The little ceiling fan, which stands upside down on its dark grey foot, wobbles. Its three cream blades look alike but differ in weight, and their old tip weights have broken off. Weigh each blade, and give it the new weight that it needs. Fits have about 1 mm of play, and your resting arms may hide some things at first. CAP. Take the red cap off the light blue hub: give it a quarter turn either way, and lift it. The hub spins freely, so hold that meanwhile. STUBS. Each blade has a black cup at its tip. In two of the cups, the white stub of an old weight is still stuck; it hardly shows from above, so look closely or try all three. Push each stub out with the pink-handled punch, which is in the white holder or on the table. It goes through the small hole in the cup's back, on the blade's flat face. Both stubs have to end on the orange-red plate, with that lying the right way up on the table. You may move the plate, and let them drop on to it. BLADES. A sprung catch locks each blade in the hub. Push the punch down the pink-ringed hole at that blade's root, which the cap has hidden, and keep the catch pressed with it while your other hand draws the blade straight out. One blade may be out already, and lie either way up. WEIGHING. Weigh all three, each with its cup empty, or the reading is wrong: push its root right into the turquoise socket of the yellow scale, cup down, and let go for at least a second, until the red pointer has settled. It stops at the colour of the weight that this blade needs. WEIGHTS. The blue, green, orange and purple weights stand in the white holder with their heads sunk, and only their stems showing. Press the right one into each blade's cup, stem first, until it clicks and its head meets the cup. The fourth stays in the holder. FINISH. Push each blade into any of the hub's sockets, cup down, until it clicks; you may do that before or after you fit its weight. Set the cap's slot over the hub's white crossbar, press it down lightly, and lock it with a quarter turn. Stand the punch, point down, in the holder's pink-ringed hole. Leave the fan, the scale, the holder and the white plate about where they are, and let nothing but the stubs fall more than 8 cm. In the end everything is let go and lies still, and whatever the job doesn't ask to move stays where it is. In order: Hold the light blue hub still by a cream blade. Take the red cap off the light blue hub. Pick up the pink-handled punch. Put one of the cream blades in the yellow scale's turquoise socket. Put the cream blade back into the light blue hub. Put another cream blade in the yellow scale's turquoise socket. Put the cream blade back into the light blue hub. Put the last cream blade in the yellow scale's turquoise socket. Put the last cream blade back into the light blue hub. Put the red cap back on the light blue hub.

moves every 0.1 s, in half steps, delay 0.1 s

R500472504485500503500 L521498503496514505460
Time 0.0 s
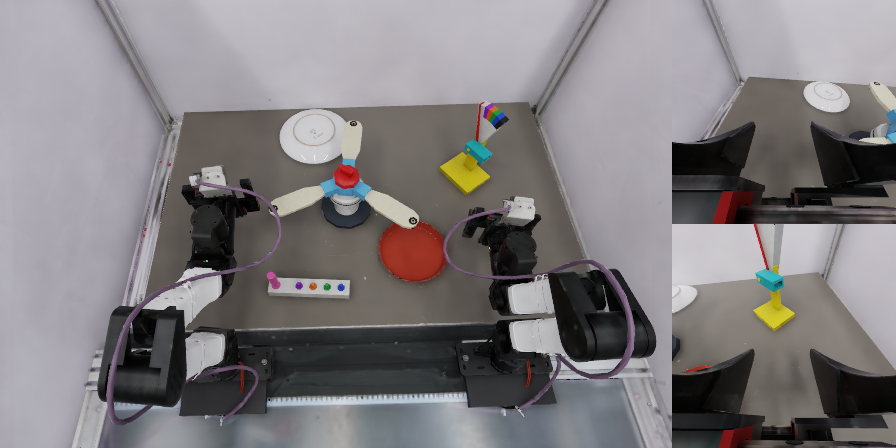C561 R587711376513513598599503487090 L431690386490504599599497510090

R501446509467500504500 L543496508490528511460
R485420510460492504484 L562494512485542514465
R472434501447482503484 L576480515488552518492
R445510478440468498487 L585468517489556516495
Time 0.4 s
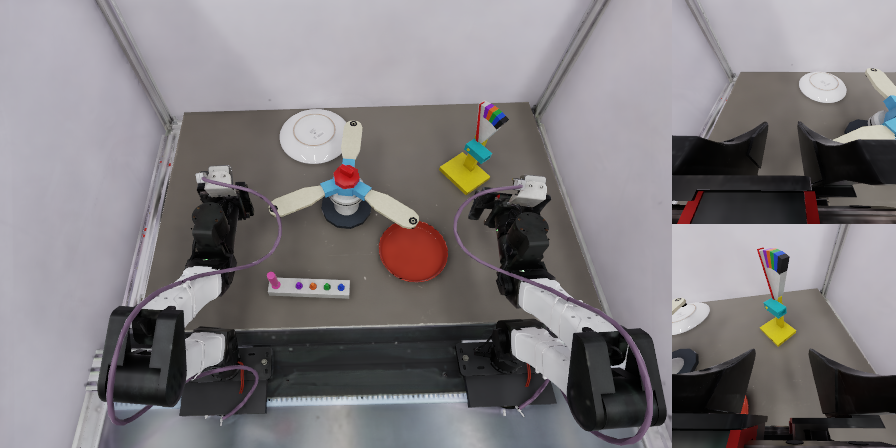C561 R586692380511510599599505488081 L435693386499511599600501501047

R423554466442456495500 L588472515489558516500
R407554460458448494500 L590476514488560518500
R398518468477442494500 L591482513486560519500
R395480482494440494500 L590488511484562520500
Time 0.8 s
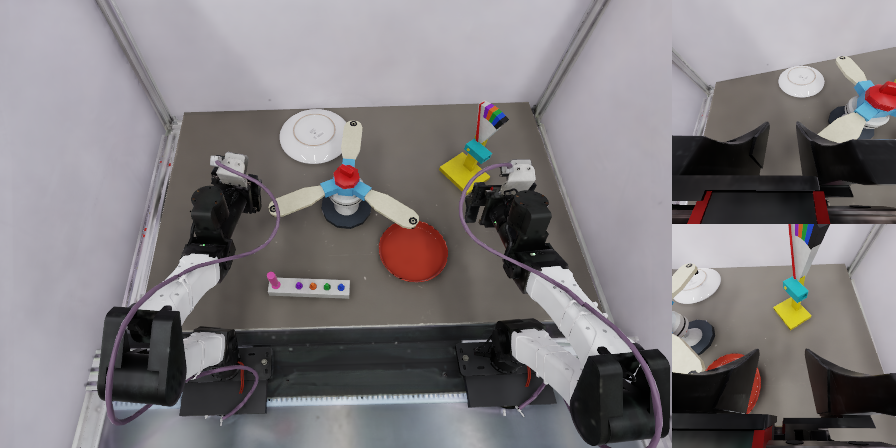C561 R575697376491537593600503509074 L446689389525519595596508473044

R396464486502440496500 L590490506484562520500
R397468488503438498500 L589490505485562517500
R397474488503438498500 L588488503485560517500
R397486488502438496500 L589490502485560517500
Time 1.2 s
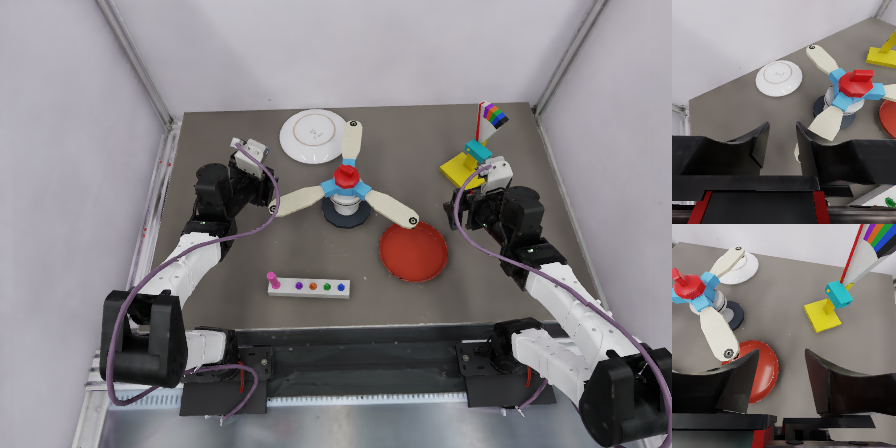C561 R560694375466537586593503536074 L457689392546529584585512449044

R394490487505438497500 L588490500485560517500
R393492486505438497500 L586490497485562517500
R395490489509438499500 L583490496483562518500
R395484492512438500500 L583492492482560516500
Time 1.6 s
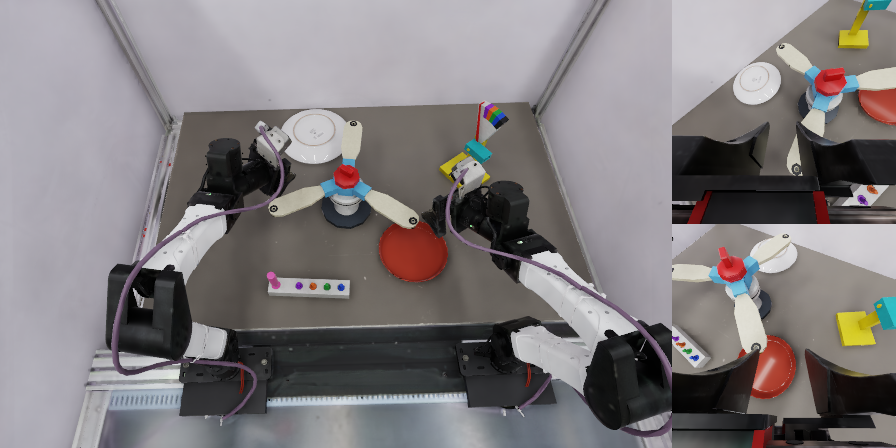C561 R548697372446541574582504557074 L467688394561538570571513431044

R394480494516438502500 L582492490482560516500
R422474498516454502500 L581496486481560515500
R450468504517470504500 L578496485479560516500
R475466506515484505500 L576496482479560516500
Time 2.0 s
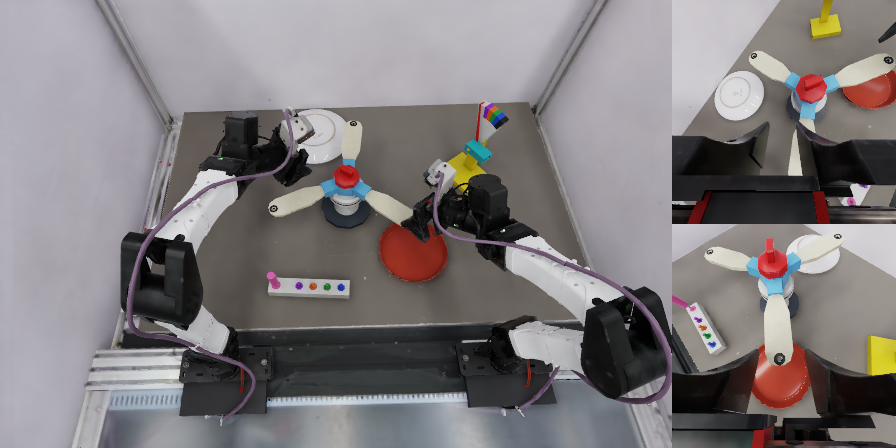C561 R535700370430542558565505576074 L478687397572549550550513415044

R484468508515490505500 L576496477478562514500
R487470509512492504500 L554500470482546509500
R489472509511492502500 L549500466481544507500
R491476508511494502500 L544500465481540507500
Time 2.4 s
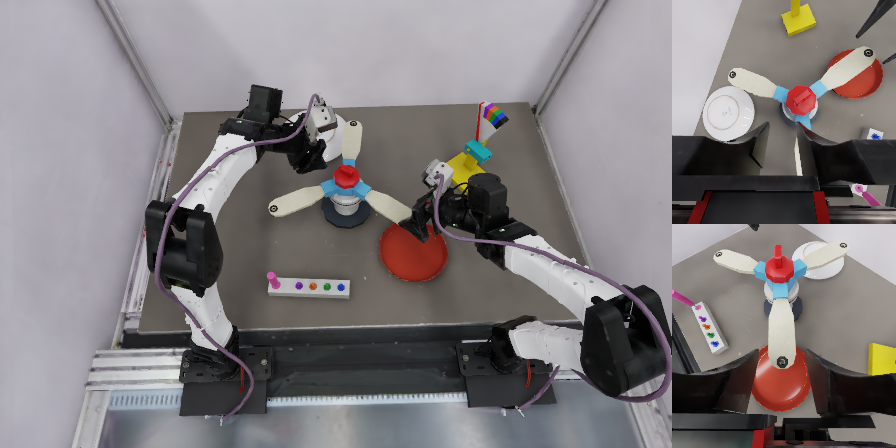C561 R534698370427539556562503578074 L487686399576558529529510405044

R494484506508496502500 L549488476484540505500
R497496502 L539492475487532501500
L531496466484528501500
R501506497 L526494467486524500500
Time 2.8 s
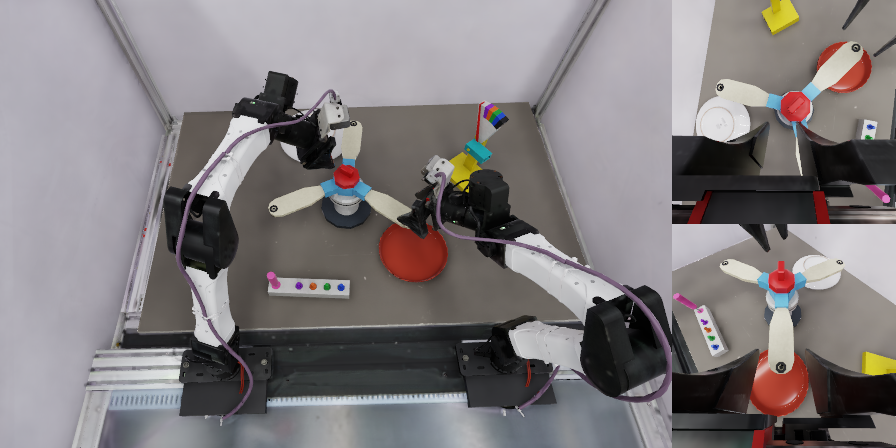C561 R533695371425536556560500580074 L492687399576563515515506401044

R501506497 L530486476487524499500
R501506497 L533488477487524499500
R501506497 L531490475487524499500
R501506497 L529492472486524500500
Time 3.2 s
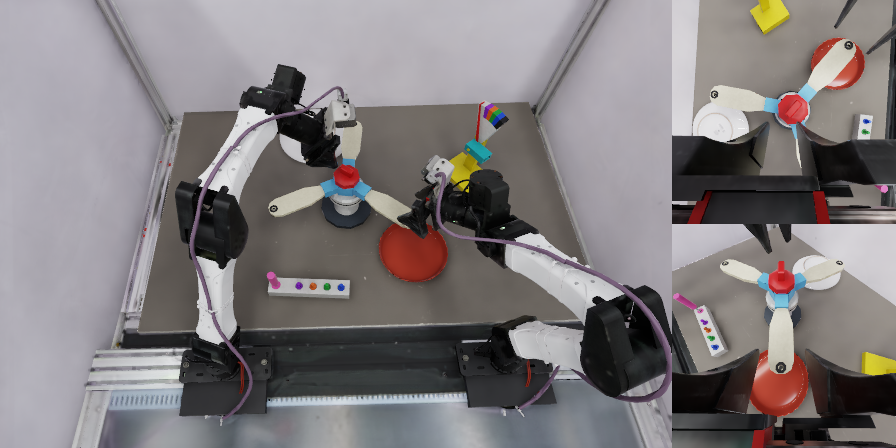C561 R533695371425536556560500580074 L495686400575566507506504400044

R501506497 L525492469486520497500
R502506499 L520492468488516496500
R502506499 L514492467487512494500
R502506499 L513488472491510494500
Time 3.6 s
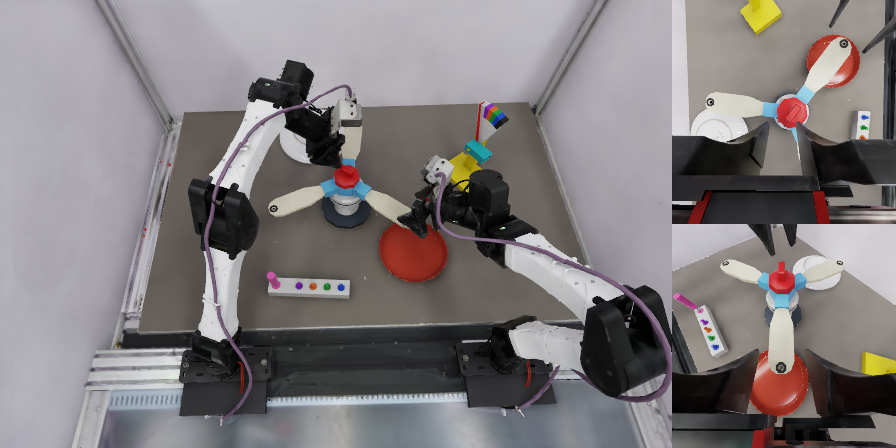C561 R533695371425536556560500580074 L497687399574568502501502400044

R502504499 L515486479493508493500
R502504499 L515488479493508493500
R502504499 L516488480495508492500
R502504499 L515490483495506492500
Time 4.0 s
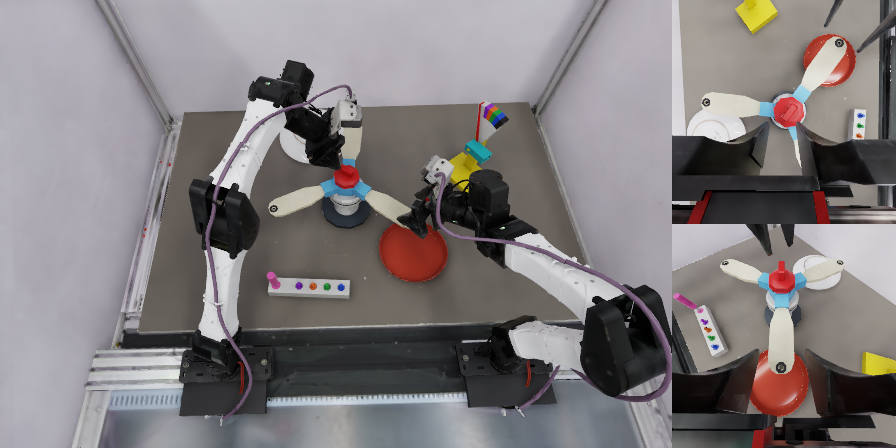C561 R533695371425536556560500580074 L497686398574568500499500400044

R502504499 L510494486496504493500
R502504499 L505496492
R502504499
R502504499
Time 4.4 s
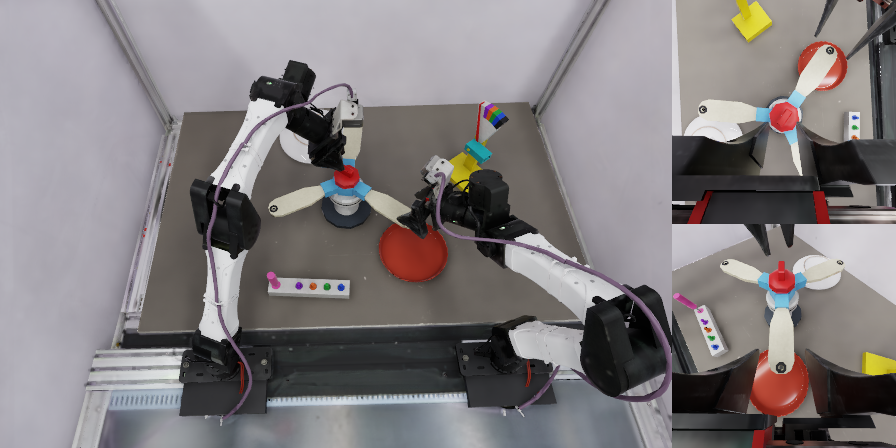C561 R533695371425536556560500580074 L499685396576565496497498400044

R502504499
R502504499
hold
hold
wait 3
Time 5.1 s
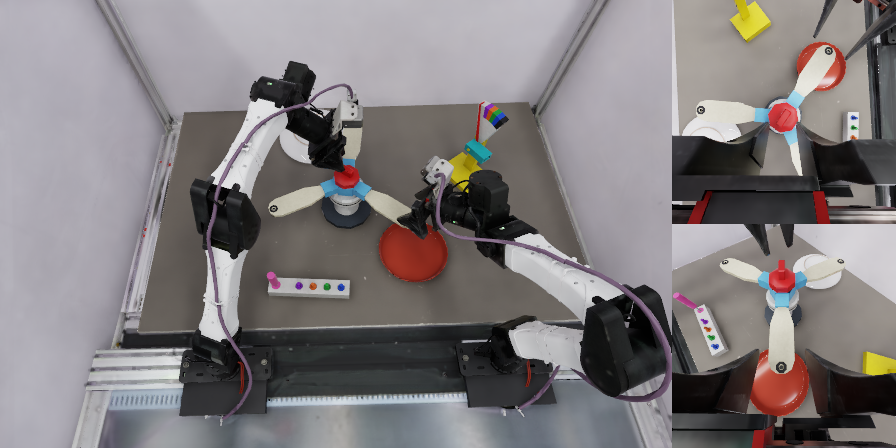C561 R533695371425536556560500580074 L499686396576565496497497400044

L498496504
L499496503
L499496503
R494518502501500502500 L499496503
R491532504503500505500 L498496504
R487538506506500506500 L499496503
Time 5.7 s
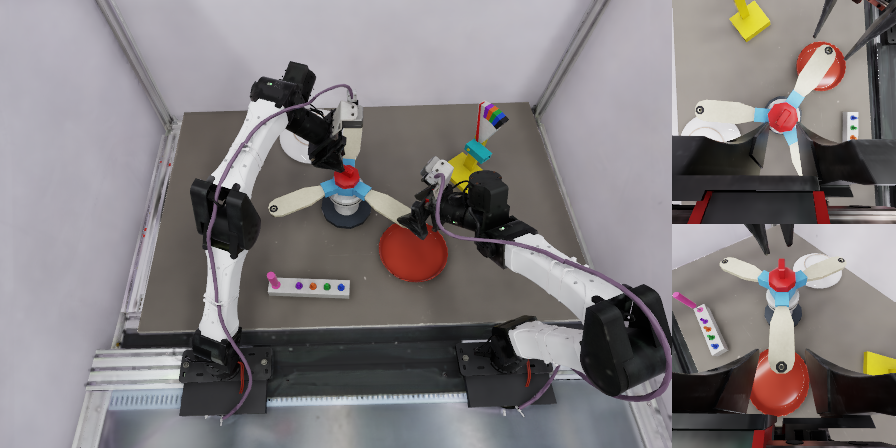C561 R533697371425537556560501580074 L499686396576565496497497400044

R485522510510500508500 L499496503
R481500515514500507500 L499496503
R483488518515500509500 L499496503
R485490517513500506500 L499496503
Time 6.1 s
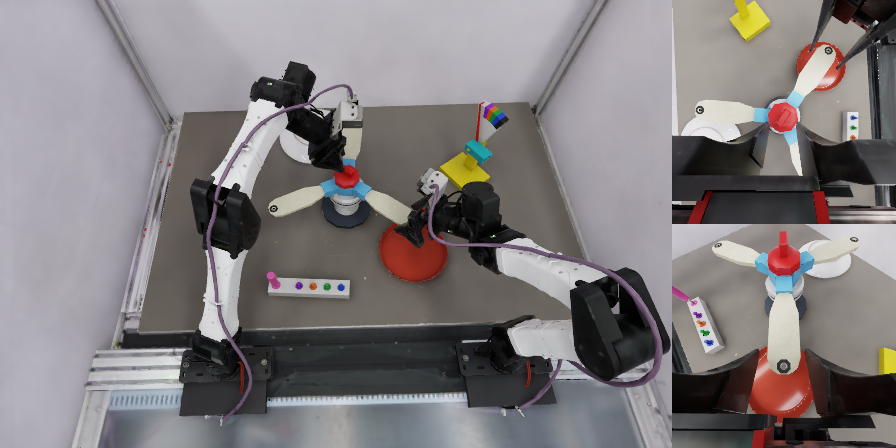C561 R532705370425537555560503580074 L499686396576565496497497400044

R488496515510500505500 L499496503
R489498512508500505500 L499496503
R489500512508502505500 L499496503
R489496509508502505500 L499496503
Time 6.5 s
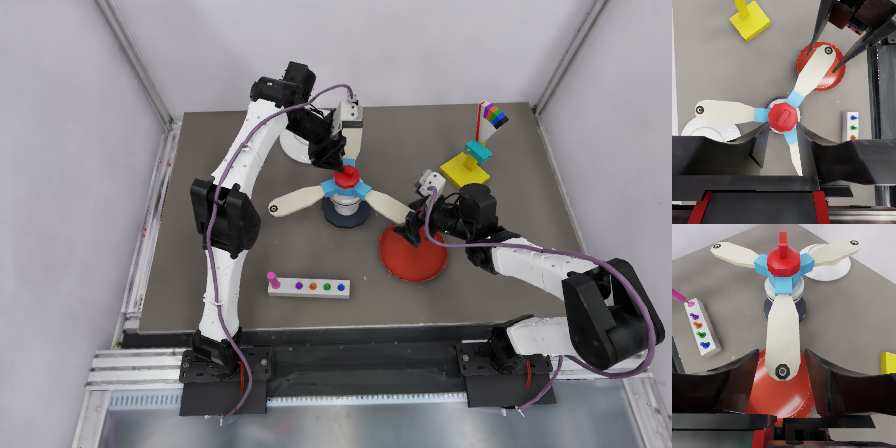C561 R531707371424535555559502580074 L499686396576565496497497400044

R491490508508500505500
R494486509508500505500
R495484508508500505500
R495486508507502503500
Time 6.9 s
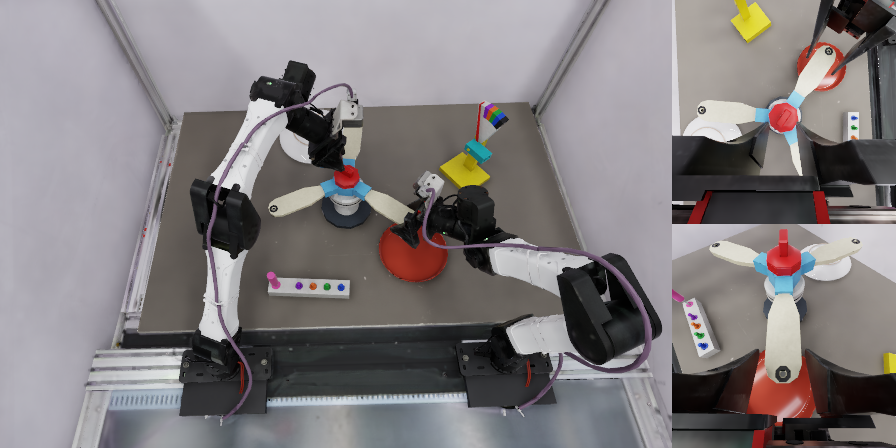C561 R530708372424534556560502580074 L499685396576565496497498400044

R496486505506502501500
R496488505
R497490502
R498490504
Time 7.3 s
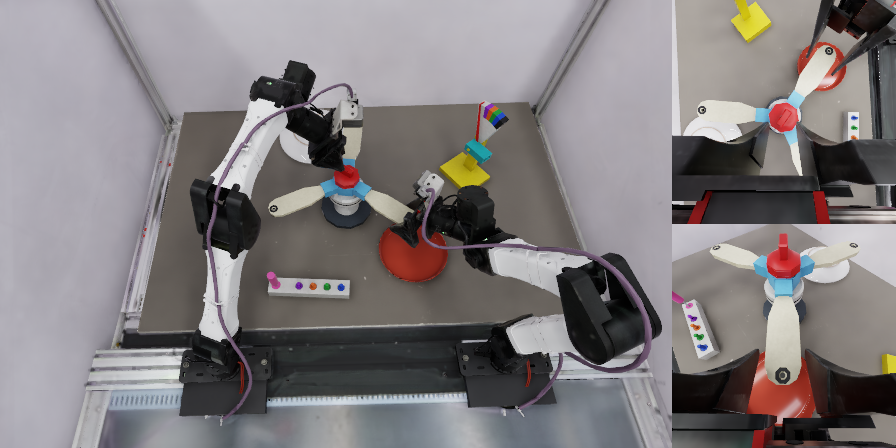C561 R530707372424533556560501580074 L499685396576565496497498400044

R499492503
R499492503
R499492503
R498492501
R498492501
R498494501
R499494503
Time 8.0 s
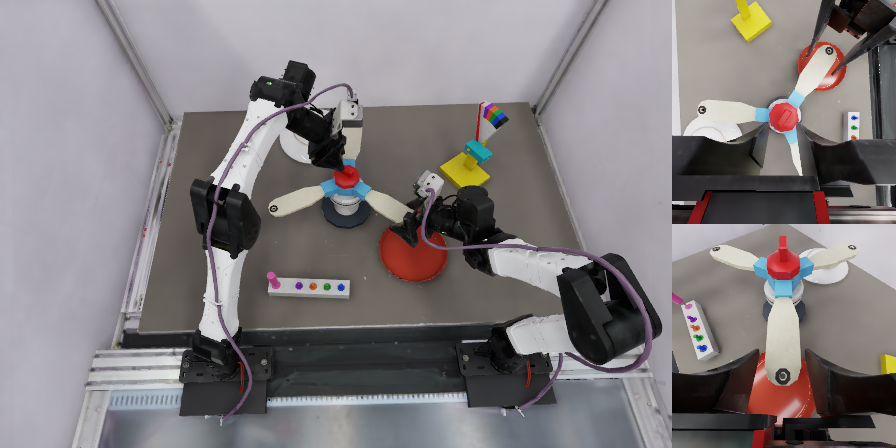C561 R530707372424533557560500580074 L499685396576565496497498400044

hold
hold
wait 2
R499498503501500502460
R501498502501500502460
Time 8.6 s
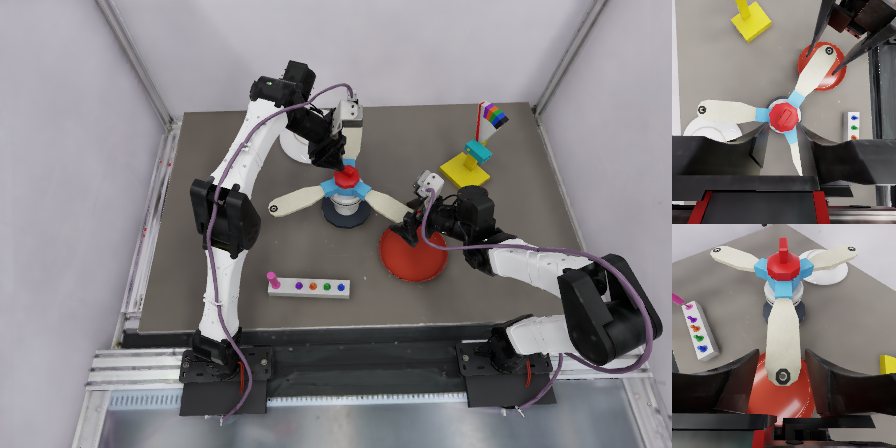C561 R530706372424533557560500580069 L499685396576565496497498400044

R501498502500500500460
R500500500500500500460
R501500502500500500460
R501498502500500500460
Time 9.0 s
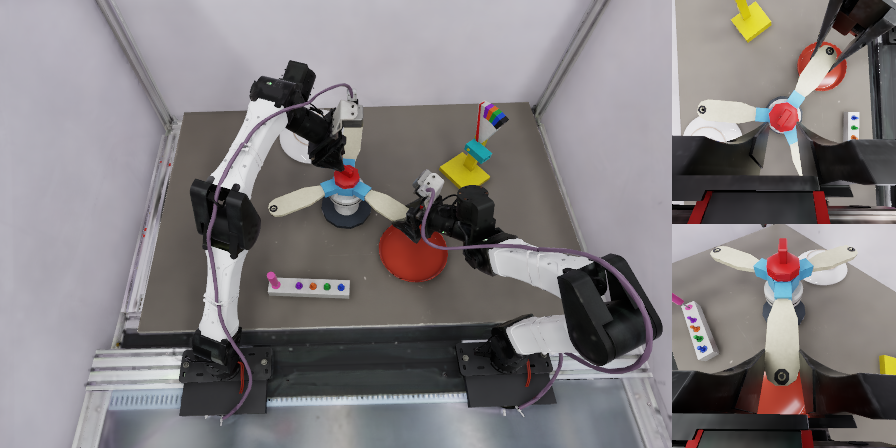C561 R530706372424533557560500580050 L499685396576565496497498400044

hold
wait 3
R510500515500486500490
R522500531500472500490
R526500545501458502490
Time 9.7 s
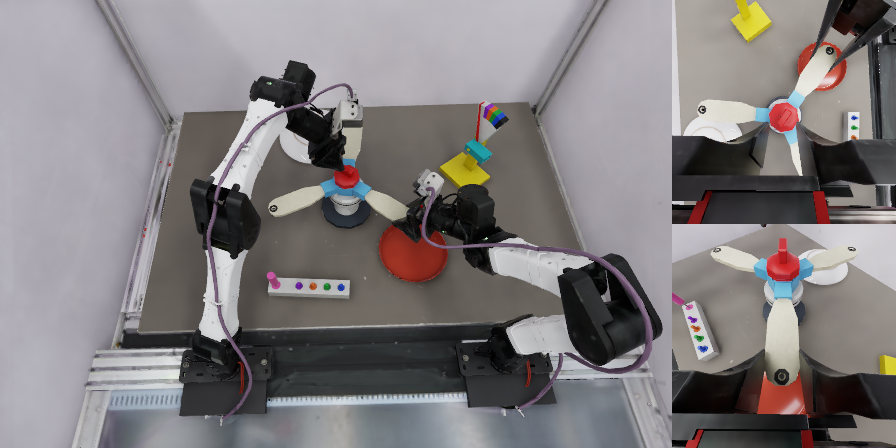C561 R530706373423533555558501581050 L499685396576565496497498400044

R527500549503450501490
R522500552504450502490
R520500554506450501490
R512502537506464501490
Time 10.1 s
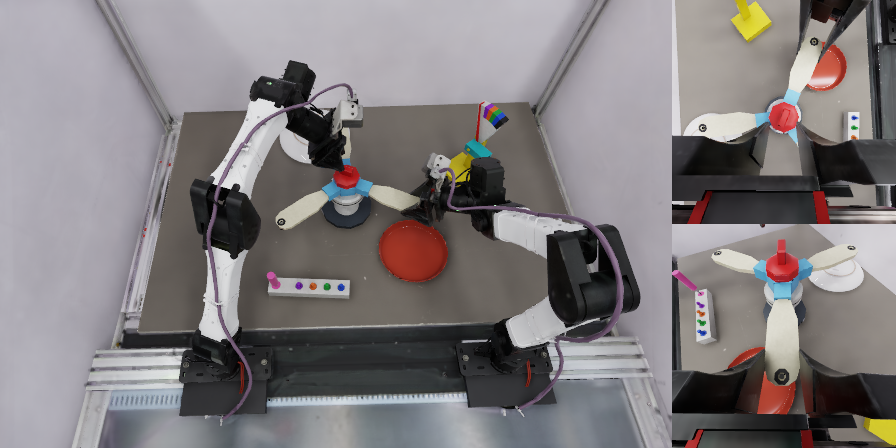C561 R535706382411532533535503593050 L499685396576565496497498400044

R510502534504466500490
R508504528506470498490
R507504533504470500490
R507508522504478500490
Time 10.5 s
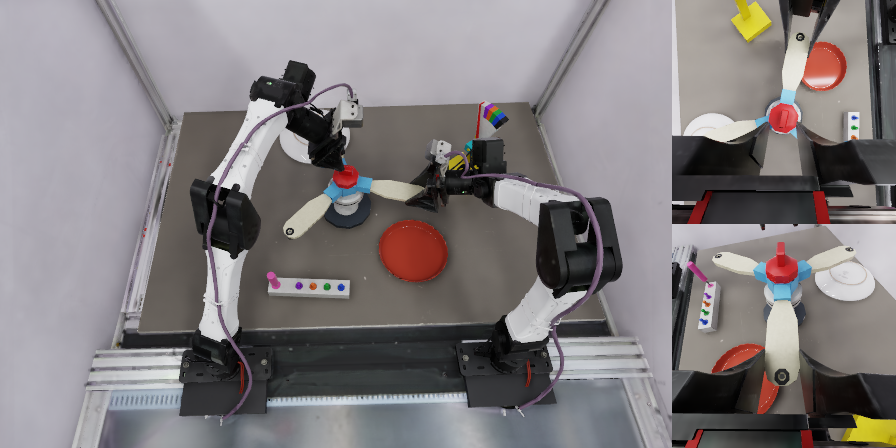C561 R536705387408532521523504597050 L499685396576565496497498400044

R506508517506480498490
R505508516506482498490
R504508517504482500490
R504510517504482502490
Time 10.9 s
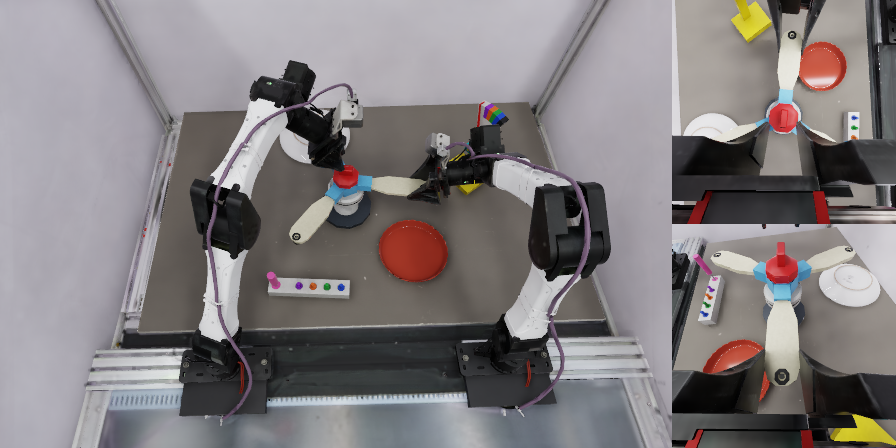C561 R537705391406533511513502599050 L499685396576565496497498400044

R504510517504482502490
R504510517502482503490
R503510512502486503490
R502510506504490502490
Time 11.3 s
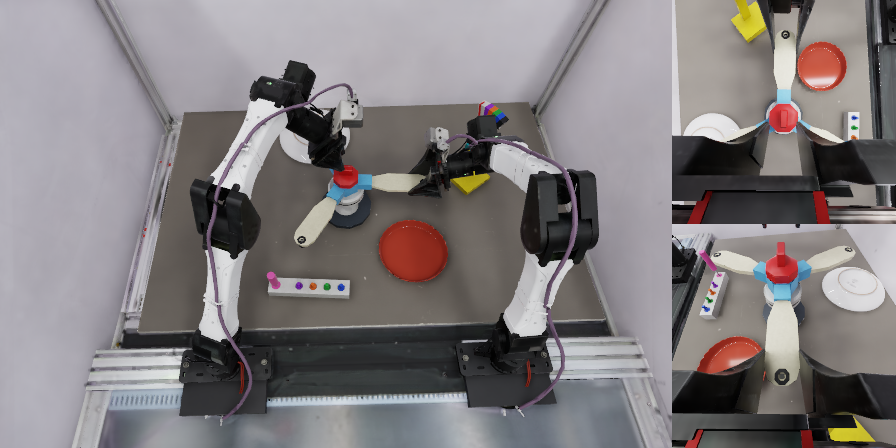C561 R537705394406533504505502600050 L499685396576565496497498400044

R502510499504494502490
R500508500
R501510497
R500510496
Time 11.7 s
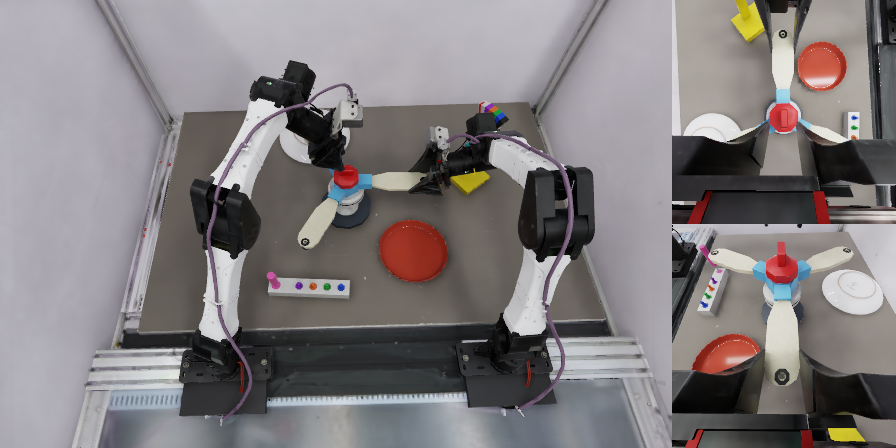C561 R537705394406533504503499600050 L499685396576565496497498400044

R500510496
R500508496
R500508496
R498506494
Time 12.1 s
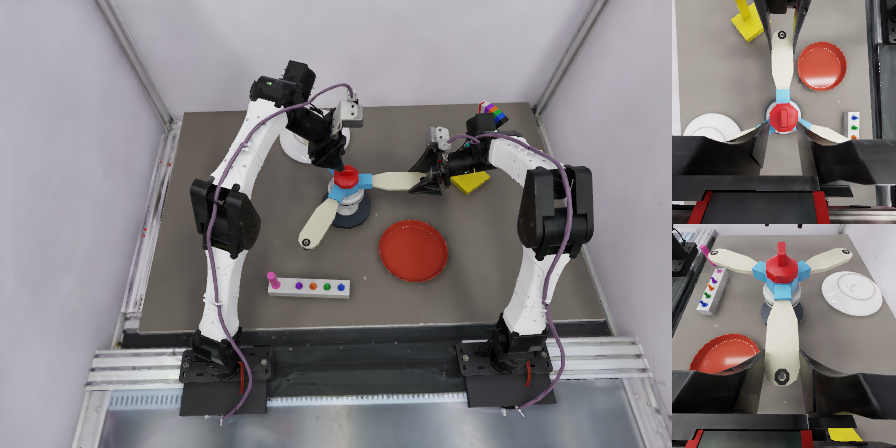C561 R537705395405532503503498600050 L499685396576565496497498400044

R498506494
R500504493
R500504493
R500504493
R500504493
R500504496
R500504496
R500504496
R501504497
R501504497
R501504497
R501504497
R501504497
R501504497
R501504497
R501504497
R501502497 L507512500500496500500
R501502497 L513522499500494500500
L515528497500490500500
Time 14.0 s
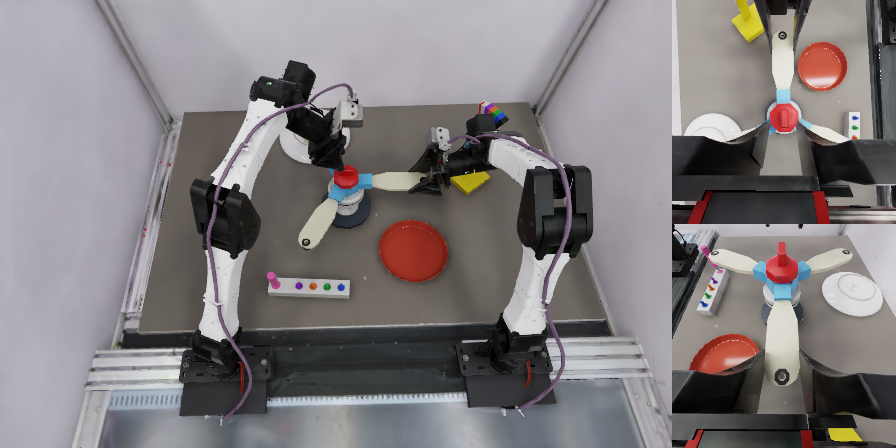C561 R537706395405531503502499600050 L499687396576565497498498400044

L518520498500490500500
L517510501504492500500
L512506504504494500500
L507512500
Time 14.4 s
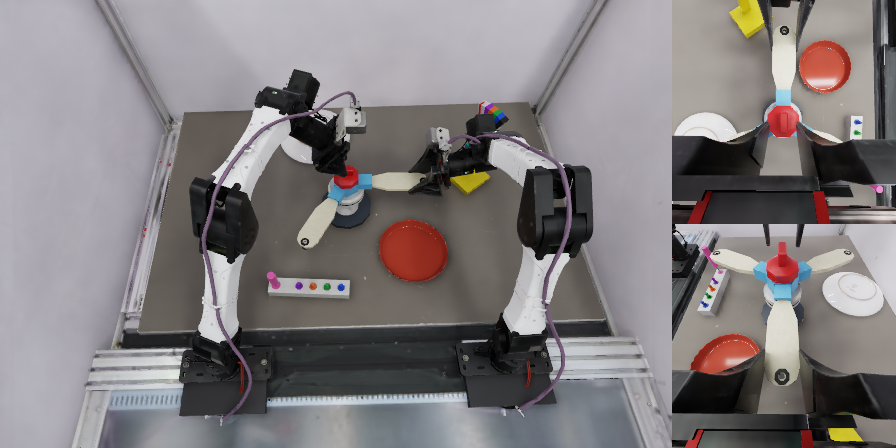C561 R537706394405531503502499600050 L501690396576565498500497400044

L504516500
L503518498
L504510495
L504504495
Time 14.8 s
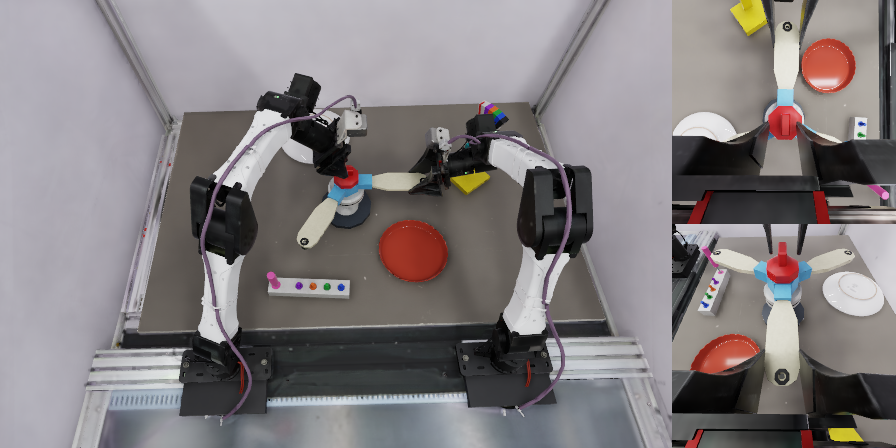C561 R537706394405531503502499600050 L501694396576565499501497400044

L503498493
L503496493
L502496492
L503498491
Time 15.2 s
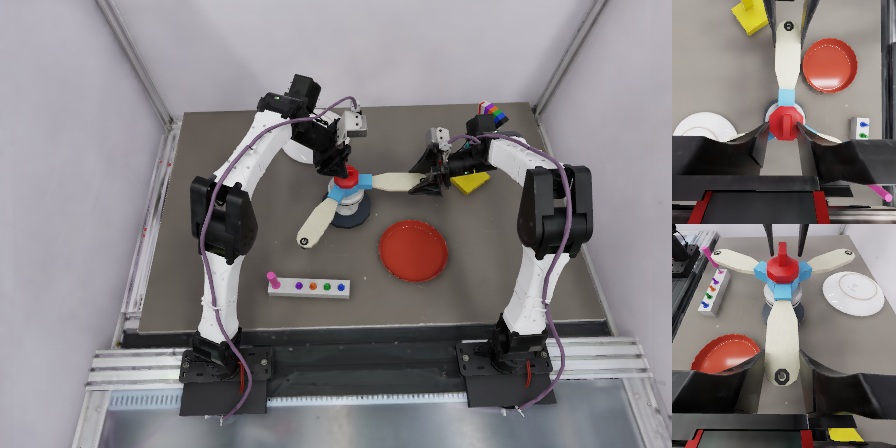C561 R537706394405531503502499600050 L501693397576565500501498400044

L502498492
L504498495
L502500499
hold
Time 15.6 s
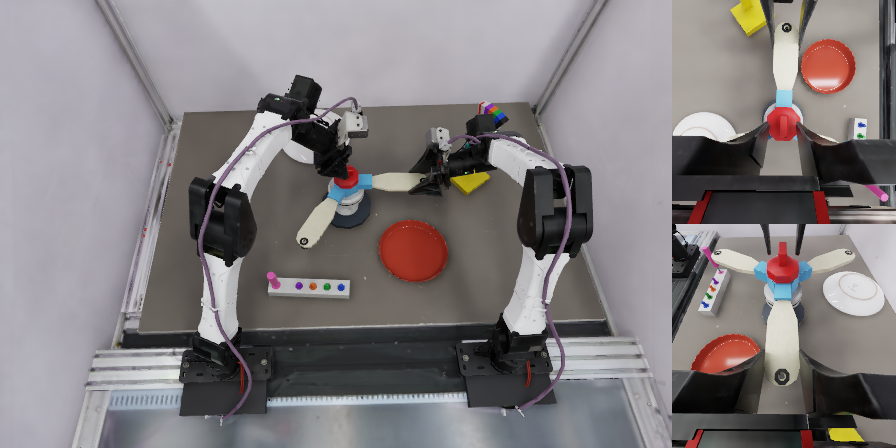C561 R537706394405531502502500600050 L501693396576565500502498400044

L498504501
L498504501
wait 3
L500502500500500500460
L500502500500500500460
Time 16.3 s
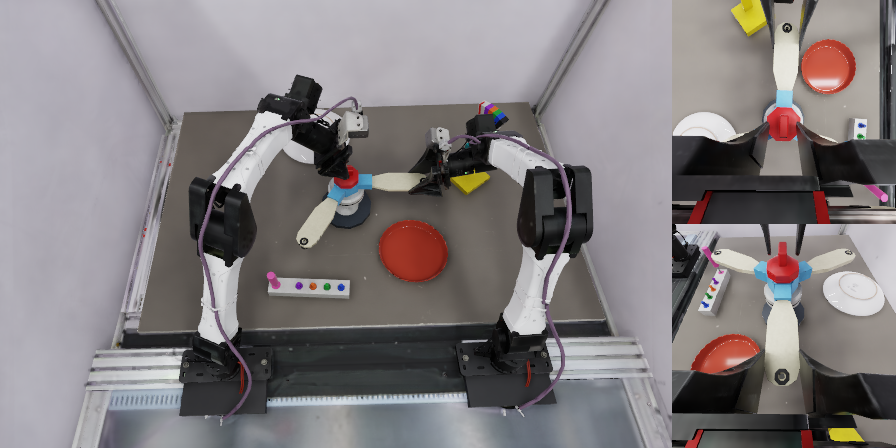C561 R537706394405531502502500600050 L501693396576565500502498400038

L500502500500500500468
L498502501502500499487
L498502501502500499487
L498502501500500500487
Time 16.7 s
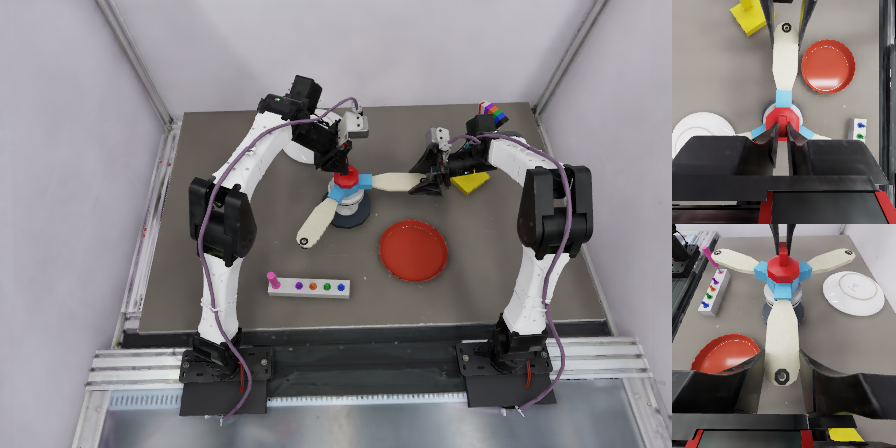C561 R537706394405531503502499600050 L501693395576565500502498400014

hold
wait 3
R499502484500512500490 L501502502500486500490
R498502471500524500490 L499502503500472500490
R493496457501534502490 L500502504500458500490
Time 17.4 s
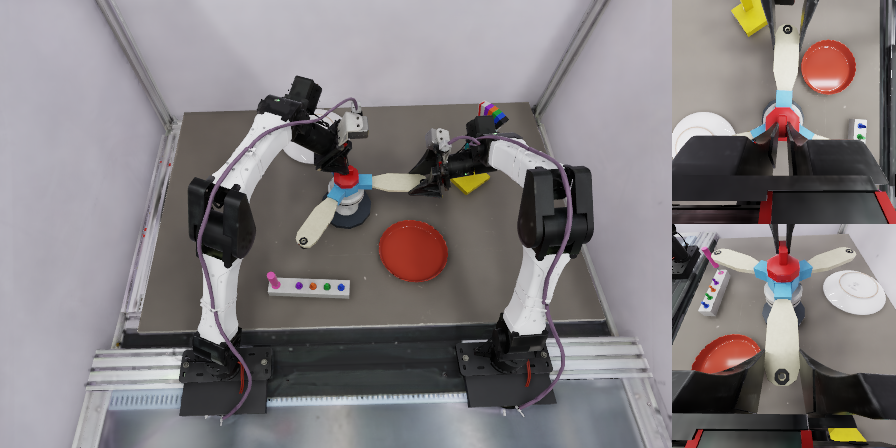C561 R537706393405531505505500600050 L502693395576565502503499400014

R493494457499538498490 L498502508498448501490
R487492458497540499490 L496504512494442502490
R485492462496540500490 L493504512494440502490
R482492461495542503490 L493504512494440502490
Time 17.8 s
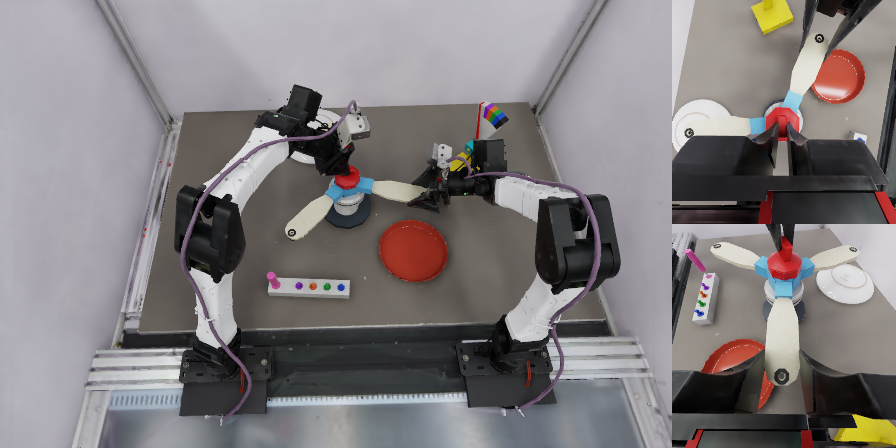C561 R537707385408532522523498597050 L502693395574565517522500403014

R480490461498542504490 L493504512496440500490
R478490462498542504490 L492504510496440500490
R478490462499540503490 L494504509496440500490
R478490466500538504490 L491504508498442501490
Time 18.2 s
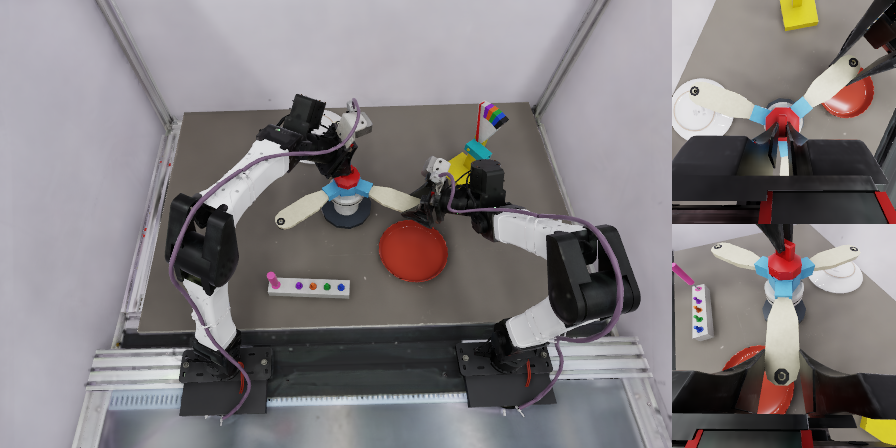C561 R534707378414533540542499591050 L502693396567565535546500411014

R481494470499534503490 L493504507498446501490
R482494476500528504490 L492504505498454501490
R489494486499520503490 L492504505497466499490
R491494489500516504490 L493504504497472499490
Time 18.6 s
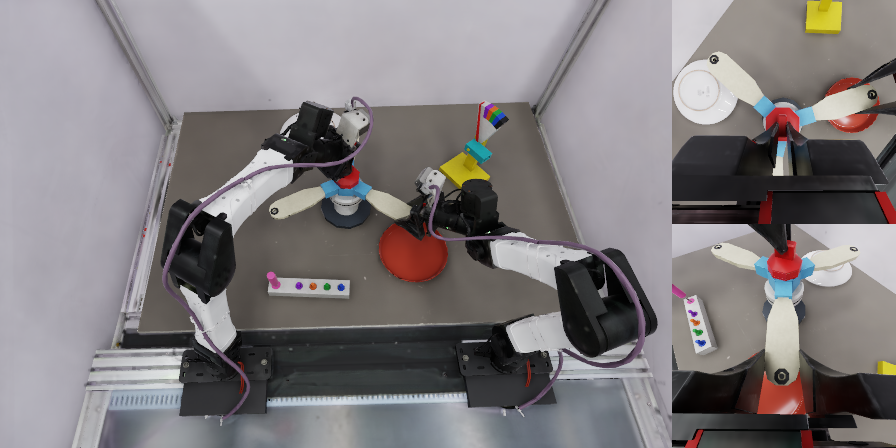C561 R530707373422533554557499582050 L501693396557566549565500424014

R490494488499514503490 L493504504500474500490
R489496486499516503490 L494504502500474500490
R489496486499516503490 L496504500501474502490
R489496486501516502490 L494504502500476500490
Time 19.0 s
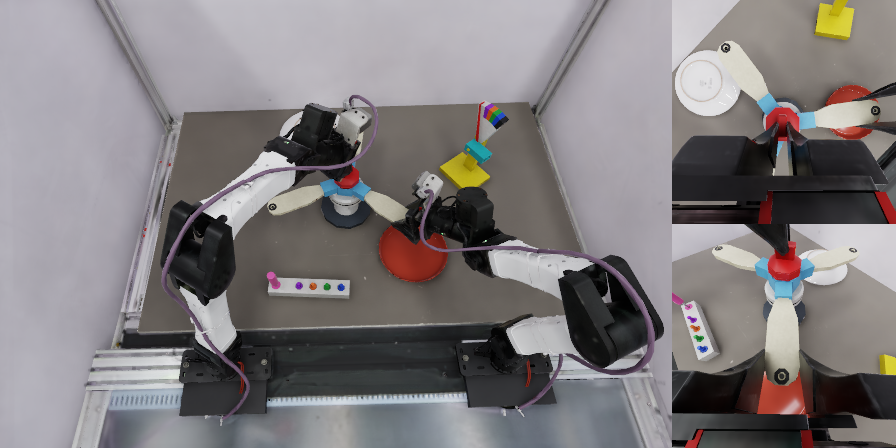C561 R529706371425533558561499579050 L501693397553566553571499430014

R491496489501514502490 L494504502500478500490
R493496493501510502490 L496504500500484500490
R496496498501506502490 L497504499501488502490
R499496498 L497504499501492502490
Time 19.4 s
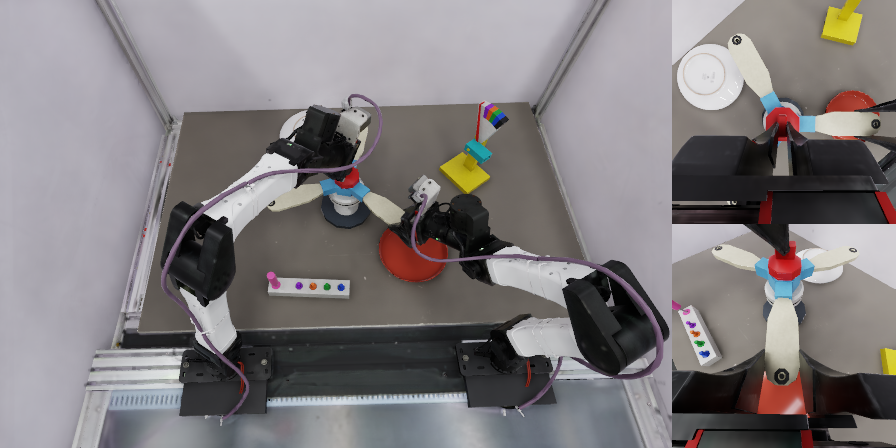C561 R528706370429533562565499576050 L501693397549566556576499435014

R500496500 L497504499501494502490
R500496500 L497502499
R500496500 L497504499
R500496500 L497504499
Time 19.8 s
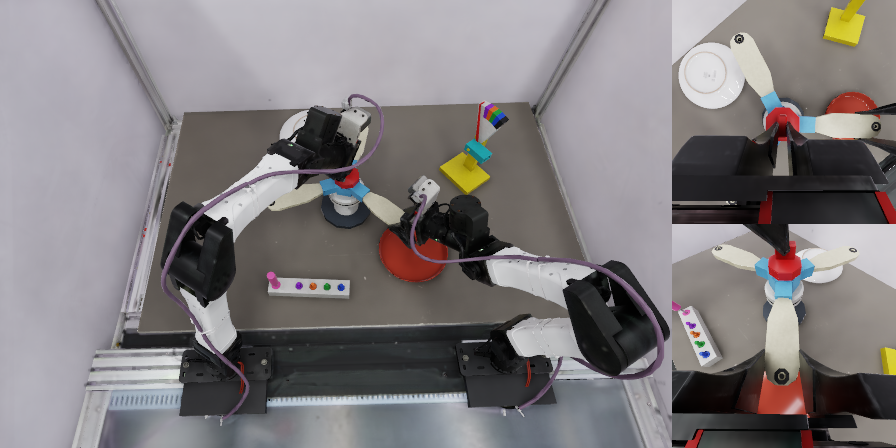C561 R527706369429533562566500575050 L501693397548566558577500437014

R501496502 L497504499
R501496502 L497502499
R501496502 L497504499
R501496502
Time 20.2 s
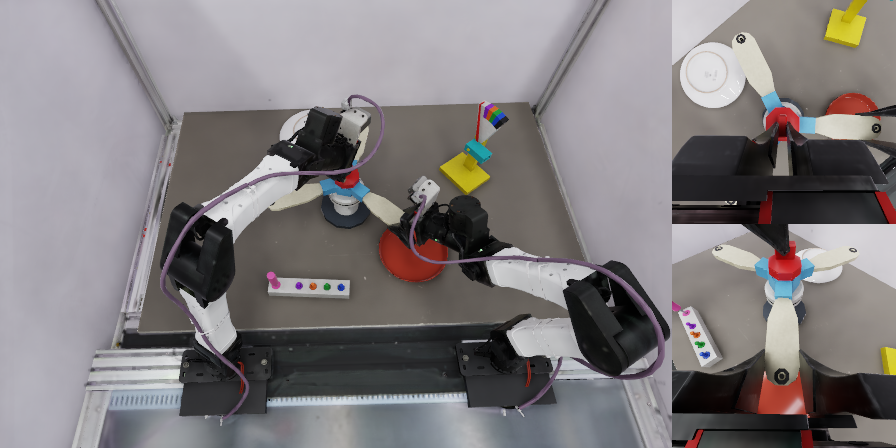C561 R527706369429533563566500575050 L501693397547566559578500437014

R501496502
hold
L499500498502508499490
L502500499503514498490
L502498499503514498490
R498496501 L505498497502514499490
L505492497500512500490
L505484497499512498490
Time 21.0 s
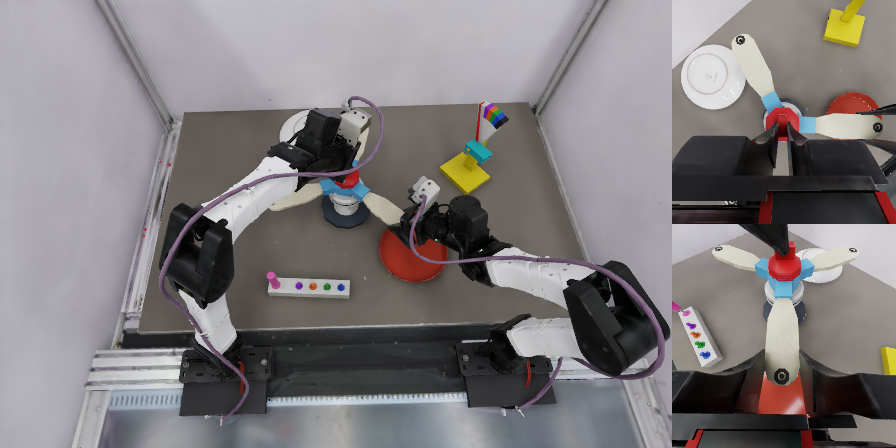C561 R527706369429533563566500575050 L501693397548565559577501436014

L504478500499512498490
L504470500499510498490
L504472500499510498490
L506474501501510497490
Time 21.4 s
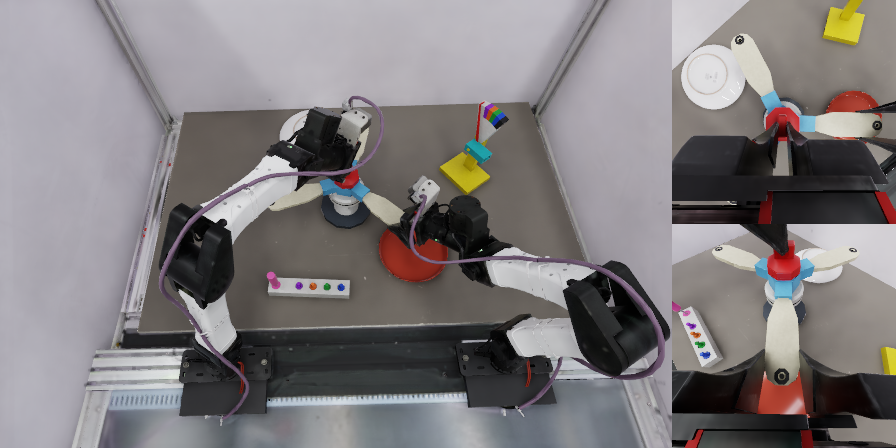C561 R527706369429533563566500575050 L501692397548566558576501435014

L507476503501508497490
L507476500501508497490
L506476501501508497490
L506476501501508497490
L506478501502508496490
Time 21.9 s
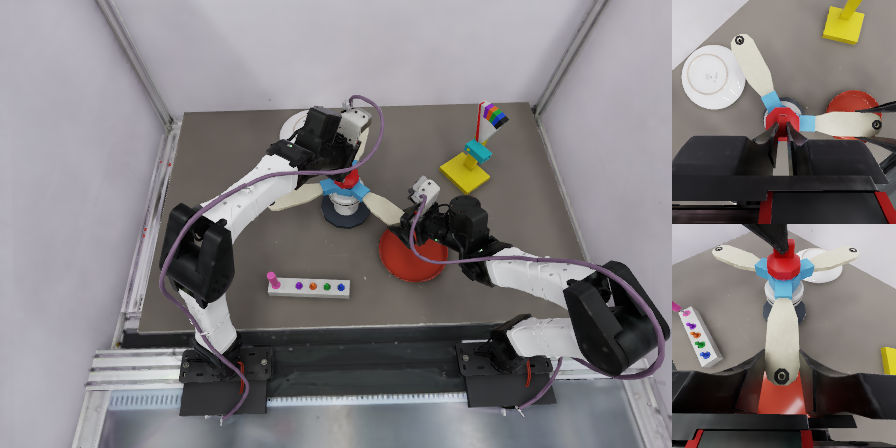C561 R527706369429533563566500575050 L501692397548566557576501435014

L506478501501506494490
L506478501504506495490
L506478501504504495490
L509480503504502495490
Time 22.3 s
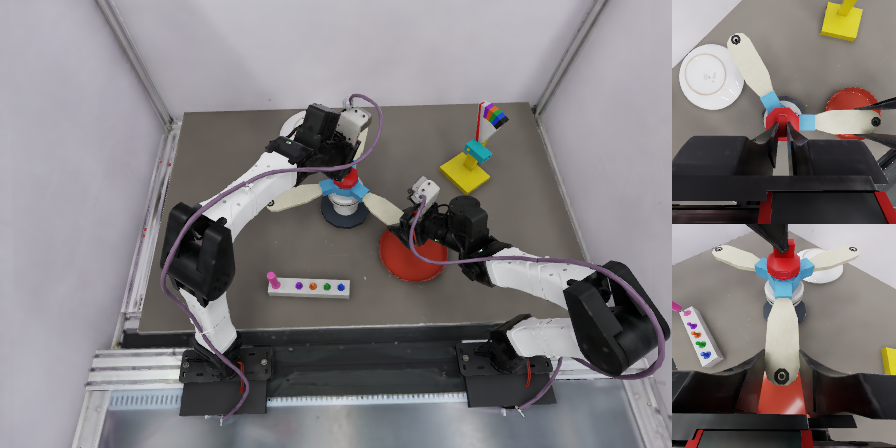C561 R527706369429533563566500575050 L501692396549567555574500433014

L506488501
L502498503
L500502504
L499502506
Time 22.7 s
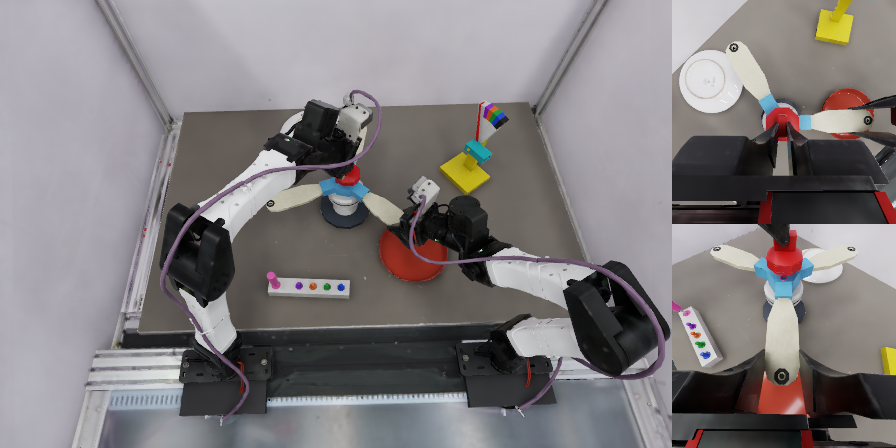C561 R527706369429533563566500575050 L502689396552566554573499432014

L499502506
L499502506
L499504506
L498504504
L497508502
L497508499
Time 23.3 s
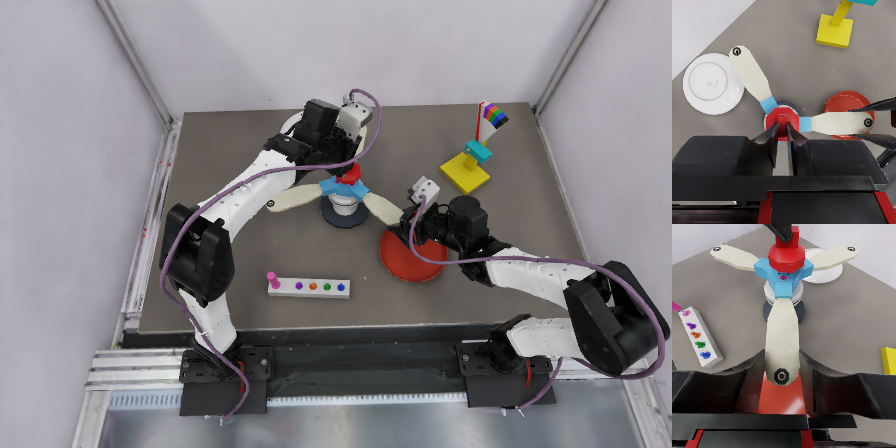C561 R527706369429533563566500575050 L502689397552565556573500432014

L497506499
hold
hold
hold
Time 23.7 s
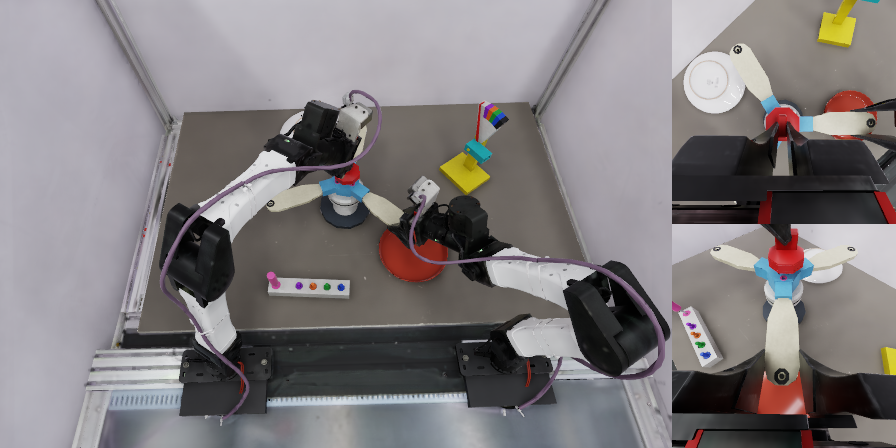C561 R527706369429533563566500575050 L501689397551565556574500433014

L483482496
L465462497
L437462495
L412468497
L402478496500502500490
L431498489498506501490
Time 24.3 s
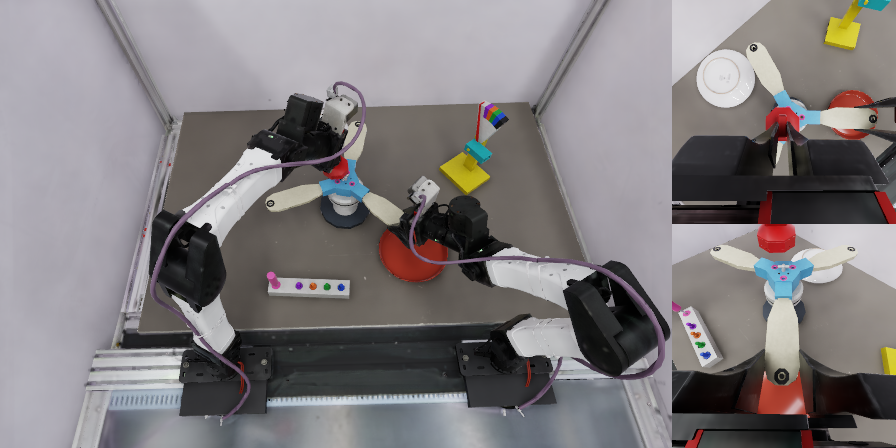C561 R527706369429533563566500575050 L490682399549563560577501437014

L437514483495508503490
L438518485494512502490
L424516485494510502490
L434508490494508502490
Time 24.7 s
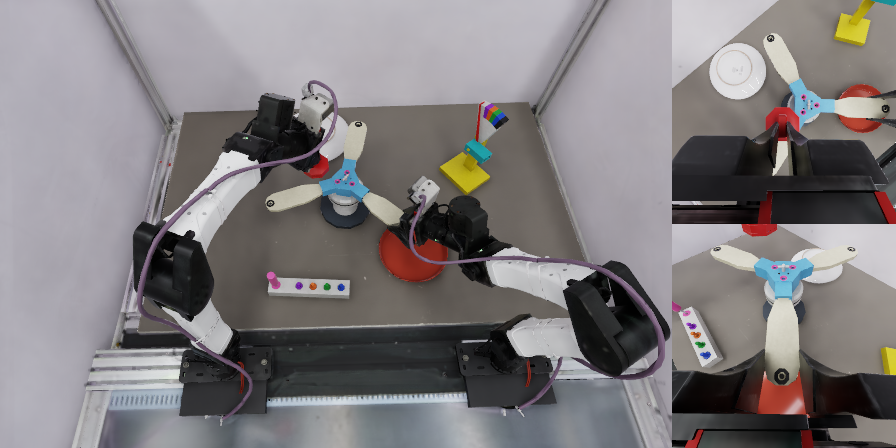C561 R527706369429532563566500575050 L478683398548564560578500437014

L436504486497510502490
L441506483496514500490
L426510481496512500490
L438512485494510502490
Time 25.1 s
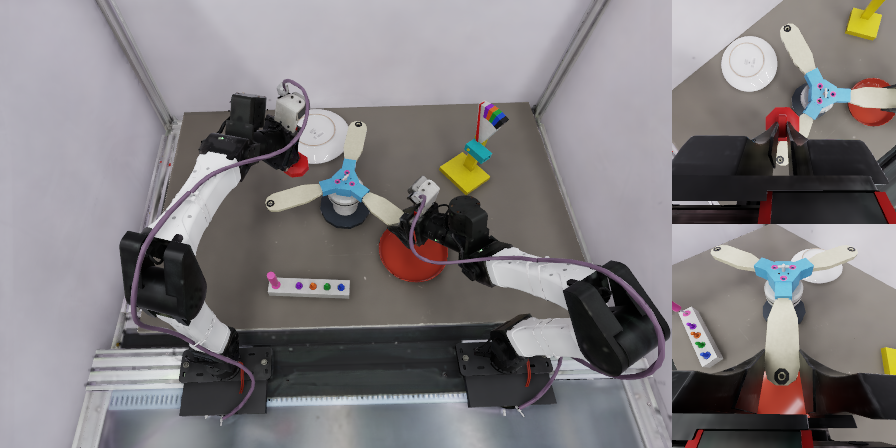C561 R527706369429532563566500575050 L467682399547563562579501438014

L439512482496510500490
L442512480494514499490
L428514480494514499490
L441510483494512499490
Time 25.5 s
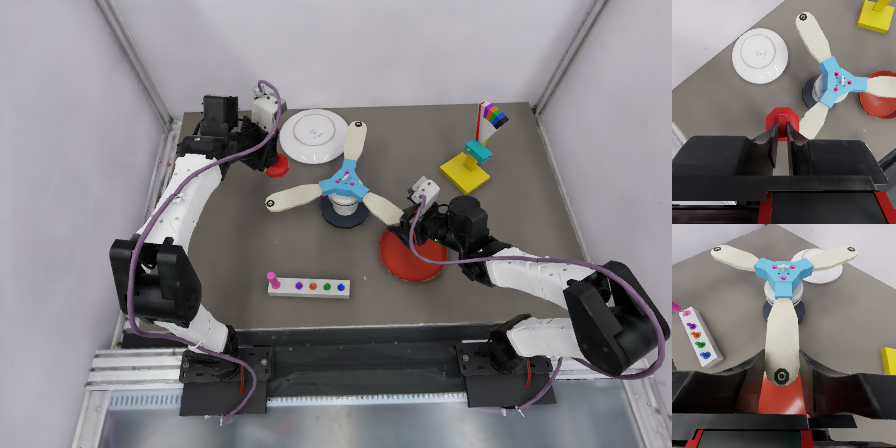C561 R527706369429532563566500575050 L457682398546563562579501439014

L445522478494512499490
L452530469493514497490
L440538465493514497490
L451532472493512497490
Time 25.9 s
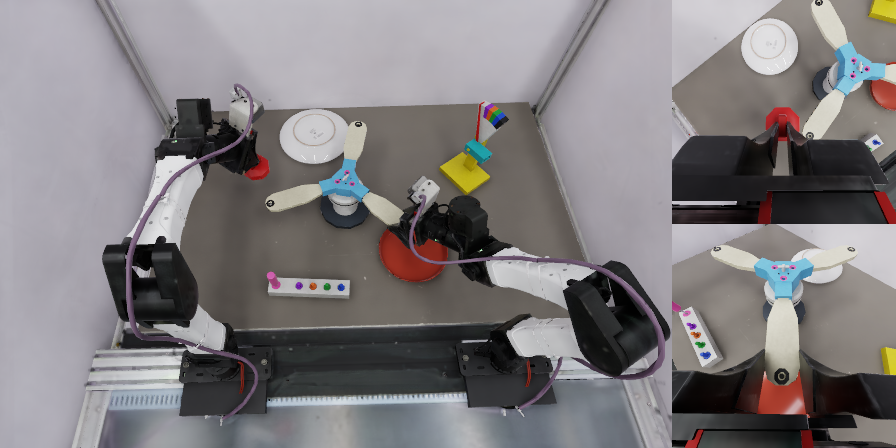C561 R527706369429532563566500575050 L445684397546564562580502440014

L465544468495512496490
L481558460497514495490
L476576451497514495490
L479550468501512494490
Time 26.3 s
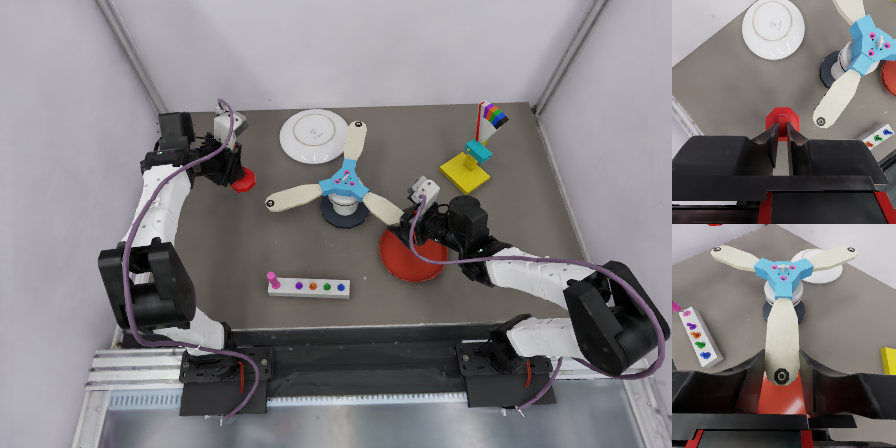C561 R527706369429532563566500575050 L437692392545566560580500440014

L485546476505512497490
L498550478507512496490
L499568465507512496490
L499554472504510495490
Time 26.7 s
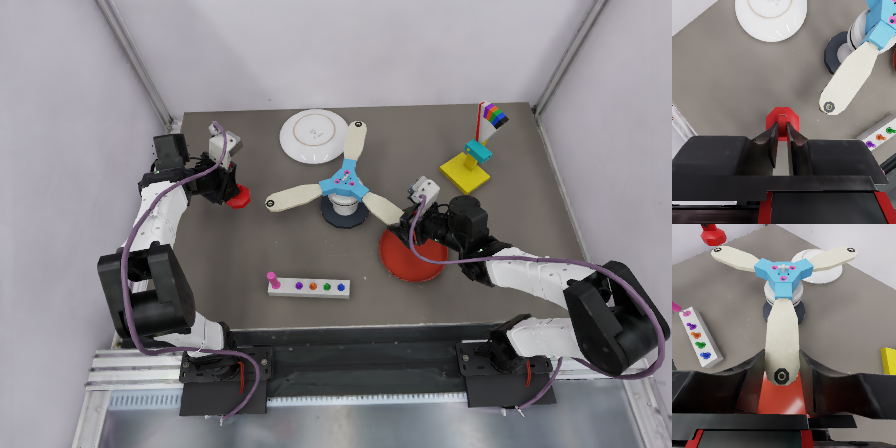C561 R527706369429532563566500575050 L433701387545566560580499440014

L495552477507510496490
L495548482509510496490
L497558476508510495490
L498554475504510495490
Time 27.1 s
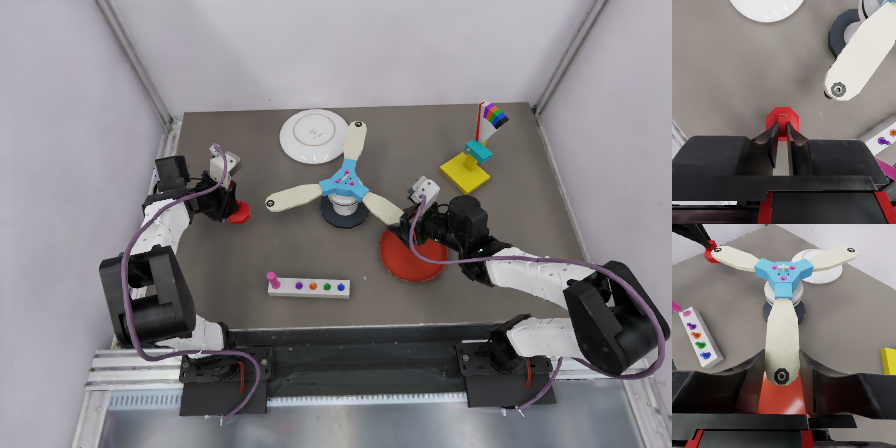C561 R527706369429532563566500575050 L431711382545566560580499440014

L501544487506510494490
L504534495507510496490
L507536496506510494490
L508532495503510493490
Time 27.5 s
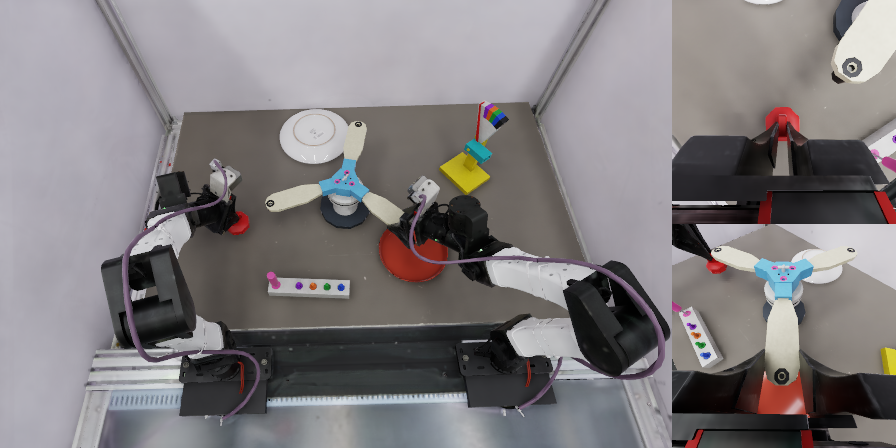C561 R527706369429532563566500575050 L430717379545565561580501440014

L509532496500510493490
L509532496497510492490
L511536495497510492490
L512538492496508493490
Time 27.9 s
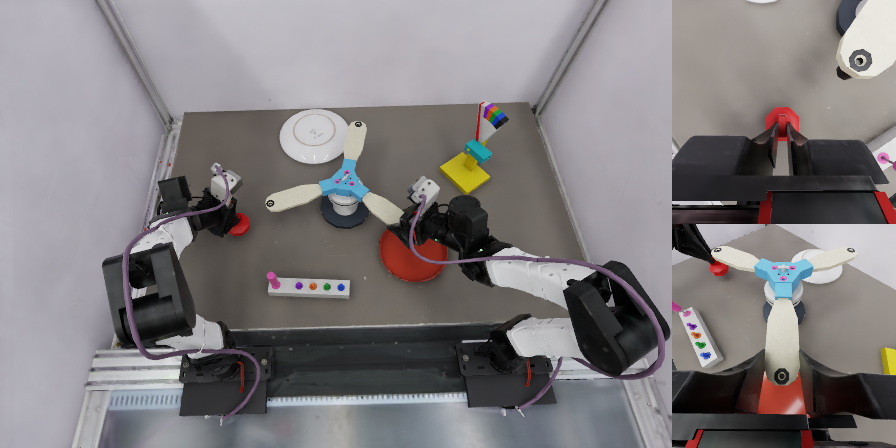C561 R527706369429532563566500575050 L430720379545564562580503440014

L512538492496508493490
L510532494496508493490
L510526494496508493490
L512522492495508492490
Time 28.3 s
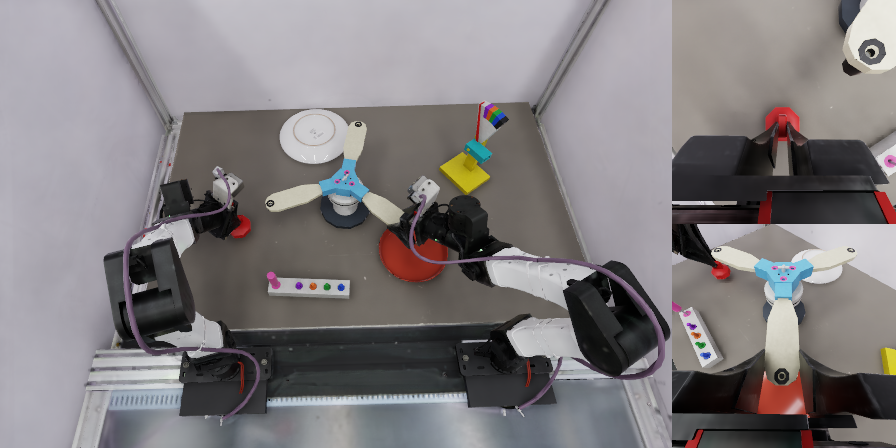C561 R527706369429532563566500575050 L430723380545564562580503439014

L511520491495508492490
L512522490495508492490
L512522490495508492490
L510518489493508493490
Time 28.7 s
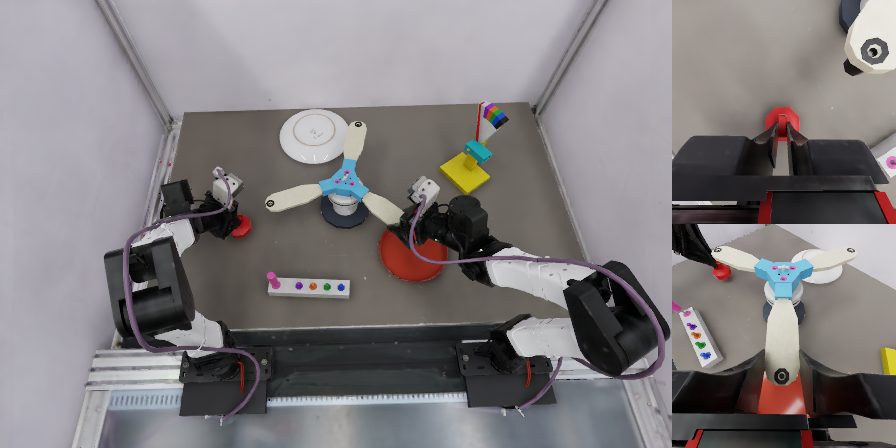C561 R527706369429532563566500575050 L430724379546564561579502439014

L507510493497506495490
L504502495
L503498498
hold
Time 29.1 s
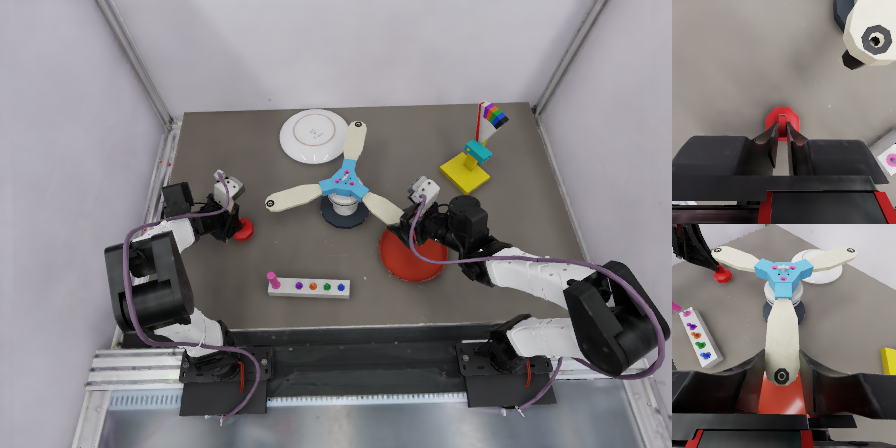C561 R527706369429532563566500575050 L431725379549563560577500436014

hold
hold
hold
hold
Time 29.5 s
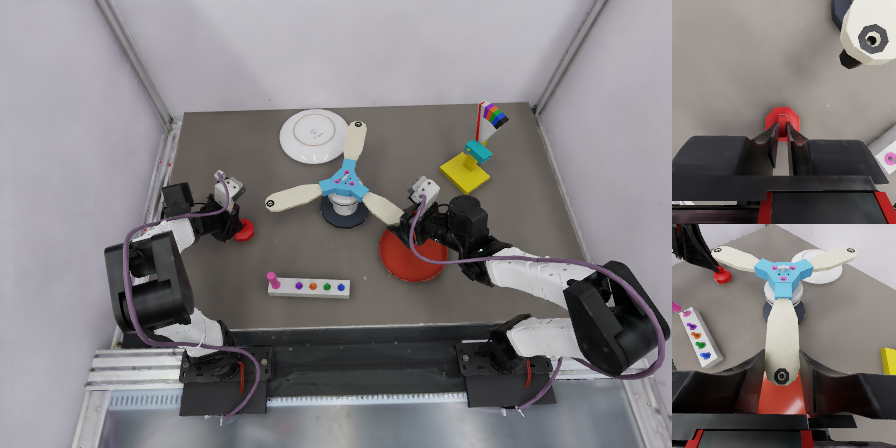C561 R527706369429532563566500575050 L431725378550563559577499436014

hold
hold
hold
R502500499500500500524 L499498503500498500531
R502500499500500500524 L499498503500498500531
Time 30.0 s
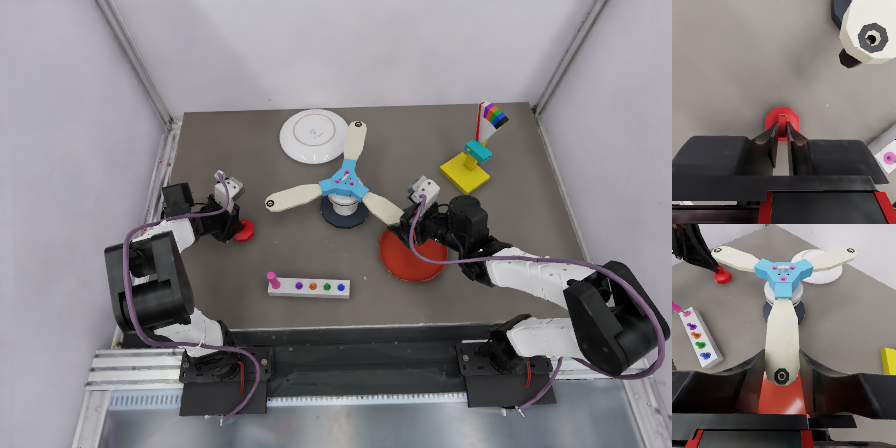C561 R527706369429532563566500575050 L431726378550564559577499436015

R501500497498500501524 L499498503500498500528
R497502495
R494502494
R494502494
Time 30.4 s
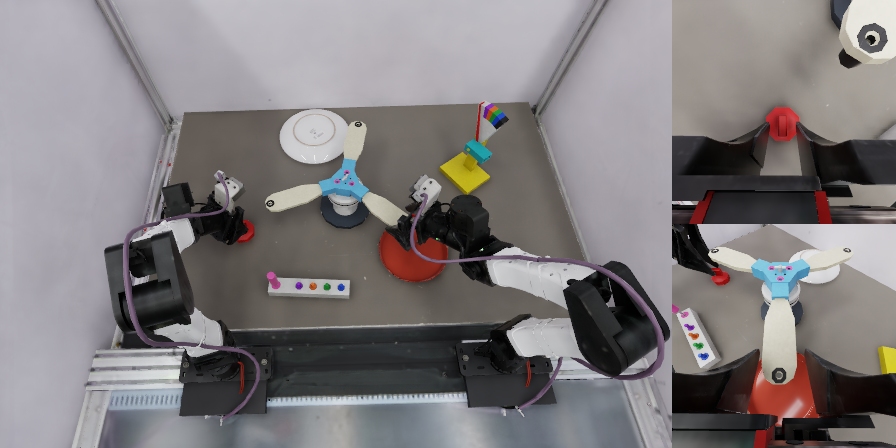C561 R528706370430532564567500574073 L431726378550564559577498436043

R497502495
R498502497
hold
R505474490 L499468498501500502508
R514446484 L500438493499500503508
R519440481 L507430467498496504506
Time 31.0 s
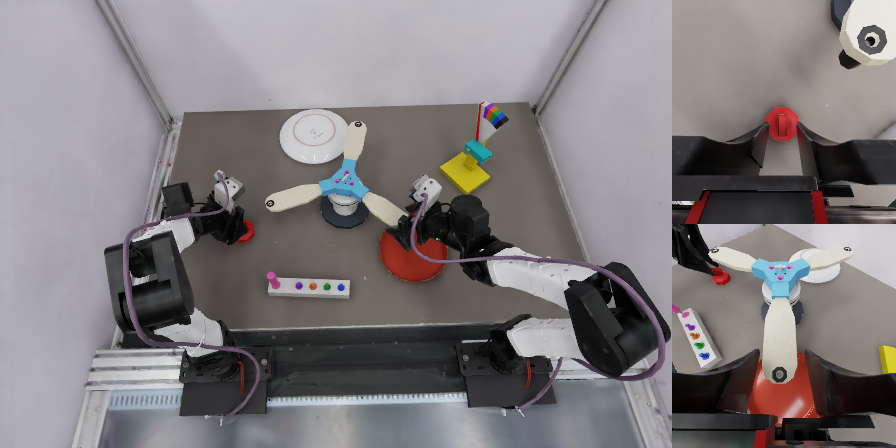C561 R529704369430533563567500574073 L431723378550564559577498437050

R518448484 L515434438496494505500
R520480480 L521462408487490506500
R518508484491498494500 L520496416482492502500
R527504494491494494500 L524514408475492502500
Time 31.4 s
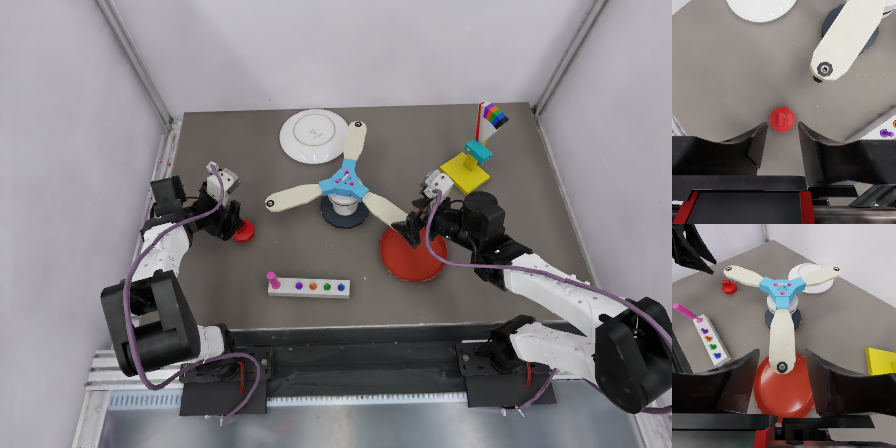C561 R531696367429529564567499574073 L432710374546561565579505439051

R538494504494488494500 L524518404472490501500
R551486512497484495500 L527510390473488503500
R533482507500482496500 L521508410481492503500
R533482507500474496500 L518508410479490504500
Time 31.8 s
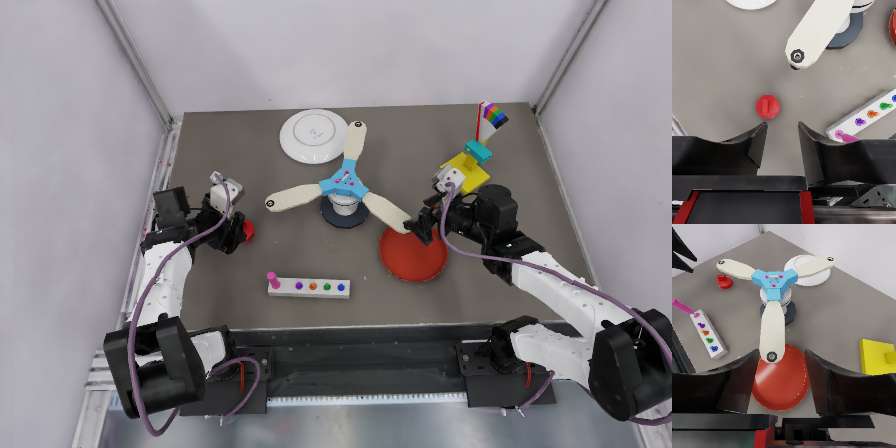C561 R538695369430532564568501574073 L435706363543565563581503442051

R539484513498468494500 L518516405475490502500
R554482525498464494500 L523514392472488504500
R542492518497470495500 L516514411476490503500
R536498508495462496500 L518518410476488503500
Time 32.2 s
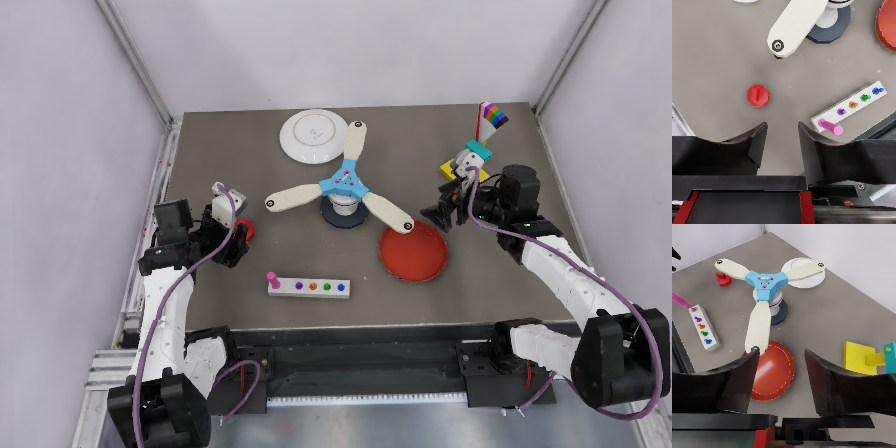C561 R549690375426534558562499579073 L439701351539567563583504444051

R537498505493460497500 L519520407473486503500
R546492513494460499500 L523516402473486506500
R541496509494468499500 L516518418476488503500
R513504487494472502500 L517526437477486505500
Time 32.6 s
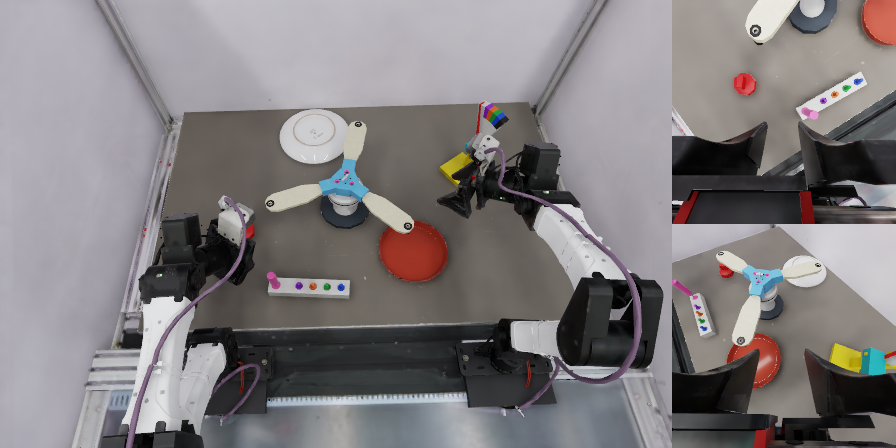C561 R557688381421536549552498585073 L444699339538569561584503446051

R492510472495478503500 L517534456480484506500
R487508475496484505500 L521536465483486506500
R489506483496488505500 L516534473487486506500
R491504487496490505500 L504536481487482506500
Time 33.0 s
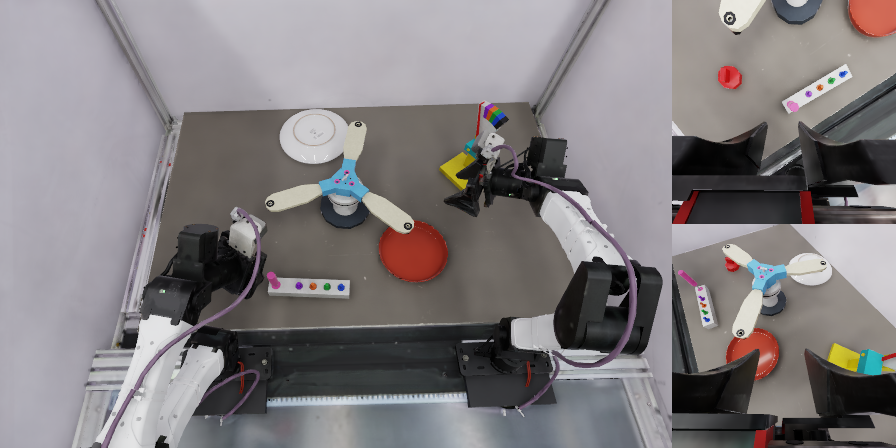C561 R557689379418537544547498588073 L449700334538572558584500445051

R492504488496492505500 L500534486488482508500
R495504492496494505500 L501530487491486508500
R495502496 L501528490493488507500
L501528490494488506500
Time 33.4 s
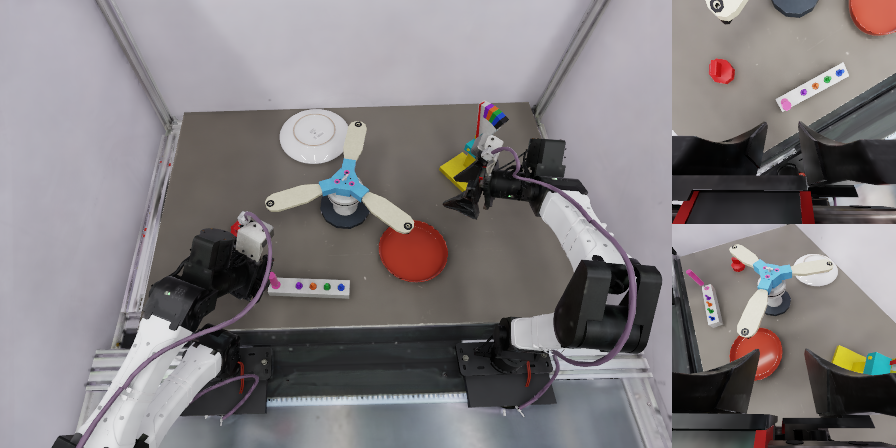C561 R556689377416536540544501590073 L452702332535575557586499449051

L499528491495488508500
R501496502 L497524495495490508500
R502498503 L492520498497490507500
L487520501497490507500
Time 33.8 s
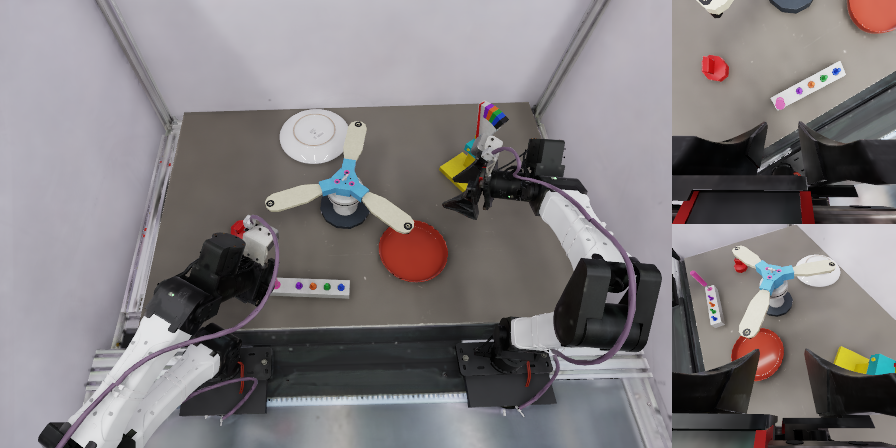C561 R556689377416536540543501590073 L454703330534575556587498450051

L488520500497494507500
L488520500497496507500
L488520500497496507500
L491518501497496507500
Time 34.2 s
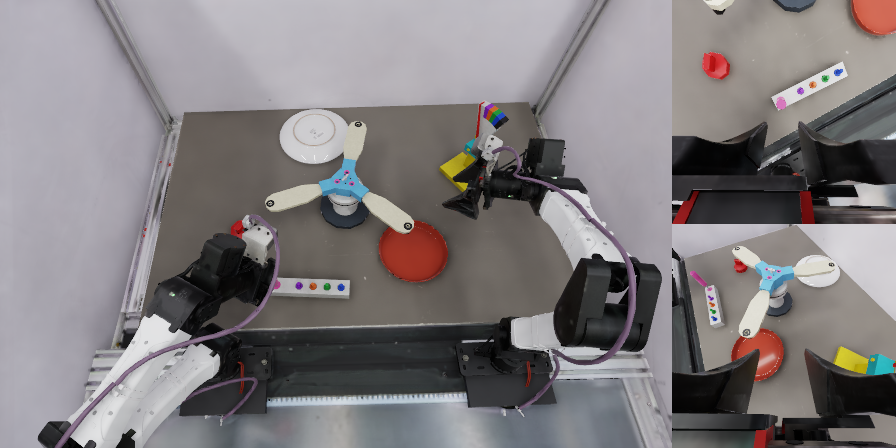C561 R556689377416536540543501590073 L453704330533576556587498452051

L494510502
L497504502
hold
hold
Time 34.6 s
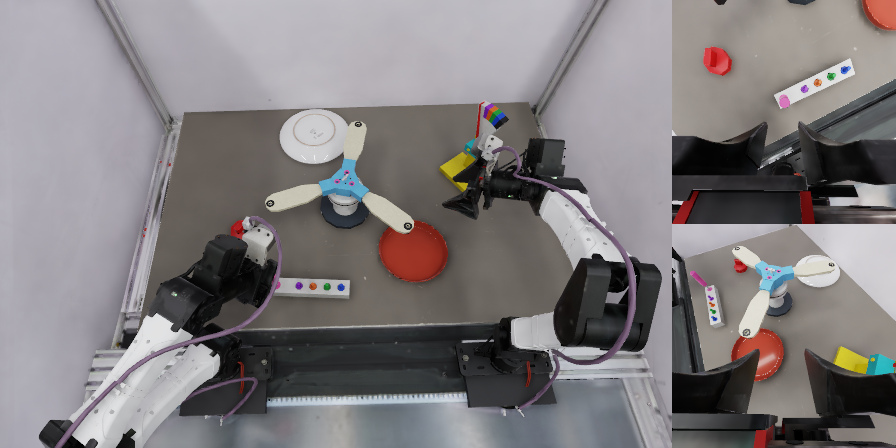C561 R556689377416536540543501590073 L452705330530577556588500453051

hold
hold
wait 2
L508522509503502498500
L513540516
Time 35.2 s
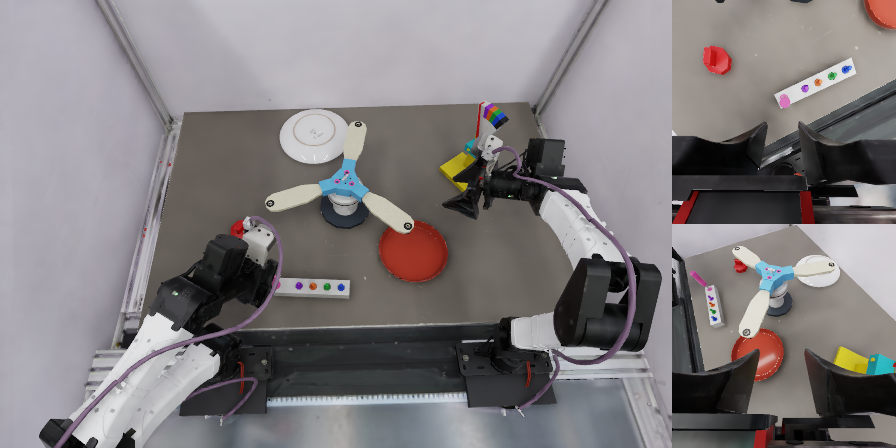C561 R556689377416536540543501590073 L452706331529577556588500453051

L513542516
L517530522505502497500
L518518529508500495500
L518518529508500495500
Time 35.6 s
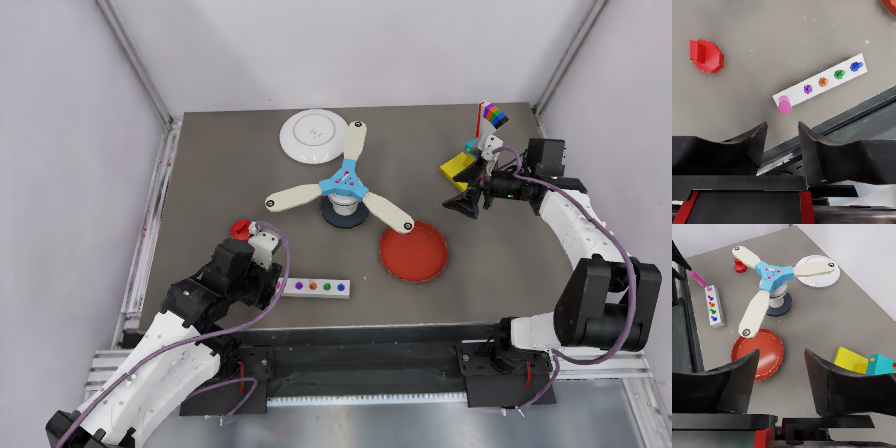C561 R556689377416536540543501590073 L453714332529578555588500453051

L516512521507500496500
L513506520507502496500
L513502520507502496500
L512506518
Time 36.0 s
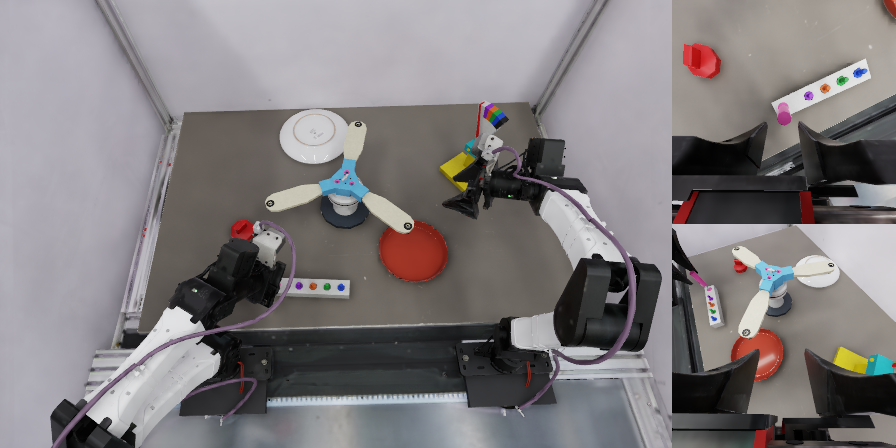C561 R556689377416536540543501590073 L454717334529577556589500454051

L511508517
L511508517
L510506515
L508502512
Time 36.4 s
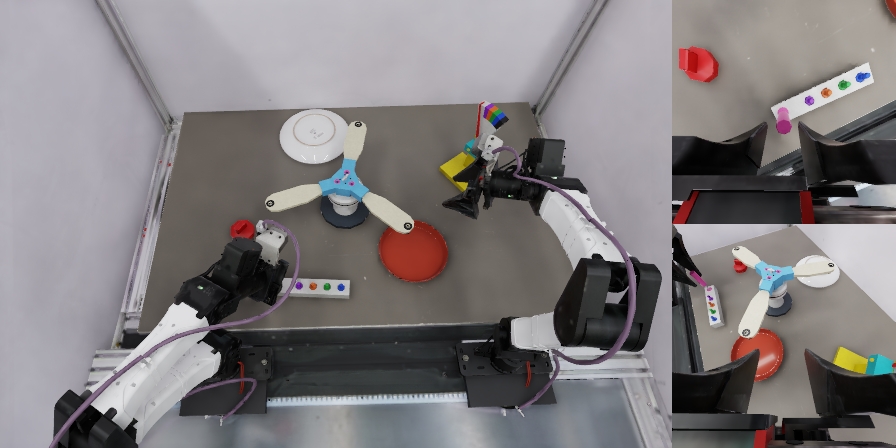C561 R556689377416536540543501590073 L455719336530577556589500454051

L507498507
L506494506
L505494504
L502496503
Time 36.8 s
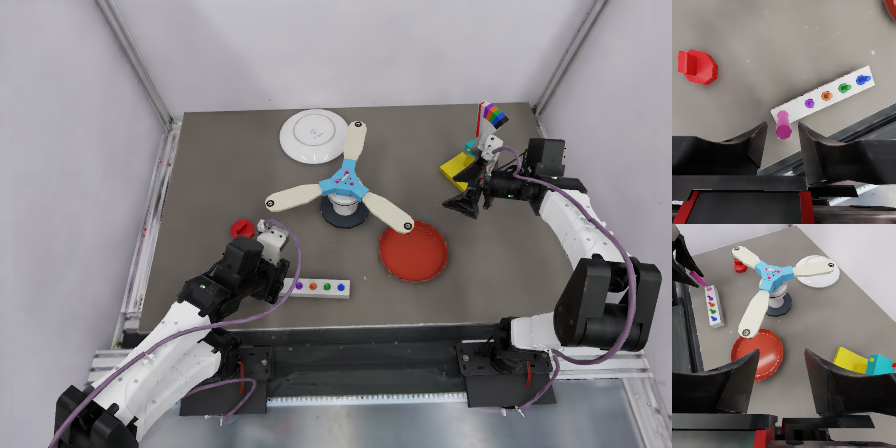C561 R556689377416536540543501590073 L456719337530576557589500454051

L502496503
L501496502
hold
hold
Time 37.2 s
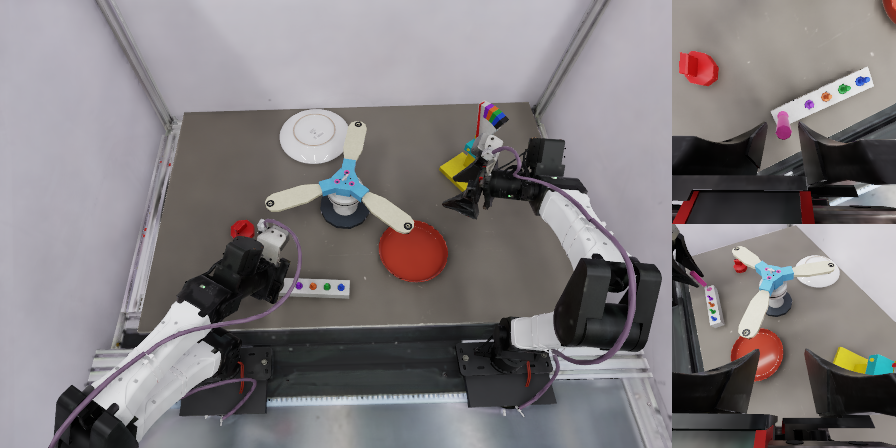C561 R556689377416536540543501590073 L456719337530576558589500454051

hold
L503498501500502500460
L503498501500502500460
L502498499500502500460
L503498501500500500481
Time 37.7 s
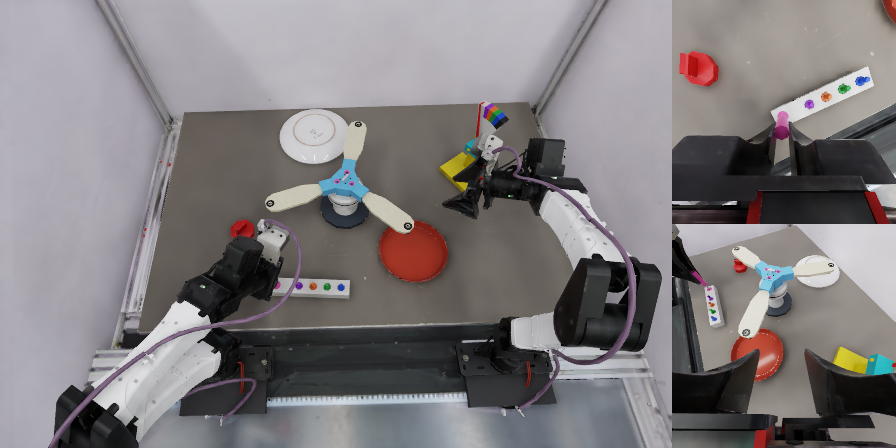C561 R556689377416536540543501590073 L456719337530576557588500453019

L503498501500500500482
L501498502500500500482
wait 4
L500472500
L500446500
L500438500
L499442498
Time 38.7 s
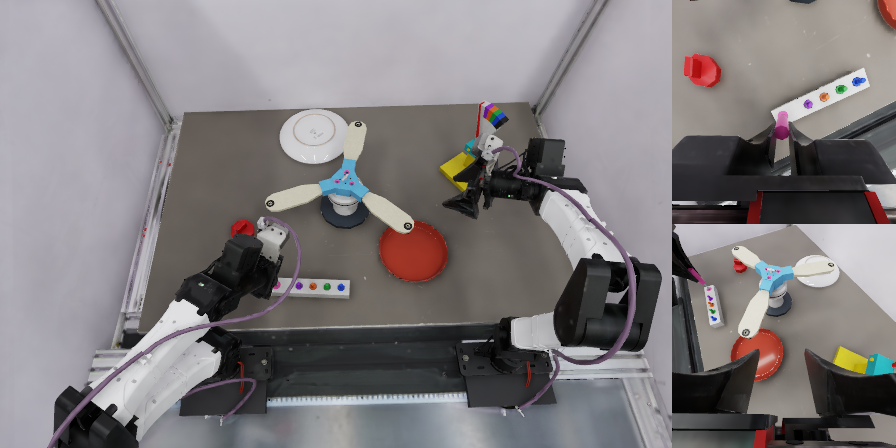C561 R556689377416536540543501590073 L456716338530576557588500453019

L508454502
L516462499497502502490
L551450510495506503490
L582432524495506503490
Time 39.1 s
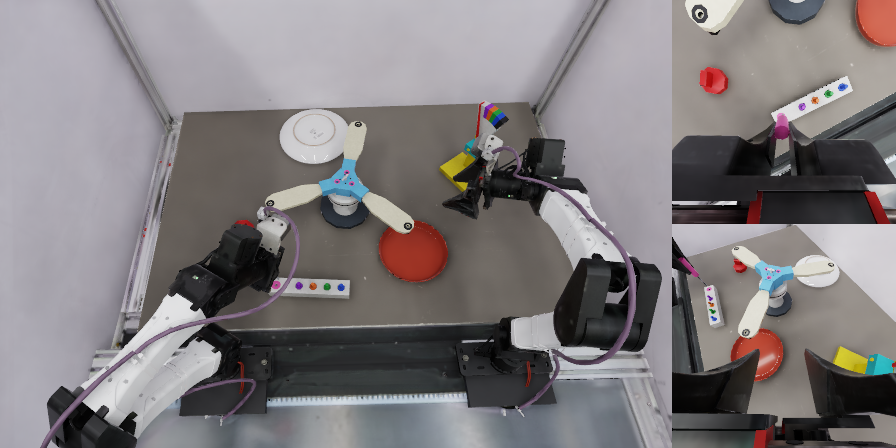C561 R556689377416536540543501590073 L460707339533575557586500449019

L591430530497504502490
L583438532498498501490
L565450527501494502490
L542458521503492501490
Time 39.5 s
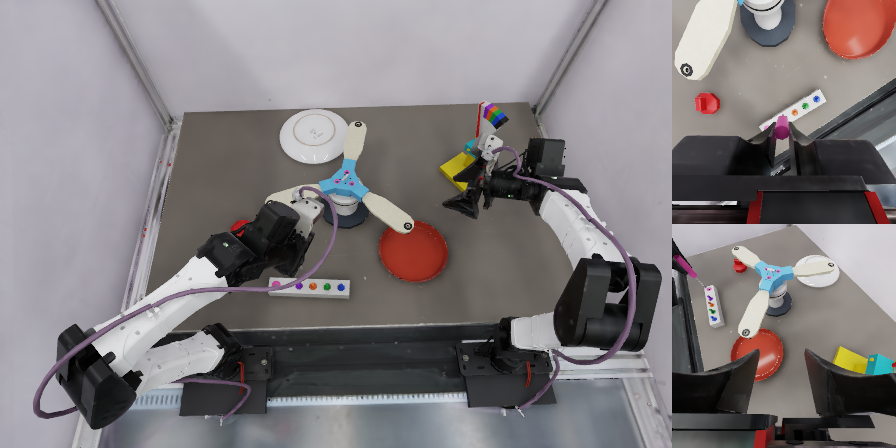C561 R556689377416536540543501590073 L474699343536578551582500443019

L546460520503494501490
L550466522501496502490
L564462525499500503490
L551468520
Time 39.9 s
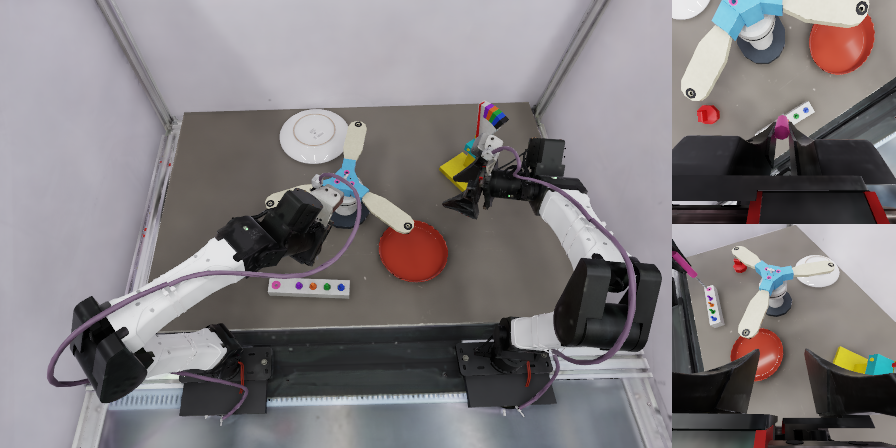C561 R556689377416536540543501590073 L484694346537578551581500441019

L551468520501498502490
L552468519499498503490
L567464523499500503490
L552472519
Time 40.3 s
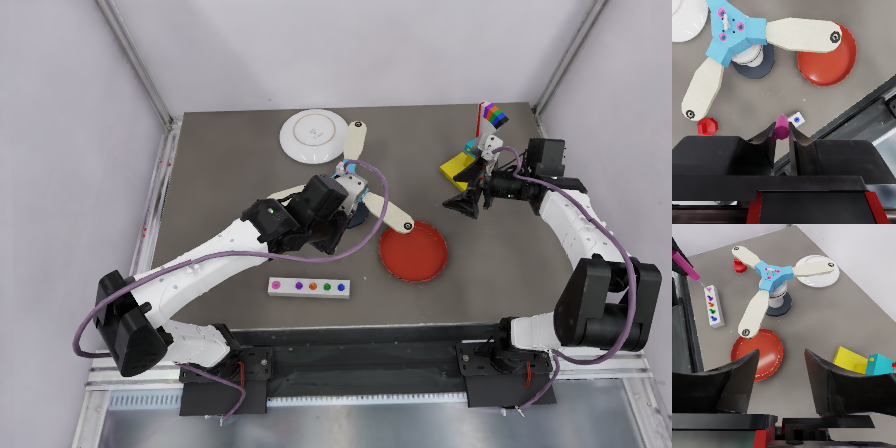C561 R556689377416536540543501590073 L497689351539578549578500438019

L550474518499500503490
L549472516499500503490
L565464523499502503490
L553472516
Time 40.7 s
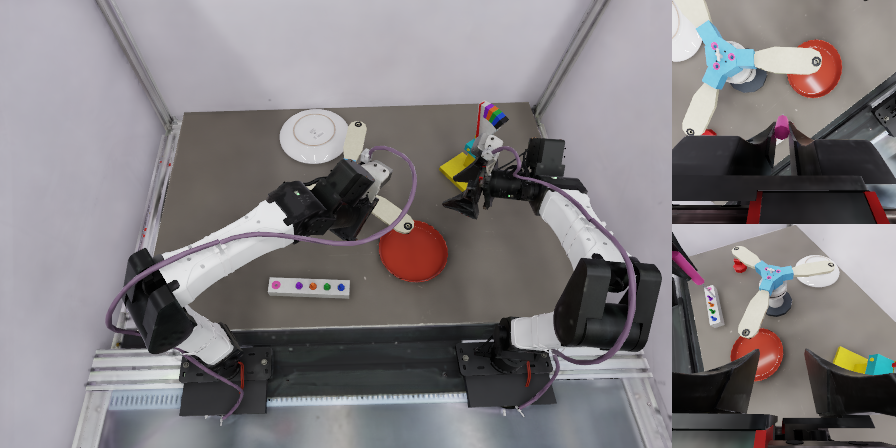C561 R556689377416536540543501590073 L506686354540578548577500436019

L552480514498502504490
L554484513499502506490
L568480521498504504490
L554484513
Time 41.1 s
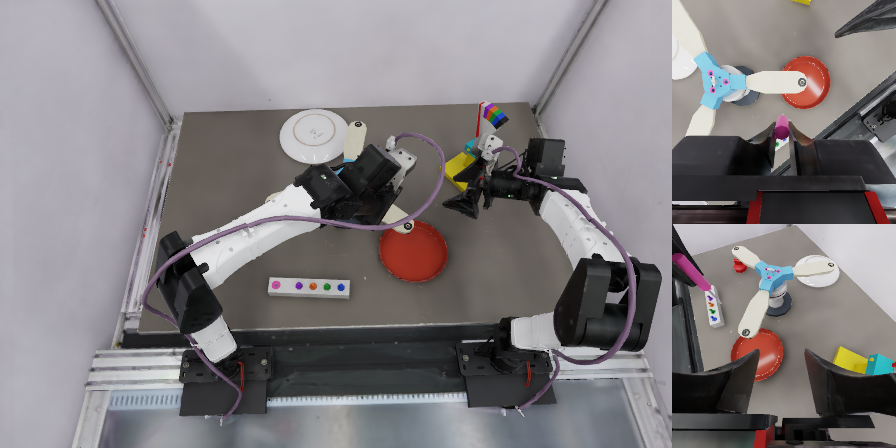C561 R556689377416536540543501590073 L517683358542578547574500433019

L548490512498504504490
L540492507497504507490
L546490509499506506490
L544494505499506506490
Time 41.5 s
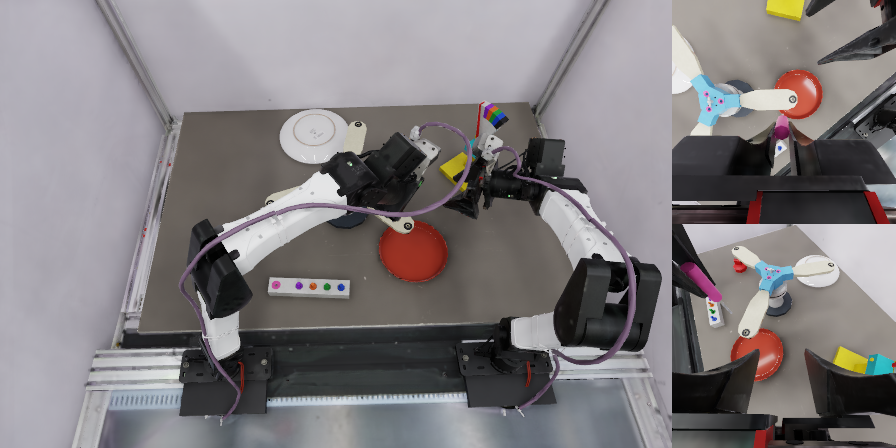C561 R556689377416536540543501590073 L529681363543578546573500432019

L529500500497506507490
L519496497497504507490
L508494495498504504490
L505502492
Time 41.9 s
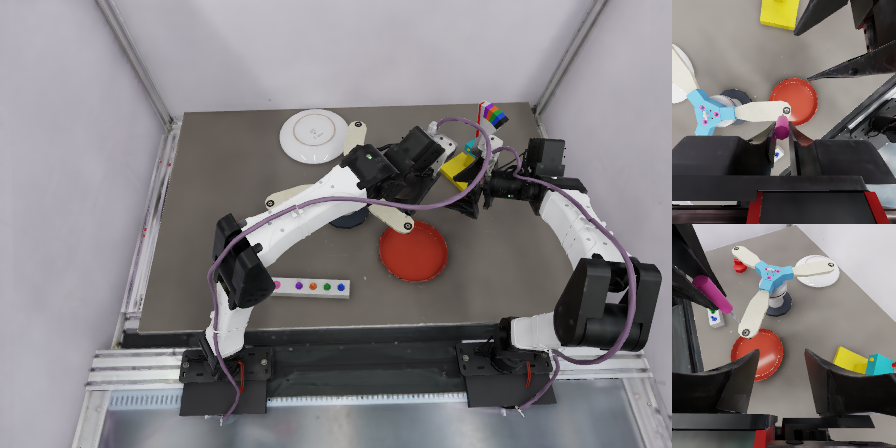C561 R556689377416536540543501590073 L534681365543578545572500430019

L501508490
L502512492
L505518492
L507522493
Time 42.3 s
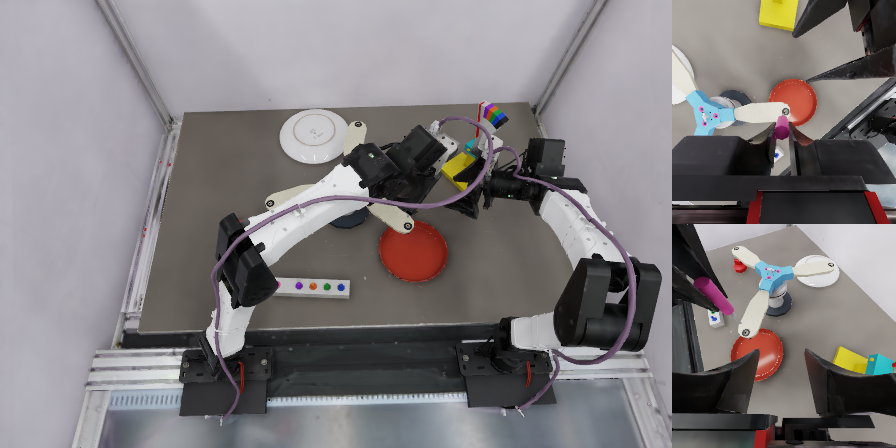C561 R556689377416536540543501590073 L534681365543578544572500430019

L507522493
L505520492
L503516493
L501512494
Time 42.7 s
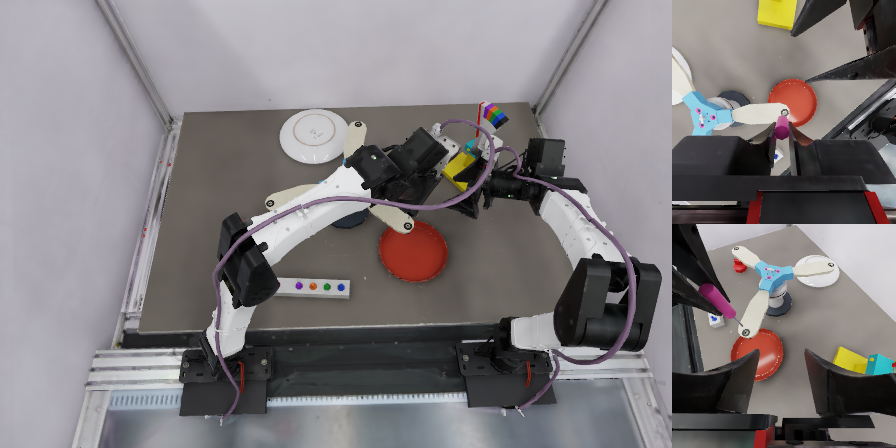C561 R556689377416536540543501590073 L535683365543579544571500430019

L501512494
L500512493
L500510493
L500506496
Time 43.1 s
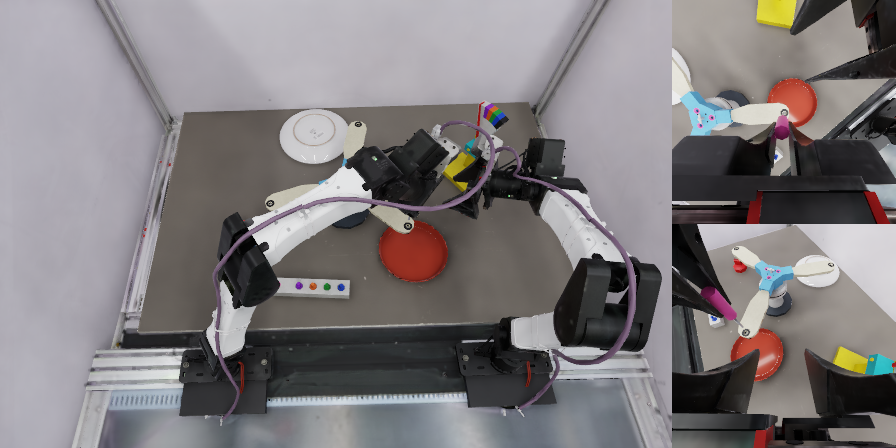C561 R556689377416536540543501590073 L535684364543579544571500430019

hold
hold
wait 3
L500506500
L501512497501500502490
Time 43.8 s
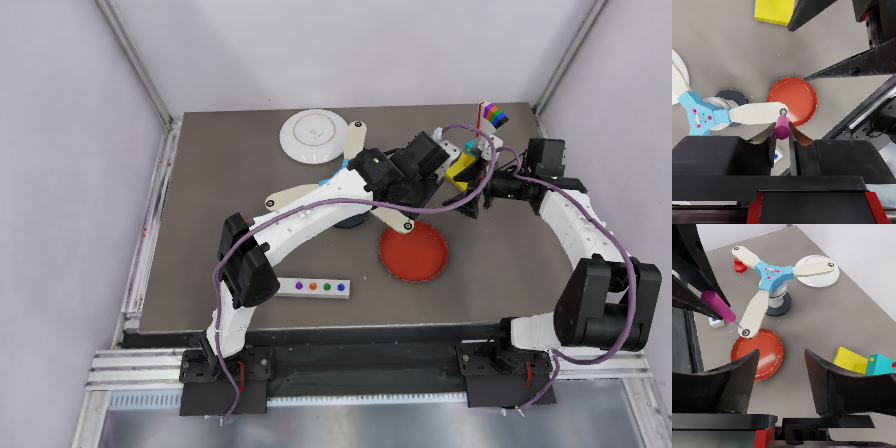C561 R556689377416536540543501590073 L536685364543579543571500429019

L501516497
L502508496
L504504500
L503502501
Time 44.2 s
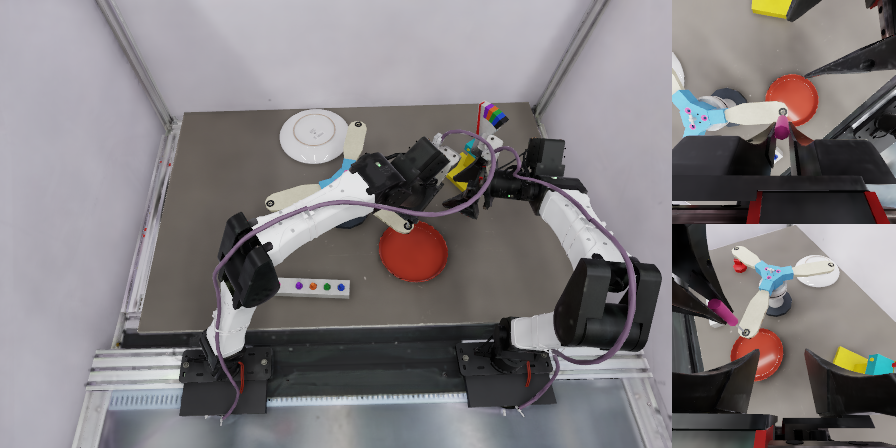C561 R556689377416536540543501590073 L536688363542580542570501429019

L503504501
L501504502
L501496502
L500490500
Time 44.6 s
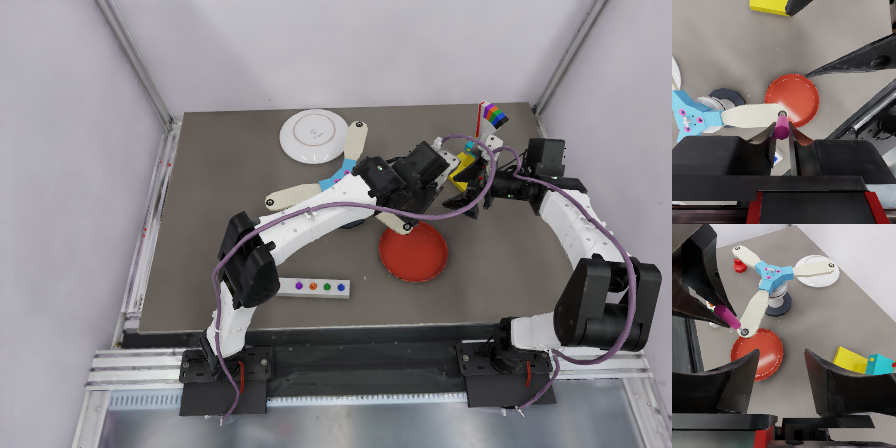C561 R556689377416536540543501590073 L536691363541581542570501429019

L500486500
L499486498
L499486498
L498486497
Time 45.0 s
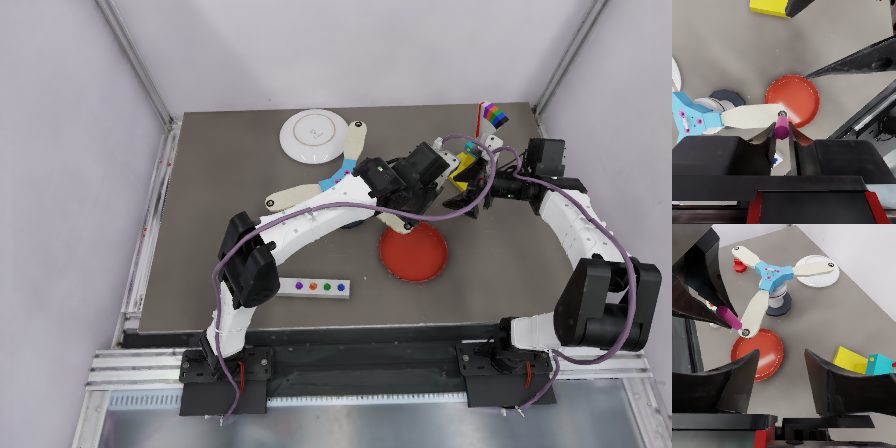C561 R556689377416536540543501590073 L536691364542580543570501429019

L499486498
L499486498
L499486498
L499488498
L499488498
L499488498
L499490498
L499496498
hold
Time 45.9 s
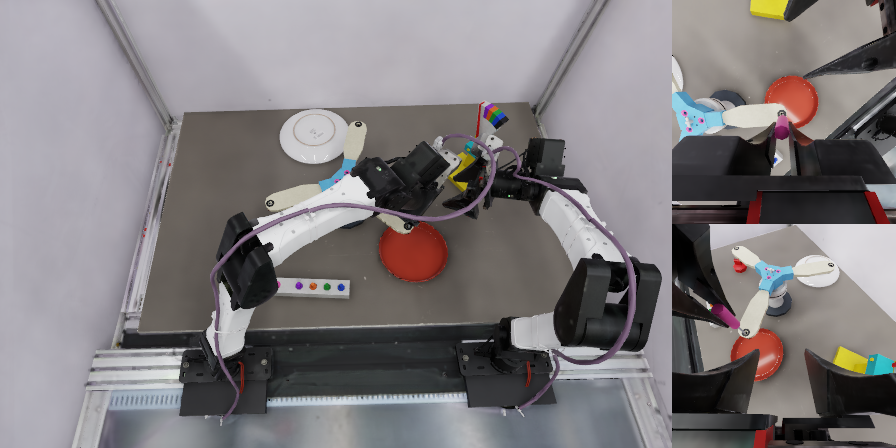C561 R556689377416536540543501590073 L536689363543579543570501429019

L497504502
L497504502
L497504502
L497504502
L497504502
L497502502
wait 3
L498494501
L498486501503500501490
L498490501
L498492501
L498496504
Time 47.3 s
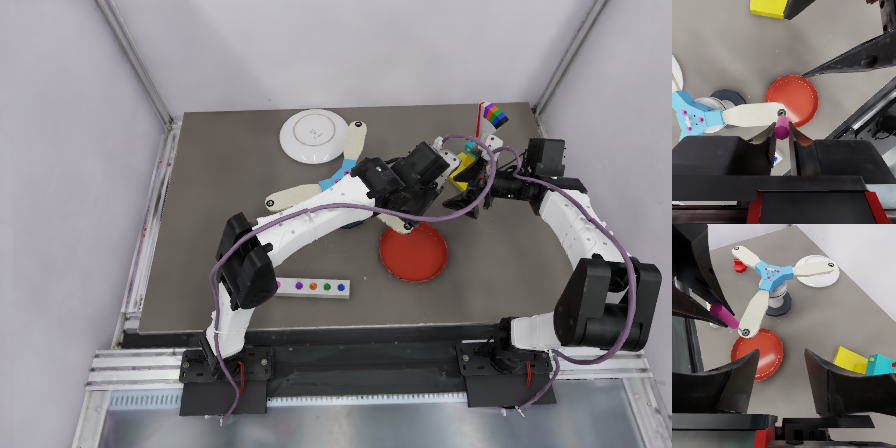C561 R556689377416536540543501590073 L536689363542580543570501429019

L498500504
L498500504
L500498504
L503498505
L504496507
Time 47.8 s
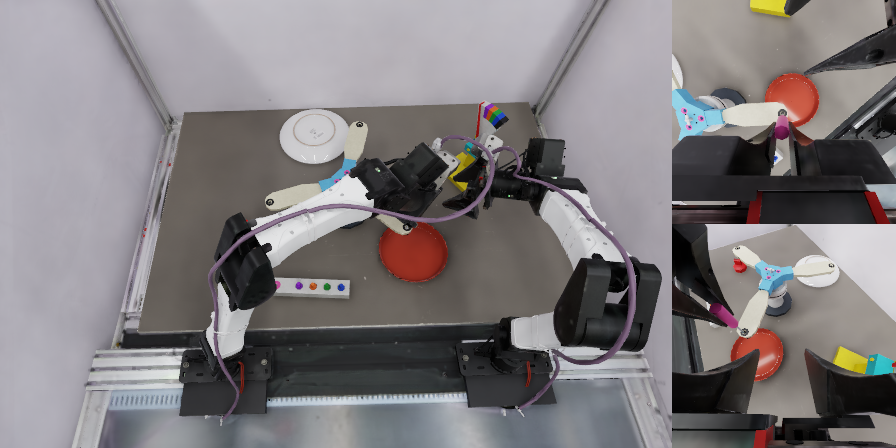C561 R556689377416536540543501590073 L535690362542580543570502429019

L504496507
L503496505
L503496505
L502498503
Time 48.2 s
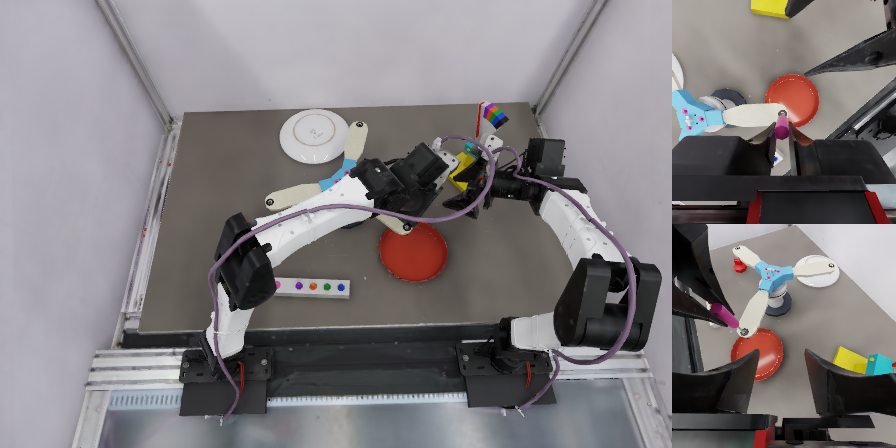C561 R556689377416536540543501590073 L535690363542579544570502429019

hold
hold
hold
hold
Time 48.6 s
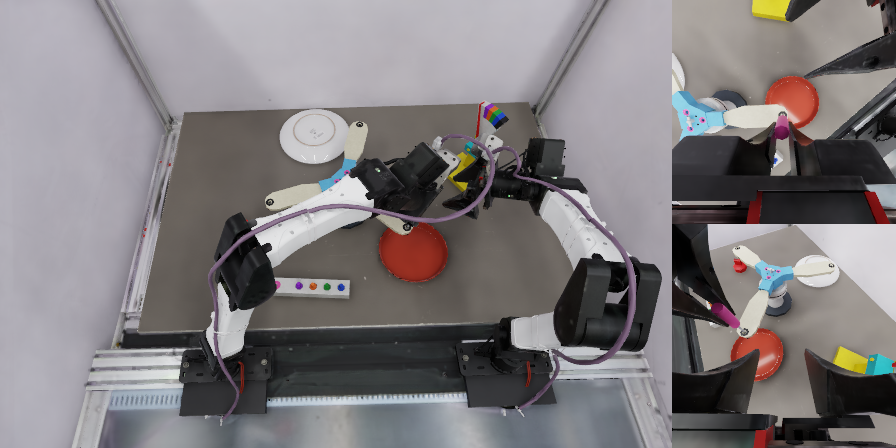C561 R556689377416536540543501590073 L536689363543579544570502429019

L500494500
L500488500
L498488497
L494488494501500502490
L494492494
L494494494
L494500494
L496508493
L498510494
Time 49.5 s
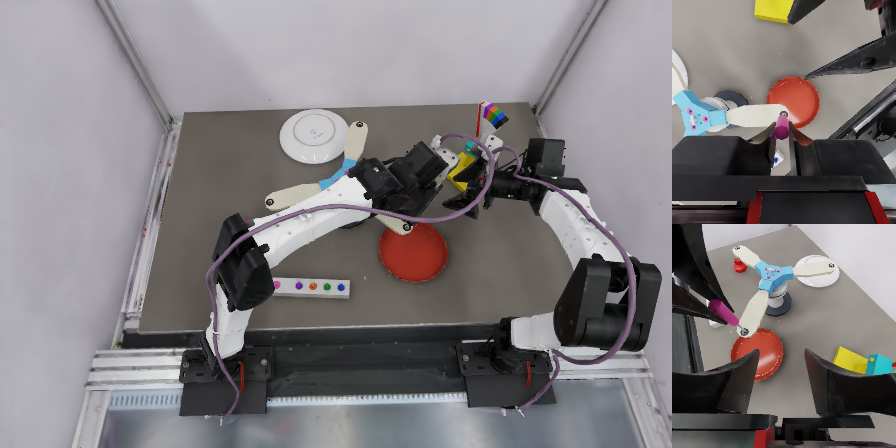C561 R556689377416536540543501590073 L535689363542578545571502429019

L500506496
hold
L502500496
L502500496
L502498496
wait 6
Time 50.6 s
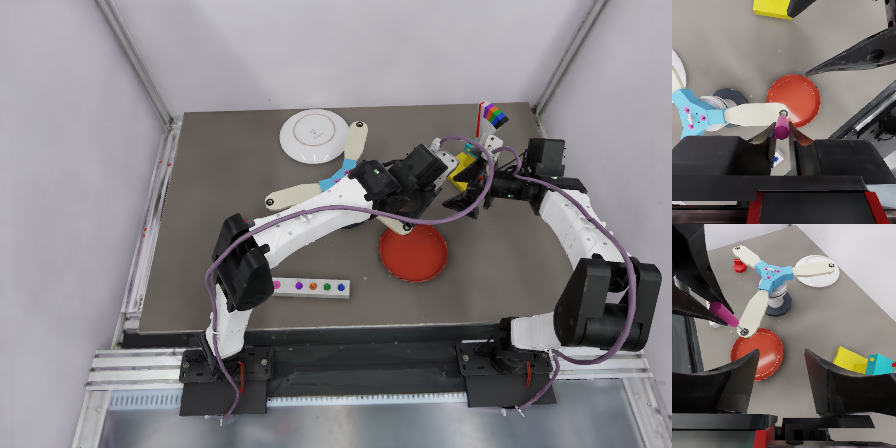C561 R556689377416536540543501590073 L535690363542579545571503429019

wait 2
L503506501
L504514502
L504520502
L504526502
L504524502
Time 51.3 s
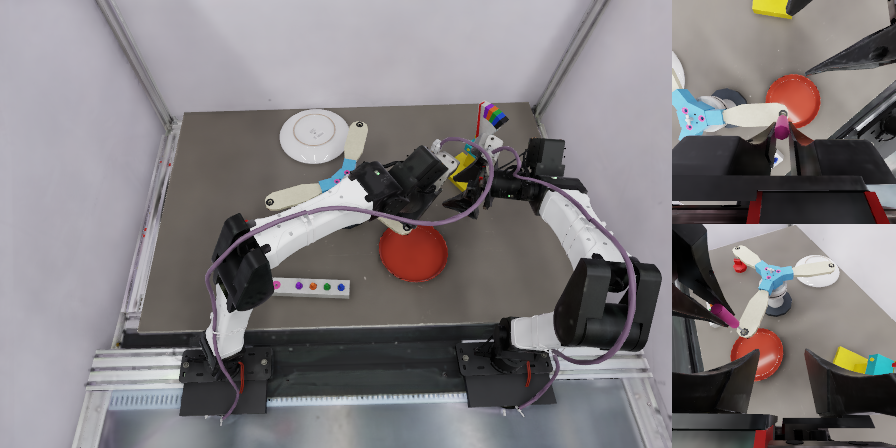C561 R556689377416536540543501590073 L535691363542579545570503429019

L504524502
L502530499
L501536497
L500536496496502505490
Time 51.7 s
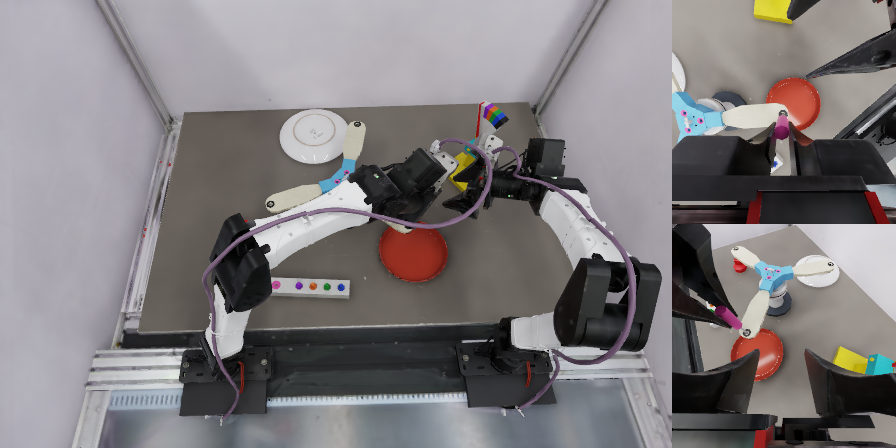C561 R556689377416536540543501590073 L536691364544577547571503430019

L497534495494502506490
L496534493494502509490
L495534492494502509490
L495534492494502509490
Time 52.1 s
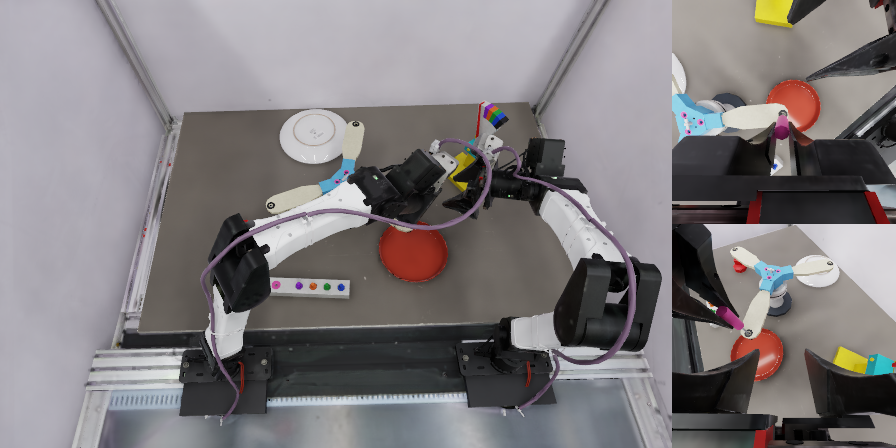C561 R556689377416536540543501590073 L536691364544576548571503430019

L495536492494502509490
L495534492494502509490
L496528493494502506490
L501516497
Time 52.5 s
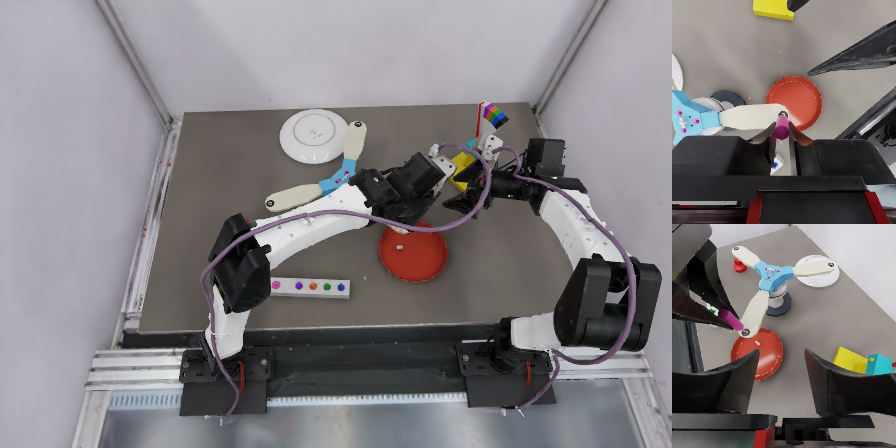C561 R556689377416536540543501590073 L535694363543578546571503429019

L503512501
L503508501
L503504501
hold
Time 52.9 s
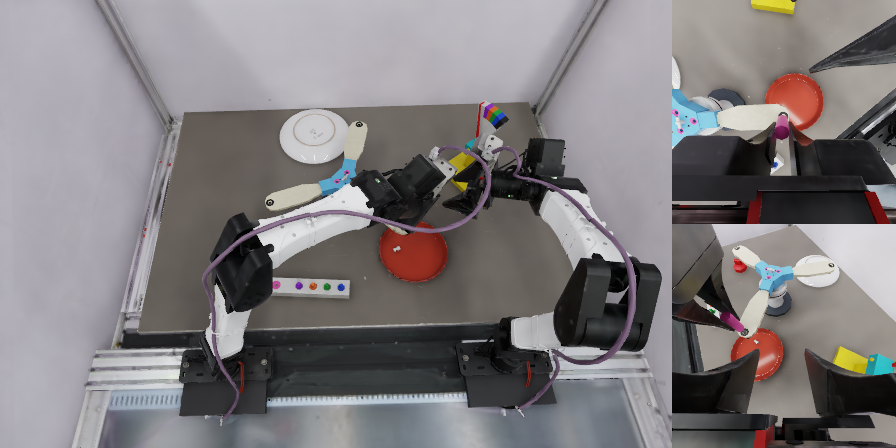C561 R556689377416536540543501590073 L535696363541579546570504429019

L503496501
L501496502
L501496502
L501496502
L501496502
L501496502
L501496502
L501496502
L501472502
L501446502
L501436502
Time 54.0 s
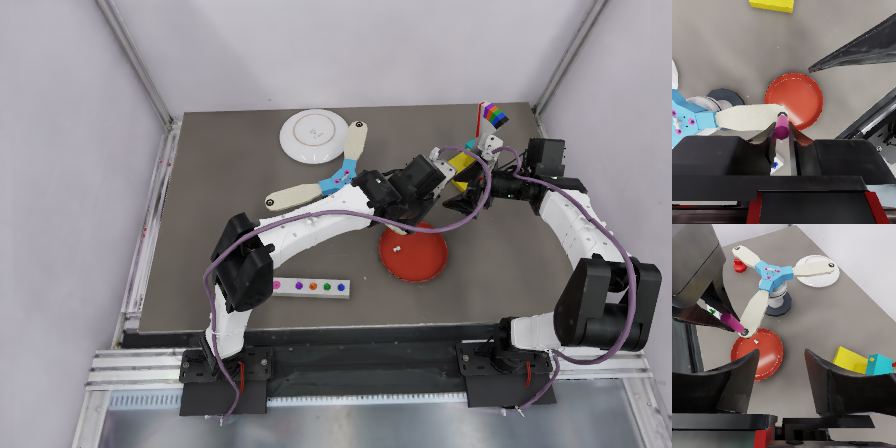C561 R556689377416536540543501590073 L535695363542579545570504429019

L501438502
L488458503
L477476508497498507490
L457482530497494507490
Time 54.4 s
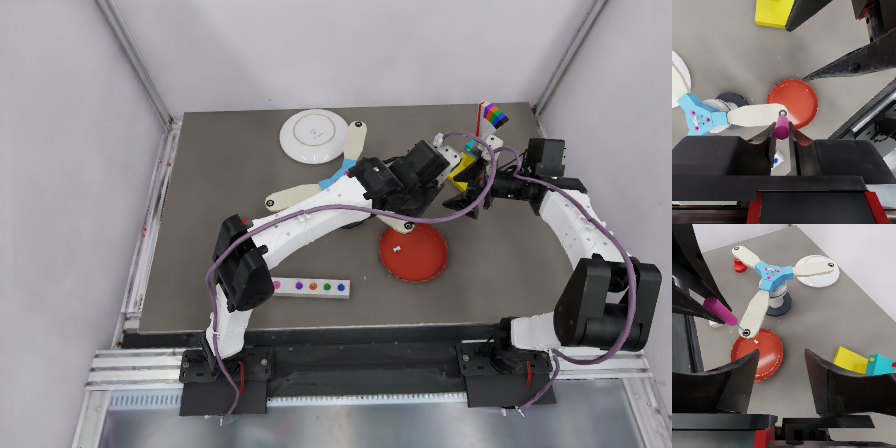C561 R556689377416536540543501590073 L536686363544577546570503429019

L443482548498490504490
L426484566498486501490
L437482557500488500490
R477504491500506500500 L440476551500490500490
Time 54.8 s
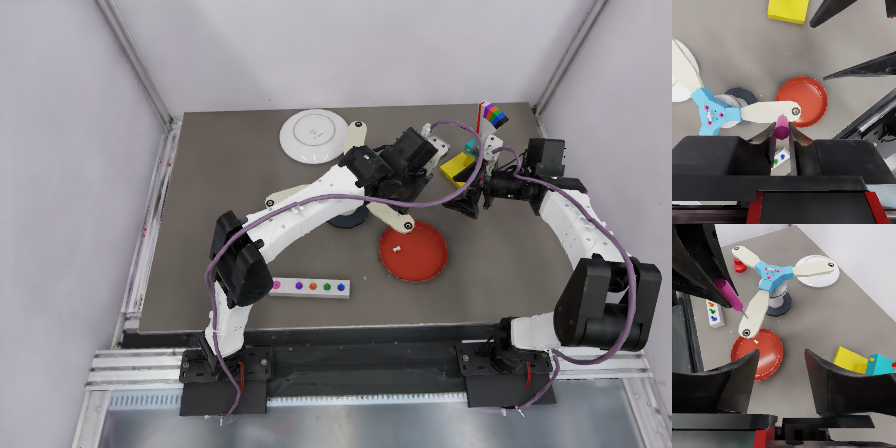C561 R556689377416536540543501590073 L527686372539579547574504433019

R454508484500514500500 L439472546502492499490
R437510476502520499500 L431468552501490497490
R449490490508520497500 L439464546502490496490
R456478505512526500500 L434460549502490496490
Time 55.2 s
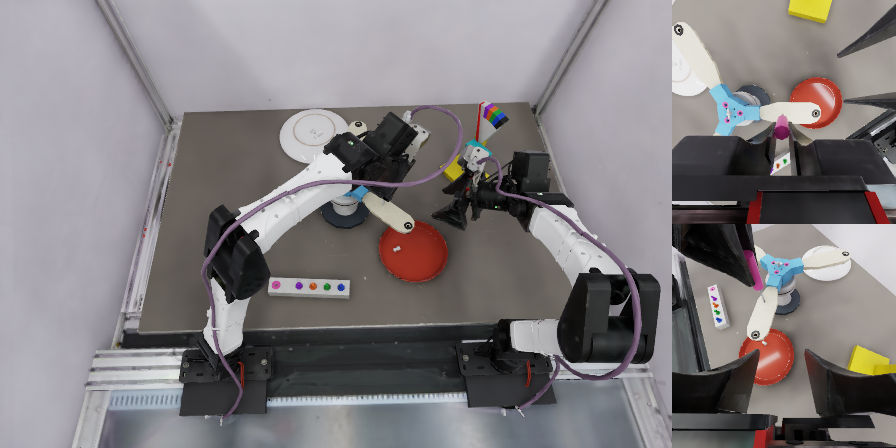C561 R547694371417538541546505589073 L519687379535581548578504437019

R457484511510530501500 L438454547504490495490
R451496501507530500500 L439450549506492494490
R453492501507526500500 L443452548506490494490
R464482511510528501500 L454460536507494496490
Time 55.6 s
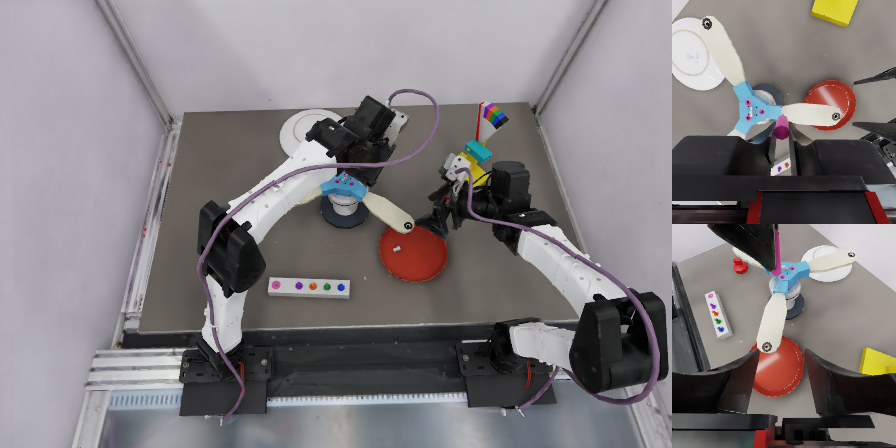C561 R540695369421539546552504585073 L512685386532581549581503441019

R472482516511530502500 L469468522504496495490
R474484512511526502500 L478474514
R479484511511524502500 L482476512
R485478514511522502500 L480476513505498497490
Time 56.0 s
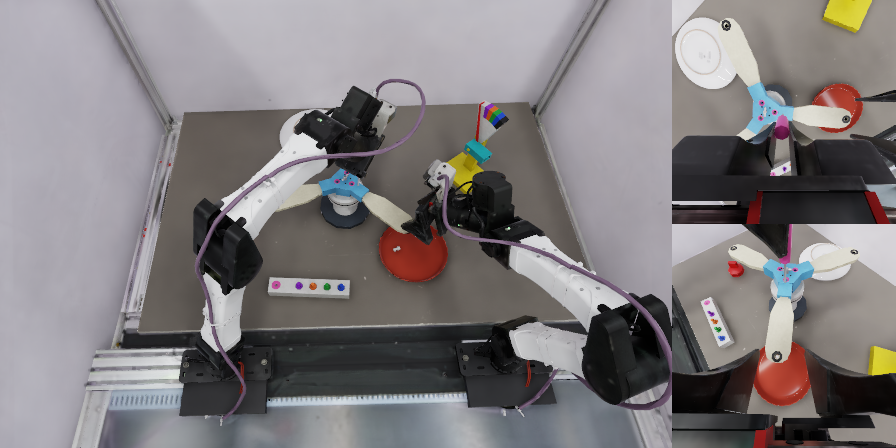C561 R534696367425541552558504581073 L508684389532580550582503443019

R488476515512520504500 L483478514505496497490
R489478512512516504500 L484478513505496497490
R488478510512514504500 L484478513504496495490
R487478509512514504500 L481480515505496497490
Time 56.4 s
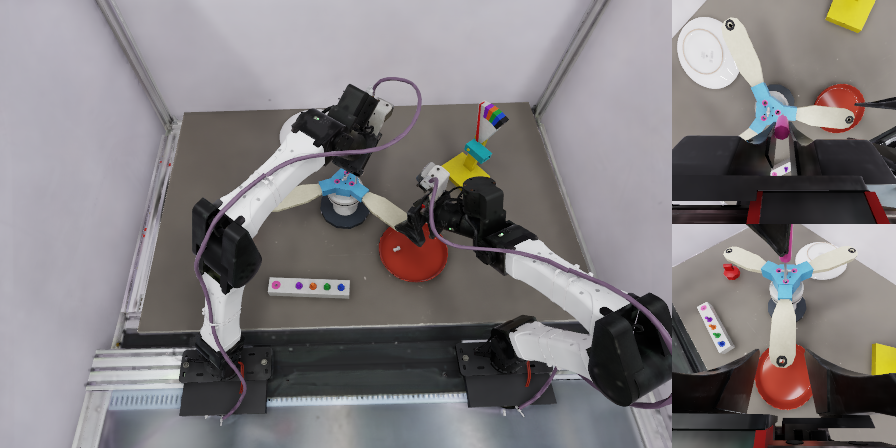C561 R531697366428541556563503578073 L506684391531581550582503443019

R489476512512512504500 L484480513505496497490
R494474513510510505500 L488480510505498497490
R500474514510510505500 L491480508
R500474514510508505500 L493480507
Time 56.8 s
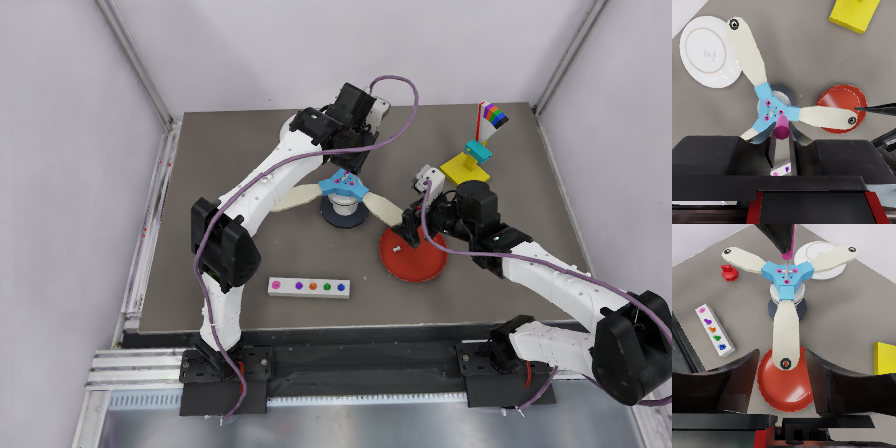C561 R530697366430541558565503576073 L505684391531581551583504444019

R499474513510506505500 L493478507504498495490
R498474511512504504500 L493480507504498495490
R499476510510504505500 L493480507504498495490
R500480507509502503500 L496480505
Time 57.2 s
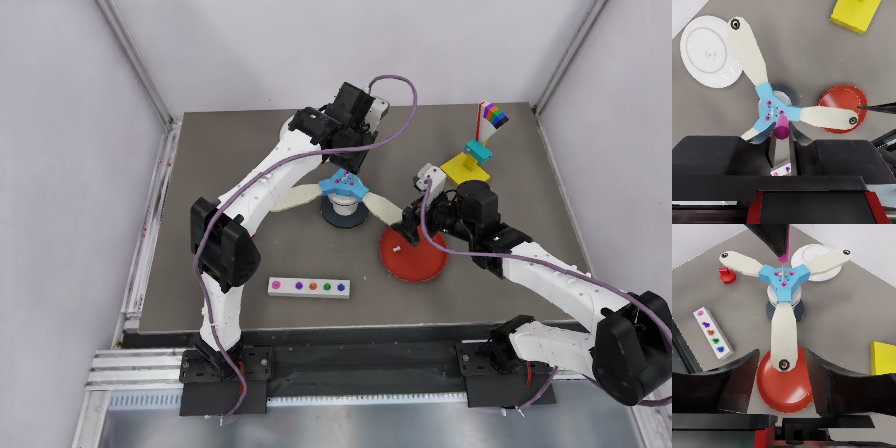C561 R530696367431539561566502575073 L504684392531581551583503444019

R500490504 L500480500
L502480499
R500506500 L502482499
R501506497 L503488501
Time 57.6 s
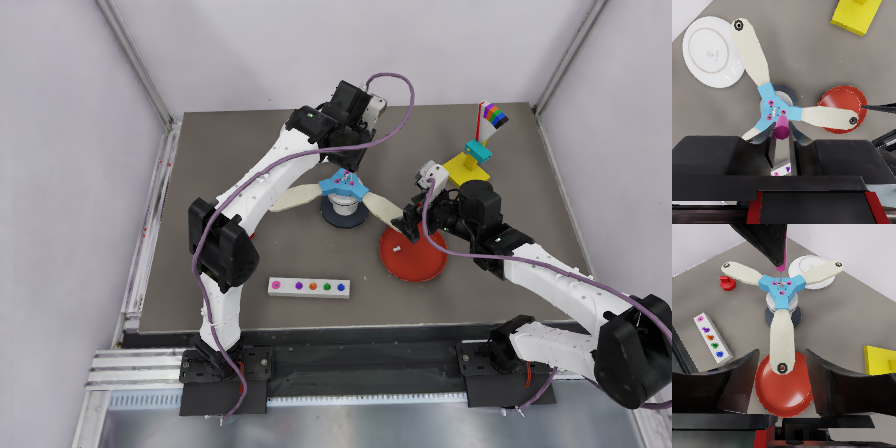C561 R530694368431536563567500574073 L504683392531580551583503445019

R499504498 L503496501
R499504498
R499504498 L503504501
R500504500 L503504501
L503504501
R502504499
R502504499 L503504501
hold
R500504500
hold
L500504500
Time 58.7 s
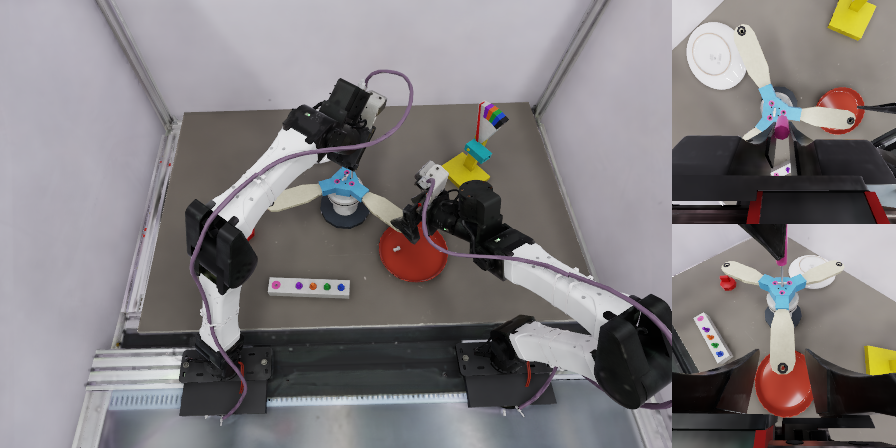C561 R529694368431536563567500574073 L504681392532579553583503445019

L500506500
L500506500
L500506500
L500506500
L498506501
R497520502501498502500 L500506500
R493534504503498505500 L500506500
R490544506507498507500 L500506500
R488530508510498508500 L500504500
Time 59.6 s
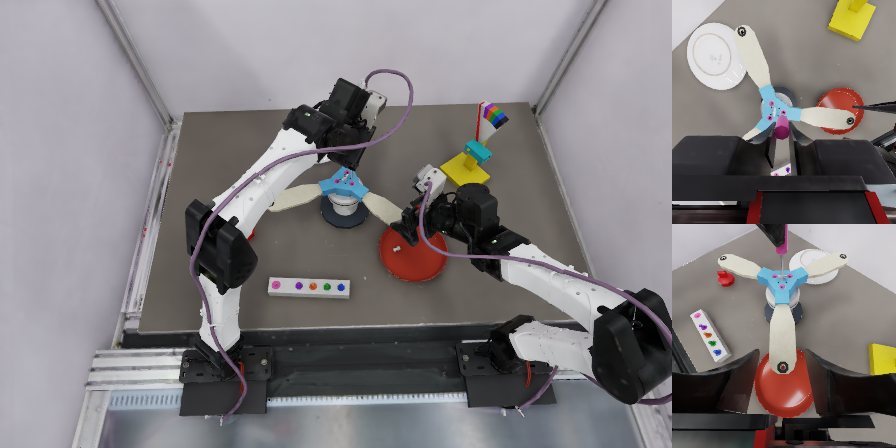C561 R530699367431538562567501574073 L504681392532579553583503445019

R485506514515498512500 L500504500
R483488518515498512500 L500504500
R484488515514498510500 L500504500
R486492511511498510500 L500504500
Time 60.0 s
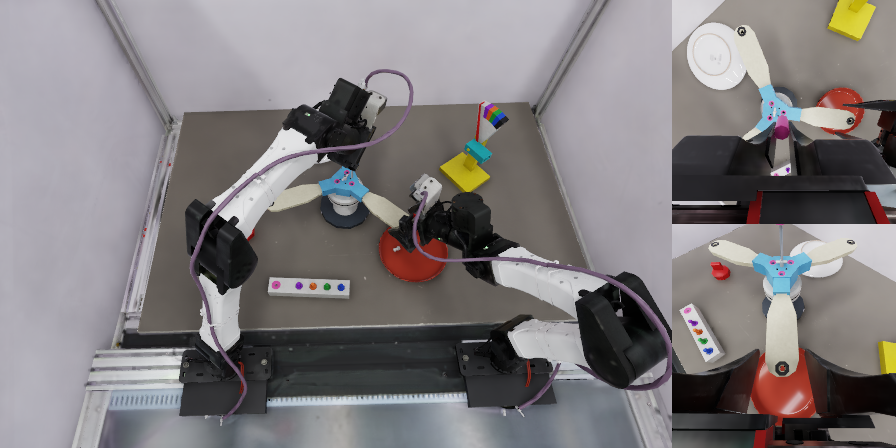C561 R529705368431537562567500574073 L504681392532579553583503445019

R487496509508498509500
R488500508507498507500
R487498506507498507500
R489492505507498507500
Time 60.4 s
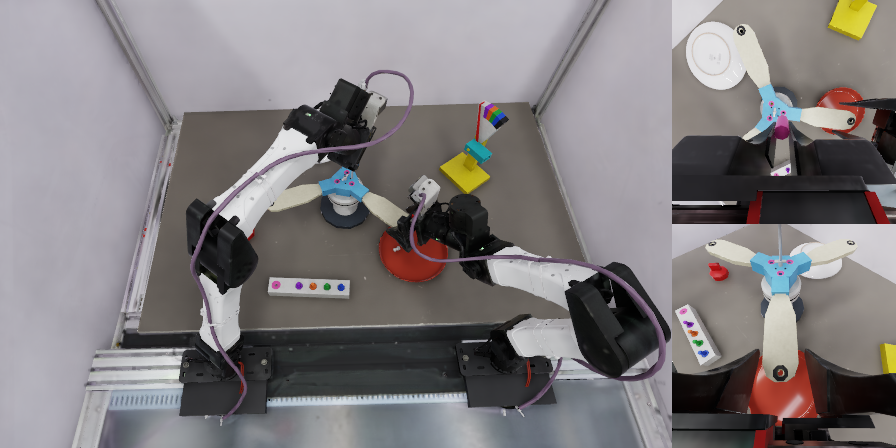C561 R528708370431535563567500574073 L504681393532579552583503445019

R489486502507498507500
R489482502504498507500
R491484501504498507500
R491486501503498505500
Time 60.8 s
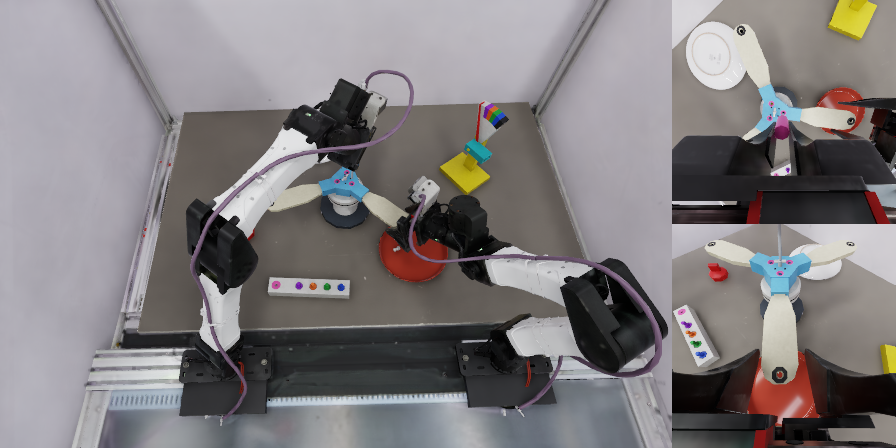C561 R528708370430534563567499574073 L504681393532579552583503445019

R491486501503498505500
R491488501503498505500
R493490500
R494492499
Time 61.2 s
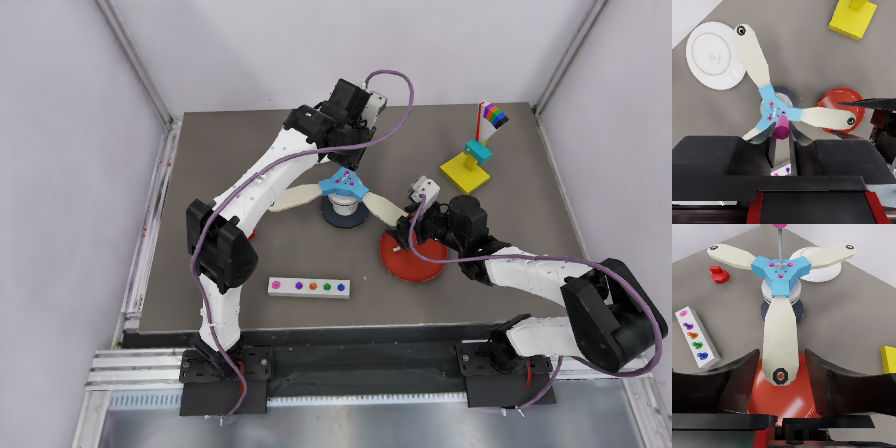C561 R527707370430532563567500574073 L504681393532579552583503445019

R497496499
hold
hold
hold
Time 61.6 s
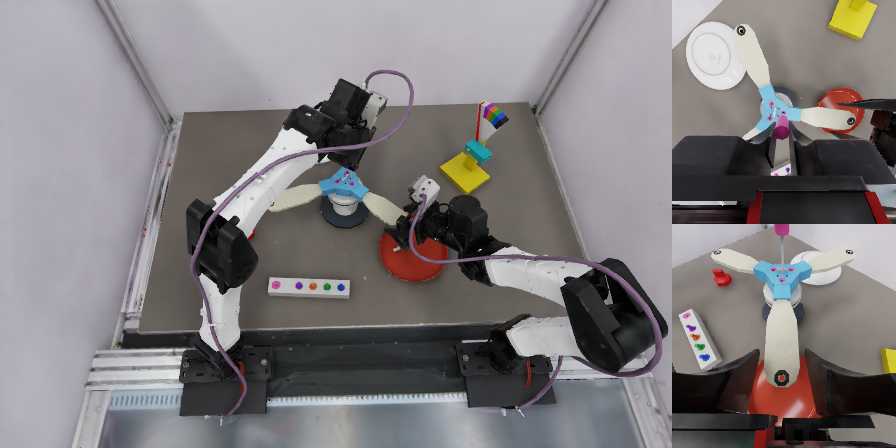C561 R527706370429531563566500575073 L504681393532579552583503445019

hold
R502500499500500500460
R502500499500500500460
R502502499500500500460
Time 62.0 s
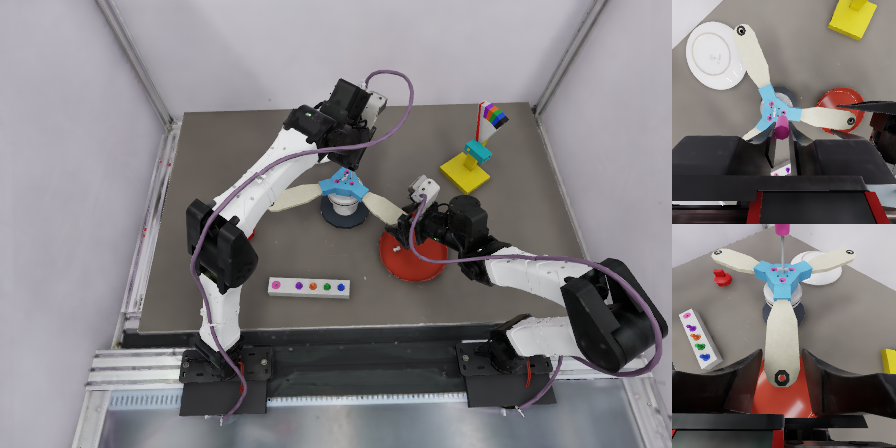C561 R527706370429531563566500575057 L504681393532579552583503445019

R502500499500500500460
R502500499500500500460
R500500500500500500460
hold
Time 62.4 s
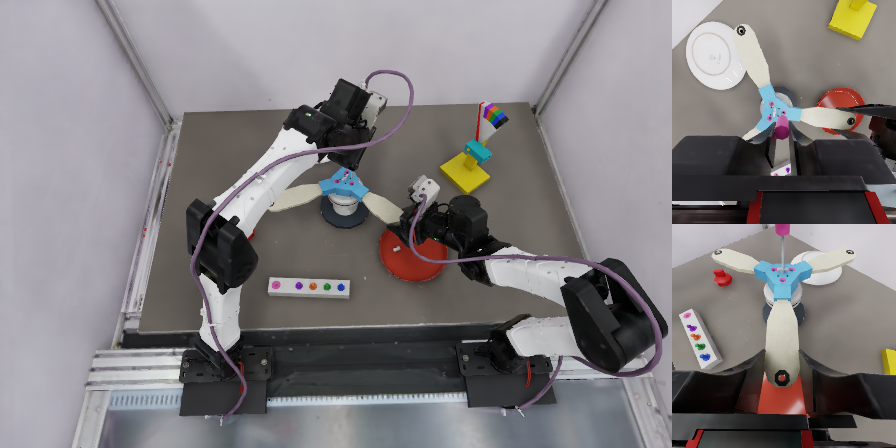C561 R527706370429531563566500575050 L504681393532579552583503445019

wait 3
L497508499497500499490
L497516499496500498490
L496522498493500497490
L496522498493502497490
L497522499495500496490
L497520502
L498520501
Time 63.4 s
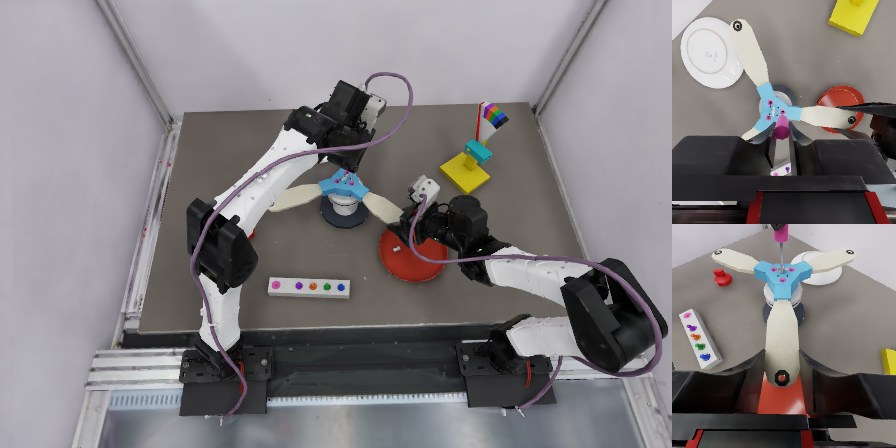C561 R527706370429531563566500575050 L504684392532580551583502444019

L498516501
L499512503
L499510503
L499506503
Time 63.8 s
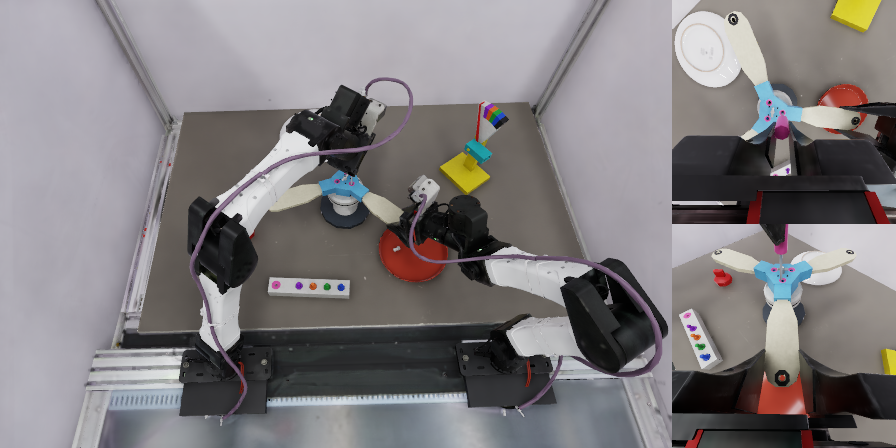C561 R527706370429531563566500575050 L504687392532581550583502444019

hold
hold
L497498499
L496496498
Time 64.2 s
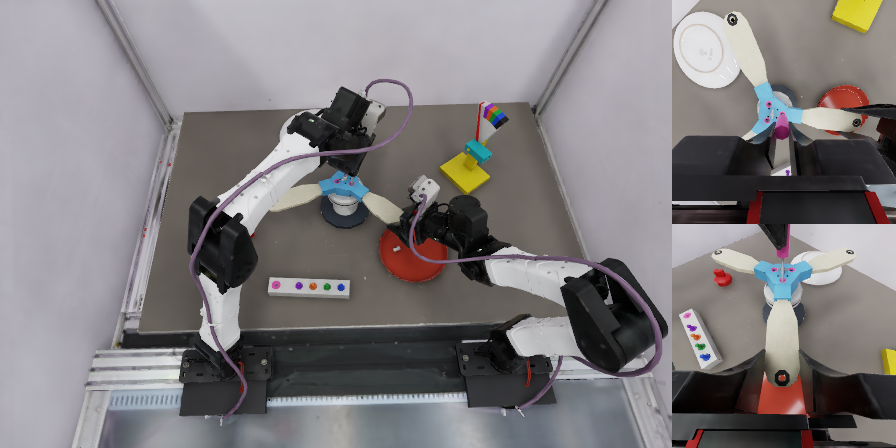C561 R527706370429531563566500575050 L504688392532581550583501444019

L499490498
L499486498
L499486498
L499488498
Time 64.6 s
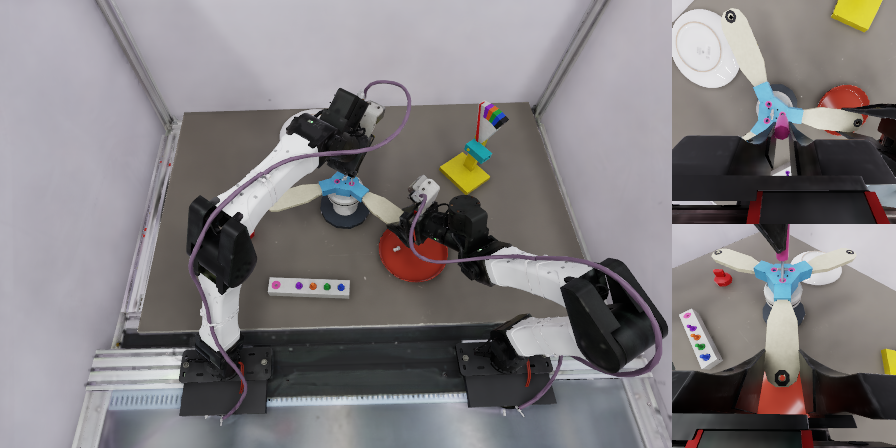C561 R527706370429531563566500575050 L504688392533580550583500444019

L499494498
hold
L500504500
L500504500
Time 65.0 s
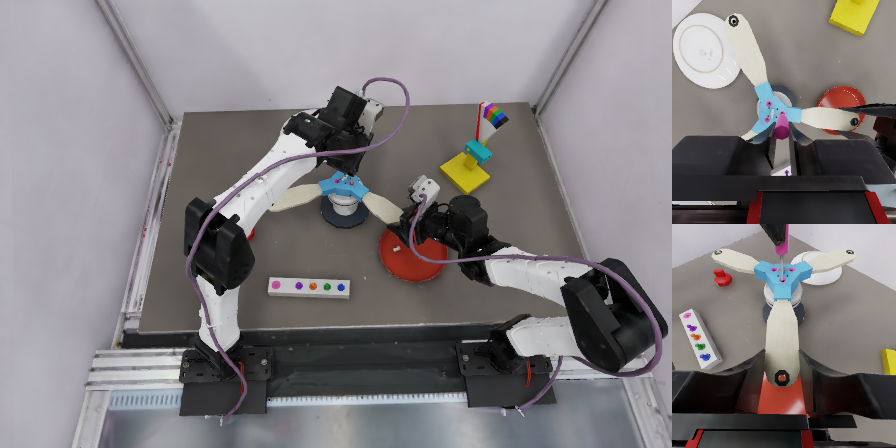C561 R527706370429531563566500575050 L504686392534579550583500445019

L498512501
L498520504
L498520504
L498520501
L501516502
L501518502
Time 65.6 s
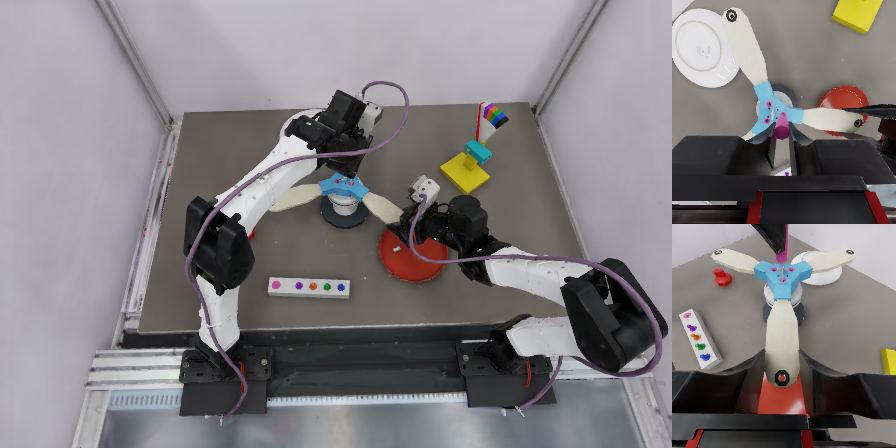C561 R527706370429531563566500575050 L503689392533580550583500445019

L501516502
L501512502
L501506502
L501504502
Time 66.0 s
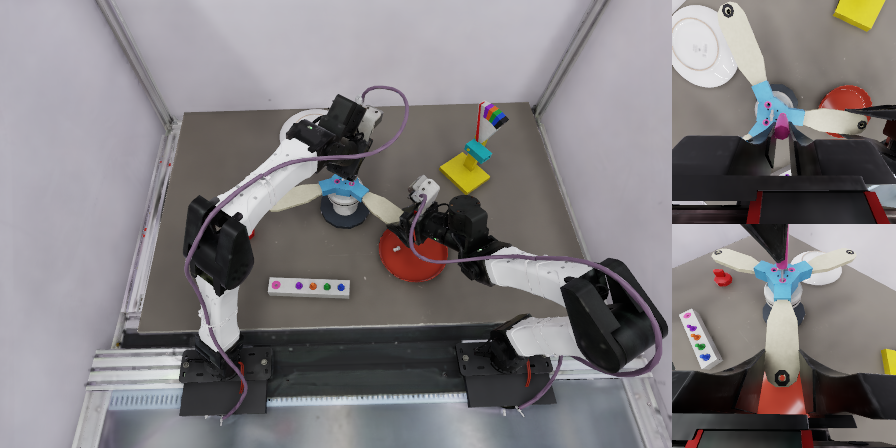C561 R527706370429531563566500575050 L503692392533580550583500445019

L501504502
L501506502
L500506500
L500506500
L500506500
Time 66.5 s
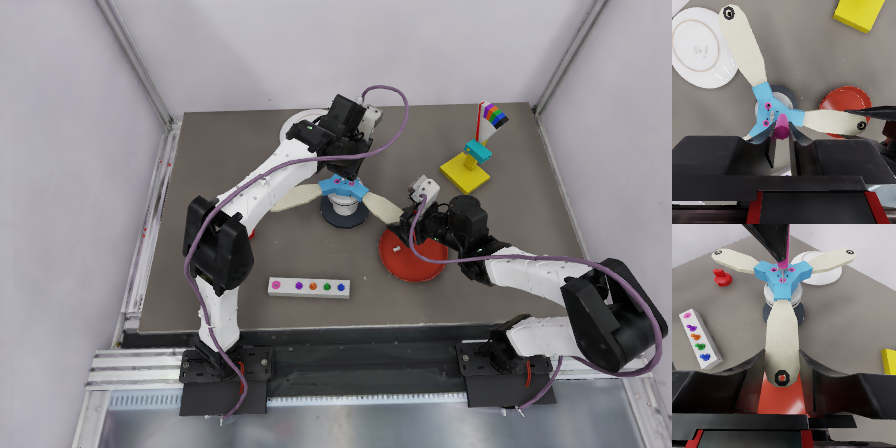C561 R527706370429531563566500575050 L503692393534579551583500445019

L500504500
L500504500
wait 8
R507502493
R512504490
R515504486
R517504482
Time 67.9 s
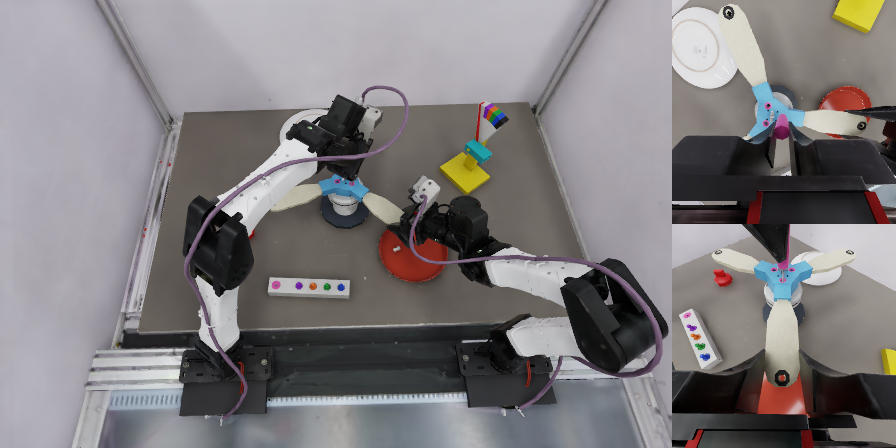C561 R527706370429531563566500575050 L504692393534579551583499445019

R517504482
R517502482
R516502485
R513502487
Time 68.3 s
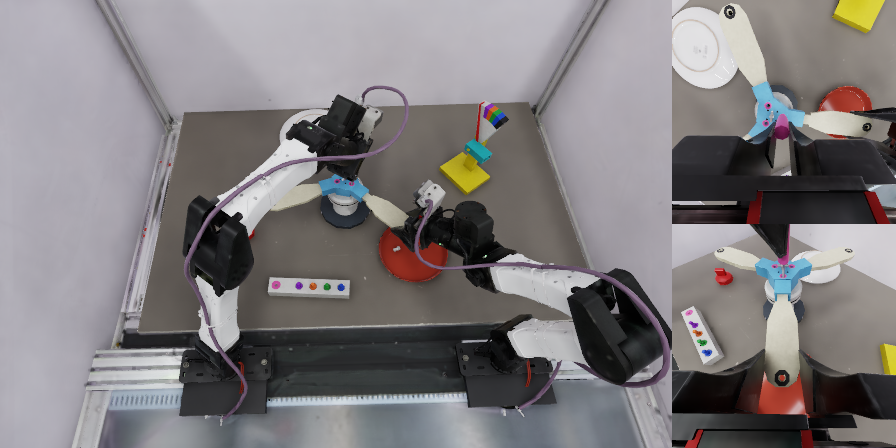C561 R529706367429530564567500574050 L503692393534579551583500445019

R508502490
R504502495
R502500496
R502500496
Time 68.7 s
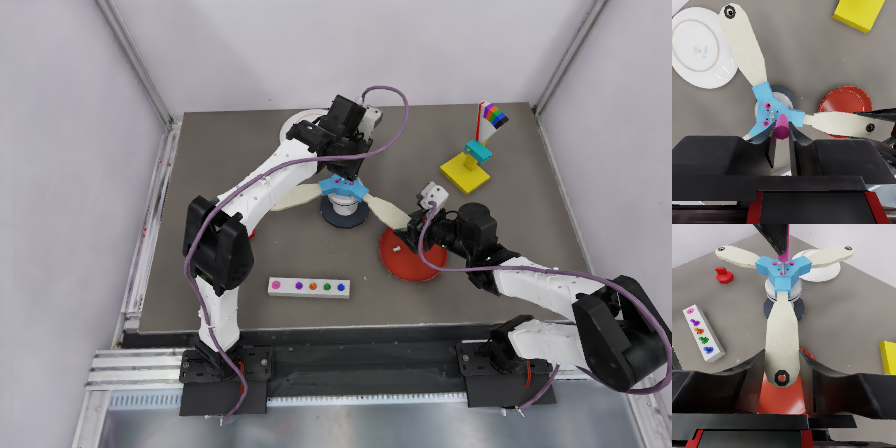C561 R530706366429530564567501574050 L503692393534579551583500445019

R502500496
hold
hold
hold
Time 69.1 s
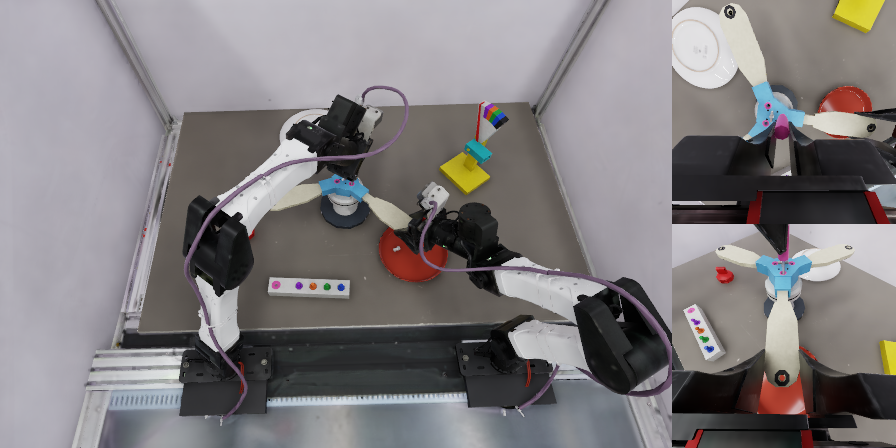C561 R531706366429531563567501575050 L503692393534579551583500445019

hold
hold
L500476500
L500450500
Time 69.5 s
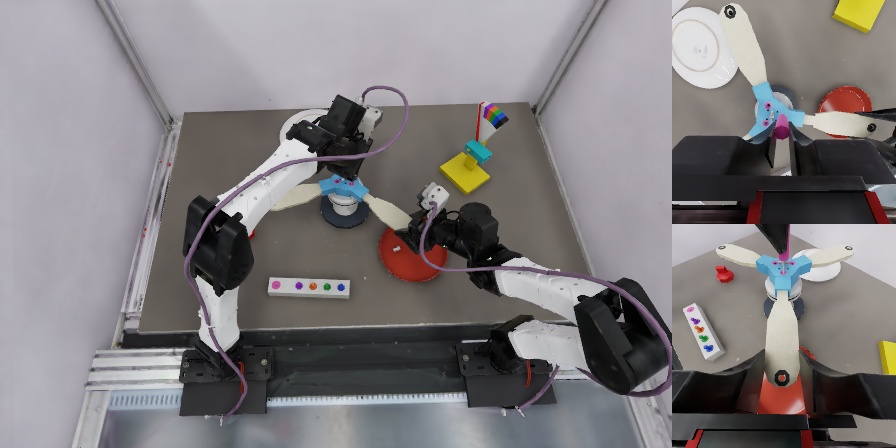C561 R531706366429531563566500575050 L503692393534580550583500445019

L500440500
L500438500
L489446498
L479454497505496497490
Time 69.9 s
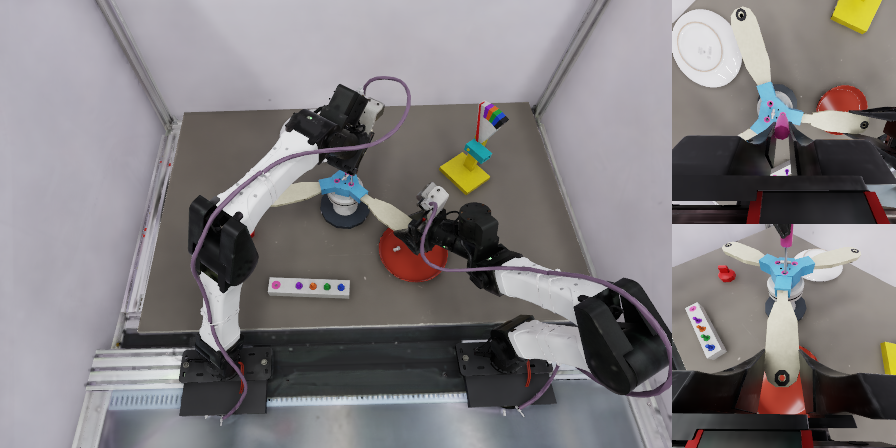C561 R530706365428531562565500576050 L504685393533580550583500445019

R502500503 L449468488502490499490
R502502503 L423468483503484498490
R502502503 L401466476505480497490
R502500503 L418456479508484495490
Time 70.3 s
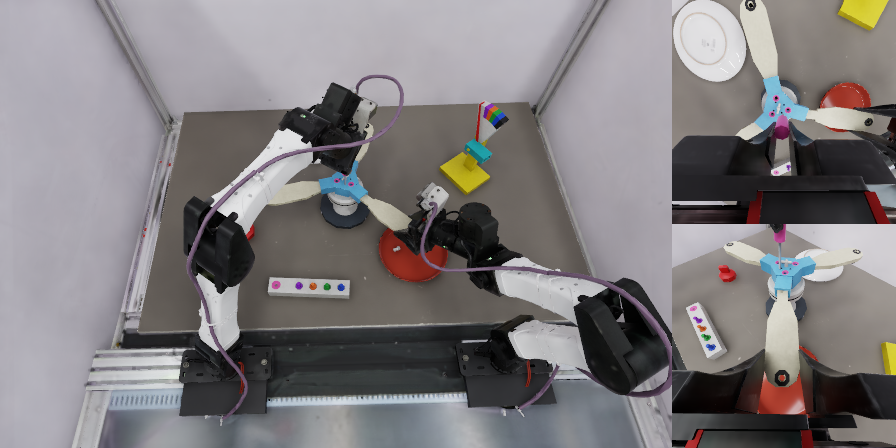C561 R530706365428531562565501576050 L498687392530582548585500448019

R503500505 L420456483510484494490
R503500505 L425460487510482494490
R502500503 L413470483508480495490
L428468487508482495490
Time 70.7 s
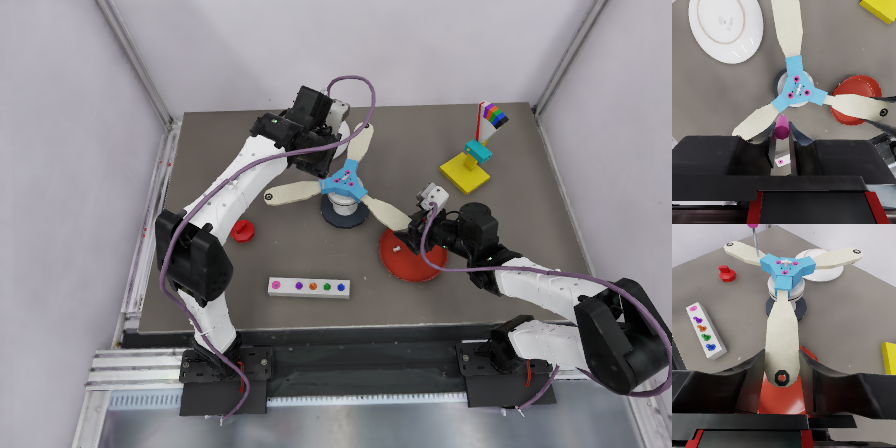C561 R530706365428531562565501576050 L485685388526583550589500455019

R504502500 L428464487510482494490
R508502497 L428464487513484494490
R510502494 L414470481511482495490
R510502494 L428468487511484495490
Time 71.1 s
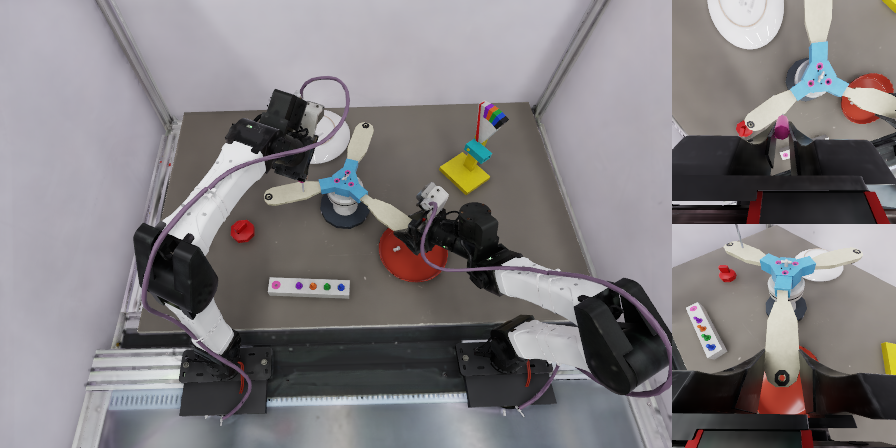C561 R530706365428531562565501576050 L470685386520583552594500465019

R513504491 L429466489511484495490
R512504490 L429470486511486495490
R516504487 L416478480509484496490
R513506487 L431476482509488496490
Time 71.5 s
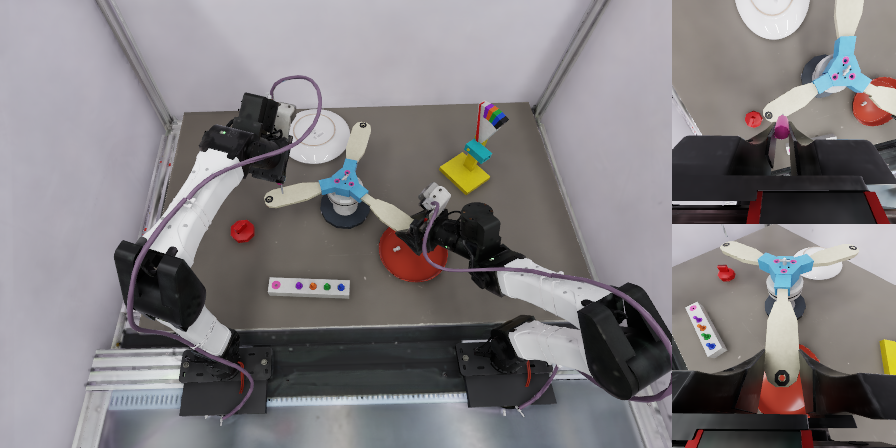C561 R532706365428532562566501575050 L460683384515582555596500473019

R517506482 L465472489509496496490
R519502478 L494476494509502496490
R531498475 L506482494507506496490
R540492474507498503490 L504484495507504496490
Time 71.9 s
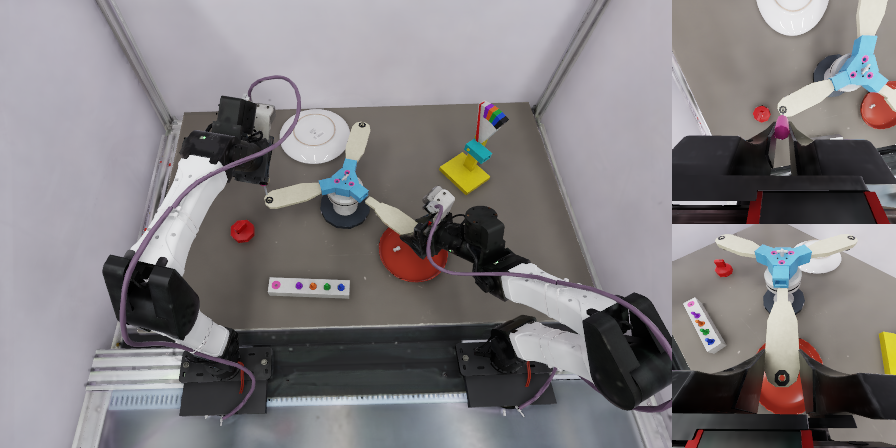C561 R535707363430533563567501574050 L453682383512582556598500479019

R558494487504498502490 L504484495507504496490
R572498497503500501490 L504484495508504497490
R580502506 L503482498508504497490
R552504500501494502490 L503484501508502497490
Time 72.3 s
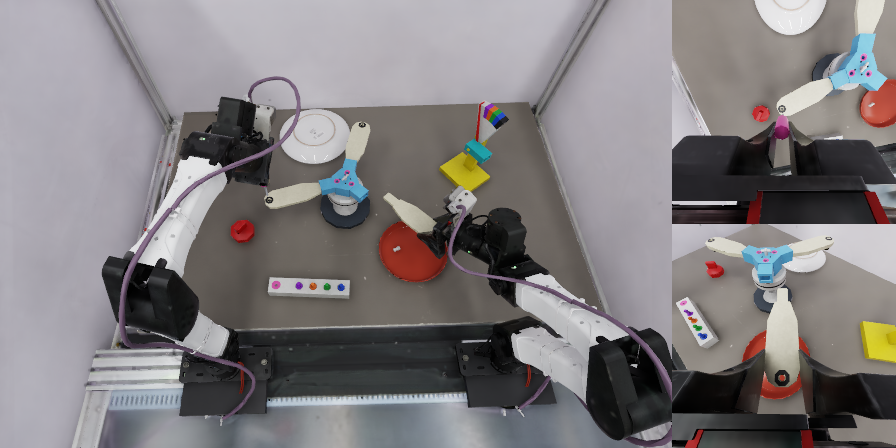C561 R548706364435533569573501569050 L453682382513581557597500477019

R545498500502490503490 L504488502
R545488504505490504490 L502496503
R561486510507490503490
R549482514508492502490
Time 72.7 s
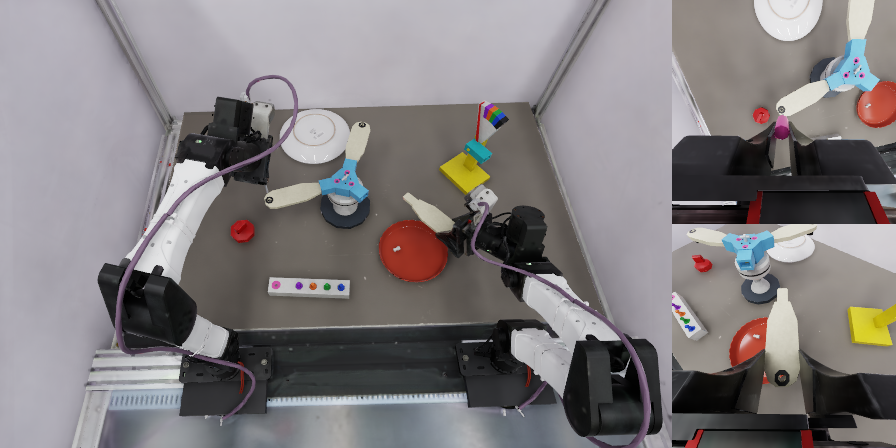C561 R560708365438534570575503566050 L453680383515579559597499477019

R545480511508488502490
R547480510508488502490
R565480515508492502490
R551484512508492502490
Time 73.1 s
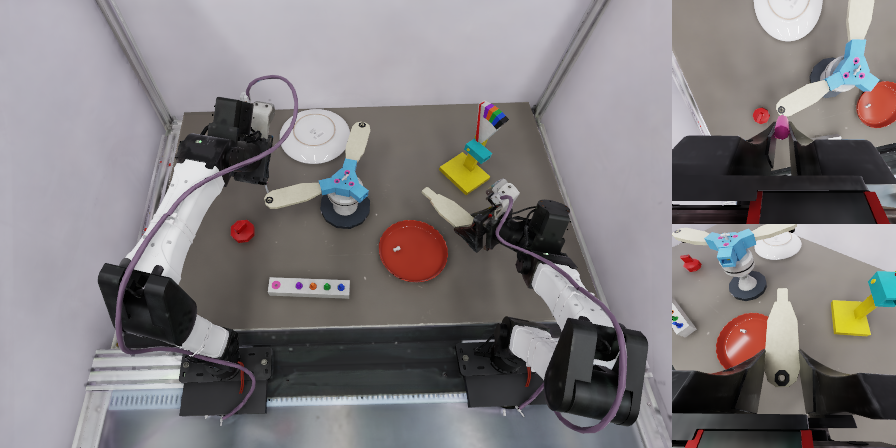C561 R569707368439534571577503564050 L453680383515579559597499477019

R544486510508490502490
R547486510508488502490
R565484515508492502490
R552484514508494502490
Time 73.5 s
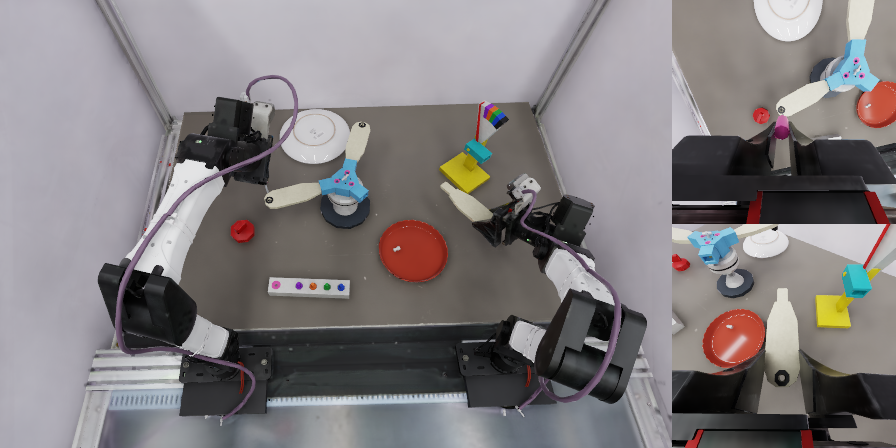C561 R582706371442535574579503561050 L453680383515579559597499477019

R547486510508492502490
R546488509508490505490
R565486515508494505490
R553486511508496505490
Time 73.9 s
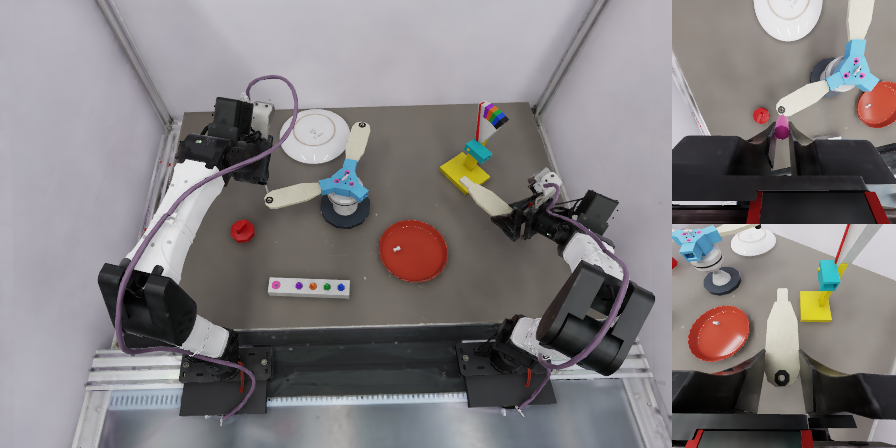C561 R592706374443535575580502560050 L453680383515579559597499477019

R547488510508494505490
R543486511508492505490
R553486516506494506490
R551488512506496506490
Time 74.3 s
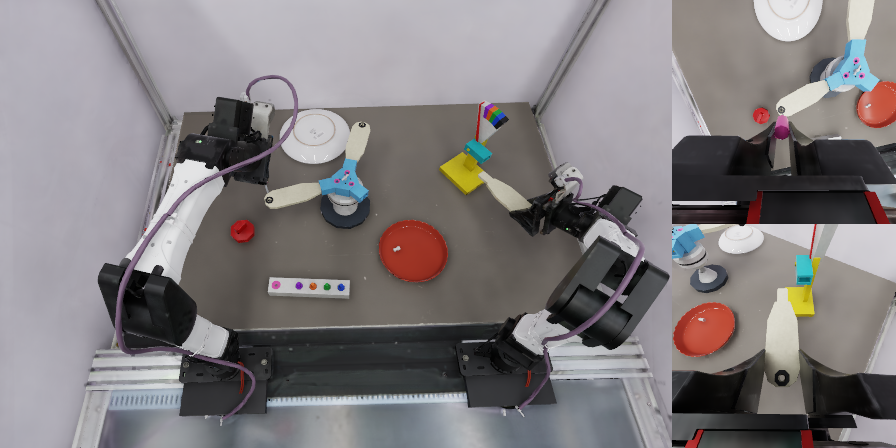C561 R603705376446536576582501558050 L453680383515579559597499477019

R521488503507494507490
R507488507507494507490
R503486515508494509490
R507486522508494509490
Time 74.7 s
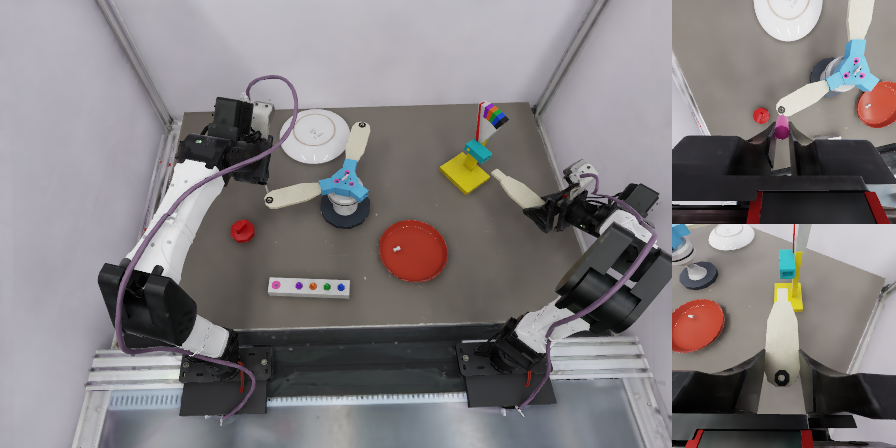C561 R609705378447537576582501557050 L453680383515579559597499477019

R508486523508496509490
R501486516507496507490
R491484515509496506490
R486484519509496506490
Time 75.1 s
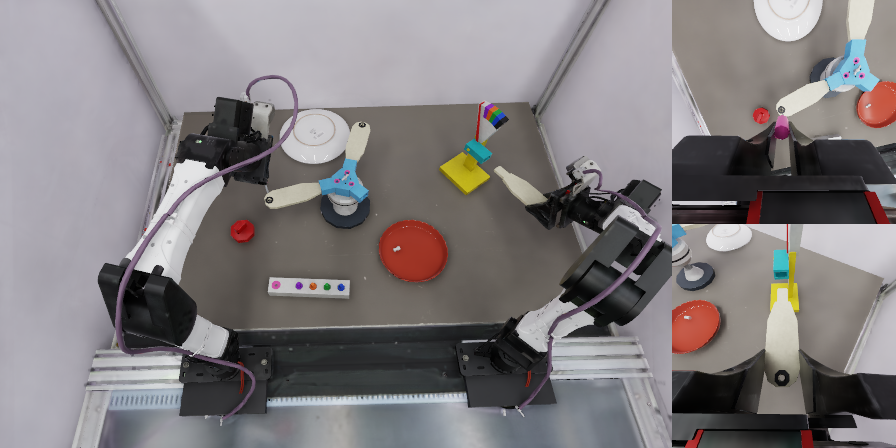C561 R611706380447537576582502557050 L453680383515579559597499477019

R484484522509496506490
R481486522509494506490
R479488519507494507490
R481492515506494506490
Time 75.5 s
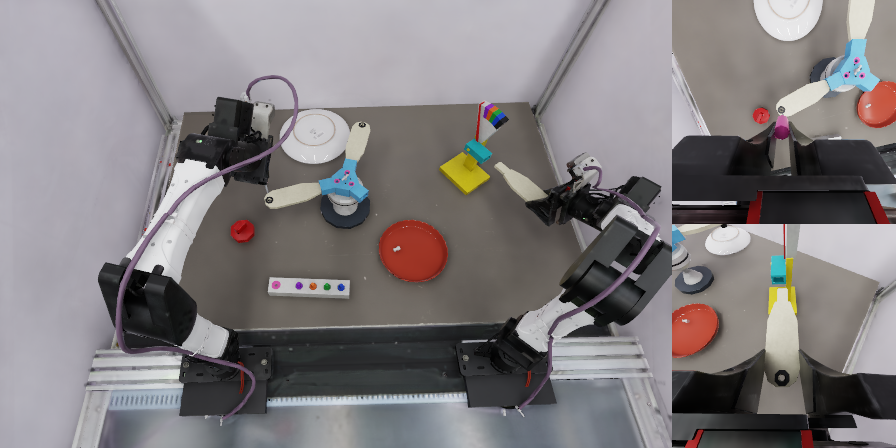C561 R611704382447535577583501556050 L453680383515579559597499477019

R485494510506496506490
R485496507504496507490
R486496504503496505490
R485498503503496505490
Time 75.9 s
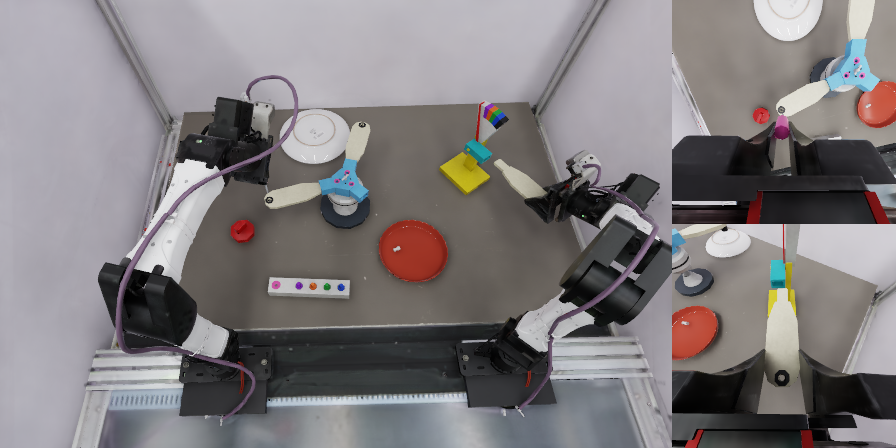C561 R611704383447534578583500556050 L453680383515579559597499477019

R485498503503496505490
R487500501503496505490
R487500499503496505490
R491500497503496505490
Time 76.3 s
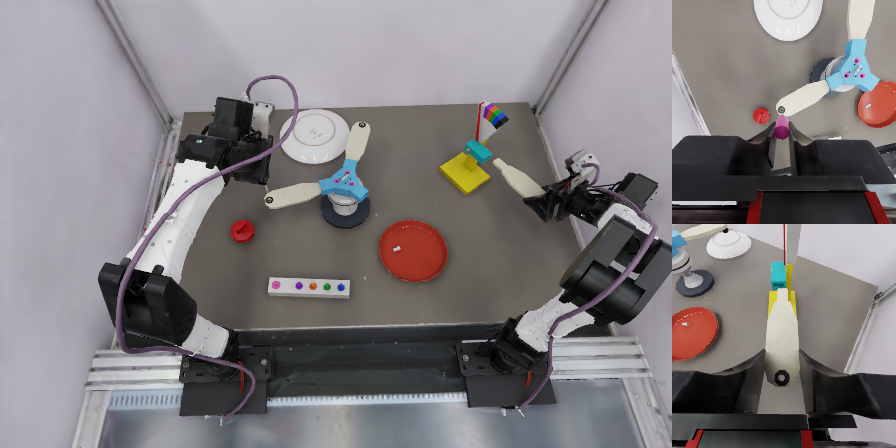C561 R610704384446534578582501557050 L453680383515579559597499477019

R493498497
R497498499
hold
hold
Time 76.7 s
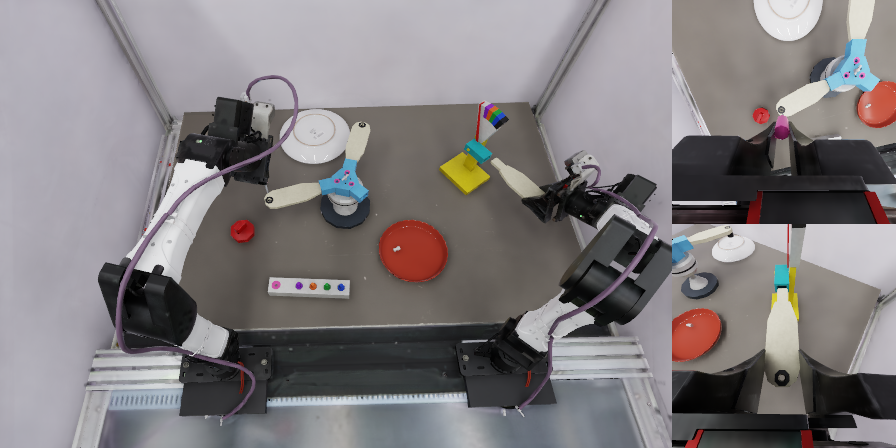C561 R609703384445531577581501558050 L453680383515579559597499477019

hold
hold
hold
hold
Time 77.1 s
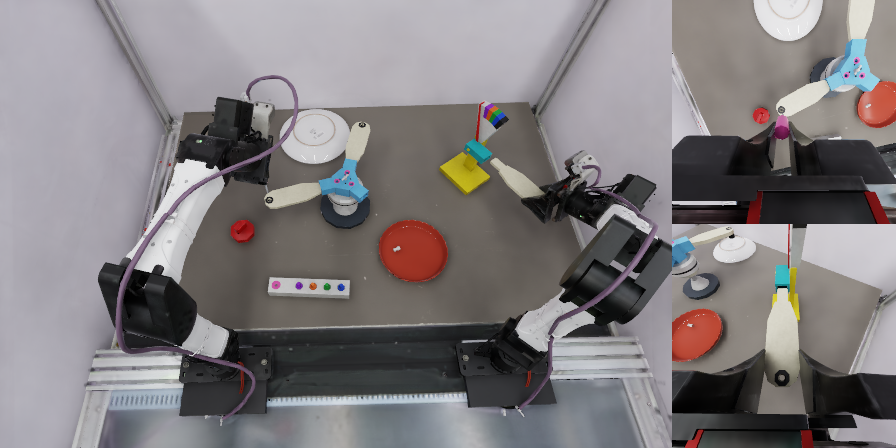C561 R609703384444531577581502558050 L453680383515579559597499477019

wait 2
R498502504
R493506507
R493508507
R489512509501502497490
R488516510
R490514511
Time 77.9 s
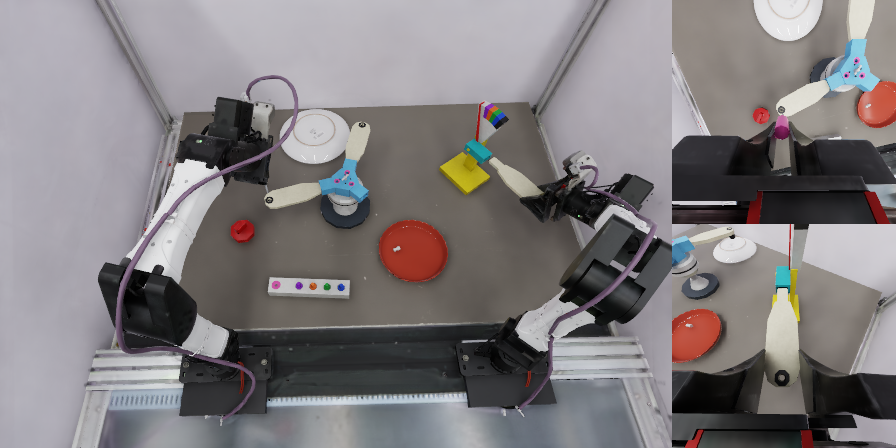C561 R608704384444531577581501559050 L453680383515579559597499477019

R498510508
R504508507498504497490
R505508504495506496490
R504510502495506496490
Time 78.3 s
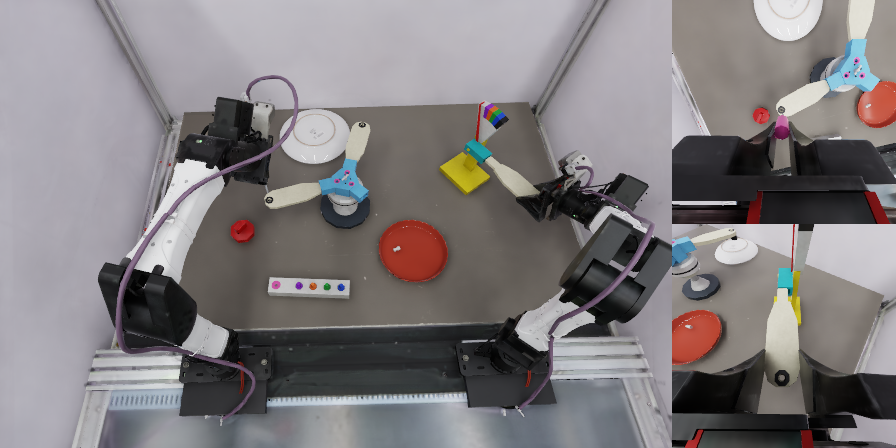C561 R607704385443530577580500559050 L453680383515579559597499477019

R504508502495506496490
R503508501496504498490
R503504501
hold
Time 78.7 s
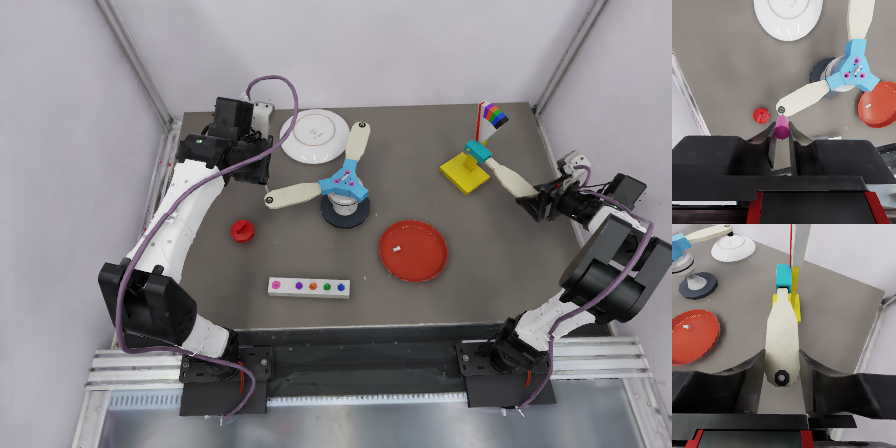C561 R607706386445531577581501558050 L453680383515579559597499477019

hold
hold
hold
hold
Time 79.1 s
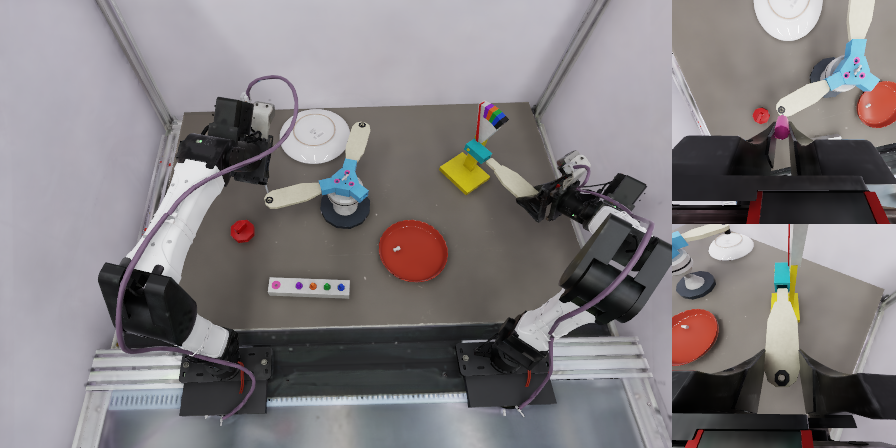C561 R607706386445532577582501557050 L453680383515579559597499477019

R496496505
R492494510
R492494510
R495496508
R500496504
R501496502
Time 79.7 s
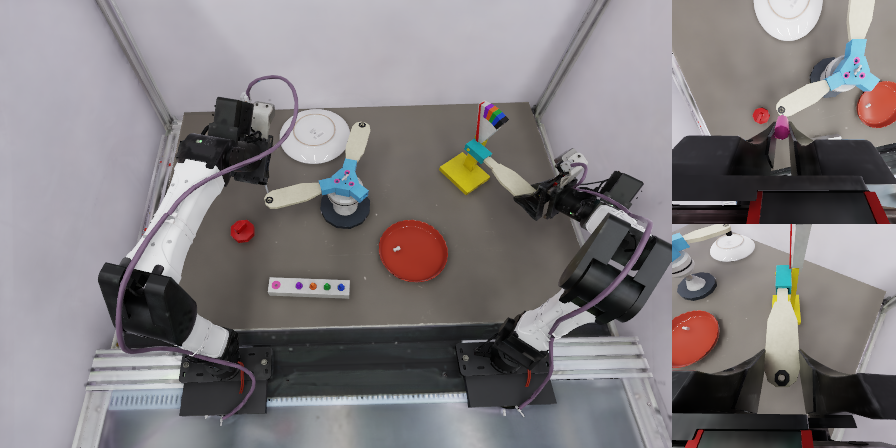C561 R606705387445532577582501558050 L453680383515579559597499477019

hold
hold
R500498504
R500498507
R497498509501500497490
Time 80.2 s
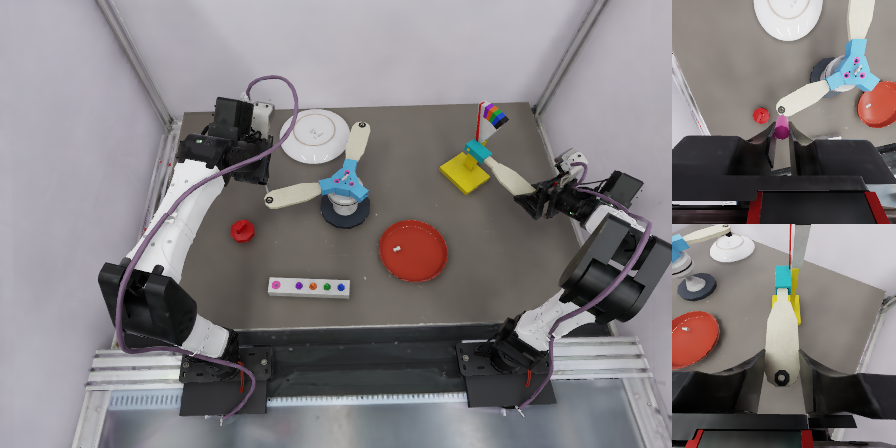C561 R606705387445532577582501558050 L453680383515579559597499477019

R496500512
R498500508
R499498506
hold
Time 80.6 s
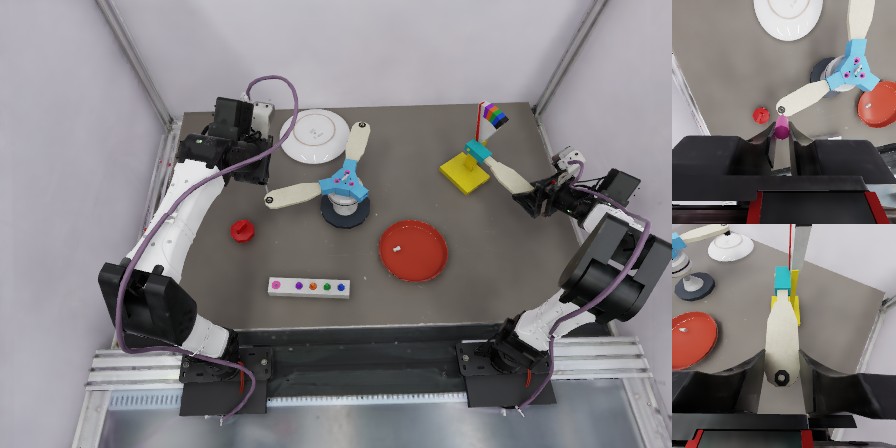C561 R605705388446533577582500558050 L453680383515579559597499477019

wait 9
R495500510
R489498516
R487498520
R491498515
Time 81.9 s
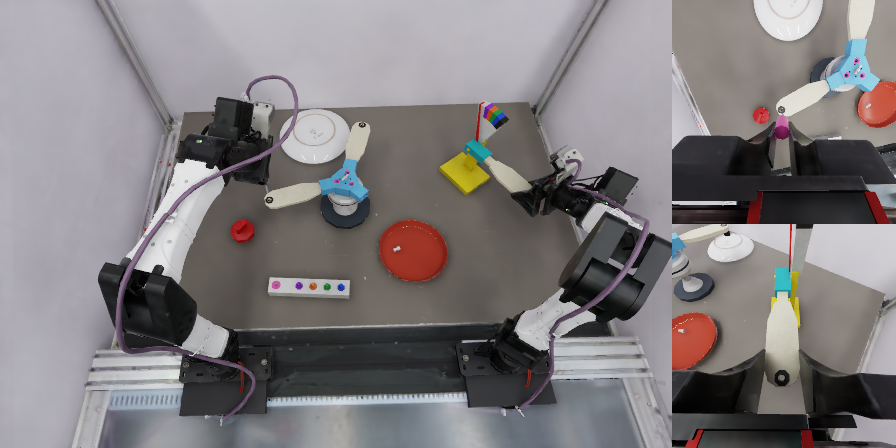C561 R604705389445533577582500558050 L453680383515579559597499477019

R491500513
R491500513
R488500515
R489500516
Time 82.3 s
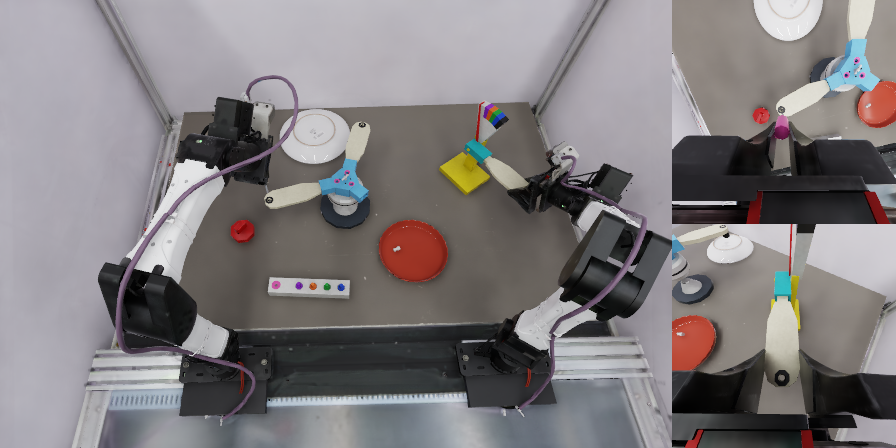C561 R603705392445533577582500558050 L453680383515579559597499477019

R491498513
R495500508
R498498504
hold
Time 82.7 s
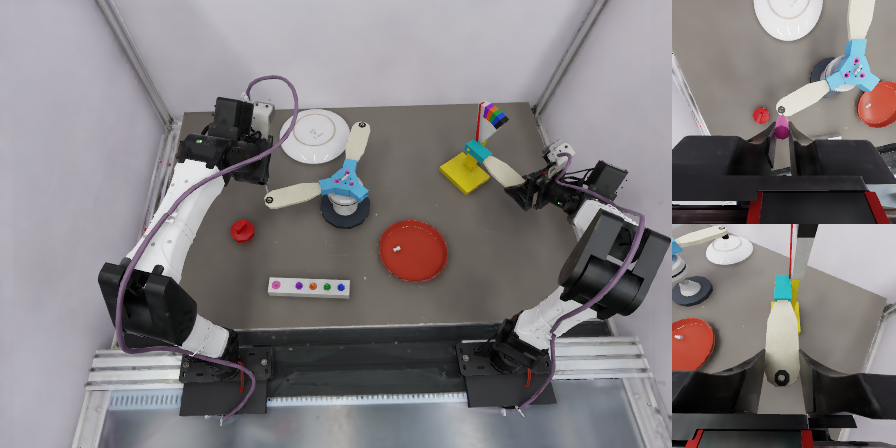C561 R602705393446533577582500558050 L453680383515579559597499477019

hold
R498498501500500500524
R498500501500500500524
R498500501500500500524
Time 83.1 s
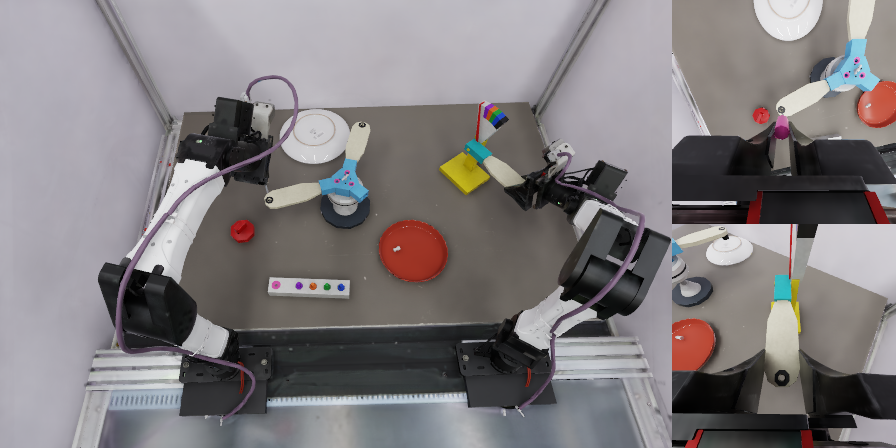C561 R601705393445532577582500558070 L453680383515579559597499477019

hold
hold
hold
hold
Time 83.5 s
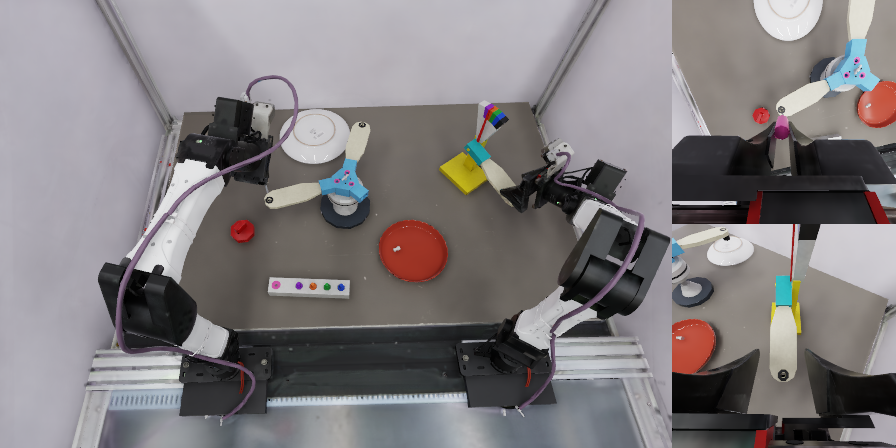C561 R601705393445532577581500558073 L453680383515579559597499477019

hold
hold
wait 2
R503514498509500506500
R503526498519500514500
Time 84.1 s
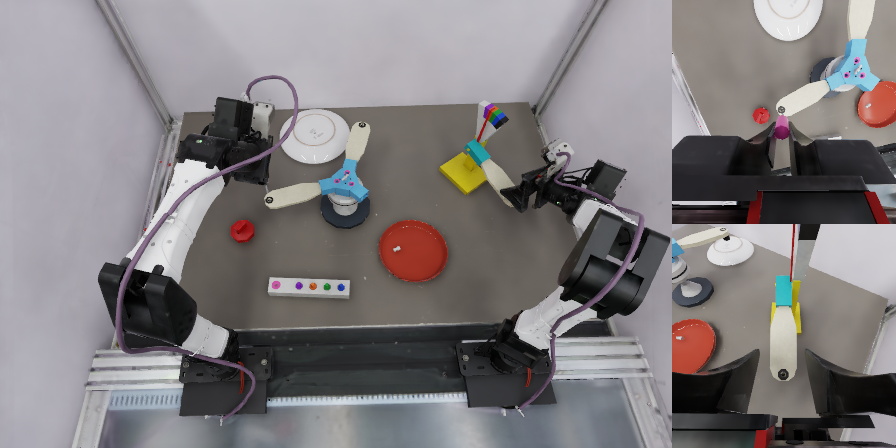C561 R601705394445532577582499558073 L453680383515579559597499477019

R501538494525500520500
R497538492524498523500
R499516498527496516500
R499490503527496509500
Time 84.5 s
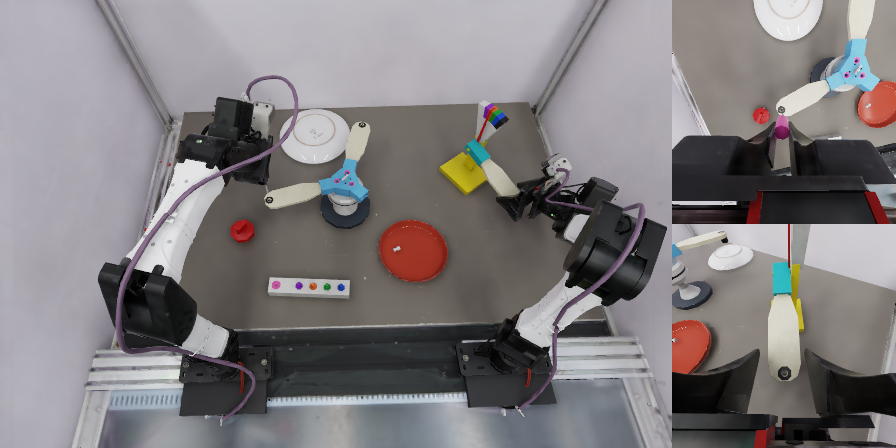C561 R601715393444521580583505556073 L453680383515579559597499477019

R497486502521496503500
R496492498514496500500
R494504494508496502500
R494516490504496502500
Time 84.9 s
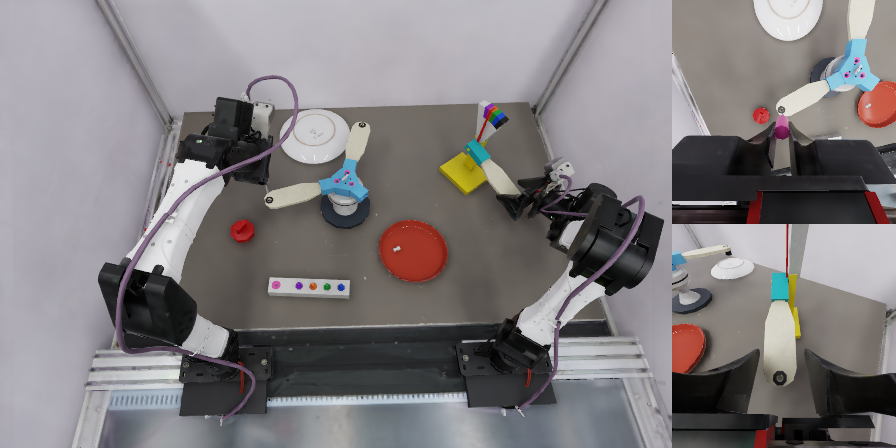C561 R602713395444514582582500557073 L453680383515579559597499477019

R492524488
R492518488
R492512488
R494508487
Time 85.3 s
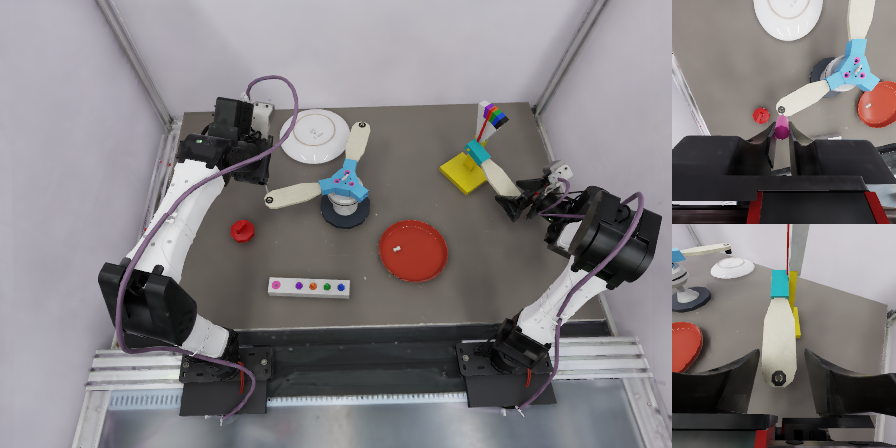C561 R602715395443513581582499557073 L453680383515579559597499477019

R494508487
R493510485
R494510487
R495510489
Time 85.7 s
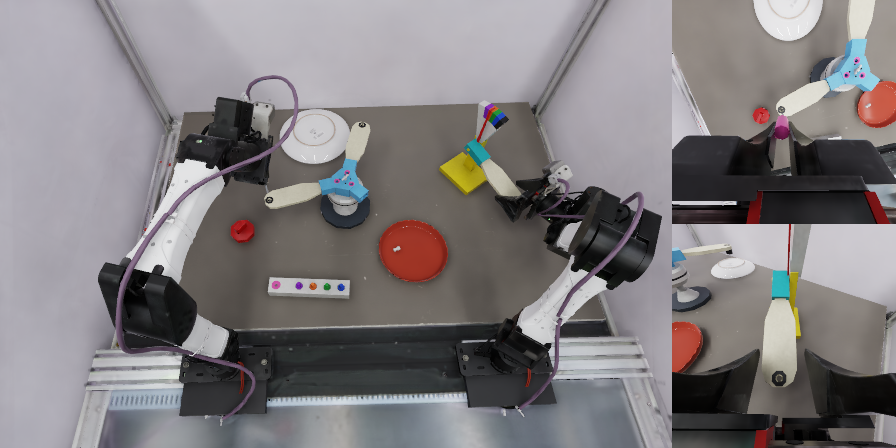C561 R601715394443512581582499558073 L453680383515579559597499477019

R498506494
R500502496
hold
hold
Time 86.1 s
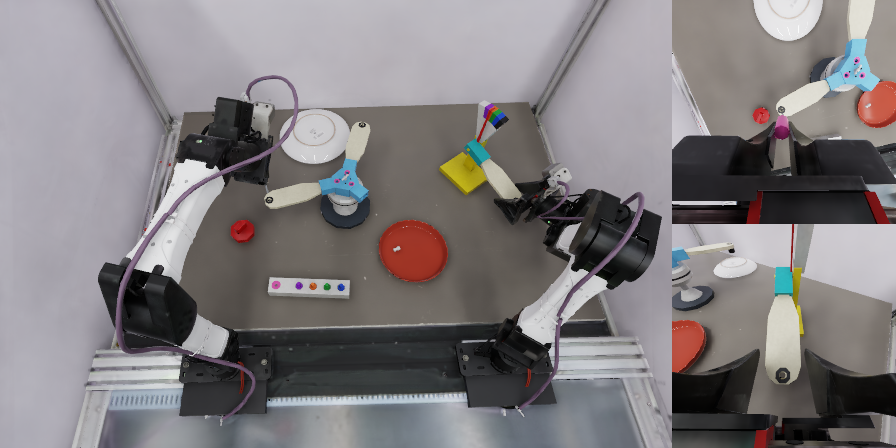C561 R601716393442513581581500558073 L453680383515579559597499477019

hold
hold
R500500500500500500460
R500500500500500500460
R500500500500500500460
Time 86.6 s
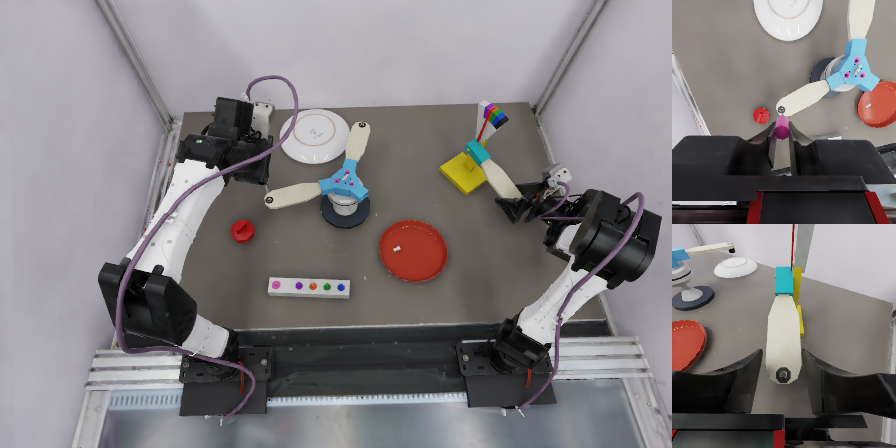C561 R601716393442513581581501558050 L453680383515579559597499477019

R501500502500500500460
R501500502500500500460
R501498502500500500460
hold
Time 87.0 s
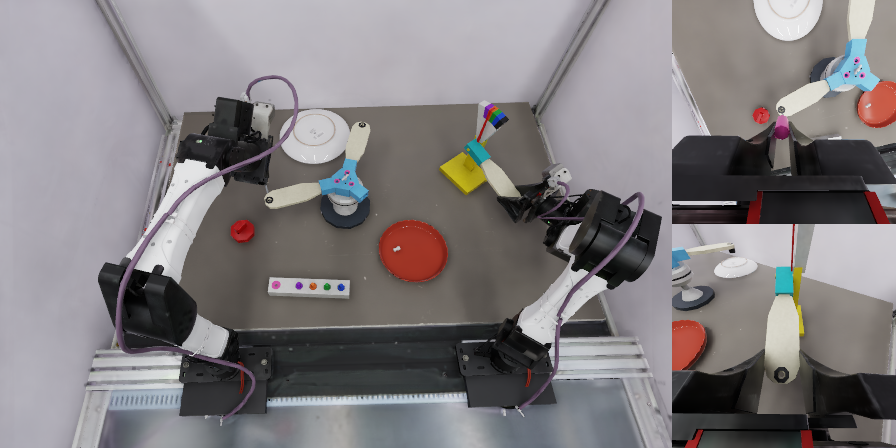C561 R601716393442512581581501558050 L453680383515579559597499477019

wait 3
R504484495490500492490
R508468490479500485490
R509452487469500477490
R509446485464502473490
R518468469472502478490
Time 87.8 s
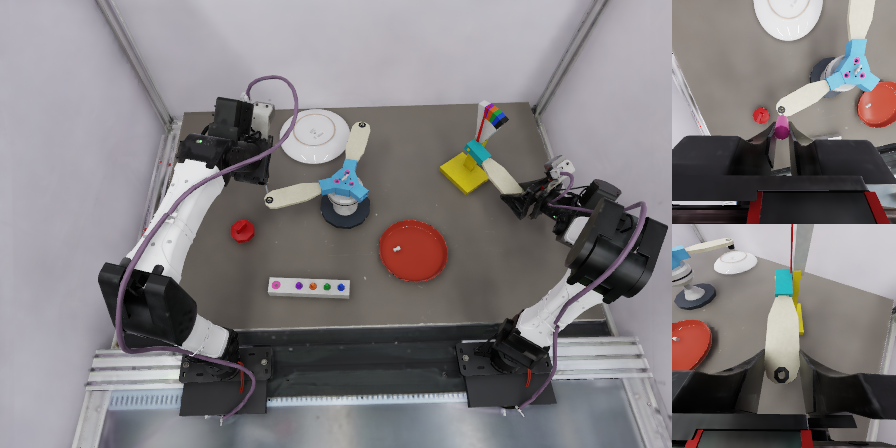C561 R602711393443522579581502558050 L453680383515579559597499477019

R530494454479502482490
R533512443485500488490
R533518441490500492490
R525512453493500493490
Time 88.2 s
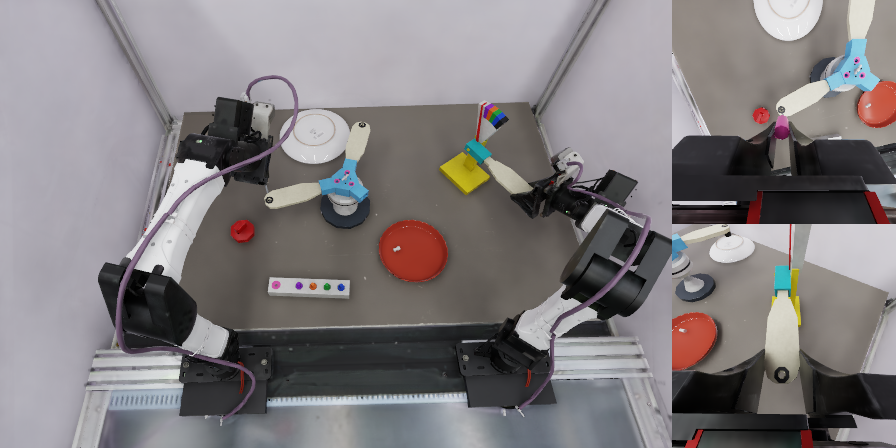C561 R606708388444532577581502558050 L453680383515579559597499477019

R519504464496500493490
R482494464500494493490
R450488459503490493490
R443486463505490492490
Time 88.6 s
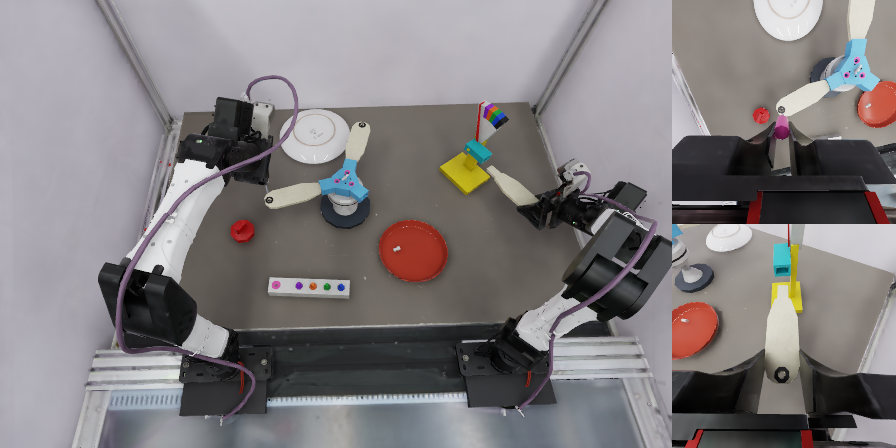C561 R608710381446536576582503557050 L453680383515579559597499477019

R428490458504488495490
R421494463502486496490
R410500456501486497490
R432498468502490496490
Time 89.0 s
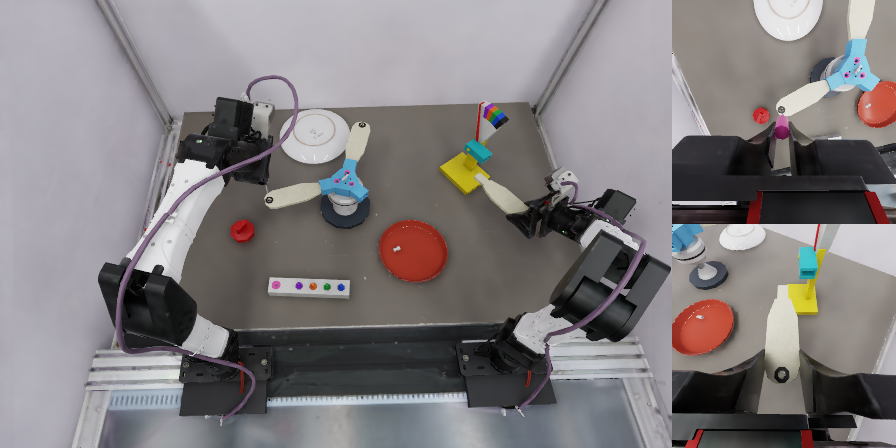C561 R598709375443535574580502561050 L453680383515579559597499477019

R433496470502492496490
R432498472501492494490
R418502465500492496490
R436498475501494497490
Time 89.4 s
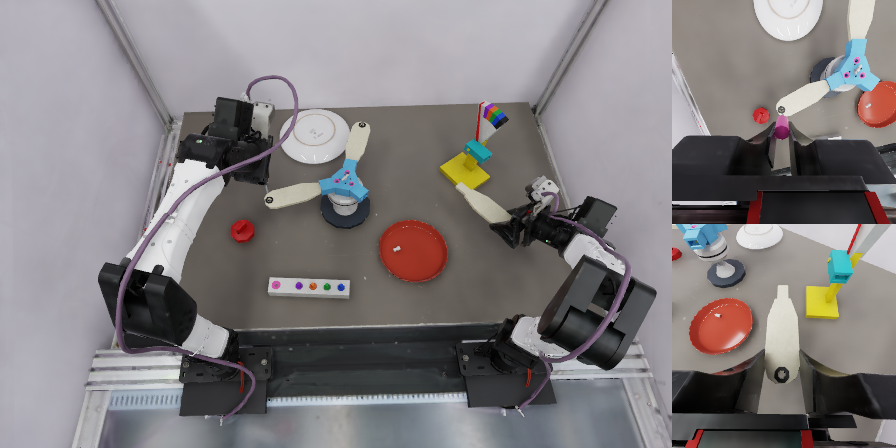C561 R587709369439536571576502565050 L453680383515579559597499477019

R440496477501496497490
R438500478501496497490
R419504471501494497490
R437500479
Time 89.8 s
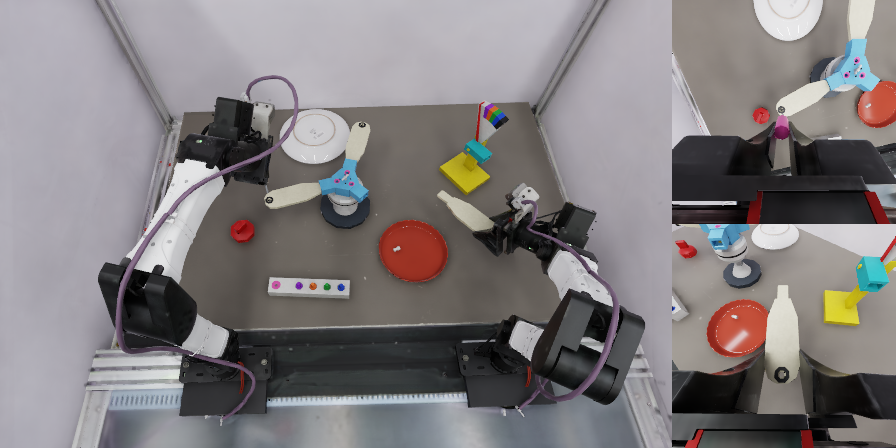C561 R576709364436536567573502569050 L453680383515579559597499477019

R443498485501498497490
R440498489501500497490
R424504482500496496490
R439502487
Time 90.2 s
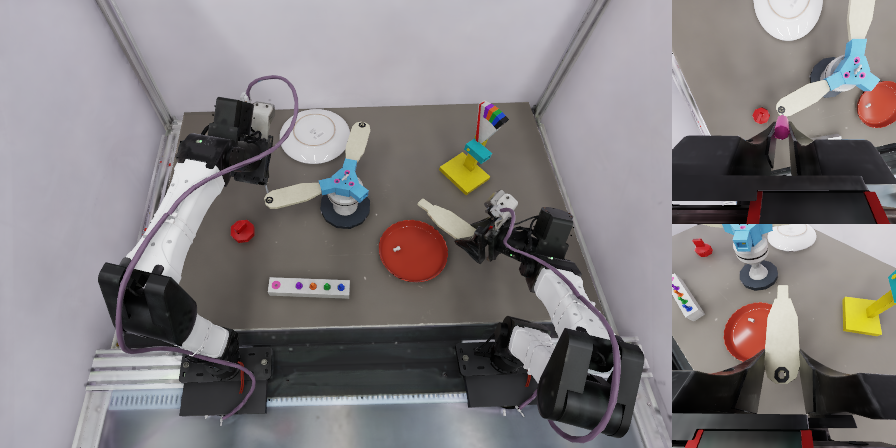C561 R564709360432537563569501573050 L453680383515579559597499477019

R445498492501502497490
R445500495502506499490
R429500489503502498490
R444496494
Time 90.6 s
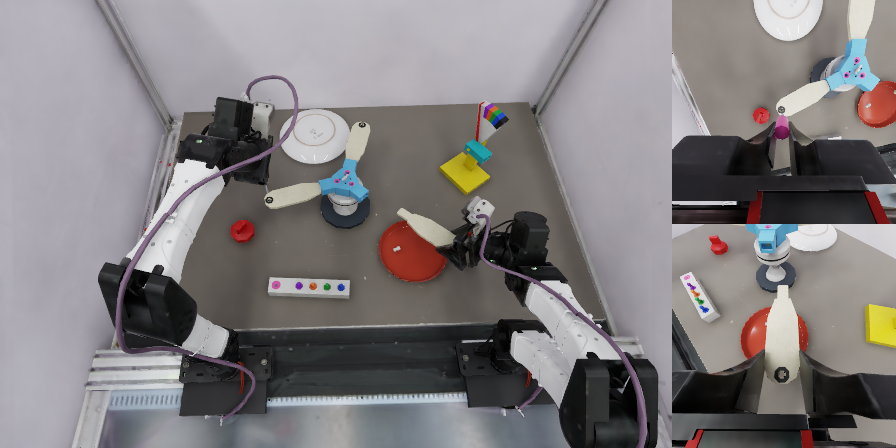C561 R550711354428539557563503578050 L453680383515579559597499477019

R448492500506506498490
R444492502506508498490
R427492497506504498490
R442492499507504500490
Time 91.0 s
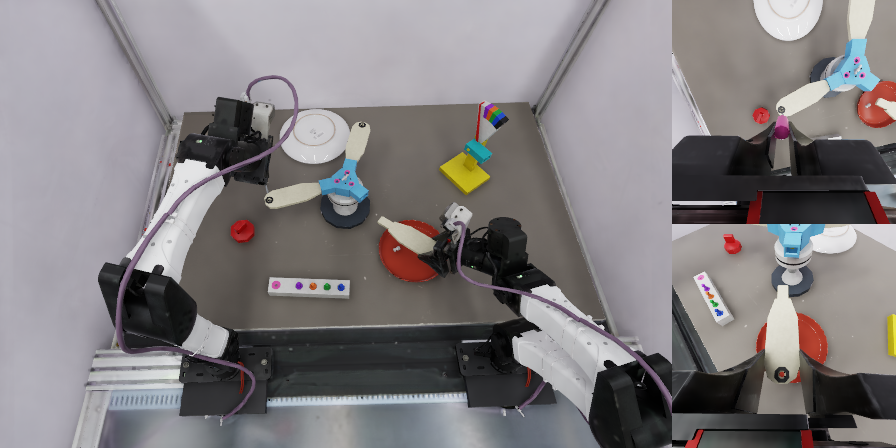C561 R541710351426539554560502580050 L453680383515579559597499477019

R447492506508508502490
R442490509510510501490
R423488502510506501490
R436480503512504504490
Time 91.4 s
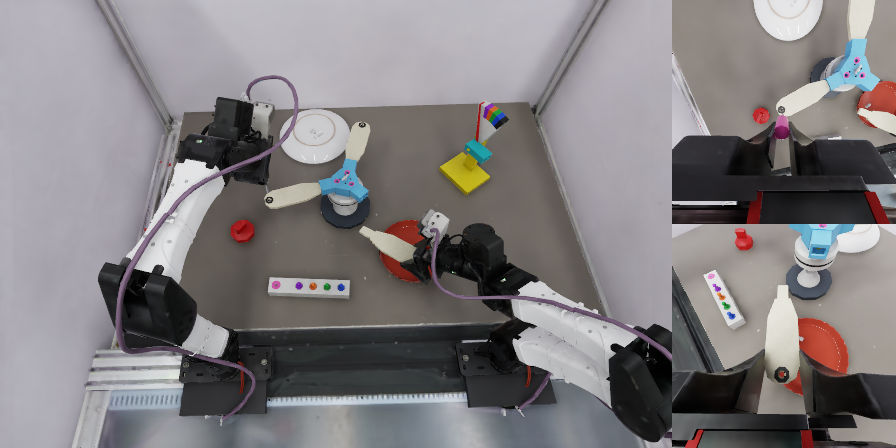C561 R529714346424544548555504583050 L453680383515579559597499477019

R436468515514508507490
R428454520516510511490
R408452516516506511490
R420452513516504511490
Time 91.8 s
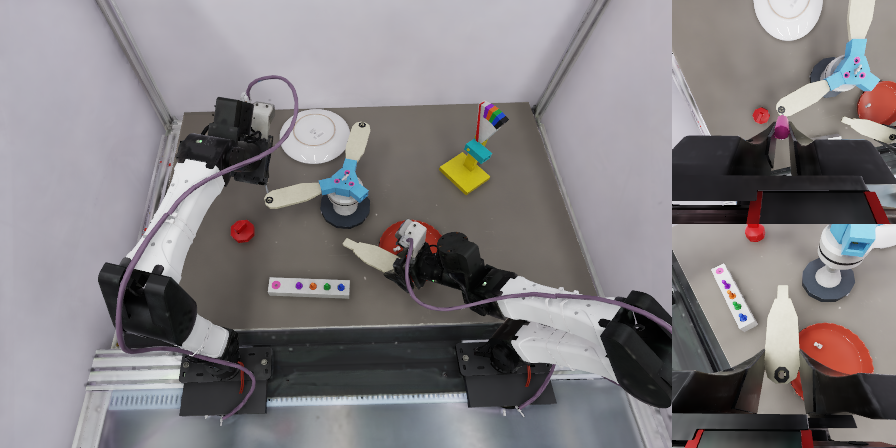C561 R521716343425546546554503584050 L453680383515579559597499477019

R422450519516506514490
R417452523516506514490
R398454516514502515490
R416454514514502515490
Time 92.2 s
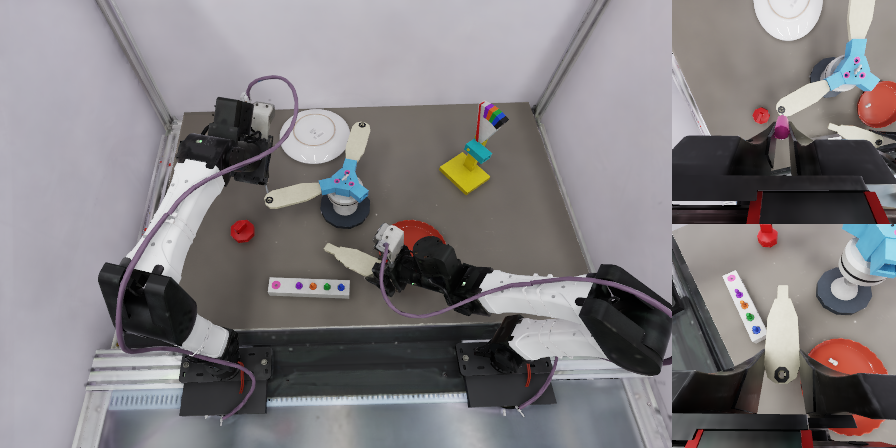C561 R510716342424547544551502586050 L453680383515579559597499477019

R415452516514504515490
R411452517513504516490
R393454514511500514490
R412460511511500514490
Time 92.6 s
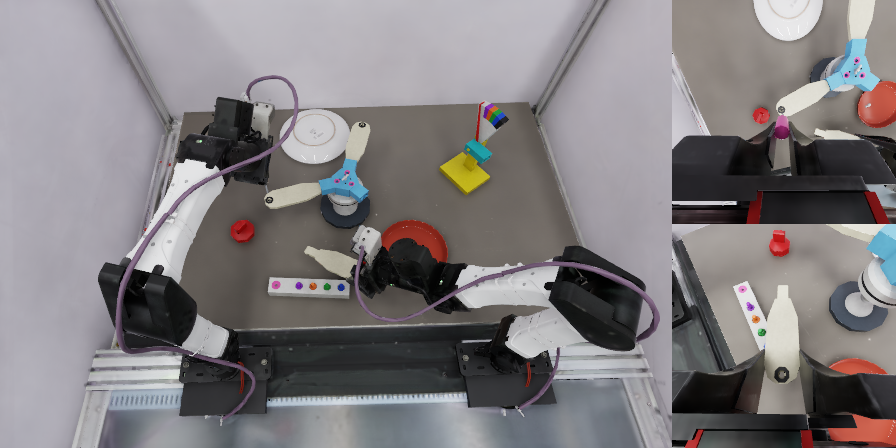C561 R499716341422547542548502588050 L453680383515579559597499477019

R415460512511500514490
R412460511511500514490
R398460511510500512490
R410460508509500513490
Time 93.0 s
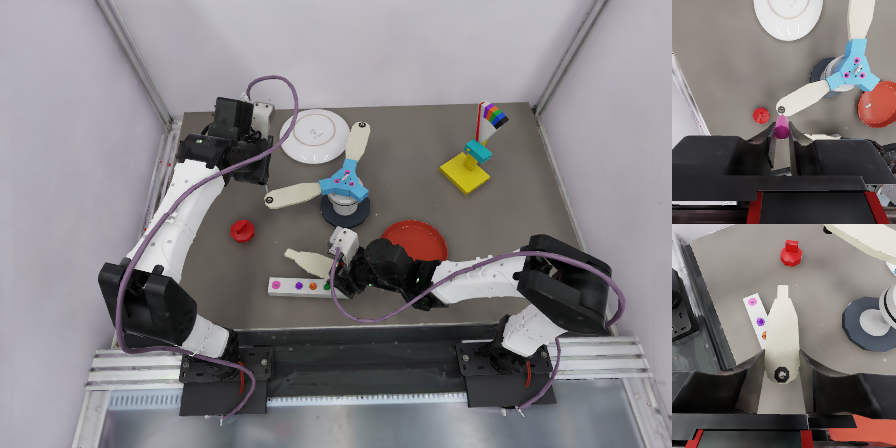C561 R485716340420546539544501590050 L453680383515579559597499477019

R424466508509502513490
R436472508508502512490
R439476508509502511490
R441474507508502512490
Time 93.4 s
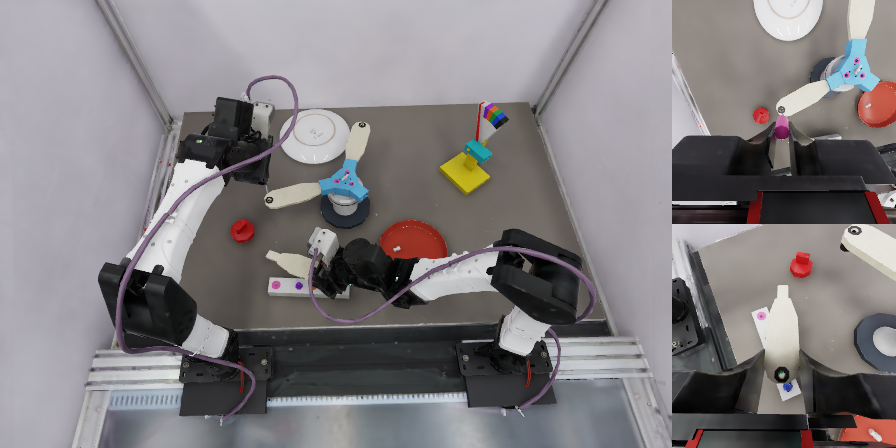C561 R478717340419546537542502591050 L453680383515579559597499477019

R448470507509502513490
R458466508509504513490
R466470510509504513490
R472474508509504513490
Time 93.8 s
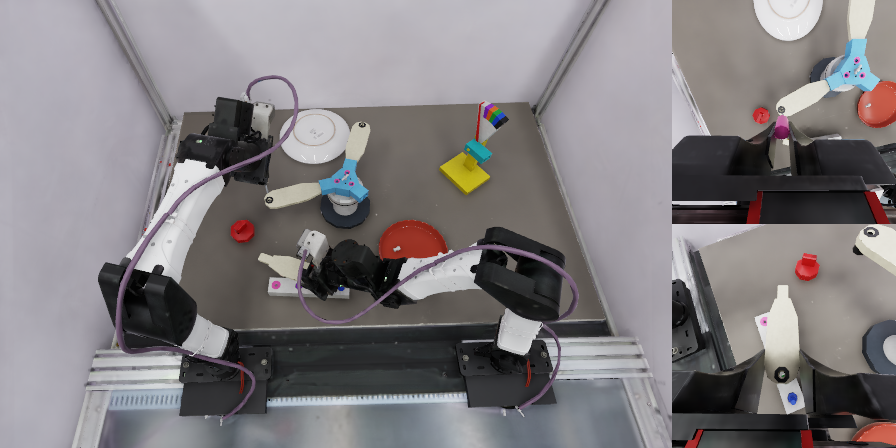C561 R474718339419546536541502591050 L453680383515579559597499477019

R475478509509504513490
R475482509509504513490
R477484508509504513490
R479482509510504512490
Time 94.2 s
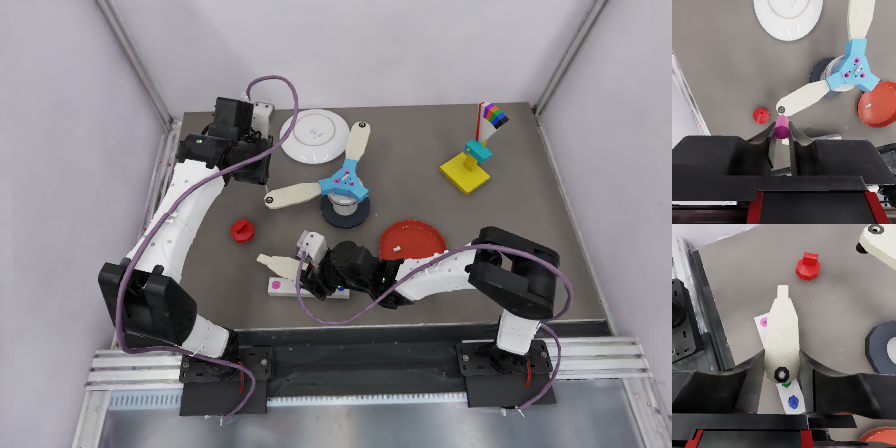C561 R473720340419546536541502591050 L453680383515579559597499477019

R481478507509504511490
R483476506509504511490
R484476505509504511490
R484476505509504511490
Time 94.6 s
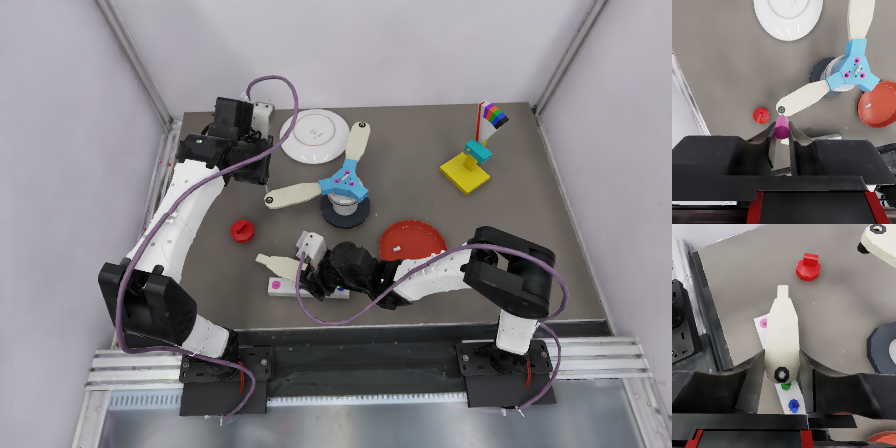C561 R472720340418545536541502591050 L453680383515579559597499477019

R484476505508504509490
R489480505507504507490
R492486505504504507490
R494490506
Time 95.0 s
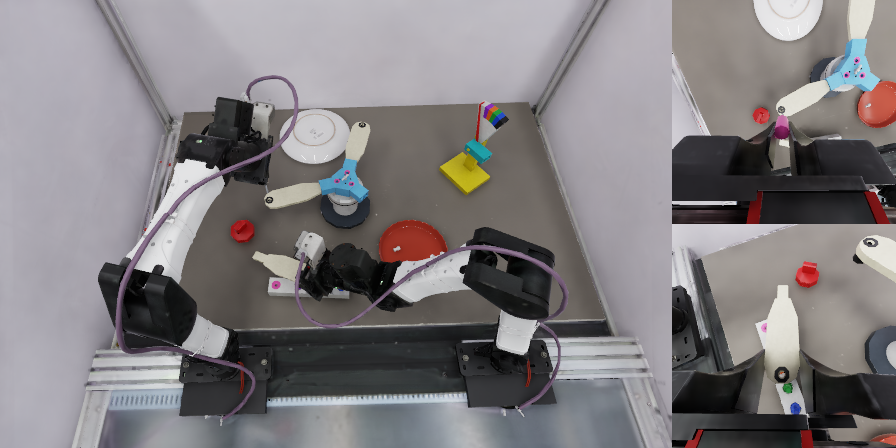C561 R471718340417542538542501591050 L453680383515579559597499477019

R498494504
hold
hold
hold
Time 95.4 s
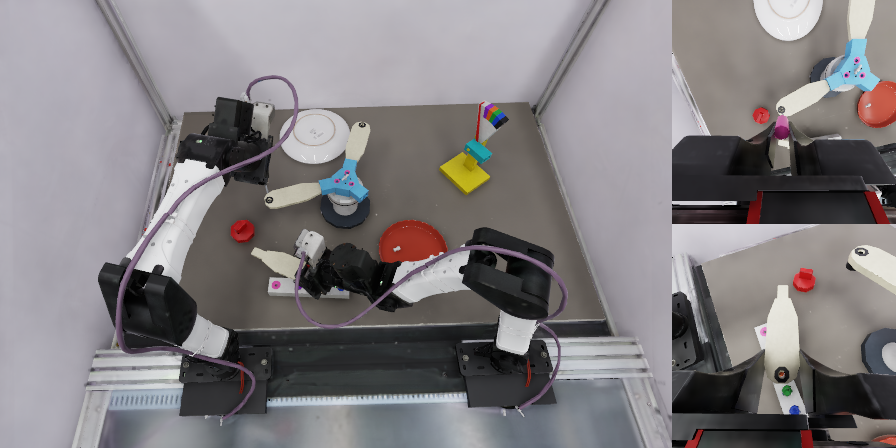C561 R470717341417539540543500590050 L453680383515579559597499477019

hold
R501506494502500503490
R502512492504502507490
R502514492504502509490
R506520491504502509490
R506516494506504513490
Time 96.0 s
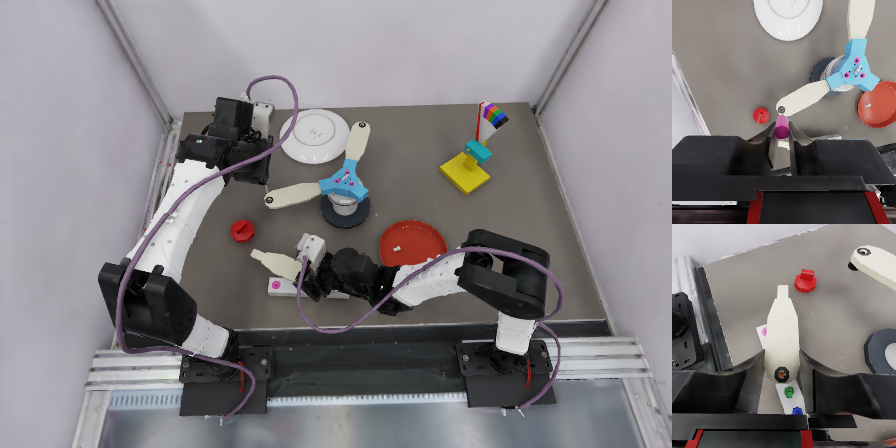C561 R470718340416537540543500590050 L453680383515579559597499477019

R503506498506504513490
R501500497505504511490
R500494500503502508490
R501492502502502506490
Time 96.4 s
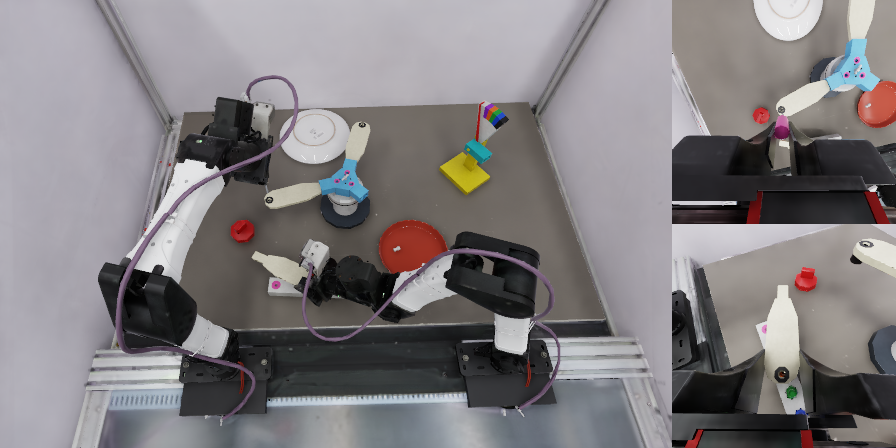C561 R470720339415531542544500590050 L453680383515579559597499477019

R504500500
R507504500
R506506498
R503504501
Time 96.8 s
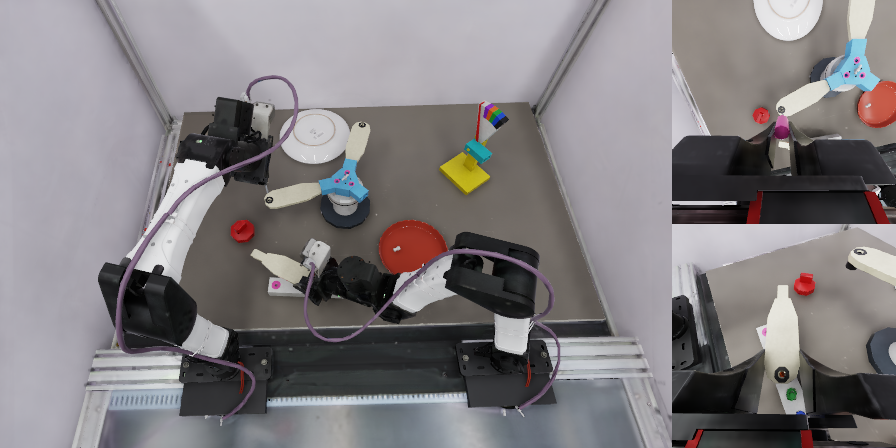C561 R470719339415530542545500590050 L453680383515579559597499477019

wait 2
R503504501
R503506501
R504510502
R501512502
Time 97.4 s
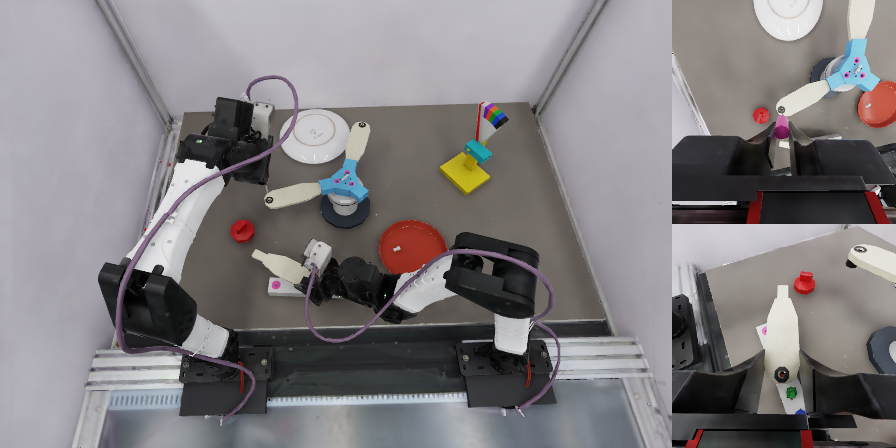C561 R470720339415530543545500589050 L453680383515579559597499477019

R501514502
R501514502
R501510502
R501508502
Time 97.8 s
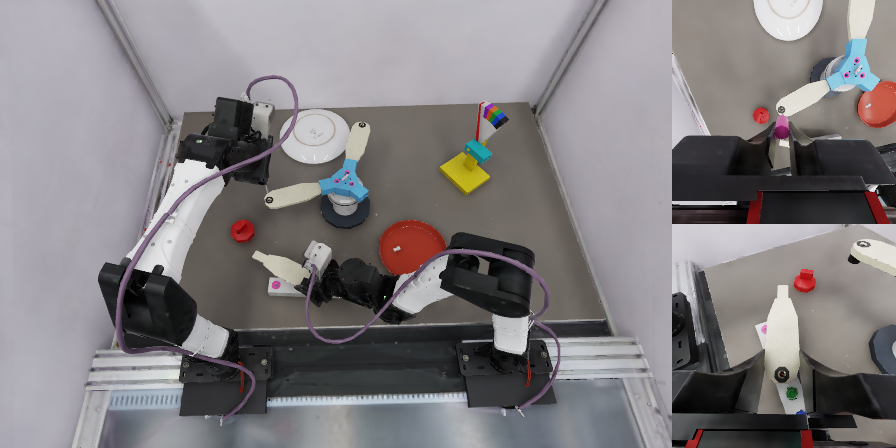C561 R470721339415530543545500589050 L453680383515579559597499477019

R503506501
R504506502
R504506502
R503506501
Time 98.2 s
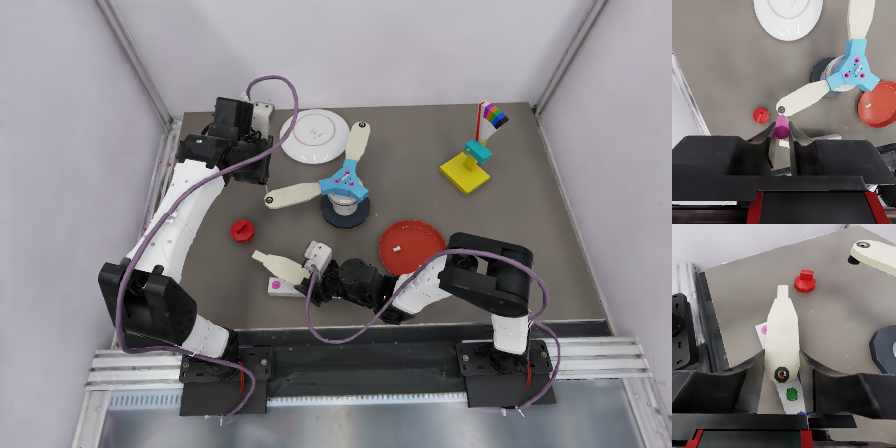C561 R470721339414529543545501589050 L453680383515579559597499477019

R503506501
R504506502
R503506501
R503506501
R502506499
R502506499
R502504499
R501504497
R501504497
R501504497
R502504499
R502504499
R502504499
R502508499
R504512500497498499490
R504516500
R504520500
R504518500
R506518498
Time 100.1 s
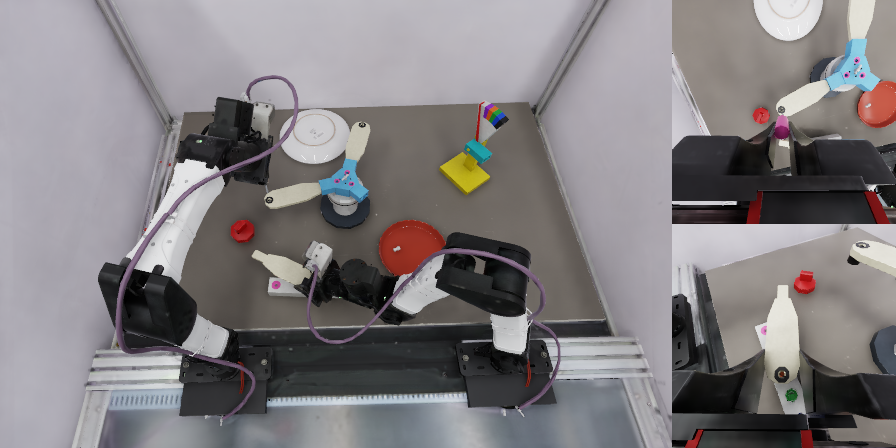C561 R470722339414528543545501589050 L453680383515579559597499477019

R506514498
R504510500
R504510500
R504510500
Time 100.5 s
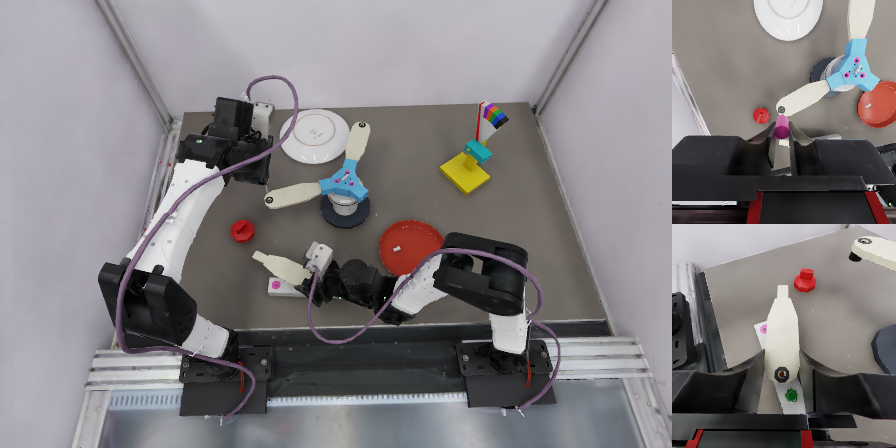C561 R470723339414528542544501590050 L453680383515579559597499477019

R503510498
R503510498
R504508500
R504508500
R503508498
R503508498
R503508498
R503508498
R503508498
R503508498
R503508498
R503512498
R503518498
R503522498
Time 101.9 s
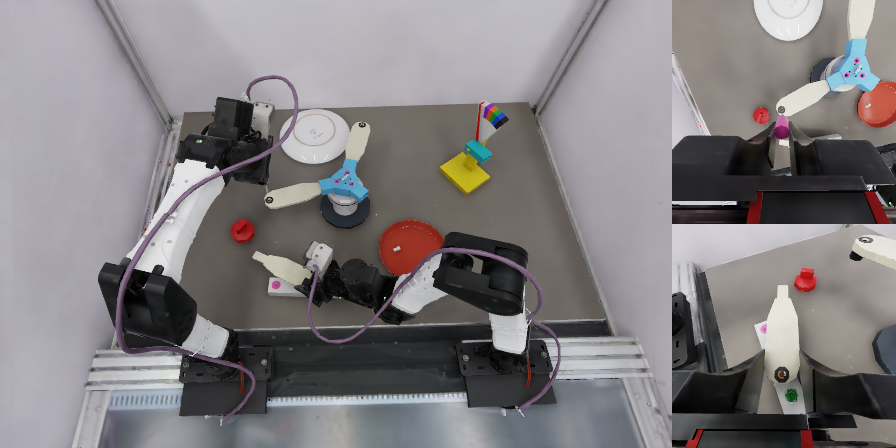C561 R470723339414529542544502590050 L453680383515579559597499477019

R503526498500500500490
R503526498
R503530498
R503522498
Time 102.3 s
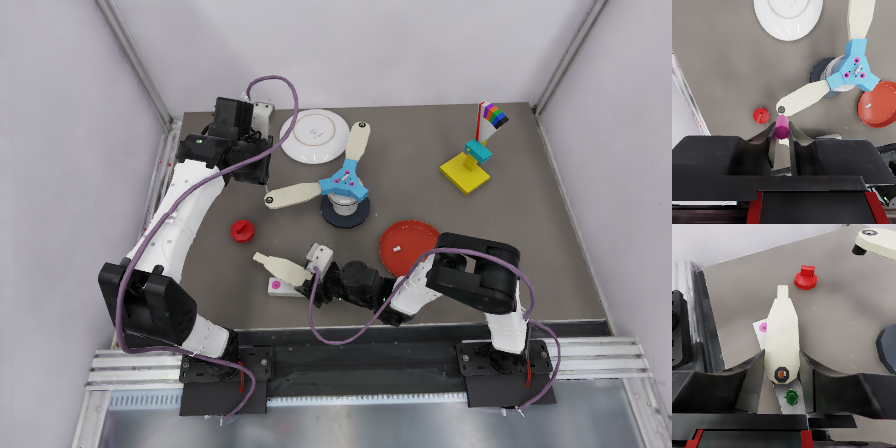C561 R470725340413527542544502590050 L453680383515579559597499477019

R505520497
R505522497
R505522497
R505522497
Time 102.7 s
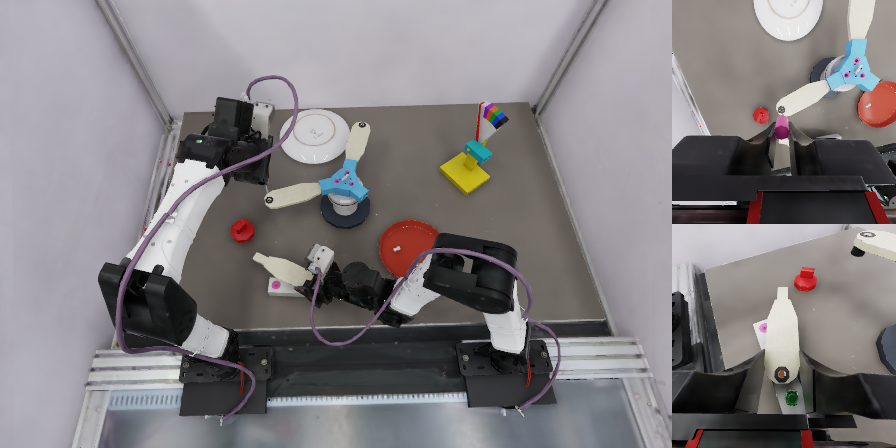C561 R470725340413526542544502590050 L453680383515579559597499477019

R505522497
R505520497498500494490
R505520497498500494490
R505520497498500494490
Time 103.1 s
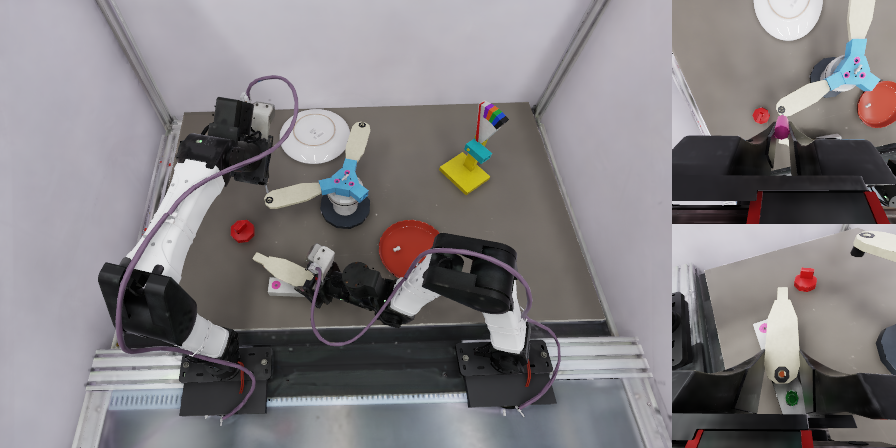C561 R470725340413525542544502590050 L453680383515579559597499477019

R503522498498500494490
R504518500498500494490
R504518500498500494490
R504518500498500494490
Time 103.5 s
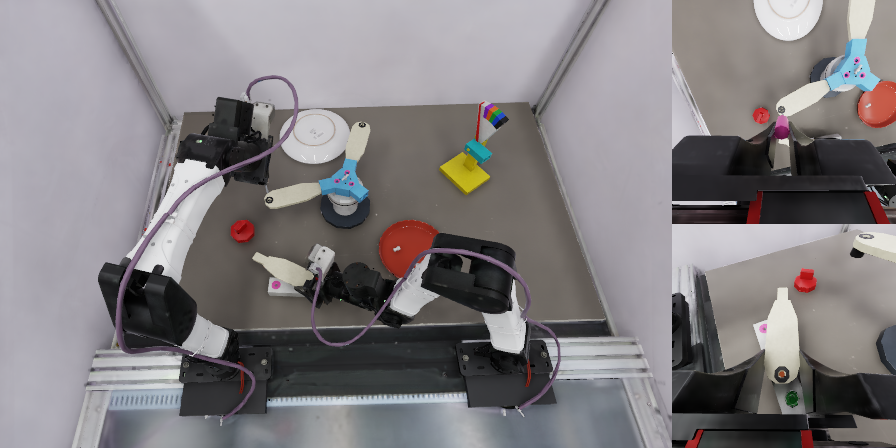C561 R470725340413525542544502590050 L453680383515579559597499477019

R503518498498500494490
R503518498498500494490
R503518498497500492490
R504518500497500492490
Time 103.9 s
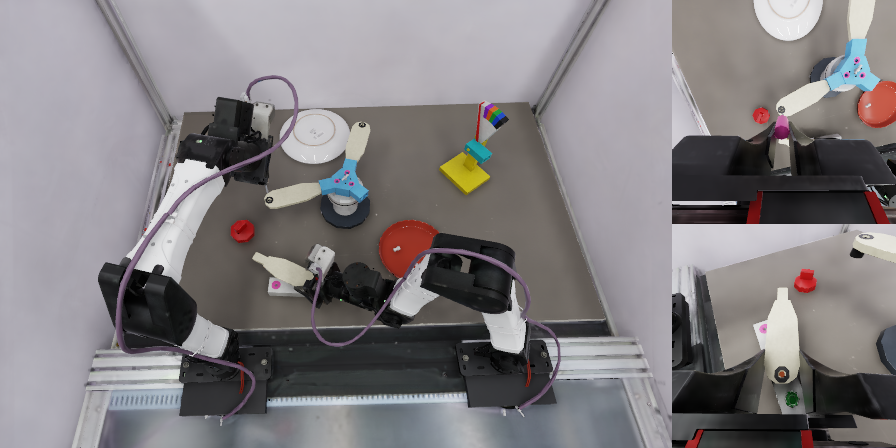C561 R470725340413524542544502590050 L453680383515579559597499477019

R504518500497500492490
R506518498497500492490
R505518497497500492490
R501512494498488494490
R499508491500476496490
R497504488500464496490
R495500484502458496490
R496500486504466495490
R497500488504476495490
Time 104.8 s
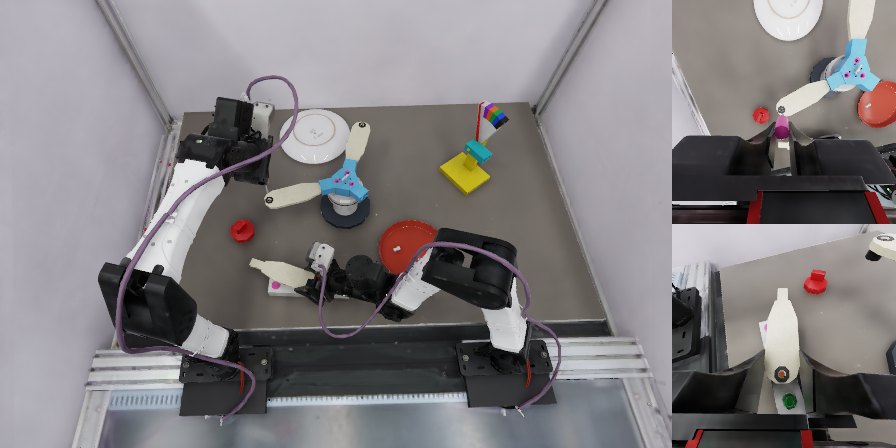C561 R469725339408524530532504595050 L453680383515579559597499477019

R497500492504486495490
R498500494505490497490
R498500494504494495490
R498500494504494495490
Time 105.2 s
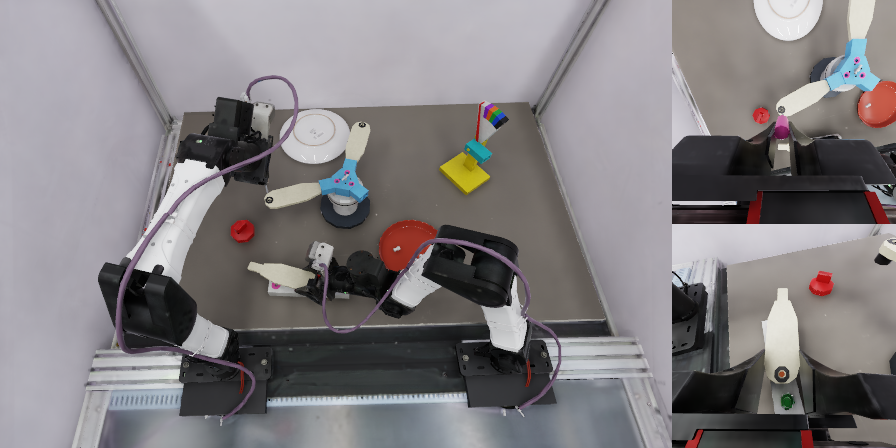C561 R469725338407524526527503596050 L453680383515579559597499477019

R500502496502494496490
R501502497502496496490
R501500497502496496490
R500496496502496496490
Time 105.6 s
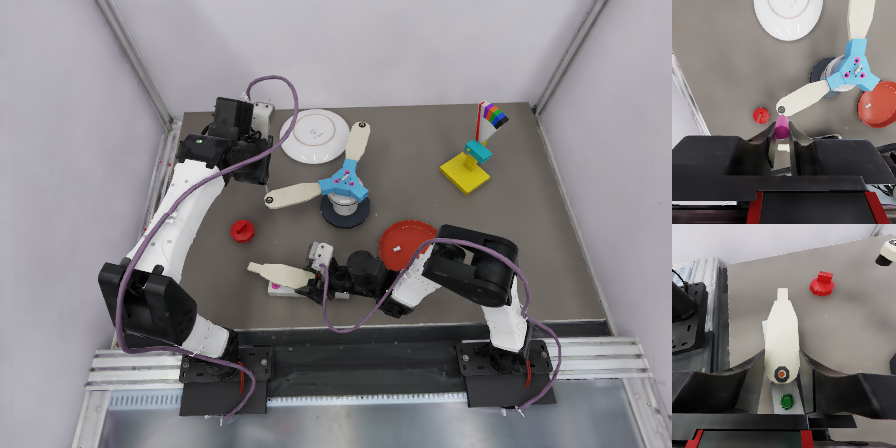C561 R469725338406524525527503596050 L453680383515579559597499477019

R499492498
R499488498
R497482499
R496478498
R494472499
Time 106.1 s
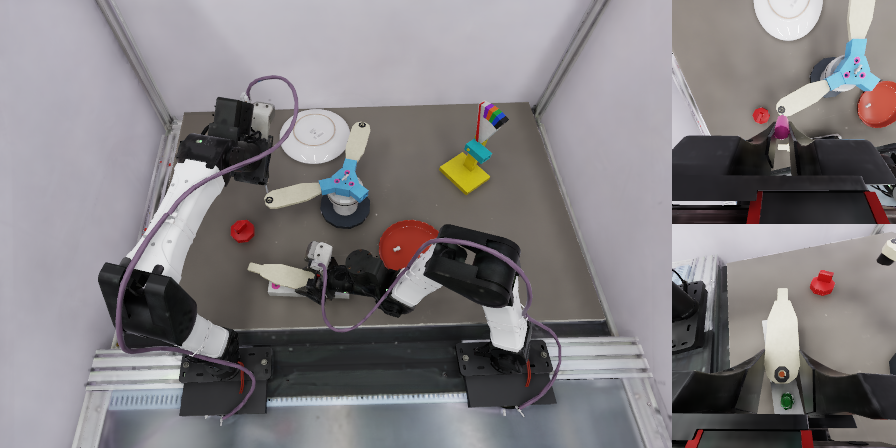C561 R469725338407526525527503596050 L453680383515579559597499477019

R494466499
R496458500
R496450500505498504490
R497444502506498506490
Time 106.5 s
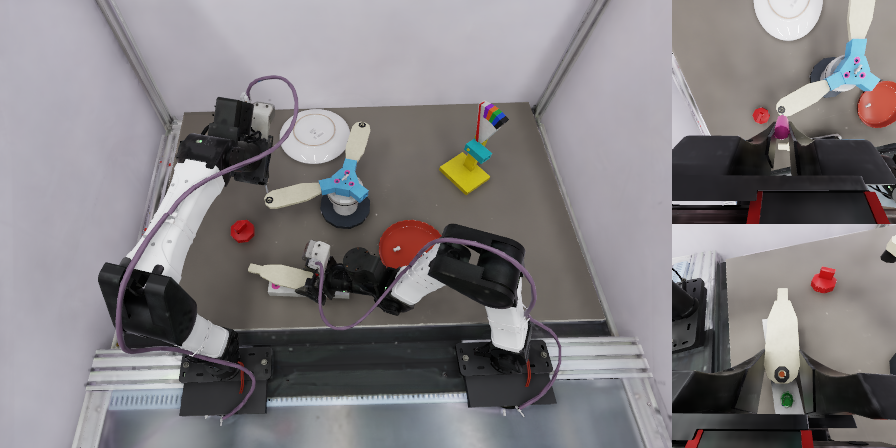C561 R469725338408530524526503596050 L453680383515579559597499477019

R497444502507498507490
R497444502506498510490
R495444503508498512490
R493444504509500513490
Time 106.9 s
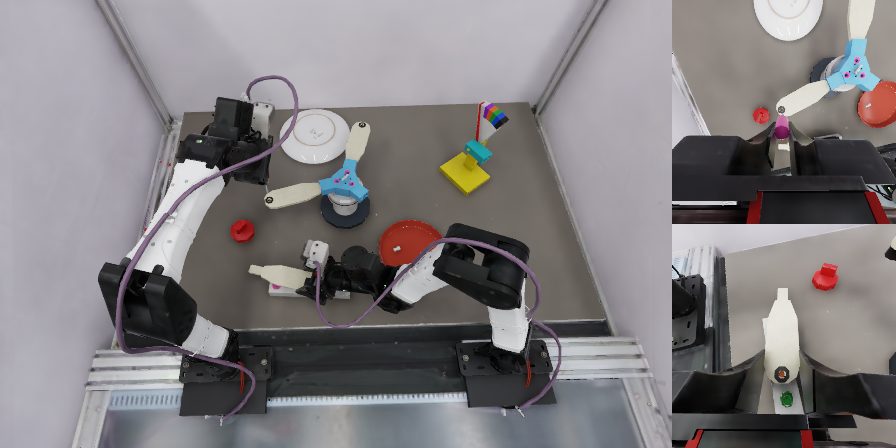C561 R470725338408532524526503597050 L453680383515579559597499477019

R492444503507500515490
R492444503507500515490
R493444504507500515490
R493444504507500515490
R493444504507500515490
R493444504507500515490
R493444504507500515490
R493444504507500515490
R493444504507500515490
R500500500500500500490
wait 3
R498496497502488503490
R497494492504476507490
R496494486505466511490
R494492480506458513490
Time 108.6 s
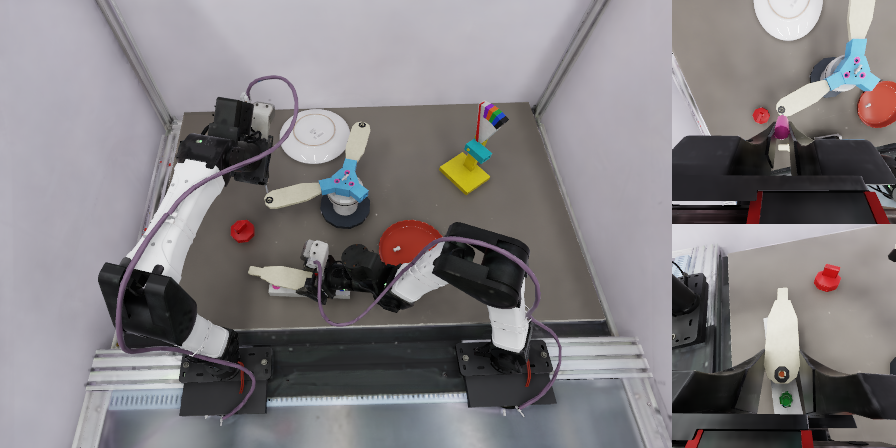C561 R469725338407531518520503598050 L453680383515579559597499477019

R494492483506468510490
R496492486507476507490
R495492489506486506490
R496492493505492504490
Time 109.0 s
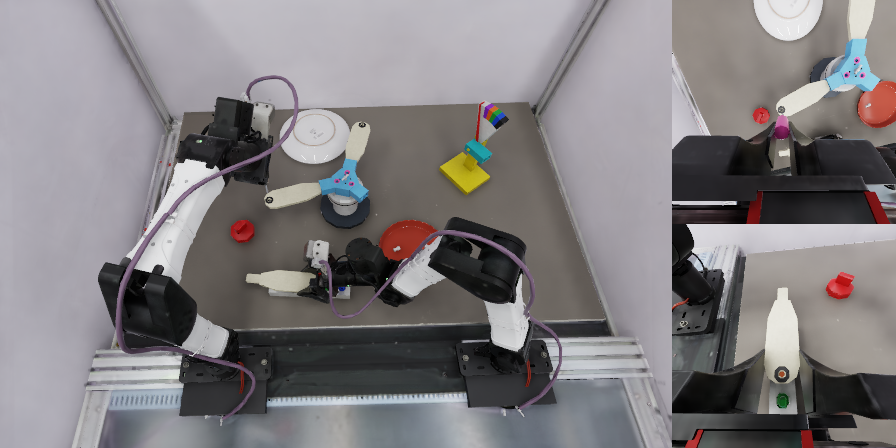C561 R469725336404528507508502600050 L453680383515579559597499477019

R496492493502494503490
R497492495502494503490
R496494498
R496494498
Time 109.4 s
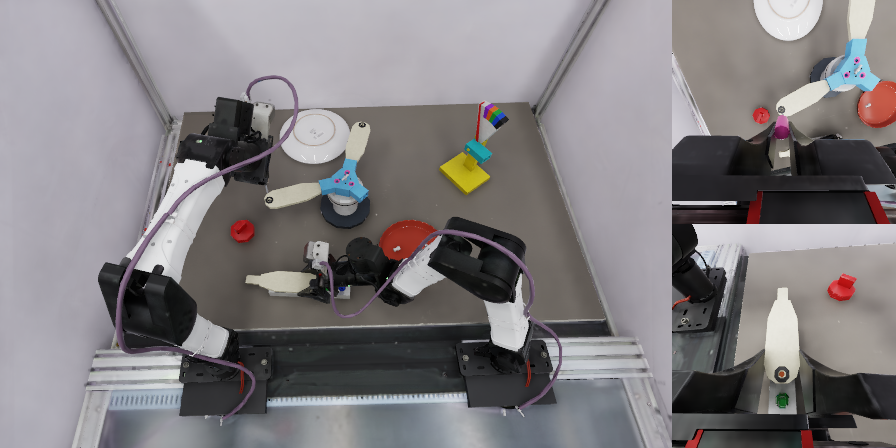C561 R469725336404528506506501600050 L453680383515579559597499477019

R496494498
R497494499
R497494499
R497494499
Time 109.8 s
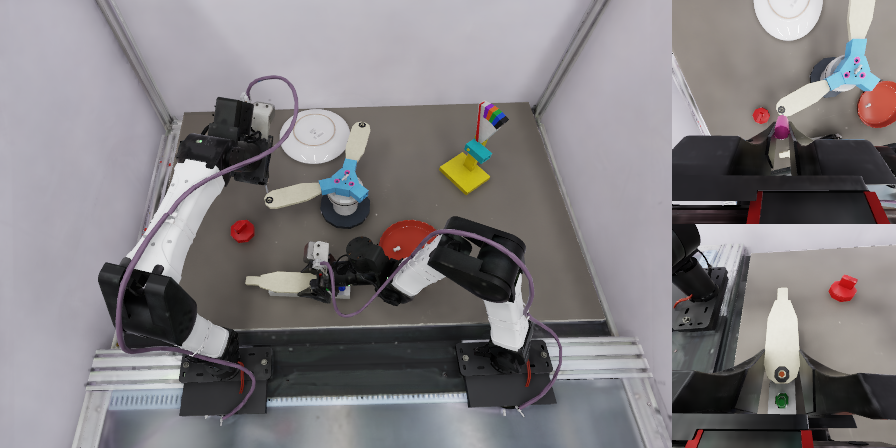C561 R469725336404528505506501600050 L453680383515579559597499477019

R497494499
R497496499
R497496499
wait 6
R498492501
R496488500
R496482500
R494476502
R494470502
R494466502
R494460502
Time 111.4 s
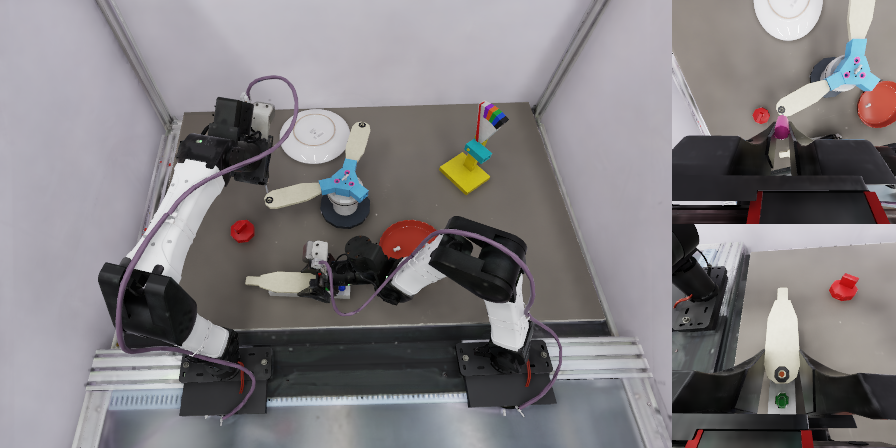C561 R469725336405530505505502600050 L453680383515579559597499477019

R494454502
R494448502503502505490
R494440502503502508490
R495440503504502509490
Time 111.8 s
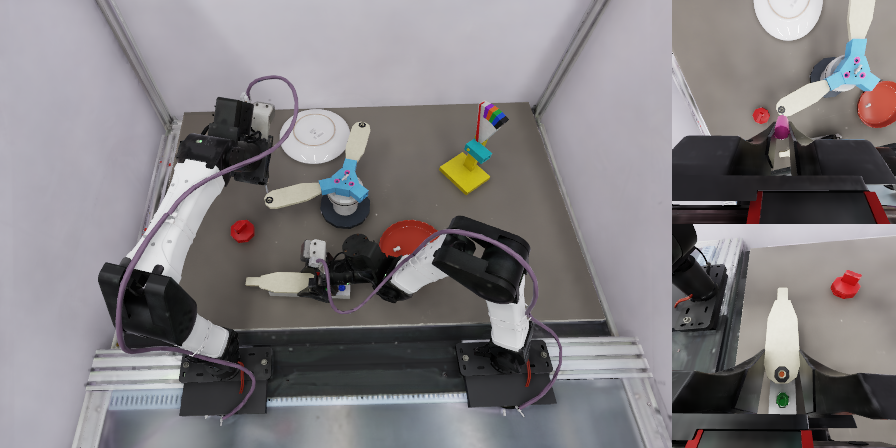C561 R469725336406533504506503600050 L453680383515579559597499477019

R495440503505500511490
R494442502506500513490
R492442503507500515490
R492442503507500515490
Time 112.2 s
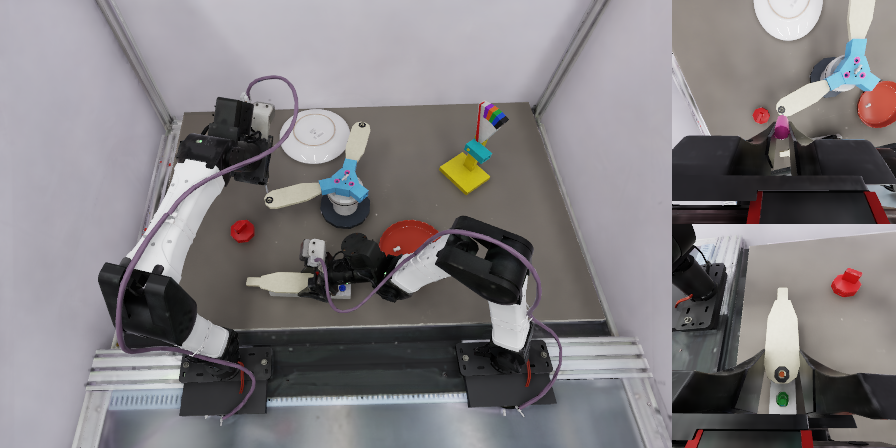C561 R470725336406534504506504600050 L453680383515579559597499477019

R492442503507500515490
R492442503507500515490
R492446503507500515490
R492452503506500513490
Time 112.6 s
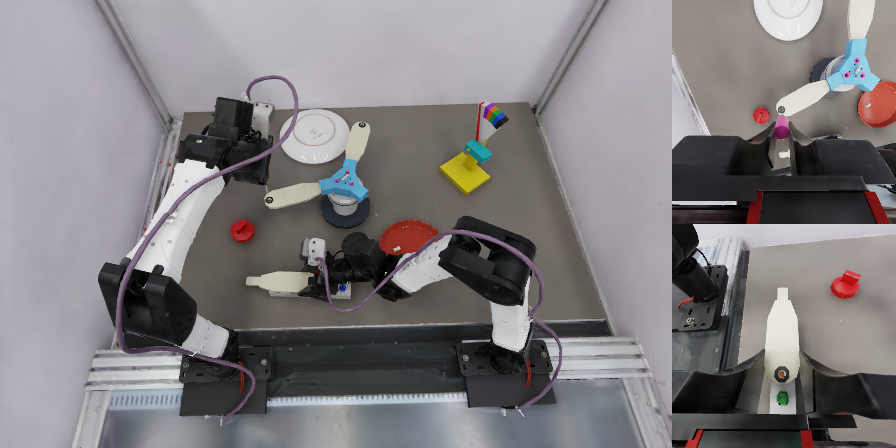C561 R470723336406533504506504600050 L453680383515579559597499477019

R492458503506500513490
R491466504505500511490
R492476505504502509490
R490482511505502508490
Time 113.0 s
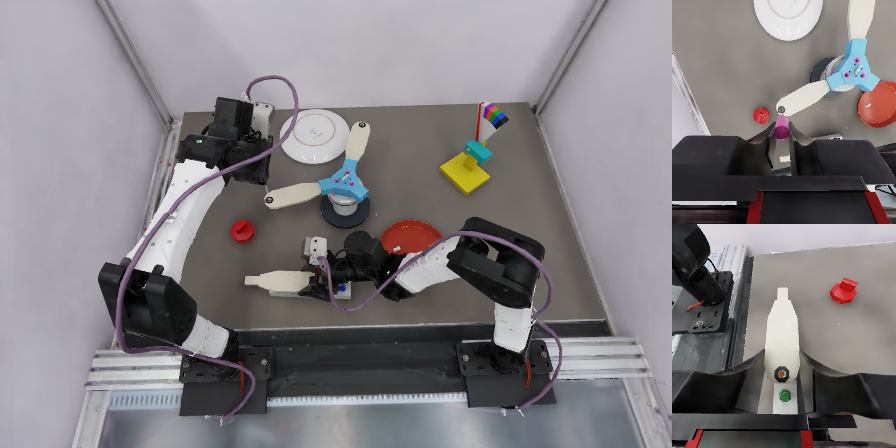C561 R470720335405532503505504600050 L453680383515579559597499477019

R491482513505504508490
R491484513505502508490
R492486510504502507490
R497492509
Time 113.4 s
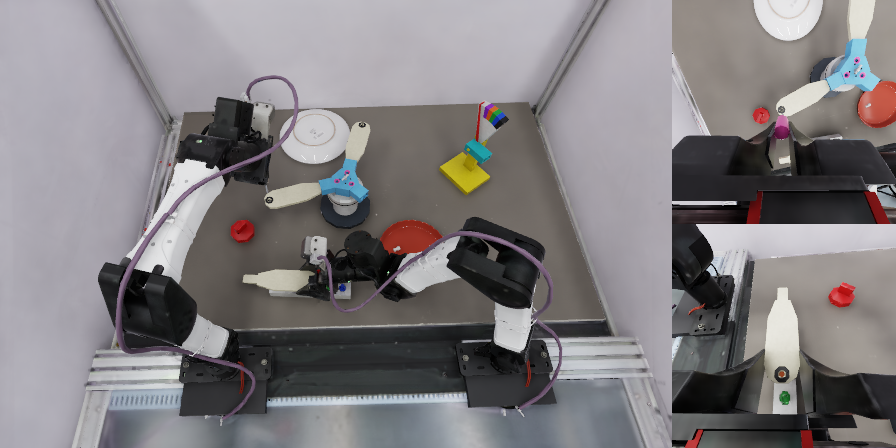C561 R469718335404529504505503600050 L453680383515579559597499477019

R497498507
R499500506
R499504506
R500504504
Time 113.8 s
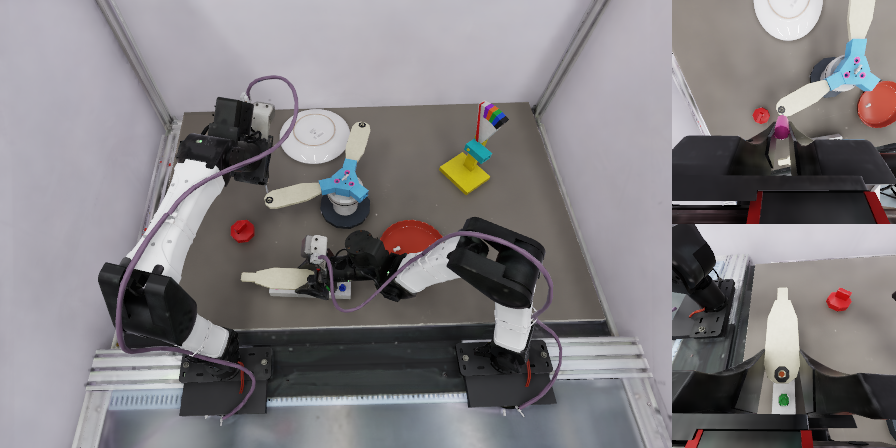C561 R469717335404527504505502600050 L453680383515579559597499477019

R500504504
R500504504
R499504503
R499504503
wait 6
R502506499
R502506499
R502504499
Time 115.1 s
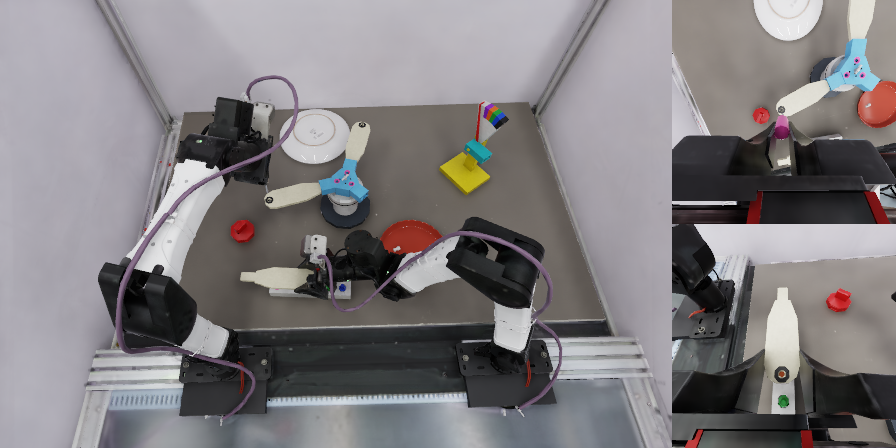C561 R468717336404527504505502600050 L453680383515579559597499477019

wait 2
R502482499
R502462499
R503448501
R503432501501502502490
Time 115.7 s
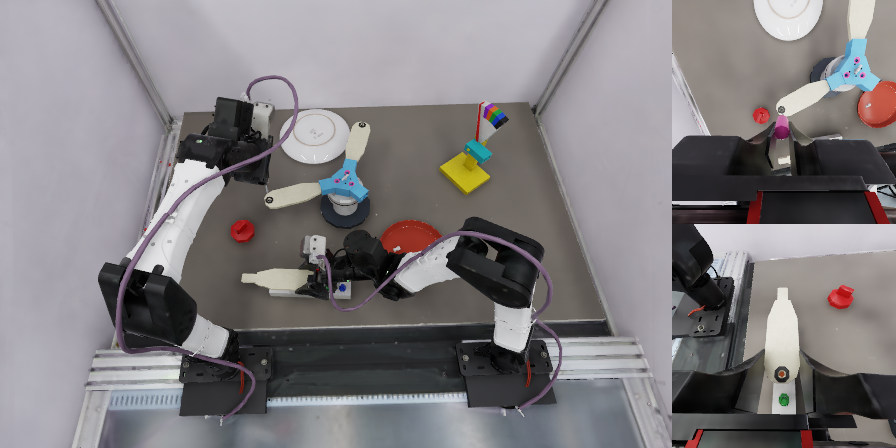C561 R469718335405530504505503600050 L453680383515579559597499477019

R532434506503510505490
R563450505502520503490
R591472508501526502490
R606490510499532498490
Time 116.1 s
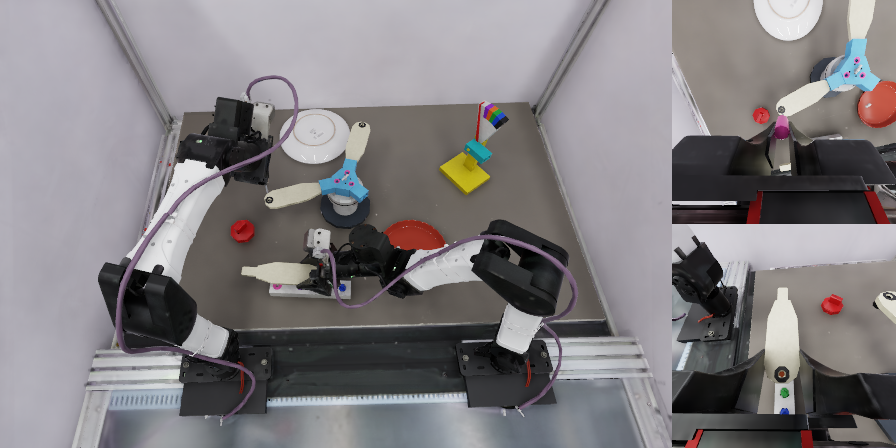C561 R474709335404528508509502600050 L453680383515579559597499477019

R605492516499534498490
R605490518500534500490
R574488514501526502490
R575492516500526500490
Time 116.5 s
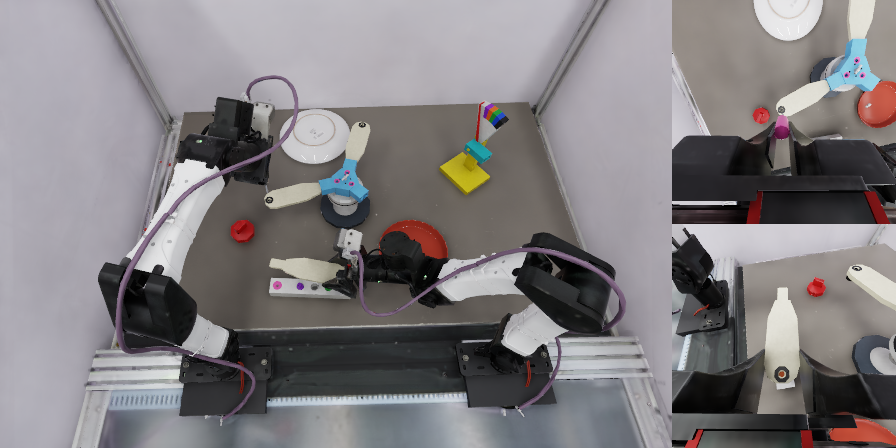C561 R489708337407528522523501597050 L453680383515579559597499477019

R580498517500528500490
R600506519498532497490
R579504516499526498490
R575502521499526498490
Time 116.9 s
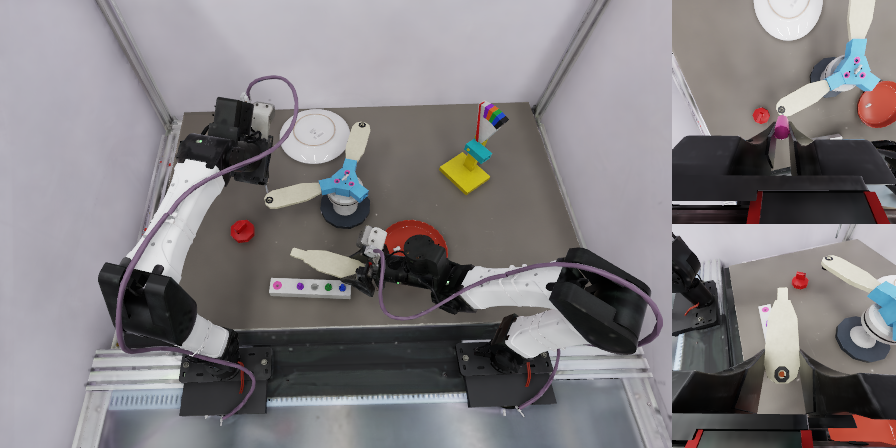C561 R500706339410527534535501594050 L453680383515579559597499477019

R579508523498526497490
R598516527496530493490
R577512520497524495490
R573512522496524498490
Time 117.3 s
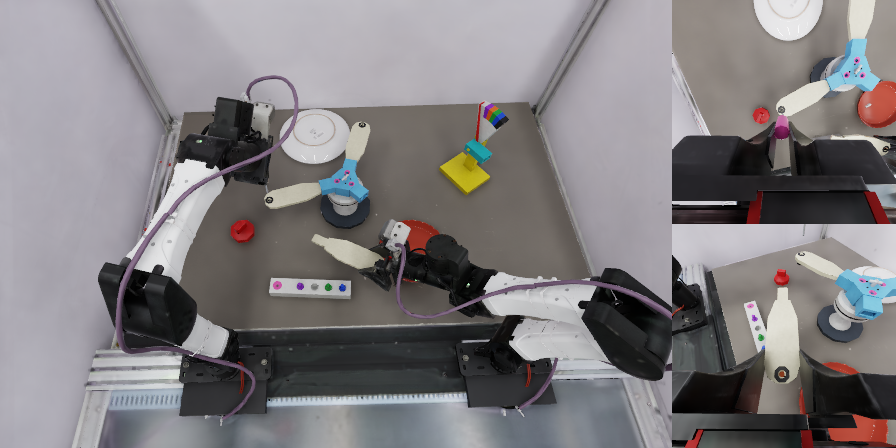C561 R511704344414526545547500588050 L453680383515579559597499477019

R577520524494524494490
R593526530493528493490
R572518523495520496490
R566518517495518496490
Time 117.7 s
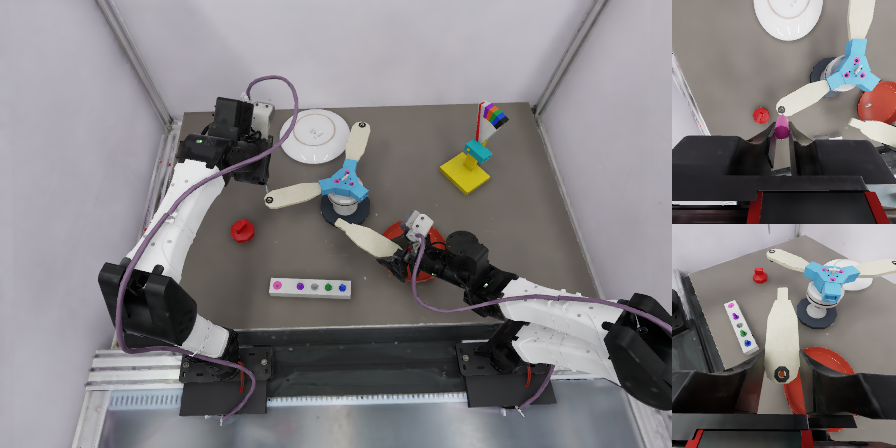C561 R520704349421526555557500582050 L453680383515579559597499477019

R562524512492514495490
R568526513492514495490
R564520514495514496490
R538522499495506496490
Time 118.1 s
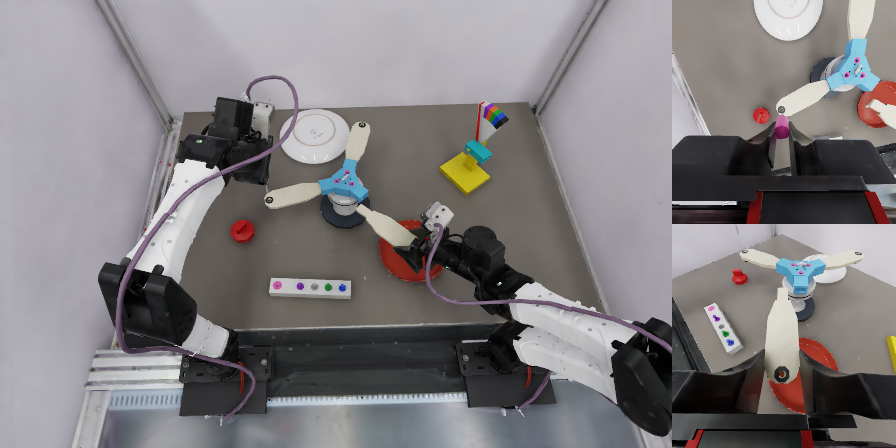C561 R531703355428526564567501574050 L453680383515579559597499477019

R519524500495502496490
R512524504495500496490
R512520511497502495490
R511514514
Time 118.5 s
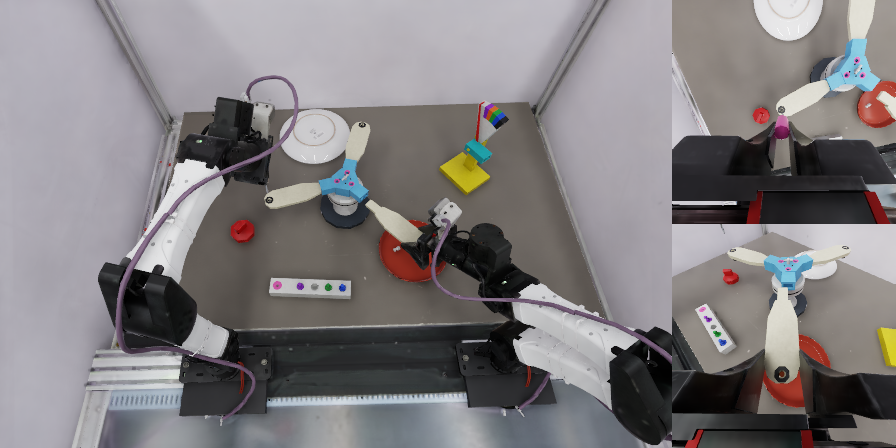C561 R535706357432530567571503571050 L453680383515579559597499477019

R500502512
R491492513506498501490
R484486515508498502490
R481480519509498503490
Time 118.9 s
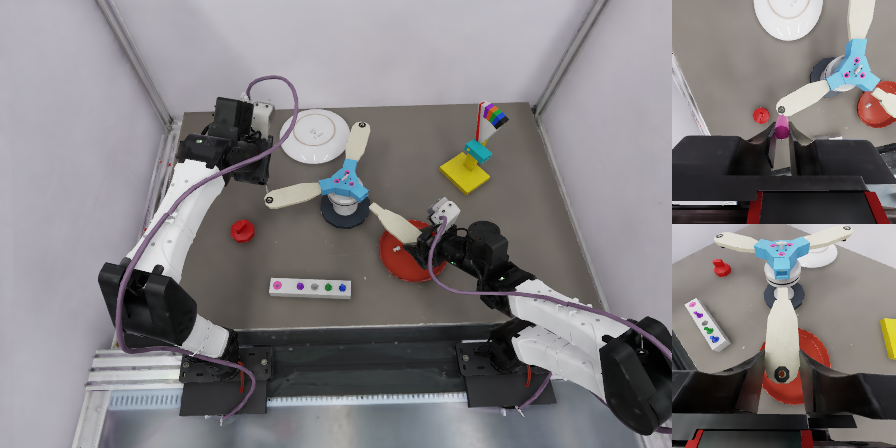C561 R536709358433533567571503570050 L453680383515579559597499477019

R482476521512498504490
R485474514512498504490
R488474510512498504490
R490476506509498503490
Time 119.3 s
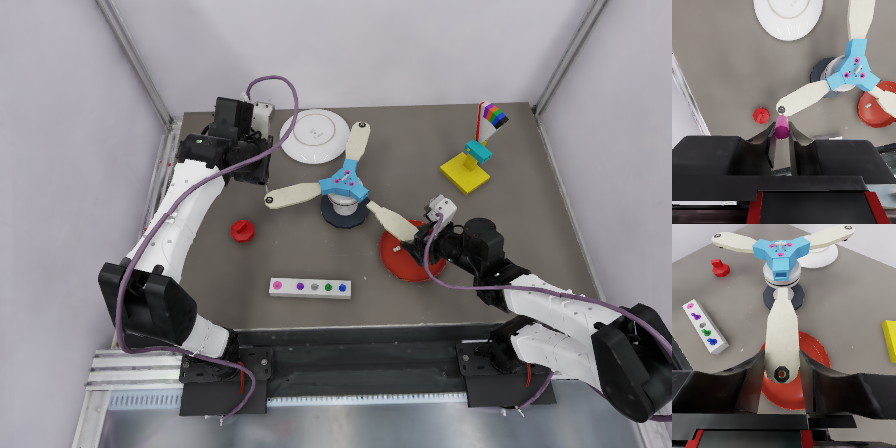C561 R534709360433533566571503570050 L453680383515579559597499477019

R493476507509498503490
R493478507509498503490
R493480504508498502490
R493482504508498502490
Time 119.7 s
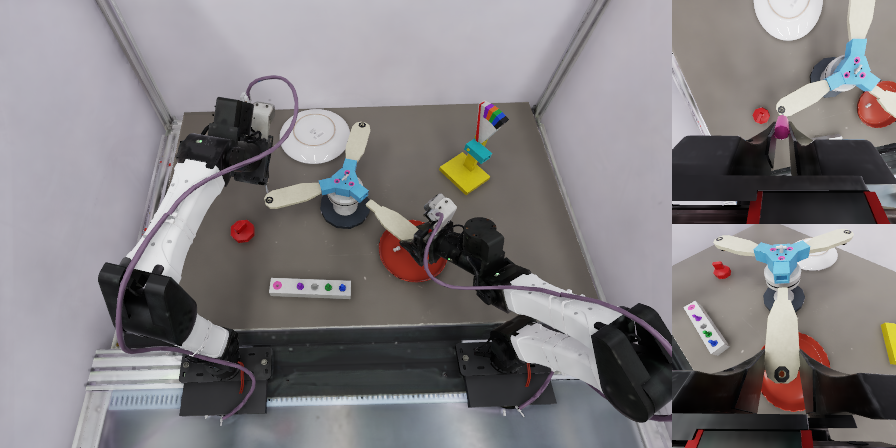C561 R534708360433532567571503570050 L453680383515579559597499477019

R495484503506498501490
R497490502
R501494502
hold
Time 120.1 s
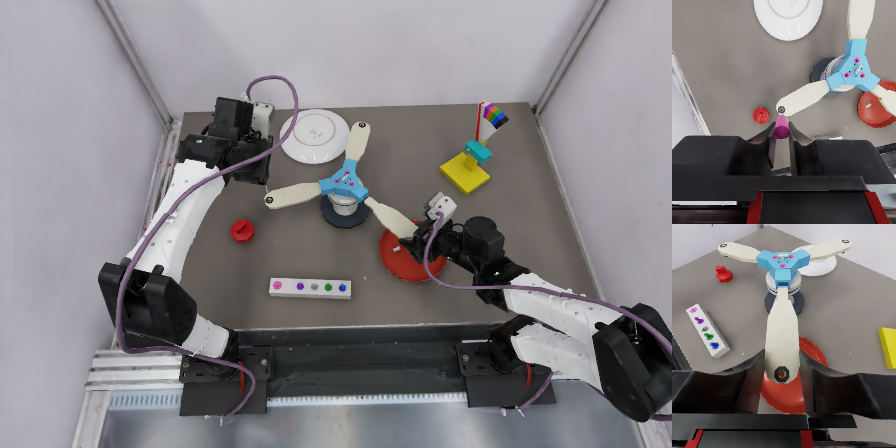C561 R533706360432530567570502571050 L453680383515579559597499477019

hold
hold
hold
hold
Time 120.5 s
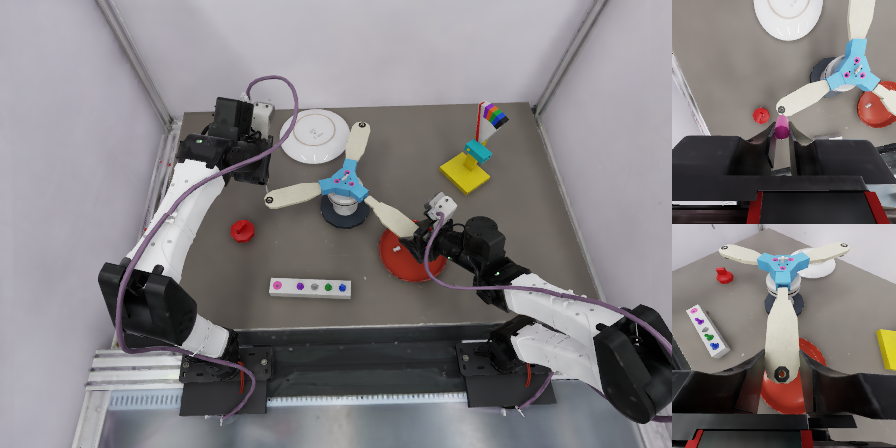C561 R533706361432529567570501571050 L453680383515579559597499477019

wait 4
R497504502
R493504507
R488504510
R485504514
R488500510
R491496508
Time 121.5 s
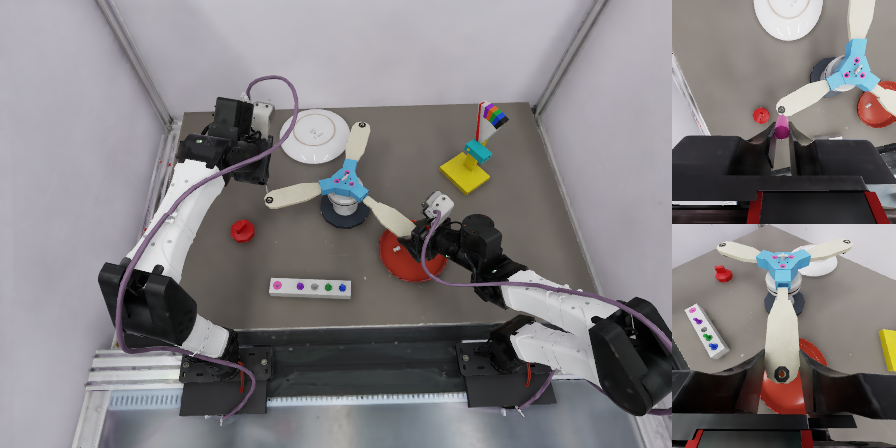C561 R532707362432531566570502571050 L453680383515579559597499477019

R494496506
R496496505
R495498503
R495500503
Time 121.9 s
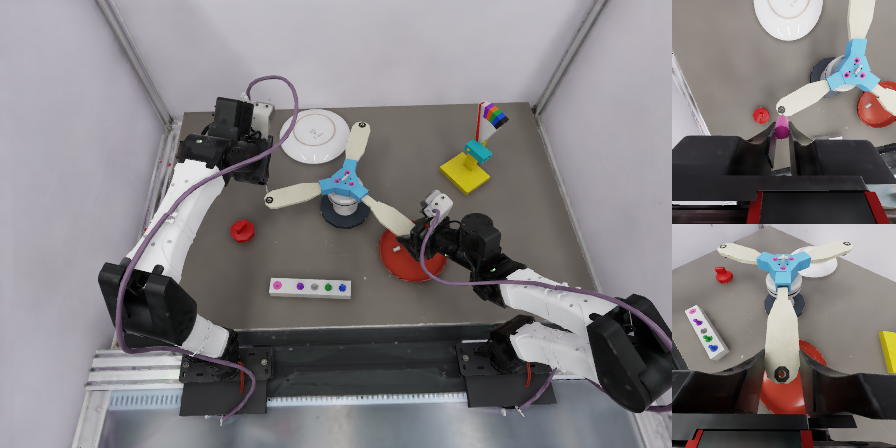C561 R532706362432530566570501571050 L453680383515579559597499477019

R495500503
hold
hold
hold
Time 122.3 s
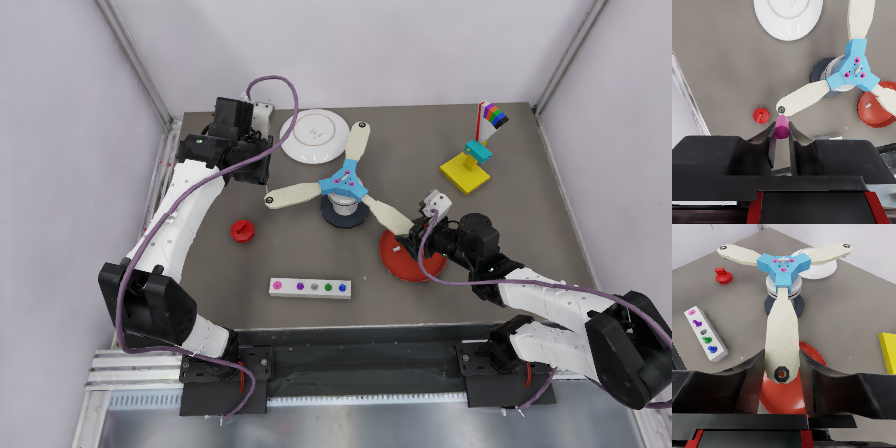C561 R531706362432530567570501571050 L453680383515579559597499477019

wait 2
R497500502
R493500507
R493500507
R496500505
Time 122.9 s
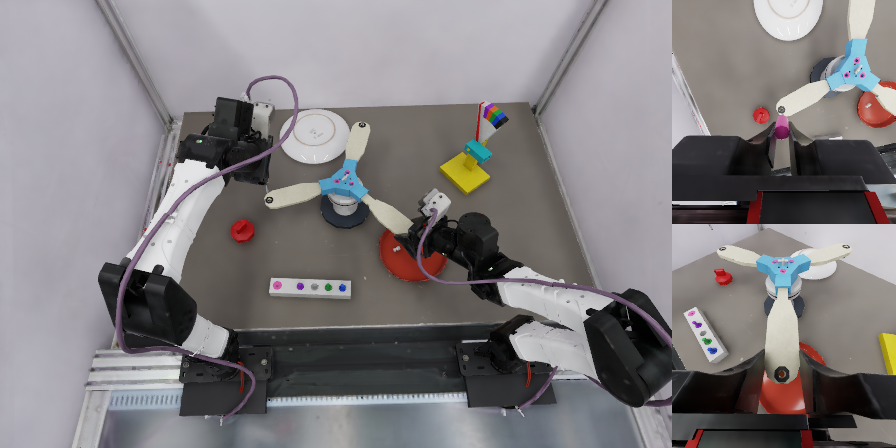C561 R530706363432530567570501571050 L453680383515579559597499477019

hold
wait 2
R498502501
R495502503500502500490
R493502507
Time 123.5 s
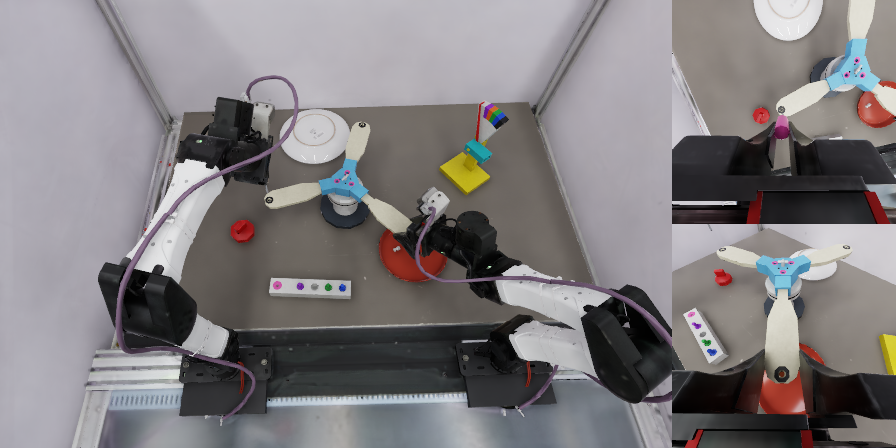C561 R530706364432530567570501571050 L453680383515579559597499477019

R491502508
R493500507
R493500507
R496500505
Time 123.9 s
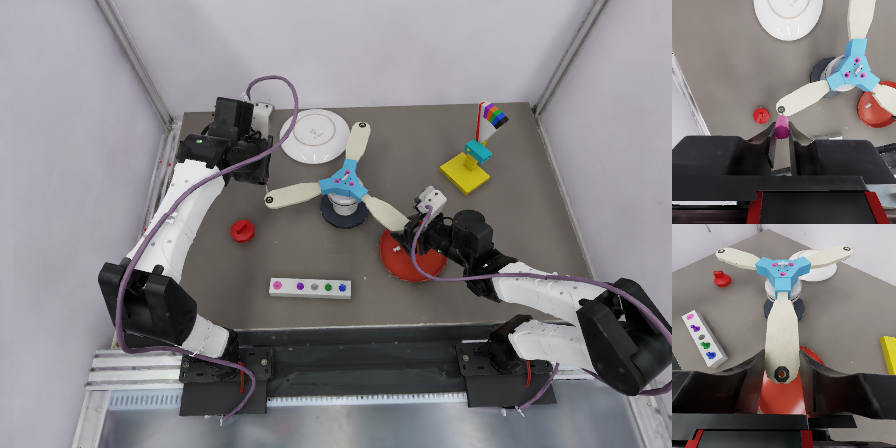C561 R529706365432529567571501571050 L453680383515579559597499477019

R498502504
hold
hold
hold
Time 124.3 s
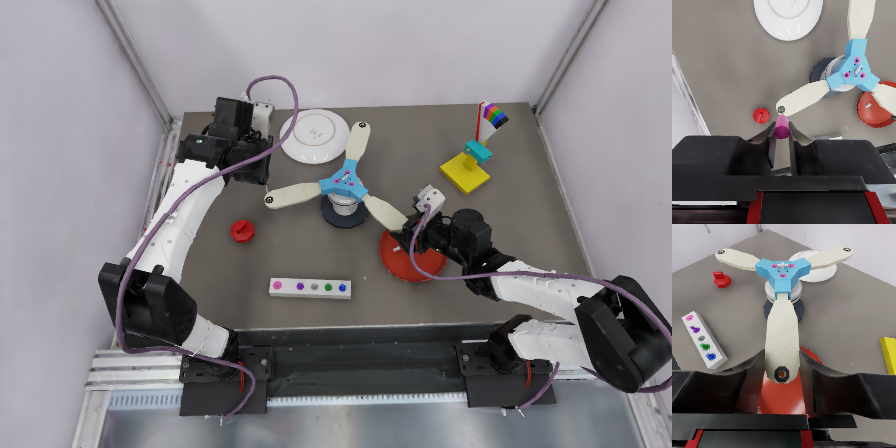C561 R528706365432529567571501571050 L453680383515579559597499477019

R494500506
R490498511501500502490
R487498513
R487496513
R486494511
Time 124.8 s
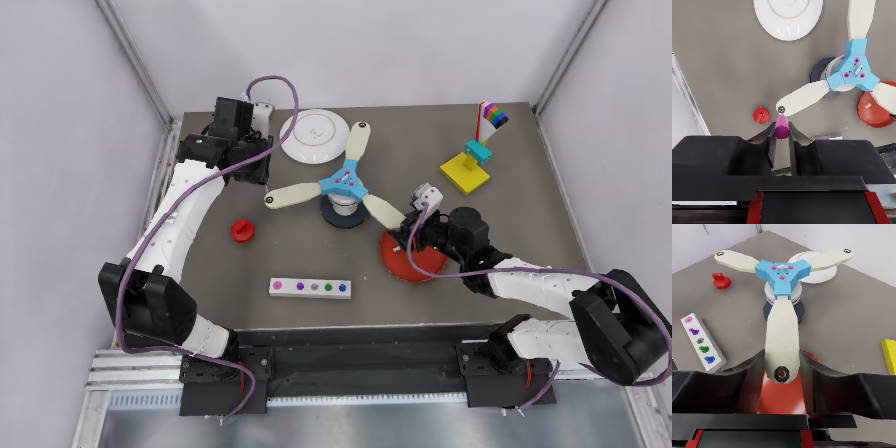C561 R527706367432529567571501571050 L453680383515579559597499477019

R487494513
R489494509
R493494507
R496494505
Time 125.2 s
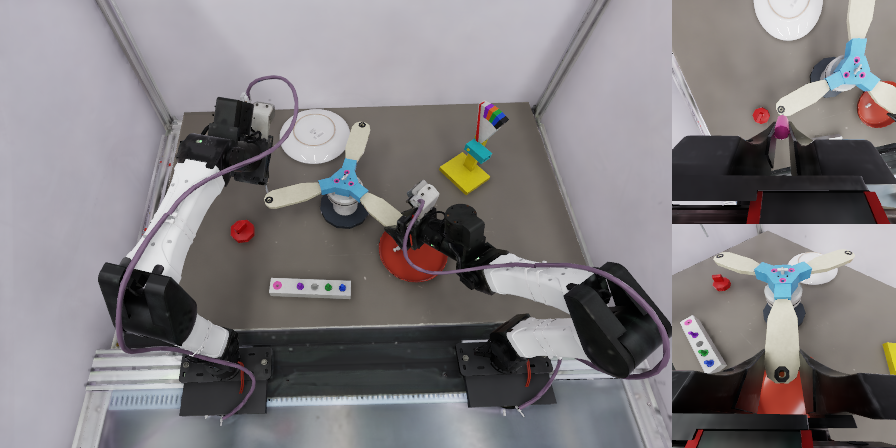C561 R526706368432529567571501571050 L453680383515579559597499477019

R496494505
R496494505
R496494505
R496494505
R496494505
R496494505
R496494505
R496494505
R496494505
R496494505
R496494505
R498498501
R501502497
R506506494499500498490
R506508491
R506508491
R506508491
R506508491
R506508491
R506508491
R506508491
R506508491
R506508491
R506508491
R505508492
R505508492
R505506492
R506508491
R502506496 L498516501
R499504498 L496526500
R497502499 L494534502
L495530503
L493518507505500497490
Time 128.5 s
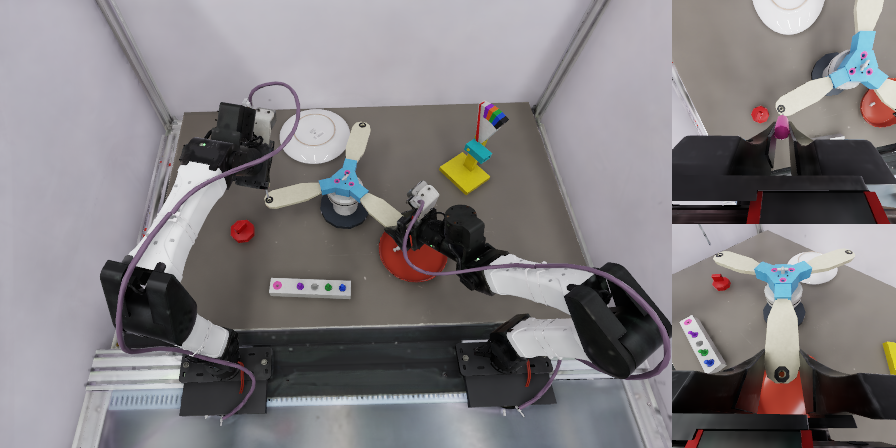C561 R526706368432529568571501570050 L453684382514581557597499477019

L494514509508500497490
L493508507508500497490
L496504505508502497490
L499500506508502497490
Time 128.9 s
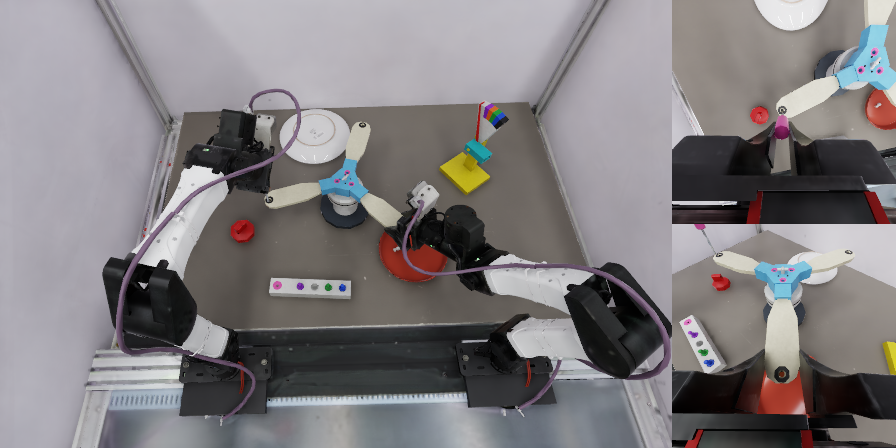C561 R526706368432529568571501570050 L452689382514581557597499478019

L499502506508502497490
L498504504505502497490
L498502501505502497490
hold
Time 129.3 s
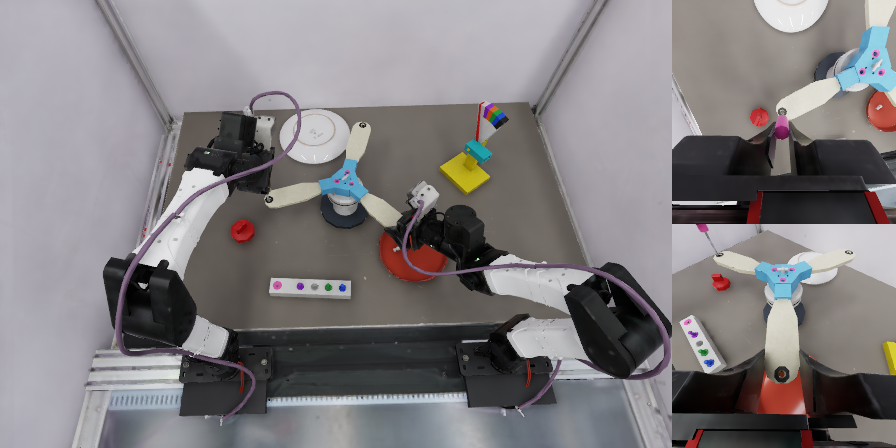C561 R526706368432529568571501570050 L452689383514580558597499478019

hold
hold
hold
hold
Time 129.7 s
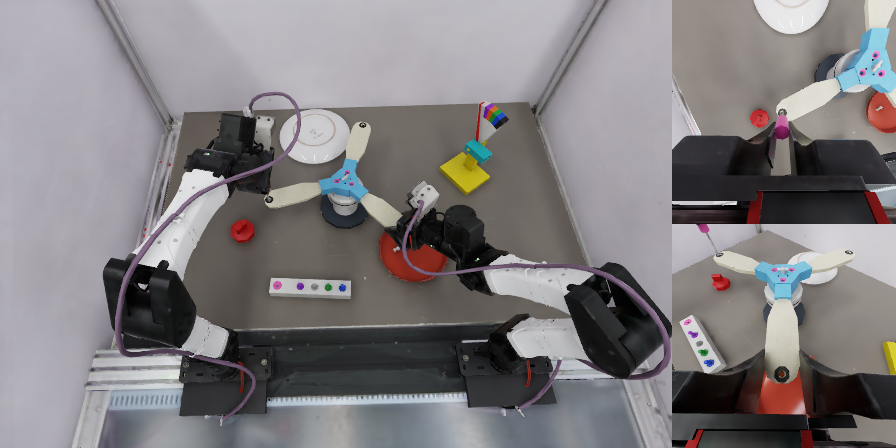C561 R526706368432529568571501570050 L452690383514579559597499478019

hold
hold
hold
hold
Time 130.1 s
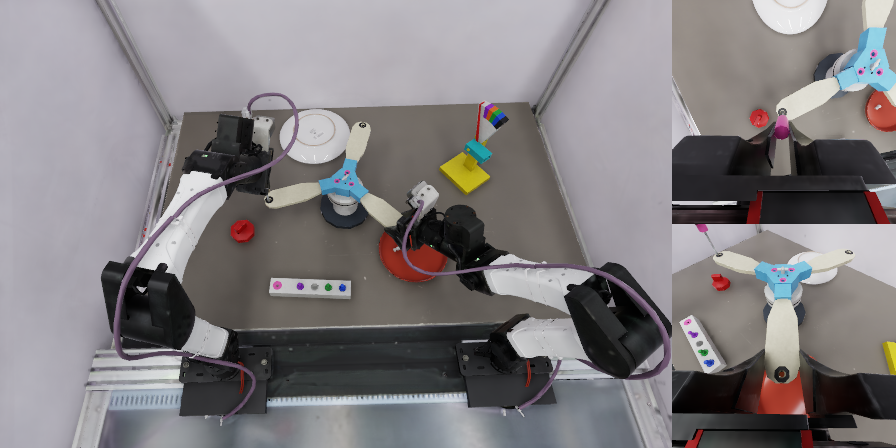C561 R526706368432530568571501570050 L452689383516579559597498477019

hold
L499492503
L499486503
L499488503
L499492506
L499496506
L500500504
L500498504
L500498504
L500498504
L500498504
L500500504
L500498504
L500498504
L500498504
L500498504
L500498504
L500498504
L500498504
L500498504
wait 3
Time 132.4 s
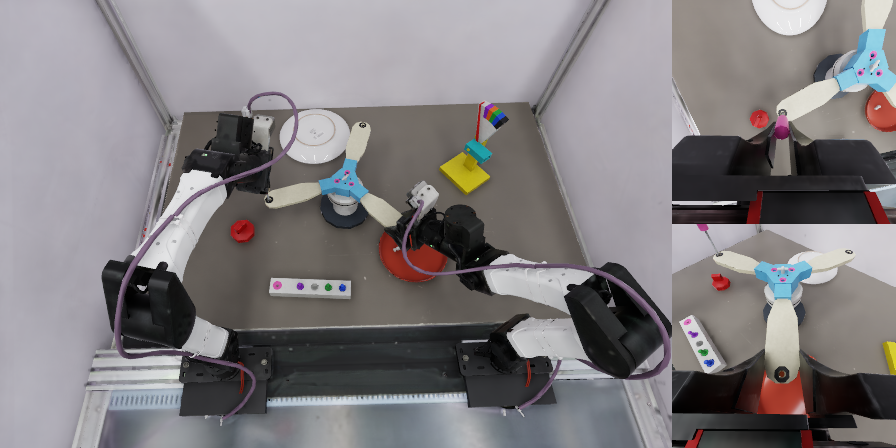C561 R526706368433530568571501570050 L452689383516579559597498477019

hold
hold
R500502500498500501524 L500502500
R500502500498500501524 L501506502
R500502500498500501523 L499508503
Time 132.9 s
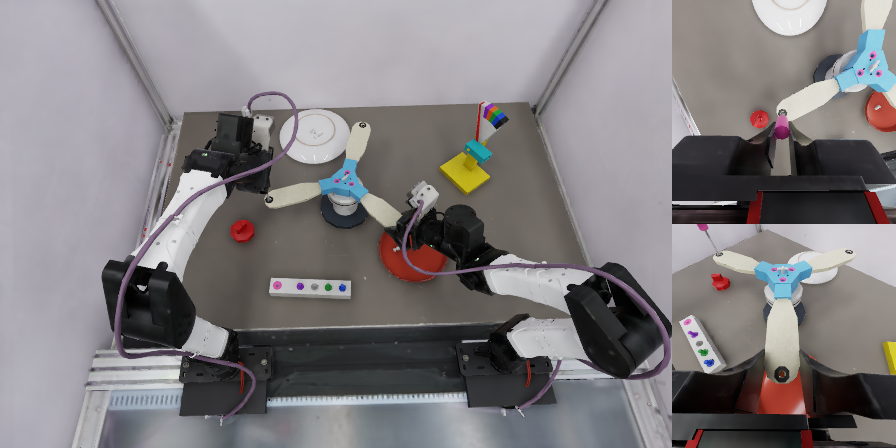C561 R525706368433530568571501570070 L452689383516579559597498477019

L500510504
R510474489 L501508502
R516446485 L500508500
R516446485 L499508498
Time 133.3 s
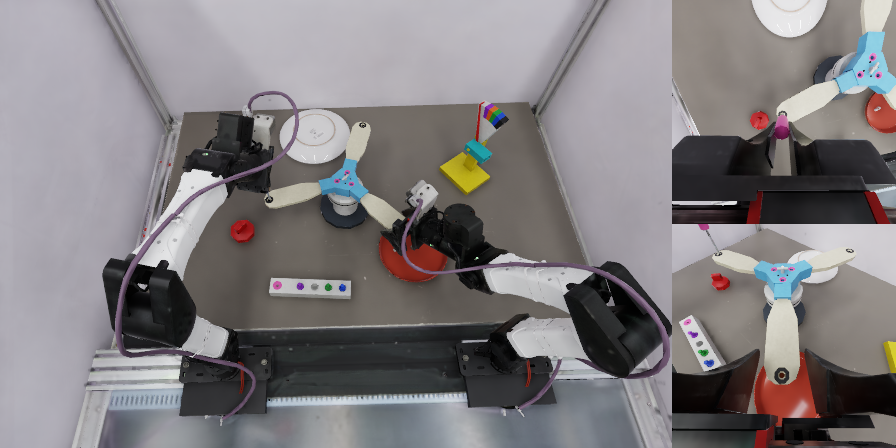C561 R526706367433531567571502570073 L452689384516579560597498477019

R521448481 L499508498
R528480473 L499508498
R551500484490490492500 L500508496
R572494501492482491500 L500508496
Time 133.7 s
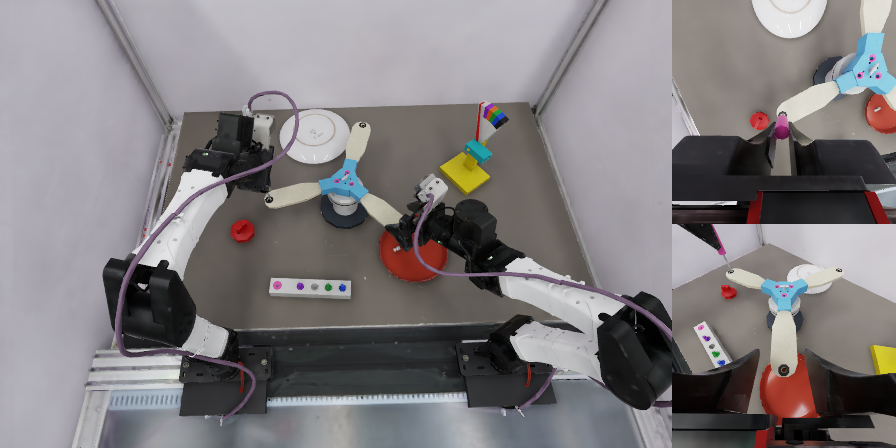C561 R528695365432527568571502571073 L453689385516578560597498477019

R566496510493480493500 L500508496
R557496511495470492500 L500508493
R548498507495458492500 L501508487
R556500516495454492500 L502508484498502501490
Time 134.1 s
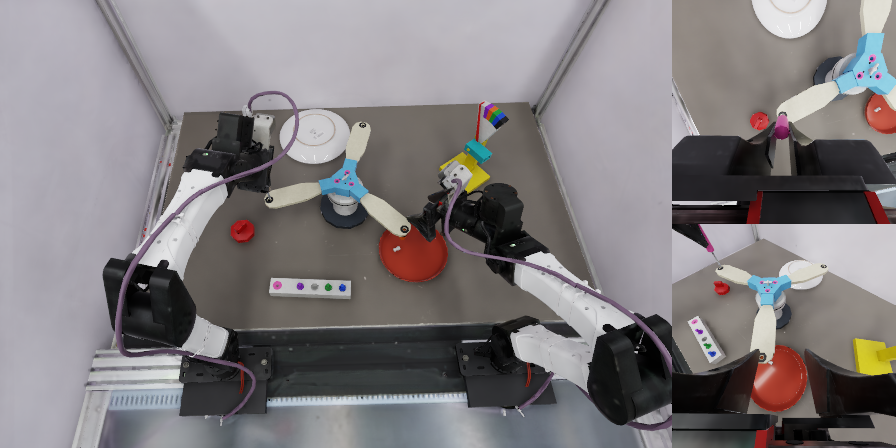C561 R541693371429531564567502574073 L452690384516579560597498477019

R566498524495452492500 L506502477
R559498514496448493500 L510494472502504499490
R554498510496446493500 L511494462502506499490
R531504489496456498500 L523494443500510500490
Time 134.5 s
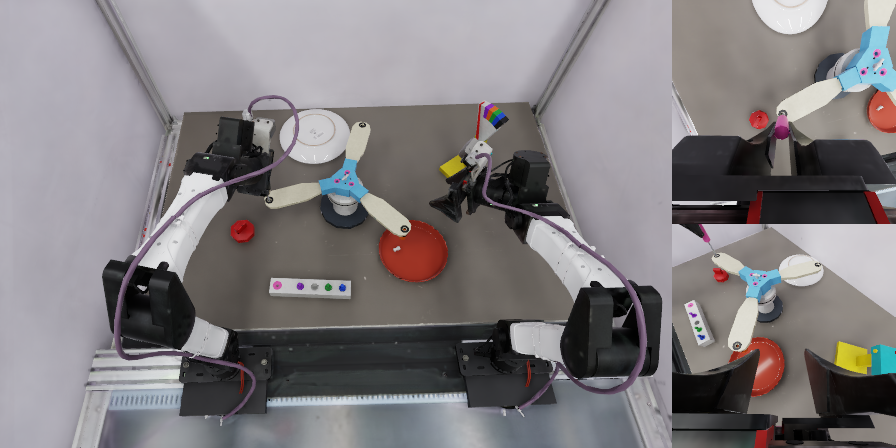C561 R552691380424536554558500582073 L452691383516579560597498476019

R508510471496466500500 L533494426500512500490
R489514457495476503500 L546494413498514501490
R486508464496484505500 L555494408498514501490
R490502473497490507500 L543492430497510499490
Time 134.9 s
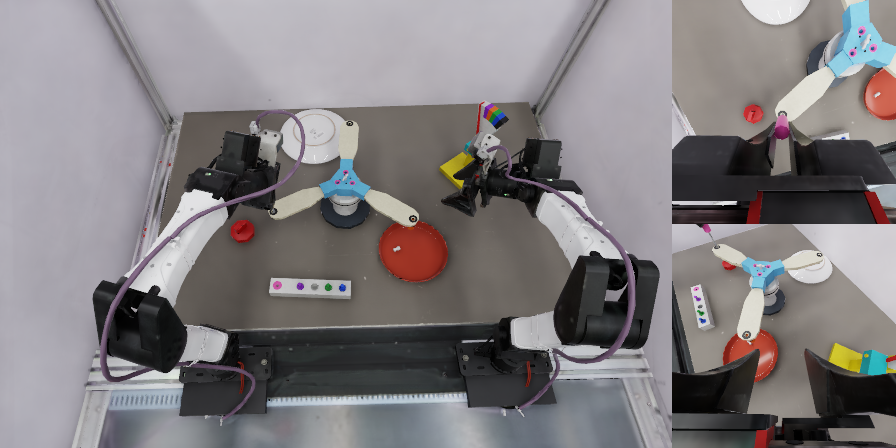C561 R556691380419538544548499588073 L457691373519578559595500470019

R491502479499492506500 L547492436498506497490
R494502483498494504500 L552492440500506496490
R496502486 L545494447
R498504489 L557492444501506494490
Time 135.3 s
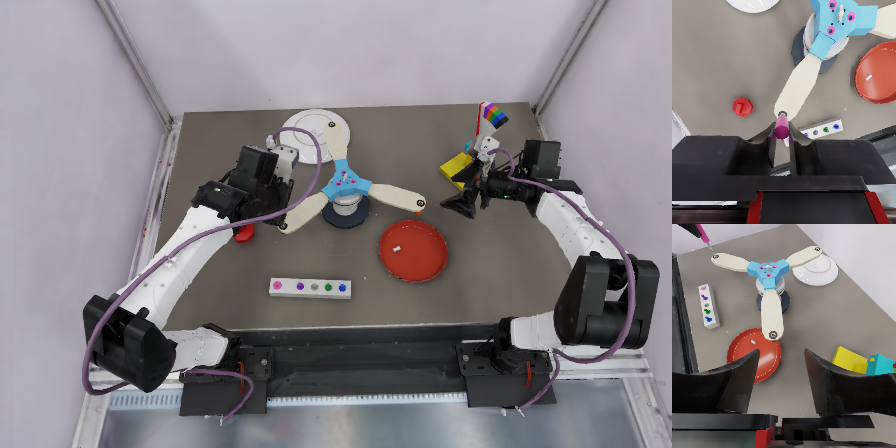C561 R555691378417537541544500590073 L464691364522579557593501462019

R500502493 L560490449501504494490
R500502496 L551490460
L561490461501502494490
L561488465501500494490
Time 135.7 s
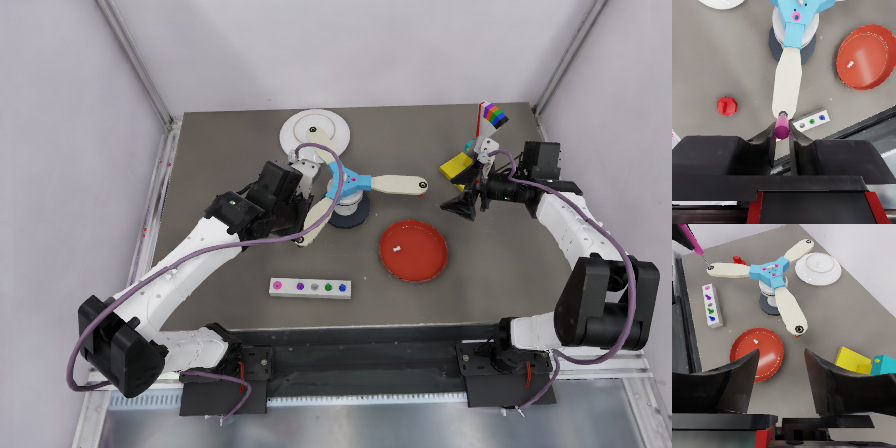C561 R555691377416536540543501590073 L474691356527580554589500455019

L550488475
R502502503 L565488475502502496490
L568488480502502496490
L557488485
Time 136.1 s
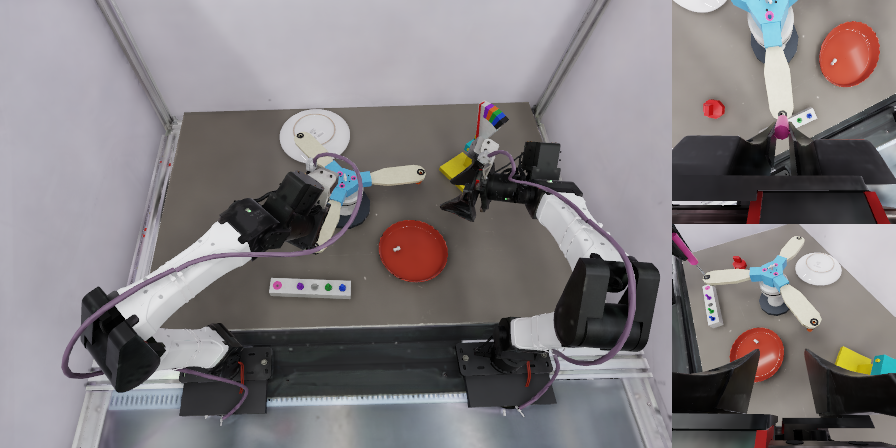C561 R555691377416537540543501590073 L483691351530579553587499451019

L568488487502502499490
L573488491502502499490
L559488495
L568486499502502499490
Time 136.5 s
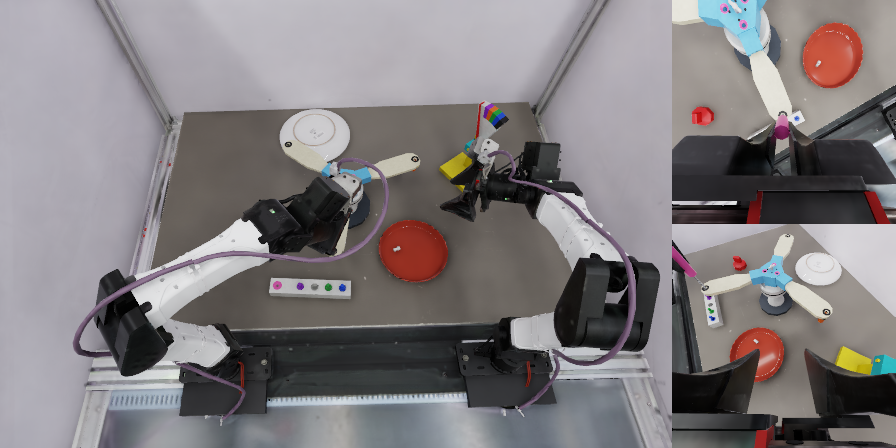C561 R555691377416537540543501590073 L493691349533579551585499447019

L569488503502502499490
L559488503
L568488509504504500490
L571488514504504500490
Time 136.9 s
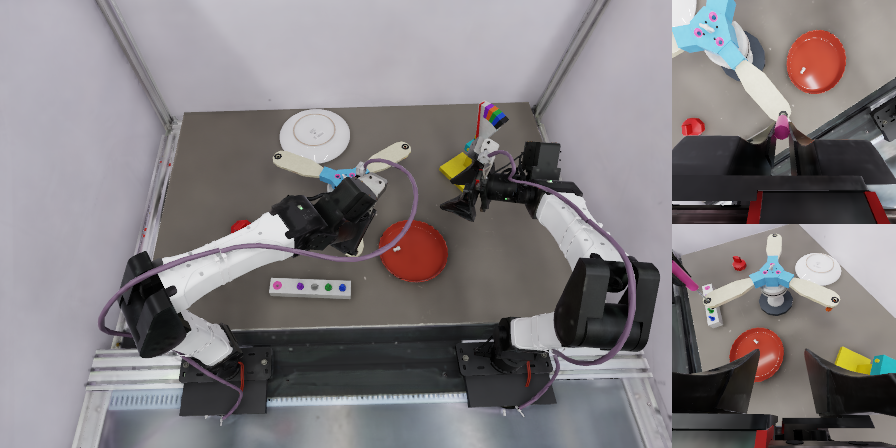C561 R555691377416536540543501590073 L504691349536579549582498443019

L558488513
L568488521503504501490
L567488526503506501490
L555488522
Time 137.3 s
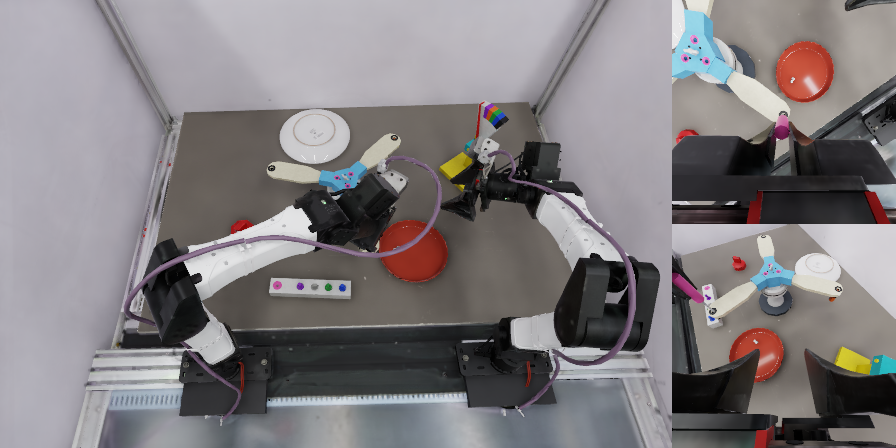C561 R555691377416536540543500590073 L516691351538579548580498440019

L559488529503508501490
L556488531504510502490
L550488530502510503490
L547490529502510503490
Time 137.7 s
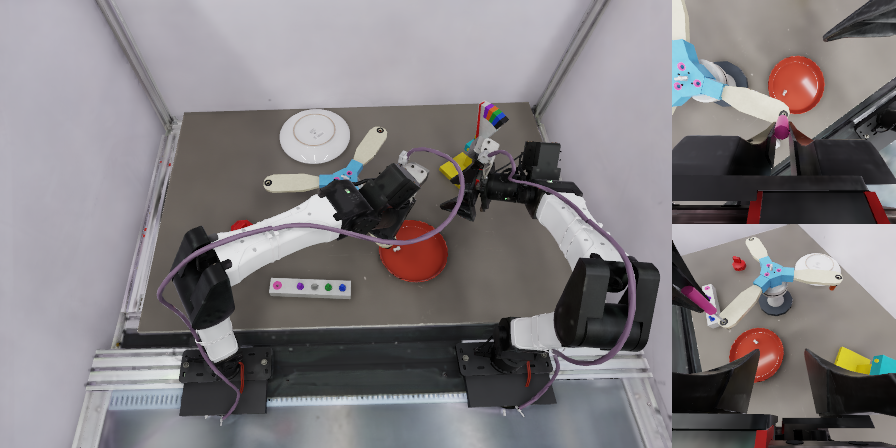C561 R555691377416536540543501590073 L526691357541578547578497437019

L536490522500510504490
L530490521500510504490
L524490518499510503490
L516490514499508503490
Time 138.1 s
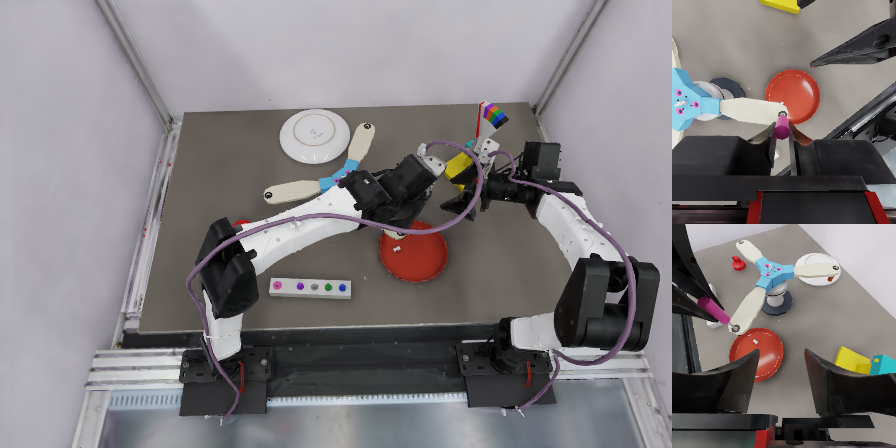C561 R555691377416536540544500590073 L532691360541578547576499435019

L510490512498506501490
L510490512498506501490
L510490512498506501490
L509490511498506501490
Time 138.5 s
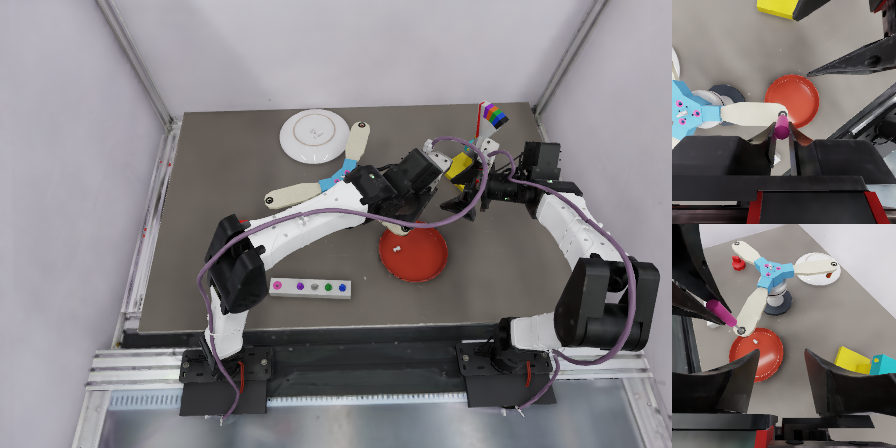C561 R555691377416537540544501590073 L534691363543578546574499433019

L508490509
L508490509
L505490504
L501492502
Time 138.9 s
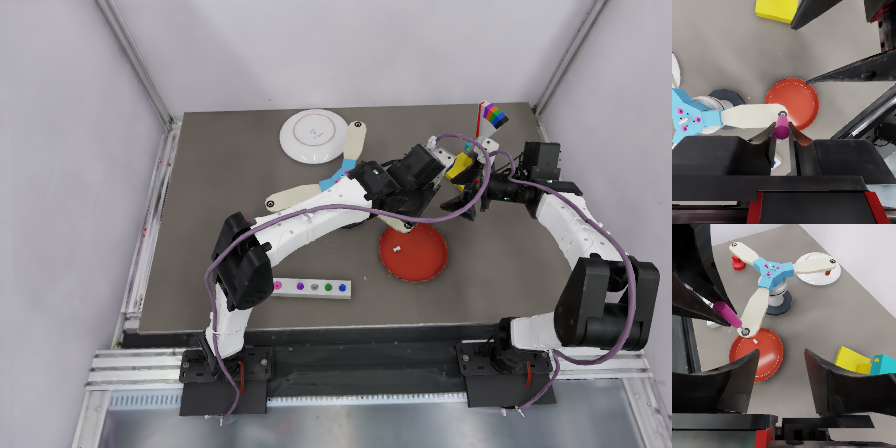C561 R555691377416537540544501590073 L536691365543578546573499432019

L499492498
L498492497
L498492497
L498492497
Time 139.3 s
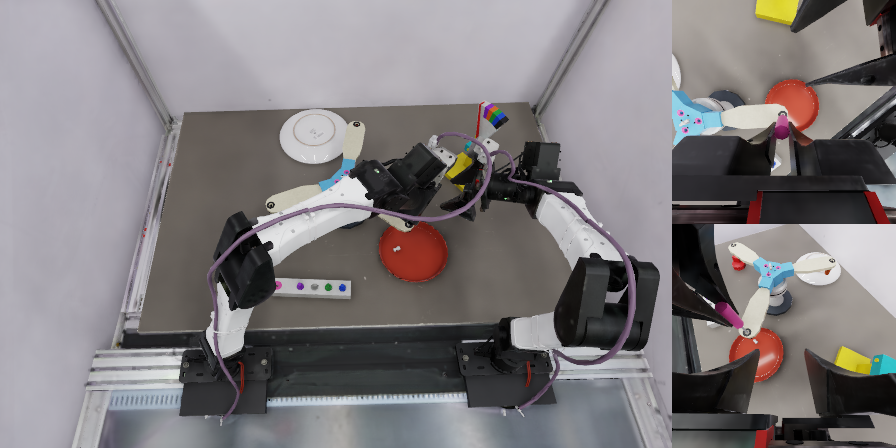C561 R555691377416537540544501590073 L536691365543578546573499432019

L499492498
L498492501
L500496500
hold
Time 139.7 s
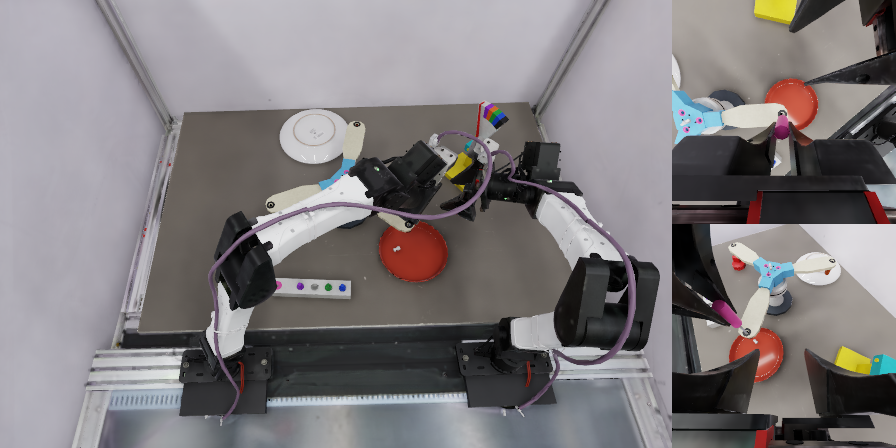C561 R555691377416537540544501590073 L536690365543578544573499431019

hold
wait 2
L503504505
L505508508
L507516507
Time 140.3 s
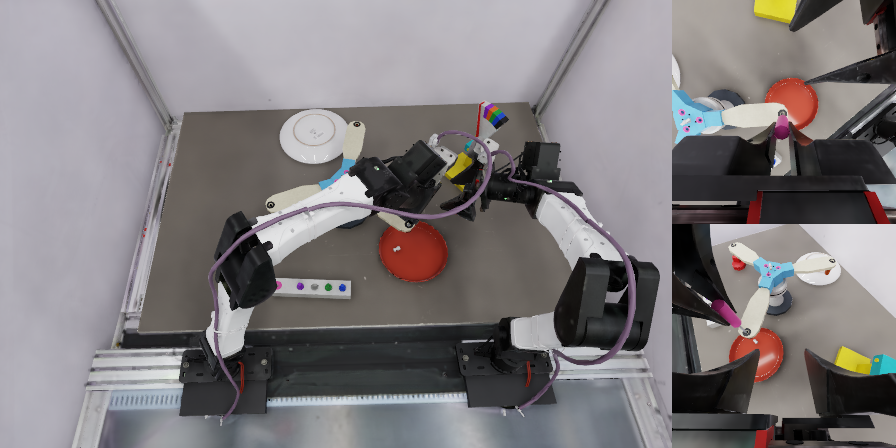C561 R555691377416537540544501590073 L536690365543579544573499431019

L507518507
L507518507
L505524504
L502530503
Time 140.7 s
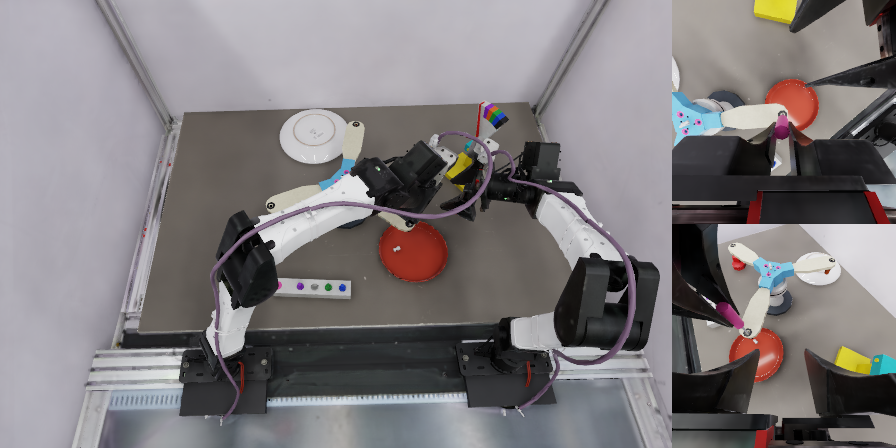C561 R555691377416537540544501590073 L537691366543578545573499431019

L501536502
L498540497
L495536492496500505490
L497524495
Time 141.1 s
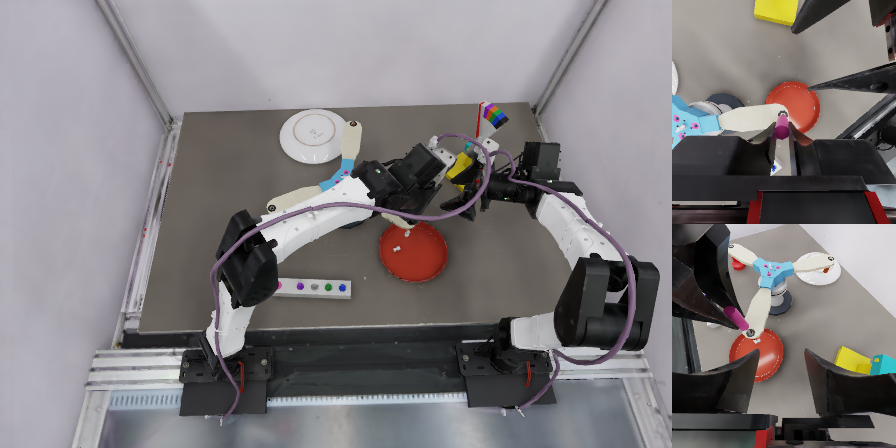C561 R555691377416537540544501590073 L537694366543578545573499431019

L501514497
L501514497
L501514497
L501514497
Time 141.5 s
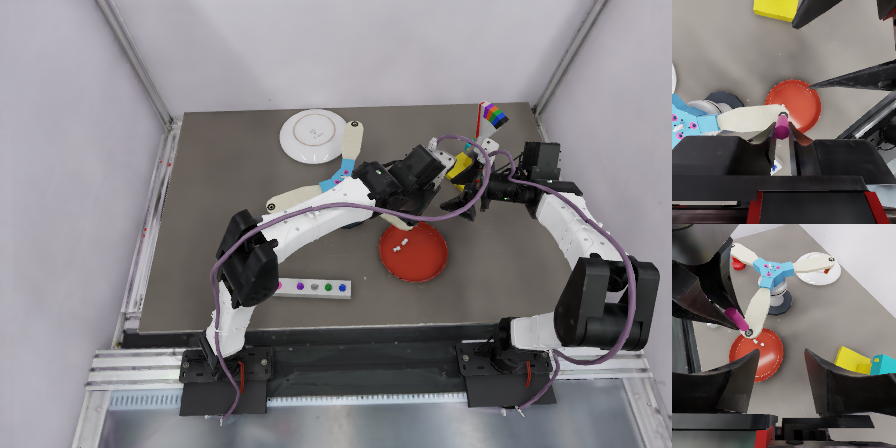C561 R555691377416537540544501590073 L537695366543578545573499431019

L501512497
L501506497
hold
hold
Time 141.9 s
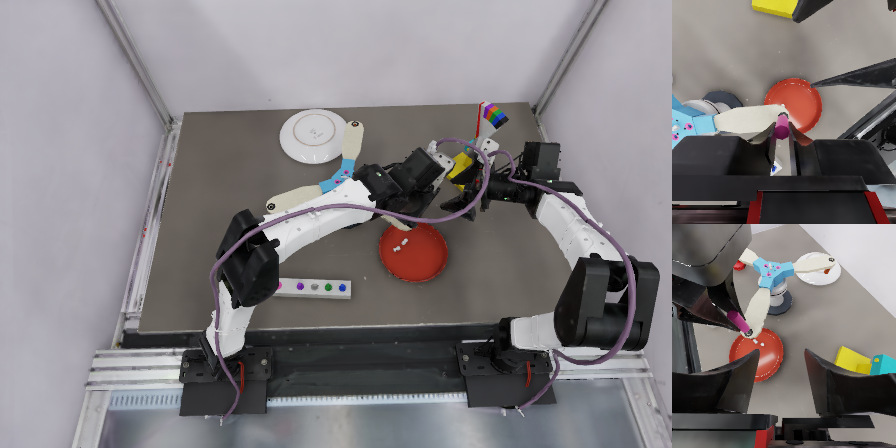C561 R555691377416537540544501590073 L536697366543579544573499431019

L502496499
L502494499
L502496499
L500496500
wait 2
L500496500
hold
L500470500
L500446500
L502436499
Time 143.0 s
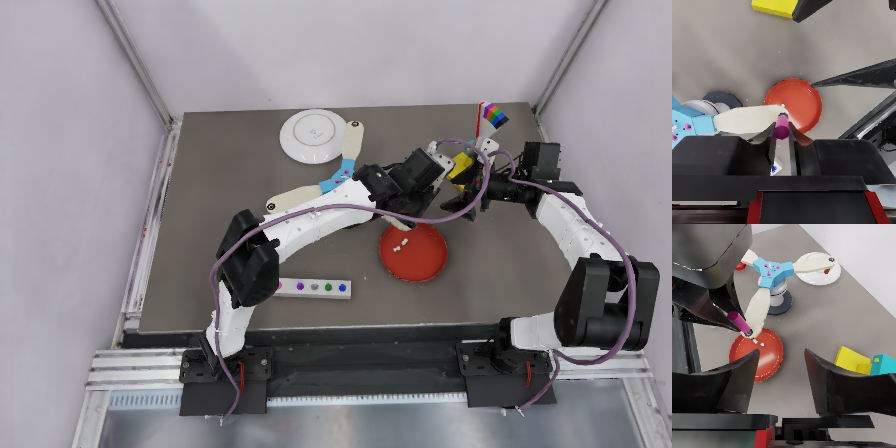C561 R555691377416537540544501590073 L537695366543579544573499431019

L500442500
L488470500496500505490
L479490504494498509490
L456498521495496510490
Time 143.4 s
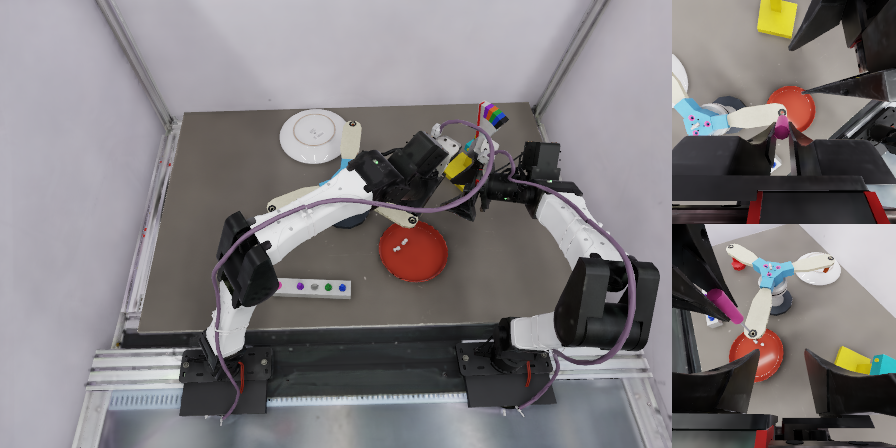C561 R555691377416537540544501590073 L538685367546576546573498431019

L438496540495492510490
L421494558495488508490
L433490548499492506490
R480504494500504500500 L435482544499494503490
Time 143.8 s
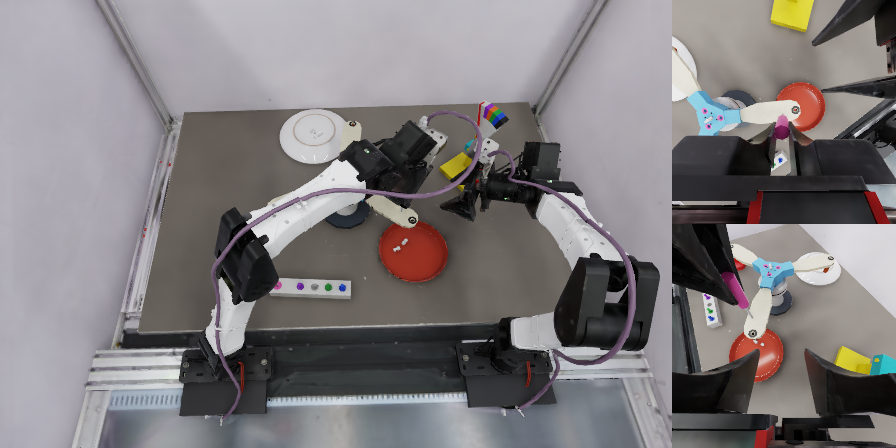C561 R555691377416537540544501590073 L530686373540579547577499436019

R458508487500510500500 L437476538501498502490
R440510481501516502500 L426472543499496503490
R451492491506514501500 L435470532
R456478505512520500500 L430468535500496500490
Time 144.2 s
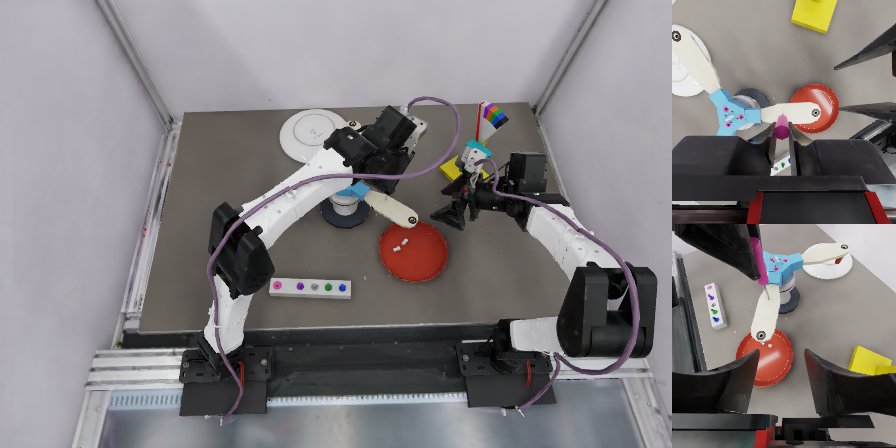C561 R549696373417539540545505589073 L522686381536580548580500440019

R458480513512522500500 L435462532502498499490
R453492504509522499500 L435458535503498498490
R456490502508520502500 L436458534503496498490
R466484510509522503500 L451460527
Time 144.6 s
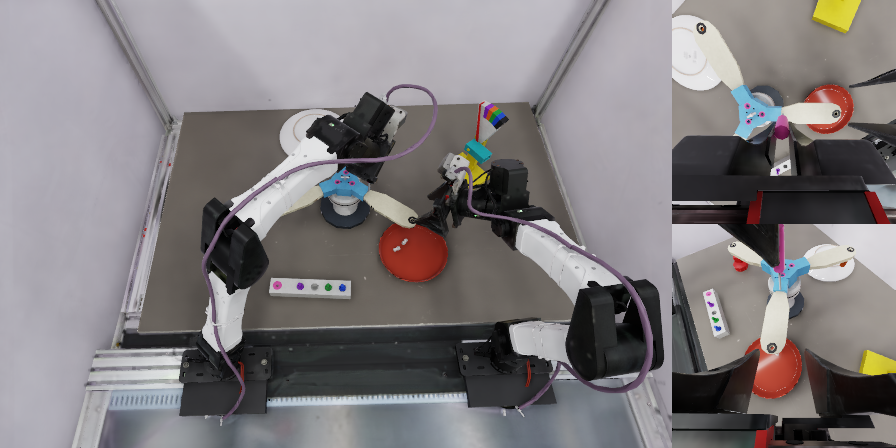C561 R541697371419539544549504587073 L512686388533581549582501443019

R472482511511522502500 L465462516
R472480511511520502500 L477466508505504497490
R476480511511518502500 L479470504
R482478512511516502500 L481470503503502498490
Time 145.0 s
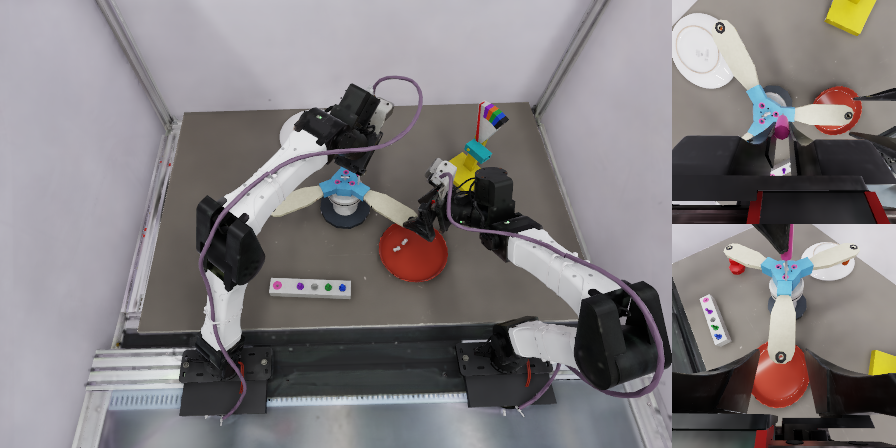C561 R535699369422540549555504584073 L507685391532581549583501445019

R486478511511514502500 L481470503
R485478510511512502500 L482472505
R485478510512512504500 L482472505
R485478507512510504500 L482474505
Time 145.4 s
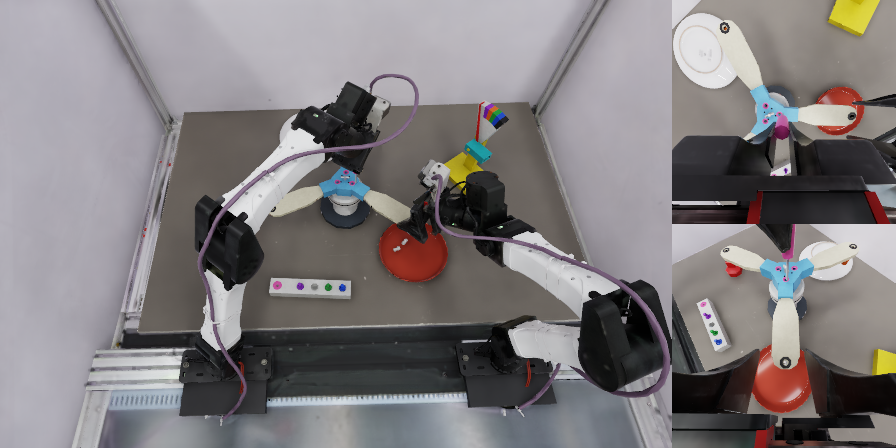C561 R532699369425540552558504581073 L506685393532581549584501445019

R491478508512510504500 L485474503
R495474510512508504500 L489474498
R499472513512506504500 L492472495
R499472513512504504500 L492474495
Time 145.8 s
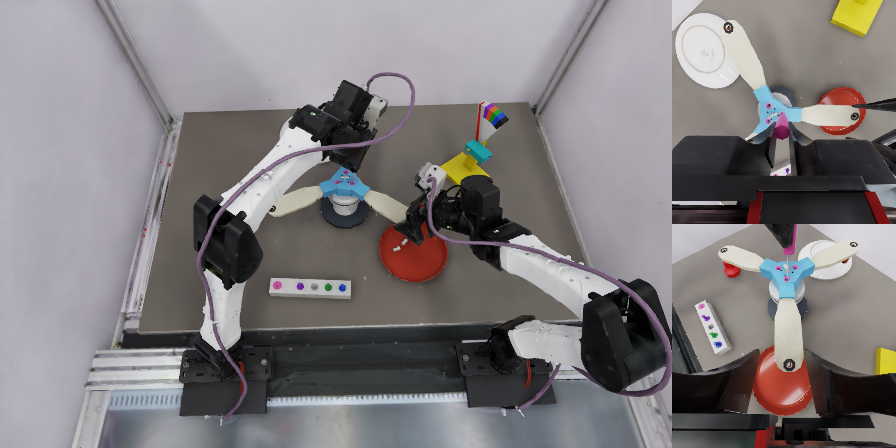C561 R531700369426541554560504580073 L505685394531581550584501445019

R498472511510504505500 L492472495
R498472511510504505500 L492474495
R498474508509502503500 L492474495
R497480507508502502500 L493478497
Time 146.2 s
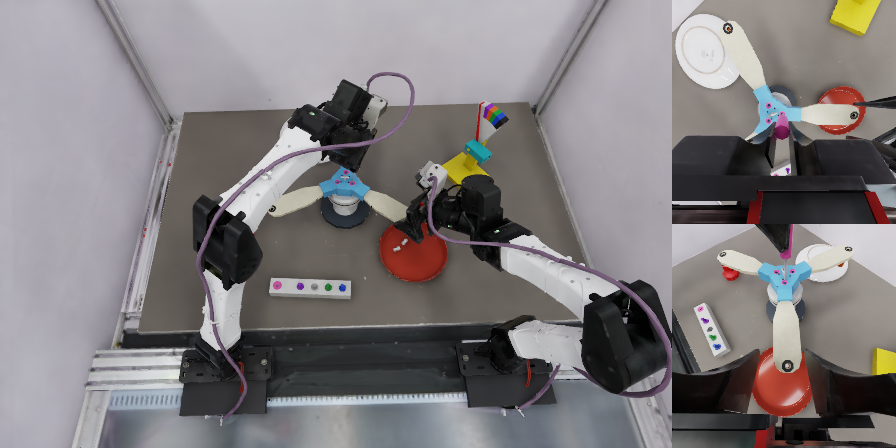C561 R531698370426538556561502579073 L504684393532581550583501444019

R498490504 L497484499
R498496501 L500494500
hold
L501506502
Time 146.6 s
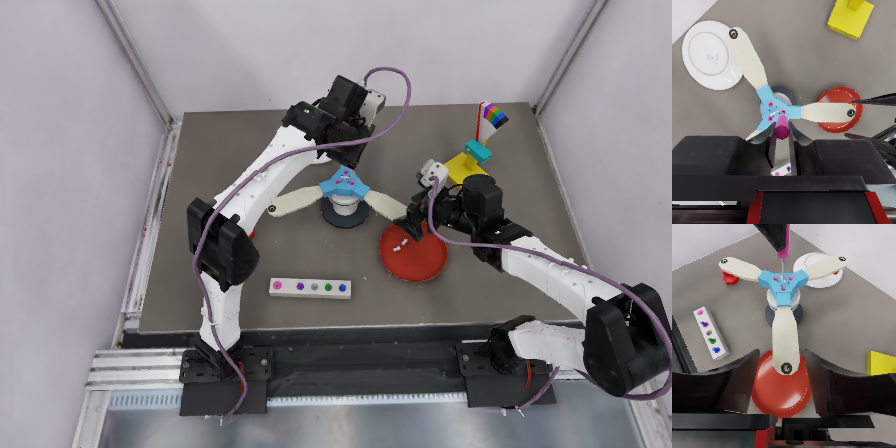C561 R531696370427536557562500579073 L504681393534579551583501444019

L501506502
L501506502
L501506502
L501506502
L501506502
L501506502
L501504502
R499518506498496501500 L501504502
R497530509499494503500 L501504502
R497538514499492503500 L501504502
R497540509499490503500 L501504502
R498532508501492502500 L501504502
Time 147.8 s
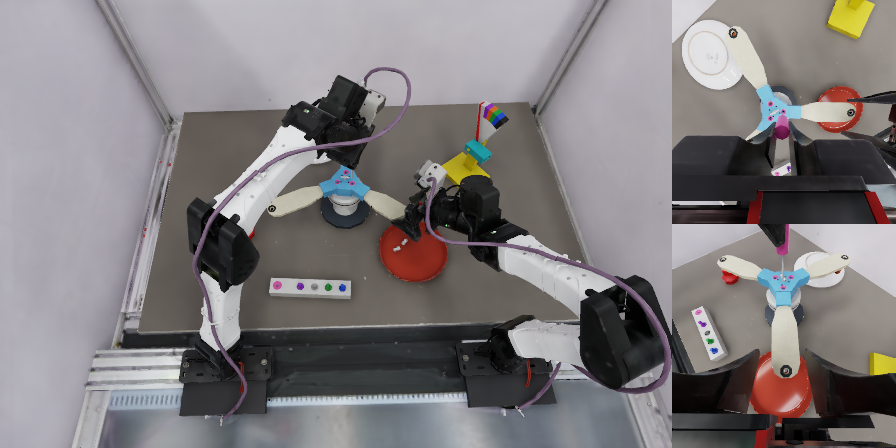C561 R530699371426537556561501579073 L504681393534580550583501444019

R497524507504494502500 L501504502
R496524505504494502500 L501504502
R497528502 L501504502
R497528502 L501504502
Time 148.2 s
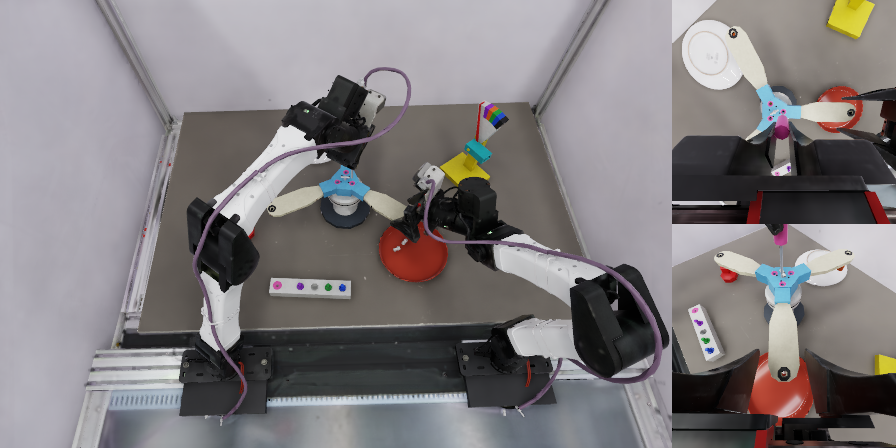C561 R529703372425535556560501580073 L504681393534580550583501444019

R497526502 L501504502
R498522501 L501504502
R497518499
R499514498
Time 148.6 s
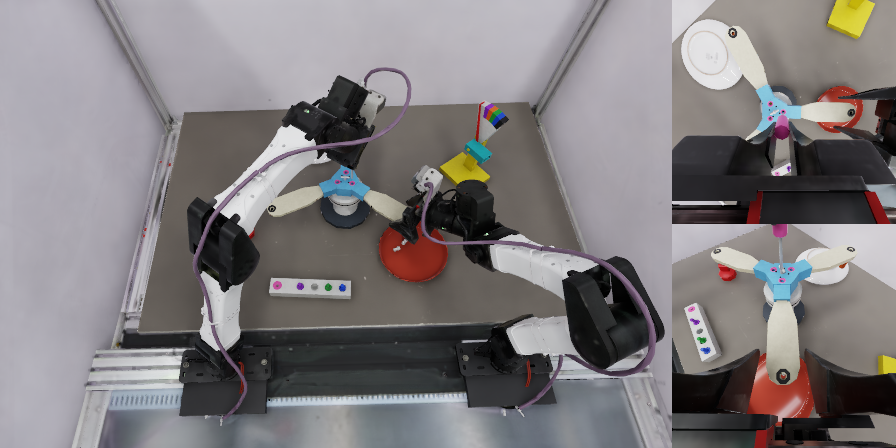C561 R529705373425535556560501580073 L504682393533580550583501444019

R499512498
R501514497
R502514496
R500514496
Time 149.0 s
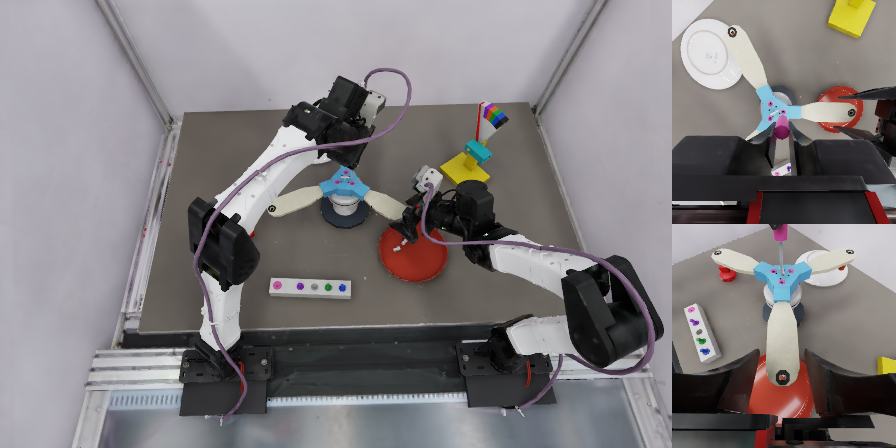C561 R529705373424534555559501581073 L504682393533580550583501444019

R501508497
hold
hold
hold
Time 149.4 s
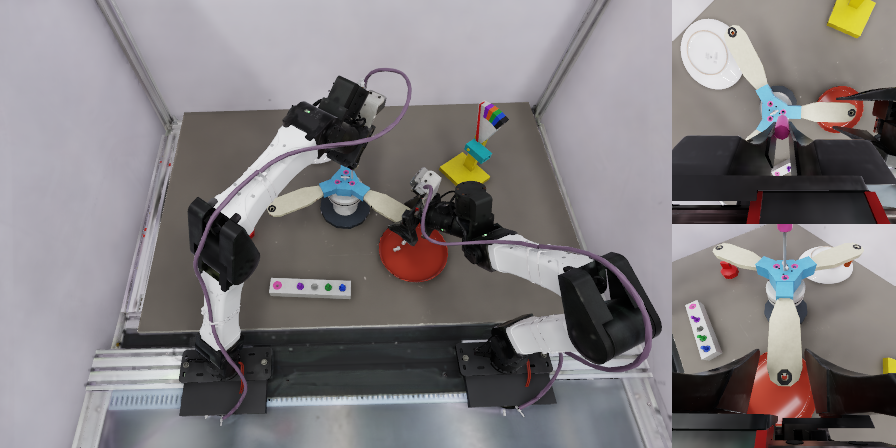C561 R529706372423535554558501581073 L504682393533580550583501444019

hold
hold
R502500499500502500460
R502502499500502500460
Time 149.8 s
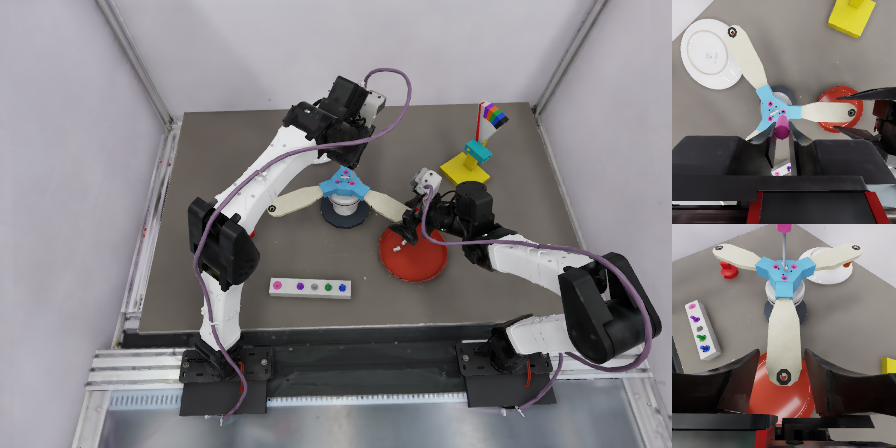C561 R529706372423535554558501582068 L504682393533580550583501444019

R501500502500502500460
R500500500500500500460
R500500500500500500460
R500500500500500500460
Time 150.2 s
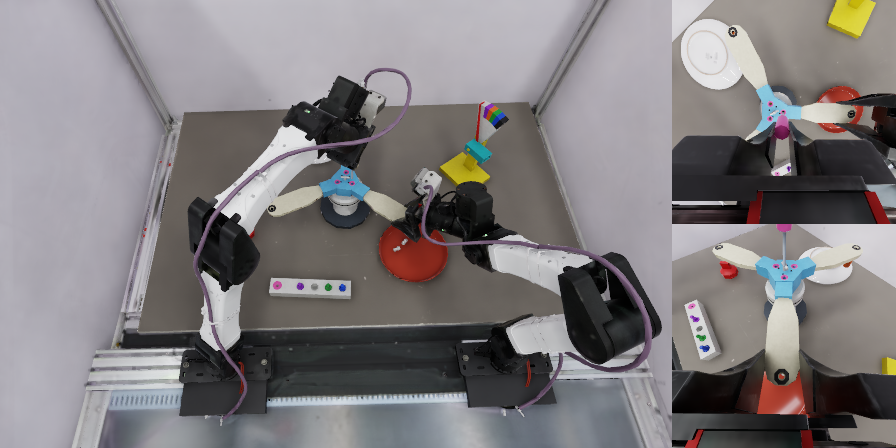C561 R529706372423535554558501581050 L504682393533580550583501444019

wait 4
L500508500
L499516498
L499522498499500498490
L497524495
L496518493
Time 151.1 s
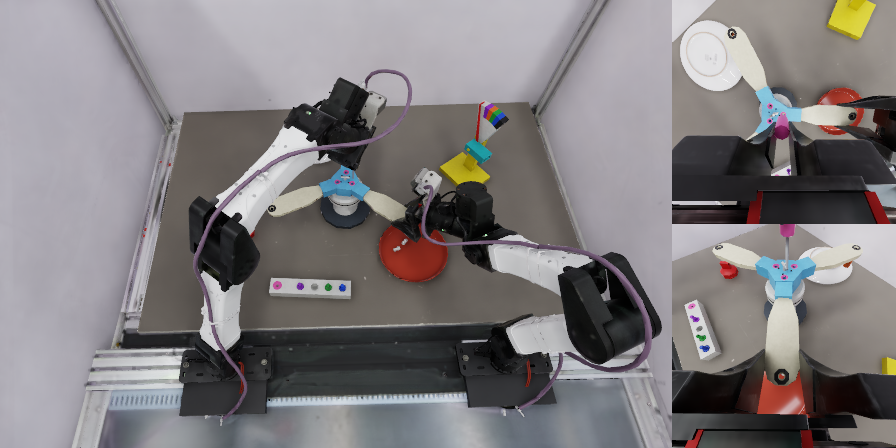C561 R529706372423535554558501581050 L504685394533580550583501444019

L497510495
L497510495
L495510492
L495504492
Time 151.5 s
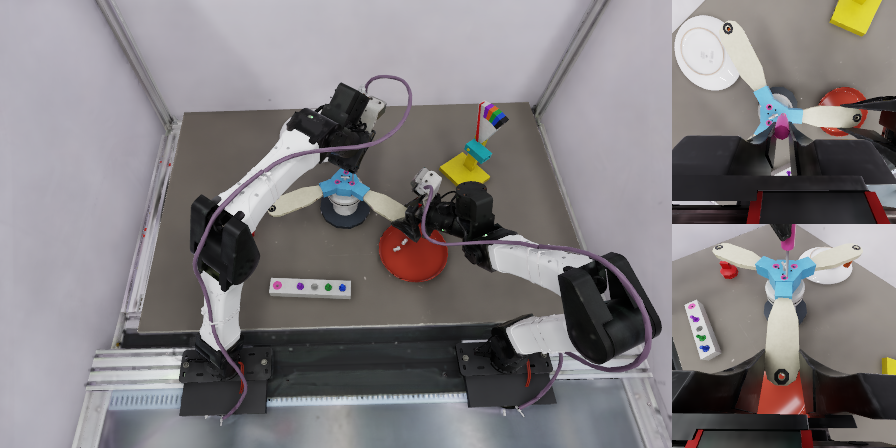C561 R529706372423535554558501581050 L504687394533580550583501444019

L494504490
L494504490
L492504488
L491504487
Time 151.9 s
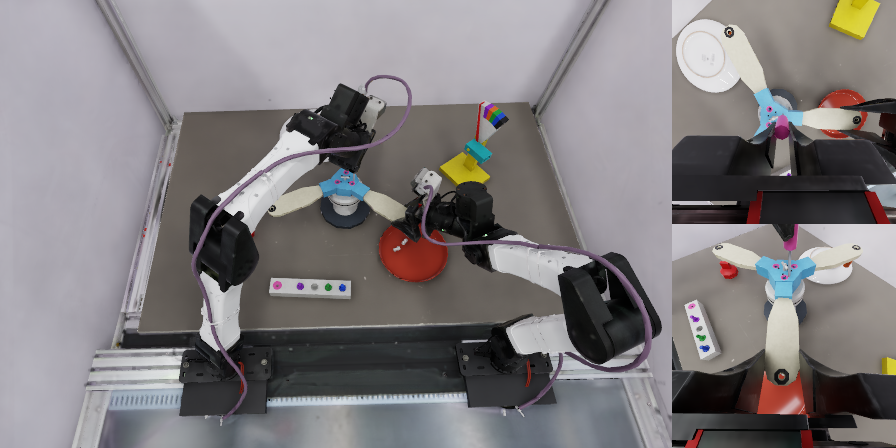C561 R529706372423535554558501581050 L505687395534579551583501444019

L491504487
L491502487
L494504487
L494504487
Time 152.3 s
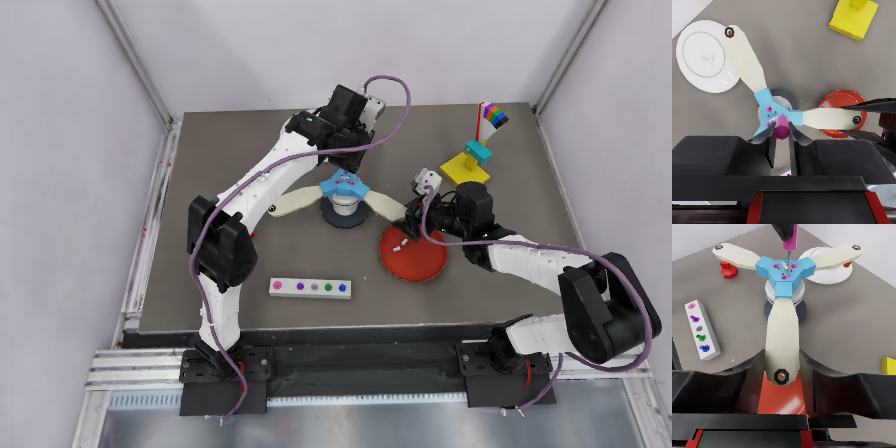C561 R529706372423535554558501581050 L504687394535578551583500444019

L495504489
L496504491
L496504491
L497504492
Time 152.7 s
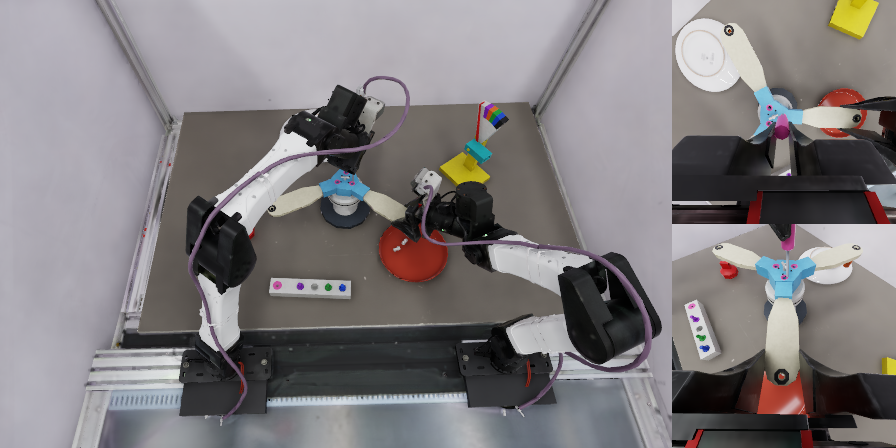C561 R529706372423535554558501581050 L504687394535579551583500444019

L498504494
L502500499
L501496502
L501496502
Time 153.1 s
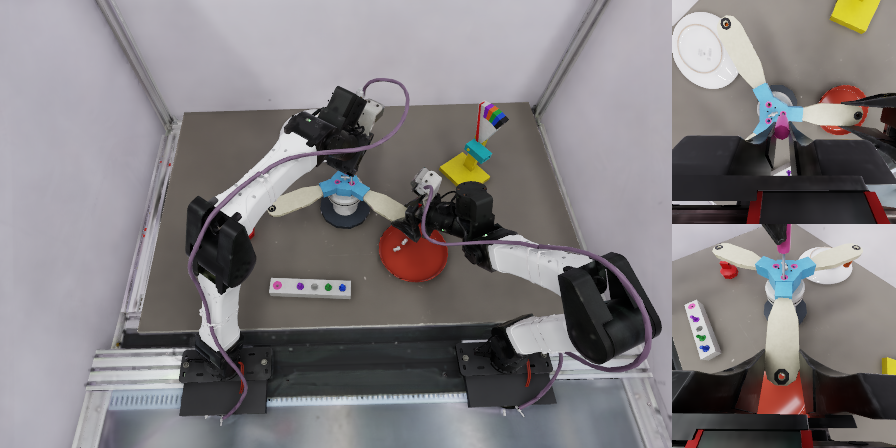C561 R529706372423535554558501581050 L503687393534580550583500444019

L501496502
L501496502
L501496502
L501496502
L501496502
L501496502
L501496502
L501500502
L503502501
L503506501
L503510501
L503510501
L503508501
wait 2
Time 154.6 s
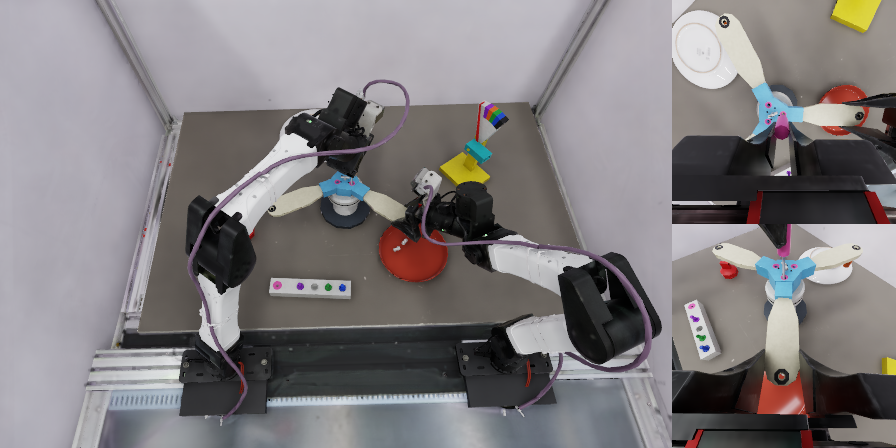C561 R529706372423535554558501581050 L503689393534580549583500444019

hold
hold
L502496499
L500496500
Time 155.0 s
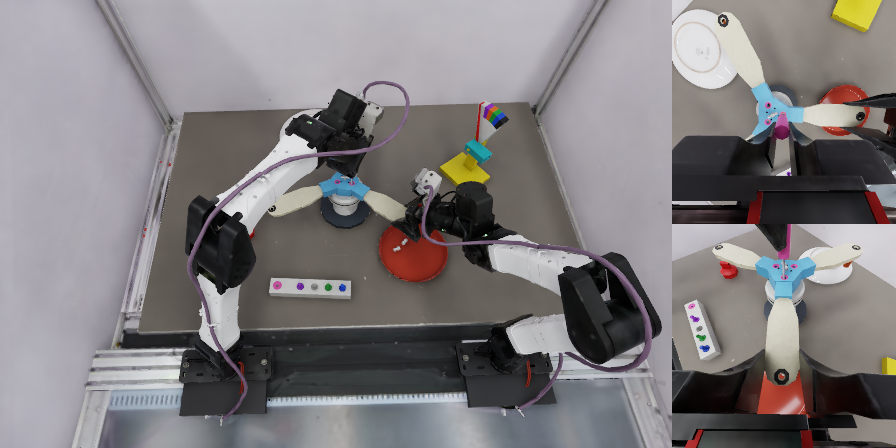C561 R529706372423535554558501581050 L503689393534580549583500444019

L500496500
L500500500
L502506499
L501512502
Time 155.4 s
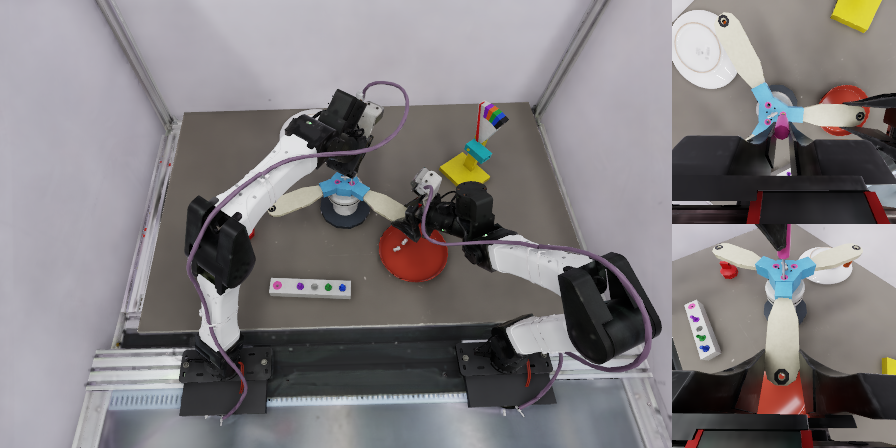C561 R529706372423535554558501581050 L503689393534580550583500444019

L501518502
L500522504
L502520503
L500512504
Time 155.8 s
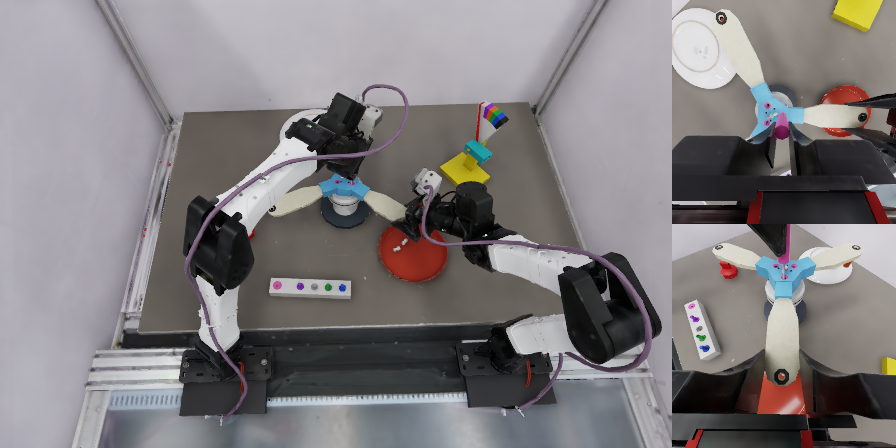C561 R529706372423535554558501581050 L503691393534580550583500444019

L502508503
L500506504
L502508503
L501508502
L502506503
L499506503
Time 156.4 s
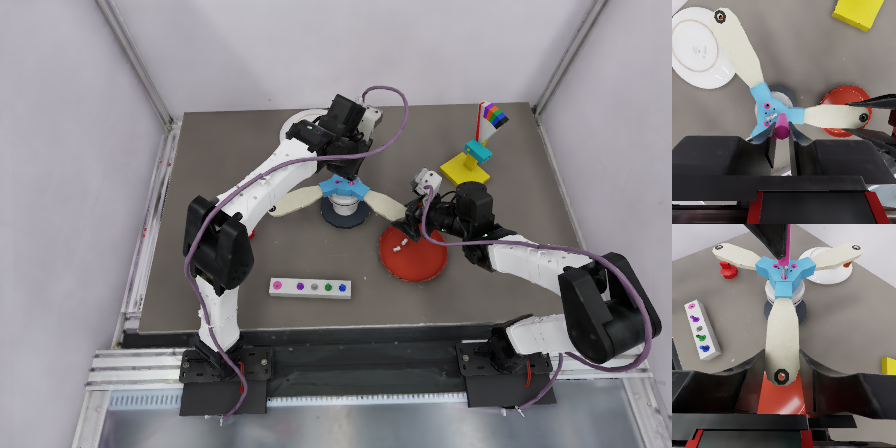C561 R529706372423535554558501581050 L503692393534580550583500444019

L499506503
L501504502
L501506502
L501506502
L499504503
L501504502
L501504502
L501504502
L499504503
L499504503
L500504500
R508502495 L502504499
R512504490 L502504499
R514506489 L500504500
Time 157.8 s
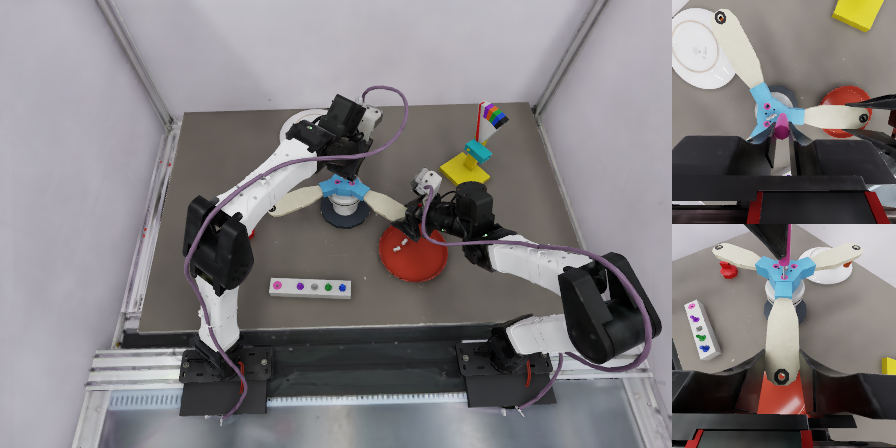C561 R529706372423534554558501581050 L503692393534579550583500444019

R519504485 L498504501
R521504481
R523502480
R525502479 L500504500
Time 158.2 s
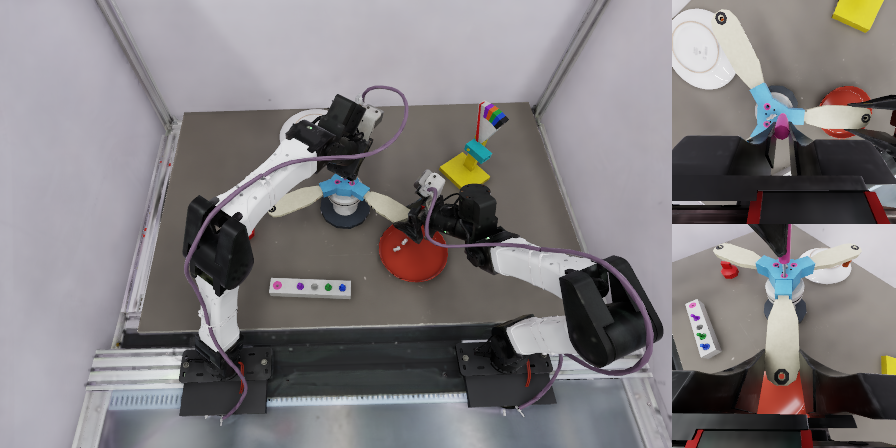C561 R531706371423534555558501581050 L504692393534579550583500444019

R518502484 L500504500
R511502488 L500504500
R505502490
R502502492
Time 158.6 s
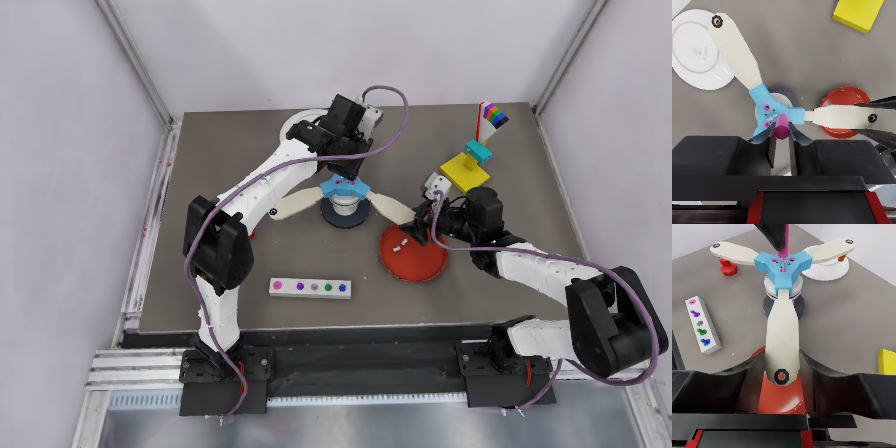C561 R533706370424534555559501581050 L504692393534579550583500444019

R502502492
R502502492
R502502492
R502502492
R501502494
R500502496
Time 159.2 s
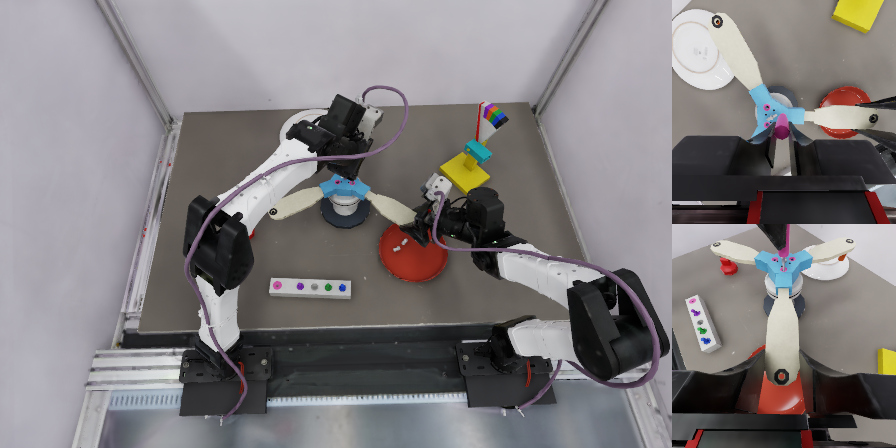C561 R534706369424534555559501581050 L504692393534579550583500444019

R498502497
hold
hold
hold
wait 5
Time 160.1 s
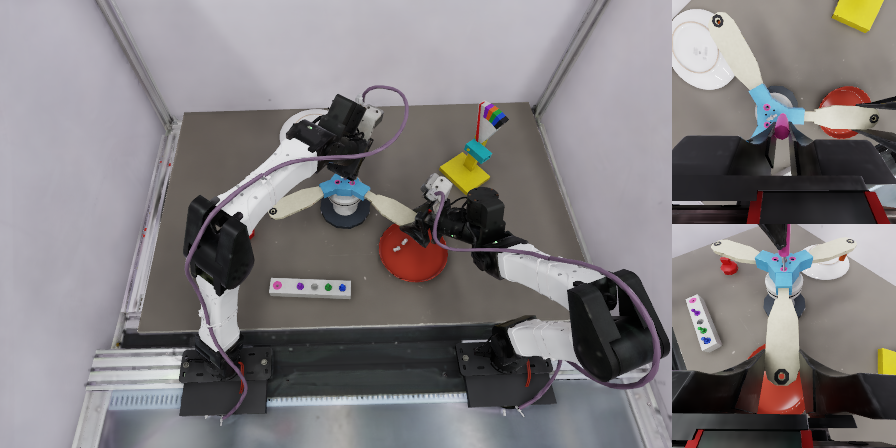C561 R534706369424534555558501581050 L504692393534579550583500444019

hold
hold
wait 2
L500476500
L503450501
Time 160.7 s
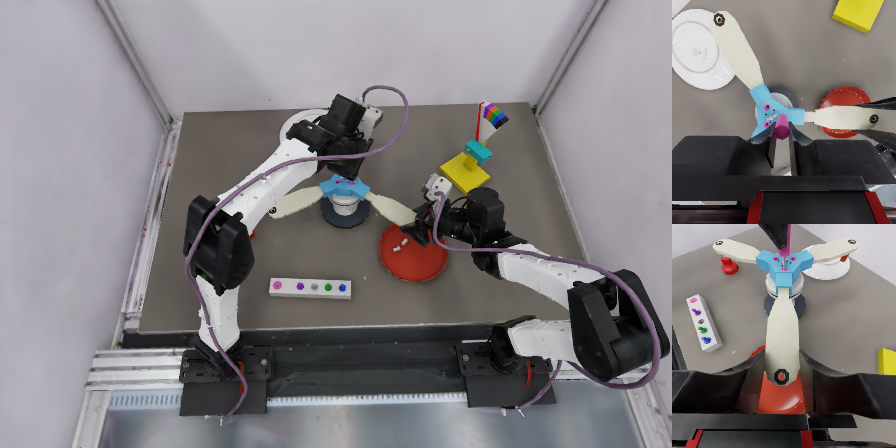C561 R534706369424534555558501581050 L504692393534579550583500444019

L502442499
L499432498
L488430496508498495490
R502500503 L477432494508496495490
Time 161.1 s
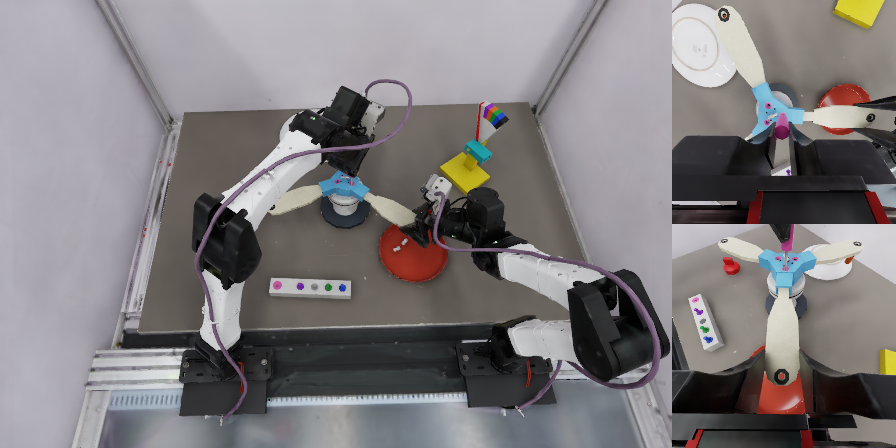C561 R533706368423534554557501582050 L504689393532582547583500444019

R502500503 L451442486510490494490
R502500503 L427442476510486494490
R503500505 L400444467510480494490
R504500507 L402440470508482495490
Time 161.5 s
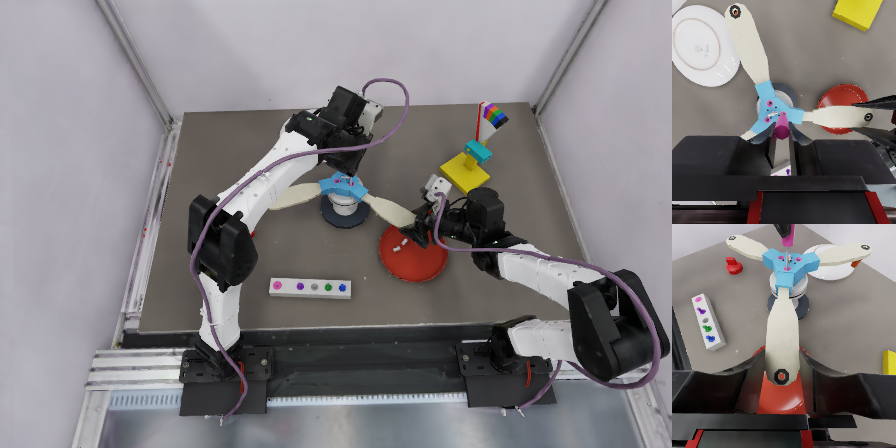C561 R533706367421534552556502583050 L503688392534581549584498445019

R509500511502508499490 L381444467506478501490
R511500514503510498490 L364454462503474508490
R510500512503508498490 L376462466507476503490
R506500510502506499490 L416458473511484498490
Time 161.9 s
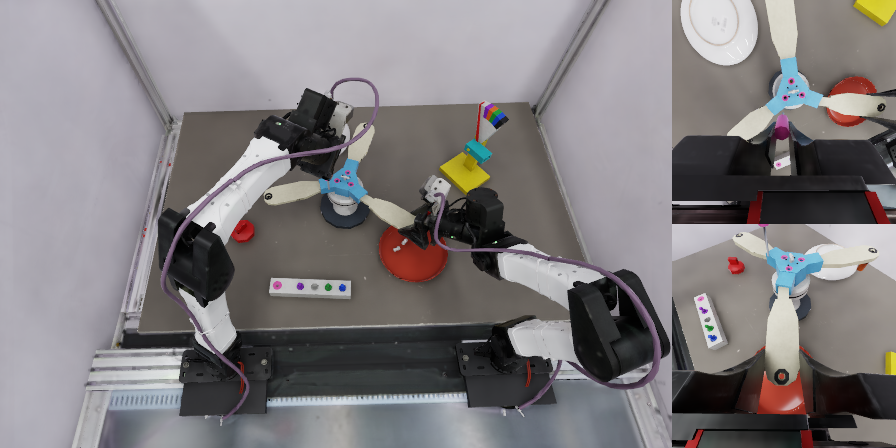C561 R533707368422534553557502582050 L484687387526583549590498456019

R506500501 L424450478514486496490
R506500494 L420448480516484495490
R507502488 L408454476516482495490
R506502487 L423454480516486495490
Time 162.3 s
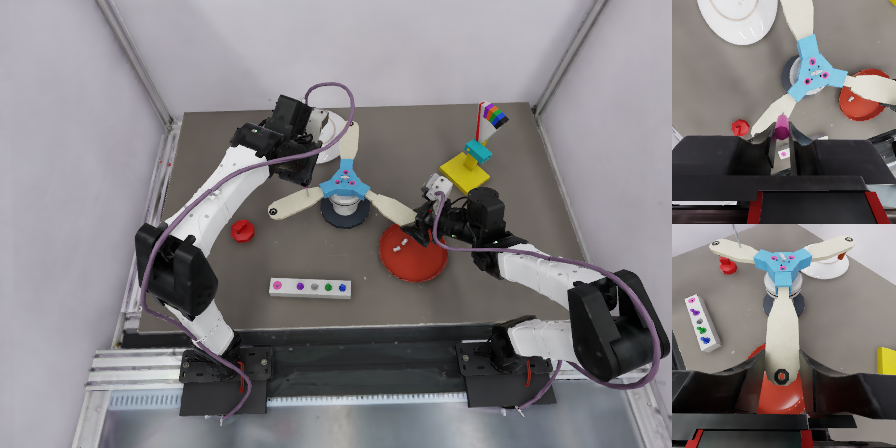C561 R534707369424535555559501581050 L475687384522584550592499462019

R504502483 L425452479517486496490
R503500482499494503490 L425454479517488496490
R503502479499492503490 L412462474515486497490
R501500480499492503490 L427460478515488497490
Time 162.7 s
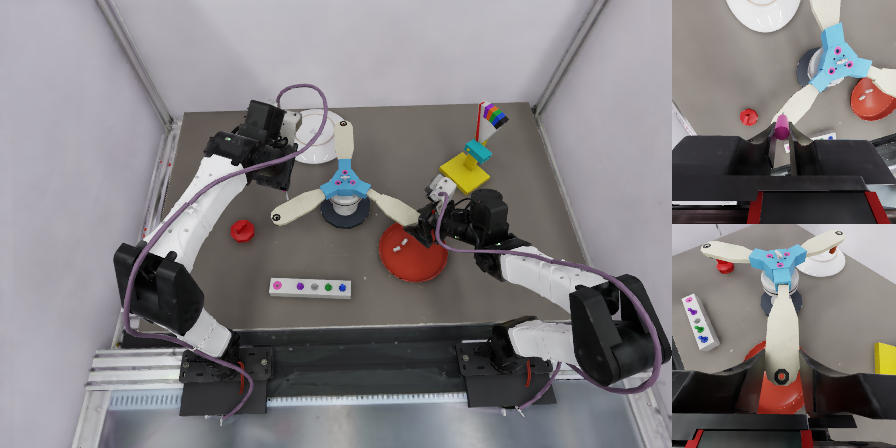C561 R536707369426535557561501579050 L463685381517583553596499471019

R506496477501490502490 L457460485514496496490
R510486475505490504490 L487462491514502496490
R528480477508490505490 L498470494511504495490
R543478477506490506490 L500470496511504495490
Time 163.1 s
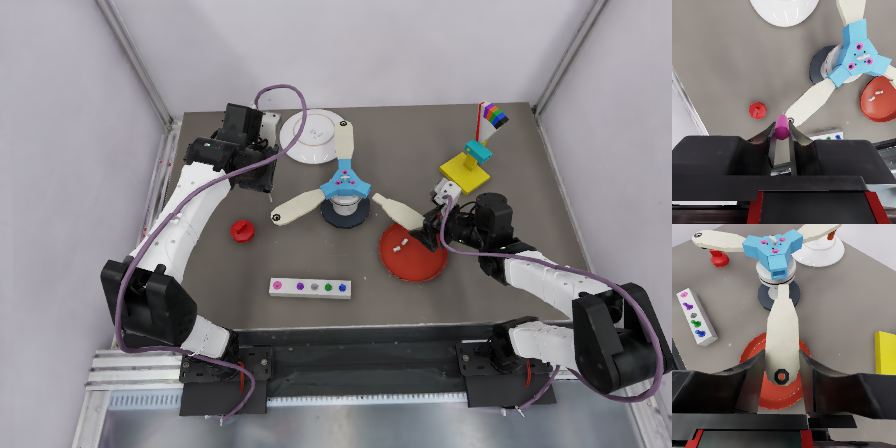C561 R540709367428538558563502577050 L455684379514583554597500476019

R556482488503492505490 L500470496511504495490
R562486493503492505490 L500470496511504495490
R562488496503490505490 L498472497511502495490
R539484494504484507490 L499476498509502496490
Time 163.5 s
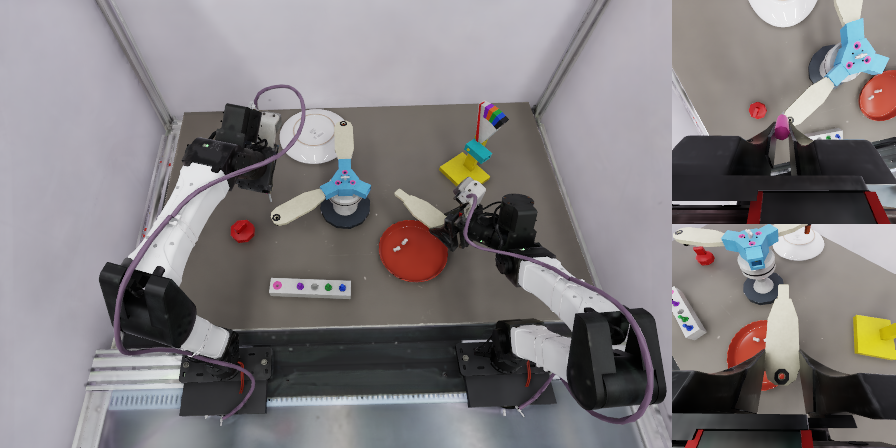C561 R556709368434539565570502571050 L455682378515582556597500474019

R537478498506484506490 L501486502508500497490
R539470506509484506490 L502498506
R555468515509488506490 L503502508
R544470512509486506490 L503500508
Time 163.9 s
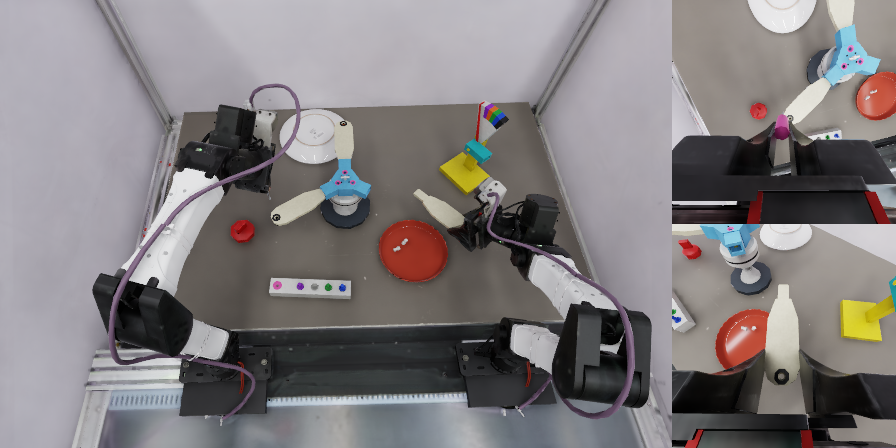C561 R567710369437540567574502568050 L455680378516580558597499474019

R541472512510486508490 L502498506
R540472510510484508490 L502500506
R555470515510488508490
R543468515512488507490
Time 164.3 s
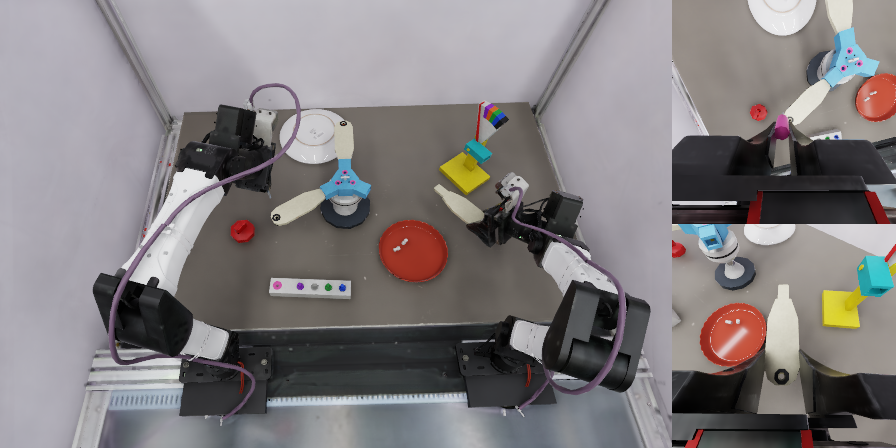C561 R577710371440541569576502565050 L455680378516579559597499474019

R540468515513488509490
R541470512511488510490
R556470516511490510490
R546470516511490510490
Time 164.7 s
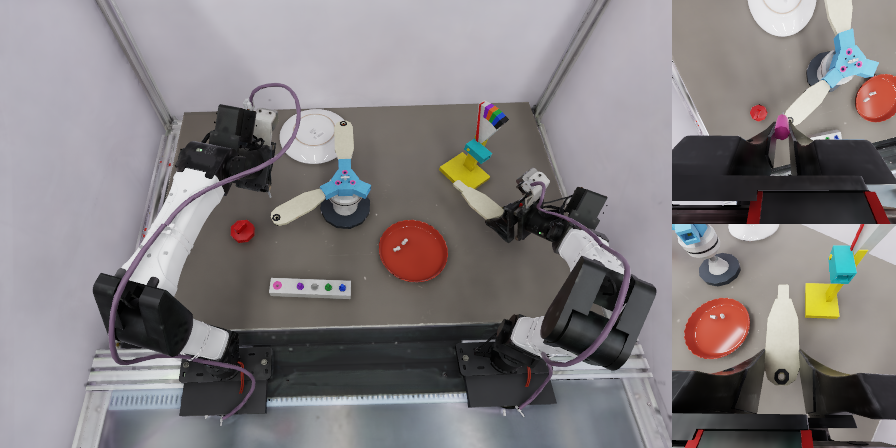C561 R589710374443542571579502562050 L455680379516579559597499474019

R541470516513490509490
R540470517514490510490
R548468519512492511490
R546468520514494510490
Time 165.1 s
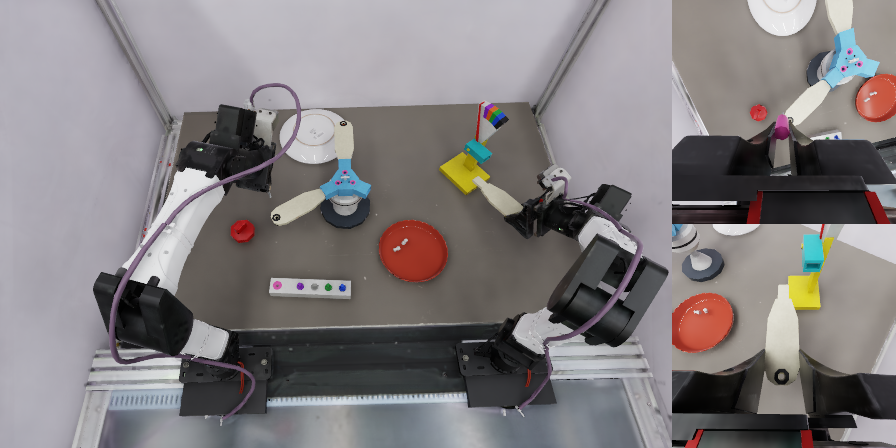C561 R603710376447544573582501558050 L455680379516579559597499474019

R530468524515492512490
R512468526515490512490
R505468530513490513490
R502466529515490512490
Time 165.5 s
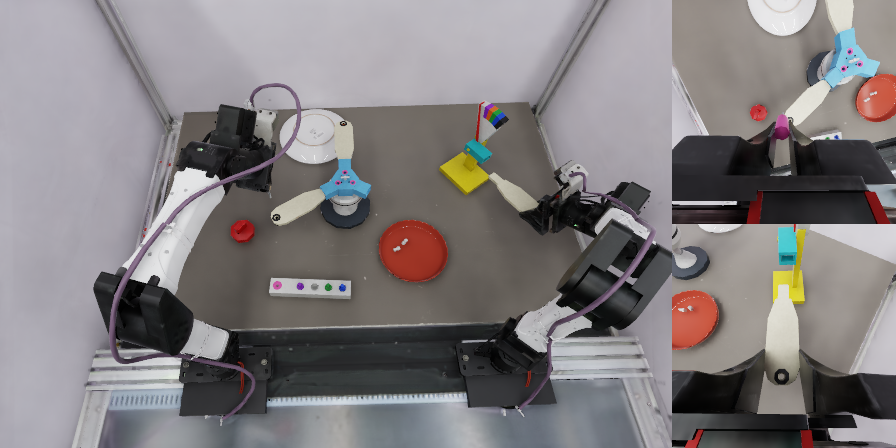C561 R610710379449544574583501556050 L455680379516579559597499474019

R496466524515490512490
R488468522515490512490
R479468523515490512490
R475466528515490512490
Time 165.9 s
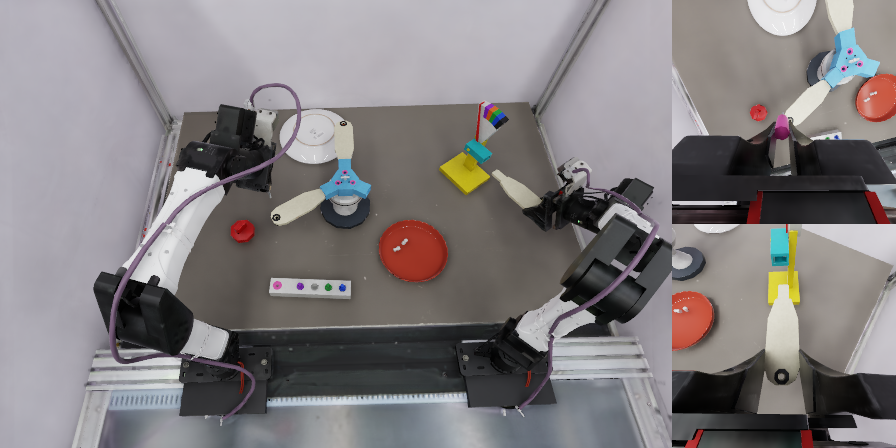C561 R611710380450544574583501556050 L455680379516579559597499474019

R473468532515490512490
R470468531513490513490
R471472526512490511490
R474474519512490511490
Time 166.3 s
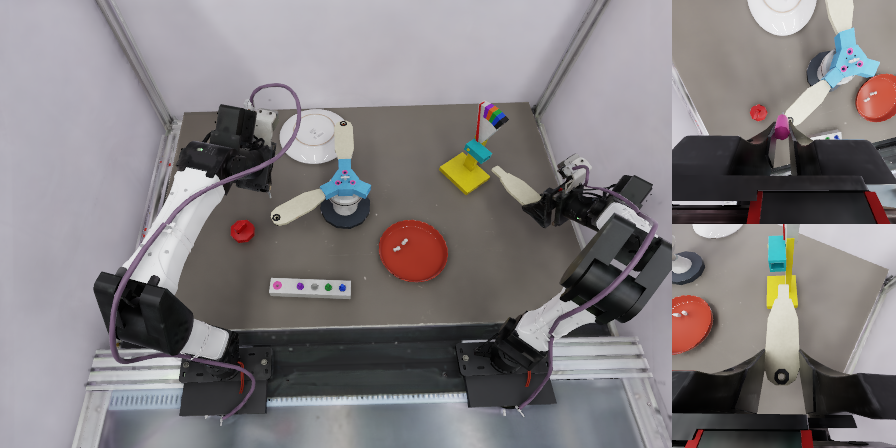C561 R611709382450542575583501555050 L455680379516579559597499474019

R478476514511490510490
R477478512511490510490
R477478512511488510490
R477478512509488511490
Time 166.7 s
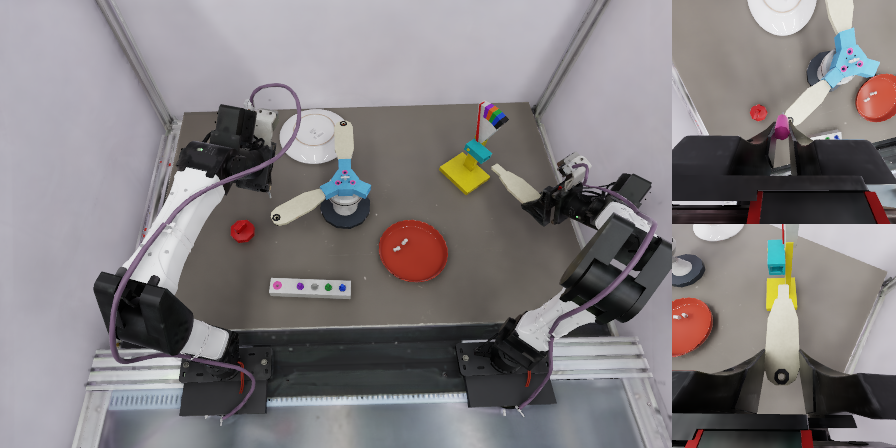C561 R611708383450542576583500555050 L455680379516579559597499474019

R478480510509490511490
R482480509508490509490
R488480508509494506490
R494484506508494505490
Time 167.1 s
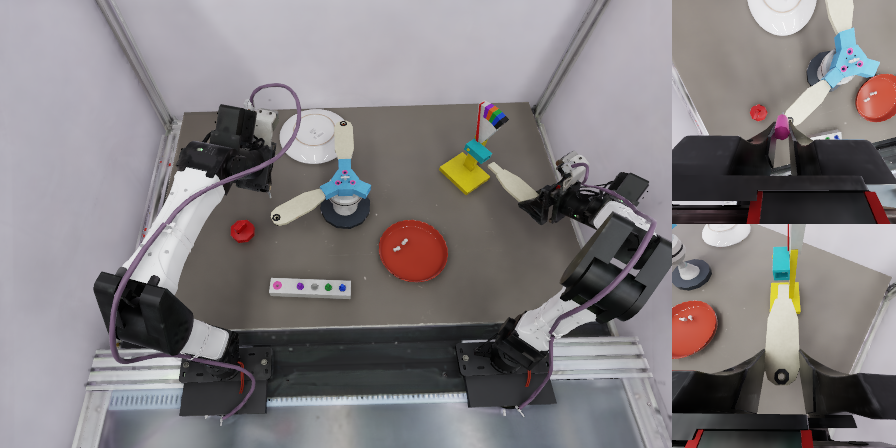C561 R608707384446538575581502558050 L455680379516579559597499474019

R497490502
R498496501
hold
R502504499
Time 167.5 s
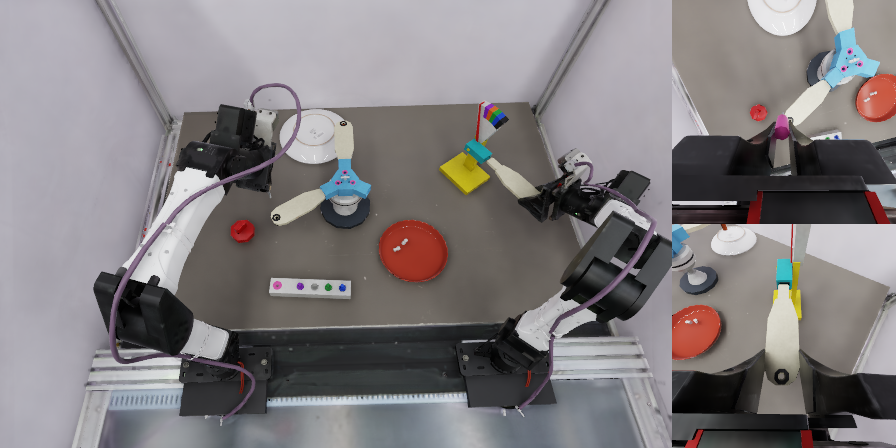C561 R608705385444535575580502560050 L455680379516579559597499474019

R503504498
R503504498
R502504499
R502504499
R502504499
R502504499
R502504499
R501504502498502497490
R499504506
R499504506
R500504504
R501502502
R501504502
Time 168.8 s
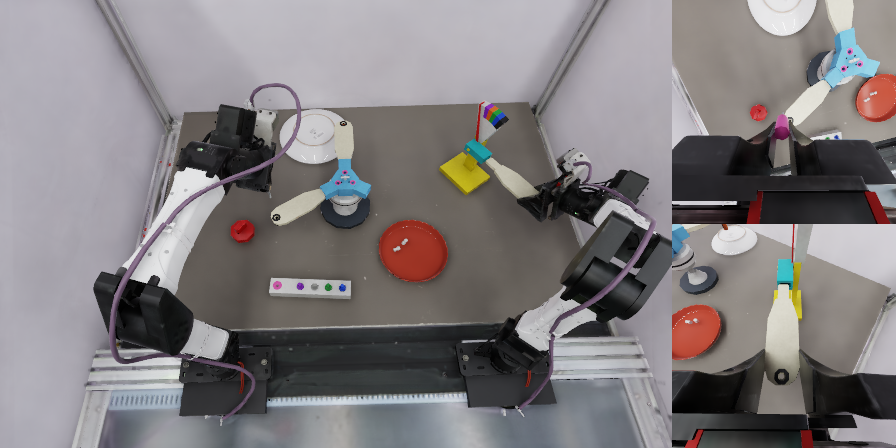C561 R607705385443536574580501560050 L455680379516579559597499474019

R501504502
R501504502
R501502502
hold
hold
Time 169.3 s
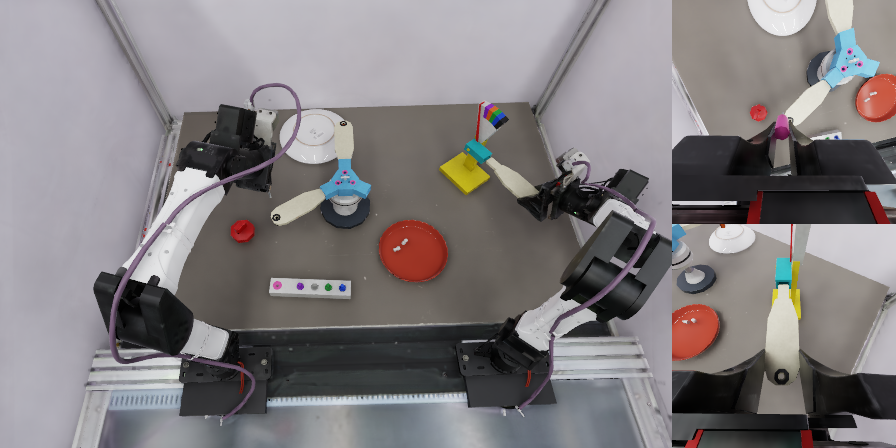C561 R608706385444537575580501559050 L455680379516579559597499474019

hold
hold
hold
R495498503
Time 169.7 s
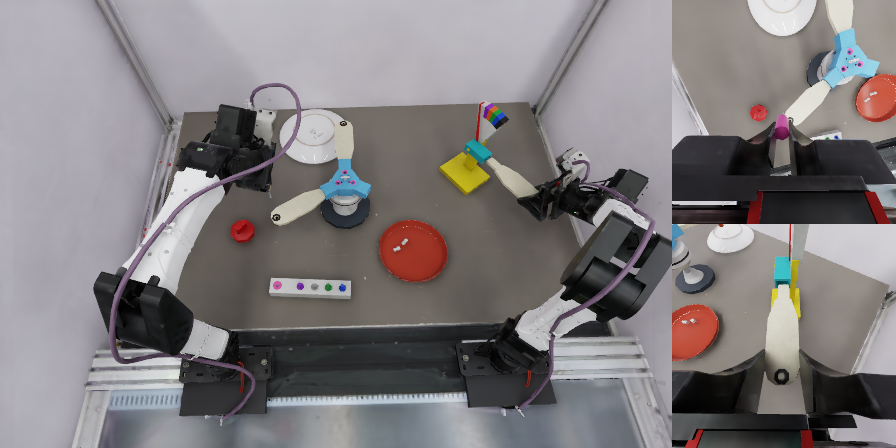C561 R608706385445537575581501559050 L455680379516579559597499474019

R490496506
R491496508
R493496504
hold
hold
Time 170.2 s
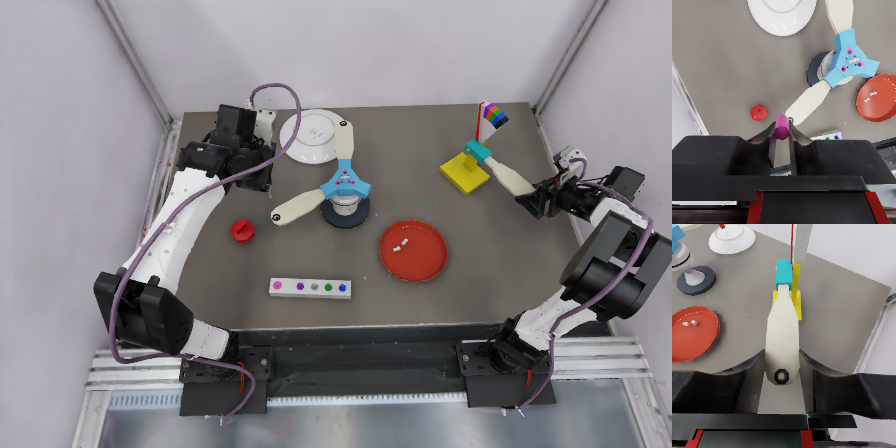C561 R606706387444537574580502559050 L455680379516579559597499474019

hold
hold
R498498501
R495496503501500497490
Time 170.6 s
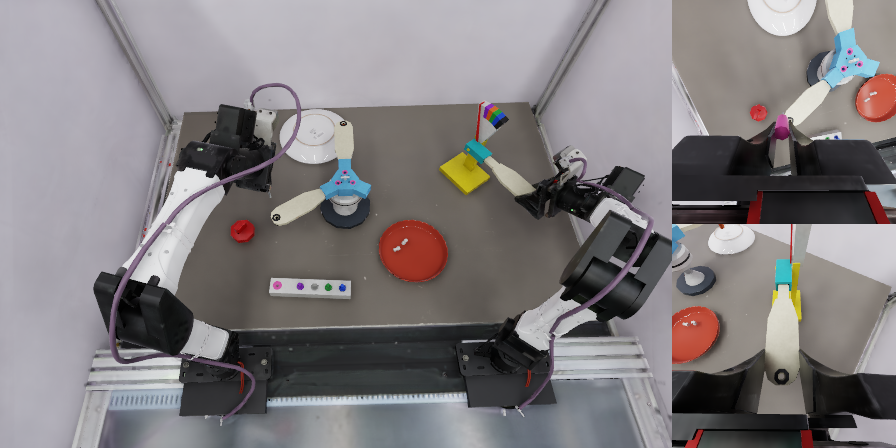C561 R606706387445537575581502559050 L455680379516579559597499474019

R494494506
R493494507
R497494507
R498496504
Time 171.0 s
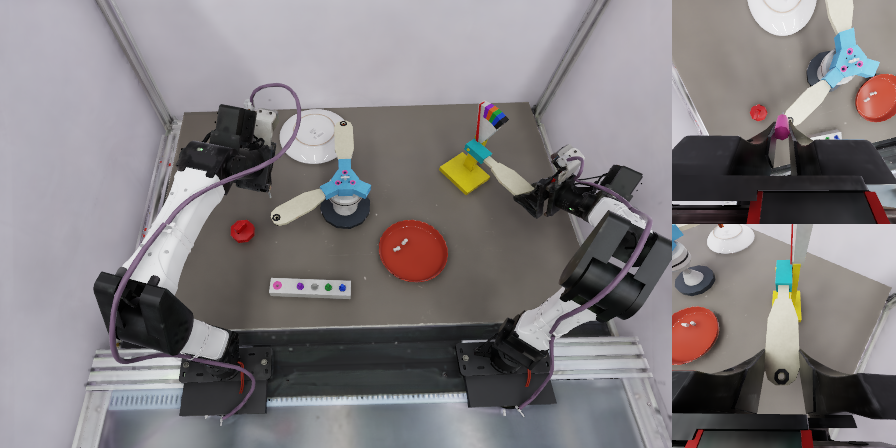C561 R606706387445538575581501559050 L455680379516579559597499474019

R498496501
R498496501
R498496501
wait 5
R494498509
R489498516
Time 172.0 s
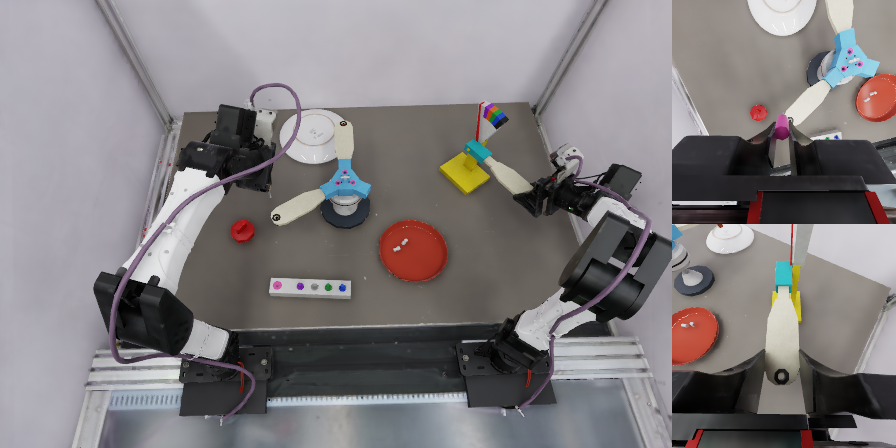C561 R605705388445538575581501559050 L455680379516579559597499474019

R485498521
R489500516
R491500515
R489500516
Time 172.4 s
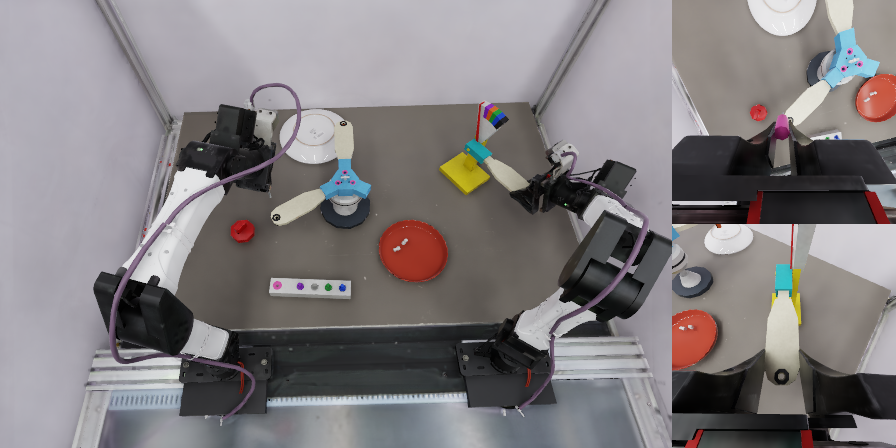C561 R604705390446539575581501559050 L455680379516579559597499474019

R488500518
R487502520
R489502519
R493502514
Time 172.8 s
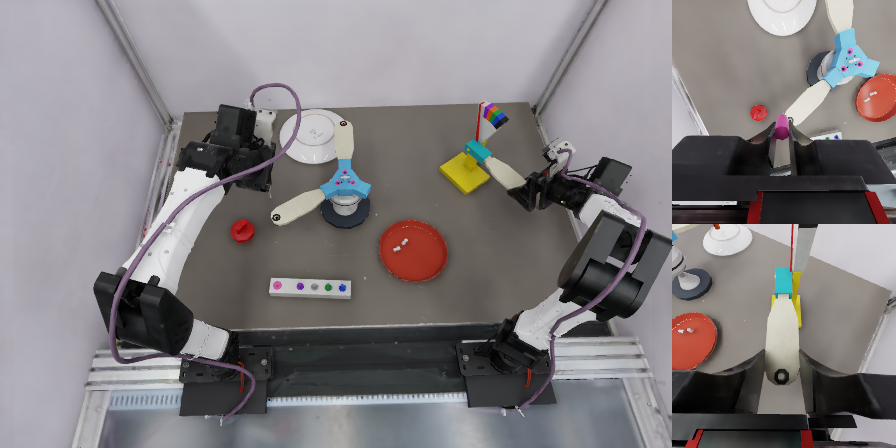C561 R602705391446539575581501558050 L455680379516579559597499474019

R495502510
R497502509
R497502509
R497502509
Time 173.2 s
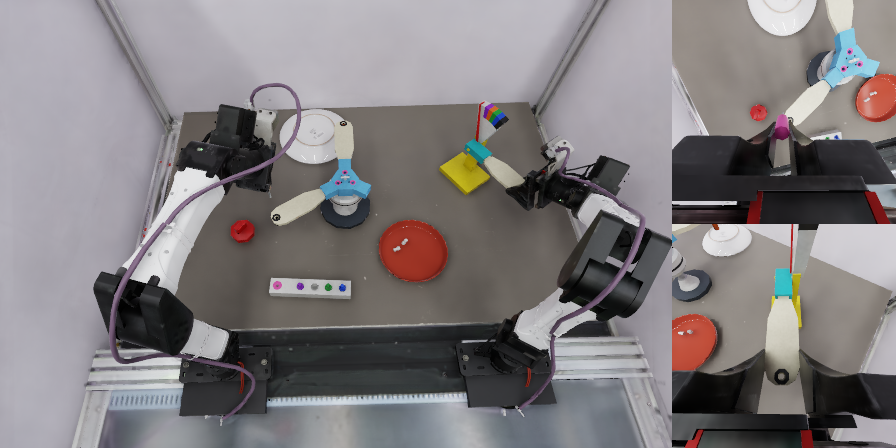C561 R602705392447539575582501558050 L455680379516579559597499474019

R498502508
R499502506
hold
hold
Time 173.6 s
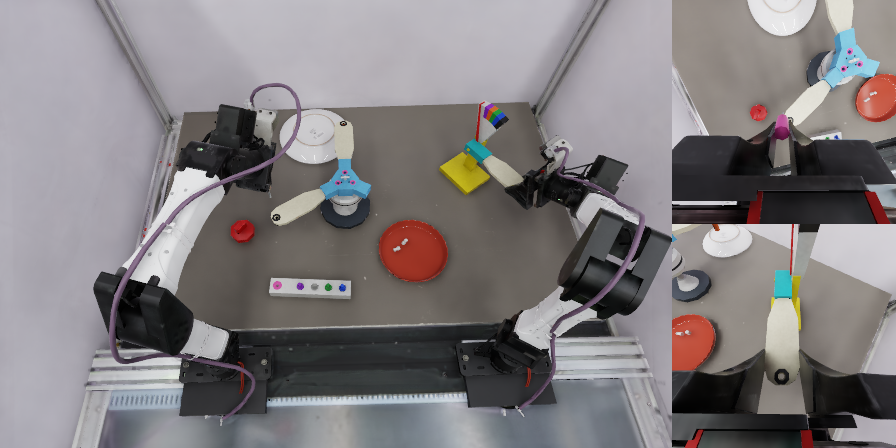C561 R602705393446538575581500558050 L455680379516579559597499474019

hold
hold
hold
hold
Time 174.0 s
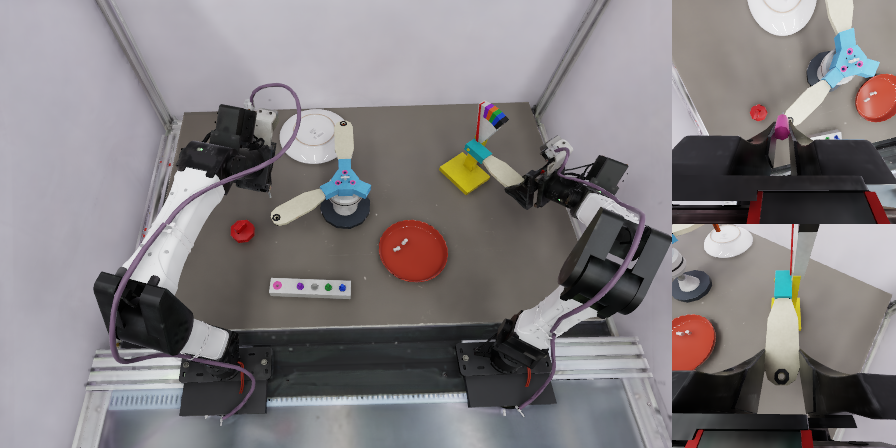C561 R602706393446538575581500559050 L455680379516579559597499474019

hold
R499498498498500501524
R499498498498500501524
R499498498498500501524
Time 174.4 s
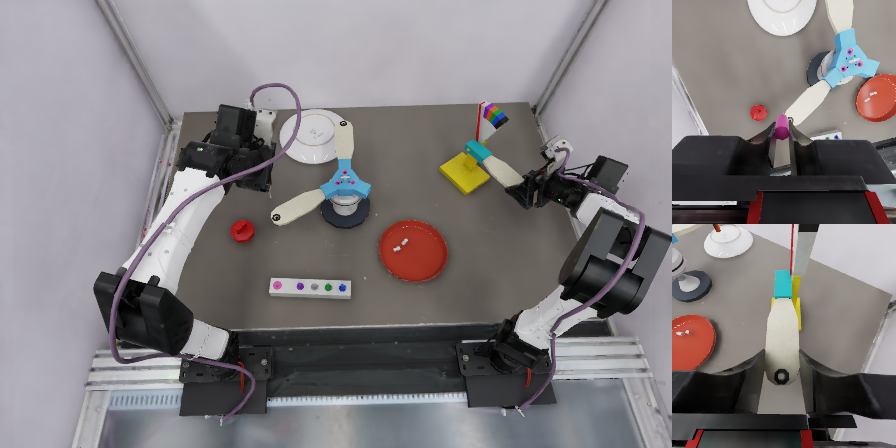C561 R602705393445537575581500559060 L455680379516579559597499474019

hold
R502506499
R503506498
R503506498
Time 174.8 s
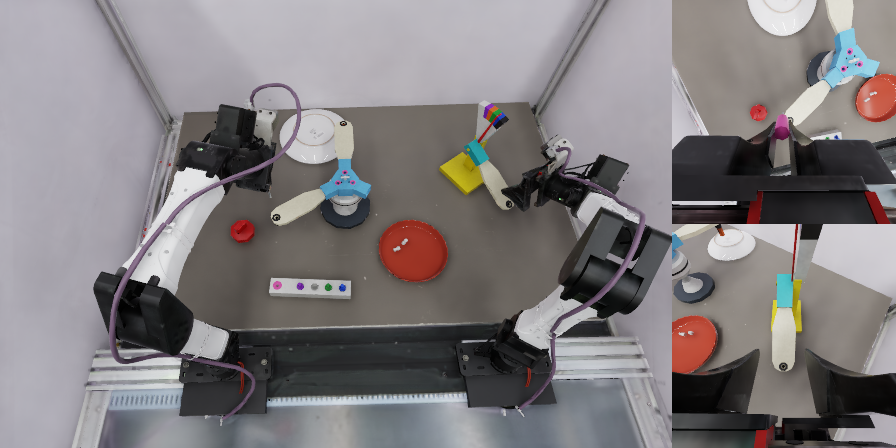C561 R601705393444536575580500560073 L455680379516579559597499474019

R503506498
R502506499
R503504501
R503504501
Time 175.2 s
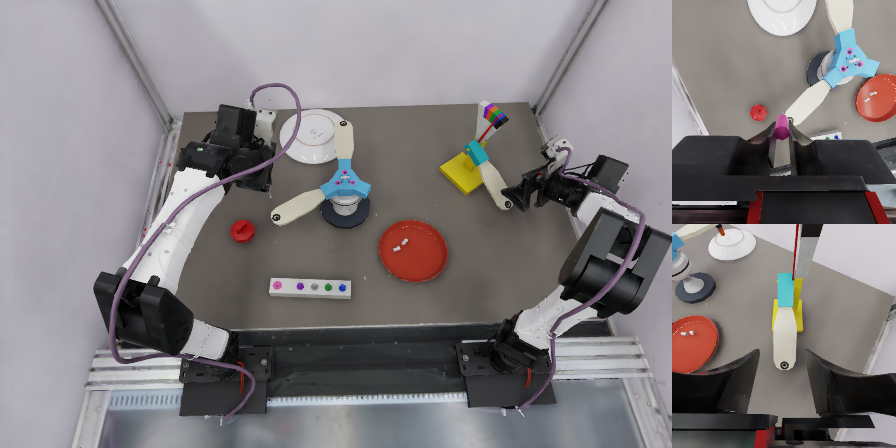C561 R601705393444537574580501560073 L455680379516579559597499474019

R503504501
hold
hold
hold
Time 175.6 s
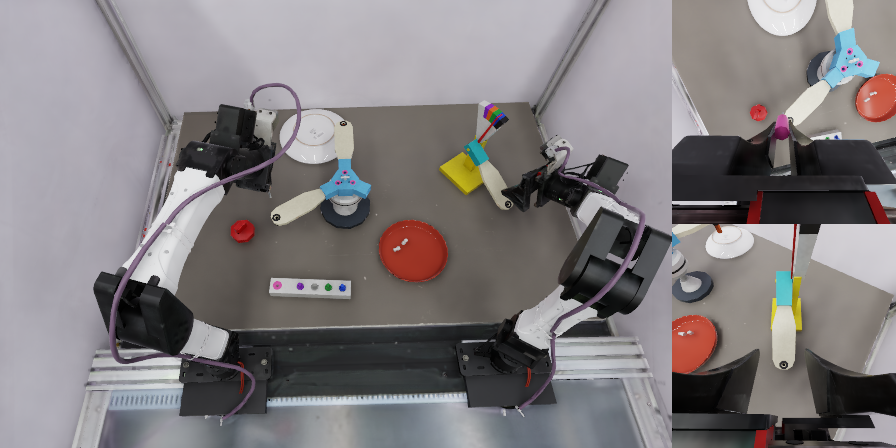C561 R601705393445538575581501559073 L455680379516579559597499474019

hold
hold
R498516501510500508500
R496534505521500515500
R494550506531500523500
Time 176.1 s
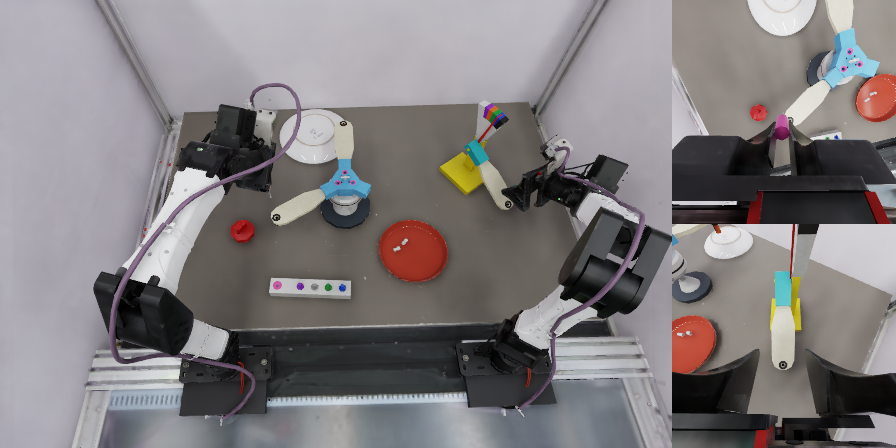C561 R601706393445537575581501558073 L455680379516579559597499474019

R493554507539500527500
R500530514544500524500
R505502518549500516500
R505486518548498512500
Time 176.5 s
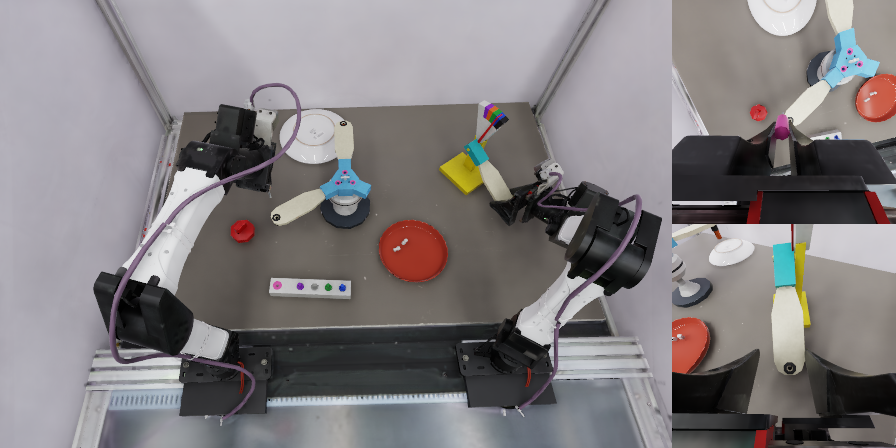C561 R599721394443521580582509556073 L455680379516579559597499474019

R504480509542498506500
R503478505533498503500
R503474501527498497500
R503480501521498496500
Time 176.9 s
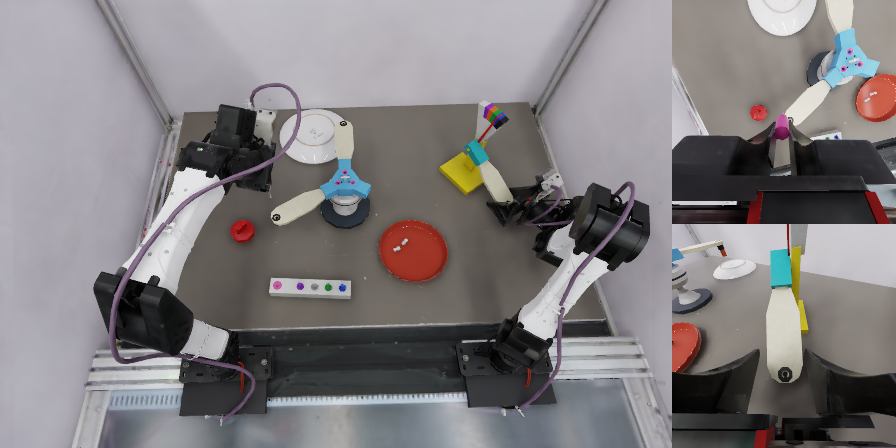C561 R599722396442509581582506557073 L455680379516579559597499474019

R502496499513498499500
R501508497509498499500
R501506497506500498500
R502500499508500497500
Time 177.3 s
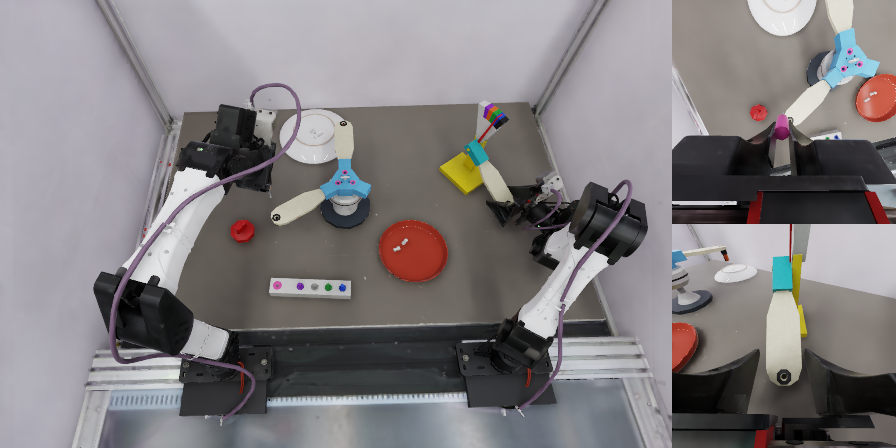C561 R599723396442505581581504558073 L455680379516579559597499474019

R504494500507500496500
R506494498
R506496498
R506496498
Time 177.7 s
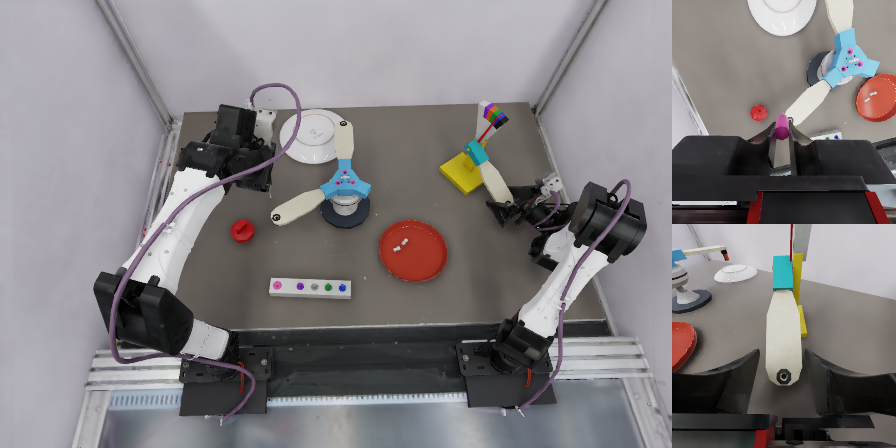C561 R599723396442504581582503558073 L455680379516579559597499474019

R504496500
R503496498
R502496499
hold
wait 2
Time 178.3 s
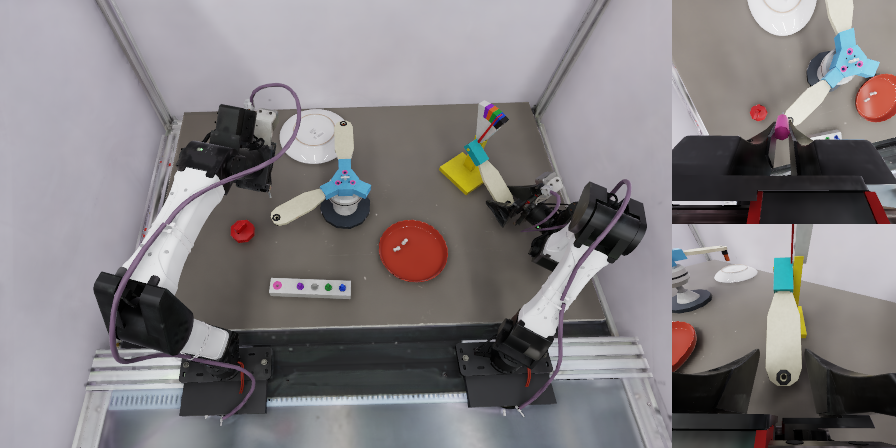C561 R599723396442503581581501558073 L455680379516579559597499474019

hold
R502500499500500500460
R502500499500500500460
R502500499500500500460
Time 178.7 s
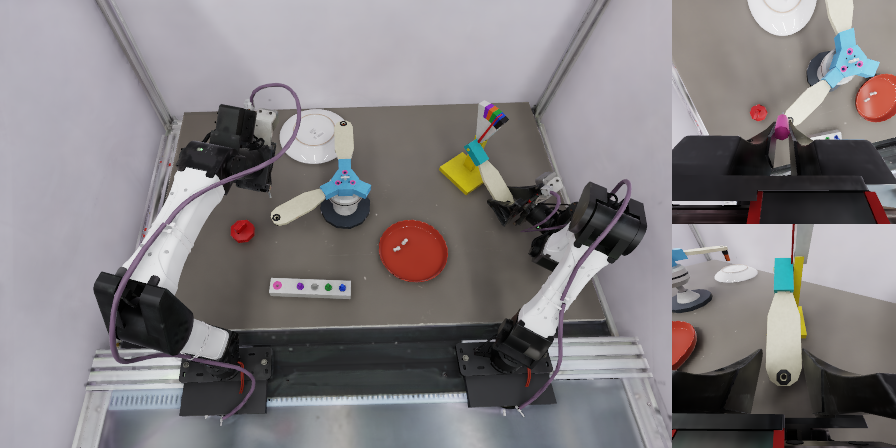C561 R599723396442503581581501558057 L455680379516579559597499474019

R502500499500500500460
R502500499500500500460
R502500499500500500460
hold
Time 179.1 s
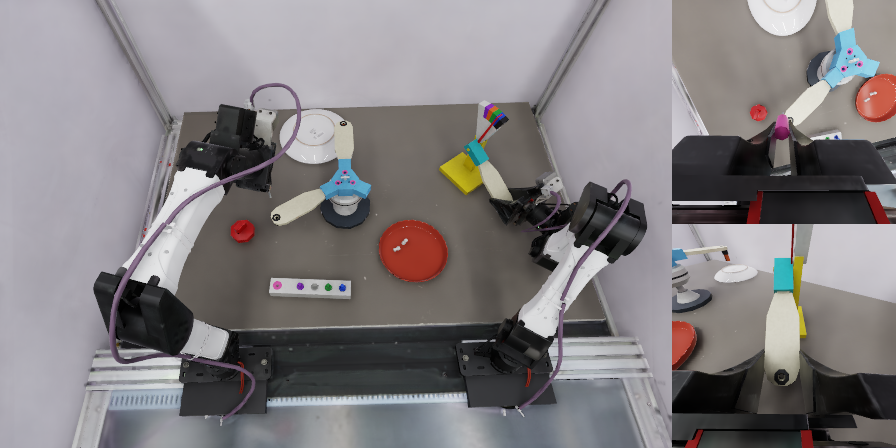C561 R599723396442503581581501558050 L455680379516579559597499474019

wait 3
R505488492491500494490
R512476485480500487490
R513462480471500481490
R511456476464500478490
R512460478462502474490
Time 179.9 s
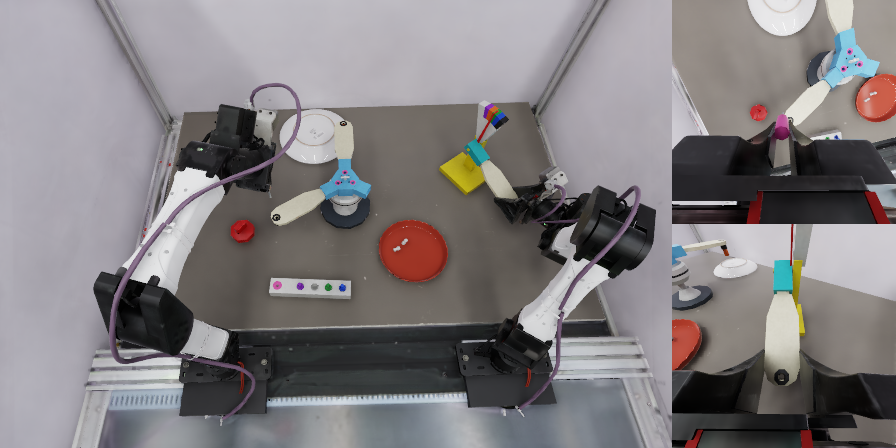C561 R601717394443514581581501558050 L455680379516579559597499474019

R510466479459500474490
R508468478457500473490
R506468477456502472490
R516486459464502478490
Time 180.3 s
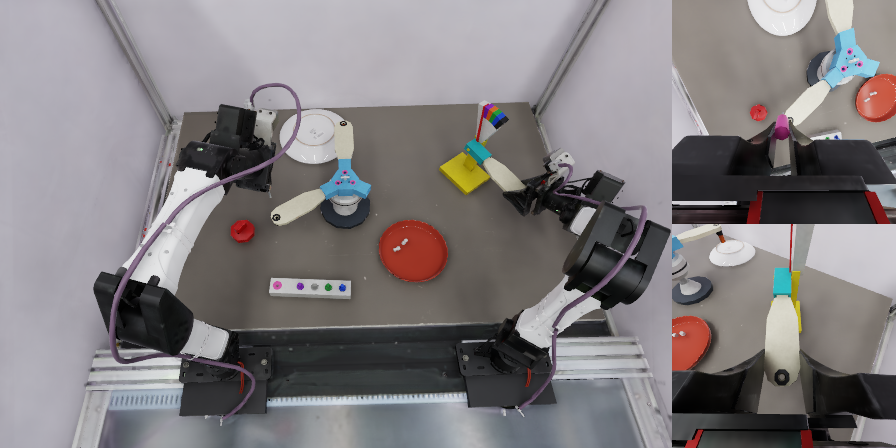C561 R603709393444532576580501559050 L455680379516579559597499474019

R528502444472502482490
R531514437481504489490
R527518442484504494490
R516514454488502496490
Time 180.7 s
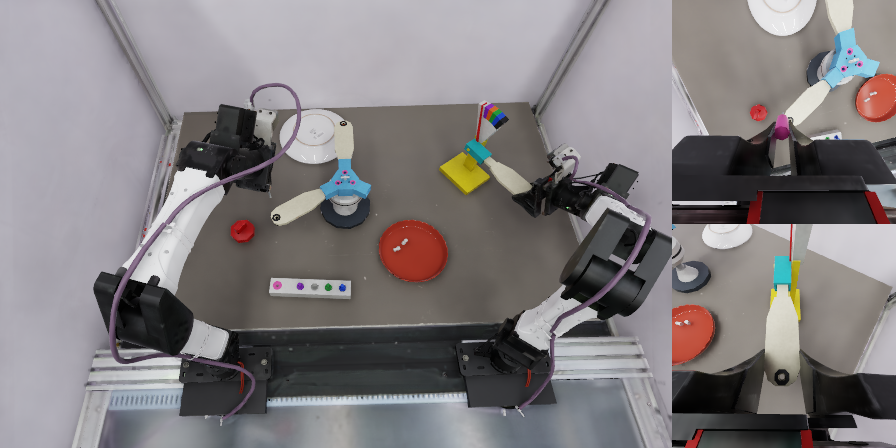C561 R607708387447541574581500558050 L455680379516579559597499474019

R507506460491500497490
R472500454493494497490
R443496444496490498490
R419494433496488498490
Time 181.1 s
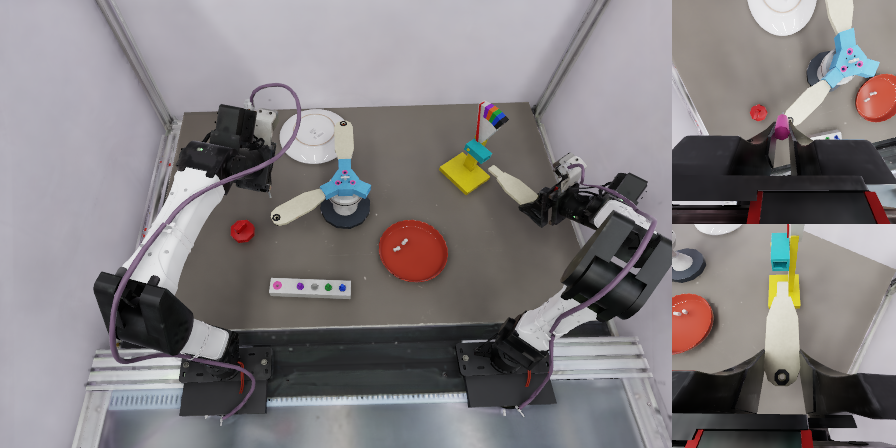C561 R609710382448544573582501557050 L455680379516579559597499474019

R428496444497490499490
R424498452496488500490
R418504453494488502490
R404508447492486503490
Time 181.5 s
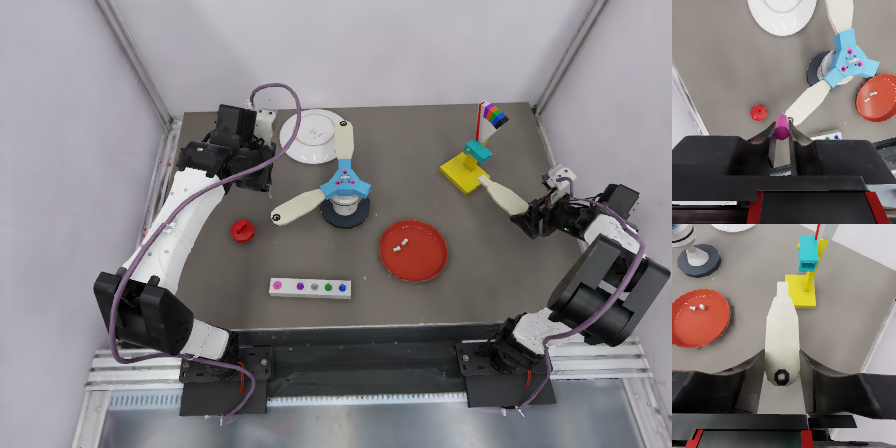C561 R600709374447544572580498560050 L455680379516579559597499474019

R419504455492490503490
R421502463493492504490
R417506468492492505490
R403510465491492504490
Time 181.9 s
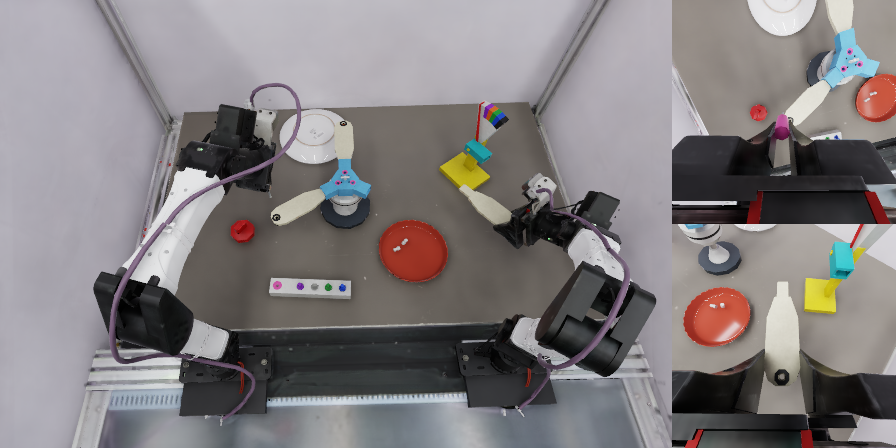C561 R587709367442545568575498566050 L455680379516579559597499474019

R422504474492494503490
R428500480494496502490
R427502483494498502490
R414508477492496503490
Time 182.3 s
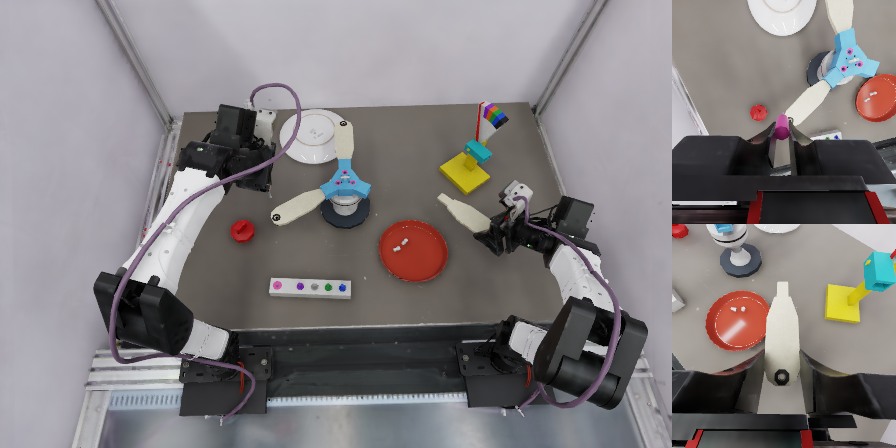C561 R575709363438546564571498570050 L455680379516579559597499474019

R428506480494498502490
R434502486497500502490
R432504487496502500490
R416506480496498500490
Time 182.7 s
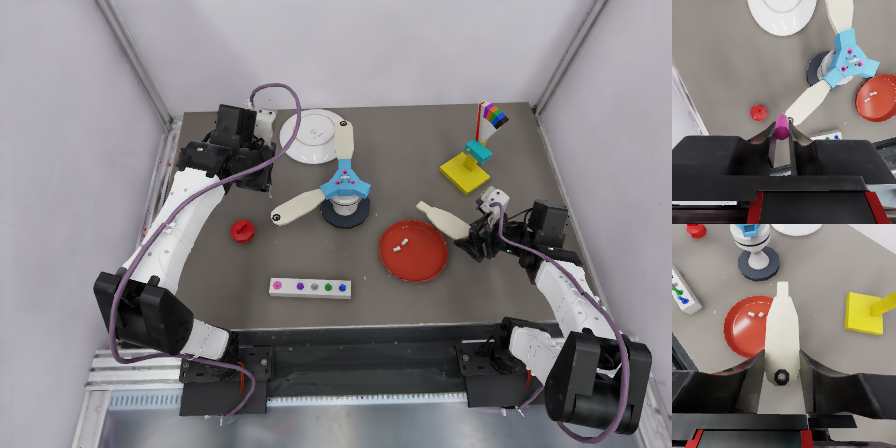C561 R562710360434546559567499574050 L455680379516579559597499474019

R434502486
R440500491498504501490
R438500492498506501490
R420502487498502501490
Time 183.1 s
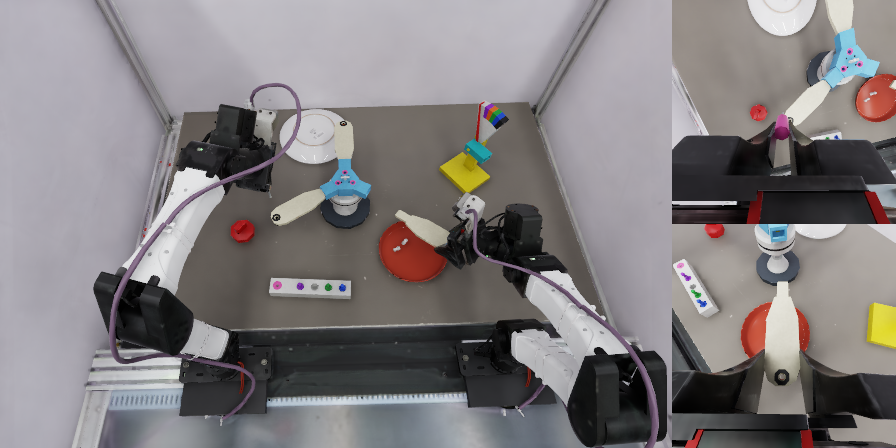C561 R552710356431547555563500578050 L455680379516579559597499474019

R434498490
R438494497501506502490
R437496498501508502490
R421500492500504500490
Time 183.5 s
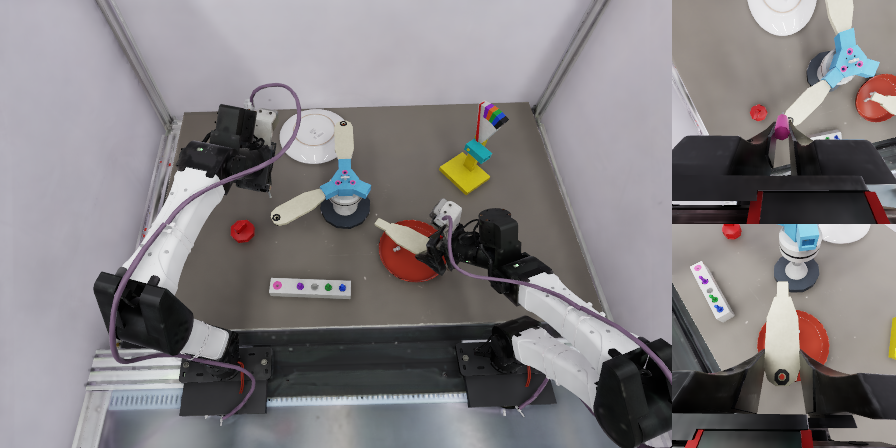C561 R539711352429549551559501581050 L455680379516579559597499474019

R432496494
R433490500504508502490
R429480505506508506490
R411476502509504506490
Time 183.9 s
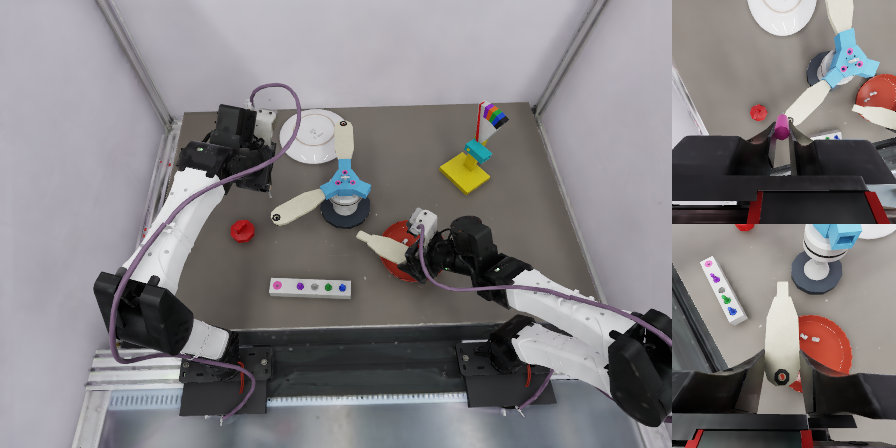C561 R530714347428552546555502583050 L455680379516579559597499474019

R423470507508504509490
R419462511509506511490
R415460512510506512490
R401462505509504511490
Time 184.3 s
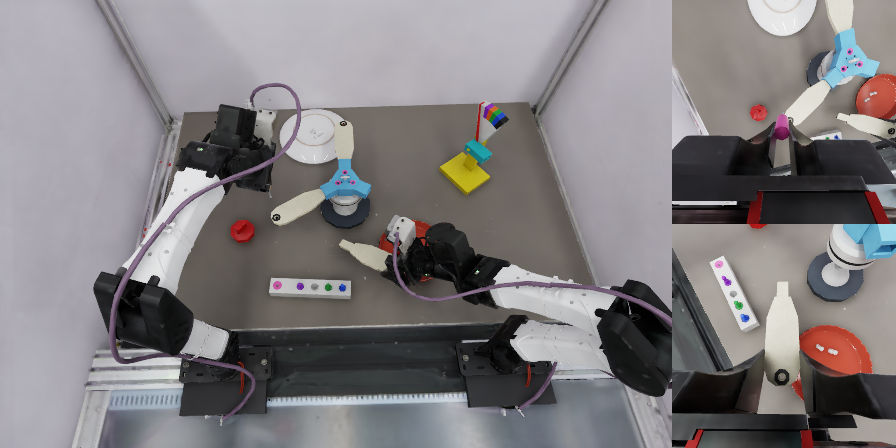C561 R518716344427554543552502586050 L455680379516579559597499474019

R413464501509502511490
R416464502508504512490
R411464502508504512490
R398464497508502512490
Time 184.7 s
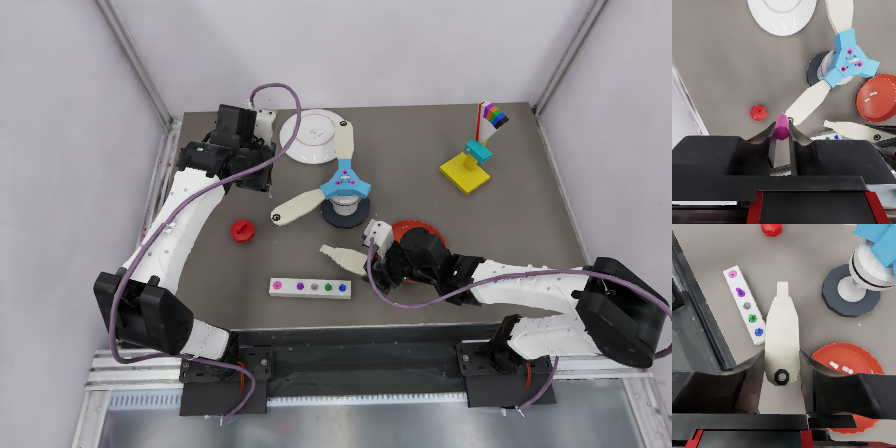C561 R508716342426554540548502588050 L455680379516579559597499474019

R411468498508502512490
R423470499506504513490
R433472503506504513490
R435474502506504513490
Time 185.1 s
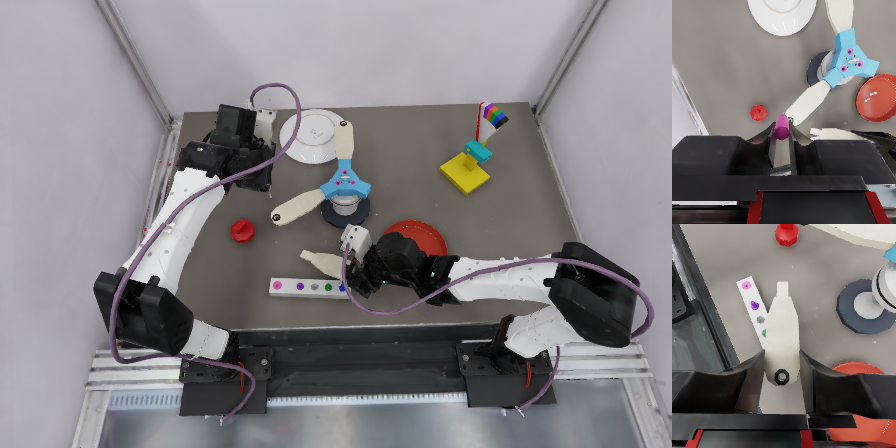C561 R497716340425555537545502589050 L455680379516579559597499474019

R436476501506504513490
R443474501506504513490
R454472503506504513490
R463474505506506513490
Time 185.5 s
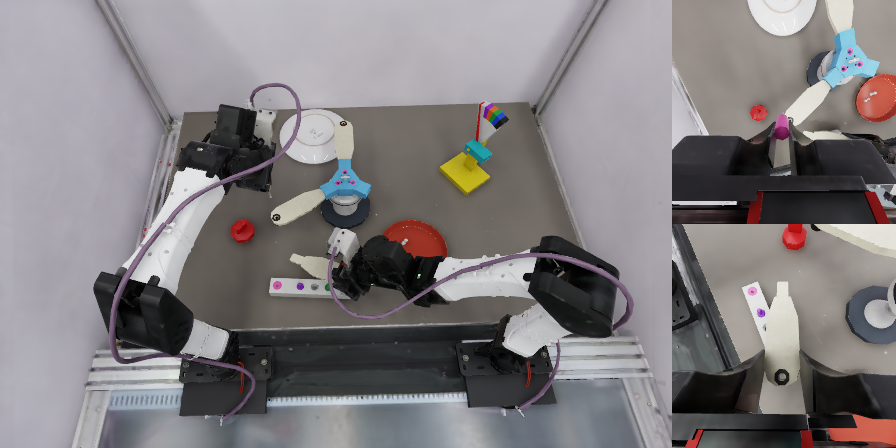C561 R492718338424555536544502590050 L455680379516579559597499474019

R471478507506506513490
R473486506505506511490
R474490505505506511490
R476494503505506511490
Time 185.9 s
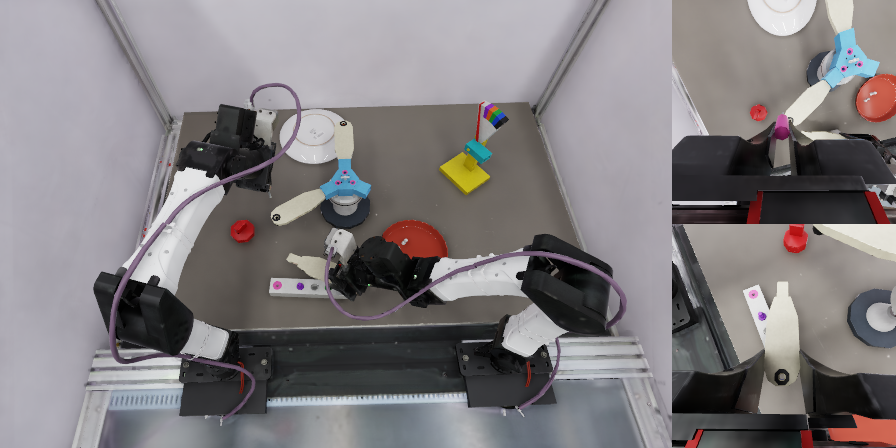C561 R490718339424554536544502590050 L455680379516579559597499474019

R481492503506506510490
R482488502505506508490
R486488500504506507490
R489490498504504507490
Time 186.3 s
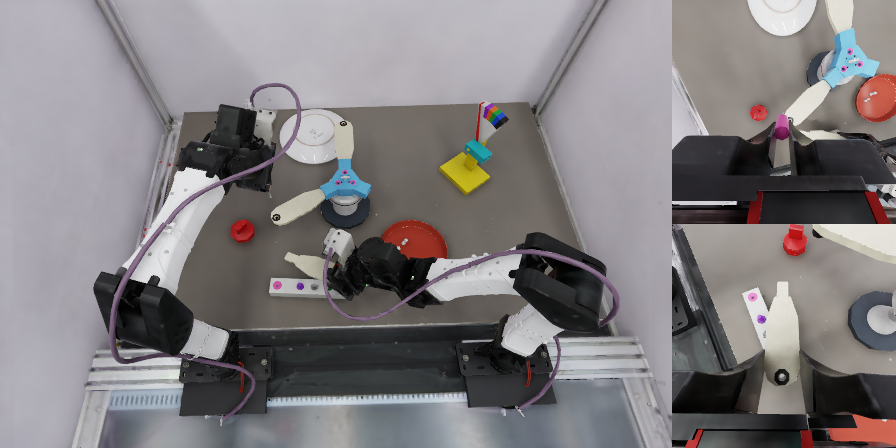C561 R489719339423552537544502590050 L455680379516579559597499474019

R489490498503504508490
R489490498503504508490
R492492498502504506490
R494496499
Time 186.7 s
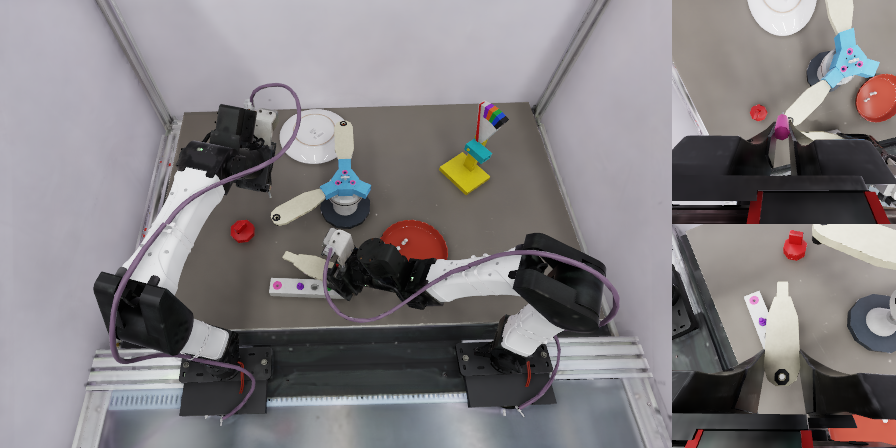C561 R488718339422550538544502590050 L455680379516579559597499474019

hold
hold
hold
hold
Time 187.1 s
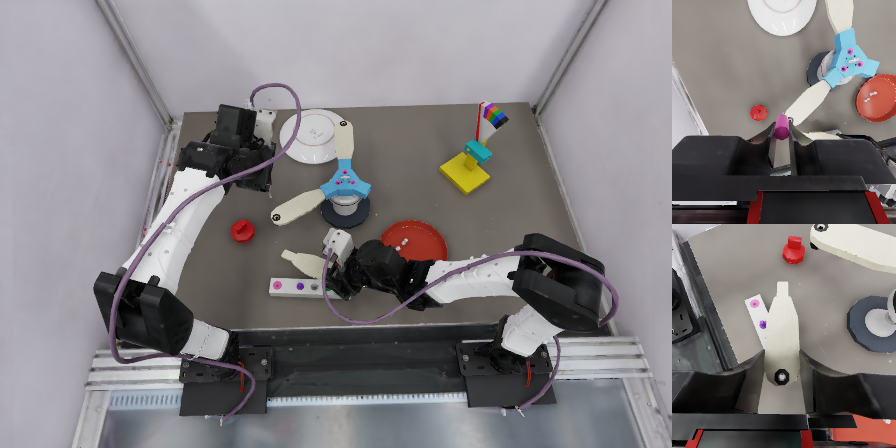C561 R487717339422549539546502589050 L455680379516579559597499474019

hold
R501510497504500507490
R502518496508502512490
R502520496510502515490
R494510499508502516490
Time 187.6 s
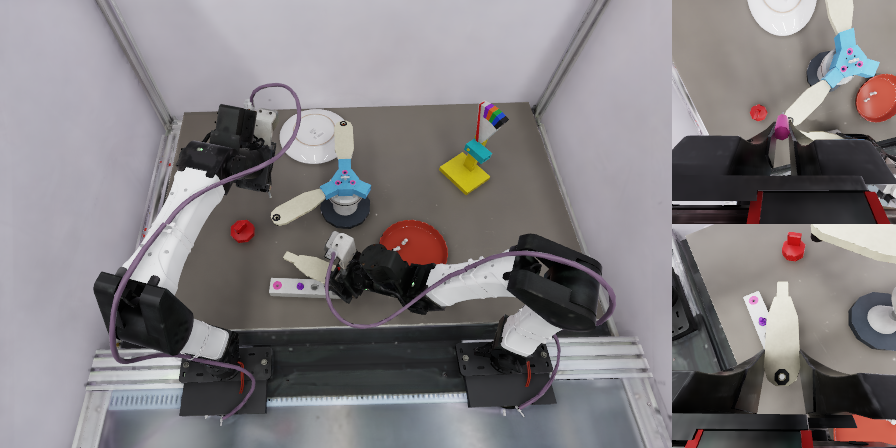C561 R489721338422548540546502589050 L455680379516579559597499474019

R487492506511502521490
R484486508510502520490
R485490507508502516490
R484488508506502513490
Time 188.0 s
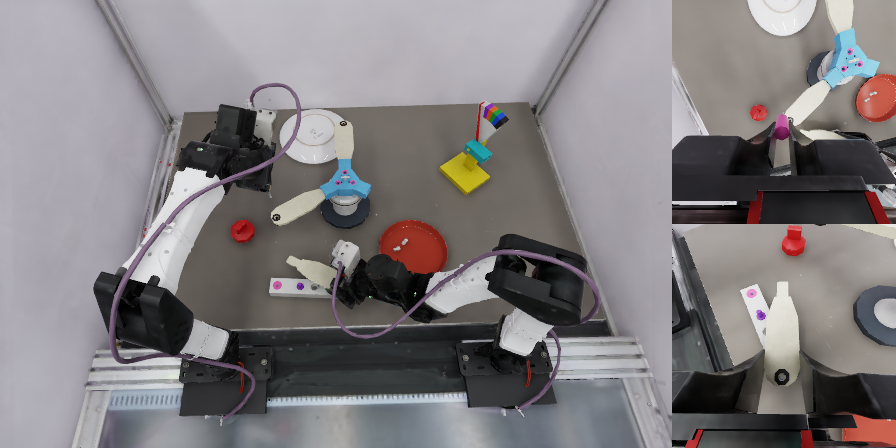C561 R490724338420544542547501588050 L455680379516579559597499474019

R484488508505500511490
R484490508504500509490
R485488507503500508490
R485488507502500506490
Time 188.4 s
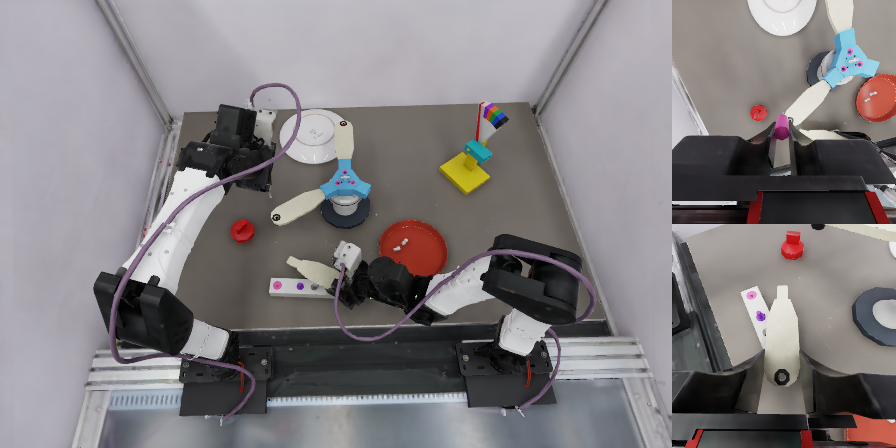C561 R489724338419541543547501588050 L455680379516579559597499474019

R485486507502500506490
R485486507502500506490
R485486507502500506490
R485486507502500506490
R485486507503500505490
R485486507503500505490
R485488507503500505490
R485486507503500505490
R485486507503500505490
R491484504
R496484500501500502490
R496484500
R498482501502500506490
R500478500504500509490
R495476503508500516490
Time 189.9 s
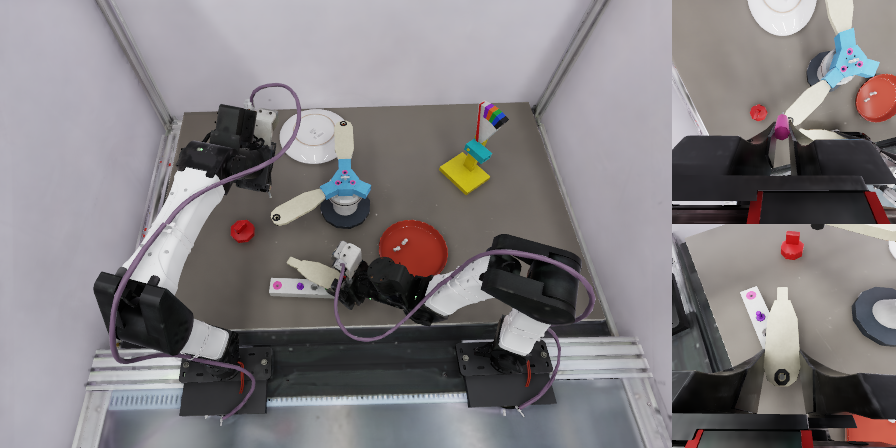C561 R489724338419541543548501588050 L455680379516579559597499474019

R489472505512500526490
R487474506511500521490
R487478506509500518490
R487476506508500512490
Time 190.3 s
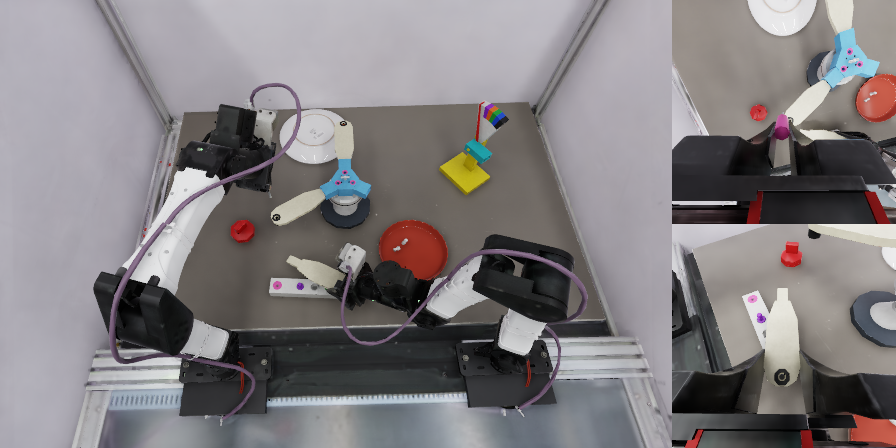C561 R489724338417534544548502588050 L455680379516579559597499474019

R487476506506500510490
R487476506505500508490
R487478506505500508490
R487478506505500508490
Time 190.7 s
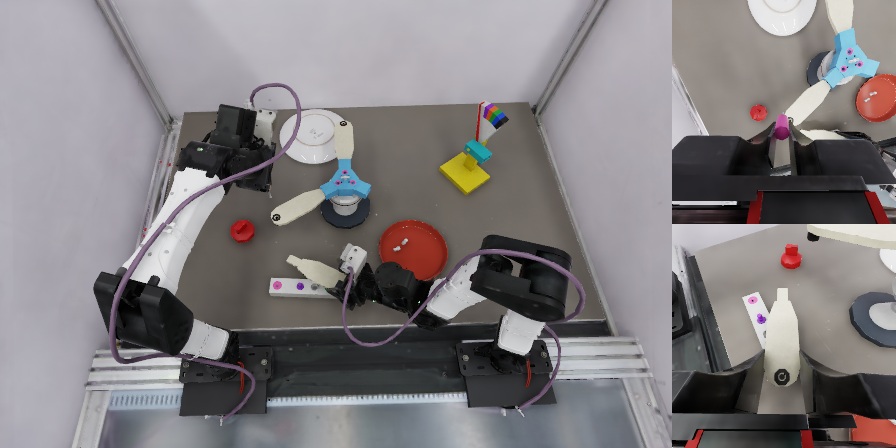C561 R489724338417533545548502588050 L455680379516579559597499474019

R487478506505500508490
R487478506504500509490
R487478506504498509490
R487478506504498509490
R487478506504498509490
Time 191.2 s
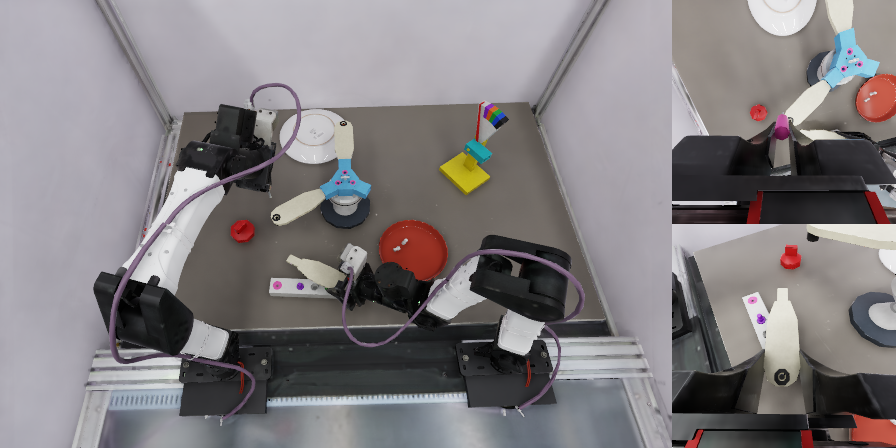C561 R489724338417533545548502588050 L455680379516579559597499474019

R487478506504498509490
R487478506503498508490
R492480503503500505490
R498482501502500503490
R498482501
R497482502502500506490
R492480503505498511490
R487478506507498515490
R487478506507498515490
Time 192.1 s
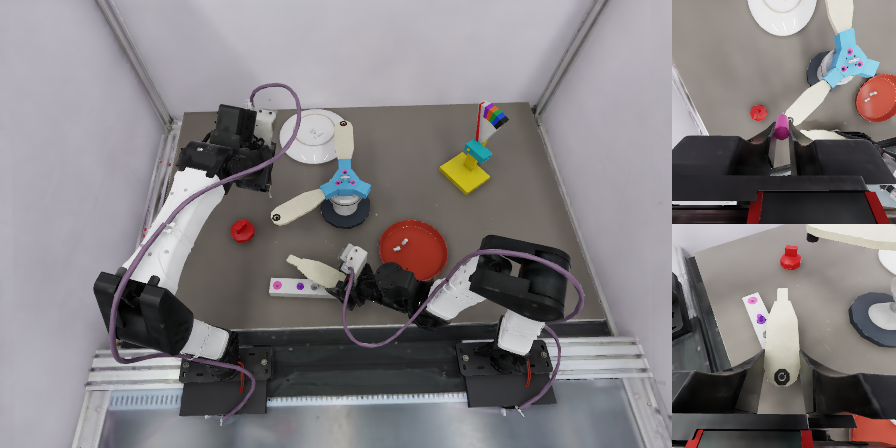C561 R490724338417532545548502588050 L455680379516579559597499474019

R487478506506498513490
R487480506504498509490
R487480506503498508490
R487480506504498507490
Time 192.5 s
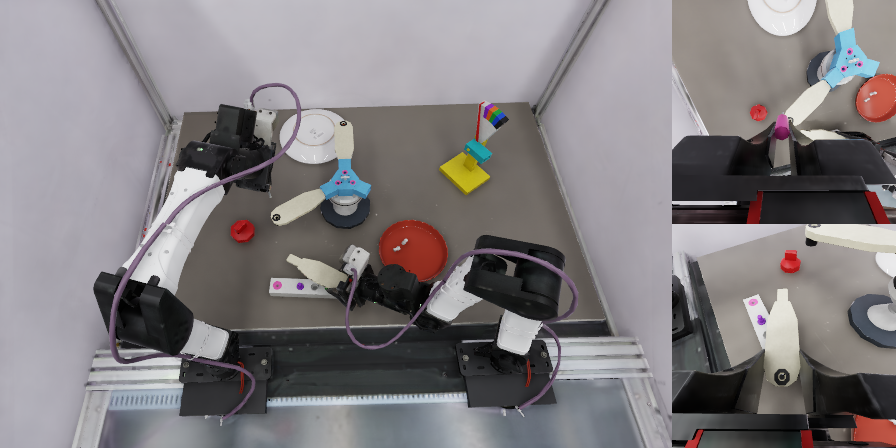C561 R490724338416530546548502588050 L455680379516579559597499474019

R487480506504498507490
R487480506504498507490
R487480506504498507490
R487480506504498507490
R487480506504498507490
R487480506504498507490
R487480506503498508490
R487480506504498507490
R492482503503498505490
R497482502502500503490
R498482501
R497482502
R492482503504498507490
R487480506506498510490
R487480506506498510490
R487480506506498510490
R487480506505498508490
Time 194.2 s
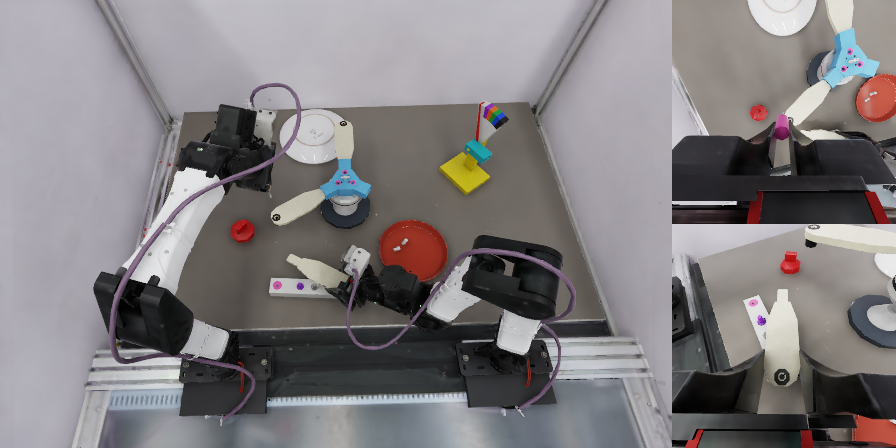C561 R490724338416528546548502588050 L455680379516579559597499474019

R487480506504498507490
R487480506504498507490
R487480506504498507490
R487480506504498507490
R487480506504498507490
R487480506504498507490
R487480506504498507490
R487480506504498507490
R487480506504498507490
R487480506504498507490
R492482503503498505490
R496482500502500503490
R496482500
R496482500
R491482504504498507490
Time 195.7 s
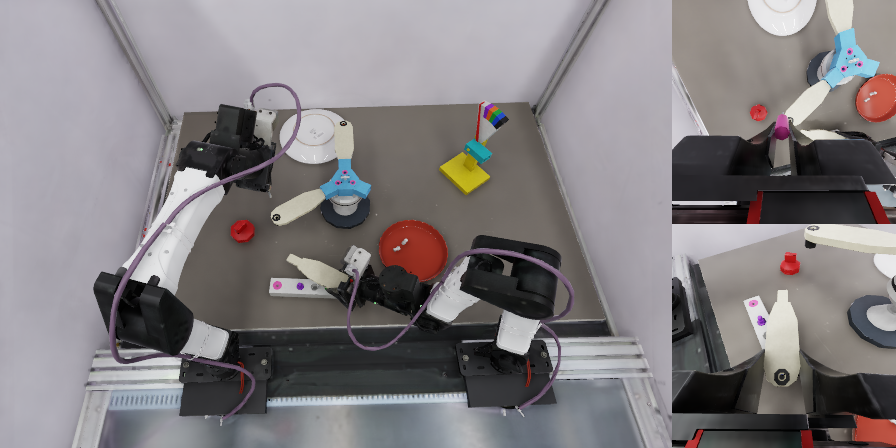C561 R490724338416528546549502587050 L455680379516579559597499474019

R485480507506498510490
R487482506505498508490
R487480506505498508490
R487480506505498508490
R487480506505498508490
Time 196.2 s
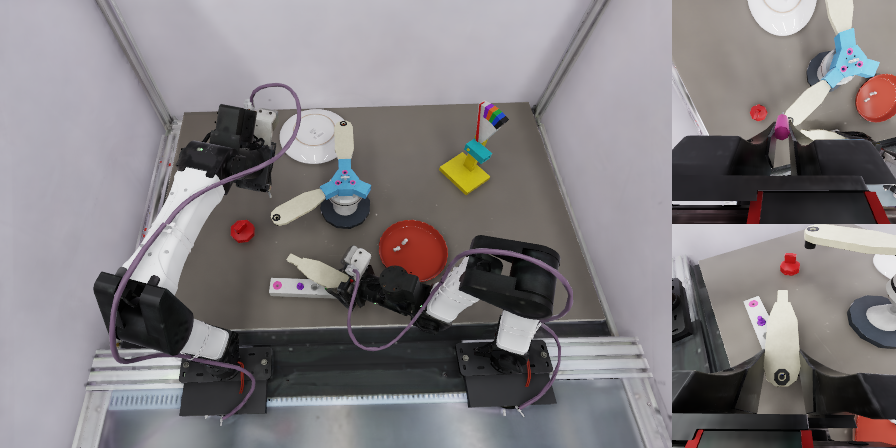C561 R490724338416527546549502587050 L455680379516579559597499474019

R487480506505498508490
R487480506505498508490
R487482506505498508490
R487480506505498508490
R487480506505498508490
R487480506504498507490
R487482506506498506490
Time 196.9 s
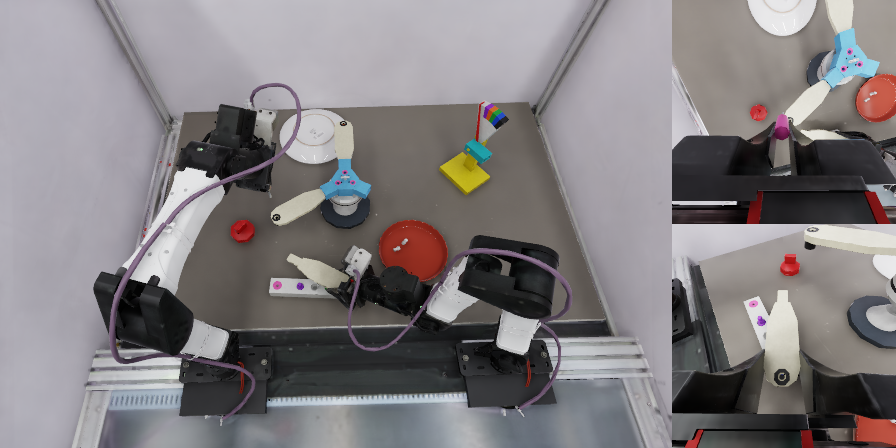C561 R490724338416527546549502587050 L455680379516579559597499474019

R487482506504498507490
R487480506504498507490
R492482503503498505490
R497482502502498503490
R496482500
R496482500
R491482504506498506490
R484480505507496507490
R485480507507498507490
R485480507507498507490
R485480507507498507490
R485480507507498507490
R487480506507498507490
R487480506507498507490
R487480506507498507490
R487480506507498507490
R485480507507498507490
R487480506505498508490
R485480507505498508490
R487480506505498508490
R485480507505498508490
R491480504503498505490
R496482500502498503490
R496482500
R496482500
R491482504504498507490
R485480507508498509490
R485480507508498509490
R487480506508498509490
R487480506507498507490
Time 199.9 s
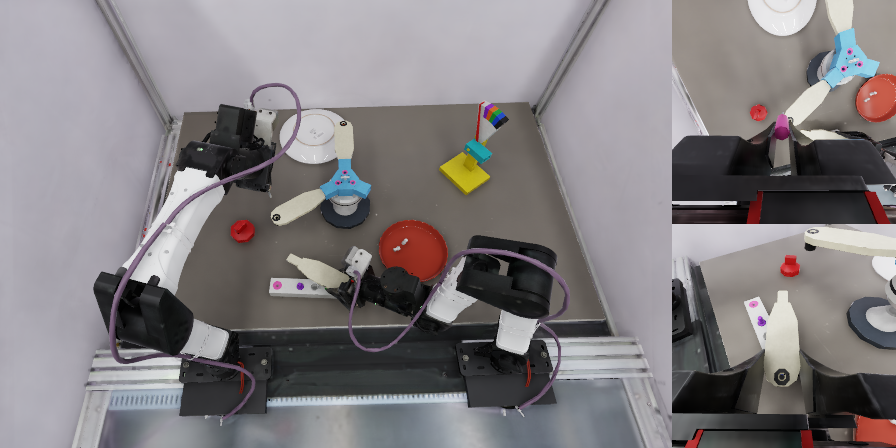C561 R490724338415526546548501588050 L455680379516579559597499474019

R485480507506498506490
R485480507506498506490
R485480507506498506490
R485480507506498506490
R485480507506498506490
R485480507506498506490
R485480507506498506490
R485480507506498506490
R485480507506498506490
R485480507506498506490
R491482504503498505490
R496482500502498503490
R497482502
R497482502
R491482504505498504490
R485480507506498506490
R485480507507498507490
R485480507506498506490
R485480507506498506490
R485480507506498506490
R485480507506498506490
R485480507507498507490
R485480507507498507490
R485480507507498507490
R485480507506498506490
R485480507506498506490
R485480507506498506490
R485480507506498506490
R485480507506498506490
R491482504503498505490
R496482500502498503490
R496482500
R496482500
R491482504505498504490
R484480505507498507490
R485480507507498507490
R485480507507498507490
R485480507507498507490
R485480507506498506490
R485480507506498506490
R485480507506498506490
R485480507506498506490
R485480507506498506490
R485480507506498506490
R485480507506498506490
R485480507506498506490
R485480507506498506490
R485480507506498506490
R491482504503498505490
R497482502502498503490
R497482502
R496482500
R491482504505498504490
R485480507507498507490
R485480507507498507490
R485480507507498507490
R485480507507498507490
R485480507507498507490
R485480507507498507490
R485480507507498507490
R485480507507498507490
R485480507506498506490
R485480507506498506490
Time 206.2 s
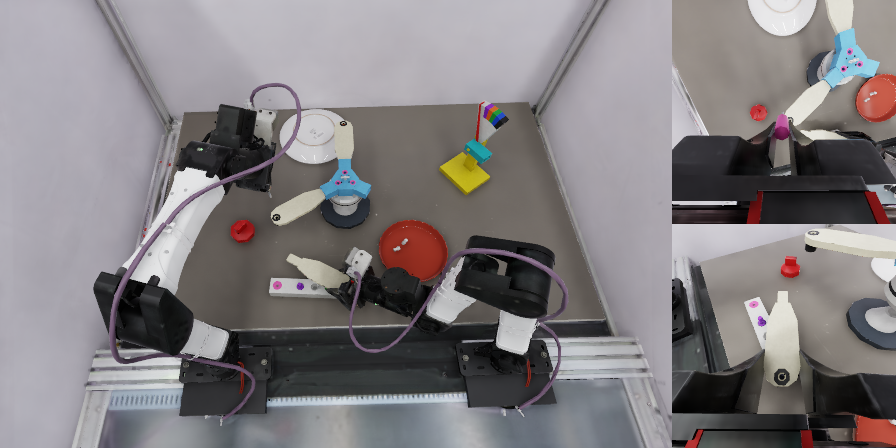C561 R490723338415525546548501588050 L455680379516579559597499474019

R485480507506498506490
R485480507506498506490
R485480507506498506490
R485480507506498506490
R497492499502498503490
R508502495500500500490
R508502495
R508502495
R509506496
R509500496
R509492496
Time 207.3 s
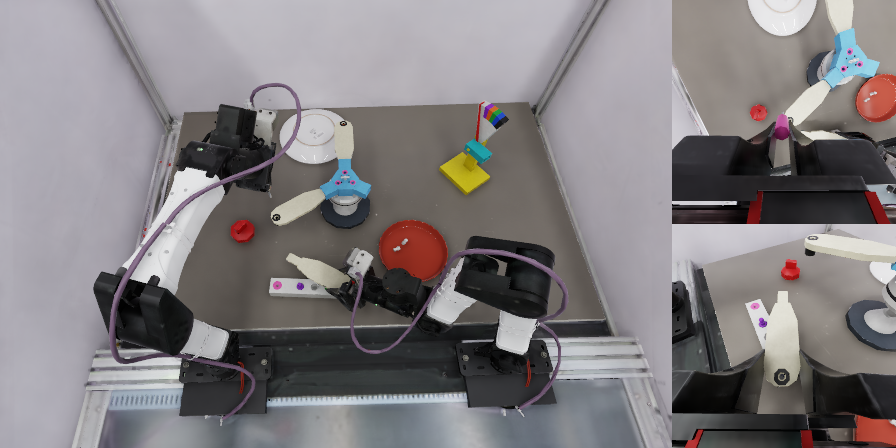C561 R490723337415523547548501588050 L455680379516579559597499474019

R508486497
R506480498
R501490502500500496490
R497504502500498496490
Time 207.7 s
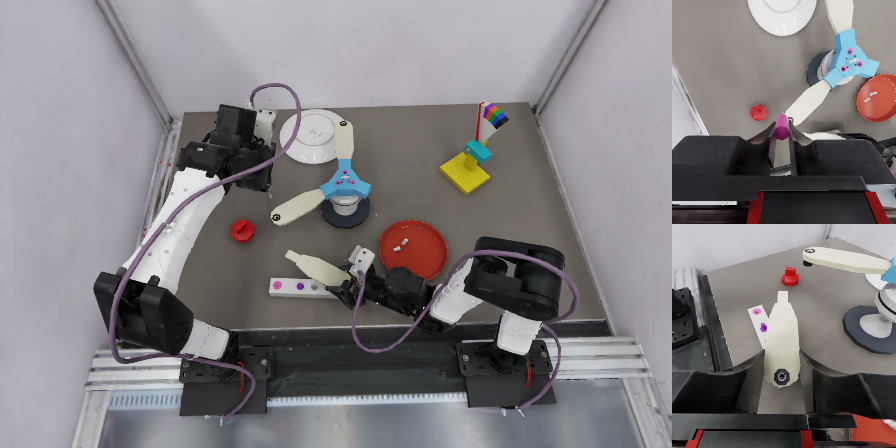C561 R489718338414520547548501588050 L455680379516579559597499474019

R495514503
R489516505500498496490
R485514507502498496490
R487510509
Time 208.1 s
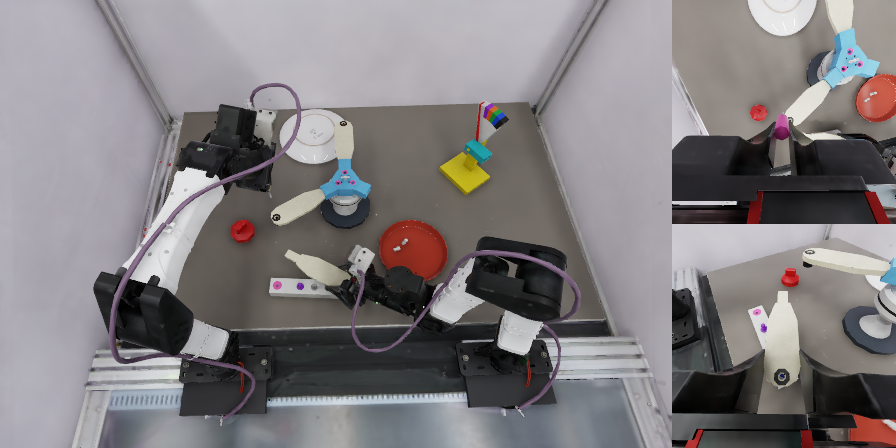C561 R489719338414521547548501588050 L455680379516579559597499474019

R490506506
R493502504
R495502503
R495504503
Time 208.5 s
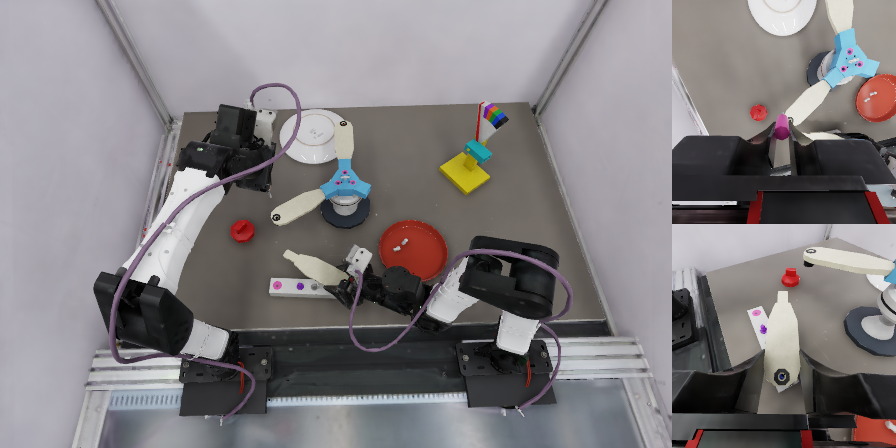C561 R488720338414521547548501588050 L455680379516579559597499474019

R495504503
R498506504
R499508503
R503510501
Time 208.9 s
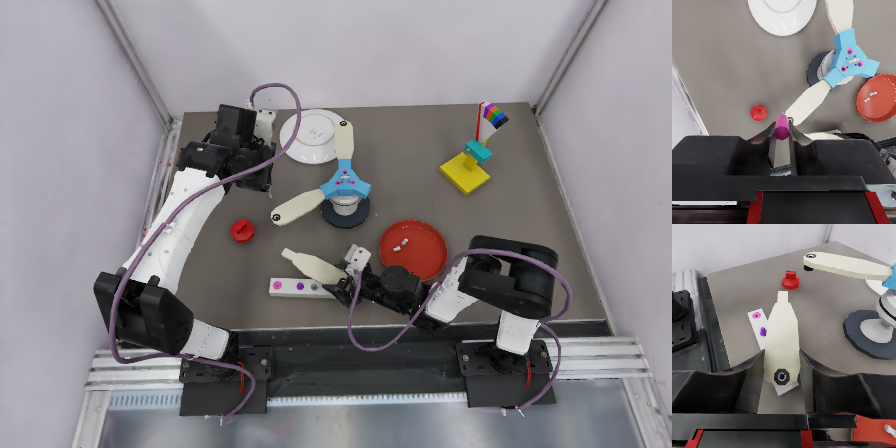C561 R487719339414520547548500588050 L455680379516579559597499474019

R502510499
R501506497
R501504497
R501504497
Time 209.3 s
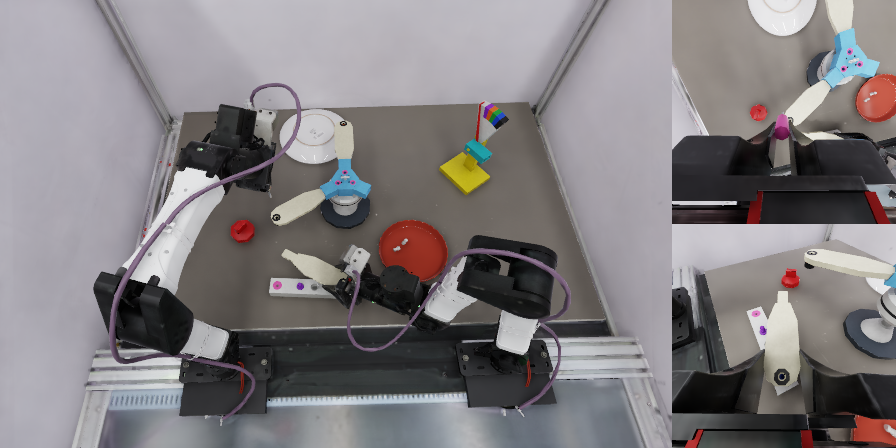C561 R487720339414521547548499588050 L455680379516579559597499474019

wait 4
R501500502
R502504503
R502508503
R502510503
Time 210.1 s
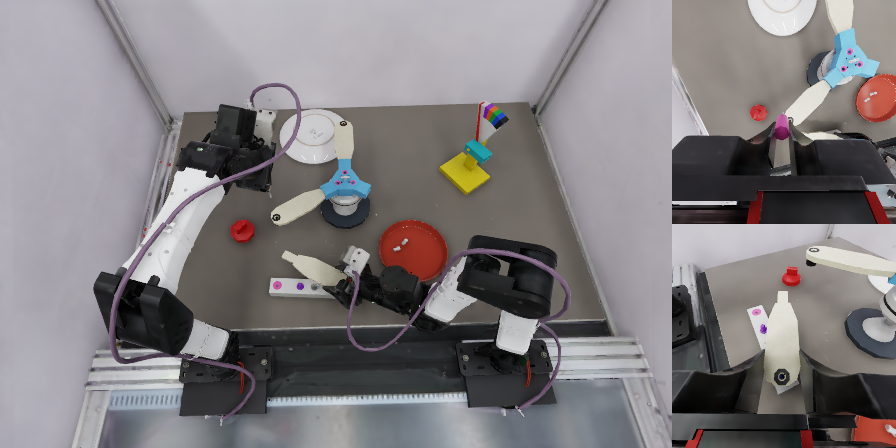C561 R487721338414522546547499588050 L455680379516579559597499474019

R500510504
R502510503
R502512503
R504512502
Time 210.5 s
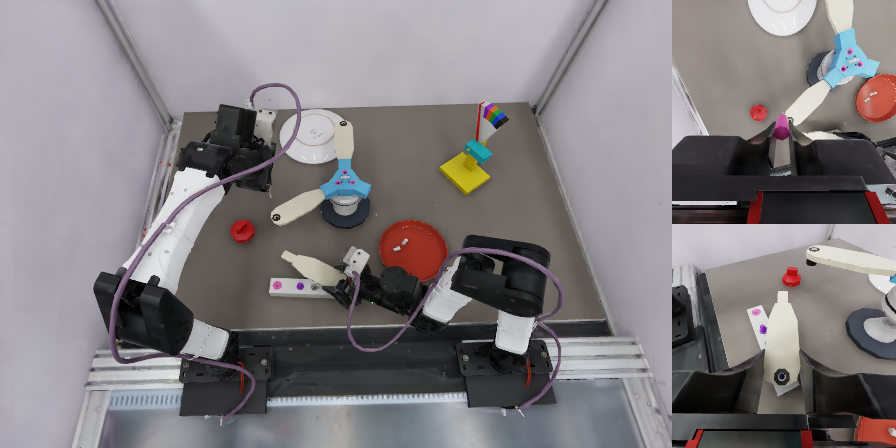C561 R487721338414521546547499588050 L455680379516579559597499474019

R506508501
R504504500
R504504500
R504504500
R504504500
R503504498
hold
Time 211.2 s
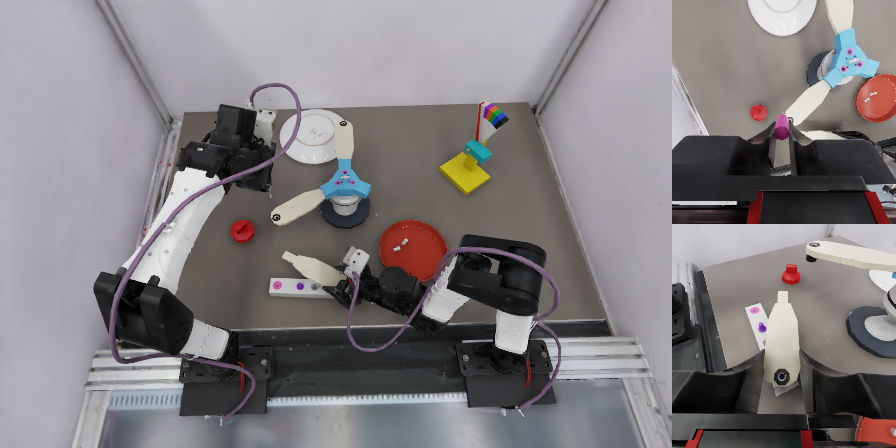C561 R487723339414522546547499588050 L455680379516579559597499474019

hold
hold
hold
hold
hold
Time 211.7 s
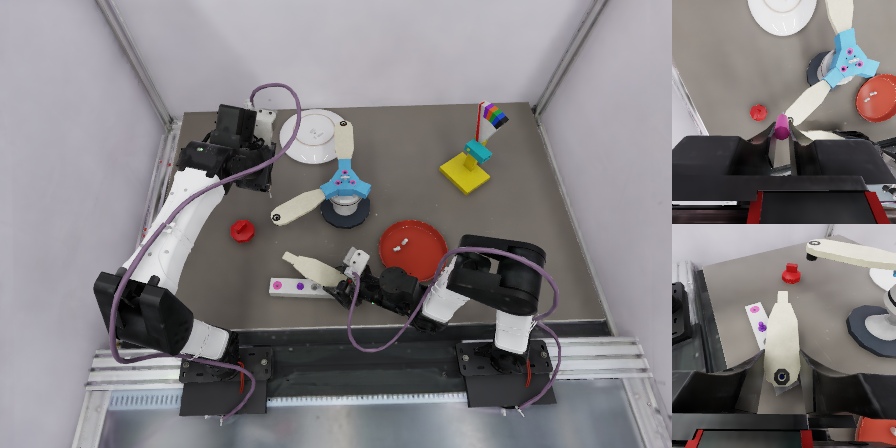C561 R487723339414522546547499588050 L455680379516579559597499474019

hold
hold
R501506502
R501512502
R502518499
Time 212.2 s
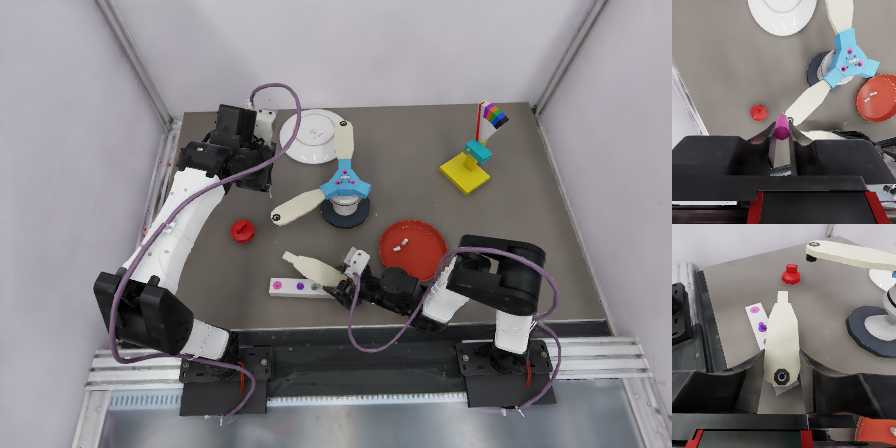C561 R487723339414521546547499588050 L455680379516579559597499474019

R502520499
R503520501
R504524500
R506530498
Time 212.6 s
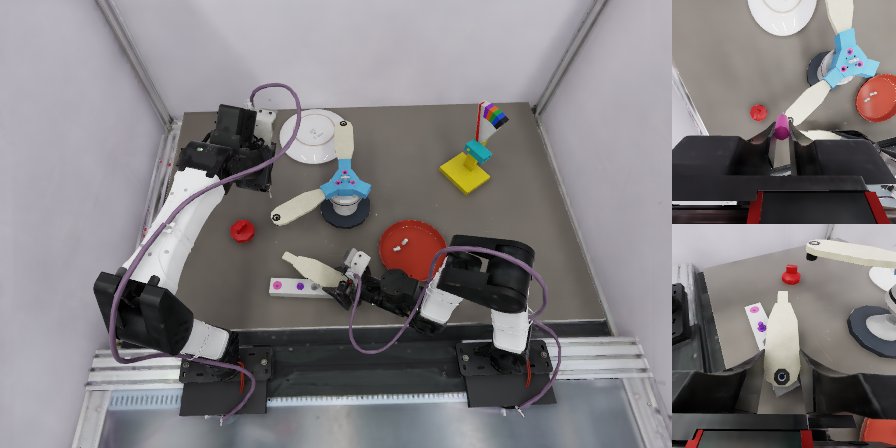C561 R487724339413519546547499588050 L455680379516579559597499474019

R507534496497500495490
R507532496496500493490
R505526497496500493490
R505526497495500492490
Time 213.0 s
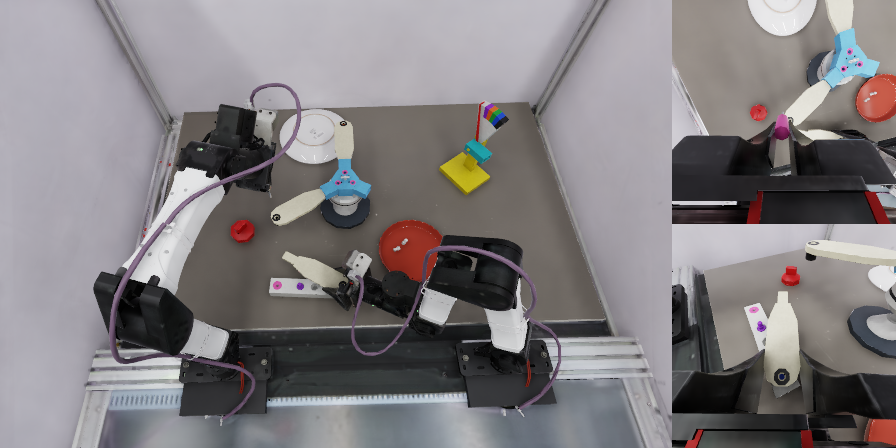C561 R487725339413517547547500588050 L455680379516579559597499474019

R505528497496500491490
R505528497496500491490
R505528497496500491490
R505528497495500489490
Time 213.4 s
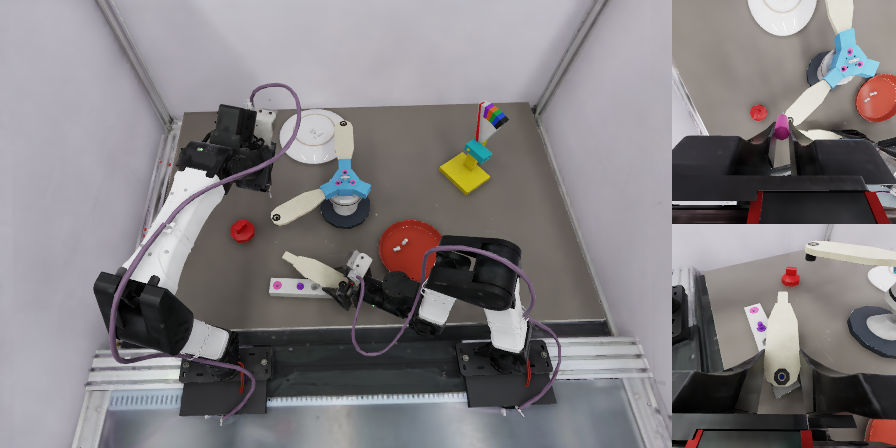C561 R487725339413516547547500588050 L455680379516579559597499474019

R505526497495500489490
R505526497495500489490
R505526497495500489490
R505524497495500492490
R505520497495498492490
R505520497496498493490
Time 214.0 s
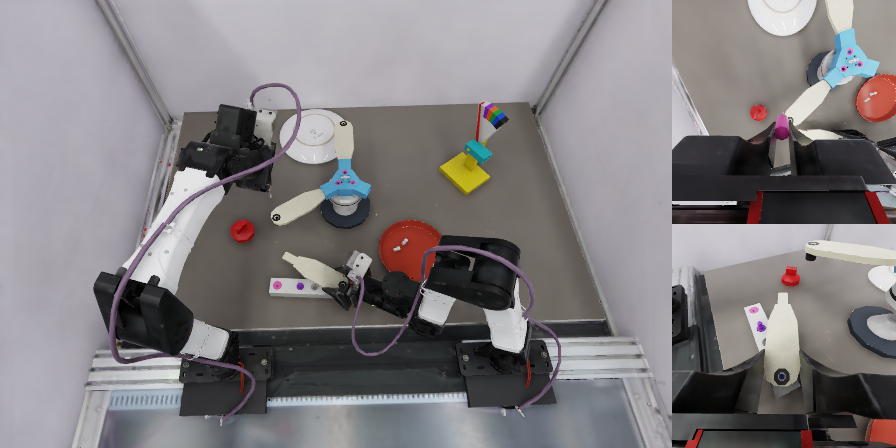C561 R487725339413516547547500588050 L455680379516579559597499474019

R505520497496500493490
R505520497496500493490
R505520497496500493490
R505520497496500493490
R505520497496500493490
R505520497497500492490
R505518497497500492490
R505520497496500493490
R504514500496500493490
R504510500497500495490
R503506498
R502500499
R502496499
R500492500499500498490
R500486500
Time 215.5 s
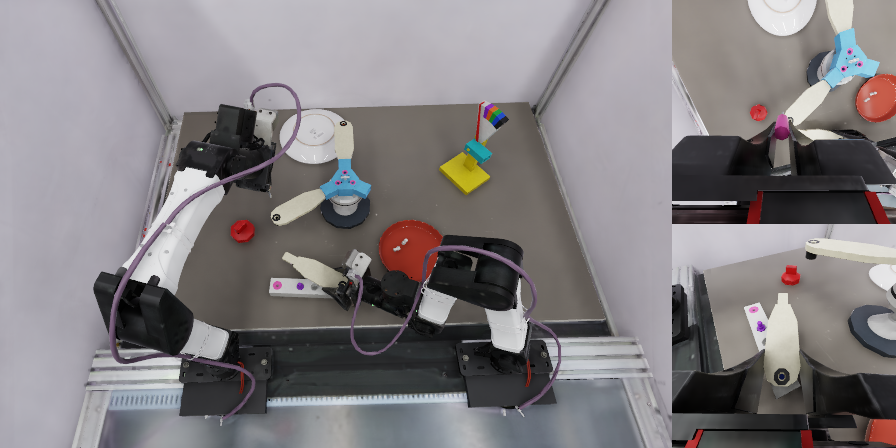C561 R487725339413518547547500588050 L455680379516579559597499474019

R498482501
R498478501
R497472499502500503490
R497466499
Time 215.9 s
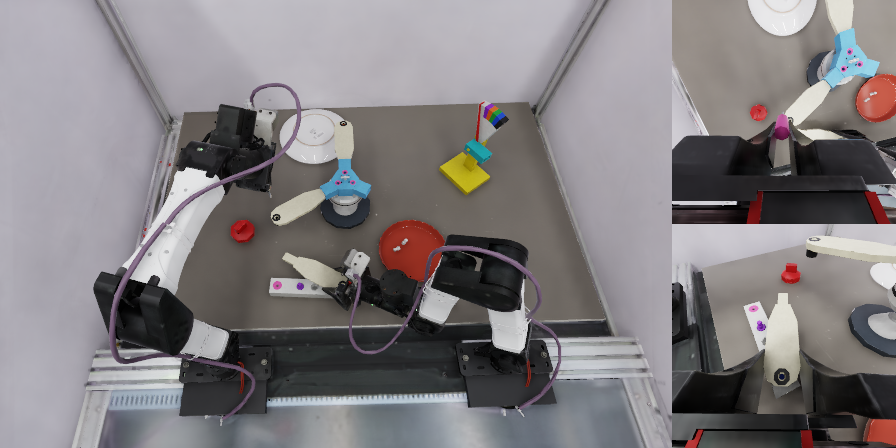C561 R487725339414520547547500588050 L455680379516579559597499474019

R498460501503500505490
R498454504504500507490
R498446504504500509490
R498446501505500511490
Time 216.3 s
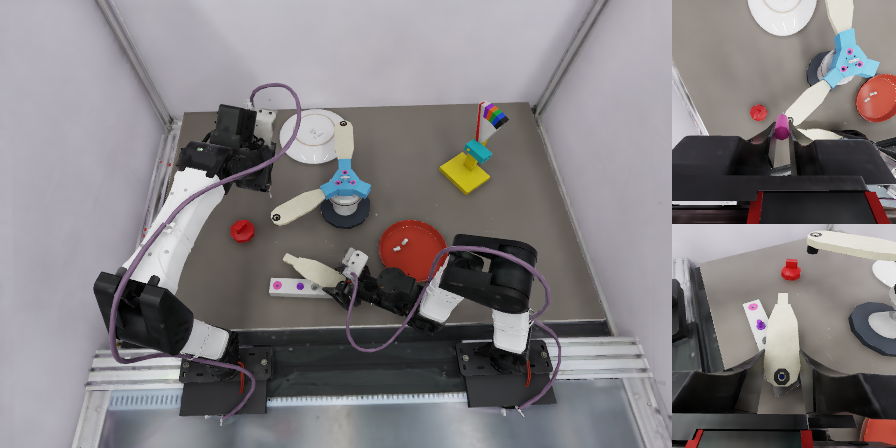C561 R487725339415524546547500588050 L455680379516579559597499474019

R498448501506500513490
R497448502508500516490
R497448502508500516490
R497448502508500516490
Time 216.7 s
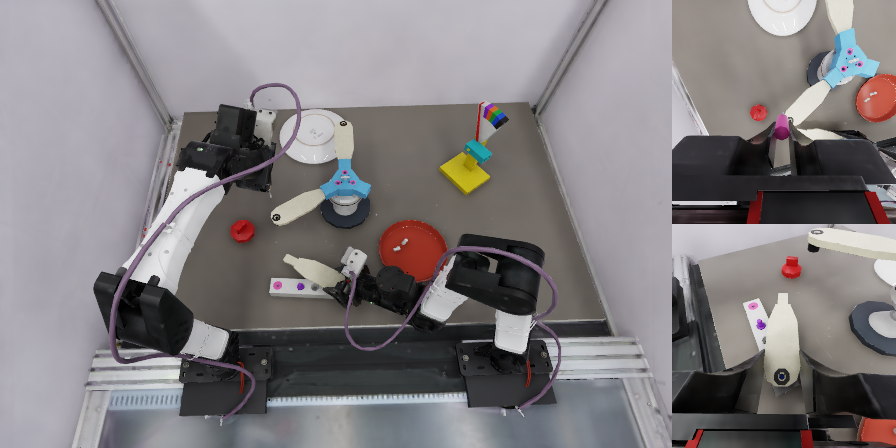C561 R487725339415525546547500588050 L455680379516579559597499474019

R497448502508500516490
R497450502508500516490
R495458503507500515490
R495470503505500511490
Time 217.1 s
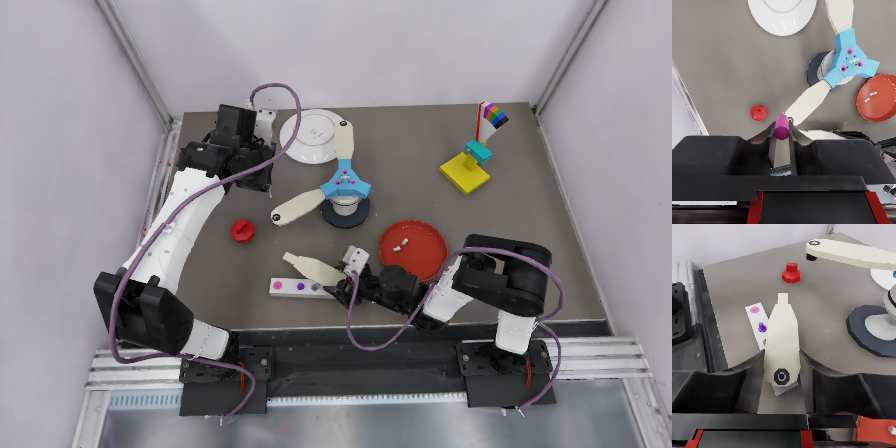C561 R488722338414523546547500588050 L455680379516579559597499474019

R488470508506500513490
R487472506505500511490
R487474506505500511490
R489480505504500507490
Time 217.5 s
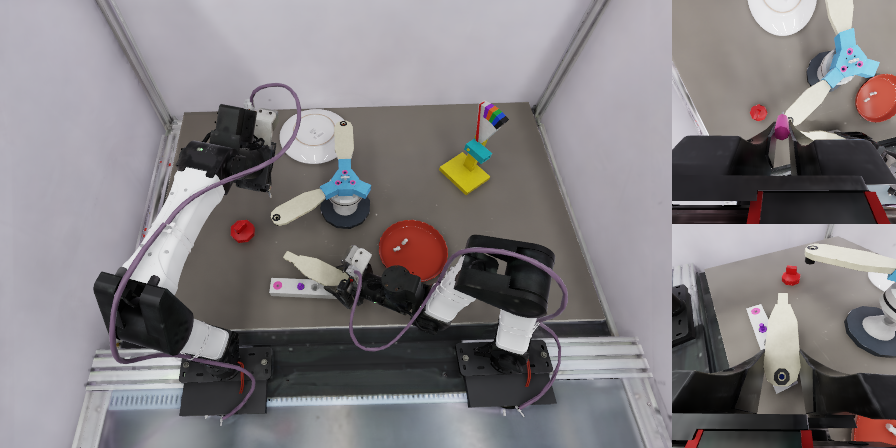C561 R488721338414521546547500588050 L455680379516579559597499474019

R492486505503500505490
R493492504
R495494503
R494496502
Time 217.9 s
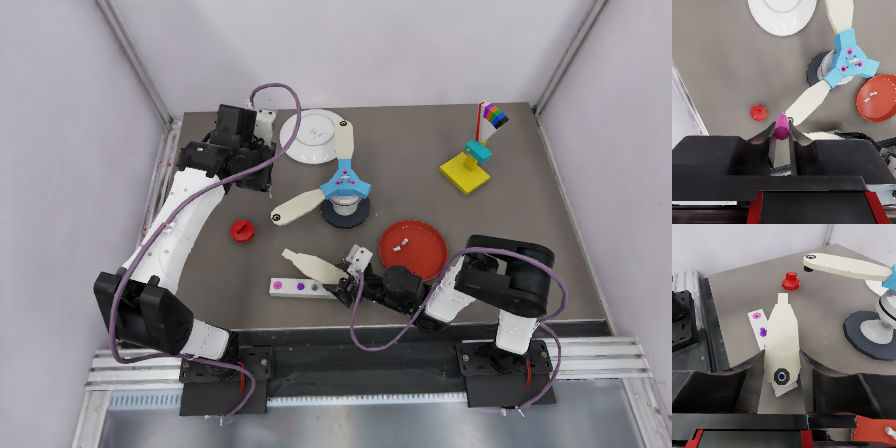C561 R487719339413518546547500588050 L455680379516579559597499474019

R496500500
hold
R501504502
R503506501
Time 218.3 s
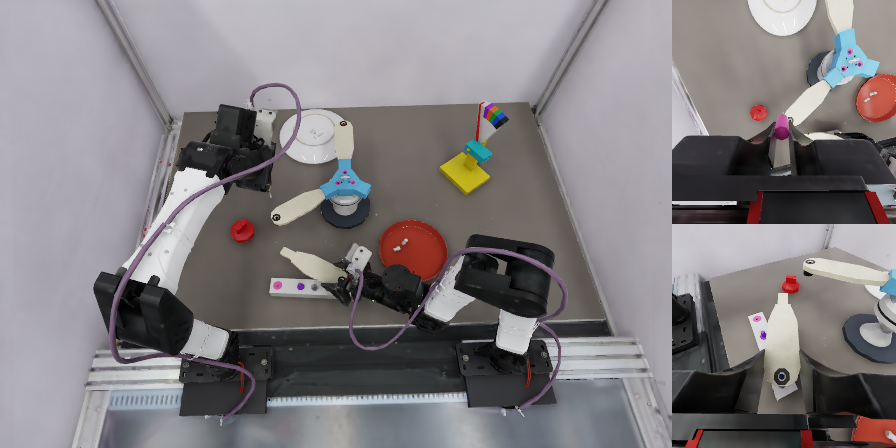C561 R487718339413517546547500588050 L455680379516579559597499474019

R502506499
R501506497
R502506499
R503506501
R502504499
R502504499
R502484499
R503464501
R507450500
R509438503
R539460508
R567490512496502493490
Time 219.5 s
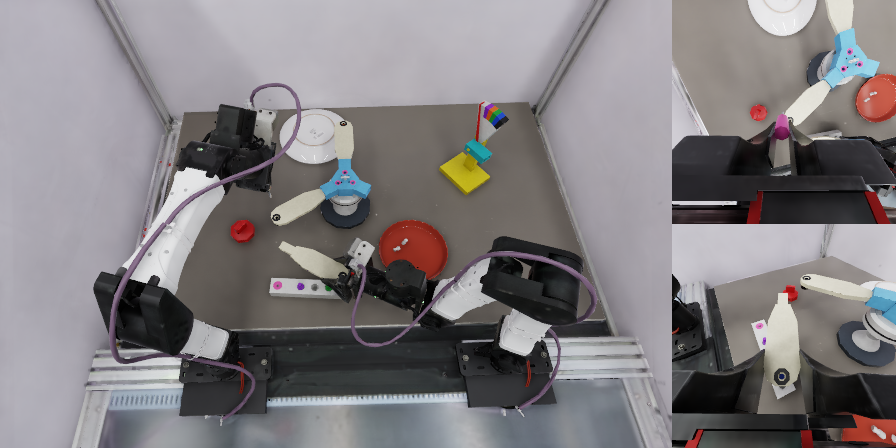C561 R487708339413514546547500588050 L455680379516579559597499474019

R592510517495504492490
R578524507495502489490
R575522502495498492490
R575518502495496492490
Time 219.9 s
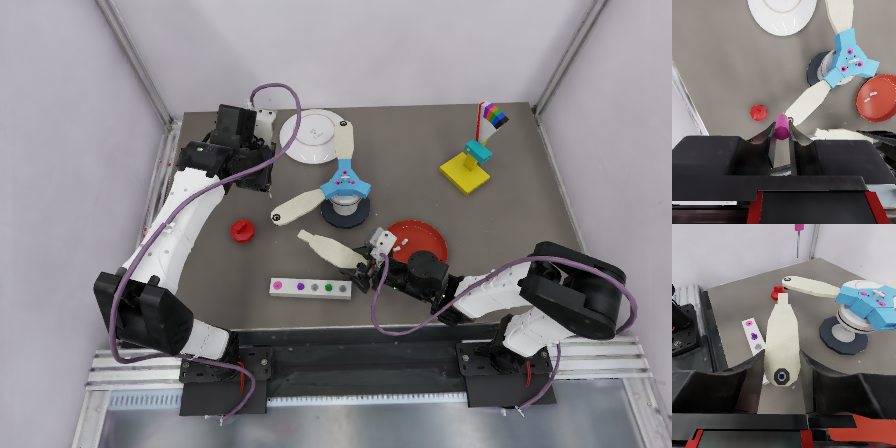C561 R499707344415515550551500586050 L455680379516579559597499474019

R590516504495496492490
R573512503496498493490
R568514502496494493490
R569526503492492491490
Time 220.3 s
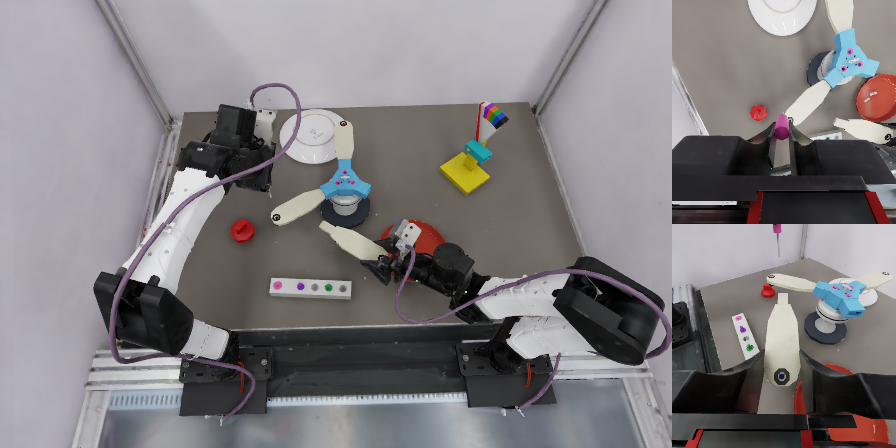C561 R510704347416513553553500585050 L455680379516579559597499474019

R583532511491492489490
R567528504492494491490
R558526501492490491490
R554530503490488492490
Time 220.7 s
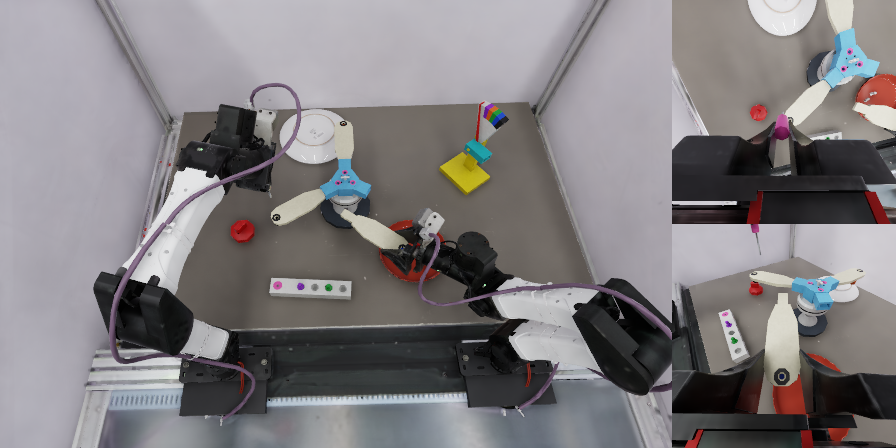C561 R522704353417514555555498584050 L455680379516579559597499474019

R569530515488490493490
R555526512490492495490
R546520509492486495490
R539512513493484497490
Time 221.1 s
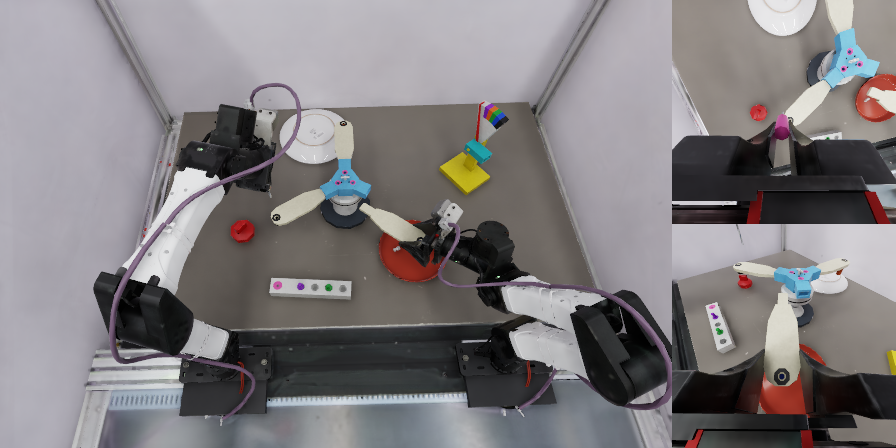C561 R533706359419517556557499582050 L455680379516579559597499474019

R545508521493486497490
R542506525493490497490
R519506504494488499490
R507510503493488500490
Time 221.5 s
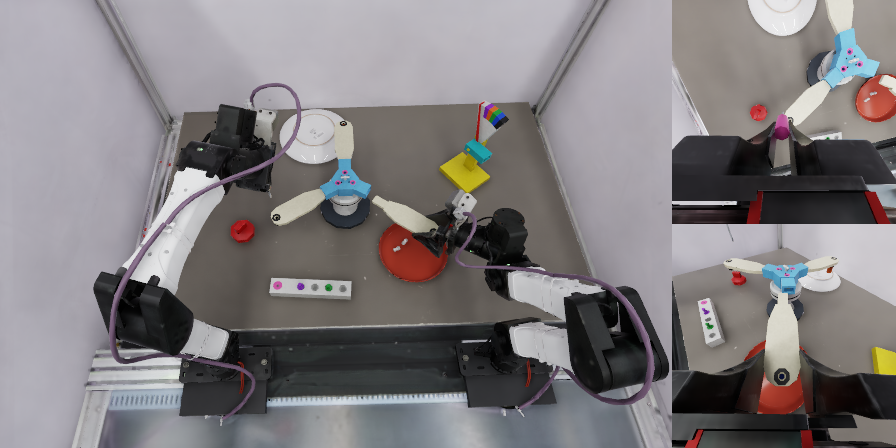C561 R541705364419518556556498582050 L455680379516579559597499474019

R502512506491490501490
R505512516490494499490
R506508517493496500490
R503508508493494500490
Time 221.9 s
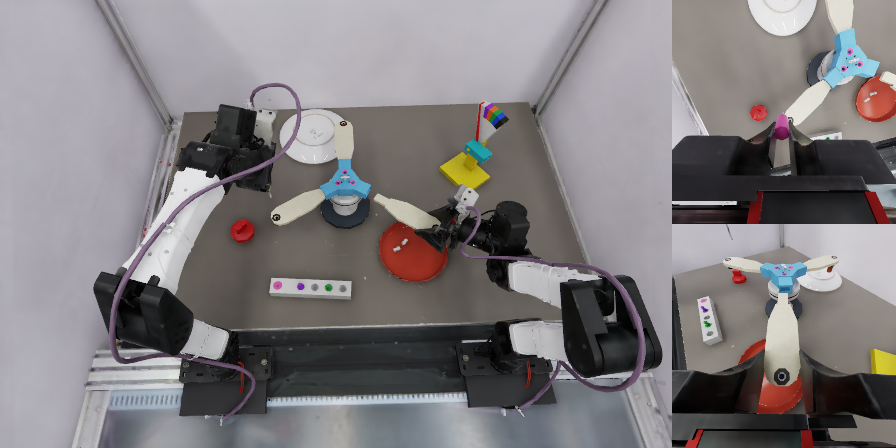C561 R542706367418518554554499584050 L455680379516579559597499474019

R494510502493494500490
R488510500493494500490
R484510501493496500490
R481510503493498500490
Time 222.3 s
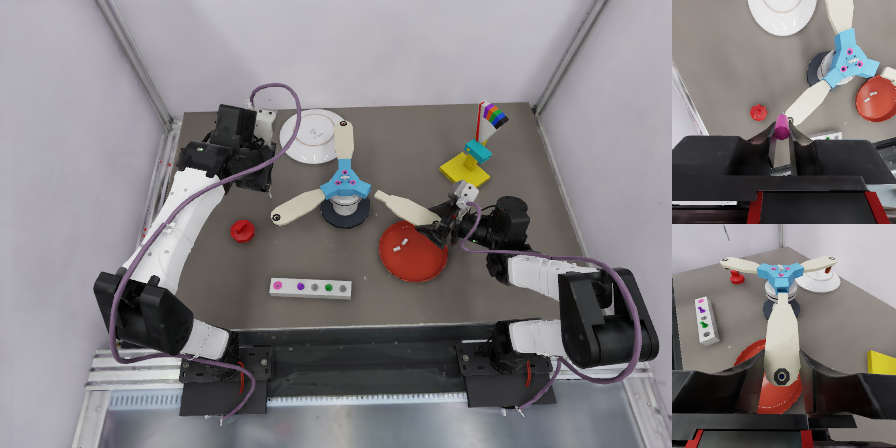C561 R542706369417519553554499584050 L455680379516579559597499474019

R479508501494498502490
R485506503
R493504504
R496502505
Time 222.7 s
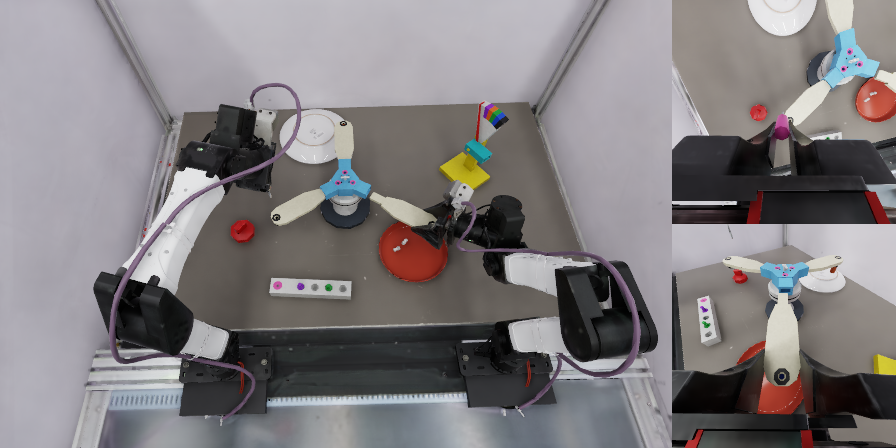C561 R540706369416519551552499585050 L455680379516579559597499474019

R497502502
R497502502
R496502500
R497504499
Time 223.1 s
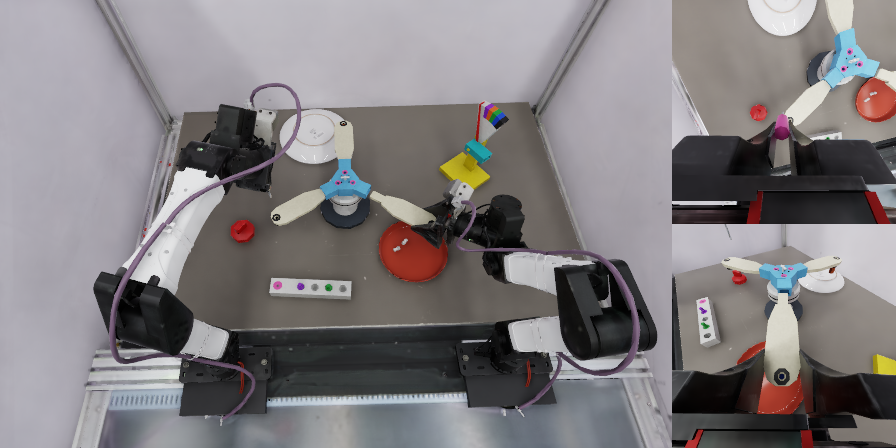C561 R540706369417519552553500585050 L455680379516579559597499474019

R499504498
R502504499
hold
hold
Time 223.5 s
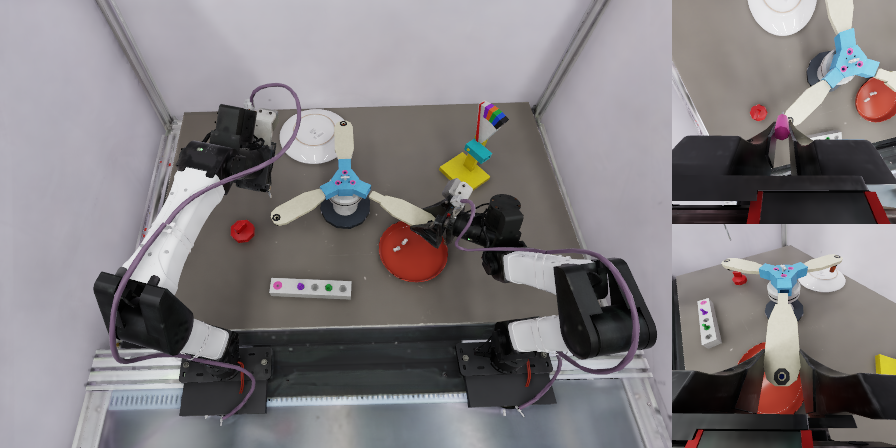C561 R539706369417519552553501585050 L455680379516579559597499474019

R500502504499496498490
R501502509499494498490
R503502515498492497490
R501502513498490497490
R502504503498490497490
R502506496499492498490
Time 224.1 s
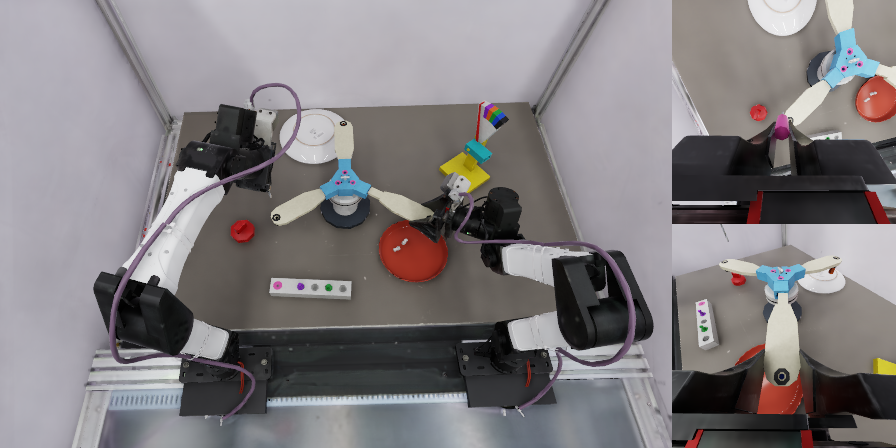C561 R539706373416520550552501586050 L455680379516579559597499474019

R502508492499494498490
R502506492499494498490
R502506492
R502506492
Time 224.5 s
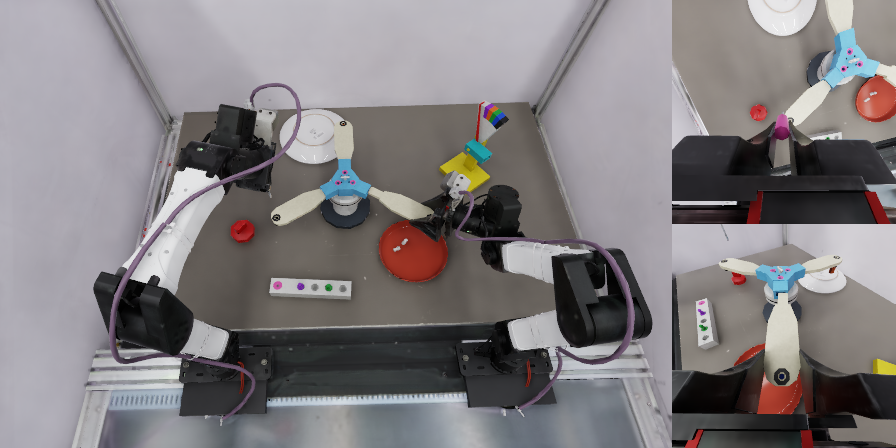C561 R539706373416521549551501586050 L455680379516579559597499474019

R501502494
R501502497
hold
hold
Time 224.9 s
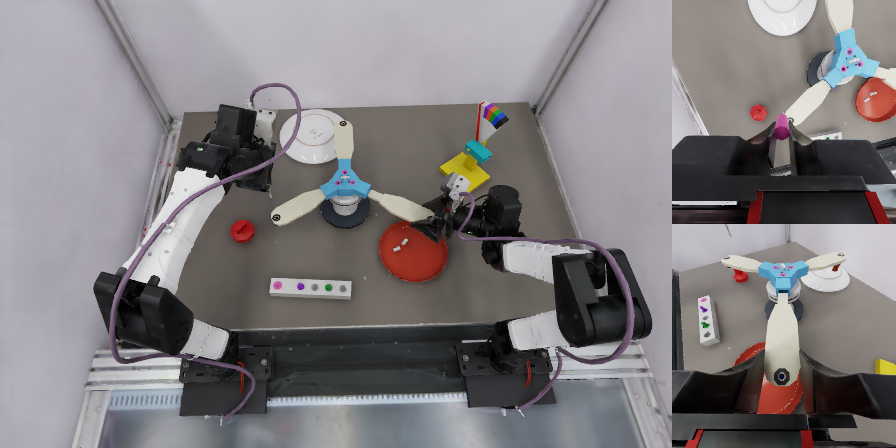C561 R539707372415521548549501587050 L455680379516579559597499474019

hold
hold
R498498504
R494496509502500499490
R494496509
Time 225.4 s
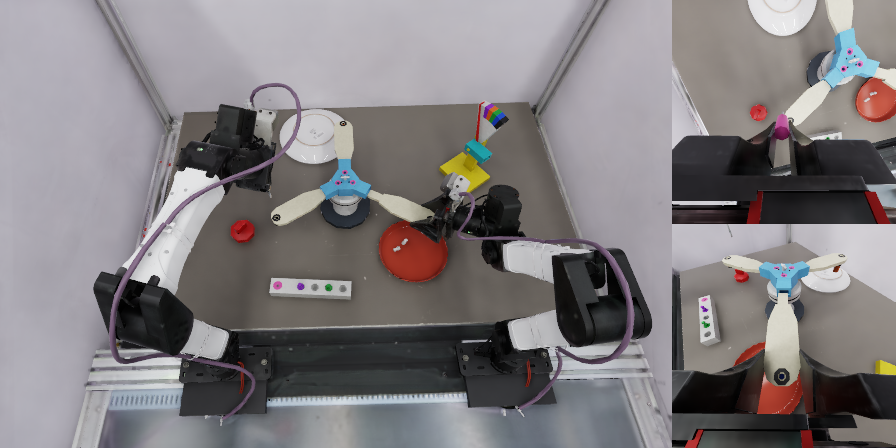C561 R539706372414521547549501587050 L455680379516579559597499474019

R494498506
hold
hold
hold
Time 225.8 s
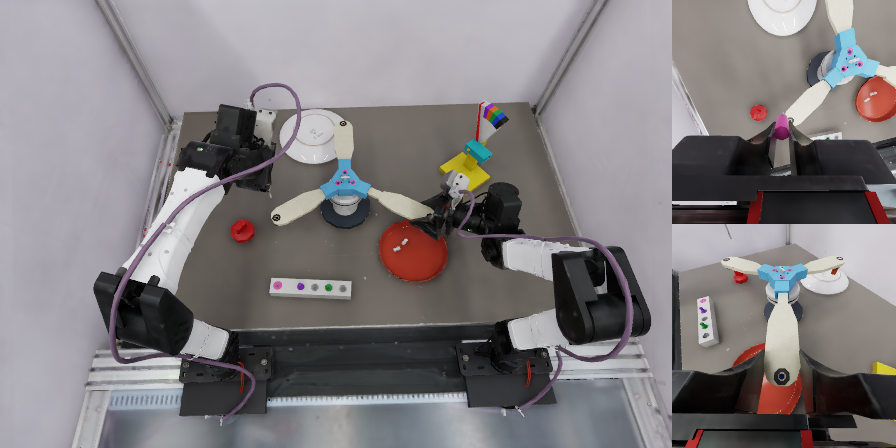C561 R539706373414521547549500587050 L455680379516579559597499474019

R494504502
R491504501
R488504503
R487502506
R492502505
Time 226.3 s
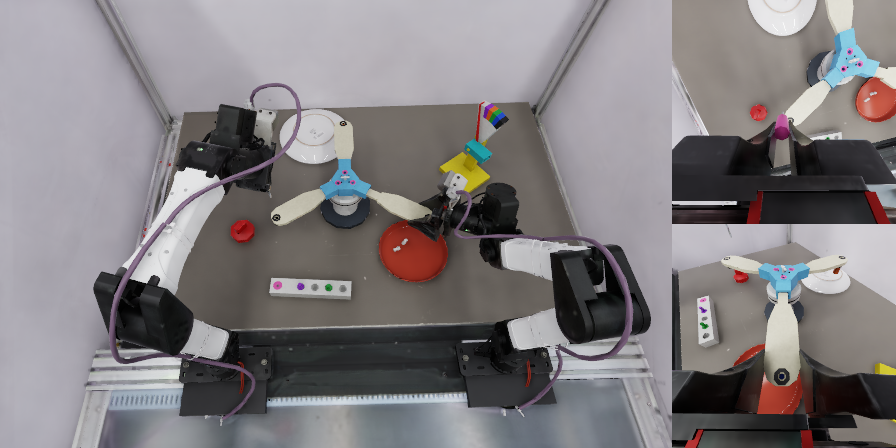C561 R538706373414521547548500588050 L455680379516579559597499474019

R495502503
hold
hold
hold
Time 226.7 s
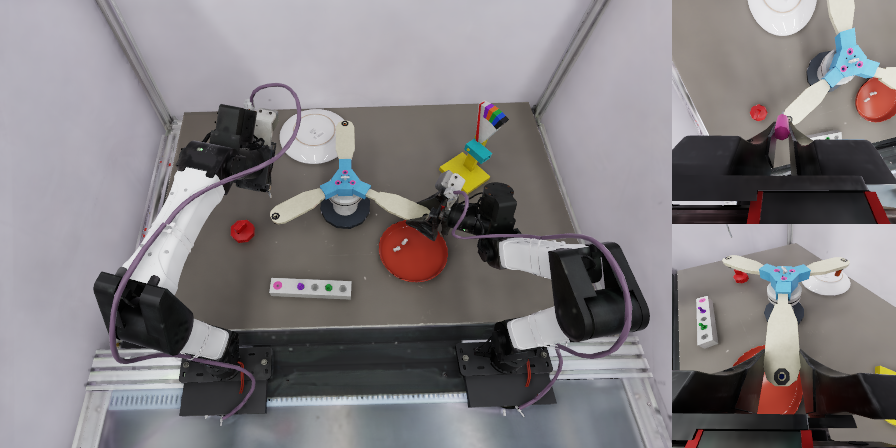C561 R537706373414521547548499588050 L455680379516579559597499474019

hold
R494500499498506501490
R492500498497508499490
R490500499497506499490
R491502501
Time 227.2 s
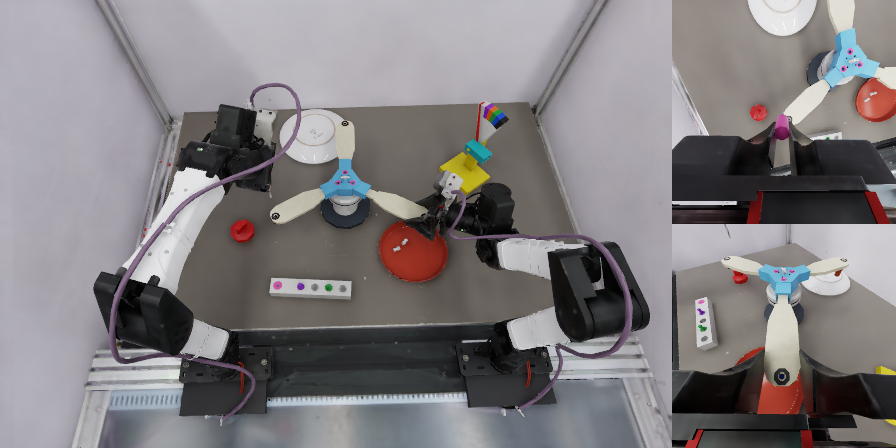C561 R536706373415522548549500587050 L455680379516579559597499474019

R494500502
R493500504
R496500505
R498500504
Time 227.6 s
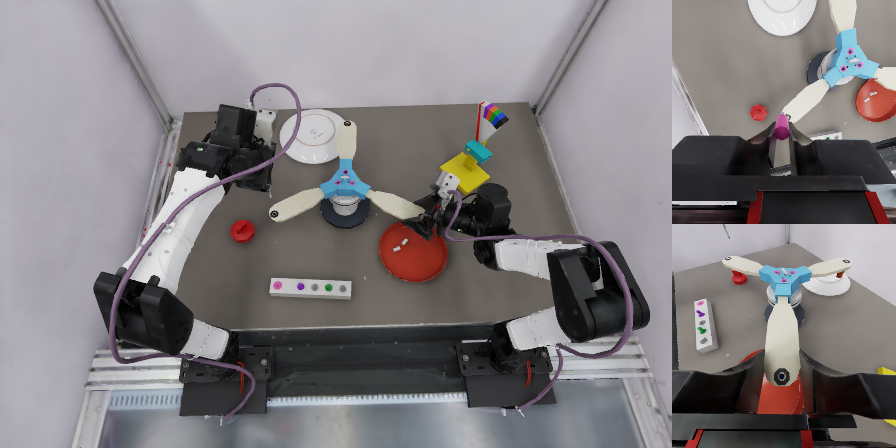C561 R534706374415522549550500587050 L455680379516579559597499474019

hold
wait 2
R493500504500504500490
R488498508
R484498508
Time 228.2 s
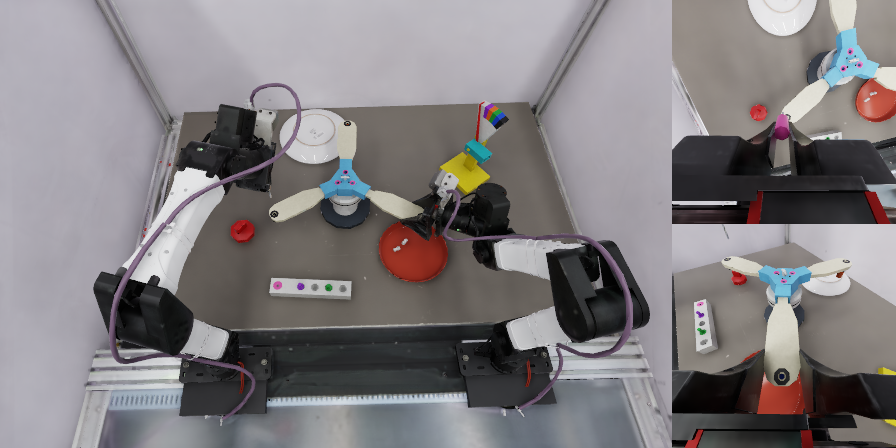C561 R534706374416522549550500586050 L455680379516579559597499474019

R485498510
R484496508501504502490
R484496508
R487496506
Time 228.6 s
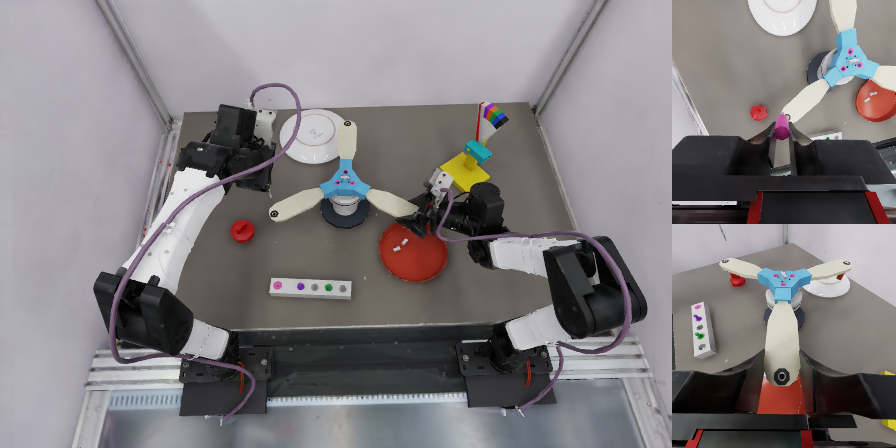C561 R531706375417522550552500586050 L455680379516579559597499474019

R493496504
R495496503
R494496502
R494496502
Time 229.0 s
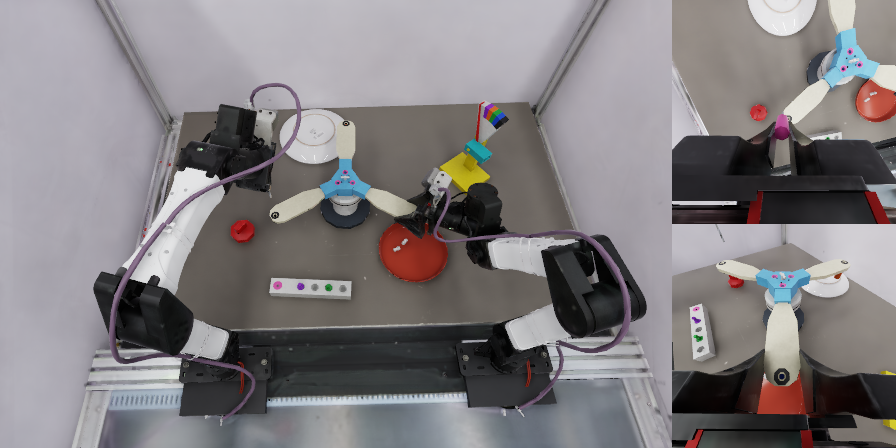C561 R531706375417522551552500585050 L455680379516579559597499474019

R494496502
R495496503
R494496502
R494496502
R494496502
R494496502
R494496502
R494496502
R494496502
R500498500
R503500498500500500490
R508504495
R510504494
R510504494
R507504493
R507506493
R507504493
R507506493
R507504493
R506504494
R504504495
R504504495
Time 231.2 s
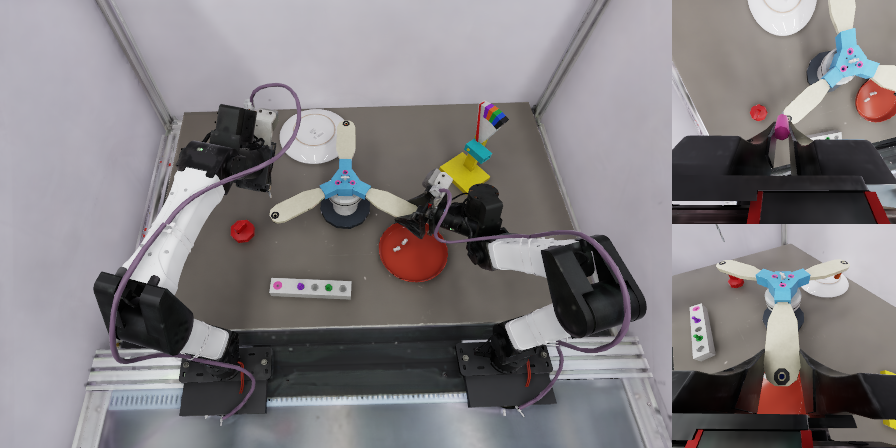C561 R531706375417522551552500585050 L455680379516579559597499474019

R504504495
R504504495
R504504495
R504504495
R504504495
R504504495
R504504495
R507504493 L504510488498500501490
R510502494 L506522477
R510502494 L508530469496500500490
R510502494 L510528467
R508502495 L511516476
R507502493 L509506487
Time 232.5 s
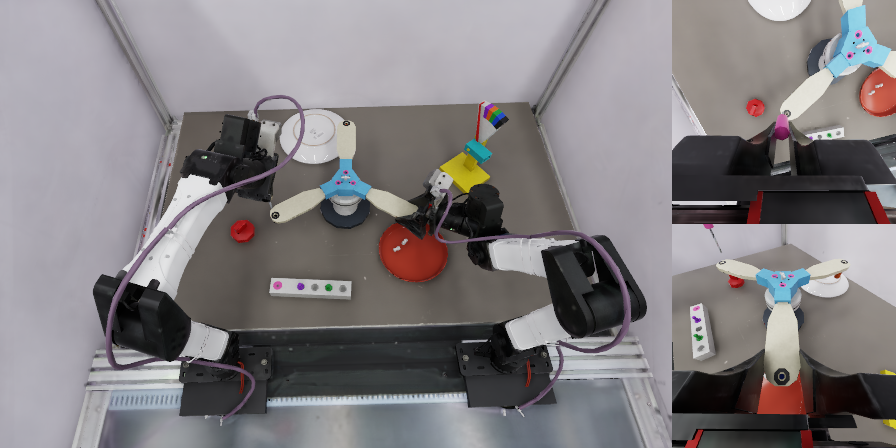C561 R531706375417522551552500585050 L455685374516582555596499473019

R508502495 L507506493503498498490
R508502495 L507506496
R508502495 L506508494
R508502495 L506510494
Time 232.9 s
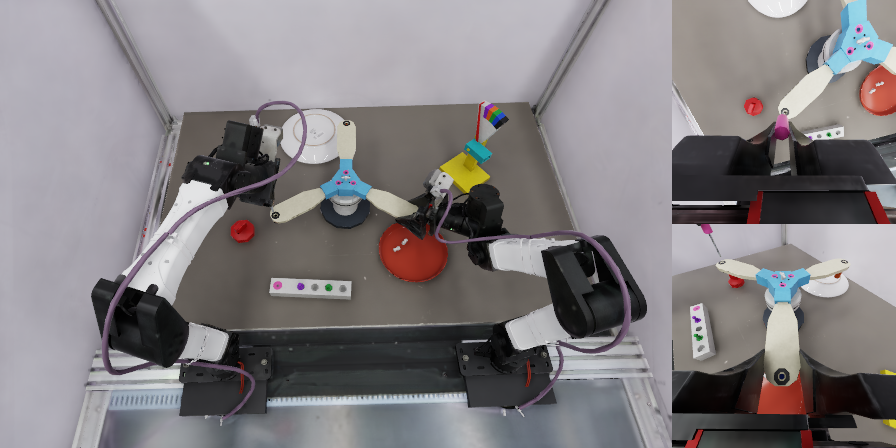C561 R531706375417521551552500585050 L456687373516582555596499473019

R508502495 L505508497
R507502493 L504508500
R508502495 L503510501
R507502496 L503506501
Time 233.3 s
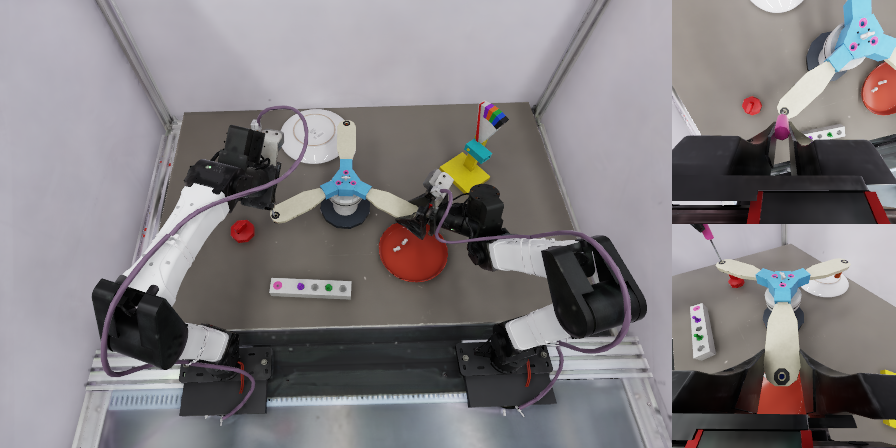C561 R531706375417521551552500585050 L456689372516582555596499473019

R507502496
R507502496
R507502496
R507502496
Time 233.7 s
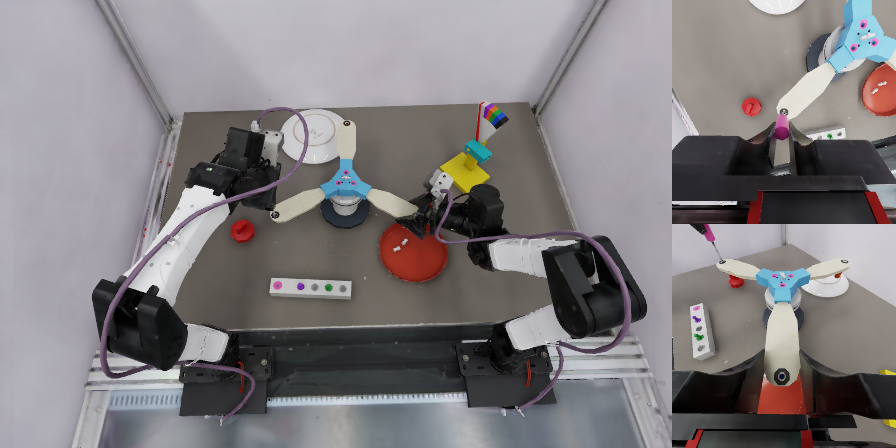C561 R531706375417521551552500585050 L456689372516581556596499474019

R507502496
R507502496
R507502496
R507502496
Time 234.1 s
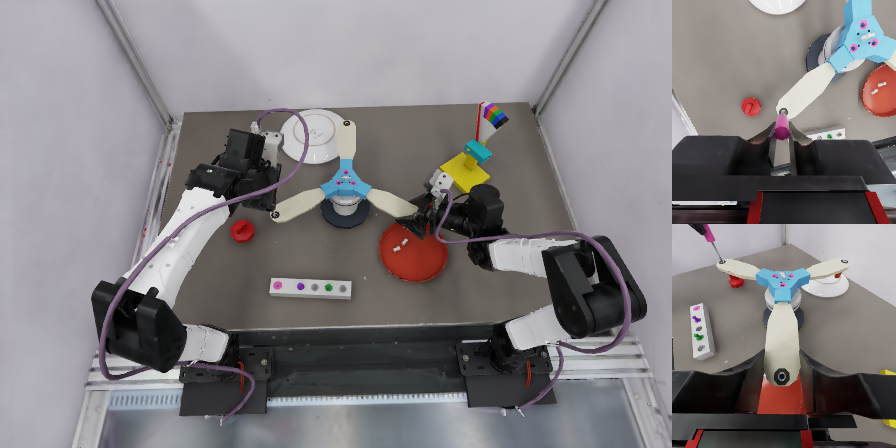C561 R531706375417521551552500585050 L456690372516581556597499474019

R507502496
R507502496
R507502496
R507502496
R505502497497500499524 L502504499
R502502499497500499524 L502508499
R502502499497500499523 L503512501
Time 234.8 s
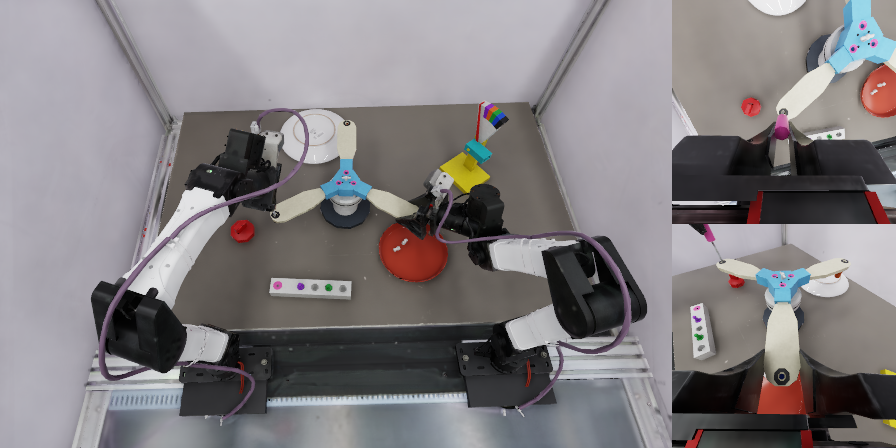C561 R532707375417522551553500585060 L457690372516581557597499474019

R496500498 L503514501
R502472492 L504514502
R512444485 L506514501
R512440485 L504508502
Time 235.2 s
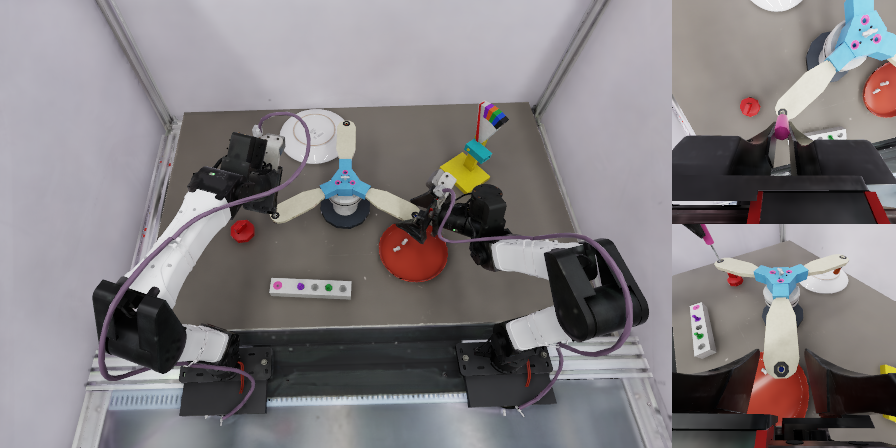C561 R533706374418523552553502584073 L457692372516581556597499474019

R517444486 L504504502
R520464487
R543484503493492493500
R558484524492488488500
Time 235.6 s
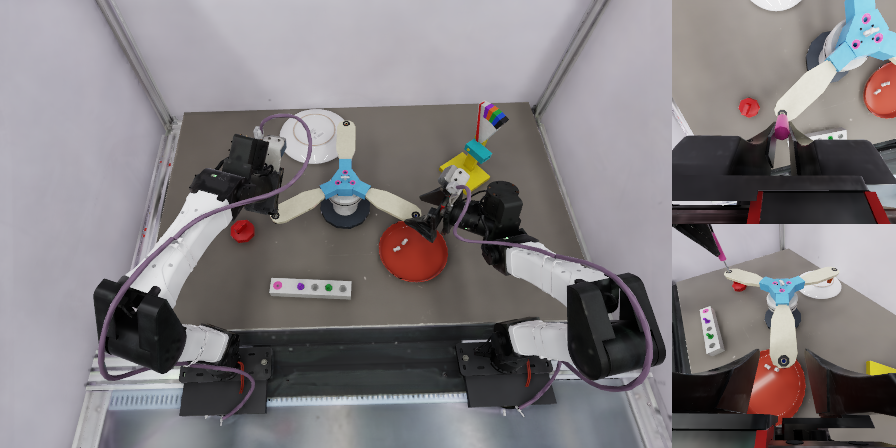C561 R538698371418522553554501584073 L457693372516581556597499474019

R557484533492484488500
R554496536490480485500 L503500498
R550512530485474484500 L504500495
R556516535482474483500 L506498491501502502490
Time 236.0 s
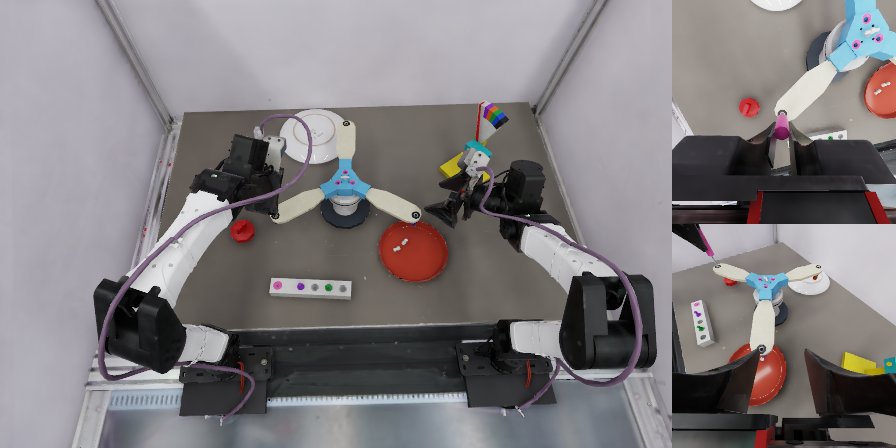C561 R550695379418529550552498585073 L457693372516581556597499474019

R540514522485476488500 L505498492
R514514500488480493500 L514498481500504500490
R491514479492484498500 L521498470500506500490
R484508482494488502500 L536500453499510498490
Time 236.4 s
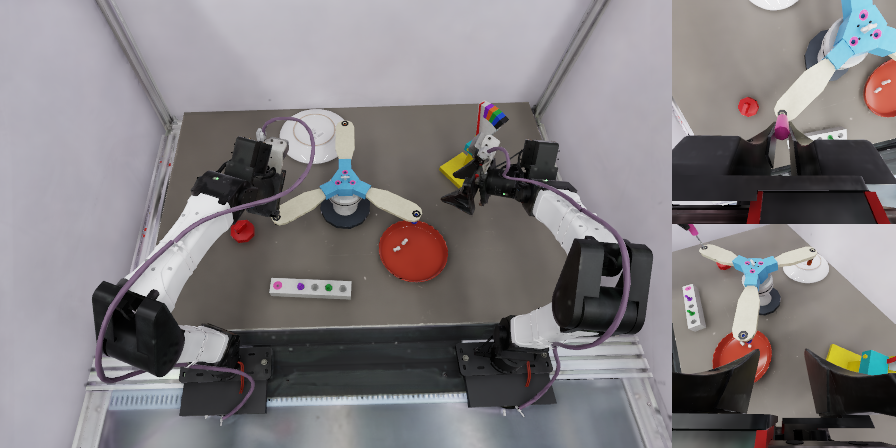C561 R558696383418537544547500588073 L459693370515581557596501473019

R486500493497490502500 L548498438499512498490
R486498497498492504500 L560498435498514497490
R487496499498492504500 L568498435498512497490
R488496500499494503500 L552498455499508498490
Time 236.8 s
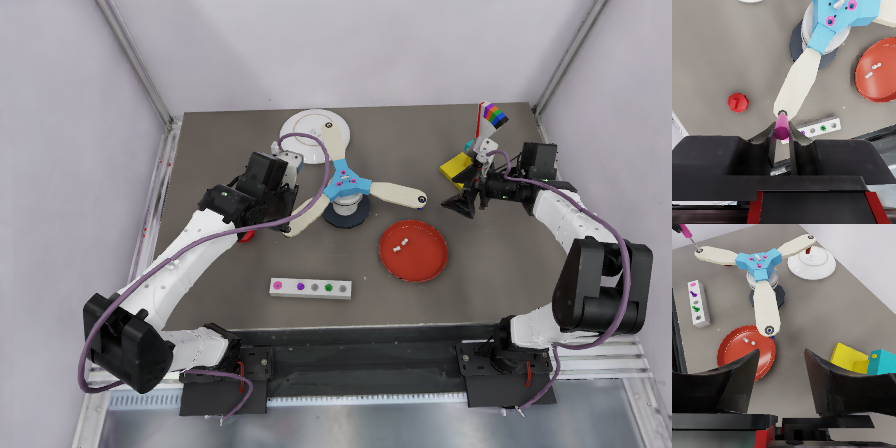C561 R557697382417537542546501589073 L468692360521581555593501463019

R489496502 L554500463499506498490
R491498501 L557498466500504500490
R496500500 L546498475
L559498477500506500490
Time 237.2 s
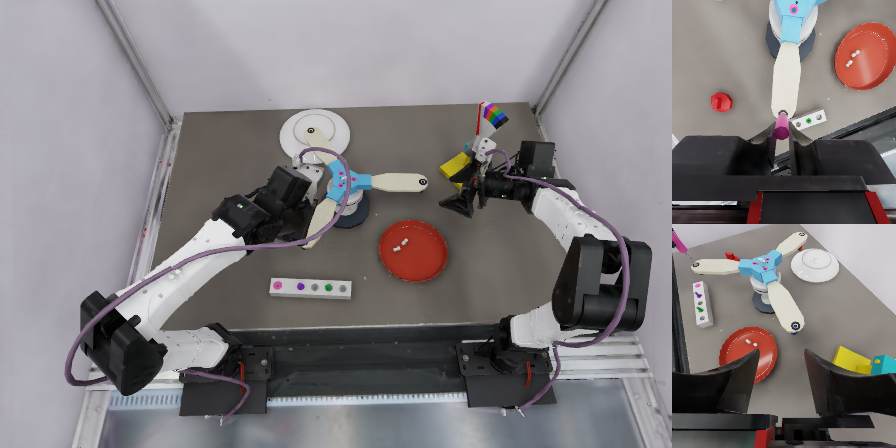C561 R556696382416536540544501590073 L476692353525581554591500458019

L563500483500504500490
L555500489
L569494489501506502490
L574490493500508500490
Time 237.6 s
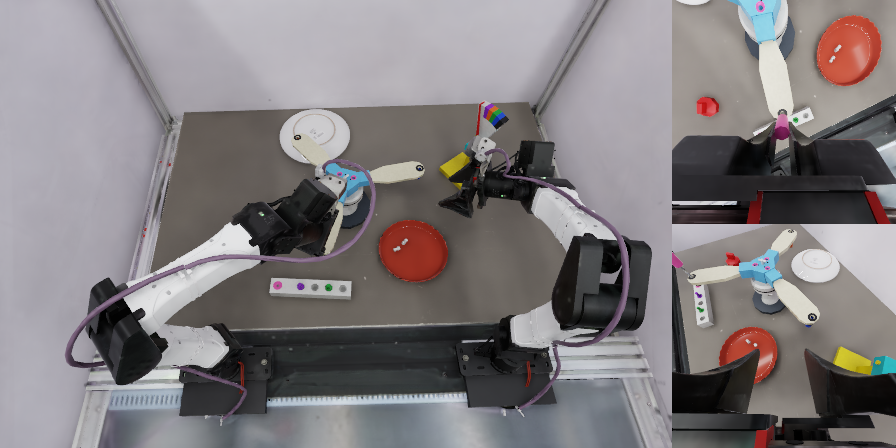C561 R556696382416536540543501590073 L487693349529580552588500453019

L563490498499506503490
L570492502498508501490
L574492507501508502490
L562492508501506502490
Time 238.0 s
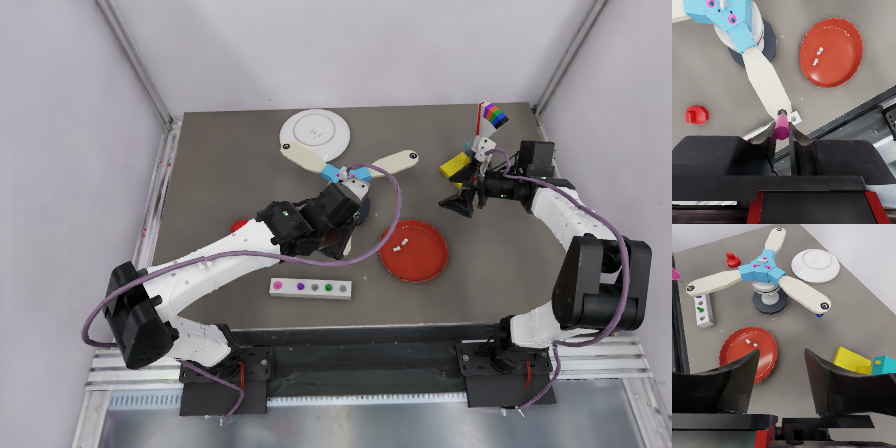C561 R556696382416536540543501590073 L496693347531581550585500448019

L572492513501508502490
L577490520500508500490
L567490519500508500490
L572494523500510500490
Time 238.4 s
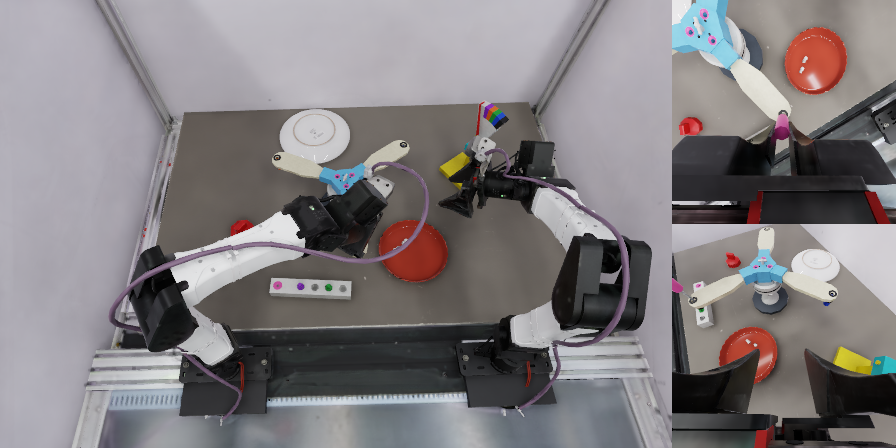C561 R556696382416536540543501590073 L509693349534581549582500443019

L574496526501512502490
L567492526500512500490
L572494534501514502490
L568496539501518502490
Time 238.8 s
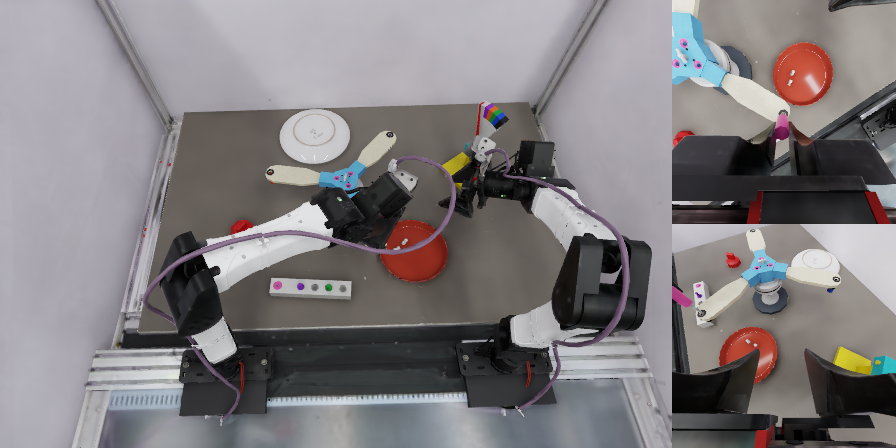C561 R556696382416536540543501590073 L519693352536580547581499441019

L562494536501516502490
L558500541500518504490
L555502545499520506490
L553498549499520506490
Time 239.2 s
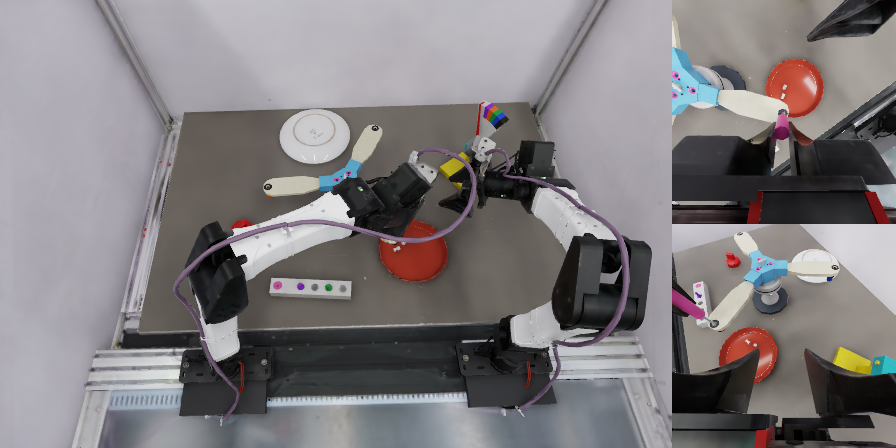C561 R556696382416536540543501590073 L528692357539579547578500437019

L546502546498518504490
L526506533496516505490
L514506522494514506490
L505506511494510506490
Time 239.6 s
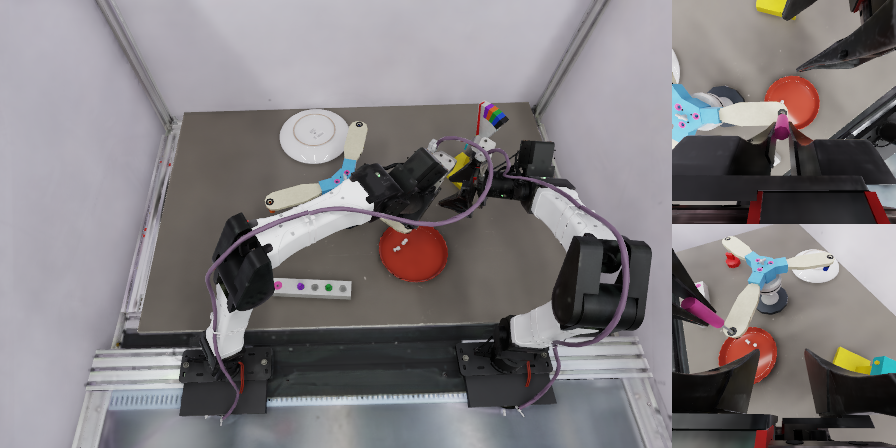C561 R556696382416536540543501590073 L536692364541579546574501432019

L500506507494508506490
L498506504495508503490
L498506504495506503490
L498484504495506503490
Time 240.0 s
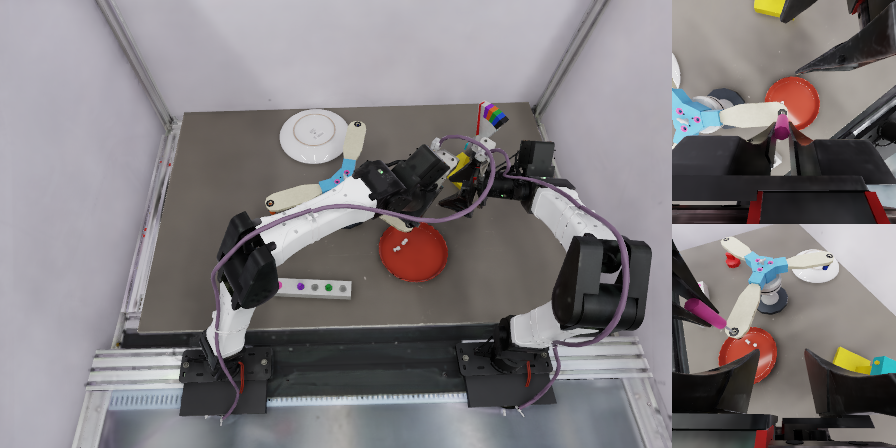C561 R556696382416536540543501590073 L536692364541579545573501432019

L498460504495506503490
L498456504497504502490
L496462500497504502490
L473482513494500506490
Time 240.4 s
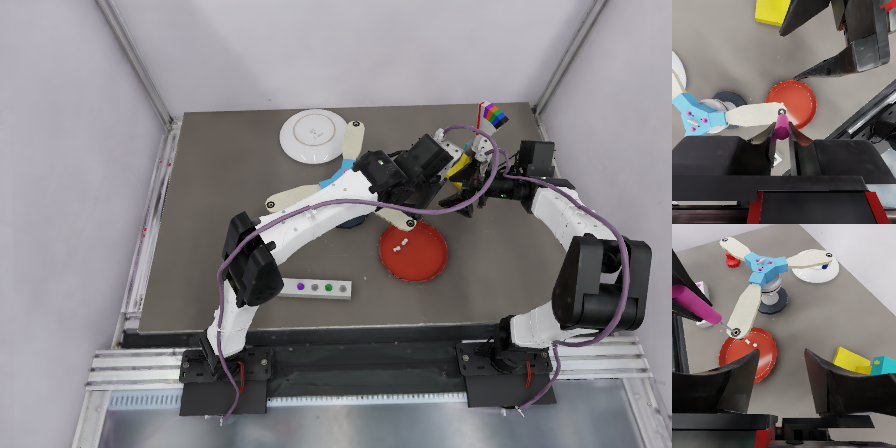C561 R556696382416536540543501590073 L538684365543578545572499431019

L454494528494498509490
R477500486500506500500 L433500548495494508490
R453500475500514500500 L420500561495490508490
R437498465500520500500 L419496562499490506490
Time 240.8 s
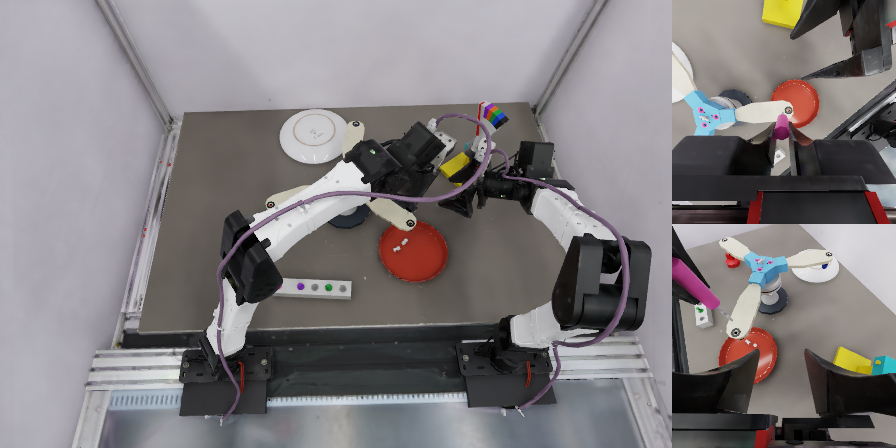C561 R555697381416536541544502590073 L533683369541580545574499433019

R428484470504524500500 L417492556498492504490
R436476482507530500500 L417486551498494504490
R439482487504534500500 L420478549498494501490
R445486488503536501500 L419474548501494502490
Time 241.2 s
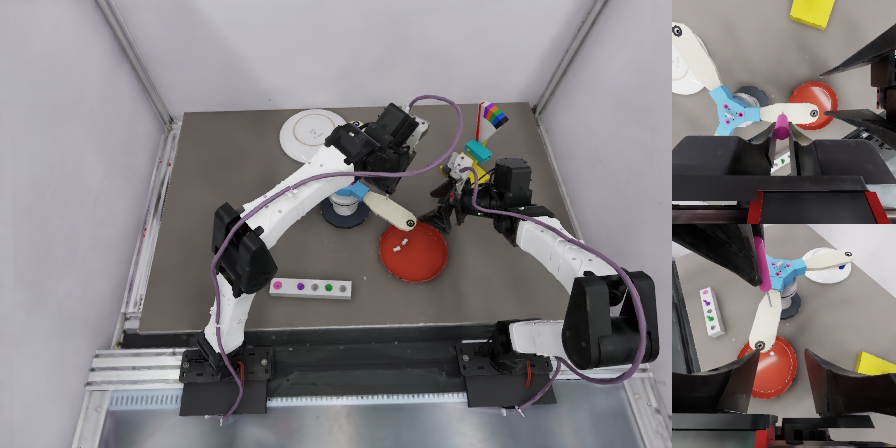C561 R542698372418537544548502587073 L522685380536581546579500439019

R453486494504536500500 L429472541502496499490
R464486499506534501500 L438468533502498499490
R474486505506532501500 L447470525502498499490
R483486506506528501500 L455470519
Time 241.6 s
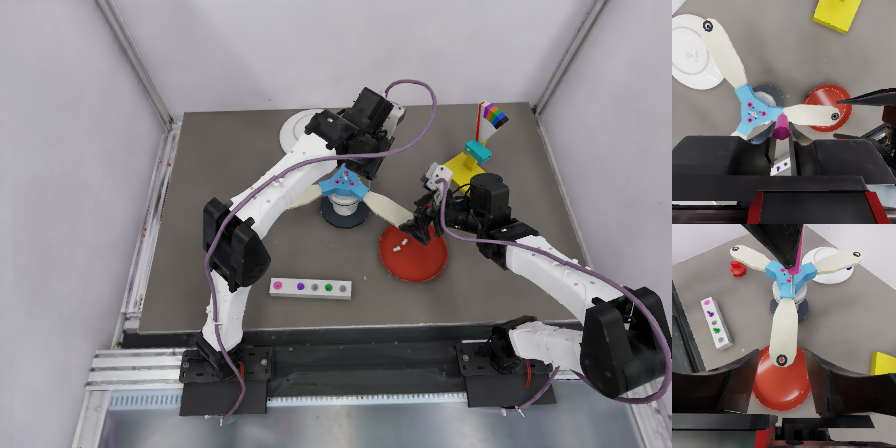C561 R532698367423538551556502583073 L512684388533582547582500443019

R493486512506524501500 L469470511
R500486514507518503500 L475472509
R505486516507514503500 L478474510503502498490
R506486513507510503500 L476476511
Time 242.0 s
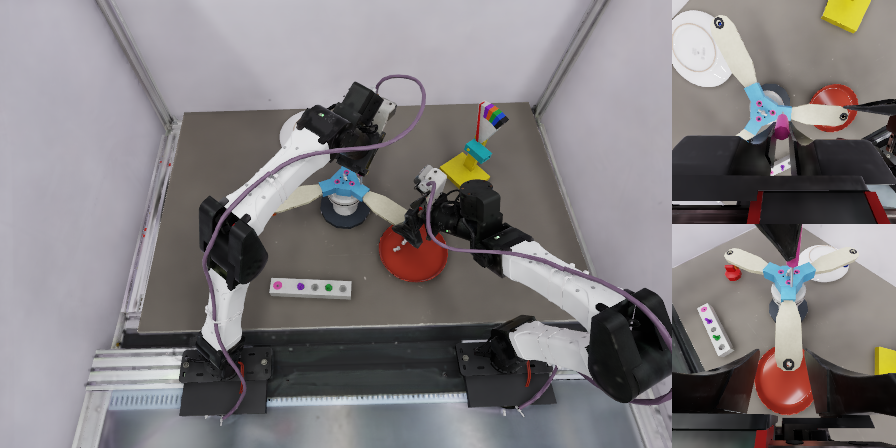C561 R530698367427539556562503578073 L508684390532582547583500444019

R503484512507508503500 L474478512
R502484511508506502500 L474480512503500498490
R501486509506504501500 L474482512
R500490504 L479482509
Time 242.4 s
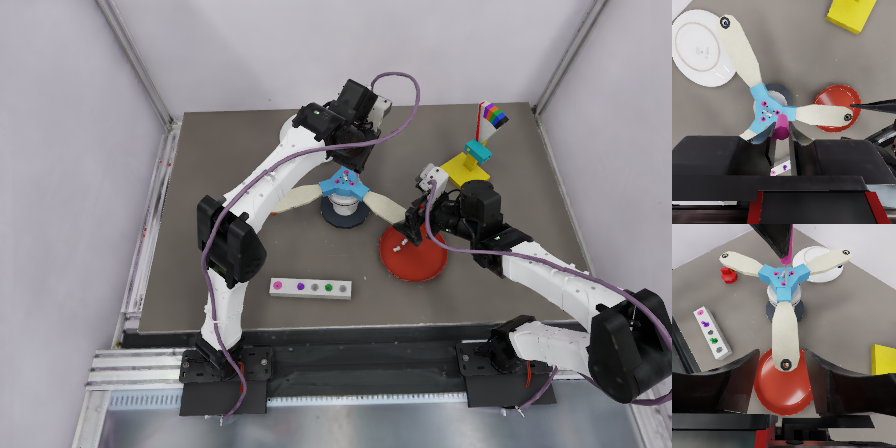C561 R531697368429538559564502576073 L506684392532582548584500445019

R498494501 L483482506
L488482503
L489482502
L491482501
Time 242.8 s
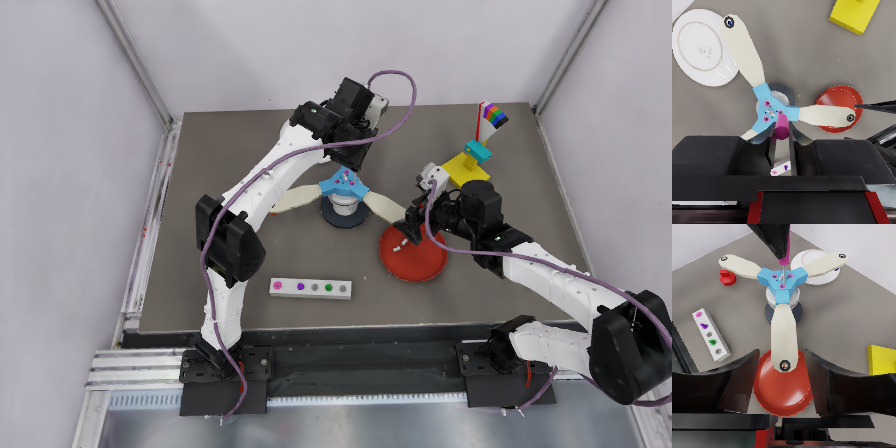C561 R531697368429537560565501576073 L505684393531582548584500445019

L491482501
L491482501
L493484500
L496490498
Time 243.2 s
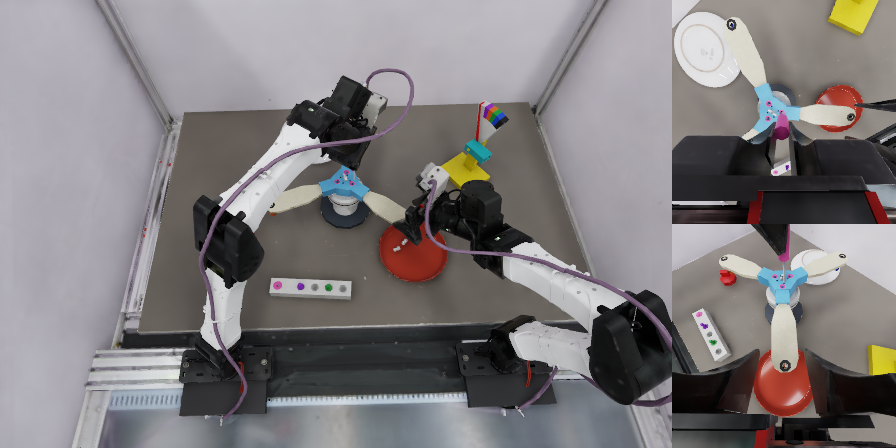C561 R531697368429537560565501576073 L504683393532581548583500445019

hold
L502506499
L500508500
L500508500
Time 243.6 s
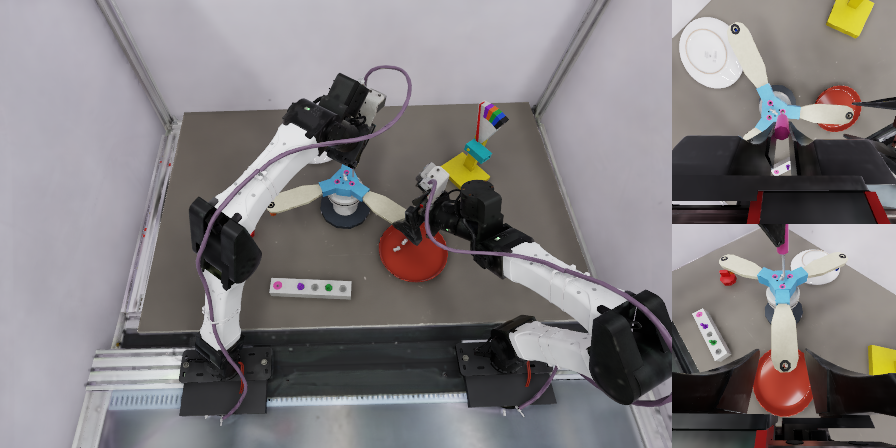C561 R531697368429537560565501576073 L504681393533581549583500444019

L500508500
L500508500
L501506502
L501506502
L501504502
L501504502
hold
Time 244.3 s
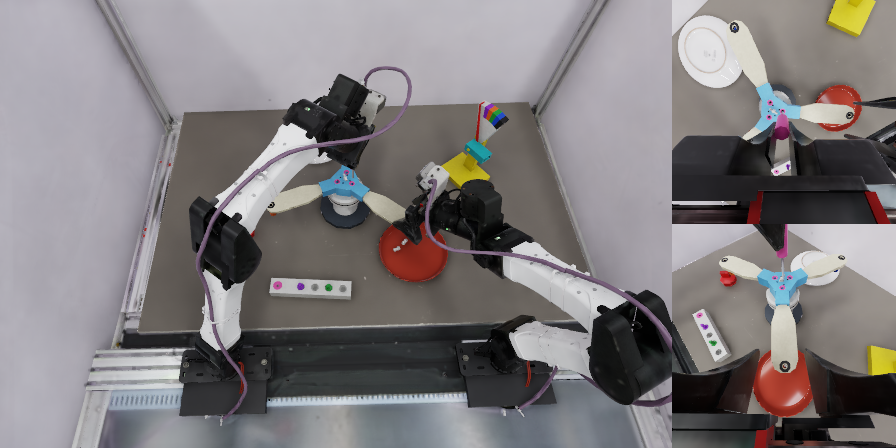C561 R531696368429537560565501576073 L504681393533581549583500444019

L501504502
hold
R498518504501498502500 L501504502
R494530509502496503500
R493540512504494502500
R493546507502492503500
R494544502501494502500
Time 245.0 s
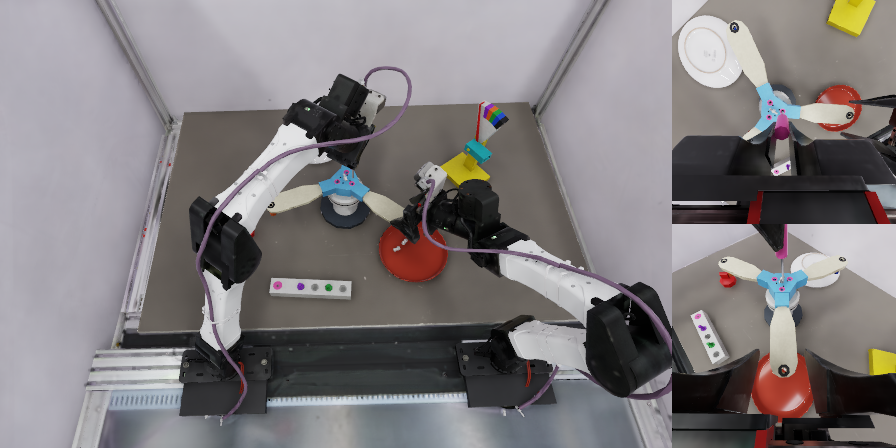C561 R529698370428536560564501577073 L504681393533581549583500444019

R497532502504494502500
R498530504
R498532501
R500536500
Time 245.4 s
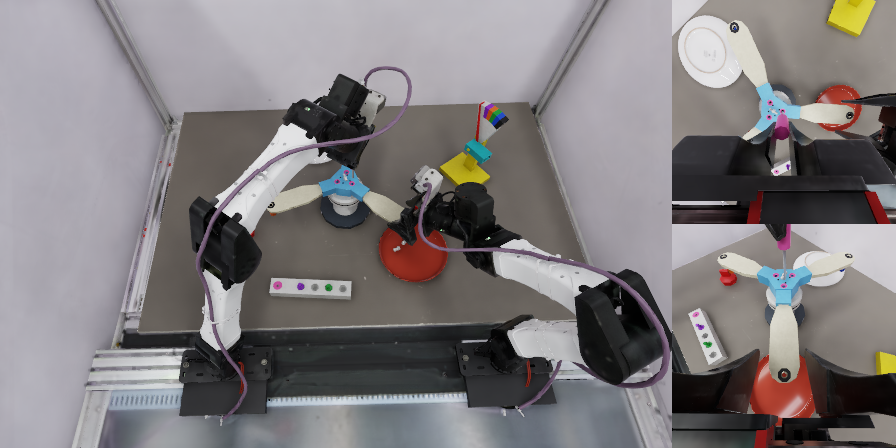C561 R528701371427535559563501578073 L504681393533581549583500444019

R502536499
R502530496
R502524496
R503520493
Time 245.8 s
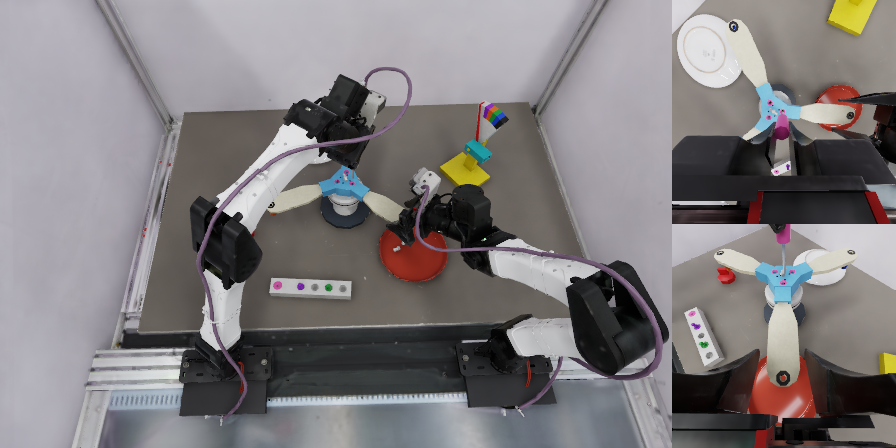C561 R528704371427534559563501578073 L504682393533581548583500444019

R503520493
R505522492
R505524492
R505522492
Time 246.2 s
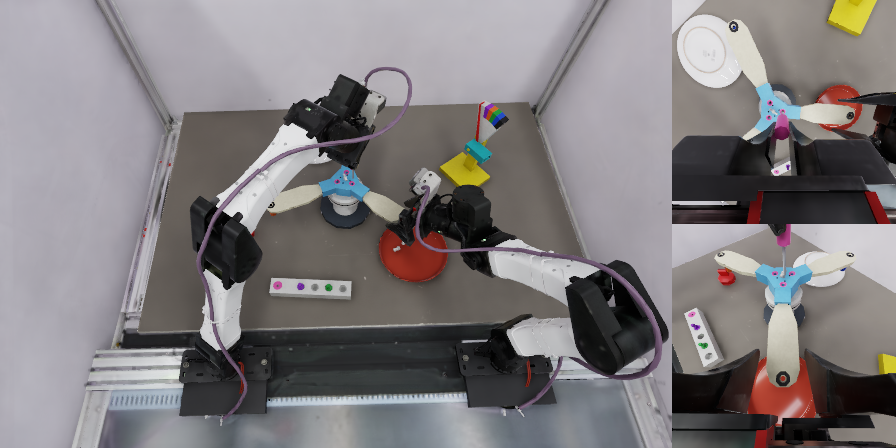C561 R528705371426534559562501578073 L504682393533581548583500444019

R503512498
hold
R502498503
hold
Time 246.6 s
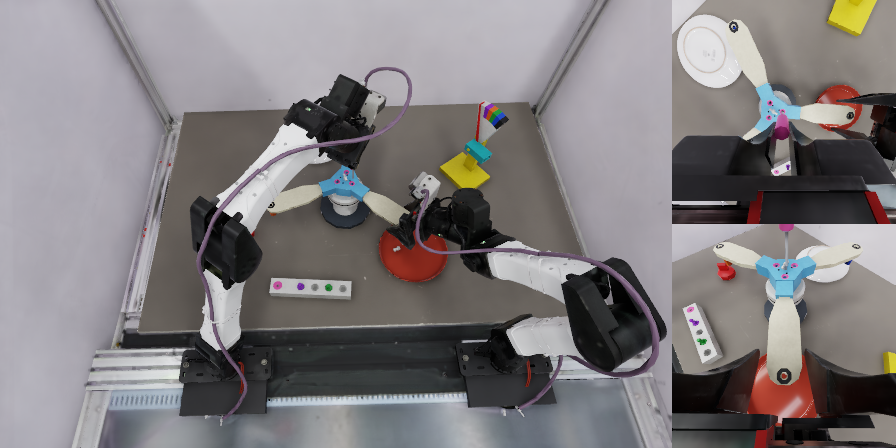C561 R528706370426534558562501579073 L504682393533581548583500444019

hold
hold
hold
R501502497497500499460
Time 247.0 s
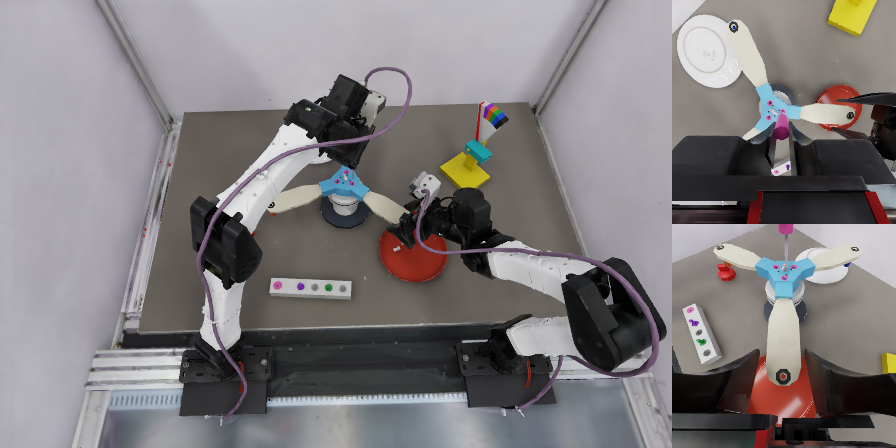C561 R528706371426534558562500579073 L504682393533581548583500444019

R501502497498500501460
R502502499498500501460
R501502497500500500460
R499502498497500499460
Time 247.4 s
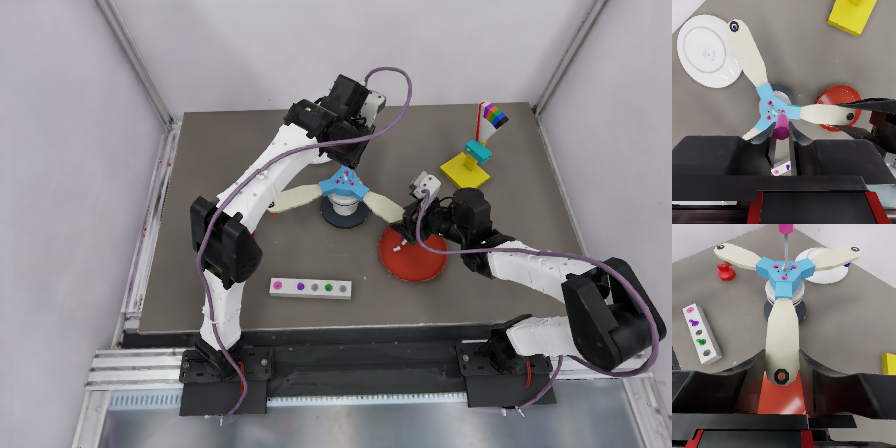C561 R528706371426534558562500579050 L504682393533581548583500444019

R501502497497500499460
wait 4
L500508500498500501490
L499514498
L497520499495500503490
L497520499
L496524498495500503490
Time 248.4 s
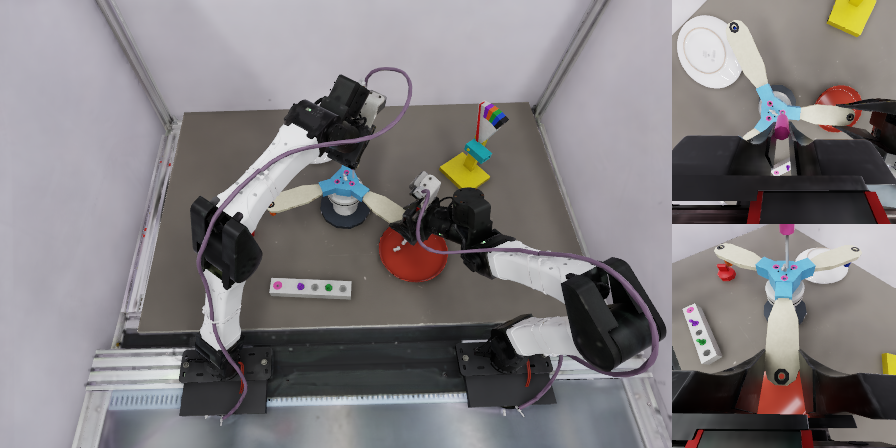C561 R528706371426534558562500579050 L504683393533581548583500444019

L495524496
L495524496
L495524496
L496514498
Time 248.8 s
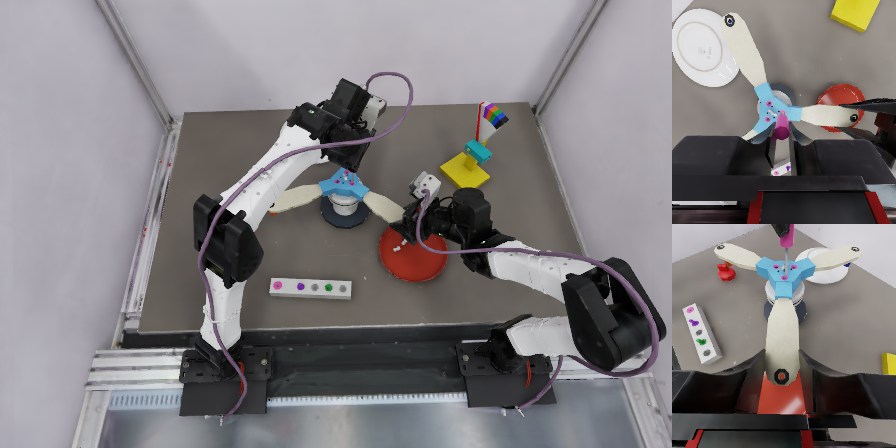C561 R528706371426534558562500579050 L504686393532582547583500444019

L496504498
L496500498
L496500498
L496500498
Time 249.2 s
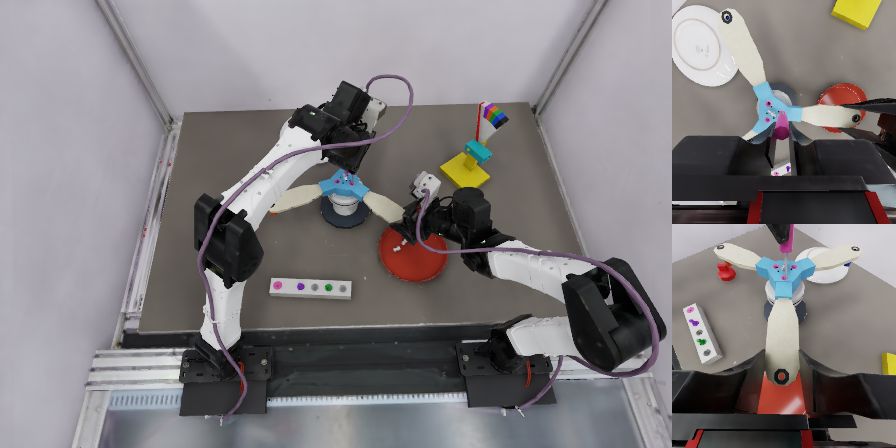C561 R528706371426534558562501579050 L504687393532583547583500444019

hold
hold
L501492497
L501490497
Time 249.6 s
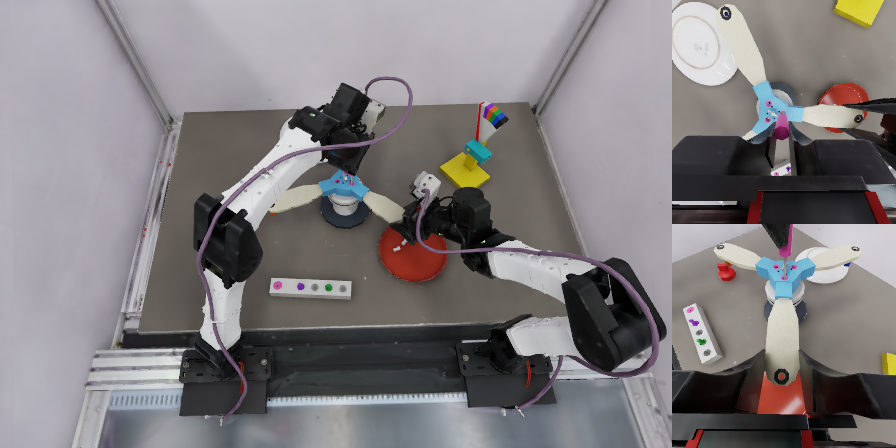C561 R528706371426534558562501579050 L503688393531583546583500444019

L501490497
L501490497
L501490497
L501492497
L501496497
L501500497
L501510497
L501520497
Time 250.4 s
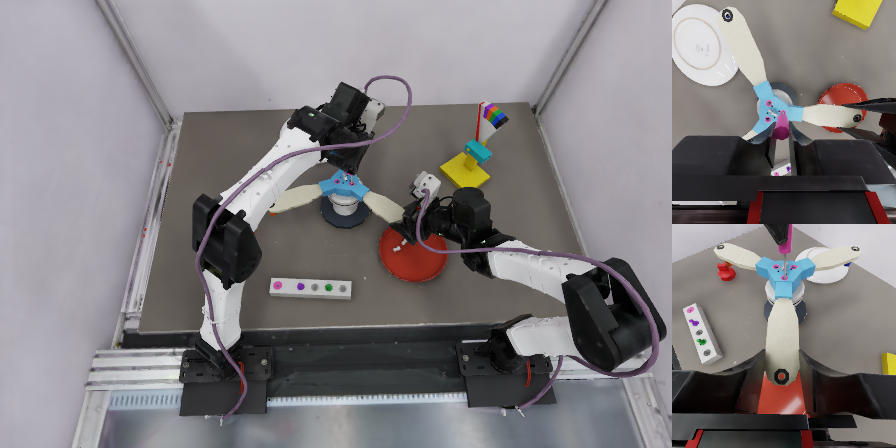C561 R528706371426534558562501579050 L503687393532582547583500444019

L501520497
L503520501
L504518502
L504522502
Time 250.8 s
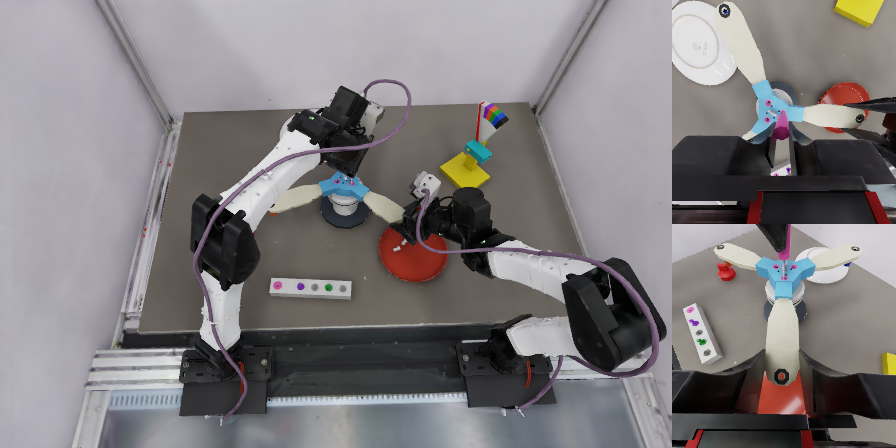C561 R528706371426534558562501579050 L503690392532583547583500444019

L503520501
L503514501
L503510501
L500510500
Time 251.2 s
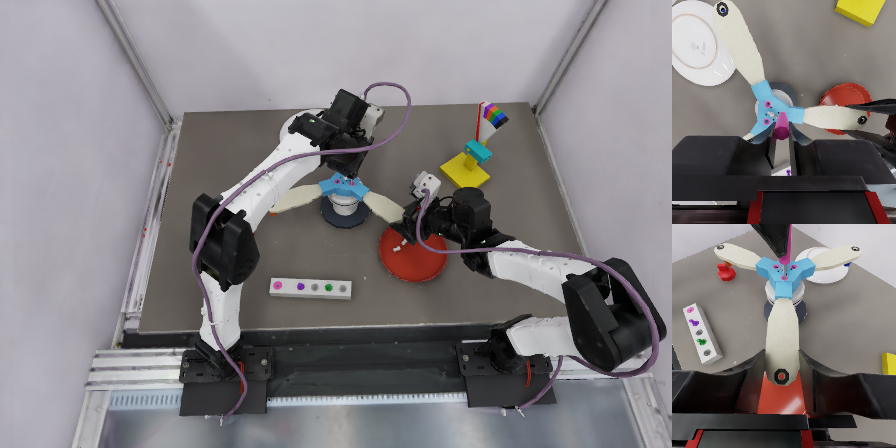C561 R528706371426534558562501579050 L503691393532582547583500444019

L500510500
L500510500
L500510500
L502510499
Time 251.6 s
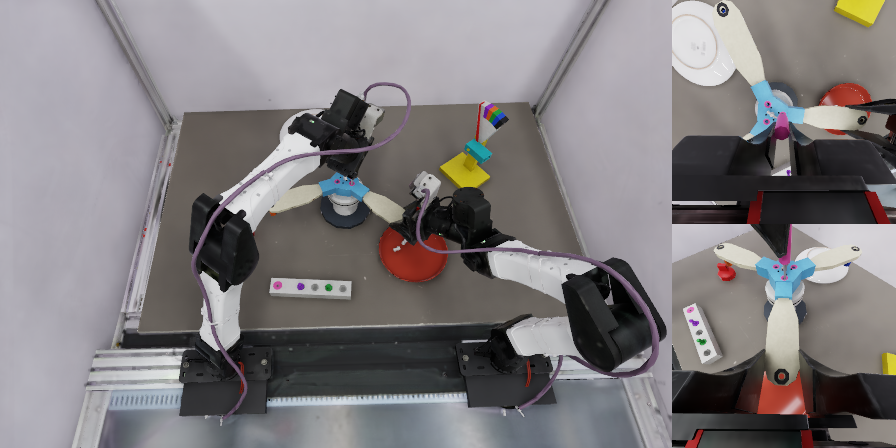C561 R528706371426534558562501579050 L503691393532582547583500444019

L500510500
L502510499
L500510500
L500508500
L500508500
L502508499
L500508500
L500508500
L500508500
L500506500
L502506499
L500506500
L500506500
L500506500
L502506499
R507504493 L500506500
R514506489 L500506500
R516506487 L500506500
R518506484 L498506501
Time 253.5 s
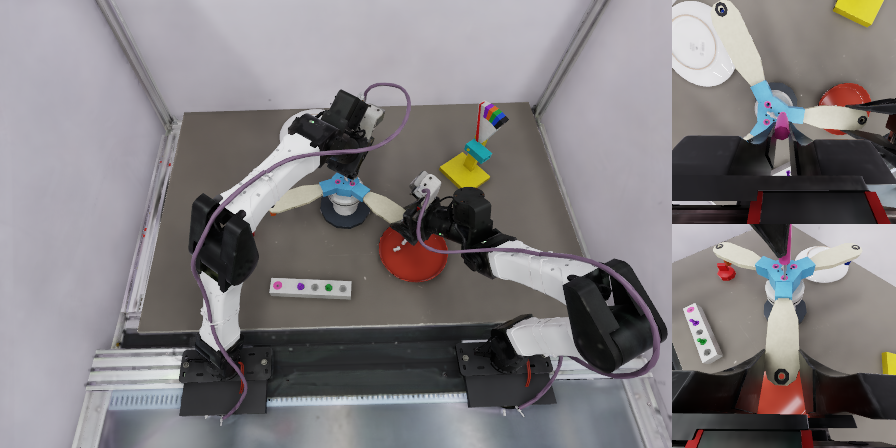C561 R529706370426535558562501579050 L504691392533582547583499444018

R518506484 L497504502
R521506481 L497504502
R523508480 L494504506
R521508481 L494500509504496502490
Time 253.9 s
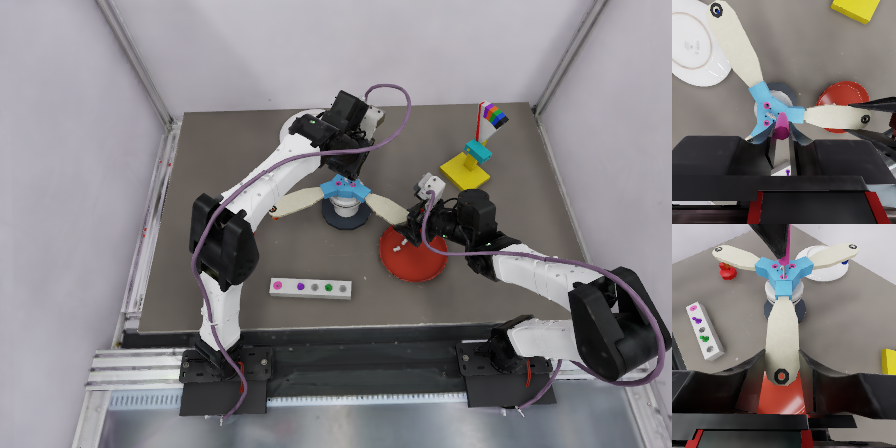C561 R531706369426535558562502578050 L504692392534582546582498443018

R508506490 L496500505
R502506496 L495500503
R499506498 L497500502
R499506498 L497500502
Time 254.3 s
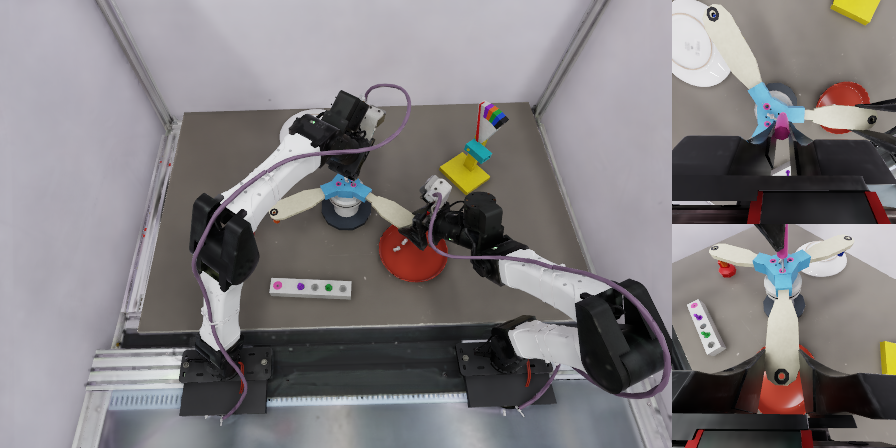C561 R533706367427535558563503578050 L504692392534582546582498443018

R499506498 L497500502
R496506498 L497500502
R496506498 L497500502
R496504498 L497500502
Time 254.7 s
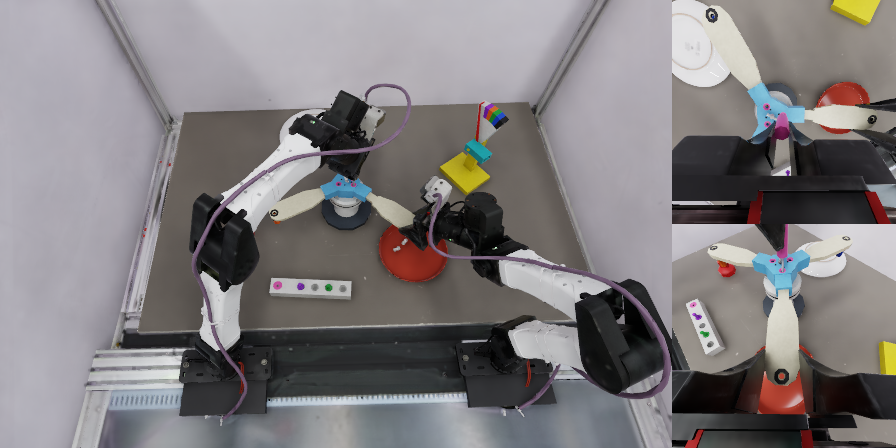C561 R533706367427535558563501578050 L504692392534582546582498443018

R497504499 L497500502
L497500502
L497500502
R497502499 L497500502
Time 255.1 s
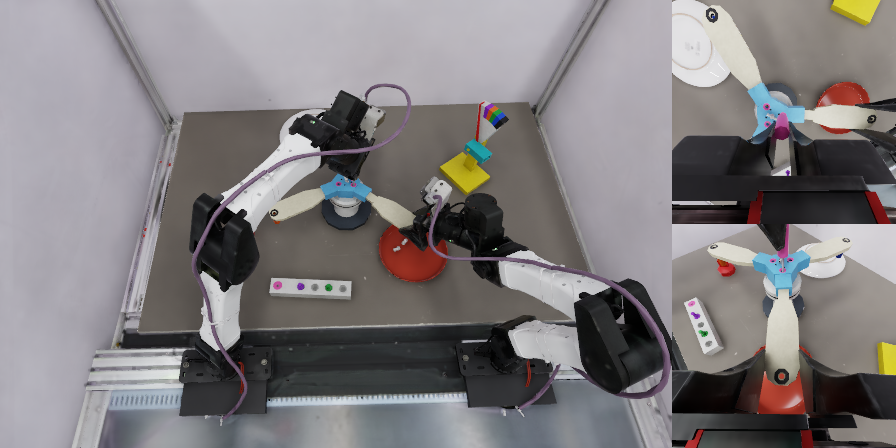C561 R533706367426534558562501578050 L504692392534582546582498443018

L497500502
L497500502
L497500502
L499476503
L501450502500500500490
L501440502
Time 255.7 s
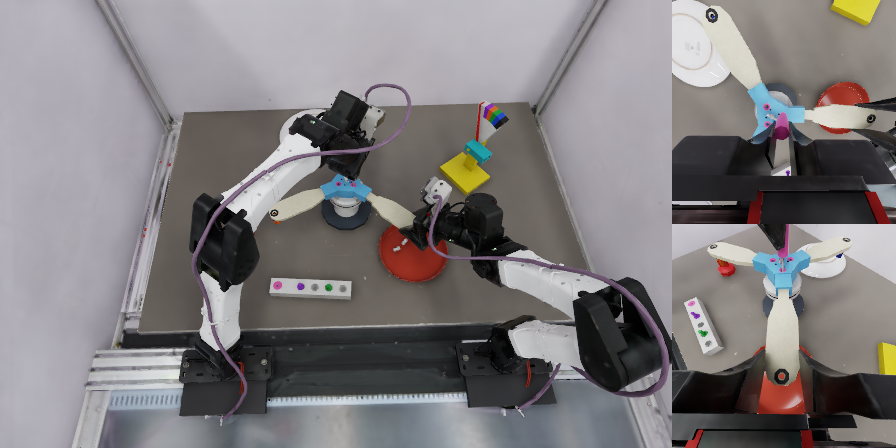C561 R533706367426534558562501578050 L504692392533583545582498443018

L500430500
L488426496507498496490
L476426492508496495490
L450436485508490495490
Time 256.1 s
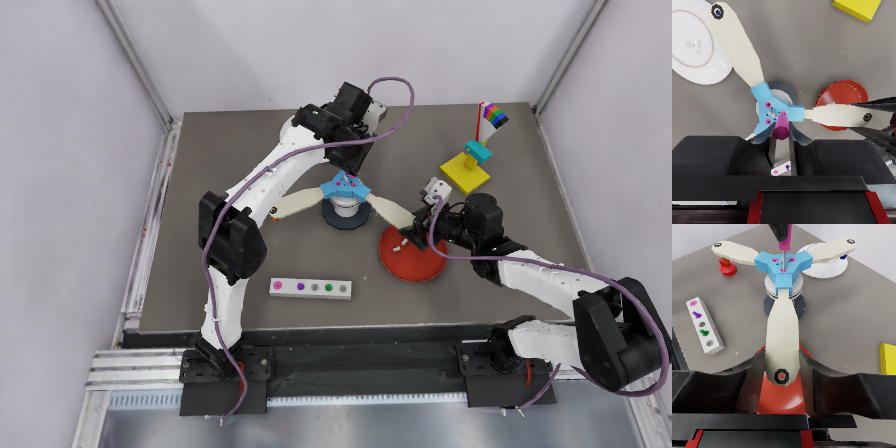C561 R533706367426534557561501579050 L504689392531585543583498444018

L423438476508486495490
R502500503 L395438470508480495490
R503500505 L395436470506480498490
R504500507502506499490 L375440469505478504490
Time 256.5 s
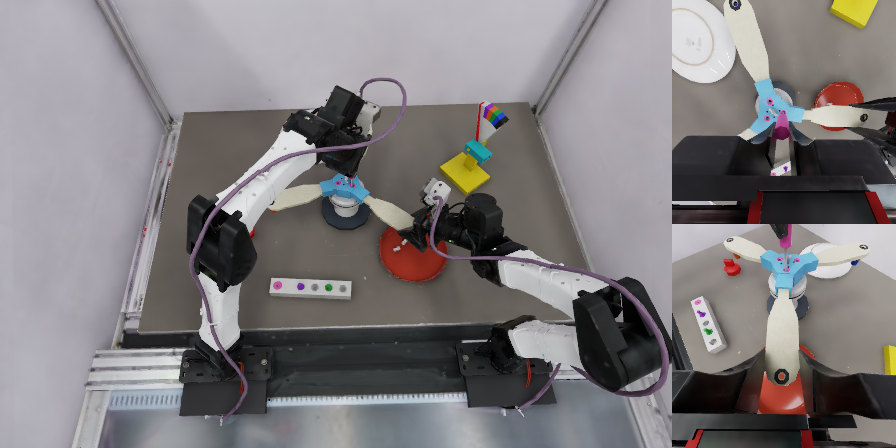C561 R532706366424534556560502580050 L502688391536581546584493446019

R504498507502506499490 L356448464503474512490
R504498507 L357460459501476509490
R504500507 L413456461504488502490
R507500503 L429454460506492498490
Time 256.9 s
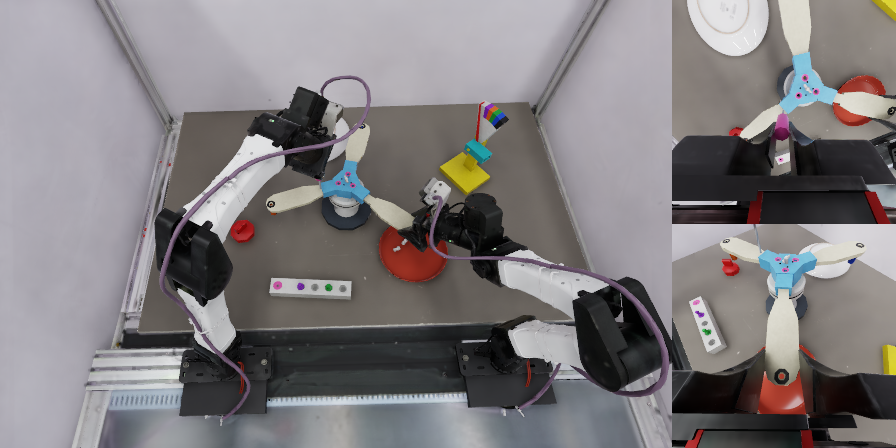C561 R533706366425534557561502579050 L482687388523584549591499459019

R511500498 L428454463507492496490
R510500494 L412458459507488496490
R509502492 L427450468508490495490
R510502489 L432448468510492494490
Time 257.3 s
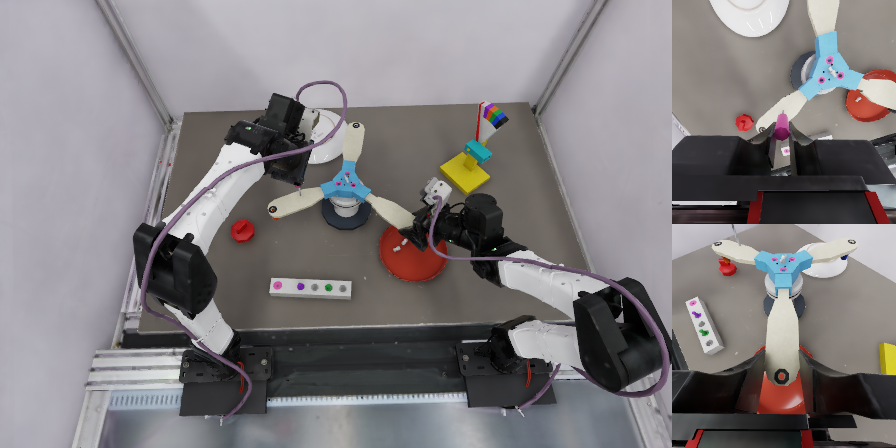C561 R533706367426534558562501579050 L468687384517585550595500468019

R511500488 L433452467510492494490
R514502489 L421462458507490496490
R514500489 L435460466508492495490
R518500484 L467458474508500495490
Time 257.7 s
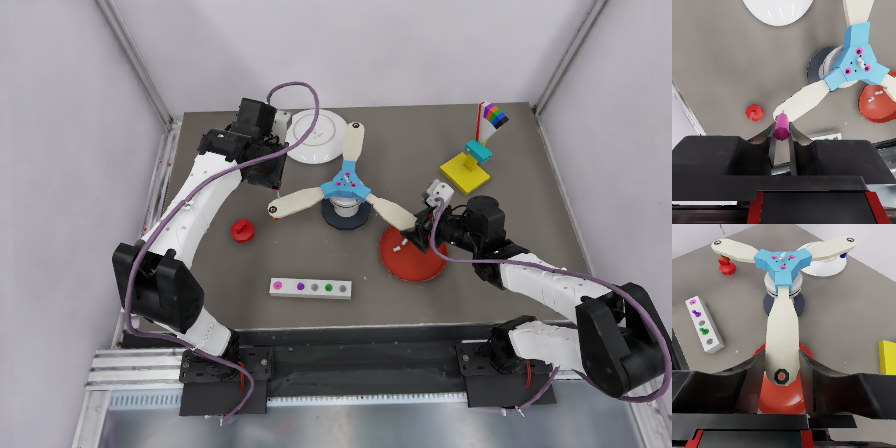C561 R534707366426534558562501578050 L457685381512585552597501475019

R522500479 L494462480507506493490
R529498474 L507468481506508494490
R530490473504492502490 L508470483505508492490
R547474491510494505490 L508468483505508492490
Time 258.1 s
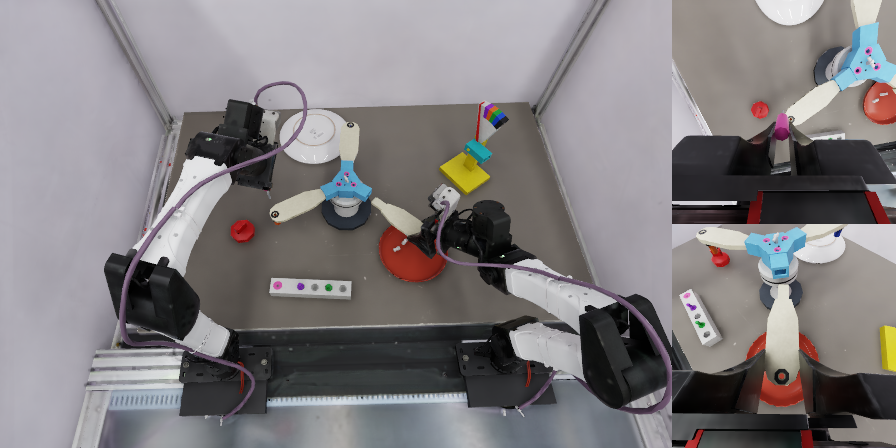C561 R539710363430539559566503575050 L454684381511584553597502477018

R560468504512494507490 L508468483505508492490
R572472513510494505490 L506470484506506494490
R544474505510490505490 L504474488504504495490
R538468507512486504490 L504484495
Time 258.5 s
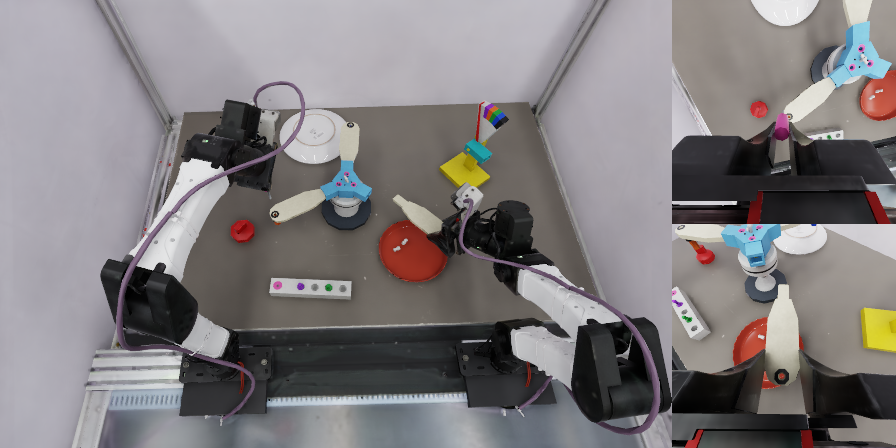C561 R554711365435540565572505569050 L455681379514583555597500475018

R542462513515486505490 L503494501
R562456522516488506490 L500498504
R546456523518490505490 L502496506
R541456519518486505490 L501496509
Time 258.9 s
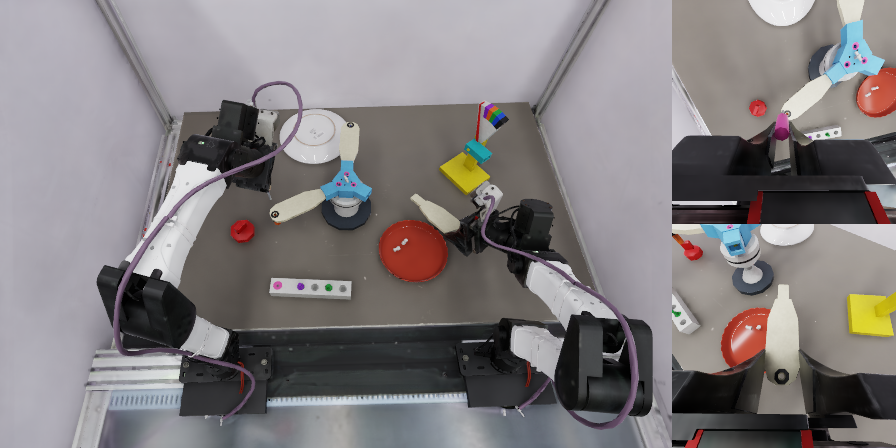C561 R565711367438541567575506566050 L455680378515583554597499474018

R542458518518486503490 L500500507
R562456527517488504490 L500504504
R548458524518490503490 L499508503
R545458521518488503490 L499506503
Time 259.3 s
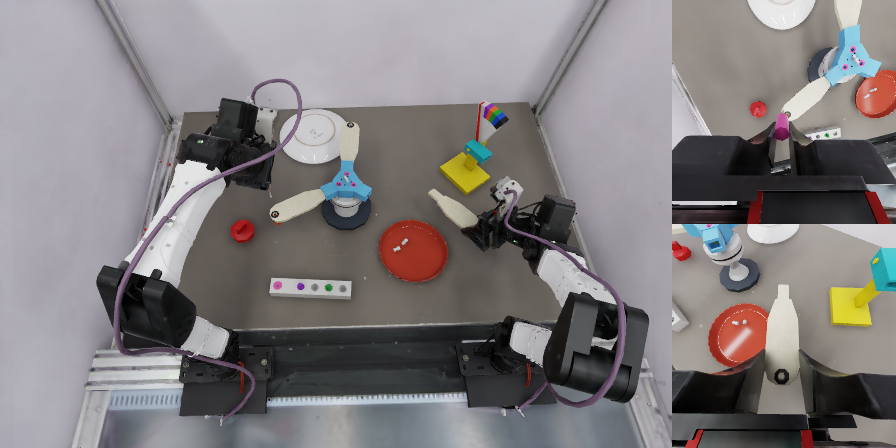C561 R574711369440542568576506564050 L455680378516582555597499474018

R547460517518488503490 L499504503
R564458525517490504490
R551460524518490503490
R547462522519490504490
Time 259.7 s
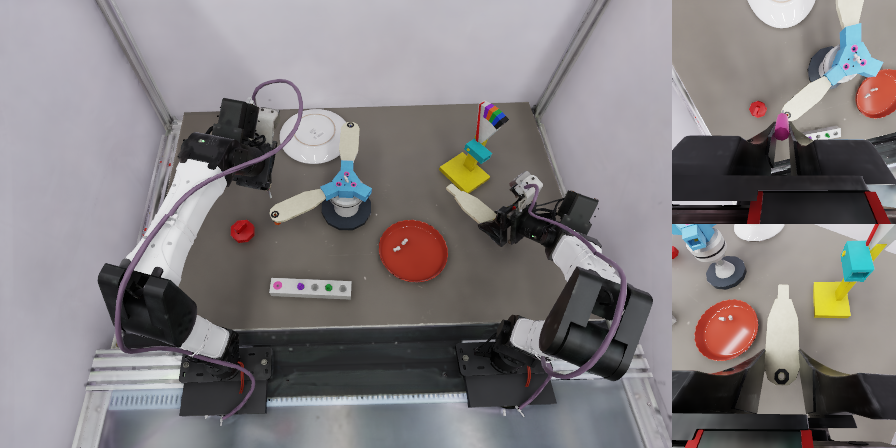C561 R586710372443542570579505561050 L455680378515583554597499474018

R548462519518490505490
R567460526518492505490
R554458525519492504490
R550458522519492504490
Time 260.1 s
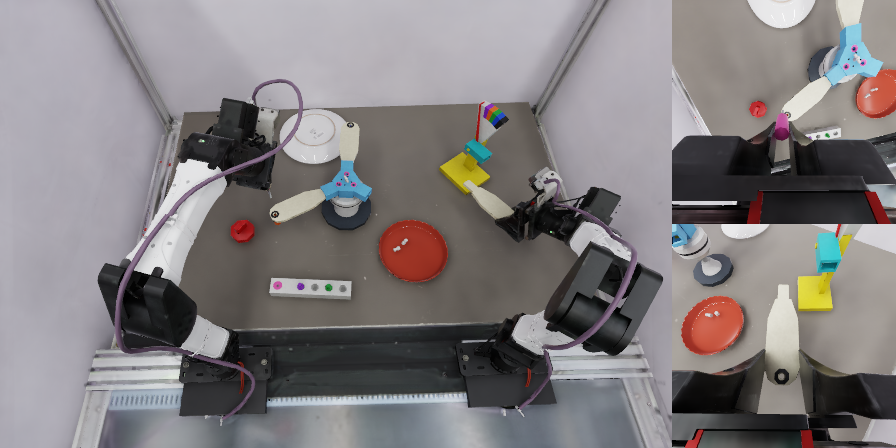C561 R597710375445543571581505559050 L455680378515583554597499474018

R544460520519492504490
R554460525518494505490
R554460525519496504490
R529460519518492505490
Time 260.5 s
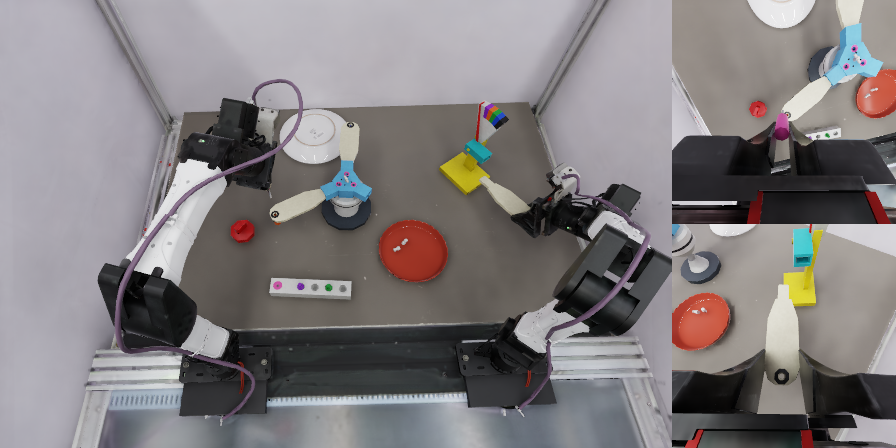C561 R605710376446544572581505558050 L455680378515583554597499474018

R514460522519492507490
R508458528519492507490
R510458534520494506490
R510458534520494506490
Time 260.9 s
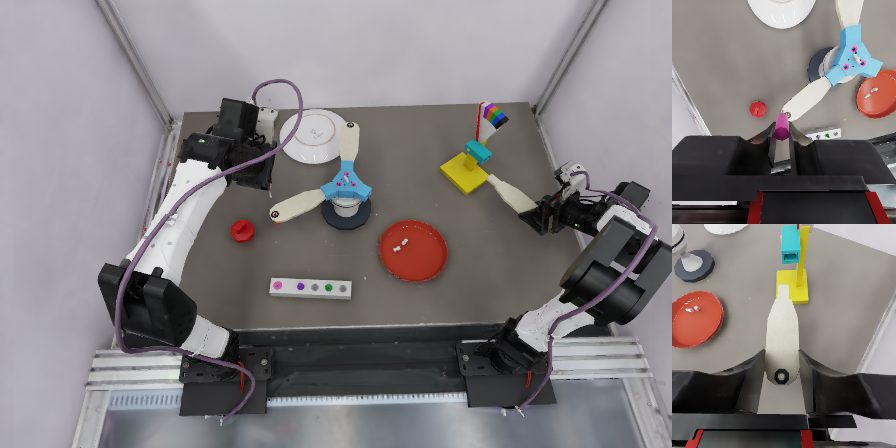C561 R609711378446544572582505558050 L455680379515583554597499474018

R503458534520494506490
R497456535520494506490
R491456537520494506490
R488456536519494504490
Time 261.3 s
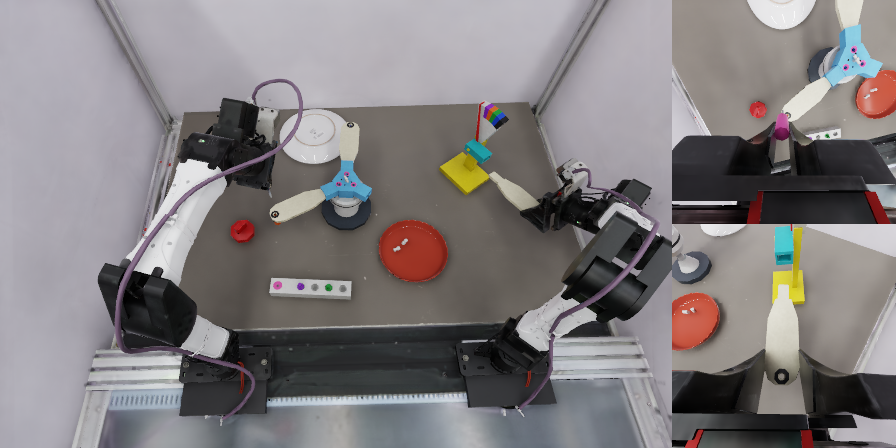C561 R610711380447543573582505557050 L455680379515582554597499474019

R486458533519492504490
R488462526518494505490
R494464520517494504490
R495466518517494504490
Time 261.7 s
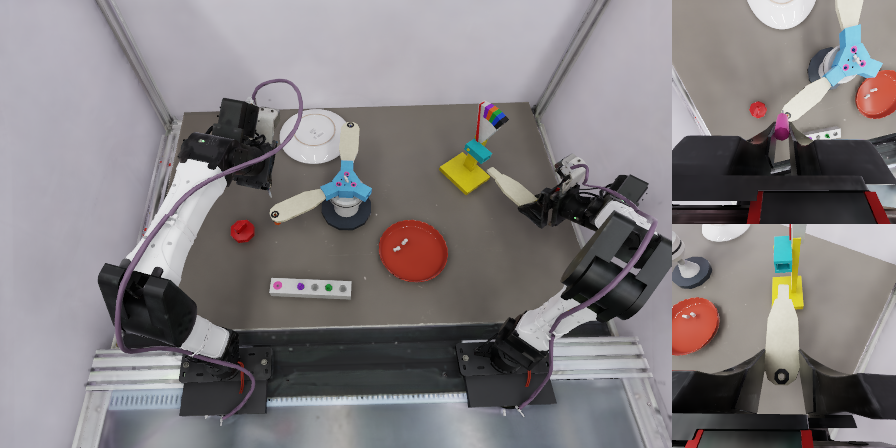C561 R609710382447542573582505557050 L455680379515582554597499474019

R494468516517494504490
R494468516517492504490
R493468514514492503490
R489472509512492504490
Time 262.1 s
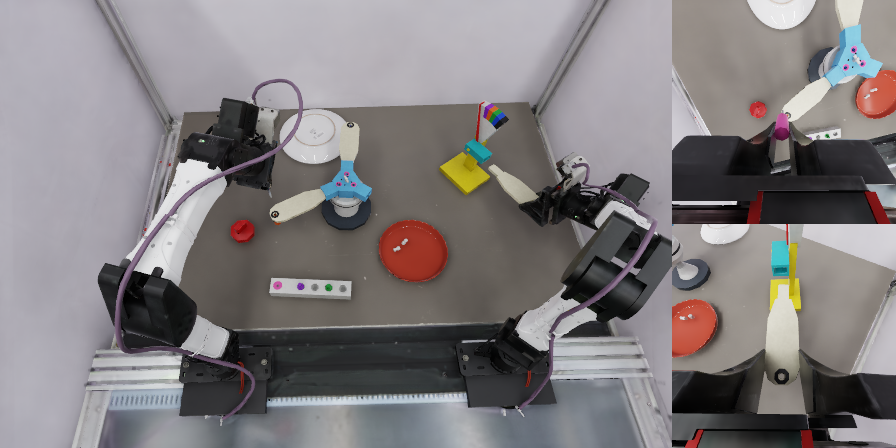C561 R609709383447541574582504557050 L455680379515582554597499474019

R493476507509494503490
R494484506508496502490
R498488504
R501492502
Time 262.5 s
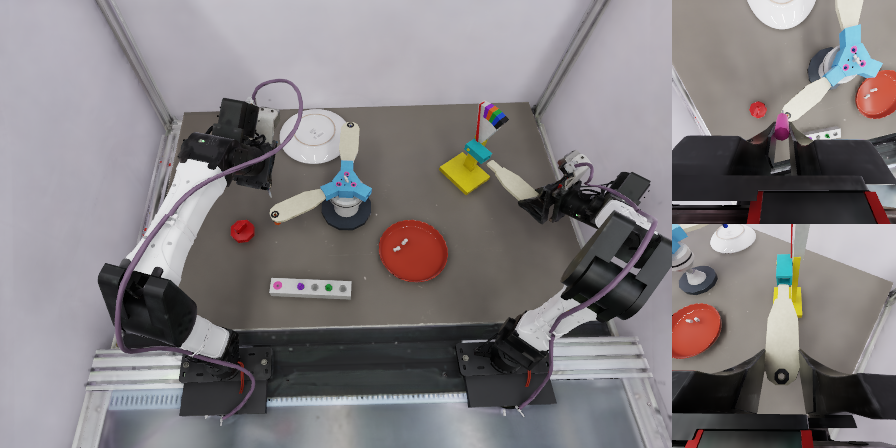C561 R608706384444536574580503559050 L455680379515582554597499474019

hold
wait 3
R498498504
R495498508498502497490
R493496512498502494490
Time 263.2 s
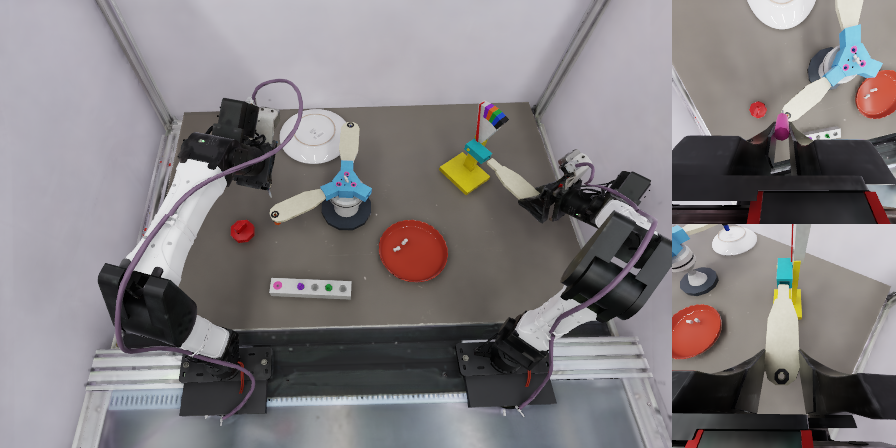C561 R607705385443535574580502560050 L455680379515582554597499474019

R493498514497504492490
R500502512497504492490
R507506507496506493490
R507508507498504494490
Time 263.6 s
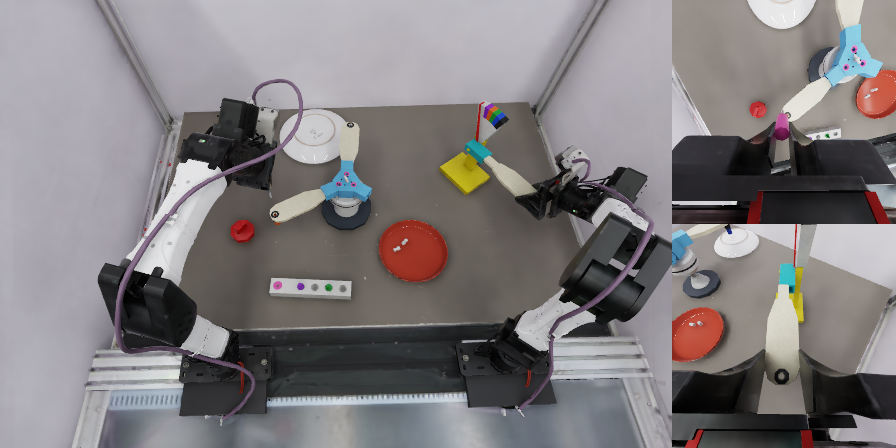C561 R606704385443536574580503560050 L455680379515583554597499474019

R507508507498504494490
R507508507500504493490
R508508509499504491490
R507508507500504493490
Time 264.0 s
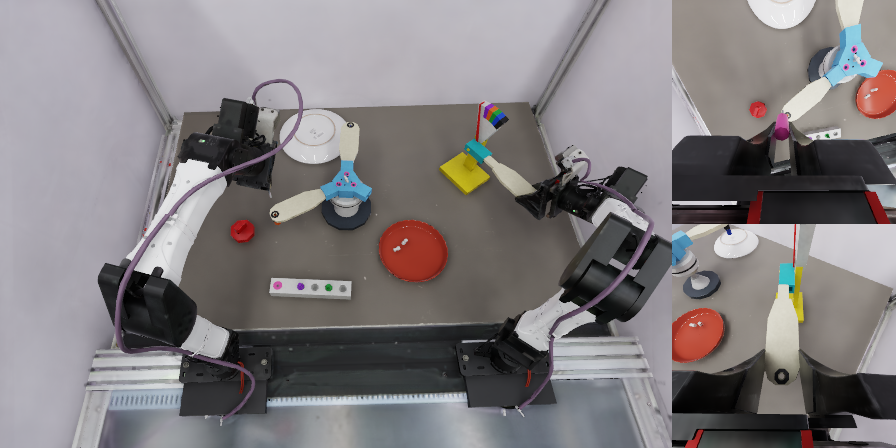C561 R606704386443536574580503560050 L455680379515583554597499474019

R506506506498502494490
R502504503
R501504502
R501504502
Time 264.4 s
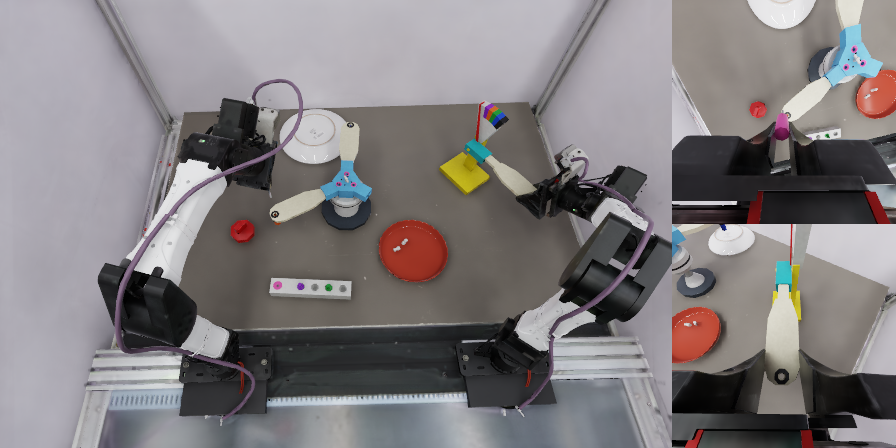C561 R607705386445537575581502559050 L455680379515583554597499474019

hold
hold
hold
hold
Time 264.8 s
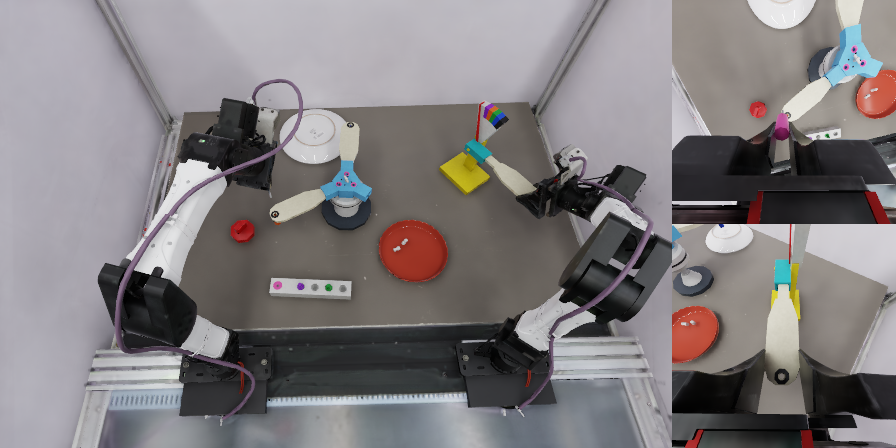C561 R606705387446539575581500559050 L455680379515583554597499474019

R502498496
R502498496
R502498496
R501506497
R499510498
R499510498
R499510498
R499510498
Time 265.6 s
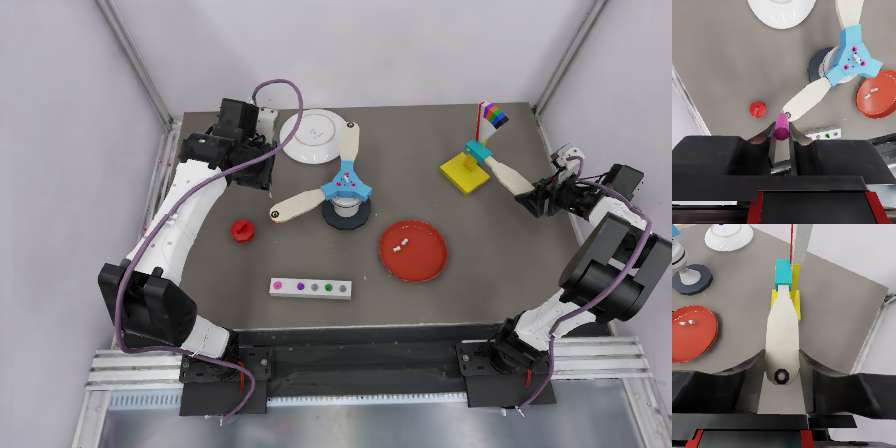C561 R606705387446539575581500559050 L455680379515583554597499474019

R498510497
R498510497
R498508497
R497508495
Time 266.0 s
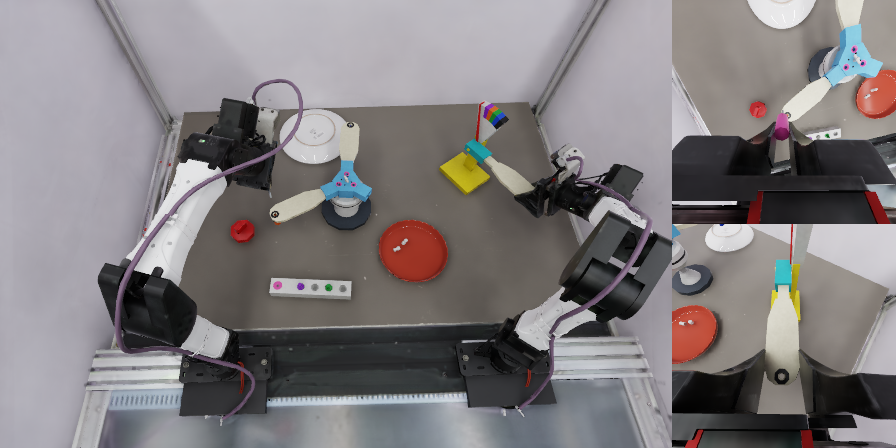C561 R606706387445538574580500559050 L455680379515583554597499474019

R498506494
R498506494
R497504495
R496504498
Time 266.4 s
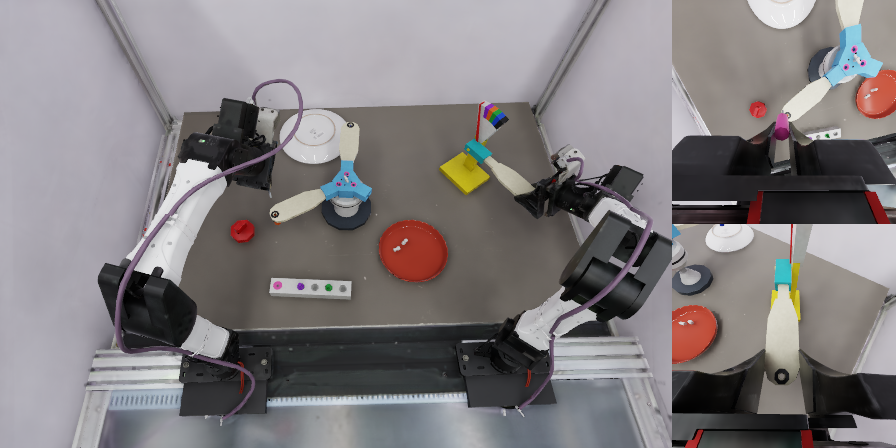C561 R606706387445538575581500559050 L455680379515583554597499474019

R496504498
R498504497
R498504497
R498504497
R498502497
R498502497
R498502497
R498502497
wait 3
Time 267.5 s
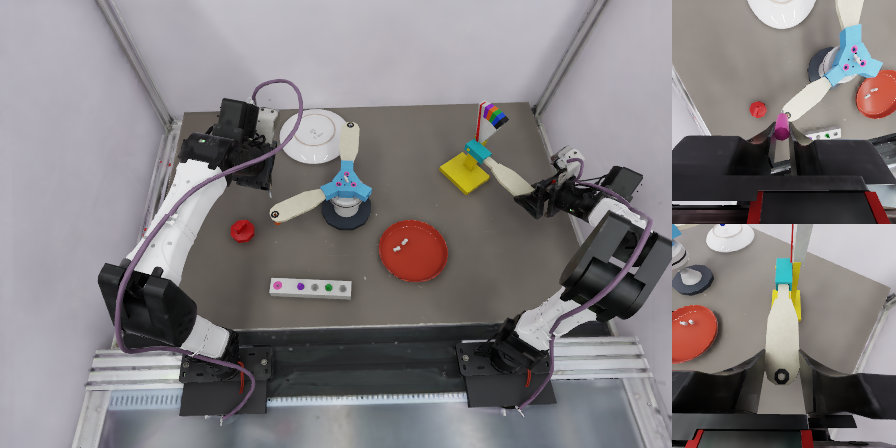C561 R606706387445538574581501559050 L455680379515583554597499474019

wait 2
R498498504
R494494506
R494490509499500498490
R495488510
R495488510
R495488510
R497488509
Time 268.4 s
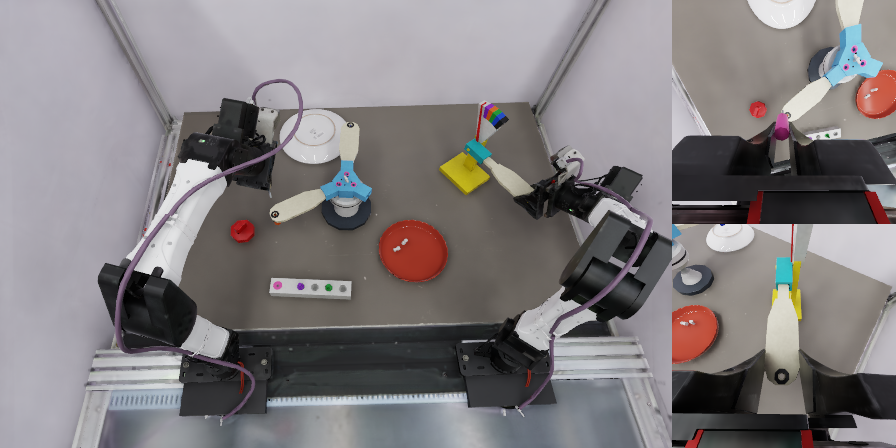C561 R606706387445538574581501559050 L455680379515583554597499474019

R498488511
R498488511
R498486511
R498486511
R499486510
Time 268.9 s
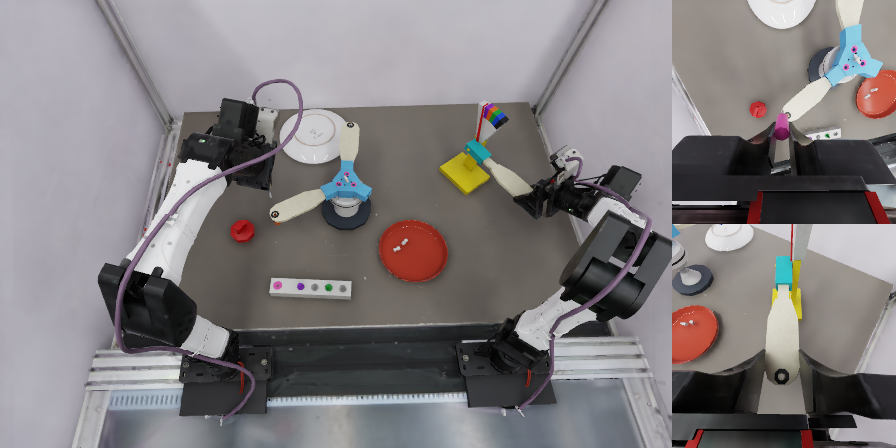C561 R606706387445539574581502559050 L455680379515583554597499474019

R500488507
R501492502
R503494501
R503496501
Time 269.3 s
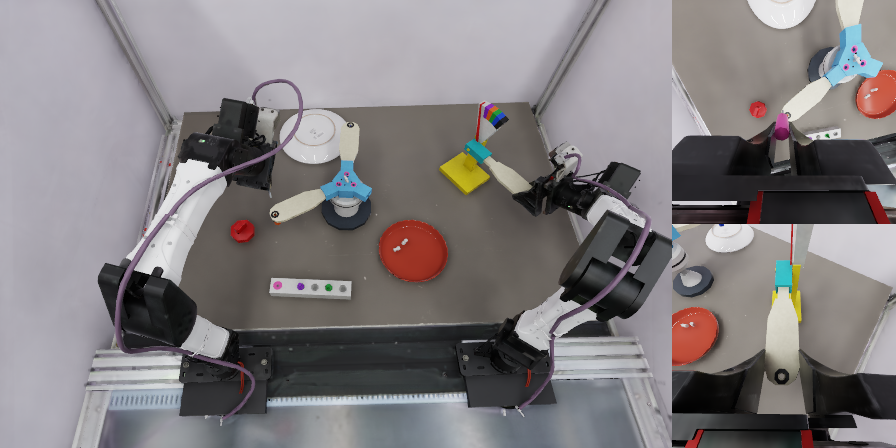C561 R605705388445539574581501559050 L455680379515583554597499474019

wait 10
R494498509
R489498516
R485498521
R487498520
R489500519
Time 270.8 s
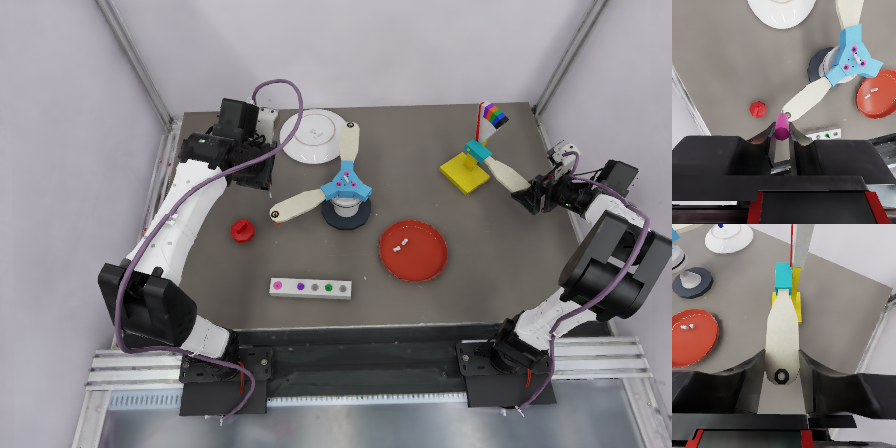C561 R604705389446539574581501559050 L455680379515583554597499474019

R489500519
R486500523
R485500524
R486502523
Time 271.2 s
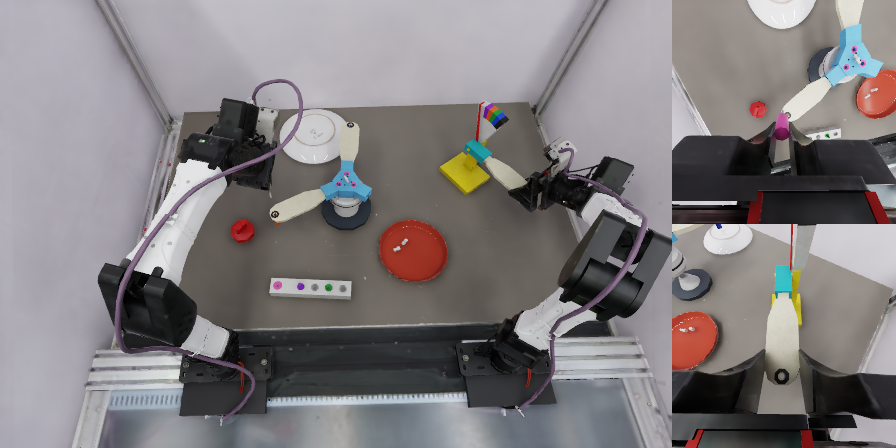C561 R603705391446540574581501558050 L455680379515583554597499474019

R489502519
R494502516
R494502513
R494502513
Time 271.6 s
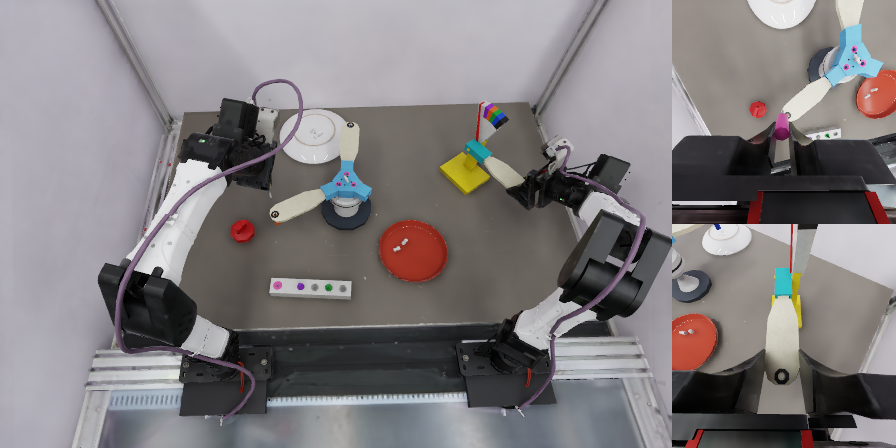C561 R602705392447540574582502558050 L455680379515583554597499474019

R494502513
R494502513
R494502513
R496502512
R497502507
hold
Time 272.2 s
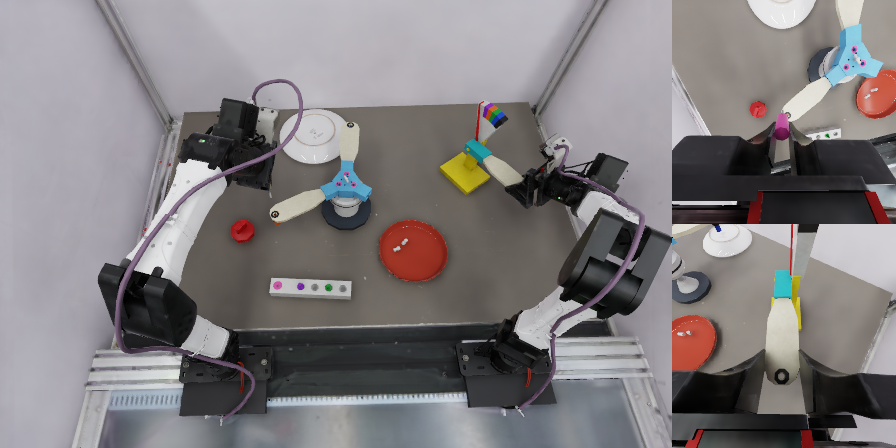C561 R602705393446539575581501558050 L455680379515583554597499474018

hold
hold
hold
hold
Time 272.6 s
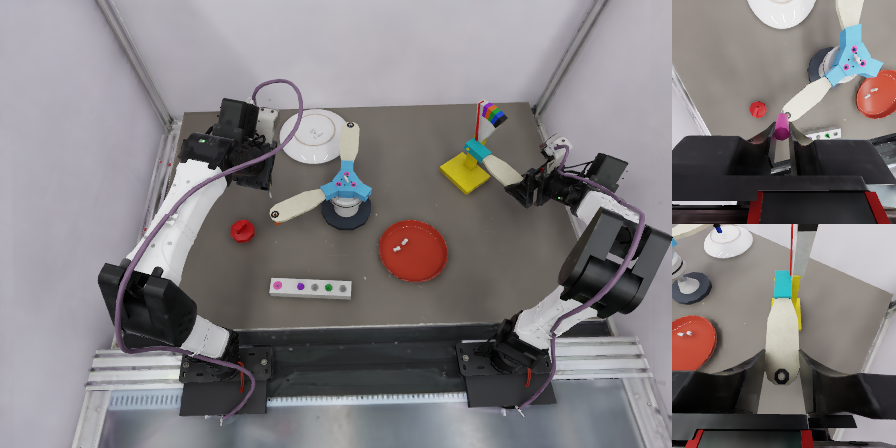C561 R601705394446539574581501559050 L455680379515583554597499474019

hold
R500502500499500498524
R500502500498500501524
R500502500500500500524
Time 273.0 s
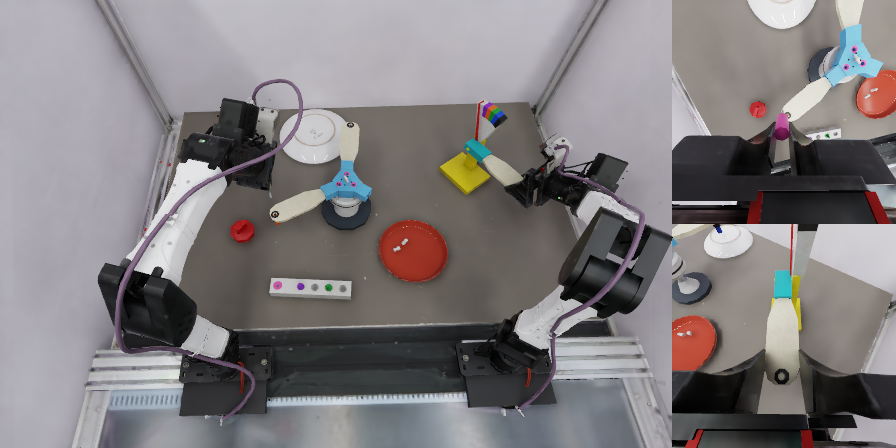C561 R601704394445538575580499559070 L455680379515583554597499474019

R503504493
R505506490492502503500
R505508490492502503500
R502508489492502503500
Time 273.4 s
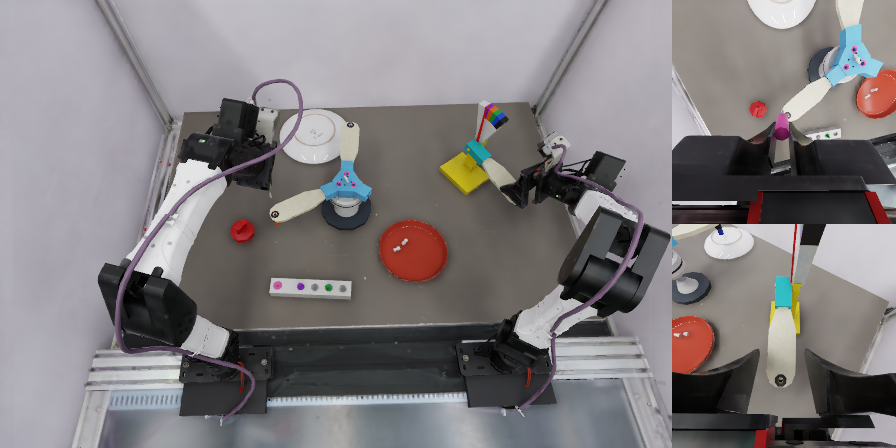C561 R601704395445537575580498560073 L455680379515583554597499474018

R502504492494502502500
R504502495
R506500498
R507498500
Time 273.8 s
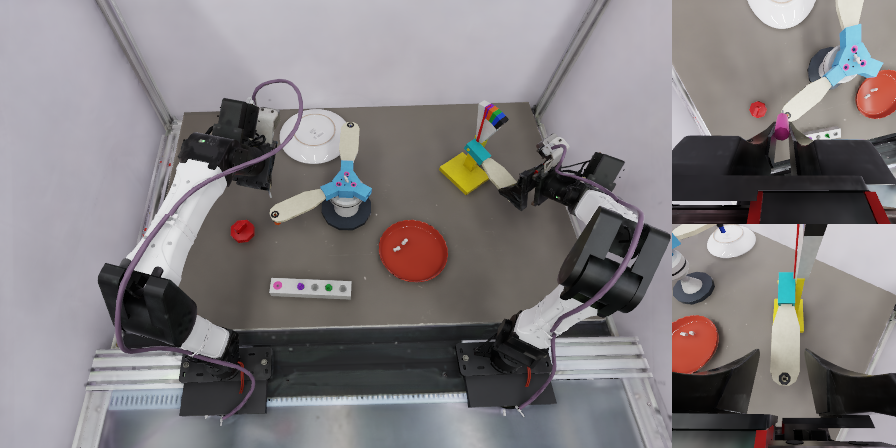C561 R600705394444539573580502560073 L455680379515583554597499474019

R506498501
R503500501
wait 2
R506512498513502509500
R510520494523504514500
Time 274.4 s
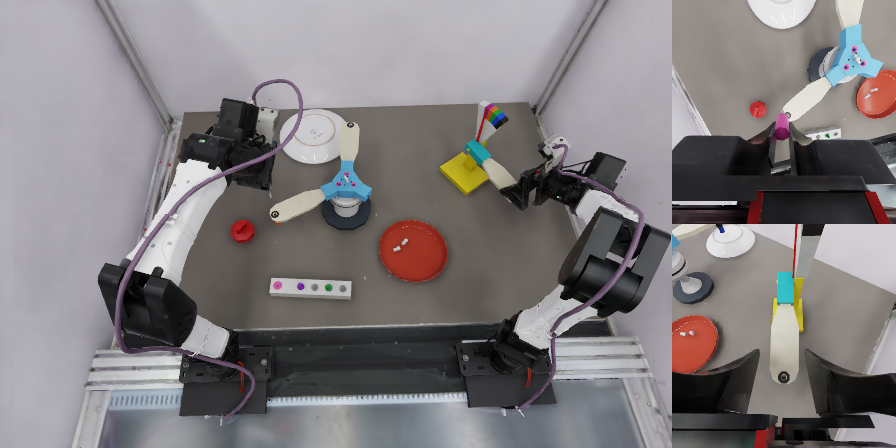C561 R601705394445539574580501560073 L455680379515583554597499474019

R507524493522504516500
R500522496519502514500
R494508506516498511500
R492504505514496507500
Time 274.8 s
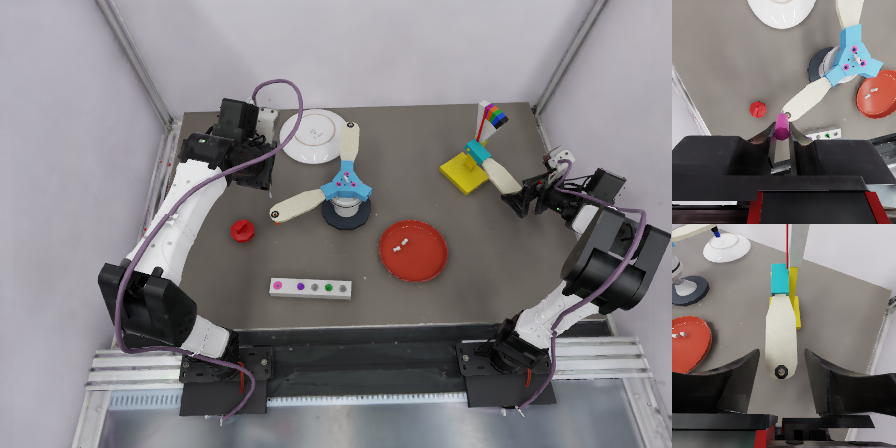C561 R603710393446531578583501556073 L455680379515583554597499474018

R492512498510496508500
R492518495507498507500
R490522492505498508500
R491518494504498507500
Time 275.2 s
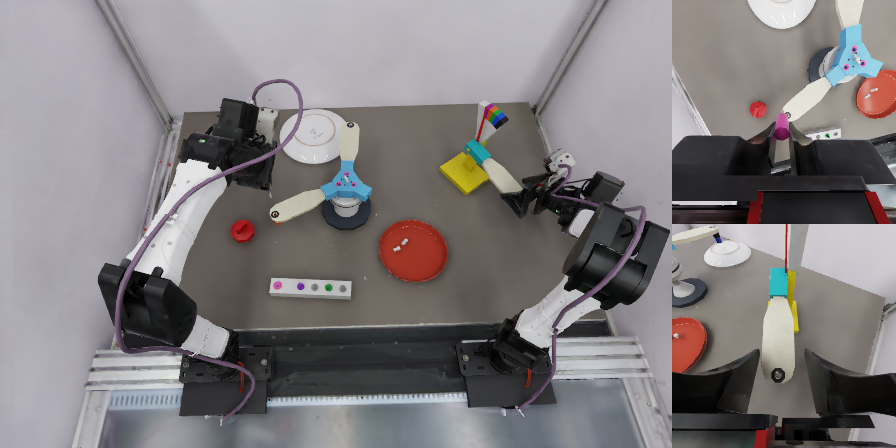C561 R603711394446526580582499557073 L455680379515583554597499474018

R491512494503498508500
R491506494502498506500
R490504492502498506500
R489508490499498506500
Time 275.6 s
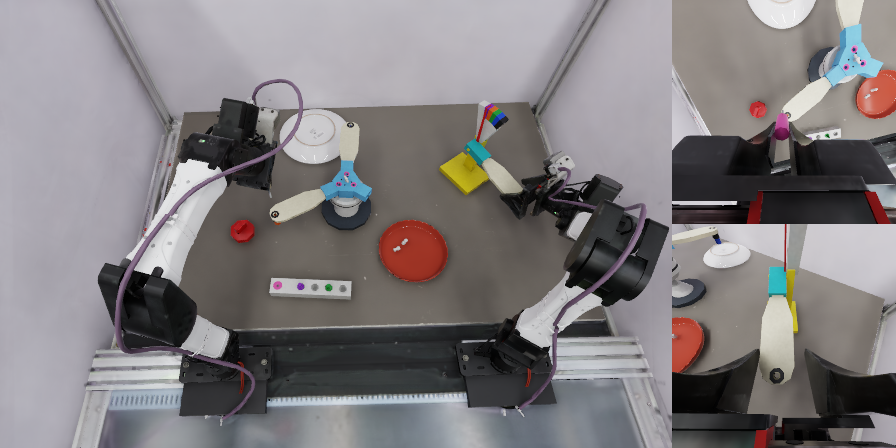C561 R603712394446524580582498557073 L455680379515583554597499474018

R488510489497498507500
R492508491497498507500
R494504494
R498502497
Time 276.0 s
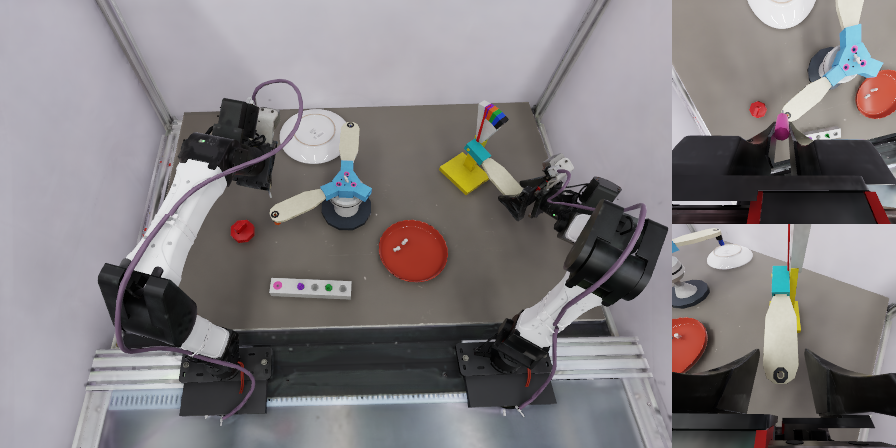C561 R602712393444523580582500557073 L455680379515583554597499474018

hold
hold
hold
hold
R500500500501500497460
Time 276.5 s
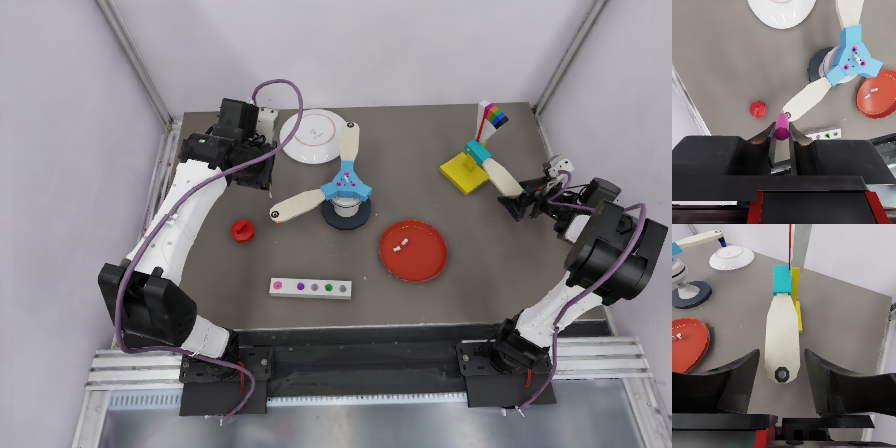C561 R602713393444523580582501557073 L455680379515583554597499474019

R500500500501500497460
R501500502499500498460
R500500500500500500460
R500500500500500500460
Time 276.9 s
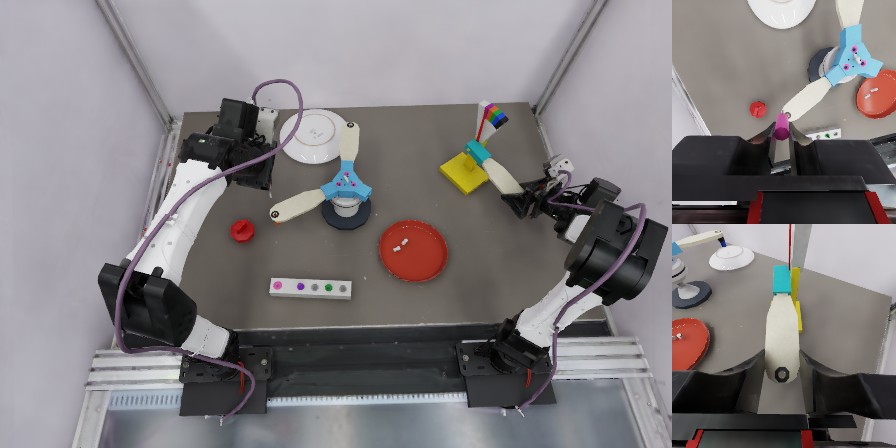C561 R602713393444523580582501557050 L455680379515583554597499474018

R500500500500500500460
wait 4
R498500504
R495498508
R495498508
R497498507
R499498506
R500498507
R500498507
R500498507
R500498507
R500498507
R500498507
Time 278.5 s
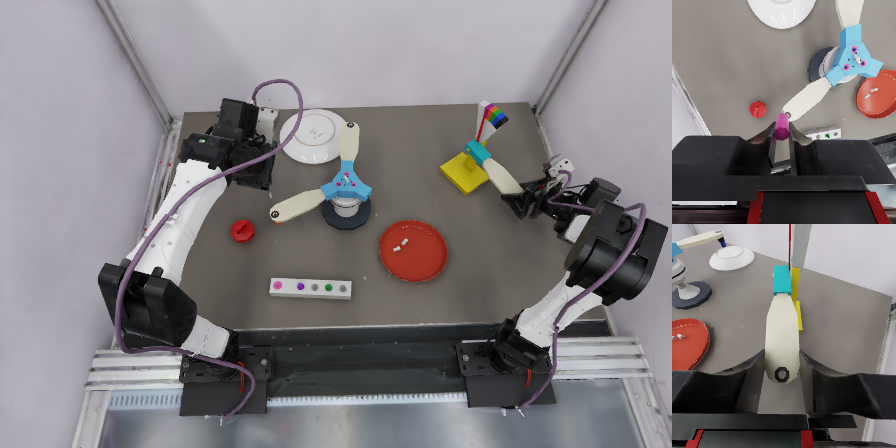C561 R602713393444523580582502557050 L455680379515583554597499474018

R502498506
R502498503
R502498503
R502498503
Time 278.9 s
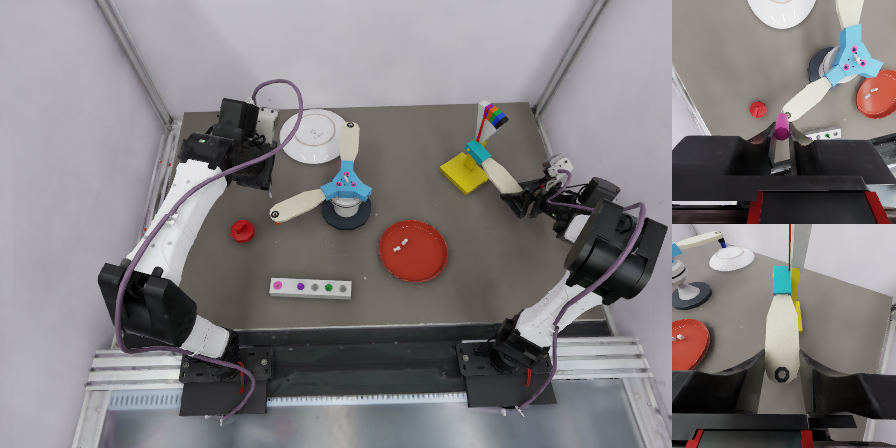C561 R602713393444523580582502557050 L455680379515583554597499474018

R502498503
R502498503
R502498503
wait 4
R501498502501500497519
R501498502501500497518
R501498502502500499518
R498502494
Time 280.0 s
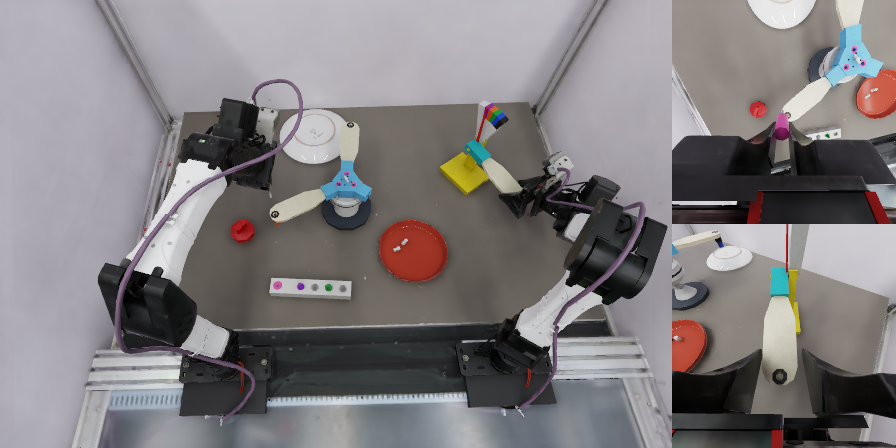C561 R602712395445523580582500557067 L455680379515583554597499474018

R498506489
R498506489
R498506489
R496506491
R495506492
R496504493
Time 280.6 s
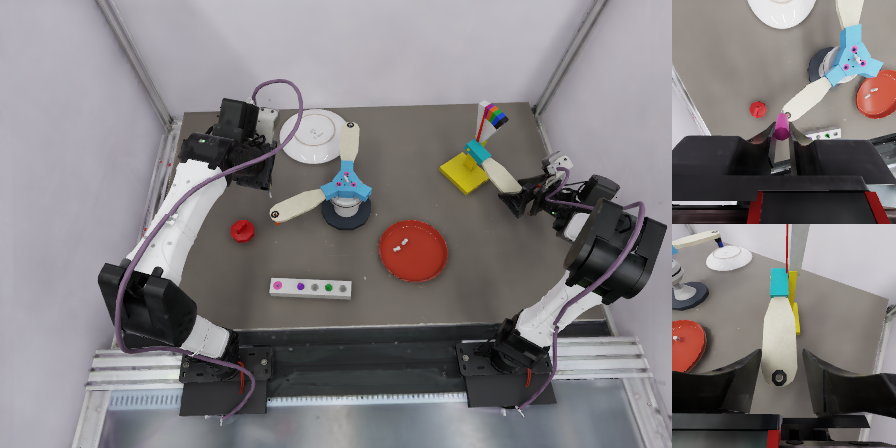C561 R602712394445523580582500557067 L455680379515583554597499474018

R497500495
hold
hold
hold
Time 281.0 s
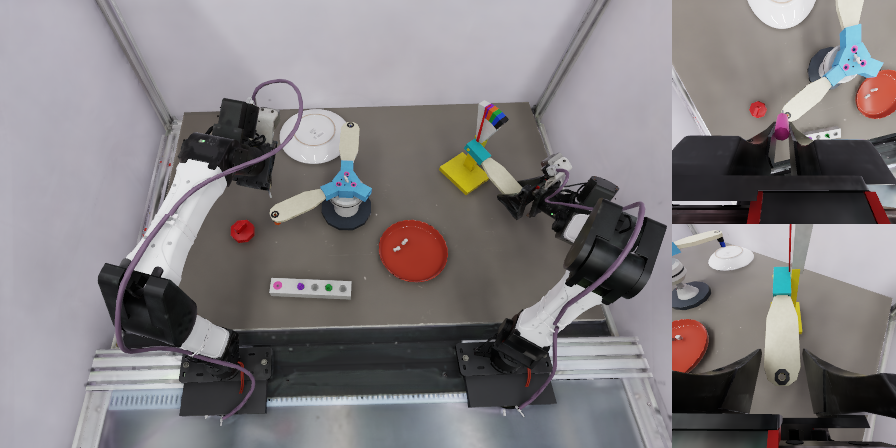C561 R601713394444523580582501558067 L455680379515583554597499474018

hold
hold
hold
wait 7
R500500500499500498460
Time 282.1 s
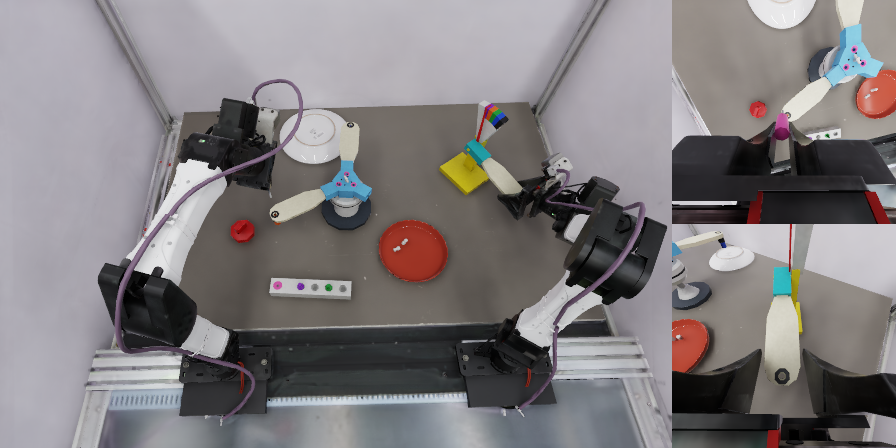C561 R601712393444522580582501558067 L455680379515583554597499474018

R500500500499500498460
R500500500499500498460
R500500500500500500460
R500500500500500500460
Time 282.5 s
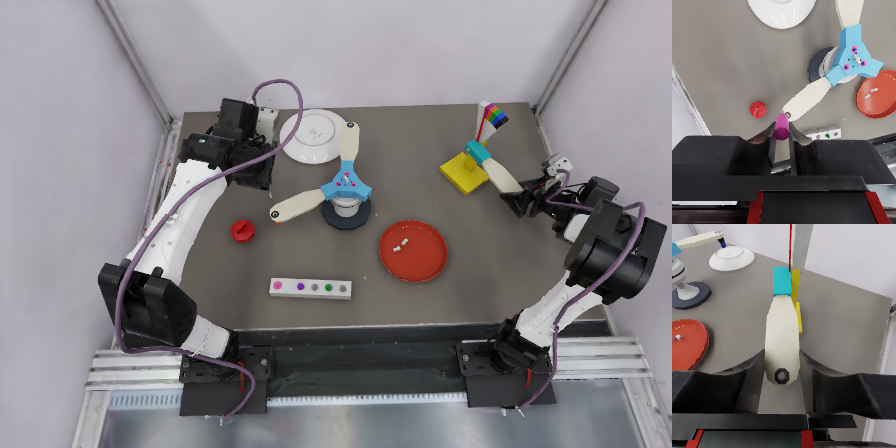C561 R601712393444522580582501558050 L455680379515583554597499474018

R500500500500500500460
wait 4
R502490496491500494490
R506478494485500488490
R508466490479500485490
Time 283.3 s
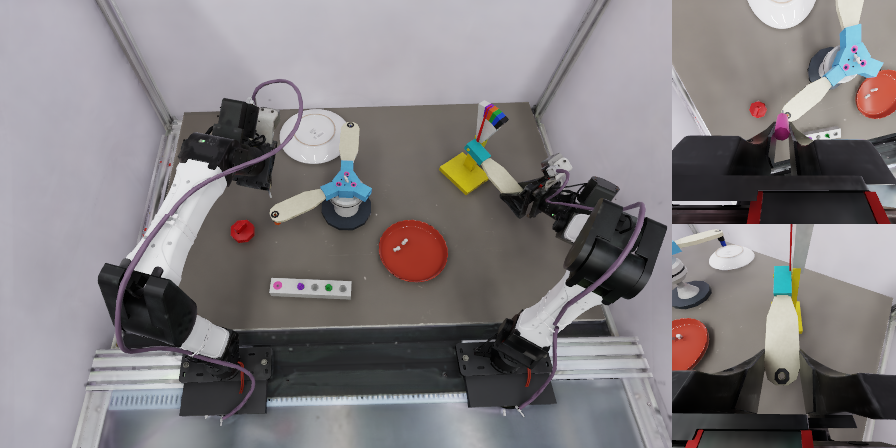C561 R602712393444525579581501558050 L455680379515583554597499474018

R507464488475502483490
R519474474481502486490
R529486460486502490490
R535494451491500494490
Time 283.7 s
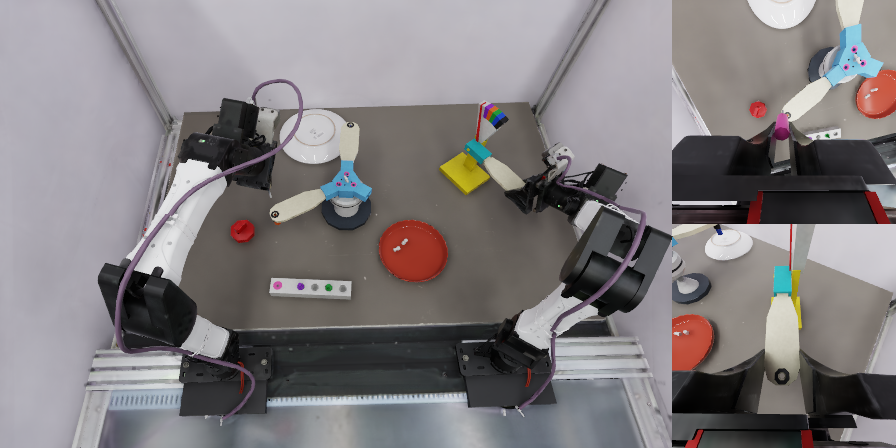C561 R603708391446536576582501558050 L455680379515583554597499474018

R534500450495500496490
R526498462
R519496471
R483488466503492498490
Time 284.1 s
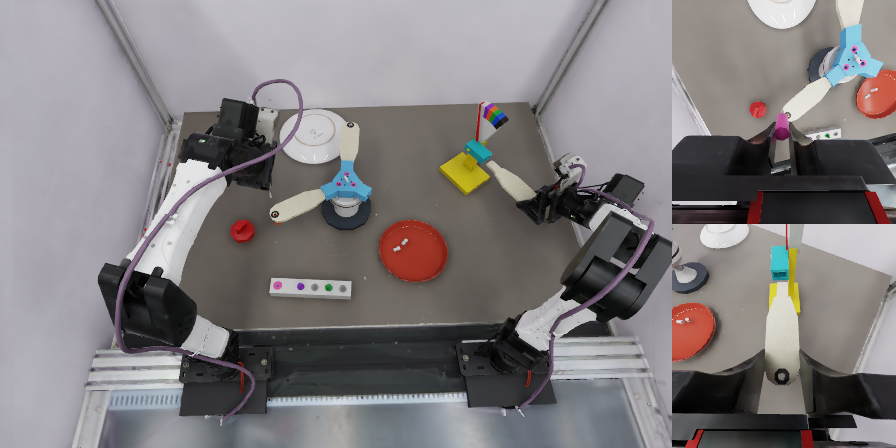C561 R608710384448539576583503556050 L455680379515583554597499474018

R454484458506486498490
R450480463506486498490
R434484457506484501490
R425490458505482504490
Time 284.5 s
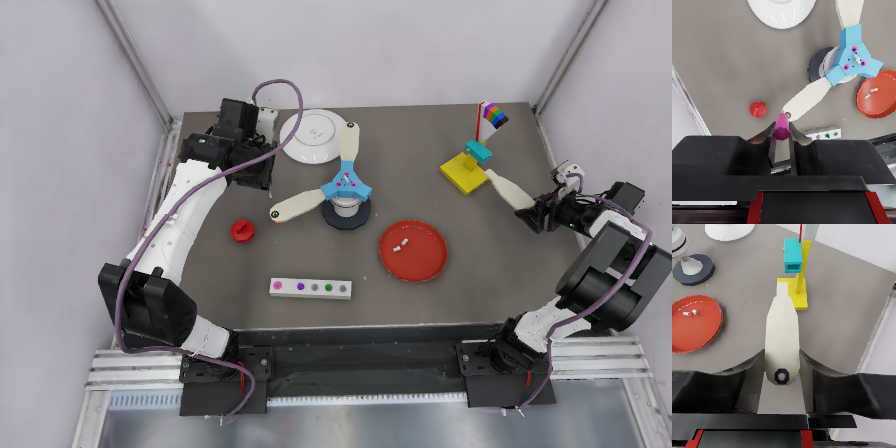C561 R606709378447540574581500558050 L455680379515583554597499474018

R408496450503480505490
R424492463504482507490
R423488469504482507490
R421490473504482507490
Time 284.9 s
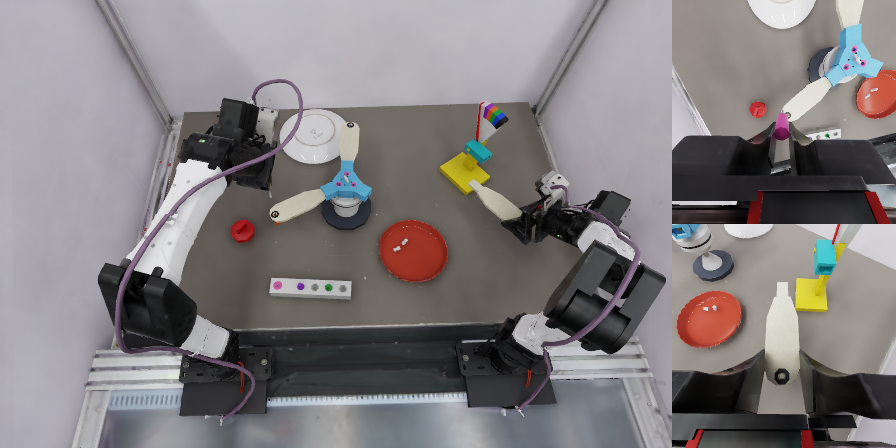C561 R596709372442540571578500563050 L455680379515583554597499474018

R403496465503480508490
R423492473503484505490
R429490482503486505490
R428492487503486505490
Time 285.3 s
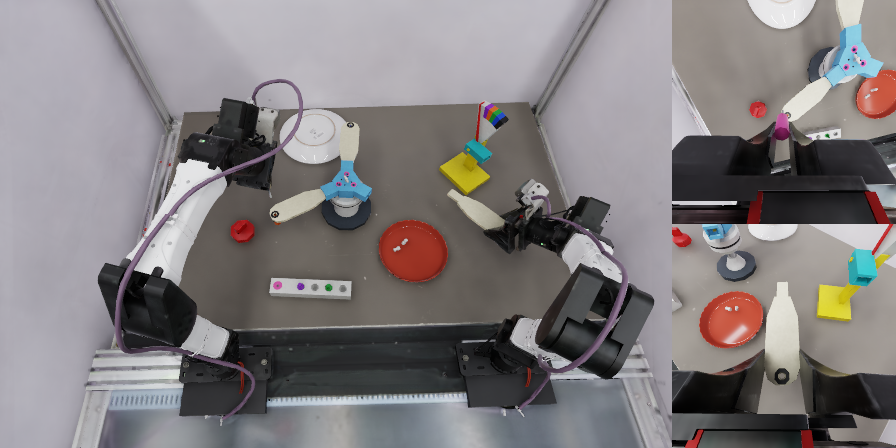C561 R583709366436539566571500570050 L455680379515583554597499474018

R411496484502484506490
R431496489500490504490
R436494493501494502490
R436496496501494502490
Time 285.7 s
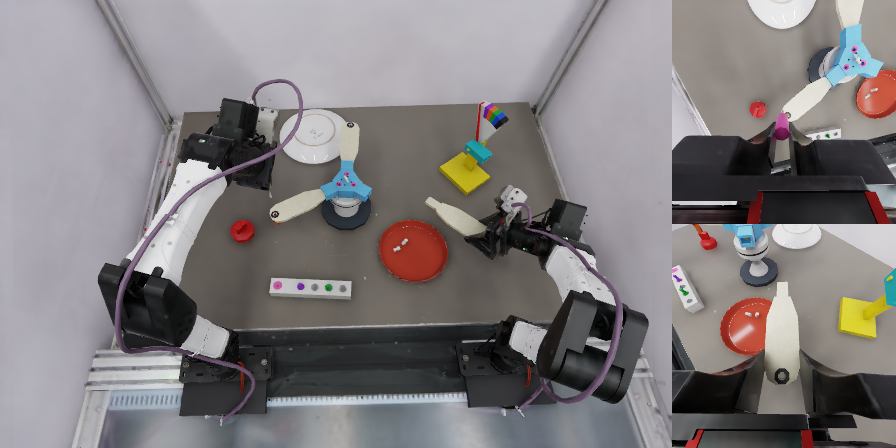C561 R571709362428537559564501577050 L455680379515583554597499474018

R420500490500492500490
R440498496
R443494501503498501490
R440494503503498501490
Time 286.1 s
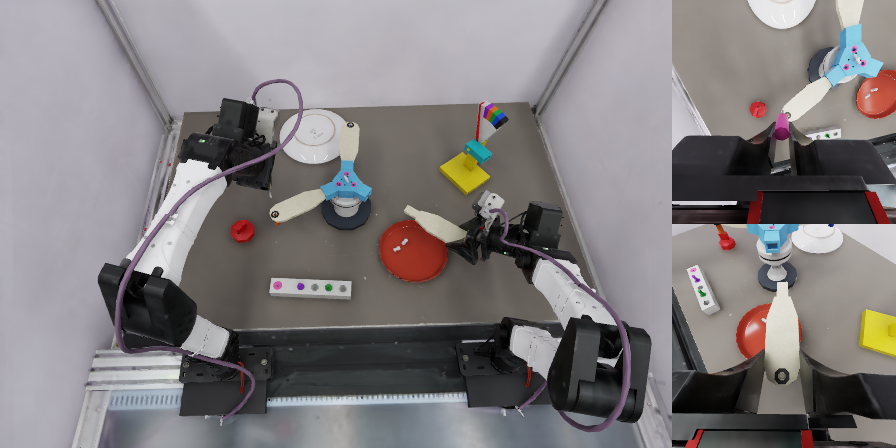C561 R558709359424537553558502582050 L455680379515583554597499474018

R421498496503494501490
R438494500
R443492504504500502490
R441490507504502502490
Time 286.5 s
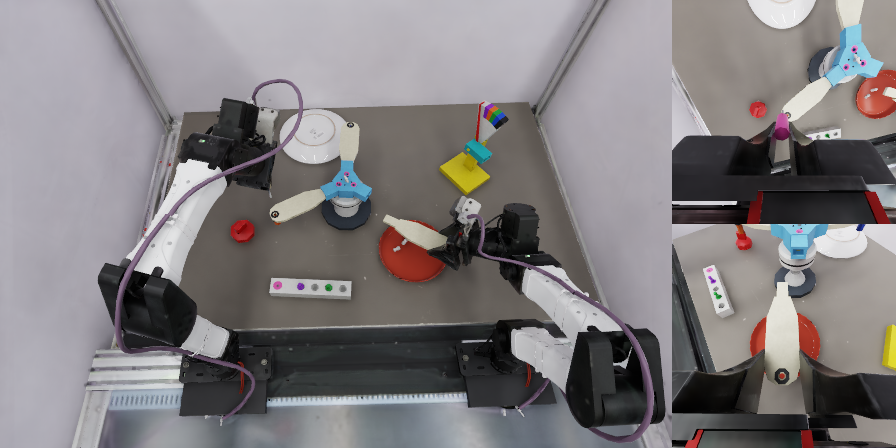C561 R548710355420538546551503586050 L455680379515583554597499474018

R422490500507496503490
R436490503505498504490
R441492507505500504490
R435492511505502504490
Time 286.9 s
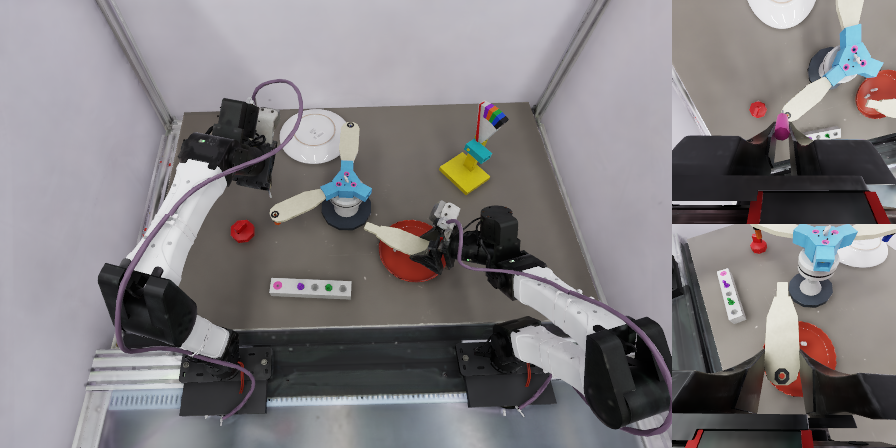C561 R536710352417538540545503589050 L455680379515583554597499474018

R417492504507498503490
R432488506507498503490
R434482512509502506490
R428472518510502508490
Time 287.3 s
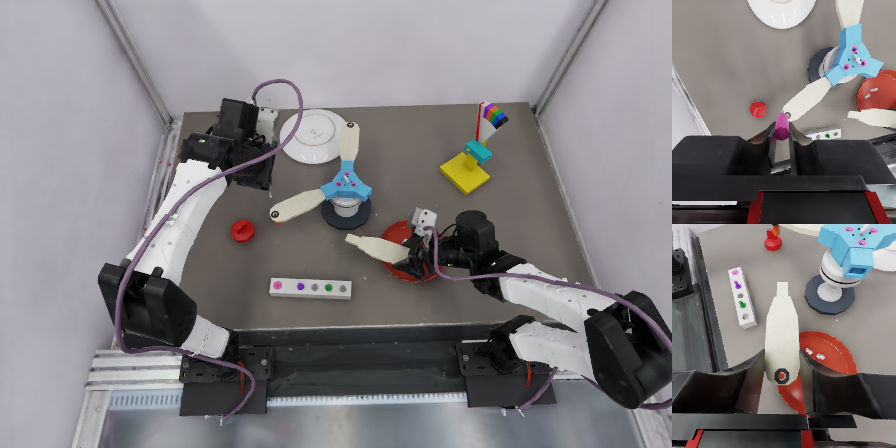C561 R526713348415541533538505592050 L455680379515583554597499474018

R409470514511498510490
R422464515512498511490
R421458522515500512490
R416456521514500515490
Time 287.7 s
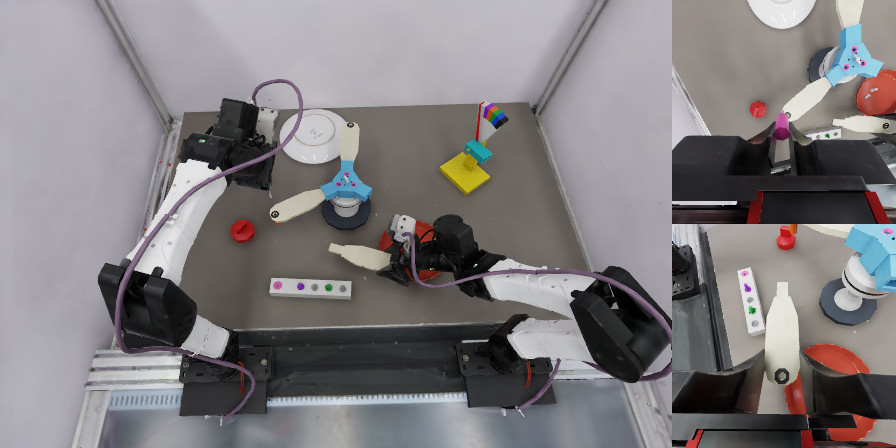C561 R517715345414542528533505594050 L455680379515583554597499474018

R397458514513496513490
R413460513511498514490
R414460515511498514490
R413460516511498514490
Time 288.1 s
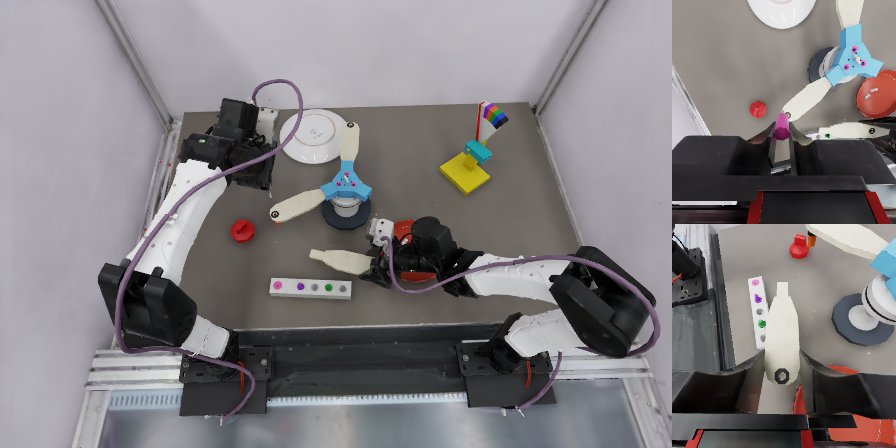C561 R506715343412542523527504596050 L455680379515583554597499474018

R394460509510494515490
R413462509510496515490
R412464507510498515490
R409464506510498515490
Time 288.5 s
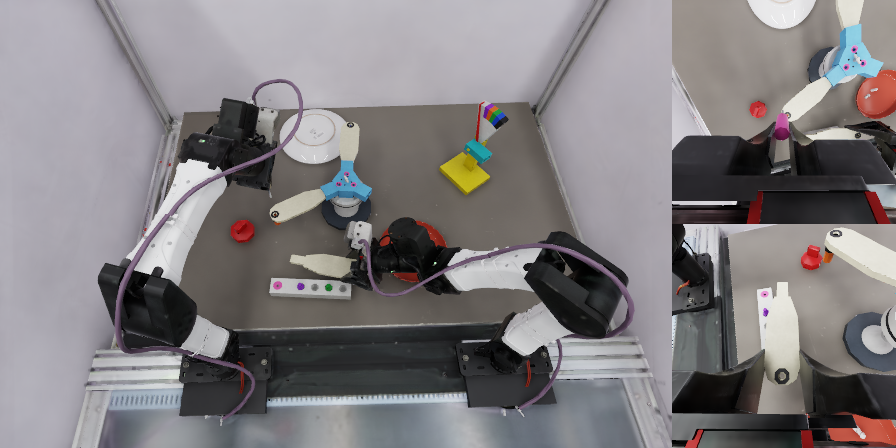C561 R494715341411541517520504598050 L455680379515583554597499474018

R390462502508494516490
R409462506508496516490
R411464505507496515490
R408466502507496515490
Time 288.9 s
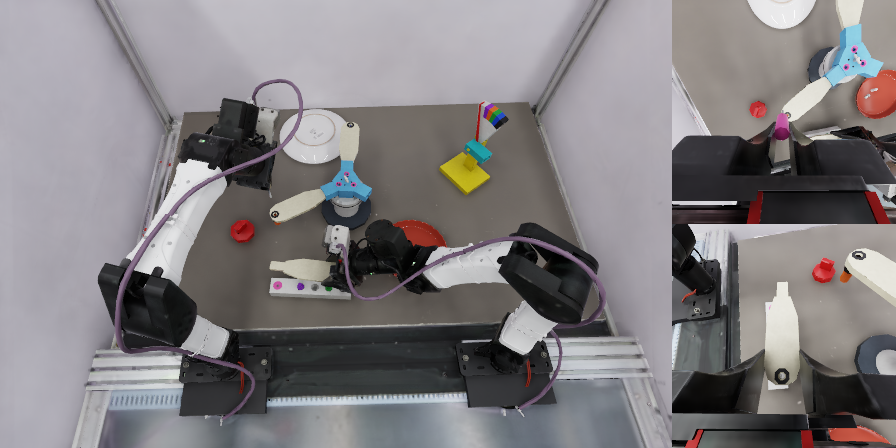C561 R484715339409541512515503599050 L455680379515583554597499474018

R396466498507494515490
R411470495506494513490
R424476497503496512490
R435480502503498512490
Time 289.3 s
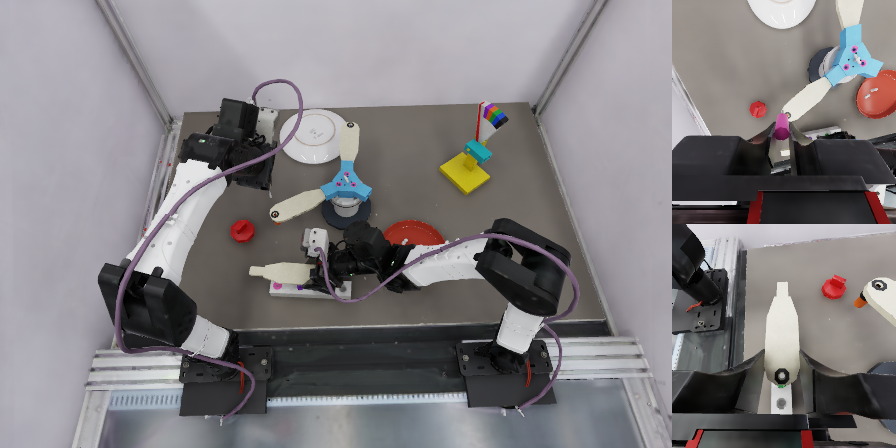C561 R472714337408539507508502600050 L455680379515583554597499474018

R436484501502498511490
R440486498502498511490
R447482499503500512490
R456476502503502512490
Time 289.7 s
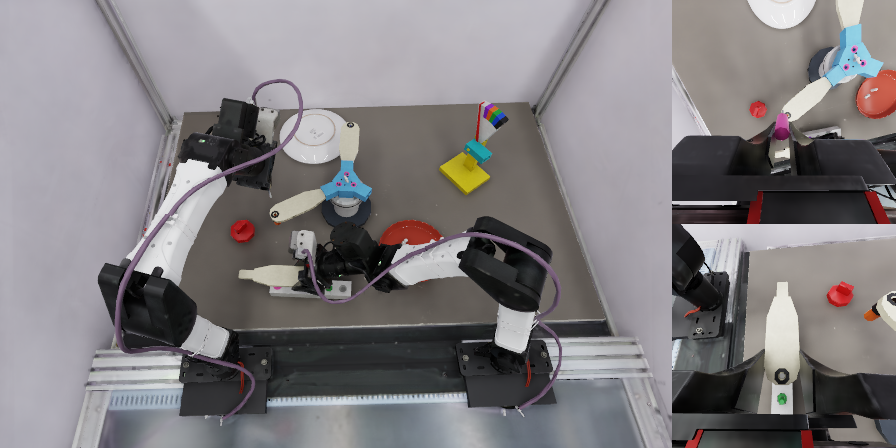C561 R466716336408539504506503600050 L455680379515583554597499474018

R464480504503502512490
R469482508503504512490
R471486507503504512490
R472488508504504514490
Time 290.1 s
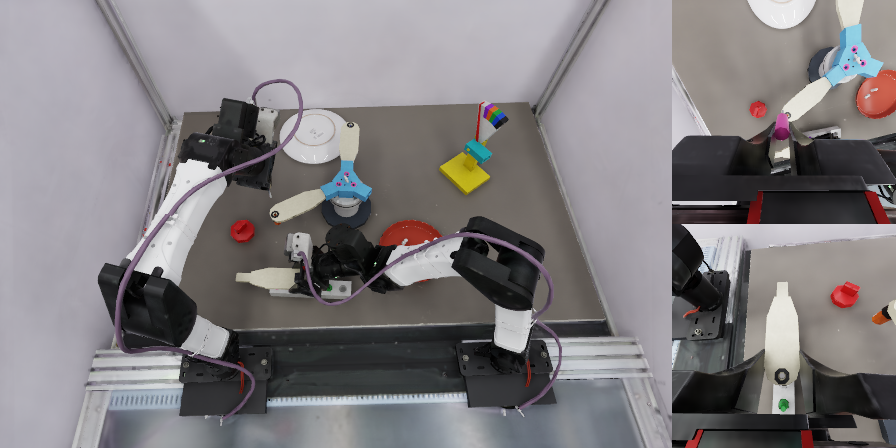C561 R465718336409540503505503600050 L455680379515583554597499474018

R472488508504504514490
R472482508505504516490
R474480507504504514490
R475478506504504514490
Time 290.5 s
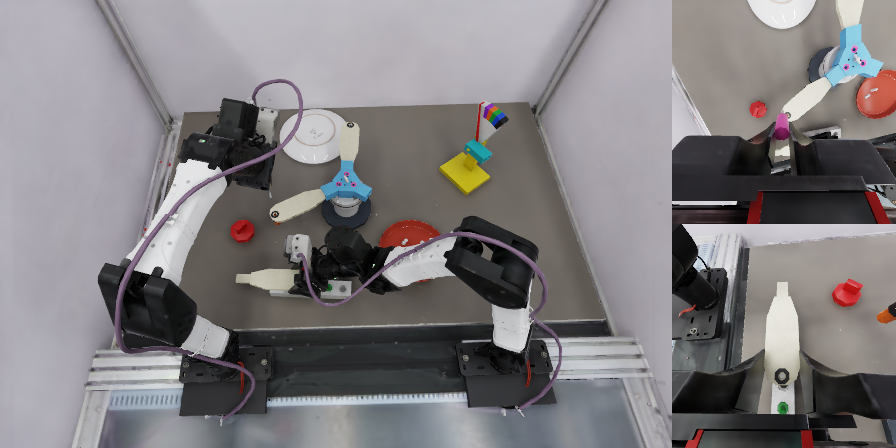C561 R464720336408540503505503600050 L455680379515583554597499474018

R477478505503504512490
R477478505503504512490
R479480504505504511490
R479480504504504509490
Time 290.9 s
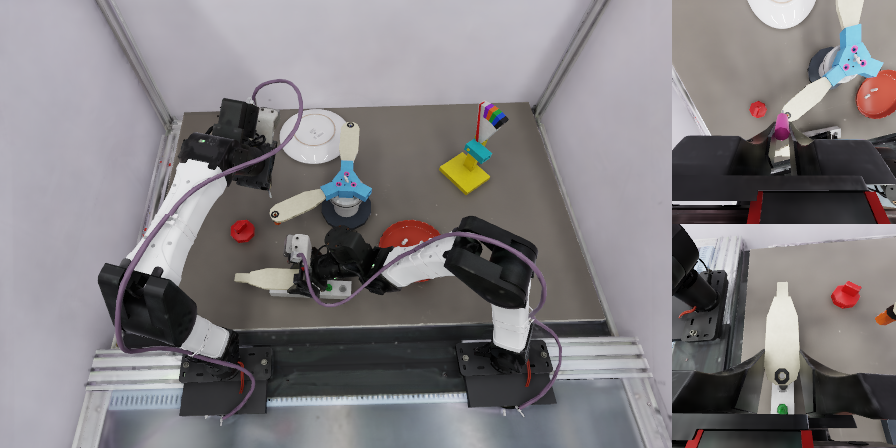C561 R464719336408538503505503600050 L455680379515583554597499474018

R484480505504504509490
R488482508503502508490
R491486508
R494492506
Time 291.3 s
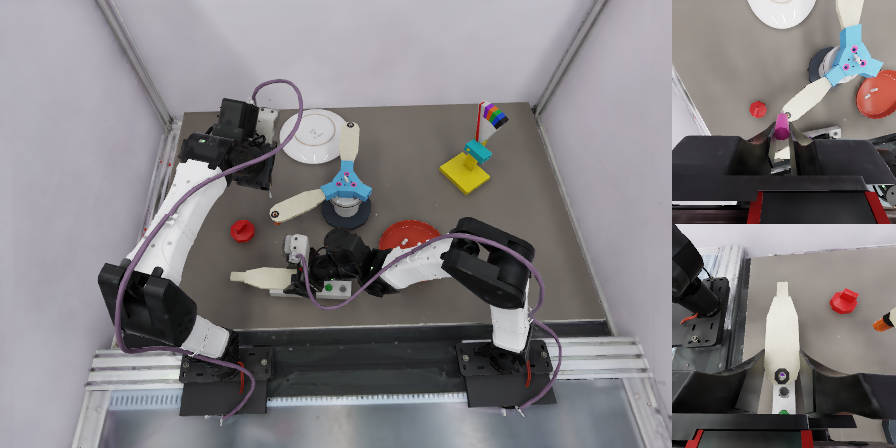C561 R461717336406534505506501600050 L455680379515583554597499474018

R500498504
R504502502
R504504502
R503504501
R503504501
R503504501
R503504501
R503504501
R503504498
R503504498
R503510498498500494490
R503516498499500491490
R503518498499500491490
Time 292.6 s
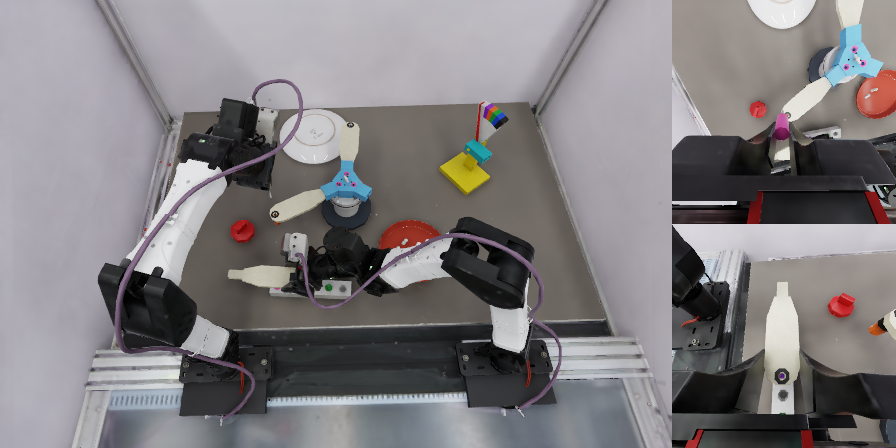C561 R461717336406534505506501600050 L455680379515583554597499474018

R501518502501500490490
R501520502501500490490
R499518503501500490490
R501514502503500493490
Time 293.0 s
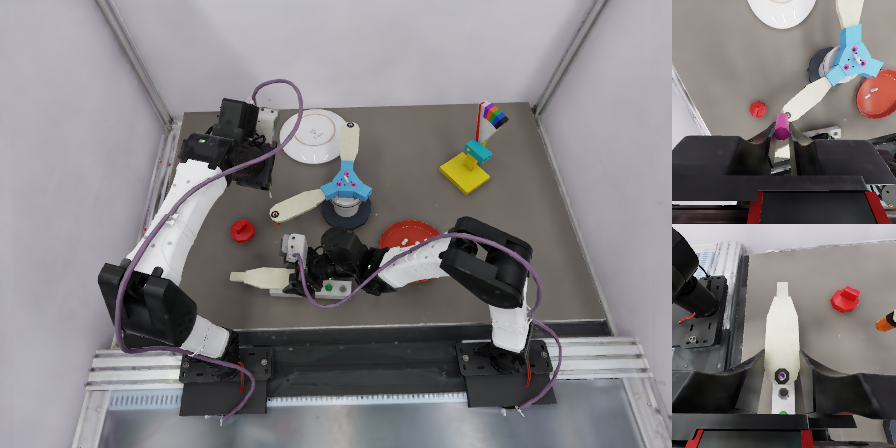C561 R461719336408538504506503600050 L455680379515583554597499474018

R501510502
R501506502
R501504502
R500504500
R500504500
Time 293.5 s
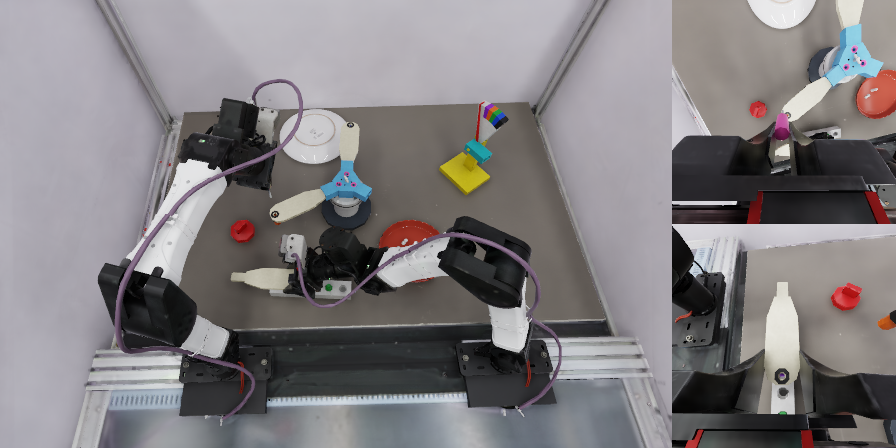C561 R462720336408539505506503600050 L455680379515583554597499474018

R500504500
hold
hold
hold
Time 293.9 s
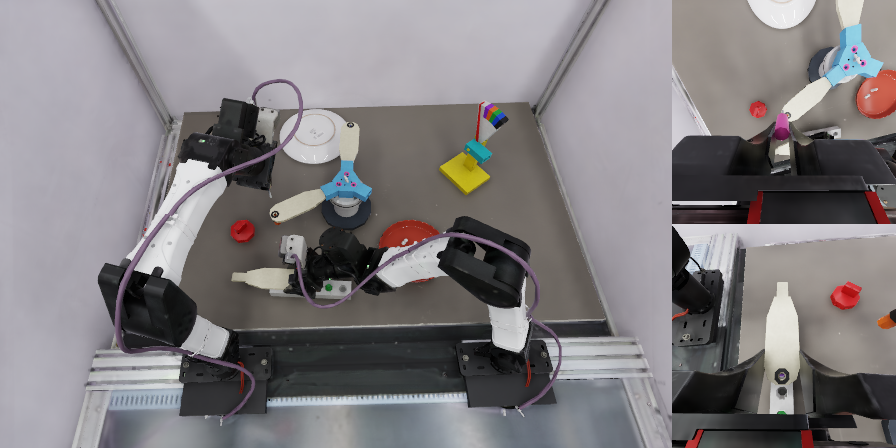C561 R462721337409540505506501600050 L455680379515583554597499474018

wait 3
R495498496
R494498494
R495502496
R498508497
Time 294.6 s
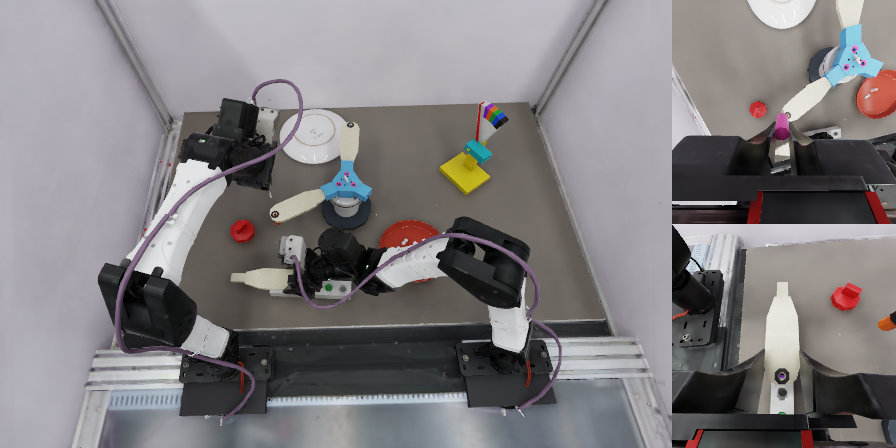C561 R461720336408540505506501600050 L455680379515583554597499474018

R500514500
R500514500
R500508500
hold
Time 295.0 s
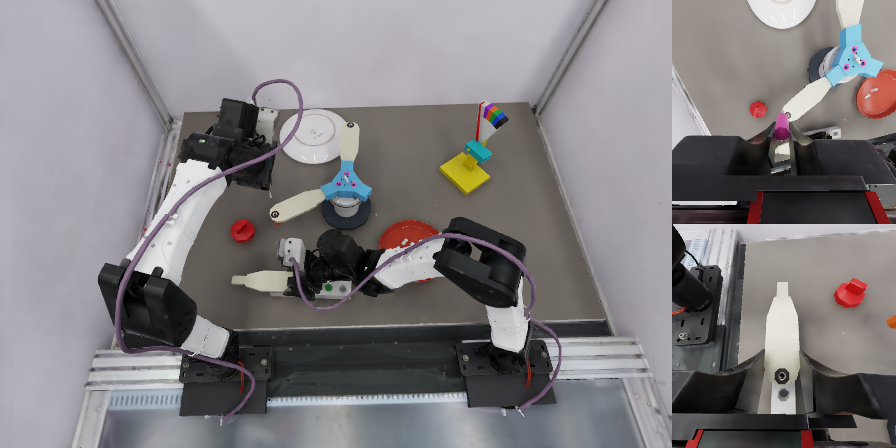C561 R461723336409541505506501600050 L455680379515583554597499474018

hold
hold
R500502500
R502508499
R503512498
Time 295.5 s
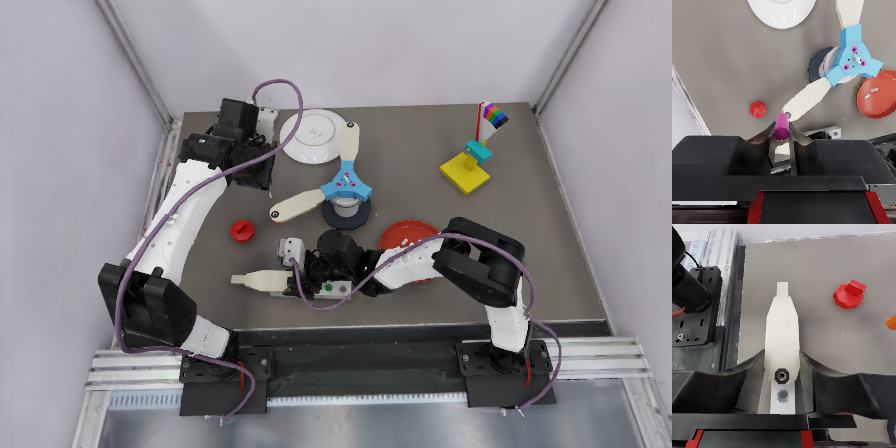C561 R461723336409540505506501600050 L455680379515583554597499474018

R506518498
R508520497
R508522497
R508524497
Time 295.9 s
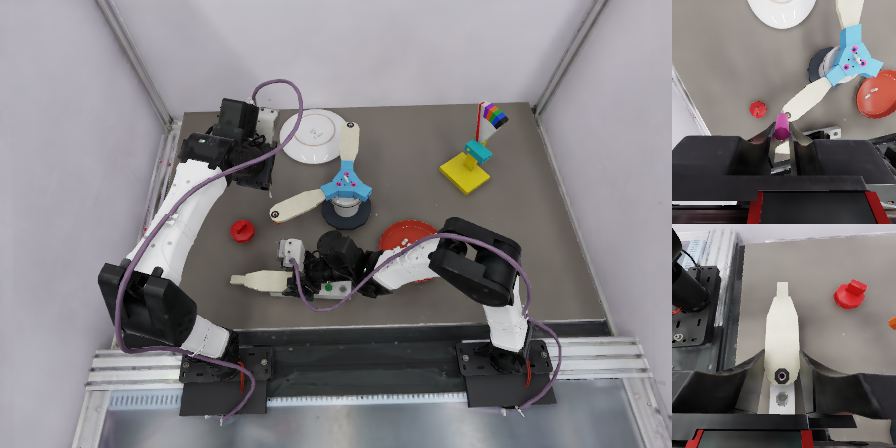C561 R460724336408540505506501600050 L455680379515583554597499474018

R509524499
R511528498
R509532499
R509532499
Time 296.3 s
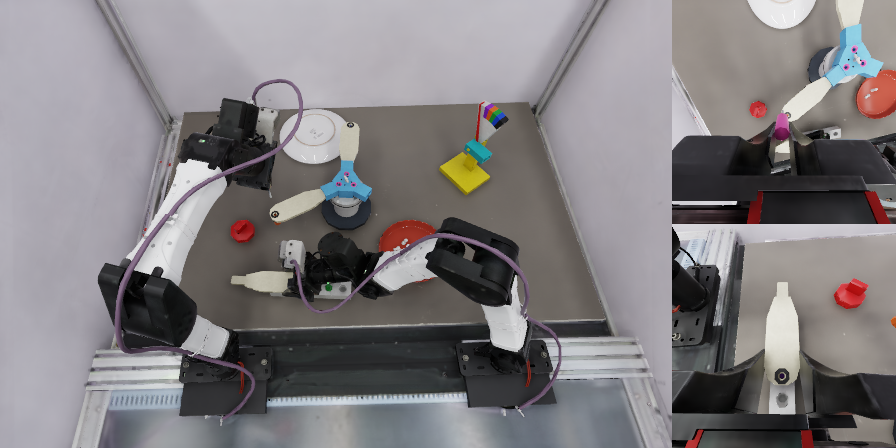C561 R460725336408539505506500600050 L455680379515583554597499474018

R511532498
R511528498
R512528497497500495490
R512526497497500495490
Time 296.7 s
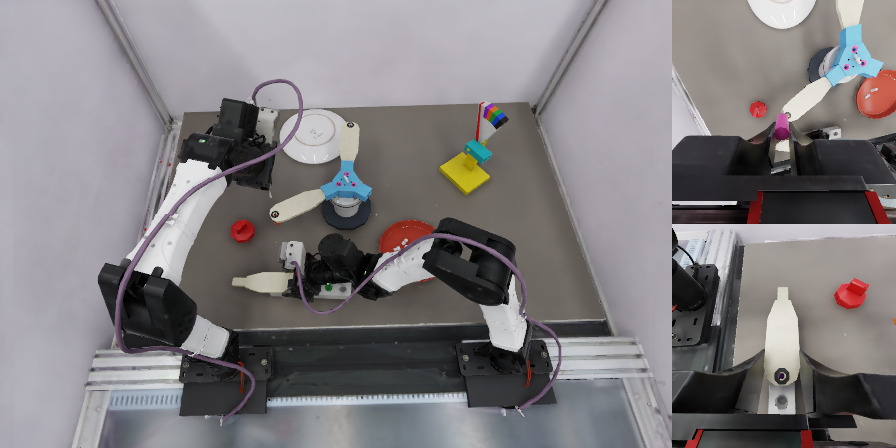C561 R460726336408538505506500600050 L455680379515583554597499474018

R511522498497500495490
R511518498
R511520498497500495490
R511518498497500495490
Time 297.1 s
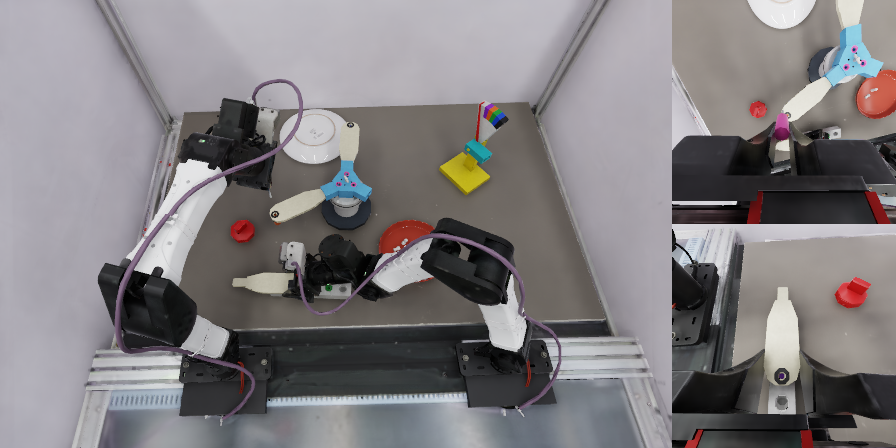C561 R460726336407537506506500600050 L455680379515583554597499474018

R511518498496502493490
R509518496496500493490
R509518496496500493490
R509518496496500493490
R508518495496500493490
R508518495496500493490
R508516495496500493490
R508516495496500493490
R508516495496500493490
R507516496497500495490
R507514496
R507514496
R505512497
R505512497
R505512497
R505512497
R505512497
R506512498
R505512497
R505512497
R505508497498500501490
R503502498500500507490
R502498496499500513490
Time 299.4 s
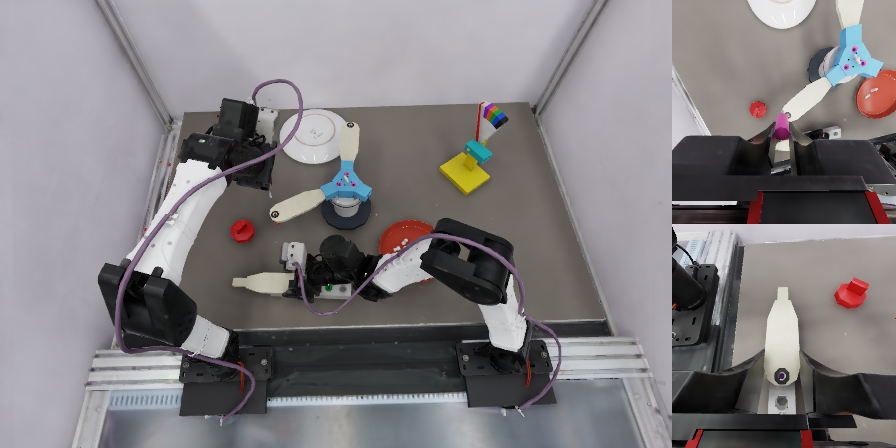C561 R460726336407536506506500600050 L455680379515583554597499474018

R500494496499498517490
R500494496499498513490
R500494496498498508490
R500496496
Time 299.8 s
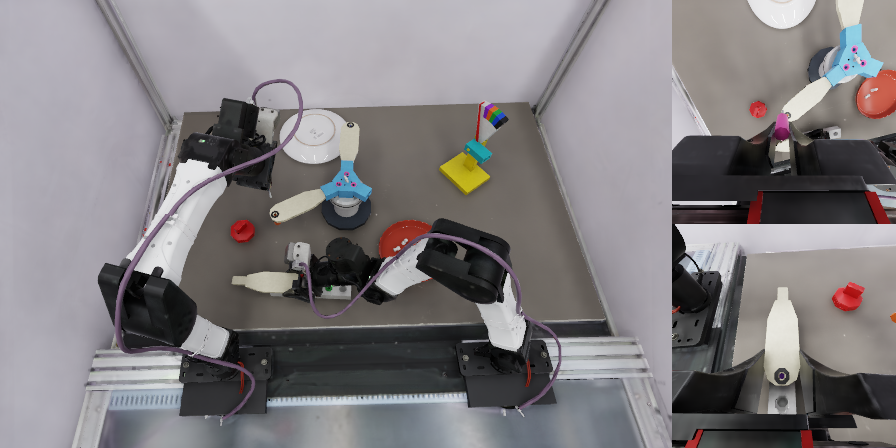C561 R461726336405530506507500600050 L455680379515583554597499474018

hold
hold
hold
hold
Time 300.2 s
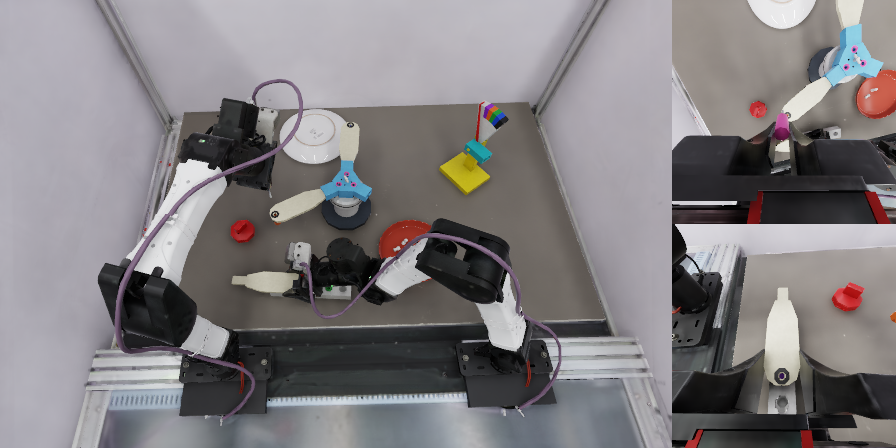C561 R461726336405530506507500600050 L455680379515583554597499474018

hold
hold
R501496497
R499490498
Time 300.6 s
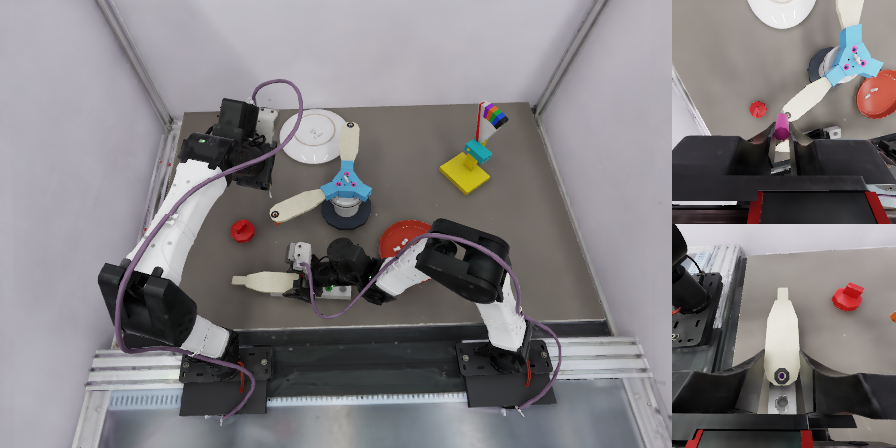C561 R461726336405529506506500600050 L455680379515583554597499474018

R497484499
R496478500
R496472500
R494466502
R494458502
R494452502
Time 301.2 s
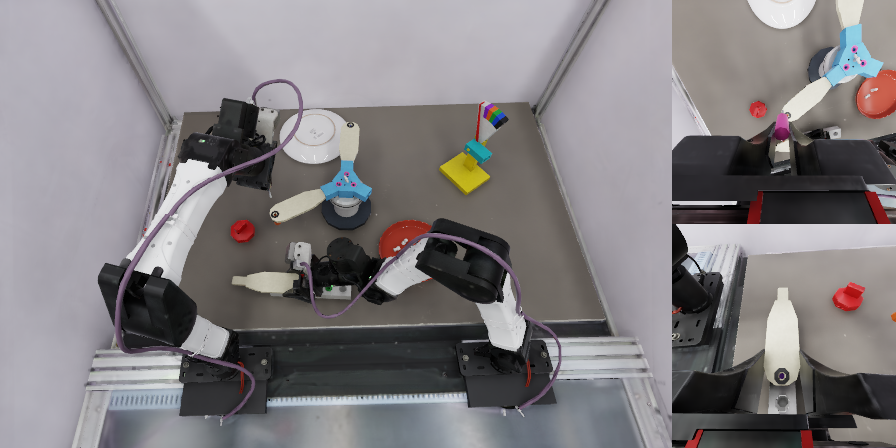C561 R461726336405531506506501600050 L455680379515583554597499474018

R493444504
R492436503
R492436503504500507490
R492436503505500508490
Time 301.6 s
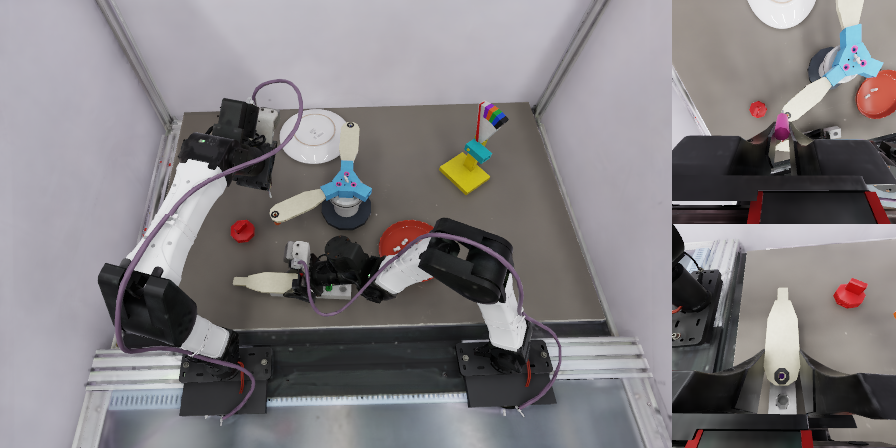C561 R461726336406533505506502600050 L455680379515583554597499474018

R491436504506500510490
R491436504505500511490
R491436504505500511490
R491436504505500511490
R491436504506500510490
R489436505505500511490
R489436505506500513490
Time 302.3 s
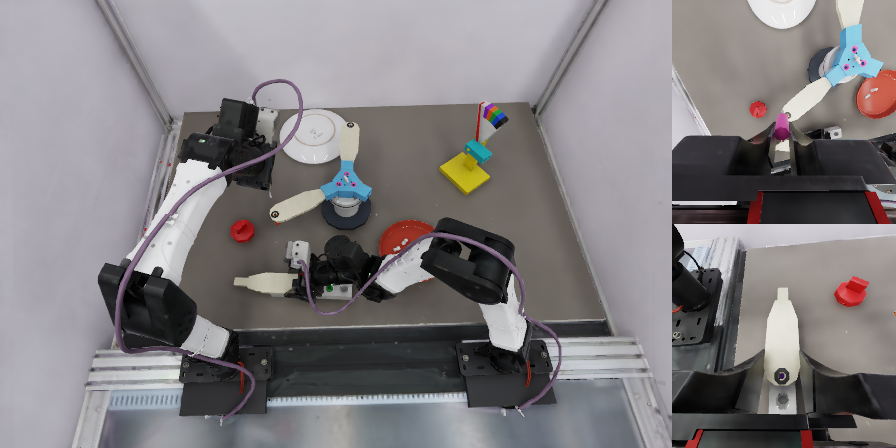C561 R461726336406534505506503600050 L455680379515583554597499474018

R489436505506500513490
R489436505506500513490
R489436505506500513490
R489436505506500513490
R500500500500500500490
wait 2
R500494500
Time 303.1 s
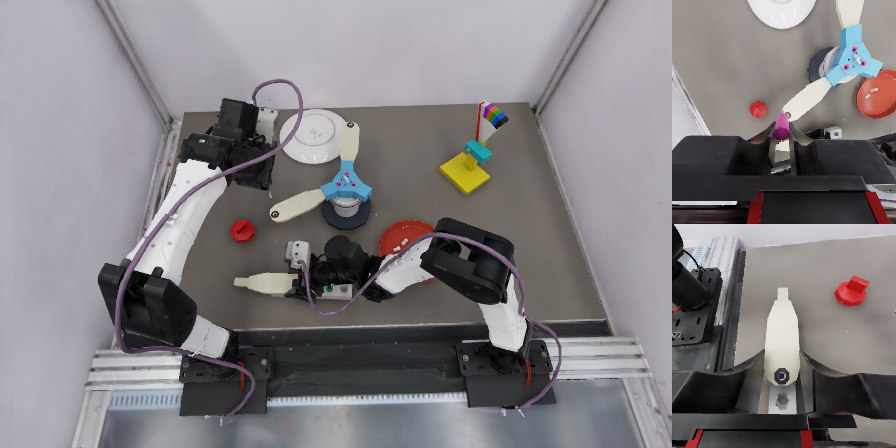C561 R461726336406534505506503600050 L455680379515583554597499474018

R500494500
R497490499504500507490
R497486499508500512490
R494482499509500513490
R493478500508500512490
R489474502508500512490
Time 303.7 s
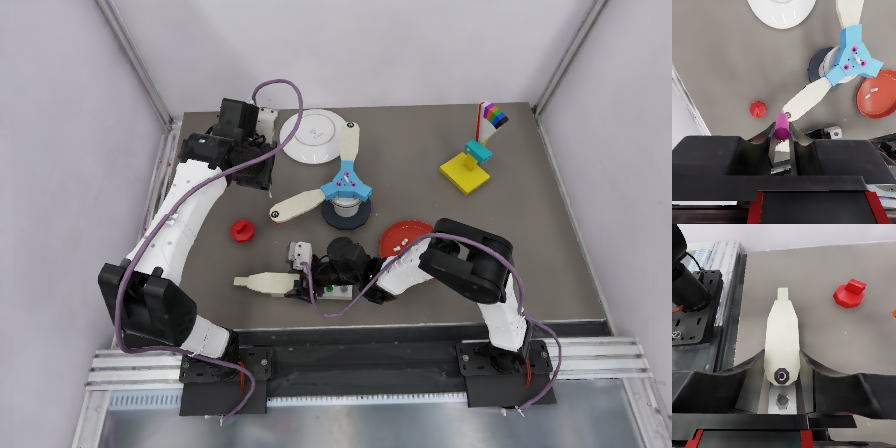C561 R462726336405532506506501600050 L455680379515583554597499474018

R489472502506500510490
R489466502506500510490
R488460503506500510490
R489454502506500510490
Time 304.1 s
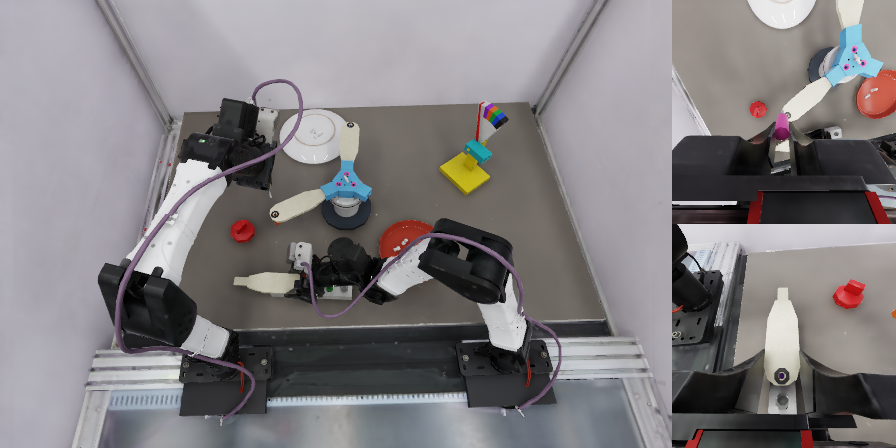C561 R462726336405531506506501600050 L455680379515583554597499474018

R489448502505500508490
R489442502505500508490
R488434503506500510490
R488426503506500510490
R488420503508500512490
R486420504509500513490
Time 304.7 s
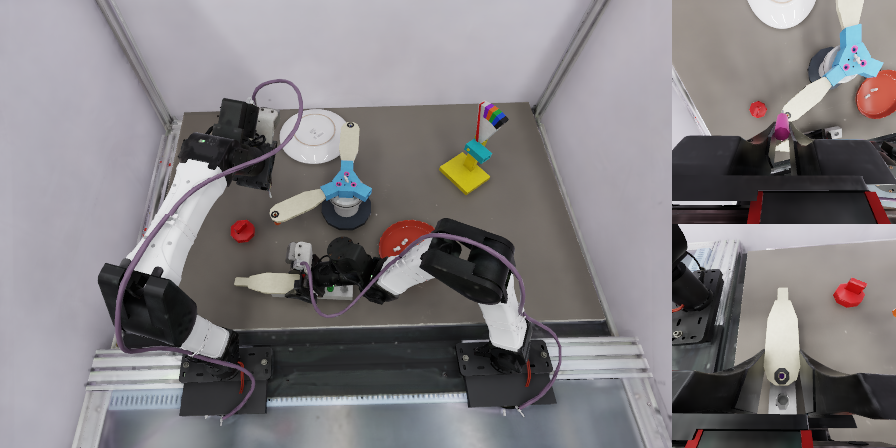C561 R462726336406533505506502600050 L455680379515583554597499474018

R483422504509500513490
R480422506511500517490
R480424506511500517490
R478422507509500518490
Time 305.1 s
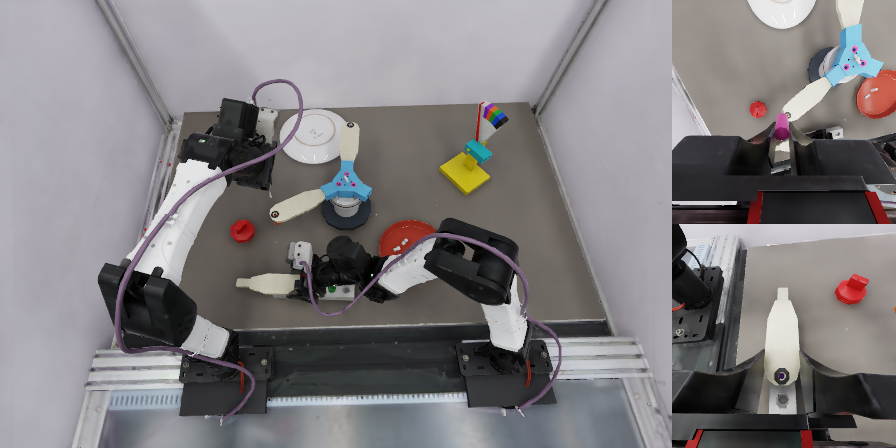C561 R463726335406535505507503600050 L455680379515583554597499474018

R478422507509500518490
R478422507509500518490
R480422506509500518490
R480422506509500518490
R478422507509500518490
R478422507509500518490
R478422507509500518490
R480422506510500520490
R500500500500500500490
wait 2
R498494501
R498492501
R498492501
R497490499503500505490
R497490499503500508490
R497492499504500509490
R497492499505500511490
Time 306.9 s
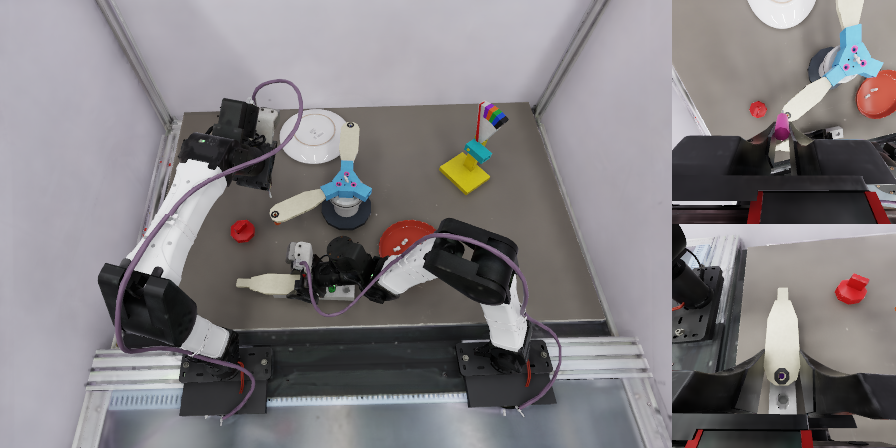C561 R463726335406534505507502600050 L455680379515583554597499474018

R496492500506500513490
R494492499506500513490
R494492499505500511490
R494492499503500508490
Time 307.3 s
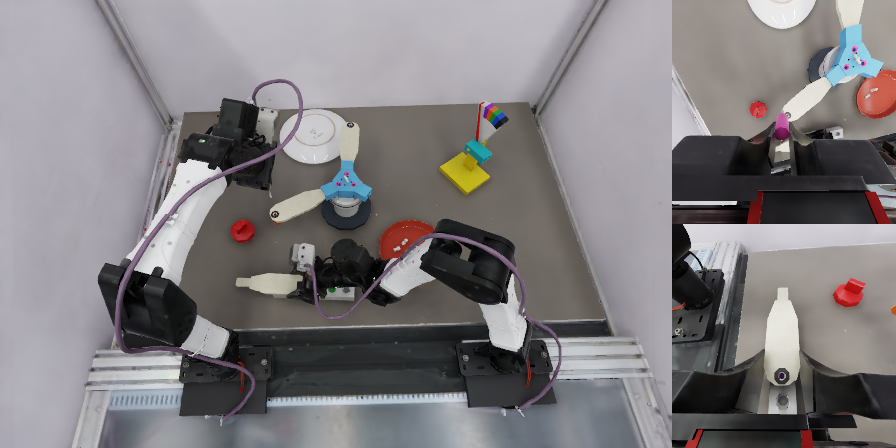C561 R463726335405530506507501600050 L455680379515583554597499474018

R496492500
R496492500
R494492499
R496494500
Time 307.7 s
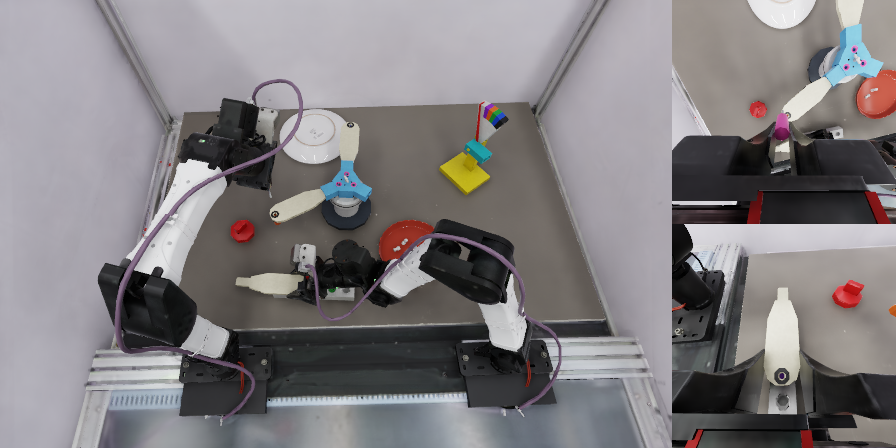C561 R463725335405529506507500600050 L455680379515583554597499474018

R496494500
R496494500
R496494500
R494494502
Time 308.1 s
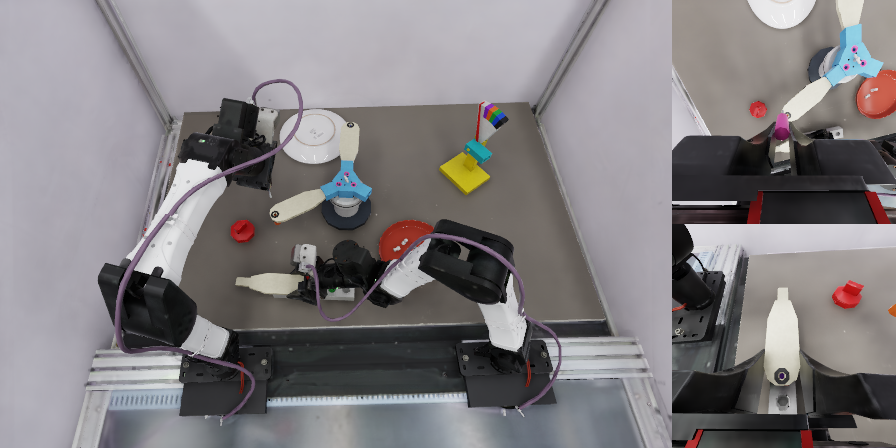C561 R463725335404529506507500600050 L455680379515583554597499474018

R496494500
R496494500
R496494500
R494490502
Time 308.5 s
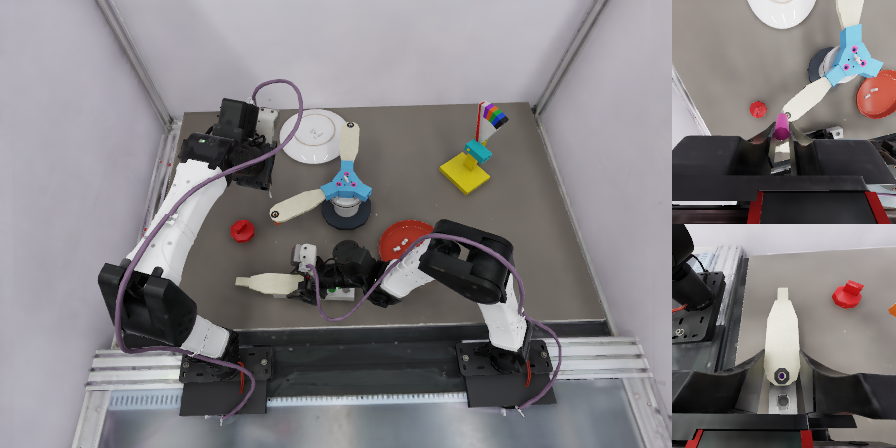C561 R463725335404528506507501600050 L455680379515583554597499474018

R494486502
R492484503
R492480503502500503490
R491476504
R489472502
R489472502
R489472502
R491472504
R491472504505500504490
R489472502505500504490
R491472504505500504490
R491474504505500504490
R491474504506500506490
R492474503504500507490
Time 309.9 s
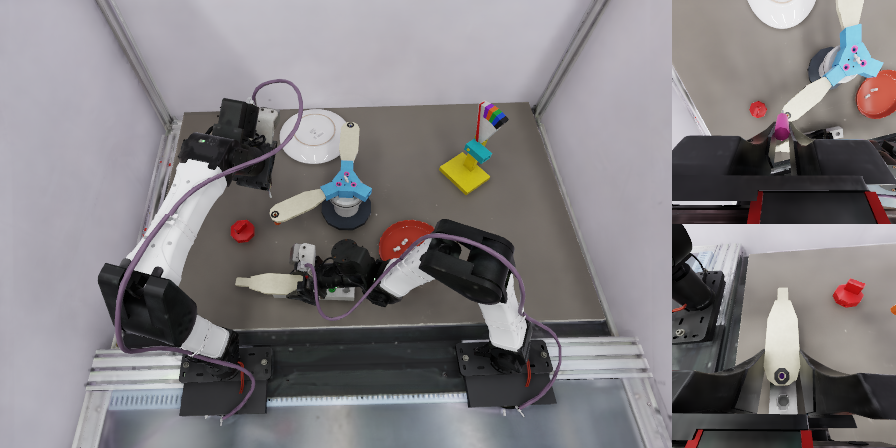C561 R463726335405530506507502600050 L455680379515583554597499474018

R492474503505500508490
R492474503505500508490
R492474503505498508490
R492476503504498507490
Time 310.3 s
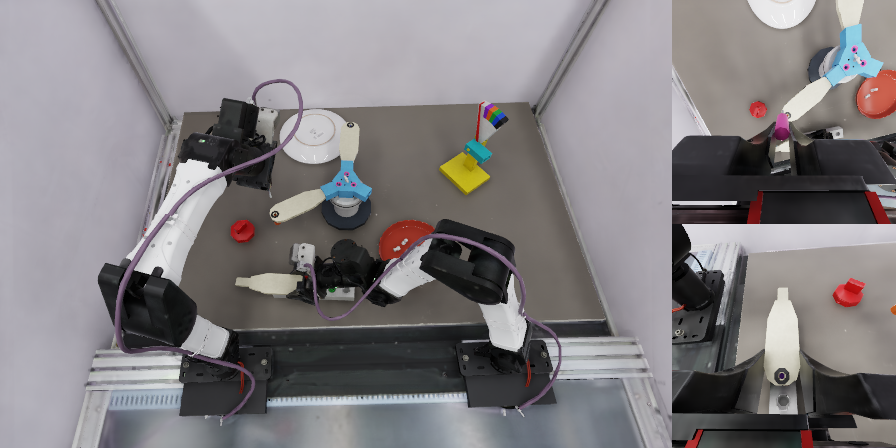C561 R463725335405530506507501600050 L455680379515583554597499474018

R492478503504500507490
R493482504504500507490
R493486504502500506490
R495488503
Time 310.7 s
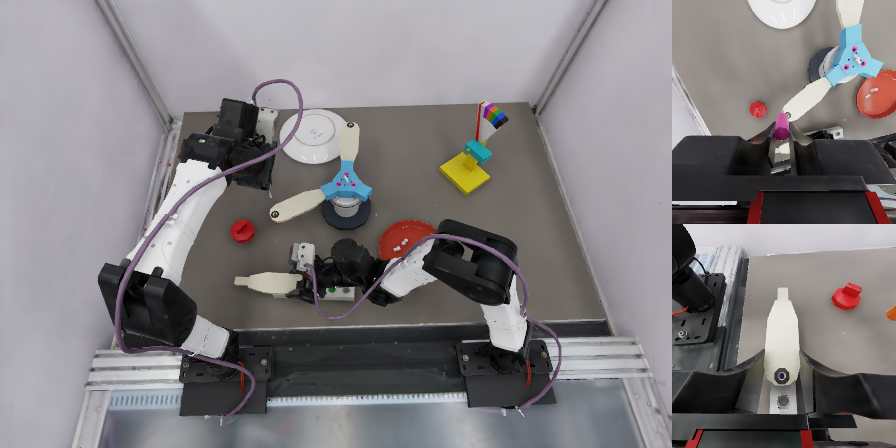C561 R463724335405529506507500600050 L455680379515583554597499474018

R495488503
R495490503
R495490503
R495490503
R495492503
R495492503
R497492502
R497492502
R497494502
R497494502
R497494502
R497494502
R497494502
R497494502
R497494502
R497496502
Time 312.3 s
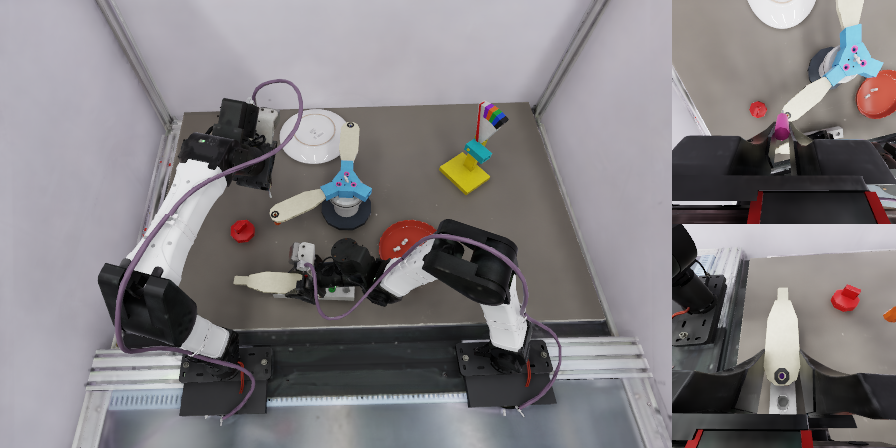C561 R462723335404528506507501600050 L455680379515583554597499474018

R497496502
R497496502
R497496502
R497492502
R494486502
R494482502
R494478502
R494472502
R492466503
R492460503
R492454503502500499490
R492454503
R492460503
R494468502
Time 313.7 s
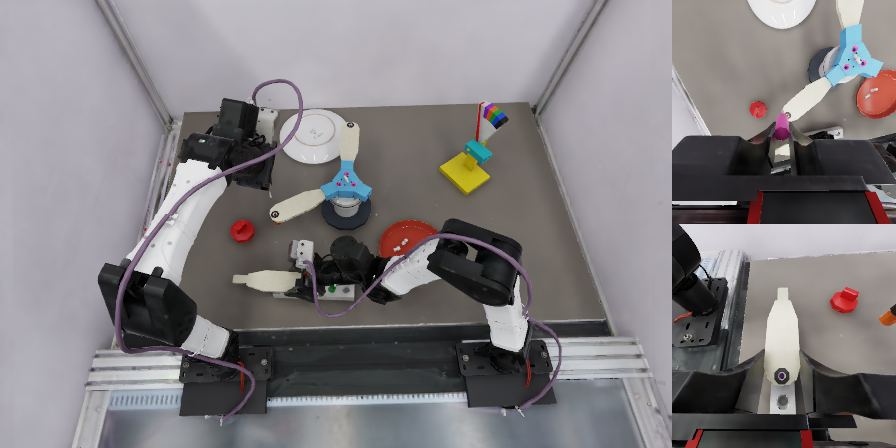C561 R462721335404529506507501600050 L455680379515583554597499474018

R494474502
R494474502
R494472502
R494474502
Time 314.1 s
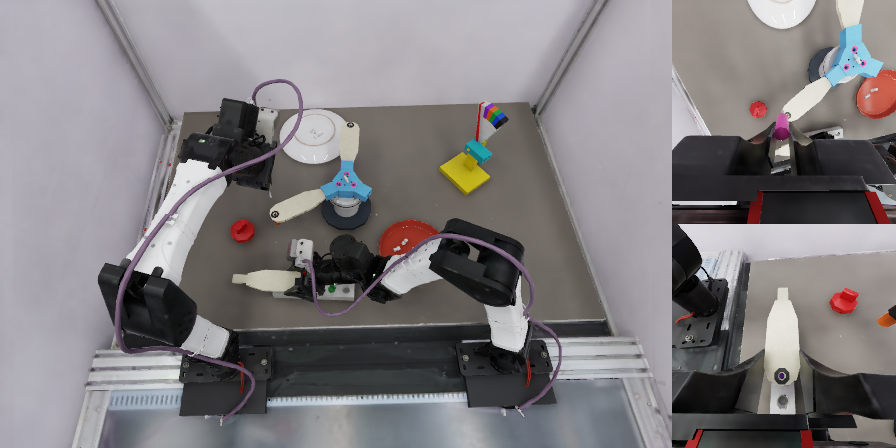C561 R462720336405530506507501600050 L455680379515583554597499474018

R496480500
R514524496497500492490
R528572492491502479490
R530586490489502476490
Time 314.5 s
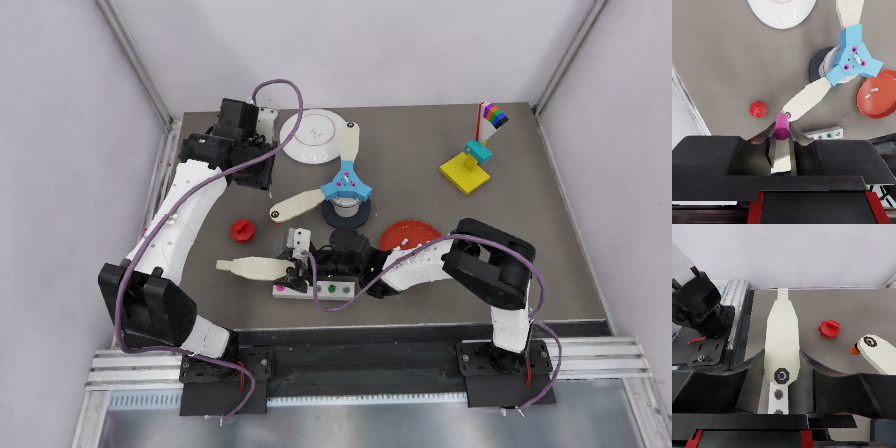C561 R457706337402517507506496600050 L455680379515583554597499474018

R526580493489502476490
R521568496491502479490
R512546500496502486490
R508522502498502494490
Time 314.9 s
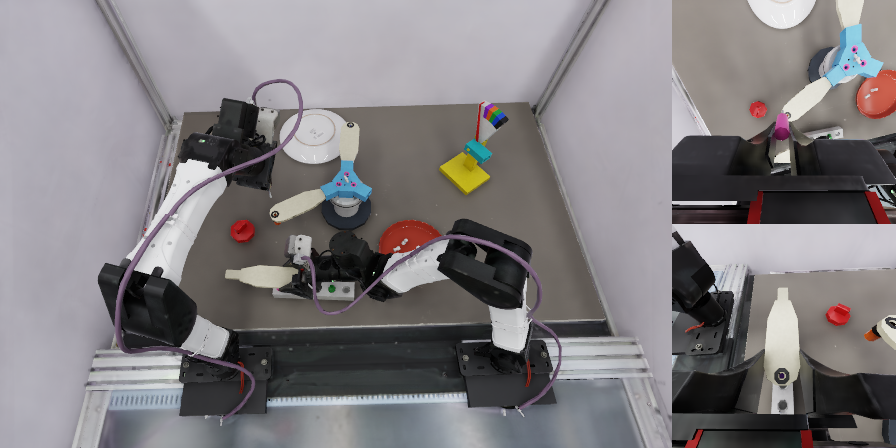C561 R460715335404526505506500600050 L455680379515583554597499474018

R503504505
R499494506
R497492507
R496492505
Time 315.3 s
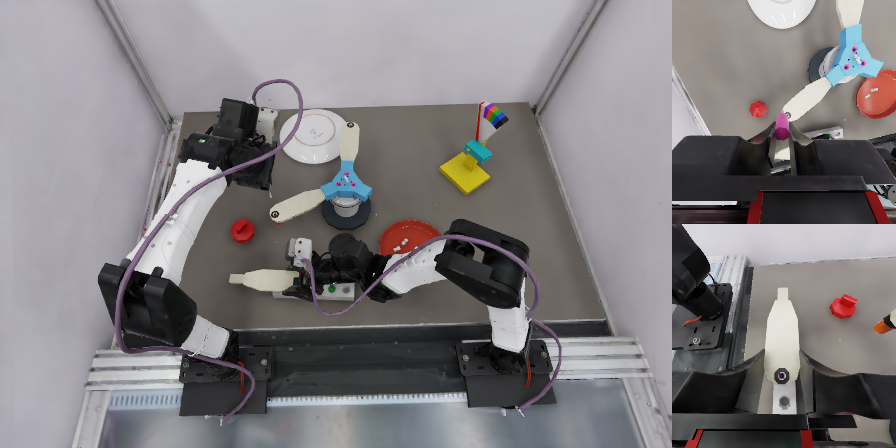C561 R461718335404528505505501600050 L455680379515583554597499474018

R498492504
R498492504
R498492504
R498492504
R497492502
R497492502
R498494501
R498496501
R498496501
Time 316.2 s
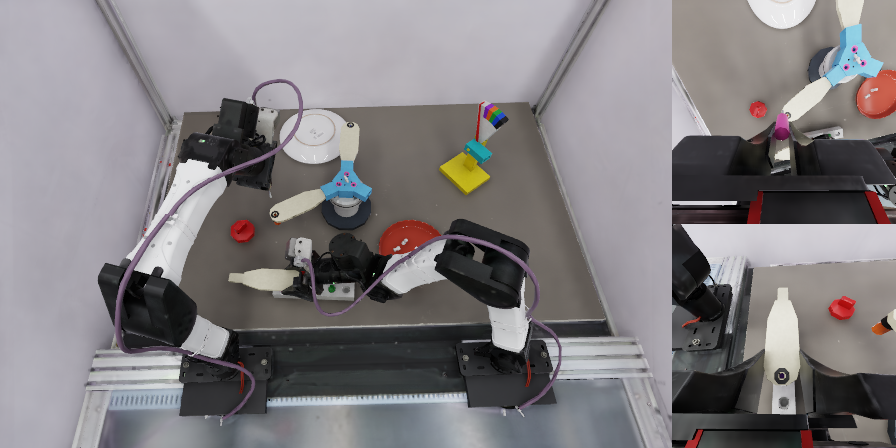C561 R461717335404528505506500600050 L455680379515583554597499474018

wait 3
R500478500
R500456500
R504444502
R509430503500502500490
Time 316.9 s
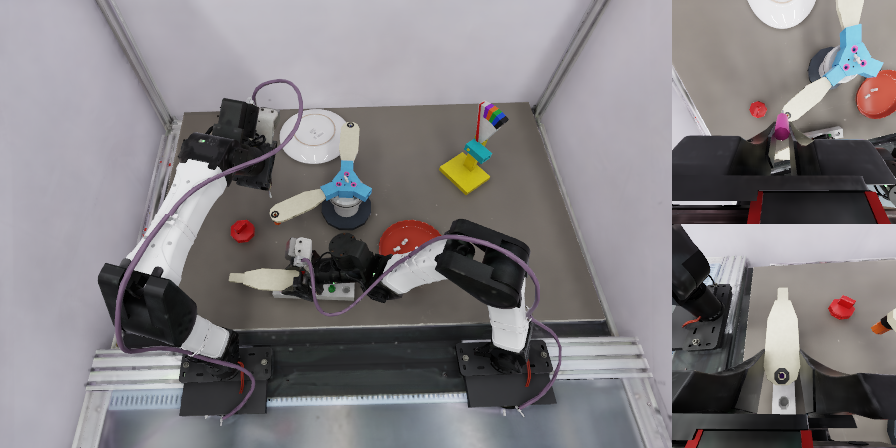C561 R461717335404529505506500600050 L455680379515583554597499474018

R534436512501508502490
R562454515501512502490
R587478520499516498490
R576500515497514495490
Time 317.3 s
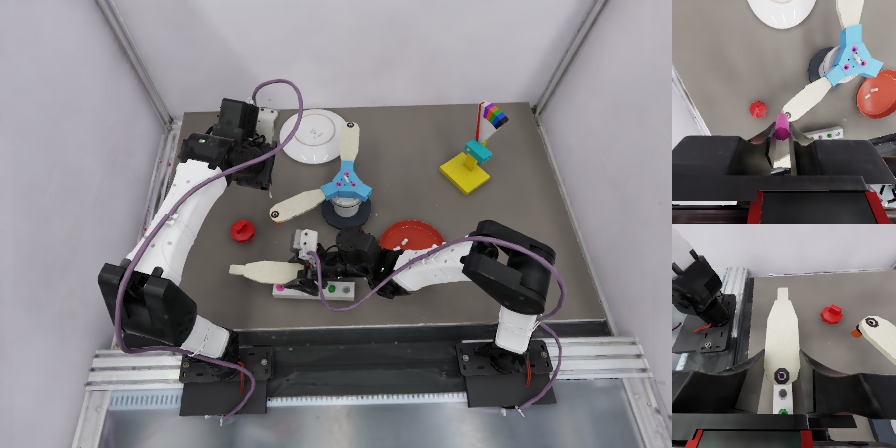C561 R466708336404526508509499600050 L455680379515583554597499474018

R573500517498516497490
R575496513499516498490
R592496514496518498490
R572486516498514501490
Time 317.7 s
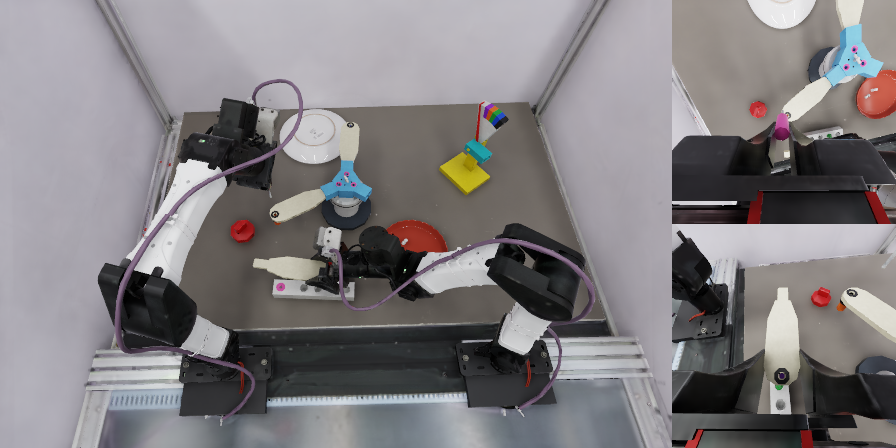C561 R480710338406529517517499598050 L455680379515583554597499474018

R569484518499516503490
R574494514497514499490
R591504513495518496490
R572500513496514498490
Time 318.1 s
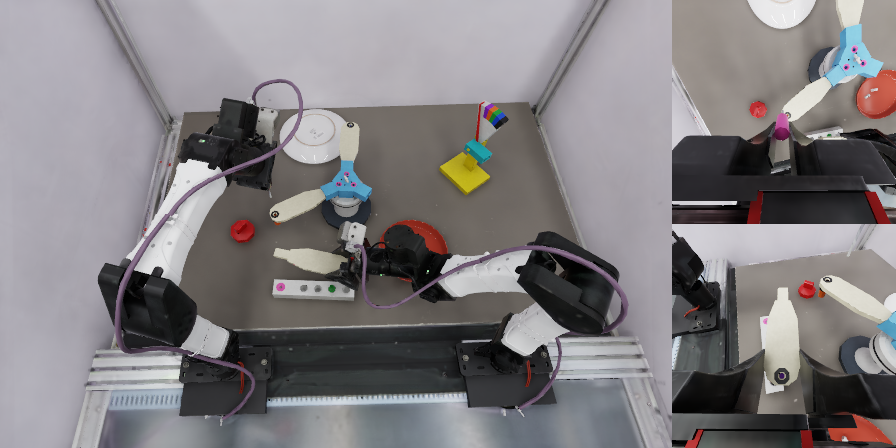C561 R491707342407528525526499597050 L455680379515583554597499474018

R570498509496512498490
R576508508495512496490
R594518509491516494490
R573514503492510495490
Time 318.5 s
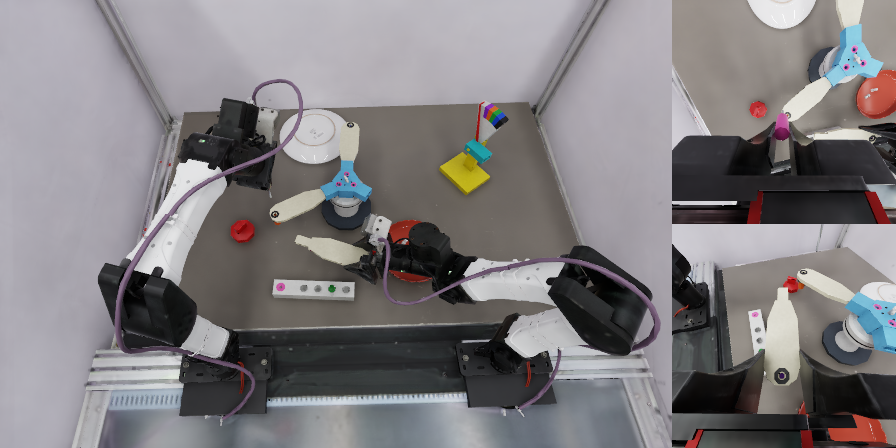C561 R501705345409526533534498594050 L455680379515583554597499474018

R568512499492508495490
R571516495492506495490
R590522496491508494490
R571520492491506494490
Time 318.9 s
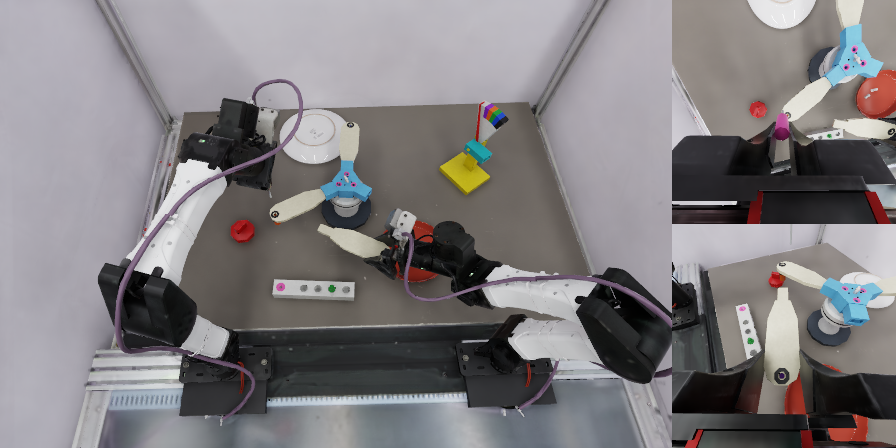C561 R513704349413525542543498590050 L455680379515583554597499474018

R567520493491504494490
R567526493488502493490
R582532495487504491490
R565528494488504493490
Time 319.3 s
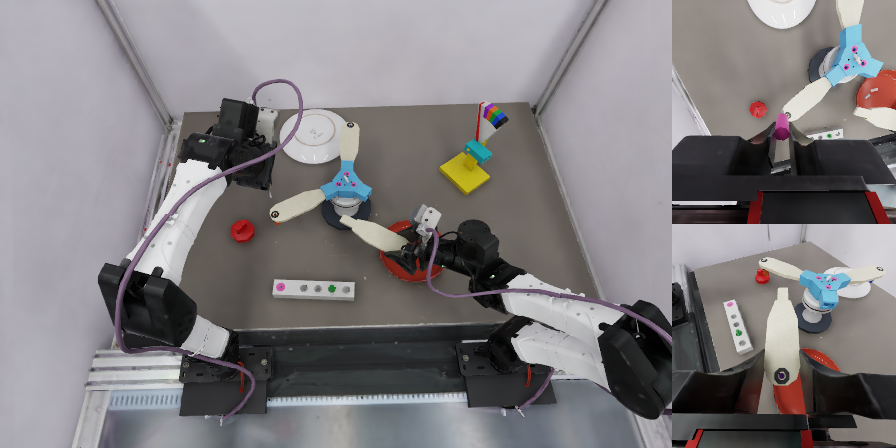C561 R525703352417525550551497586050 L455680379515583554597499474018

R554526499487500494490
R547530506485498495490
R551532517485500495490
R546522520488500496490
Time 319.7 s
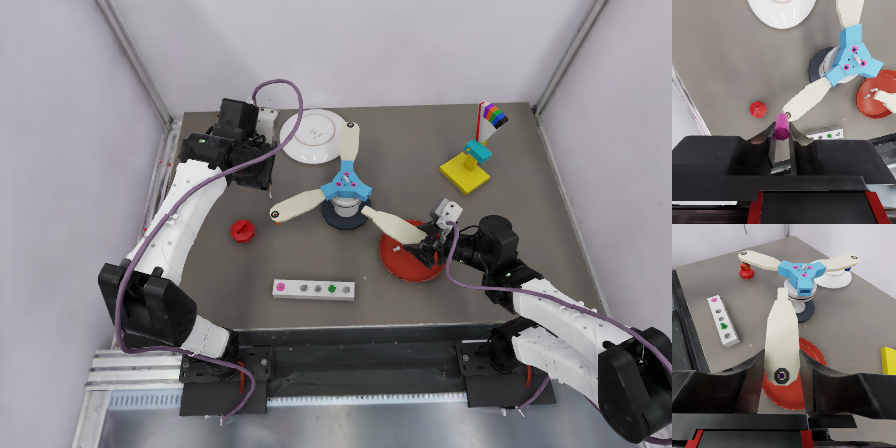C561 R537704358423527557559497581050 L455680379515583554597499474018

R519512504492494498490
R500502507494490502490
R491496513497492502490
R491496520495494503490
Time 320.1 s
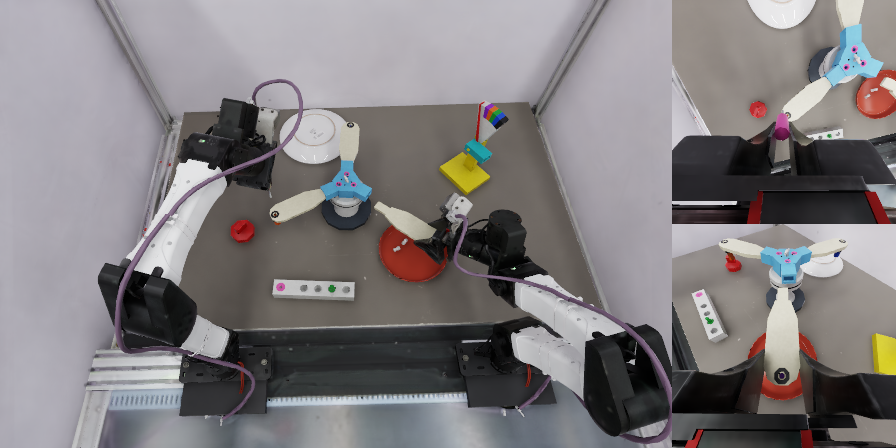C561 R541707360424530557560499580050 L455680379515583554597499474018

R494490523
R495484518
R487482513502494503490
R482484509502494503490
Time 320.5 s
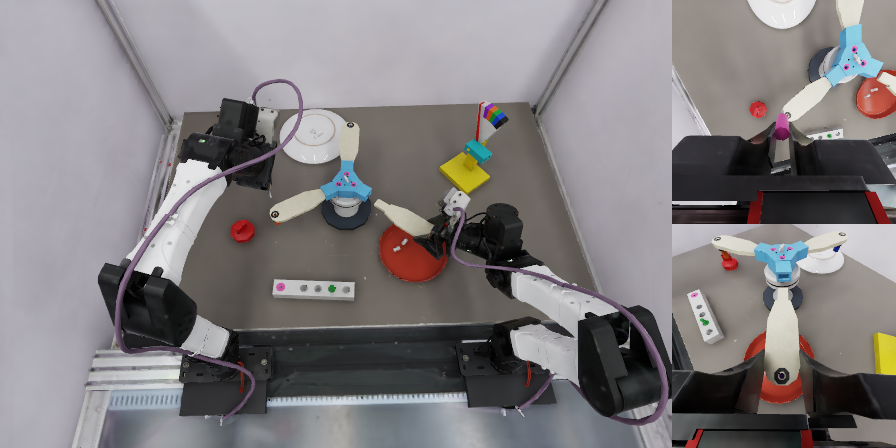C561 R541708363425531558561500579050 L455680379515583554597499474018

R478486510501494502490
R476490511
R476490511
R484490508
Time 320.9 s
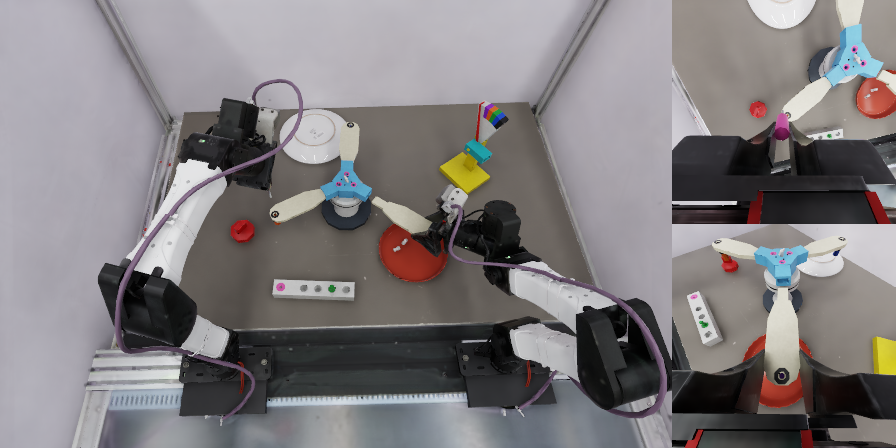C561 R540707364424531557560499580050 L455680379515583554597499474018

R490490506
R491490504
R491492504
R489492502
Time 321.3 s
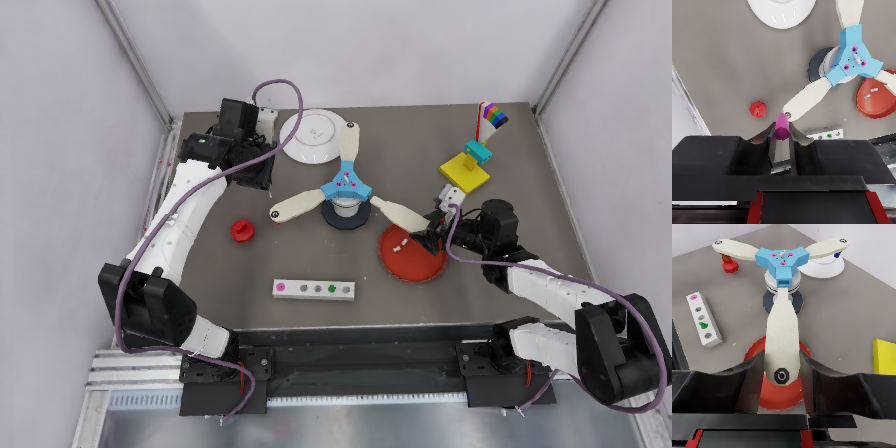C561 R539707365424531557559499580050 L455680379515583554597499474018

R491492501
R494496499
hold
hold
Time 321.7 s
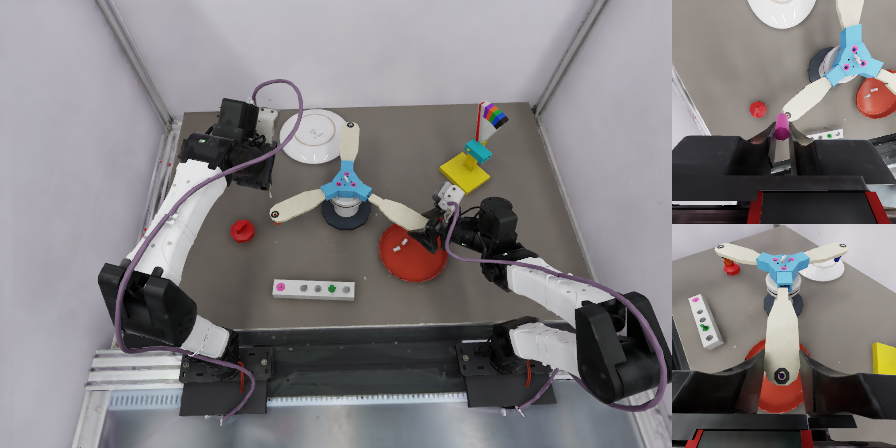C561 R538706365423530556559499581050 L455680379515583554597499474018

hold
R500504504498496501490
R504504509499494503490
R504506514499490503490
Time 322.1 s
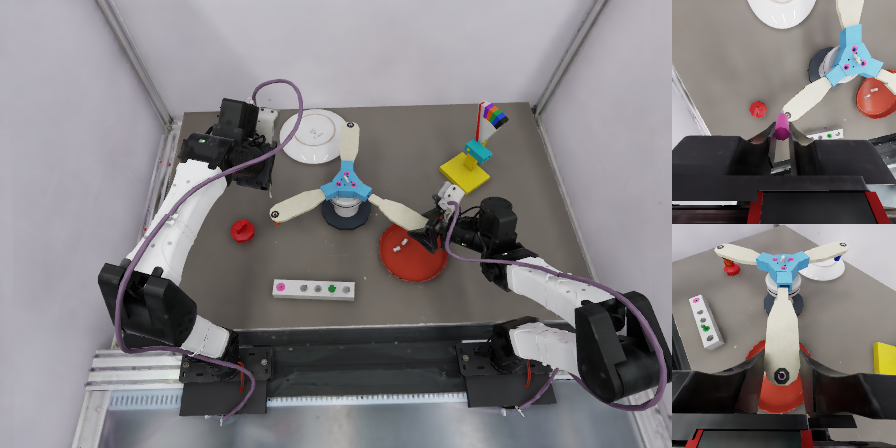C561 R538707366423531556559500581050 L455680379515583554597499474018

R505500516500488504490
R502494511505488504490
R499490506507490503490
R497490499507490503490
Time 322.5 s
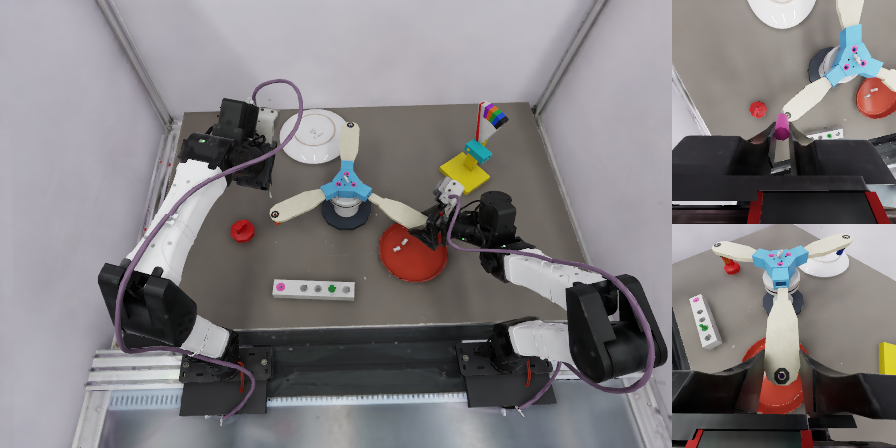C561 R538708368421531553557503582050 L455680379515583554597499474018

R499492498506492501490
R502494499506494501490
R502496499504496500490
hold
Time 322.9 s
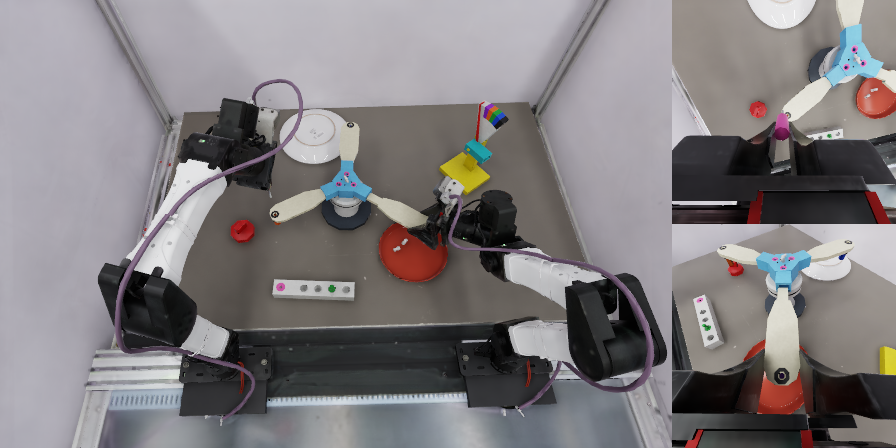C561 R538707368420530552555503583050 L455680379515583554597499474018

hold
hold
hold
hold
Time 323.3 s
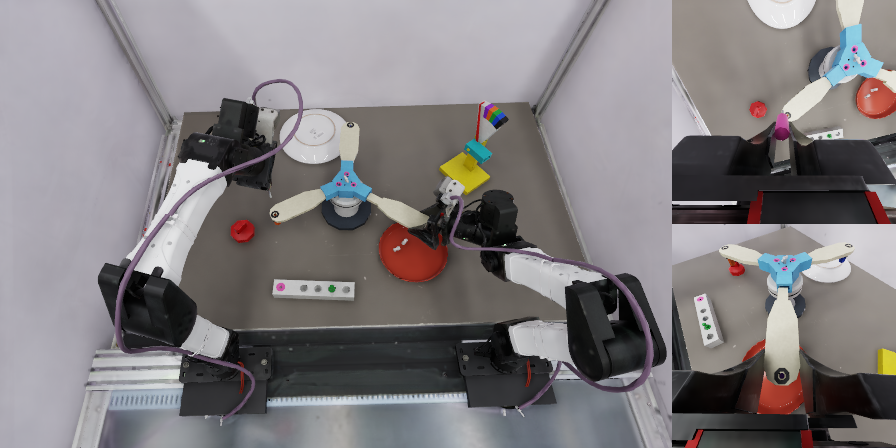C561 R538707368419529551554502584050 L455680379515583554597499474018

hold
R504500500
R506500501502500499490
R506500501
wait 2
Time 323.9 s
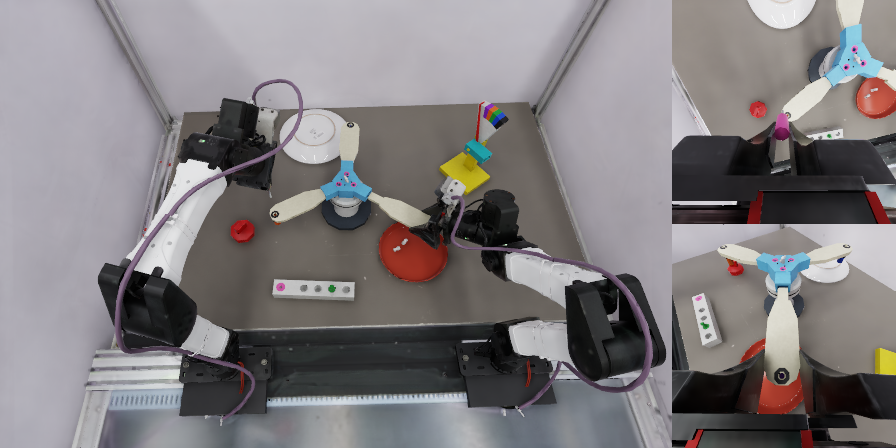C561 R539707368420529552554501584050 L455680379515583554597499474018

hold
R496500500
R491500504
R489500505
R492500505
R493500504
R493500504
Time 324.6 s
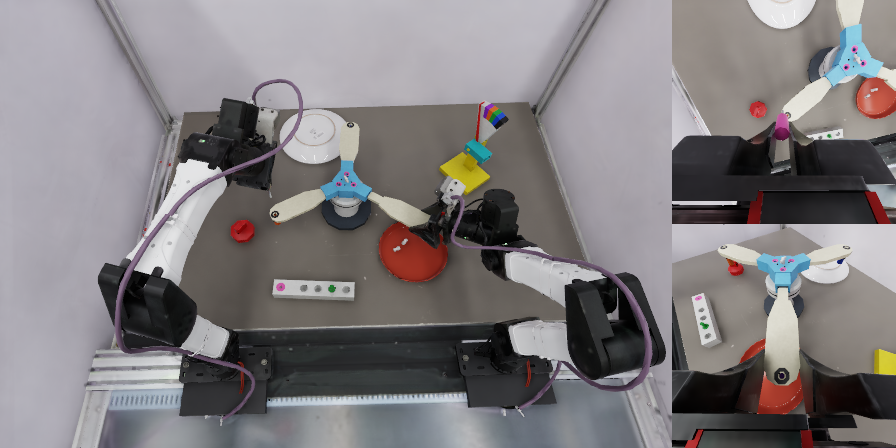C561 R539706368419529552554500584050 L455680379515583554597499474018

R493500504
R495500503
R495500503
hold
hold
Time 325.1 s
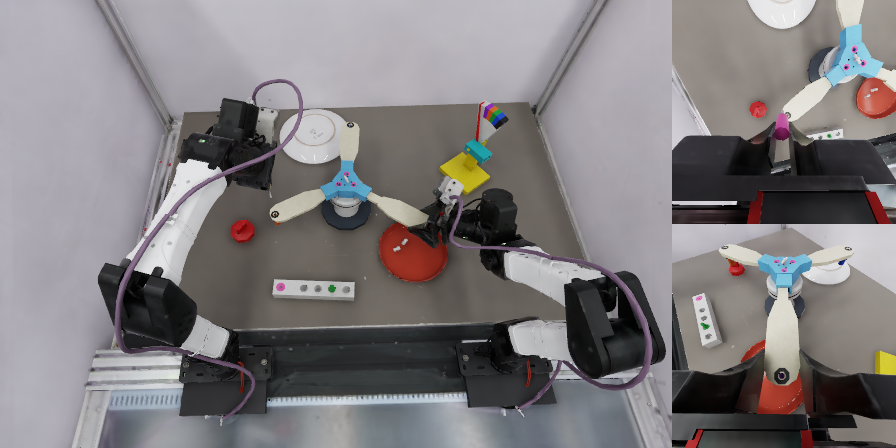C561 R538706368419529551553500584050 L455680379515583554597499474018

hold
hold
hold
hold
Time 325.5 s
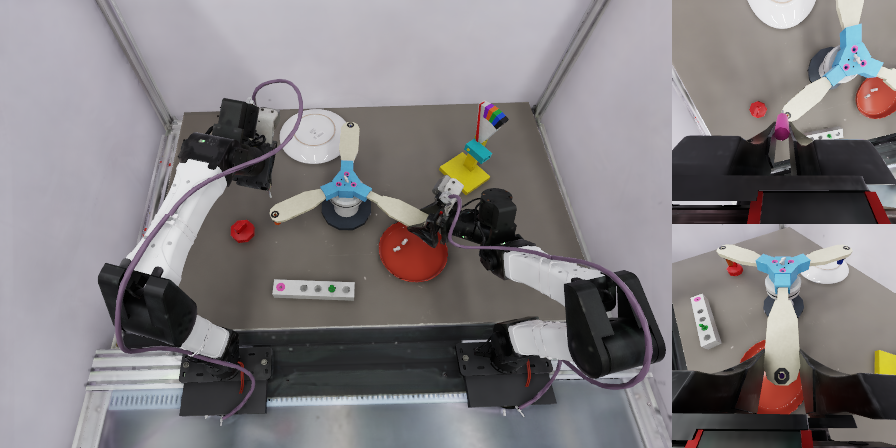C561 R538706369420529552555500584050 L455680379515583554597499474018

R497502499500502500490
R494502502
R491502504
R492504505
R493502504
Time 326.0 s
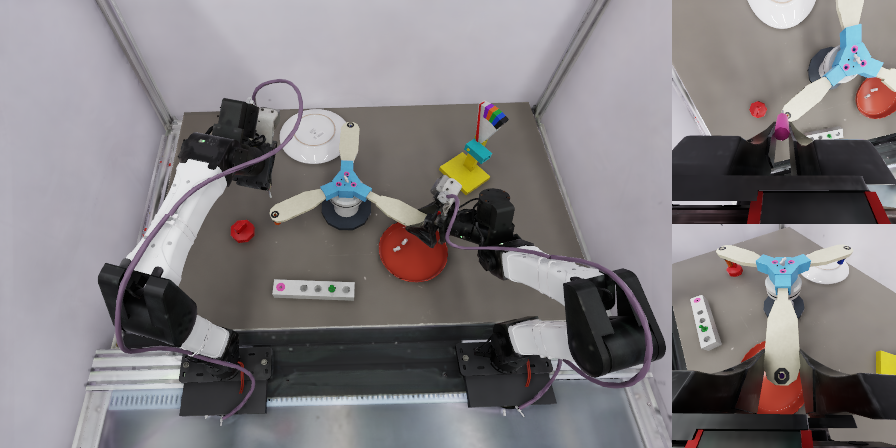C561 R537707369420529552555500584050 L455680379515583554597499474018

R498502504
hold
hold
hold
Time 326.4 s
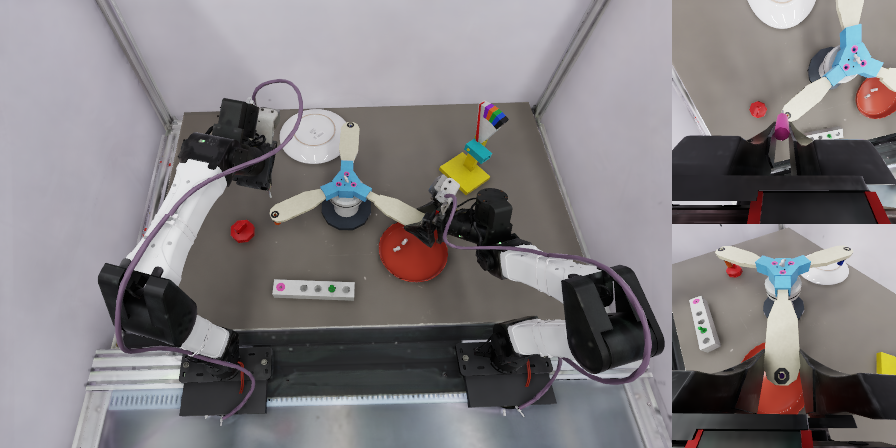C561 R536707370420529553555500583050 L455680379515583554597499474018

R498500501499500498490
R495500503
R491500504
R491502504
R492502505
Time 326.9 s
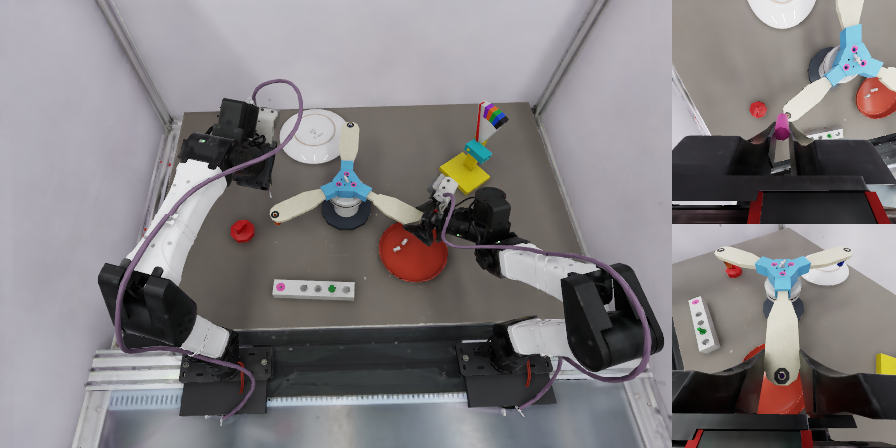C561 R535706370420529553555500584050 L455680379515583554597499474018

R493502504
R495500503
hold
hold
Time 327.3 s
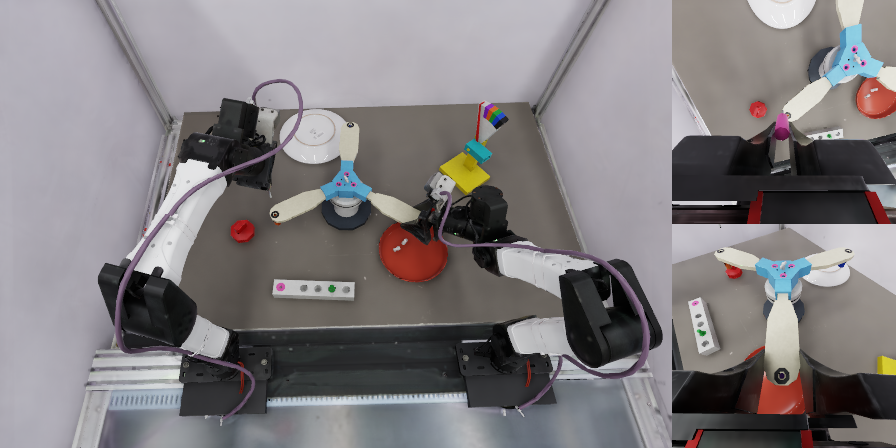C561 R534706371420529552555500584050 L455680379515583554597499474018

hold
R493500504
R488498508
R485498510
R485498510501498502490
R487496509
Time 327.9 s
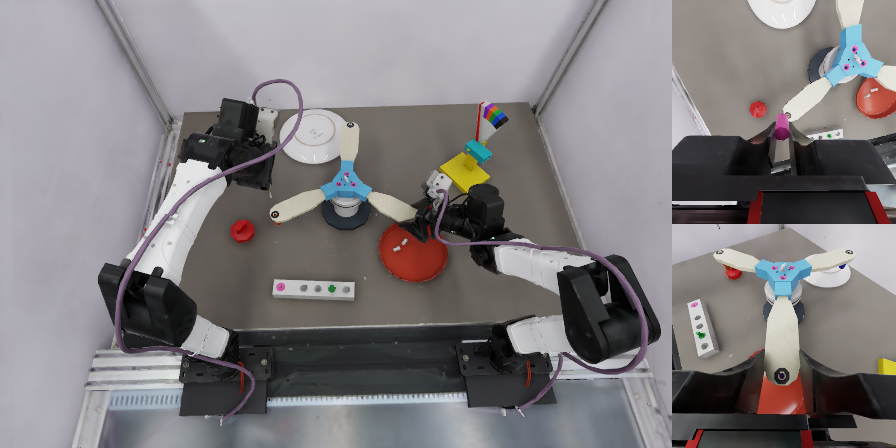C561 R532706372420530552555500584050 L455680379515583554597499474018

R486496511
R488496508
R493496504
R495496503
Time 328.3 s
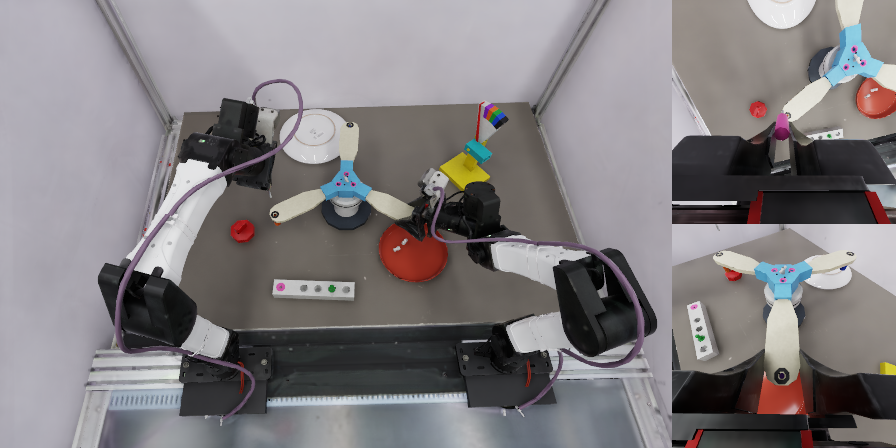C561 R531706373420530552554501584050 L455680379515583554597499474018

R494494502
R494496502
R494496502
R495496503
R495496503
R495496503
R495496503
R495496503
R497496502
R497496502
R495496503
R499498498
R504502495498500501490
R507504493
R507504493
R507504493
R508504495
R508504495
R507504493
R507504493
R508504495
R508504495
R508504495
R508504495
R508504495
R508504495
R507504493
R504504495 L504500469500506500490
R501502497 L507500441500512500490
R499500498 L508502421500516500490
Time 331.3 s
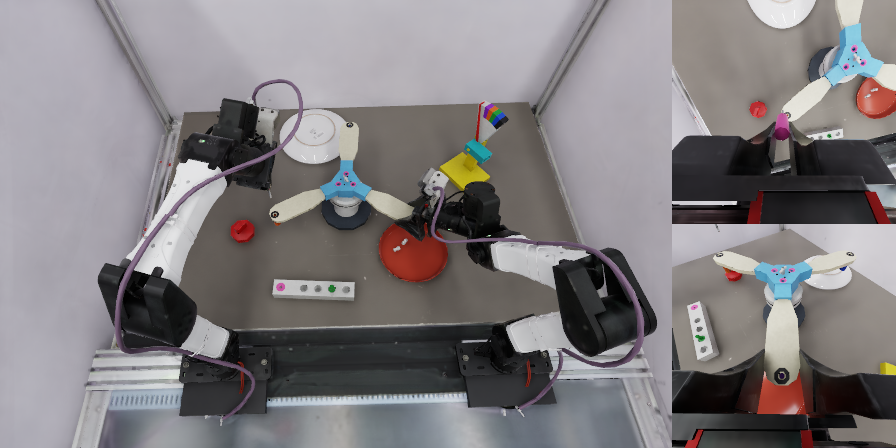C561 R531706373420530552554501584050 L455681378515583554597499474018

L511508410502520499490
L516520406500524500490
L516536411497522499490
L520544416497524499490
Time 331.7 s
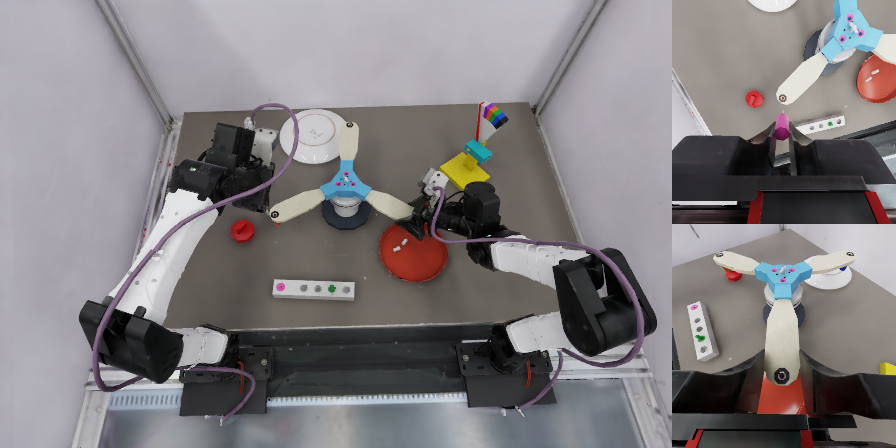C561 R531706373420530552554501584050 L455682365518582554595500468018

L519546419499524498490
L521544425501522497490
L521546429502522496490
L522550434502520496490
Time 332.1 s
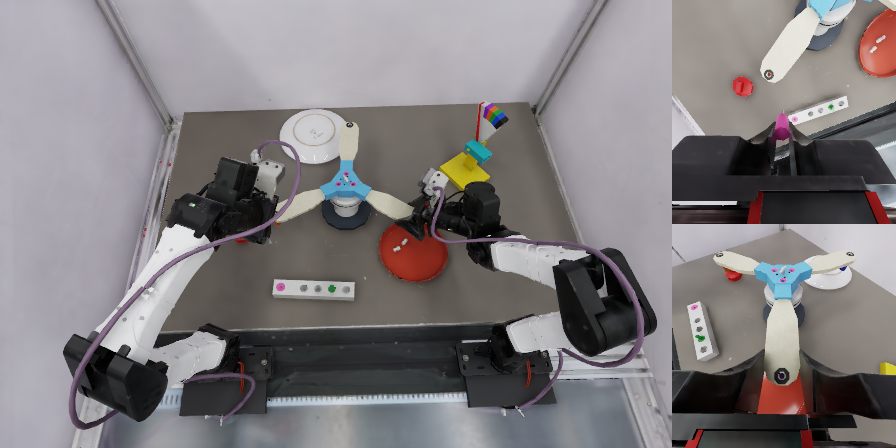C561 R531706373420530552554501584050 L456690350523583551591500459018

L520554439501518497490
L519554448501516497490
L516548461502512499490
L512544471503508498490
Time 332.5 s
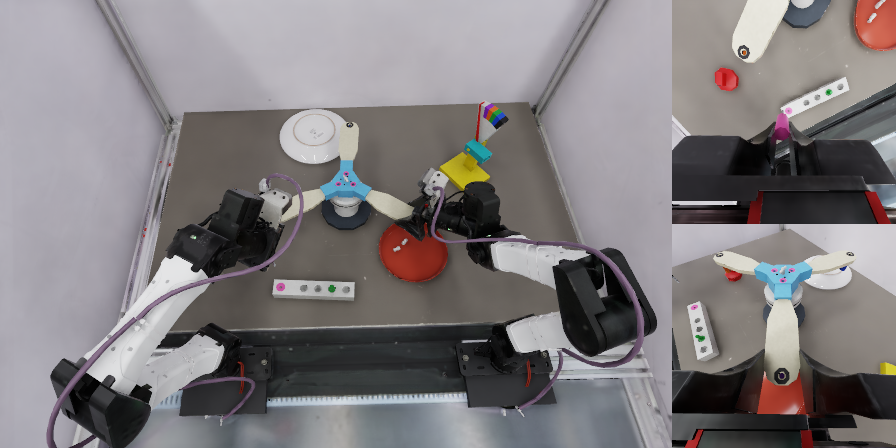C561 R531706373420530552554501584050 L458698340528583548587500450018

L511538476502506496490
L508532483
L508528490
L508524497
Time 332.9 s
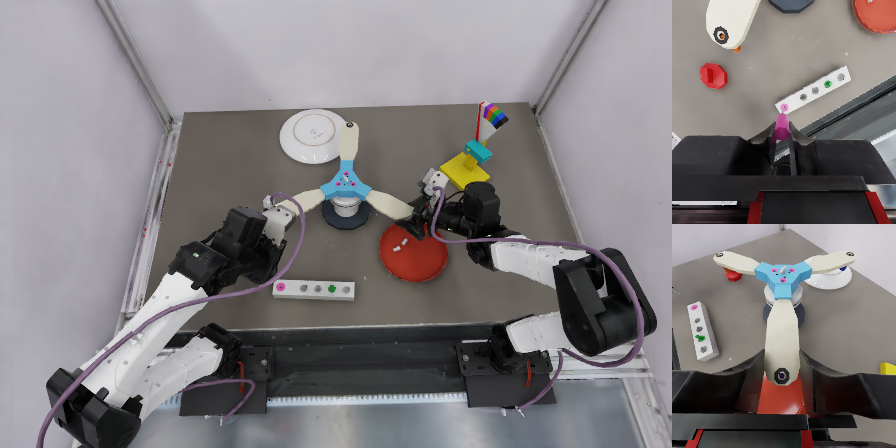C561 R531706373420530552554501584050 L458702337530583547585499448018

L507524500
L507522503
L506522501
L506522501
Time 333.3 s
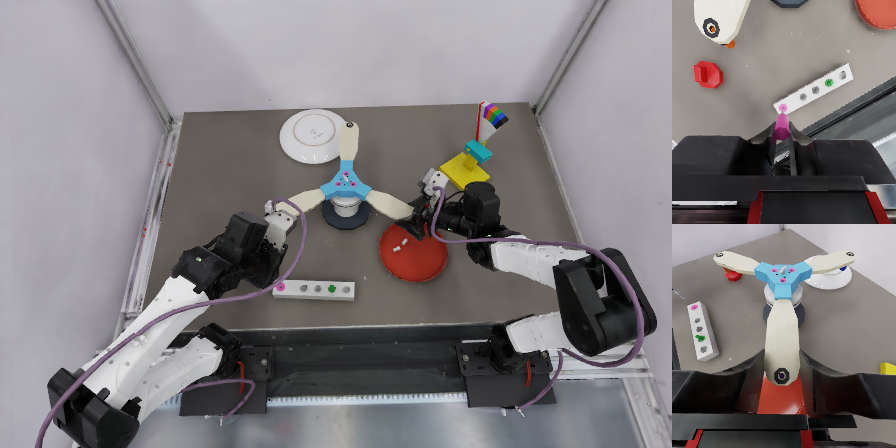C561 R531706373420530552554501584050 L459706336530583547585499447018

L506516501
L506512501
L506506501
L506506501
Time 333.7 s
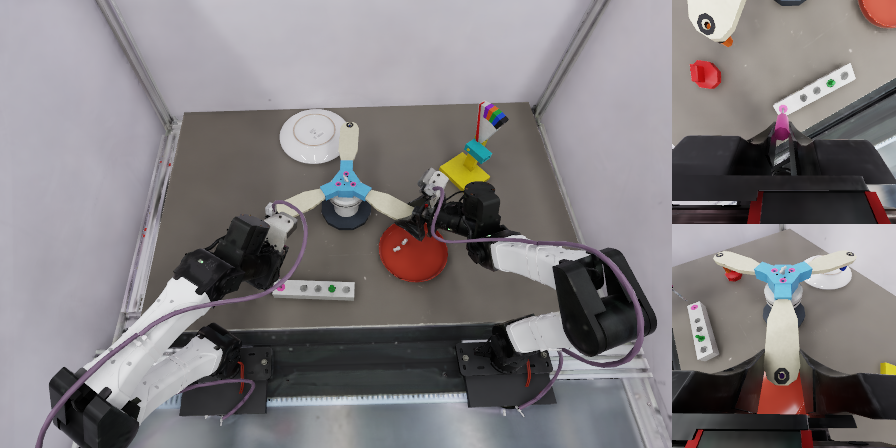C561 R531706373420530552554501584050 L459707336530583548585499448018

L504506500
L504506500
L503506498
L502504499
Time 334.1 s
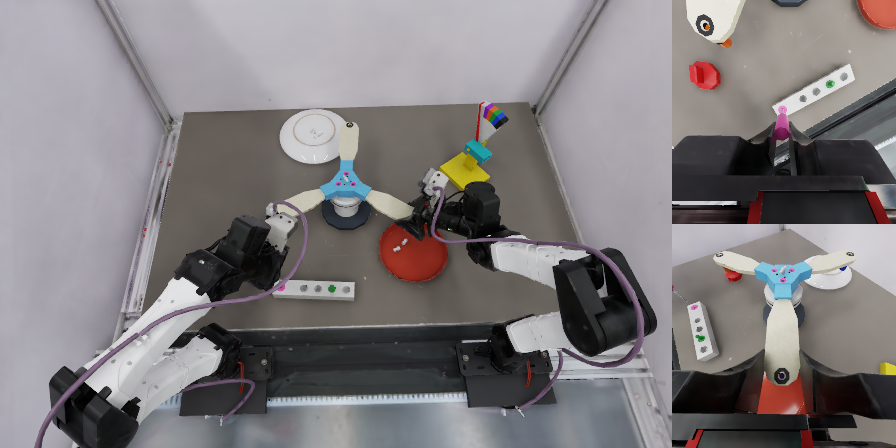C561 R531706373420530552554501584050 L459708336531582548585499448018

hold
hold
hold
hold
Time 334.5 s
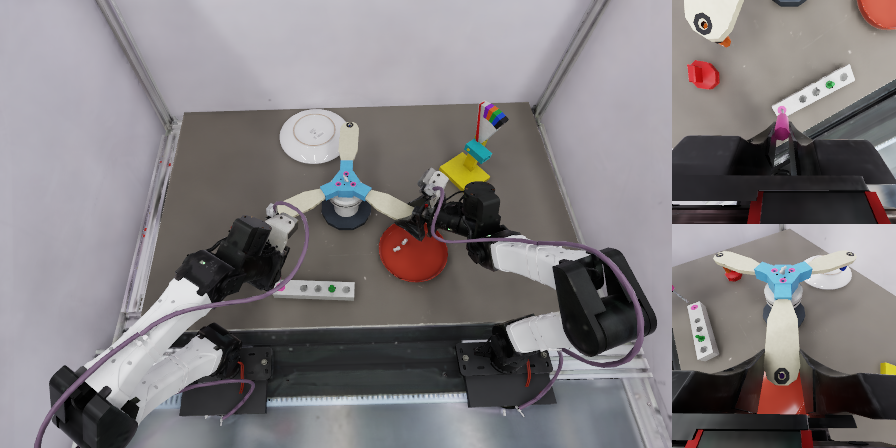C561 R531706373420530552554501584050 L459708336531582548585499448018

hold
L499510498498502504490
L499518498
L498524497497500507490
L499520498497500507490
L500516500
L501512502
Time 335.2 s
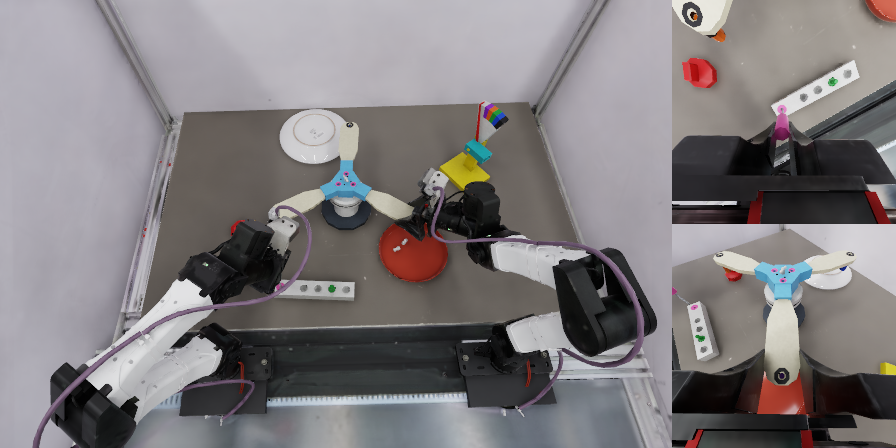C561 R531706373420530552554501584050 L459710336529583547585500447018

L498514501
L498514501
L499514503
L499514503
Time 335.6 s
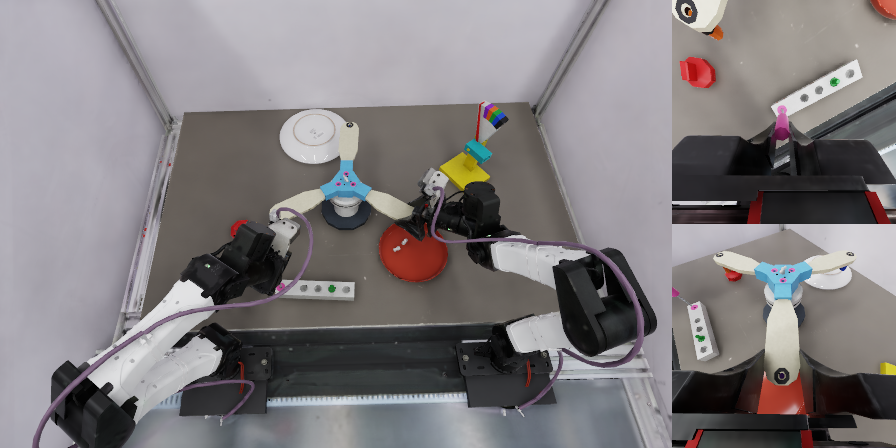C561 R531706373420530552554501584050 L459712335529583548585500448018

L499512503
L499508503
L499504503
hold
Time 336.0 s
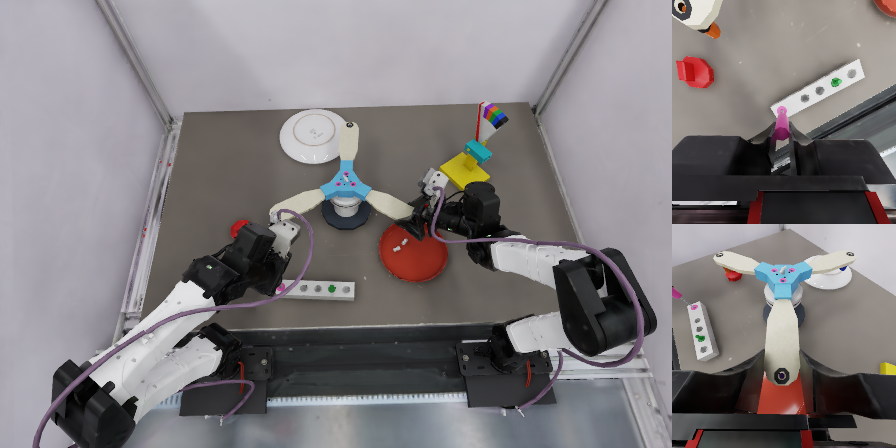C561 R531706373420530552554501584050 L459713336529583548585500448018

hold
hold
hold
hold
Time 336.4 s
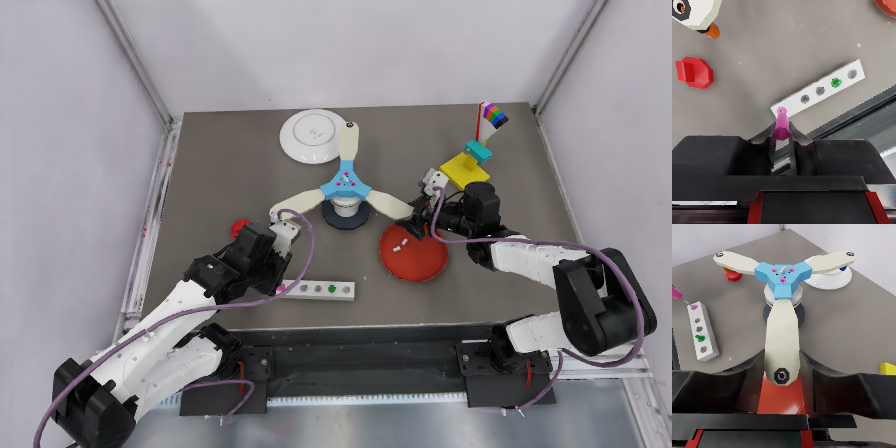C561 R531706373420530552554501584050 L460714336529583547585500448018

hold
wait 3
L502506499
L502510499498500501490
L501518497
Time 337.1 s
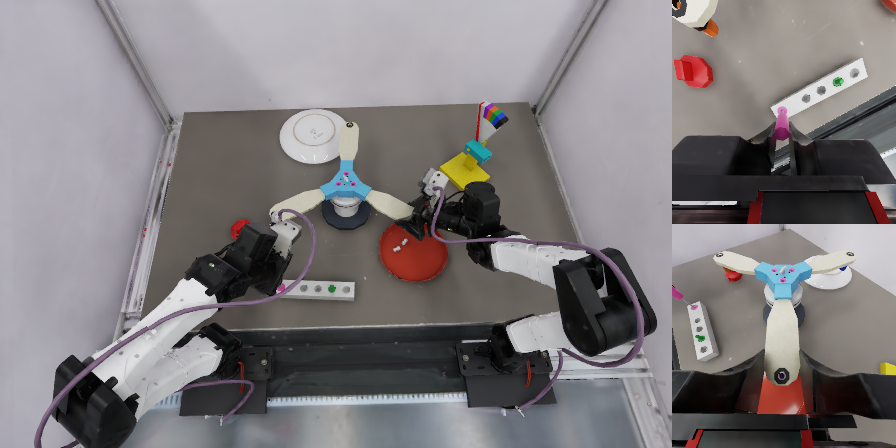C561 R531706373420530552554501584050 L459715336528584547585501448018

L500520500
L500518500
L500518500
L500518500
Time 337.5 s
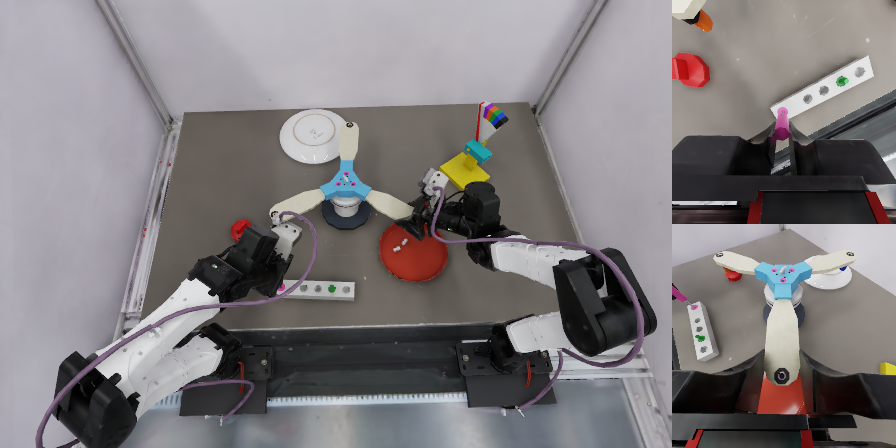C561 R531706373420530552554501584050 L459717336527584547585501448018

L502520499
L502516499
L502512499
L500506500
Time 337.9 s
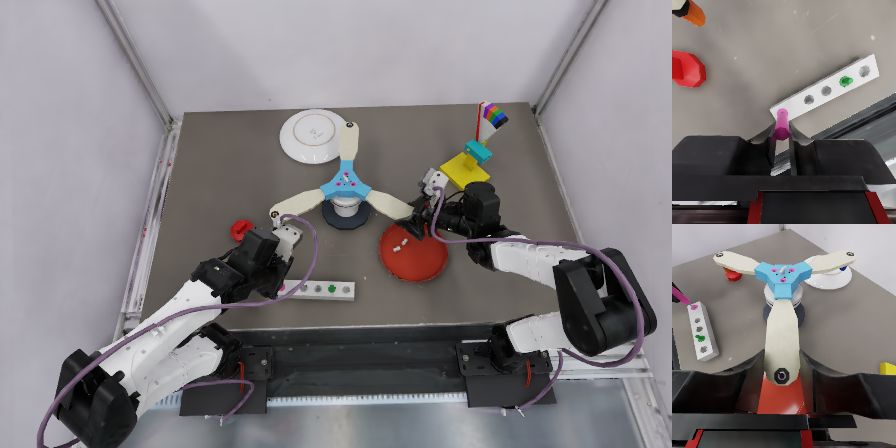C561 R531706373420530552554501584050 L459719336527584547585501448018

L499506498
L499506498
L501506497
L501506497
L499506498
L499504498
L499504498
hold
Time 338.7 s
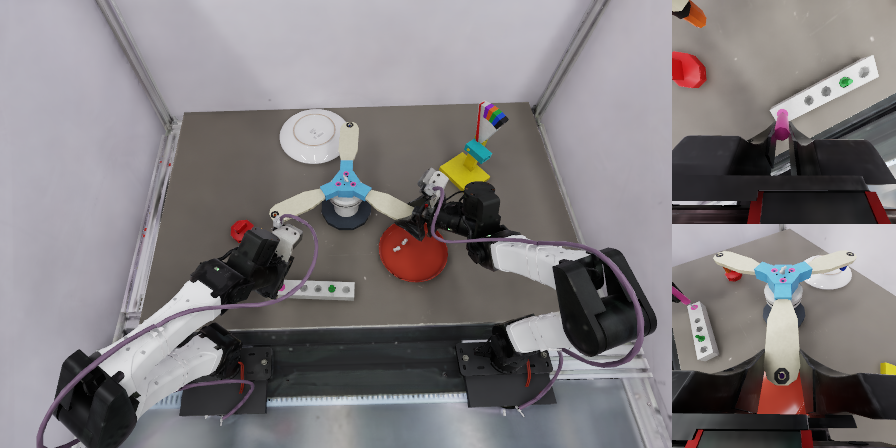C561 R531706373420530552554501584050 L459719336527584547585501448018

hold
hold
hold
hold
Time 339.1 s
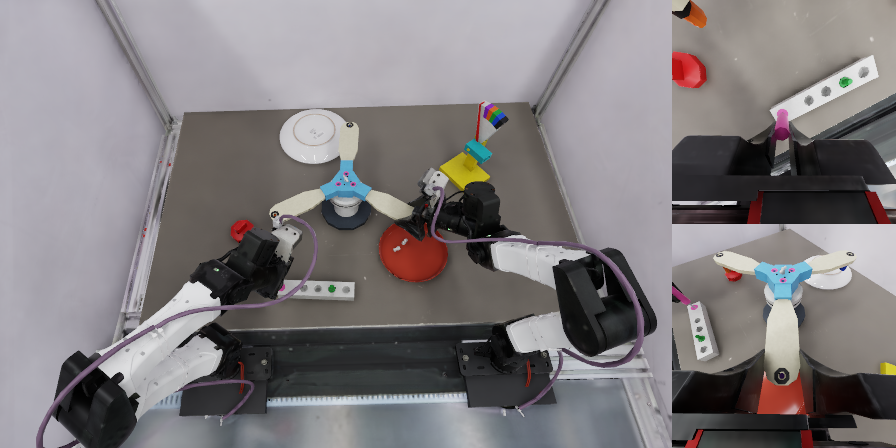C561 R531706373420530552554501584050 L459719336528584548585501448018

L500500500500500500534
L500500500498500501534
L500500500498500501531
L501494502
L502490503
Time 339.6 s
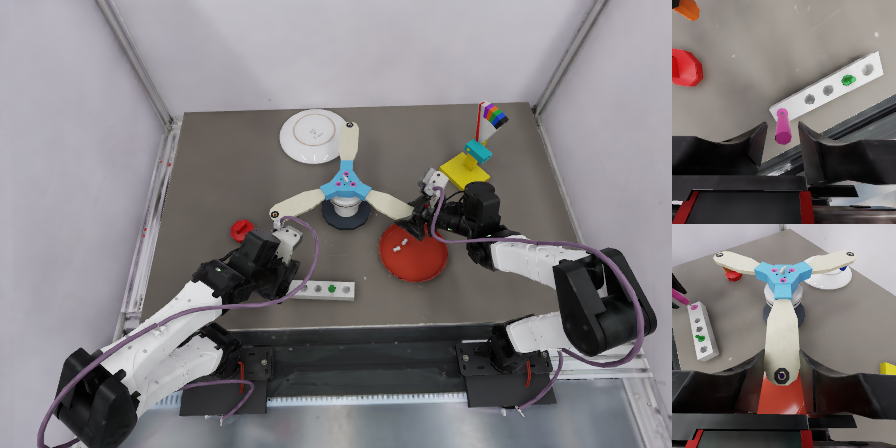C561 R531706373420530552554501584050 L459721335527585546585501448051

L502488503
L502488503
L502488503
L502490503
L495468489
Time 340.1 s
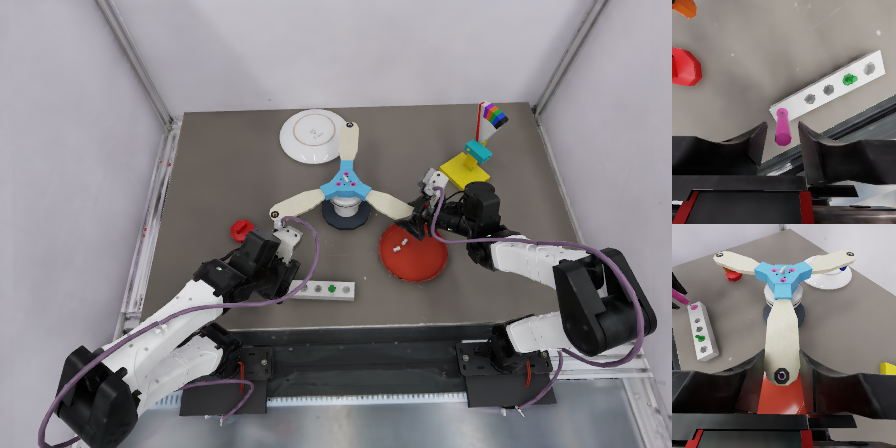C561 R531706373420530552554501584050 L459721336527585546585501448051

L485448474
L463430472502502499493
L441430471502504499493
L424458492498506501494
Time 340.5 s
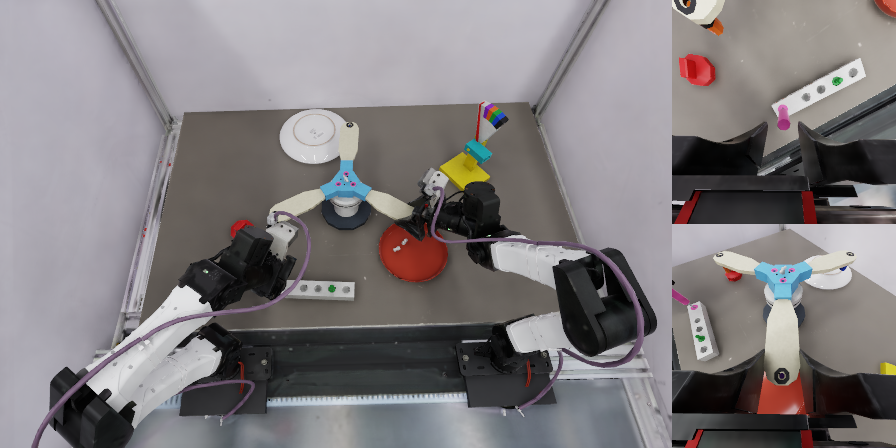C561 R531706373420530552554501584050 L457711335529581550586501449047

L419482511497512502500
L436496522498520501500
L459512540501530497500
L479516559507534493500
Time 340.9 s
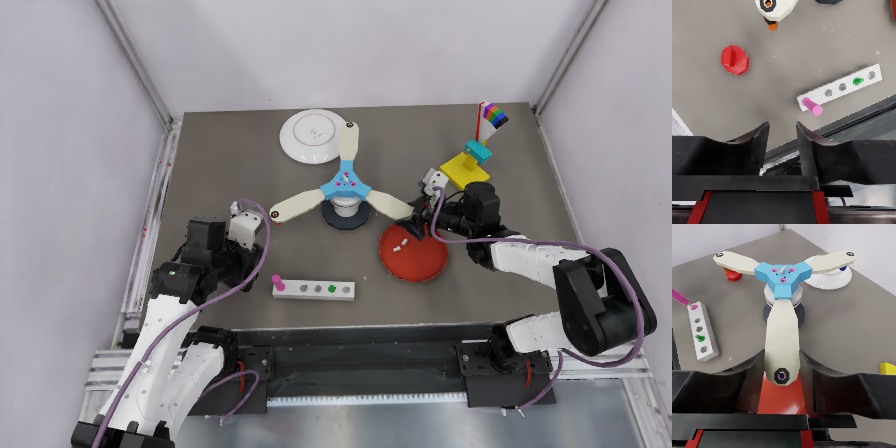C561 R531706373420530552554501584050 L442706339526581553590501456044

L488518574513534491500
L489516590520530490500
L487512599526528488500
L484510601526524488500
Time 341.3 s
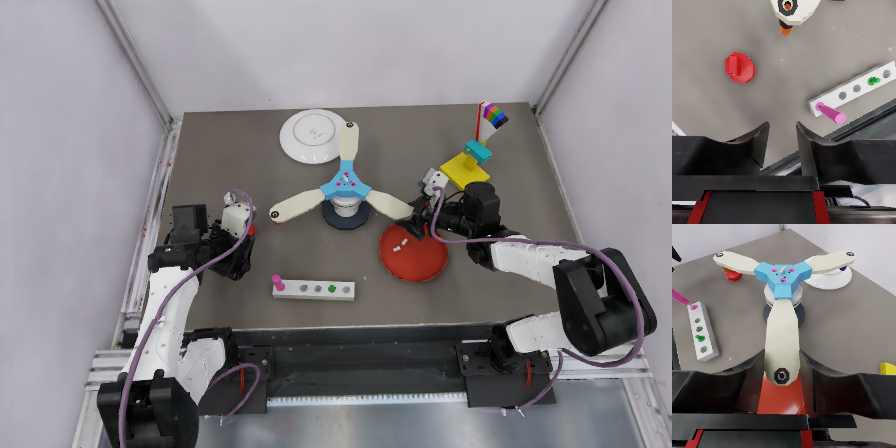C561 R531706373420530552554501584050 L438711346532581549586497449044

L482506605528524489500
L481500607530522490500
L481500603530522490500
L489496579526518493500
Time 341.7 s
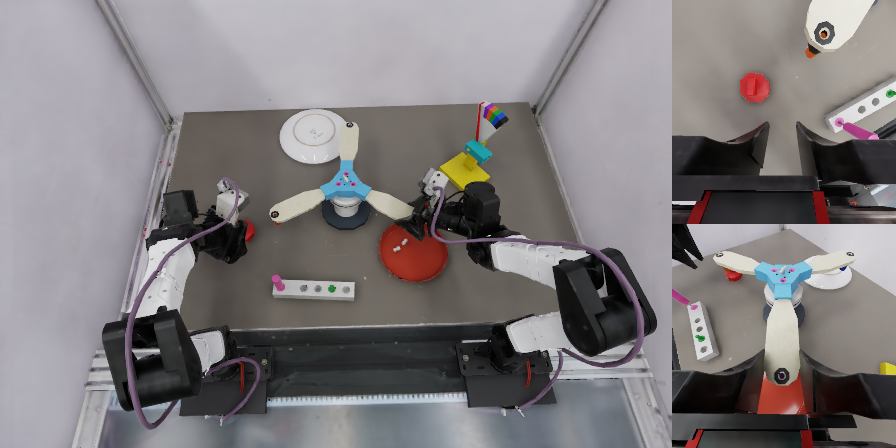C561 R531706373420530552554501584050 L433715361539576552583495445044

L490496566523516492500
L495494555522516493500
L493496552517514494500
L494498547516512495500
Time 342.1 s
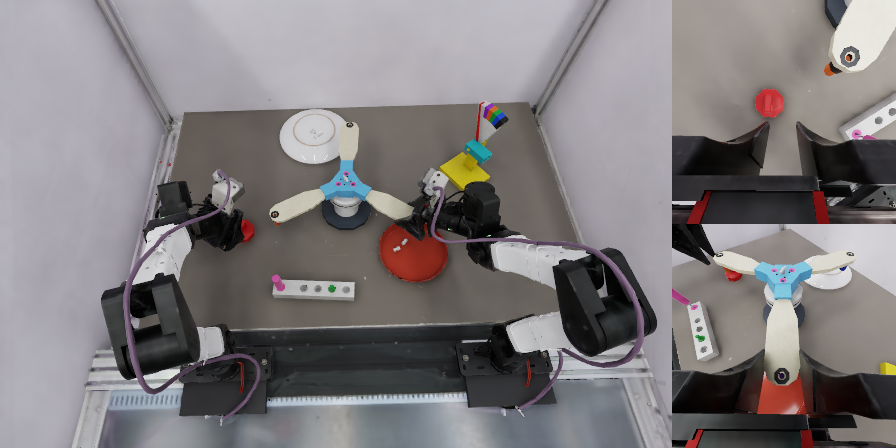C561 R531706373420530552554501584050 L431716368542572555581497442044

L496498538513512494500
L497498533513510494500
L497498528511510495500
L497500525511510495500
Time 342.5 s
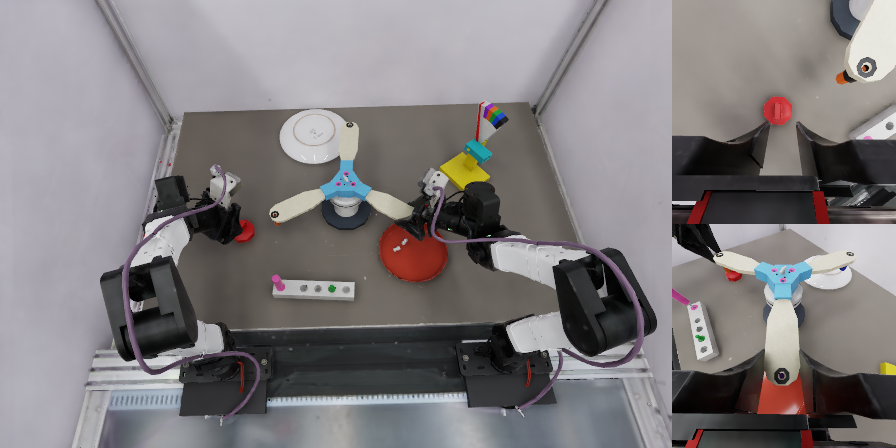C561 R531706373420530552554501584050 L430717373544569557580498440044

L499498524510510494500
L498498523510510494500
L502498518508508495500
L503496512509508496500
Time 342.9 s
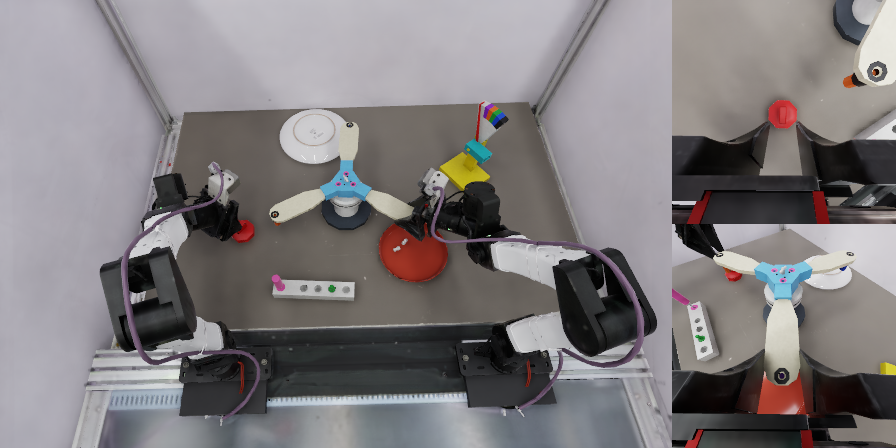C561 R531706373420530552554501584050 L429718376545568557580498440044

L505496508508508497500
L506498506507508496500
L505498504505508497500
L505498504505508497500
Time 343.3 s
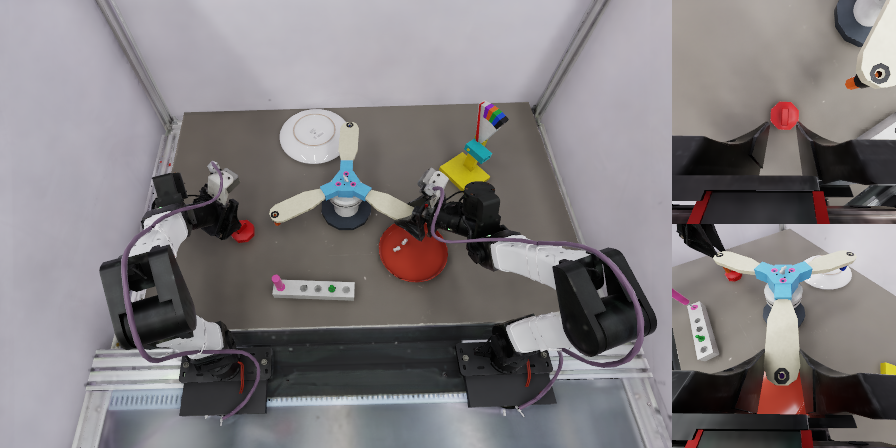C561 R531706373420530552554501584050 L429717377546567558579499439044

L505500504505506497500
L502498503503504498500
hold
hold
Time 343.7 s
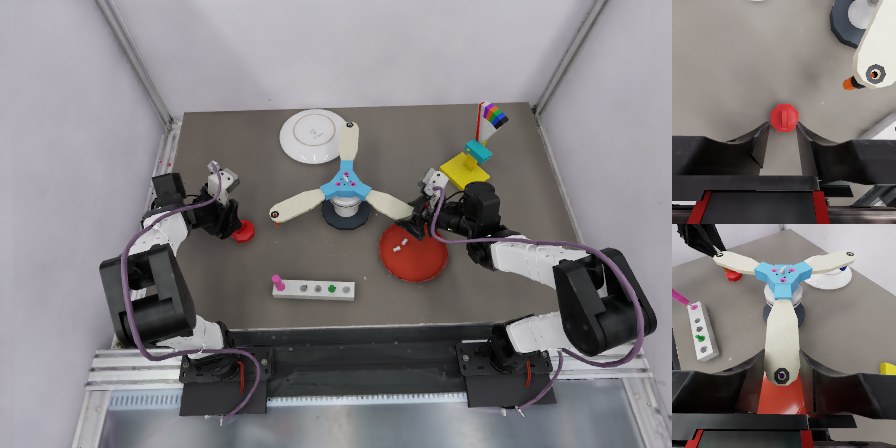C561 R531706373420530552554501584050 L429717377548565558578499437044

hold
hold
L505516504
L510526508
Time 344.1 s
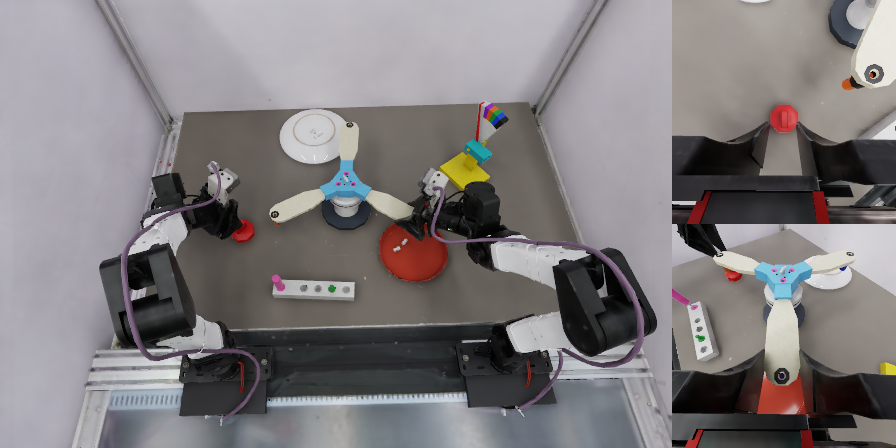C561 R531706373420530552554501584050 L430717377549565558577499437044

L513534509
L517536504497500499500
L517538496
L515538490494500499500
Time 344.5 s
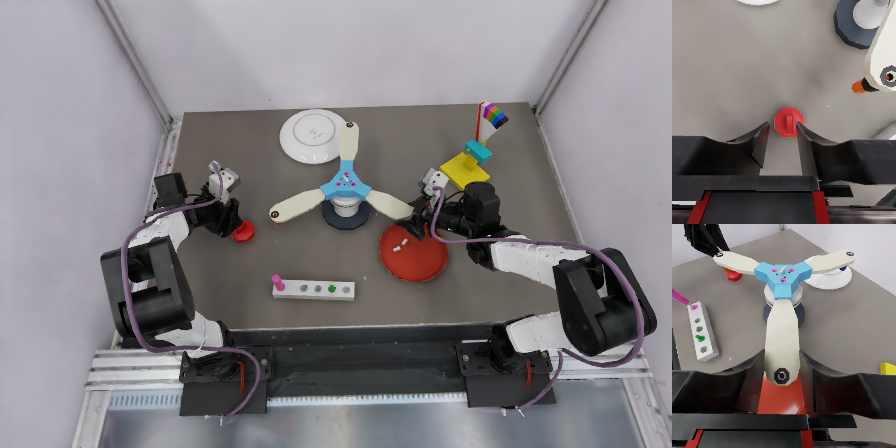C561 R531706373420530552554501584050 L429719380548564560577501436044

L513538487493498497500
L513538487492498498500
L513536487492498498500
L512534485492498498500
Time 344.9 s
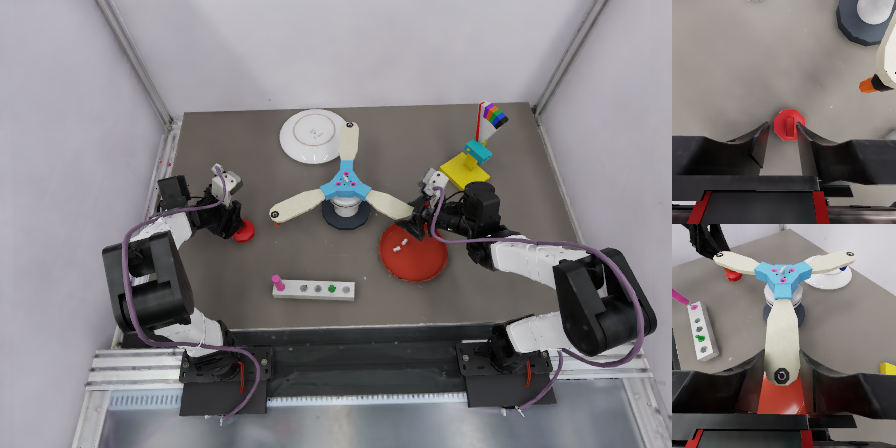C561 R531706373420530552554501584050 L429723381549564560577501436044

L514528484492498498500
L512524482492498498500
L512520482492498498500
L512520482492498498500
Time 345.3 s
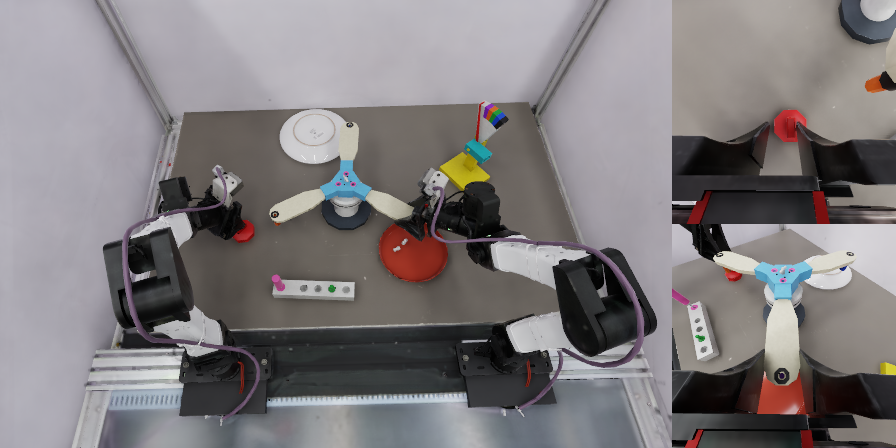C561 R531706373420530552554501584050 L429724381549564560577502436044

L514520481492498498500
L514520481492498498500
L512518482492498498500
L505510490
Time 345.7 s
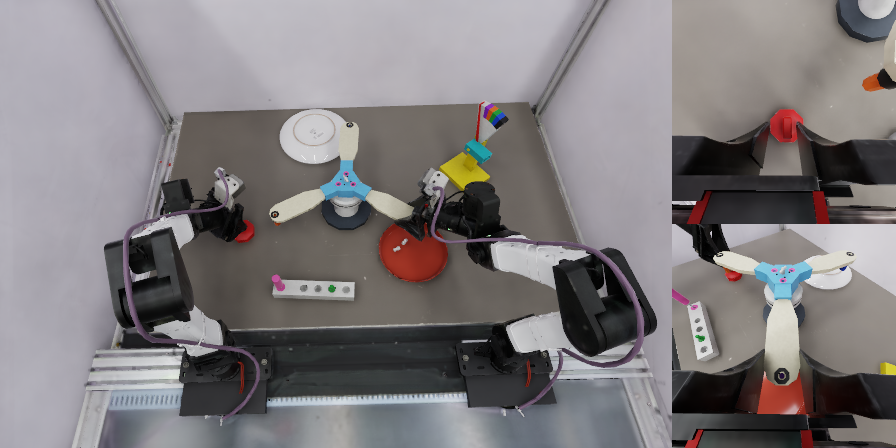C561 R531706373420530552554501584050 L431726379550565558576499435044

L498504497
L496502500
L496500500
hold
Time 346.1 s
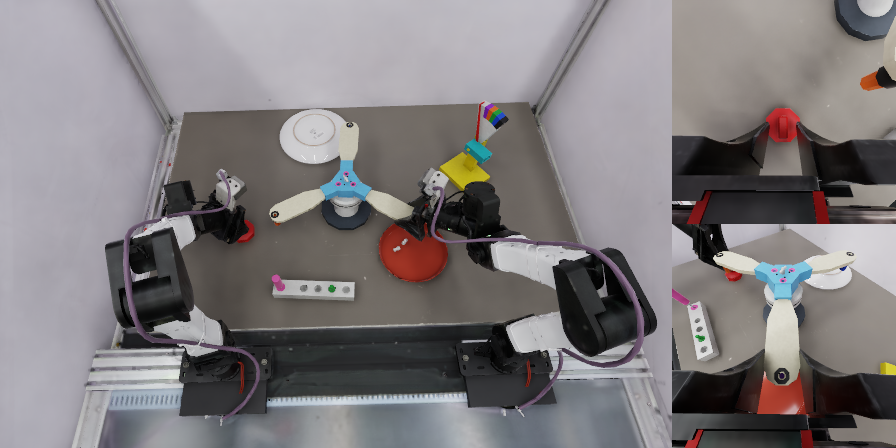C561 R531706373420530552554501584050 L431726379549565558577498436044

hold
hold
hold
L500498500501500502460
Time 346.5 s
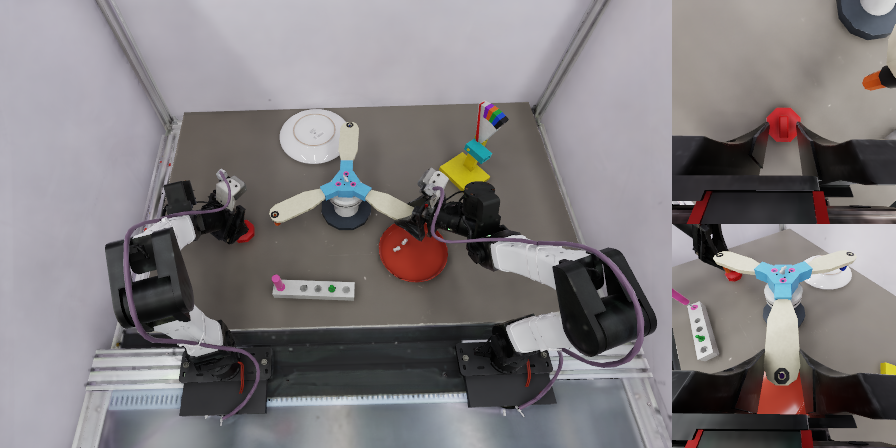C561 R531706373420530552554501584050 L431726379549566558577498437044

L500498500500500500460
L500498500500500500468
L500500500500500500487
L500500500500500500487
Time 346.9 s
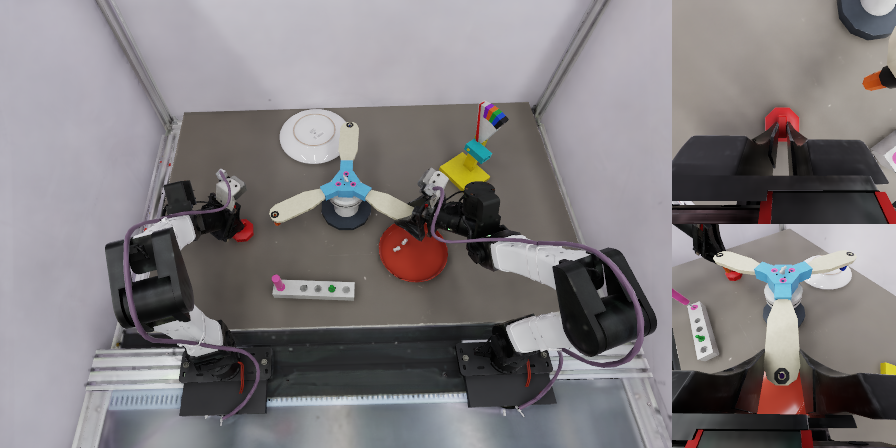C561 R531706373420530552554501584050 L431726379549566558577498437014

L500500500500500500487
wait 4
L506470506500498500490
L511440510502496499490
L511438510
L524422530504486500490
L536426541503478501490
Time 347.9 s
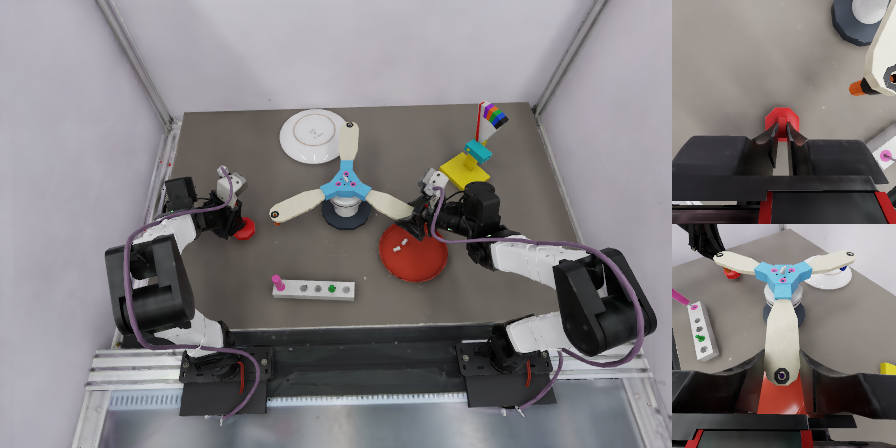C561 R531706373420530552554501584050 L433722379548566558578498437014

L549426547500472500490
L537436543502474499490
L529432548502468499490
L525428550502464499490
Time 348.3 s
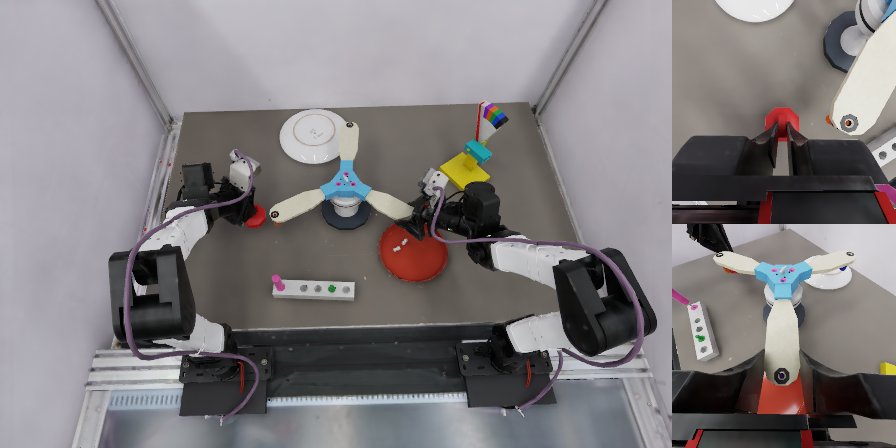C561 R531706373420530552554501584050 L441715383544567561582499442014

L535420558502462499490
L532428550503470498490
L530434547503466498490
L529442545499464498490
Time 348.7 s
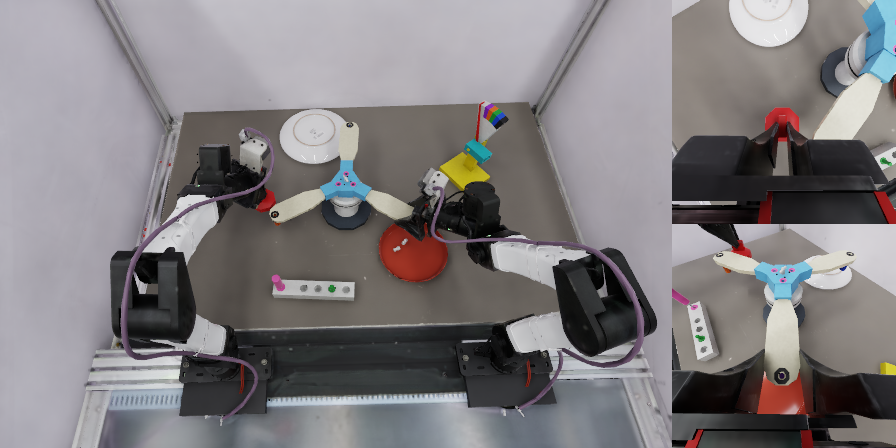C561 R531706373420530552554501584050 L449704391535566567589500454014

L540438551500460500490
L534446545500468500490
L535450539502464499490
L538454533500460500490
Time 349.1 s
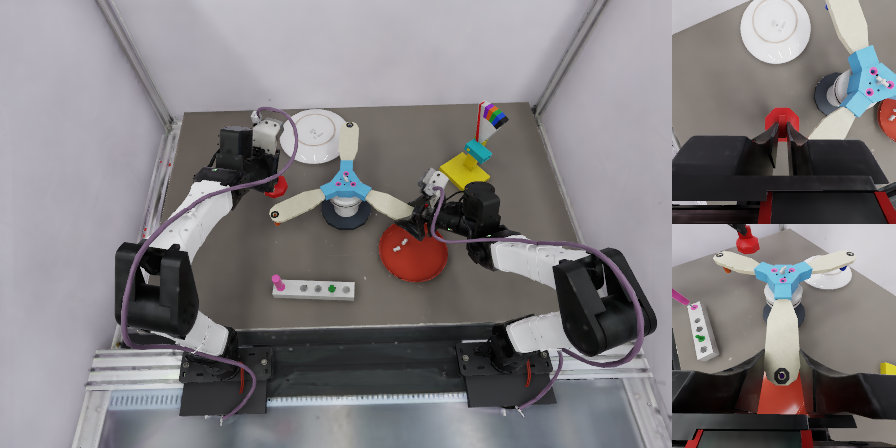C561 R531706373420530552554501584050 L456697395528566570593500463014

L552448536500456500490
L546452530502464499490
L543456522502460499490
L540466515500454500490
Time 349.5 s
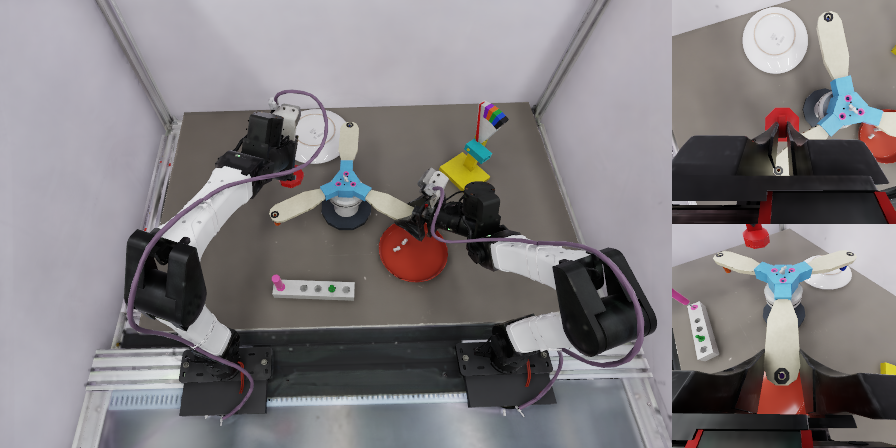C561 R531706373420530552554501584050 L467692398519566572597500475014

L556464514501450502490
R496500493497504499490 L574464507503450501490
R492500488497508499490 L572468501503448501490
R489500483497514499490 L561472499503444501490
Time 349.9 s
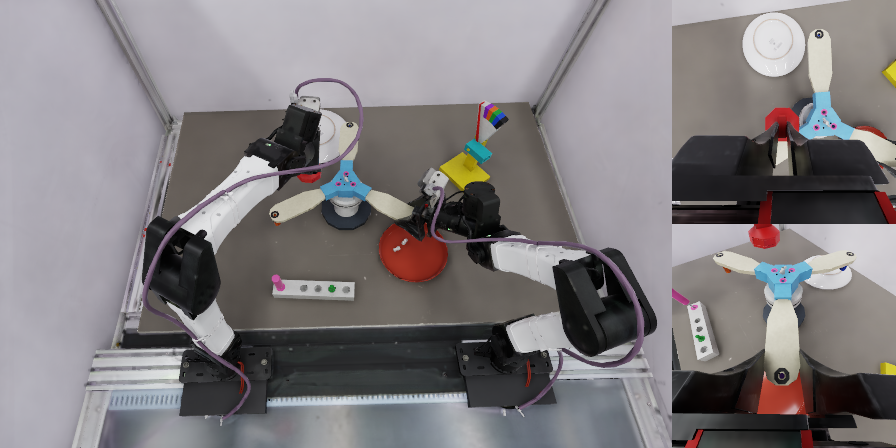C561 R531706373420530552555501584050 L479688399507567574600500490014

R492502484498512501490 L529480500504454502490
R494504483497512502490 L522484498504456502490
R496506486497512502490 L517486496503458505490
R495506484497512502490 L527478502505460504490
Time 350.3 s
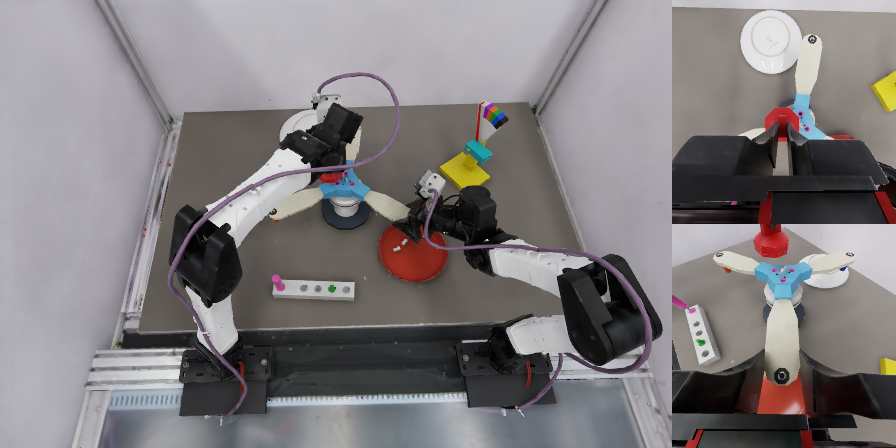C561 R529706371423531556559500581050 L490686397493568573600500509014

R495506484498512504490 L531480499505466504490
R496506486499510503490 L520488494503470505490
R498506489499508503490 L504488495503472505490
R497504488499508503490 L493496500504476507490
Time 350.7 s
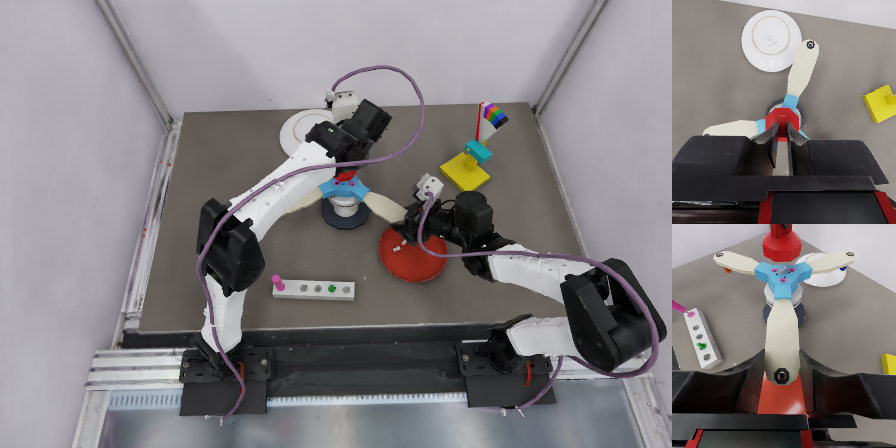C561 R528706370426531559563500578050 L498684397486568572598499519014

R497506488499508503490 L487502501504482507490
R496506486499510503490 L485508503504486507490
R496506486499510503490 L490510506506488506490
R496506486498510501490 L492514505506490506490
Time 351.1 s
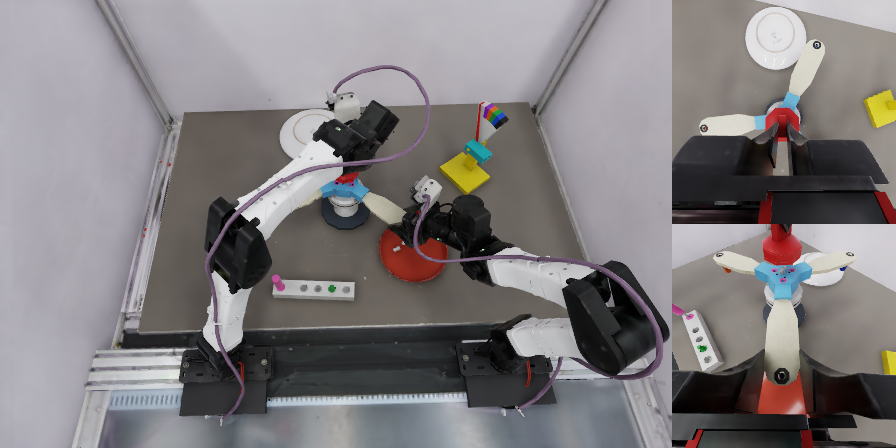C561 R527706369428530562565500576050 L498685396483568572597499524014

R497504488497508502490 L492518505504490507490
R498506489497506502490 L493516507504492507490
R502506492 L493506512506492506490
R503506493 L490502511506492506490
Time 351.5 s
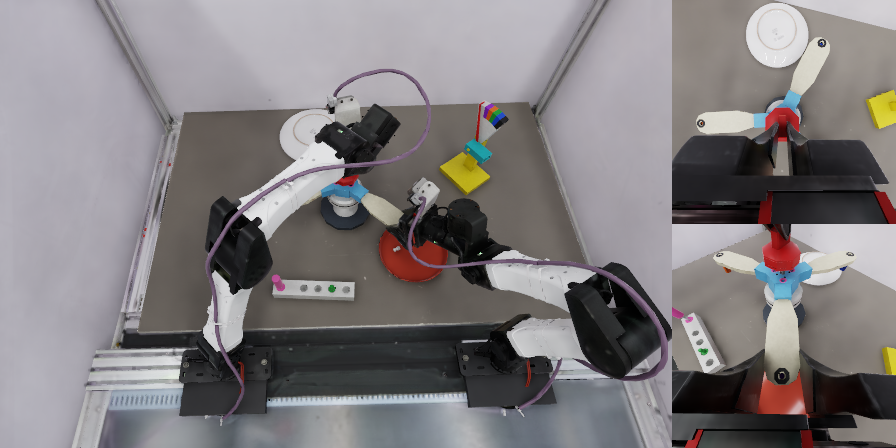C561 R526706368429531564567500574050 L498687395482568571597500525014

R503506493 L490504511506492506490
R503506493 L492502510506492506490
R503506493 L490502511507494507490
R503506493 L492502510506494506490
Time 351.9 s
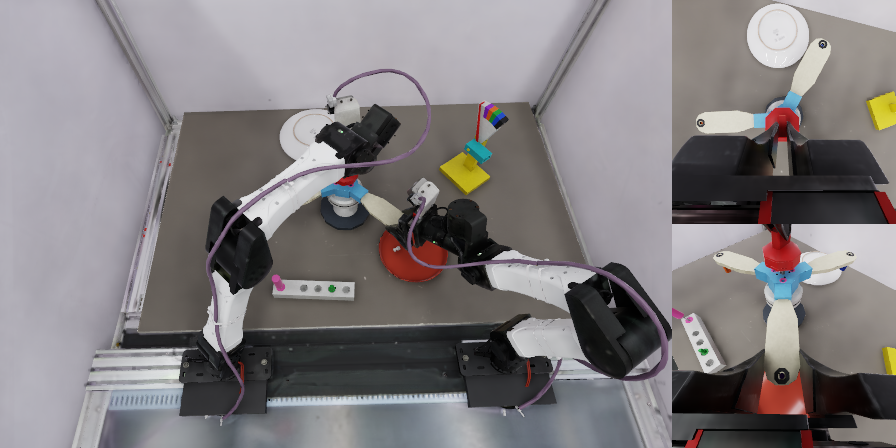C561 R526706368430531564567500574050 L498687396481568571597500526014

R503506493 L495500508505496504490
R504506495 L498498504
R504506495
R504506495
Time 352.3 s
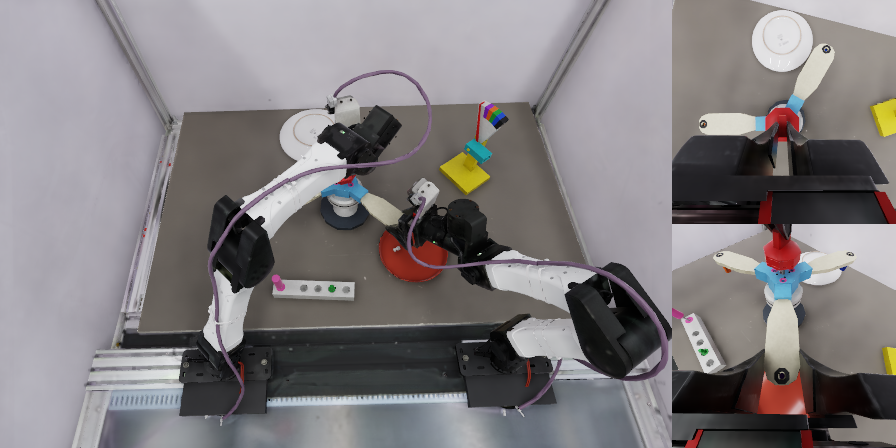C561 R526706368430531564567500574050 L497687397478565572596502528014

R503506493
R503506493
R502504496 L504504500501498497490
R502502496 L506510498
R501502497 L508514497502496496490
L505514497
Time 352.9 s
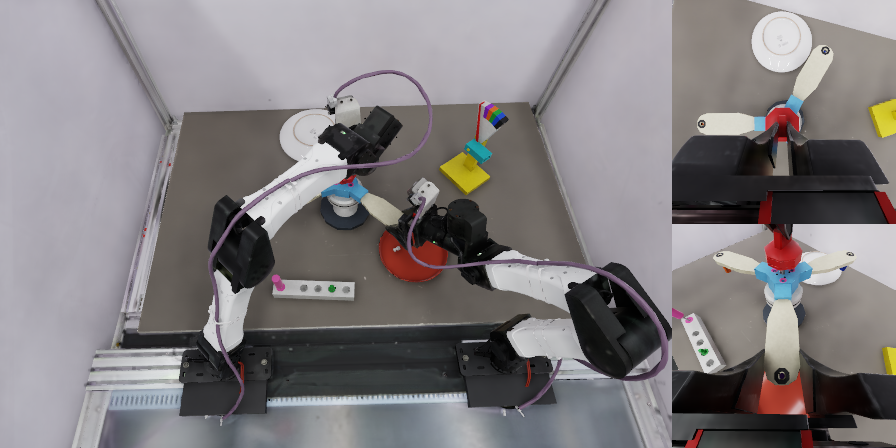C561 R526706368430531564567500574050 L498687397478565573596500529014

L502512496
L500504500
hold
hold
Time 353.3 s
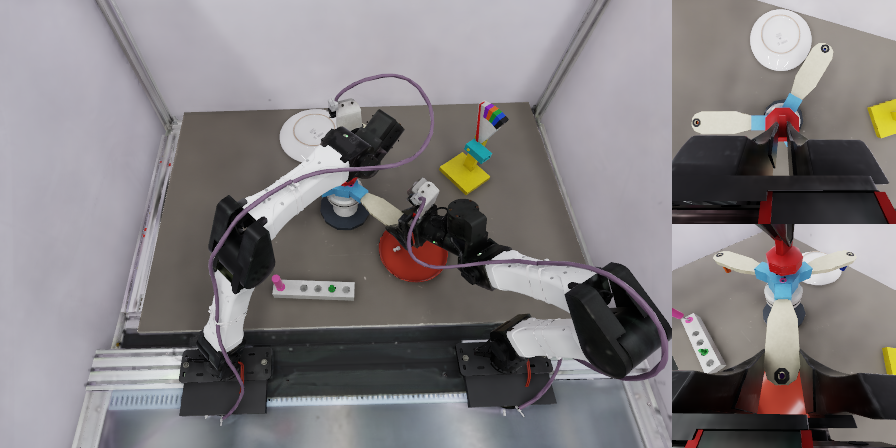C561 R526706368430531564567500574050 L498689396478565573595499530014

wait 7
L496500498
L493502497501500497490
L493500497
L496492498
L497480499
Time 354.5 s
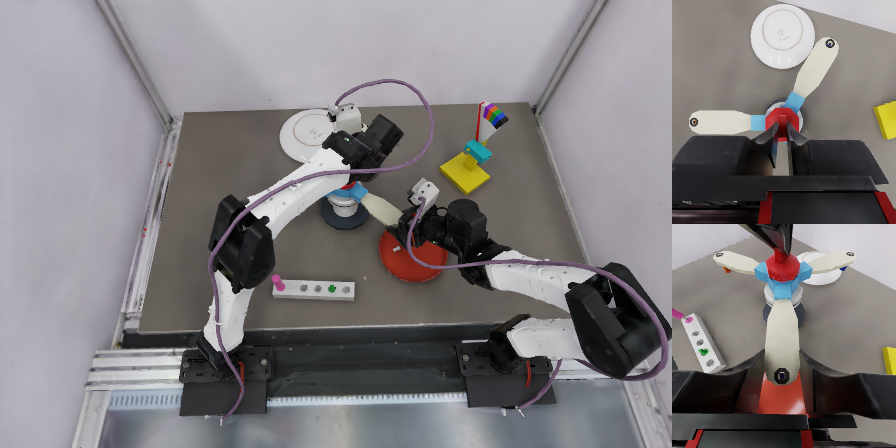C561 R526706368430531564567500574050 L498692396476565572595501530014

L497478499
L497478499
L497478499
L499480498
L501482497
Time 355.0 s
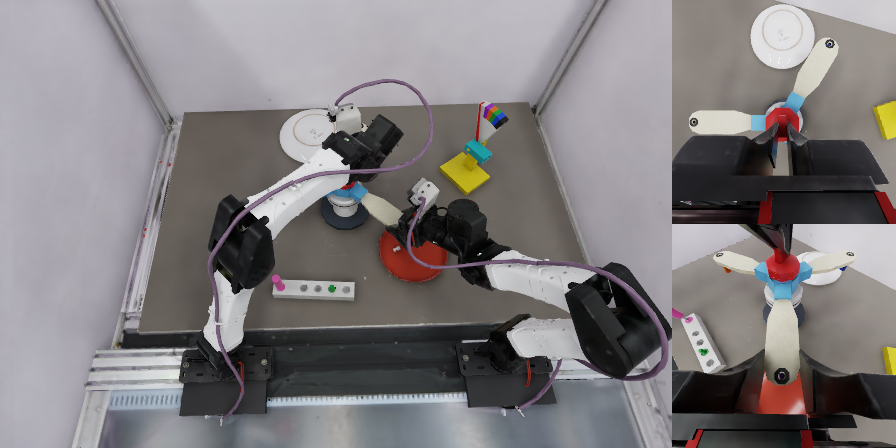C561 R526706368430531564567500574050 L498691396477565573595500530014

L501490497
hold
L502506499
L503508498
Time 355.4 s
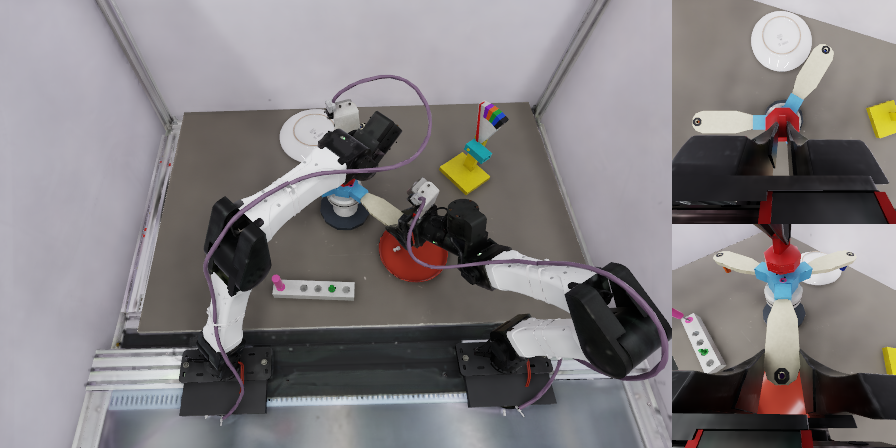C561 R526706368430531564567500574050 L497688396478564573595498530014

L504508500
L503508501
L501506502
L500506500
L502506499
L500506500
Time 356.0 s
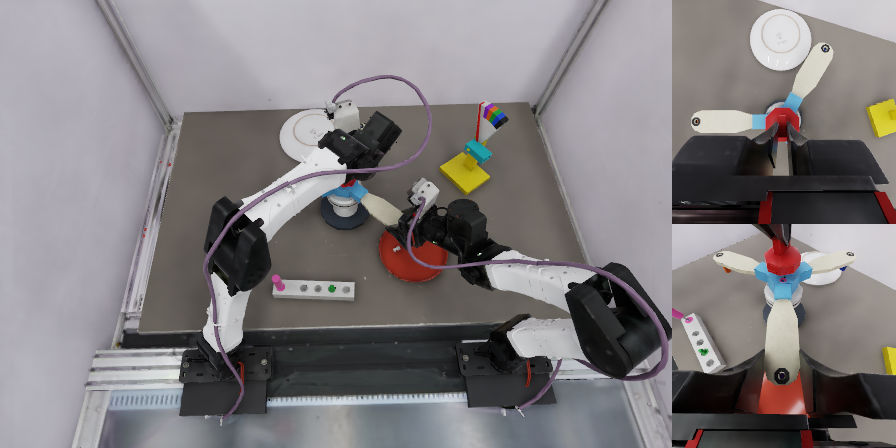C561 R526706368430531564567500574050 L498689396478565573595498530014

L500504500
hold
L499504503
L499504506498498501490
L499504506
L499504506
L499504506
L499504506
L499502506
L498498504
L497496502
L496496500
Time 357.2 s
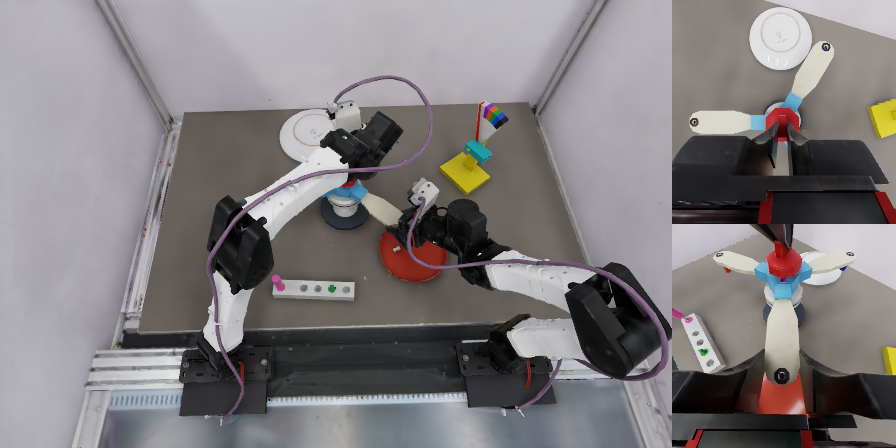C561 R526706368430531564567500574050 L498689396478565573595499530014

hold
hold
hold
hold
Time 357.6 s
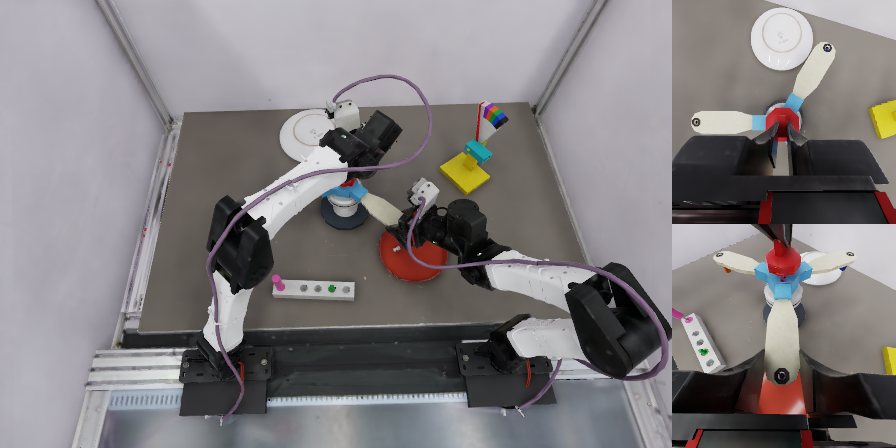C561 R526706368430531564567500574050 L497689396477565572595499531014

L502504499
L502510499
L502516499
L502522499
L502522499
L502524499
L502522499
L502520499
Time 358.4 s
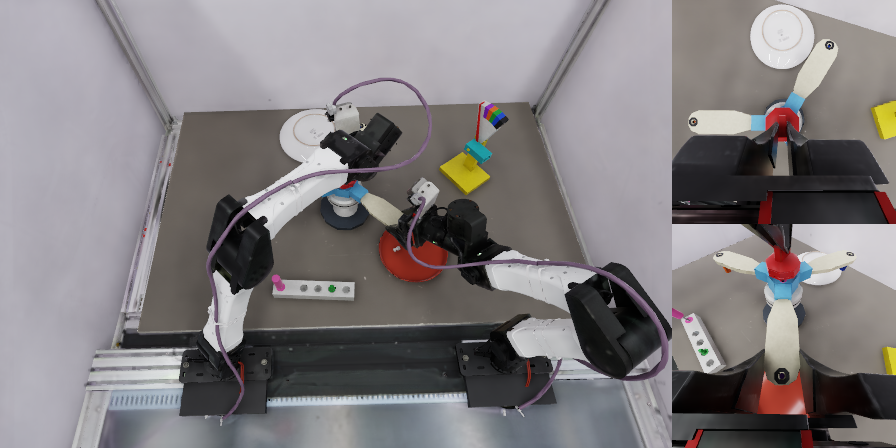C561 R526706368430531564567500574050 L497692396477565572595499531014

L502514499
L502508499
L502508499
L502508499
L502506499
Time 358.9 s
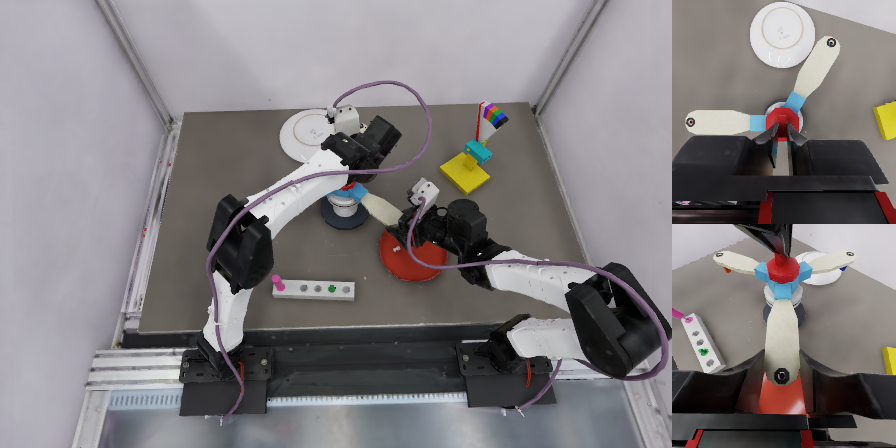C561 R526706368430531564567500574050 L497693396477566572595499531014

L502506499
L500506500
L500506500
L503506501
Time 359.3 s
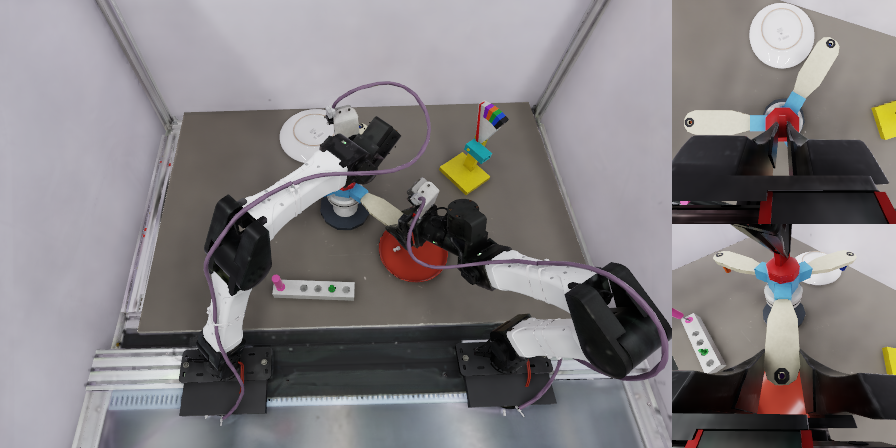C561 R526706368430531564567500574050 L497693396478565573595498531014

L503506501
L503506501
L503506501
L503506501
L503506501498516501490
L503506501498532501490
L504506500498546501490
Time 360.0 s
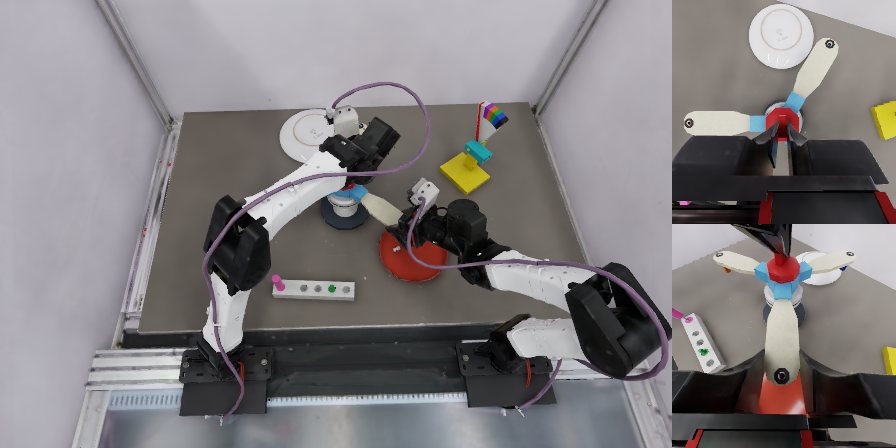C561 R526706368430531564567500574050 L497693396479564574596498529014

L506506501496554500490
L506506501495558503490
L507508500493560504490
L507508500496562505490
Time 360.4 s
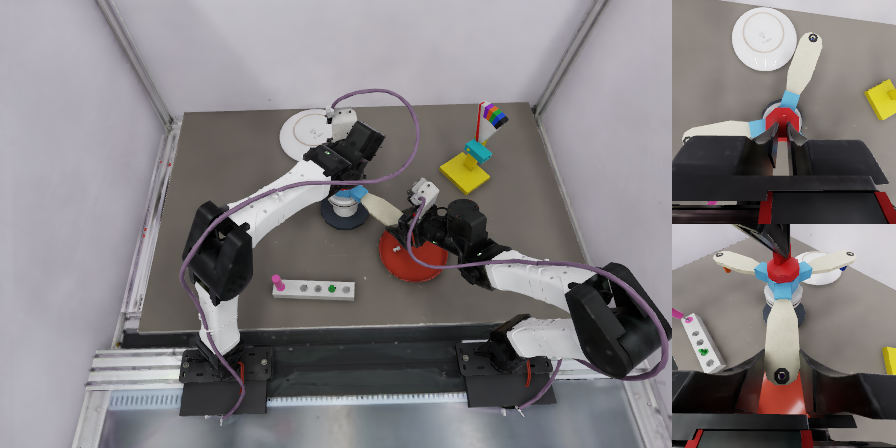C561 R526706368430531564567500574050 L498693396496564577600496509014

L508508497496562505490
L508508497496564505490
L508506497496564505490
L508506497496566505490
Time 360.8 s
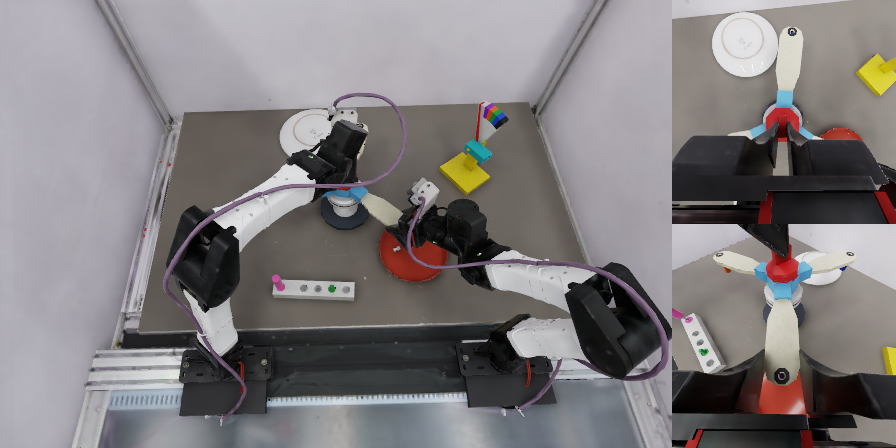C561 R526706368430531564567500574050 L498693396517564575598496481014

L507506496498564504490
L506506491498564504490
L506506491498564504490
L505506490498564504490
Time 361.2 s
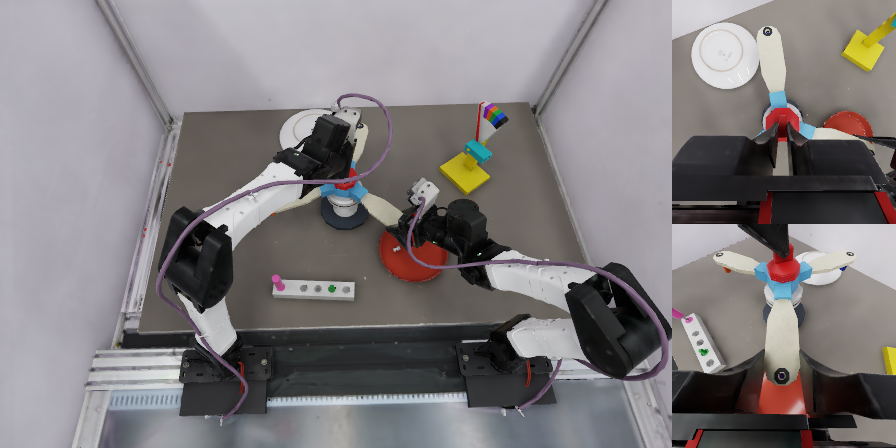C561 R526706368430531564567500574050 L499693396536565567590496456014

L505506490499564503490
L502506489499564503490
L502506489498564501490
L505506490497564502490
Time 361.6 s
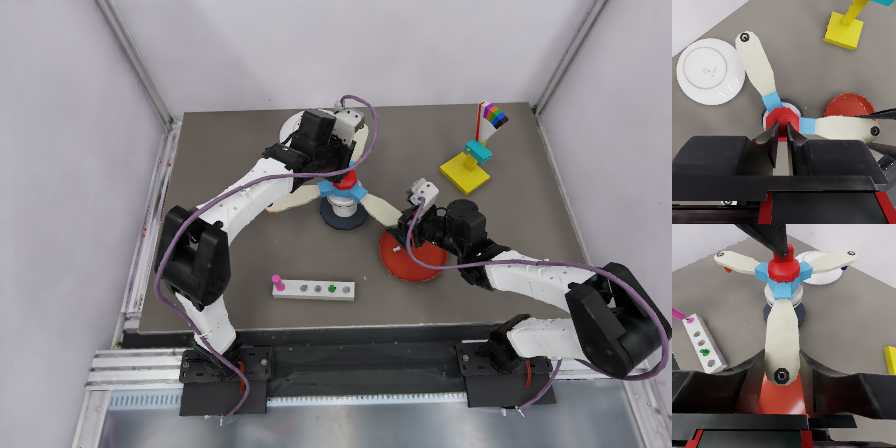C561 R526706368430531564568501574050 L499693396551565557577496436014

L505506490497564502490
L505506490497564502490
L502506489497564502490
L501506487497564502490
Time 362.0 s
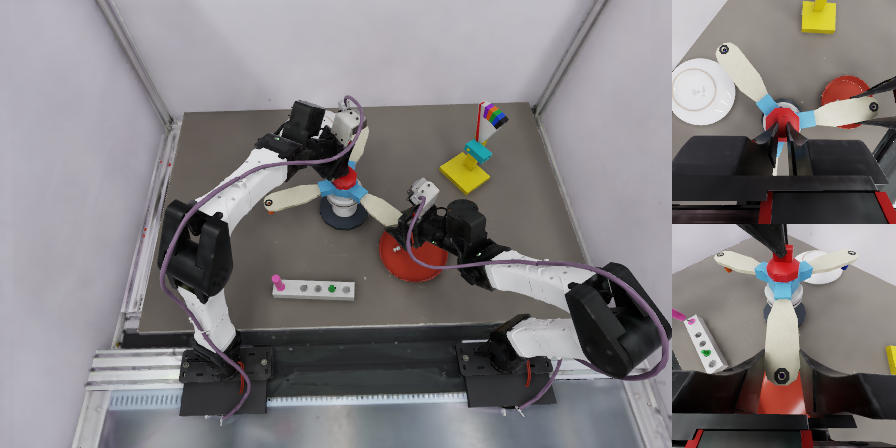C561 R526706368430531564568502573050 L500693396564565542558496418014

L500506486498564501490
L499506487498548501490
L499506487497532499490
L497506488497520499490
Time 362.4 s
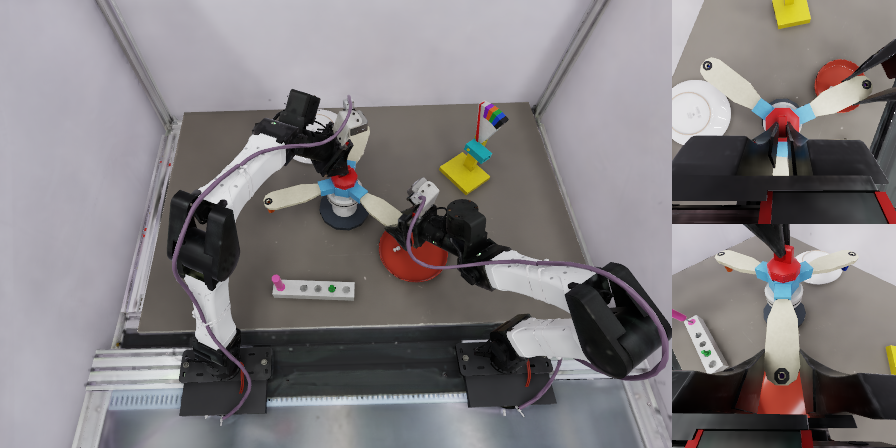C561 R526706368430531564568503573050 L500693395572565525537496407014

L497506492497512499490
L498504494496510500490
L497504495494508499490
L497504495494506499490
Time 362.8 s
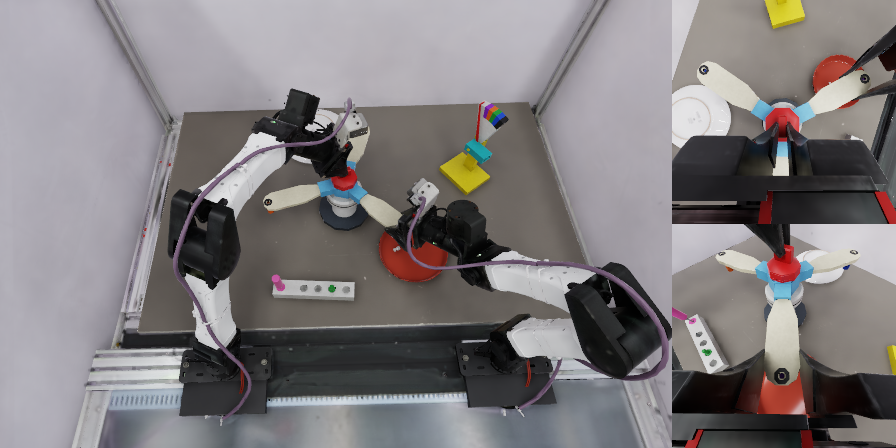C561 R526706368429531564568503574050 L500693395573565522532497405014

L497504495
L497504495
L498504497
L498504497
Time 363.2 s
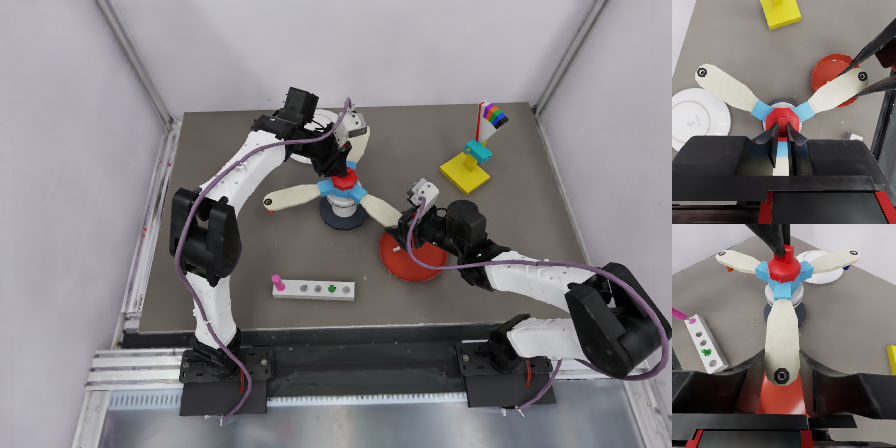C561 R526706368429531564568502574050 L500693395574565520529496404014

L498504497
L498504497
L498504497
L498504497498498501540
L498504497498498501540
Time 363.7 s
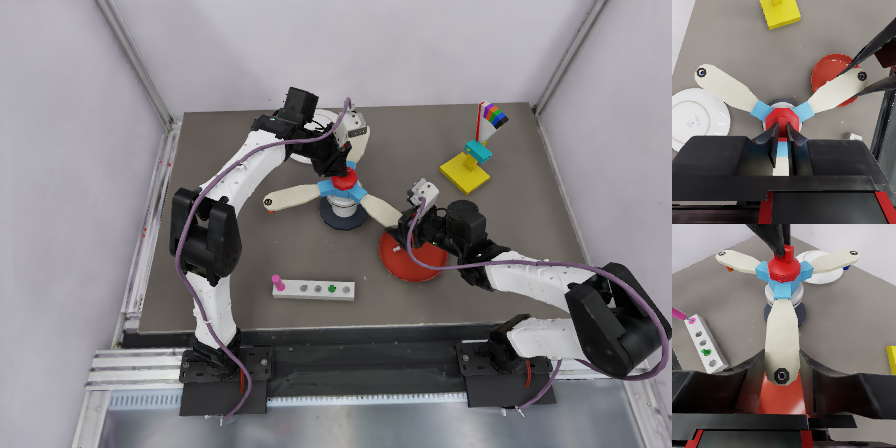C561 R526706368429531564568502574050 L500693395574565519529495404015

L499502498498498501540
L503488501504498500510
L504482500506500498506
L504482500506500498500
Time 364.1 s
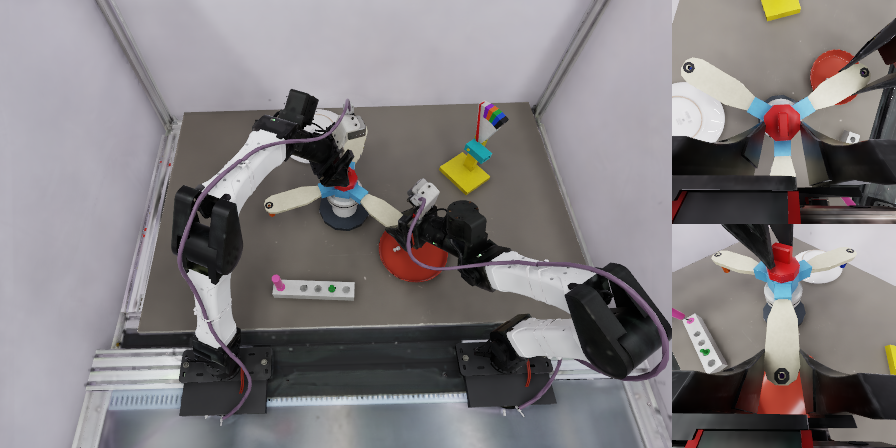C561 R526706368430531564568502573050 L499696394573566517530492405058

L506482501508500497500
L506482501508500497500
L504482502508500497500
R498498501501500502530 L504480502506500498500
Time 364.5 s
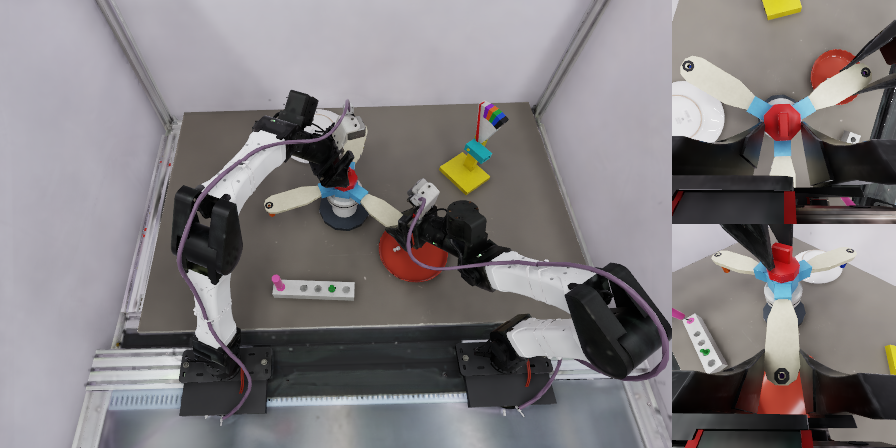C561 R526706368430531564568502573050 L499696394572567518531492405059

R498498501501500502530 L502482503506500498500
R498498501501500502529 L502486503
L502490503
R501506497 L504494502
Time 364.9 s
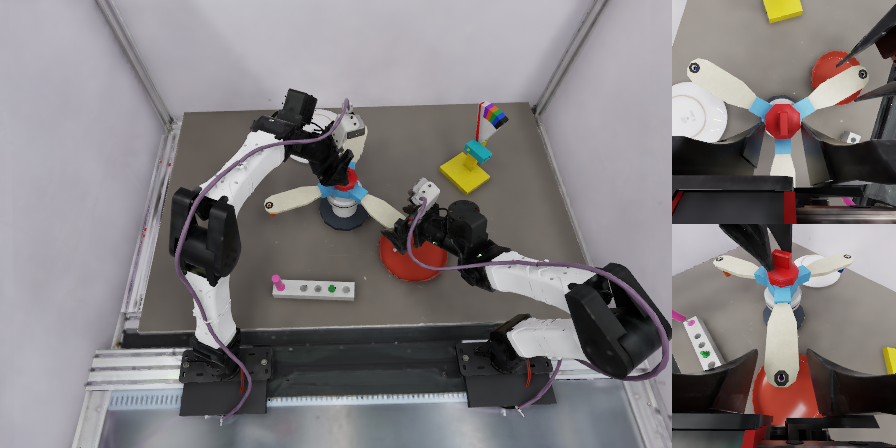C561 R526705368430529565568501573079 L499694394573566520531494405059

R502508496
R502508496
R502508496 L492470498
R500508496 L481442496
R501508497 L474424493
R508482490 L448408481
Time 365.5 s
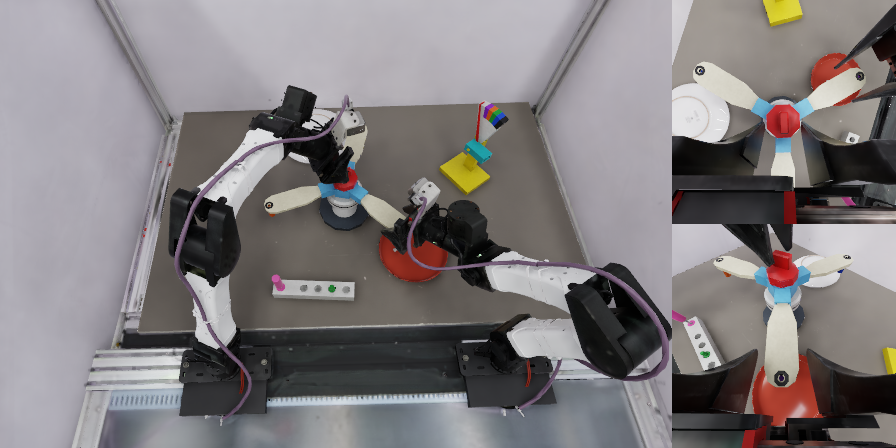C561 R526705368430529565568501573079 L499688395573565521531495405059

R516456485 L419406471
R517446482 L427436471494504502500
R514446489 L452464474493506500500
R510468494 L484496472492510498500
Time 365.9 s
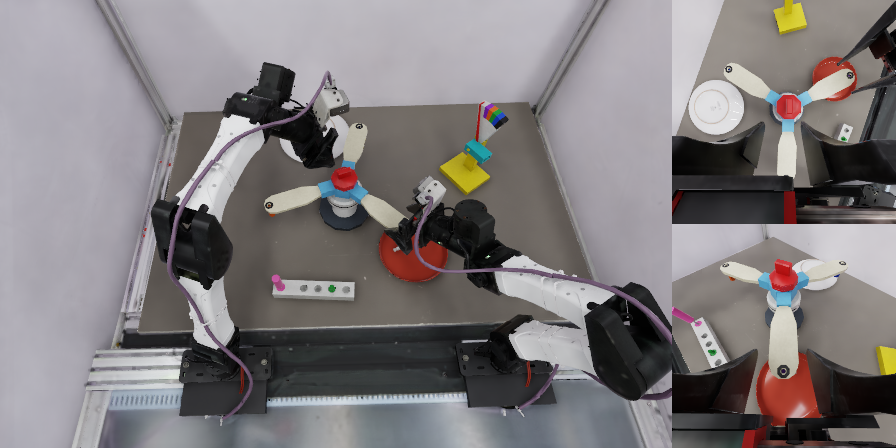C561 R527698366429527565568501573079 L490676395572565525534498406059

R508492495491500494500 L498512475490510499500
R506492494492498495500 L503510482492510498500
R505480497 L502508484493508497500
R505472497 L502508489494506499500
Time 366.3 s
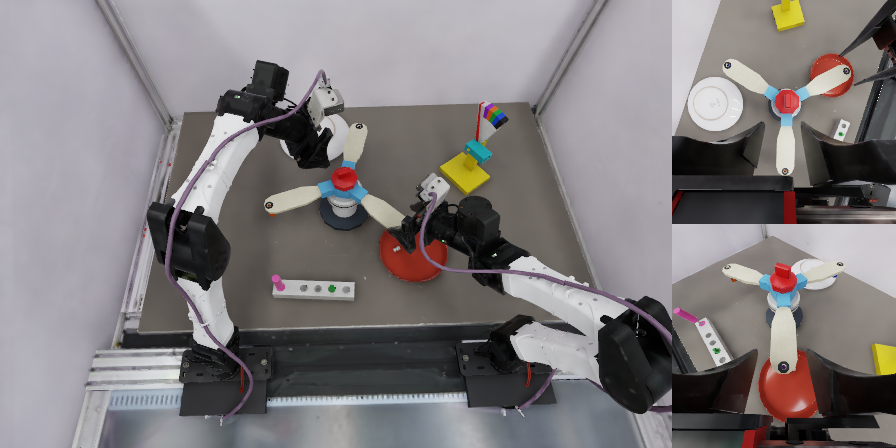C561 R529697365430530565568502573079 L488676393572566523533497406059

R503472498 L503506493496504498500
R502478499 L502506496
R501484502 L501506502
R499488503 L501506502
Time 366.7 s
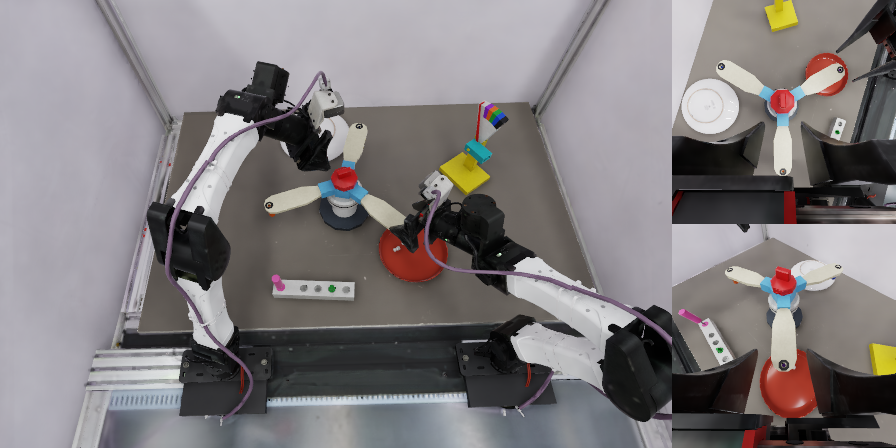C561 R529694364430530565568502573079 L489676391573565520530495405059

R498488504 L499506503
R498486504 L499506503
R498484504 L499506503
R498486504 L499506503
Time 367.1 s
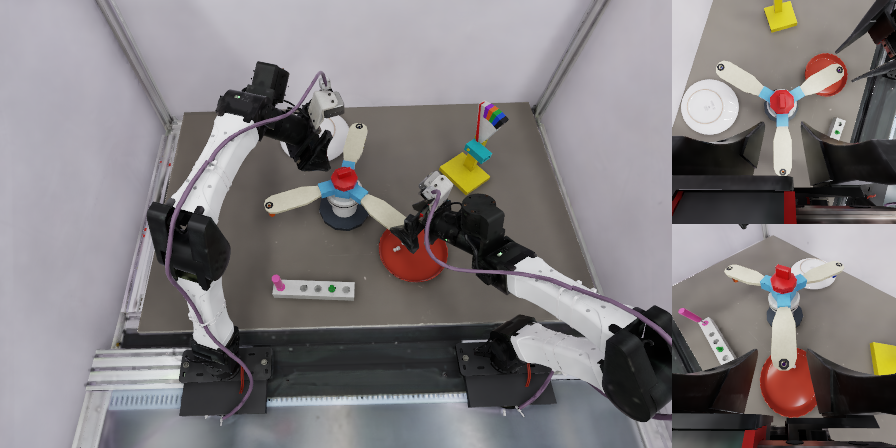C561 R529694364430531564568502573079 L489675391574565519530495405059

R499492503 L499506503
L499506503
L499506503
L499506503
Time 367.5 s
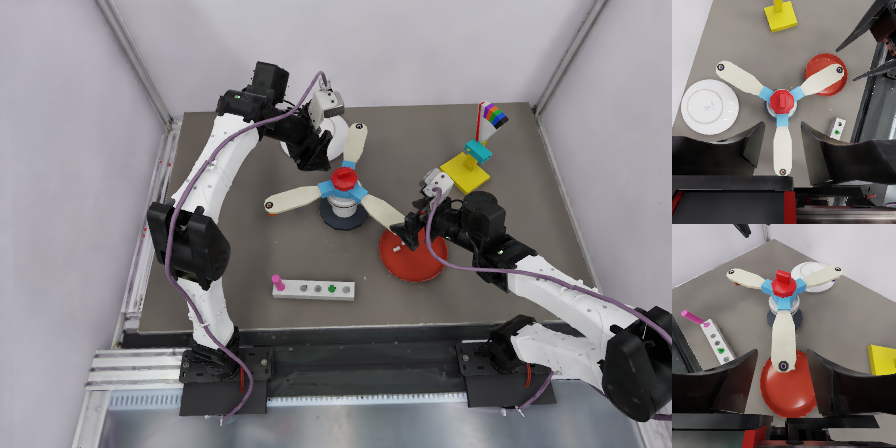C561 R529693365430530564568502573079 L489675391574565519530495405059

L499506503
L499504503
hold
hold
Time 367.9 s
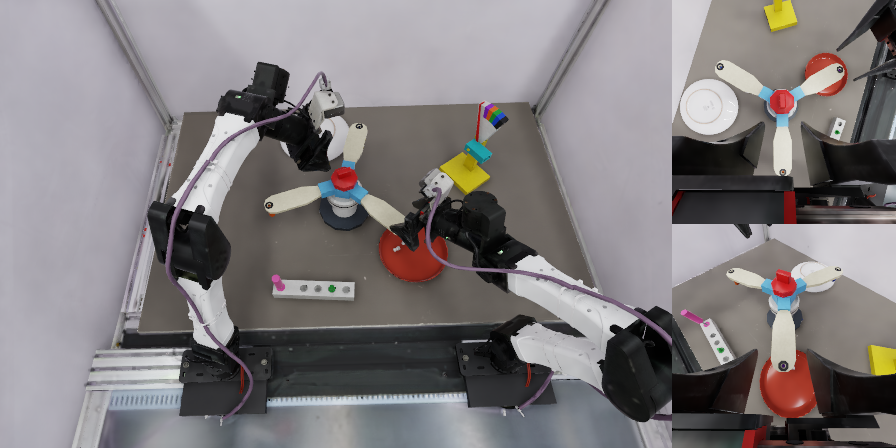C561 R529693365430530564568502574079 L489676391574565519530494405059

hold
hold
hold
hold
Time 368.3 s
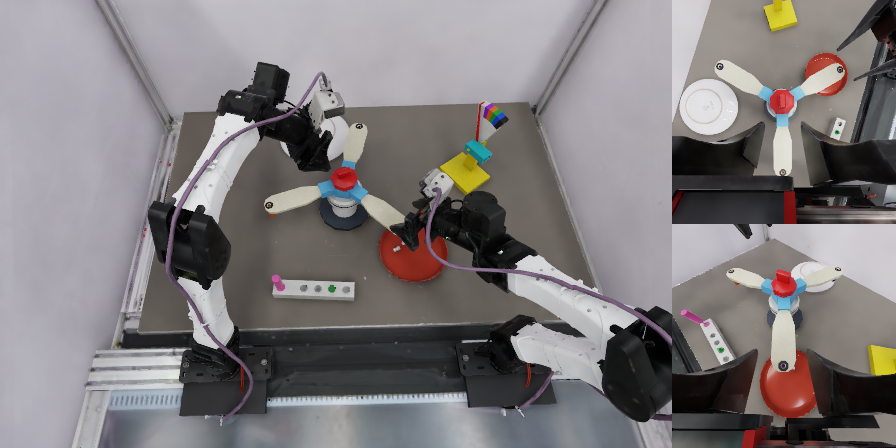C561 R529693365430530564568501574079 L489676391574565519530494405059

hold
hold
hold
hold
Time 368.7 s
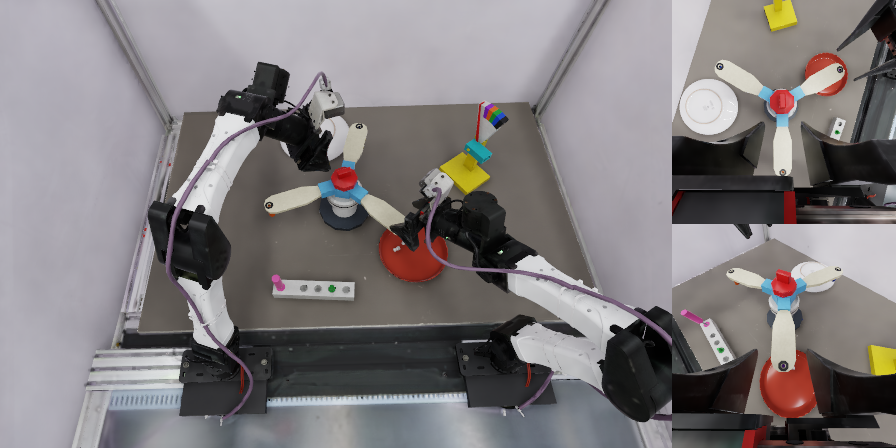C561 R529693365430530564568501574079 L489676391574565519530494405059

hold
hold
hold
hold
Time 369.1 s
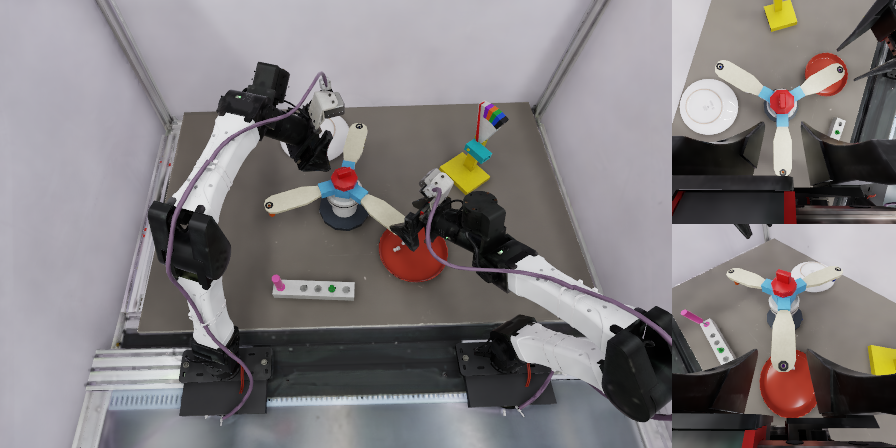C561 R529693365430530564568501574079 L489676391574565519530494405059

done
